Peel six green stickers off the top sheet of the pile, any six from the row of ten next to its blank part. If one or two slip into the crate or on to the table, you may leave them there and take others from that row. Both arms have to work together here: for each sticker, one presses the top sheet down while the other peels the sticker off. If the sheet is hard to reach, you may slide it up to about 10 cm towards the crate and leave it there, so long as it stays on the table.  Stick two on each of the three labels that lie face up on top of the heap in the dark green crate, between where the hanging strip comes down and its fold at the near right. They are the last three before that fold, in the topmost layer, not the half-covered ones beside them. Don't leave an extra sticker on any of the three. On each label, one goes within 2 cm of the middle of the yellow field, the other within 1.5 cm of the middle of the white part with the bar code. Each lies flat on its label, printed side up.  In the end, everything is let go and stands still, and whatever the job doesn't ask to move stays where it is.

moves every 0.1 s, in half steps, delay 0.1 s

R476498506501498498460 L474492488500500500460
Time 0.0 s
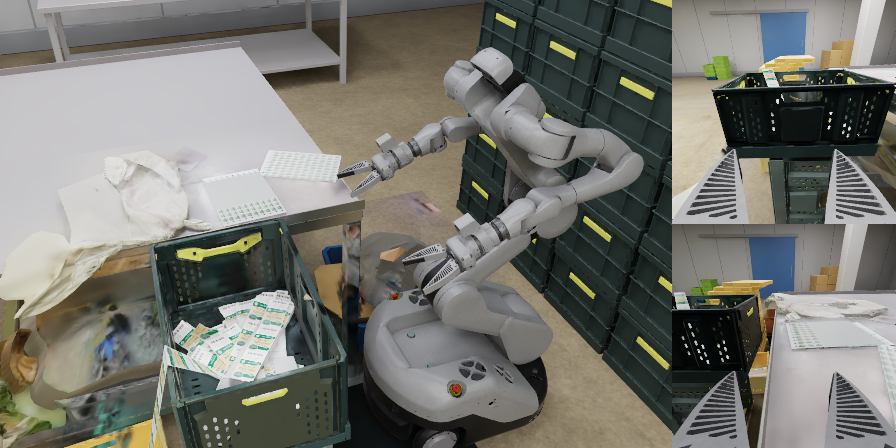C535 R502769697412536468466501594119e659722734 L548769576413537468467503594119e701717630

R453498512501498496460 L447486476500502500460
R457490507500498500460 L453482478499502502460
R456486505500496500475 L448478480501502503460
R449492511501496498483 L441480476502502501460
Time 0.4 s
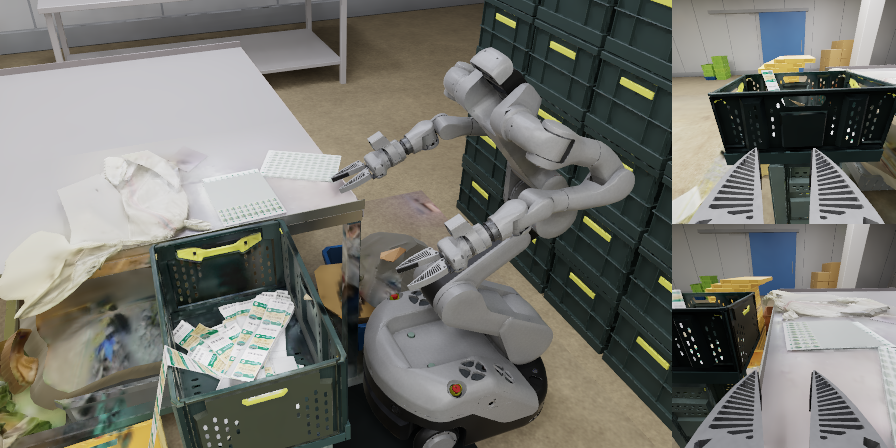C535 R496770699414539468465501594060e653732734 L540768572413538468467503594055e695729626

R441488510501496498500 L431472472501504503460
R439486509501496498500e412584518 L429470472501504503472
R436486510503496499500e401580521 L428472471501502503491
R436490512503496499500 L429472472
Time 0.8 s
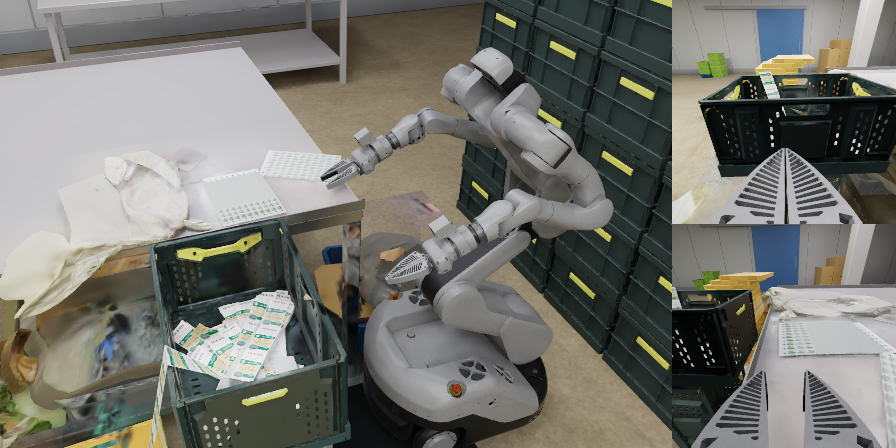C535 R485769702415541466463501593049e639747736 L528765567413539471469501595000e681747617

R434490510501496498500 L431474468499504502500e406560431
R434488512501496498500 L430474465e402550425
R436488512503496499500 L432474466500504500500
R436488512503496497500 L430476470501506496500
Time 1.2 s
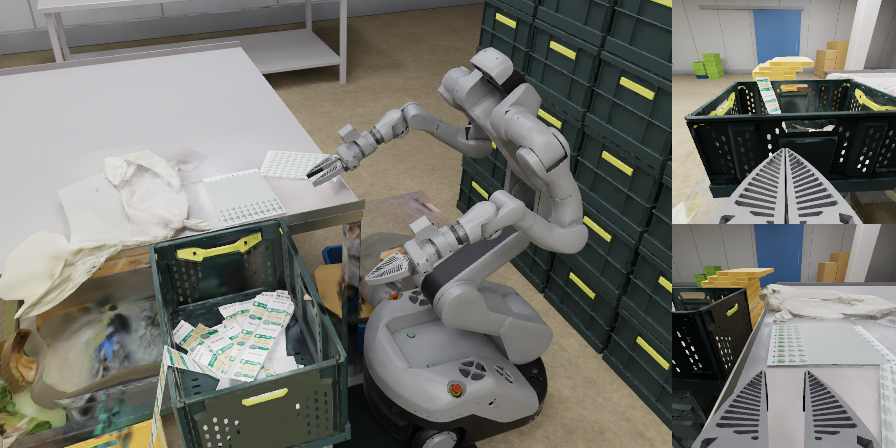C535 R473769705417544465461500592049e619759739 L515761562412539473471501596000e662758604

R436488512 L428476471501510492500
R435486514501498498500e405512531 L428474471501512492500
R437490515501496496500e409502537 L428474469502514490500
R434494522505496498500 L434482460499514485500
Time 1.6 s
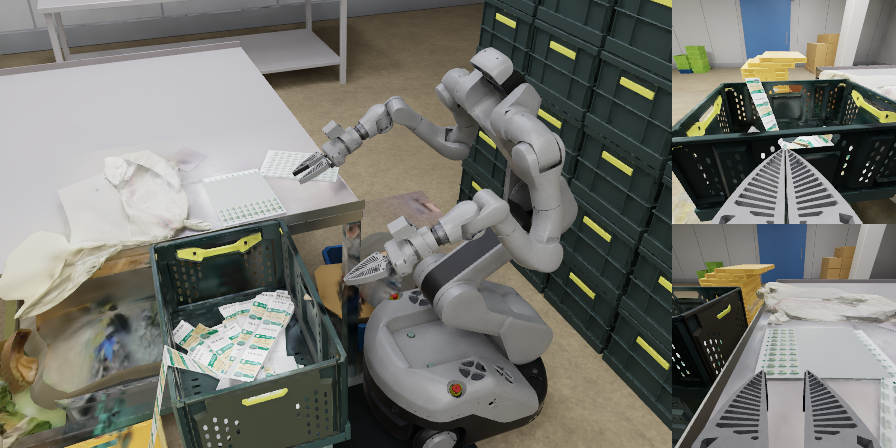C535 R462768708420547463459501591049e600763743 L501758558412543481479499598000e643759585

R435492519 L429484455499516478500e441380320
R434498518501496496500 L425480442498518476500e424358326
R430504517502496494500 L422476439496520475500e415346349
R442502513 L443468434491510484500
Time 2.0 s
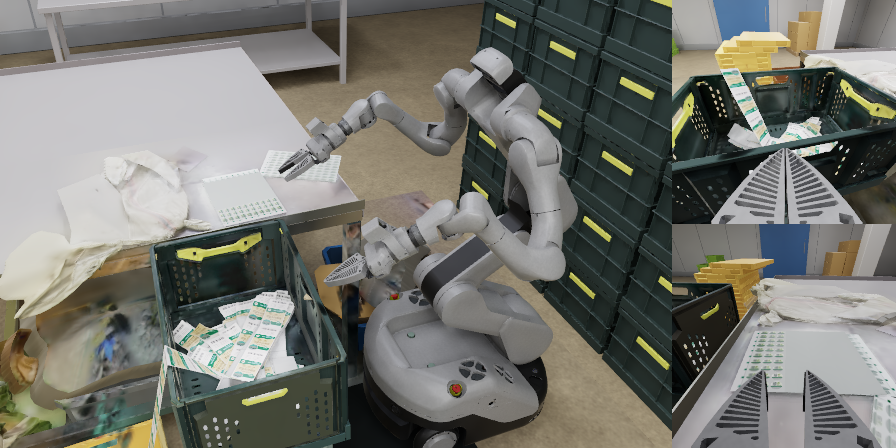C535 R449769712422550463457500590049e585762749 L489759556417556494492499600000e633742559

R442504513503496499500e446476535 L456476464495514485500
R434510516503494497500e442468540 L460490481496520482500e451376441
R438508522 L469486469495514485500e464382453
R441504516503498499500 L467476462494512487500
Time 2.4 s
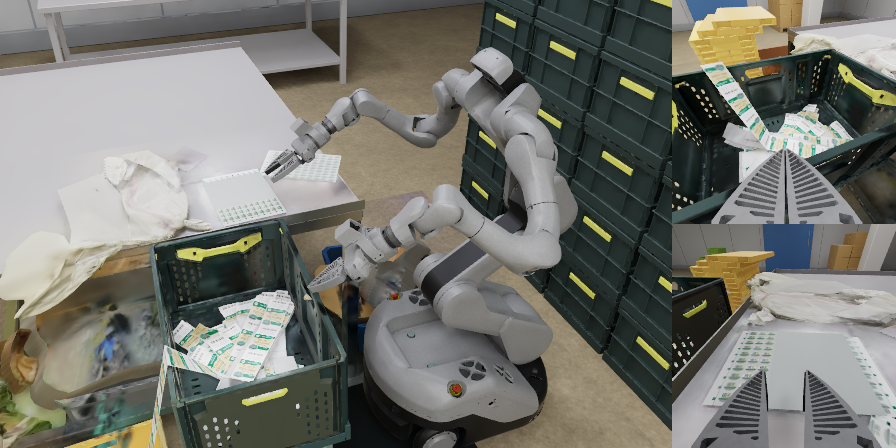C535 R438771715424553461454500589049e573758755 L480759551425566503505501600000e620720545

R434510518501496496500 L462482475496516483500
R440504518e447470521 L464470472495512490500
R437502521503498499500 L461466473497514490500e444406490
R440508518503498497500 L463482480497516486500e435406497
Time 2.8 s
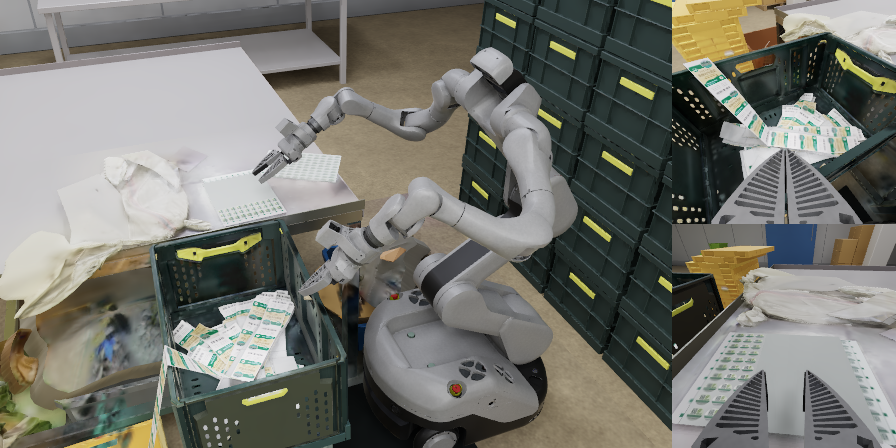C535 R427775718427555460452501588049e564753758 L475761549435576510517502599000e610702541

R441502521503498499500 L459458468495512492500
R461494513 L466454483498506499500
R469494510502498501500 L472472494499506497500
R469500508 L481492495498508495500
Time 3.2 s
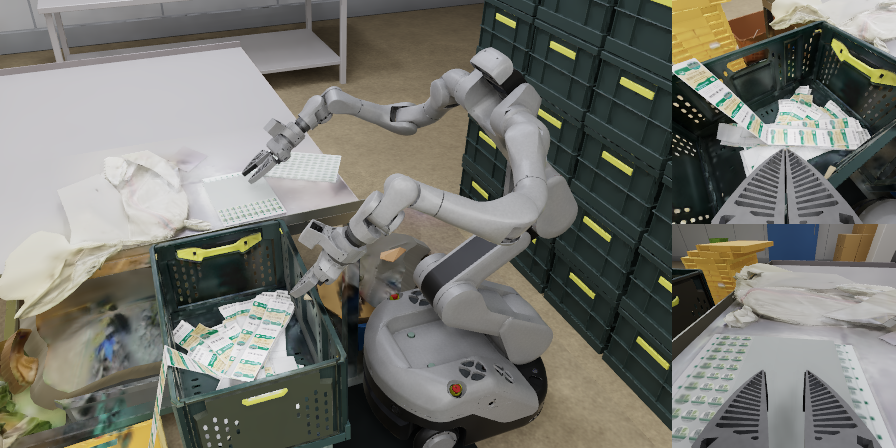C535 R418777720428557459451500587049e556749759 L470759546442581513524502597000e599690541

R468498512 L478486496500508496500
R473498509502500501500 L481488495500508496500e469460510
R478498507 L482488497499506497500e475464510
R483496506 L482480497500504500500
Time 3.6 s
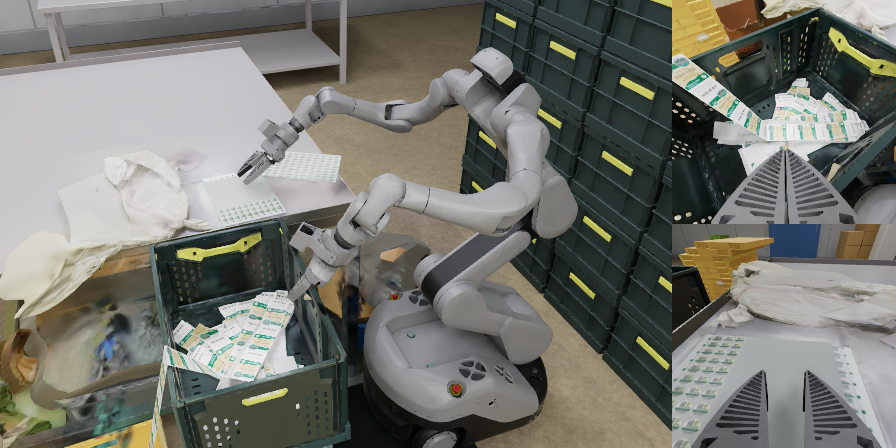C535 R413778722429558459450500587049e552746758 L468760545448584515530501595000e592684543

R485498505500498500500 L489488502
R486500503 L491496497499504497500
R485496507 L493498497
R486496503502500501500 L489494500498504499500
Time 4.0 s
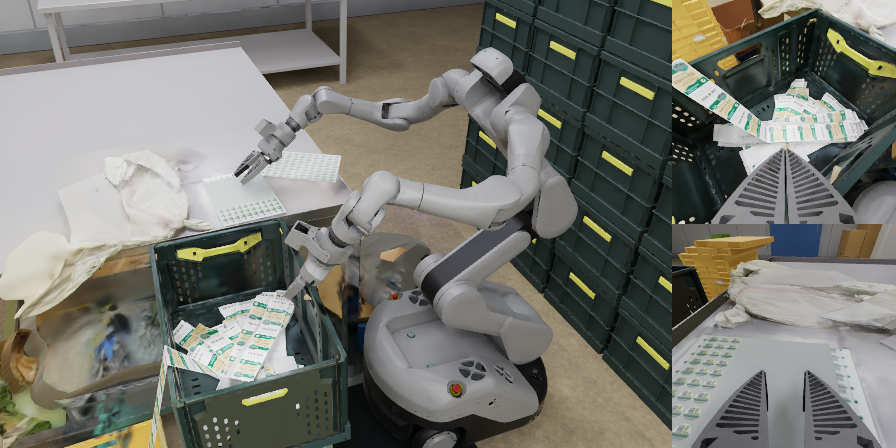C535 R411778723430558459450500586049e550745758 L466759544449585517532500595000e589680545

R489498502 L492498499
R493496502 L496498499
R497496503 Le495488502
Le497488503
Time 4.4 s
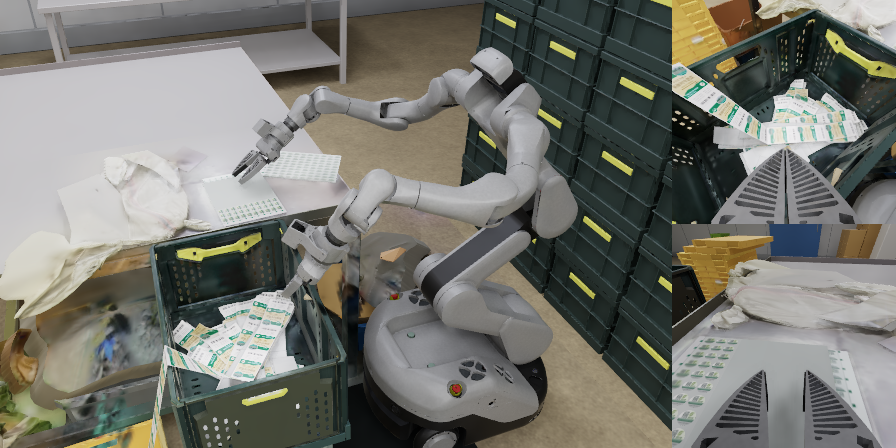C535 R410778723430558459450500586049e549744758 L465759545450585517533501594000e587679546

L495492496
L497496497
hold
hold
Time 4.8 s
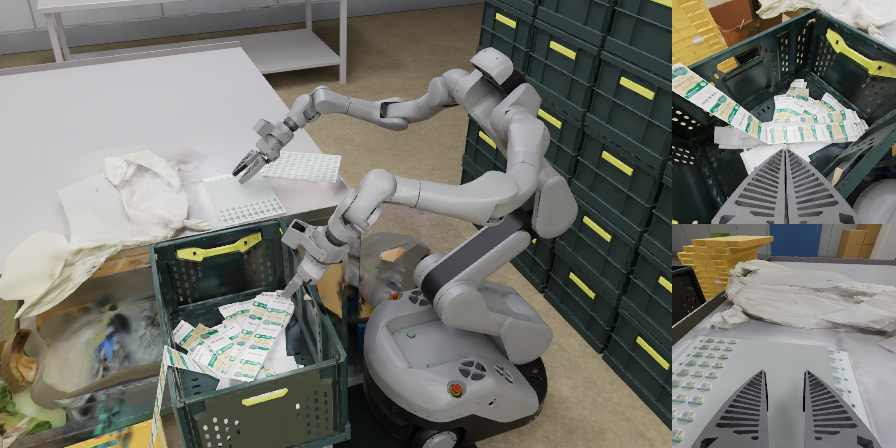C535 R409778723430558459450500586049e548744758 L465758544450585517533501594000e587678546

hold
hold
hold
hold
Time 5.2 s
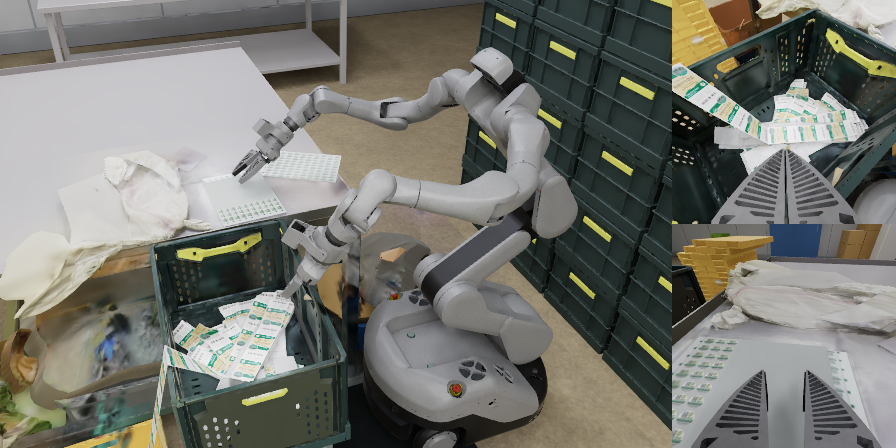C535 R409778723430558459450500586049e548744758 L465758544450585517533501594000e587678546

hold
R501502498 L500502504
R501502496 L501504509
R501502496 L502506511
R502502494 L505506510
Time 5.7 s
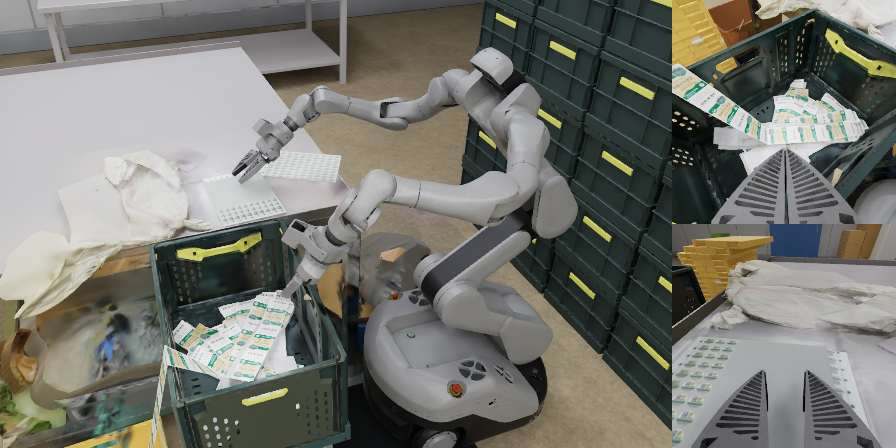C535 R409778723430558459450500586049e548744758 L465759545449585517533501594000e587678546

R502504494 L505506510
R502506494 L505508510
R504506495 L504508512
R504504495 L505506510e499492502
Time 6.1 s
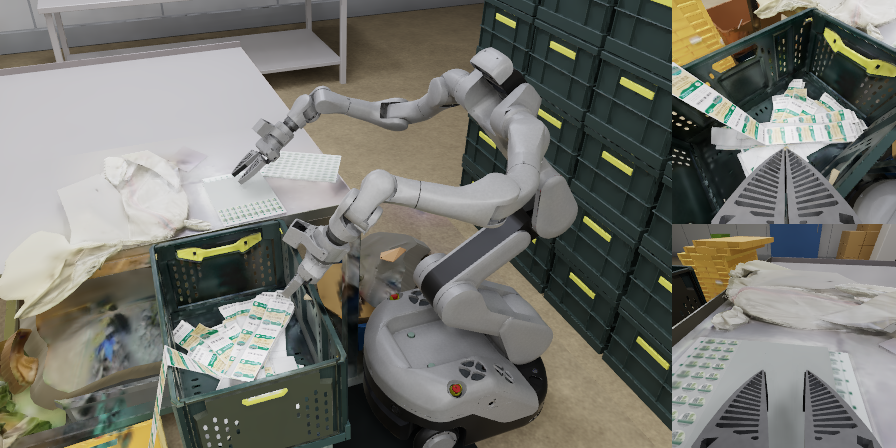C535 R409778722430558459450500586049e549745758 L465760547449585517533501594000e588679545

R504506495 L503506510e497490501
R505508498 L498498506
R506508496 L500500511
R506510496 L502506511
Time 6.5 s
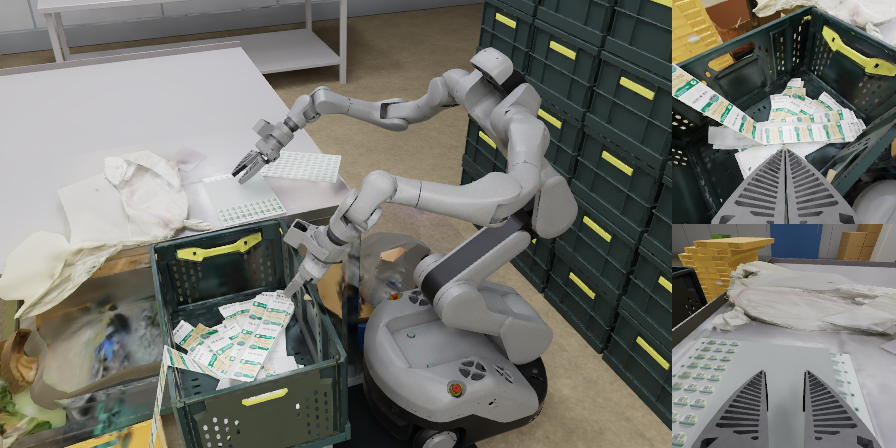C535 R409777721429558459449499586049e549745758 L466761549450585517533501594000e589678545

R505510498 L503506510
R505510498 L505506510
R506508496 L504506512
R506510496 L505508510
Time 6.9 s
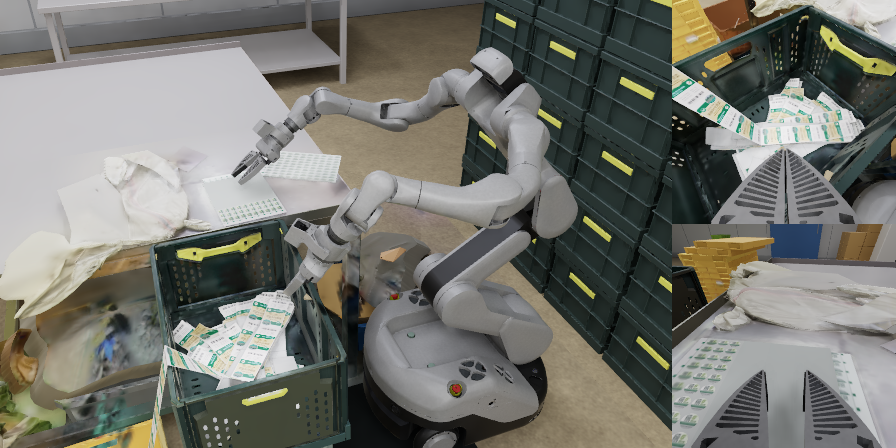C535 R409778721429558459450499586049e549745757 L466762551449585517533501594000e589679545

R508510496 L505508510e497492501
R508510496 L505506510e499490502
R506510496 L498498506
R505510498 L498500510
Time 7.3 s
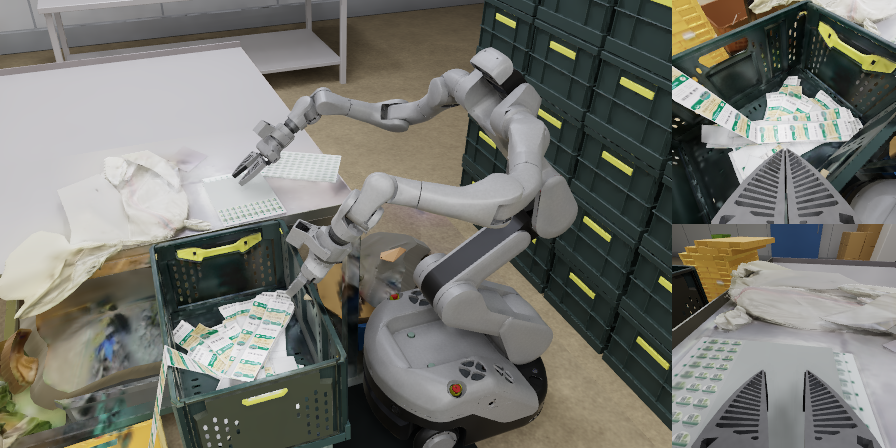C535 R410778720429558459449499586049e549745757 L467764552450585517533501594000e589679545

R506508496 L501504513
R506508496 L502504511
R506510496 L505508510
R508510496 L505506510
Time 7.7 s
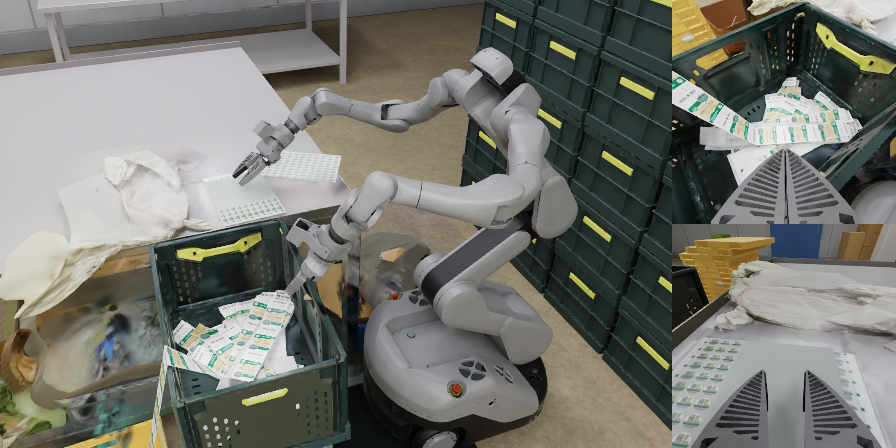C535 R410778720429558459450499586049e549746757 L467764554449585517533501594000e590679544

R508510496 L505506510e497492501
R506510496 L505506510e497488501
R506510496 L499498508
R506510496 L498498510
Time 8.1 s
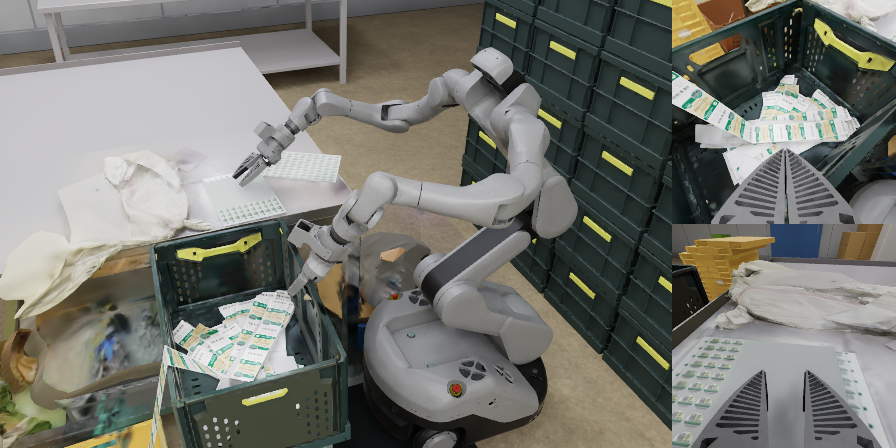C535 R410779719429558459450499586049e550746757 L468766556450585517533501594000e590679544

R506510496 L500506511
R508510496 L503506510
R508510495 L502506511
R506510496 L502506511
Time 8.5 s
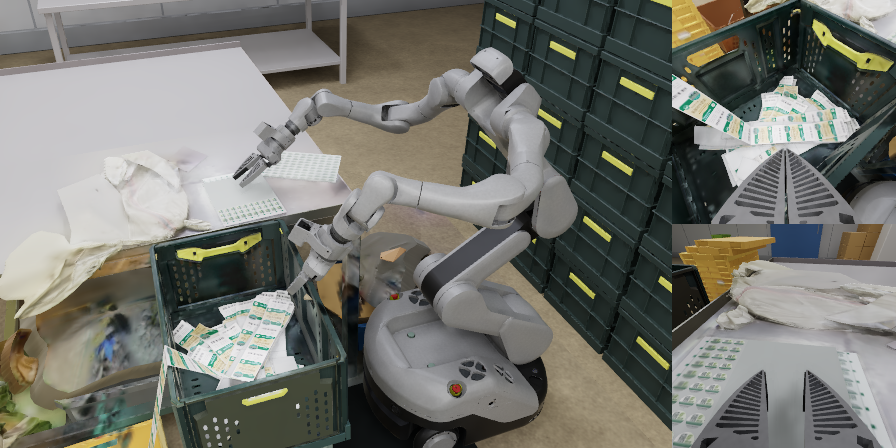C535 R411779719429558459449499586049e550746757 L467766558450585517533501594000e590679544

R506508496 L505508510
R506510496 L507510509e499492502
R506510496 L506510507e499490502
R506510496 L499500502
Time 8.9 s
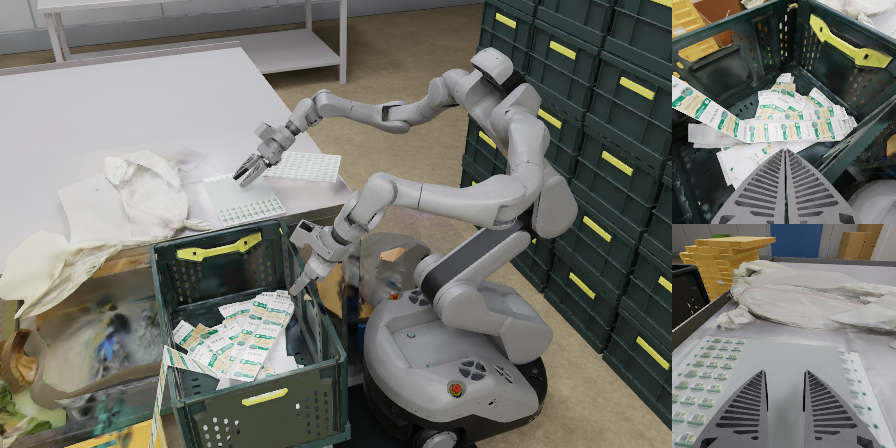C535 R411779718429558459450499586049e550747756 L469769560450585517533501594000e591679544

R507510494 L501502503
R508510495 L506510502
R508512495 L506512502
R508510496 L505510504
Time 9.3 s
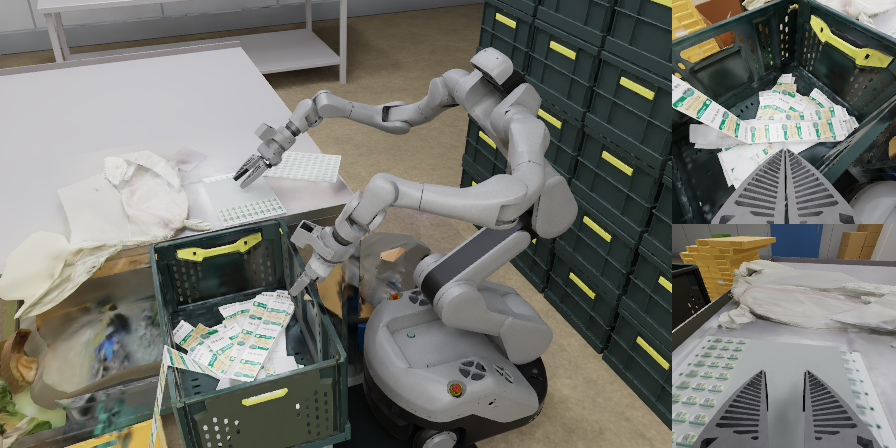C535 R411779717429558459450499586049e550747756 L469769560449585517533501594000e591679544

R505508498 L507506505
R505508498 L509504505
R505508498 L507502503
R505508498 L507500503e502488501
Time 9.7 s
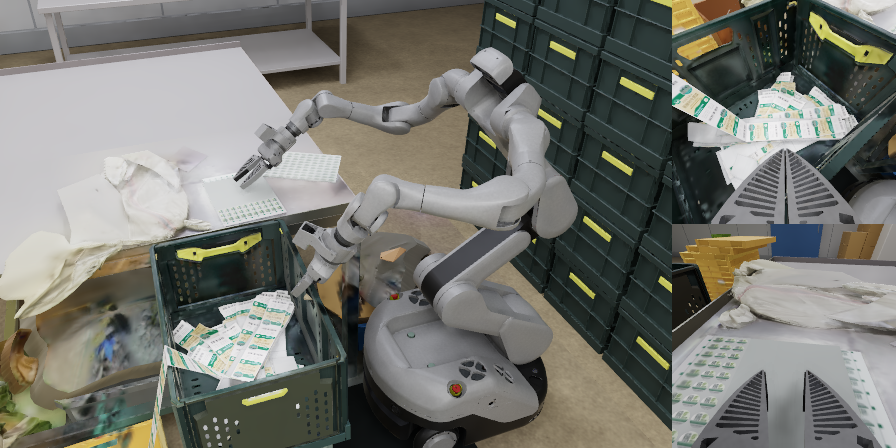C535 R411780717429558459450499586049e550747756 L470771560450585517533501594000e592679543

R504506500 L507498503e502488501
R500500500 L500500500
R500500500 L500500500
hold
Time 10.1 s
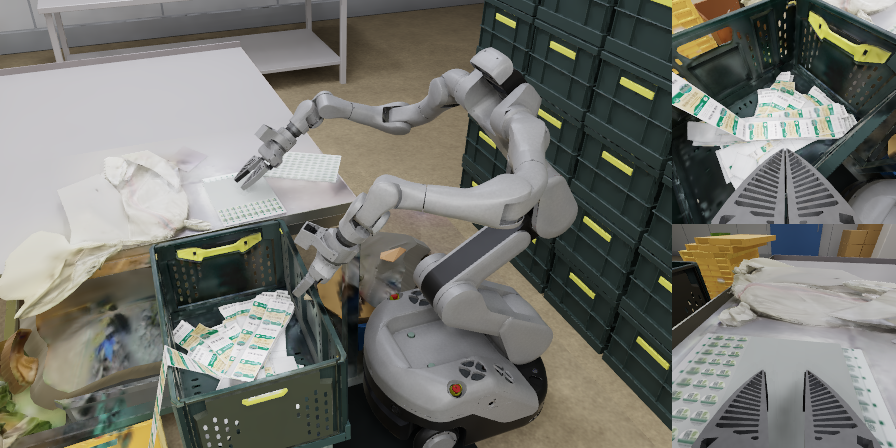C535 R412781717430558459450499586049e551747756 L471771560450585517533501594000e593678543

hold
R498500499 L502500501
R498502499 L504500501
R498504499 L506500502
R498504499 L508502501
R500506500 L508500501
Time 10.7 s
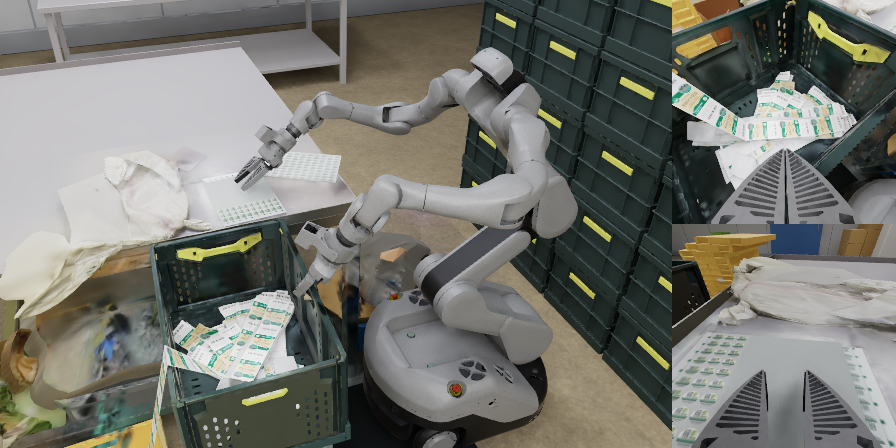C535 R412781717430558459450500586049e551747756 L471771560450585517533501594000e593678543

R500508500 L510500502
R500510500 L512502502
R502510501 L512504502
R501510503 L514504503
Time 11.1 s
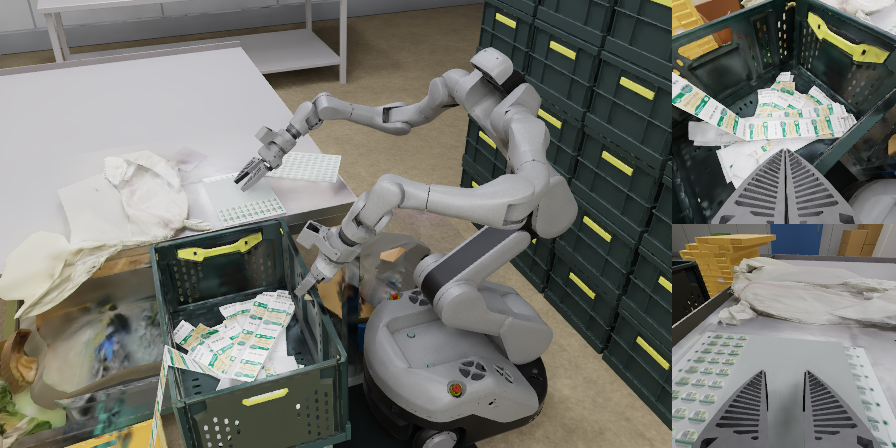C535 R412782717430558459450500586049e551748756 L472770560449584516533502594000e595678543

R501510503 L516504504
R499508502 L518506504
R500510500 L518506504
R499508502 L518506504
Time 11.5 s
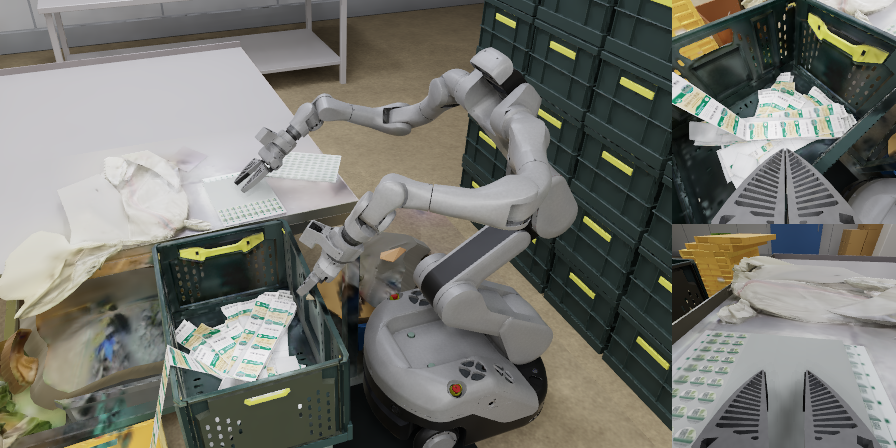C535 R412783717430558459450500586049e551748756 L474770560449584516533502594000e597677542

R499508502 L516508504e507490498
R499506502 L513508505e504490500
R502506501 L509506503
L509508503
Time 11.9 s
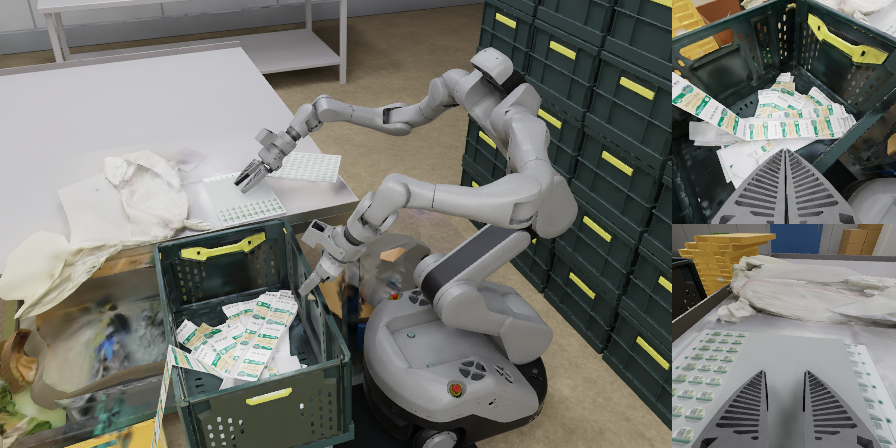C535 R412784717430558459450500586049e551748755 L475770561448584516533502594000e598676542

L509508503
L509508503
L509508503
L509508503
L509508503
L509508503
R500502500 L514508503
R500506500 L518508504
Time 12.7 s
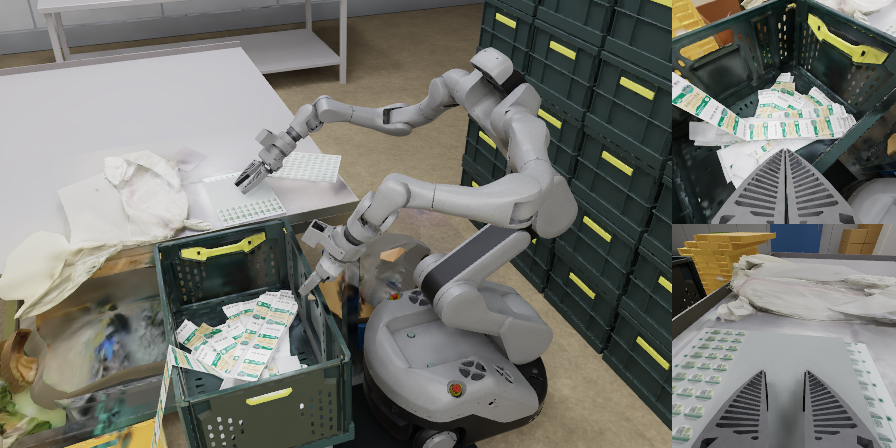C535 R412785717430558459450500586049e552748755 L475769561448584516533502594000e598676542

R500508500 L518508504
R500510500 L518510504
R500510500 L519510505
R502506501 L516510504
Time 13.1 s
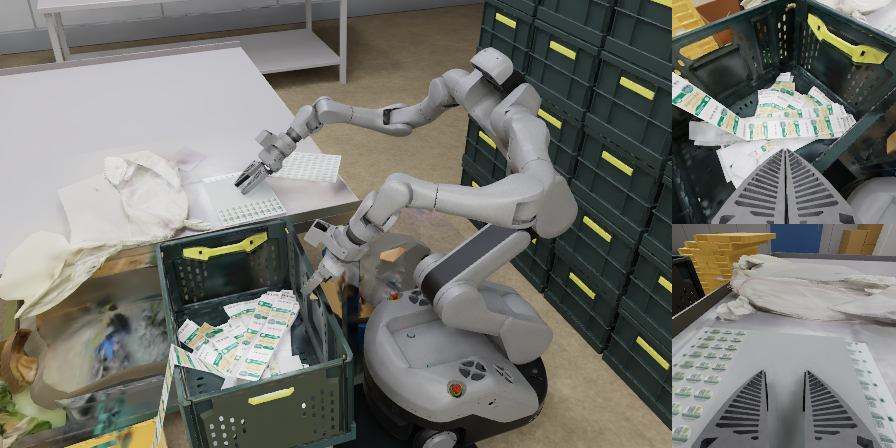C535 R412785717429558459450499586049e552749755 L476769561448584516533502594000e599676541

R502506501 L512510502
R502506501 L510510502
R502504501 L510510502
R502504501 L510510502
R502504501 L512510502
R502504501 L512510502
R502504501 L509510503
R502504501 L509510503
L509510503
L511510504
L514510503
L514510503
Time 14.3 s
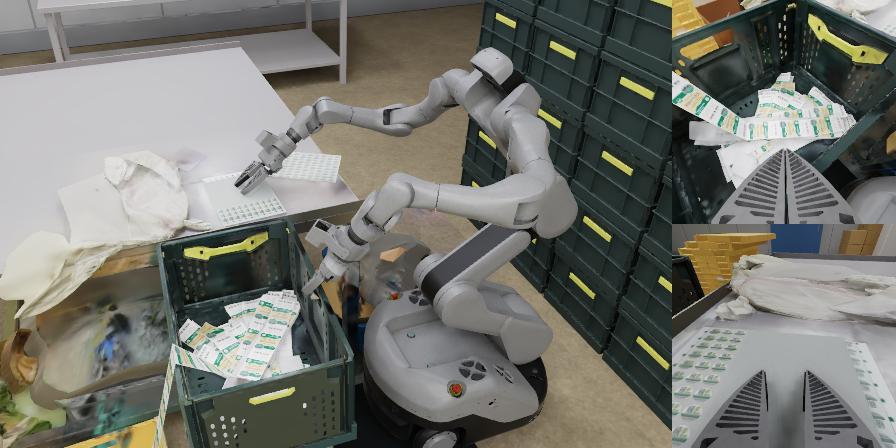C535 R412786717429558459450499586049e552749755 L477769561448584516533502594000e600676541

L514510503
L513510505
L511510504
L511510504
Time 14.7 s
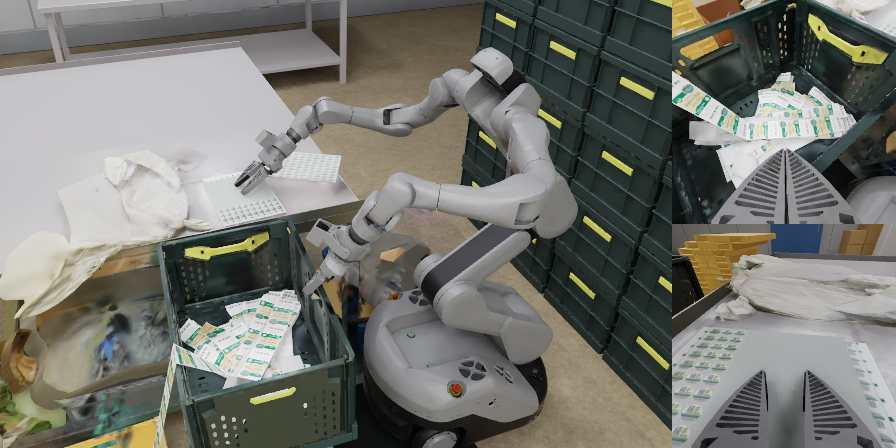C535 R412786717429558459450499586049e552749755 L477769561448584516533502594000e600676541

L511510504
L501510503
L492508504
L483498506
L476486508
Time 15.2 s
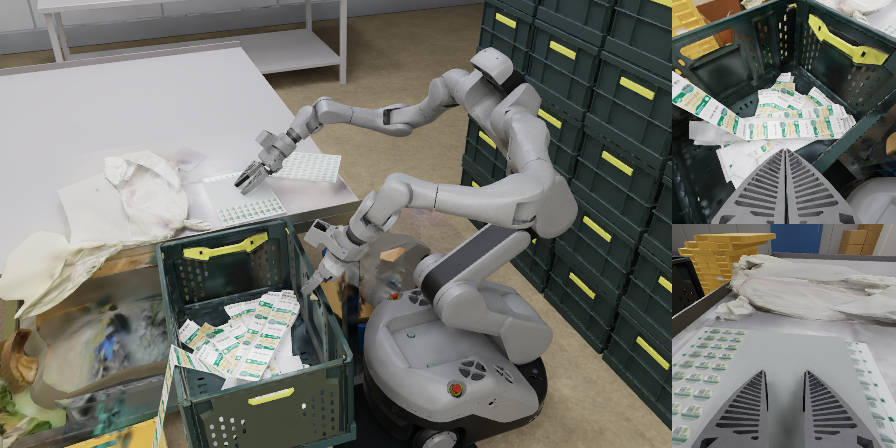C535 R412786717429558459450499586049e552749755 L476769561449584517533501594000e598676542

L467468509
L464458512
L475468510
L490484505
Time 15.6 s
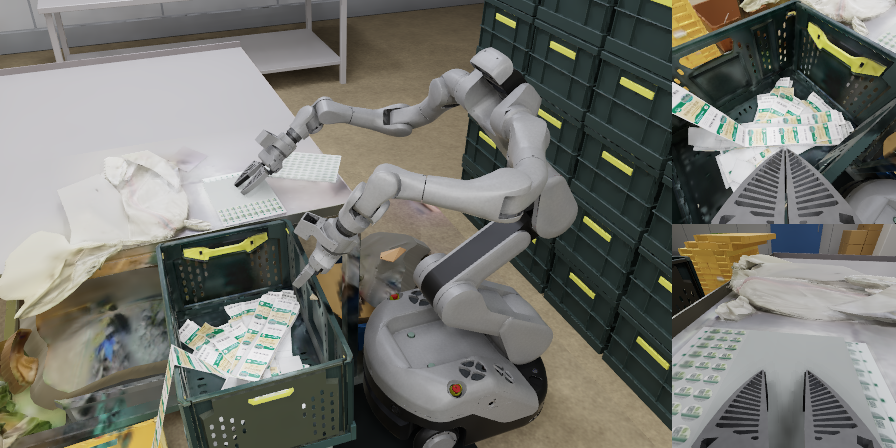C535 R412786717429558459450499586049e552749755 L470765563450585517533501594000e593674544

hold
hold
hold
hold
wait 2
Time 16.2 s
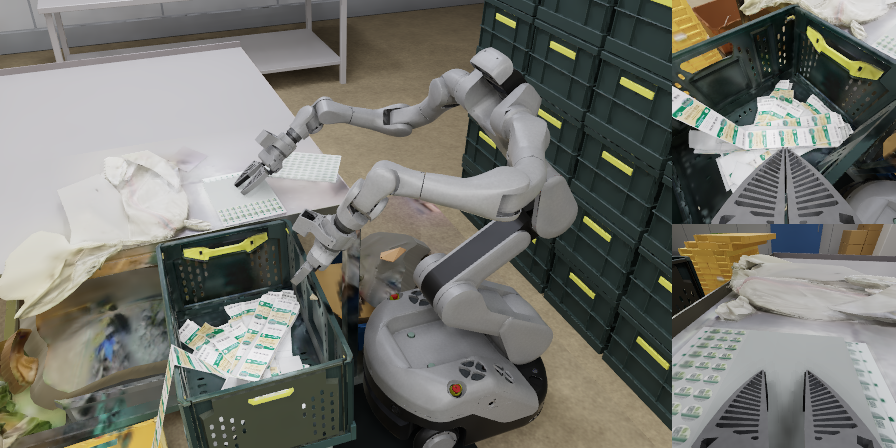C535 R412786717429558459450499586049e552749755 L470763564450585517533501594000e591673544

hold
L480496520501502503528
L459492542502506507528
L463494542502506505520
L464494544502504505500
L455492552502506507500
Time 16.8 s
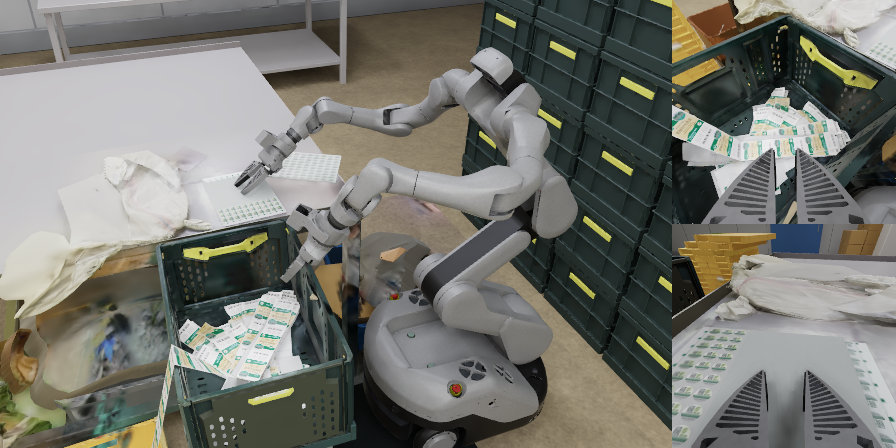C535 R412786717429558459450499586049e552749755 L464762569448583519536502593026e588674546

L451492563504508508500
L451492563504506508500
L452490561501506509500
L454492566504506508500
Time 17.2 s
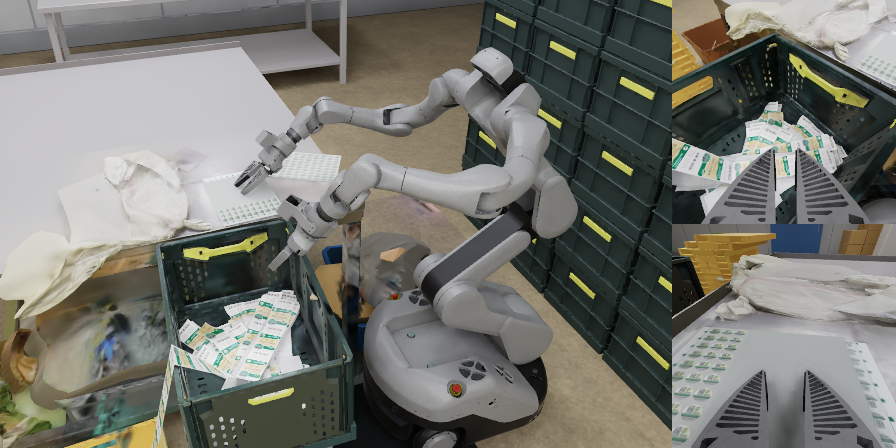C535 R412786717429558459450499586049e552749755 L455760580444580521539503592026e582675549

L454492566504506508500
L453492568504504508500
L453492568504504508500
L455492569505504508500
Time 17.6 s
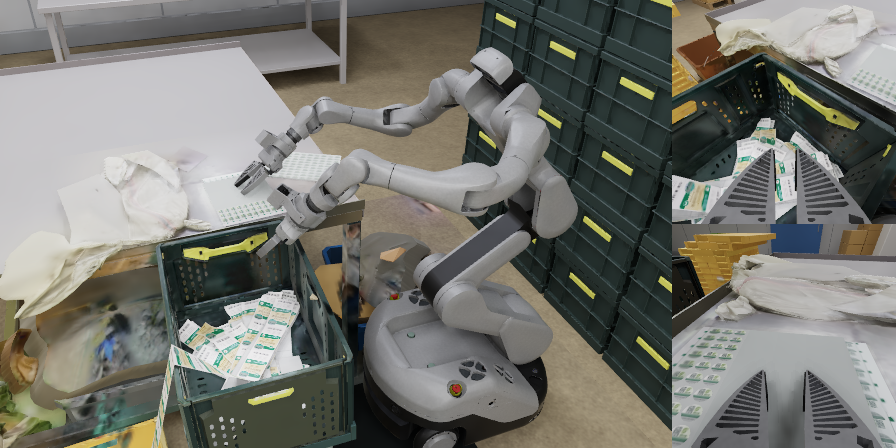C535 R412786717429558459450499586049e552749755 L446758591441577524542504591026e575676553

L455492569505504508500e468524522
L457494569504504508500e468526524
L462506567502504507500
L462506567502504507500
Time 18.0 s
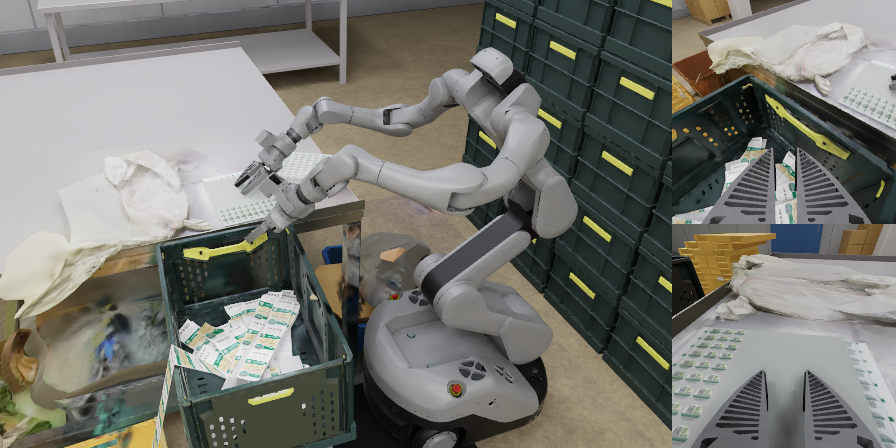C535 R412786717429558459450499586049e552749755 L437756604437573527544505590026e569680558

L458498568504502508500
L459496570504502508500
L463500571504502508500
L463500571504502508500
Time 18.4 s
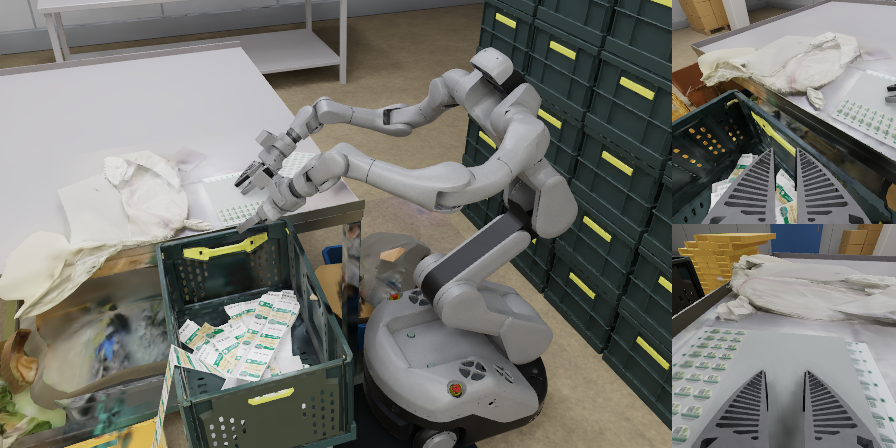C535 R412786717429558459450499586049e552749755 L429756616434569529545506589026e563683564

L465504570504500506500
L466508573504500506500e473534539
L468512574504500506500e475536540
L478528577505500504500
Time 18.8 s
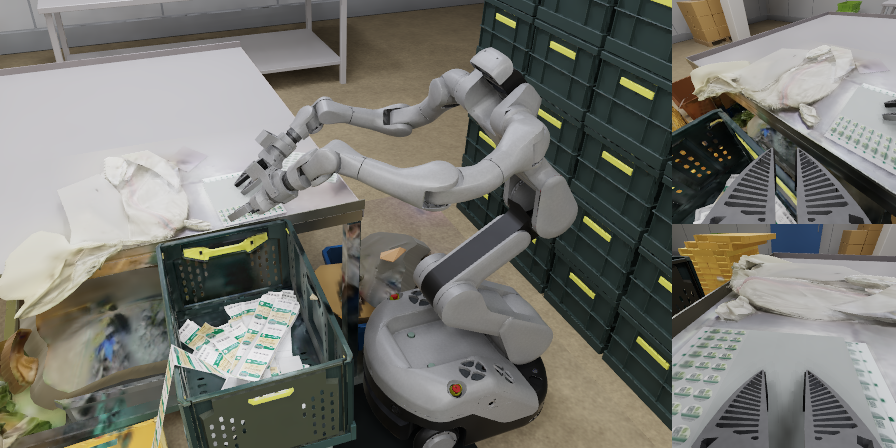C535 R412786717429558459450499586049e552749755 L422755629430565531545506589026e558687571

L478524577504498506500
L477520574504498506500
L480522576
L483522575503498503500
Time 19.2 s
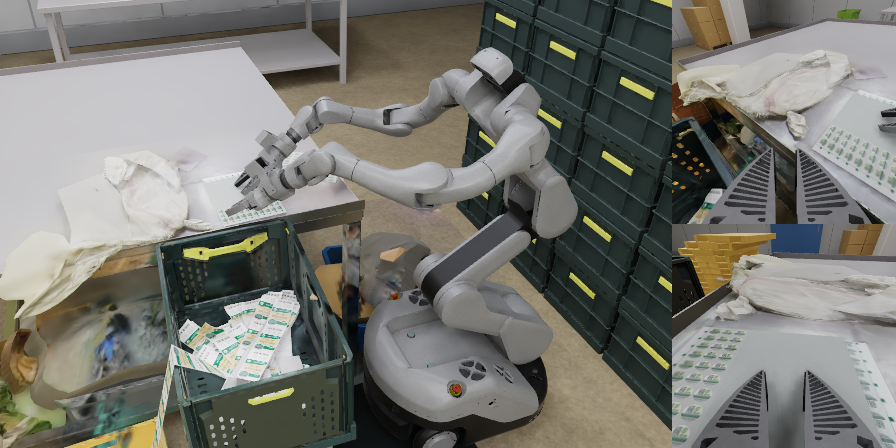C535 R412786717429558459450499586049e552749755 L417760643428562531543505590026e554692579

L484524577504498506500e484532549
L488528577505496504500
L492528578506496502500
L492524578505496504500
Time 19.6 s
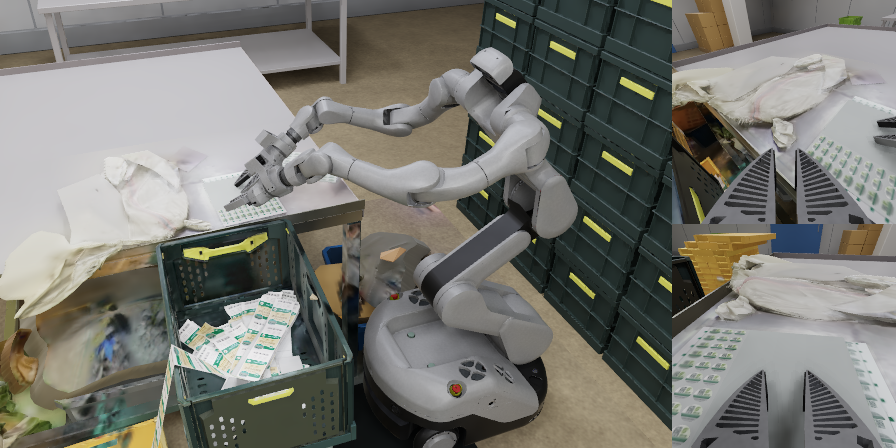C535 R412786717429558459450499586049e552749755 L414764657425559531541505591026e550697589

L495524577505496504500
L500528579503496503500
L503528578503496503500
L507530577504496501500
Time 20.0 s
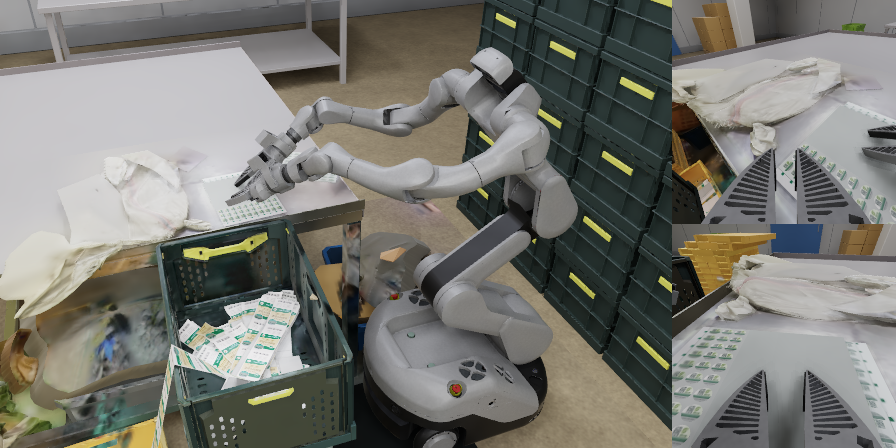C535 R412786717429558459450499586049e552749755 L413768671423556529538503593026e549701599

L511534574504494501500
L513534569502494501500e504528559
L510524548
L514524542503496499500
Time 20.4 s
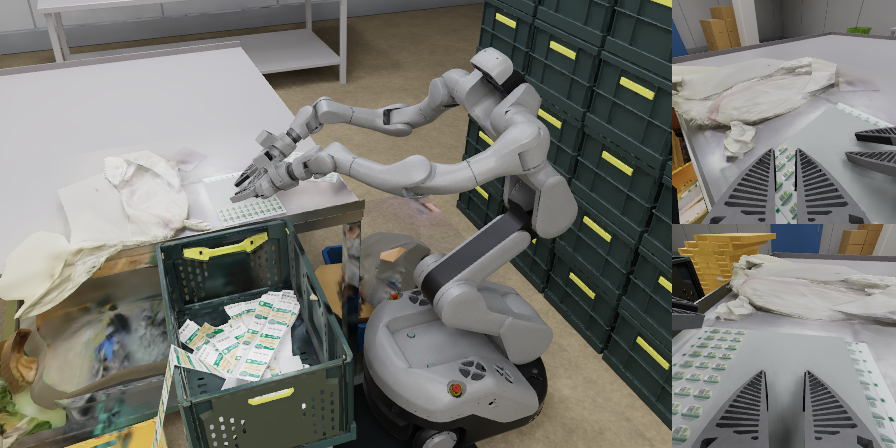C535 R412786717429558459450499586049e552749755 L414773683421555527534503594026e549705610

L512522532
L512522532502496501500
L508520524
L509516522501498498500
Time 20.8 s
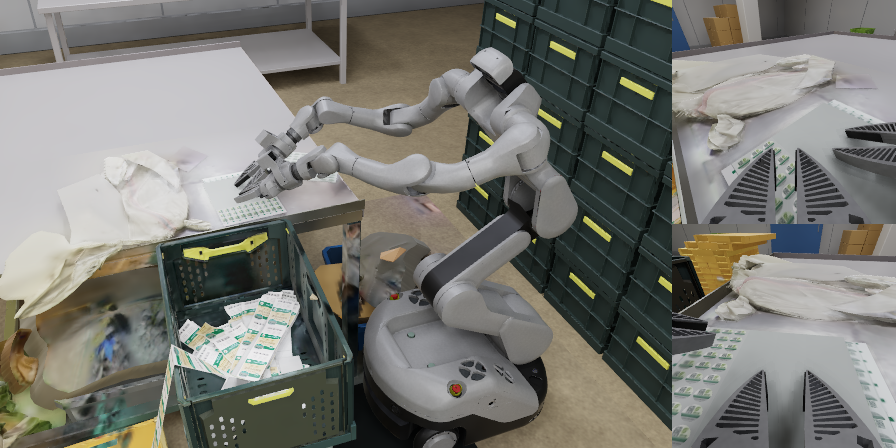C535 R412786717429558459450499586049e552749755 L416777689420555525531501595026e549707615

L507512515
L505508515502498501500
L504508512
L505510510
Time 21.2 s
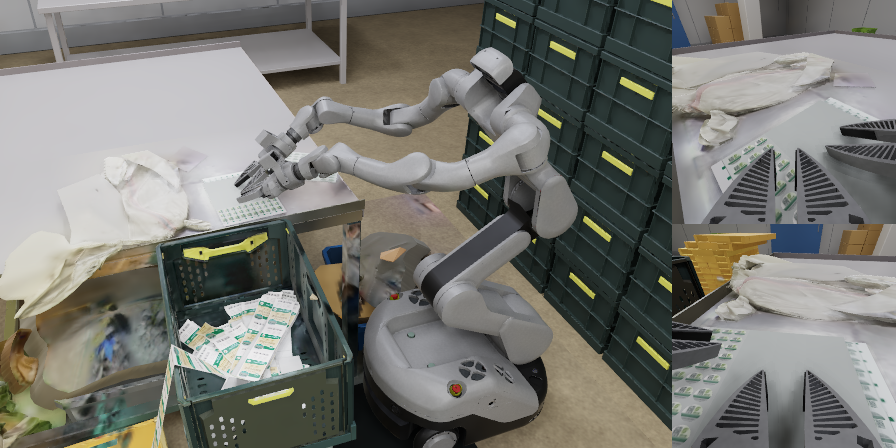C535 R412786717429558459450499586049e552749755 L417779692420555525530500595026e550707618

L503508510e499492515
L503508510500498500500e500490517
L499498504
L500500504
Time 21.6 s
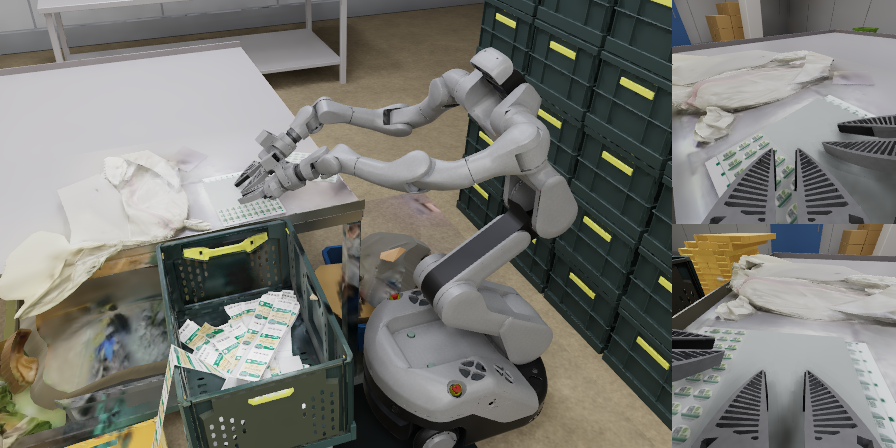C535 R412786717429558459450499586049e552749755 L418781693420555524529501596026e550707620

L500500504
L501502503
L501500503
hold
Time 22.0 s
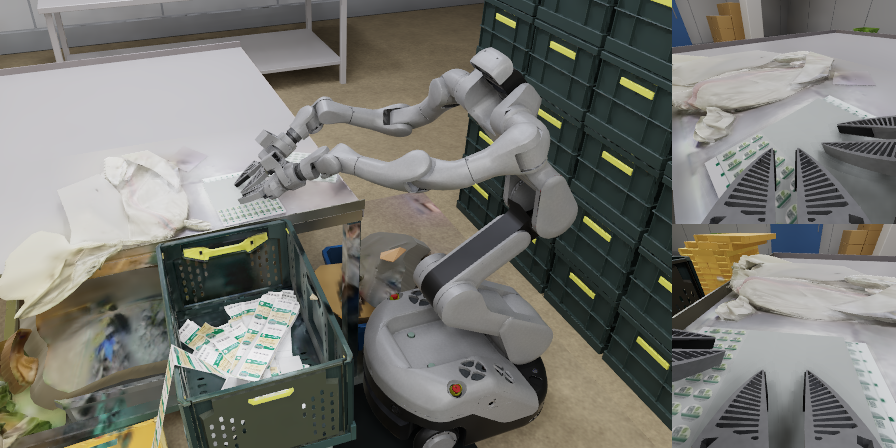C535 R412786717429558459450499586049e552749755 L418781693420555524529501596026e550707621

hold
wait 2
L504510501
L506518500
L507522498
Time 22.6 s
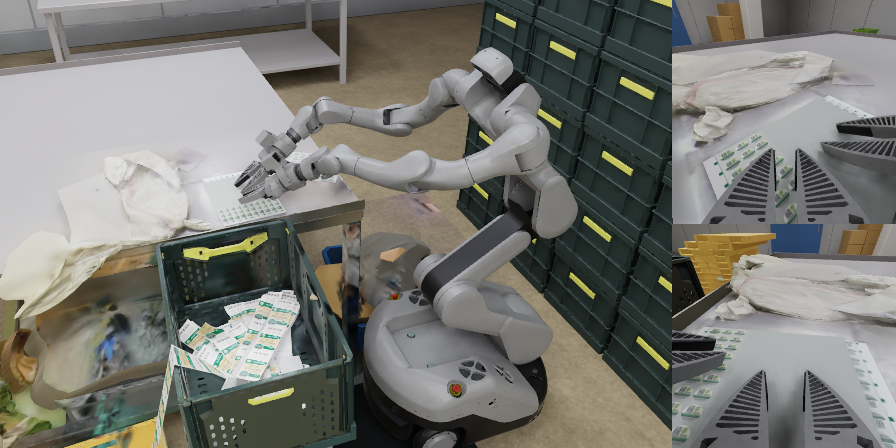C535 R412786717429558459450499586049e552749755 L418782694420555524529500596026e550707621

L503514499
L501510498
L500510500
L502510501
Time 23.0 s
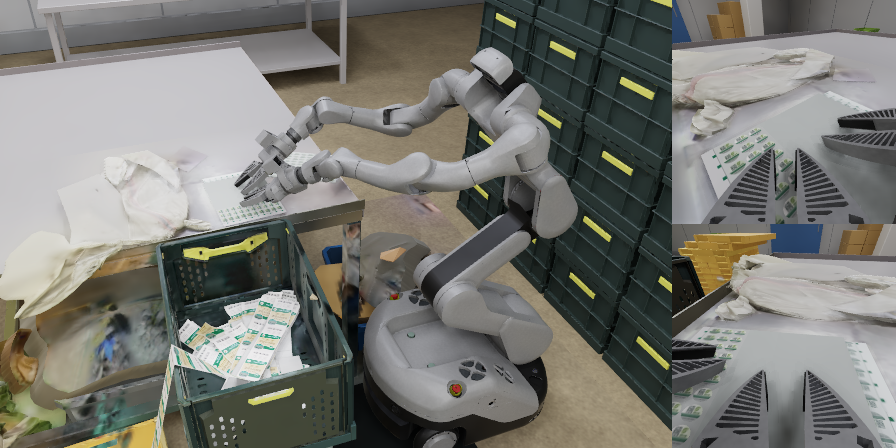C535 R412786717429558459450499586049e552749755 L419784693420555524529500596026e550709621

L501510503
L499508502
L499506502
L499504502
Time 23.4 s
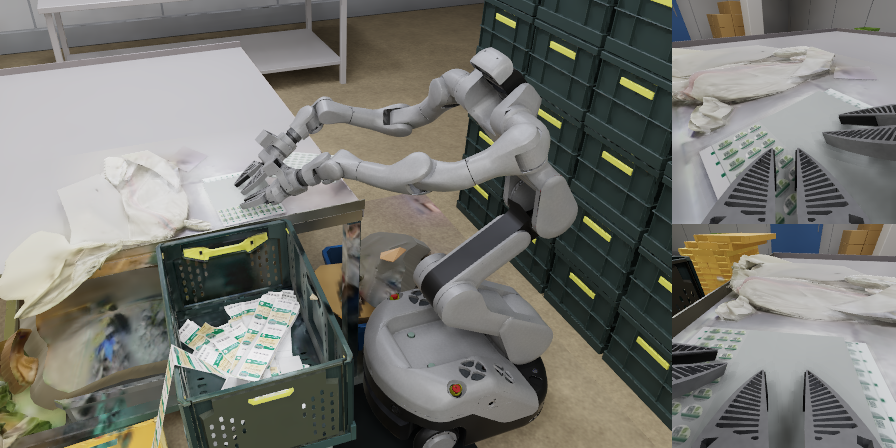C535 R412786717429558459450499586049e552749755 L419786693420555524529500596026e551709622

L501504503
L502504501
L502506501
L500506500e499492508
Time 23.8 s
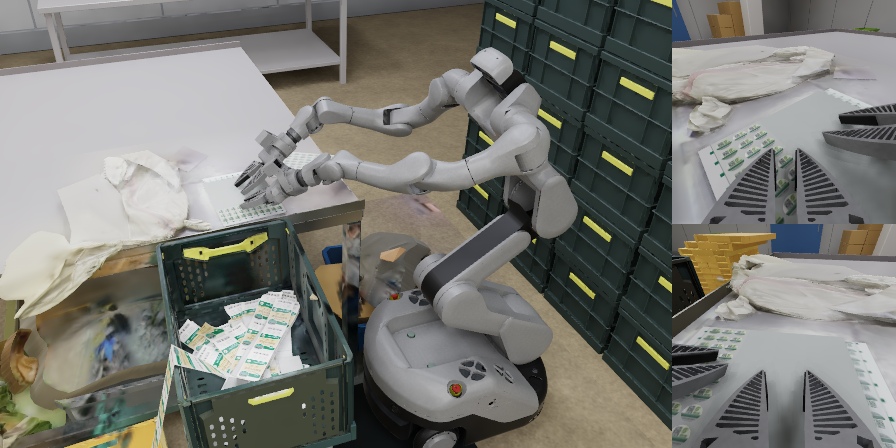C535 R412786717429558459450499586049e552749755 L419786693420555524529500596026e551709622

L500506500e499490508
L503504499
L503504499
L503506499
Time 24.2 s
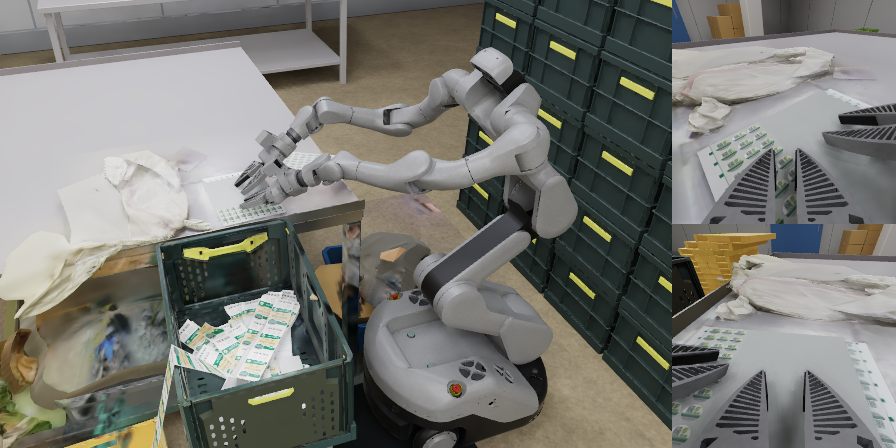C535 R412786717429558459450499586049e552749755 L418786694419554524529500596026e550708623

L503506499
L503504499
L503504499
L503506499
L503506499
L503504499
L503504499498500499495
L503504499498500499495
L503504499498500499495
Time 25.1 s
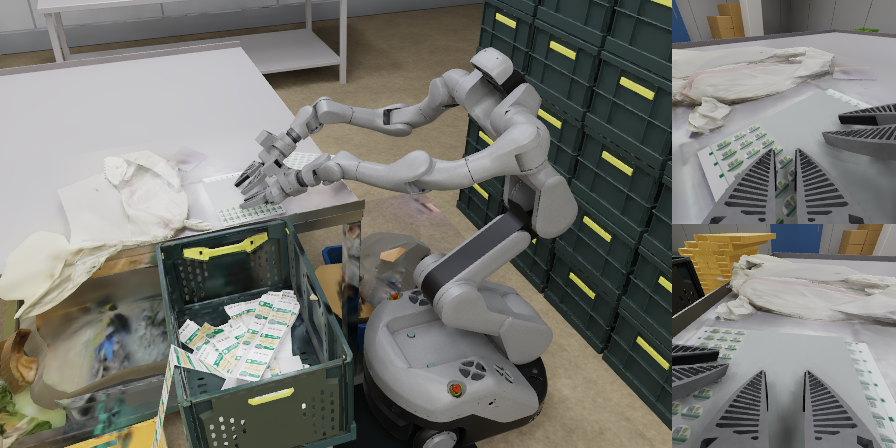C535 R412786717429558459450499586049e552749755 L418786694420554524529500596024e550708623

L501504498498500499492
L501504498498500499495
L501504498500500500492
L501504498500500500493
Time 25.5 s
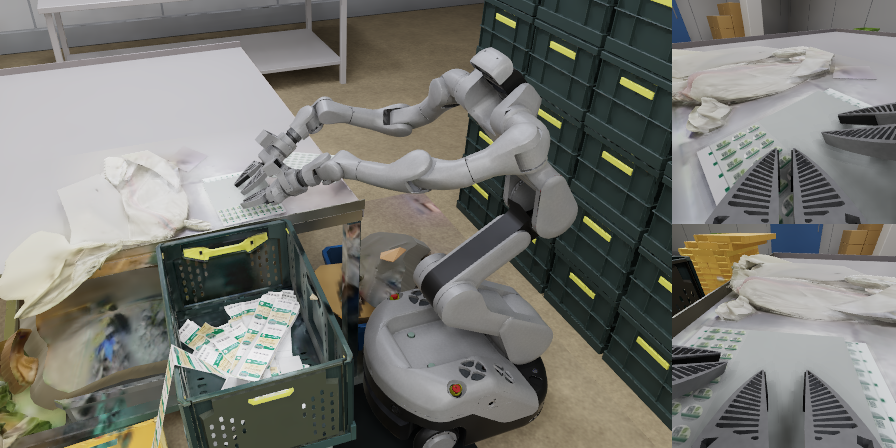C535 R412786717429558459450499586049e552749755 L418786694420554524529501596015e550708623

L501504498500500500494
L503504499498500499495
L503504499498500499495
L503504499500500500495
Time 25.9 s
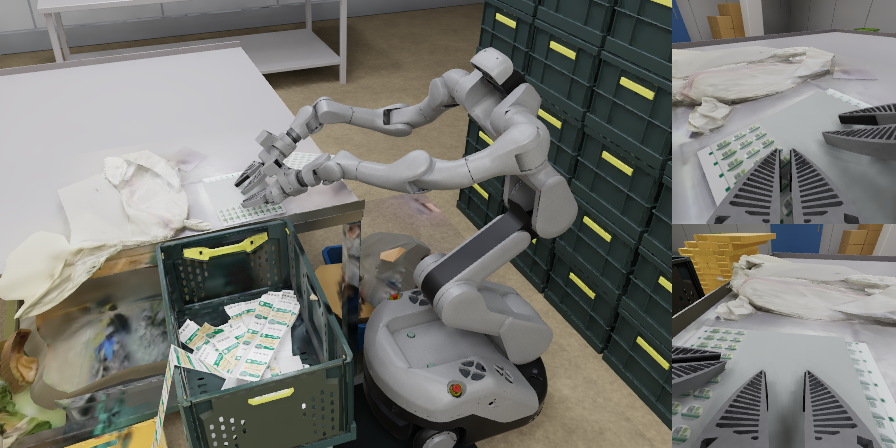C535 R412786717429558459450499586049e552749755 L418786694419554524529501596012e550708623

L503504499500500500506
L503504499
L501504498
L501504498
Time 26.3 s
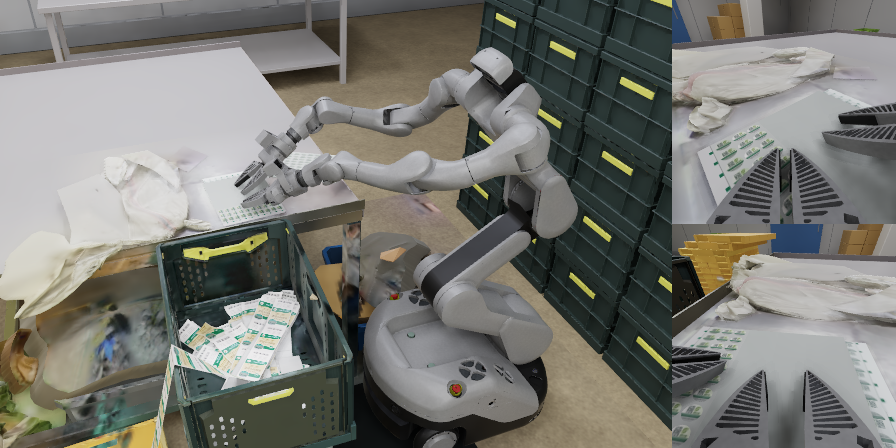C535 R412786717429558459450499586049e552749755 L418786694419554524529500596012e550708623

L503504499
L503504499
L501504498
L501504498
L503504499
L503504499
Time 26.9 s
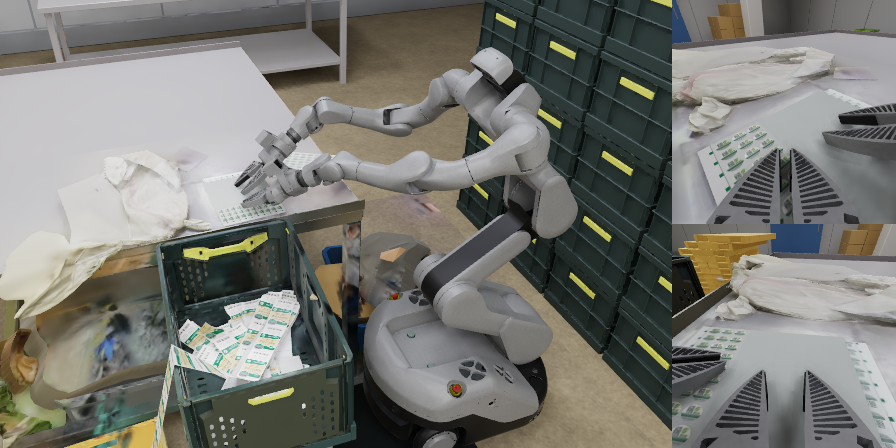C535 R412786717429558459450499586049e552749755 L418786694419554524529500596012e551708623

L501504498
L501504498
L503504499
L503504499
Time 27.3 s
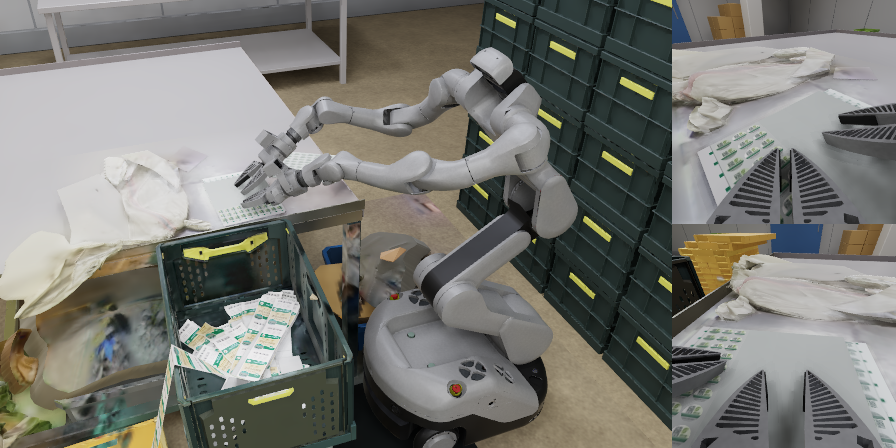C535 R412786717429558459450499586049e552749755 L418786694419554524529500596012e551708623

L501504498
L501504498
L503504499
L501486498
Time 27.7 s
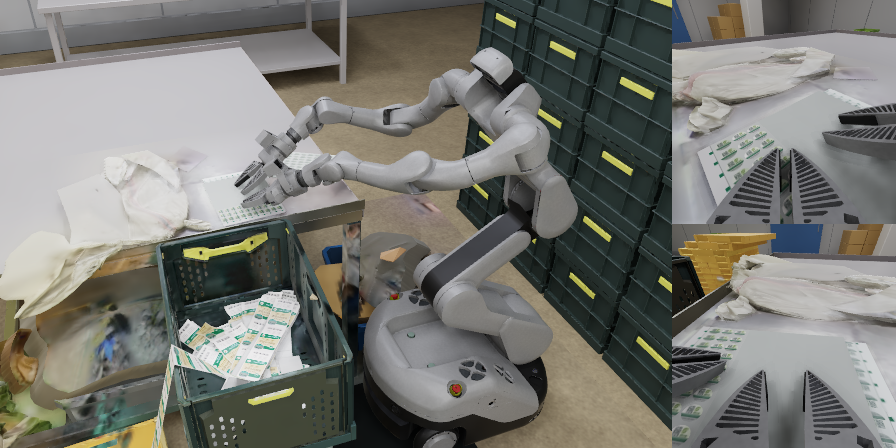C535 R412786717429558459450499586049e552749755 L418786694419554524529500596012e550708622

L499468497
L485452482497502501500
L470442465494502504500
L458438442493502506500
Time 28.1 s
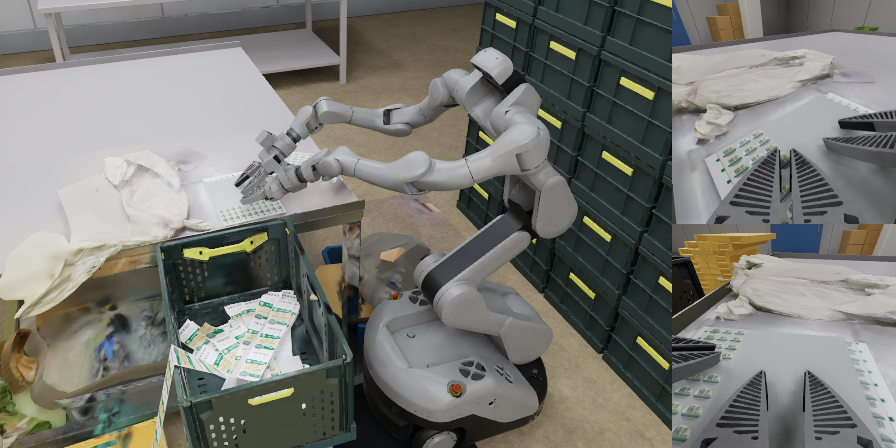C535 R412786717429558459450499586049e552749755 L417781691420555524530502595012e549706619

L451436431493504508500
L456446424492502505500
L463458428492500505500
L468464432492500505500
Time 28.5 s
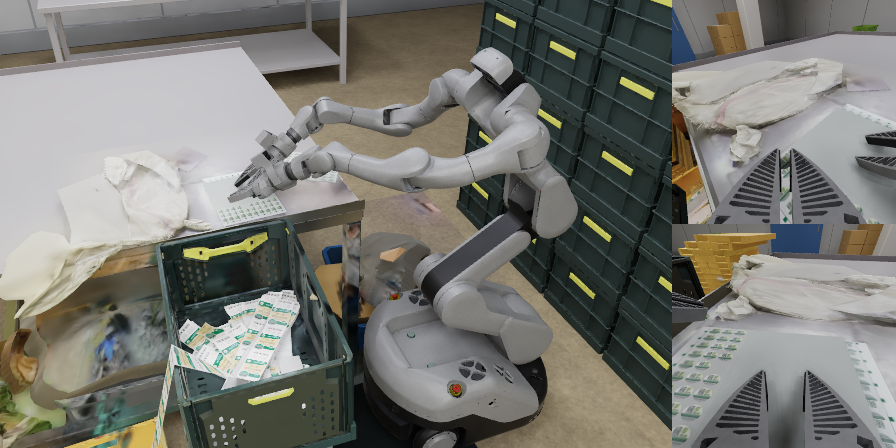C535 R412786717429558459450499586049e552749755 L410772679418553522531508595012e548700613

L470468431492500504500
L473470428490500503500
L474472426490500503500
L476474427492500504500
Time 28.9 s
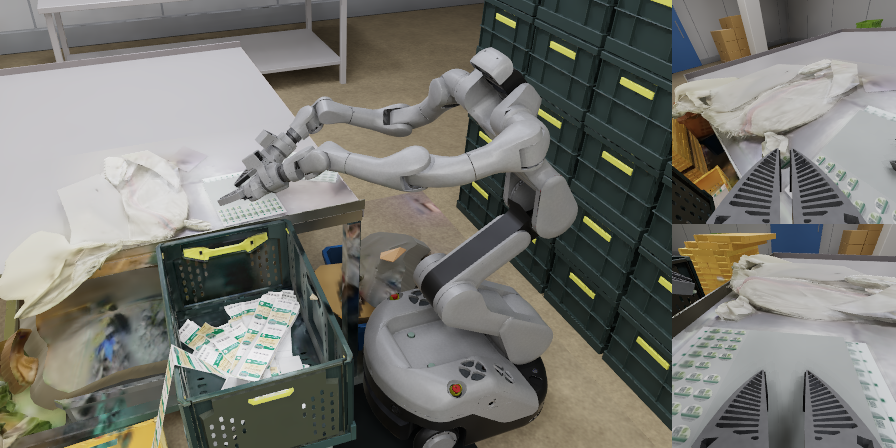C535 R412786717429558459450499586049e552749755 L405767665418553520531513594012e547696608

L476474427492498504500
L479474426490498503500
L480474427491500501500
L482476423491500501500
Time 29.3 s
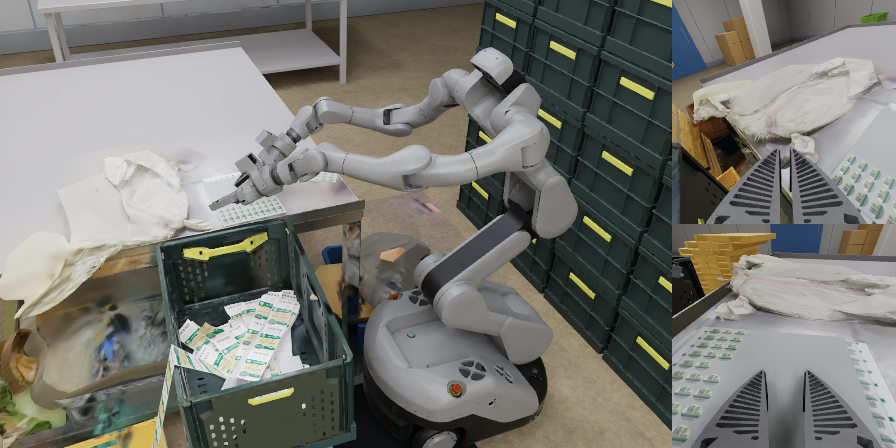C535 R412786717429558459450499586049e552749755 L401763652417553517531518593012e547693603

L484476422491498501500e503490474
L486478422491498501500e505494470
L490486428494498500500
L493488427494498500500
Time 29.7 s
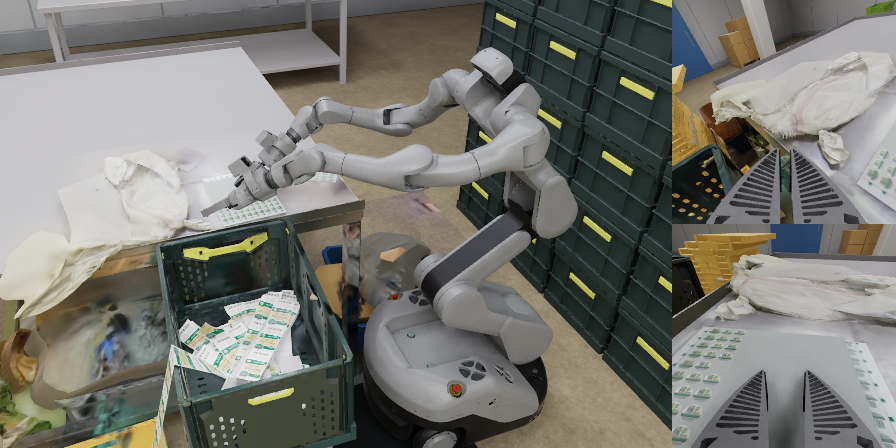C535 R412786717429558459450499586049e552749755 L398760636417555513530524592012e547690598

L493484423494498500500
L495488421492498499500
L495488421491496501500
L500494421492496499500
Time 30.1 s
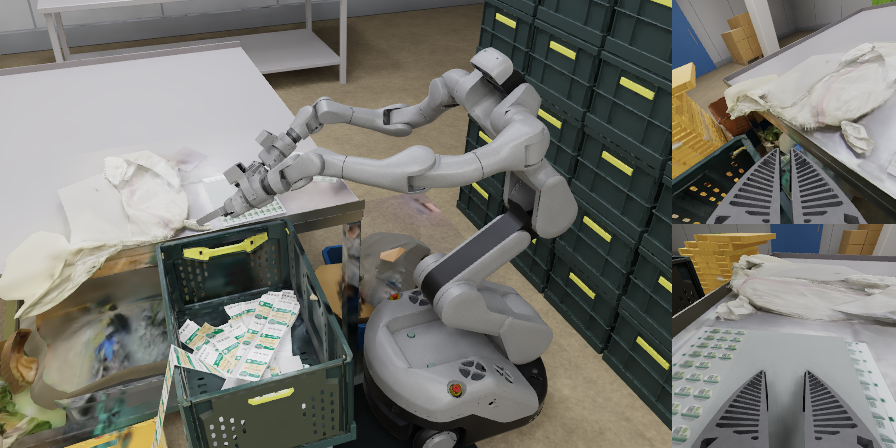C535 R412786717429558459450499586049e552749755 L398758623417556509529527592012e548688594

L503502422491498497500
L503504422491498497500
L507512424491498497500
L512520428491498495500
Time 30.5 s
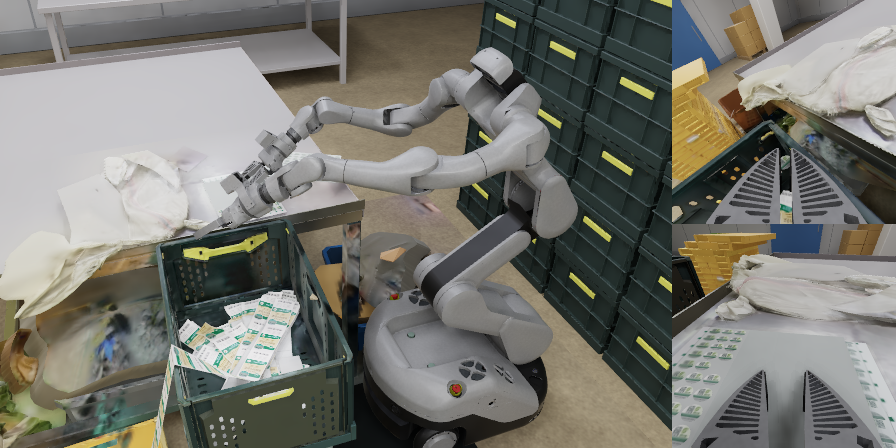C535 R412786717429558459450499586049e552749755 L399760608419558505528531591012e549687590

L515524431491500495500
L517530436491500495500e508510478
L520534439492502493500
L524542447495502492500
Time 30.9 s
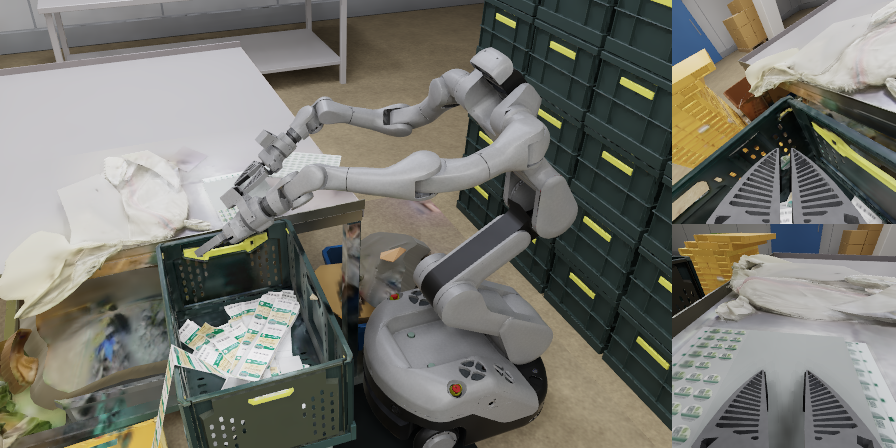C535 R412786717429558459450499586049e552749755 L402766595422562501530535589012e551687586

L525544445492502493500
L525546450492502493500
L526546454492502493500
L528546455492504493500
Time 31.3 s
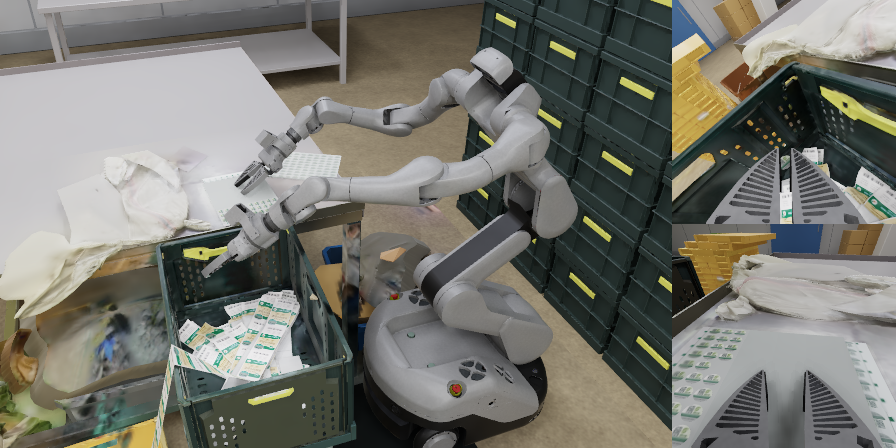C535 R412786717429558459450499586049e552749755 L408775585426567499533538587012e552689583

L529548455493504491500
L529546455493504491500
L531544456493504491500
L533546457493504491500
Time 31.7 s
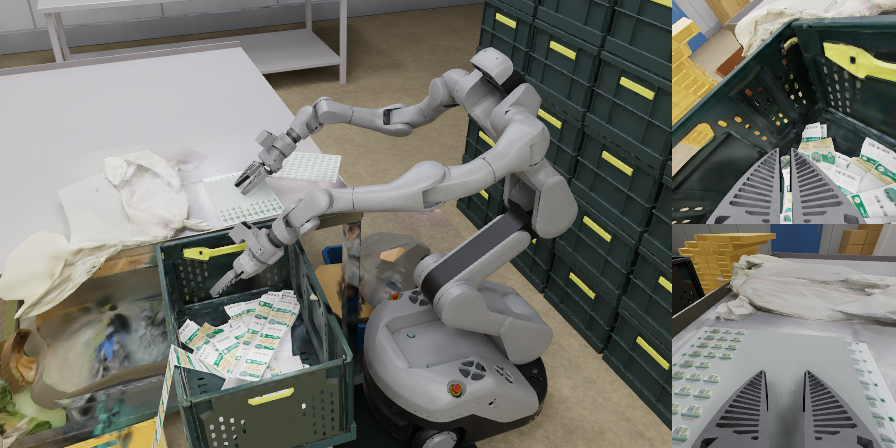C535 R412786717429558459450499586049e552749755 L414786576431572497538539584012e553691581

L533546457492504493500e510522485
L535546458493504491500e511522483
L537550463493504489500
L540552462493502489500
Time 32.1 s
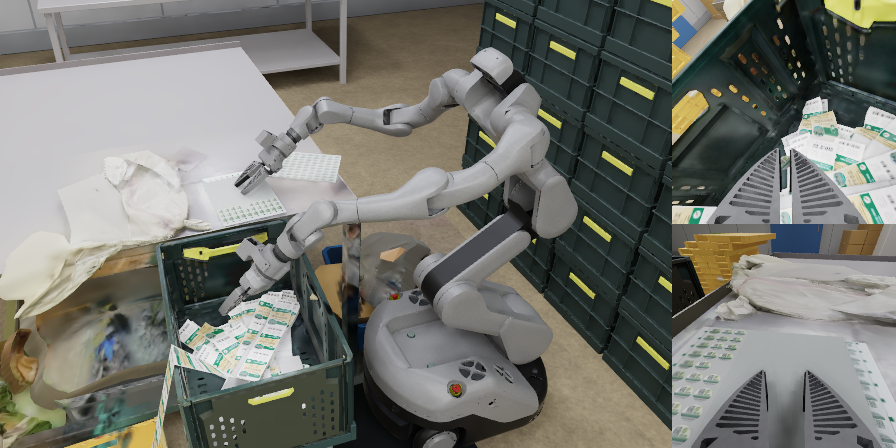C535 R412786717429558459450499586049e552749755 L421795567435576495542541581012e554694578

L541548460493504491500
L539544459493504491500
L537540465495504492500
L522524476496502494500
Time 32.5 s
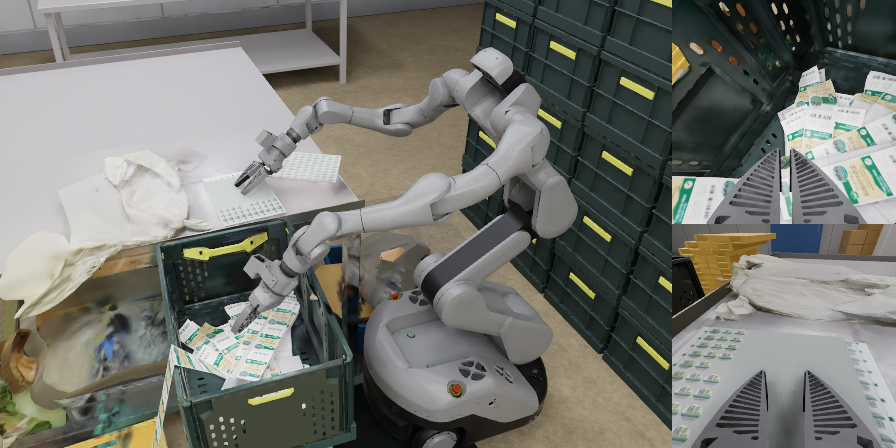C535 R412786717429558459450499586049e552749755 L430805559441581493547541578012e556697576

L518520479495502496500
L516518485497504497500
L518518485497504497500
L516514487497504497500
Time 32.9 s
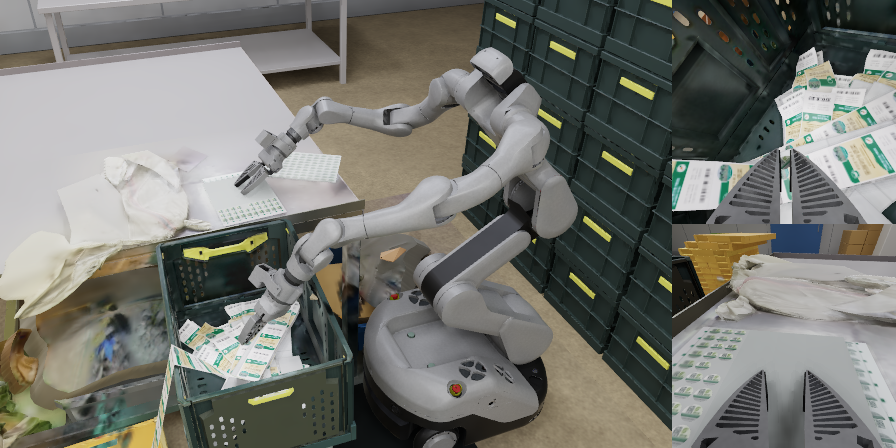C535 R412786717429558459450499586049e552749755 L434809555444582492549541577012e556698575

L512512490
L508510490499502497500
L507508494
L503506497498502499500
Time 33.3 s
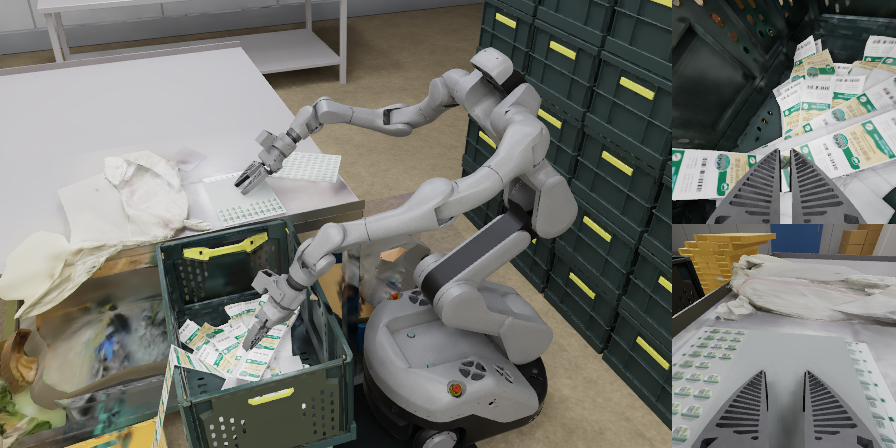C535 R412786717429558459450499586049e552749755 L437812552446584491551541576012e557699574

L503506497
L505504493496502499500
L505504493
hold
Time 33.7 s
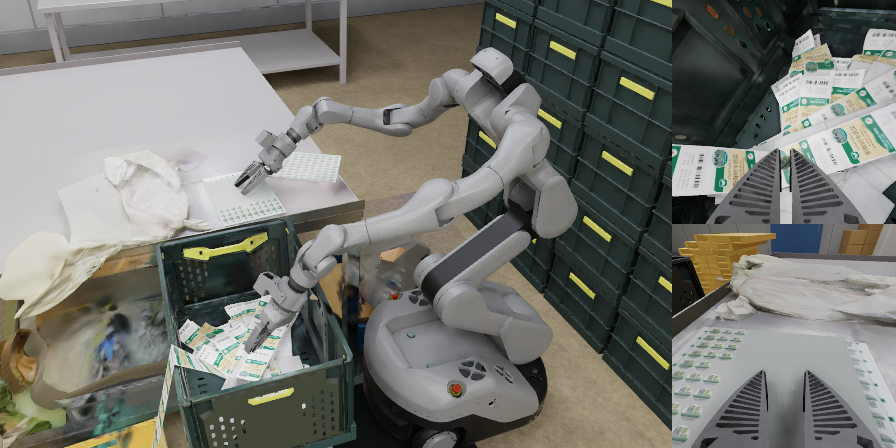C535 R412786717429558459450499586049e552749755 L439813551447584491551541575012e557699574

hold
hold
hold
hold
hold
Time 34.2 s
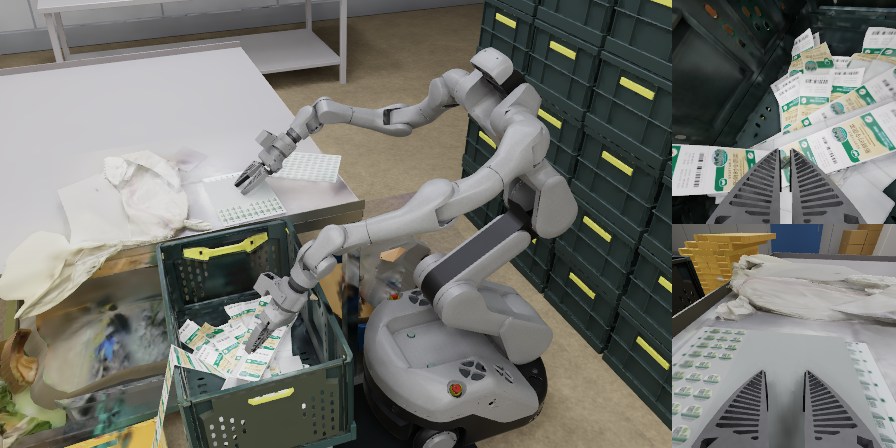C535 R412786717429558459450499586049e552749755 L439813551447584491552541575012e557699574

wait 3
L499508502
L499516502
L499516504
L498512506
L498510506
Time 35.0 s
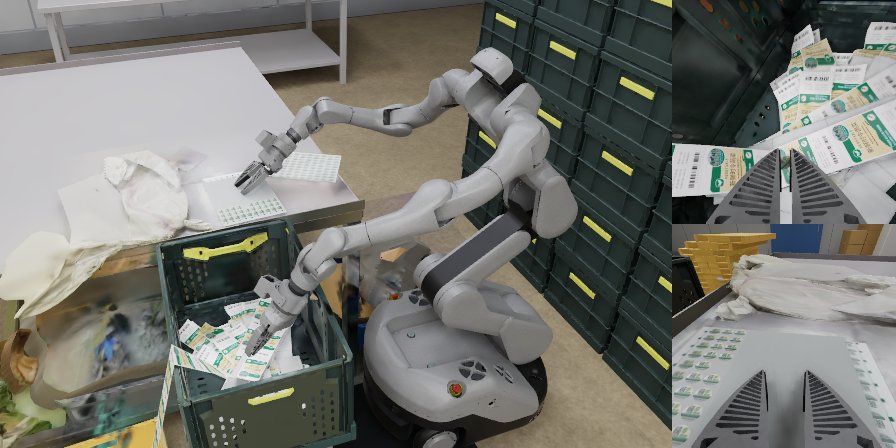C535 R412786717429558459450499586049e552749755 L439816551446584490552542575012e556701576

L500512506502500501500
L500512506
L499512504
L496506505
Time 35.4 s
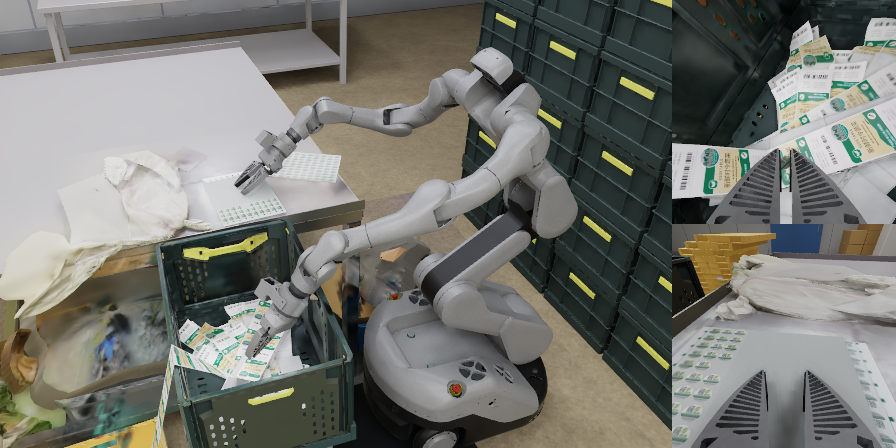C535 R412786717429558459450499586049e552749755 L439818551446584490551542575012e556702577

L497502507
L498500506
L499500504
L499500504
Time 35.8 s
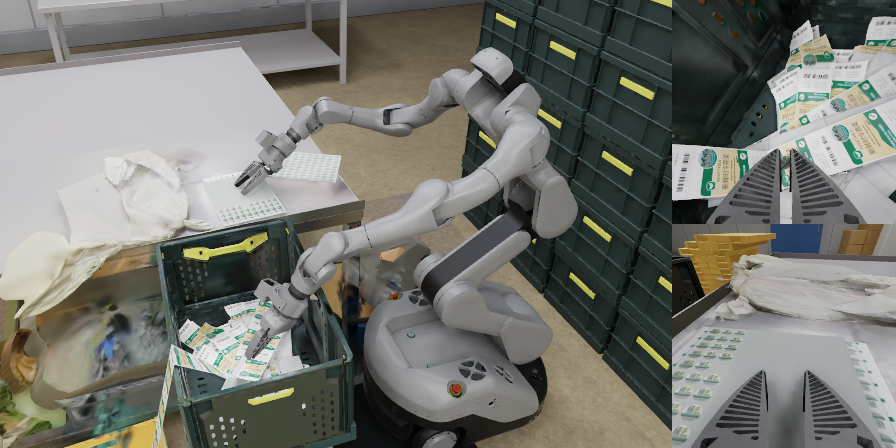C535 R412786717429558459450499586049e552749755 L438819551446584490551542575012e555703579

L498498506
L499498504
hold
hold
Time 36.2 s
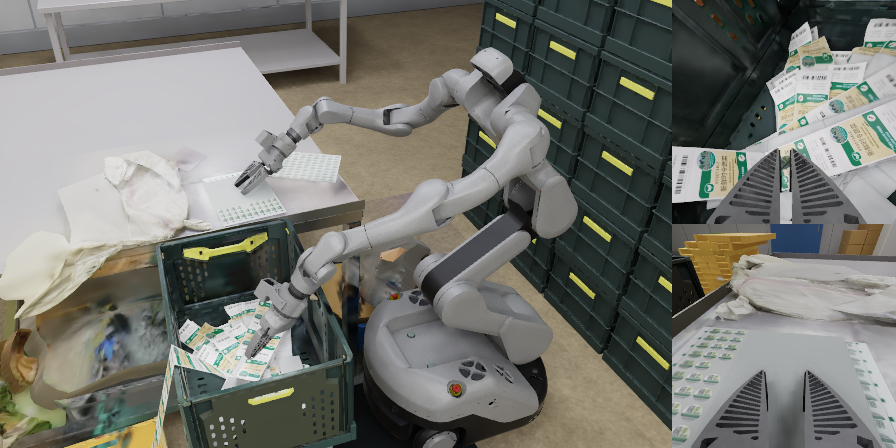C535 R412786717429558459450499586049e552749755 L438819552446584491552542575012e555703579

hold
L501500498500498500516
L501500498500498500516
L500500500500498500511
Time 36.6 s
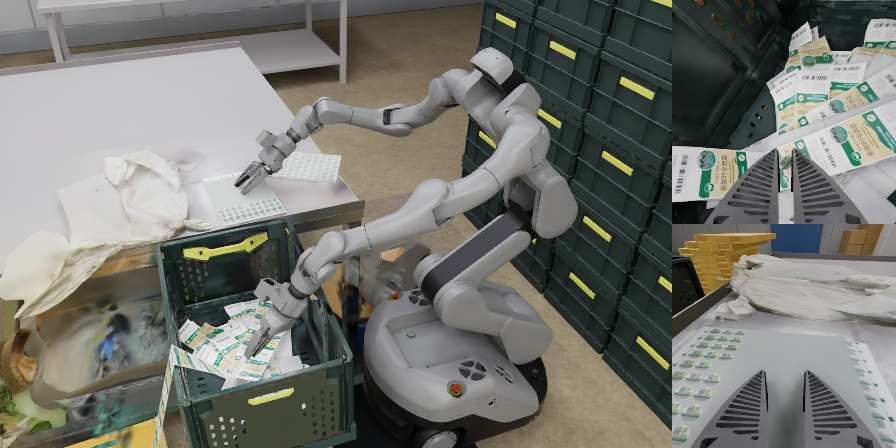C535 R412786717429558459450499586049e552749755 L438819552446584490551541575020e555703579

hold
hold
hold
hold
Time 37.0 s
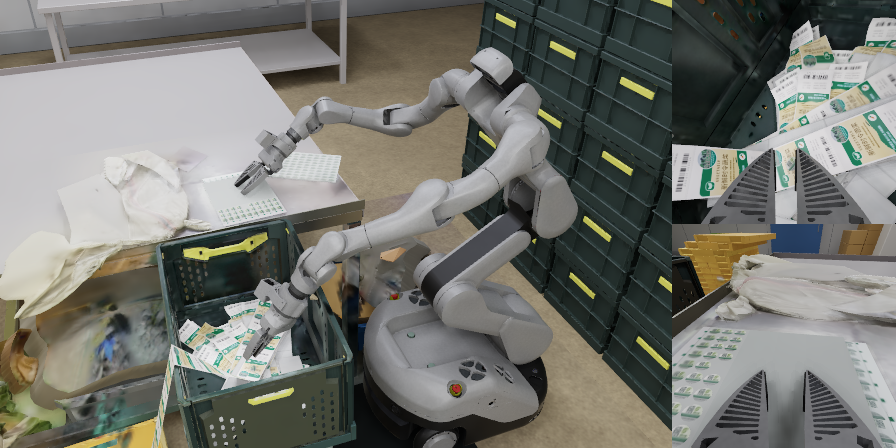C535 R412786717429558459450499586049e552749755 L438819551446584490551542575026e555703579

L503494510497506497500
L504490517494514493500
L506486517488522491500
L508482520486524491500
L507490528486528491500
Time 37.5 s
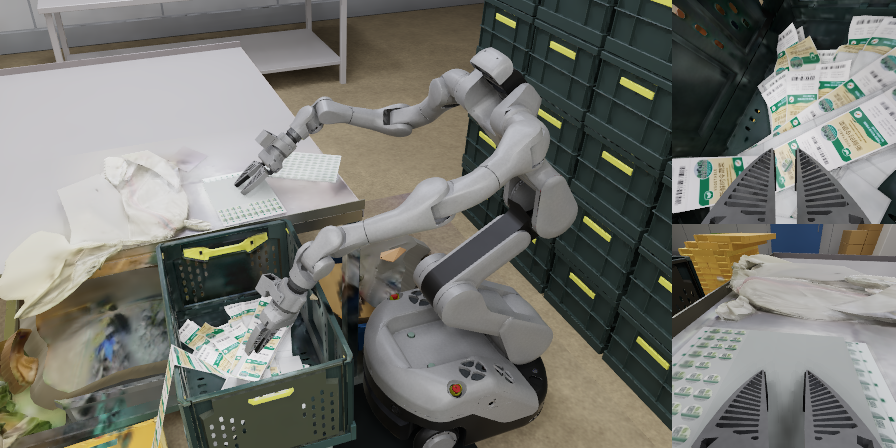C535 R412786717429558459450499586049e552749755 L440817556449586491560542568026e555701579

L509500527485530490500
L509506533483532489500
L508506537483532489500
L504502525489520494500
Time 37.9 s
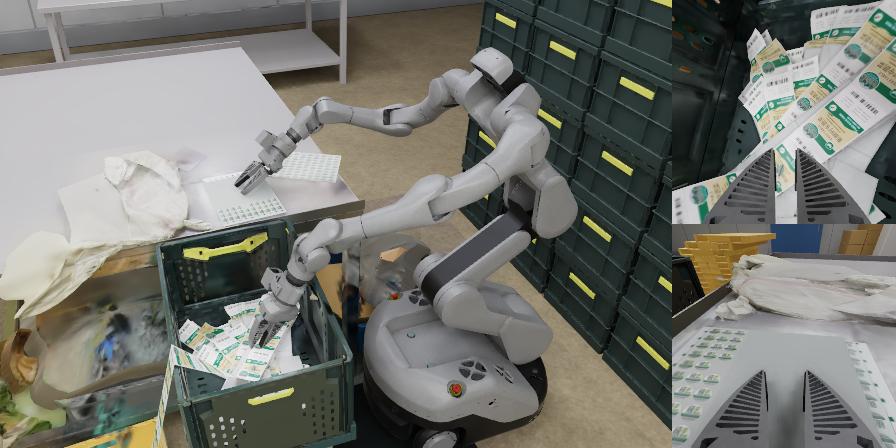C535 R412786717429558459450499586049e552749755 L442818561454589492575544549026e554699580

L502504522491518495500
L506506519490520492500
L505506521490520492500
L502502511493512495500
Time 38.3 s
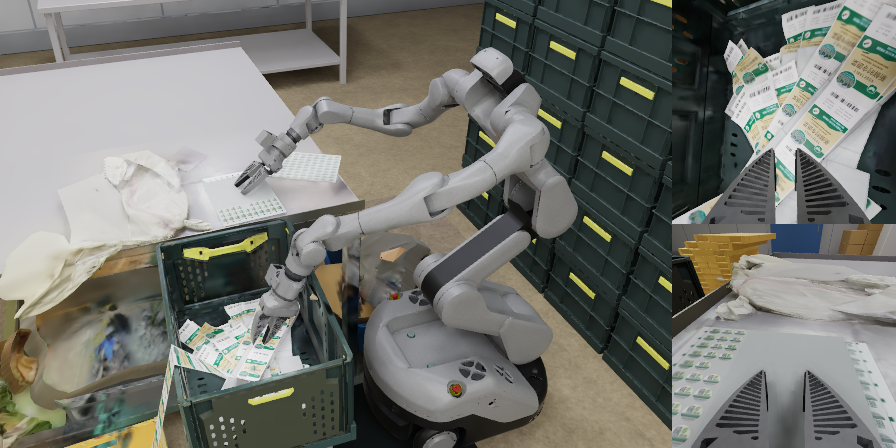C535 R412786717429558459450499586049e552749755 L443819566458590492583542536026e553698583

L504502508495510496500
L504504506493510495500
L505504508493510495500
L505502510493510495500e499502502
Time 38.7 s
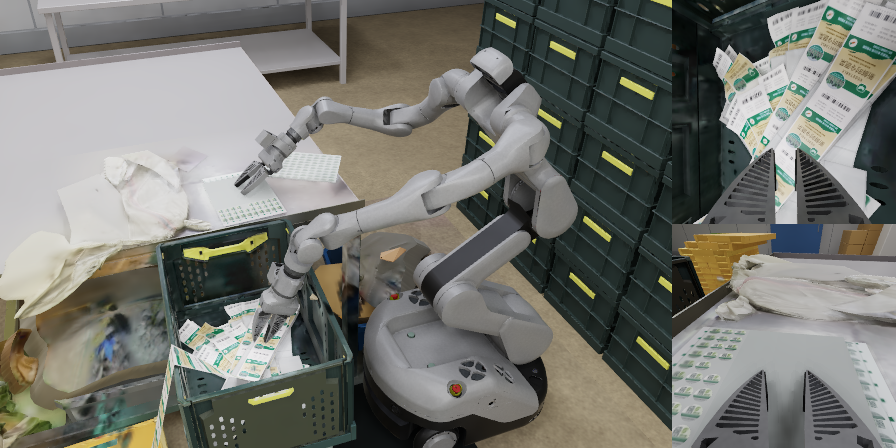C535 R412786717429558459450499586049e552749755 L443820568460591491586541529026e551699586

L504502508493512495500
L508510514495510496500
L506508507497508497500
L504504500
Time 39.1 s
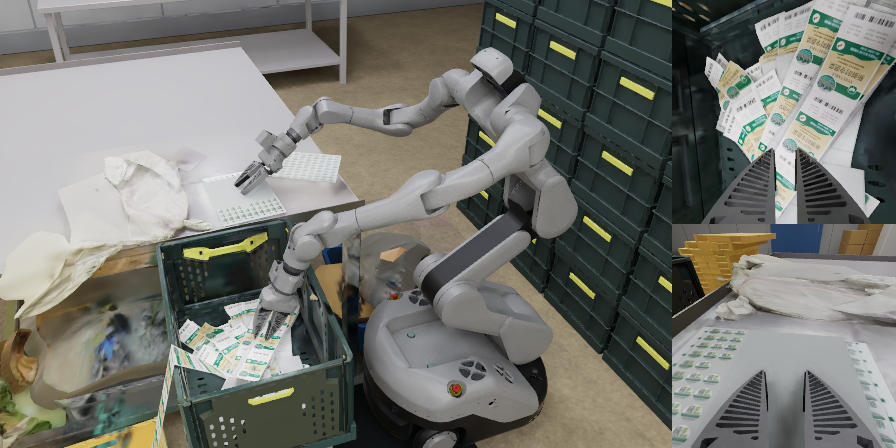C535 R412786717429558459450499586049e552749755 L444820570461592491589540522026e551699586

L504502495
L505504498
L504504495
L504502495
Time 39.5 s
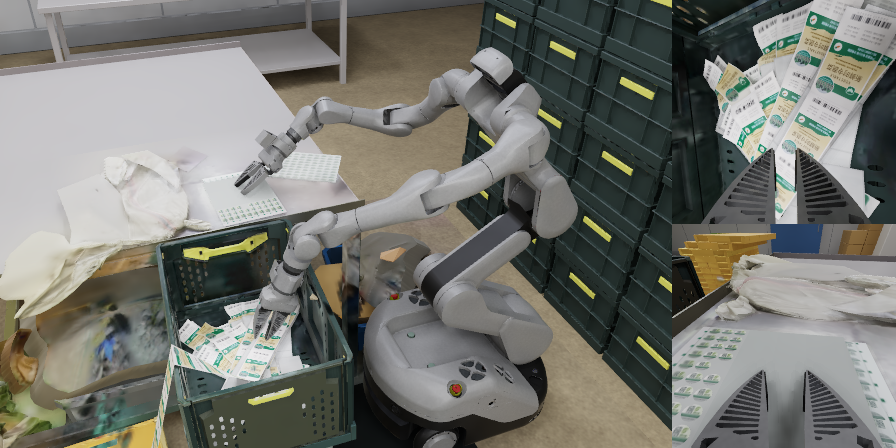C535 R412786717429558459450499586049e552749755 L444820571461592491589540521026e551699587

L503502499
hold
L500500496
hold
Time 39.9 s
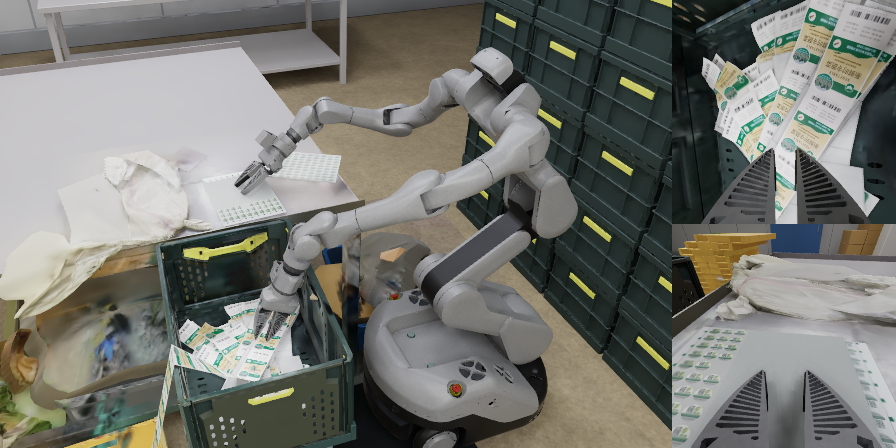C535 R412786717429558459450499586049e552749755 L444820570461592491589540521026e551699587

hold
hold
hold
L502500501500500500540
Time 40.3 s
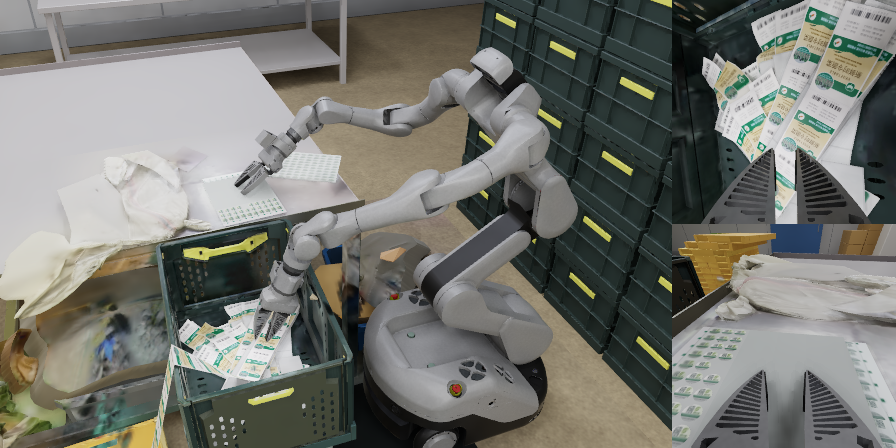C535 R412786717429558459450499586049e552749755 L444820570461592491590540520026e551699587

L500500500500500500540
L500498496499498502540
L498498499499500502540
L499498497500500500540
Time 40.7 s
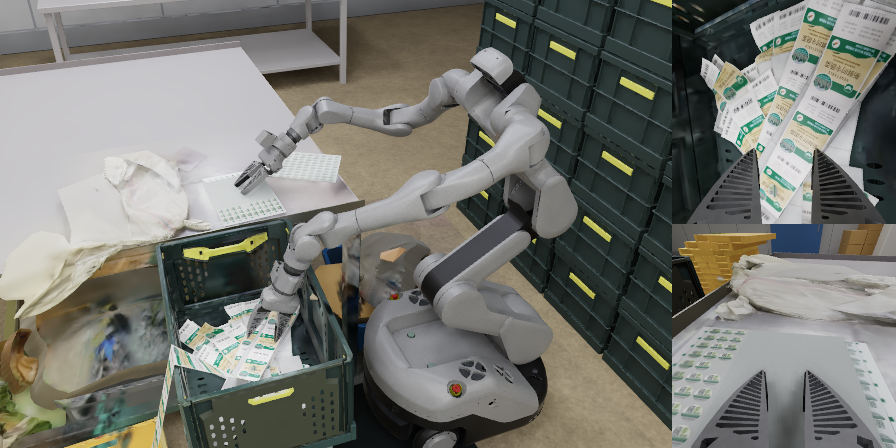C535 R412786717429558459450499586049e552749755 L444820570461592491590540520081e551699586

L498498499500500500530
L500500504500500500516
L500502504500500500506
L500500496
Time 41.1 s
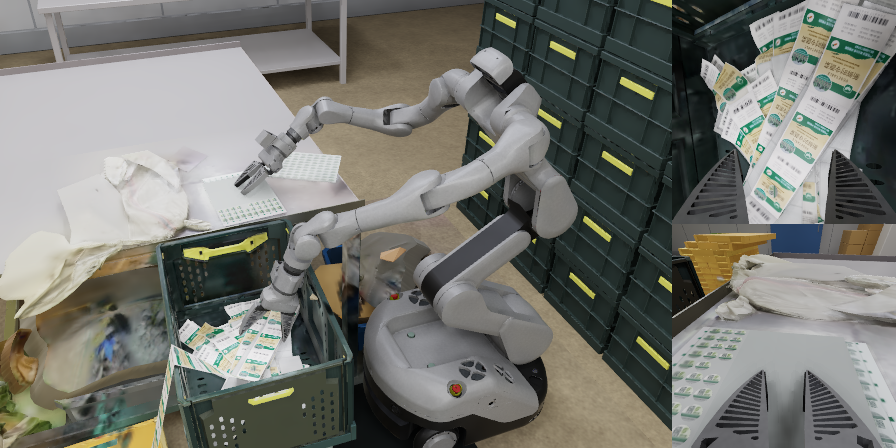C535 R412786717429558459450499586049e552749755 L444820570461592491590540520118e551699586

hold
hold
L499504502
L499508502500502500500
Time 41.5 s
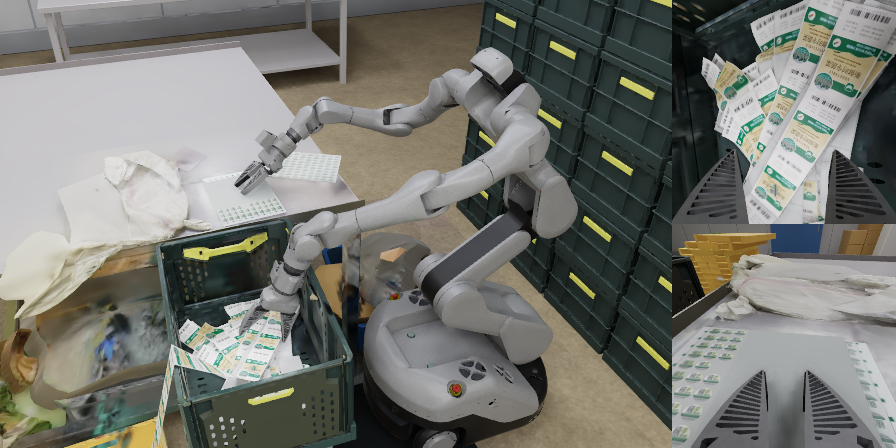C535 R412786717429558459450499586049e552749755 L444820570461592491589540520118e551699587

L499512504498504499500
L500514504498506499500
L502514507e499510508
L500514504500504500500
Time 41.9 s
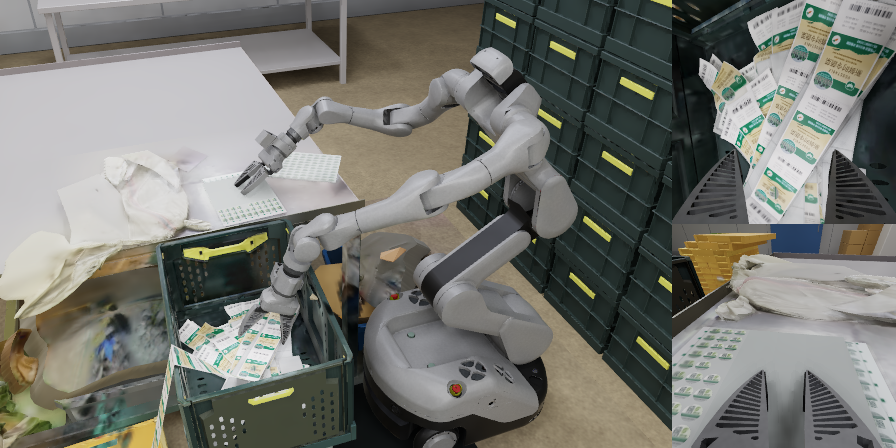C535 R412786717429558459450499586049e552749755 L444822570461592490590540518118e551701589

L504516508
L504514506
L500508504
L495502502499500502500
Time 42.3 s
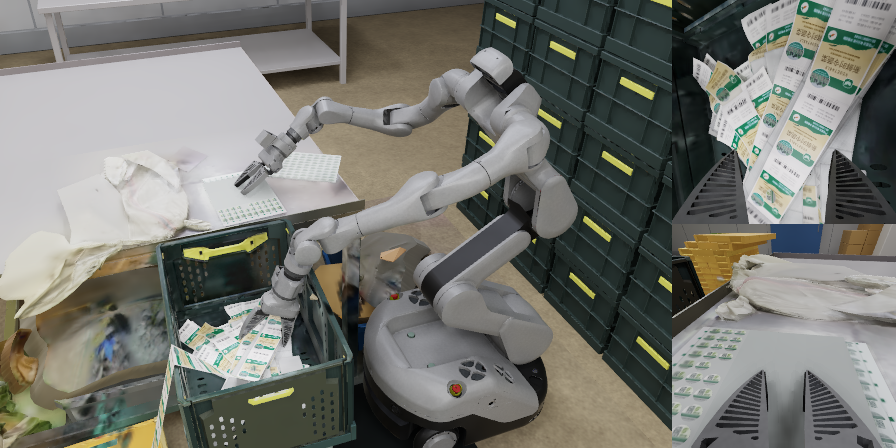C535 R412786717429558459450499586049e552749755 L444824570461592491590540517118e551703591

L491500501500498504500
L492498499
L493498495501498503500e499502504
L492498499503498503500
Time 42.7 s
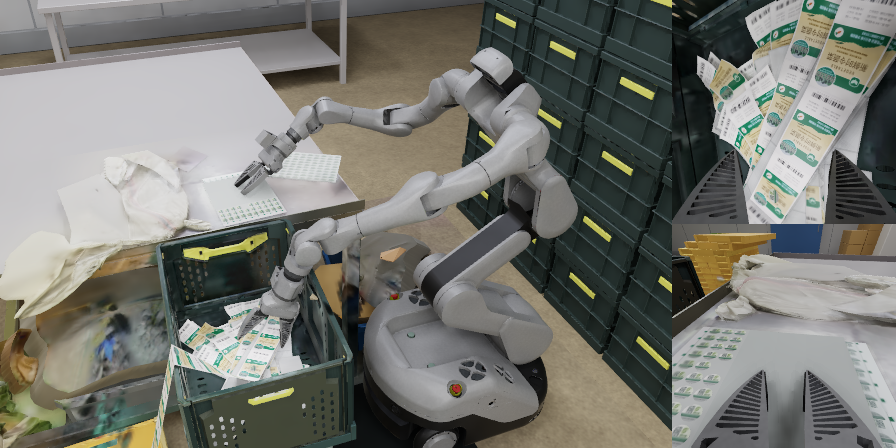C535 R412786717429558459450499586049e552749755 L443824569459591490589542518118e551703591

L493502502
L492500499500498504500
L491500501e502498488
L494498498501498503500
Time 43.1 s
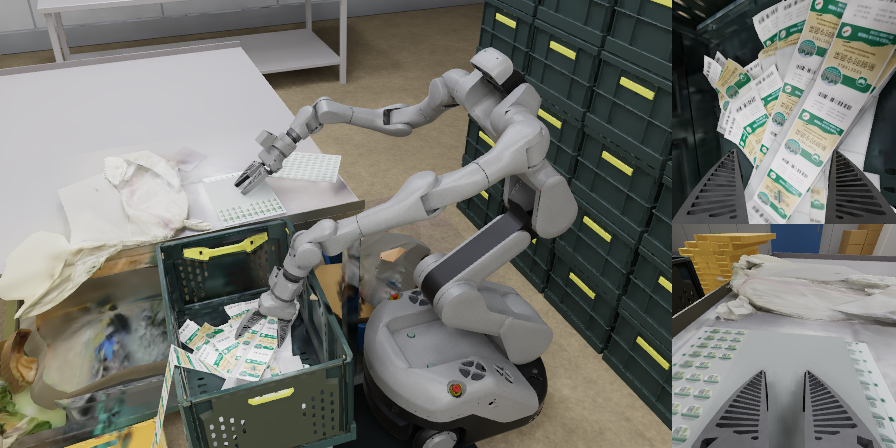C535 R412786717429558459450499586049e552749755 L441823569457590490588544519118e550704593

L501506496503496503500e502498490
L496502499
L500500500500500500500
L500500500
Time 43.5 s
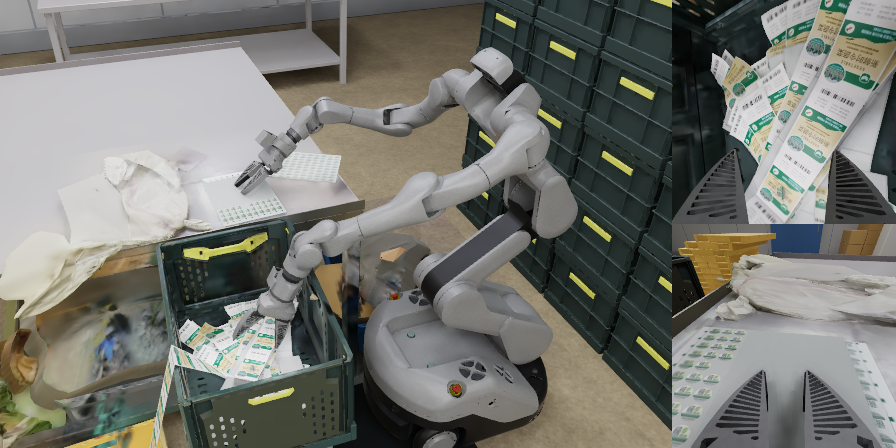C535 R412786717429558459450499586049e552749755 L440823568455589490586546521118e551704591

L499496497
hold
L500500506
L502500505e504498484
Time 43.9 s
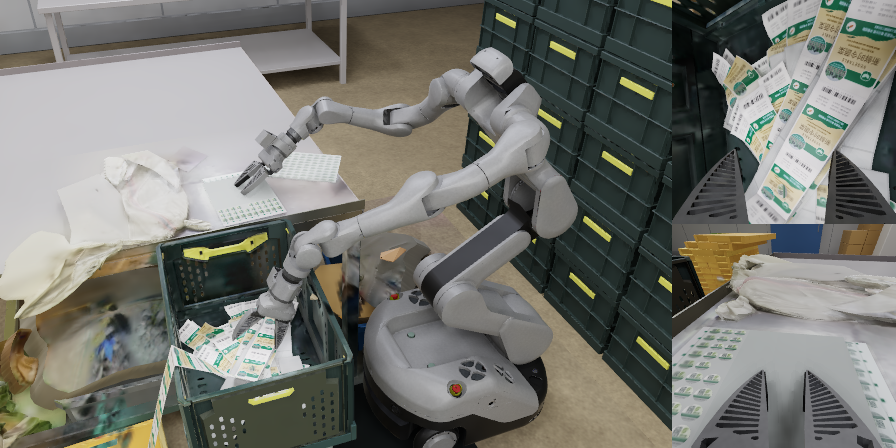C535 R412786717429558459450499586049e552749755 L439822567455589490586546520118e551704592

L502502505e504498482
L506508500
L501500496
L497496501
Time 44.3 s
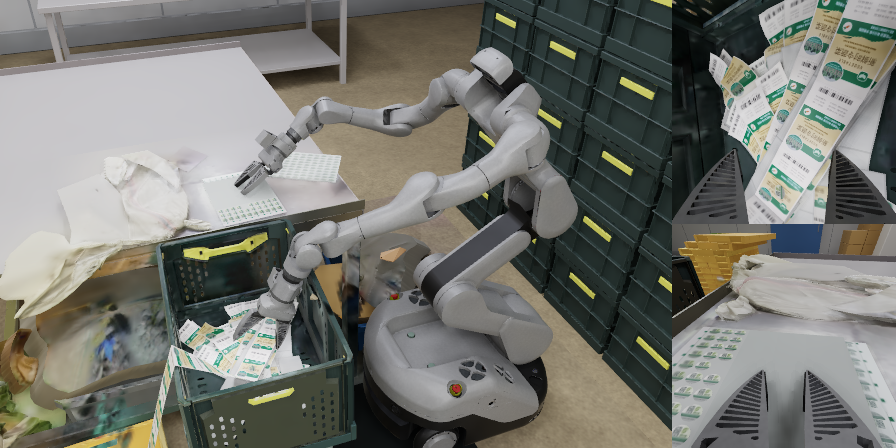C535 R412786717429558459450499586049e552749755 L440823567456589490587545520118e551705591

L497496503
hold
hold
hold
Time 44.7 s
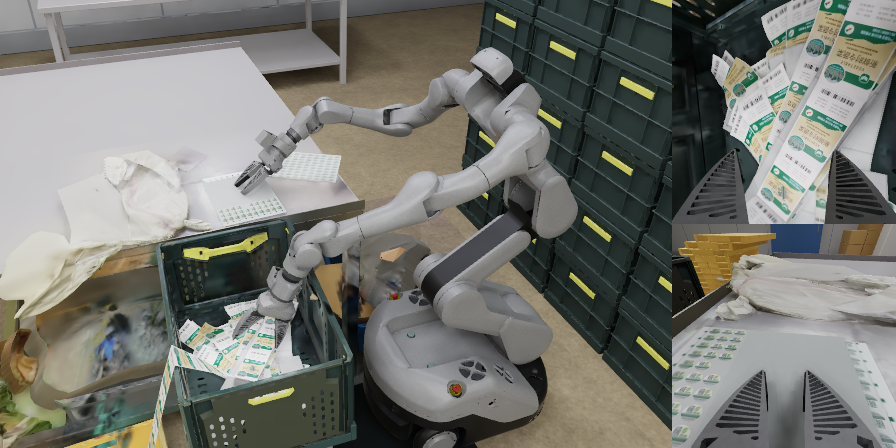C535 R412786717429558459450499586049e552749755 L440822568455589491587546520118e551704591

L501498498e502500494
L502492494501498498500e504496484
L507484488e505490474
L511474481500496496500e510484461
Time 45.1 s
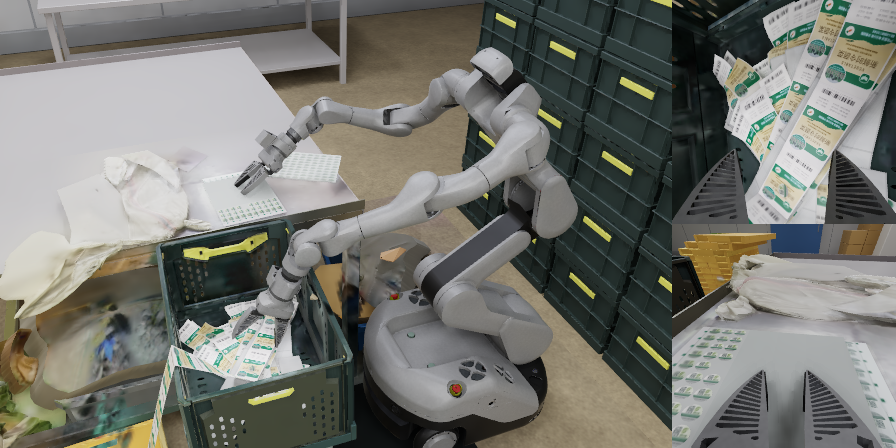C535 R412786717429558459450499586049e552749755 L440821567456589491587545521118e552704589

L513460471500494496500e511474453
L509434459499494497500e517466444
L514424463500494496500e524468436
L521416461500494496500e531466433
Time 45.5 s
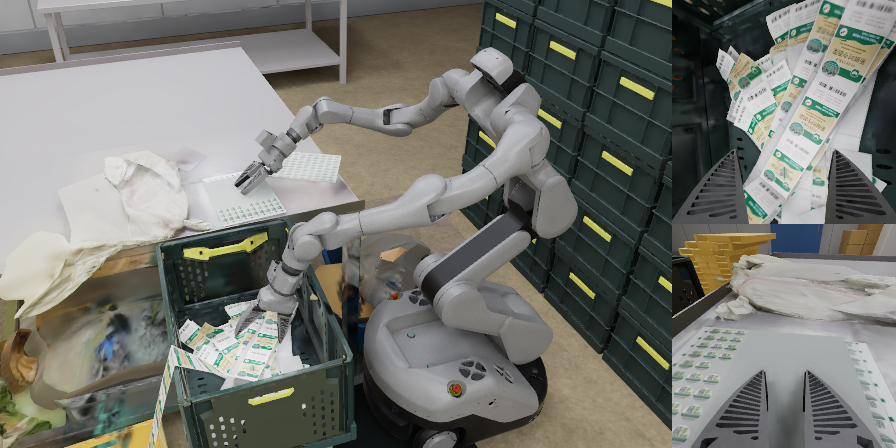C535 R412786717429558459450499586049e552749755 L443814564460591490588541523118e555699579

L527410463499494497500e537462430
L532400459498492499500e544460429
L534390459500492500500e549458431
L541390464499492502500e552458436
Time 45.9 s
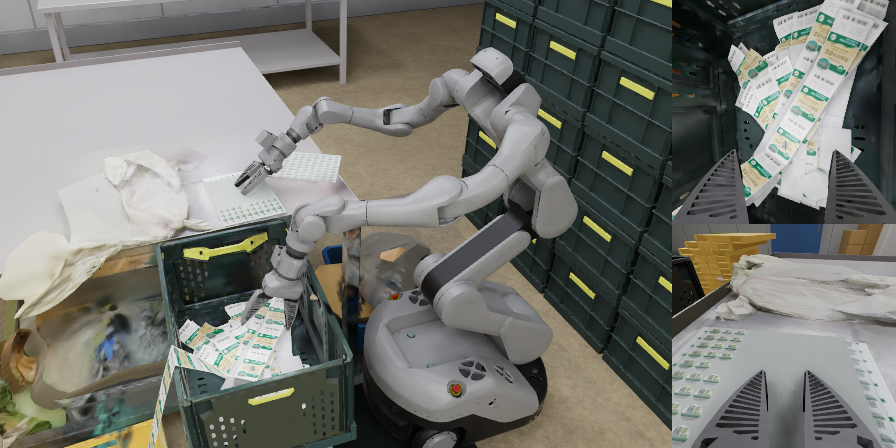C535 R412786717429558459450499586049e552749755 L450797559464593489589538526118e562693566

L544392467497492503500e554460441
L547396473497494503500e556464448
L544404478499494504500e552468458
L541416481499494504500e547472464
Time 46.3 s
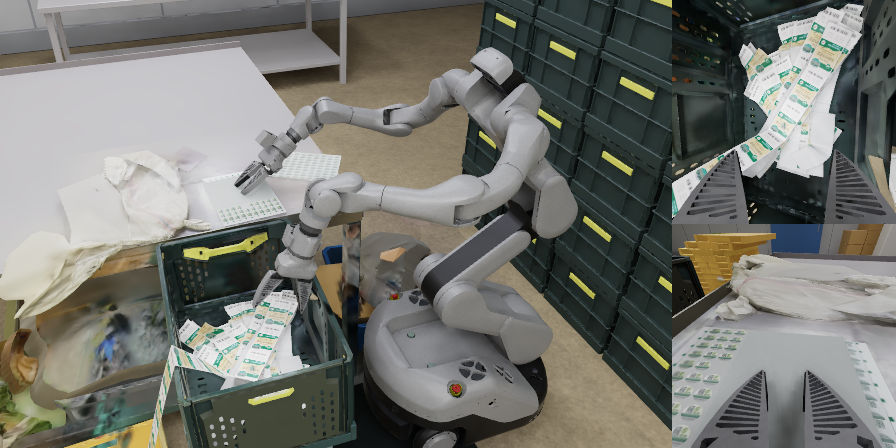C535 R412786717429558459450499586049e552749755 L460778555464593488588538529118e572686555

L536430484499494504500e540476472
L526446486e531482480
L517464489e519490488
L507480492e508494495
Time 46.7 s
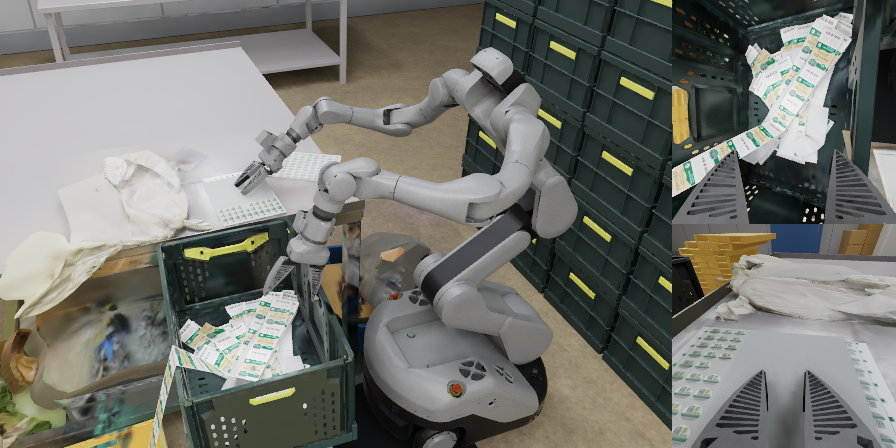C535 R412786717429558459450499586049e552749755 L467767553463592487587539531118e579682550

L501490496
L500494496
L499494497
L499494497
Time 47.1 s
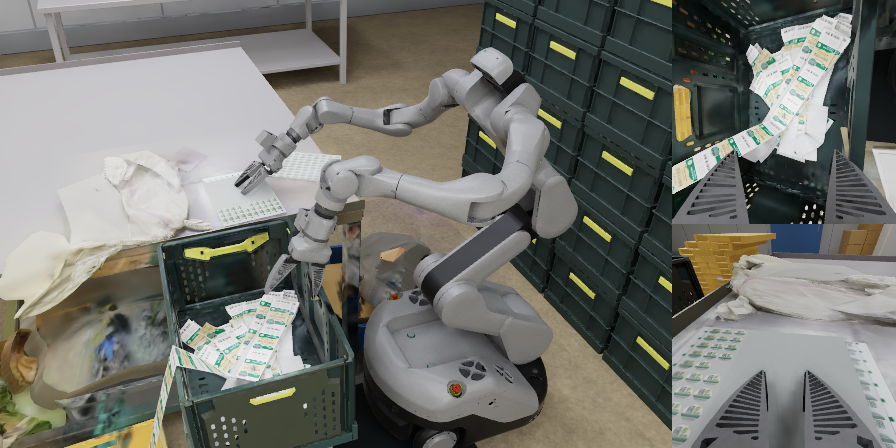C535 R412786717429558459450499586049e552749755 L468766553463592486587539531118e580681549

L499494497
L499496497
L499496497
L499496497
L502498501
L506498502
L507498503
L509500503e507472498
L511502504e506466500
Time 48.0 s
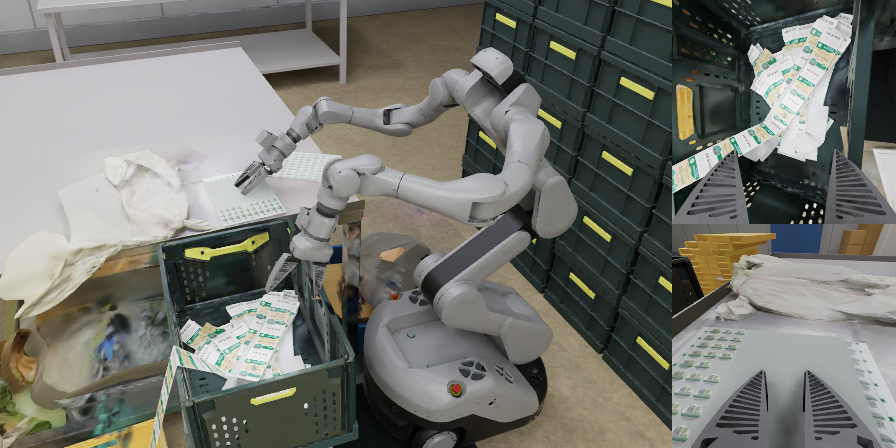C535 R412786717429558459450499586049e552749755 L468765553462592486586540531118e581680549

L512496502
L509498503
L509500503
L509502505e504476501
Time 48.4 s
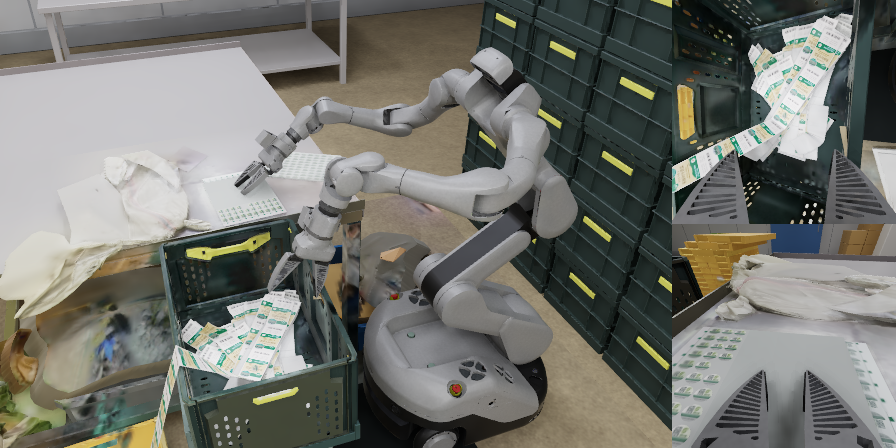C535 R412786717429558459450499586049e552749755 L470765553462592486586540531118e582676549

L509504505e501472503
L509500503
L509502503
L507504503
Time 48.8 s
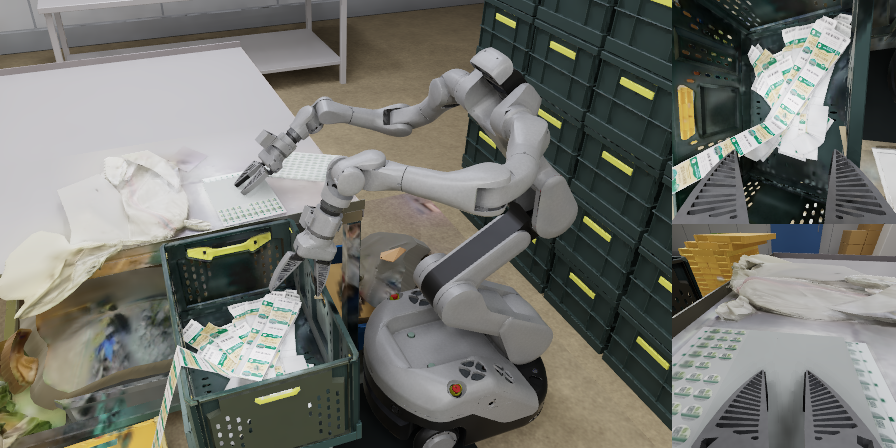C535 R412786717429558459450499586049e552749755 L470764554462591486586540531118e582673549

L507504505e501482503
L507504505e499482504
L507502505
L505504504
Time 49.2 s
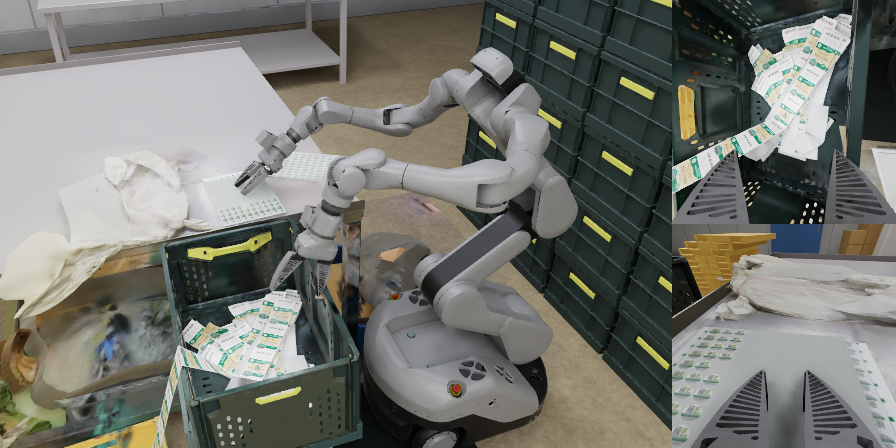C535 R412786717429558459450499586049e552749755 L471764554462591486586540531118e583671549

L505506504
L505506504
L505506504
L505506504
L505506504
L499494502
L493484502
L493468502
L498460506
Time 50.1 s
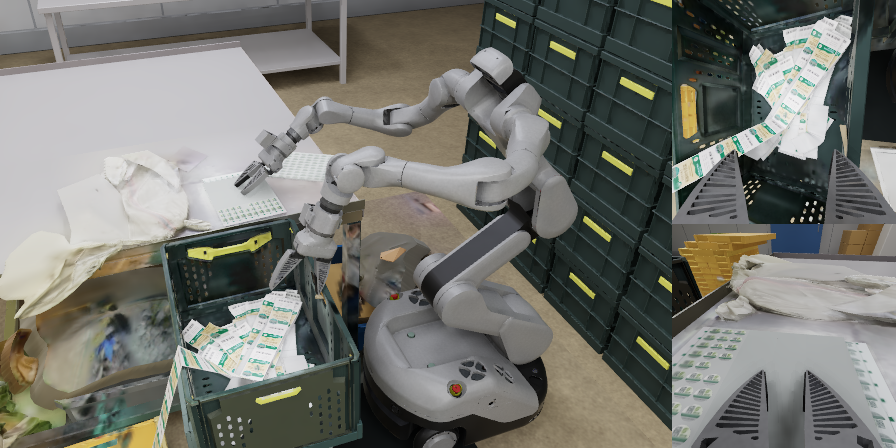C535 R412786717429558459450499586049e552749755 L470761553463592486586539532118e583668550

L514462509499500504500e517464500
L527470514e531466492
L534474513497500507500
L539486515497500509500
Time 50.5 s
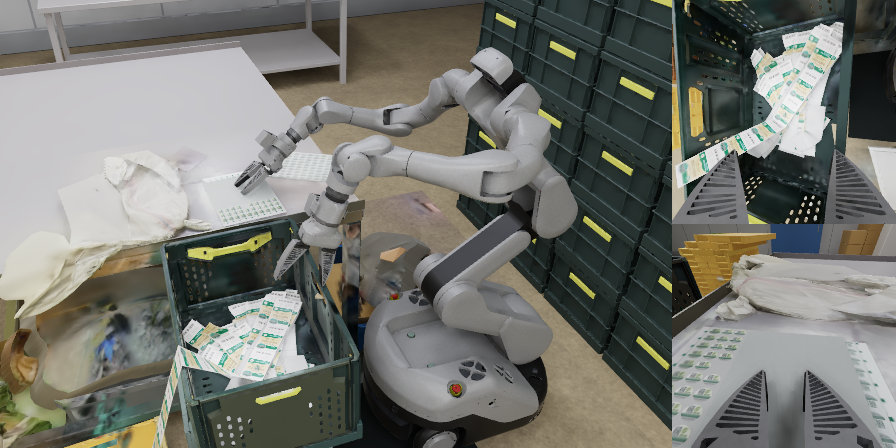C535 R412786717429558459450499586049e552749755 L474756556462591485586541531118e586664549

L548498516497500507500
L545500512497500507500
L528500506
L515514501e512496496
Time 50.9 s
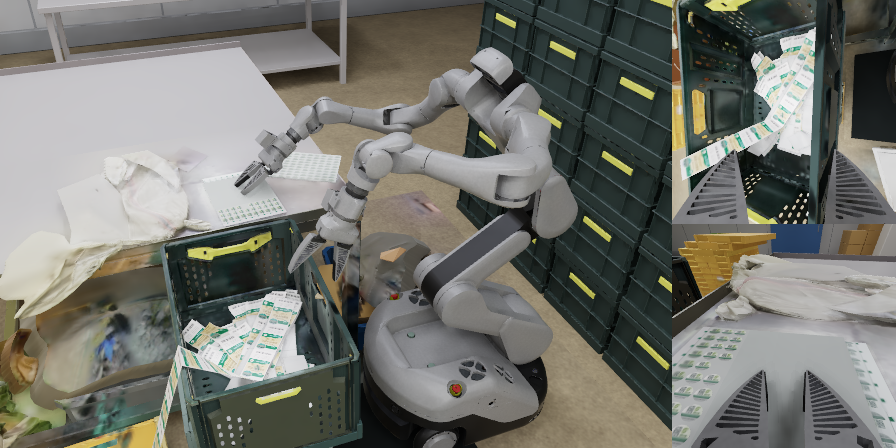C535 R412786717429558459450499586049e552749755 L483755559457589484583546530118e594665545

L504522500e504500500
L504520501
L502516501
L502516501
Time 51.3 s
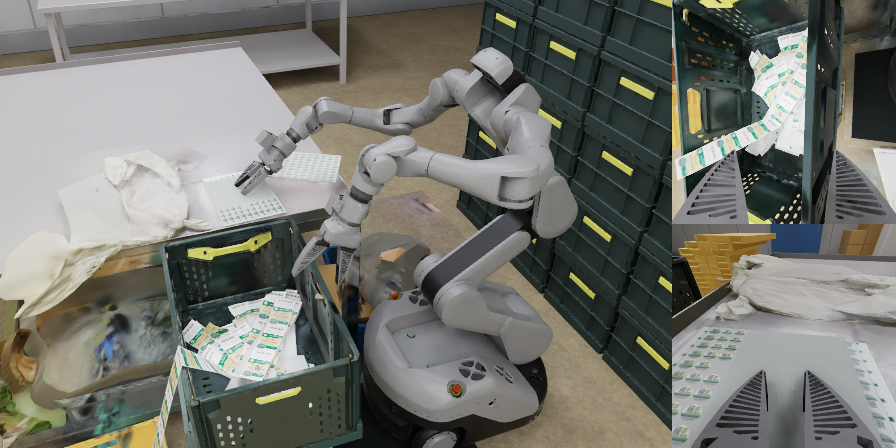C535 R412786717429558459450499586049e552749755 L484758559457588483583547530118e595665545

L502516501
L502516501
L500514500
L499514502
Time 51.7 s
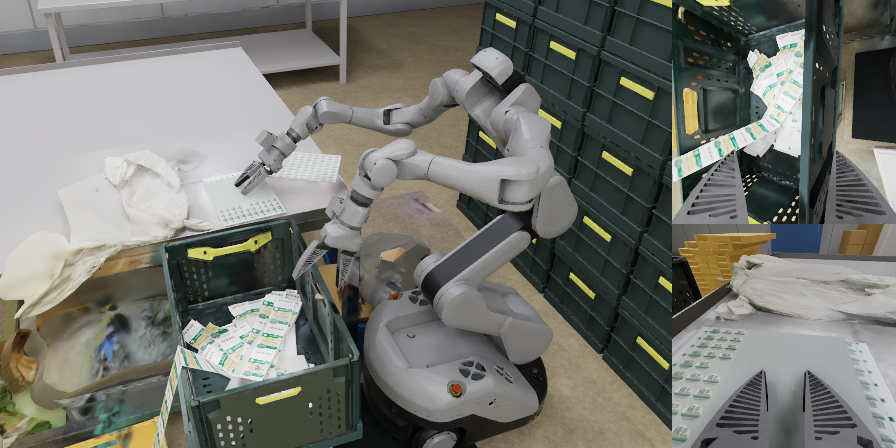C535 R412786717429558459450499586049e552749755 L484761559456588483583547530118e595666544

L499516502
L502512501
L502506501
L502504501
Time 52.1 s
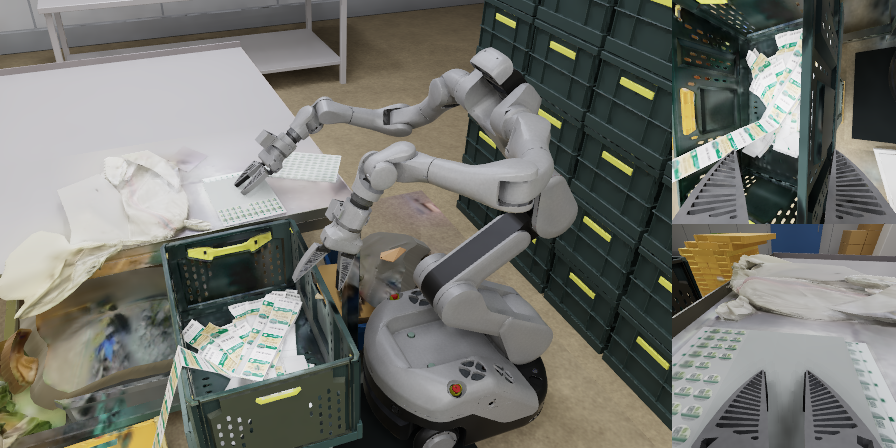C535 R412786717429558459450499586049e552749755 L484762559456588483583547530118e595667544

L499504502
L500504500
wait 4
L496500499
L492500499
L491500501
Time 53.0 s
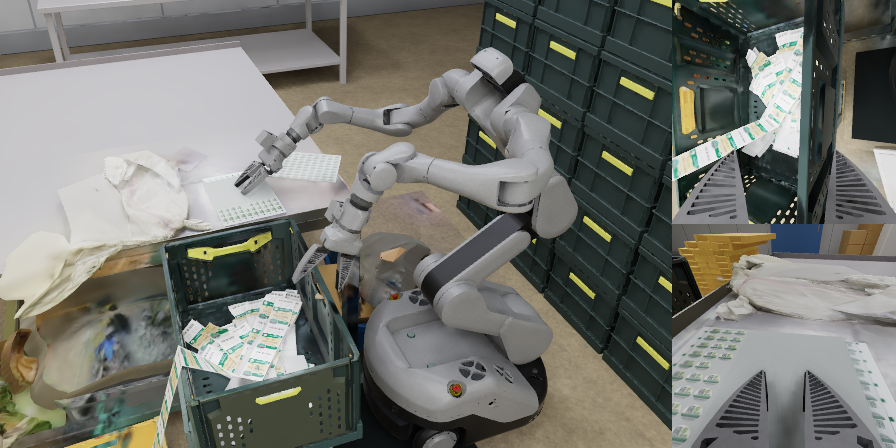C535 R412786717429558459450499586049e552749755 L484763558456588483583547531118e594667544

L491500501
L491500501
L491500501
L491498501
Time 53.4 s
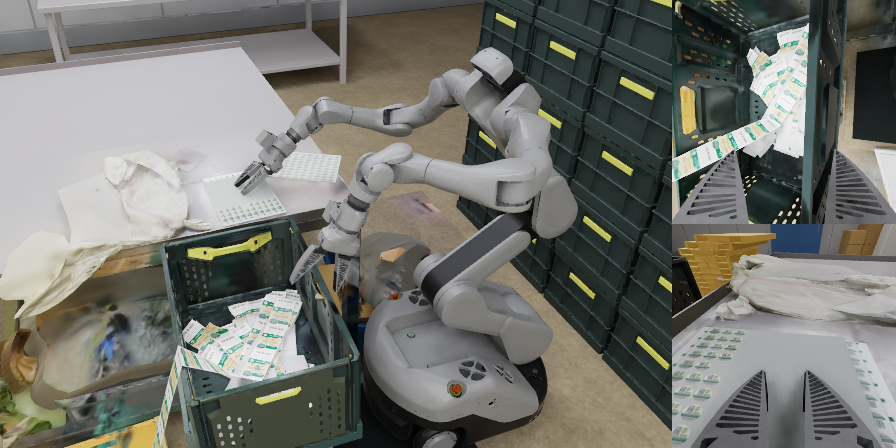C535 R412786717429558459450499586049e552749755 L482763558457588483583547531118e593667545

L491498501
L493498502
L493498502
L493498502
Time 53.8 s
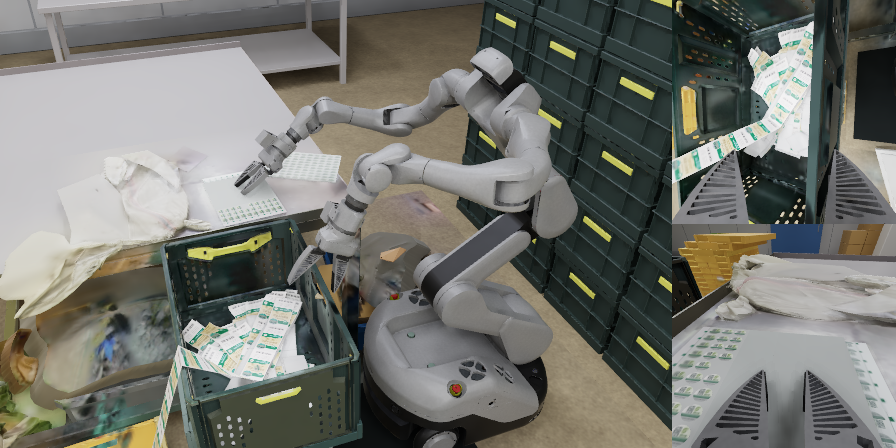C535 R412786717429558459450499586049e552749755 L481763557457588483583547531118e592667545

L493498502
L493498502
L493498502
L493498502
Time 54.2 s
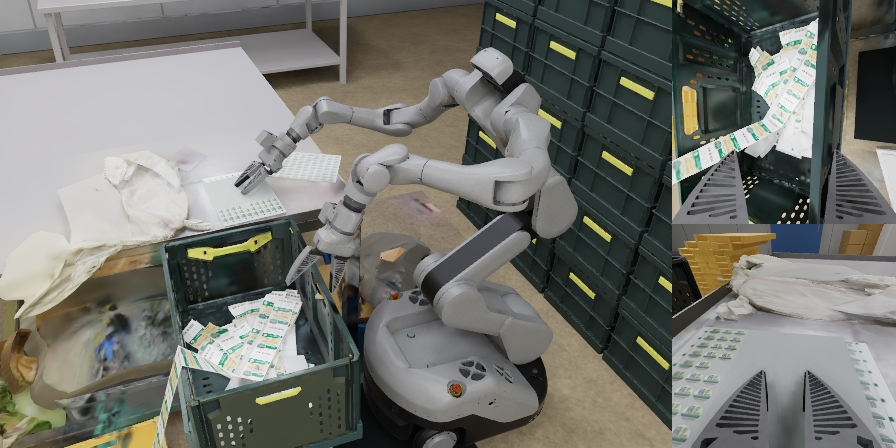C535 R412786717429558459450499586049e552749755 L480763557457588483583547531118e592667545

L493498502
L493498502
L491496501
L491496501
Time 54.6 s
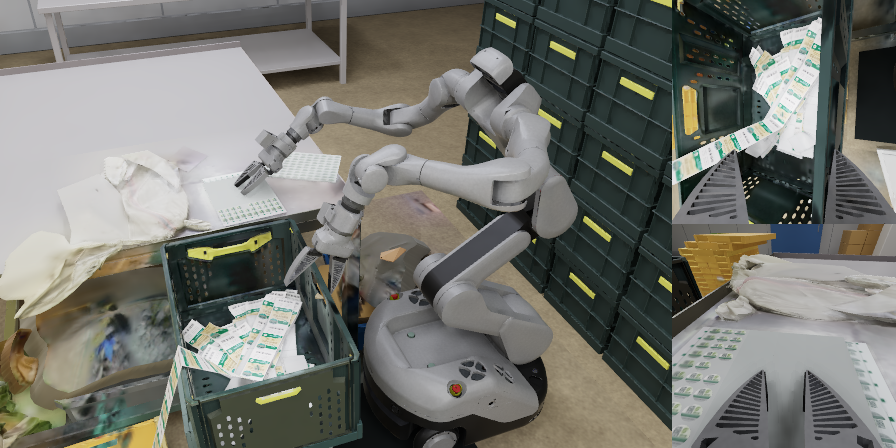C535 R412786717429558459450499586049e552749755 L479763556457588483583547531118e591668546

L491496501
L491496501
L500500500
L500500500
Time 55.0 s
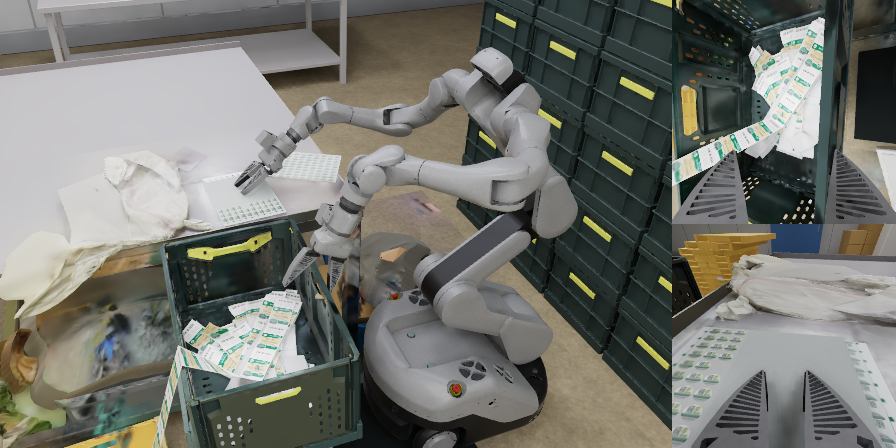C535 R412786717429558459450499586049e552749755 L478764556457589483583546531119e590668546

hold
L497496501
L496496500
L496496500
L494496500
L492496499
L492498499
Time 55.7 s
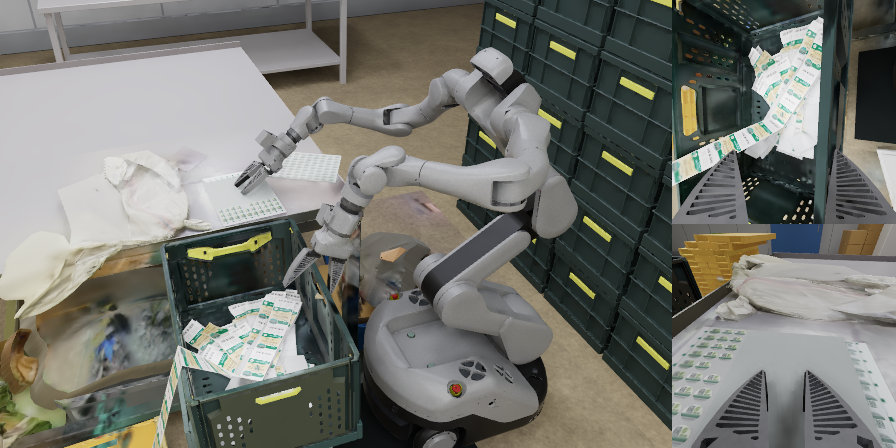C535 R412786717429558459450499586049e552749755 L478764556457589483583546531119e590668546

L491498501
L489496500
L487496500
L487496500
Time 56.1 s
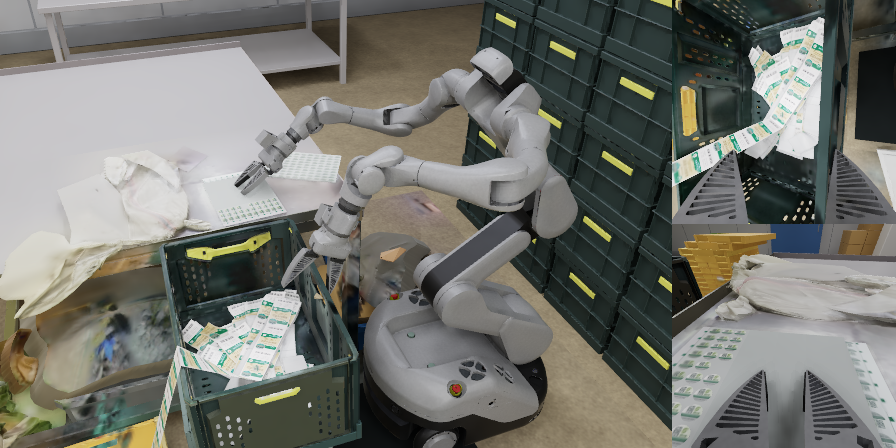C535 R412786717429558459450499586049e552749755 L477764556457589483583546531120e590668546

L489496500
L489496500
L490496498
L492496499
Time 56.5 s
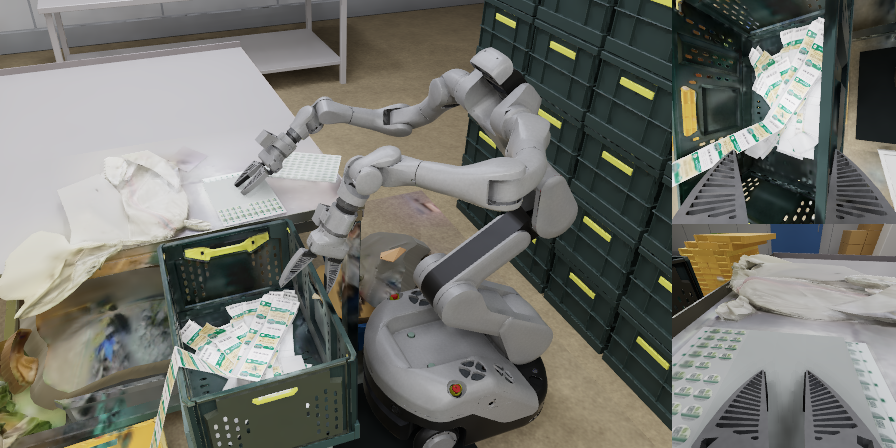C535 R412786717429558459450499586049e552749755 L476764556457589483583546531120e589668547

L494498500
L494498500
L496498500
L496496500
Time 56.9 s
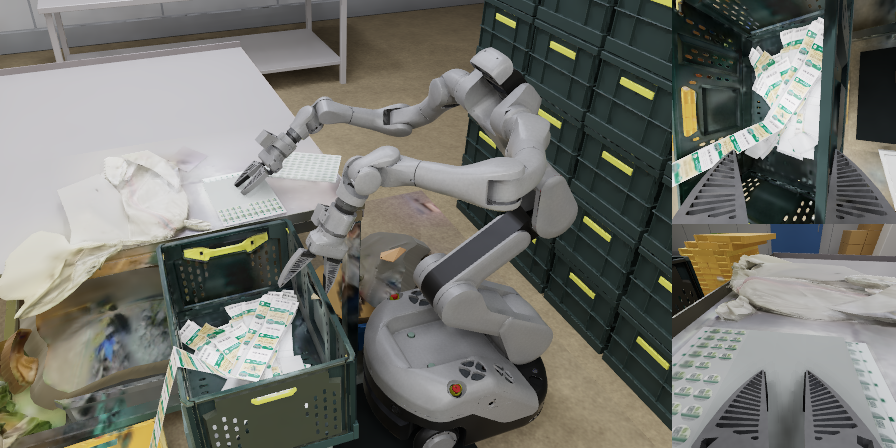C535 R412786717429558459450499586049e552749755 L475764556457589483583546531120e588668547

L496496500
L496496500
L496496500
L496496499
L496496499
L504496501
L509494503
L511480504
L511466506
L501444513
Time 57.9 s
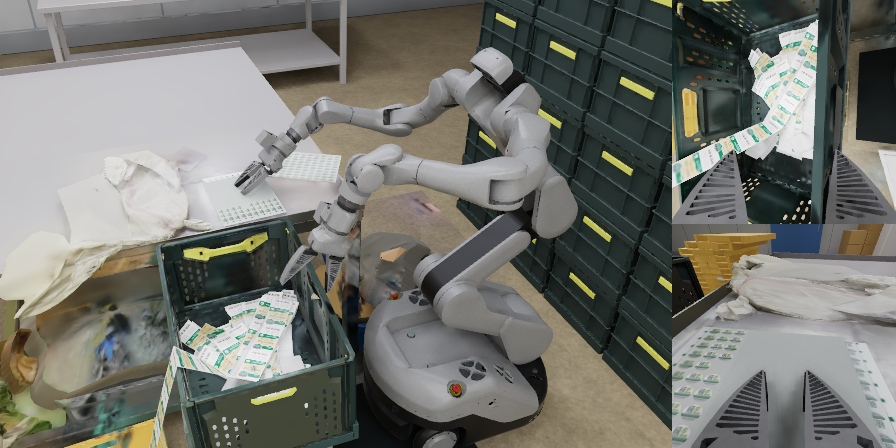C535 R412786717429558459450499586049e552749755 L477762557457589483583546530120e589667547

L491428518
L489448513
L494478504
hold
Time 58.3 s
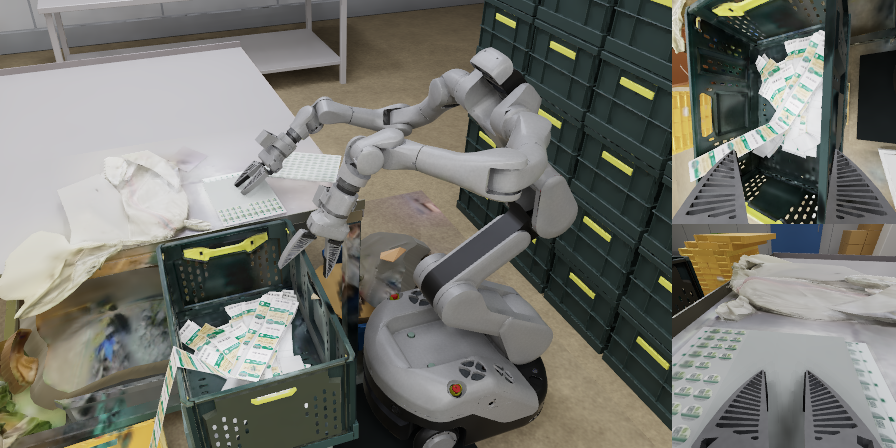C535 R412786717429558459450499586049e552749755 L476752560456588483583547530120e589662548

hold
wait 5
L479502522506498502495
L457502542513498505495
L464506534509500503492
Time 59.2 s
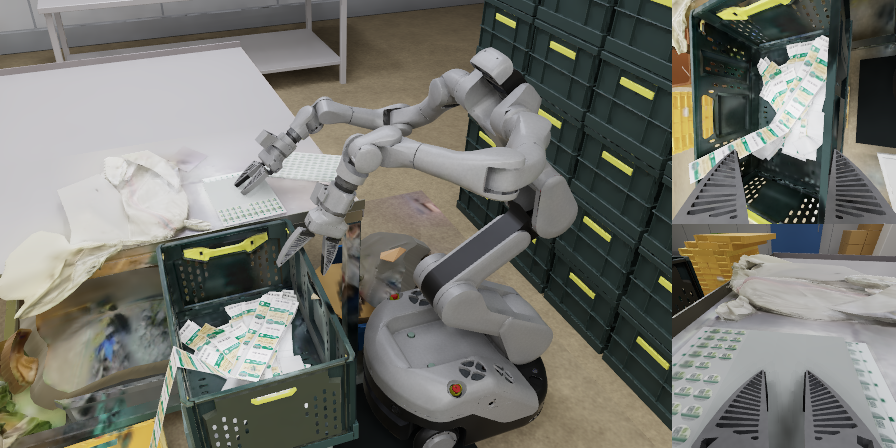C535 R412786717429558459450499586049e552749755 L473751562455588485582547533116e587663549

L463508535509500503492
L450504548512498507492
L447506551512498507492
L451510550512498507492
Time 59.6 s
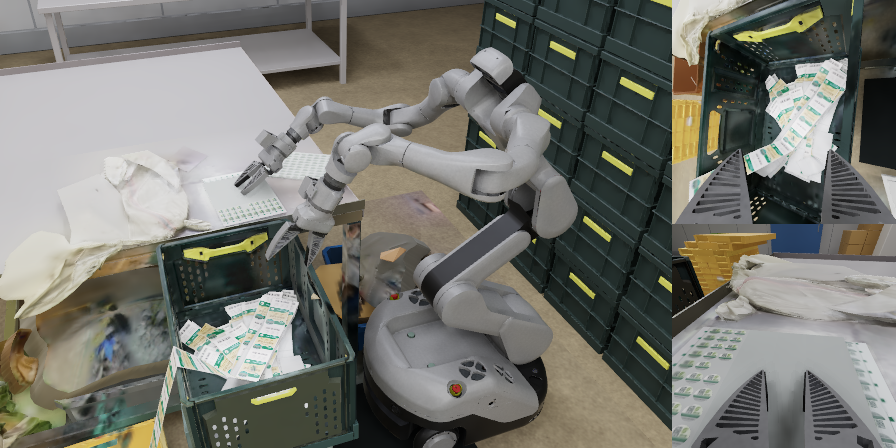C535 R412786717429558459450499586049e552749755 L464751570452587492580547537104e582665551

L449506551514496507492
L449508551514496507492
L450508554514496507492
L451508557514496507492
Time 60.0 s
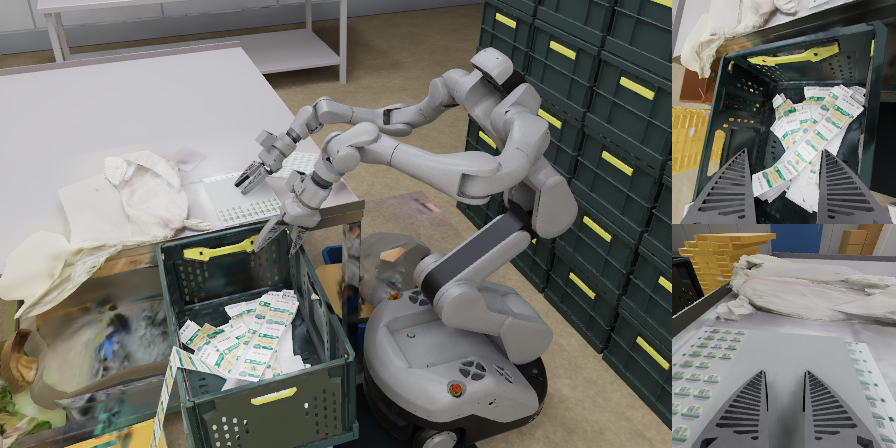C535 R412786717429558459450499586049e552749755 L454751581447585499576548544091e576669554

L452508555515496506492
L454508555515496506492
L452506559514494507492
L454508560514494507492
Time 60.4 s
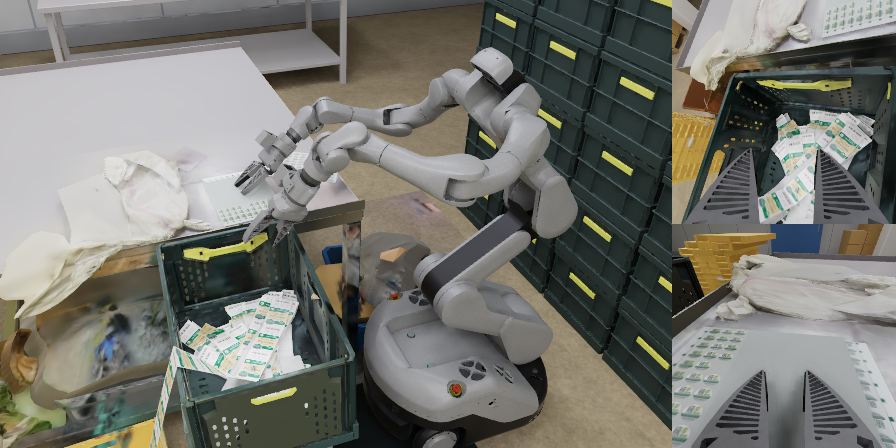C535 R412786717429558459450499586049e552749755 L444751591442582506572546552078e569674558

L456510560515494506492
L456510560517494506492
L458508561515494506492
L462514563515494506492
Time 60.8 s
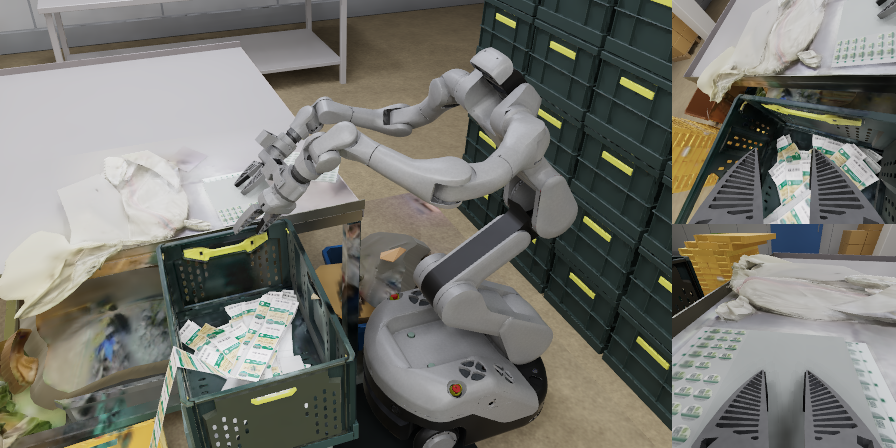C535 R412786717429558459450499586049e552749755 L434750603438577512567544560065e564679564

L462514567515494506492
L465518566516494504492
L470522568514494503492
L473526571514494503492
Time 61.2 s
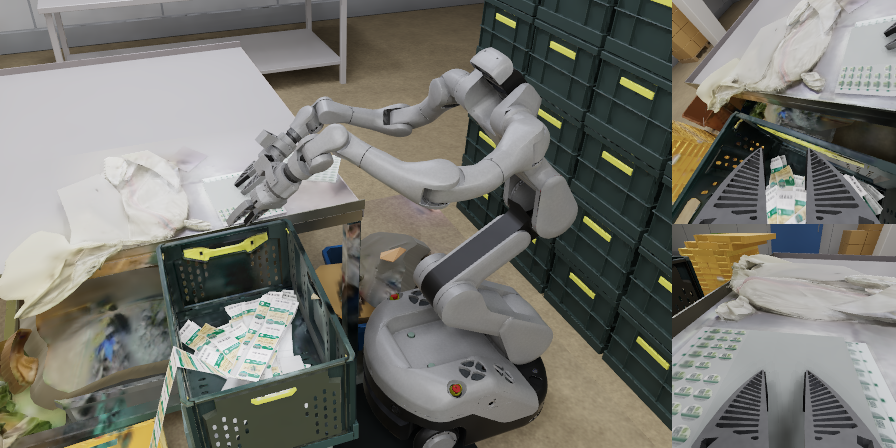C535 R412786717429558459450499586049e552749755 L426752615434573517562540568053e559685570

L476530570512494502492
L479530569512494502492
L484530573512496502492
L485530574513496500492
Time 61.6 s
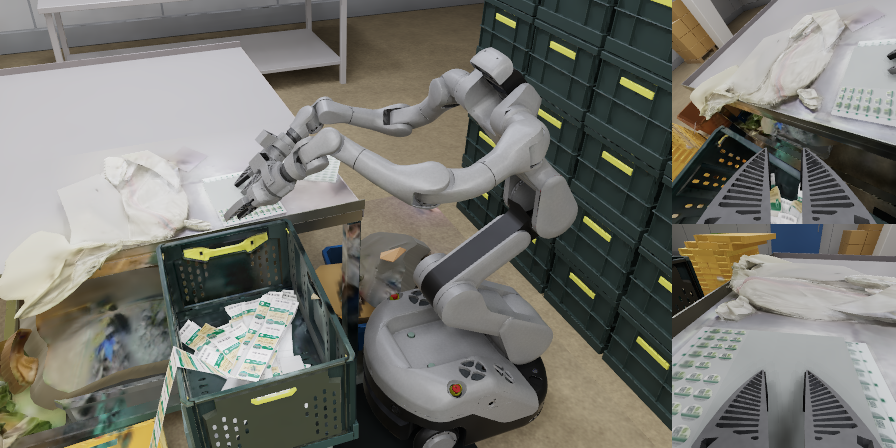C535 R412786717429558459450499586049e552749755 L421756628431570520558535574040e555692577

L485526575512496502492
L484524577512496502493
L488526577512496502500
L491524576512494502500
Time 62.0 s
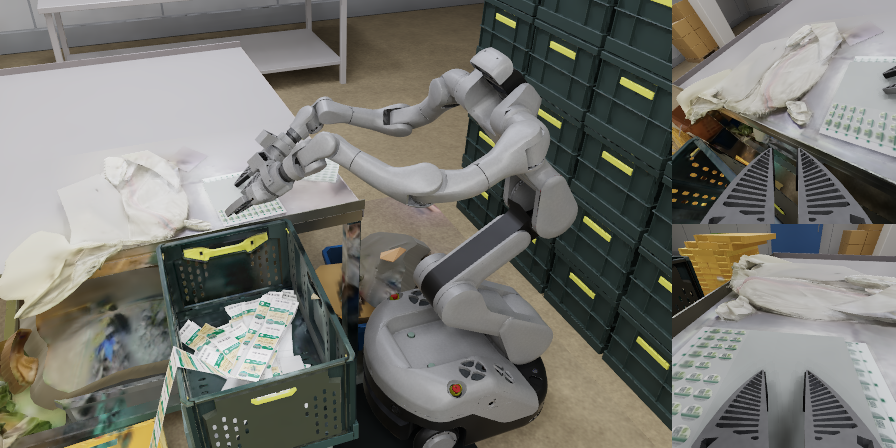C535 R412786717429558459450499586049e552749755 L418761642430567523555529578029e552697585

L492524578513494500500
L494524579513494500500
L497522578512494502500
L500524579512494502500
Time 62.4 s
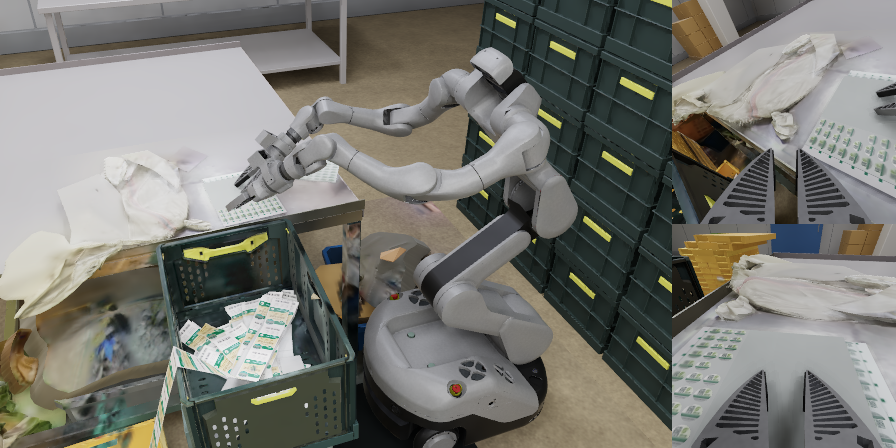C535 R412786717429558459450499586049e552749755 L416765656428565525550523583029e550703594

L501524577513492500500
L503524578513492500500
L507524579513492500500
L507524577513492499500
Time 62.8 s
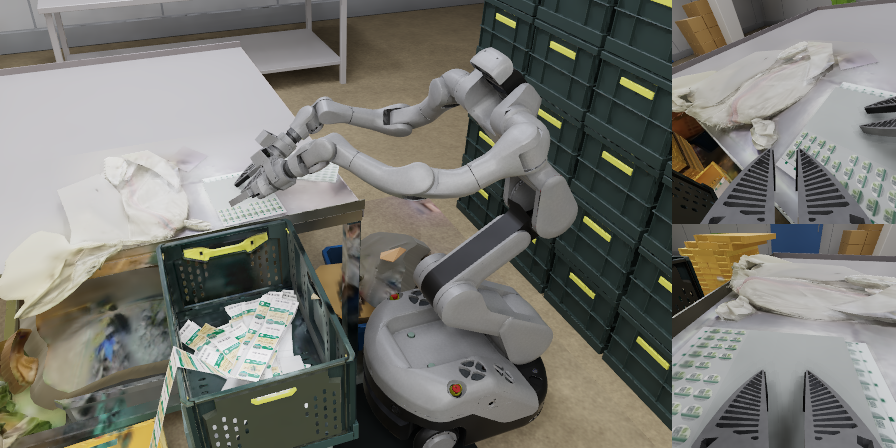C535 R412786717429558459450499586049e552749755 L416769670426562526545517588028e550708603

L510526576513490499500
L513526573511488498500
L517526570511488498500
L512516549509492499500
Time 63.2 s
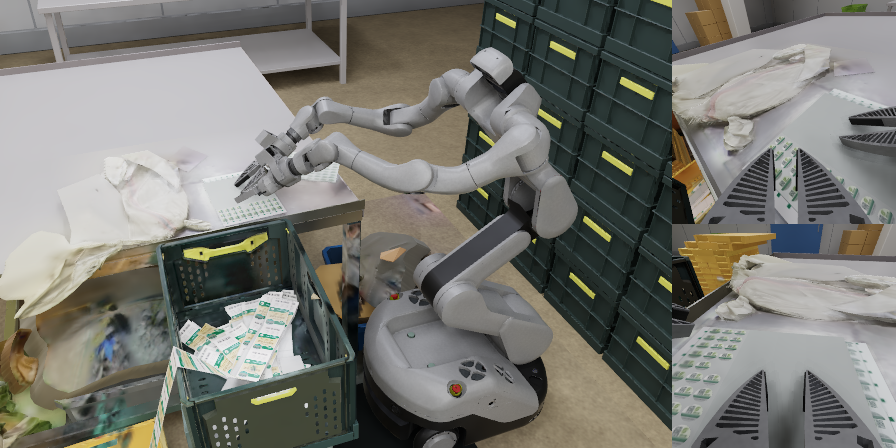C535 R412786717429558459450499586049e552749755 L418774683425561525538509592028e550711613

L512516536507494498500e500496517
L511518528505492498500e499494515
L503514514502492501500
L506512519504494501500
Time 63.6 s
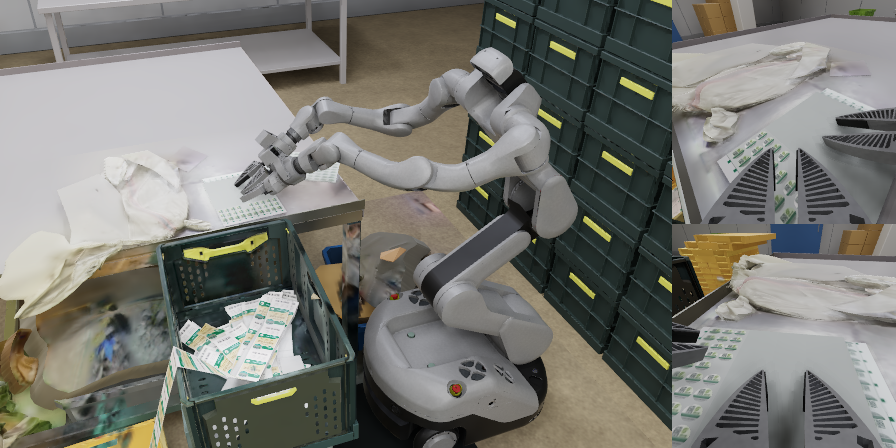C535 R412786717429558459450499586049e552749755 L421777690425561524534504594028e551711618

L508514520504494500500
L507512515503494499500e498490512
L504506512e497486507
L494498498499496502500
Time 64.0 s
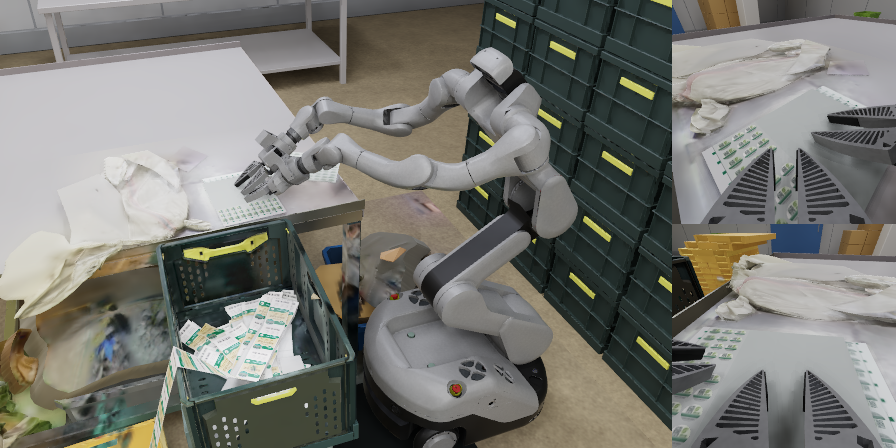C535 R412786717429558459450499586049e552749755 L423780695425561523531501595028e551712621

L497502501
L501504509502498501500
L504506508503496499500
L502504505
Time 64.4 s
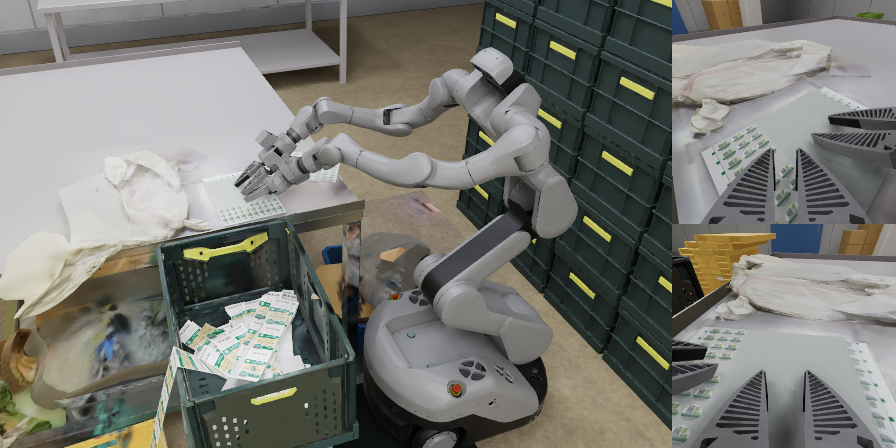C535 R412786717429558459450499586049e552749755 L423781695424561522529501596028e551711622

hold
hold
L496498499
L496498499
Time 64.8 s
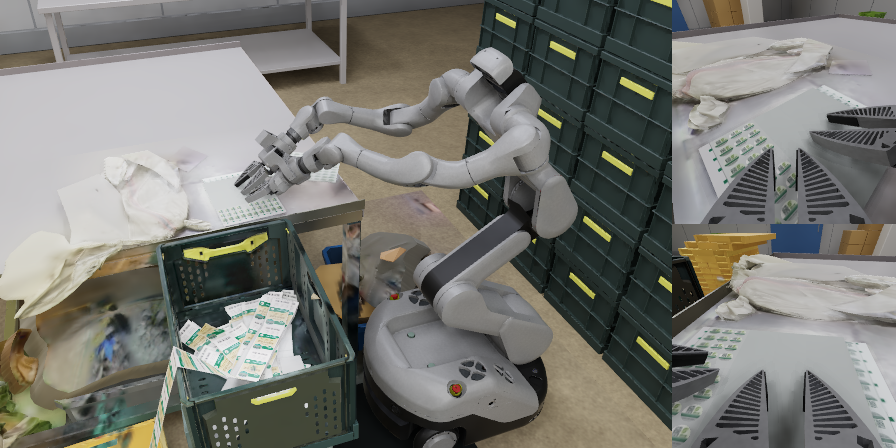C535 R412786717429558459450499586049e552749755 L423782696424562522528500596028e551711623

hold
hold
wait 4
L504510500
L507516498
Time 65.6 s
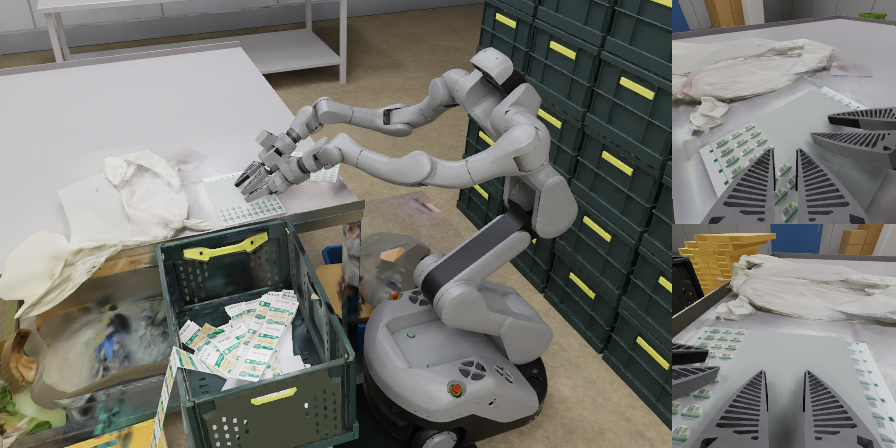C535 R412786717429558459450499586049e552749755 L423781696424561522528500596028e551711623

L508520496
L503518497
L501516498
L500512500
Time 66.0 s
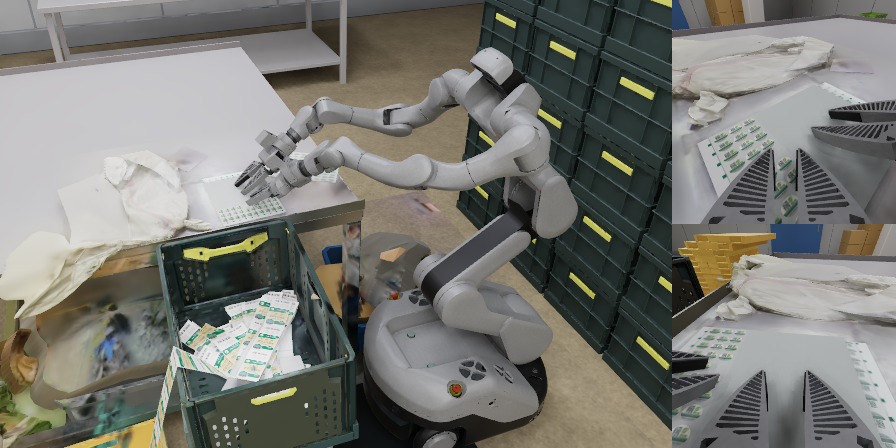C535 R412786717429558459450499586049e552749755 L424784696424561522528500596028e552712623

L502508501
L502508501e496490494
L500508500e495488496
L493502489
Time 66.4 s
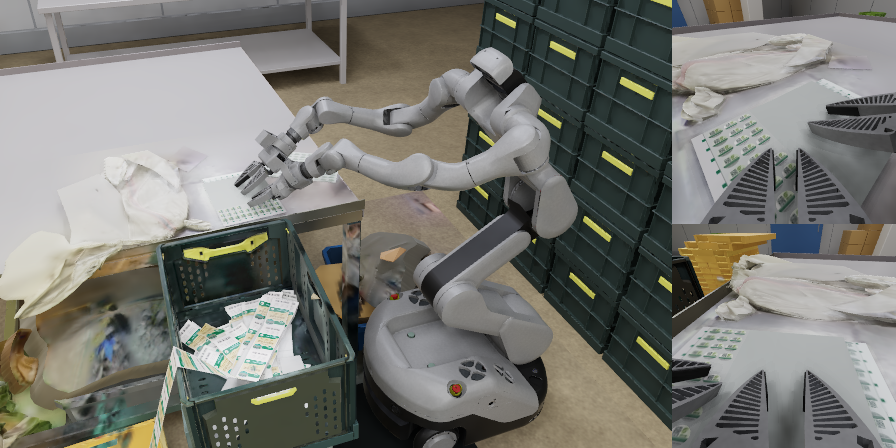C535 R412786717429558459450499586049e552749755 L424786696424561522528500596028e552712623

L498504495
L501504498
L500506500
L500506500
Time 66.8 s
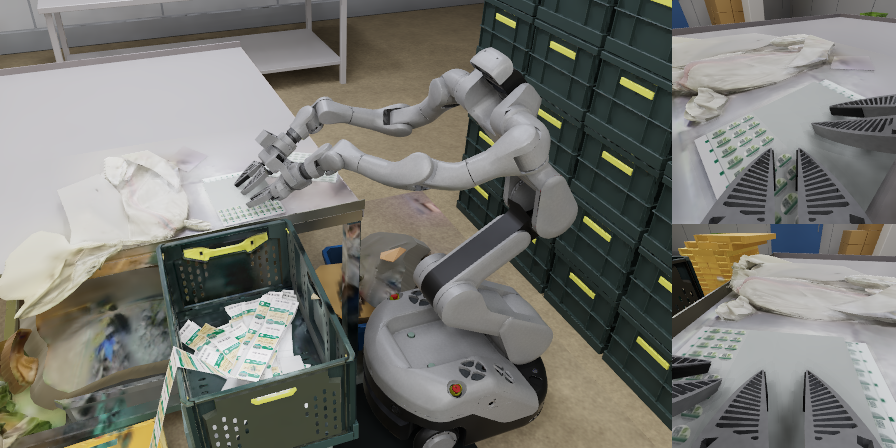C535 R412786717429558459450499586049e552749755 L424786696424561522528500596028e551711623

L503506499
L503506499e496494494
L503506499e498492495
L501504498
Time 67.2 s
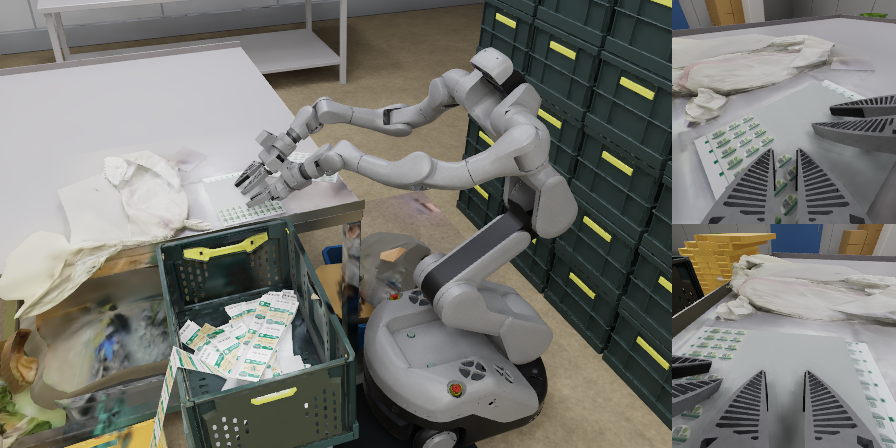C535 R412786717429558459450499586049e552749755 L423786696424561522528501596028e551711623

L503506499
L503506499
L503506499
L503506499
L503506499500500500495
L503506499500500500495
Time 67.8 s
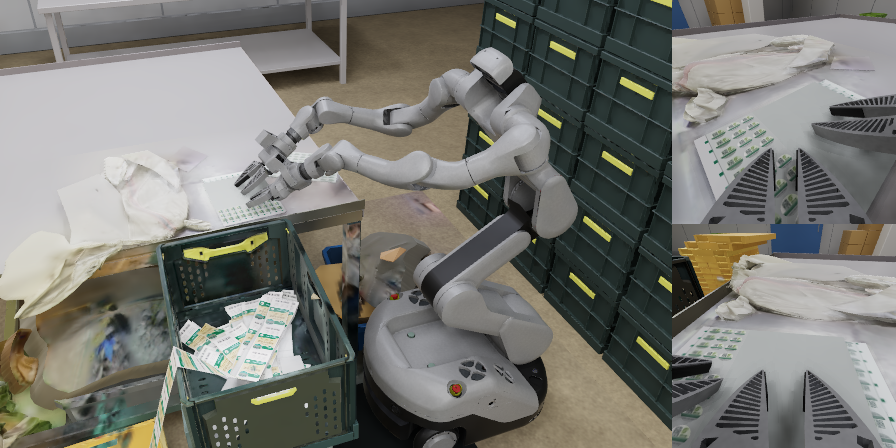C535 R412786717429558459450499586049e552749755 L423786696424561522528500596028e551710623

L503506499500500500492
L503504499500500500492
L503506499501500498492
L503506499499500497492
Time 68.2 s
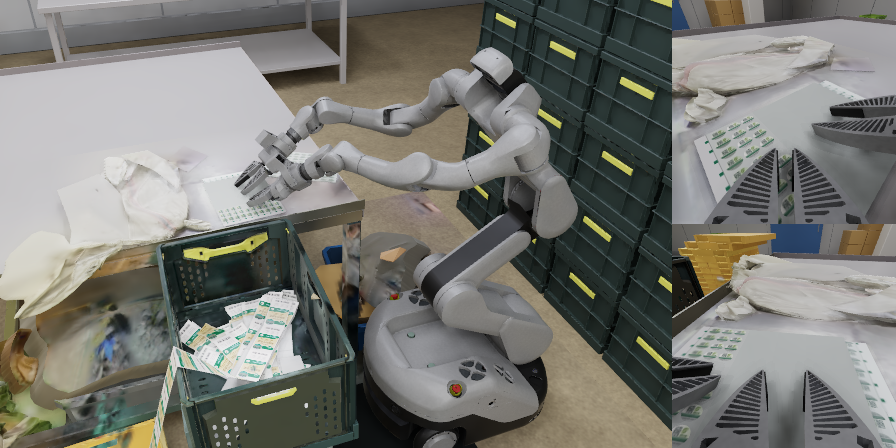C535 R412786717429558459450499586049e552749755 L423786696423560522528500596017e551711623

L503504499499500497493
L504504500500502500494
L504504501500502500495
L504506501501500498495
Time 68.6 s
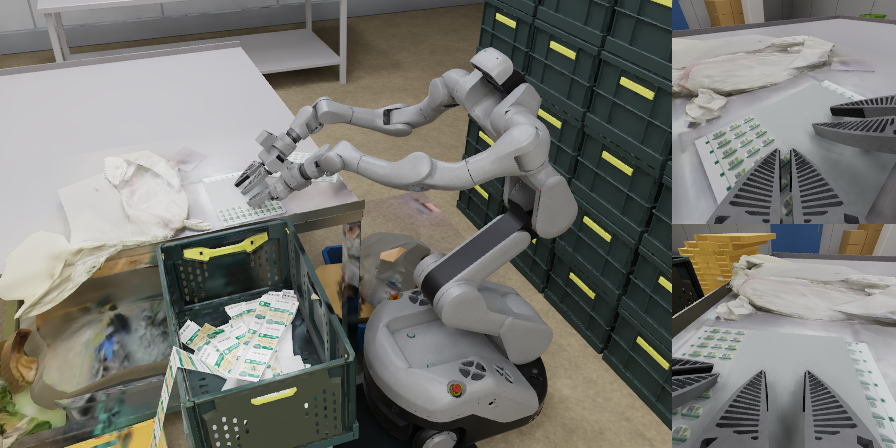C535 R412786717429558459450499586049e552749755 L423786696423560522528500596012e551710623

L504504501501500498495
L504504501501500498506
L504504501
L504504501
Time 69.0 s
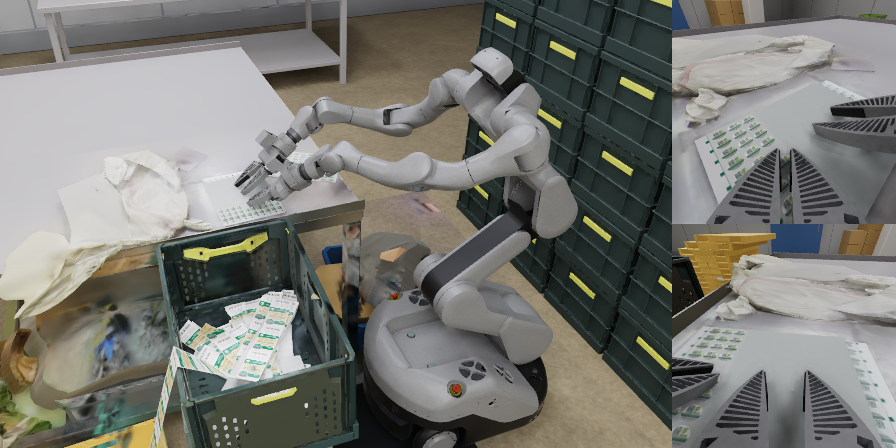C535 R412786717429558459450499586049e552749755 L423786696423560522528500596012e551710623

L504504501
L504504501
L504504501
L504504501
L504504501
L500488500
L498470499
L484452486497504503500
L469442469493506506500
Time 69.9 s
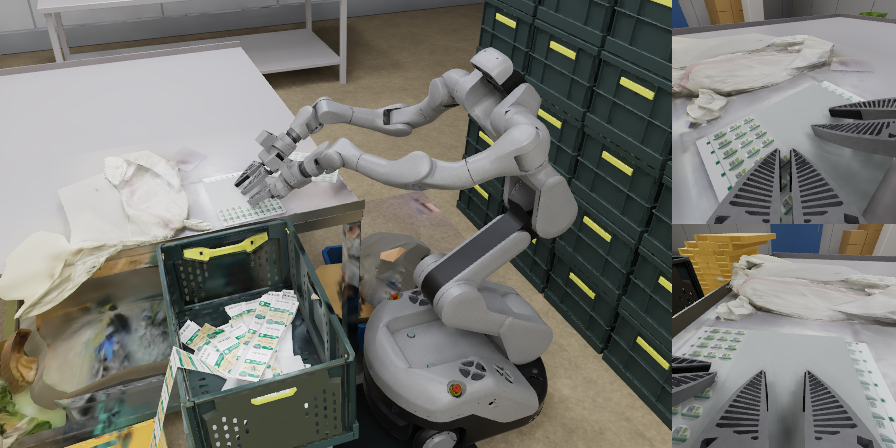C535 R412786717429558459450499586049e552749755 L423784695424561522528500596012e551709622

L461446451493506508500
L458450446492506510500
L461458445490506509500
L464464442491504507500e490464475
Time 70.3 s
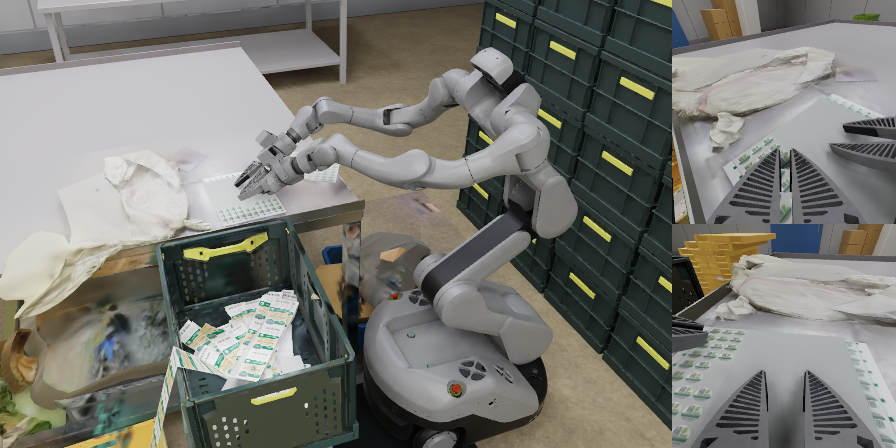C535 R412786717429558459450499586049e552749755 L417775687423559523532506594012e549704616

L464466435490504505500e490462475
L458460429491504507500
L466466430492504505500
L470472427490502505500
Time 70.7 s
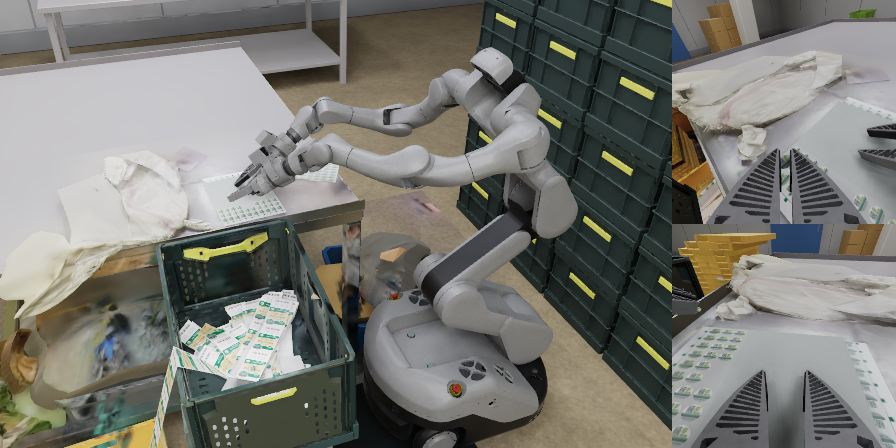C535 R412786717429558459450499586049e552749755 L411770676422558522535512593012e547699612

L471472429490502505500
L475472429490502505500
L477474425490502505500
L478474428490502503500
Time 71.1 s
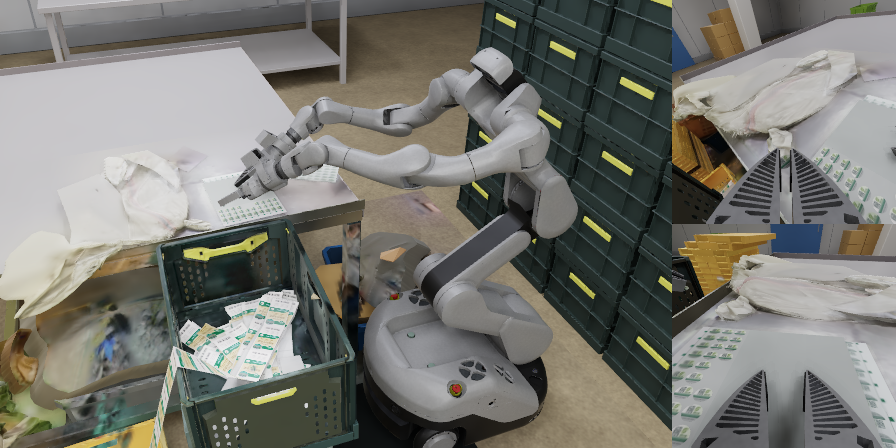C535 R412786717429558459450499586049e552749755 L406766662421558520536519591012e547695607

L479474426490502503500e500470477
L479472424489502502500
L479466426490502503500
L482468427490502503500
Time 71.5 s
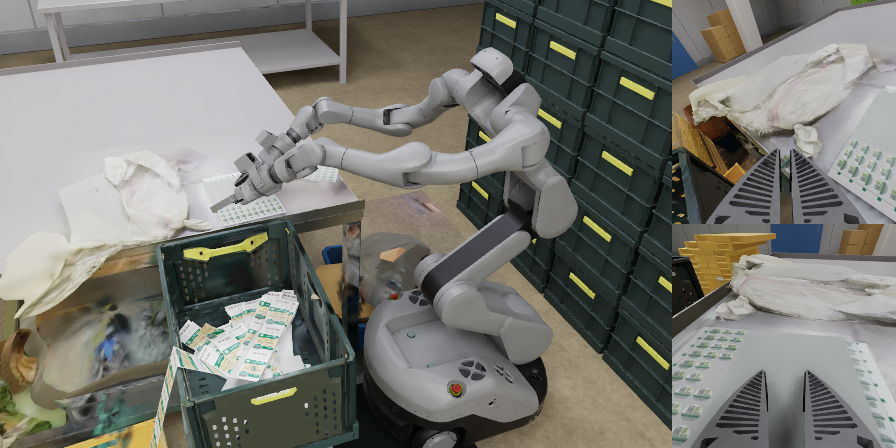C535 R412786717429558459450499586049e552749755 L403762648421559517538525589012e547690602

L484474422490502503500
L486474424490502503500
L489476426490502503500
L490478424490502503500
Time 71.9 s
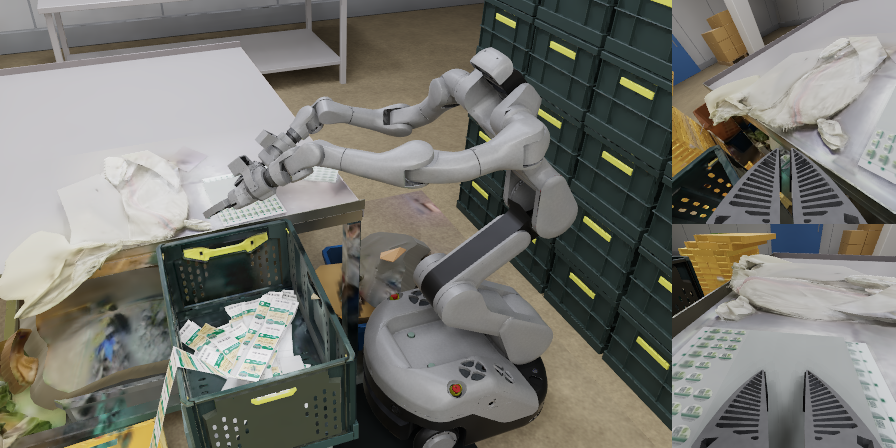C535 R412786717429558459450499586049e552749755 L401759634421559515539530587012e547686598

L492482424489502500500
L498490425490500498500
L503496424490500498500e506496472
L505502425490502498500
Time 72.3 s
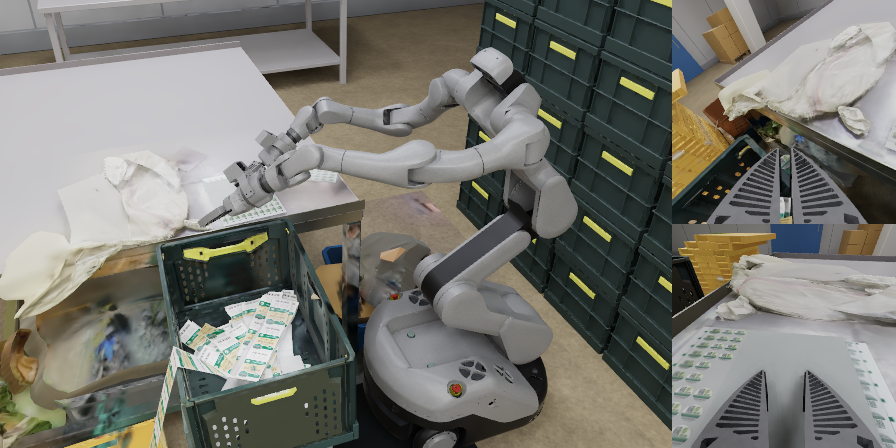C535 R412786717429558459450499586049e552749755 L400757619422561511540535585012e548684593

L511516431491502497500
L514524433489502494500
L512524438489504494500
L515530442489504494500
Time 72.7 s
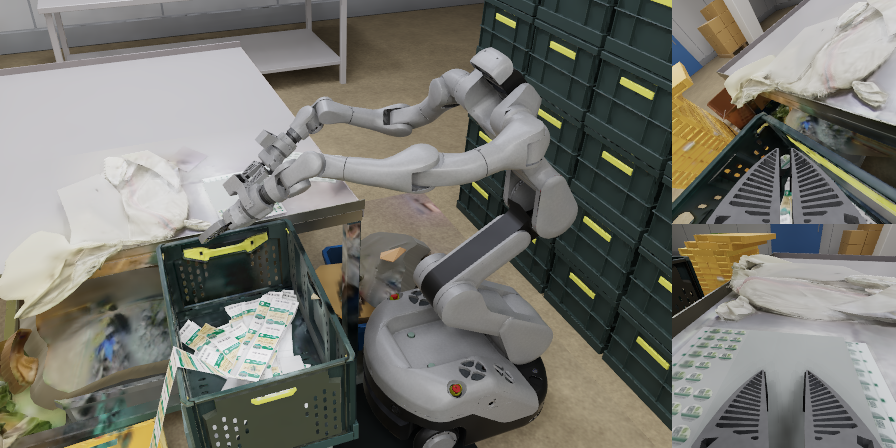C535 R412786717429558459450499586049e552749755 L403762606424565508543539582012e549684589

L520538448489504494500
L523542451489506494500
L526548459490506492500
L528552459490506492500
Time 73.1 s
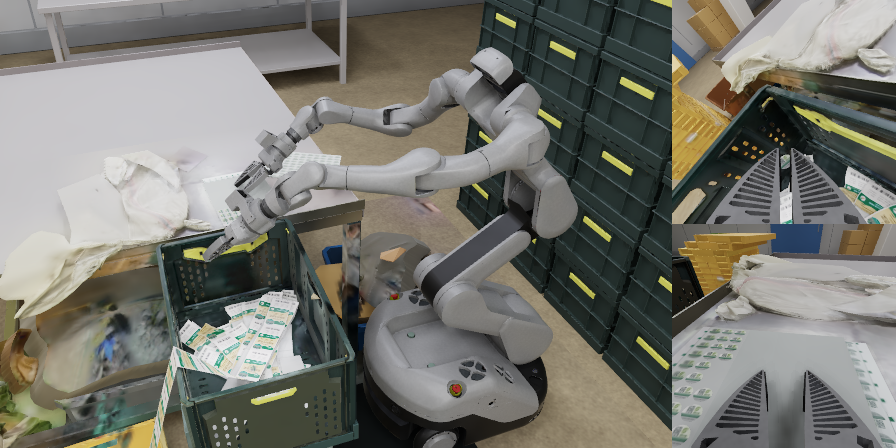C535 R412786717429558459450499586049e552749755 L408770595428569506547542577012e550685587

L528552464492508493500
L530554464493508491500
L532554465491506490500
L532554465491506490500
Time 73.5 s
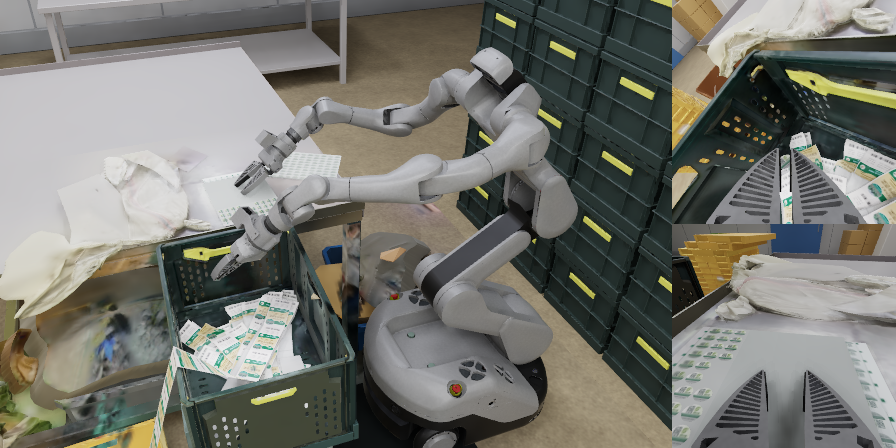C535 R412786717429558459450499586049e552749755 L414781588433574505553543573012e551688584

L535554468491508490500
L536554466491508490500
L536552466491508490500
L538552467491508490500
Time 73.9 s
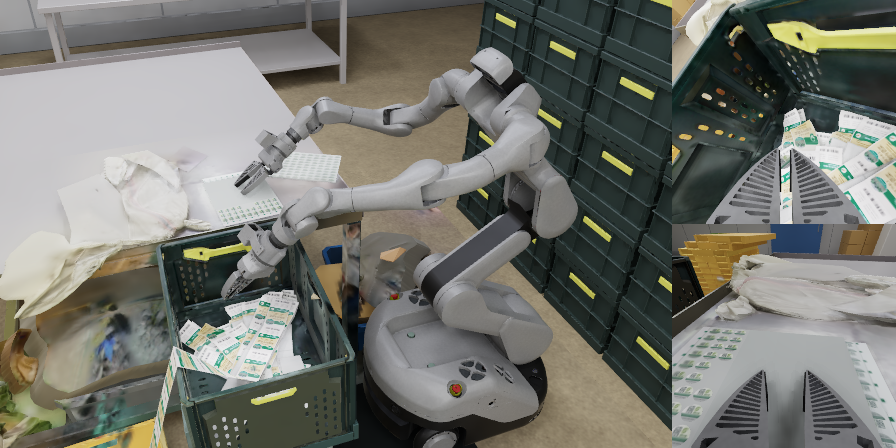C535 R412786717429558459450499586049e552749755 L421792581439579503559544568012e552690583

L540552468491508490500
L541552470493508491500
L541550470493508491500
L543550469492508488500
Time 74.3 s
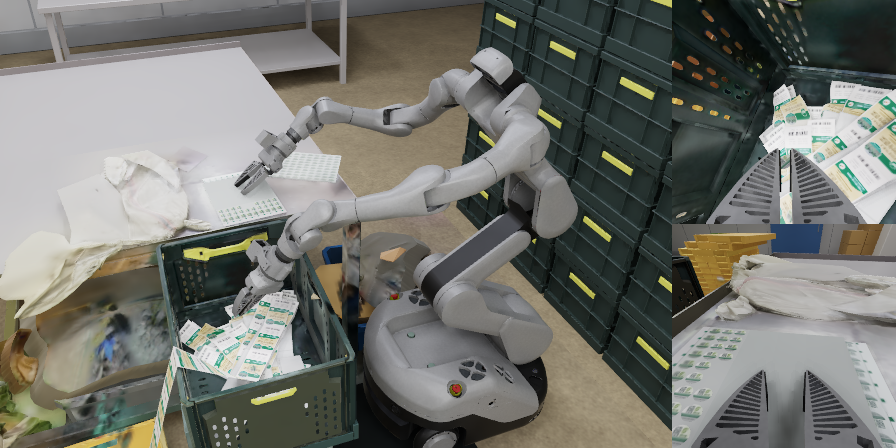C535 R412786717429558459450499586049e552749755 L429803574444583501565543563012e553693581

L540546472493508489500
L523530483496506494500
L520524486495504496500
L522524487495504496500
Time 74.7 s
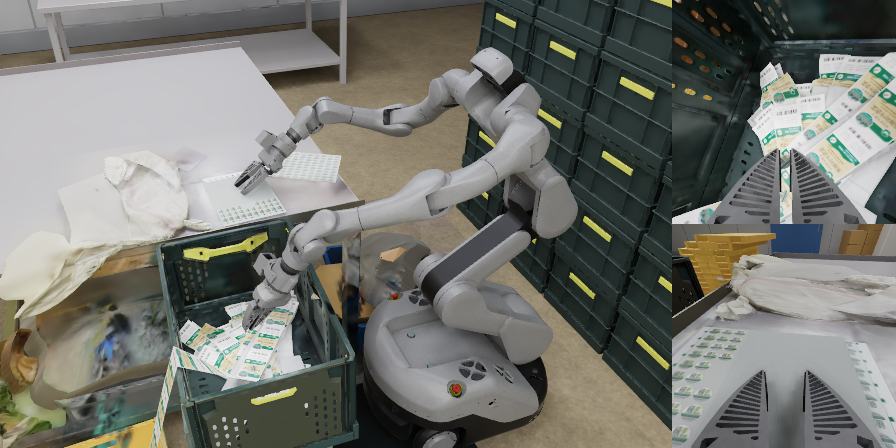C535 R412786717429558459450499586049e552749755 L436810569450586500570541558012e553696580

L523524485496504494500
L518520485496504494500
L514514492497504497500
L510512497e506508489
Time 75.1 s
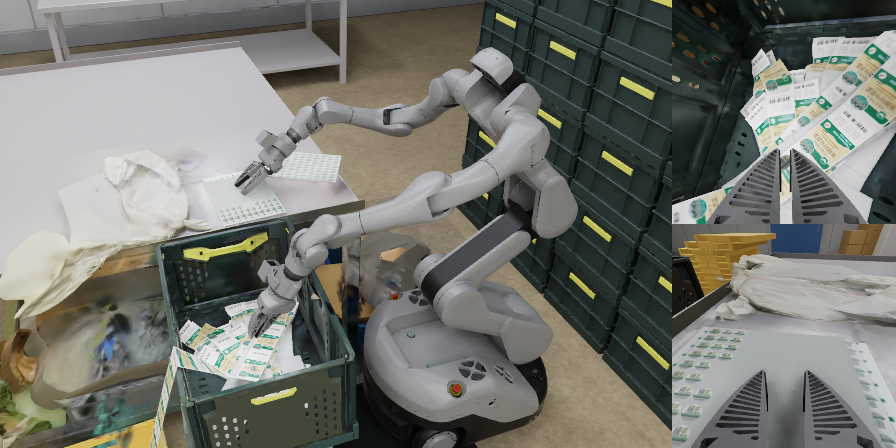C535 R412786717429558459450499586049e552749755 L440814566453588498572540556012e554697580

L508510495498504499500
L508510496
L507508498499502497500
L507508498
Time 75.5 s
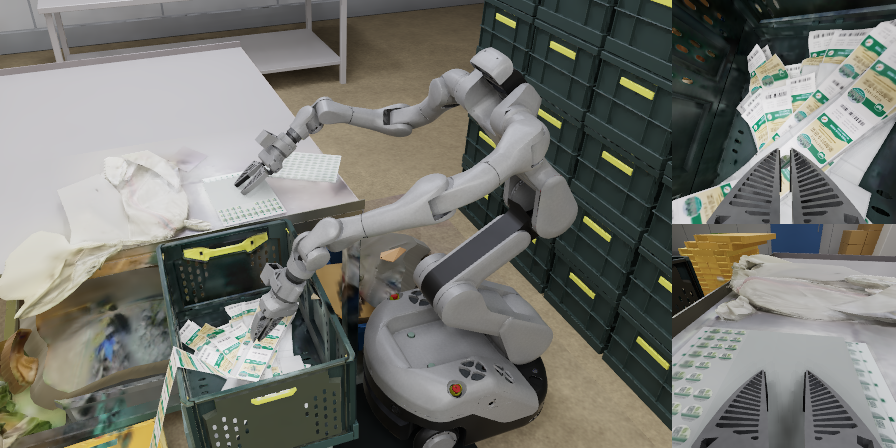C535 R412786717429558459450499586049e552749755 L441816565453588498573540555012e554698579

L507508498497504497500
L506506500
hold
hold
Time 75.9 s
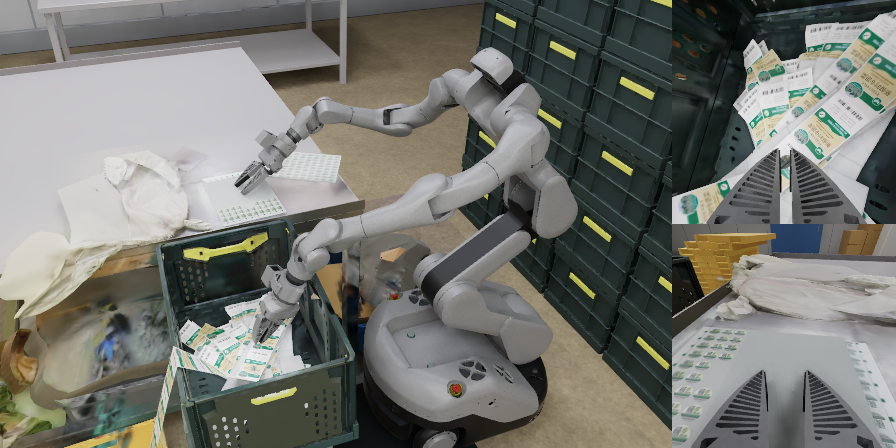C535 R412786717429558459450499586049e552749755 L442817564455589498574539554012e554698579

hold
hold
hold
hold
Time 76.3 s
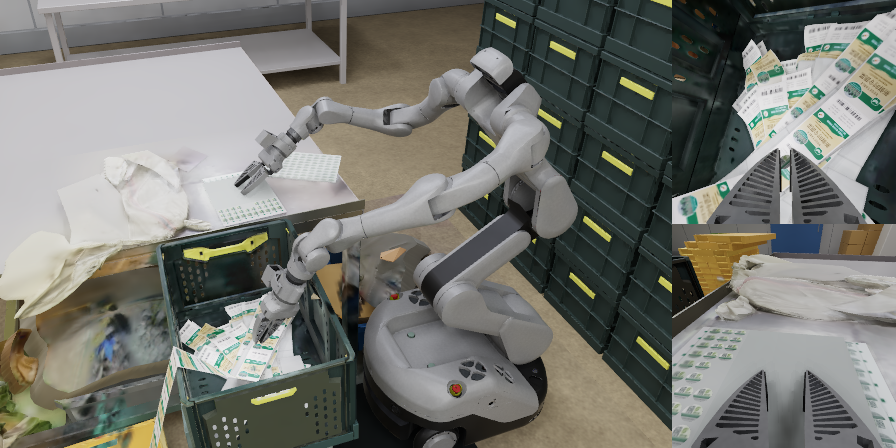C535 R412786717429558459450499586049e552749755 L443817564455589497575539554012e554698579

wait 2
L498508499
L496514499499502502500
L497516503
L499512502
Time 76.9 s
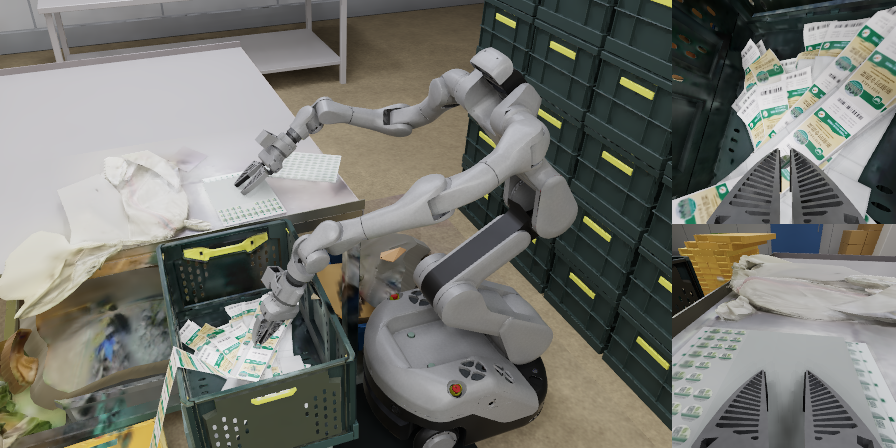C535 R412786717429558459450499586049e552749755 L442819564454589498575540553012e554699581

L497510501498502499500
L496510500
L498512506
L500512504e496512516
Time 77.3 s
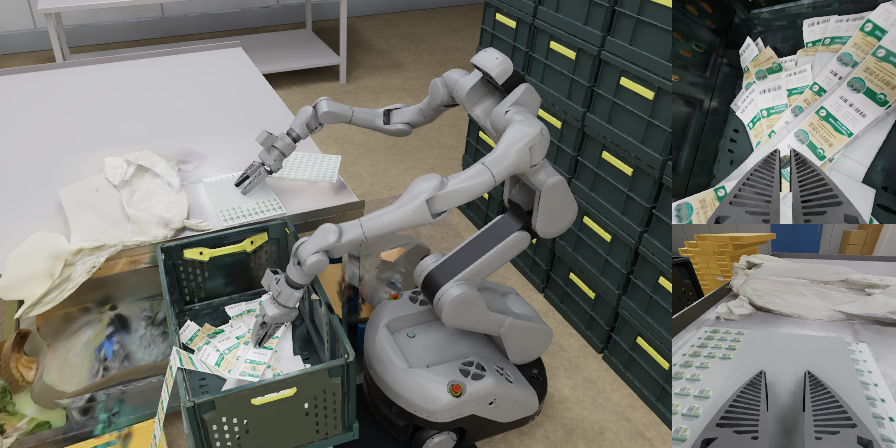C535 R412786717429558459450499586049e552749755 L442821564454589497575540552012e552701585

L499508502
L500506504
L500502506e502498494
L499500504e503496491
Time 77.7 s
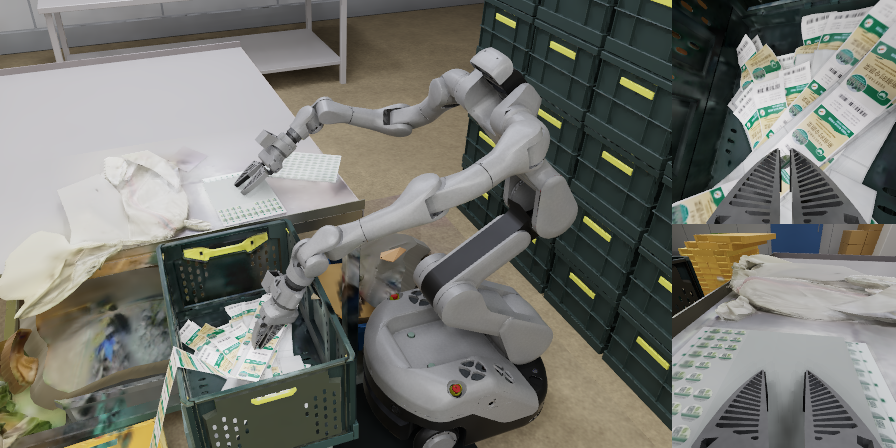C535 R412786717429558459450499586049e552749755 L441822564454589497576541551012e552703587

L504506501
L504504501
L500500504
L499498497
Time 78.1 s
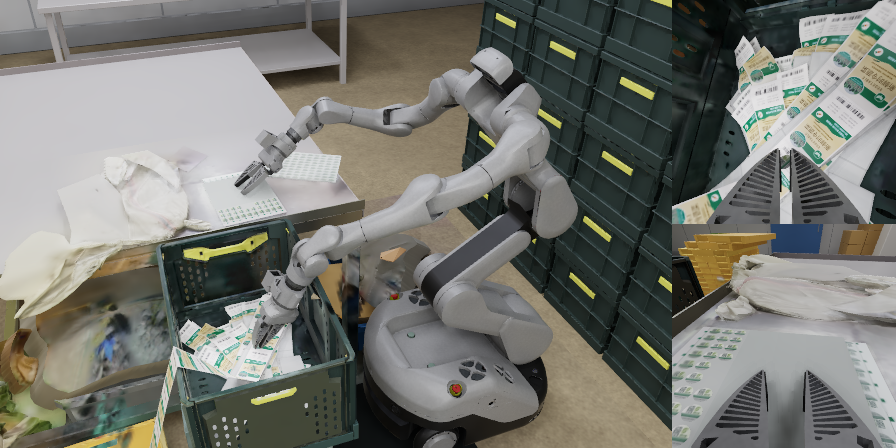C535 R412786717429558459450499586049e552749755 L442822565455589498576540551012e552703587

L497496497
L499498497
hold
hold
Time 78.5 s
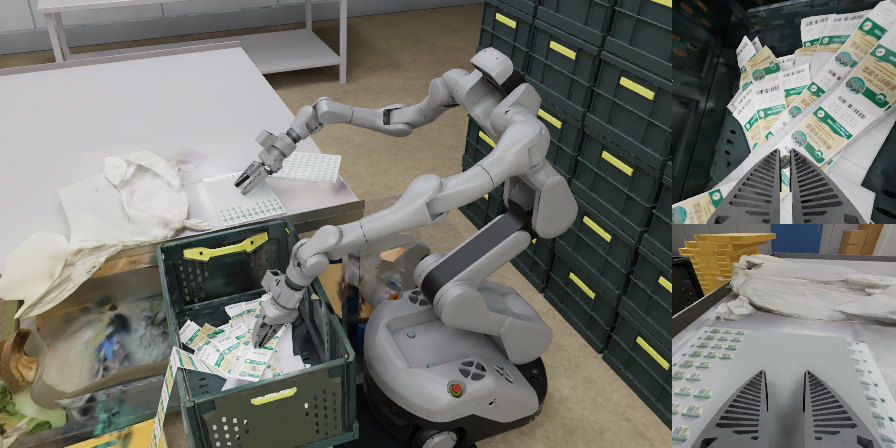C535 R412786717429558459450499586049e552749755 L442822564455589497576540552012e552703586

hold
L500500500499502502540
L500500500499502502540
L501500496500500500540e499500504
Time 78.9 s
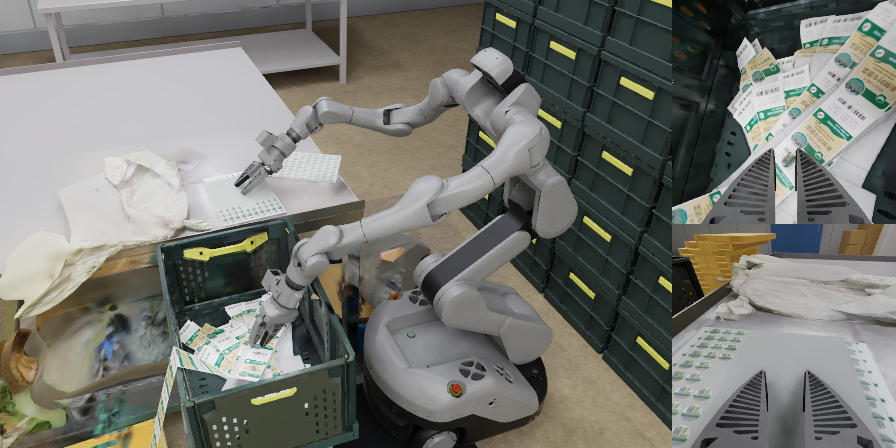C535 R412786717429558459450499586049e552749755 L441822565454589498576541551036e553703585

L498500499500500500540e496500511
L493496506500502500540
L502504505501502498540
L502502505500500500531e503500491
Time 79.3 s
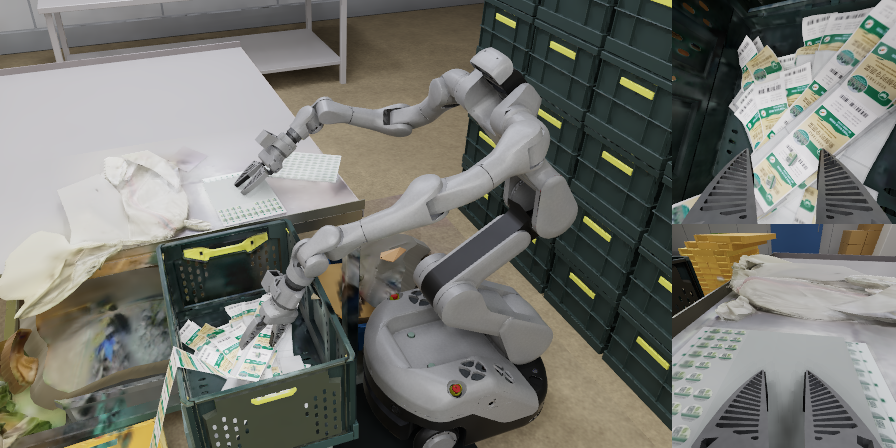C535 R412786717429558459450499586049e552749755 L441822564454589497576541551095e552703586

L502502501500500500517e506500485
L503502491500498500506e500500500
hold
L494492504
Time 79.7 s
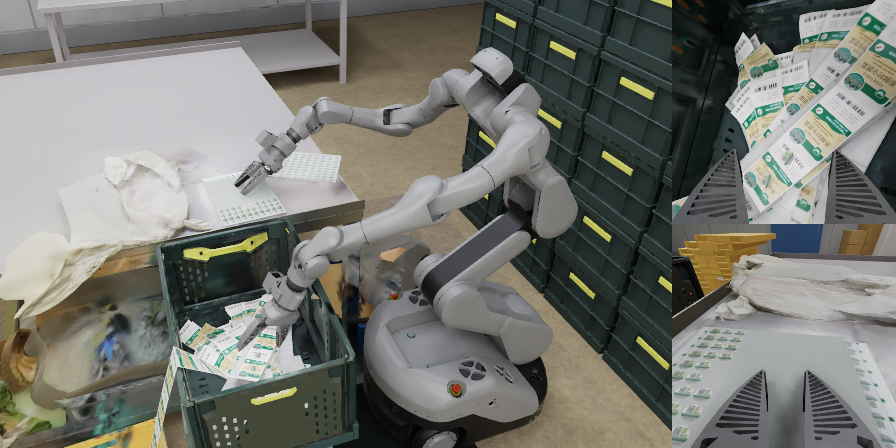C535 R412786717429558459450499586049e552749755 L442823564455589497576540551118e553703585

L497496501
L502482501494508498500
L503462510489514494500
L505472515486518493500
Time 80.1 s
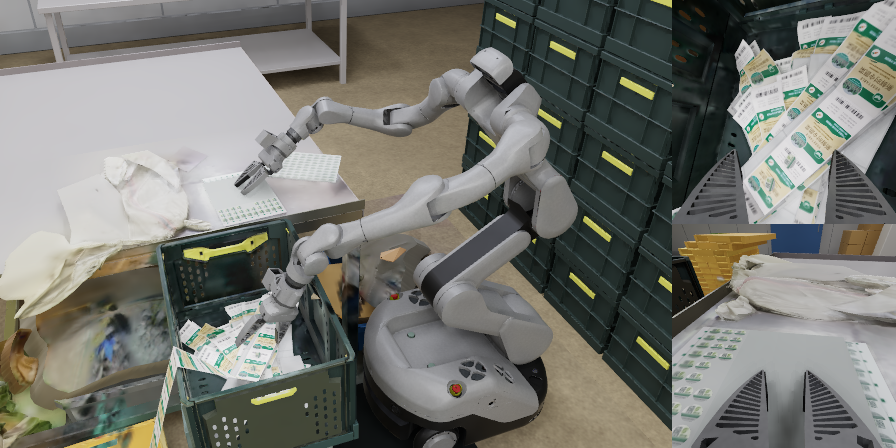C535 R412786717429558459450499586049e552749755 L442819566456590497579541546118e553701583

L505494515485518494500e497492501
L507508515489516494500
L506510517493514495500
L506510513493512495500
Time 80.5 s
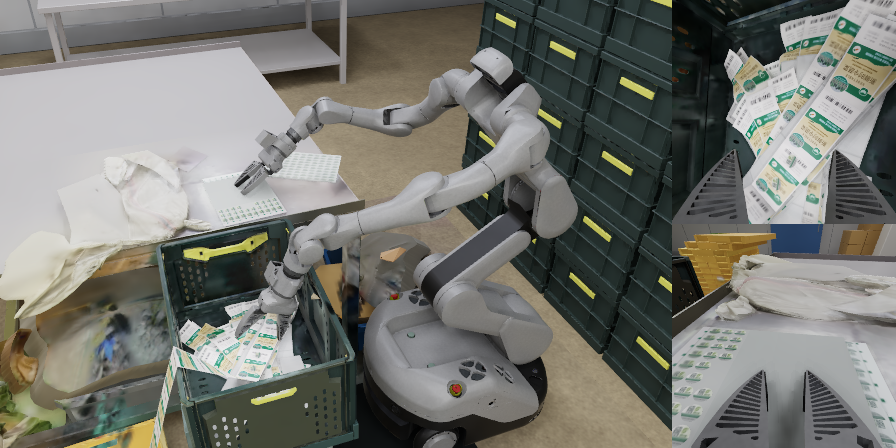C535 R412786717429558459450499586049e552749755 L442818567458590494584541535118e552699583

L506508513493510495500
L506508513493510497500
L506508513493512497500
L504506506493508497500
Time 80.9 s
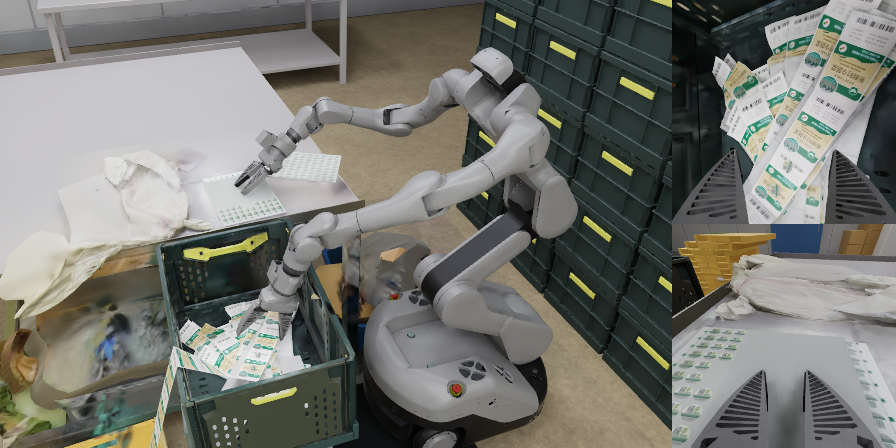C535 R412786717429558459450499586049e552749755 L443819570459591493587541526118e552699586

L502502505497504497500
L503502503
L504502501
L504504501
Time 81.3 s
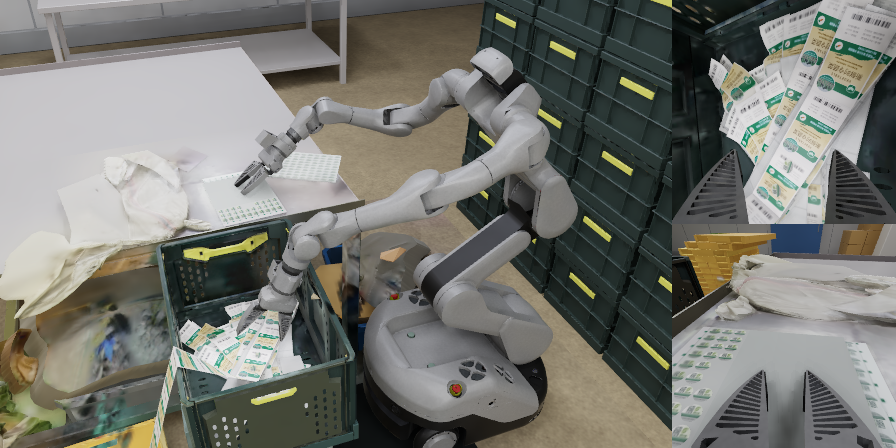C535 R412786717429558459450499586049e552749755 L443819570460591492588541523118e551699587

L504504501
Le503500493
L501502503e503500491
L504506500
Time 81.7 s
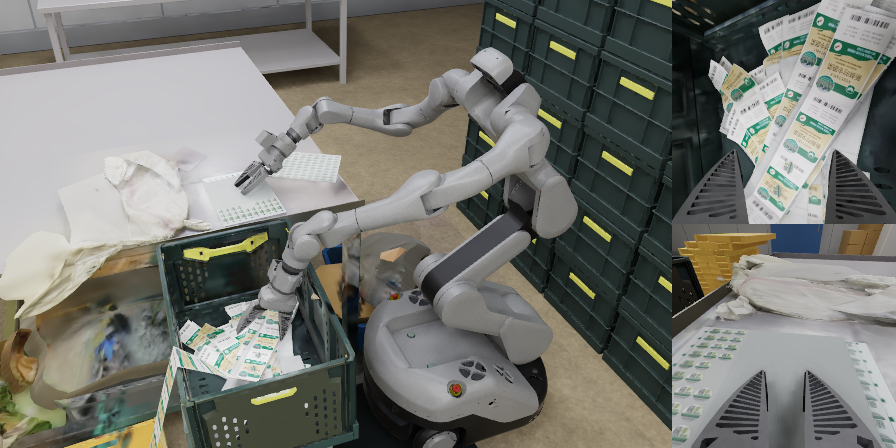C535 R412786717429558459450499586049e552749755 L443819571460591492589540523118e551700587

L503502497
hold
hold
L497498501
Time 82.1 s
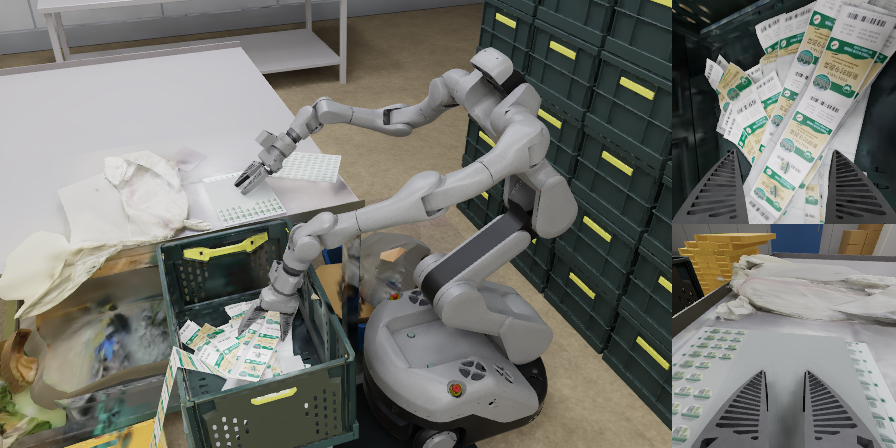C535 R412786717429558459450499586049e552749755 L444820571461592492589540523118e551700586

hold
hold
hold
hold
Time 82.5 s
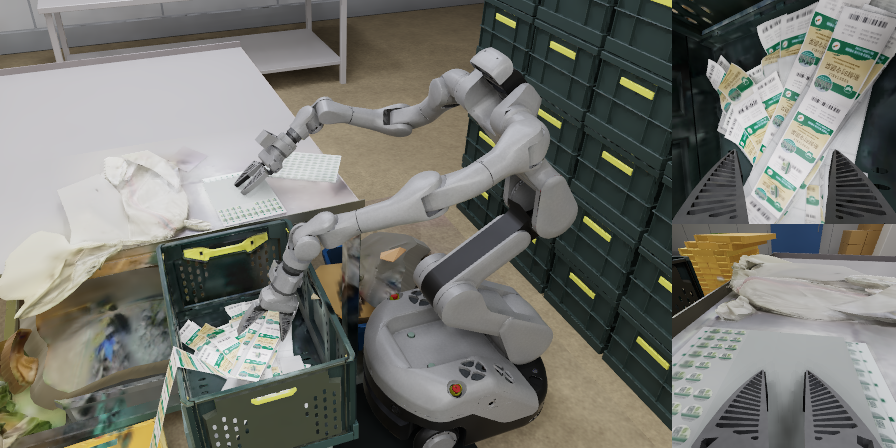C535 R412786717429558459450499586049e552749755 L443820571461592492589540523118e552700586

L495498502499502502500e501502496
L484498503500502504500e501510503
L482506502500502504500e500520513
L502530505e499526521
L522548510e500526517
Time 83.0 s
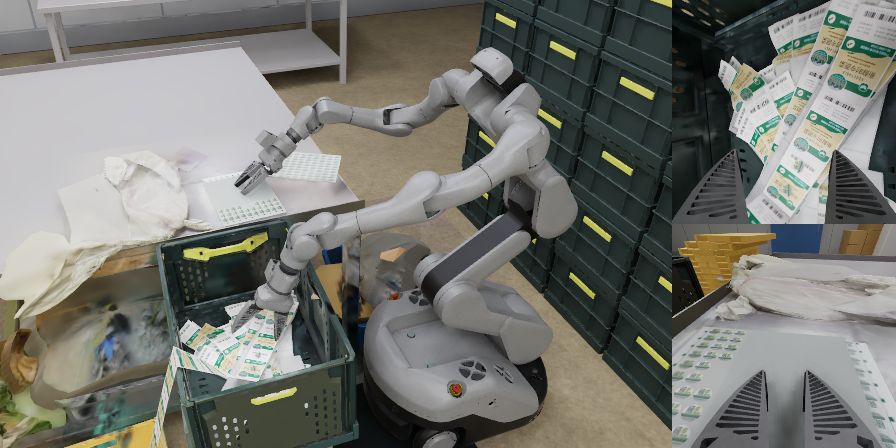C535 R412786717429558459450499586049e552749755 L440819569458590491587543522118e552702587

L516532504501500498500e500518511
L504512500e502510507
hold
L502504507
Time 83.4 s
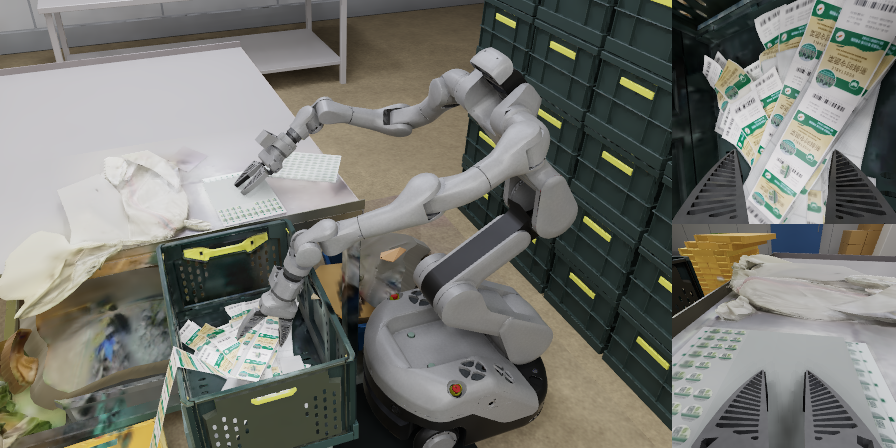C535 R412786717429558459450499586049e552749755 L442824570459591491588542523118e552705589

L500502504
hold
hold
hold
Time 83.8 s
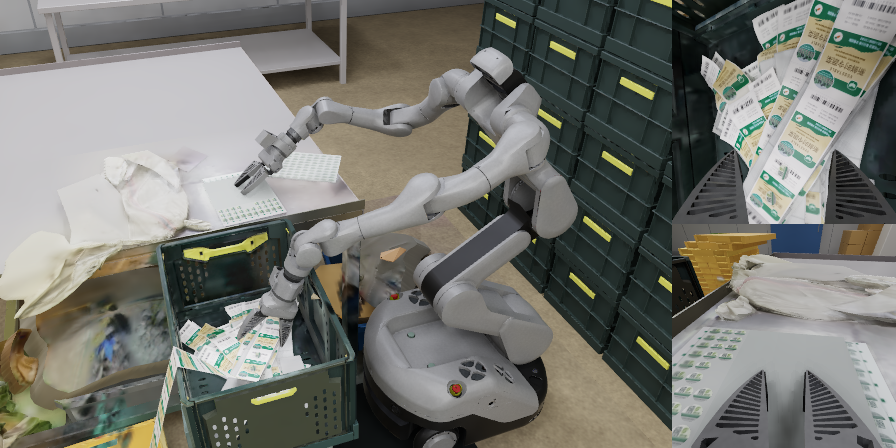C535 R412786717429558459450499586049e552749755 L443825570459591492588542523118e552705590

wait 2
L484494492500498506500e499502504
L457486473497494518500e502508501
L452486469498492523500e503512497
L480500484500496511500e503510497
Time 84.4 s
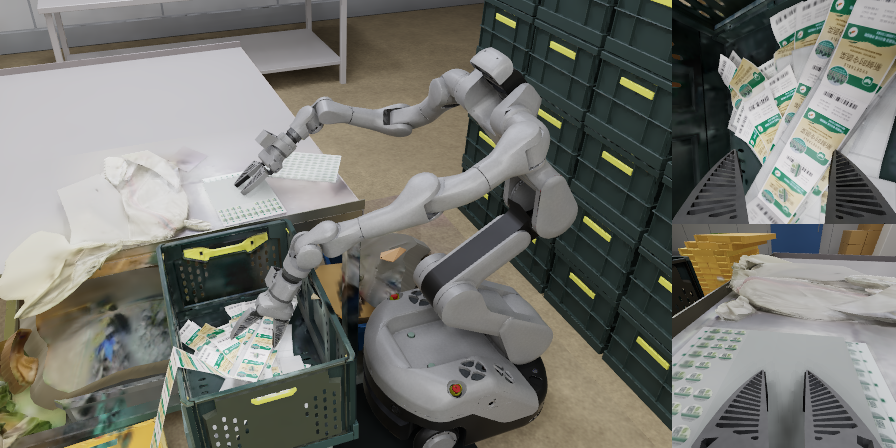C535 R412786717429558459450499586049e552749755 L437822567452587490584549524118e551705590

L492504493500498506500e503508497
L497506497
L501508498
L503506499
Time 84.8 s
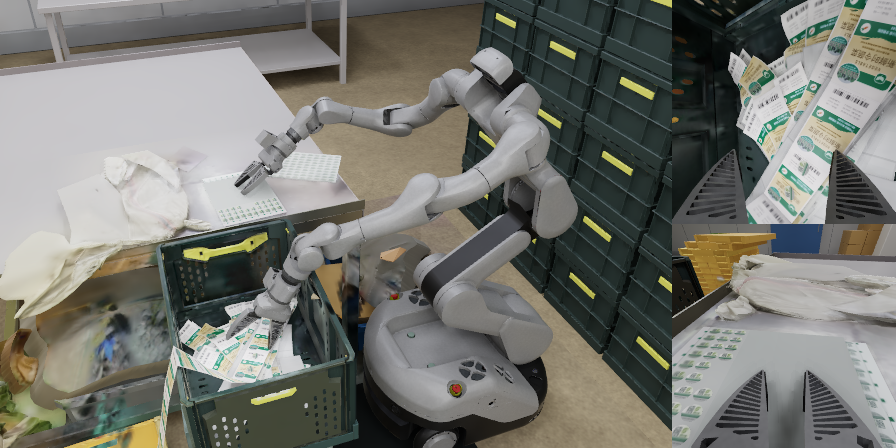C535 R412786717429558459450499586049e552749755 L435821566449585489582552524119e552706590

L504506500
L504506500
L504506500e497502507
L504506500e495500513
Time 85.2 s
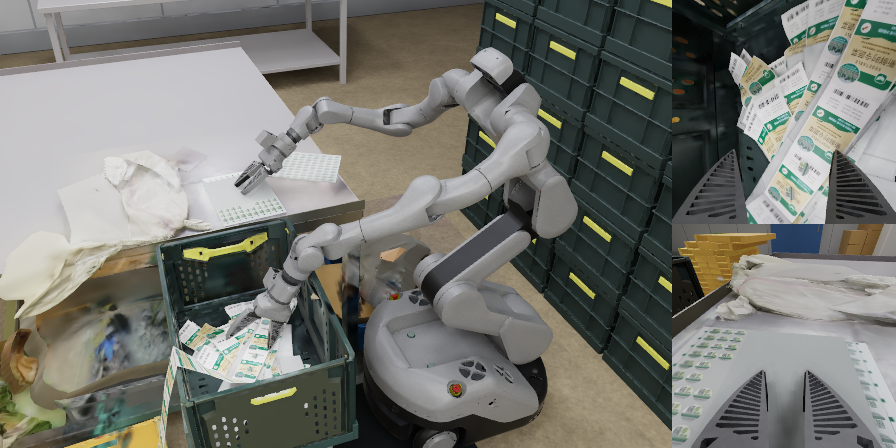C535 R412786717429558459450499586049e552749755 L435821566449585489582552525119e552706588

L507514503e496502516
L504508500e498504510
L503504499e500504506
L511520500e498508512
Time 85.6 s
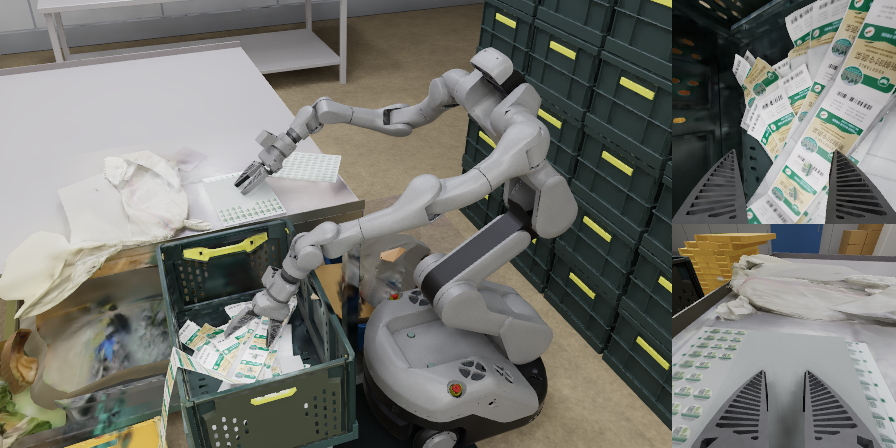C535 R412786717429558459450499586049e552749755 L434821566449585489582552525119e552706588

L503504497e500504506
L510518495e498508510
L503504493e500506506
L512518492e499510508
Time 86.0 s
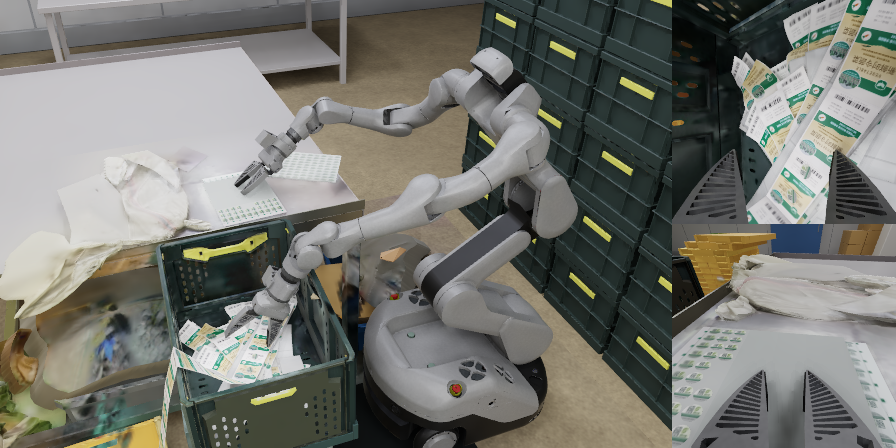C535 R412786717429558459450499586049e552749755 L435821567449585490582552524119e552705589

L503506493
L509514493e500510506
L504508495
L506510496
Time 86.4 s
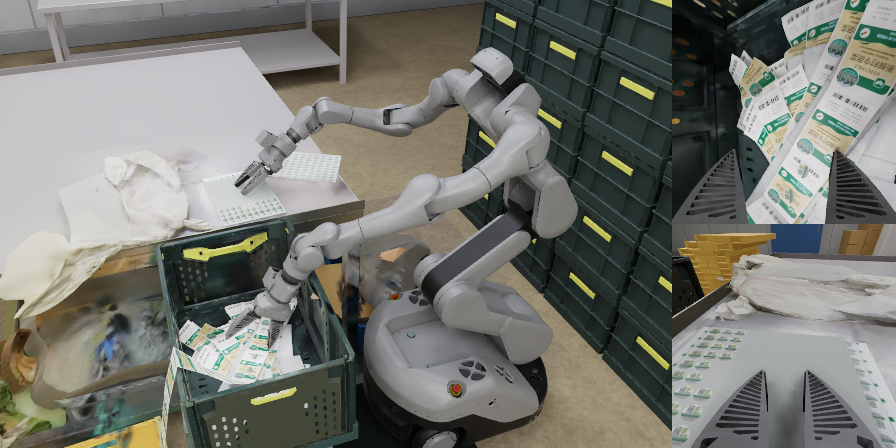C535 R412786717429558459450499586049e552749755 L435821566449585490582552525119e552706589

L503506497
L503506497
L503506497
L503506497
L503506497
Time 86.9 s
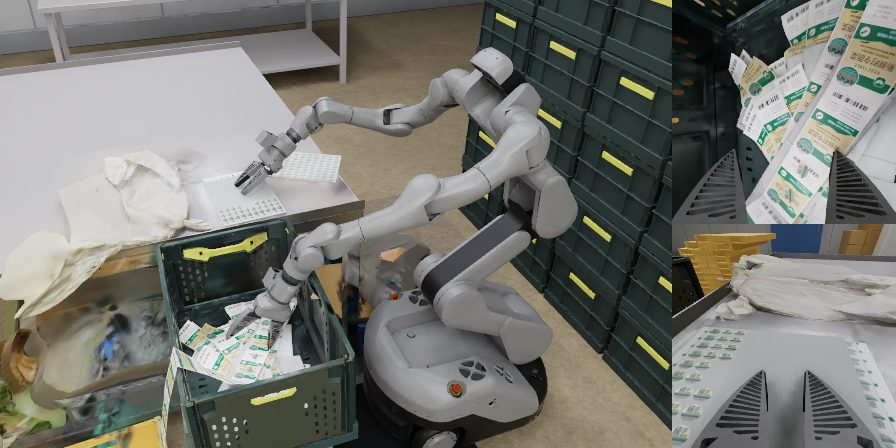C535 R412786717429558459450499586049e552749755 L435821566449585489582552525119e552706590

L503506497
L503506497
L503506497
L503506497
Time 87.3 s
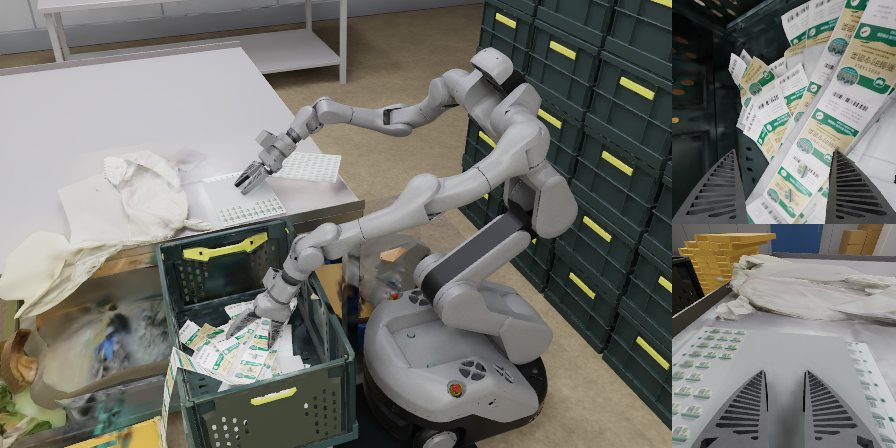C535 R412786717429558459450499586049e552749755 L435821566449585489582552525119e552706590

L503506497
L503506497
L503506497
L503506497
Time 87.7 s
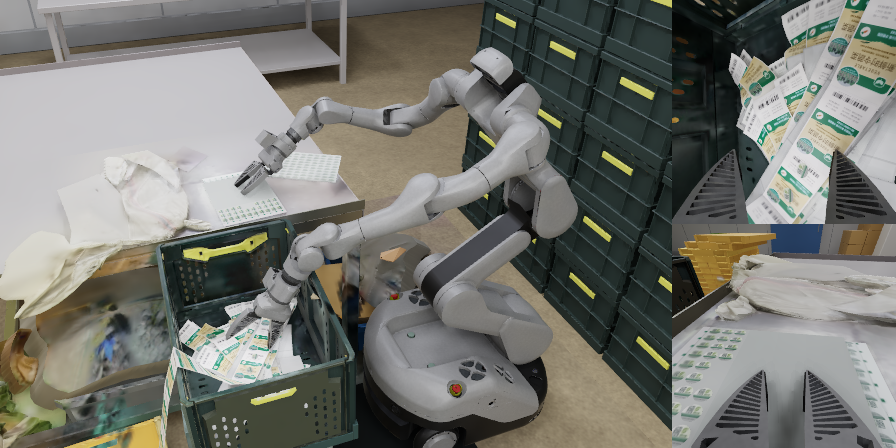C535 R412786717429558459450499586049e552749755 L435821566449585489582552525119e551706590

L501504496e500502500
L494500493499500504500e499502502
L494498493e499502502
L496498494e500502500
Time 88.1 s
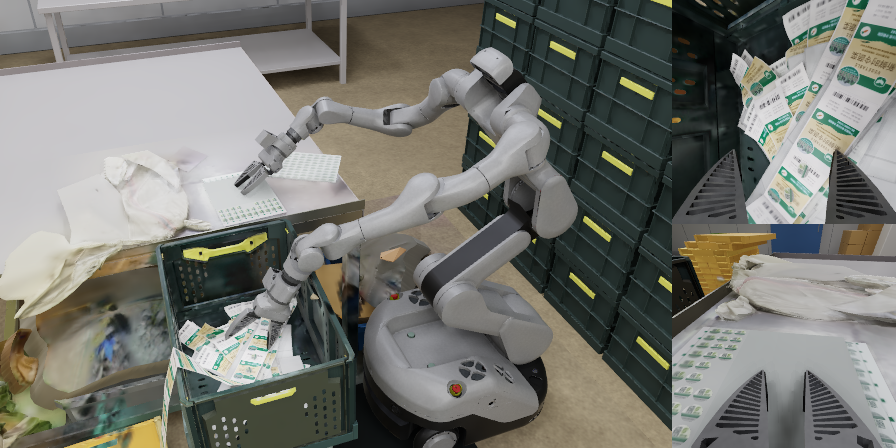C535 R412786717429558459450499586049e552749755 L434821566448585489581553525120e551706591

L496500494
hold
hold
hold
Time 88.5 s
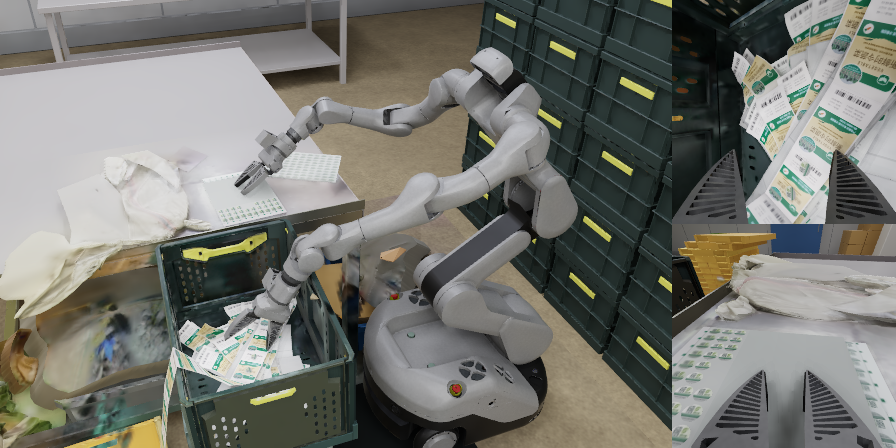C535 R412786717429558459450499586049e552749755 L434821565448584489581553525120e551706591

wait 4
L500498500e500500500
L498488499e501494492
L494472498499498497500e503486480
L493454489e505478470
L498446493500496496500e506470462
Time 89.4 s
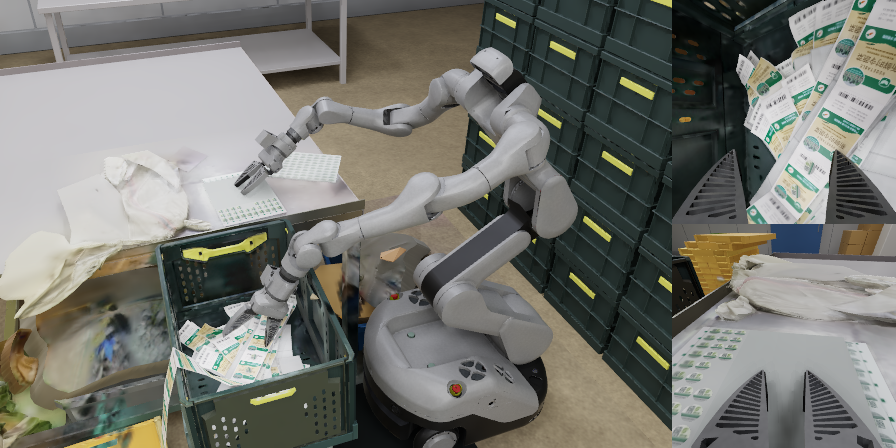C535 R412786717429558459450499586049e552749755 L433817566448585489581553524120e552704588

L503430486498496495500e506458462
L499408485497496497500e511452453
L509402488498496495500e518454447
L519398490498494495500e522454446
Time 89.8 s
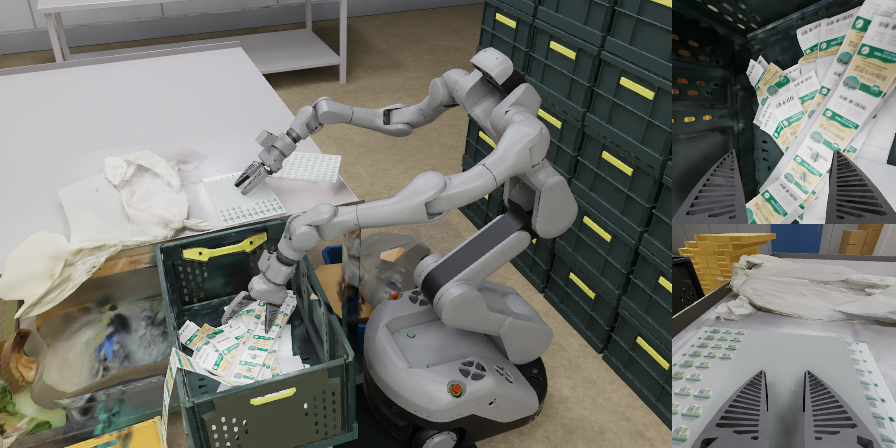C535 R412786717429558459450499586049e552749755 L434805566452587487583550525120e554697579

L527396495500494496500e527450444
L537394497499494497500e532448444
L546396498499494497500e535448445
L554406503500496496500e535452451
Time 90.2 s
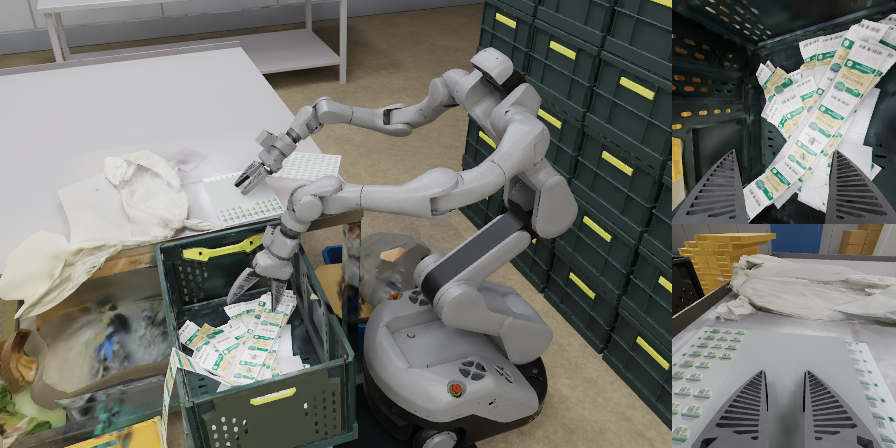C535 R412786717429558459450499586049e552749755 L441786567456588486584547527120e559689569

L558414505500496496500e536456456
L556422504501494498500e536460462
L554432505e533466468
L549446506501496498500e529472474
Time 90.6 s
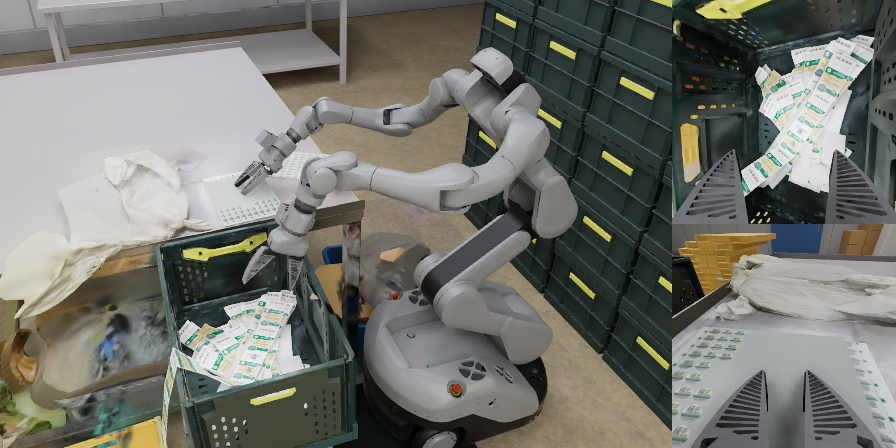C535 R412786717429558459450499586049e552749755 L452771569458590485585544529120e566681561

L539462504e519480484
L522474499e512486492
L508484495e506494496
L504494495
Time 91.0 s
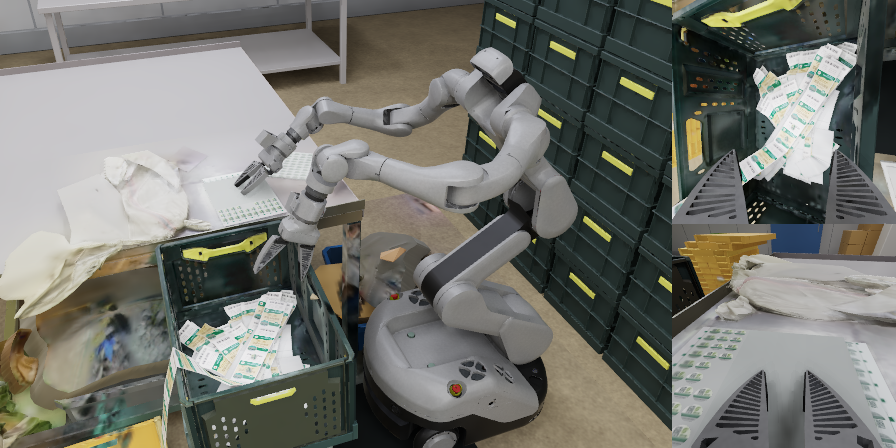C535 R412786717429558459450499586049e552749755 L459765571459590485585543530120e570677558

L501496496
L500496496
L500494496
L500494496
L499496497
hold
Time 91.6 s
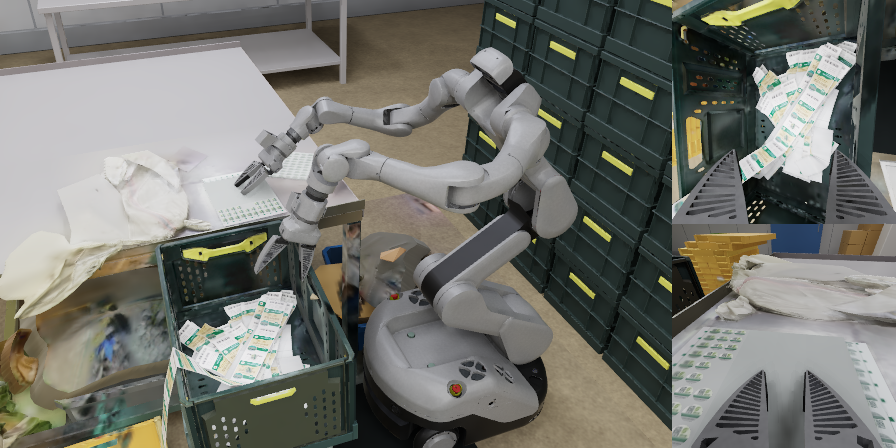C535 R412786717429558459450499586049e552749755 L459764570460590485585543531120e570677557

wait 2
L502498501
L504498501
L506498502
L506500502e501474503
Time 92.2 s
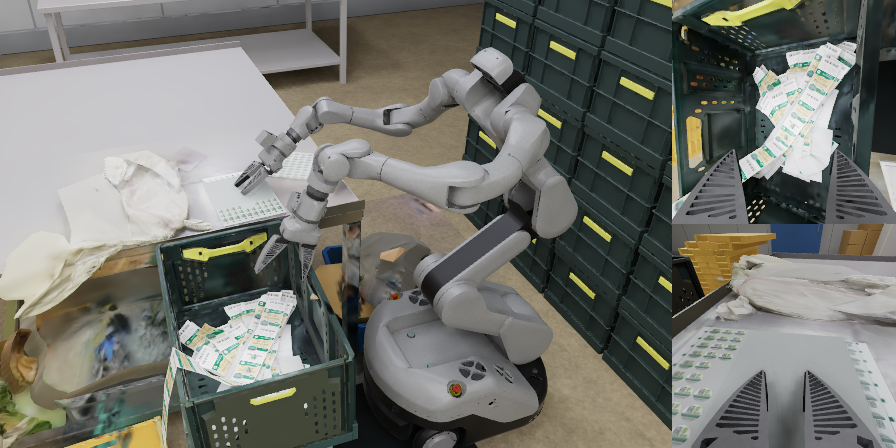C535 R412786717429558459450499586049e552749755 L460764571460590485585543531120e570677557

L506500502e500470504
L501490498
L504496501
L507504503
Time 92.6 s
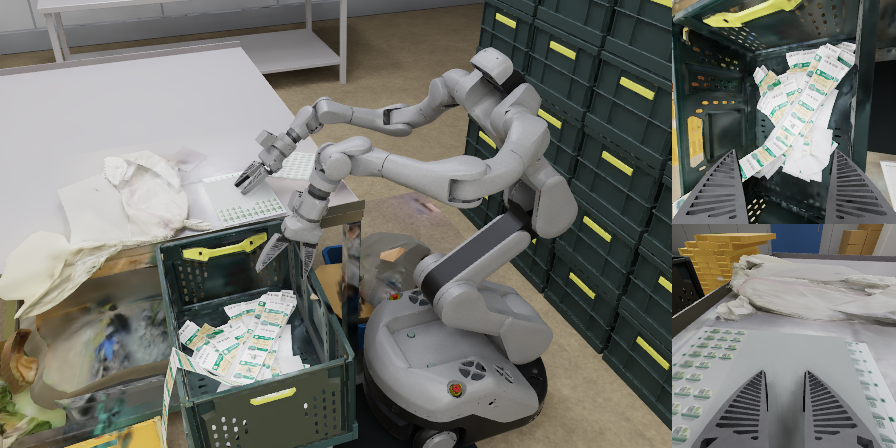C535 R412786717429558459450499586049e552749755 L460763571459590485585544531120e571673557

L507504503
L508506501e500482504
L508506501e500480504
L500500500
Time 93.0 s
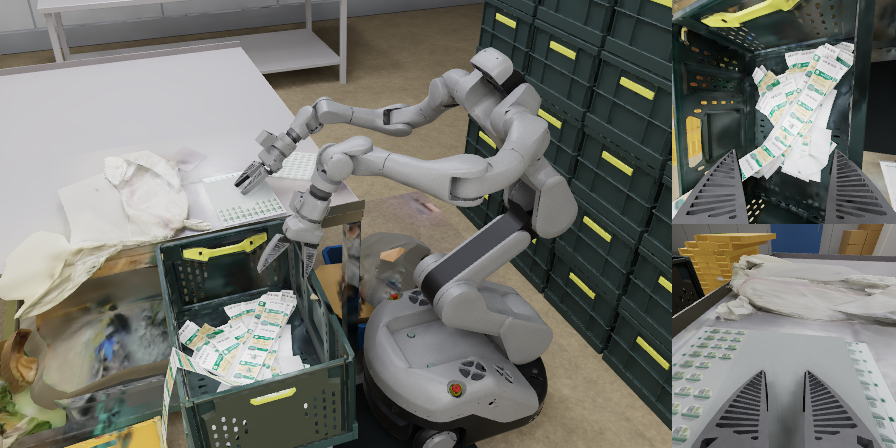C535 R412786717429558459450499586049e552749755 L461764571459590484584544531119e571672557

L500500500
hold
L503504503
L503506503
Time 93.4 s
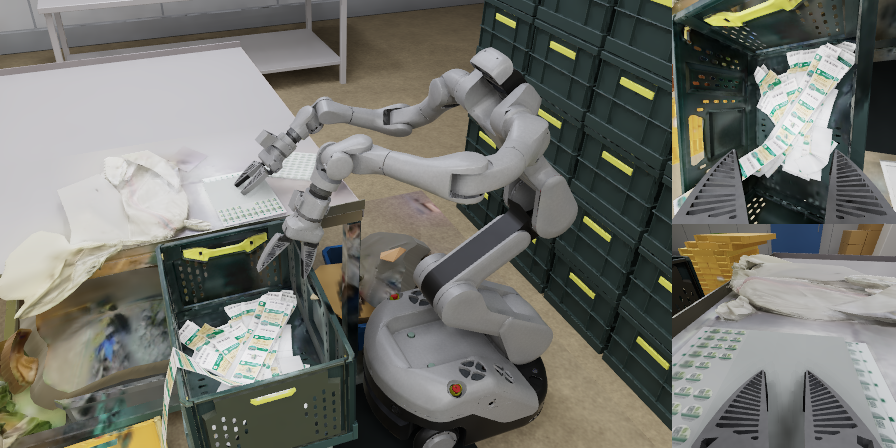C535 R412786717429558459450499586049e552749755 L461763571459590484584544531119e571670558

L503506503
L501504503
hold
hold
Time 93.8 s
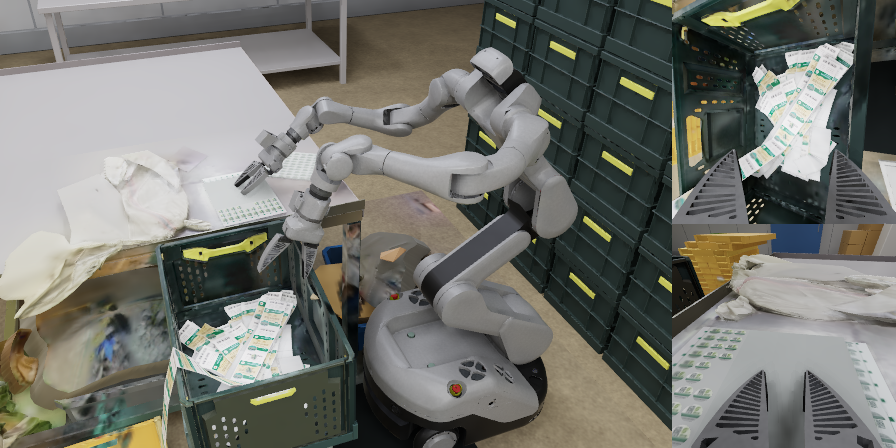C535 R412786717429558459450499586049e552749755 L461764571459590485585543531119e571670558

hold
L502500501
L504502501
L506502502
L508502501
L508504501
L510504502
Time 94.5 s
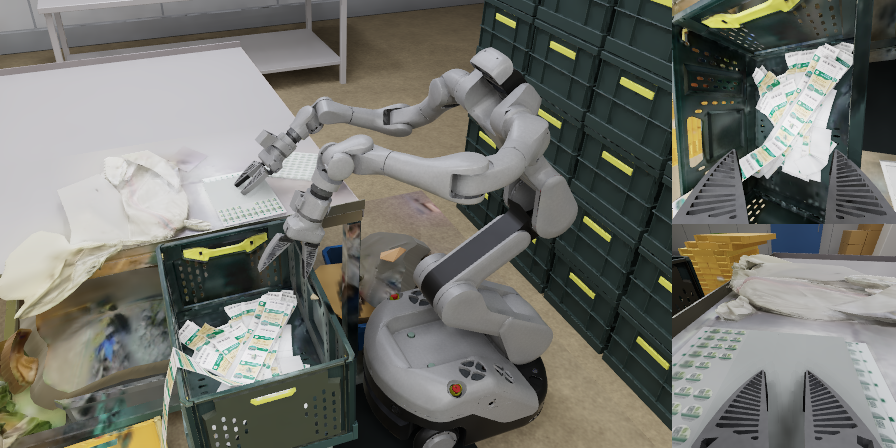C535 R412786717429558459450499586049e552749755 L461764571459590485584544530119e572670557

L510504502
L510506502
L508506501e502490501
L508506501e502490501
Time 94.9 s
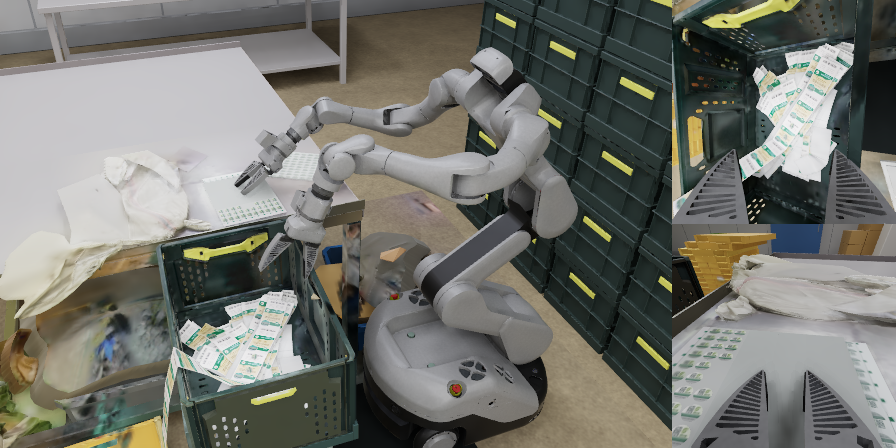C535 R412786717429558459450499586049e552749755 L462763571458590484584544530119e572670557

L508504501
L506506502
L506506502
L506506502
L506506502
L506506502
L500502500500500500495
L493500497500500500495
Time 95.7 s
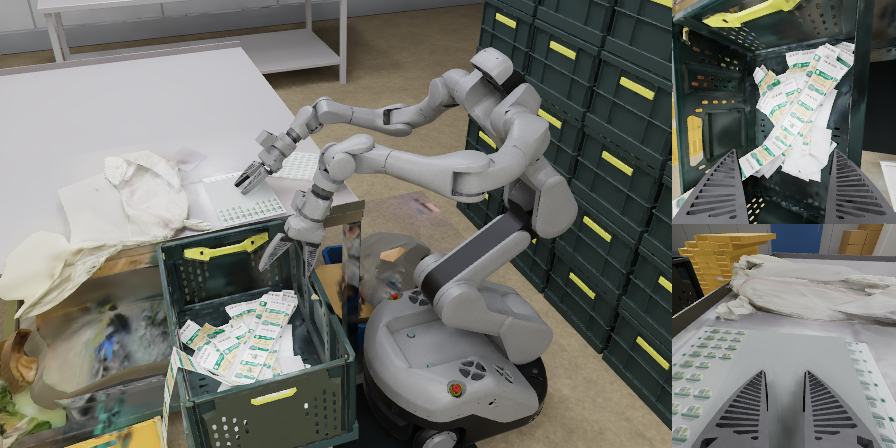C535 R412786717429558459450499586049e552749755 L462764571459590484584544531118e572669558

L478480509502500501492
L466460522502500501492
L462458545509502505492
L461470564514504507492
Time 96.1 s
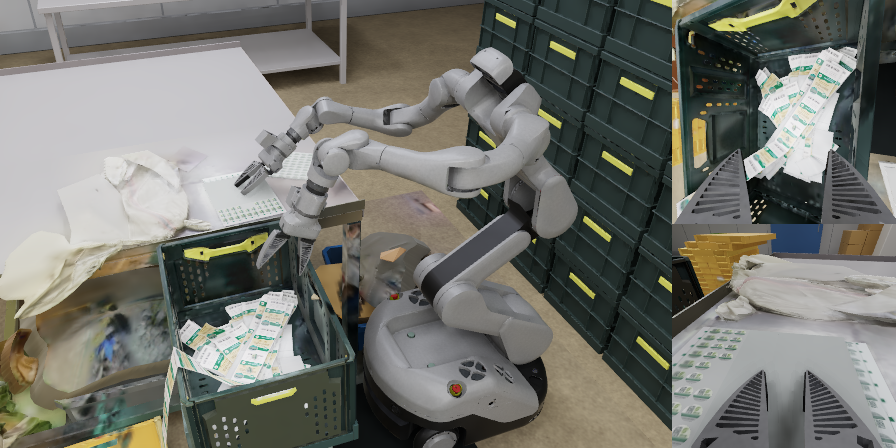C535 R412786717429558459450499586049e552749755 L458760574459590486584544532106e569668560

L468484558512502507492e487500512
L469488559512502507492
L464482561514502507492
L466486562516502508492
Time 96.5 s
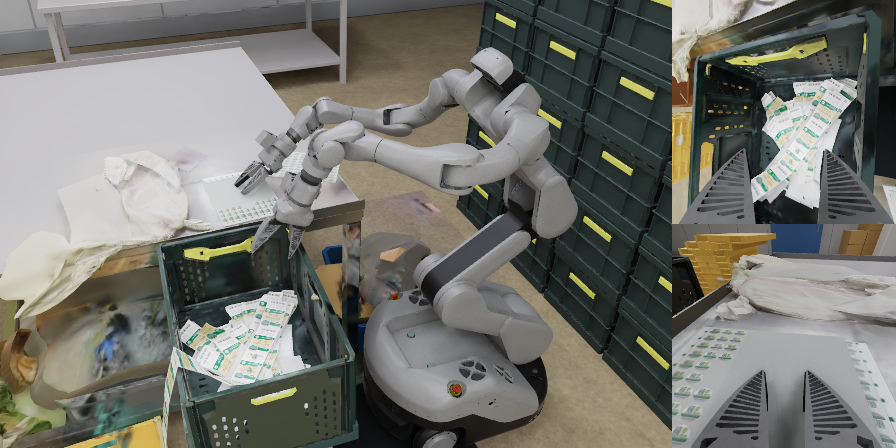C535 R412786717429558459450499586049e552749755 L452756586455589495583544534094e567668563

L465490566516502508492
L463492565514500507492
L463492565514500507492
L465494566514500507492
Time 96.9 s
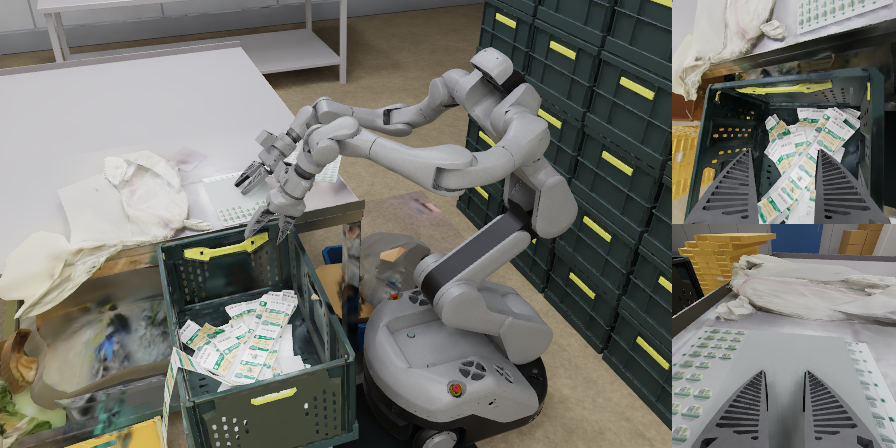C535 R412786717429558459450499586049e552749755 L445754599450586505581544539081e564671565

L463496565516498508492
L463498565516498508492
L465502564514496507492
L465504566514496507492
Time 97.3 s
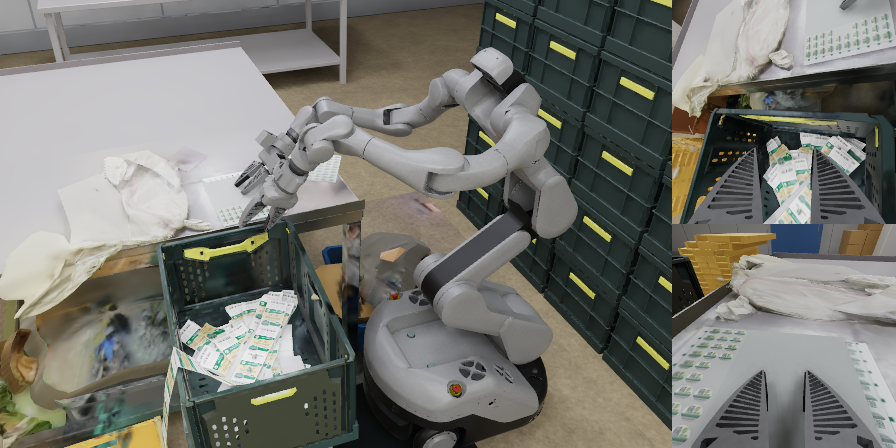C535 R412786717429558459450499586049e552749755 L438753612445582514578544544068e560676569

L467506565514496507492
L469512565515494506492
L473516567515494506492
L473518567513494505492
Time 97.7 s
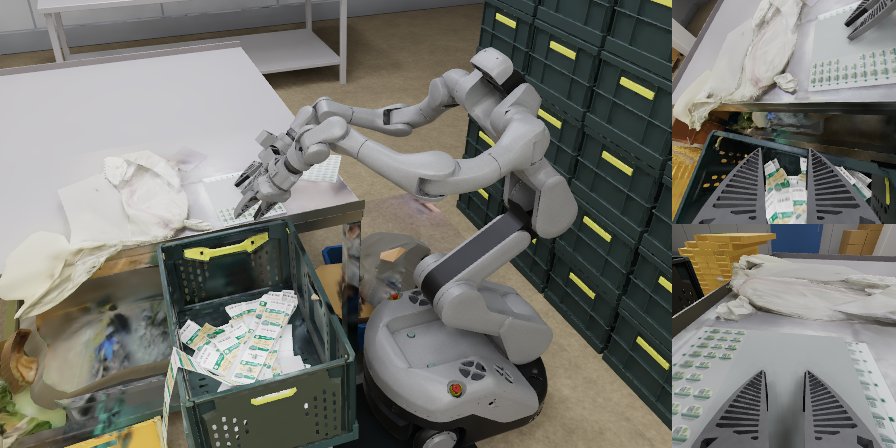C535 R412786717429558459450499586049e552749755 L431753625440578520574543551055e556681574

L476522566514494503492
L479522569516494504492
L479522567516492504492
L481524568516492504492
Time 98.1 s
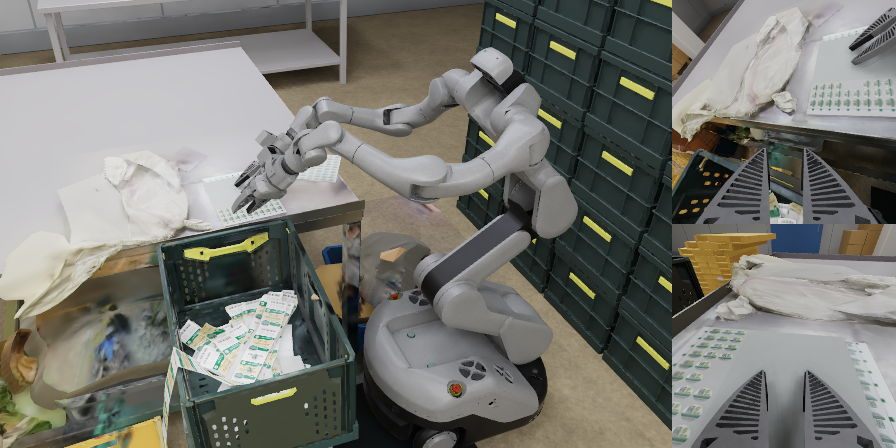C535 R412786717429558459450499586049e552749755 L426757638437573525570540558042e553688580

L482526570514490503492
L485526569515490501492
L491526571516490502493
L489526570516488502500
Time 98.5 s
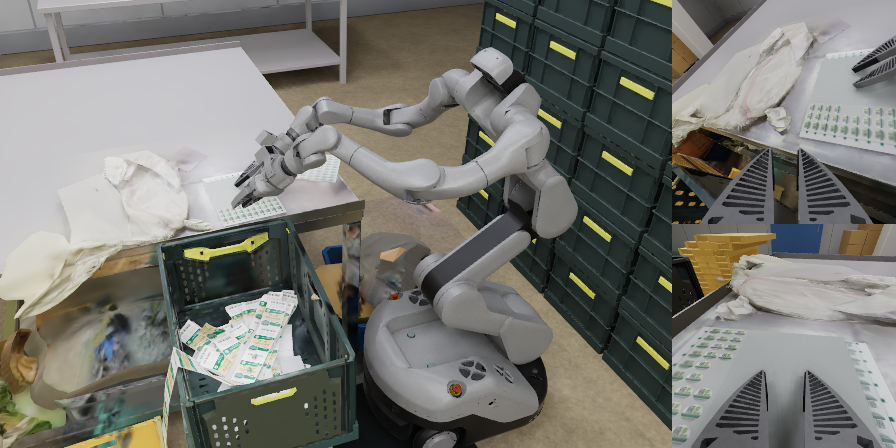C535 R412786717429558459450499586049e552749755 L422761652433569528565536567030e551696588

L492528572515488499500
L496526573517488500500
L498524574517486500500
L501526573517486500500
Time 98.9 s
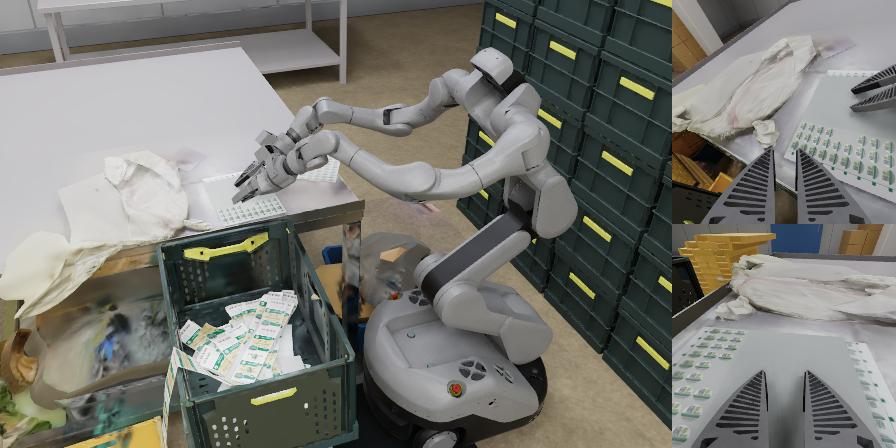C535 R412786717429558459450499586049e552749755 L419765665430565530558529576028e550703596

L506526577516486497500
L509528574517484496500
L511526574517484496500
L518532571517482496500
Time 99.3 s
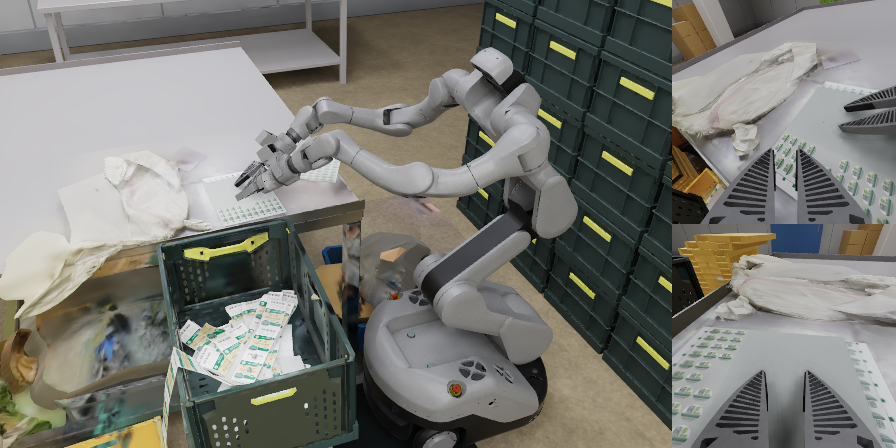C535 R412786717429558459450499586049e552749755 L420770679427563529550519585028e550710607

L522534566515482495500
L524534560514484492500
L516522542510488495500
L514518531508490496500
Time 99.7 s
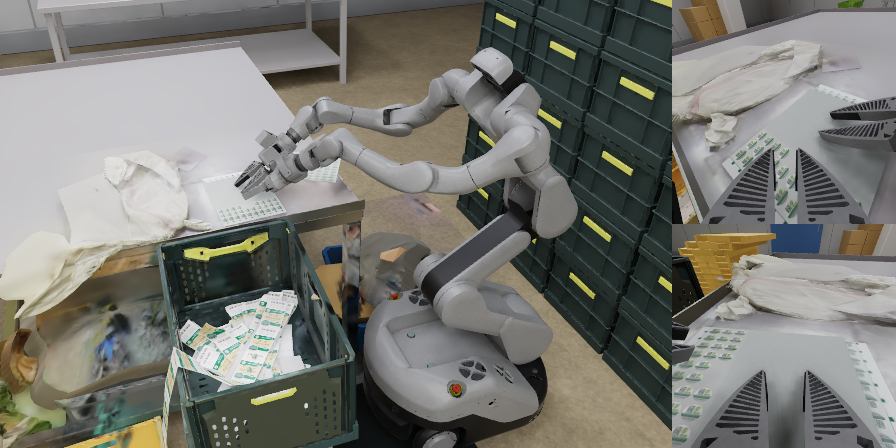C535 R412786717429558459450499586049e552749755 L423775690426563526540509591028e552715617

L515520523506490496500e500496511
L516518521506490496500e497490507
L502508501503490499500
L502508501503492499500
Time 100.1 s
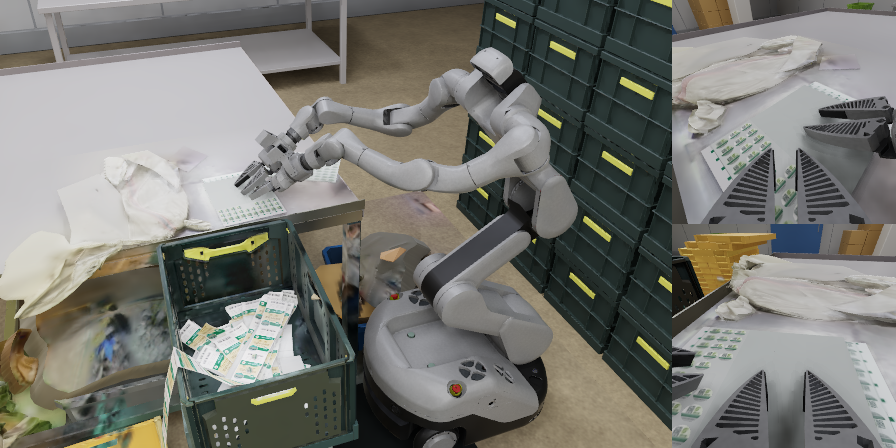C535 R412786717429558459450499586049e552749755 L427779696427564524534504594028e552715620

L505508508503494497500
L504508506503496497500
L504506506
L503506503503496499500e496488500
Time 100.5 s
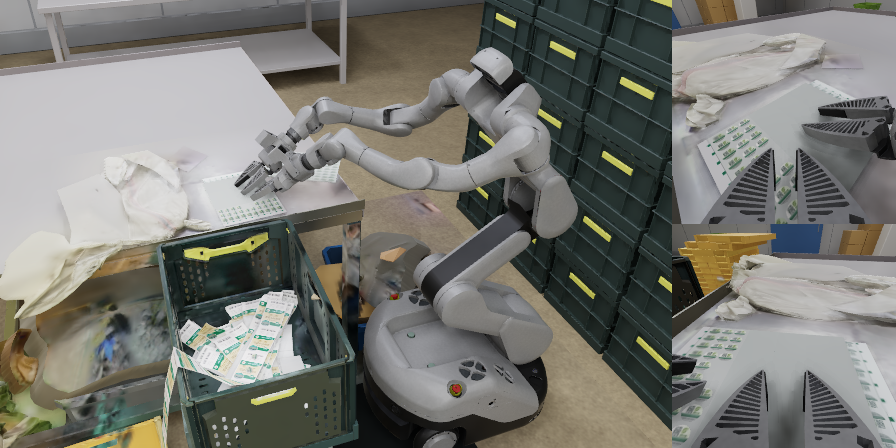C535 R412786717429558459450499586049e552749755 L428781698427564523532502595028e553715622

L503506503503494499500e495484502
L493500489500494500500
L496498494
L497498497
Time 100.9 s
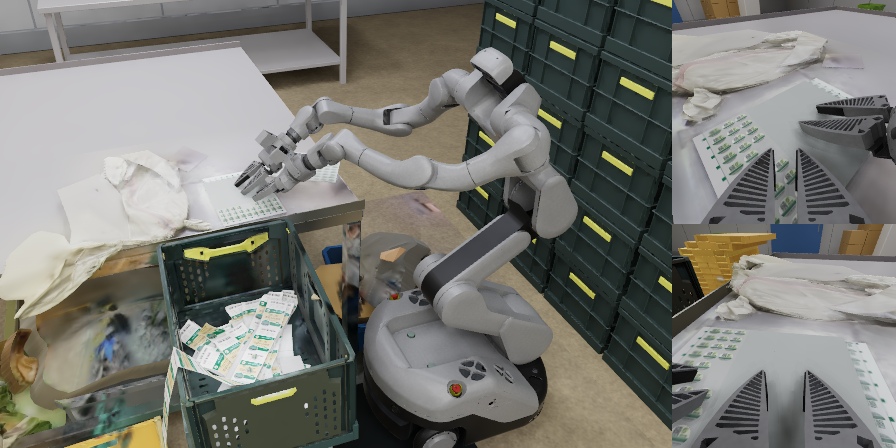C535 R412786717429558459450499586049e552749755 L429782699427565522529500596028e552713622

L497498497
L497498497
L499498497
L499498497
L499498497
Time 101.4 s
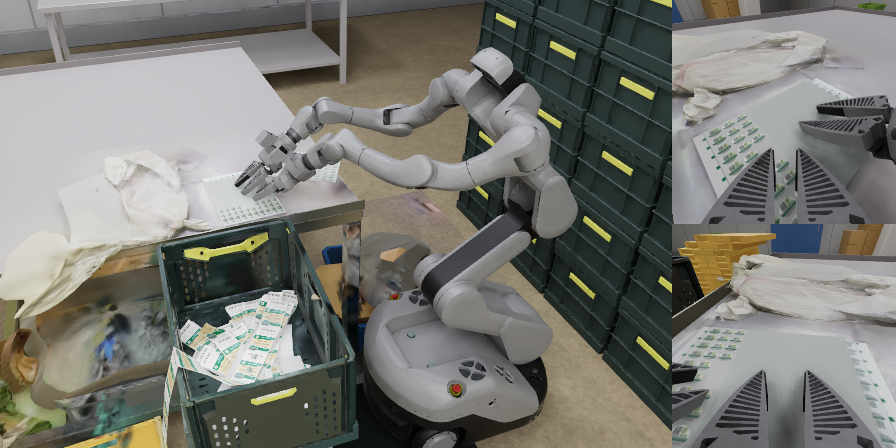C535 R412786717429558459450499586049e552749755 L429782699427565522529500596028e552713622

L500500496
hold
hold
hold
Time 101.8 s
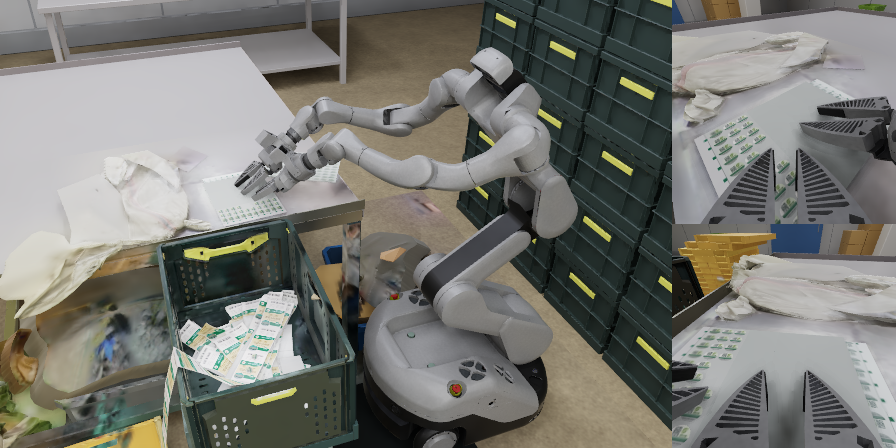C535 R412786717429558459450499586050e552749755 L428781698427565522529500596028e552713622

hold
L501510498
L501518496
L500516496
L499514497
L498512499
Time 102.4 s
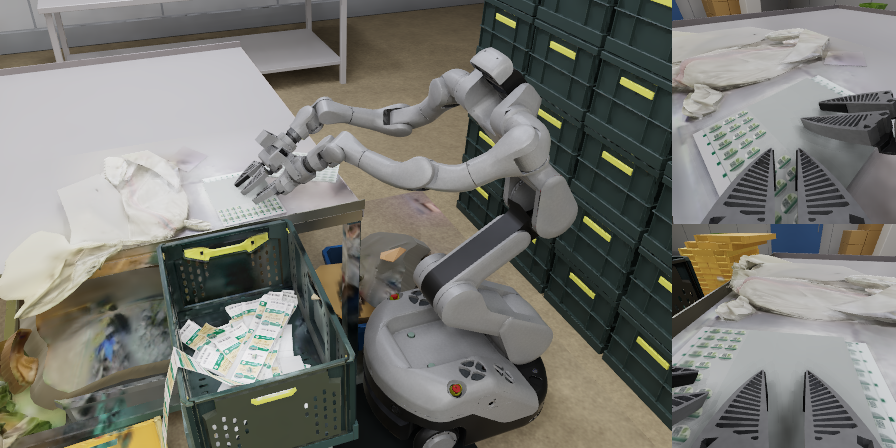C535 R412786717429558459450499586050e552749755 L429784698427565522529500596028e552714622

L498510499e496486500
L497508501e494482500
L491500490
L494502493
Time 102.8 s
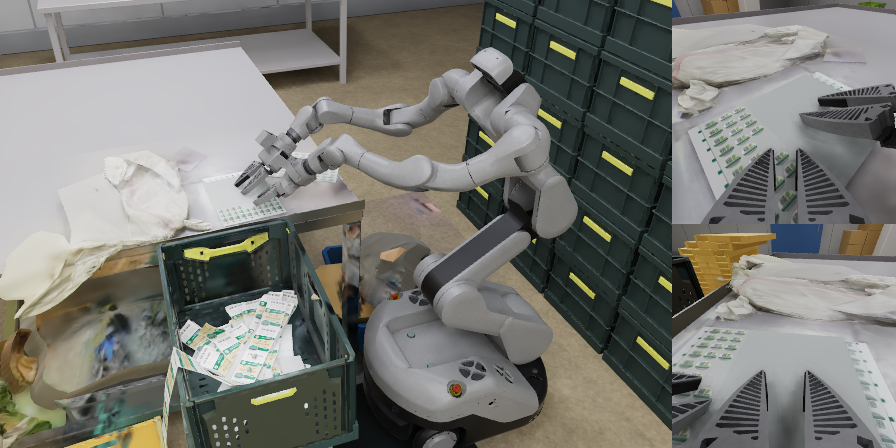C535 R412786717429558459449499586050e552749755 L429786698428565522529500596028e552713622

L496502499
L498504499
L500506500
L500506500e496488500
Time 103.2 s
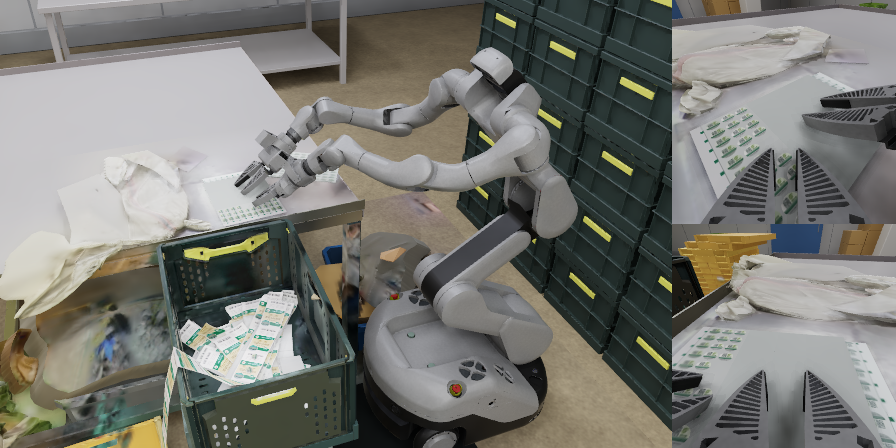C535 R412786717429558459449499586050e552749755 L429786698427565522529500596028e552712622

L500506500e496486500
L501504498
L503506499
L503506499
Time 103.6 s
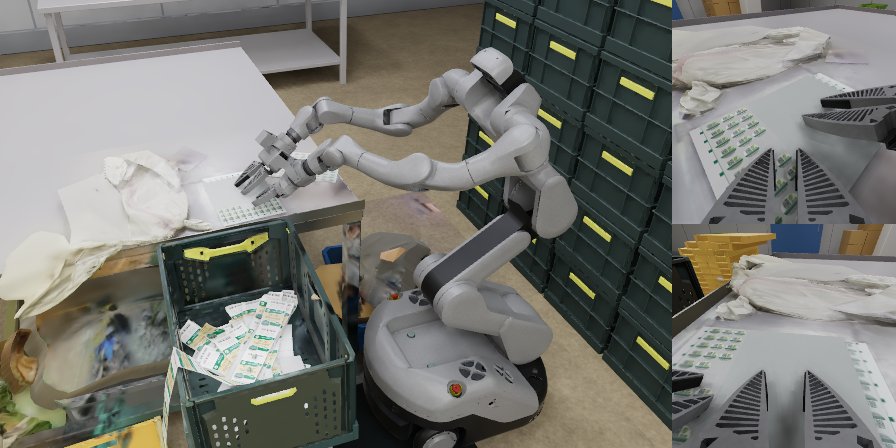C535 R412786717429558459450499586050e552749755 L428786698427565522529500596028e551711622

L503506499
L503506499
L503506499
L503506499
L503506499
L503506499498500499495
L503506499498500499495
L503506499498500499492
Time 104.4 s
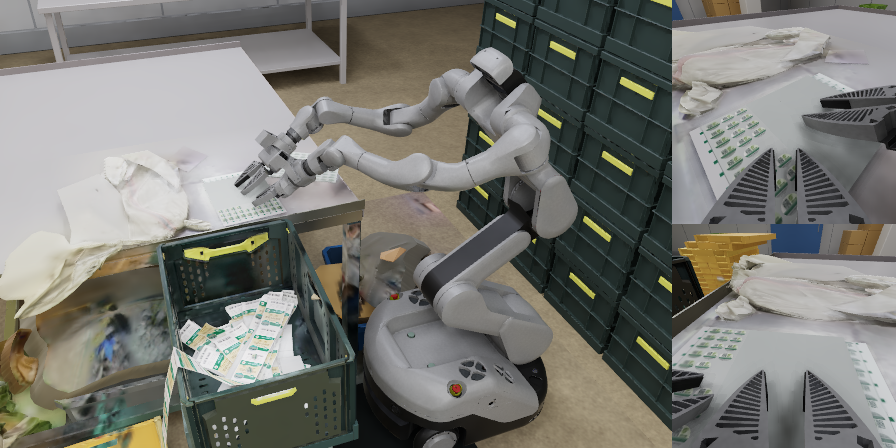C535 R412786717429558459450499586050e552749755 L428786698427564522529500596026e551711622

L503506499498500499492
L503506499498500499492
L502506501500500500492
L503506499500500500493
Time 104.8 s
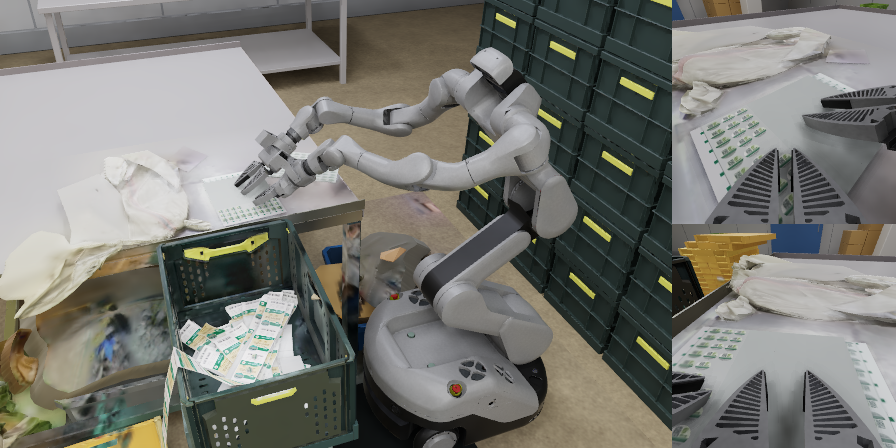C535 R412786717429558459449499586050e552749755 L428786698427564522528500596015e551711622

L503506499498502499494
L504506501498502499495
L504506501498500499495
L504506501498500499495
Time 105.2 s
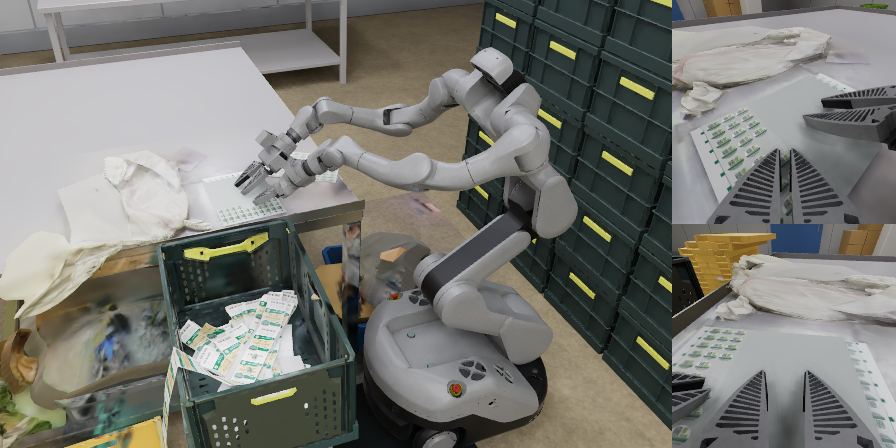C535 R412786717429558459449499586050e552749755 L428787698427564522528500596012e551711622

L504504501500502500506
L504506501
L504506501
L504504501
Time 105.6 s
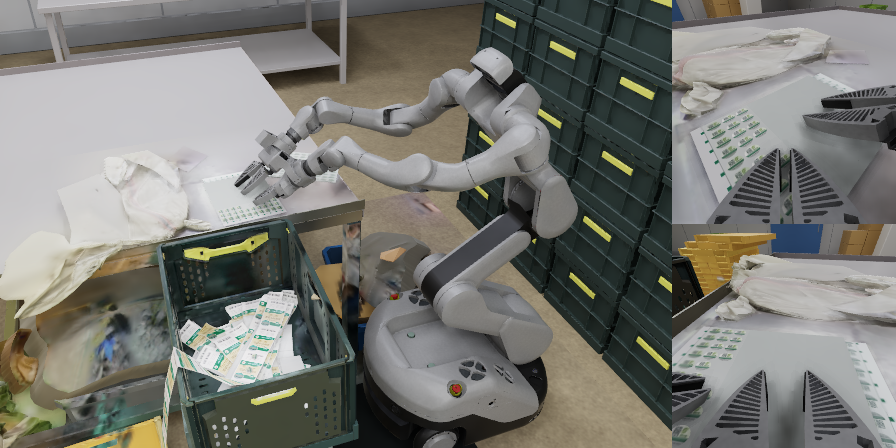C535 R412786717429558459449499586050e552749755 L428787698426564522529500596012e551711622

L504504501
L504504501
L504506501
L504506501
L500488500
L498470499
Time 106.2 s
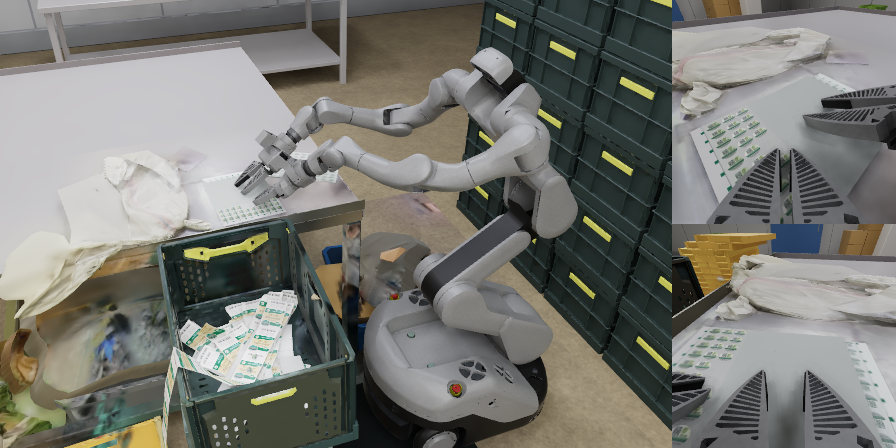C535 R412786717429558459449499586050e552749755 L428786698426564522529500596012e551711621

L481452487497504501500
L464440472495506507500
L455444454495506509500
L454452446492508510500
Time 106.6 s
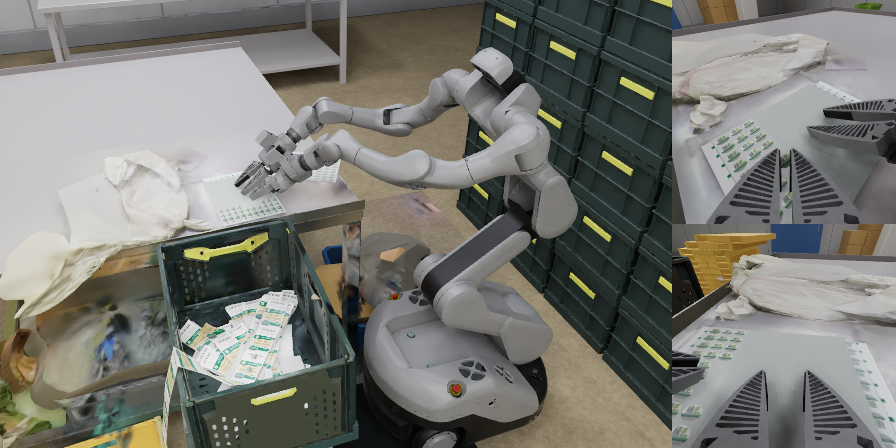C535 R412786717429558459449499586050e552749755 L425779695427564523532502595012e550706619

L456458447492508510500
L460462442493506508500
L461466434491506507500e492460471
L459468431491506507500e493460472
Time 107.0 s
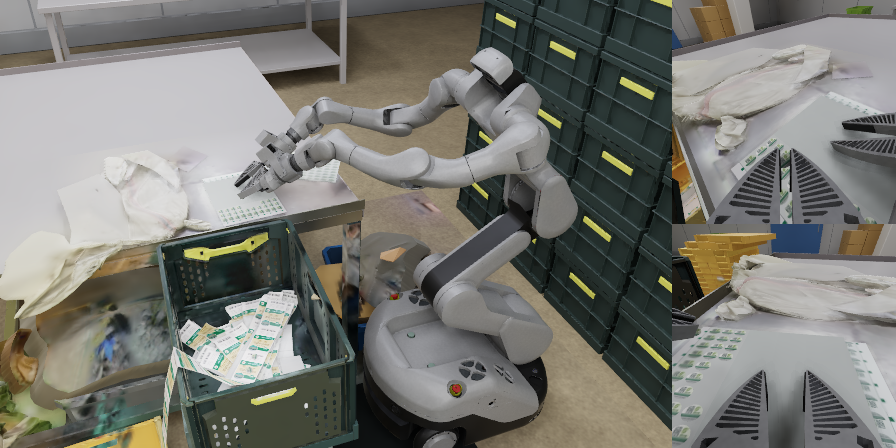C535 R412786717429558459449499586050e552749755 L418773685425562524537508593012e548701613

L456460428493506508500
L463466428491506507500
L465470427491504507500
L468470426492504505500
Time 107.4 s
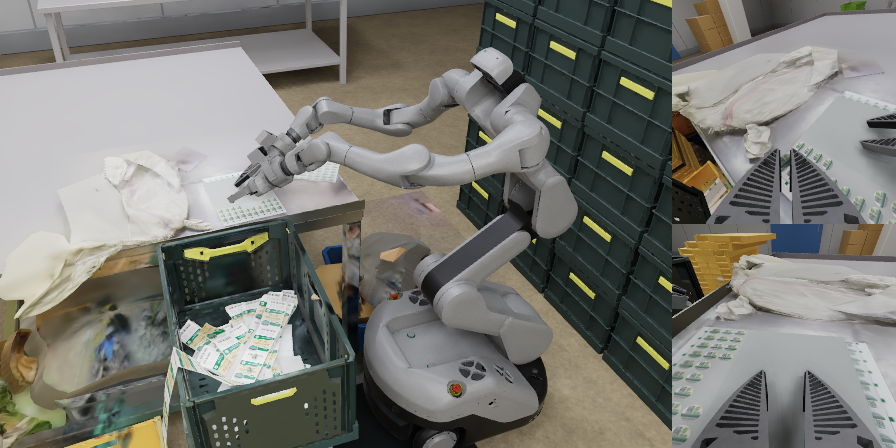C535 R412786717429558459449499586050e552749755 L412768672424561524541515590012e547695608

L472470426492504504500
L472468426492504505500
L477470425492506505500
L479472426492506504500
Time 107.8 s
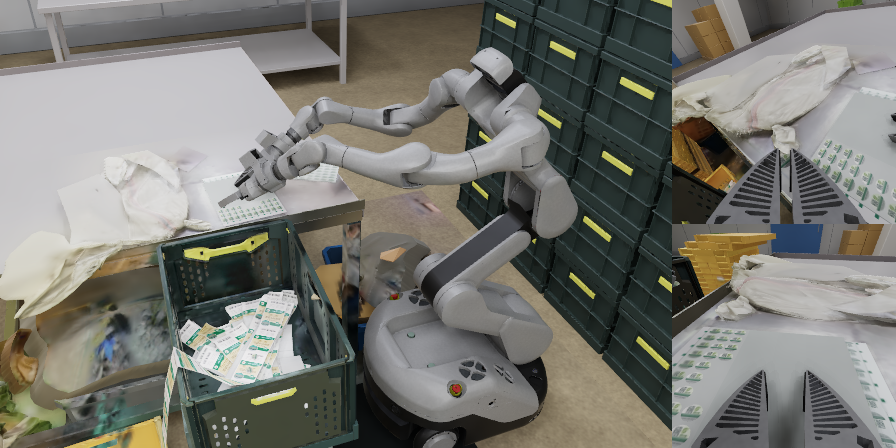C535 R412786717429558459449499586050e552749755 L407765658424561524544520588012e547691603

L479470426490504503500
L482470423490504503500
L486470424490504503500
L488470423490504503500
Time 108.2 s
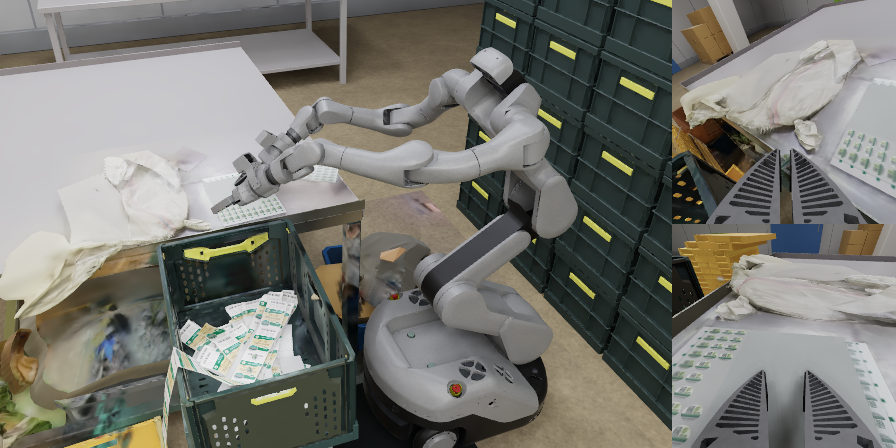C535 R412786717429558459449499586050e552749755 L405761644425562523547525585012e547686598

L492472424490506503500
L494476423491506501500
L496478424491504501500
L501484423489504500500
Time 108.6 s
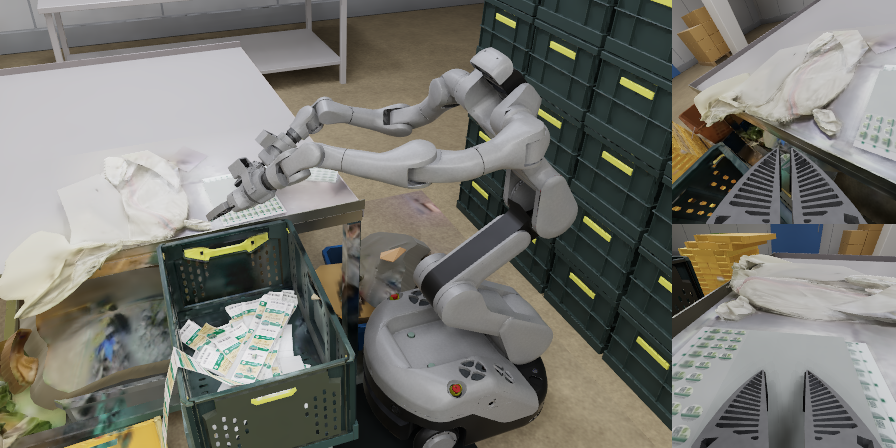C535 R412786717429558459449499586050e552749755 L404758629426564522550530581012e548683593

L505494425490506498500
L508496428490506498500
L514512435489506496500
L522528442489508494500
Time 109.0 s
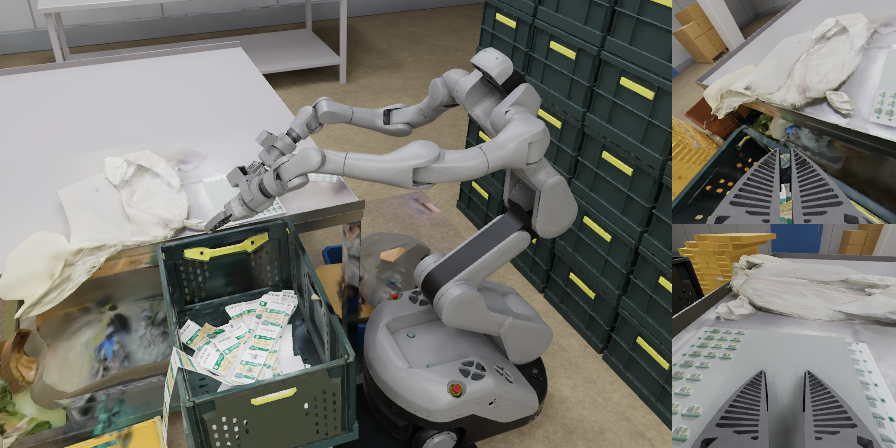C535 R412786717429558459449499586050e552749755 L406759615429567520554534577012e550681588

L521532448489508494500
L524542458489508494500
L526550469492510493500
L531556475493510491500
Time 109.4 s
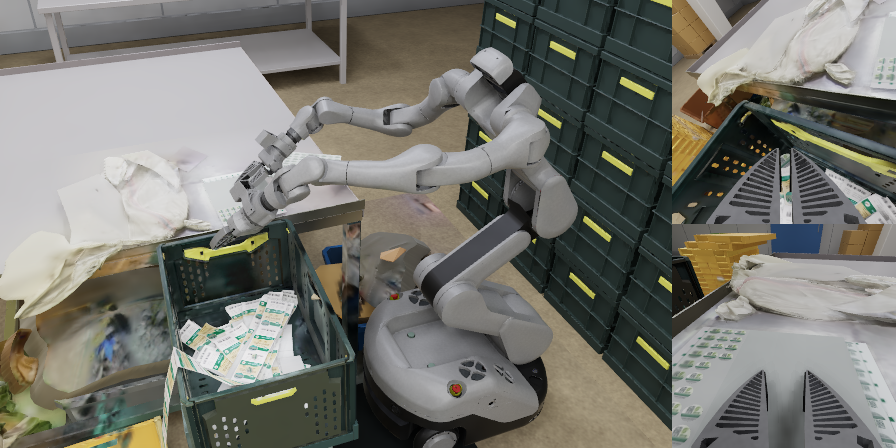C535 R412786717429558459449499586050e552749755 L412767605433572519560536572012e551682586

L532558476490510492500
L533560480490510492500
L534562483493510491500
L535560485493510491500
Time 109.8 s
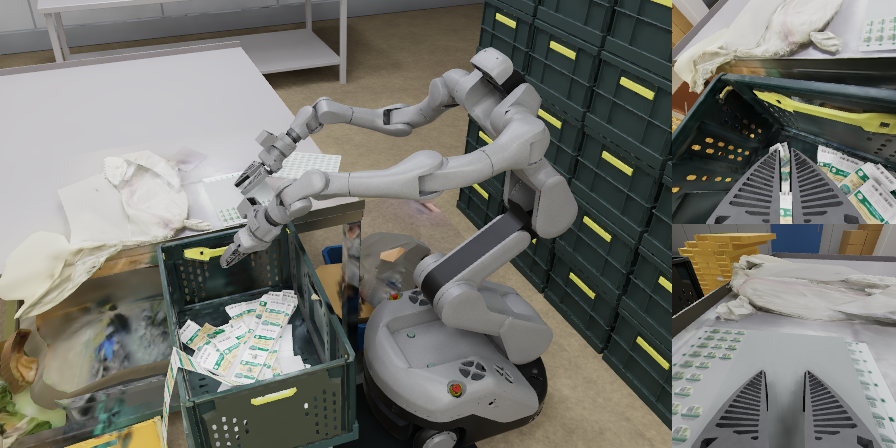C535 R412786717429558459449499586050e552749755 L419779600440577519566536566012e551685584

L538562484493510491500
L537560486493510491500
L539560487493510491500
L539560487493510491500
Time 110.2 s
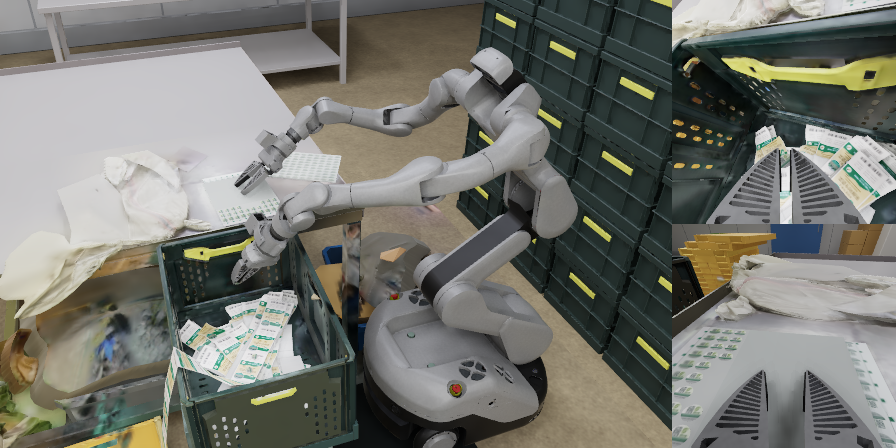C535 R412786717429558459449499586050e552749755 L426792597446582518573534560012e551689584

L541560488493512491500
L542560486493510491500
L542558484493510491500
L539554487493510491500
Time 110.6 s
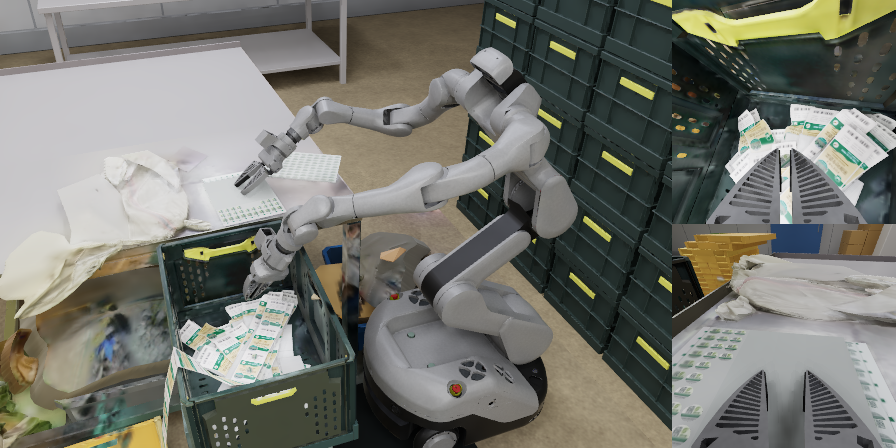C535 R412786717429558459449499586050e552749755 L435804594453587517578532553012e551692584

L524534494496506494500
L520528497496506494500
L521528495496506494500
L518526496497506497500e503516497
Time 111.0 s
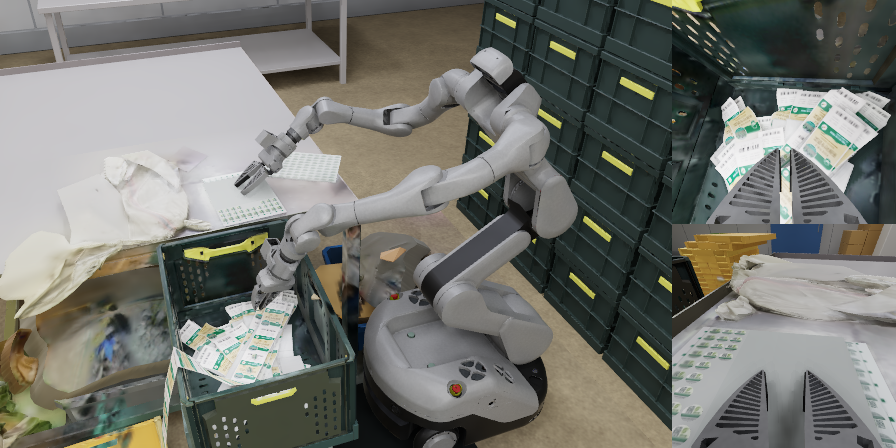C535 R412786717429558459449499586050e552749755 L440811591458589516582529549012e551695584

L516522497497506497500e504514495
L515518499
L511516500
L506510500499502497500
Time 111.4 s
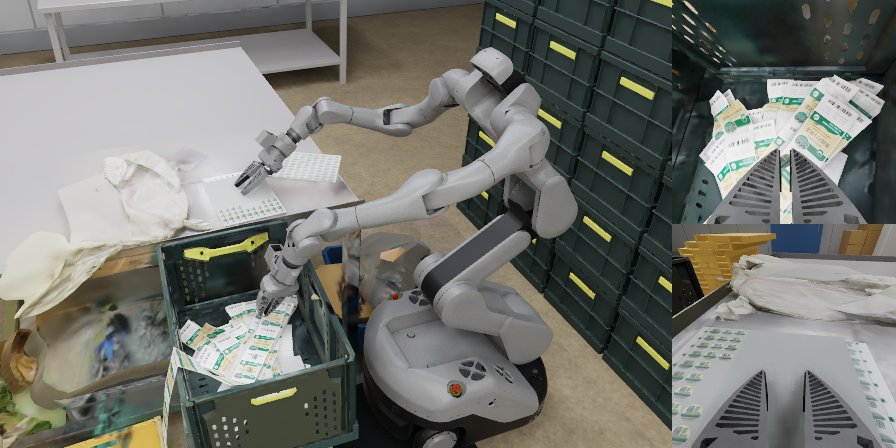C535 R412786717429558459449499586050e552749755 L444816590461591516584528547012e552698584

L504508500e497502509
L505506504
L506508502498504499500
L505508498
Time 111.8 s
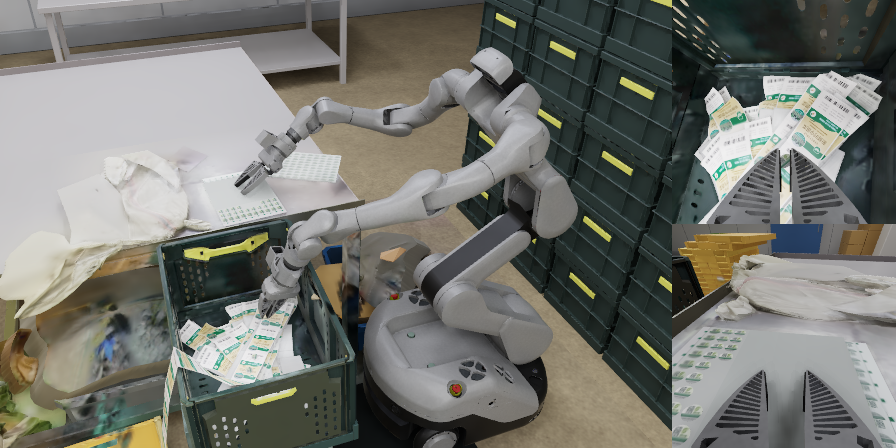C535 R412786717429558459449499586050e552749755 L445817590462591515584527546012e552698585

L504506501
L503504503
hold
hold
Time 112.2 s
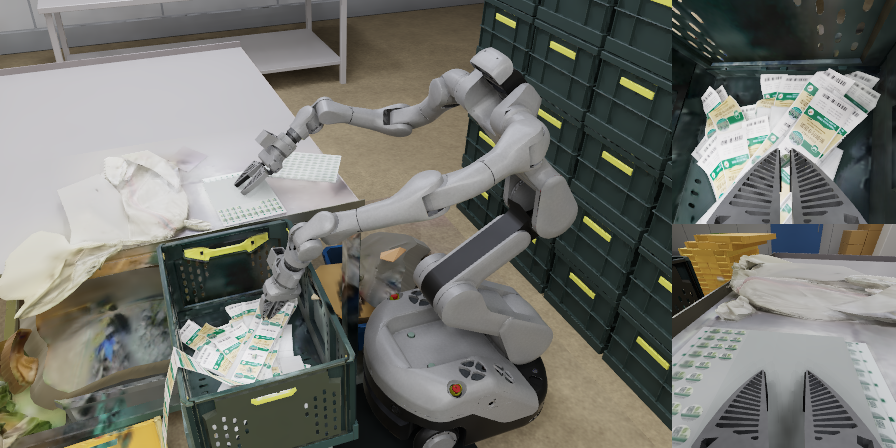C535 R412786717429558459449499586050e552749755 L446818590463591515585527546012e552699584

hold
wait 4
L499506497
L499510497
L499512502
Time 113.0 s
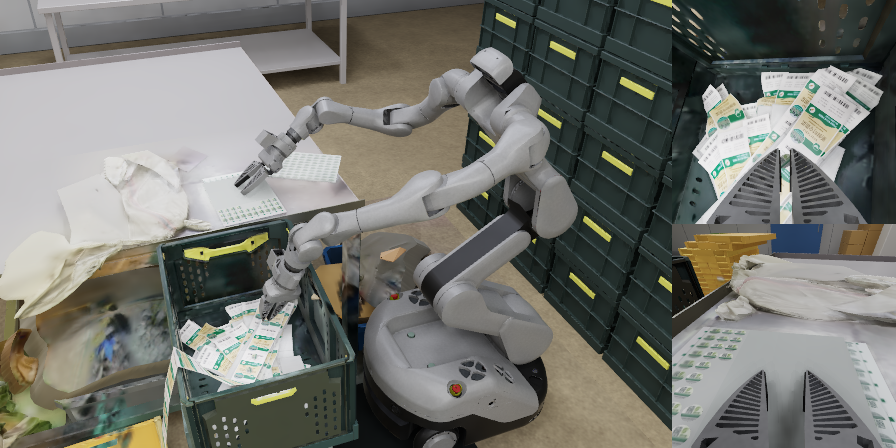C535 R412786717429558459449499586050e552749755 L445819589462591515585528546012e552699585

L500508506
L500508506
L500510506
L500510506502498501500e500508504
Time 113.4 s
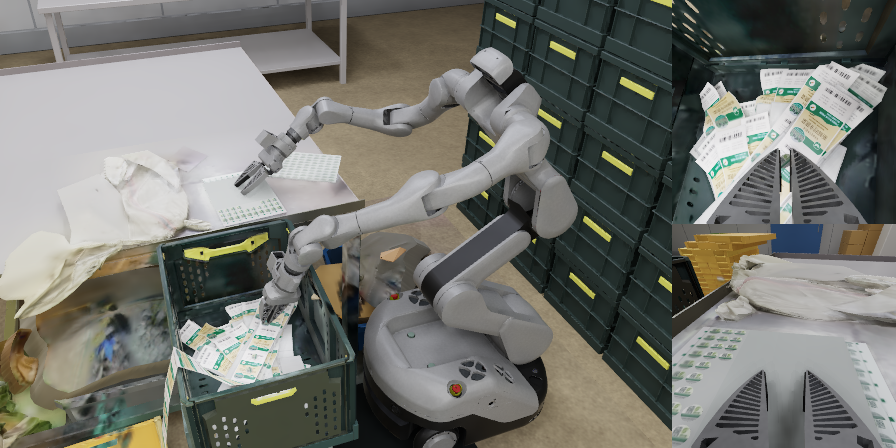C535 R412786717429558459449499586050e552749755 L445821588462592514585528546012e551701588

L499506508e501504496
hold
hold
hold
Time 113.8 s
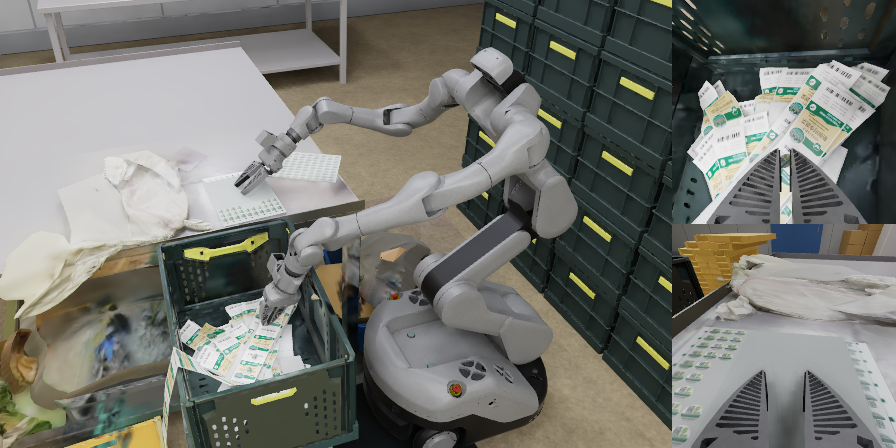C535 R412786717429558459449499586050e552749755 L445823589462591514584528546012e551702588

hold
hold
hold
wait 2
L500500500500500500540
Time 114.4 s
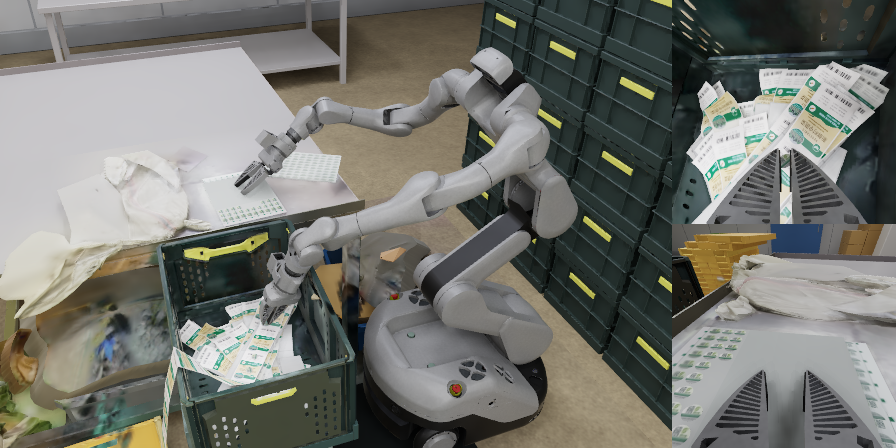C535 R412786717429558459449499586050e552749755 L445822589462591515584528547012e551702588

L500500500500500500540
L500500500500500500540
L500500500500500500540
L500500500500502500540
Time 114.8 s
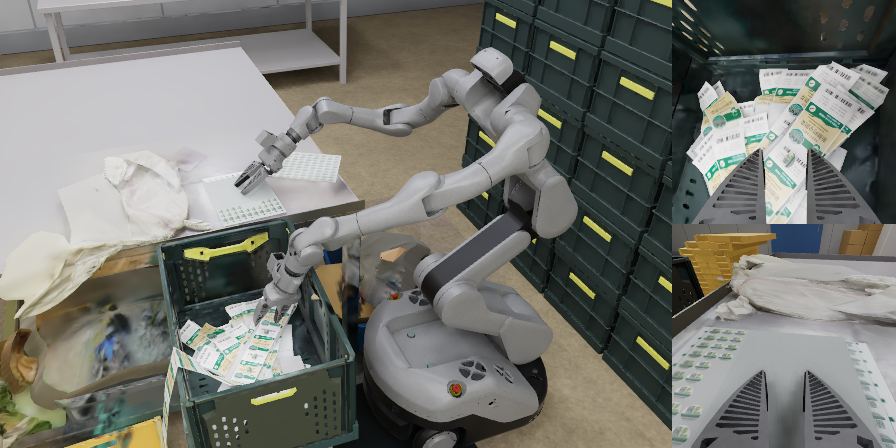C535 R412786717429558459449499586050e552749755 L445822589462591515584528547065e551702588

L500500500500502500540
L499500502500500500531
L500500500500500500517
L501500498500500500506
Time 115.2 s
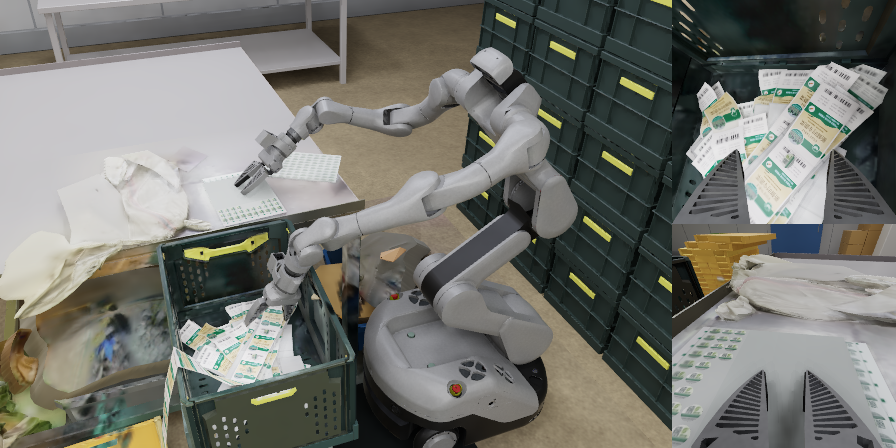C535 R412786717429558459449499586050e552749755 L445822589462591515584527546115e551702589

hold
hold
hold
L494480481492504504500
L491460462483506504500
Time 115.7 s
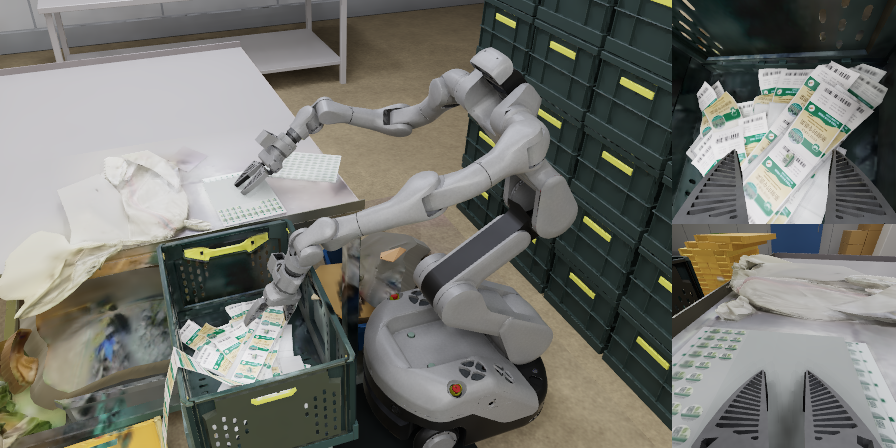C535 R412786717429558459449499586050e552749755 L445822589462591515585528545118e551701588

L489470438476508506500
L487490438476508506500
L491504450481508506500
L491504462483506504500
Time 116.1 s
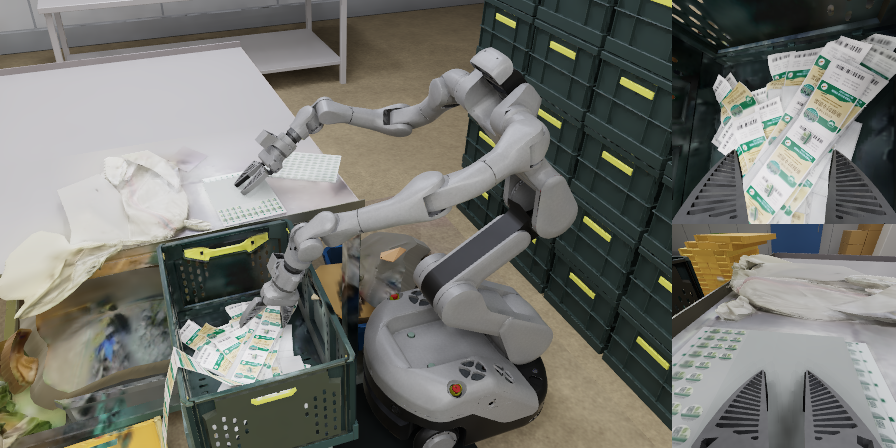C535 R412786717429558459449499586050e552749755 L443818579459591504586537536118e552698583

L492504469486506503500
L492502476489504502500
L495502479490504503500
L497504484493504502500
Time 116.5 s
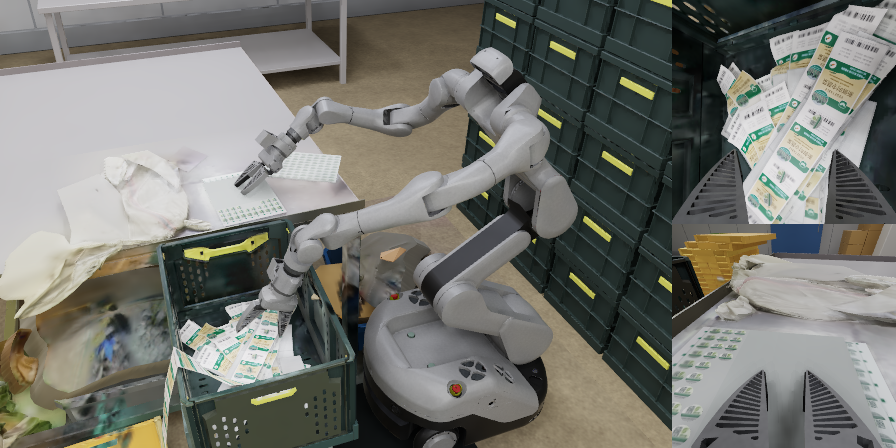C535 R412786717429558459449499586050e552749755 L442819573457590497586542530118e552699584

L499504485495502502500
L499504487495502502500
L501506485494502500500
L499504485494502500500
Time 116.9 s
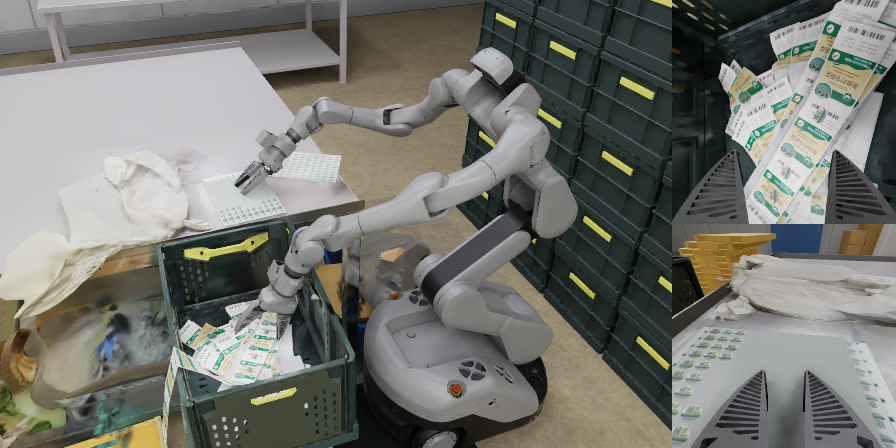C535 R412786717429558459449499586050e552749755 L441819570455589495586544527118e552699583

L499504491
L502504494
L503504497
L504504500
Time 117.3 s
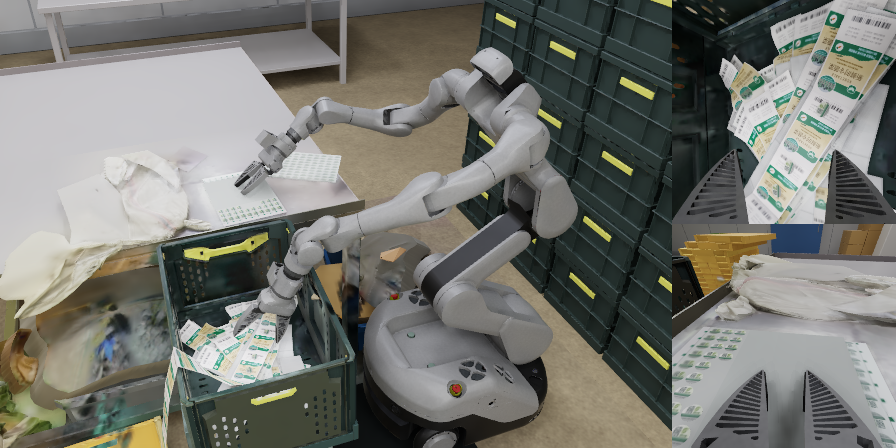C535 R412786717429558459449499586050e552749755 L440819569455589493586545525118e552699584

L503504499
L503504499
L503504499
hold
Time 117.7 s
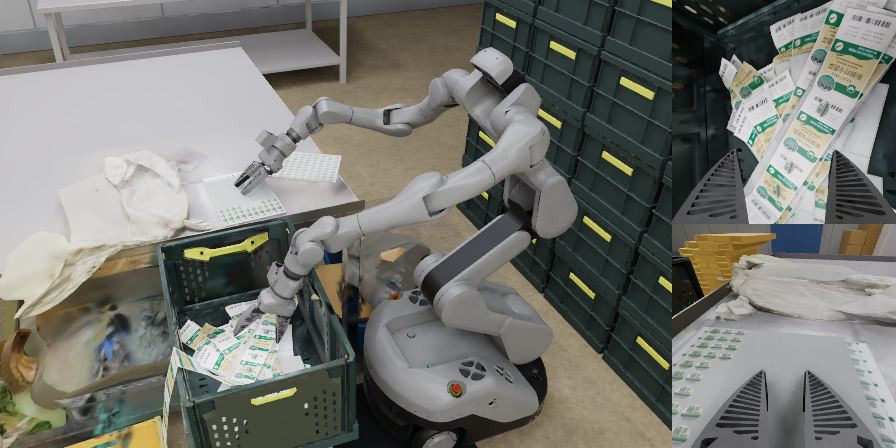C535 R412786717429558459449499586050e552749755 L440819569455589493586545525118e552700584

hold
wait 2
L495498502497502501500e501502498
L484496503497504503500e500510506
L483502506497506503500e498520516
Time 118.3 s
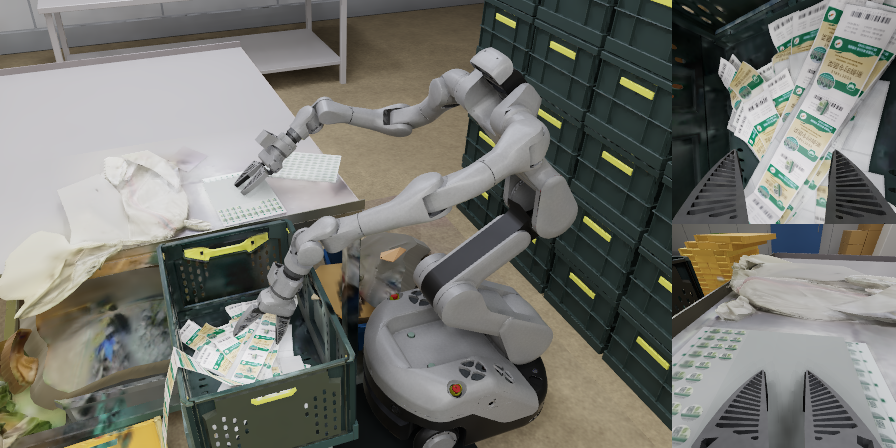C535 R412786717429558459449499586050e552749755 L439819568454589492586546523118e552700585

L502524501496506499500e499528521
L520540499498504495500e501530522
L526540499500500494500e501524515
L514520503e502512507
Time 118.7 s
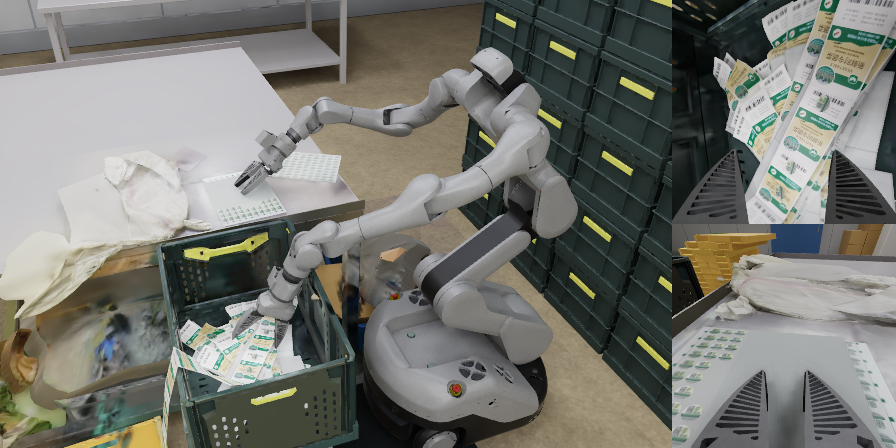C535 R412786717429558459449499586050e552749755 L440823567455589491587546519118e552704588

L503504503
hold
hold
hold
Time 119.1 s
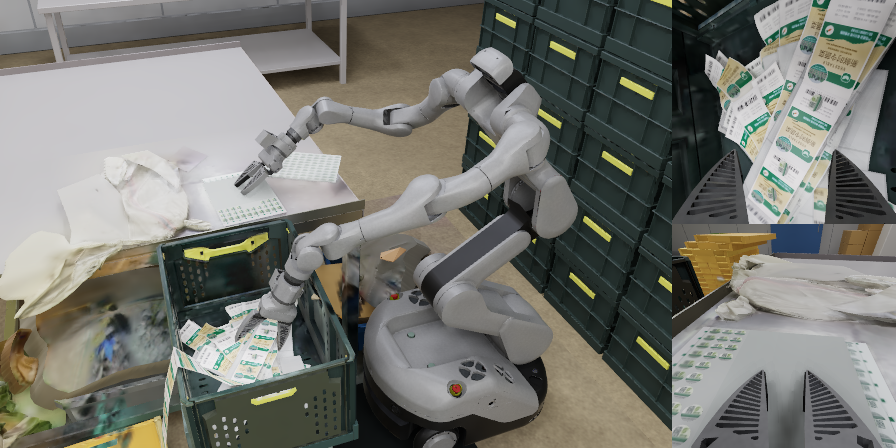C535 R412786717429558459449499586050e552749755 L441825567456589491587545519118e552705589

hold
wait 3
L494500500499500502500e497502507
L481498499497502507500e496504516
L478496502499502508500e496504516
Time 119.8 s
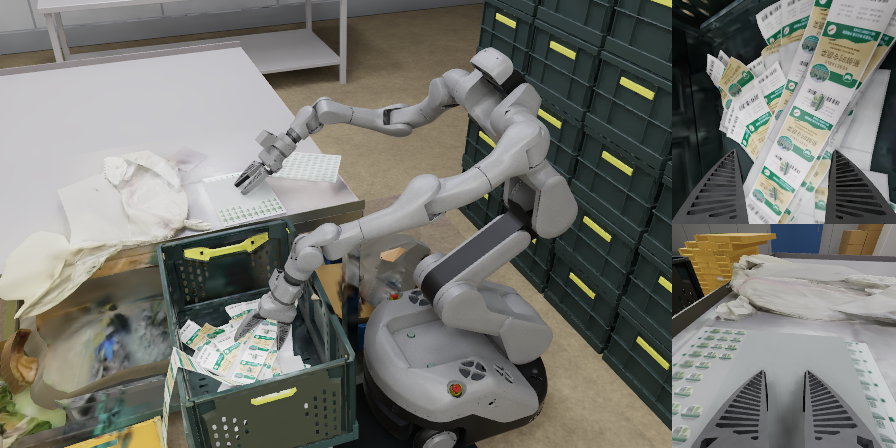C535 R412786717429558459449499586050e552749755 L440824567455589491587546519118e552705589

L486494503e499502508
L493496502
L499502504
hold
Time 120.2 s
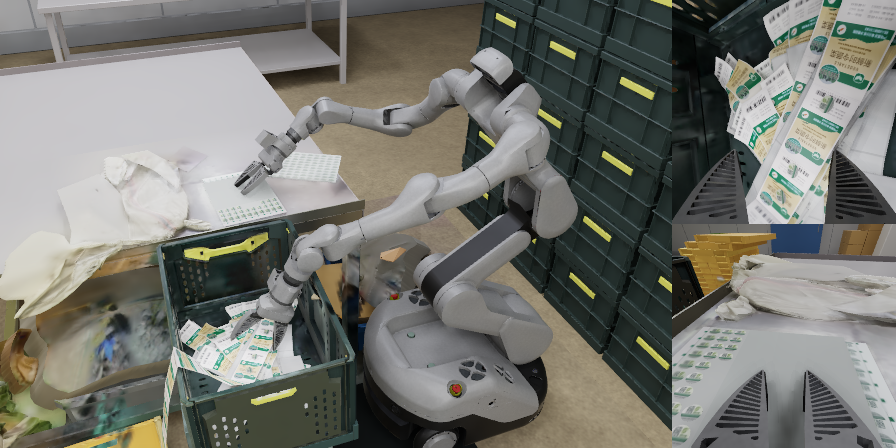C535 R412786717429558459449499586050e552749755 L438824567452587491585549519118e551706591

hold
hold
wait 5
L497498501497500501500e500500500
L491496501495502502500e499500502
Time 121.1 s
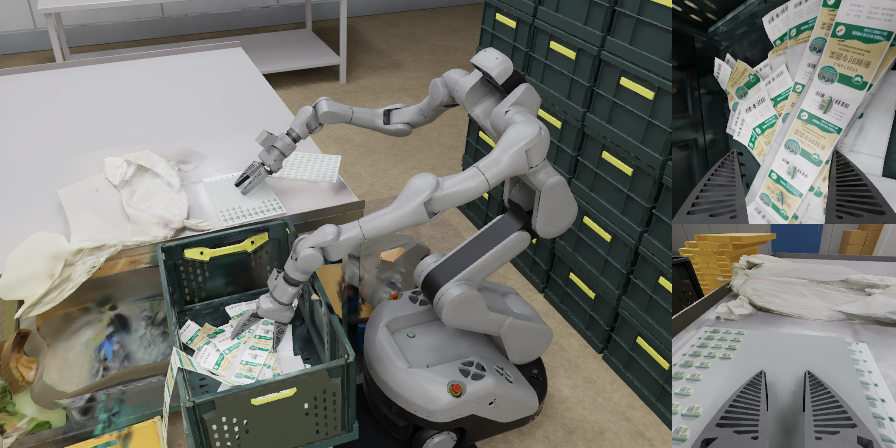C535 R412786717429558459449499586050e552749755 L438824568452587491585549518118e551706592

L491496497493502502500e499502502
L493494495e500500500
hold
L503504497
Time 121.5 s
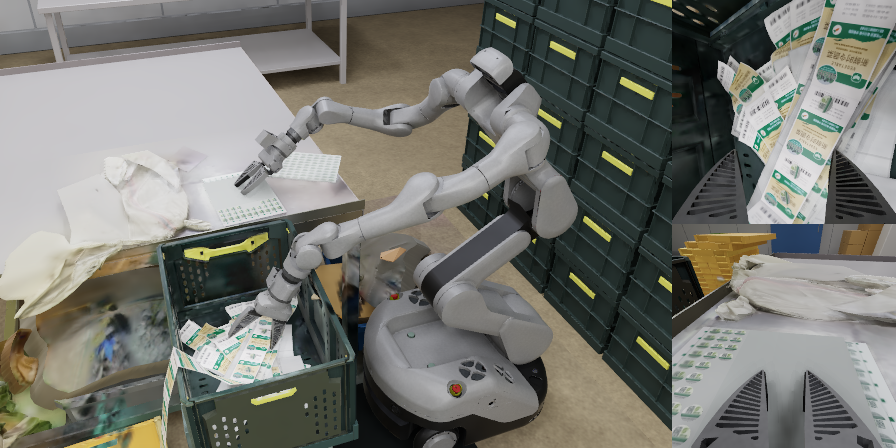C535 R412786717429558459449499586050e552749755 L436823568451586489585550516118e551706592

hold
hold
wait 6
L498500499e501502496
L496498500499500502500e503502493
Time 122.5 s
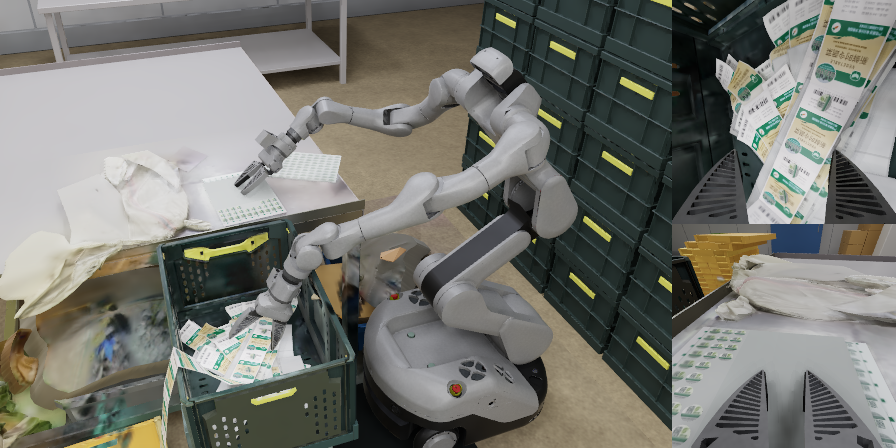C535 R412786717429558459449499586050e552749755 L437823568451587489585550516118e551706592

L495500502e503502493
L497500497e502502494
hold
hold
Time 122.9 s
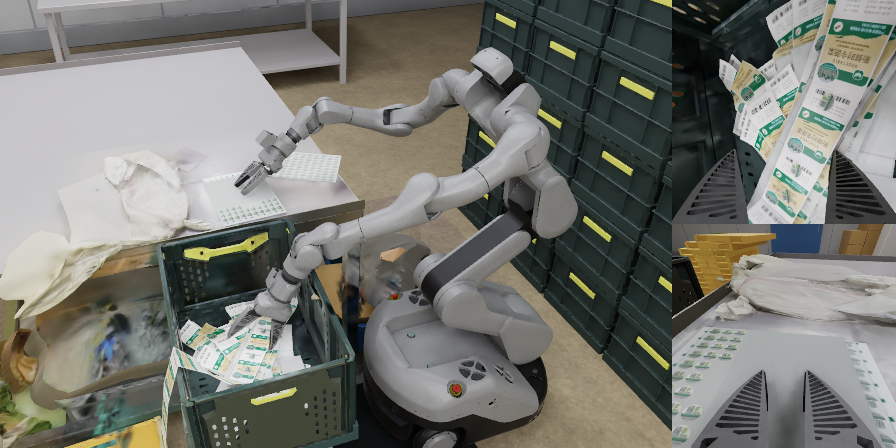C535 R412786717429558459449499586050e552749755 L436823568450586489585551516118e551706591

hold
hold
hold
hold
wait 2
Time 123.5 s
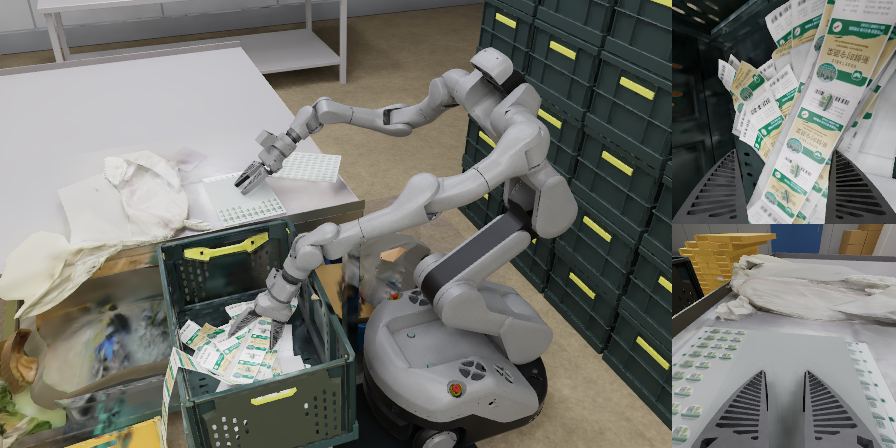C535 R412786717429558459449499586050e552749755 L436823568450586489585551516118e551707591

L498500499e501500498
L497498501499500502500e501500496
L496498500e502502494
L500500496e501500498
L498498495
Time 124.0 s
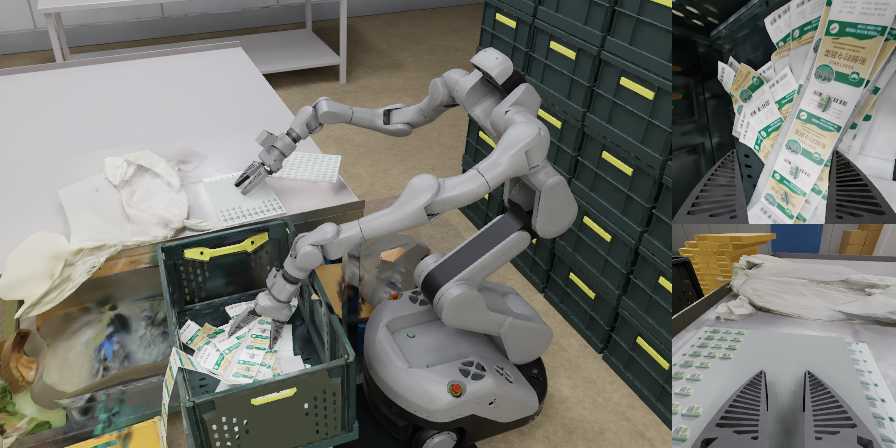C535 R412786717429558459449499586050e552749755 L436823568450586489585551515118e552707591

L498496495
L498498495
hold
hold
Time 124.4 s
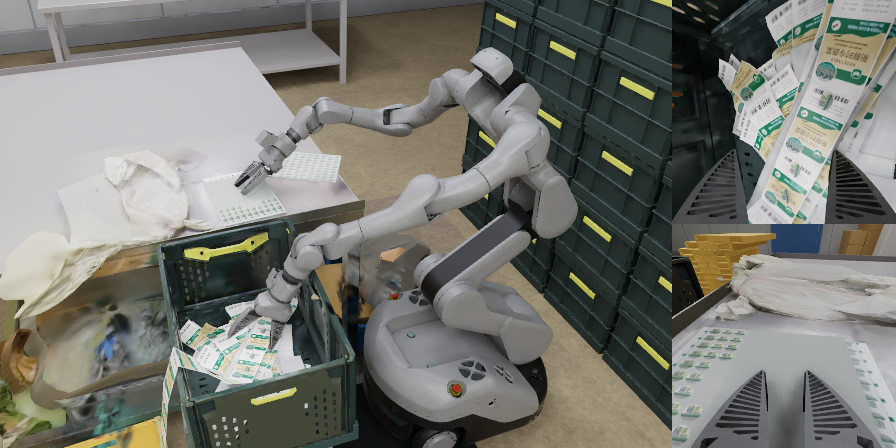C535 R412786717429558459449499586050e552749755 L436823567450586488584551516118e552707591

L499498504
hold
hold
hold
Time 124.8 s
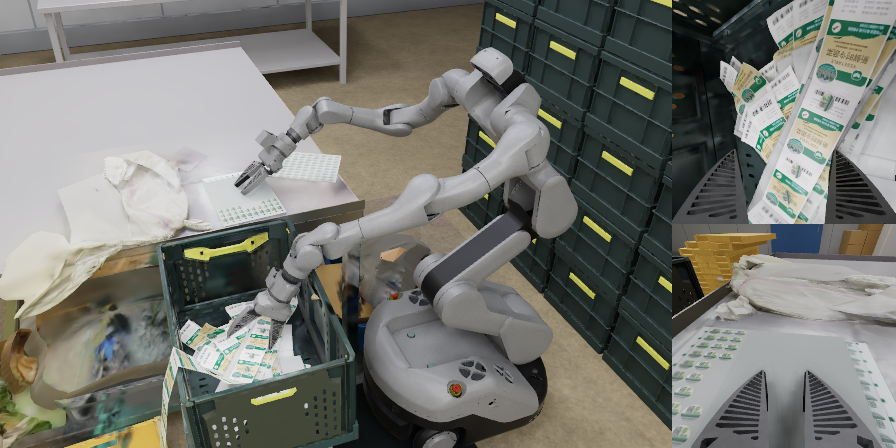C535 R412786717429558459449499586050e552749755 L435823568449586489584552515118e552707591

hold
hold
hold
hold
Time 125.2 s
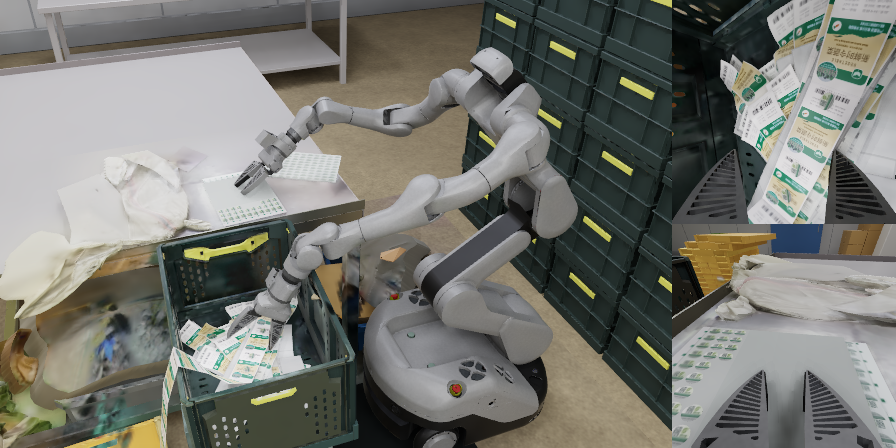C535 R412786717429558459449499586050e552749755 L435823568449585488584552515118e552707590

L500492489498502499500e500496494
L495468462490506498500e505486474
L493440433481510499500e510472450
L505438423479508499500e517466436
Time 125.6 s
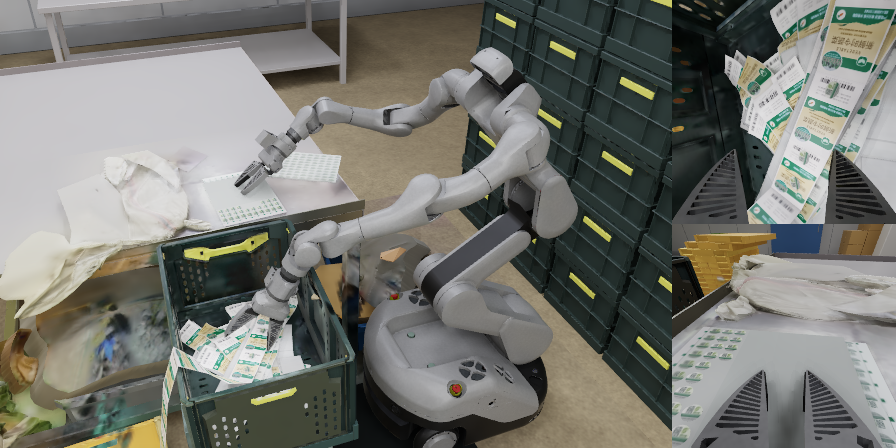C535 R412786717429558459449499586050e552749755 L435819563450585486585552510118e552705587

L507430413477506498500e519462439
L500440436485504499500e513472460
L499474474494502500500e506488483
L498492495
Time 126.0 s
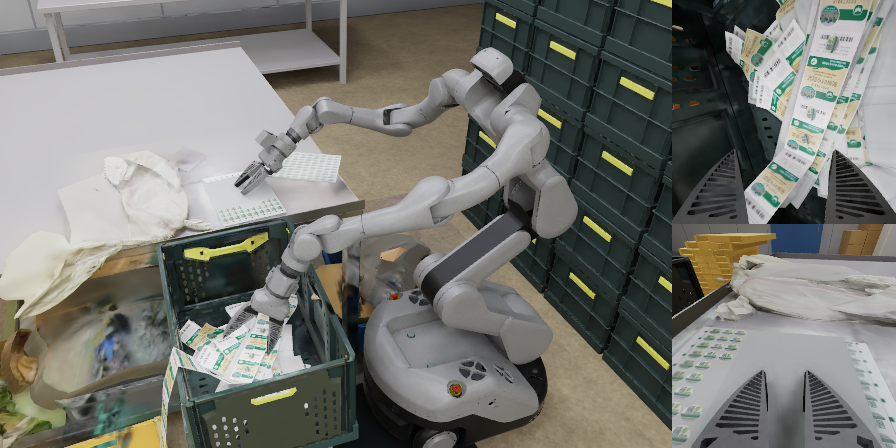C535 R412786717429558459449499586050e552749755 L436809551451584478586551501118e555700578

L498496499
L498496495
L497496497
hold
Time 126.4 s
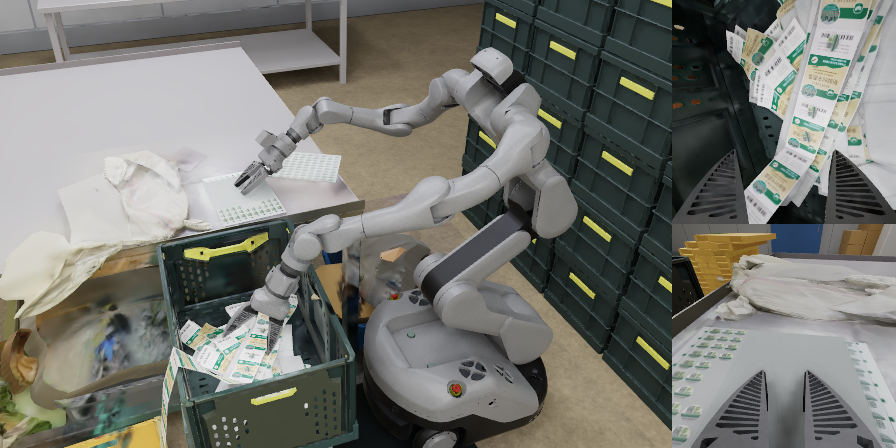C535 R412786717429558459449499586050e552749755 L436808550451584478586551501118e555700577

hold
hold
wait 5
L480480518508496507495
L461462537514492514495
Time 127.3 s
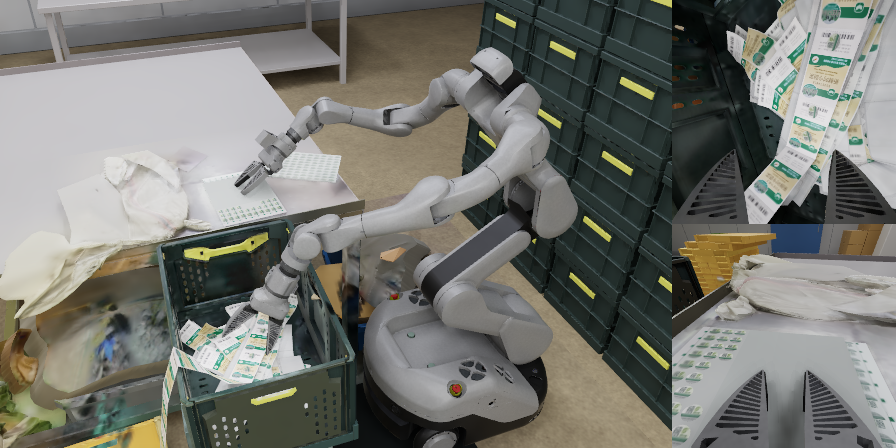C535 R412786717429558459449499586050e552749755 L435807551450584478586552501117e555699577

L447444551521486518492
L442438557523484519492
L438432562525486520492
L440430565525486518492
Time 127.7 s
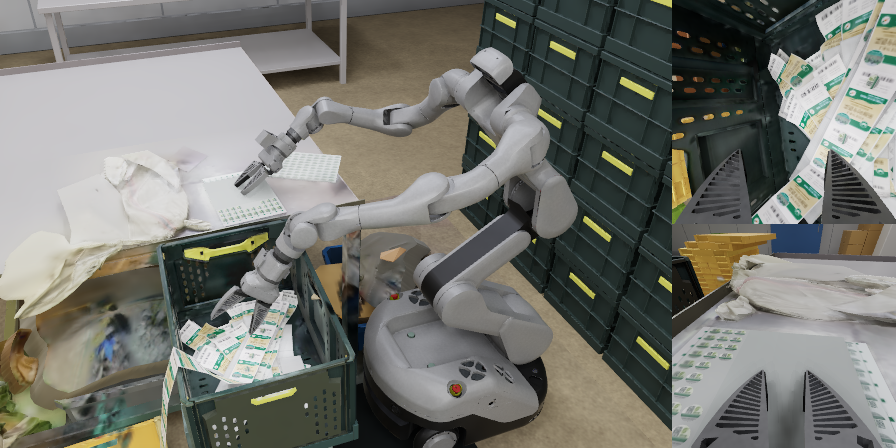C535 R412786717429558459449499586050e552749755 L425796561441579484578561515106e555697578

L445428563525486518492
L446428565525486518492
L450428565525486518492
L451426567525486518492
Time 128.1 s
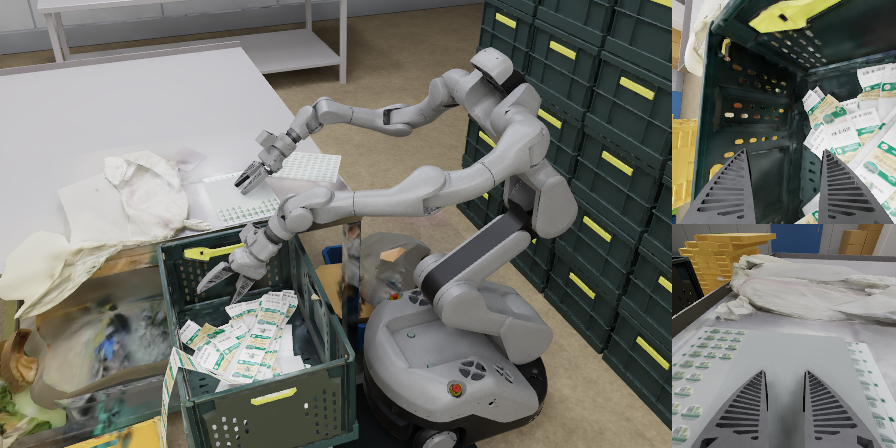C535 R412786717429558459449499586050e552749755 L413782573432573492567566533093e553695581

L457426569526488516492
L458426572524488515492
L462426573525488514492
L466430581527488512492
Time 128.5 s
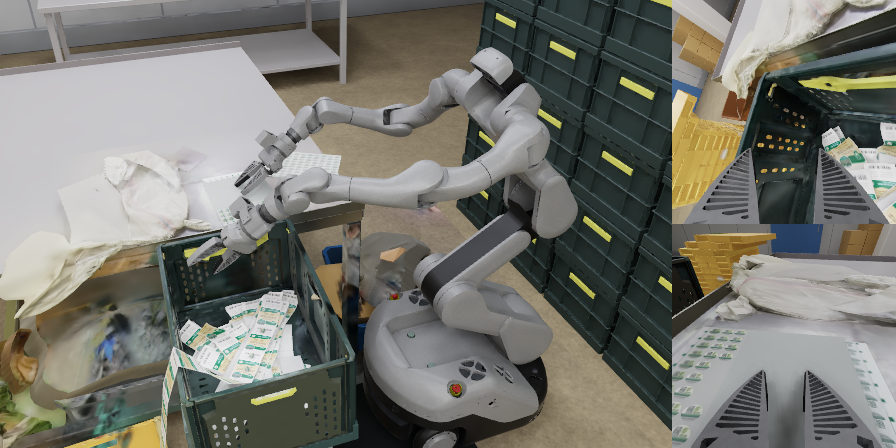C535 R412786717429558459449499586050e552749755 L404767587425566497556566550080e552693583

L470436587527488512492
L474444593526490512492
L487470591521494506492
L496492586518496503492
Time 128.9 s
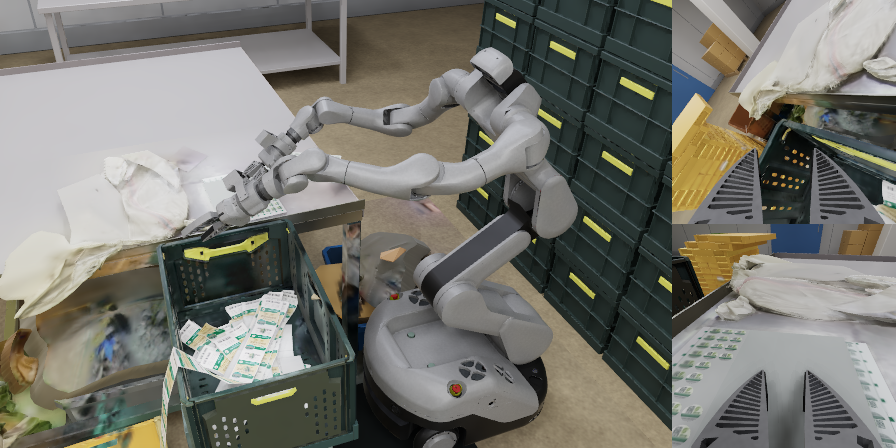C535 R412786717429558459449499586050e552749755 L398754603419559502546561565067e550692588

L500500579519496501492
L505508579517496500492
L507514579515496499492
L509516580515496499492
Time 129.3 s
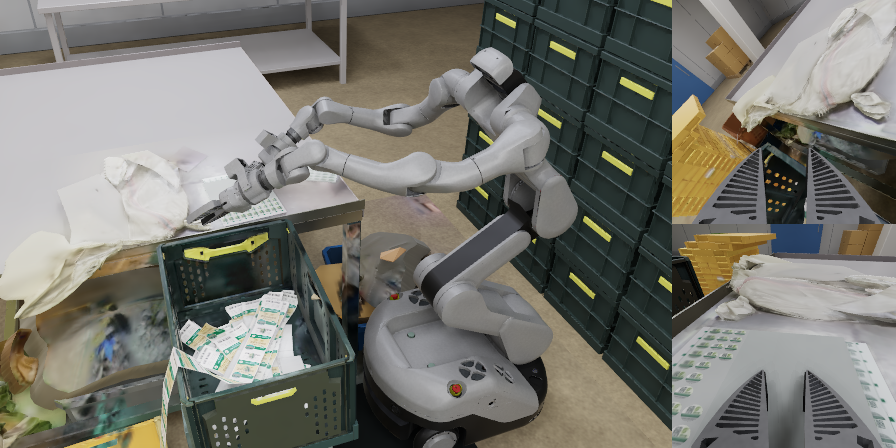C535 R412786717429558459449499586050e552749755 L397752618418557506543554572055e549694593

L511518579516496497492
L514522578516498497492
L514522576516498497492
L517524575515496495492
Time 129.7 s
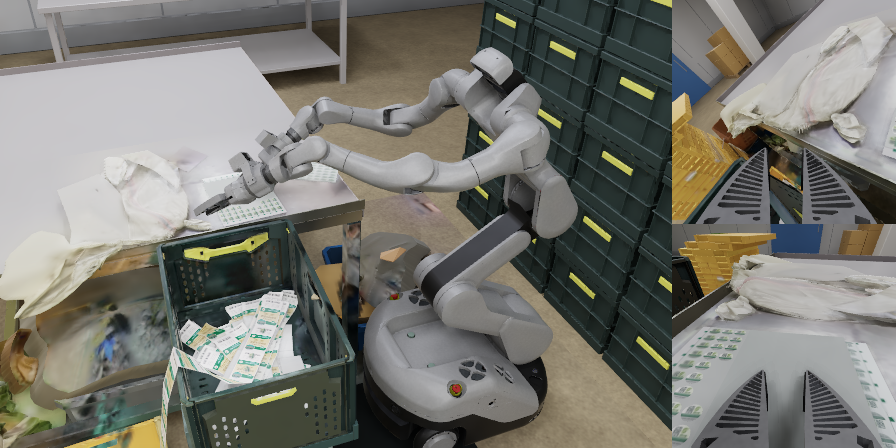C535 R412786717429558459449499586050e552749755 L399755633418556510541547578042e548698598

L520524578515496495492
L521526576515498495492
L525528576515498495494
L526526574513496494500
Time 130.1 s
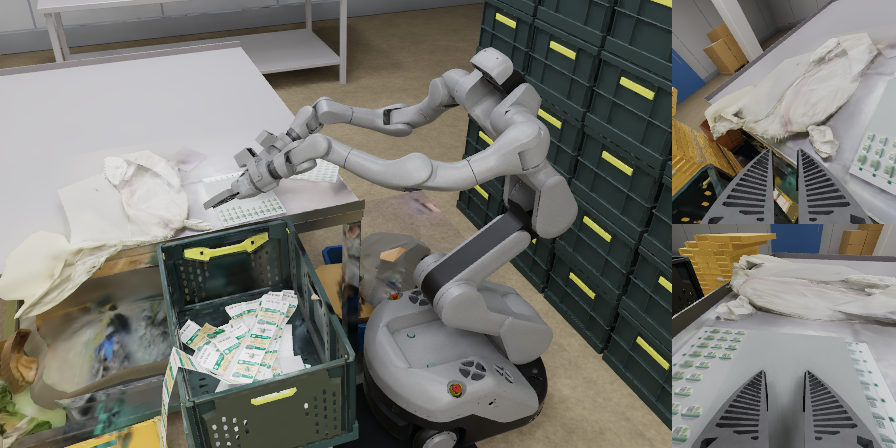C535 R412786717429558459449499586050e552749755 L402758647418556513540539583030e548701603

L528526574513496494500
L530526575514498492500
L532528574514498492500e501508522
L531526571513496494500
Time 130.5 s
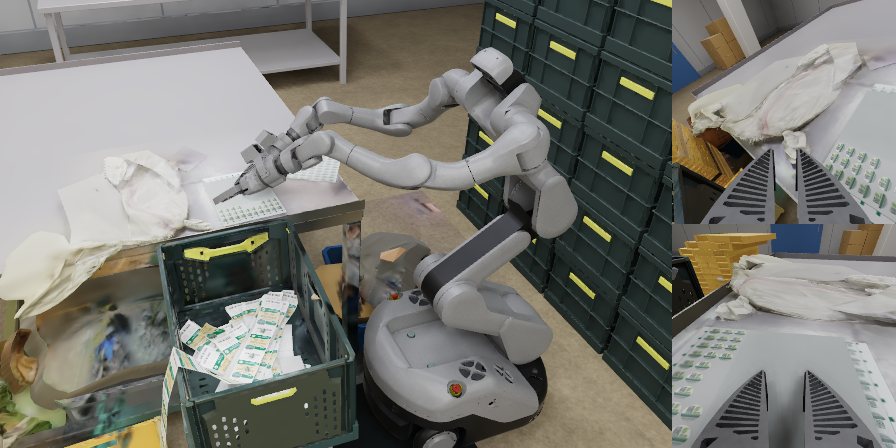C535 R412786717429558459449499586050e552749755 L406762661420558516539531587028e549705609

L530522562511496493500
L535524571514496492500
L535526571514496492500
L542530571512496490500e504508523
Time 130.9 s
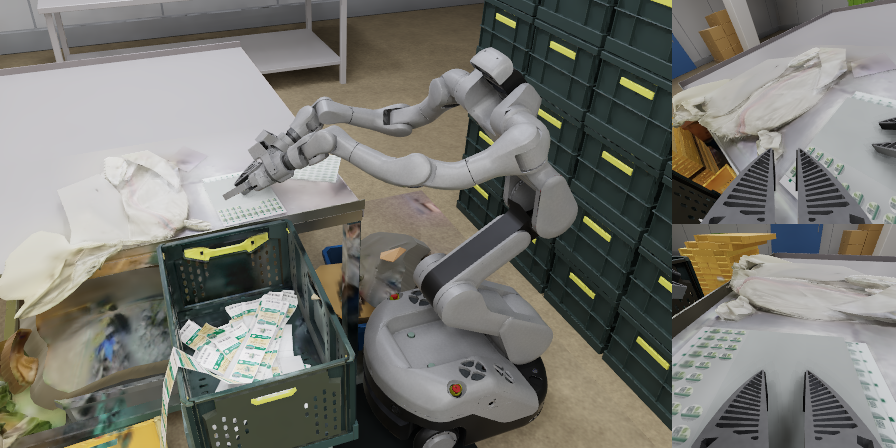C535 R412786717429558459449499586050e552749755 L411765673421559517537523590028e549707613

L543530567512496490500e503506520
L539526557510496491500
L542530558510496491500
L548536561511494489500
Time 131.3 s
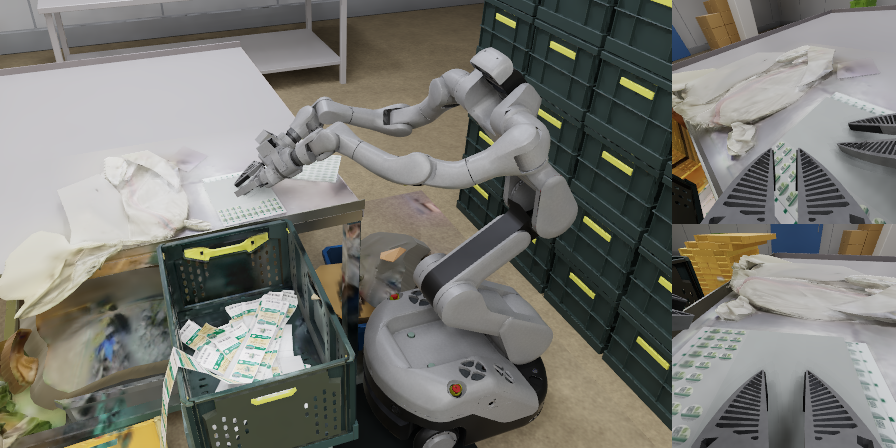C535 R412786717429558459449499586050e552749755 L419770685424562519535514593028e550709618

L546536555511494489500
L528522534507498492500
L520520520505498493500
L522522521505496493500
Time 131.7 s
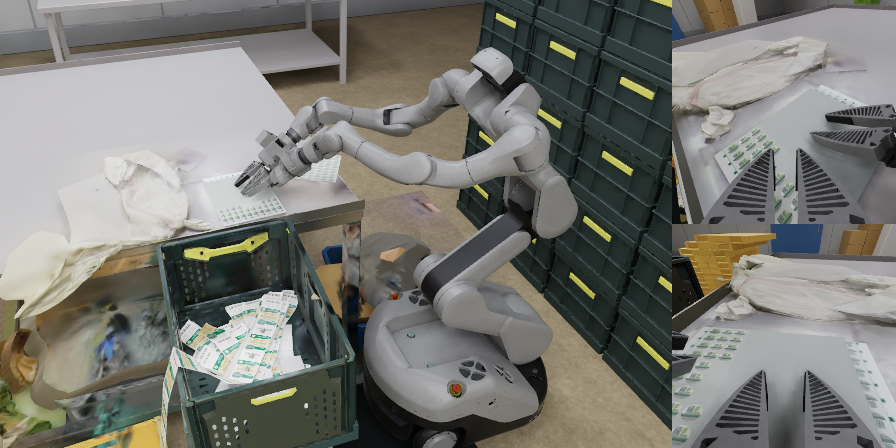C535 R412786717429558459449499586050e552749755 L426775694427565521533507594028e551710621

L519518518504496495500
L516514514504496495500
L514514514504498495500
L510510508
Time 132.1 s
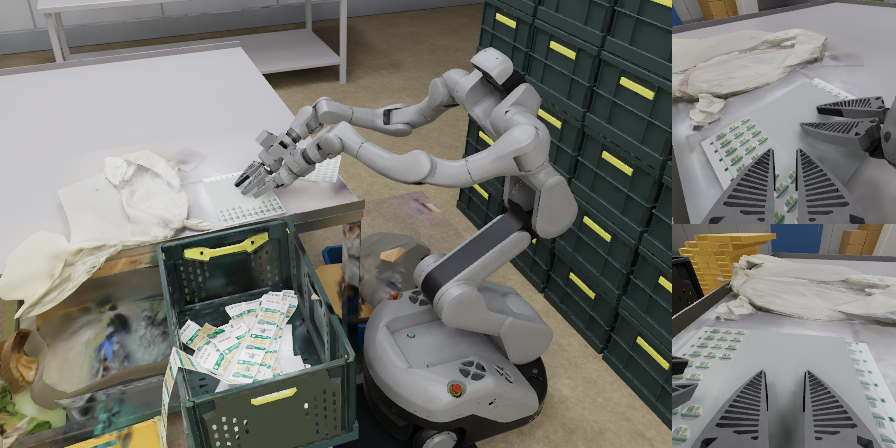C535 R412786717429558459449499586050e552749755 L430779698429567521531503595028e551710623

L510510508503498499500
L512510509
L512512509503498497500e497490501
L512512509e496484500
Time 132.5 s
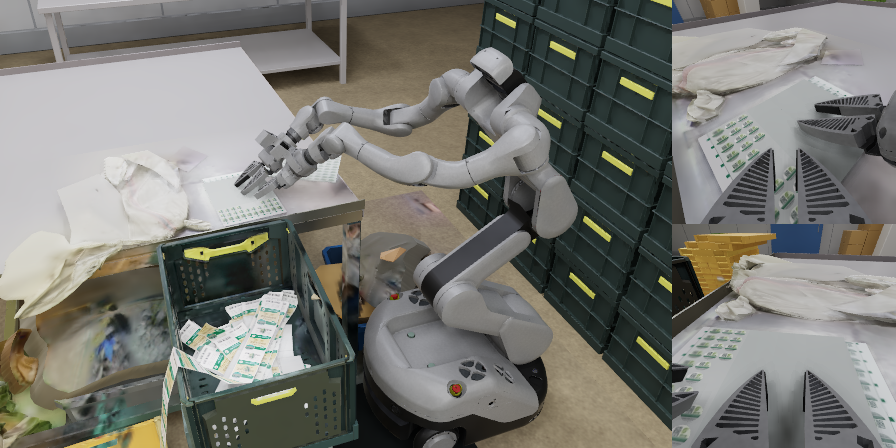C535 R412786717429558459449499586050e552749755 L432780700429567521530502595028e551710623

L500502496501496498500
hold
L503500503
hold
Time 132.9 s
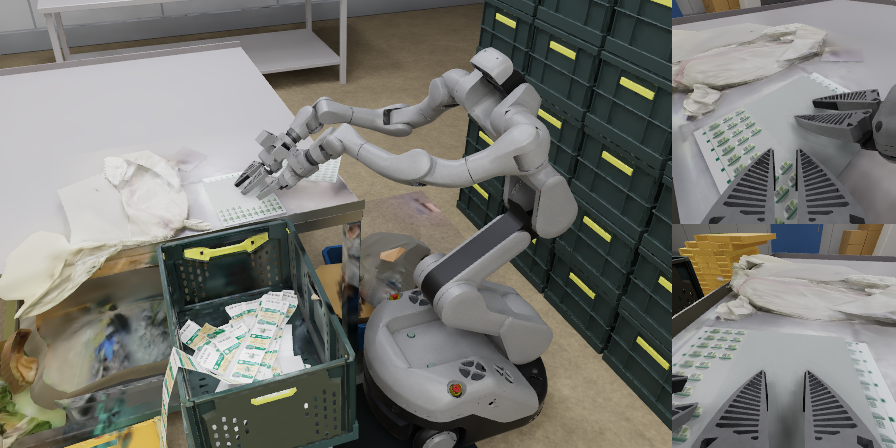C535 R412786717429558459449499586050e552749755 L432781700430568520529502596028e551708623

hold
hold
hold
hold
hold
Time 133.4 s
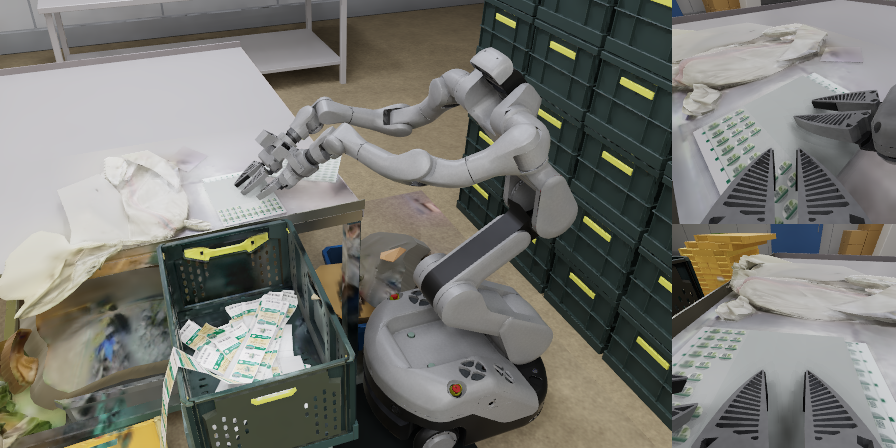C535 R412786717429558459449499586050e552749755 L432781700430568520529501596028e551709623

hold
L503512499
L504518500
L504520500
L502516501
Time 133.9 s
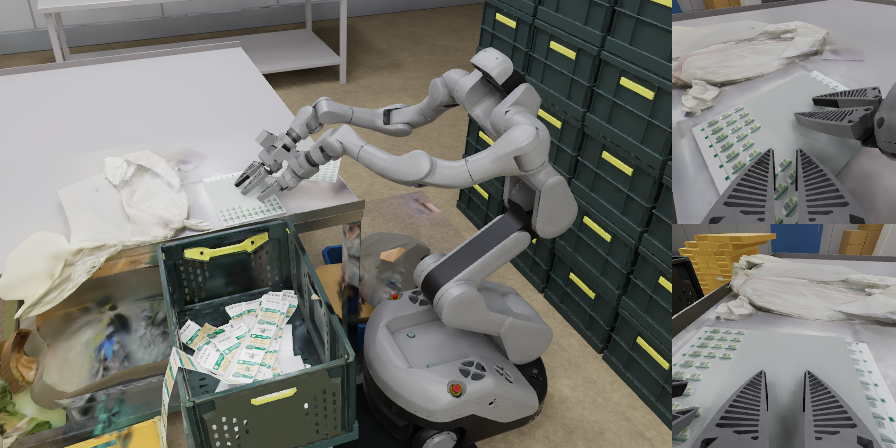C535 R412786717429558459449499586050e552749755 L433784700430569520528500596028e551709623

L500514500
L501512498e496488499
L500510500e496486499
L489502489
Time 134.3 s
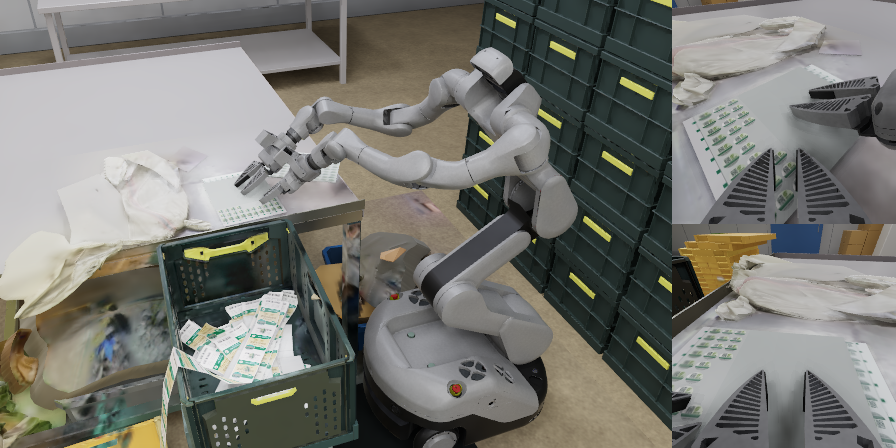C535 R412786717429558459449499586050e552749755 L434786701431569521529500596028e551709623

L496506494
L500504500
L499504502
L499506502
L500506500
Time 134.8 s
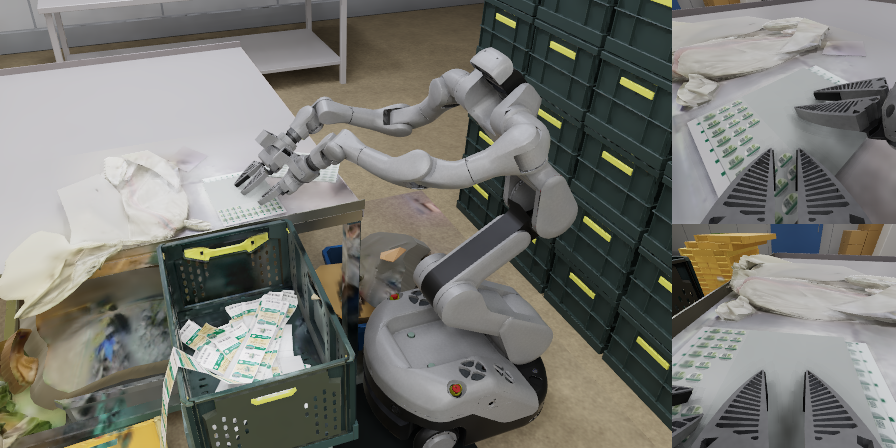C535 R412786717429558459449499586050e552749755 L433786700430568520528500596028e551708623

L500506500e496486500
L500506500e496486500
L501504498
L503506499
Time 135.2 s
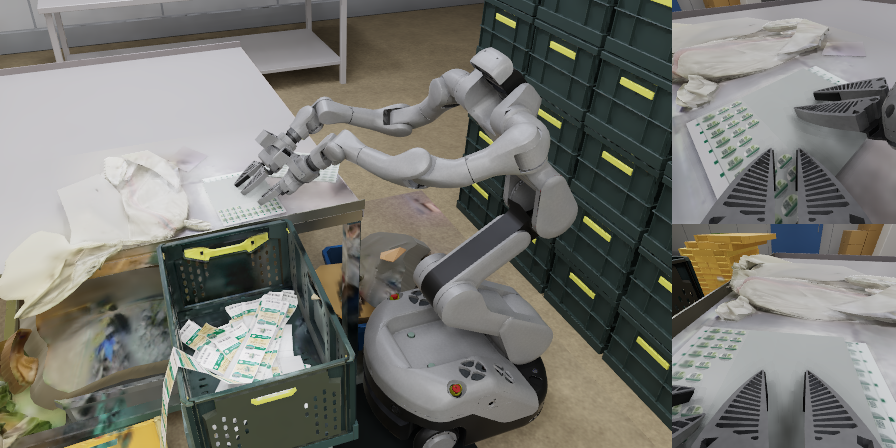C535 R412786717429558459449499586050e552749755 L433787700430568520528501596028e550707623

L503506499
L503506499
L503506499
L503506499
L503506499
L503506499498502499495
L503506499498502499495
L503506499500500500492
L501506496498500499492
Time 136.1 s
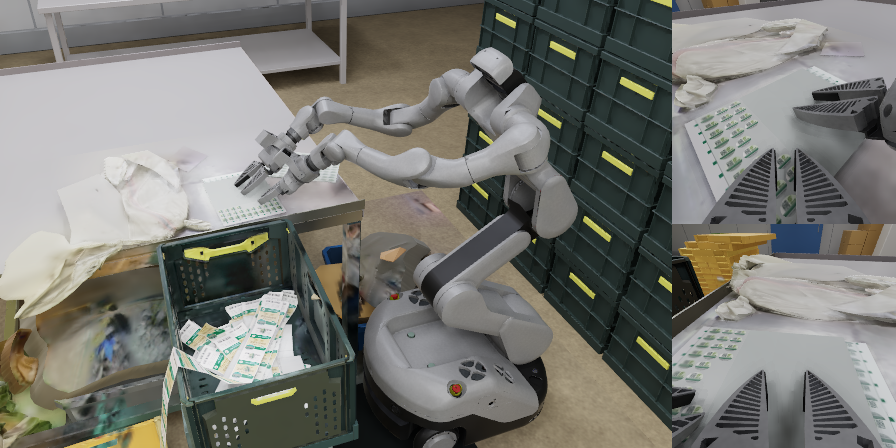C535 R412786717429558459449499586050e552749755 L433786700430568521529501596023e550707623

L501506496498500499492
L503504499498500499492
L503504499500500500493
L503504499501500498494
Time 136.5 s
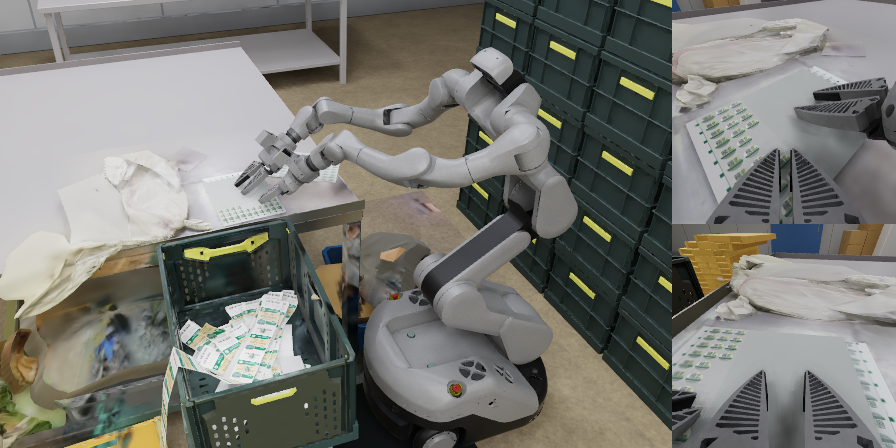C535 R412786717429558459449499586050e552749755 L433787700430568520528501596012e550707623

L503504499501502498495
L502504501498502499495
L502504501498500499495
L503504499500500500506
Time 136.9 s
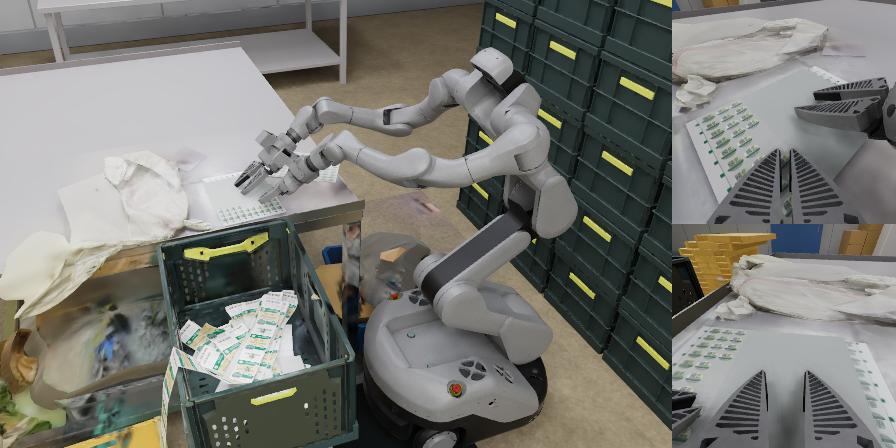C535 R412786717429558459449499586050e552749755 L433787700430568521529501596011e550707623

L503504499
L503504499
L502504501
L502504501
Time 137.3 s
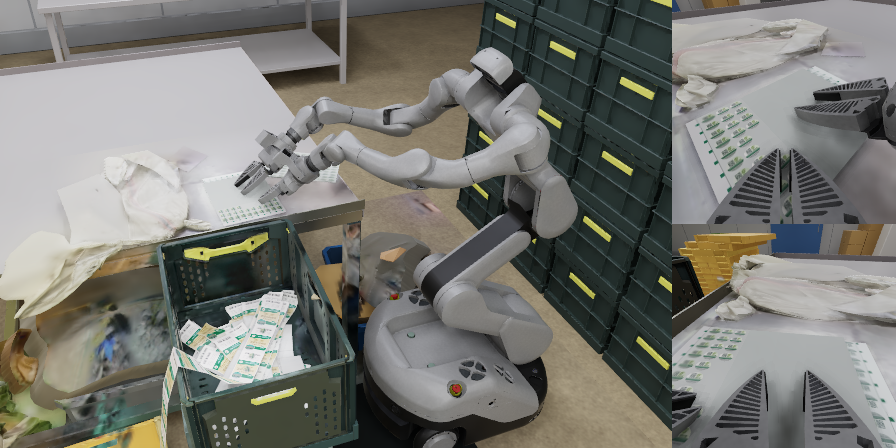C535 R412786717429558459449499586050e552749755 L433787700430568521529500596011e550707622

L502504501
L502504501
L502504501
L500486500
L500468500
L485450484497502501500
L469440469496504505500
L458444457493506506500
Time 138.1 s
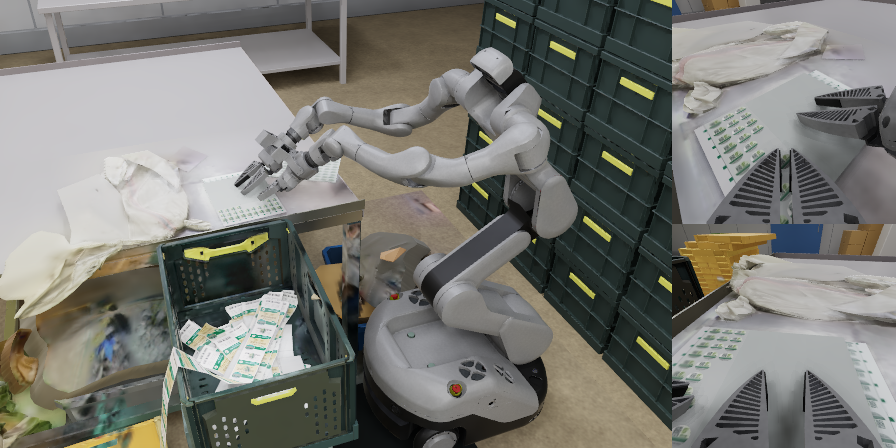C535 R412786717429558459449499586050e552749755 L431781698430568520529502596011e549704621

L459450450493506506500
L458456446493504508500
L462464441493504508500
L465468440492504505500e494462476
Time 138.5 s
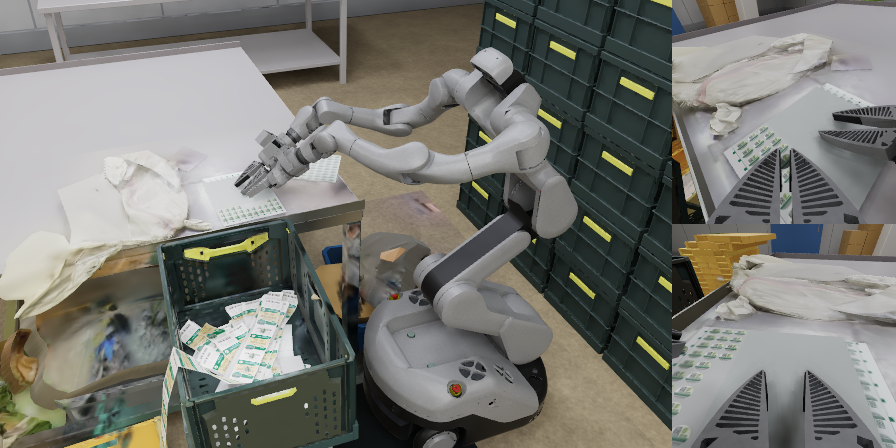C535 R412786717429558459449499586050e552749755 L423772687428566520533507594011e547697616

L463468433492502504500e495458479
L469468457
L476476457496500505500
L475478446494502504500
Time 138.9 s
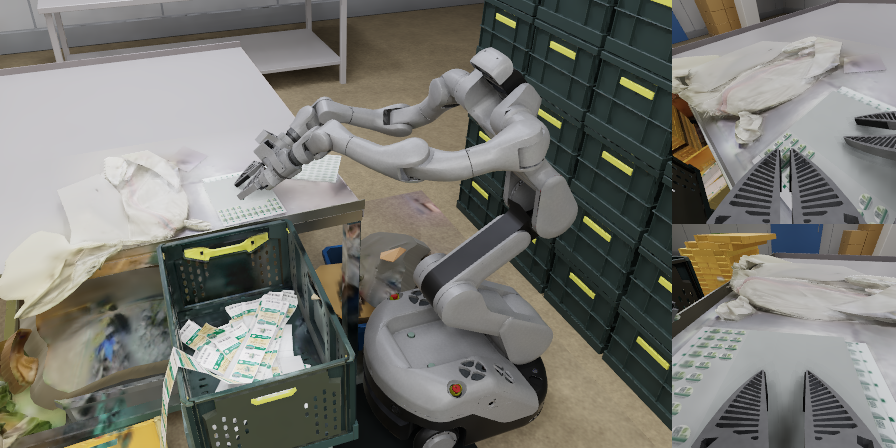C535 R412786717429558459449499586050e552749755 L419769678427566518534511594011e547693612

L470474431492502504500
L479480458495502502500
L483480455493500502500
L480478444493502502500
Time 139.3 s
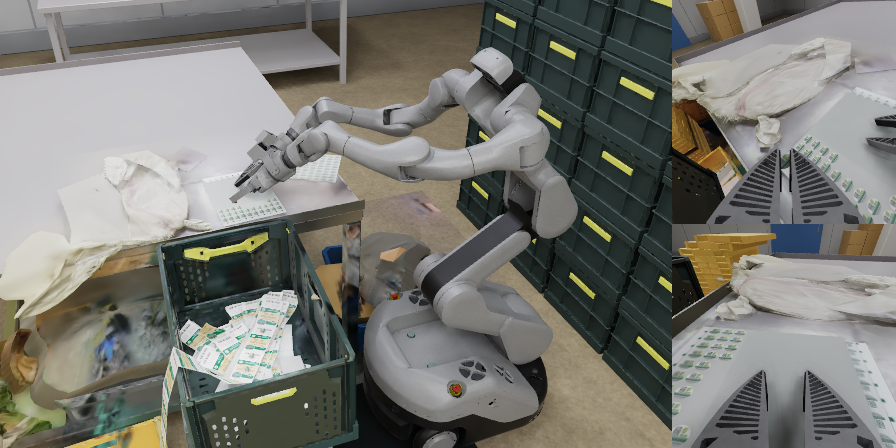C535 R412786717429558459449499586050e552749755 L415766668427566517534515593011e546690609

L473474428492500504500
L481482453495500502500
L487484455495500502500
L486480441493500502500
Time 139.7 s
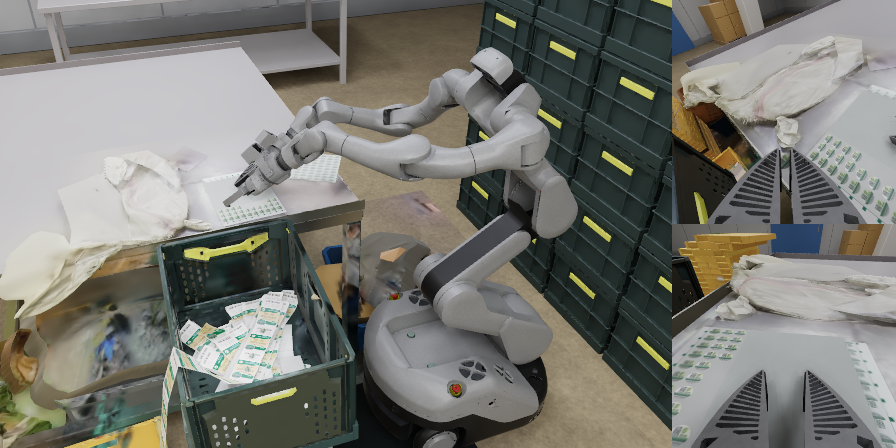C535 R412786717429558459449499586050e552749755 L412763658426566515534518592011e546686606

L480476427491500501500
L485480454
L487480455495500502500
L487480442495500502500
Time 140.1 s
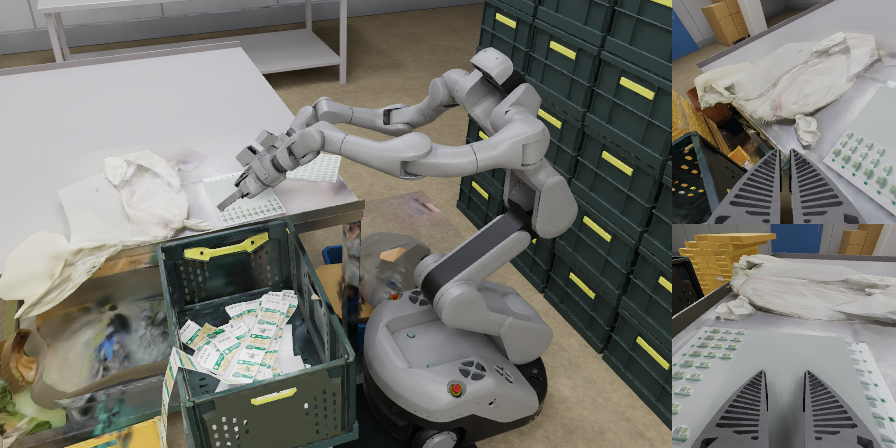C535 R412786717429558459449499586050e552749755 L409760647426566512534522591011e547683603

L485478426493500502500
L490484453
L492484452494500500500
L493486440494500500500
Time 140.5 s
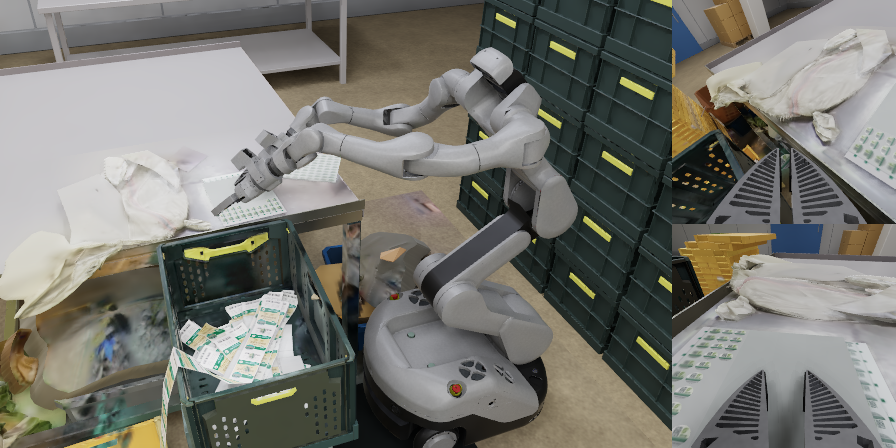C535 R412786717429558459449499586050e552749755 L407758636426566510534525591011e547681599

L491482422492500499500
L495488451
L496492454496500500500
L501502441494500500500
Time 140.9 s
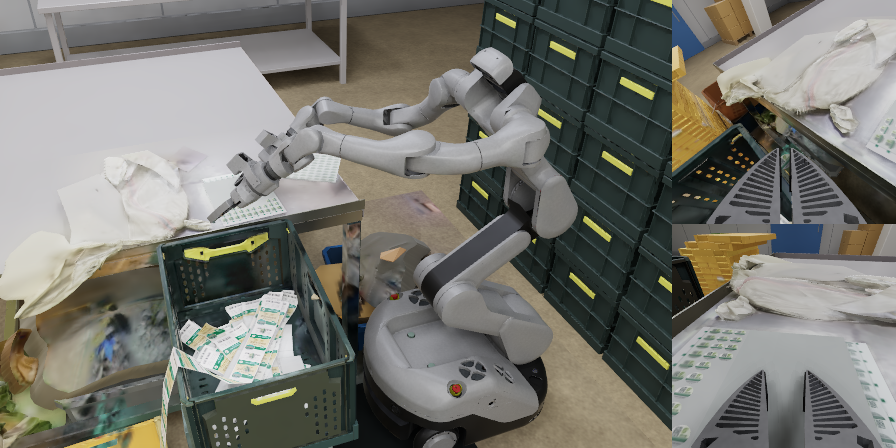C535 R412786717429558459449499586050e552749755 L406756625427568507535528590011e548678597

L498502425492498499500
L502510430493500497500
L506518432493502495500
L509524435493502495500
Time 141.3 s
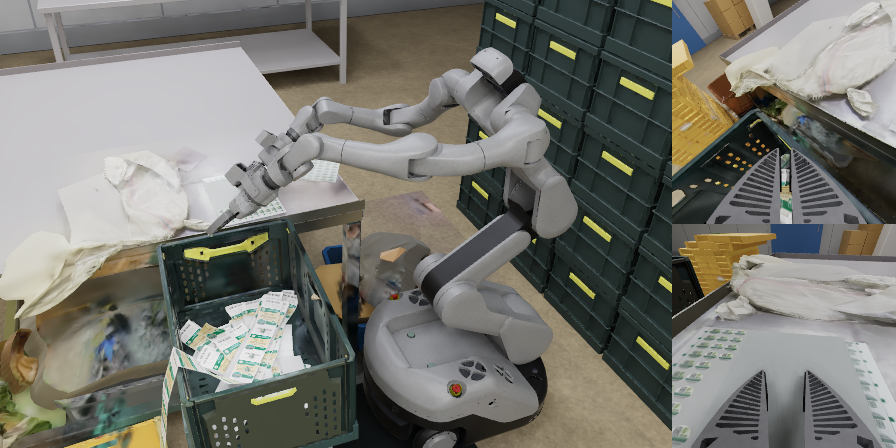C535 R412786717429558459449499586050e552749755 L408760611429570504535531588011e549678593

L512532445493504495500
L516544452492506493500
L518552458492506493500
L520554465494506493500
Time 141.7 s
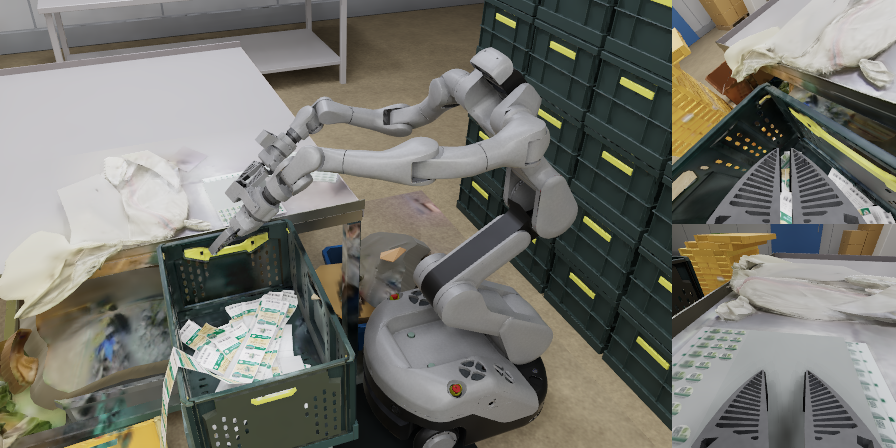C535 R412786717429558459449499586050e552749755 L411768600432574502539534586011e549679591

L525558469495508492500
L526560471495508492500
L515534482497504497500
L516536485498504495500
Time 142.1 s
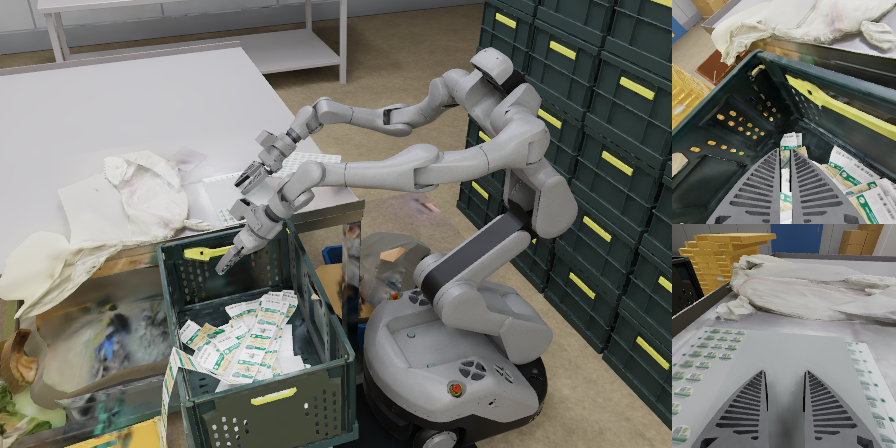C535 R412786717429558459449499586050e552749755 L416779593437577502544534583011e549683590

L524548481495508492500
L531560475493510491500
L530560477495510492500
L532560476495508492500
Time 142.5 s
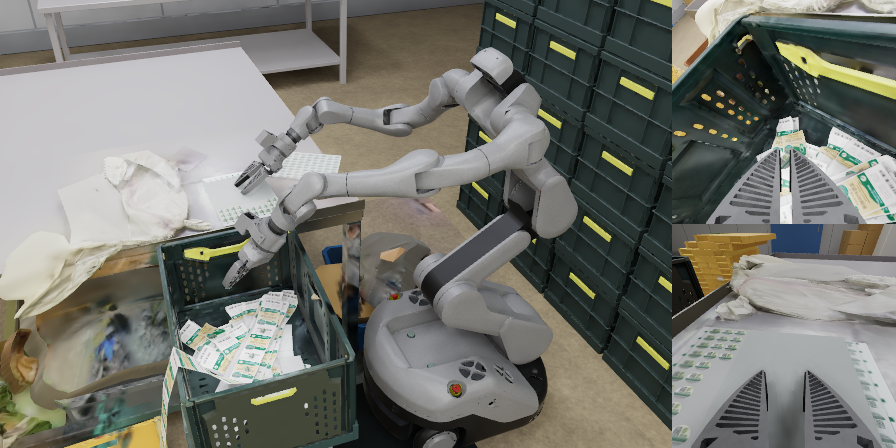C535 R412786717429558459449499586050e552749755 L421789589441581502550535579011e549686589

L534560477495508492500
L521536489498506495500
L521536489498506495500
L530546481496508492500
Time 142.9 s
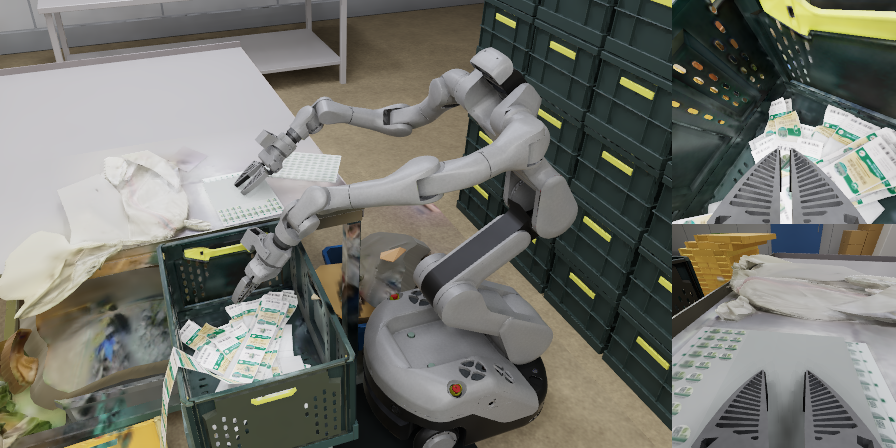C535 R412786717429558459449499586050e552749755 L427800584446584502555534576011e550690588

L536554477495510490500
L522534487496506494500
L517526494497506497500e503512493
L520526492497506497500
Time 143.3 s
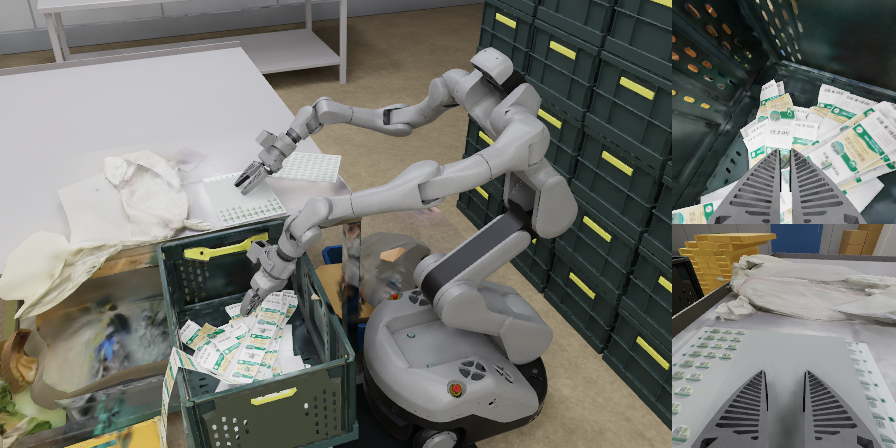C535 R412786717429558459449499586050e552749755 L433807581450587502560533573011e550693588

L521526489498506495500
L515522495498506495500
L510516495
L508512501e502508494
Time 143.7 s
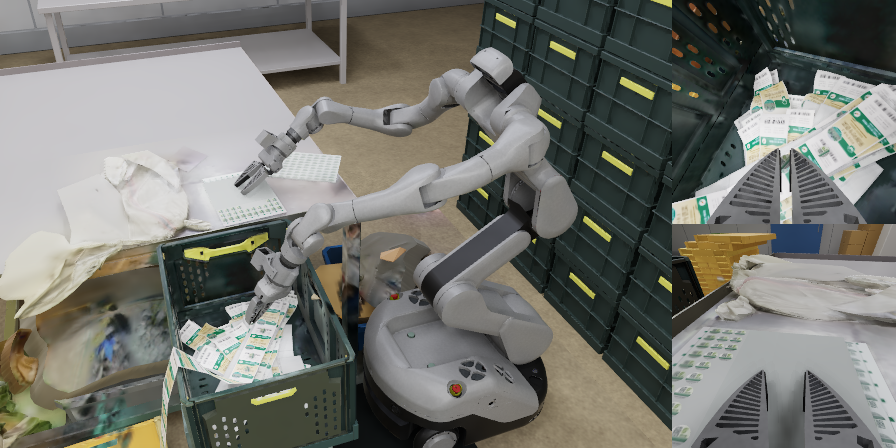C535 R412786717429558459449499586050e552749755 L436812578453588502563532571011e550695587

L507510498498504499500
L504508500
L504506501501502498500
L506508500
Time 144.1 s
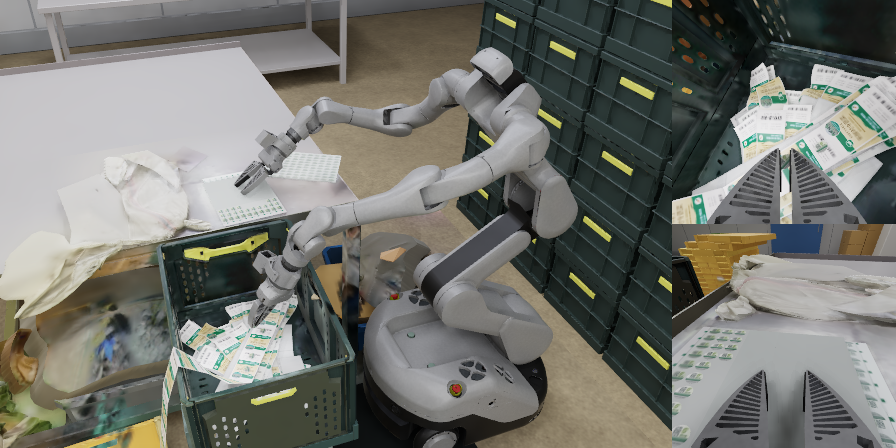C535 R412786717429558459449499586050e552749755 L438814577454589502564532570011e551695586

L504508501498504499500
L504506501
hold
hold
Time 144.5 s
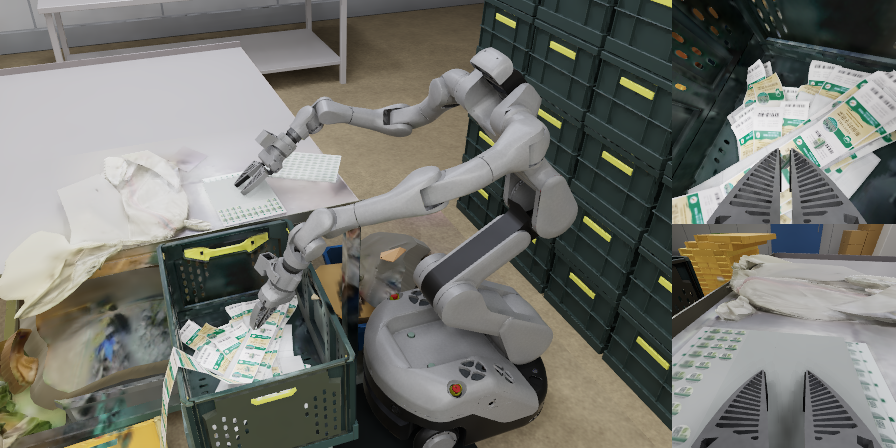C535 R412786717429558459449499586050e552749755 L439816577455589502565531570011e551696586

hold
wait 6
L499508502e497508514
L501514503e496512518
L500514506
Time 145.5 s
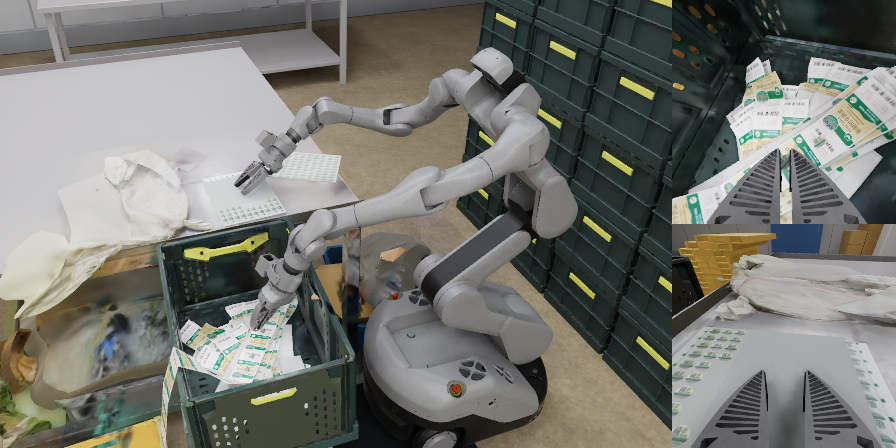C535 R412786717429558459449499586050e552749755 L439817577455589502565532569011e551697587

L498508506
L502512505
L504514506
L504516506
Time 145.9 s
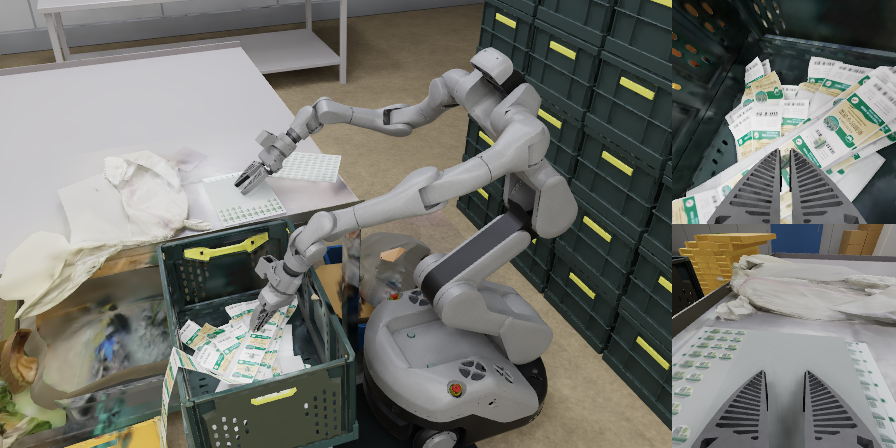C535 R412786717429558459449499586050e552749755 L439818577454589502565533569011e550698589

L504516506
L505512504
L505508504
L503504503
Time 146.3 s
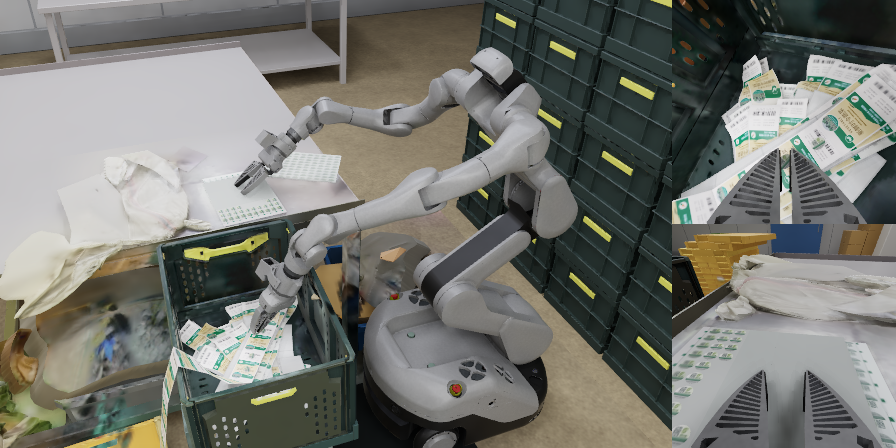C535 R412786717429558459449499586050e552749755 L439820577454589502565532569011e550700591

L503504503
L504504501
L504504501
hold
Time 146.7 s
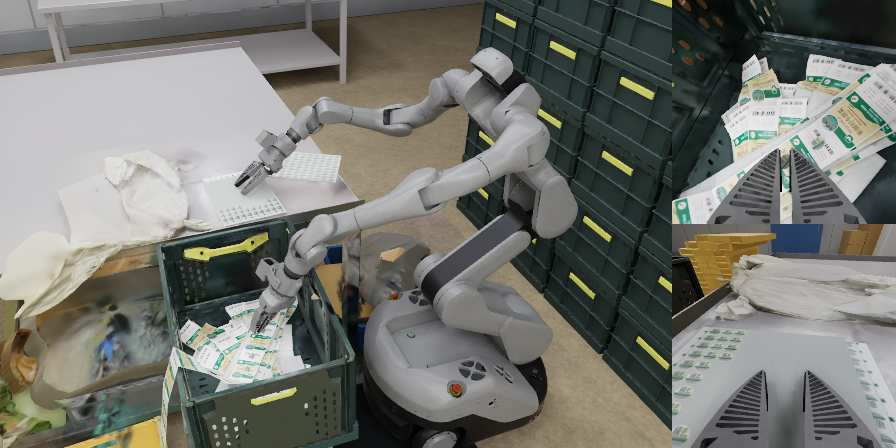C535 R412786717429558459449499586050e552749755 L439820578454589502565532569011e550700591

hold
hold
hold
L500500500500500500517
L500500500500500500517
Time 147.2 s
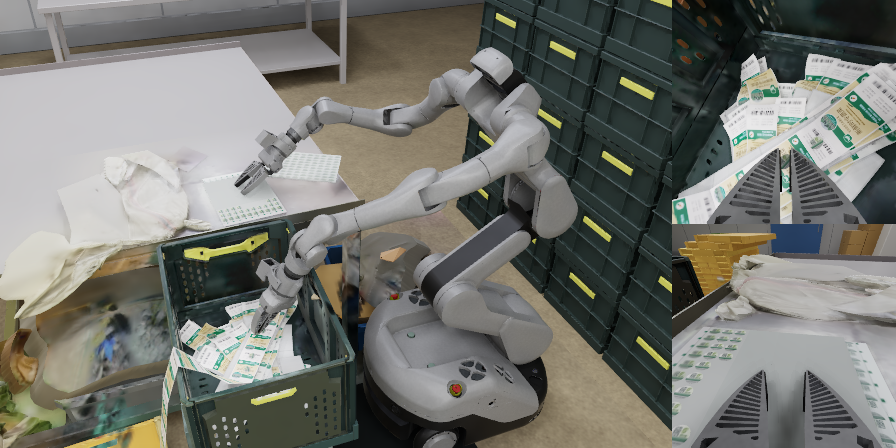C535 R412786717429558459449499586050e552749755 L439821578454589502565532569014e550700591

L500500500500500500511
hold
hold
hold
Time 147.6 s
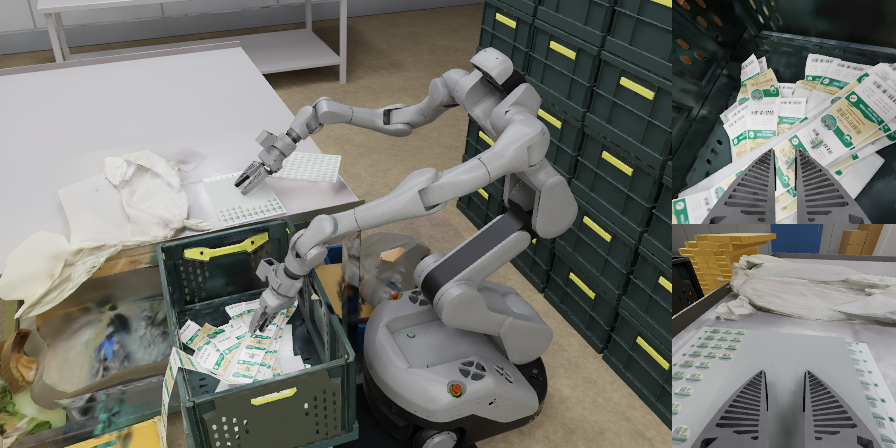C535 R412786717429558459449499586050e552749755 L439821578454589502565532569026e550699591

hold
L488480510501498503500
L476462519504496506500
L460438528507494511500
L455426530507494511500
L450412532508492512500
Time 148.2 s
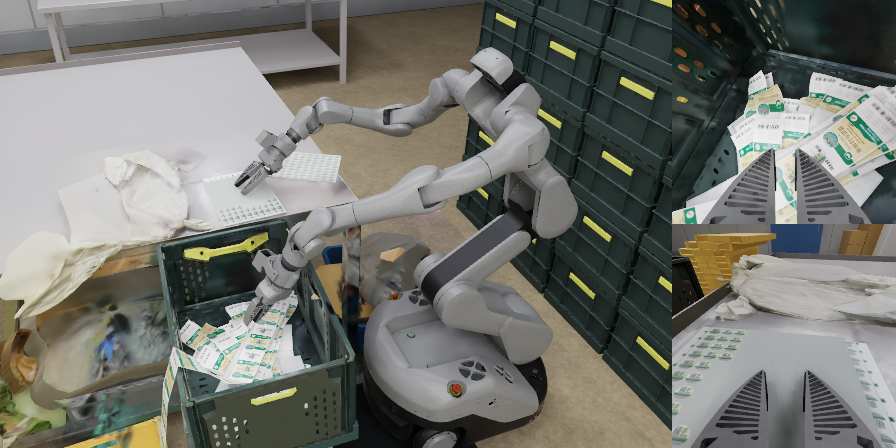C535 R412786717429558459449499586050e552749755 L434813582450587503562533571026e550696588

L447404534510490514500
L447402534510490514500
L450402531508490514500
L453400536508488514500
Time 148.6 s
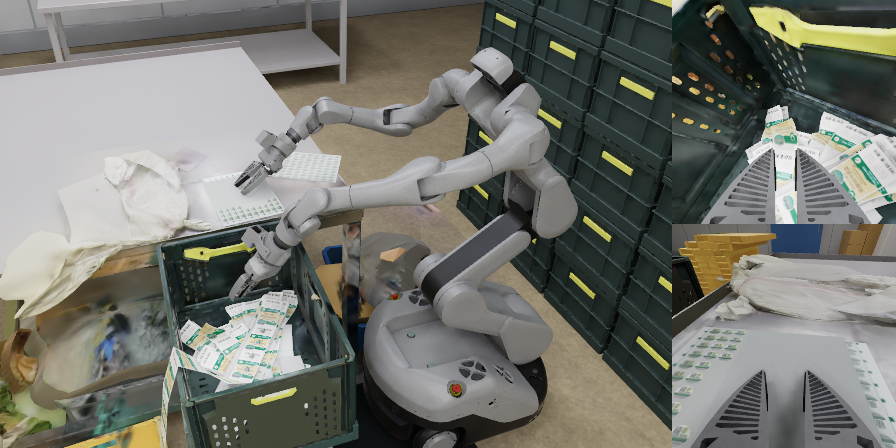C535 R412786717429558459449499586050e552749755 L424795589442581505555534577026e550688586

L455400541510490512500
L457402540510490512500
L457402540508490512500
L464404551508492512500
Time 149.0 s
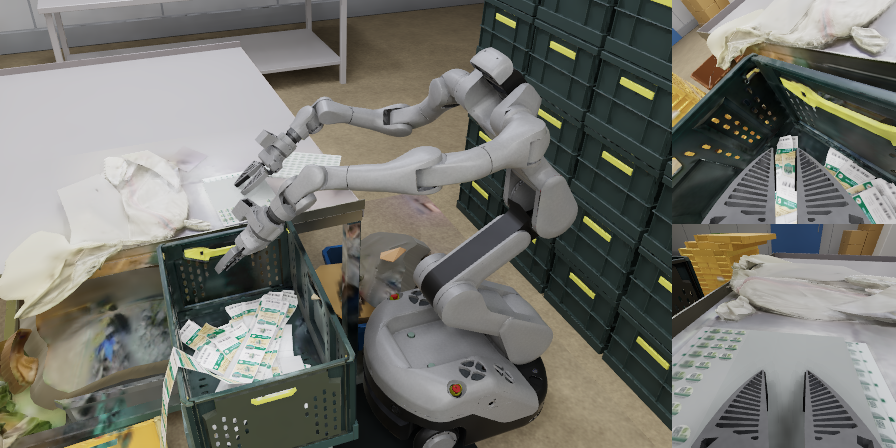C535 R412786717429558459449499586050e552749755 L415776597435576506546533582026e550681587

L466404558510492512500e500476506
L472422575511494511500
L480440589510496508500
L491466593509498503500
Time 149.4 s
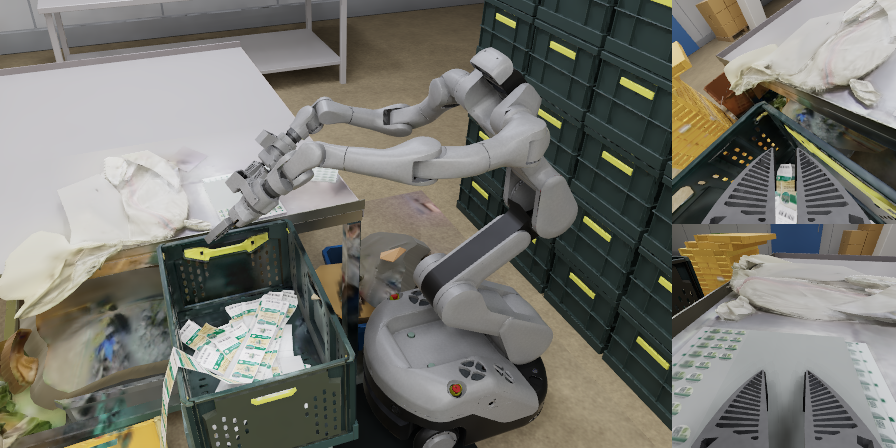C535 R412786717429558459449499586050e552749755 L408759609428569507539531587026e550677589

L496482584509500503500
L500494575507500503500
L506504575506500500500
L509510580507500498500
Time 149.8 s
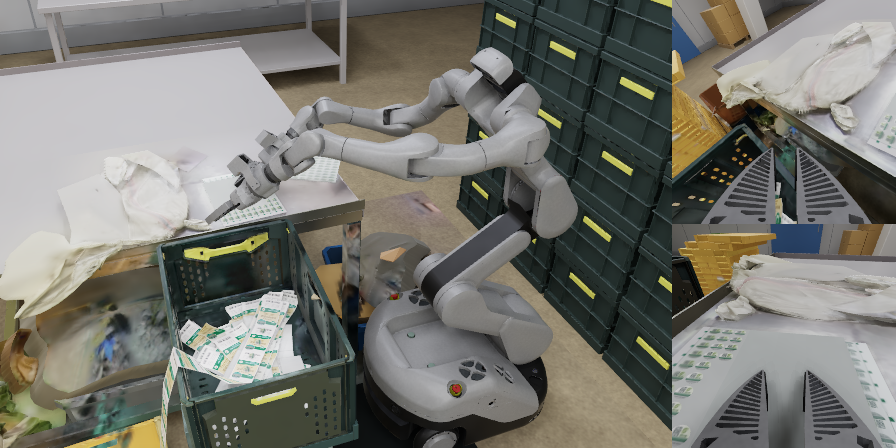C535 R412786717429558459449499586050e552749755 L407755624426567511537527589026e549678593

L510514581509500499500
L512518577509498499500e496524518
L516520577507500498500
L518524577505500498500
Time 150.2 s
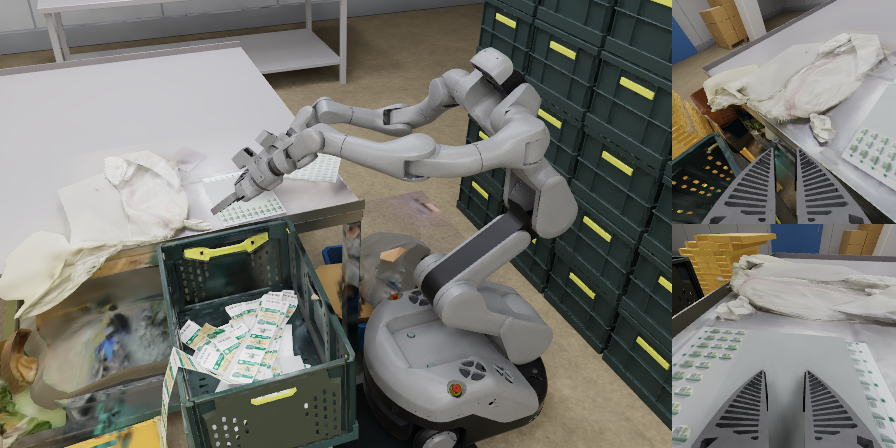C535 R412786717429558459449499586050e552749755 L408757639426566513537523590026e548681597

L519522575505500498500
L522522579508500496500
L523522577508500496500
L523522575508500496500
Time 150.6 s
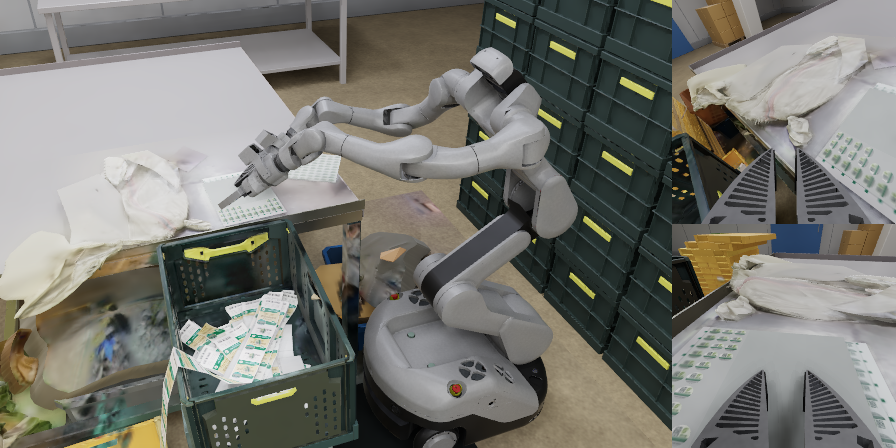C535 R412786717429558459449499586050e552749755 L411761653426566516536519591026e547685602

L525522576508500496500
L525520576507498498500
L529518577507498498500
L532520576508500496500
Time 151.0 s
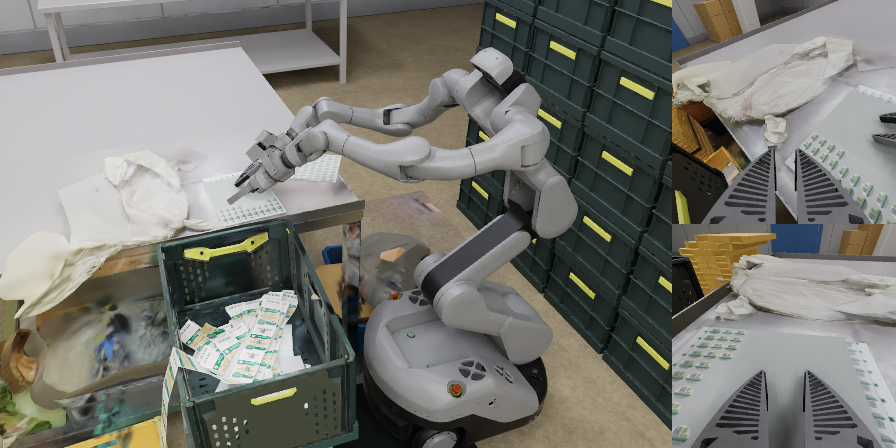C535 R412786717429558459449499586050e552749755 L416765666427566517536515592026e546689606

L530520573508500496500
L533520572508498496500
L535520573508498496500
L535522573507498494500
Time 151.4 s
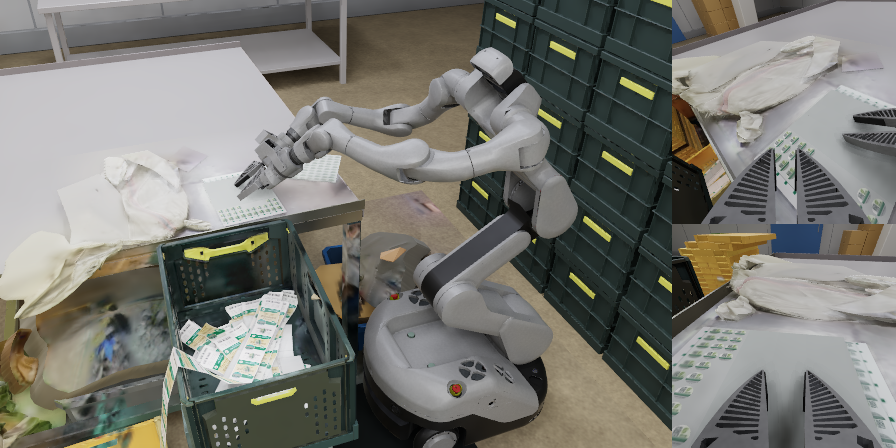C535 R412786717429558459449499586050e552749755 L421769679428567519535511593026e547693611

L538524570507496494500
L541524567507496494500
L539526561507498494500
L527516542505498498500
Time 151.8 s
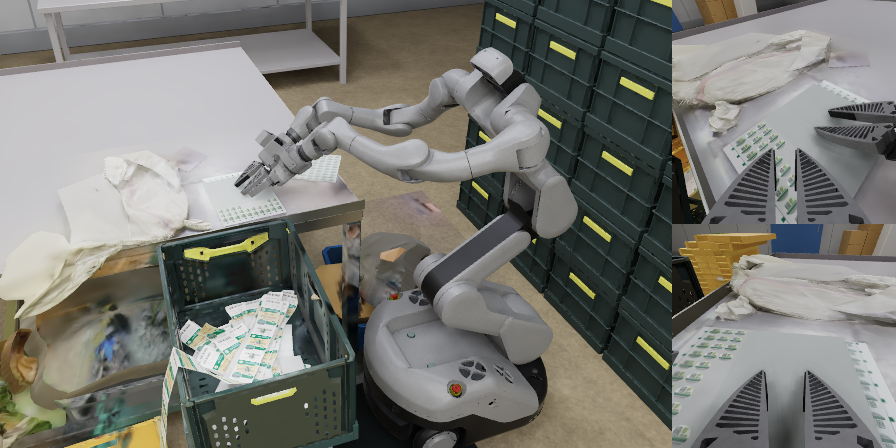C535 R412786717429558459449499586050e552749755 L428774692430569520533506594026e547697617

L521516529505496498500
L523518525504496495500
L523518525504498495500
L520516520
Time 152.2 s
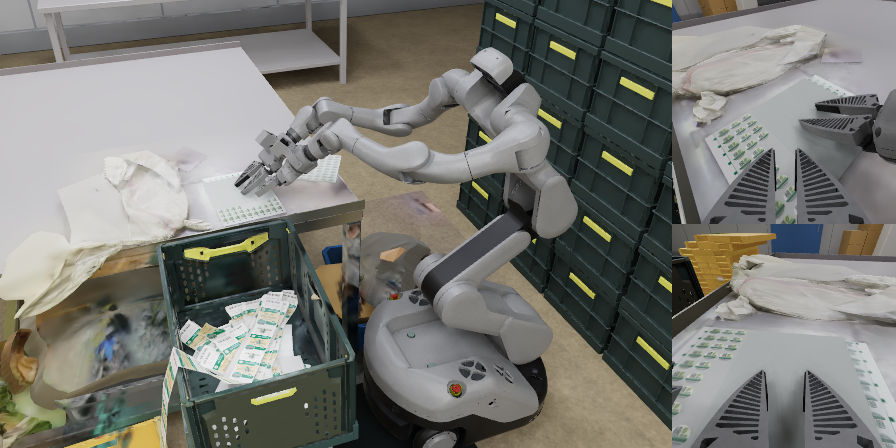C535 R412786717429558459449499586050e552749755 L432777697431569520531504595026e548700620

L515512516503498497500e500496506
L512510513e499490508
L501500503
L504502506501498498500
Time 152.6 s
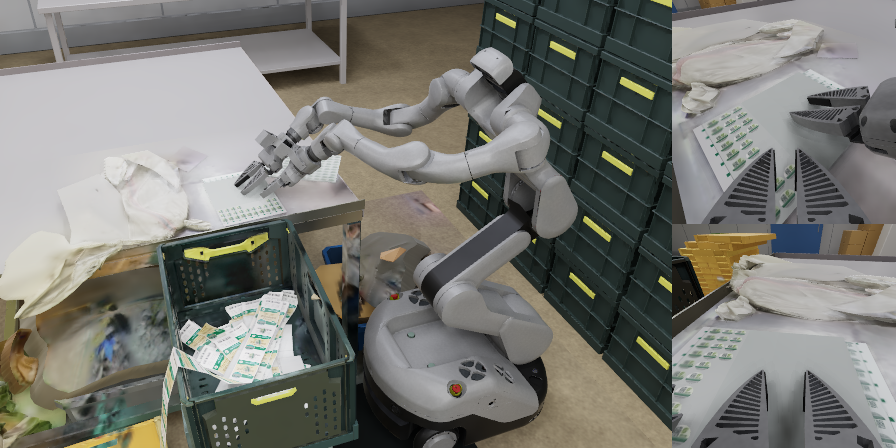C535 R412786717429558459449499586050e552749755 L435780700432570520530502595026e548700621

L509506510
L510506508
L510506508
L506506507
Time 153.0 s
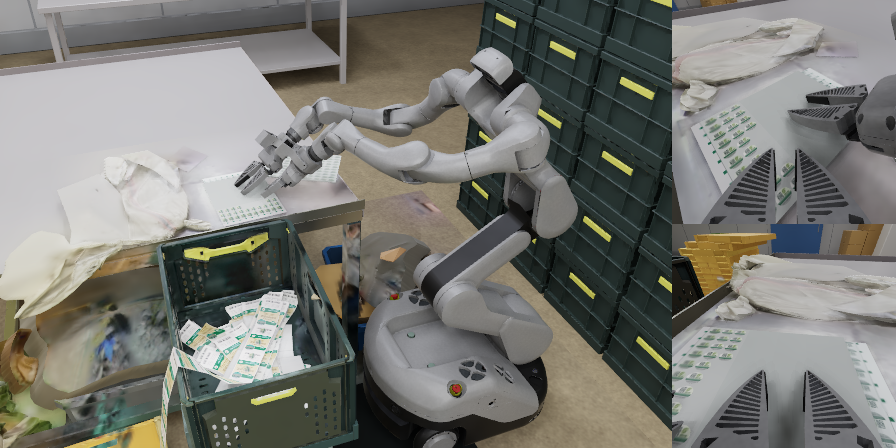C535 R412786717429558459449499586050e552749755 L436781702432571520530502595026e549700622

L505504504
L504502501
hold
hold
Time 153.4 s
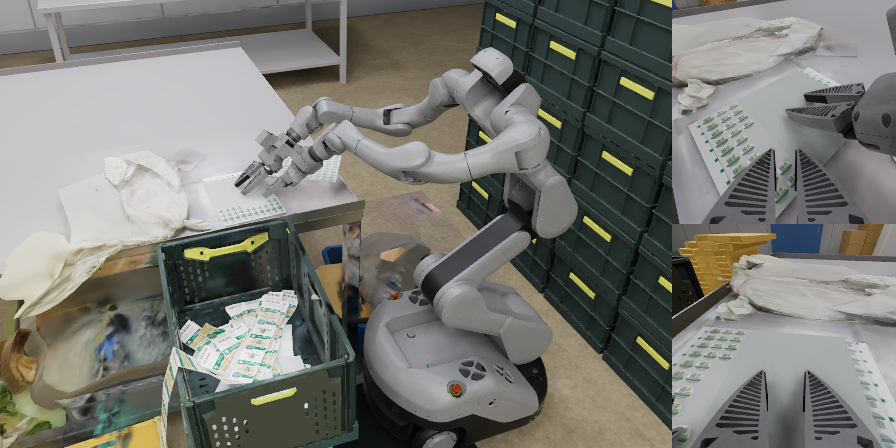C535 R412786717429558459449499586050e552749755 L437781702432571520530501595026e549701622

hold
hold
hold
hold
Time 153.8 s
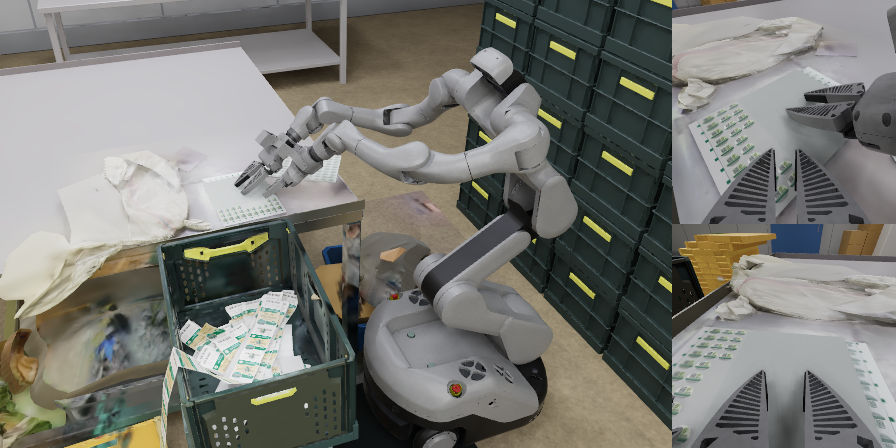C535 R412786717429558459449499586050e552749755 L437781702432571520530501595026e549701622

L503510499
L504518500
L504518500
L501512498
L498510499
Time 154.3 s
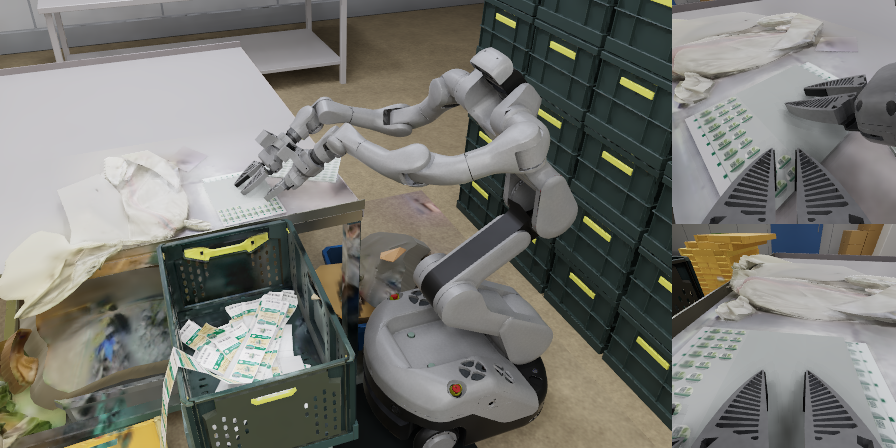C535 R412786717429558459449499586050e552749755 L438785702433571520530501596026e549702622

L498508499
L498508499
L498506499e500492506
L496504499e500490506
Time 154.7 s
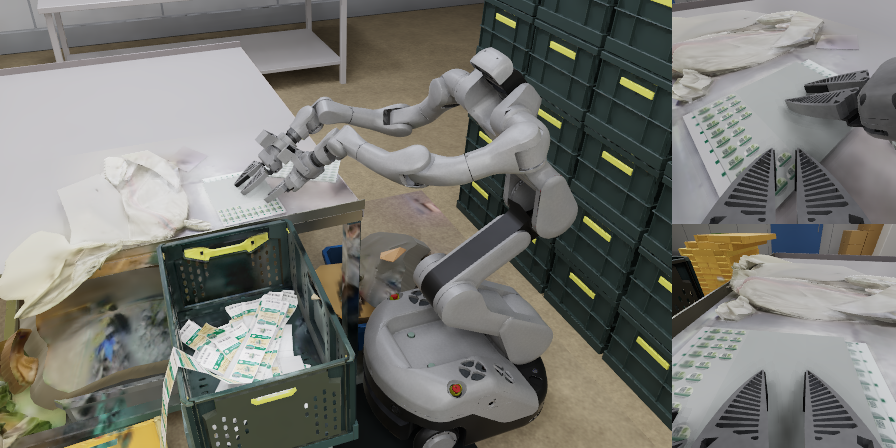C535 R412786717429558459449499586050e552749755 L438787702432571520530501595026e549703622

L494500498
L496502499
L498504499
L498504499
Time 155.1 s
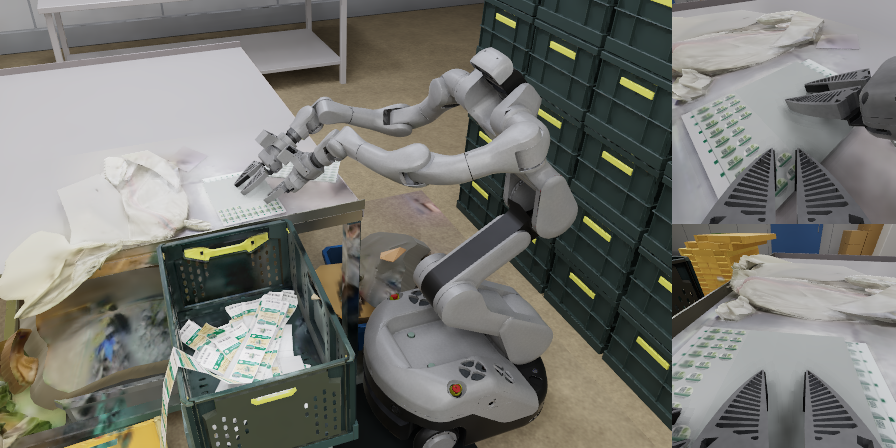C535 R412786717429558459449499586050e552749755 L438787702432571520530501596026e549702622

L499504497
L501504498
L501504498
L499504497
L499504497
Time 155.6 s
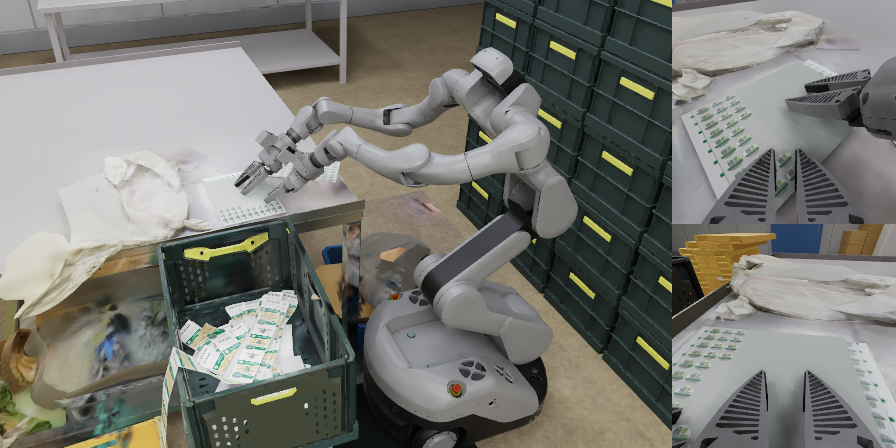C535 R412786717429558459449499586050e552749755 L438787702432571520529501596026e549702623

L501504498
L501504498
L499504497
L501504498
L501504498500498500495
L501504498500498500495
L501504498500500500495
L501504498499500497492
L501504498499500497495
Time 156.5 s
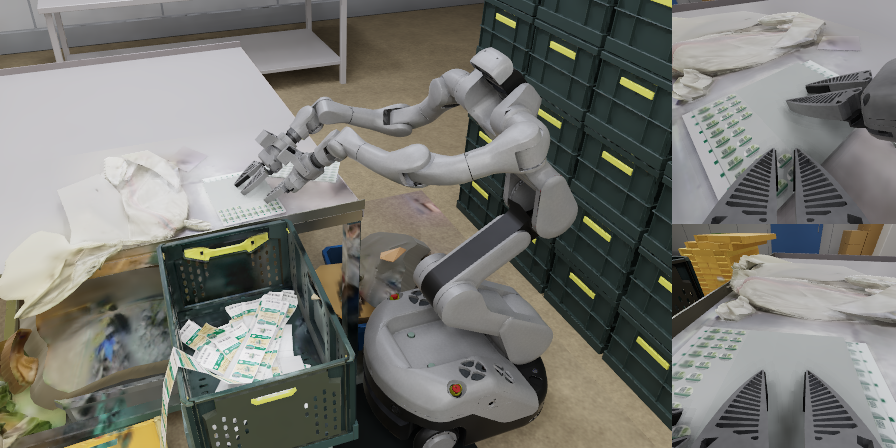C535 R412786717429558459449499586050e552749755 L437787702432570520528501596019e549702623

L503504499498502499492
L503504499500502500493
L503504499500502500494
L502504501500500500495
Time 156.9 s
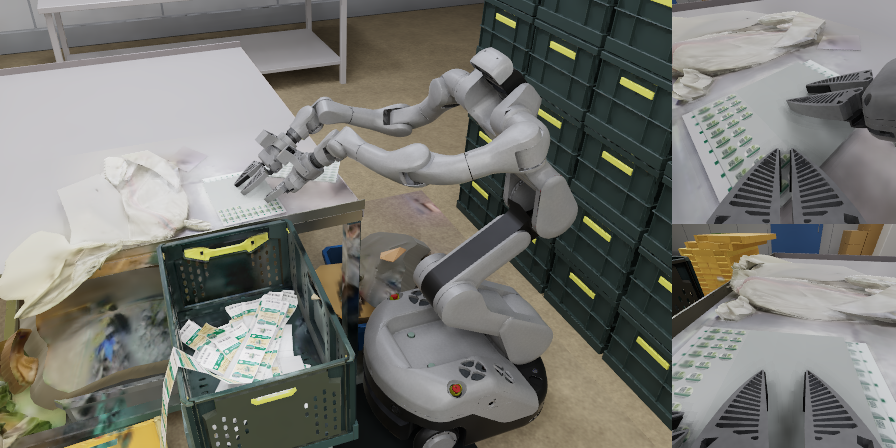C535 R412786717429558459449499586050e552749755 L437787702432571520529501596012e549702623

L502504501498500499495
L502504501498500499495
L502504501501500498506
L503504499
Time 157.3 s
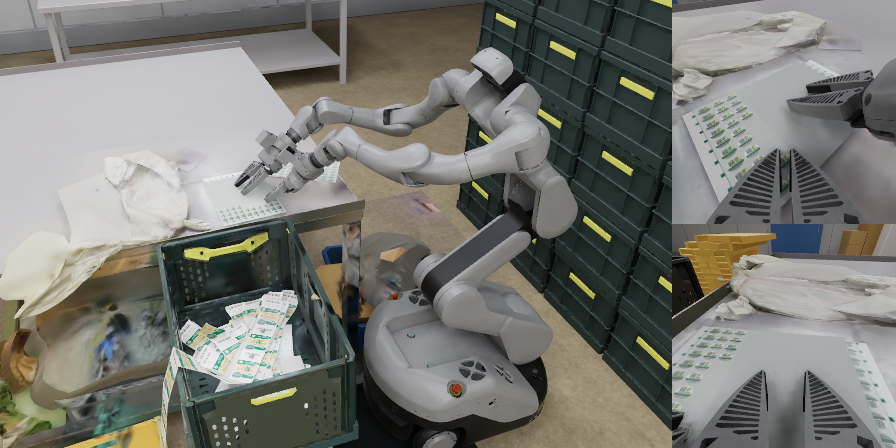C535 R412786717429558459449499586050e552749755 L437787702432571520529501596012e549702623

L503504499
L502504501
L502504501
L503504499
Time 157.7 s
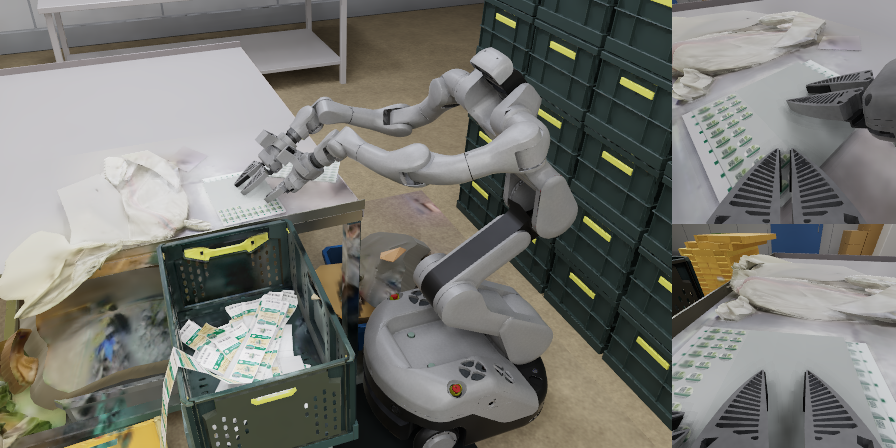C535 R412786717429558459449499586050e552749755 L437787702432571520529501596012e549702623

L503504499
L503504499
L502504501
L502504501
L500486500
L500468500
L481450487497506503500
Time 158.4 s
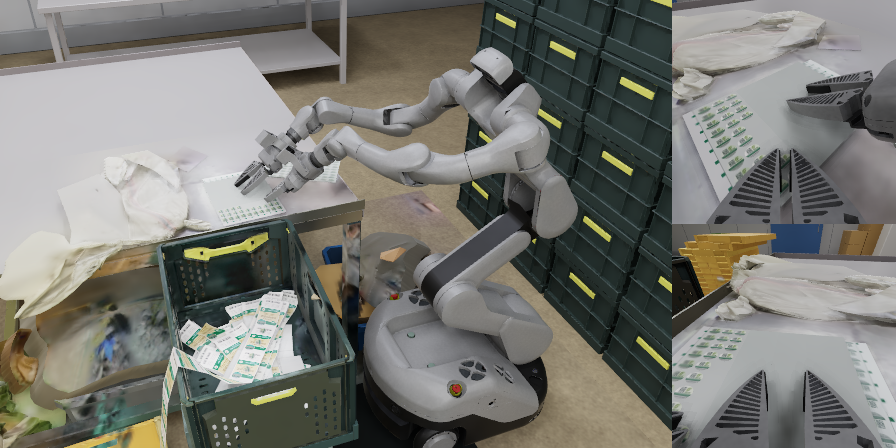C535 R412786717429558459449499586050e552749755 L438786702433571520529500596012e549701622

L461442473497508509500
L450446458496510511500
L448454451494510511500
L451460450495508509500
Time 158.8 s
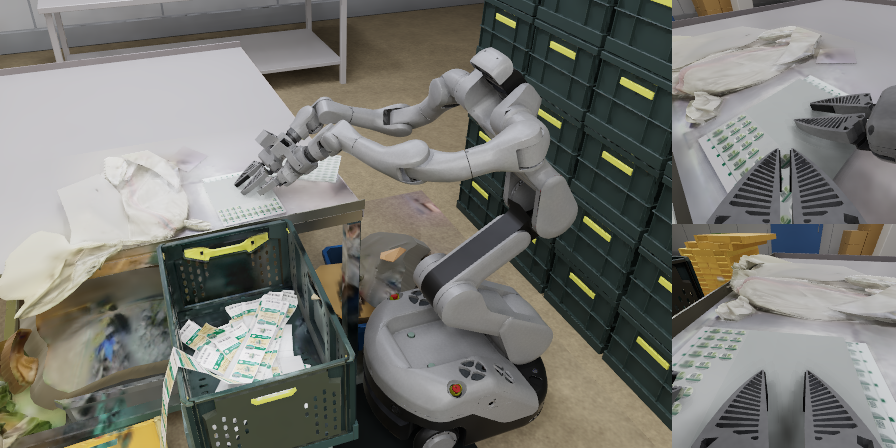C535 R412786717429558459449499586050e552749755 L431776697431568523534503594012e547696618

L454464445495508509500
L455468436493508508500
L456468435493508508500
L459470431493508506500
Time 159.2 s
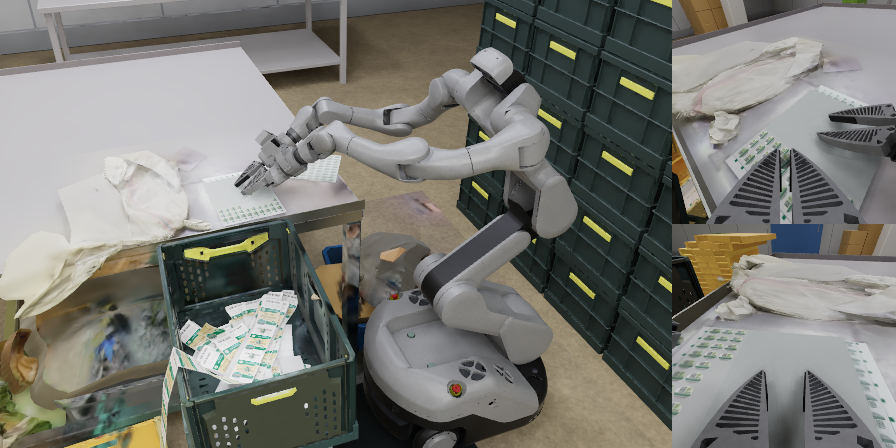C535 R412786717429558459449499586050e552749755 L423770687429566525540508591012e547691613

L461474426492506505500
L462476424492506505500
L468478426492506504500
L468476424492506504500
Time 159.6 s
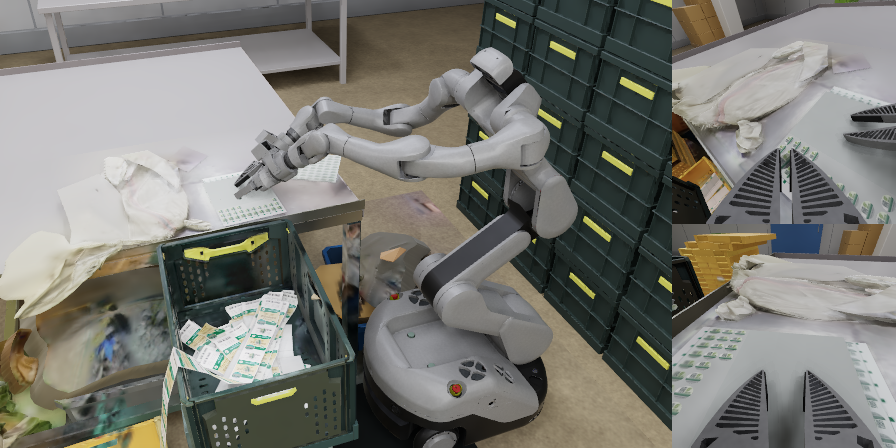C535 R412786717429558459449499586050e552749755 L417767675429565526545513588012e546687608

L470474425492506505500
L474474422492506505500
L477474423492508504500
L477472423492508504500
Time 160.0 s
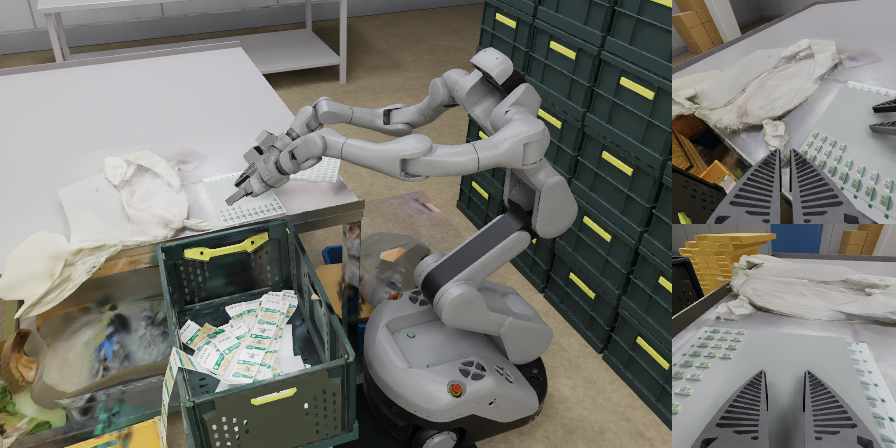C535 R412786717429558459449499586050e552749755 L413764660429565527549519585012e547683602

L480470422492506504500
L484472423493506502500
L484472422493506502500
L487472420492506504500
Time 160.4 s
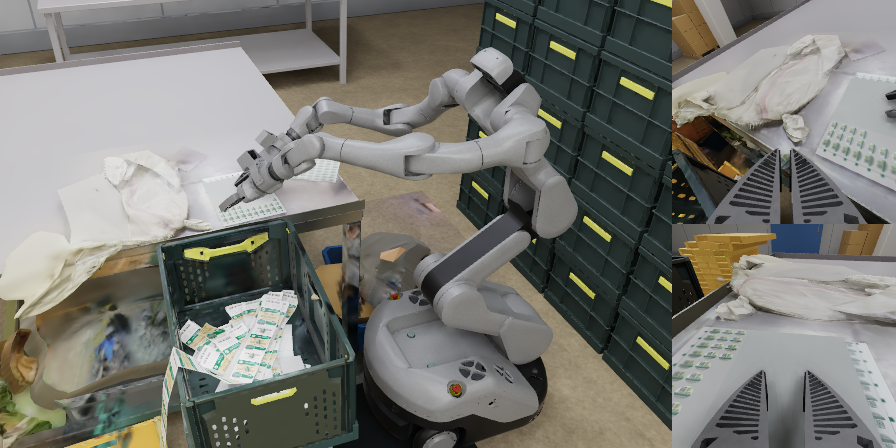C535 R412786717429558459449499586050e552749755 L411760646430566527554523581012e548679598

L493474423492506504500
L494476423491506501500
L501480423490508498500
L503482422490508498500
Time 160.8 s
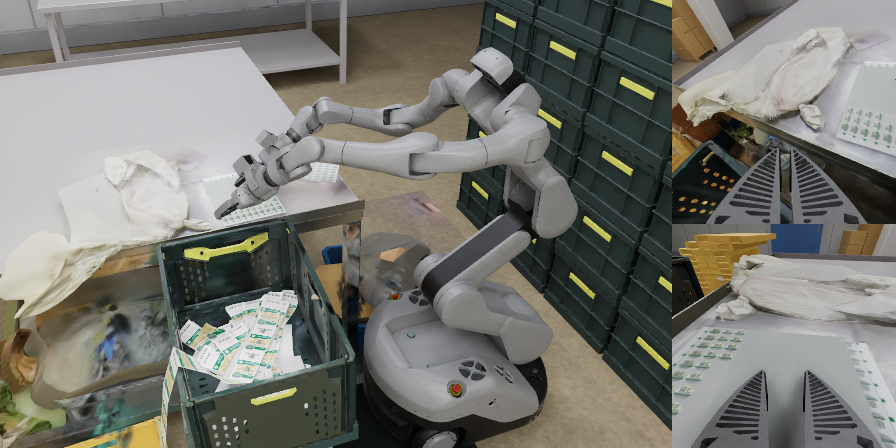C535 R412786717429558459449499586050e552749755 L410758631432568527558527577012e549676593

L505484423491508501500
L512502428490508498500
L522522436489510494500
L524528443489510494500
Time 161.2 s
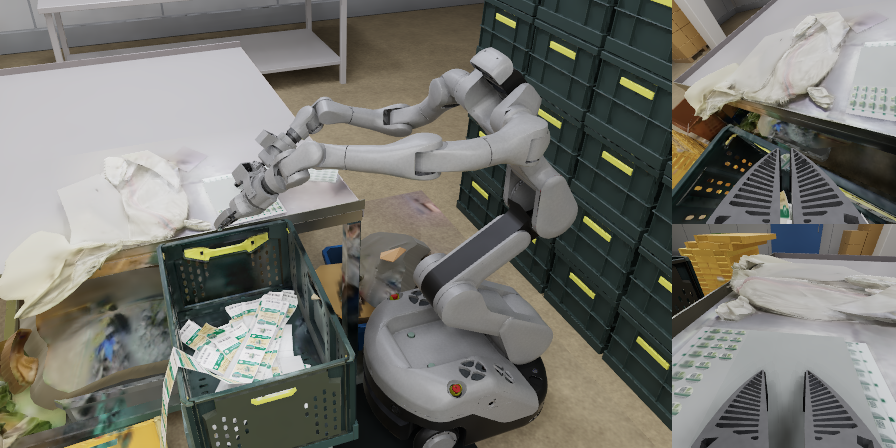C535 R412786717429558459449499586050e552749755 L413759617435572527563530572012e550674589

L524538458489510494500
L527550474490512492500
L530560483493512491500
L532562488493512491500
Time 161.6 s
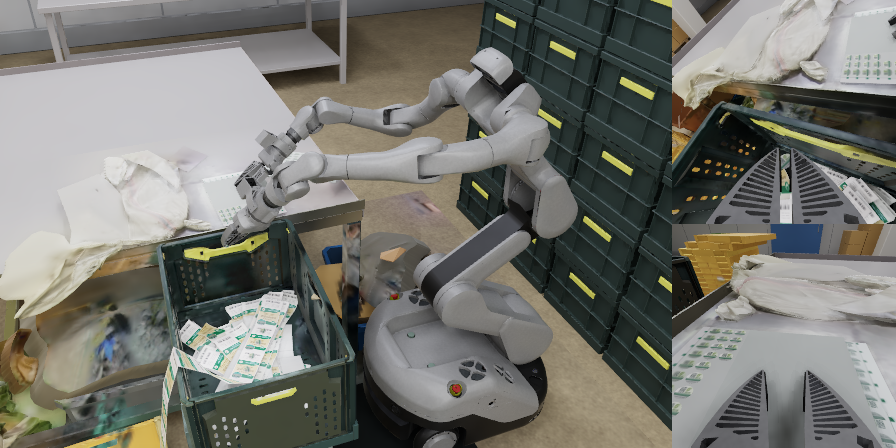C535 R412786717429558459449499586050e552749755 L419768609442577526570531565012e550676588

L534564494493512491500
L534564495492512493500
L534566495492512493500
L537566497493512491500
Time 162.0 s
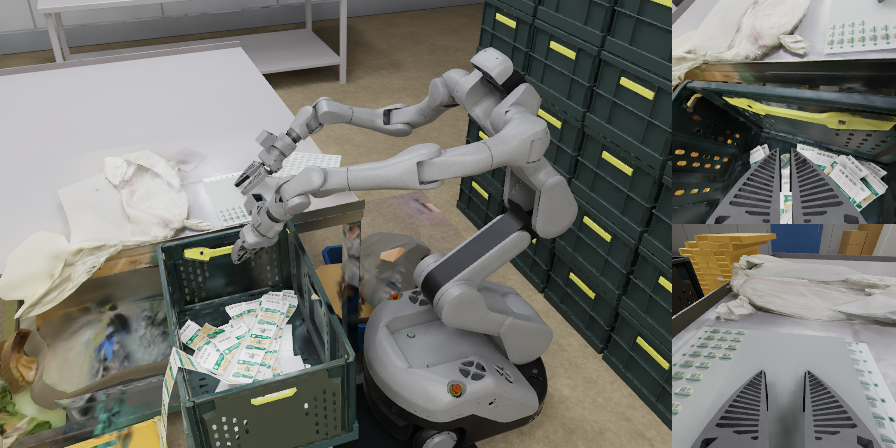C535 R412786717429558459449499586050e552749755 L426781608449582527576529558012e550681589

L537564497493512491500
L537564499493512491500
L537564497493512491500
L535560498495510492500
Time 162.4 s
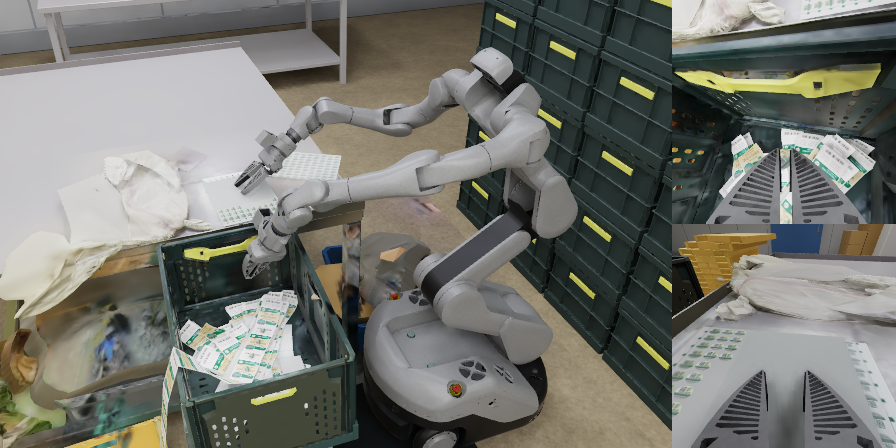C535 R412786717429558459449499586050e552749755 L434794606456586526582527550012e549685590

L522538499496506494500
L518530498495506496500
L518530498495506496500e500518500
L520530499498506495500
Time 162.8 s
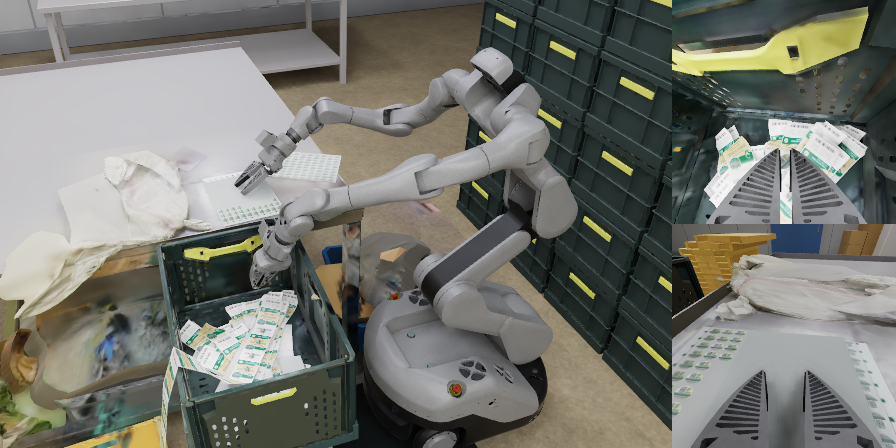C535 R412786717429558459449499586050e552749755 L438802606461588525586525545012e549689592

L518526498500504496500
L511520500
L509514499496504499500
L508512496
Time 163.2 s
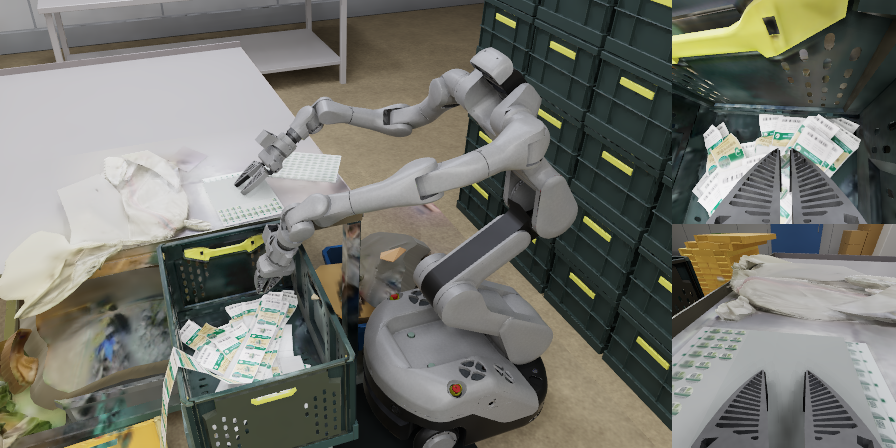C535 R412786717429558459449499586050e552749755 L441807605464590525587523543012e549692592

L504510500
L505510498498502499500e498508512
L506510496e496510516
L497498501498502499500
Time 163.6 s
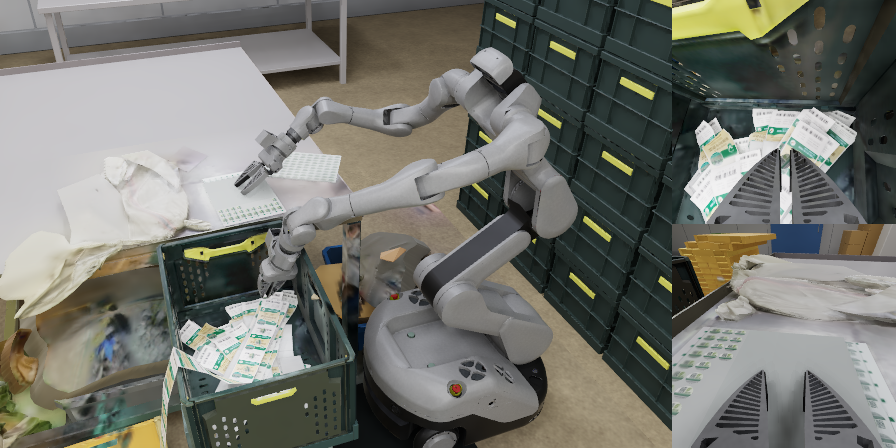C535 R412786717429558459449499586050e552749755 L444810605465591525588522542011e549693592

L495494502e499508508
L498498506e501508498
L504506500
L503502499
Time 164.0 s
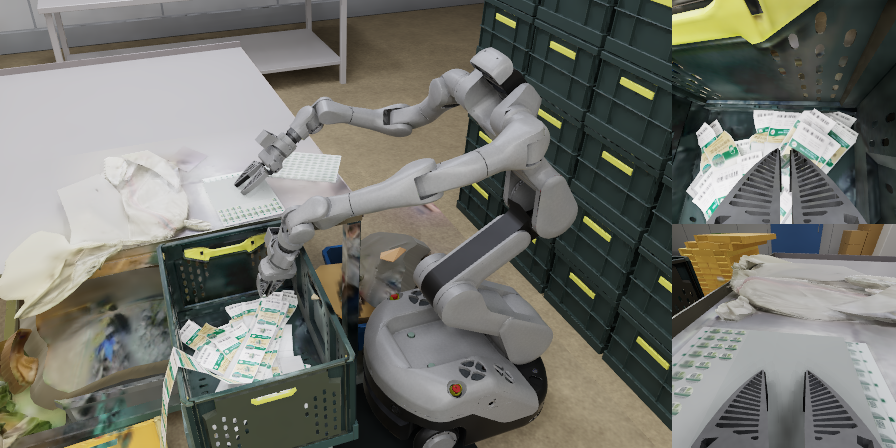C535 R412786717429558459449499586050e552749755 L443810605465591524588522541011e548694594

hold
hold
hold
hold
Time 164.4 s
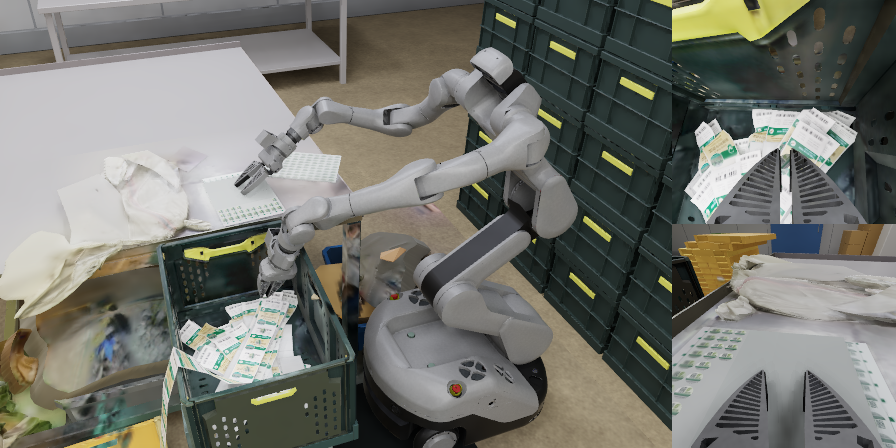C535 R412786717429558459449499586050e552749755 L443810605466591524588522541011e548694594

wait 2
L498502499
L499504497
L501506503502498501500
L501506503
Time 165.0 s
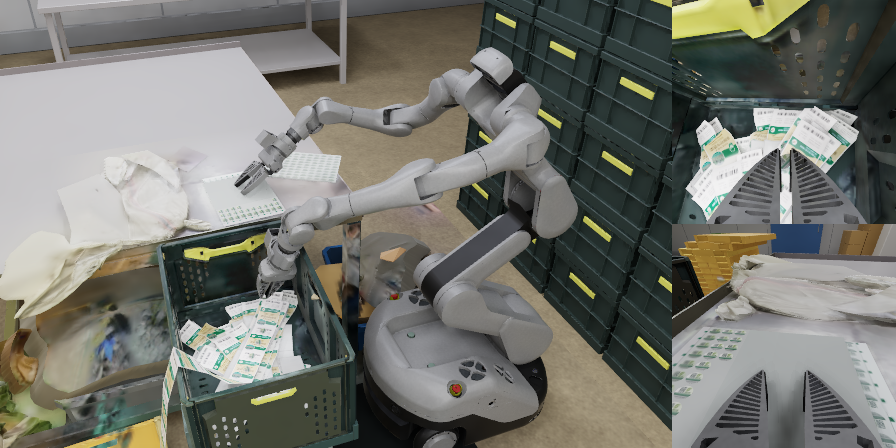C535 R412786717429558459449499586050e552749755 L443810605466591524588522542011e548694594

L500504500502496501500
L499504502
L499508502503494499500e500506506
L497508501504492500500e500510506
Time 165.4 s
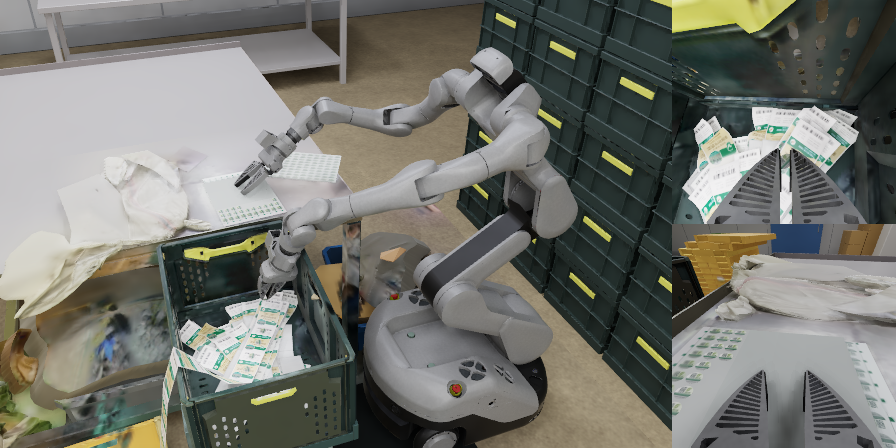C535 R412786717429558459449499586050e552749755 L443811605465591524587522544011e549694593

L504514501503494499500
L502514501504494500500
L501514498504494500500
L501510503504494501500
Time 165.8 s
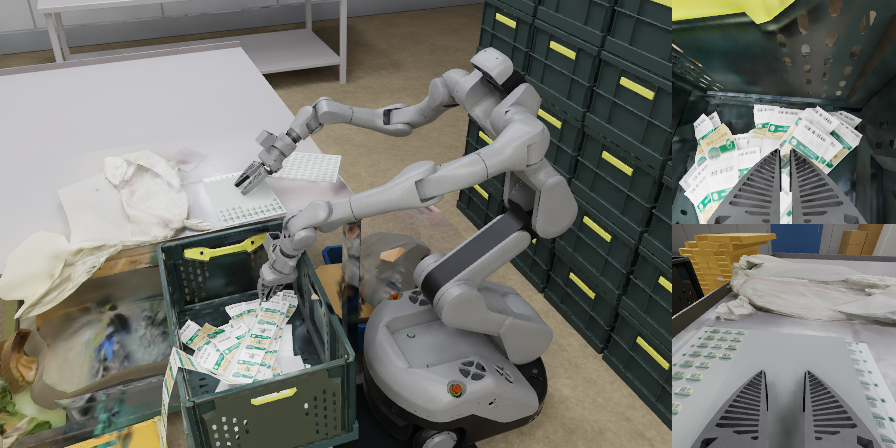C535 R412786717429558459449499586050e552749755 L443814603464590524585521549011e549696593

L501510509504496500500e503504491
L500510500504494500500e501508498
L509522499504494500500
L502514501504494501500
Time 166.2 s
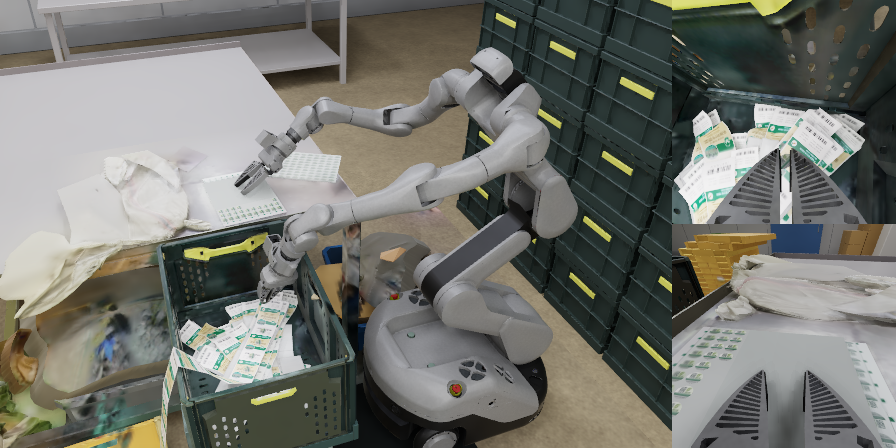C535 R412786717429558459449499586050e552749755 L443815605463590525583520552011e549697593

L500510496504492500500e499506502
L500510500504494500500
L500508504504496500500
L500508506504494501500
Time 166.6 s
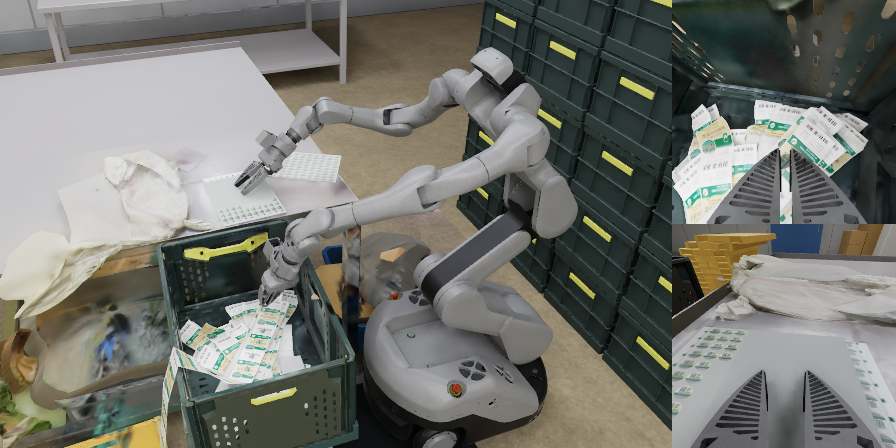C535 R412786717429558459449499586050e552749755 L443817604462589525581519555011e549699592

L500506506
Le499502504
Le498502512
L493492502
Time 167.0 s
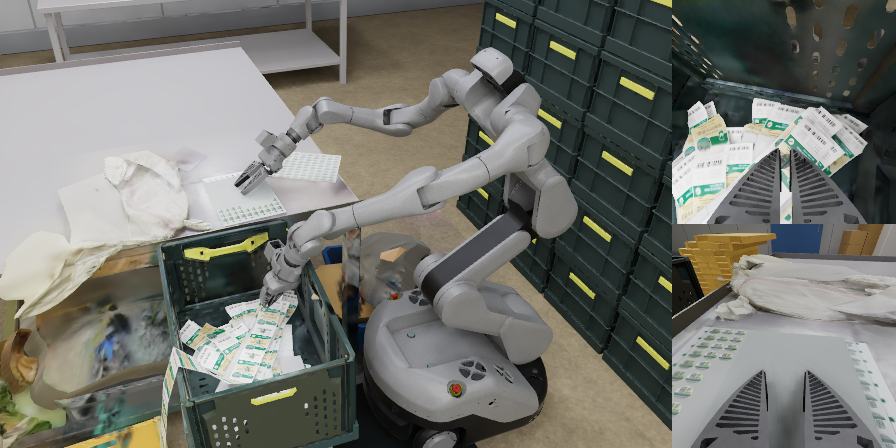C535 R412786717429558459449499586050e552749755 L444819604462589525580518558011e550699591

L494494504
hold
hold
hold
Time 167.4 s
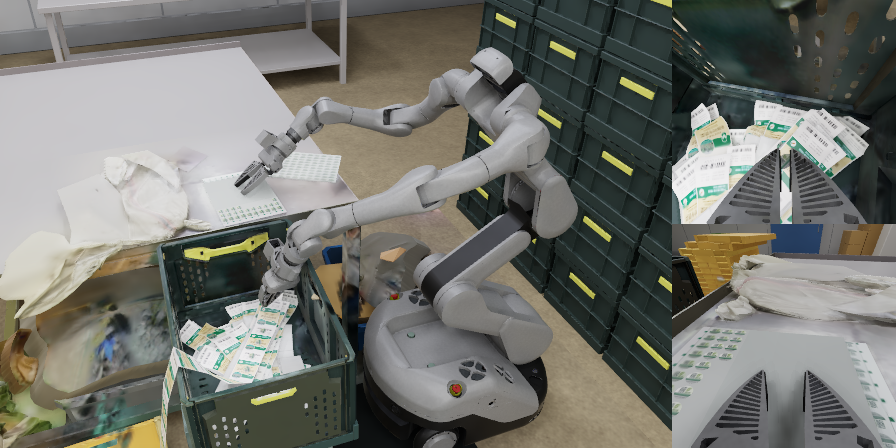C535 R412786717429558459449499586050e552749755 L443818604461589525580518558011e549698592

hold
hold
hold
hold
L500500500500500500516e498504510
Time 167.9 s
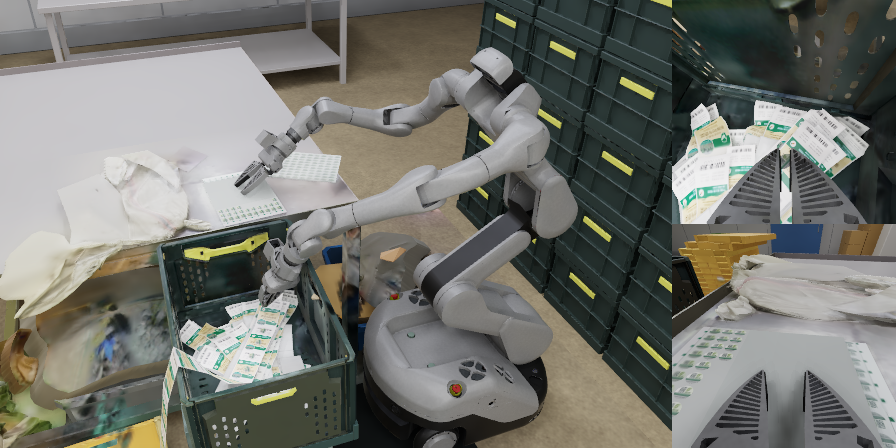C535 R412786717429558459449499586050e552749755 L443818605461589526580518557011e549698592

L500500500500500500516e498504510
L496496499500502500511
hold
L504504501e501504496
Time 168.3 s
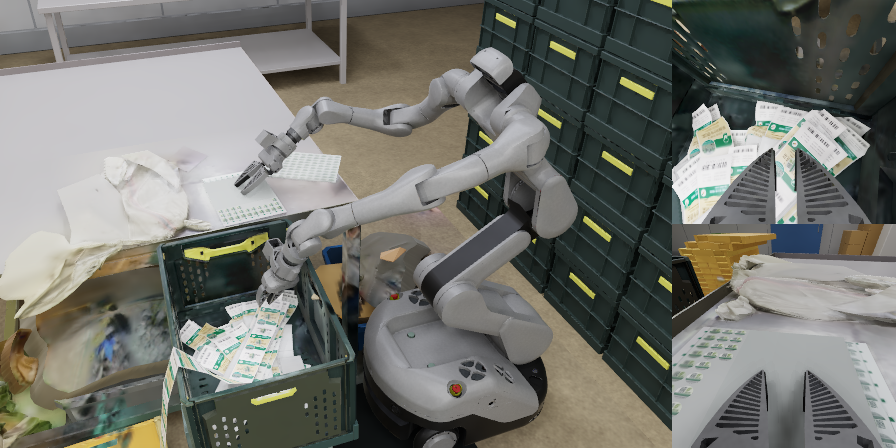C535 R412786717429558459449499586050e552749755 L443817604461588526580518557026e549698593

Le503500491
L508508496
L503504497
hold
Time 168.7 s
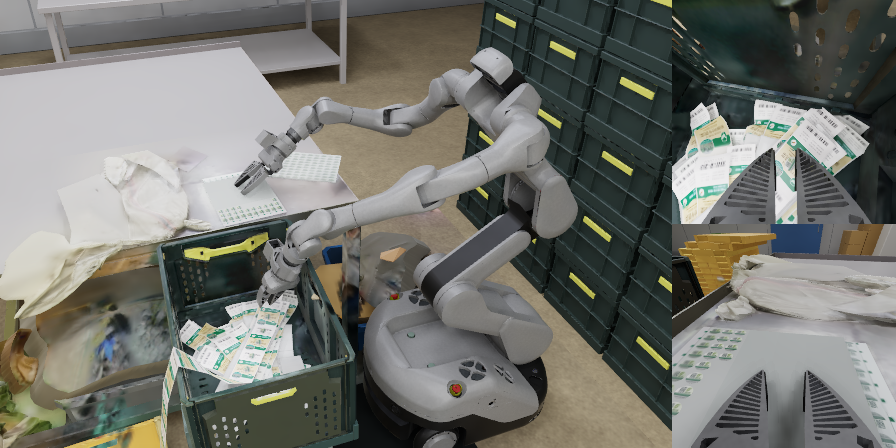C535 R412786717429558459449499586050e552749755 L443818604462589526580518557026e549699593

hold
hold
hold
hold
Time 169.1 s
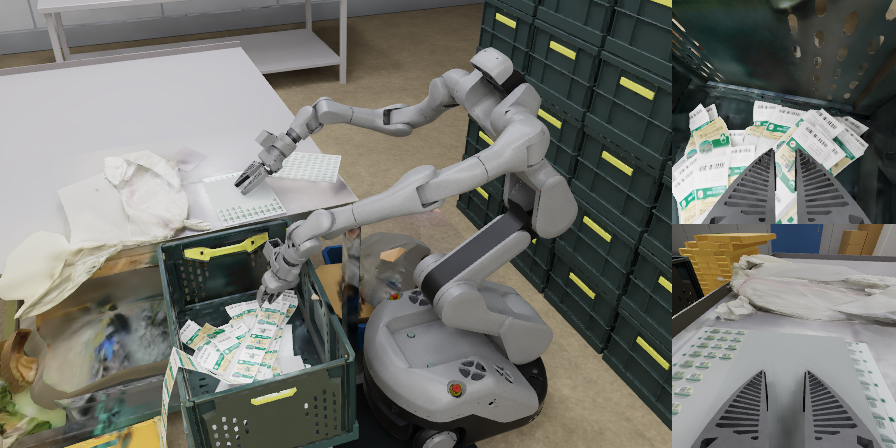C535 R412786717429558459449499586050e552749755 L443818605462589526580518557026e549699593

hold
hold
L498496499
L496492499
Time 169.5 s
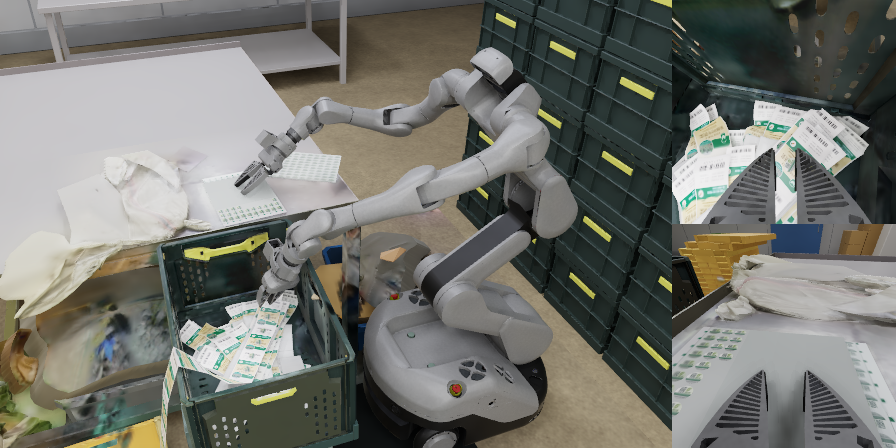C535 R412786717429558459449499586050e552749755 L443818604462589526580518557026e549699593

L494488498499500502500e503490486
L490484498e503488482
L486470491
L492464493
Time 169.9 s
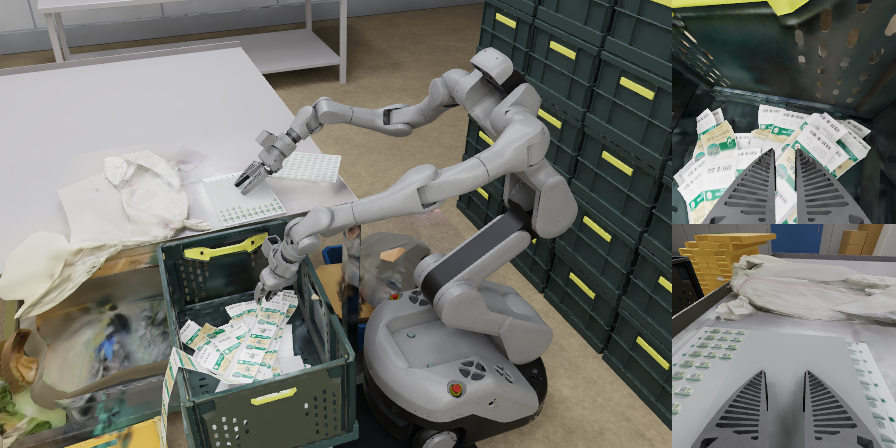C535 R412786717429558459449499586050e552749755 L441815604461588526580519557026e549697592

L477440500501496503500
L464422506504494506500
L454408509507490509500
L452402510507488511500
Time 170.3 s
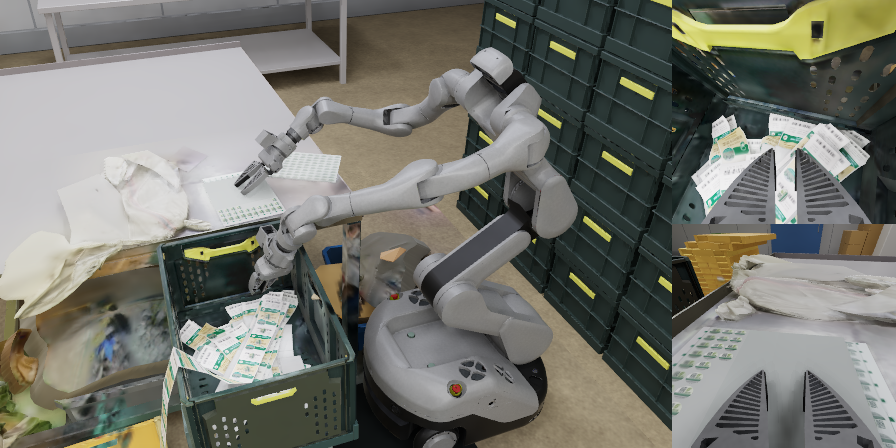C535 R412786717429558459449499586050e552749755 L437803605458587527578519559026e549692590

L450396507506488513500
L452396508507486511500e503446493
L454396509507486511500e503448499
L452392508506488513500
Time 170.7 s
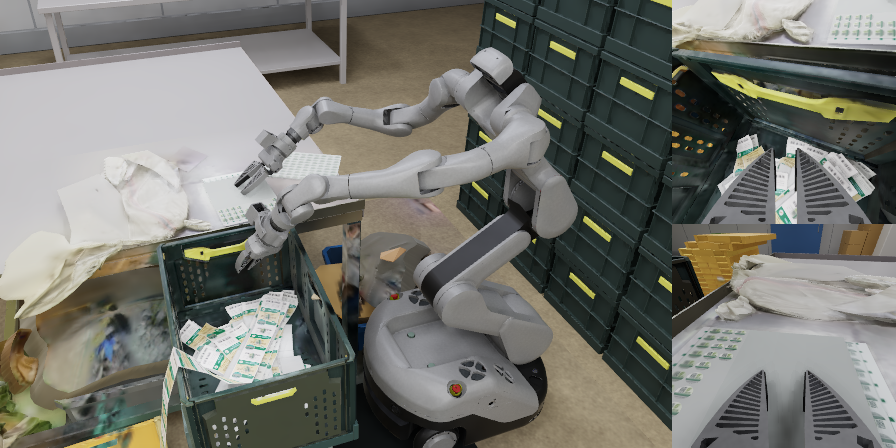C535 R412786717429558459449499586050e552749755 L428784607450582527571522567026e550683586

L455392517508486512500
L458396521509486510500
L464412546509488510500
L465424564509488510500
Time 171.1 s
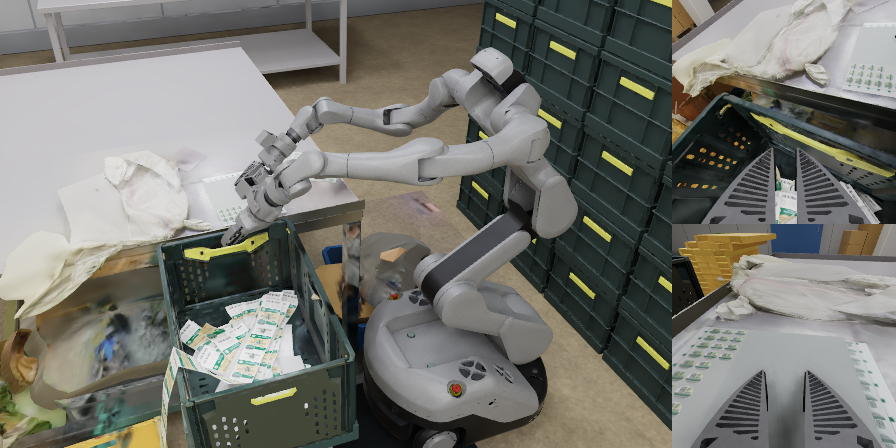C535 R412786717429558459449499586050e552749755 L419763611441576526563523575026e551675587

L480460576509492505500
L490484578507494503500
L495500575506496500500
L501508577504496500500
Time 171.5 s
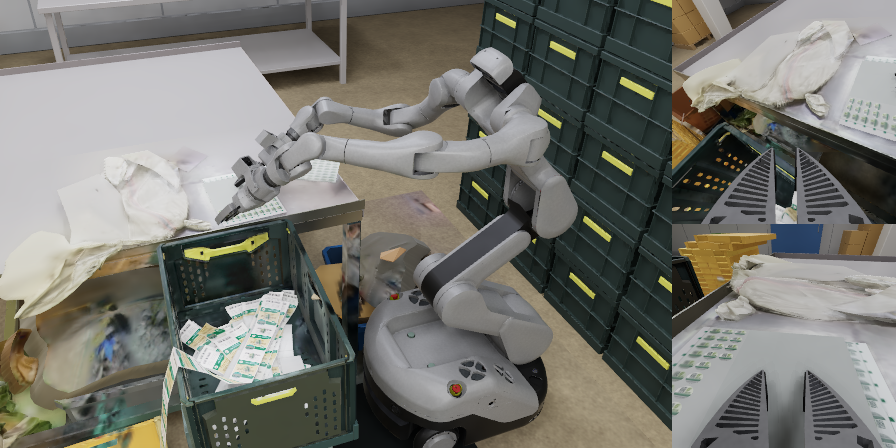C535 R412786717429558459449499586050e552749755 L414755625436572527557521579026e550673590

L503514578507496498500
L507518579507498498500
L510520576505496498500
L514522578
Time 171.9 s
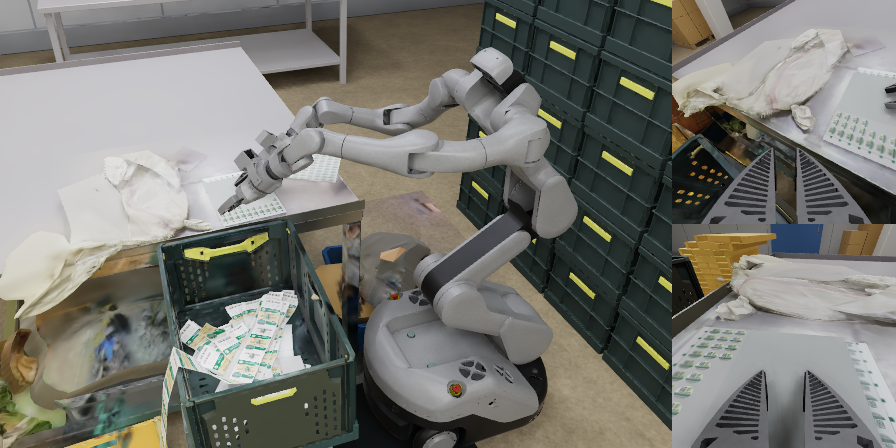C535 R412786717429558459449499586050e552749755 L414757639435571528554518582026e549675594

L514522578505498498500
L516520577505498498500e493526519
L519522575505498498500
L521528574504498495500
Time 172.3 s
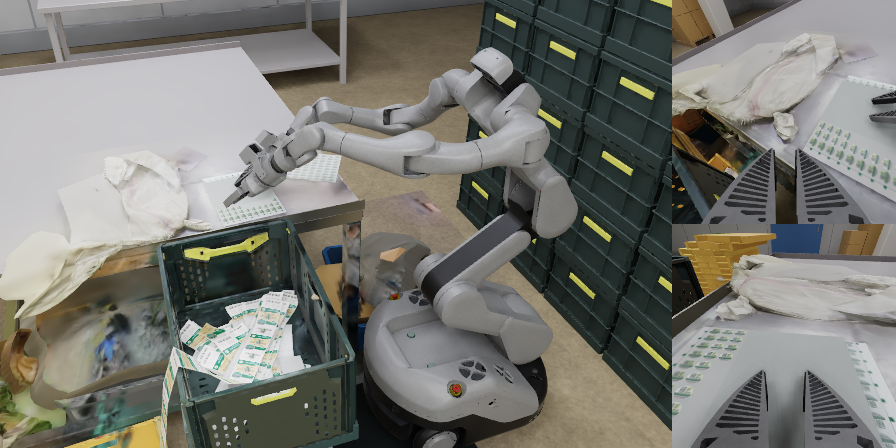C535 R412786717429558459449499586050e552749755 L416759653434570529553515584026e548679598

L523526575504496495500
L525522577505496498500
L527524576505498498500
L530524573504498495500
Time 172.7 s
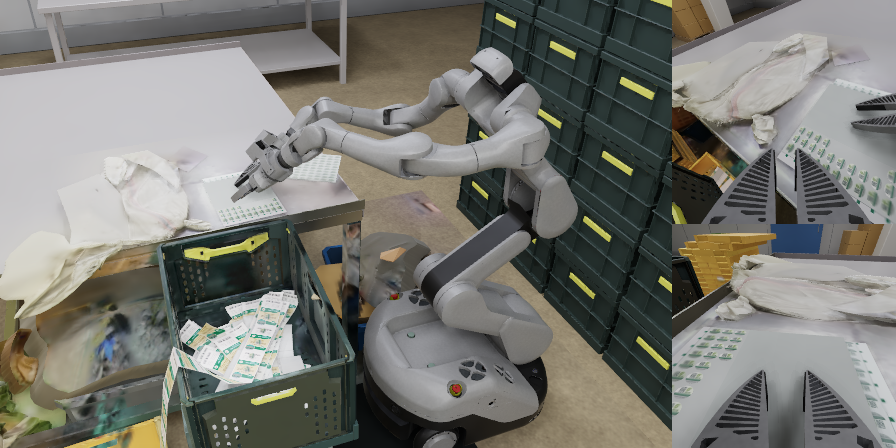C535 R412786717429558459449499586050e552749755 L419763667435570529550512586026e547683603

L532522574504498495500
L533522572504496495500
L535524571504496495500
L539526572504498495500
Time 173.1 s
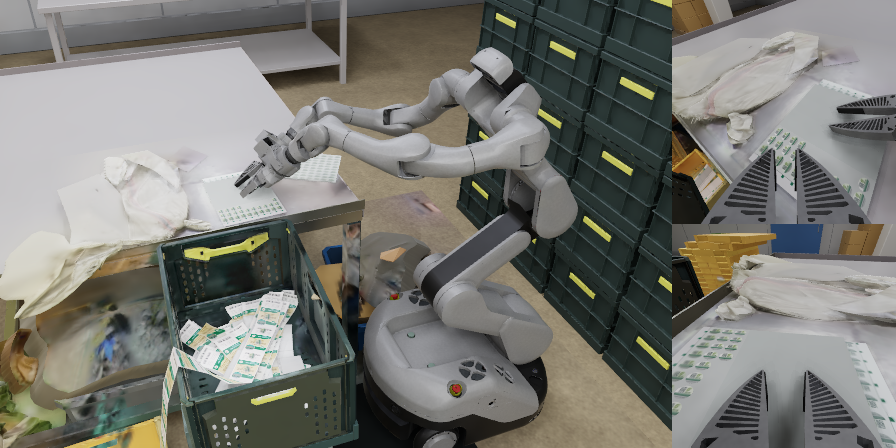C535 R412786717429558459449499586050e552749755 L424767680435571529548509587026e546687608

L540526570504498495500
L542530565503496493500
L545532564503496493500
L543532557503496493500
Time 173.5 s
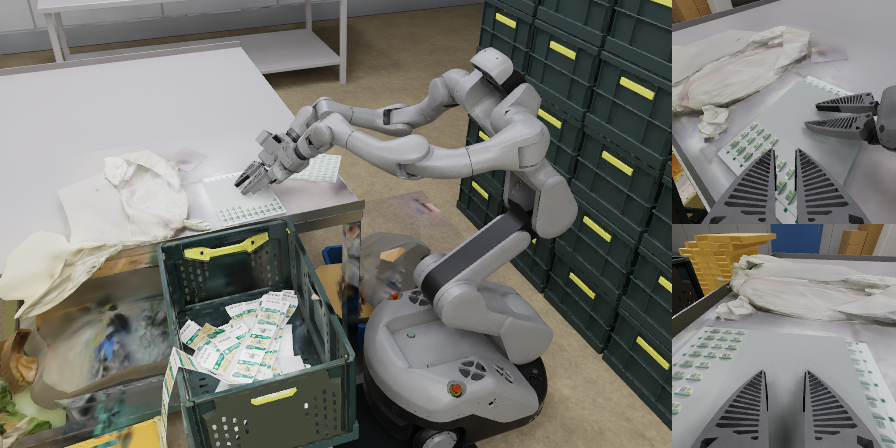C535 R412786717429558459449499586050e552749755 L431772692437572528545505589026e547691614

L530522539
L526520529501498496500
L523522524501496496500
L526520529
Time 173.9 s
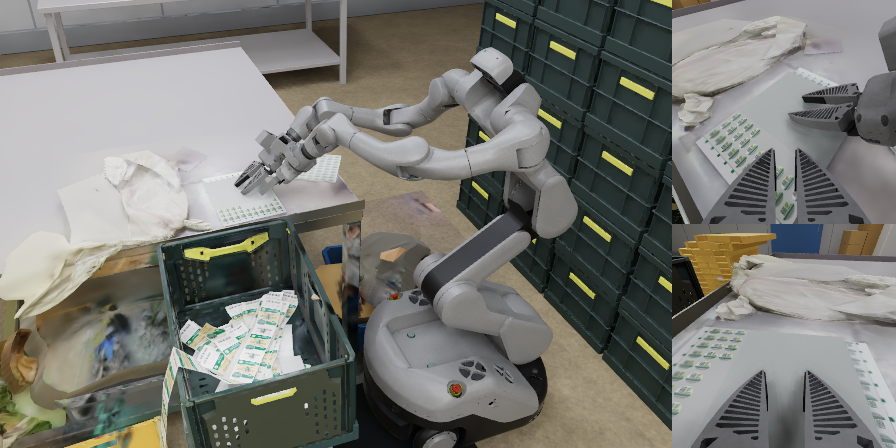C535 R412786717429558459449499586050e552749755 L436776698438574527543503590026e547695617

L521516523501498496500e501500513
L516512519e501494513
L507504509501498498500
L507504509
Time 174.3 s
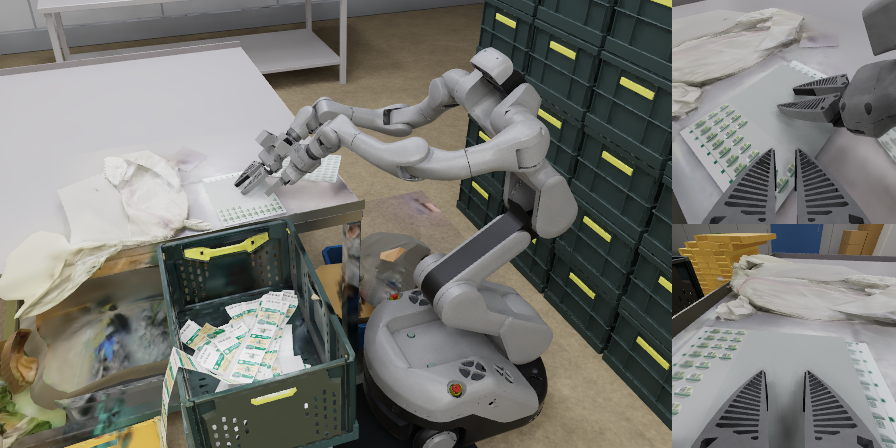C535 R412786717429558459449499586050e552749755 L440780702439575527542501591026e547696619

L508508507
L509508510
L511508511499498497500
L511508511
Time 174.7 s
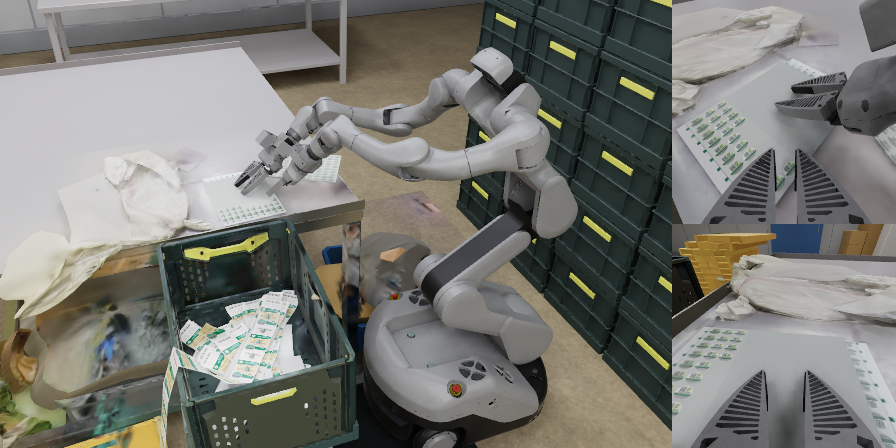C535 R412786717429558459449499586050e552749755 L441781703440575527542501591026e548696620

L508504507
L505504504
L504502501
L504502501
L504502501
L504502501
hold
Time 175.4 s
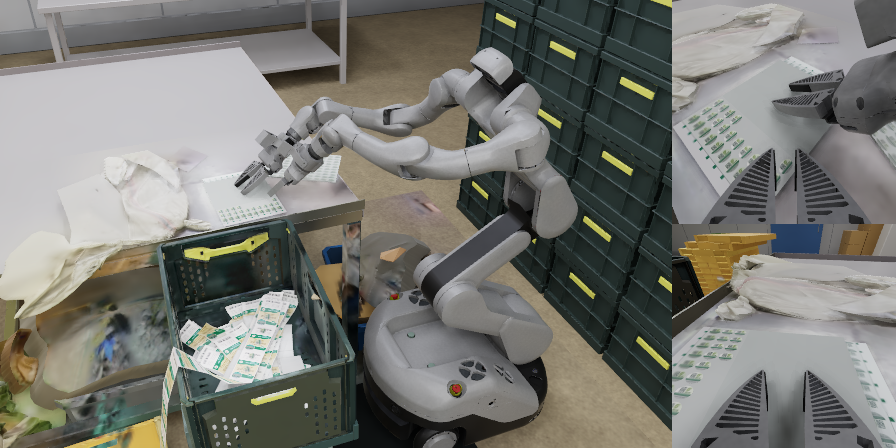C535 R412786717429558459449499586050e552749755 L442781704440575526541501591026e548696621

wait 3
L503510499
L504518500
L503516499
L498512499
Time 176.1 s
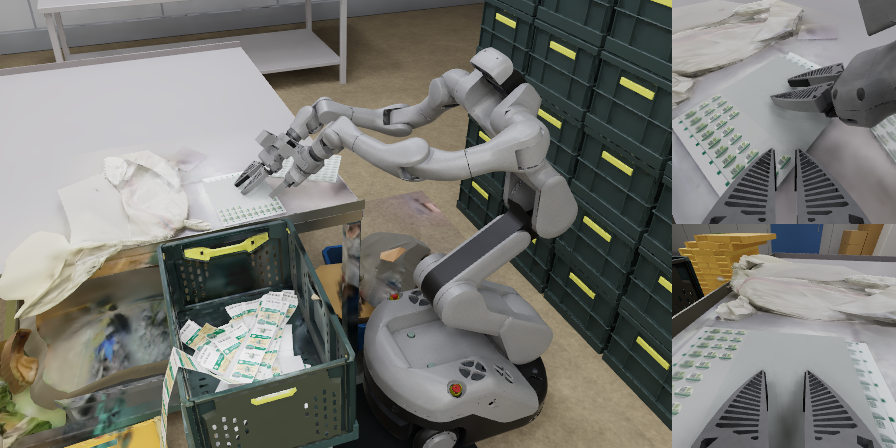C535 R412786717429558459449499586050e552749755 L443784704441576526541501591026e548697621

L496510499
L496508499
L496506499
L494504498
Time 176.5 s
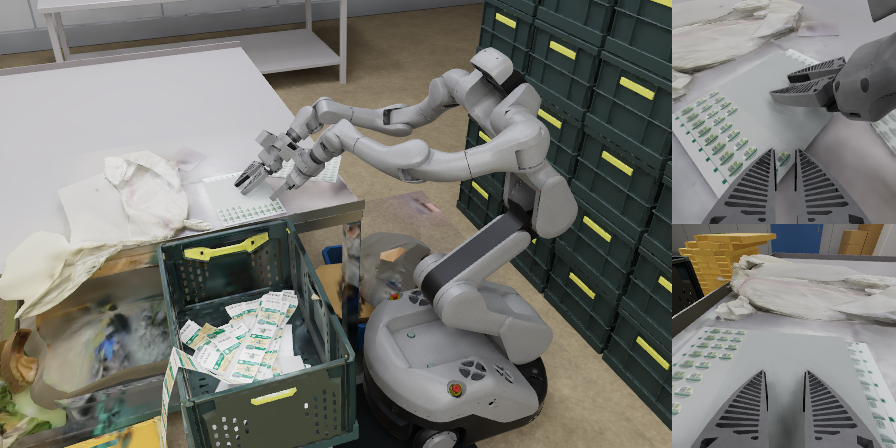C535 R412786717429558459449499586050e552749755 L443786704441576526541501591026e548699621

L494504498
L496502500
L497502501
hold
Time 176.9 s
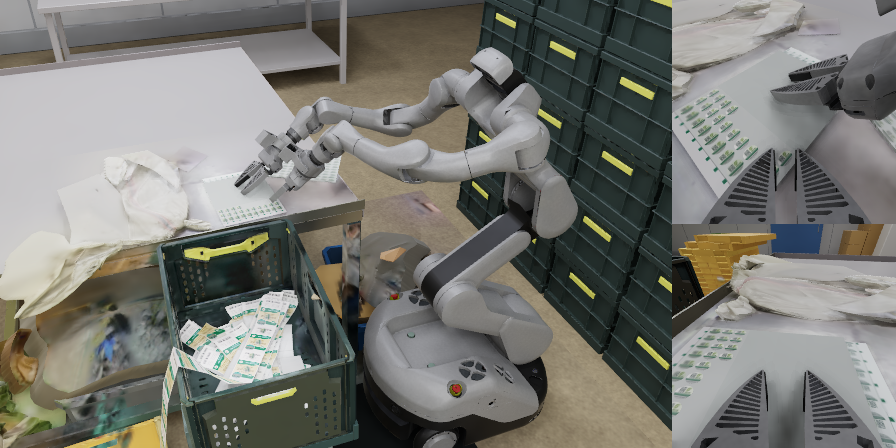C535 R412786717429558459449499586050e552749755 L443787704440576526541501591026e548699622

L497502501e499490502
L497504501e499488502
hold
L500500500
hold
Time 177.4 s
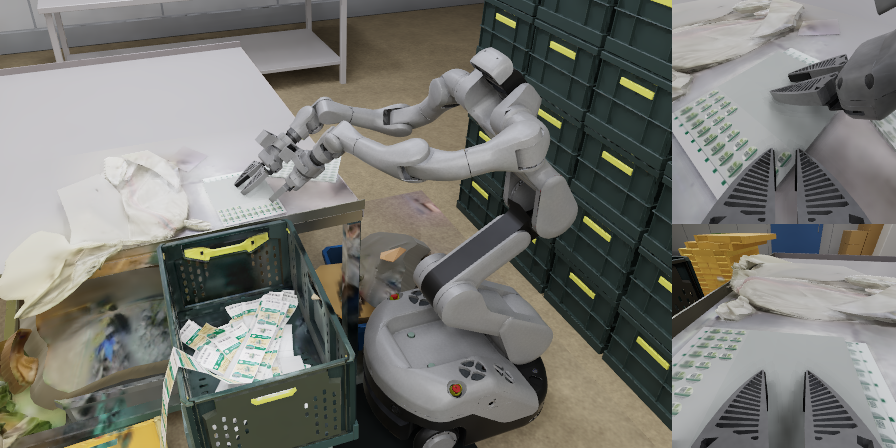C535 R412786717429558459449499586050e552749755 L443787704440576526541501591027e548698622

L500498500
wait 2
L500500500500500500495
L500500500500500500495
L500500500500500500492
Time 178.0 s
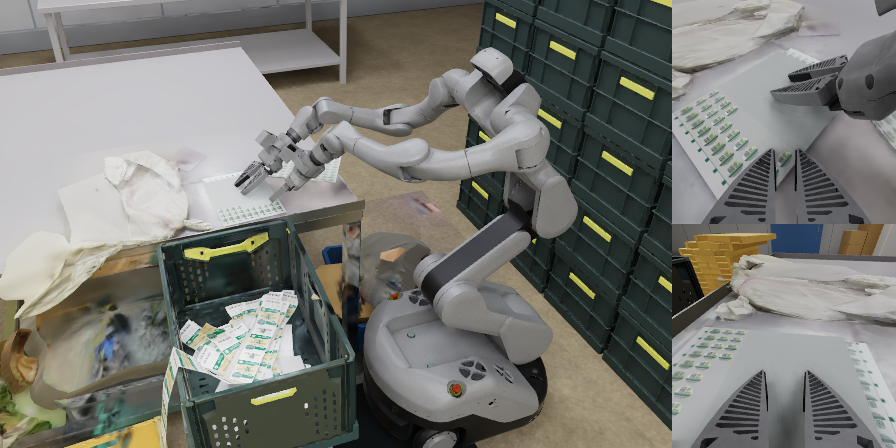C535 R412786717429558459449499586050e552749755 L443787704440576526541501591025e548698622

L500500500500500500492
L501500498500500500492
L498500495497500501492
L499500497497500501493
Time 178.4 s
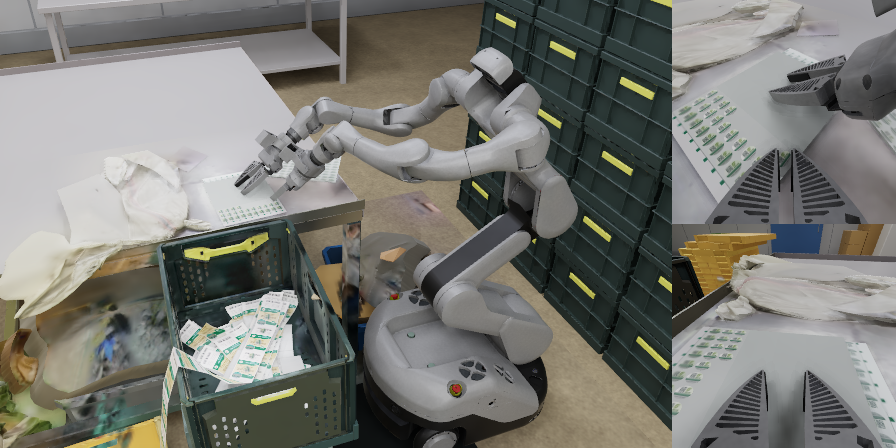C535 R412786717429558459449499586050e552749755 L443787705440576526541501591014e548698622

L499500497500500500495
L499500497500500500495
L498500499500500500495
L500500500500500500506
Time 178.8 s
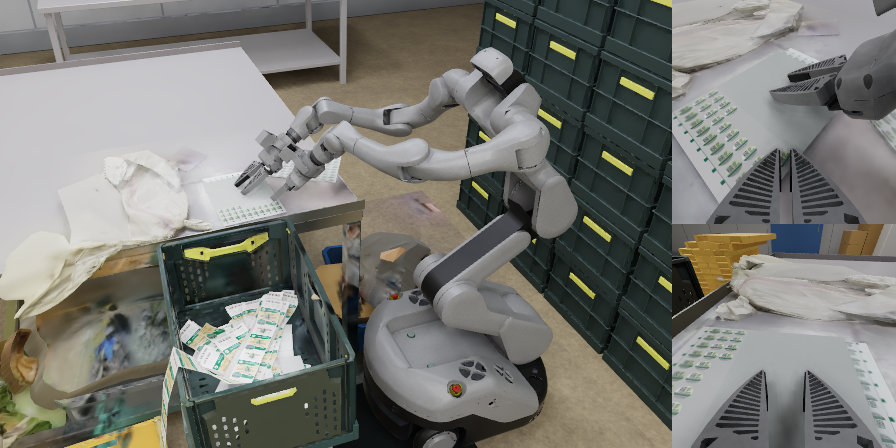C535 R412786717429558459449499586050e552749755 L443787705440576526541501591012e548698622

hold
hold
hold
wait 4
L500500500500500500516
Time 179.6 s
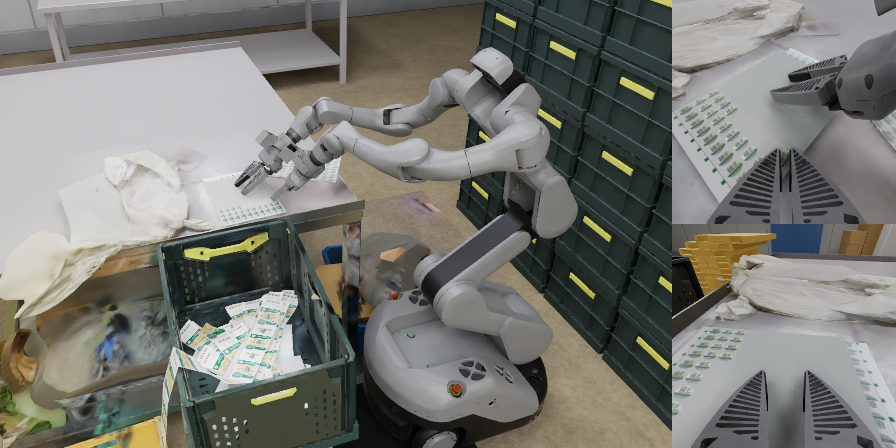C535 R412786717429558459449499586050e552749755 L443787704440576526541501591011e548697622

L500500500500500500516
L501500503500500500512
L504500506500502500505
L504500508
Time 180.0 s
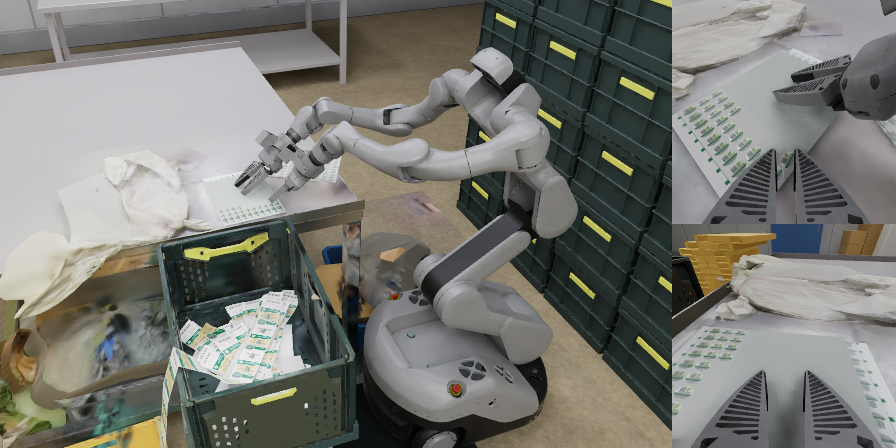C535 R412786717429558459449499586050e552749755 L442787703439575525541502591024e548697622

L504500508
L504500508
L504500508
L504500506
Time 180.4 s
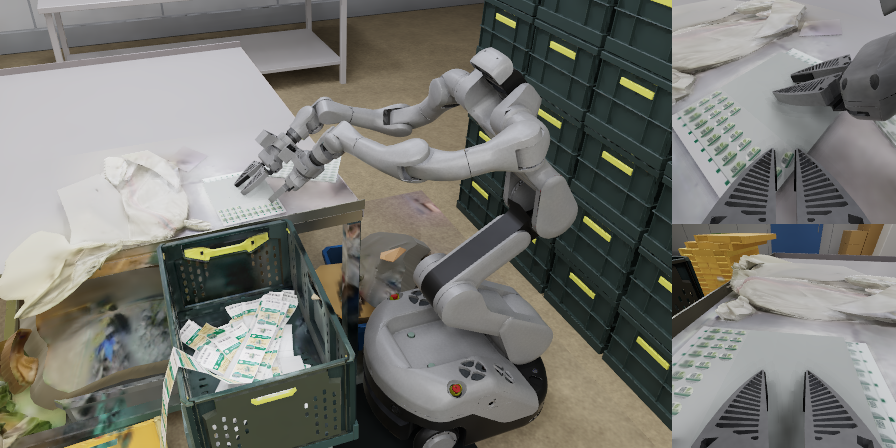C535 R412786717429558459449499586050e552749755 L442787703439575525541502591025e548697622

L504500506
L504500506
L504500506
L504500506
L504500506
L502500505
L503500503
hold
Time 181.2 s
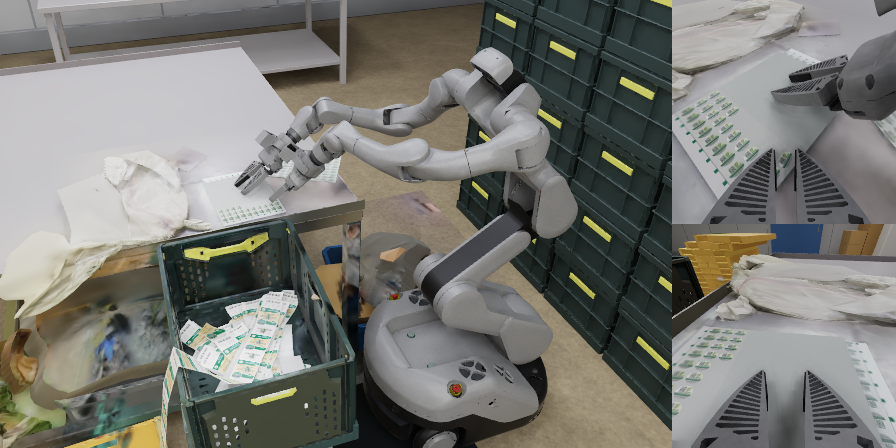C535 R412786717429558459449499586050e552749755 L443787704440575526541502591025e548697622

hold
L497500497
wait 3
L498500499500498500495
L498500499500498500495
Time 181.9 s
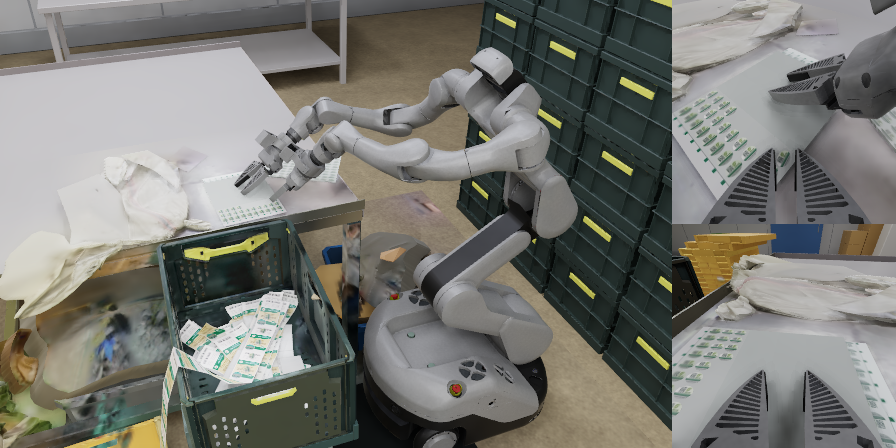C535 R412786717429558459449499586050e552749755 L443787704440576526542502591025e548697622

L498500499500500500492
L498498499502500501492
L498500499500500500492
L498500495500498500493
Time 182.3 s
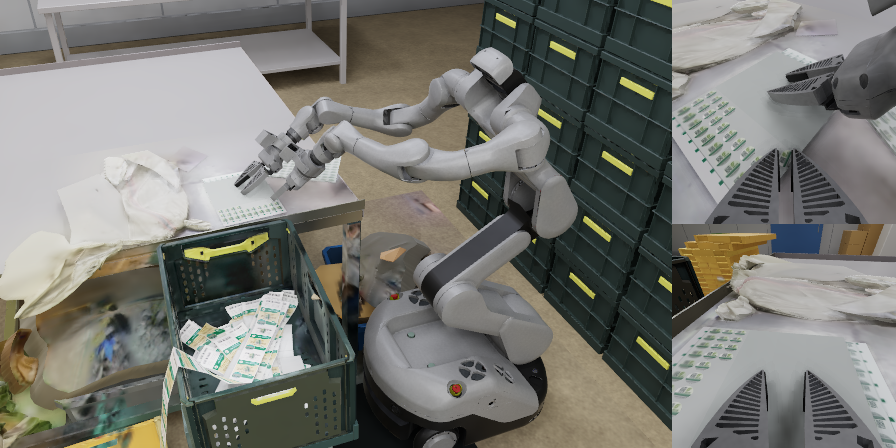C535 R412786717429558459449499586050e552749755 L443787705440576527542501591016e548698622

L498500495500498500495
L498500495500498500494
L498500495500500500495
L498500495500500500495
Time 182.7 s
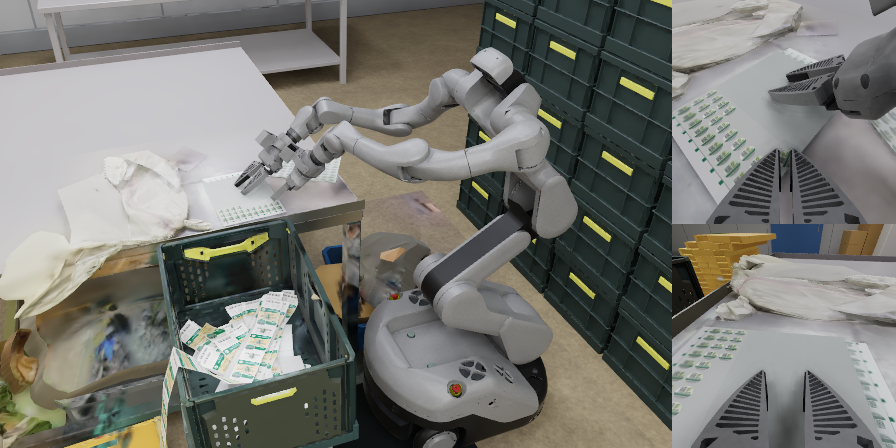C535 R412786717429558459449499586050e552749755 L443787705440576527542501591013e548698622

L498500495498500499506
L498500495
L498500495
L500500496
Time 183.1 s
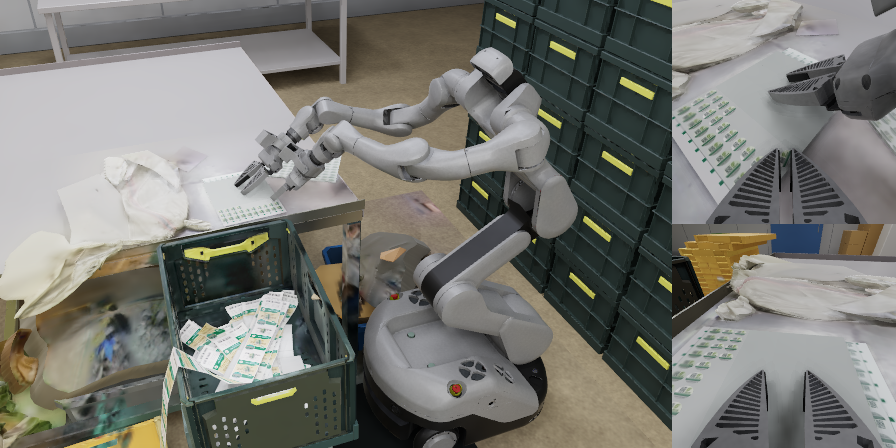C535 R412786717429558459449499586050e552749755 L443787705440576527542501591013e548697622

L500500496
L500500496
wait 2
L499500497499498502514
L499500497499498502514
L499500502502500501510
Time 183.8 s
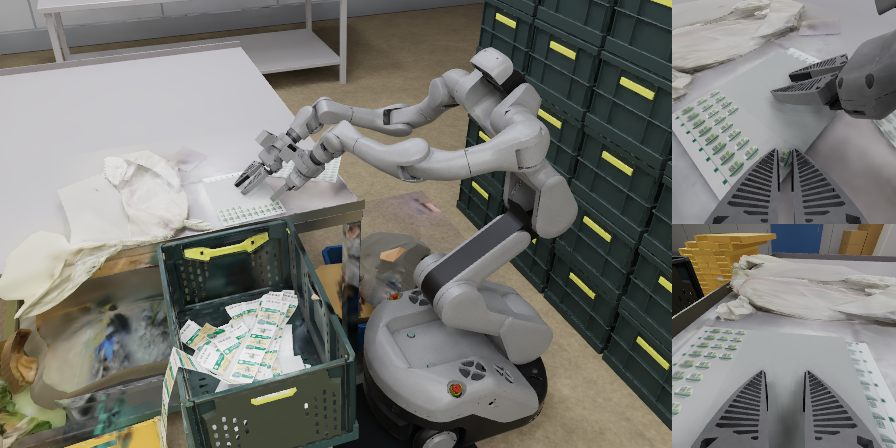C535 R412786717429558459449499586050e552749755 L443787704440576525541502591020e548697622

L502500507
L503500510
L503500510
L503500510
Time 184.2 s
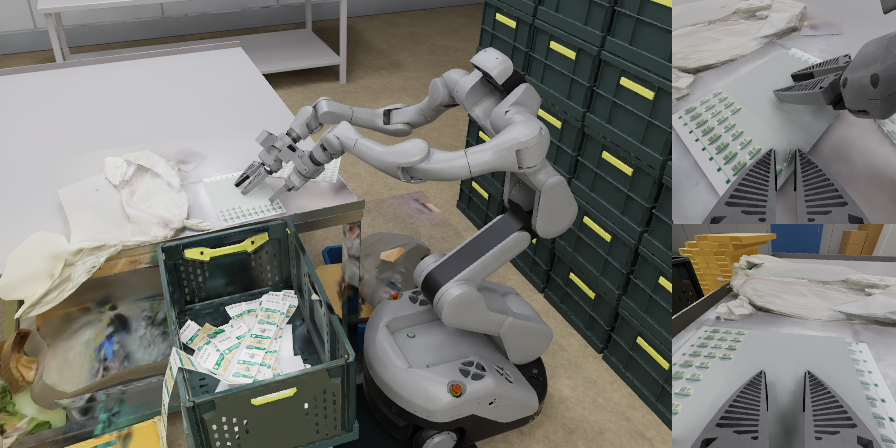C535 R412786717429558459449499586050e552749755 L442787703440576525541502591025e548698621

L503500510
L503500510
L503500510
L503500510
L503500510
L503500510
L503500510
L503500510
L503500510503500499495
L503500510503500499495
L503500510502502501495
L502500505500502500492
L502500505500500500495
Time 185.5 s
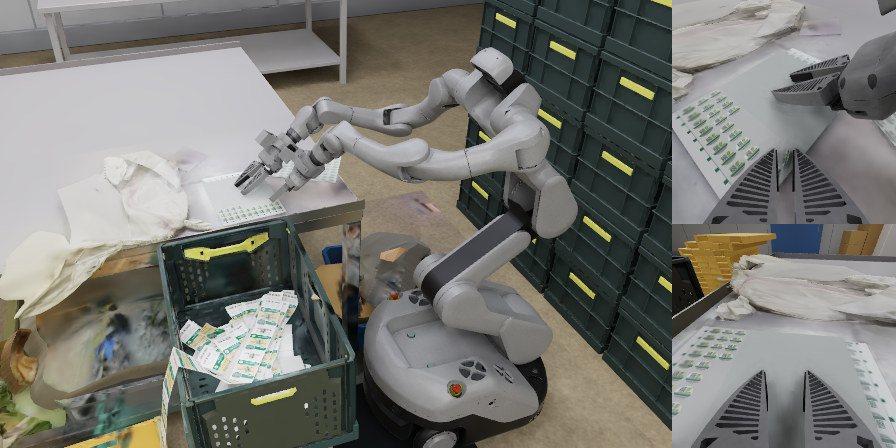C535 R412786717429558459449499586050e552749755 L443787704440576526541502591018e548698622

L501500503500500500493
L500500500500500500494
L500500500500500500495
L499500502500500500495
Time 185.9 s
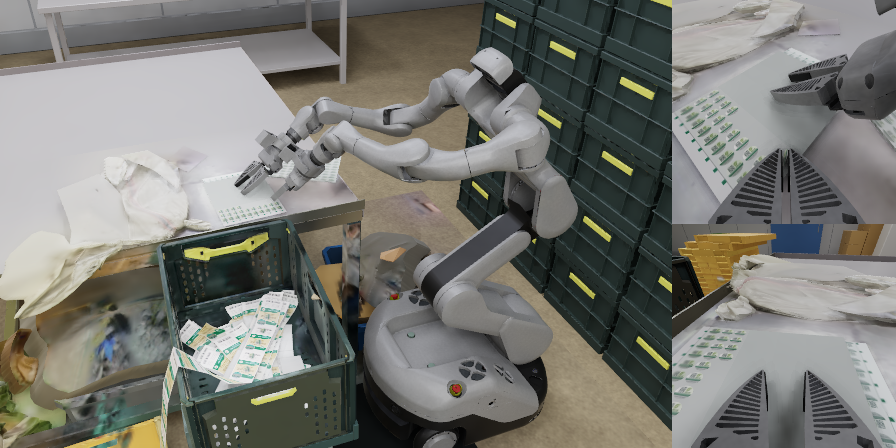C535 R412786717429558459449499586050e552749755 L443787704440576526541502591007e548697622

L499500502500500500495
hold
hold
hold
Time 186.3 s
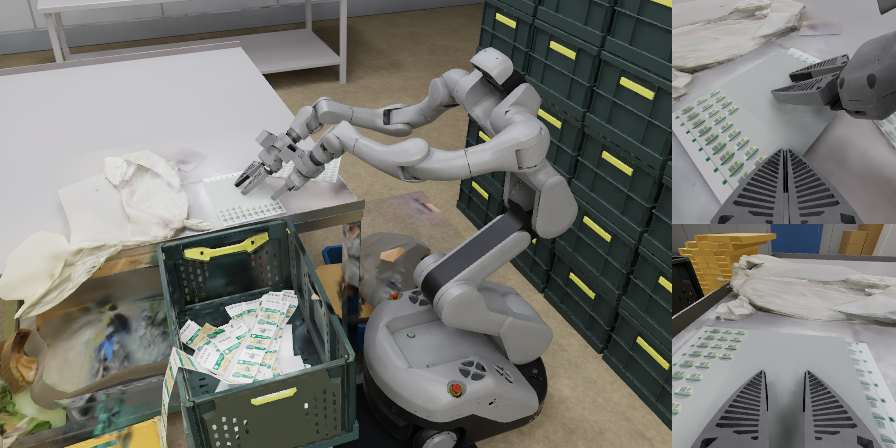C535 R412786717429558459449499586050e552749755 L443787704440576525541502591001e548697622

hold
L501498503500500500506
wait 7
L500500500500500500514
L500500500500500500510
L500500500500500500505
hold
hold
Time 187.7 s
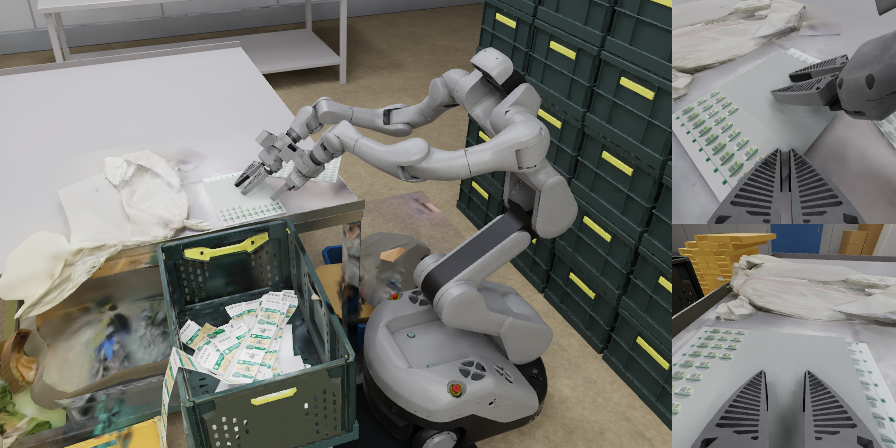C535 R412786717429558459449499586050e552749755 L443787704440576525541502591010e548697622

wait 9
L500500500500500500495
L500500500500500500495
L500500500500500500495
hold
hold
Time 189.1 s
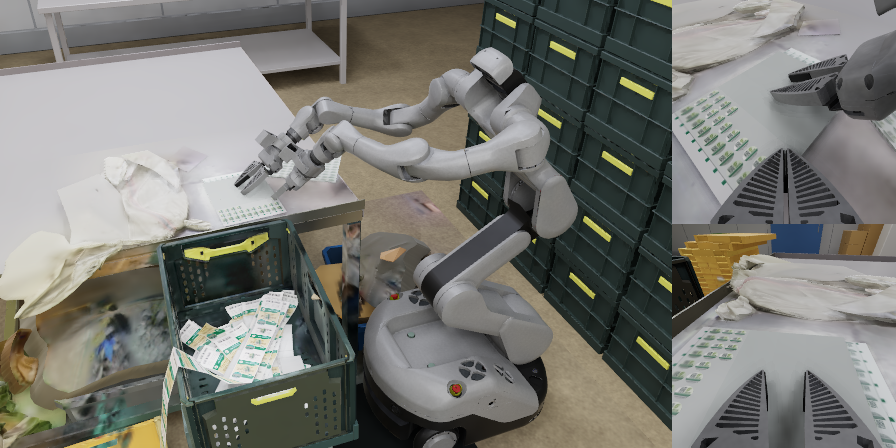C535 R412786717429558459449499586050e552749755 L443787704440576525541502591001e548697622

hold
L500500500500500500506
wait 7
L500498500
L500494500
L494494498
L487492495
L483494494
L482496491
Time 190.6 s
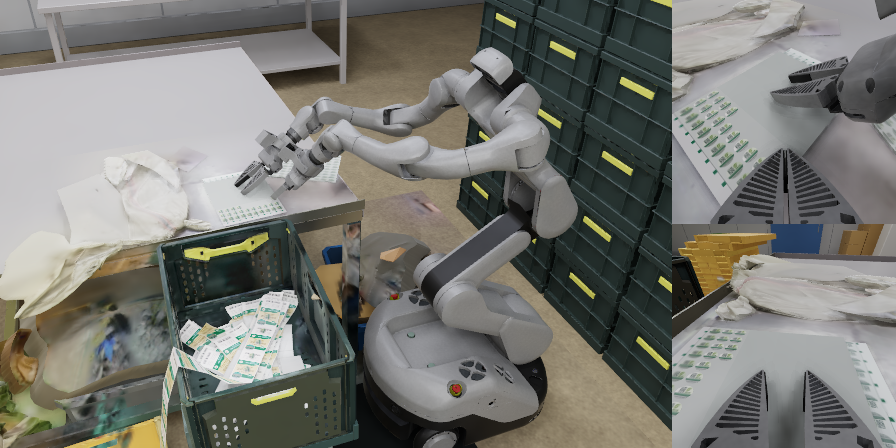C535 R412786717429558459449499586050e552749755 L442786704440576526541501591001e548696623

L484496492
L483496494
L483498494
L485496494
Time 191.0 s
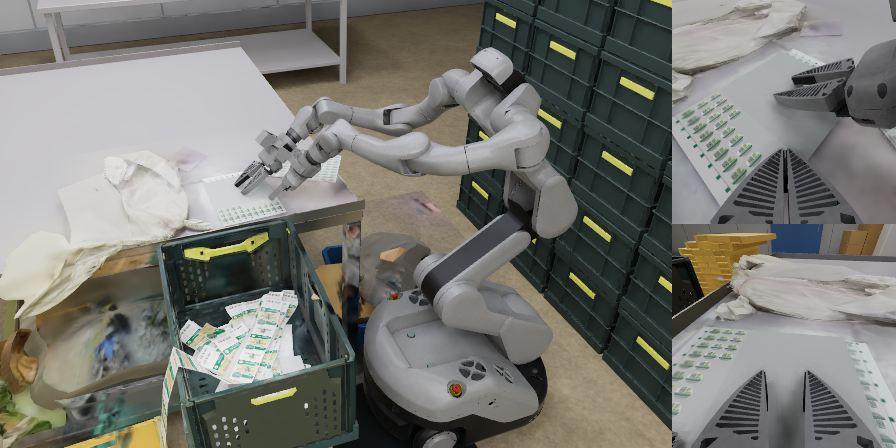C535 R412786717429558459449499586050e552749755 L440787704441576526541501591001e548694626

L489496496
L491498497
L493500495
L493500495
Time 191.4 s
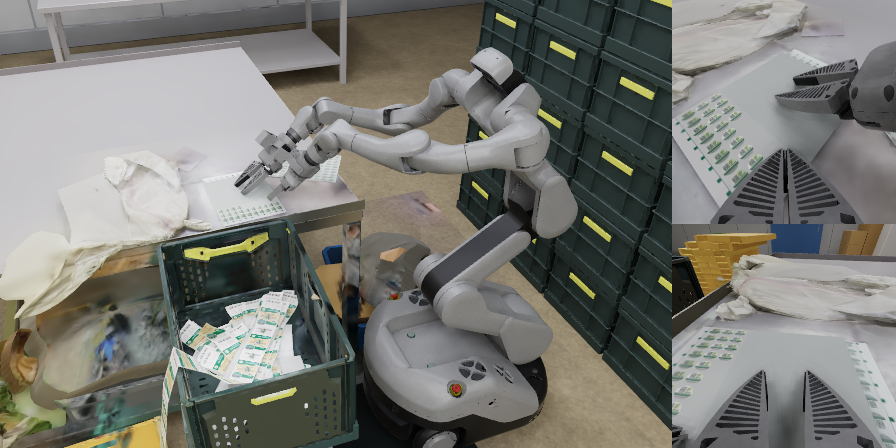C535 R412786717429558459449499586050e552749755 L439787703441576526541501591001e549693627

L493498495
L493498495
L493498495
L493498495
L496498494
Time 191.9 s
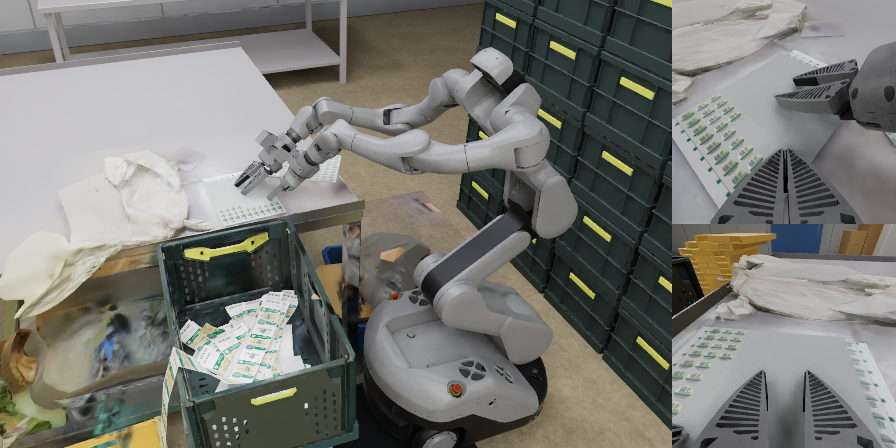C535 R412786717429558459449499586050e552749755 L439787704440576526541501591001e549693628

L496498494
L497500497
hold
hold
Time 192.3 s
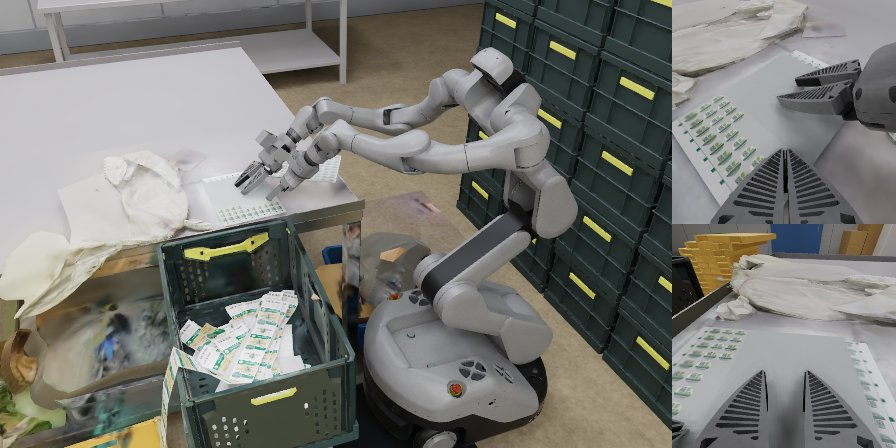C535 R412786717429558459449499586050e552749755 L438787703440576525541502591001e549694627

hold
L500500500500500500514
L500500500500500500511
L500500500500500500506
hold
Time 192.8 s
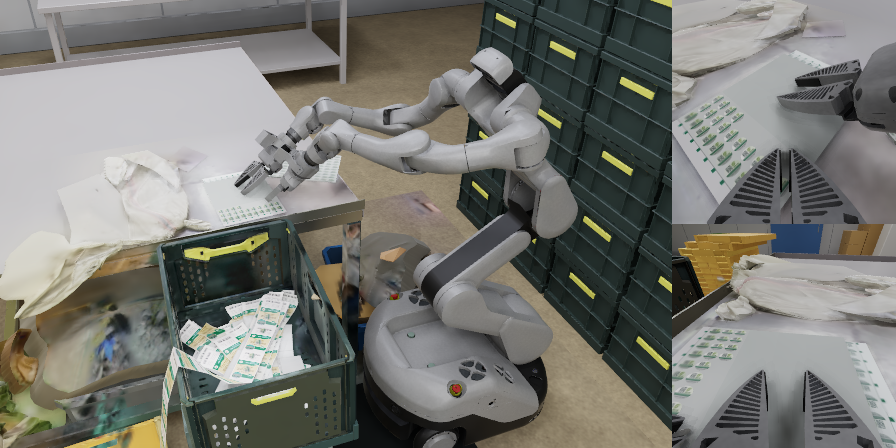C535 R412786717429558459449499586050e552749755 L438787703440576525541502591011e549693627

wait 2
L501496503
L501492503
L502490505
L505490510
L508492514
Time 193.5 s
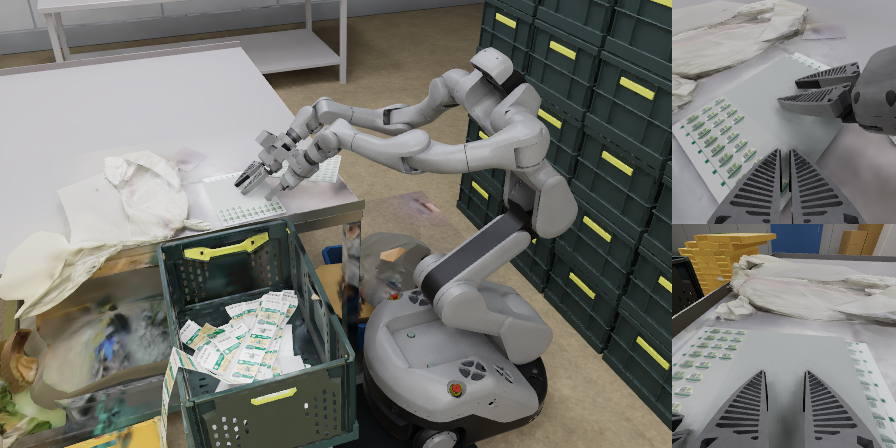C535 R412786717429558459449499586050e552749755 L438786703439575525541503591011e549693628

L510494514
L508496512
L510498514
L508494512
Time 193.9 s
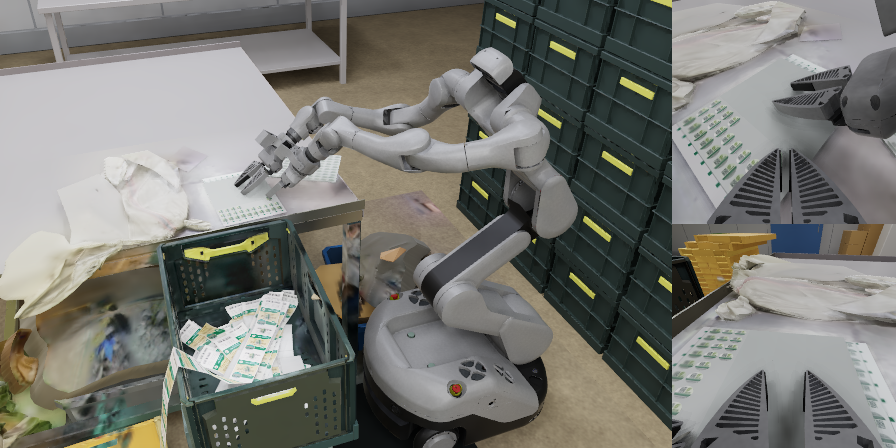C535 R412786717429558459449499586050e552749755 L439784705439575525541502591011e549693628

L505490508
L501484503
L499480497
L501488496
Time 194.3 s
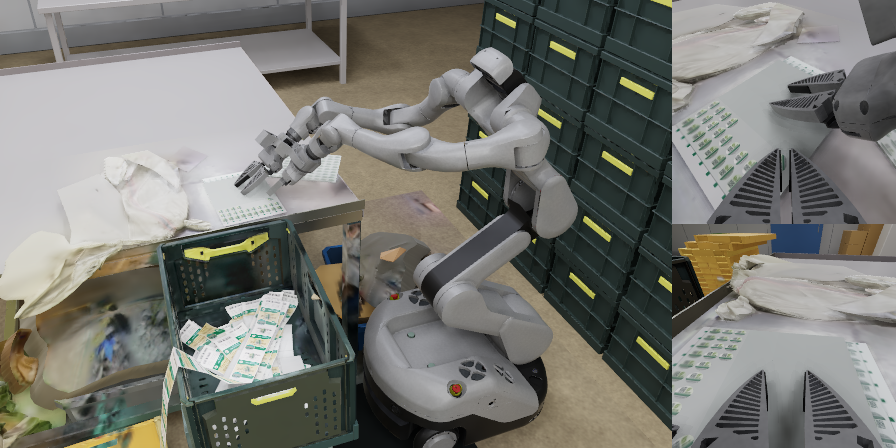C535 R412786717429558459449499586050e552749755 L440782706439575525541502591011e549692629

L501496498
hold
L504500501
L505498504
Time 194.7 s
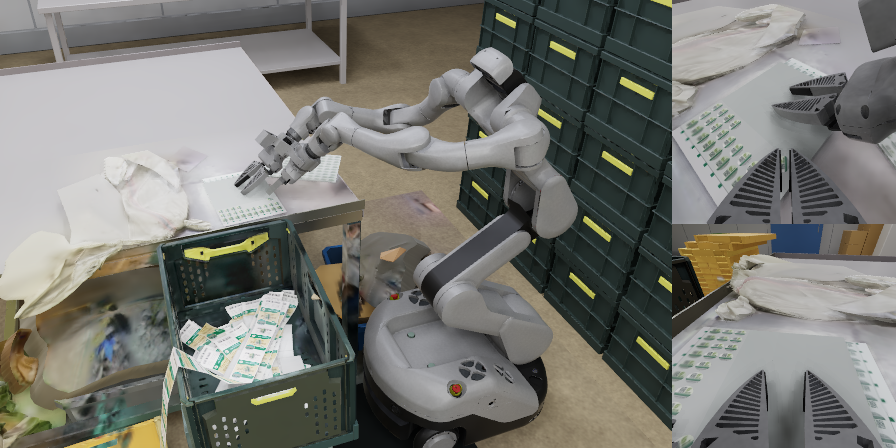C535 R412786717429558459449499586050e552749755 L439781705439575525541503591011e549691628

L504500501
hold
hold
hold
L500500500500500500517
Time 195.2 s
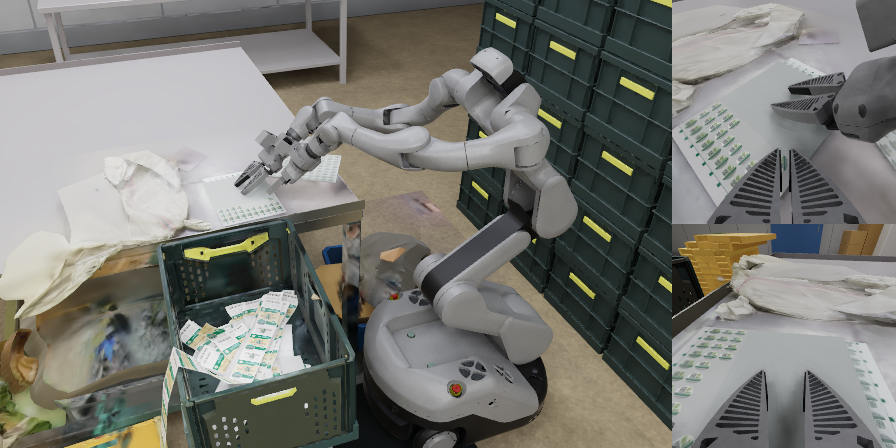C535 R412786717429558459449499586050e552749755 L440781706440576525541502591011e549691628

L500500500500500500517
L500500500500500500510
hold
hold
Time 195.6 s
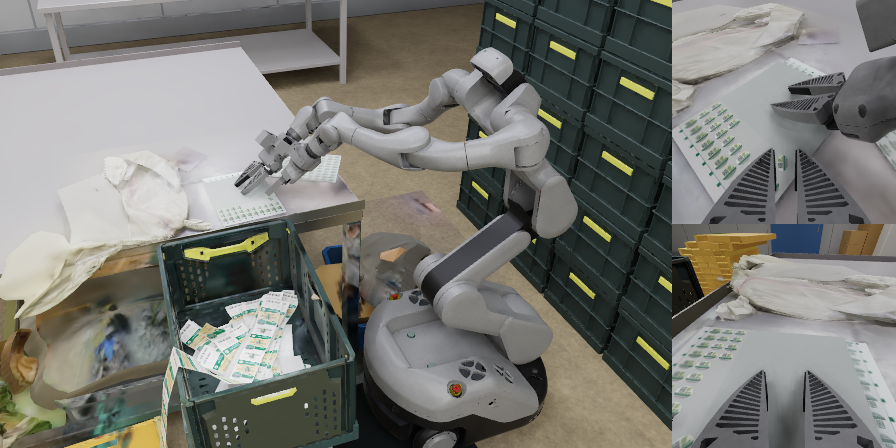C535 R412786717429558459449499586050e552749755 L440781706440576525541502591026e549691628

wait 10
L497508497
L495516496
L493516495
L496514499
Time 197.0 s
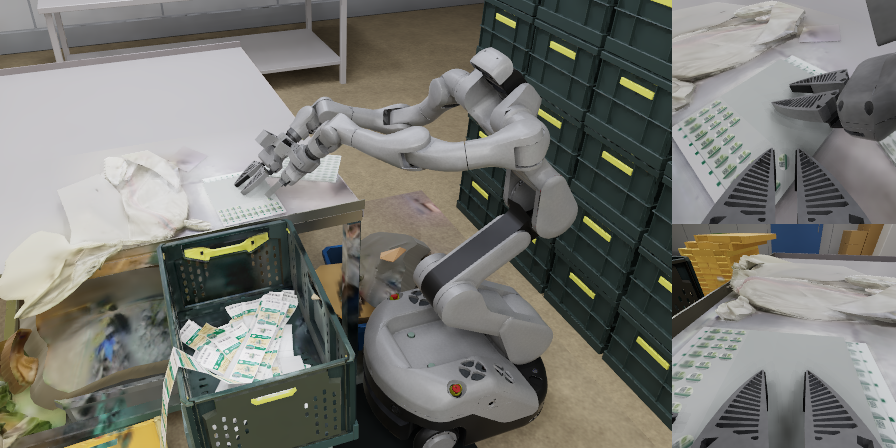C535 R412786717429558459449499586050e552749755 L439783705440576526541501591026e549691629

L498514499
L497512501
L497510501
L499508502
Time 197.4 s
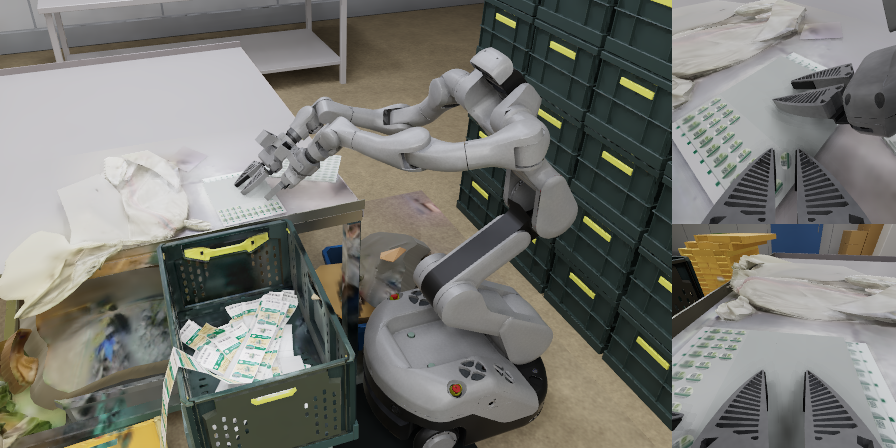C535 R412786717429558459449499586050e552749755 L439786705440576525541502591026e549692629

L499504502
L499502504
L499502504
L497504501
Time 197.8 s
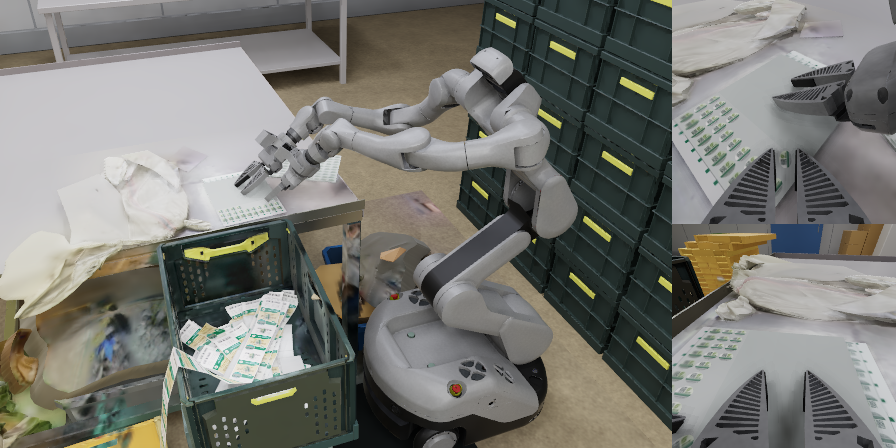C535 R412786717429558459449499586050e552749755 L439787705440576525541502591026e549692630

L497504501
L499504502
hold
hold
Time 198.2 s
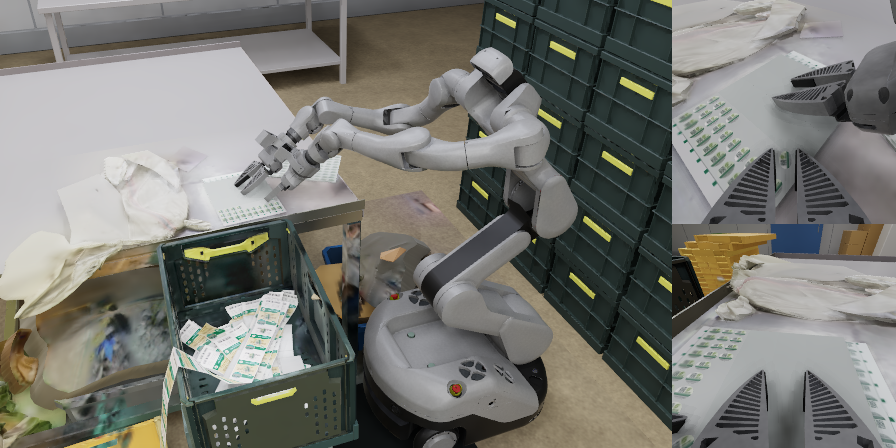C535 R412786717429558459449499586050e552749755 L439787705440576526541502591026e549692630

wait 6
L499504502500500500495
L499504502500500500495
L500504500500500500492
L501504498500500500492
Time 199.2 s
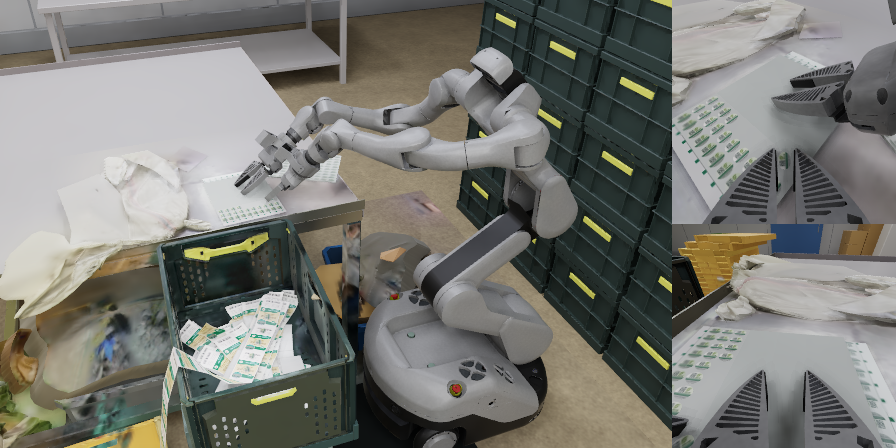C535 R412786717429558459449499586050e552749755 L439787705440575526541501591021e549692630

L501504498500500500492
L499504497498500499493
L500502496498500499494
L500502496498500499495
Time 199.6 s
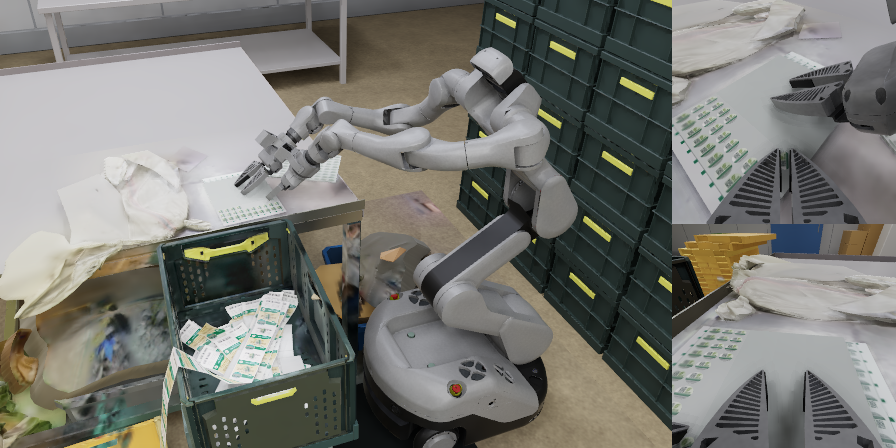C535 R412786717429558459449499586050e552749755 L439787705440575526541501591010e549692630

L499502497500500500495
L501502498500500500495
L501502498500500500495
L501502498500500500506
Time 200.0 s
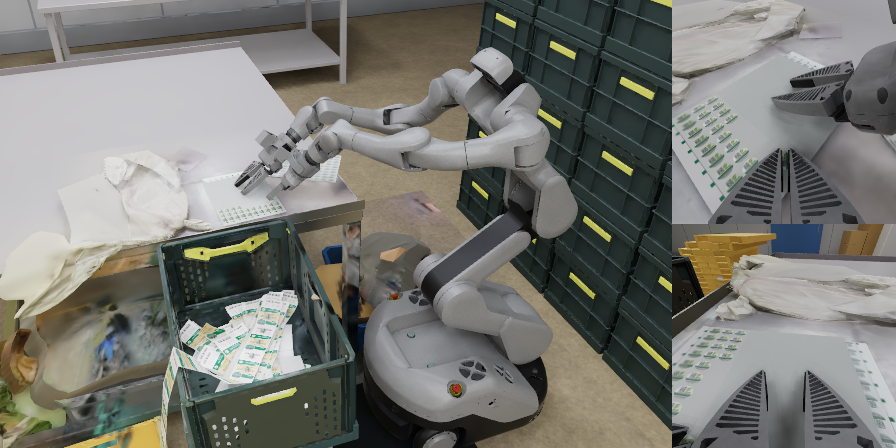C535 R412786717429558459449499586050e552749755 L439787705440575526541501591007e549692630

hold
hold
hold
hold
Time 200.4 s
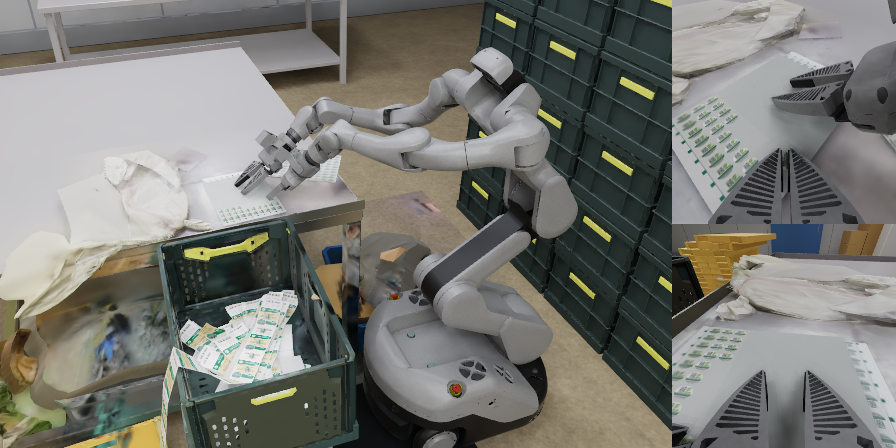C535 R412786717429558459449499586050e552749755 L439787705440575526541501591007e549692630

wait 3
L498486499
L498468499
L483450489499504502500
L468444477500508506500
L447440453500510511500
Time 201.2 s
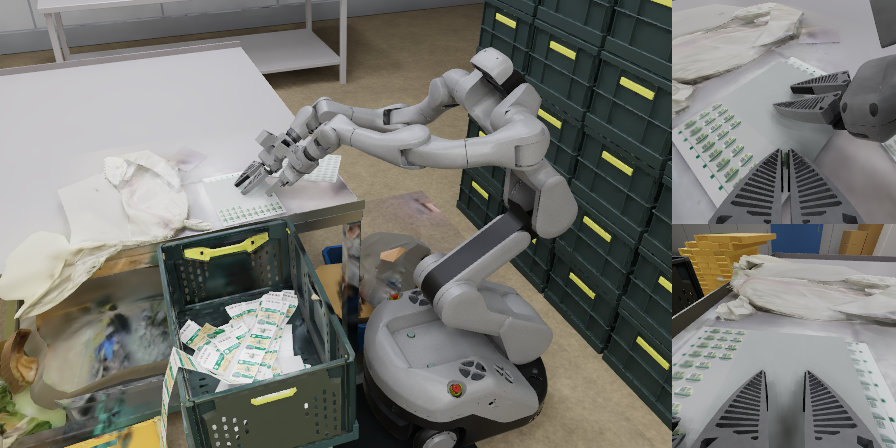C535 R412786717429558459449499586050e552749755 L437781704440575527543502590007e549689628

L440442437500512511500
L445452430498510510500
L452460433498508510500
L460464440499508508500
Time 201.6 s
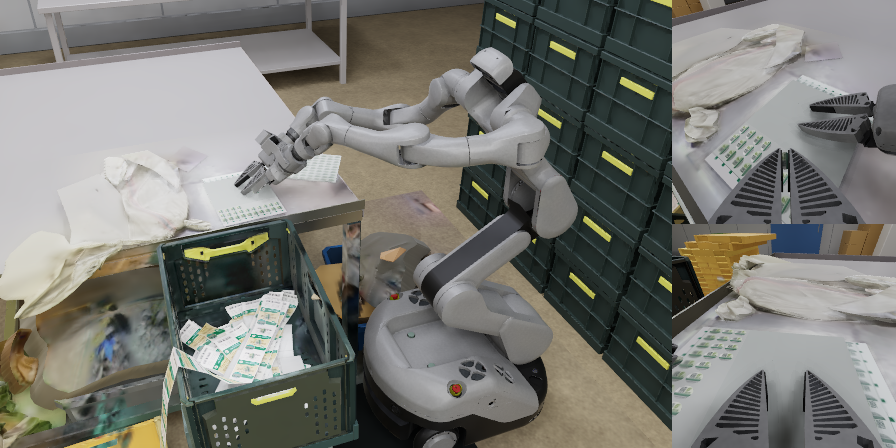C535 R412786717429558459449499586050e552749755 L428772693438572532549504587007e547684621

L464468437498508506500
L465470434498508506500
L466472432497508507500
L470474431497508507500
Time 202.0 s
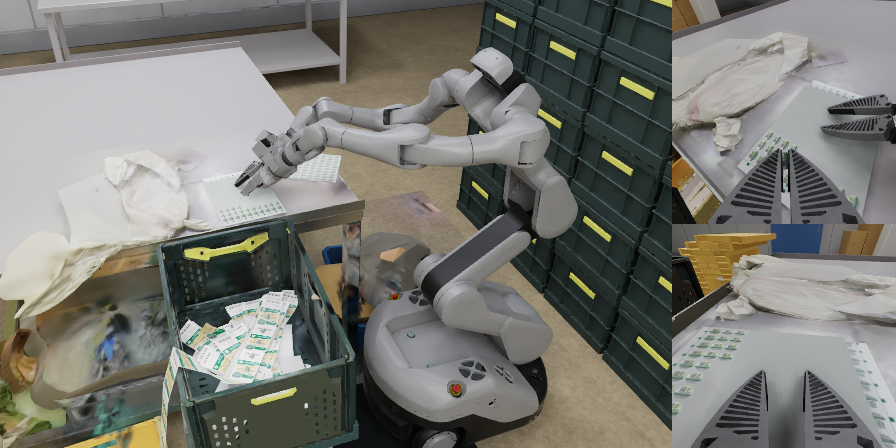C535 R412786717429558459449499586050e552749755 L422768681438570535554507584007e547681614

L476476431496508505500
L476476431496508505500
L479474430496508505500
L482476427496506505500
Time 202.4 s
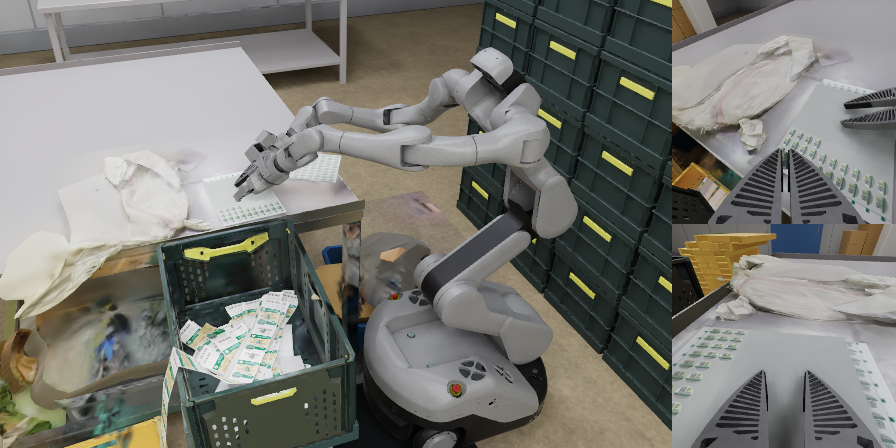C535 R412786717429558459449499586050e552749755 L418764667438569537559510580007e547678608

L484476428497506503500
L490476430497508503500
L491474426494508504500
L493476427494508504500
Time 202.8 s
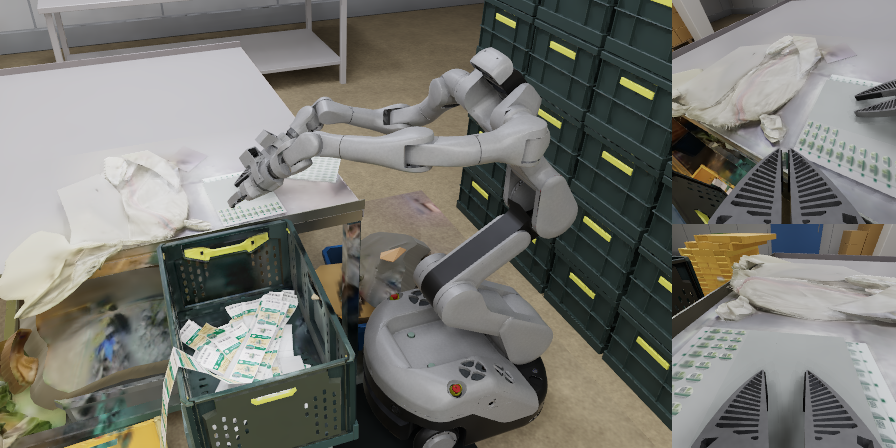C535 R412786717429558459449499586050e552749755 L416761653439569538563513577007e547676603

L496476430495508502500
L499476427495508502500
L501476428495508502500
L506482427493508502500
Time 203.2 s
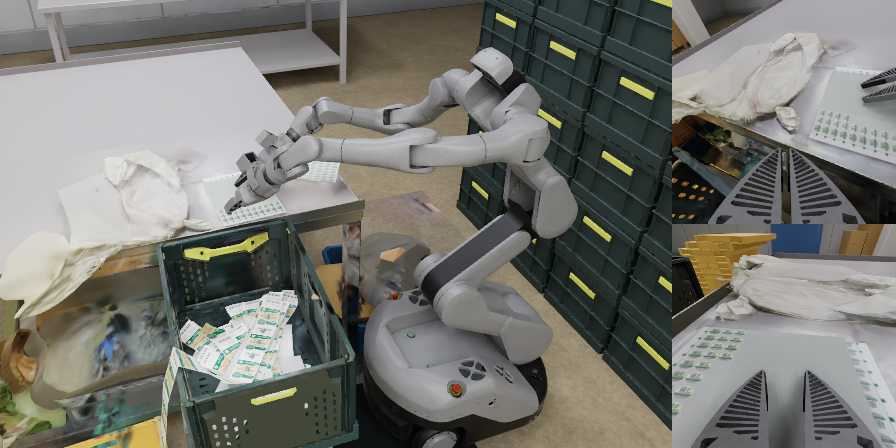C535 R412786717429558459449499586050e552749755 L416758639440570539567516573007e548674597

L508484426493508502500
L511484430494508500500
L518498434492510499500
L523510434490510498500
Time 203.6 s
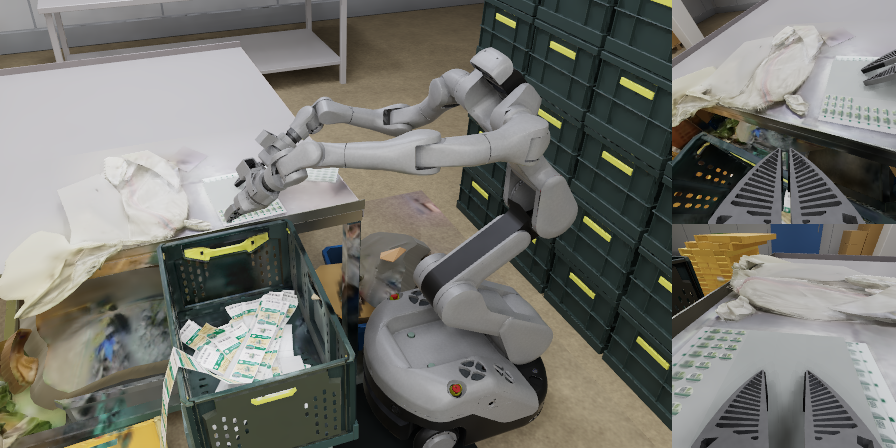C535 R412786717429558459449499586050e552749755 L419756625443572539571519568007e550672592

L525516439491510497500
L530530460491512495500
L533546474491514495500e503520482
L532552482491514495500e502524484
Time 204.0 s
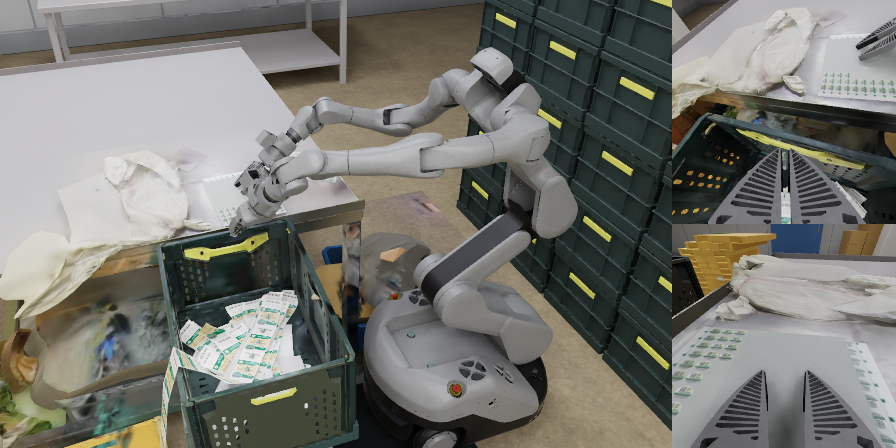C535 R412786717429558459449499586050e552749755 L424762614448577538576521561007e551673589

L524536494498508495500
L518528503499506497500
L515528506497508497500
L516530504497508497500e496512505
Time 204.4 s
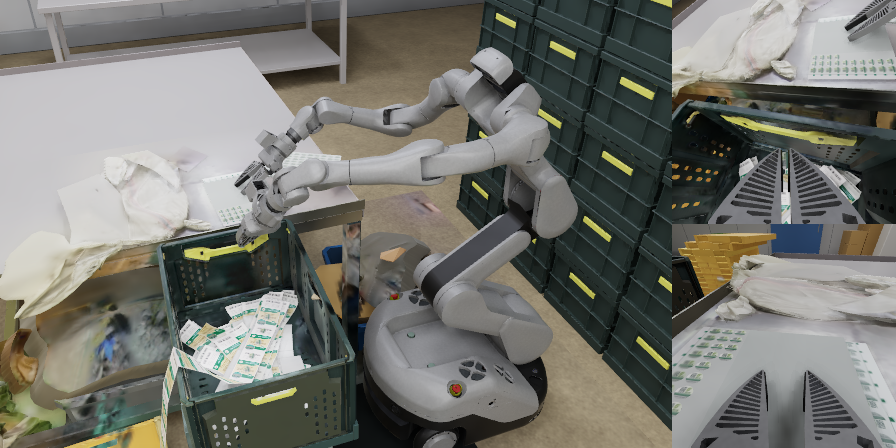C535 R412786717429558459449499586050e552749755 L429769612453579538580520556007e551676586

L512524507497506497500
L512520507498506499500
L511516506
L508514501498504499500
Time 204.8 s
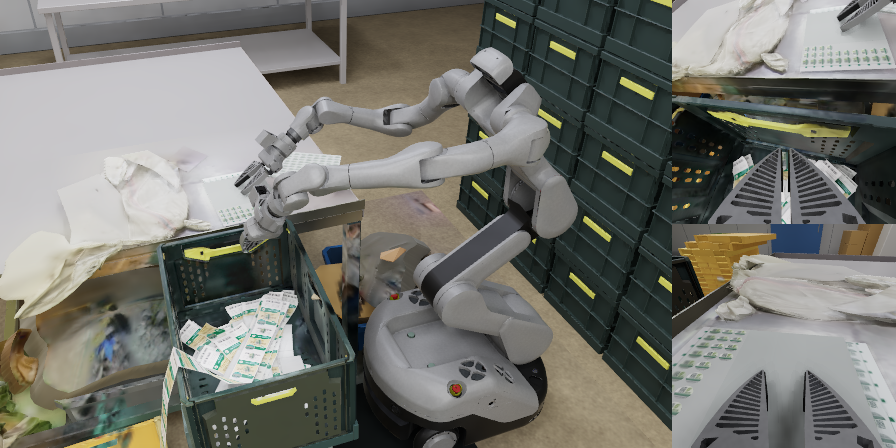C535 R412786717429558459449499586050e552749755 L431774613455581539582520553007e550678587

L506512500e497504509
L507510503498504499500
L502502507
L502502507498504499500
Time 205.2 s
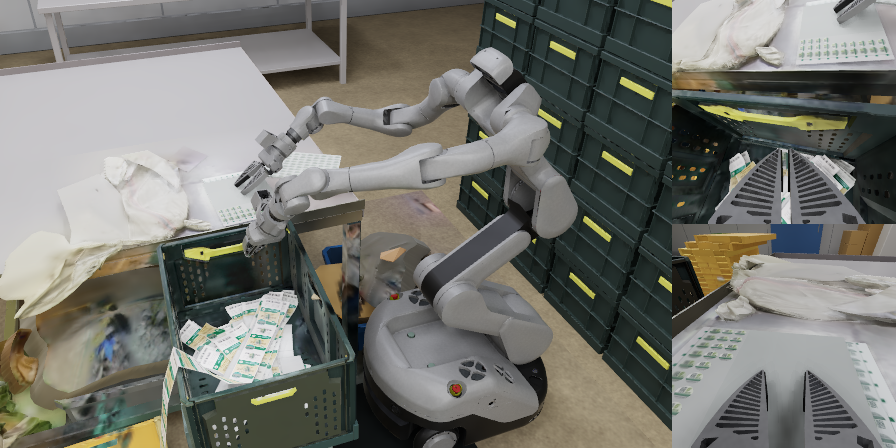C535 R412786717429558459449499586050e552749755 L433777613457582538583520552007e550679587

L503504503
L502502505
L503502503
L503502503
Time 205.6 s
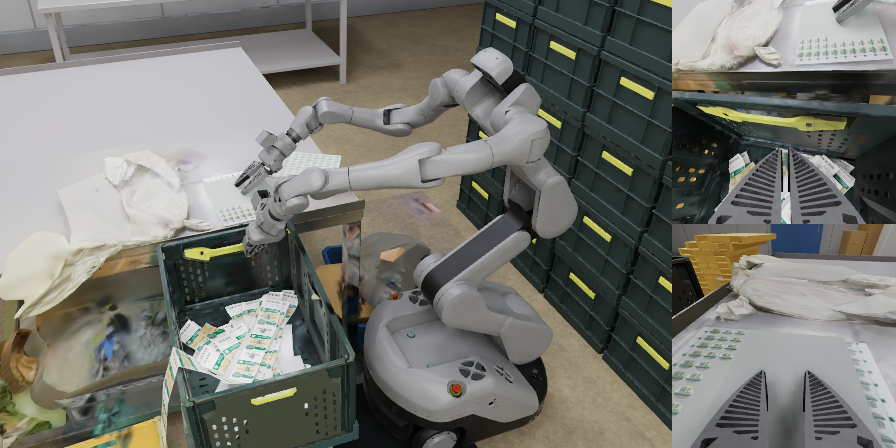C535 R412786717429558459449499586050e552749755 L433777613457582538584519551007e550679588

hold
hold
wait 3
L500502504e499504502
L506514513498506499500e499512504
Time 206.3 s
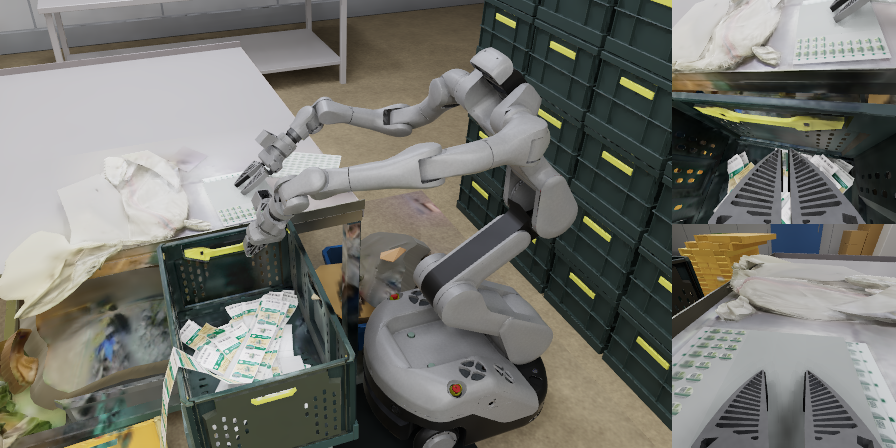C535 R412786717429558459449499586050e552749755 L434777613458582538584520550007e550679588

L513526522499510497500e497526503
L524546528500512496500e497538503
L533562525498512493500e497546501
L537568520497512490500e499550502
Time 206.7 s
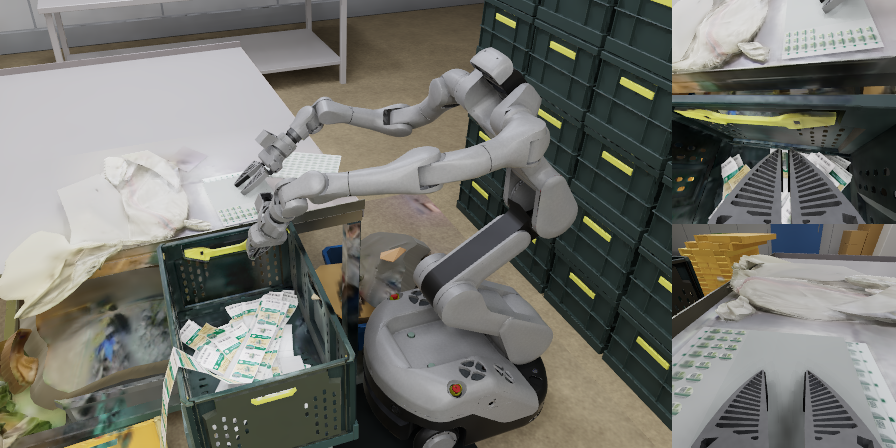C535 R412786717429558459449499586050e552749755 L436783616461584539588520544007e550683588

L542574513498508489500e500554504
L548580509499506487500e502548501
L540560502500504489500e503538499
L532544506501502492500e503524499
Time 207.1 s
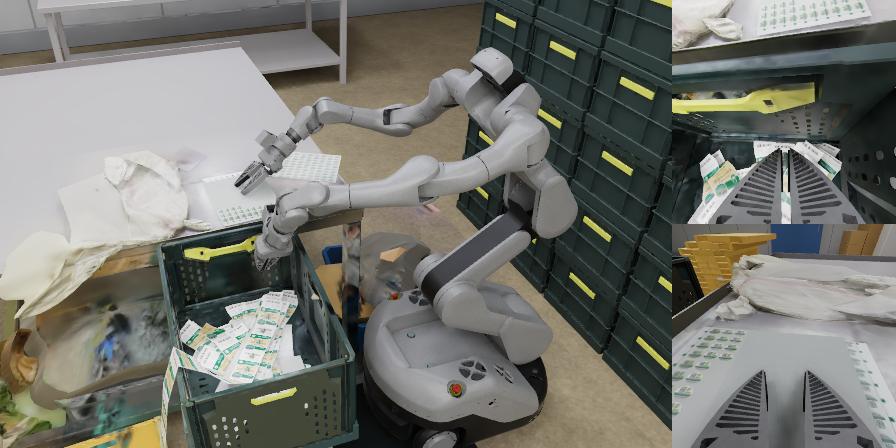C535 R412786717429558459449499586050e552749755 L442795617468587538591516538007e550692588

L516522504e501510498
L504504501
hold
hold
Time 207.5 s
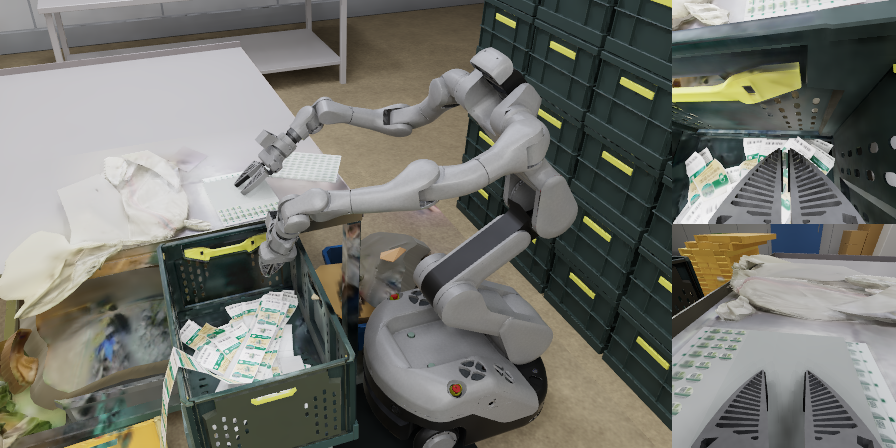C535 R412786717429558459449499586050e552749755 L445799617471588538592515537007e550694588

hold
hold
hold
hold
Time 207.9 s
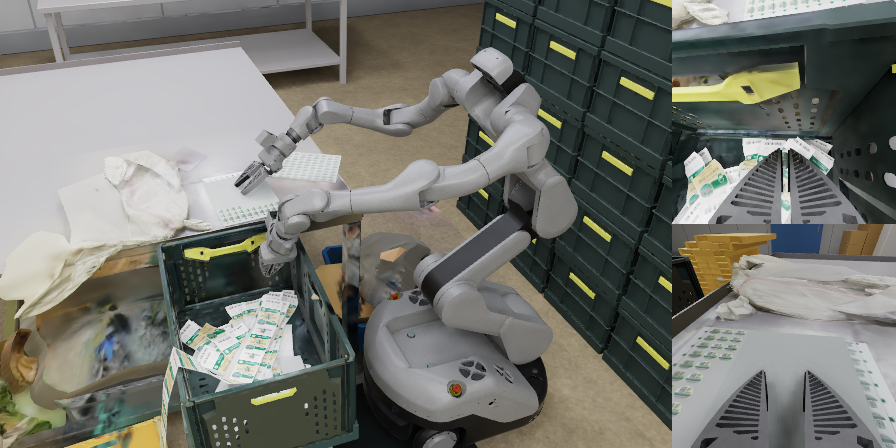C535 R412786717429558459449499586050e552749755 L445799617471588538592514537007e550694588

hold
L500502500
L500504500
L499504502
L499504502
L499504502500502500500
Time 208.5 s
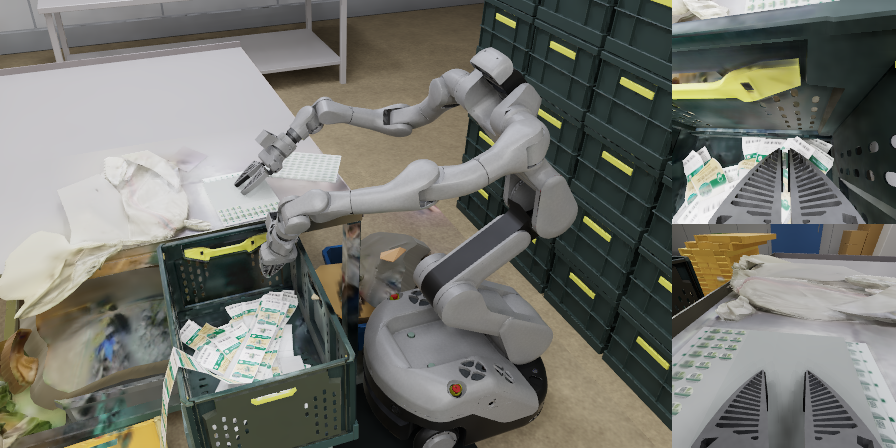C535 R412786717429558459449499586050e552749755 L445799617471588538592514538007e550695589

L500506500
L499506504
L499508502
L499508502497500501500e502502494
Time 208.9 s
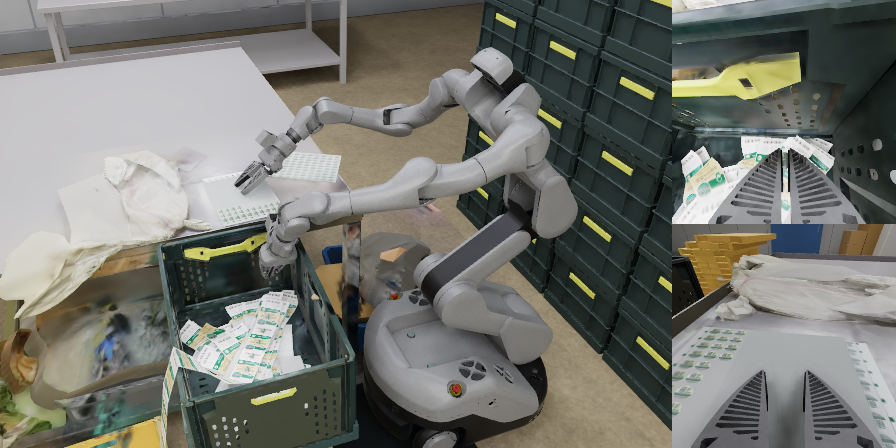C535 R412786717429558459449499586050e552749755 L445801617471588538592514538007e549695591

L499510502e504504489
L503514503
L500508496
L496504500
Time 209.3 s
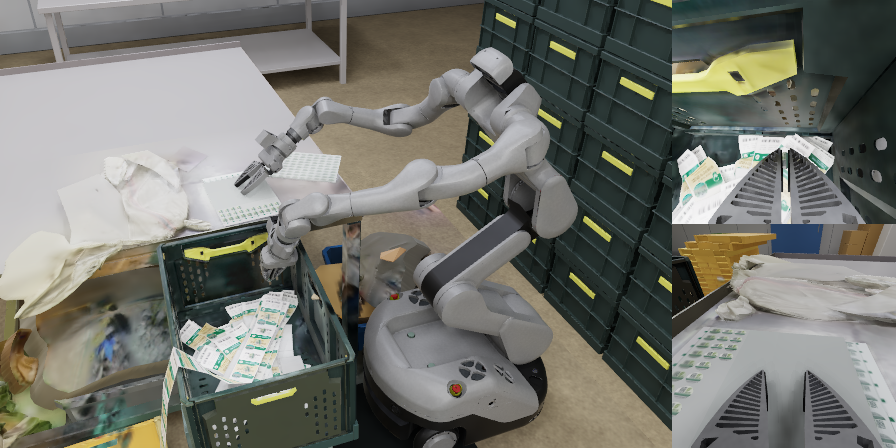C535 R412786717429558459449499586050e552749755 L446803617471588537592514537007e549696591

L497508503501498503500
L499510504e503502493
L501512498e500502500
L493502491
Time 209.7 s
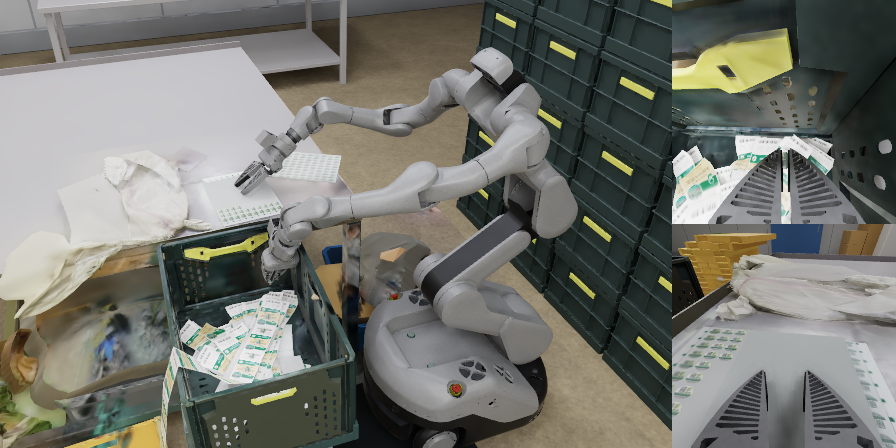C535 R412786717429558459449499586050e552749755 L446805617470588537591514538007e550697590

L499508504
L501510503500498500500
L500510504e503504493
L500506500
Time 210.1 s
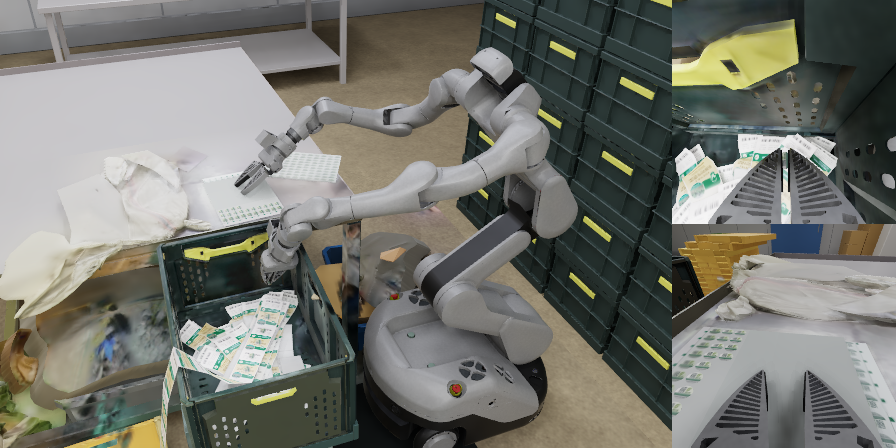C535 R412786717429558459449499586050e552749755 L446806617470588537591515539007e549697591

L499506497
L496506499
L497508501
L500510504500500500500e503506493
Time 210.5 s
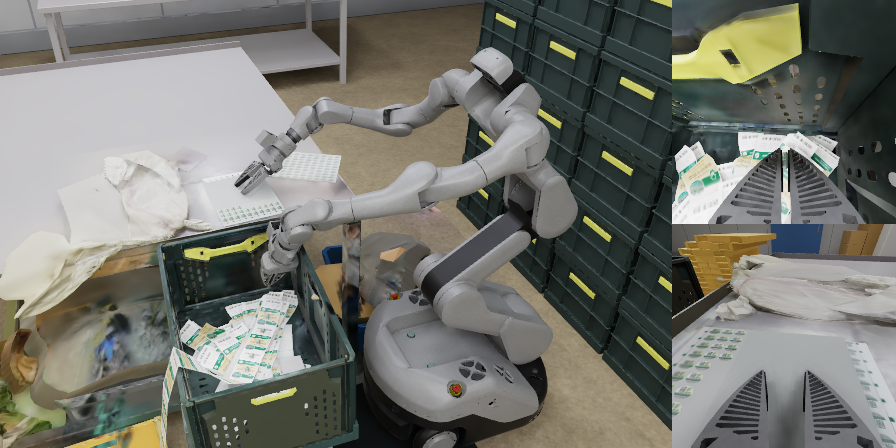C535 R412786717429558459449499586050e552749755 L445808616469588537590515540007e549698592

L501510503e505506487
L509518505501498498500e503504491
L505512504e500498494
L498506499e500494496
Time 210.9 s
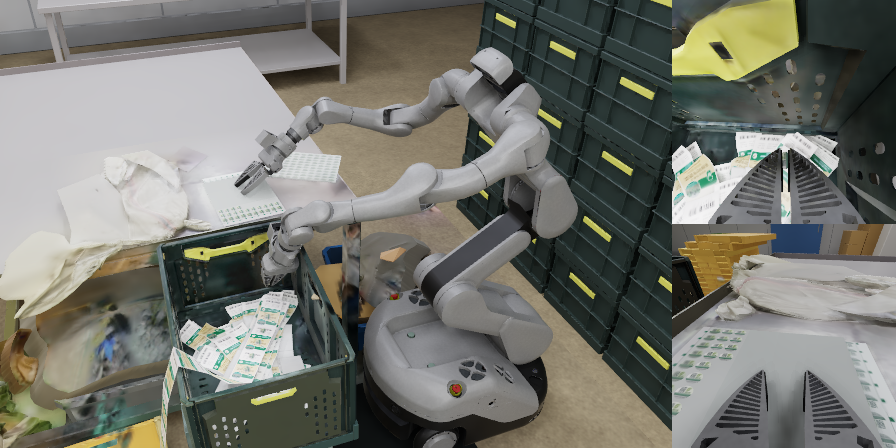C535 R412786717429558459449499586050e552749755 L446810617469588537590515540007e550700592

L496502494
L496502500
L497504503501500503500e500496494
L497504503e502498488
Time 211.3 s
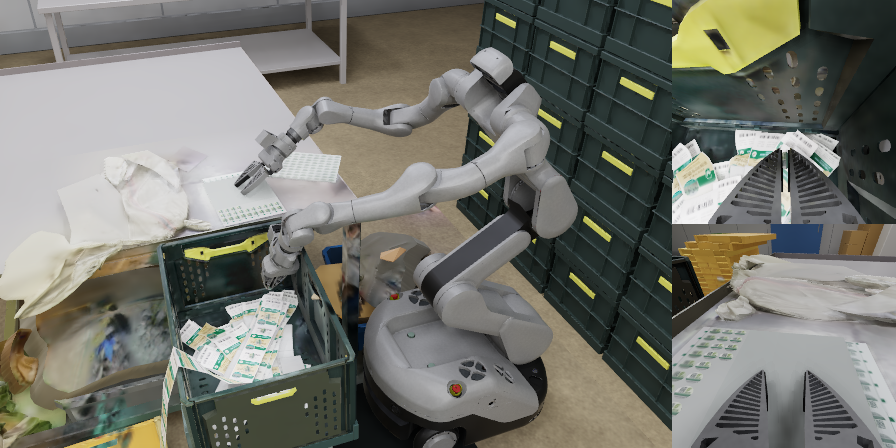C535 R412786717429558459449499586050e552749755 L446811617469588536590515541007e550700593

L500508500e501498492
L501506498500498500500
L498504499
L498506499
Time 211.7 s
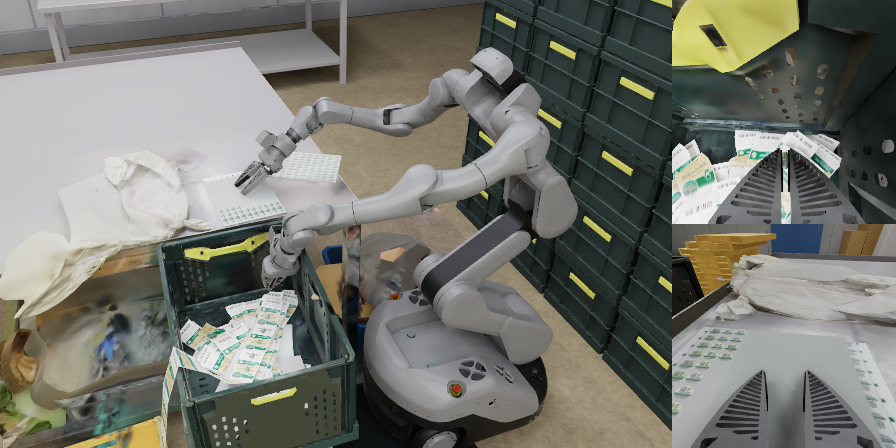C535 R412786717429558459449499586050e552749755 L446812616468588536590515541007e550701592

L499506502
L499506504e500498494
L500500500
L500500500
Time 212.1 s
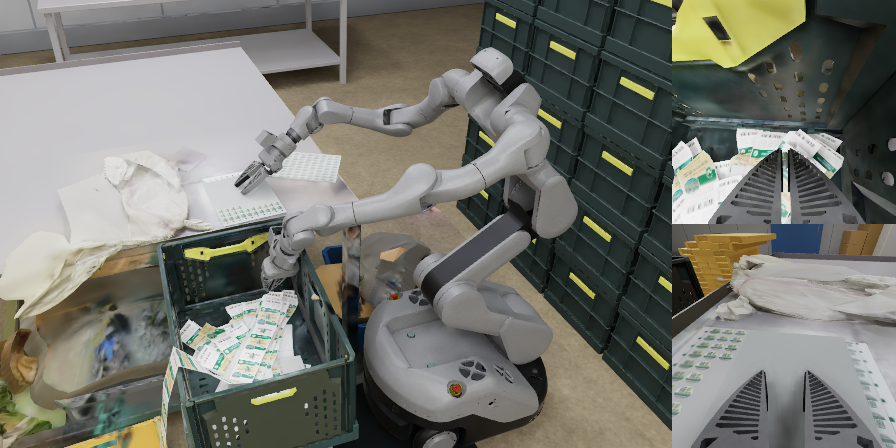C535 R412786717429558459449499586050e552749755 L445812616468588536589516542007e550701593

L496498499
L496496500
L496496500
L497496501
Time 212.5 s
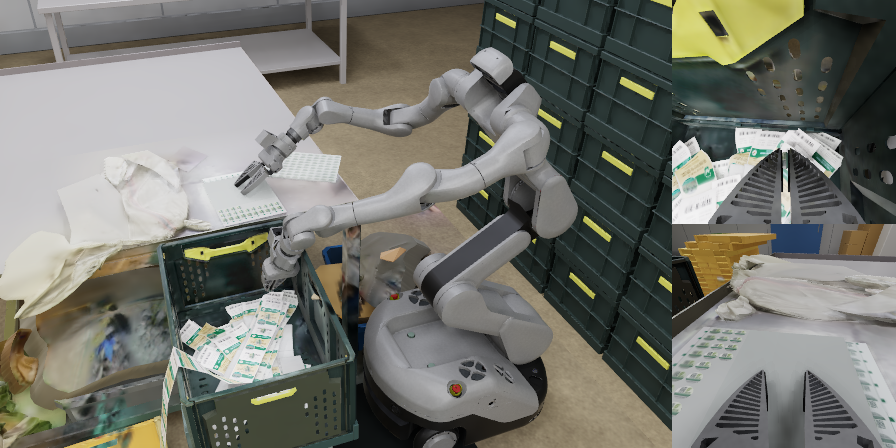C535 R412786717429558459449499586050e552749755 L446812616468588536589515542007e550701594

hold
L497498501
hold
hold
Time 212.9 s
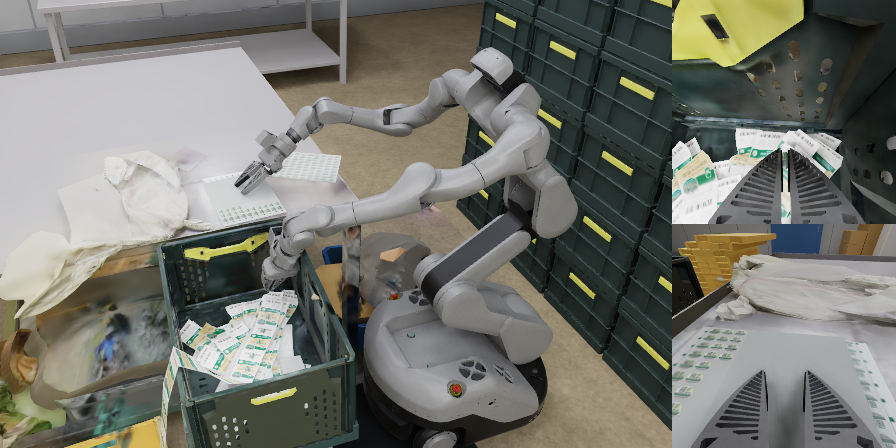C535 R412786717429558459449499586050e552749755 L445812616468588536590516542007e549701594

L497498501
hold
L499498502
L500498500498502499500
L499496502
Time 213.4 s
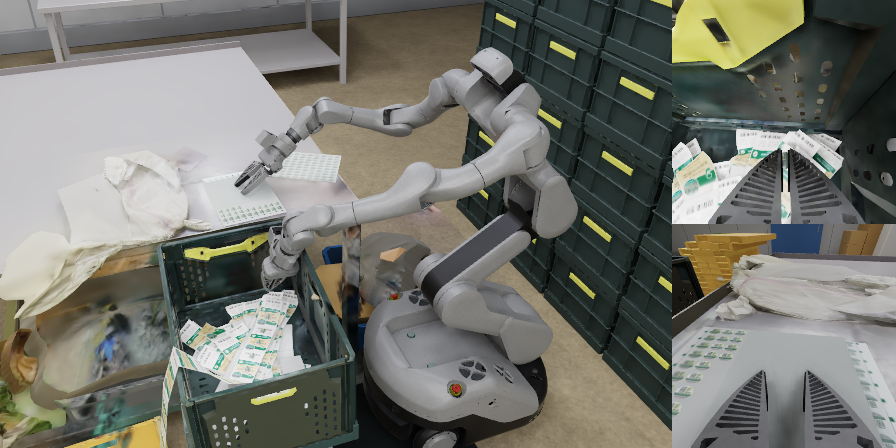C535 R412786717429558459449499586050e552749755 L445812616468588536590516541007e549701594

L499496502
L502498501
L502500501
L502500501
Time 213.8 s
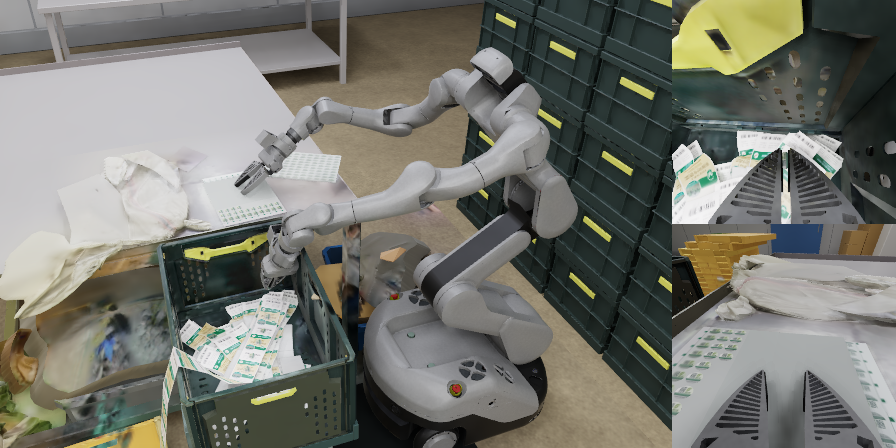C535 R412786717429558459449499586050e552749755 L445811617468588536590516541007e549700594

L502498501500502500500
Le509508469
L502498501e511510466
Le510508467
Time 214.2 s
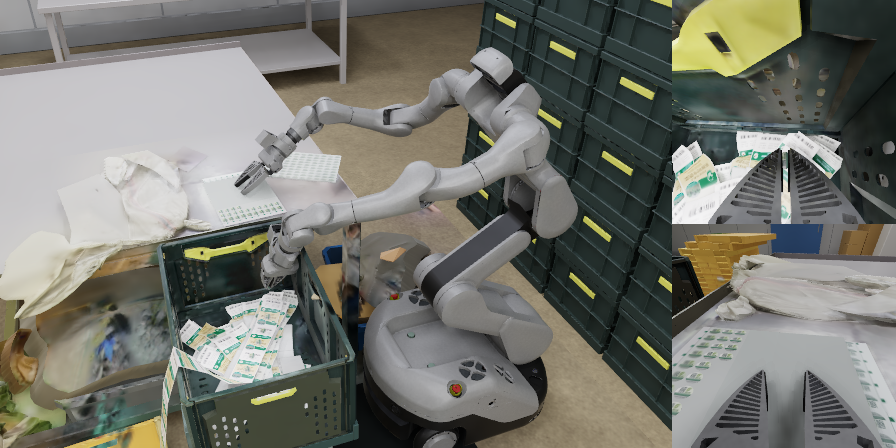C535 R412786717429558459449499586050e552749755 L445810617468588536590516540007e549700594

L504502500498500499500
L503502499
hold
L503504499
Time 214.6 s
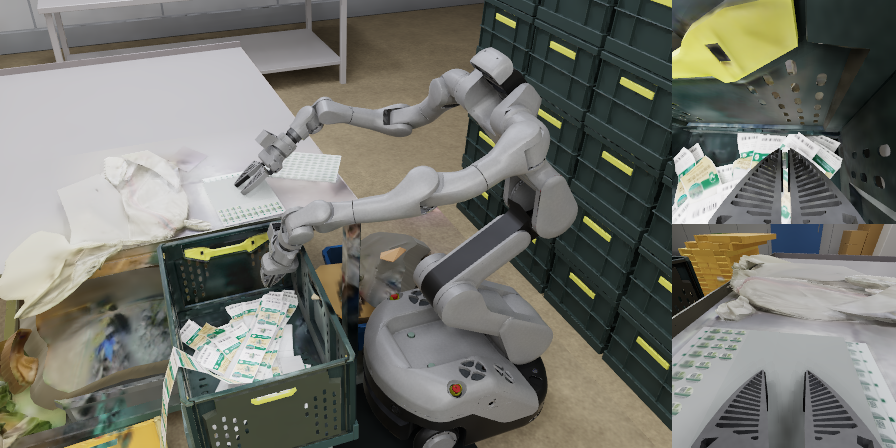C535 R412786717429558459449499586050e552749755 L445810617468588536591517539007e551701590

L503504499
L503504499e498496506
Le497494507
L500500500
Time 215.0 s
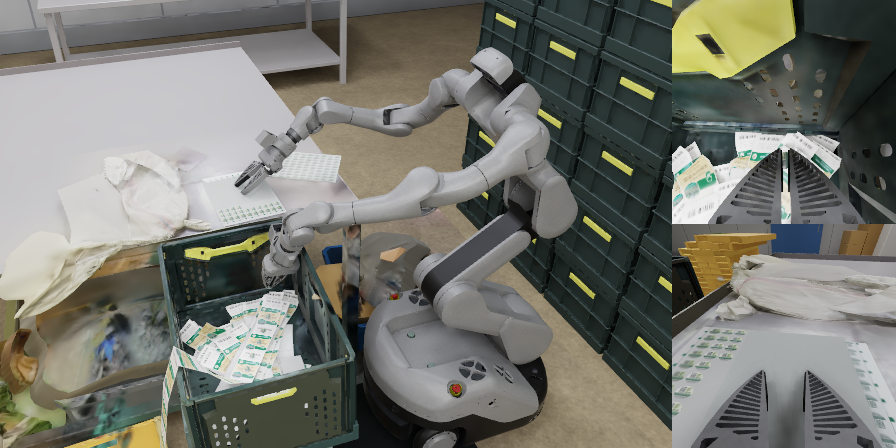C535 R412786717429558459449499586050e552749755 L446811617469588535590516539007e551701589

L500500500
L504506495
L501502496
hold
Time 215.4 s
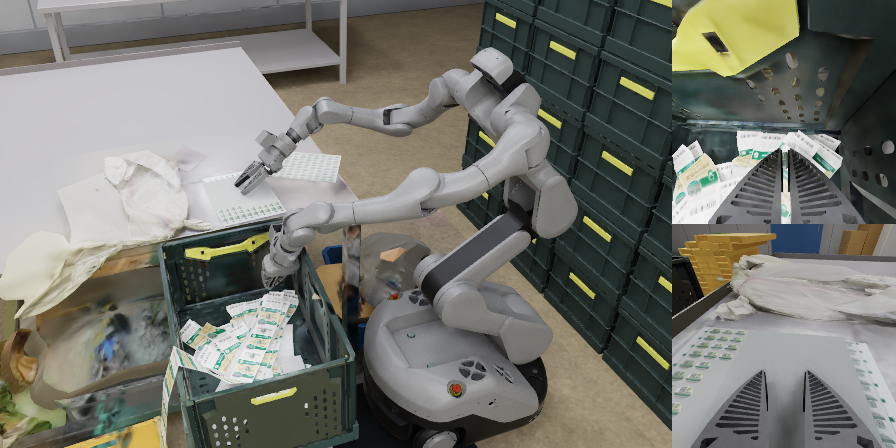C535 R412786717429558459449499586050e552749755 L446811617468588535590517540007e551701589

hold
hold
hold
hold
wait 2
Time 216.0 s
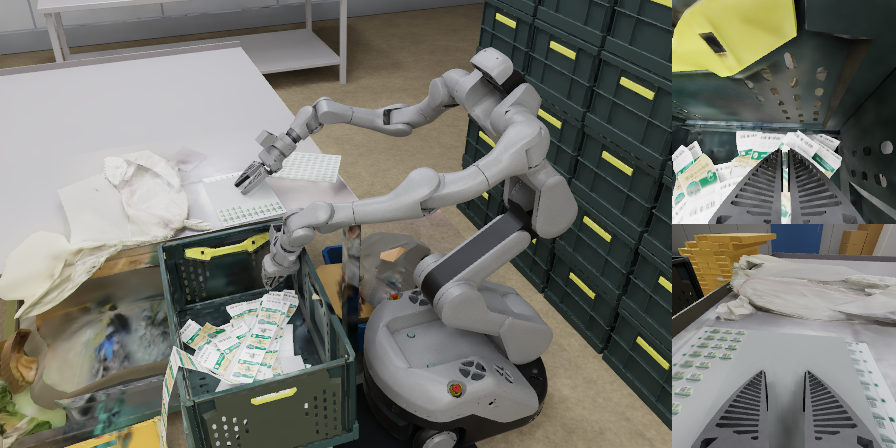C535 R412786717429558459449499586050e552749755 L446811617468588535590517539007e551701589

L500500500500500500521
L500500500500500500521
L500500500500500500513
hold
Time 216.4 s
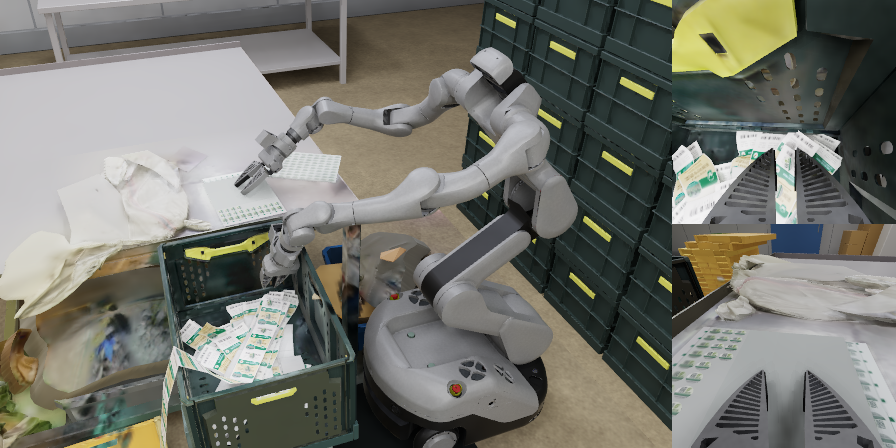C535 R412786717429558459449499586050e552749755 L446811617468588535590517539025e551701589

hold
hold
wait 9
R502498501 L498498499
R504492501 L498494499
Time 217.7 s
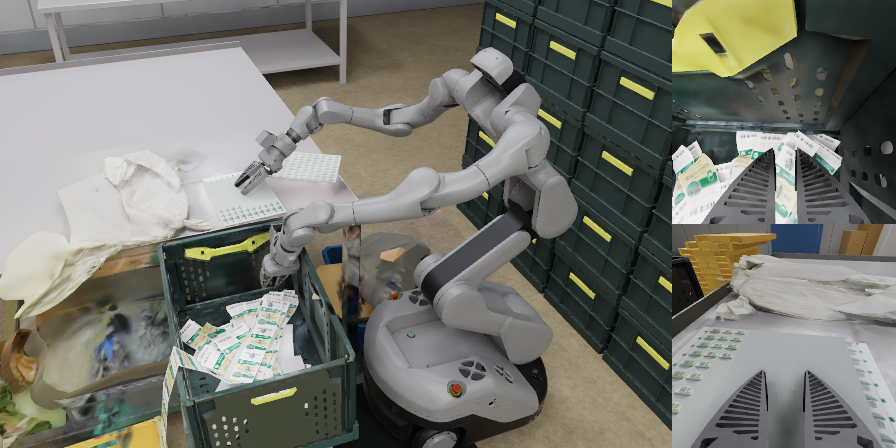C535 R412786717429558459449499586050e552749755 L446811617468588535590517540026e551701589

R503488503 L497490501
R503482503 L496488499
R503478503 L491472495
R504474501 L486454497
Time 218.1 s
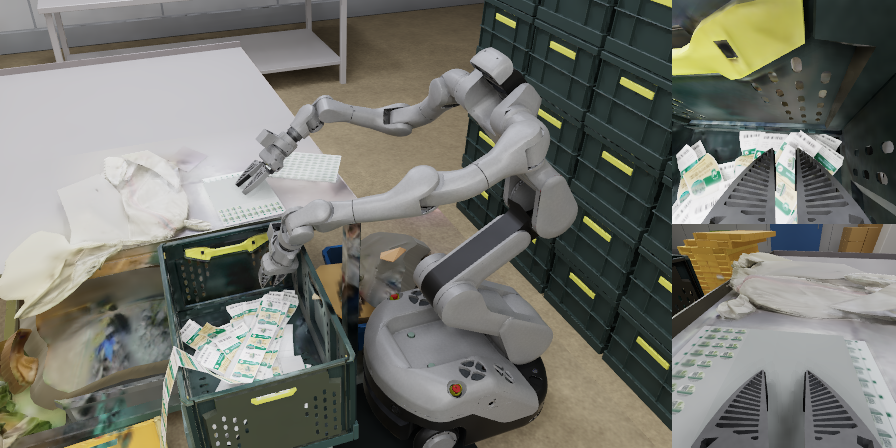C535 R413785717430559460450500586050e552748756 L445809616468588535590517540026e551700589

R504474501 L482450480506488500500
R504472501 L479452464510476502500
R505474504 L486458441511466500500
R505474504 L495460434513464499500e534498425
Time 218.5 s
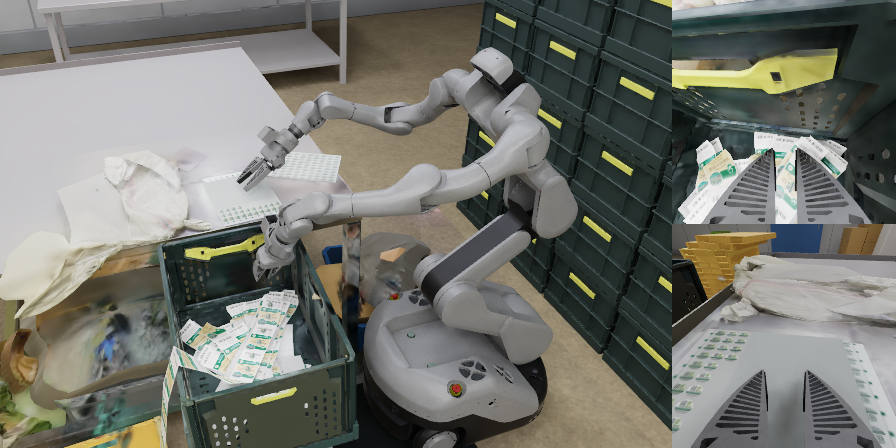C535 R414782718430559459450500586050e552748757 L441799612464586536586515549026e552697584

R503482503 L500478453507478498500
R501482503 L506474451505480498500
R503480503 L507460452508472496500
R501480503 L507466452507476498500
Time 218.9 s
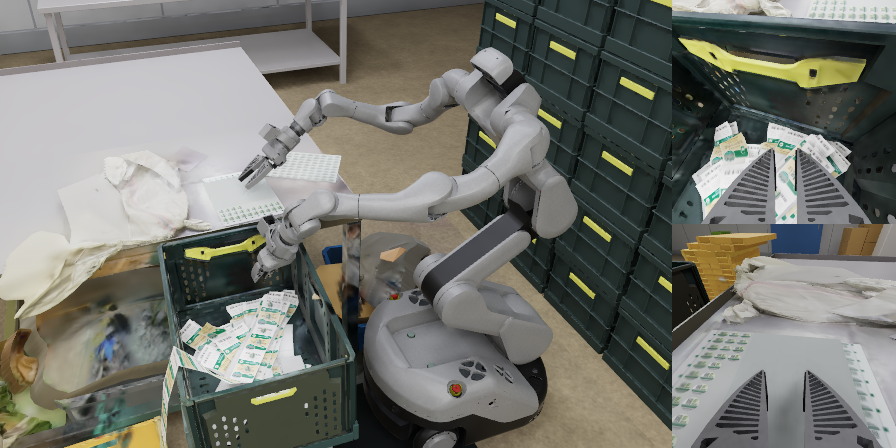C535 R416780718430559459450500586050e553748757 L441792603458584534575511565026e557696573

R501482503 L517470453505478498500
R503482503 L524460451506476496500
R502482505 L528456448506474496500
R503482503 L532458448505476498500
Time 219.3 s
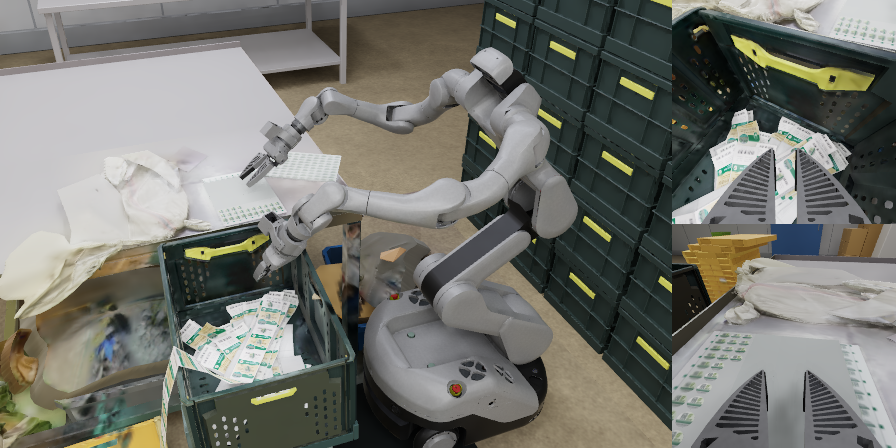C535 R417778719430559459450500586050e554748758 L444783595454583531564506577026e564695564

R501482503 L538460450503478497500
R501482503 L540460449502480494500
R499484502 L525476467501488496500
R499484502 L526472469501488498500
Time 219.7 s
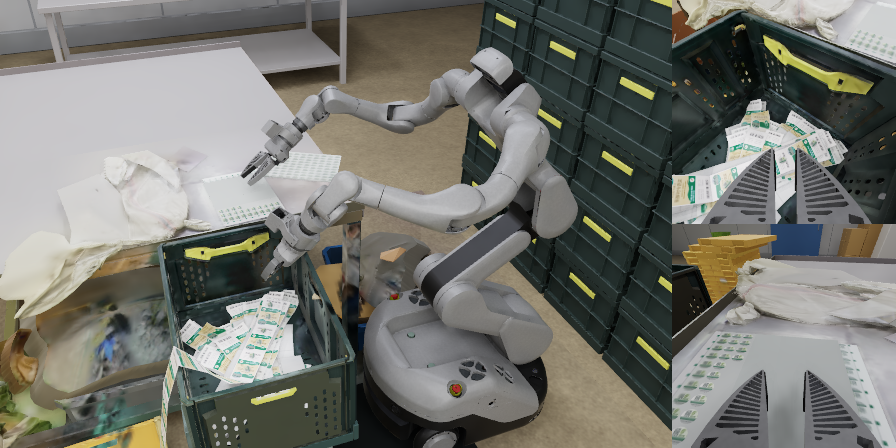C535 R418777719430559459450500586050e554747759 L450775586452584526552503585026e572695556

R501482503 L537462465501484496500
R501482503 L541462458501484496500
R500486500 L528476470501490498500
R499486502 L525482477501492498500
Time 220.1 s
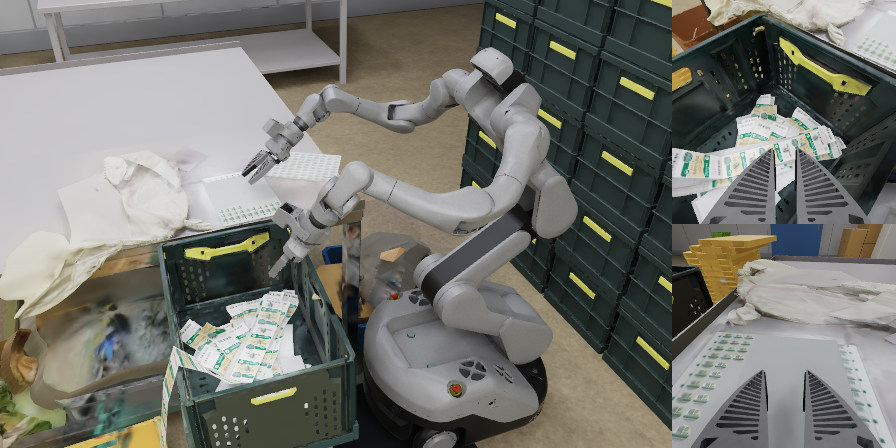C535 R418776719430559459450500586050e554747759 L456768580451584523545502589026e577694552

R499484502 L526480482501492498500e518482485
R499486502 L525482479501492498500e518476485
R497486501 L517480472498494499500
R497486501e502492511 L512484479
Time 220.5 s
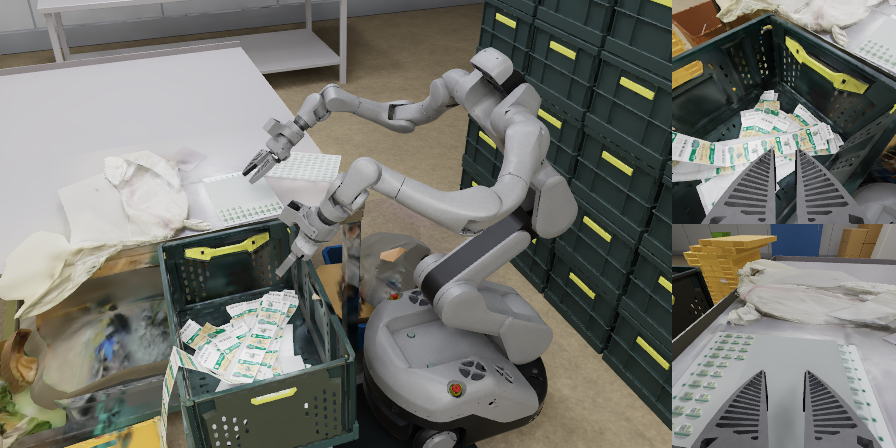C535 R419776720430559459450500586050e555747760 L461764577451585521541501591026e581691549

R497486501e501492513 L511488489499496497500
R497488503 L511490493
R497490501 L507488494
R497490501 L507490494500498500500e511478493
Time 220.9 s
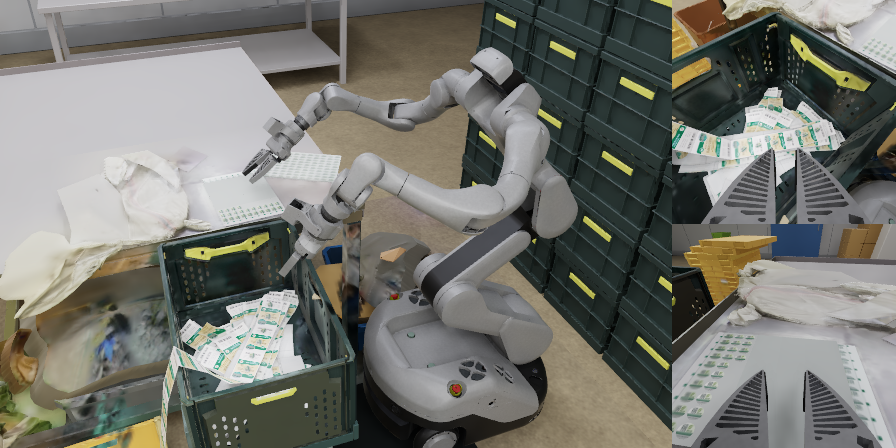C535 R419775720430559459450500586050e555746761 L463763575452585519539501592026e582690548

R498492499 L507490494e512474492
R500494500 L499482485499496502500
R500494500 L500486489
L501494496
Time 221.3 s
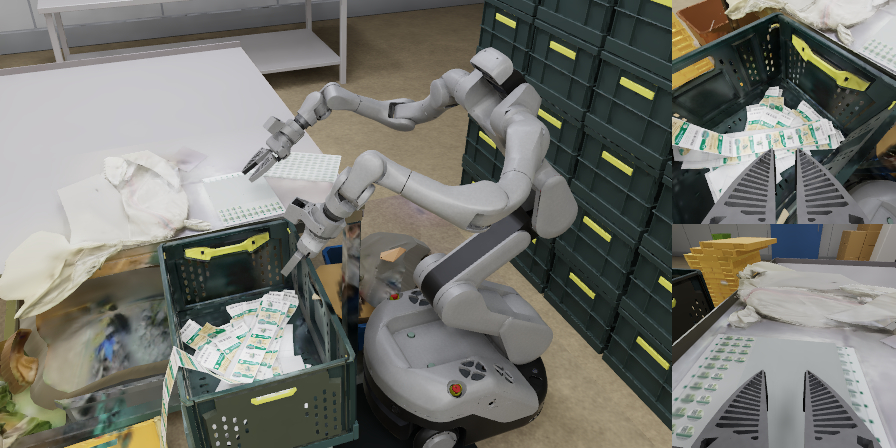C535 R419774720430558459450500586050e555746761 L465761574452585519538501593026e583687547

Le505488498
Le505488498
L494494493
L495496496
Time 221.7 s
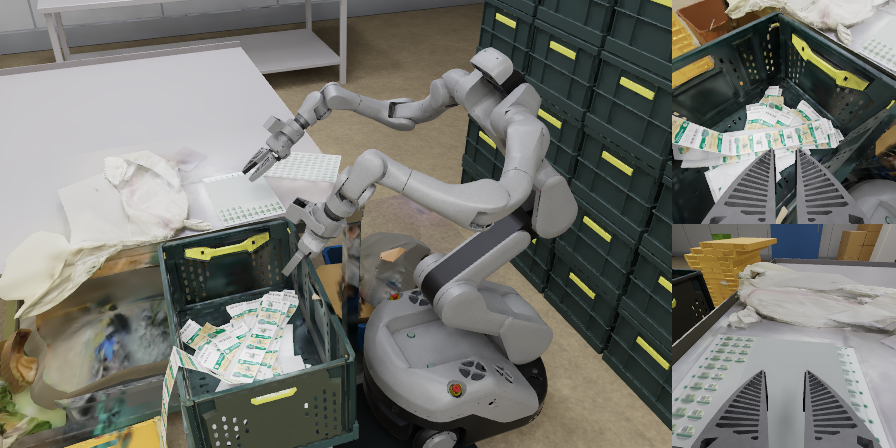C535 R419774720430558459450500586050e555746761 L465761574452586519537500593026e584685547

hold
hold
hold
hold
hold
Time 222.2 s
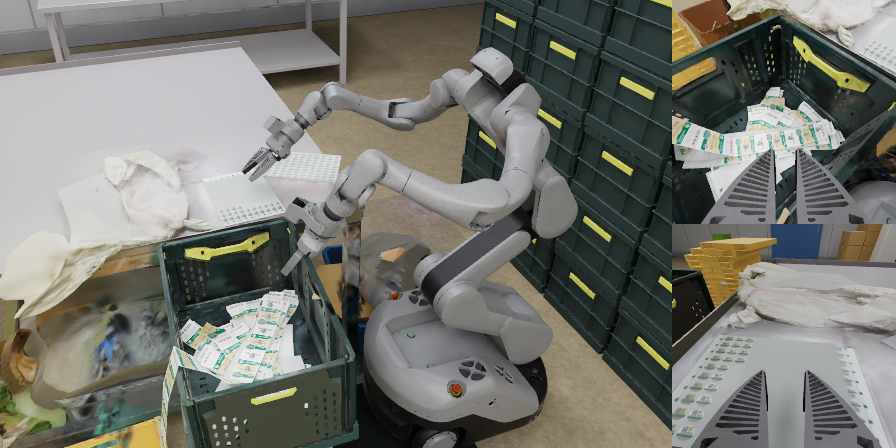C535 R419774720430558459450500586050e555746761 L465761573452585519537501593026e584685547

hold
hold
hold
hold
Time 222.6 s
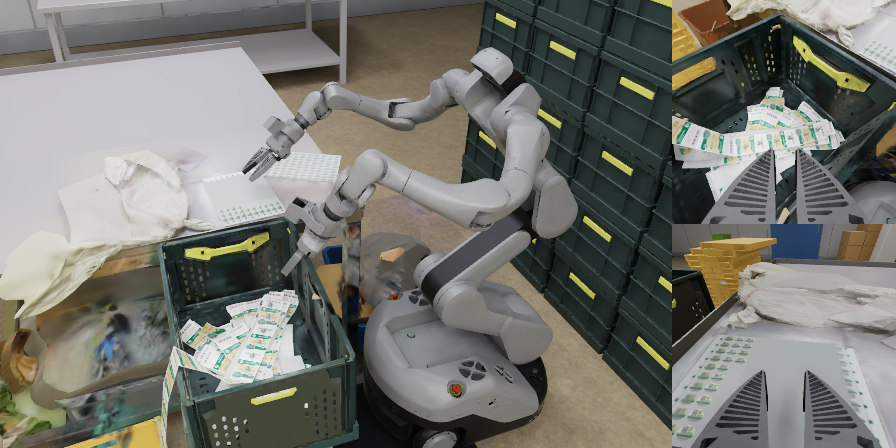C535 R419774720430558459450500586050e555746761 L465761573452585519537500593026e584685547

hold
hold
hold
hold
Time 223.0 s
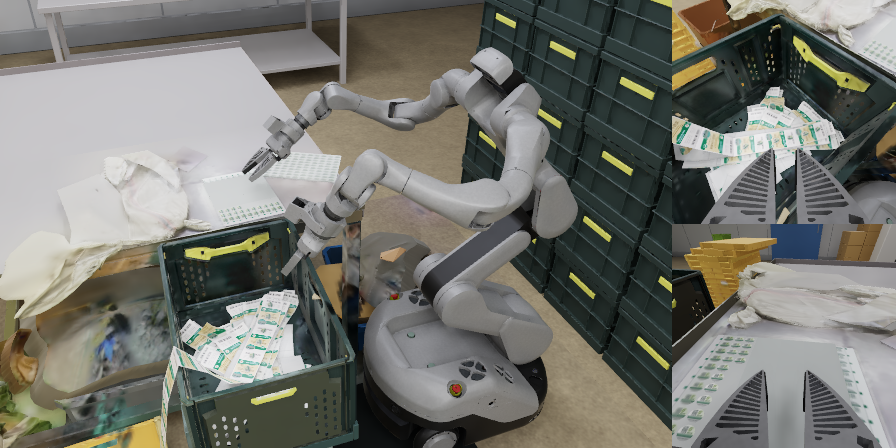C535 R419774720430558459450500586050e555746761 L465761573452585519537500593026e584685547

hold
hold
hold
hold
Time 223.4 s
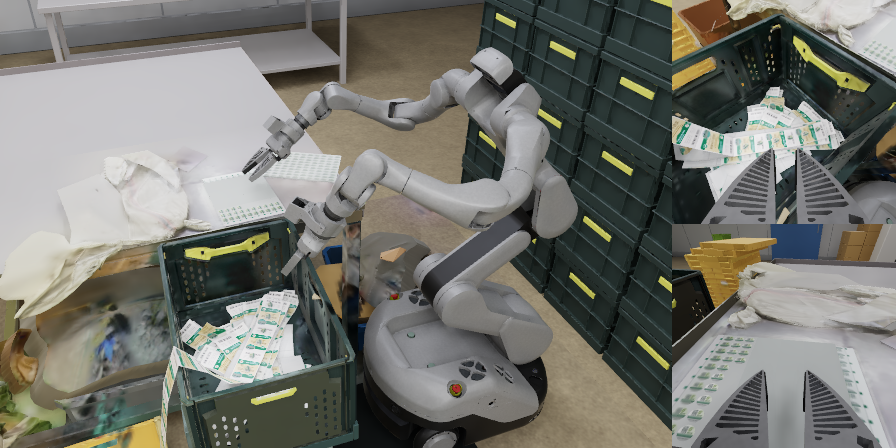C535 R419774720430558459450500586050e555746761 L465761573452585519537500593026e584685547

done
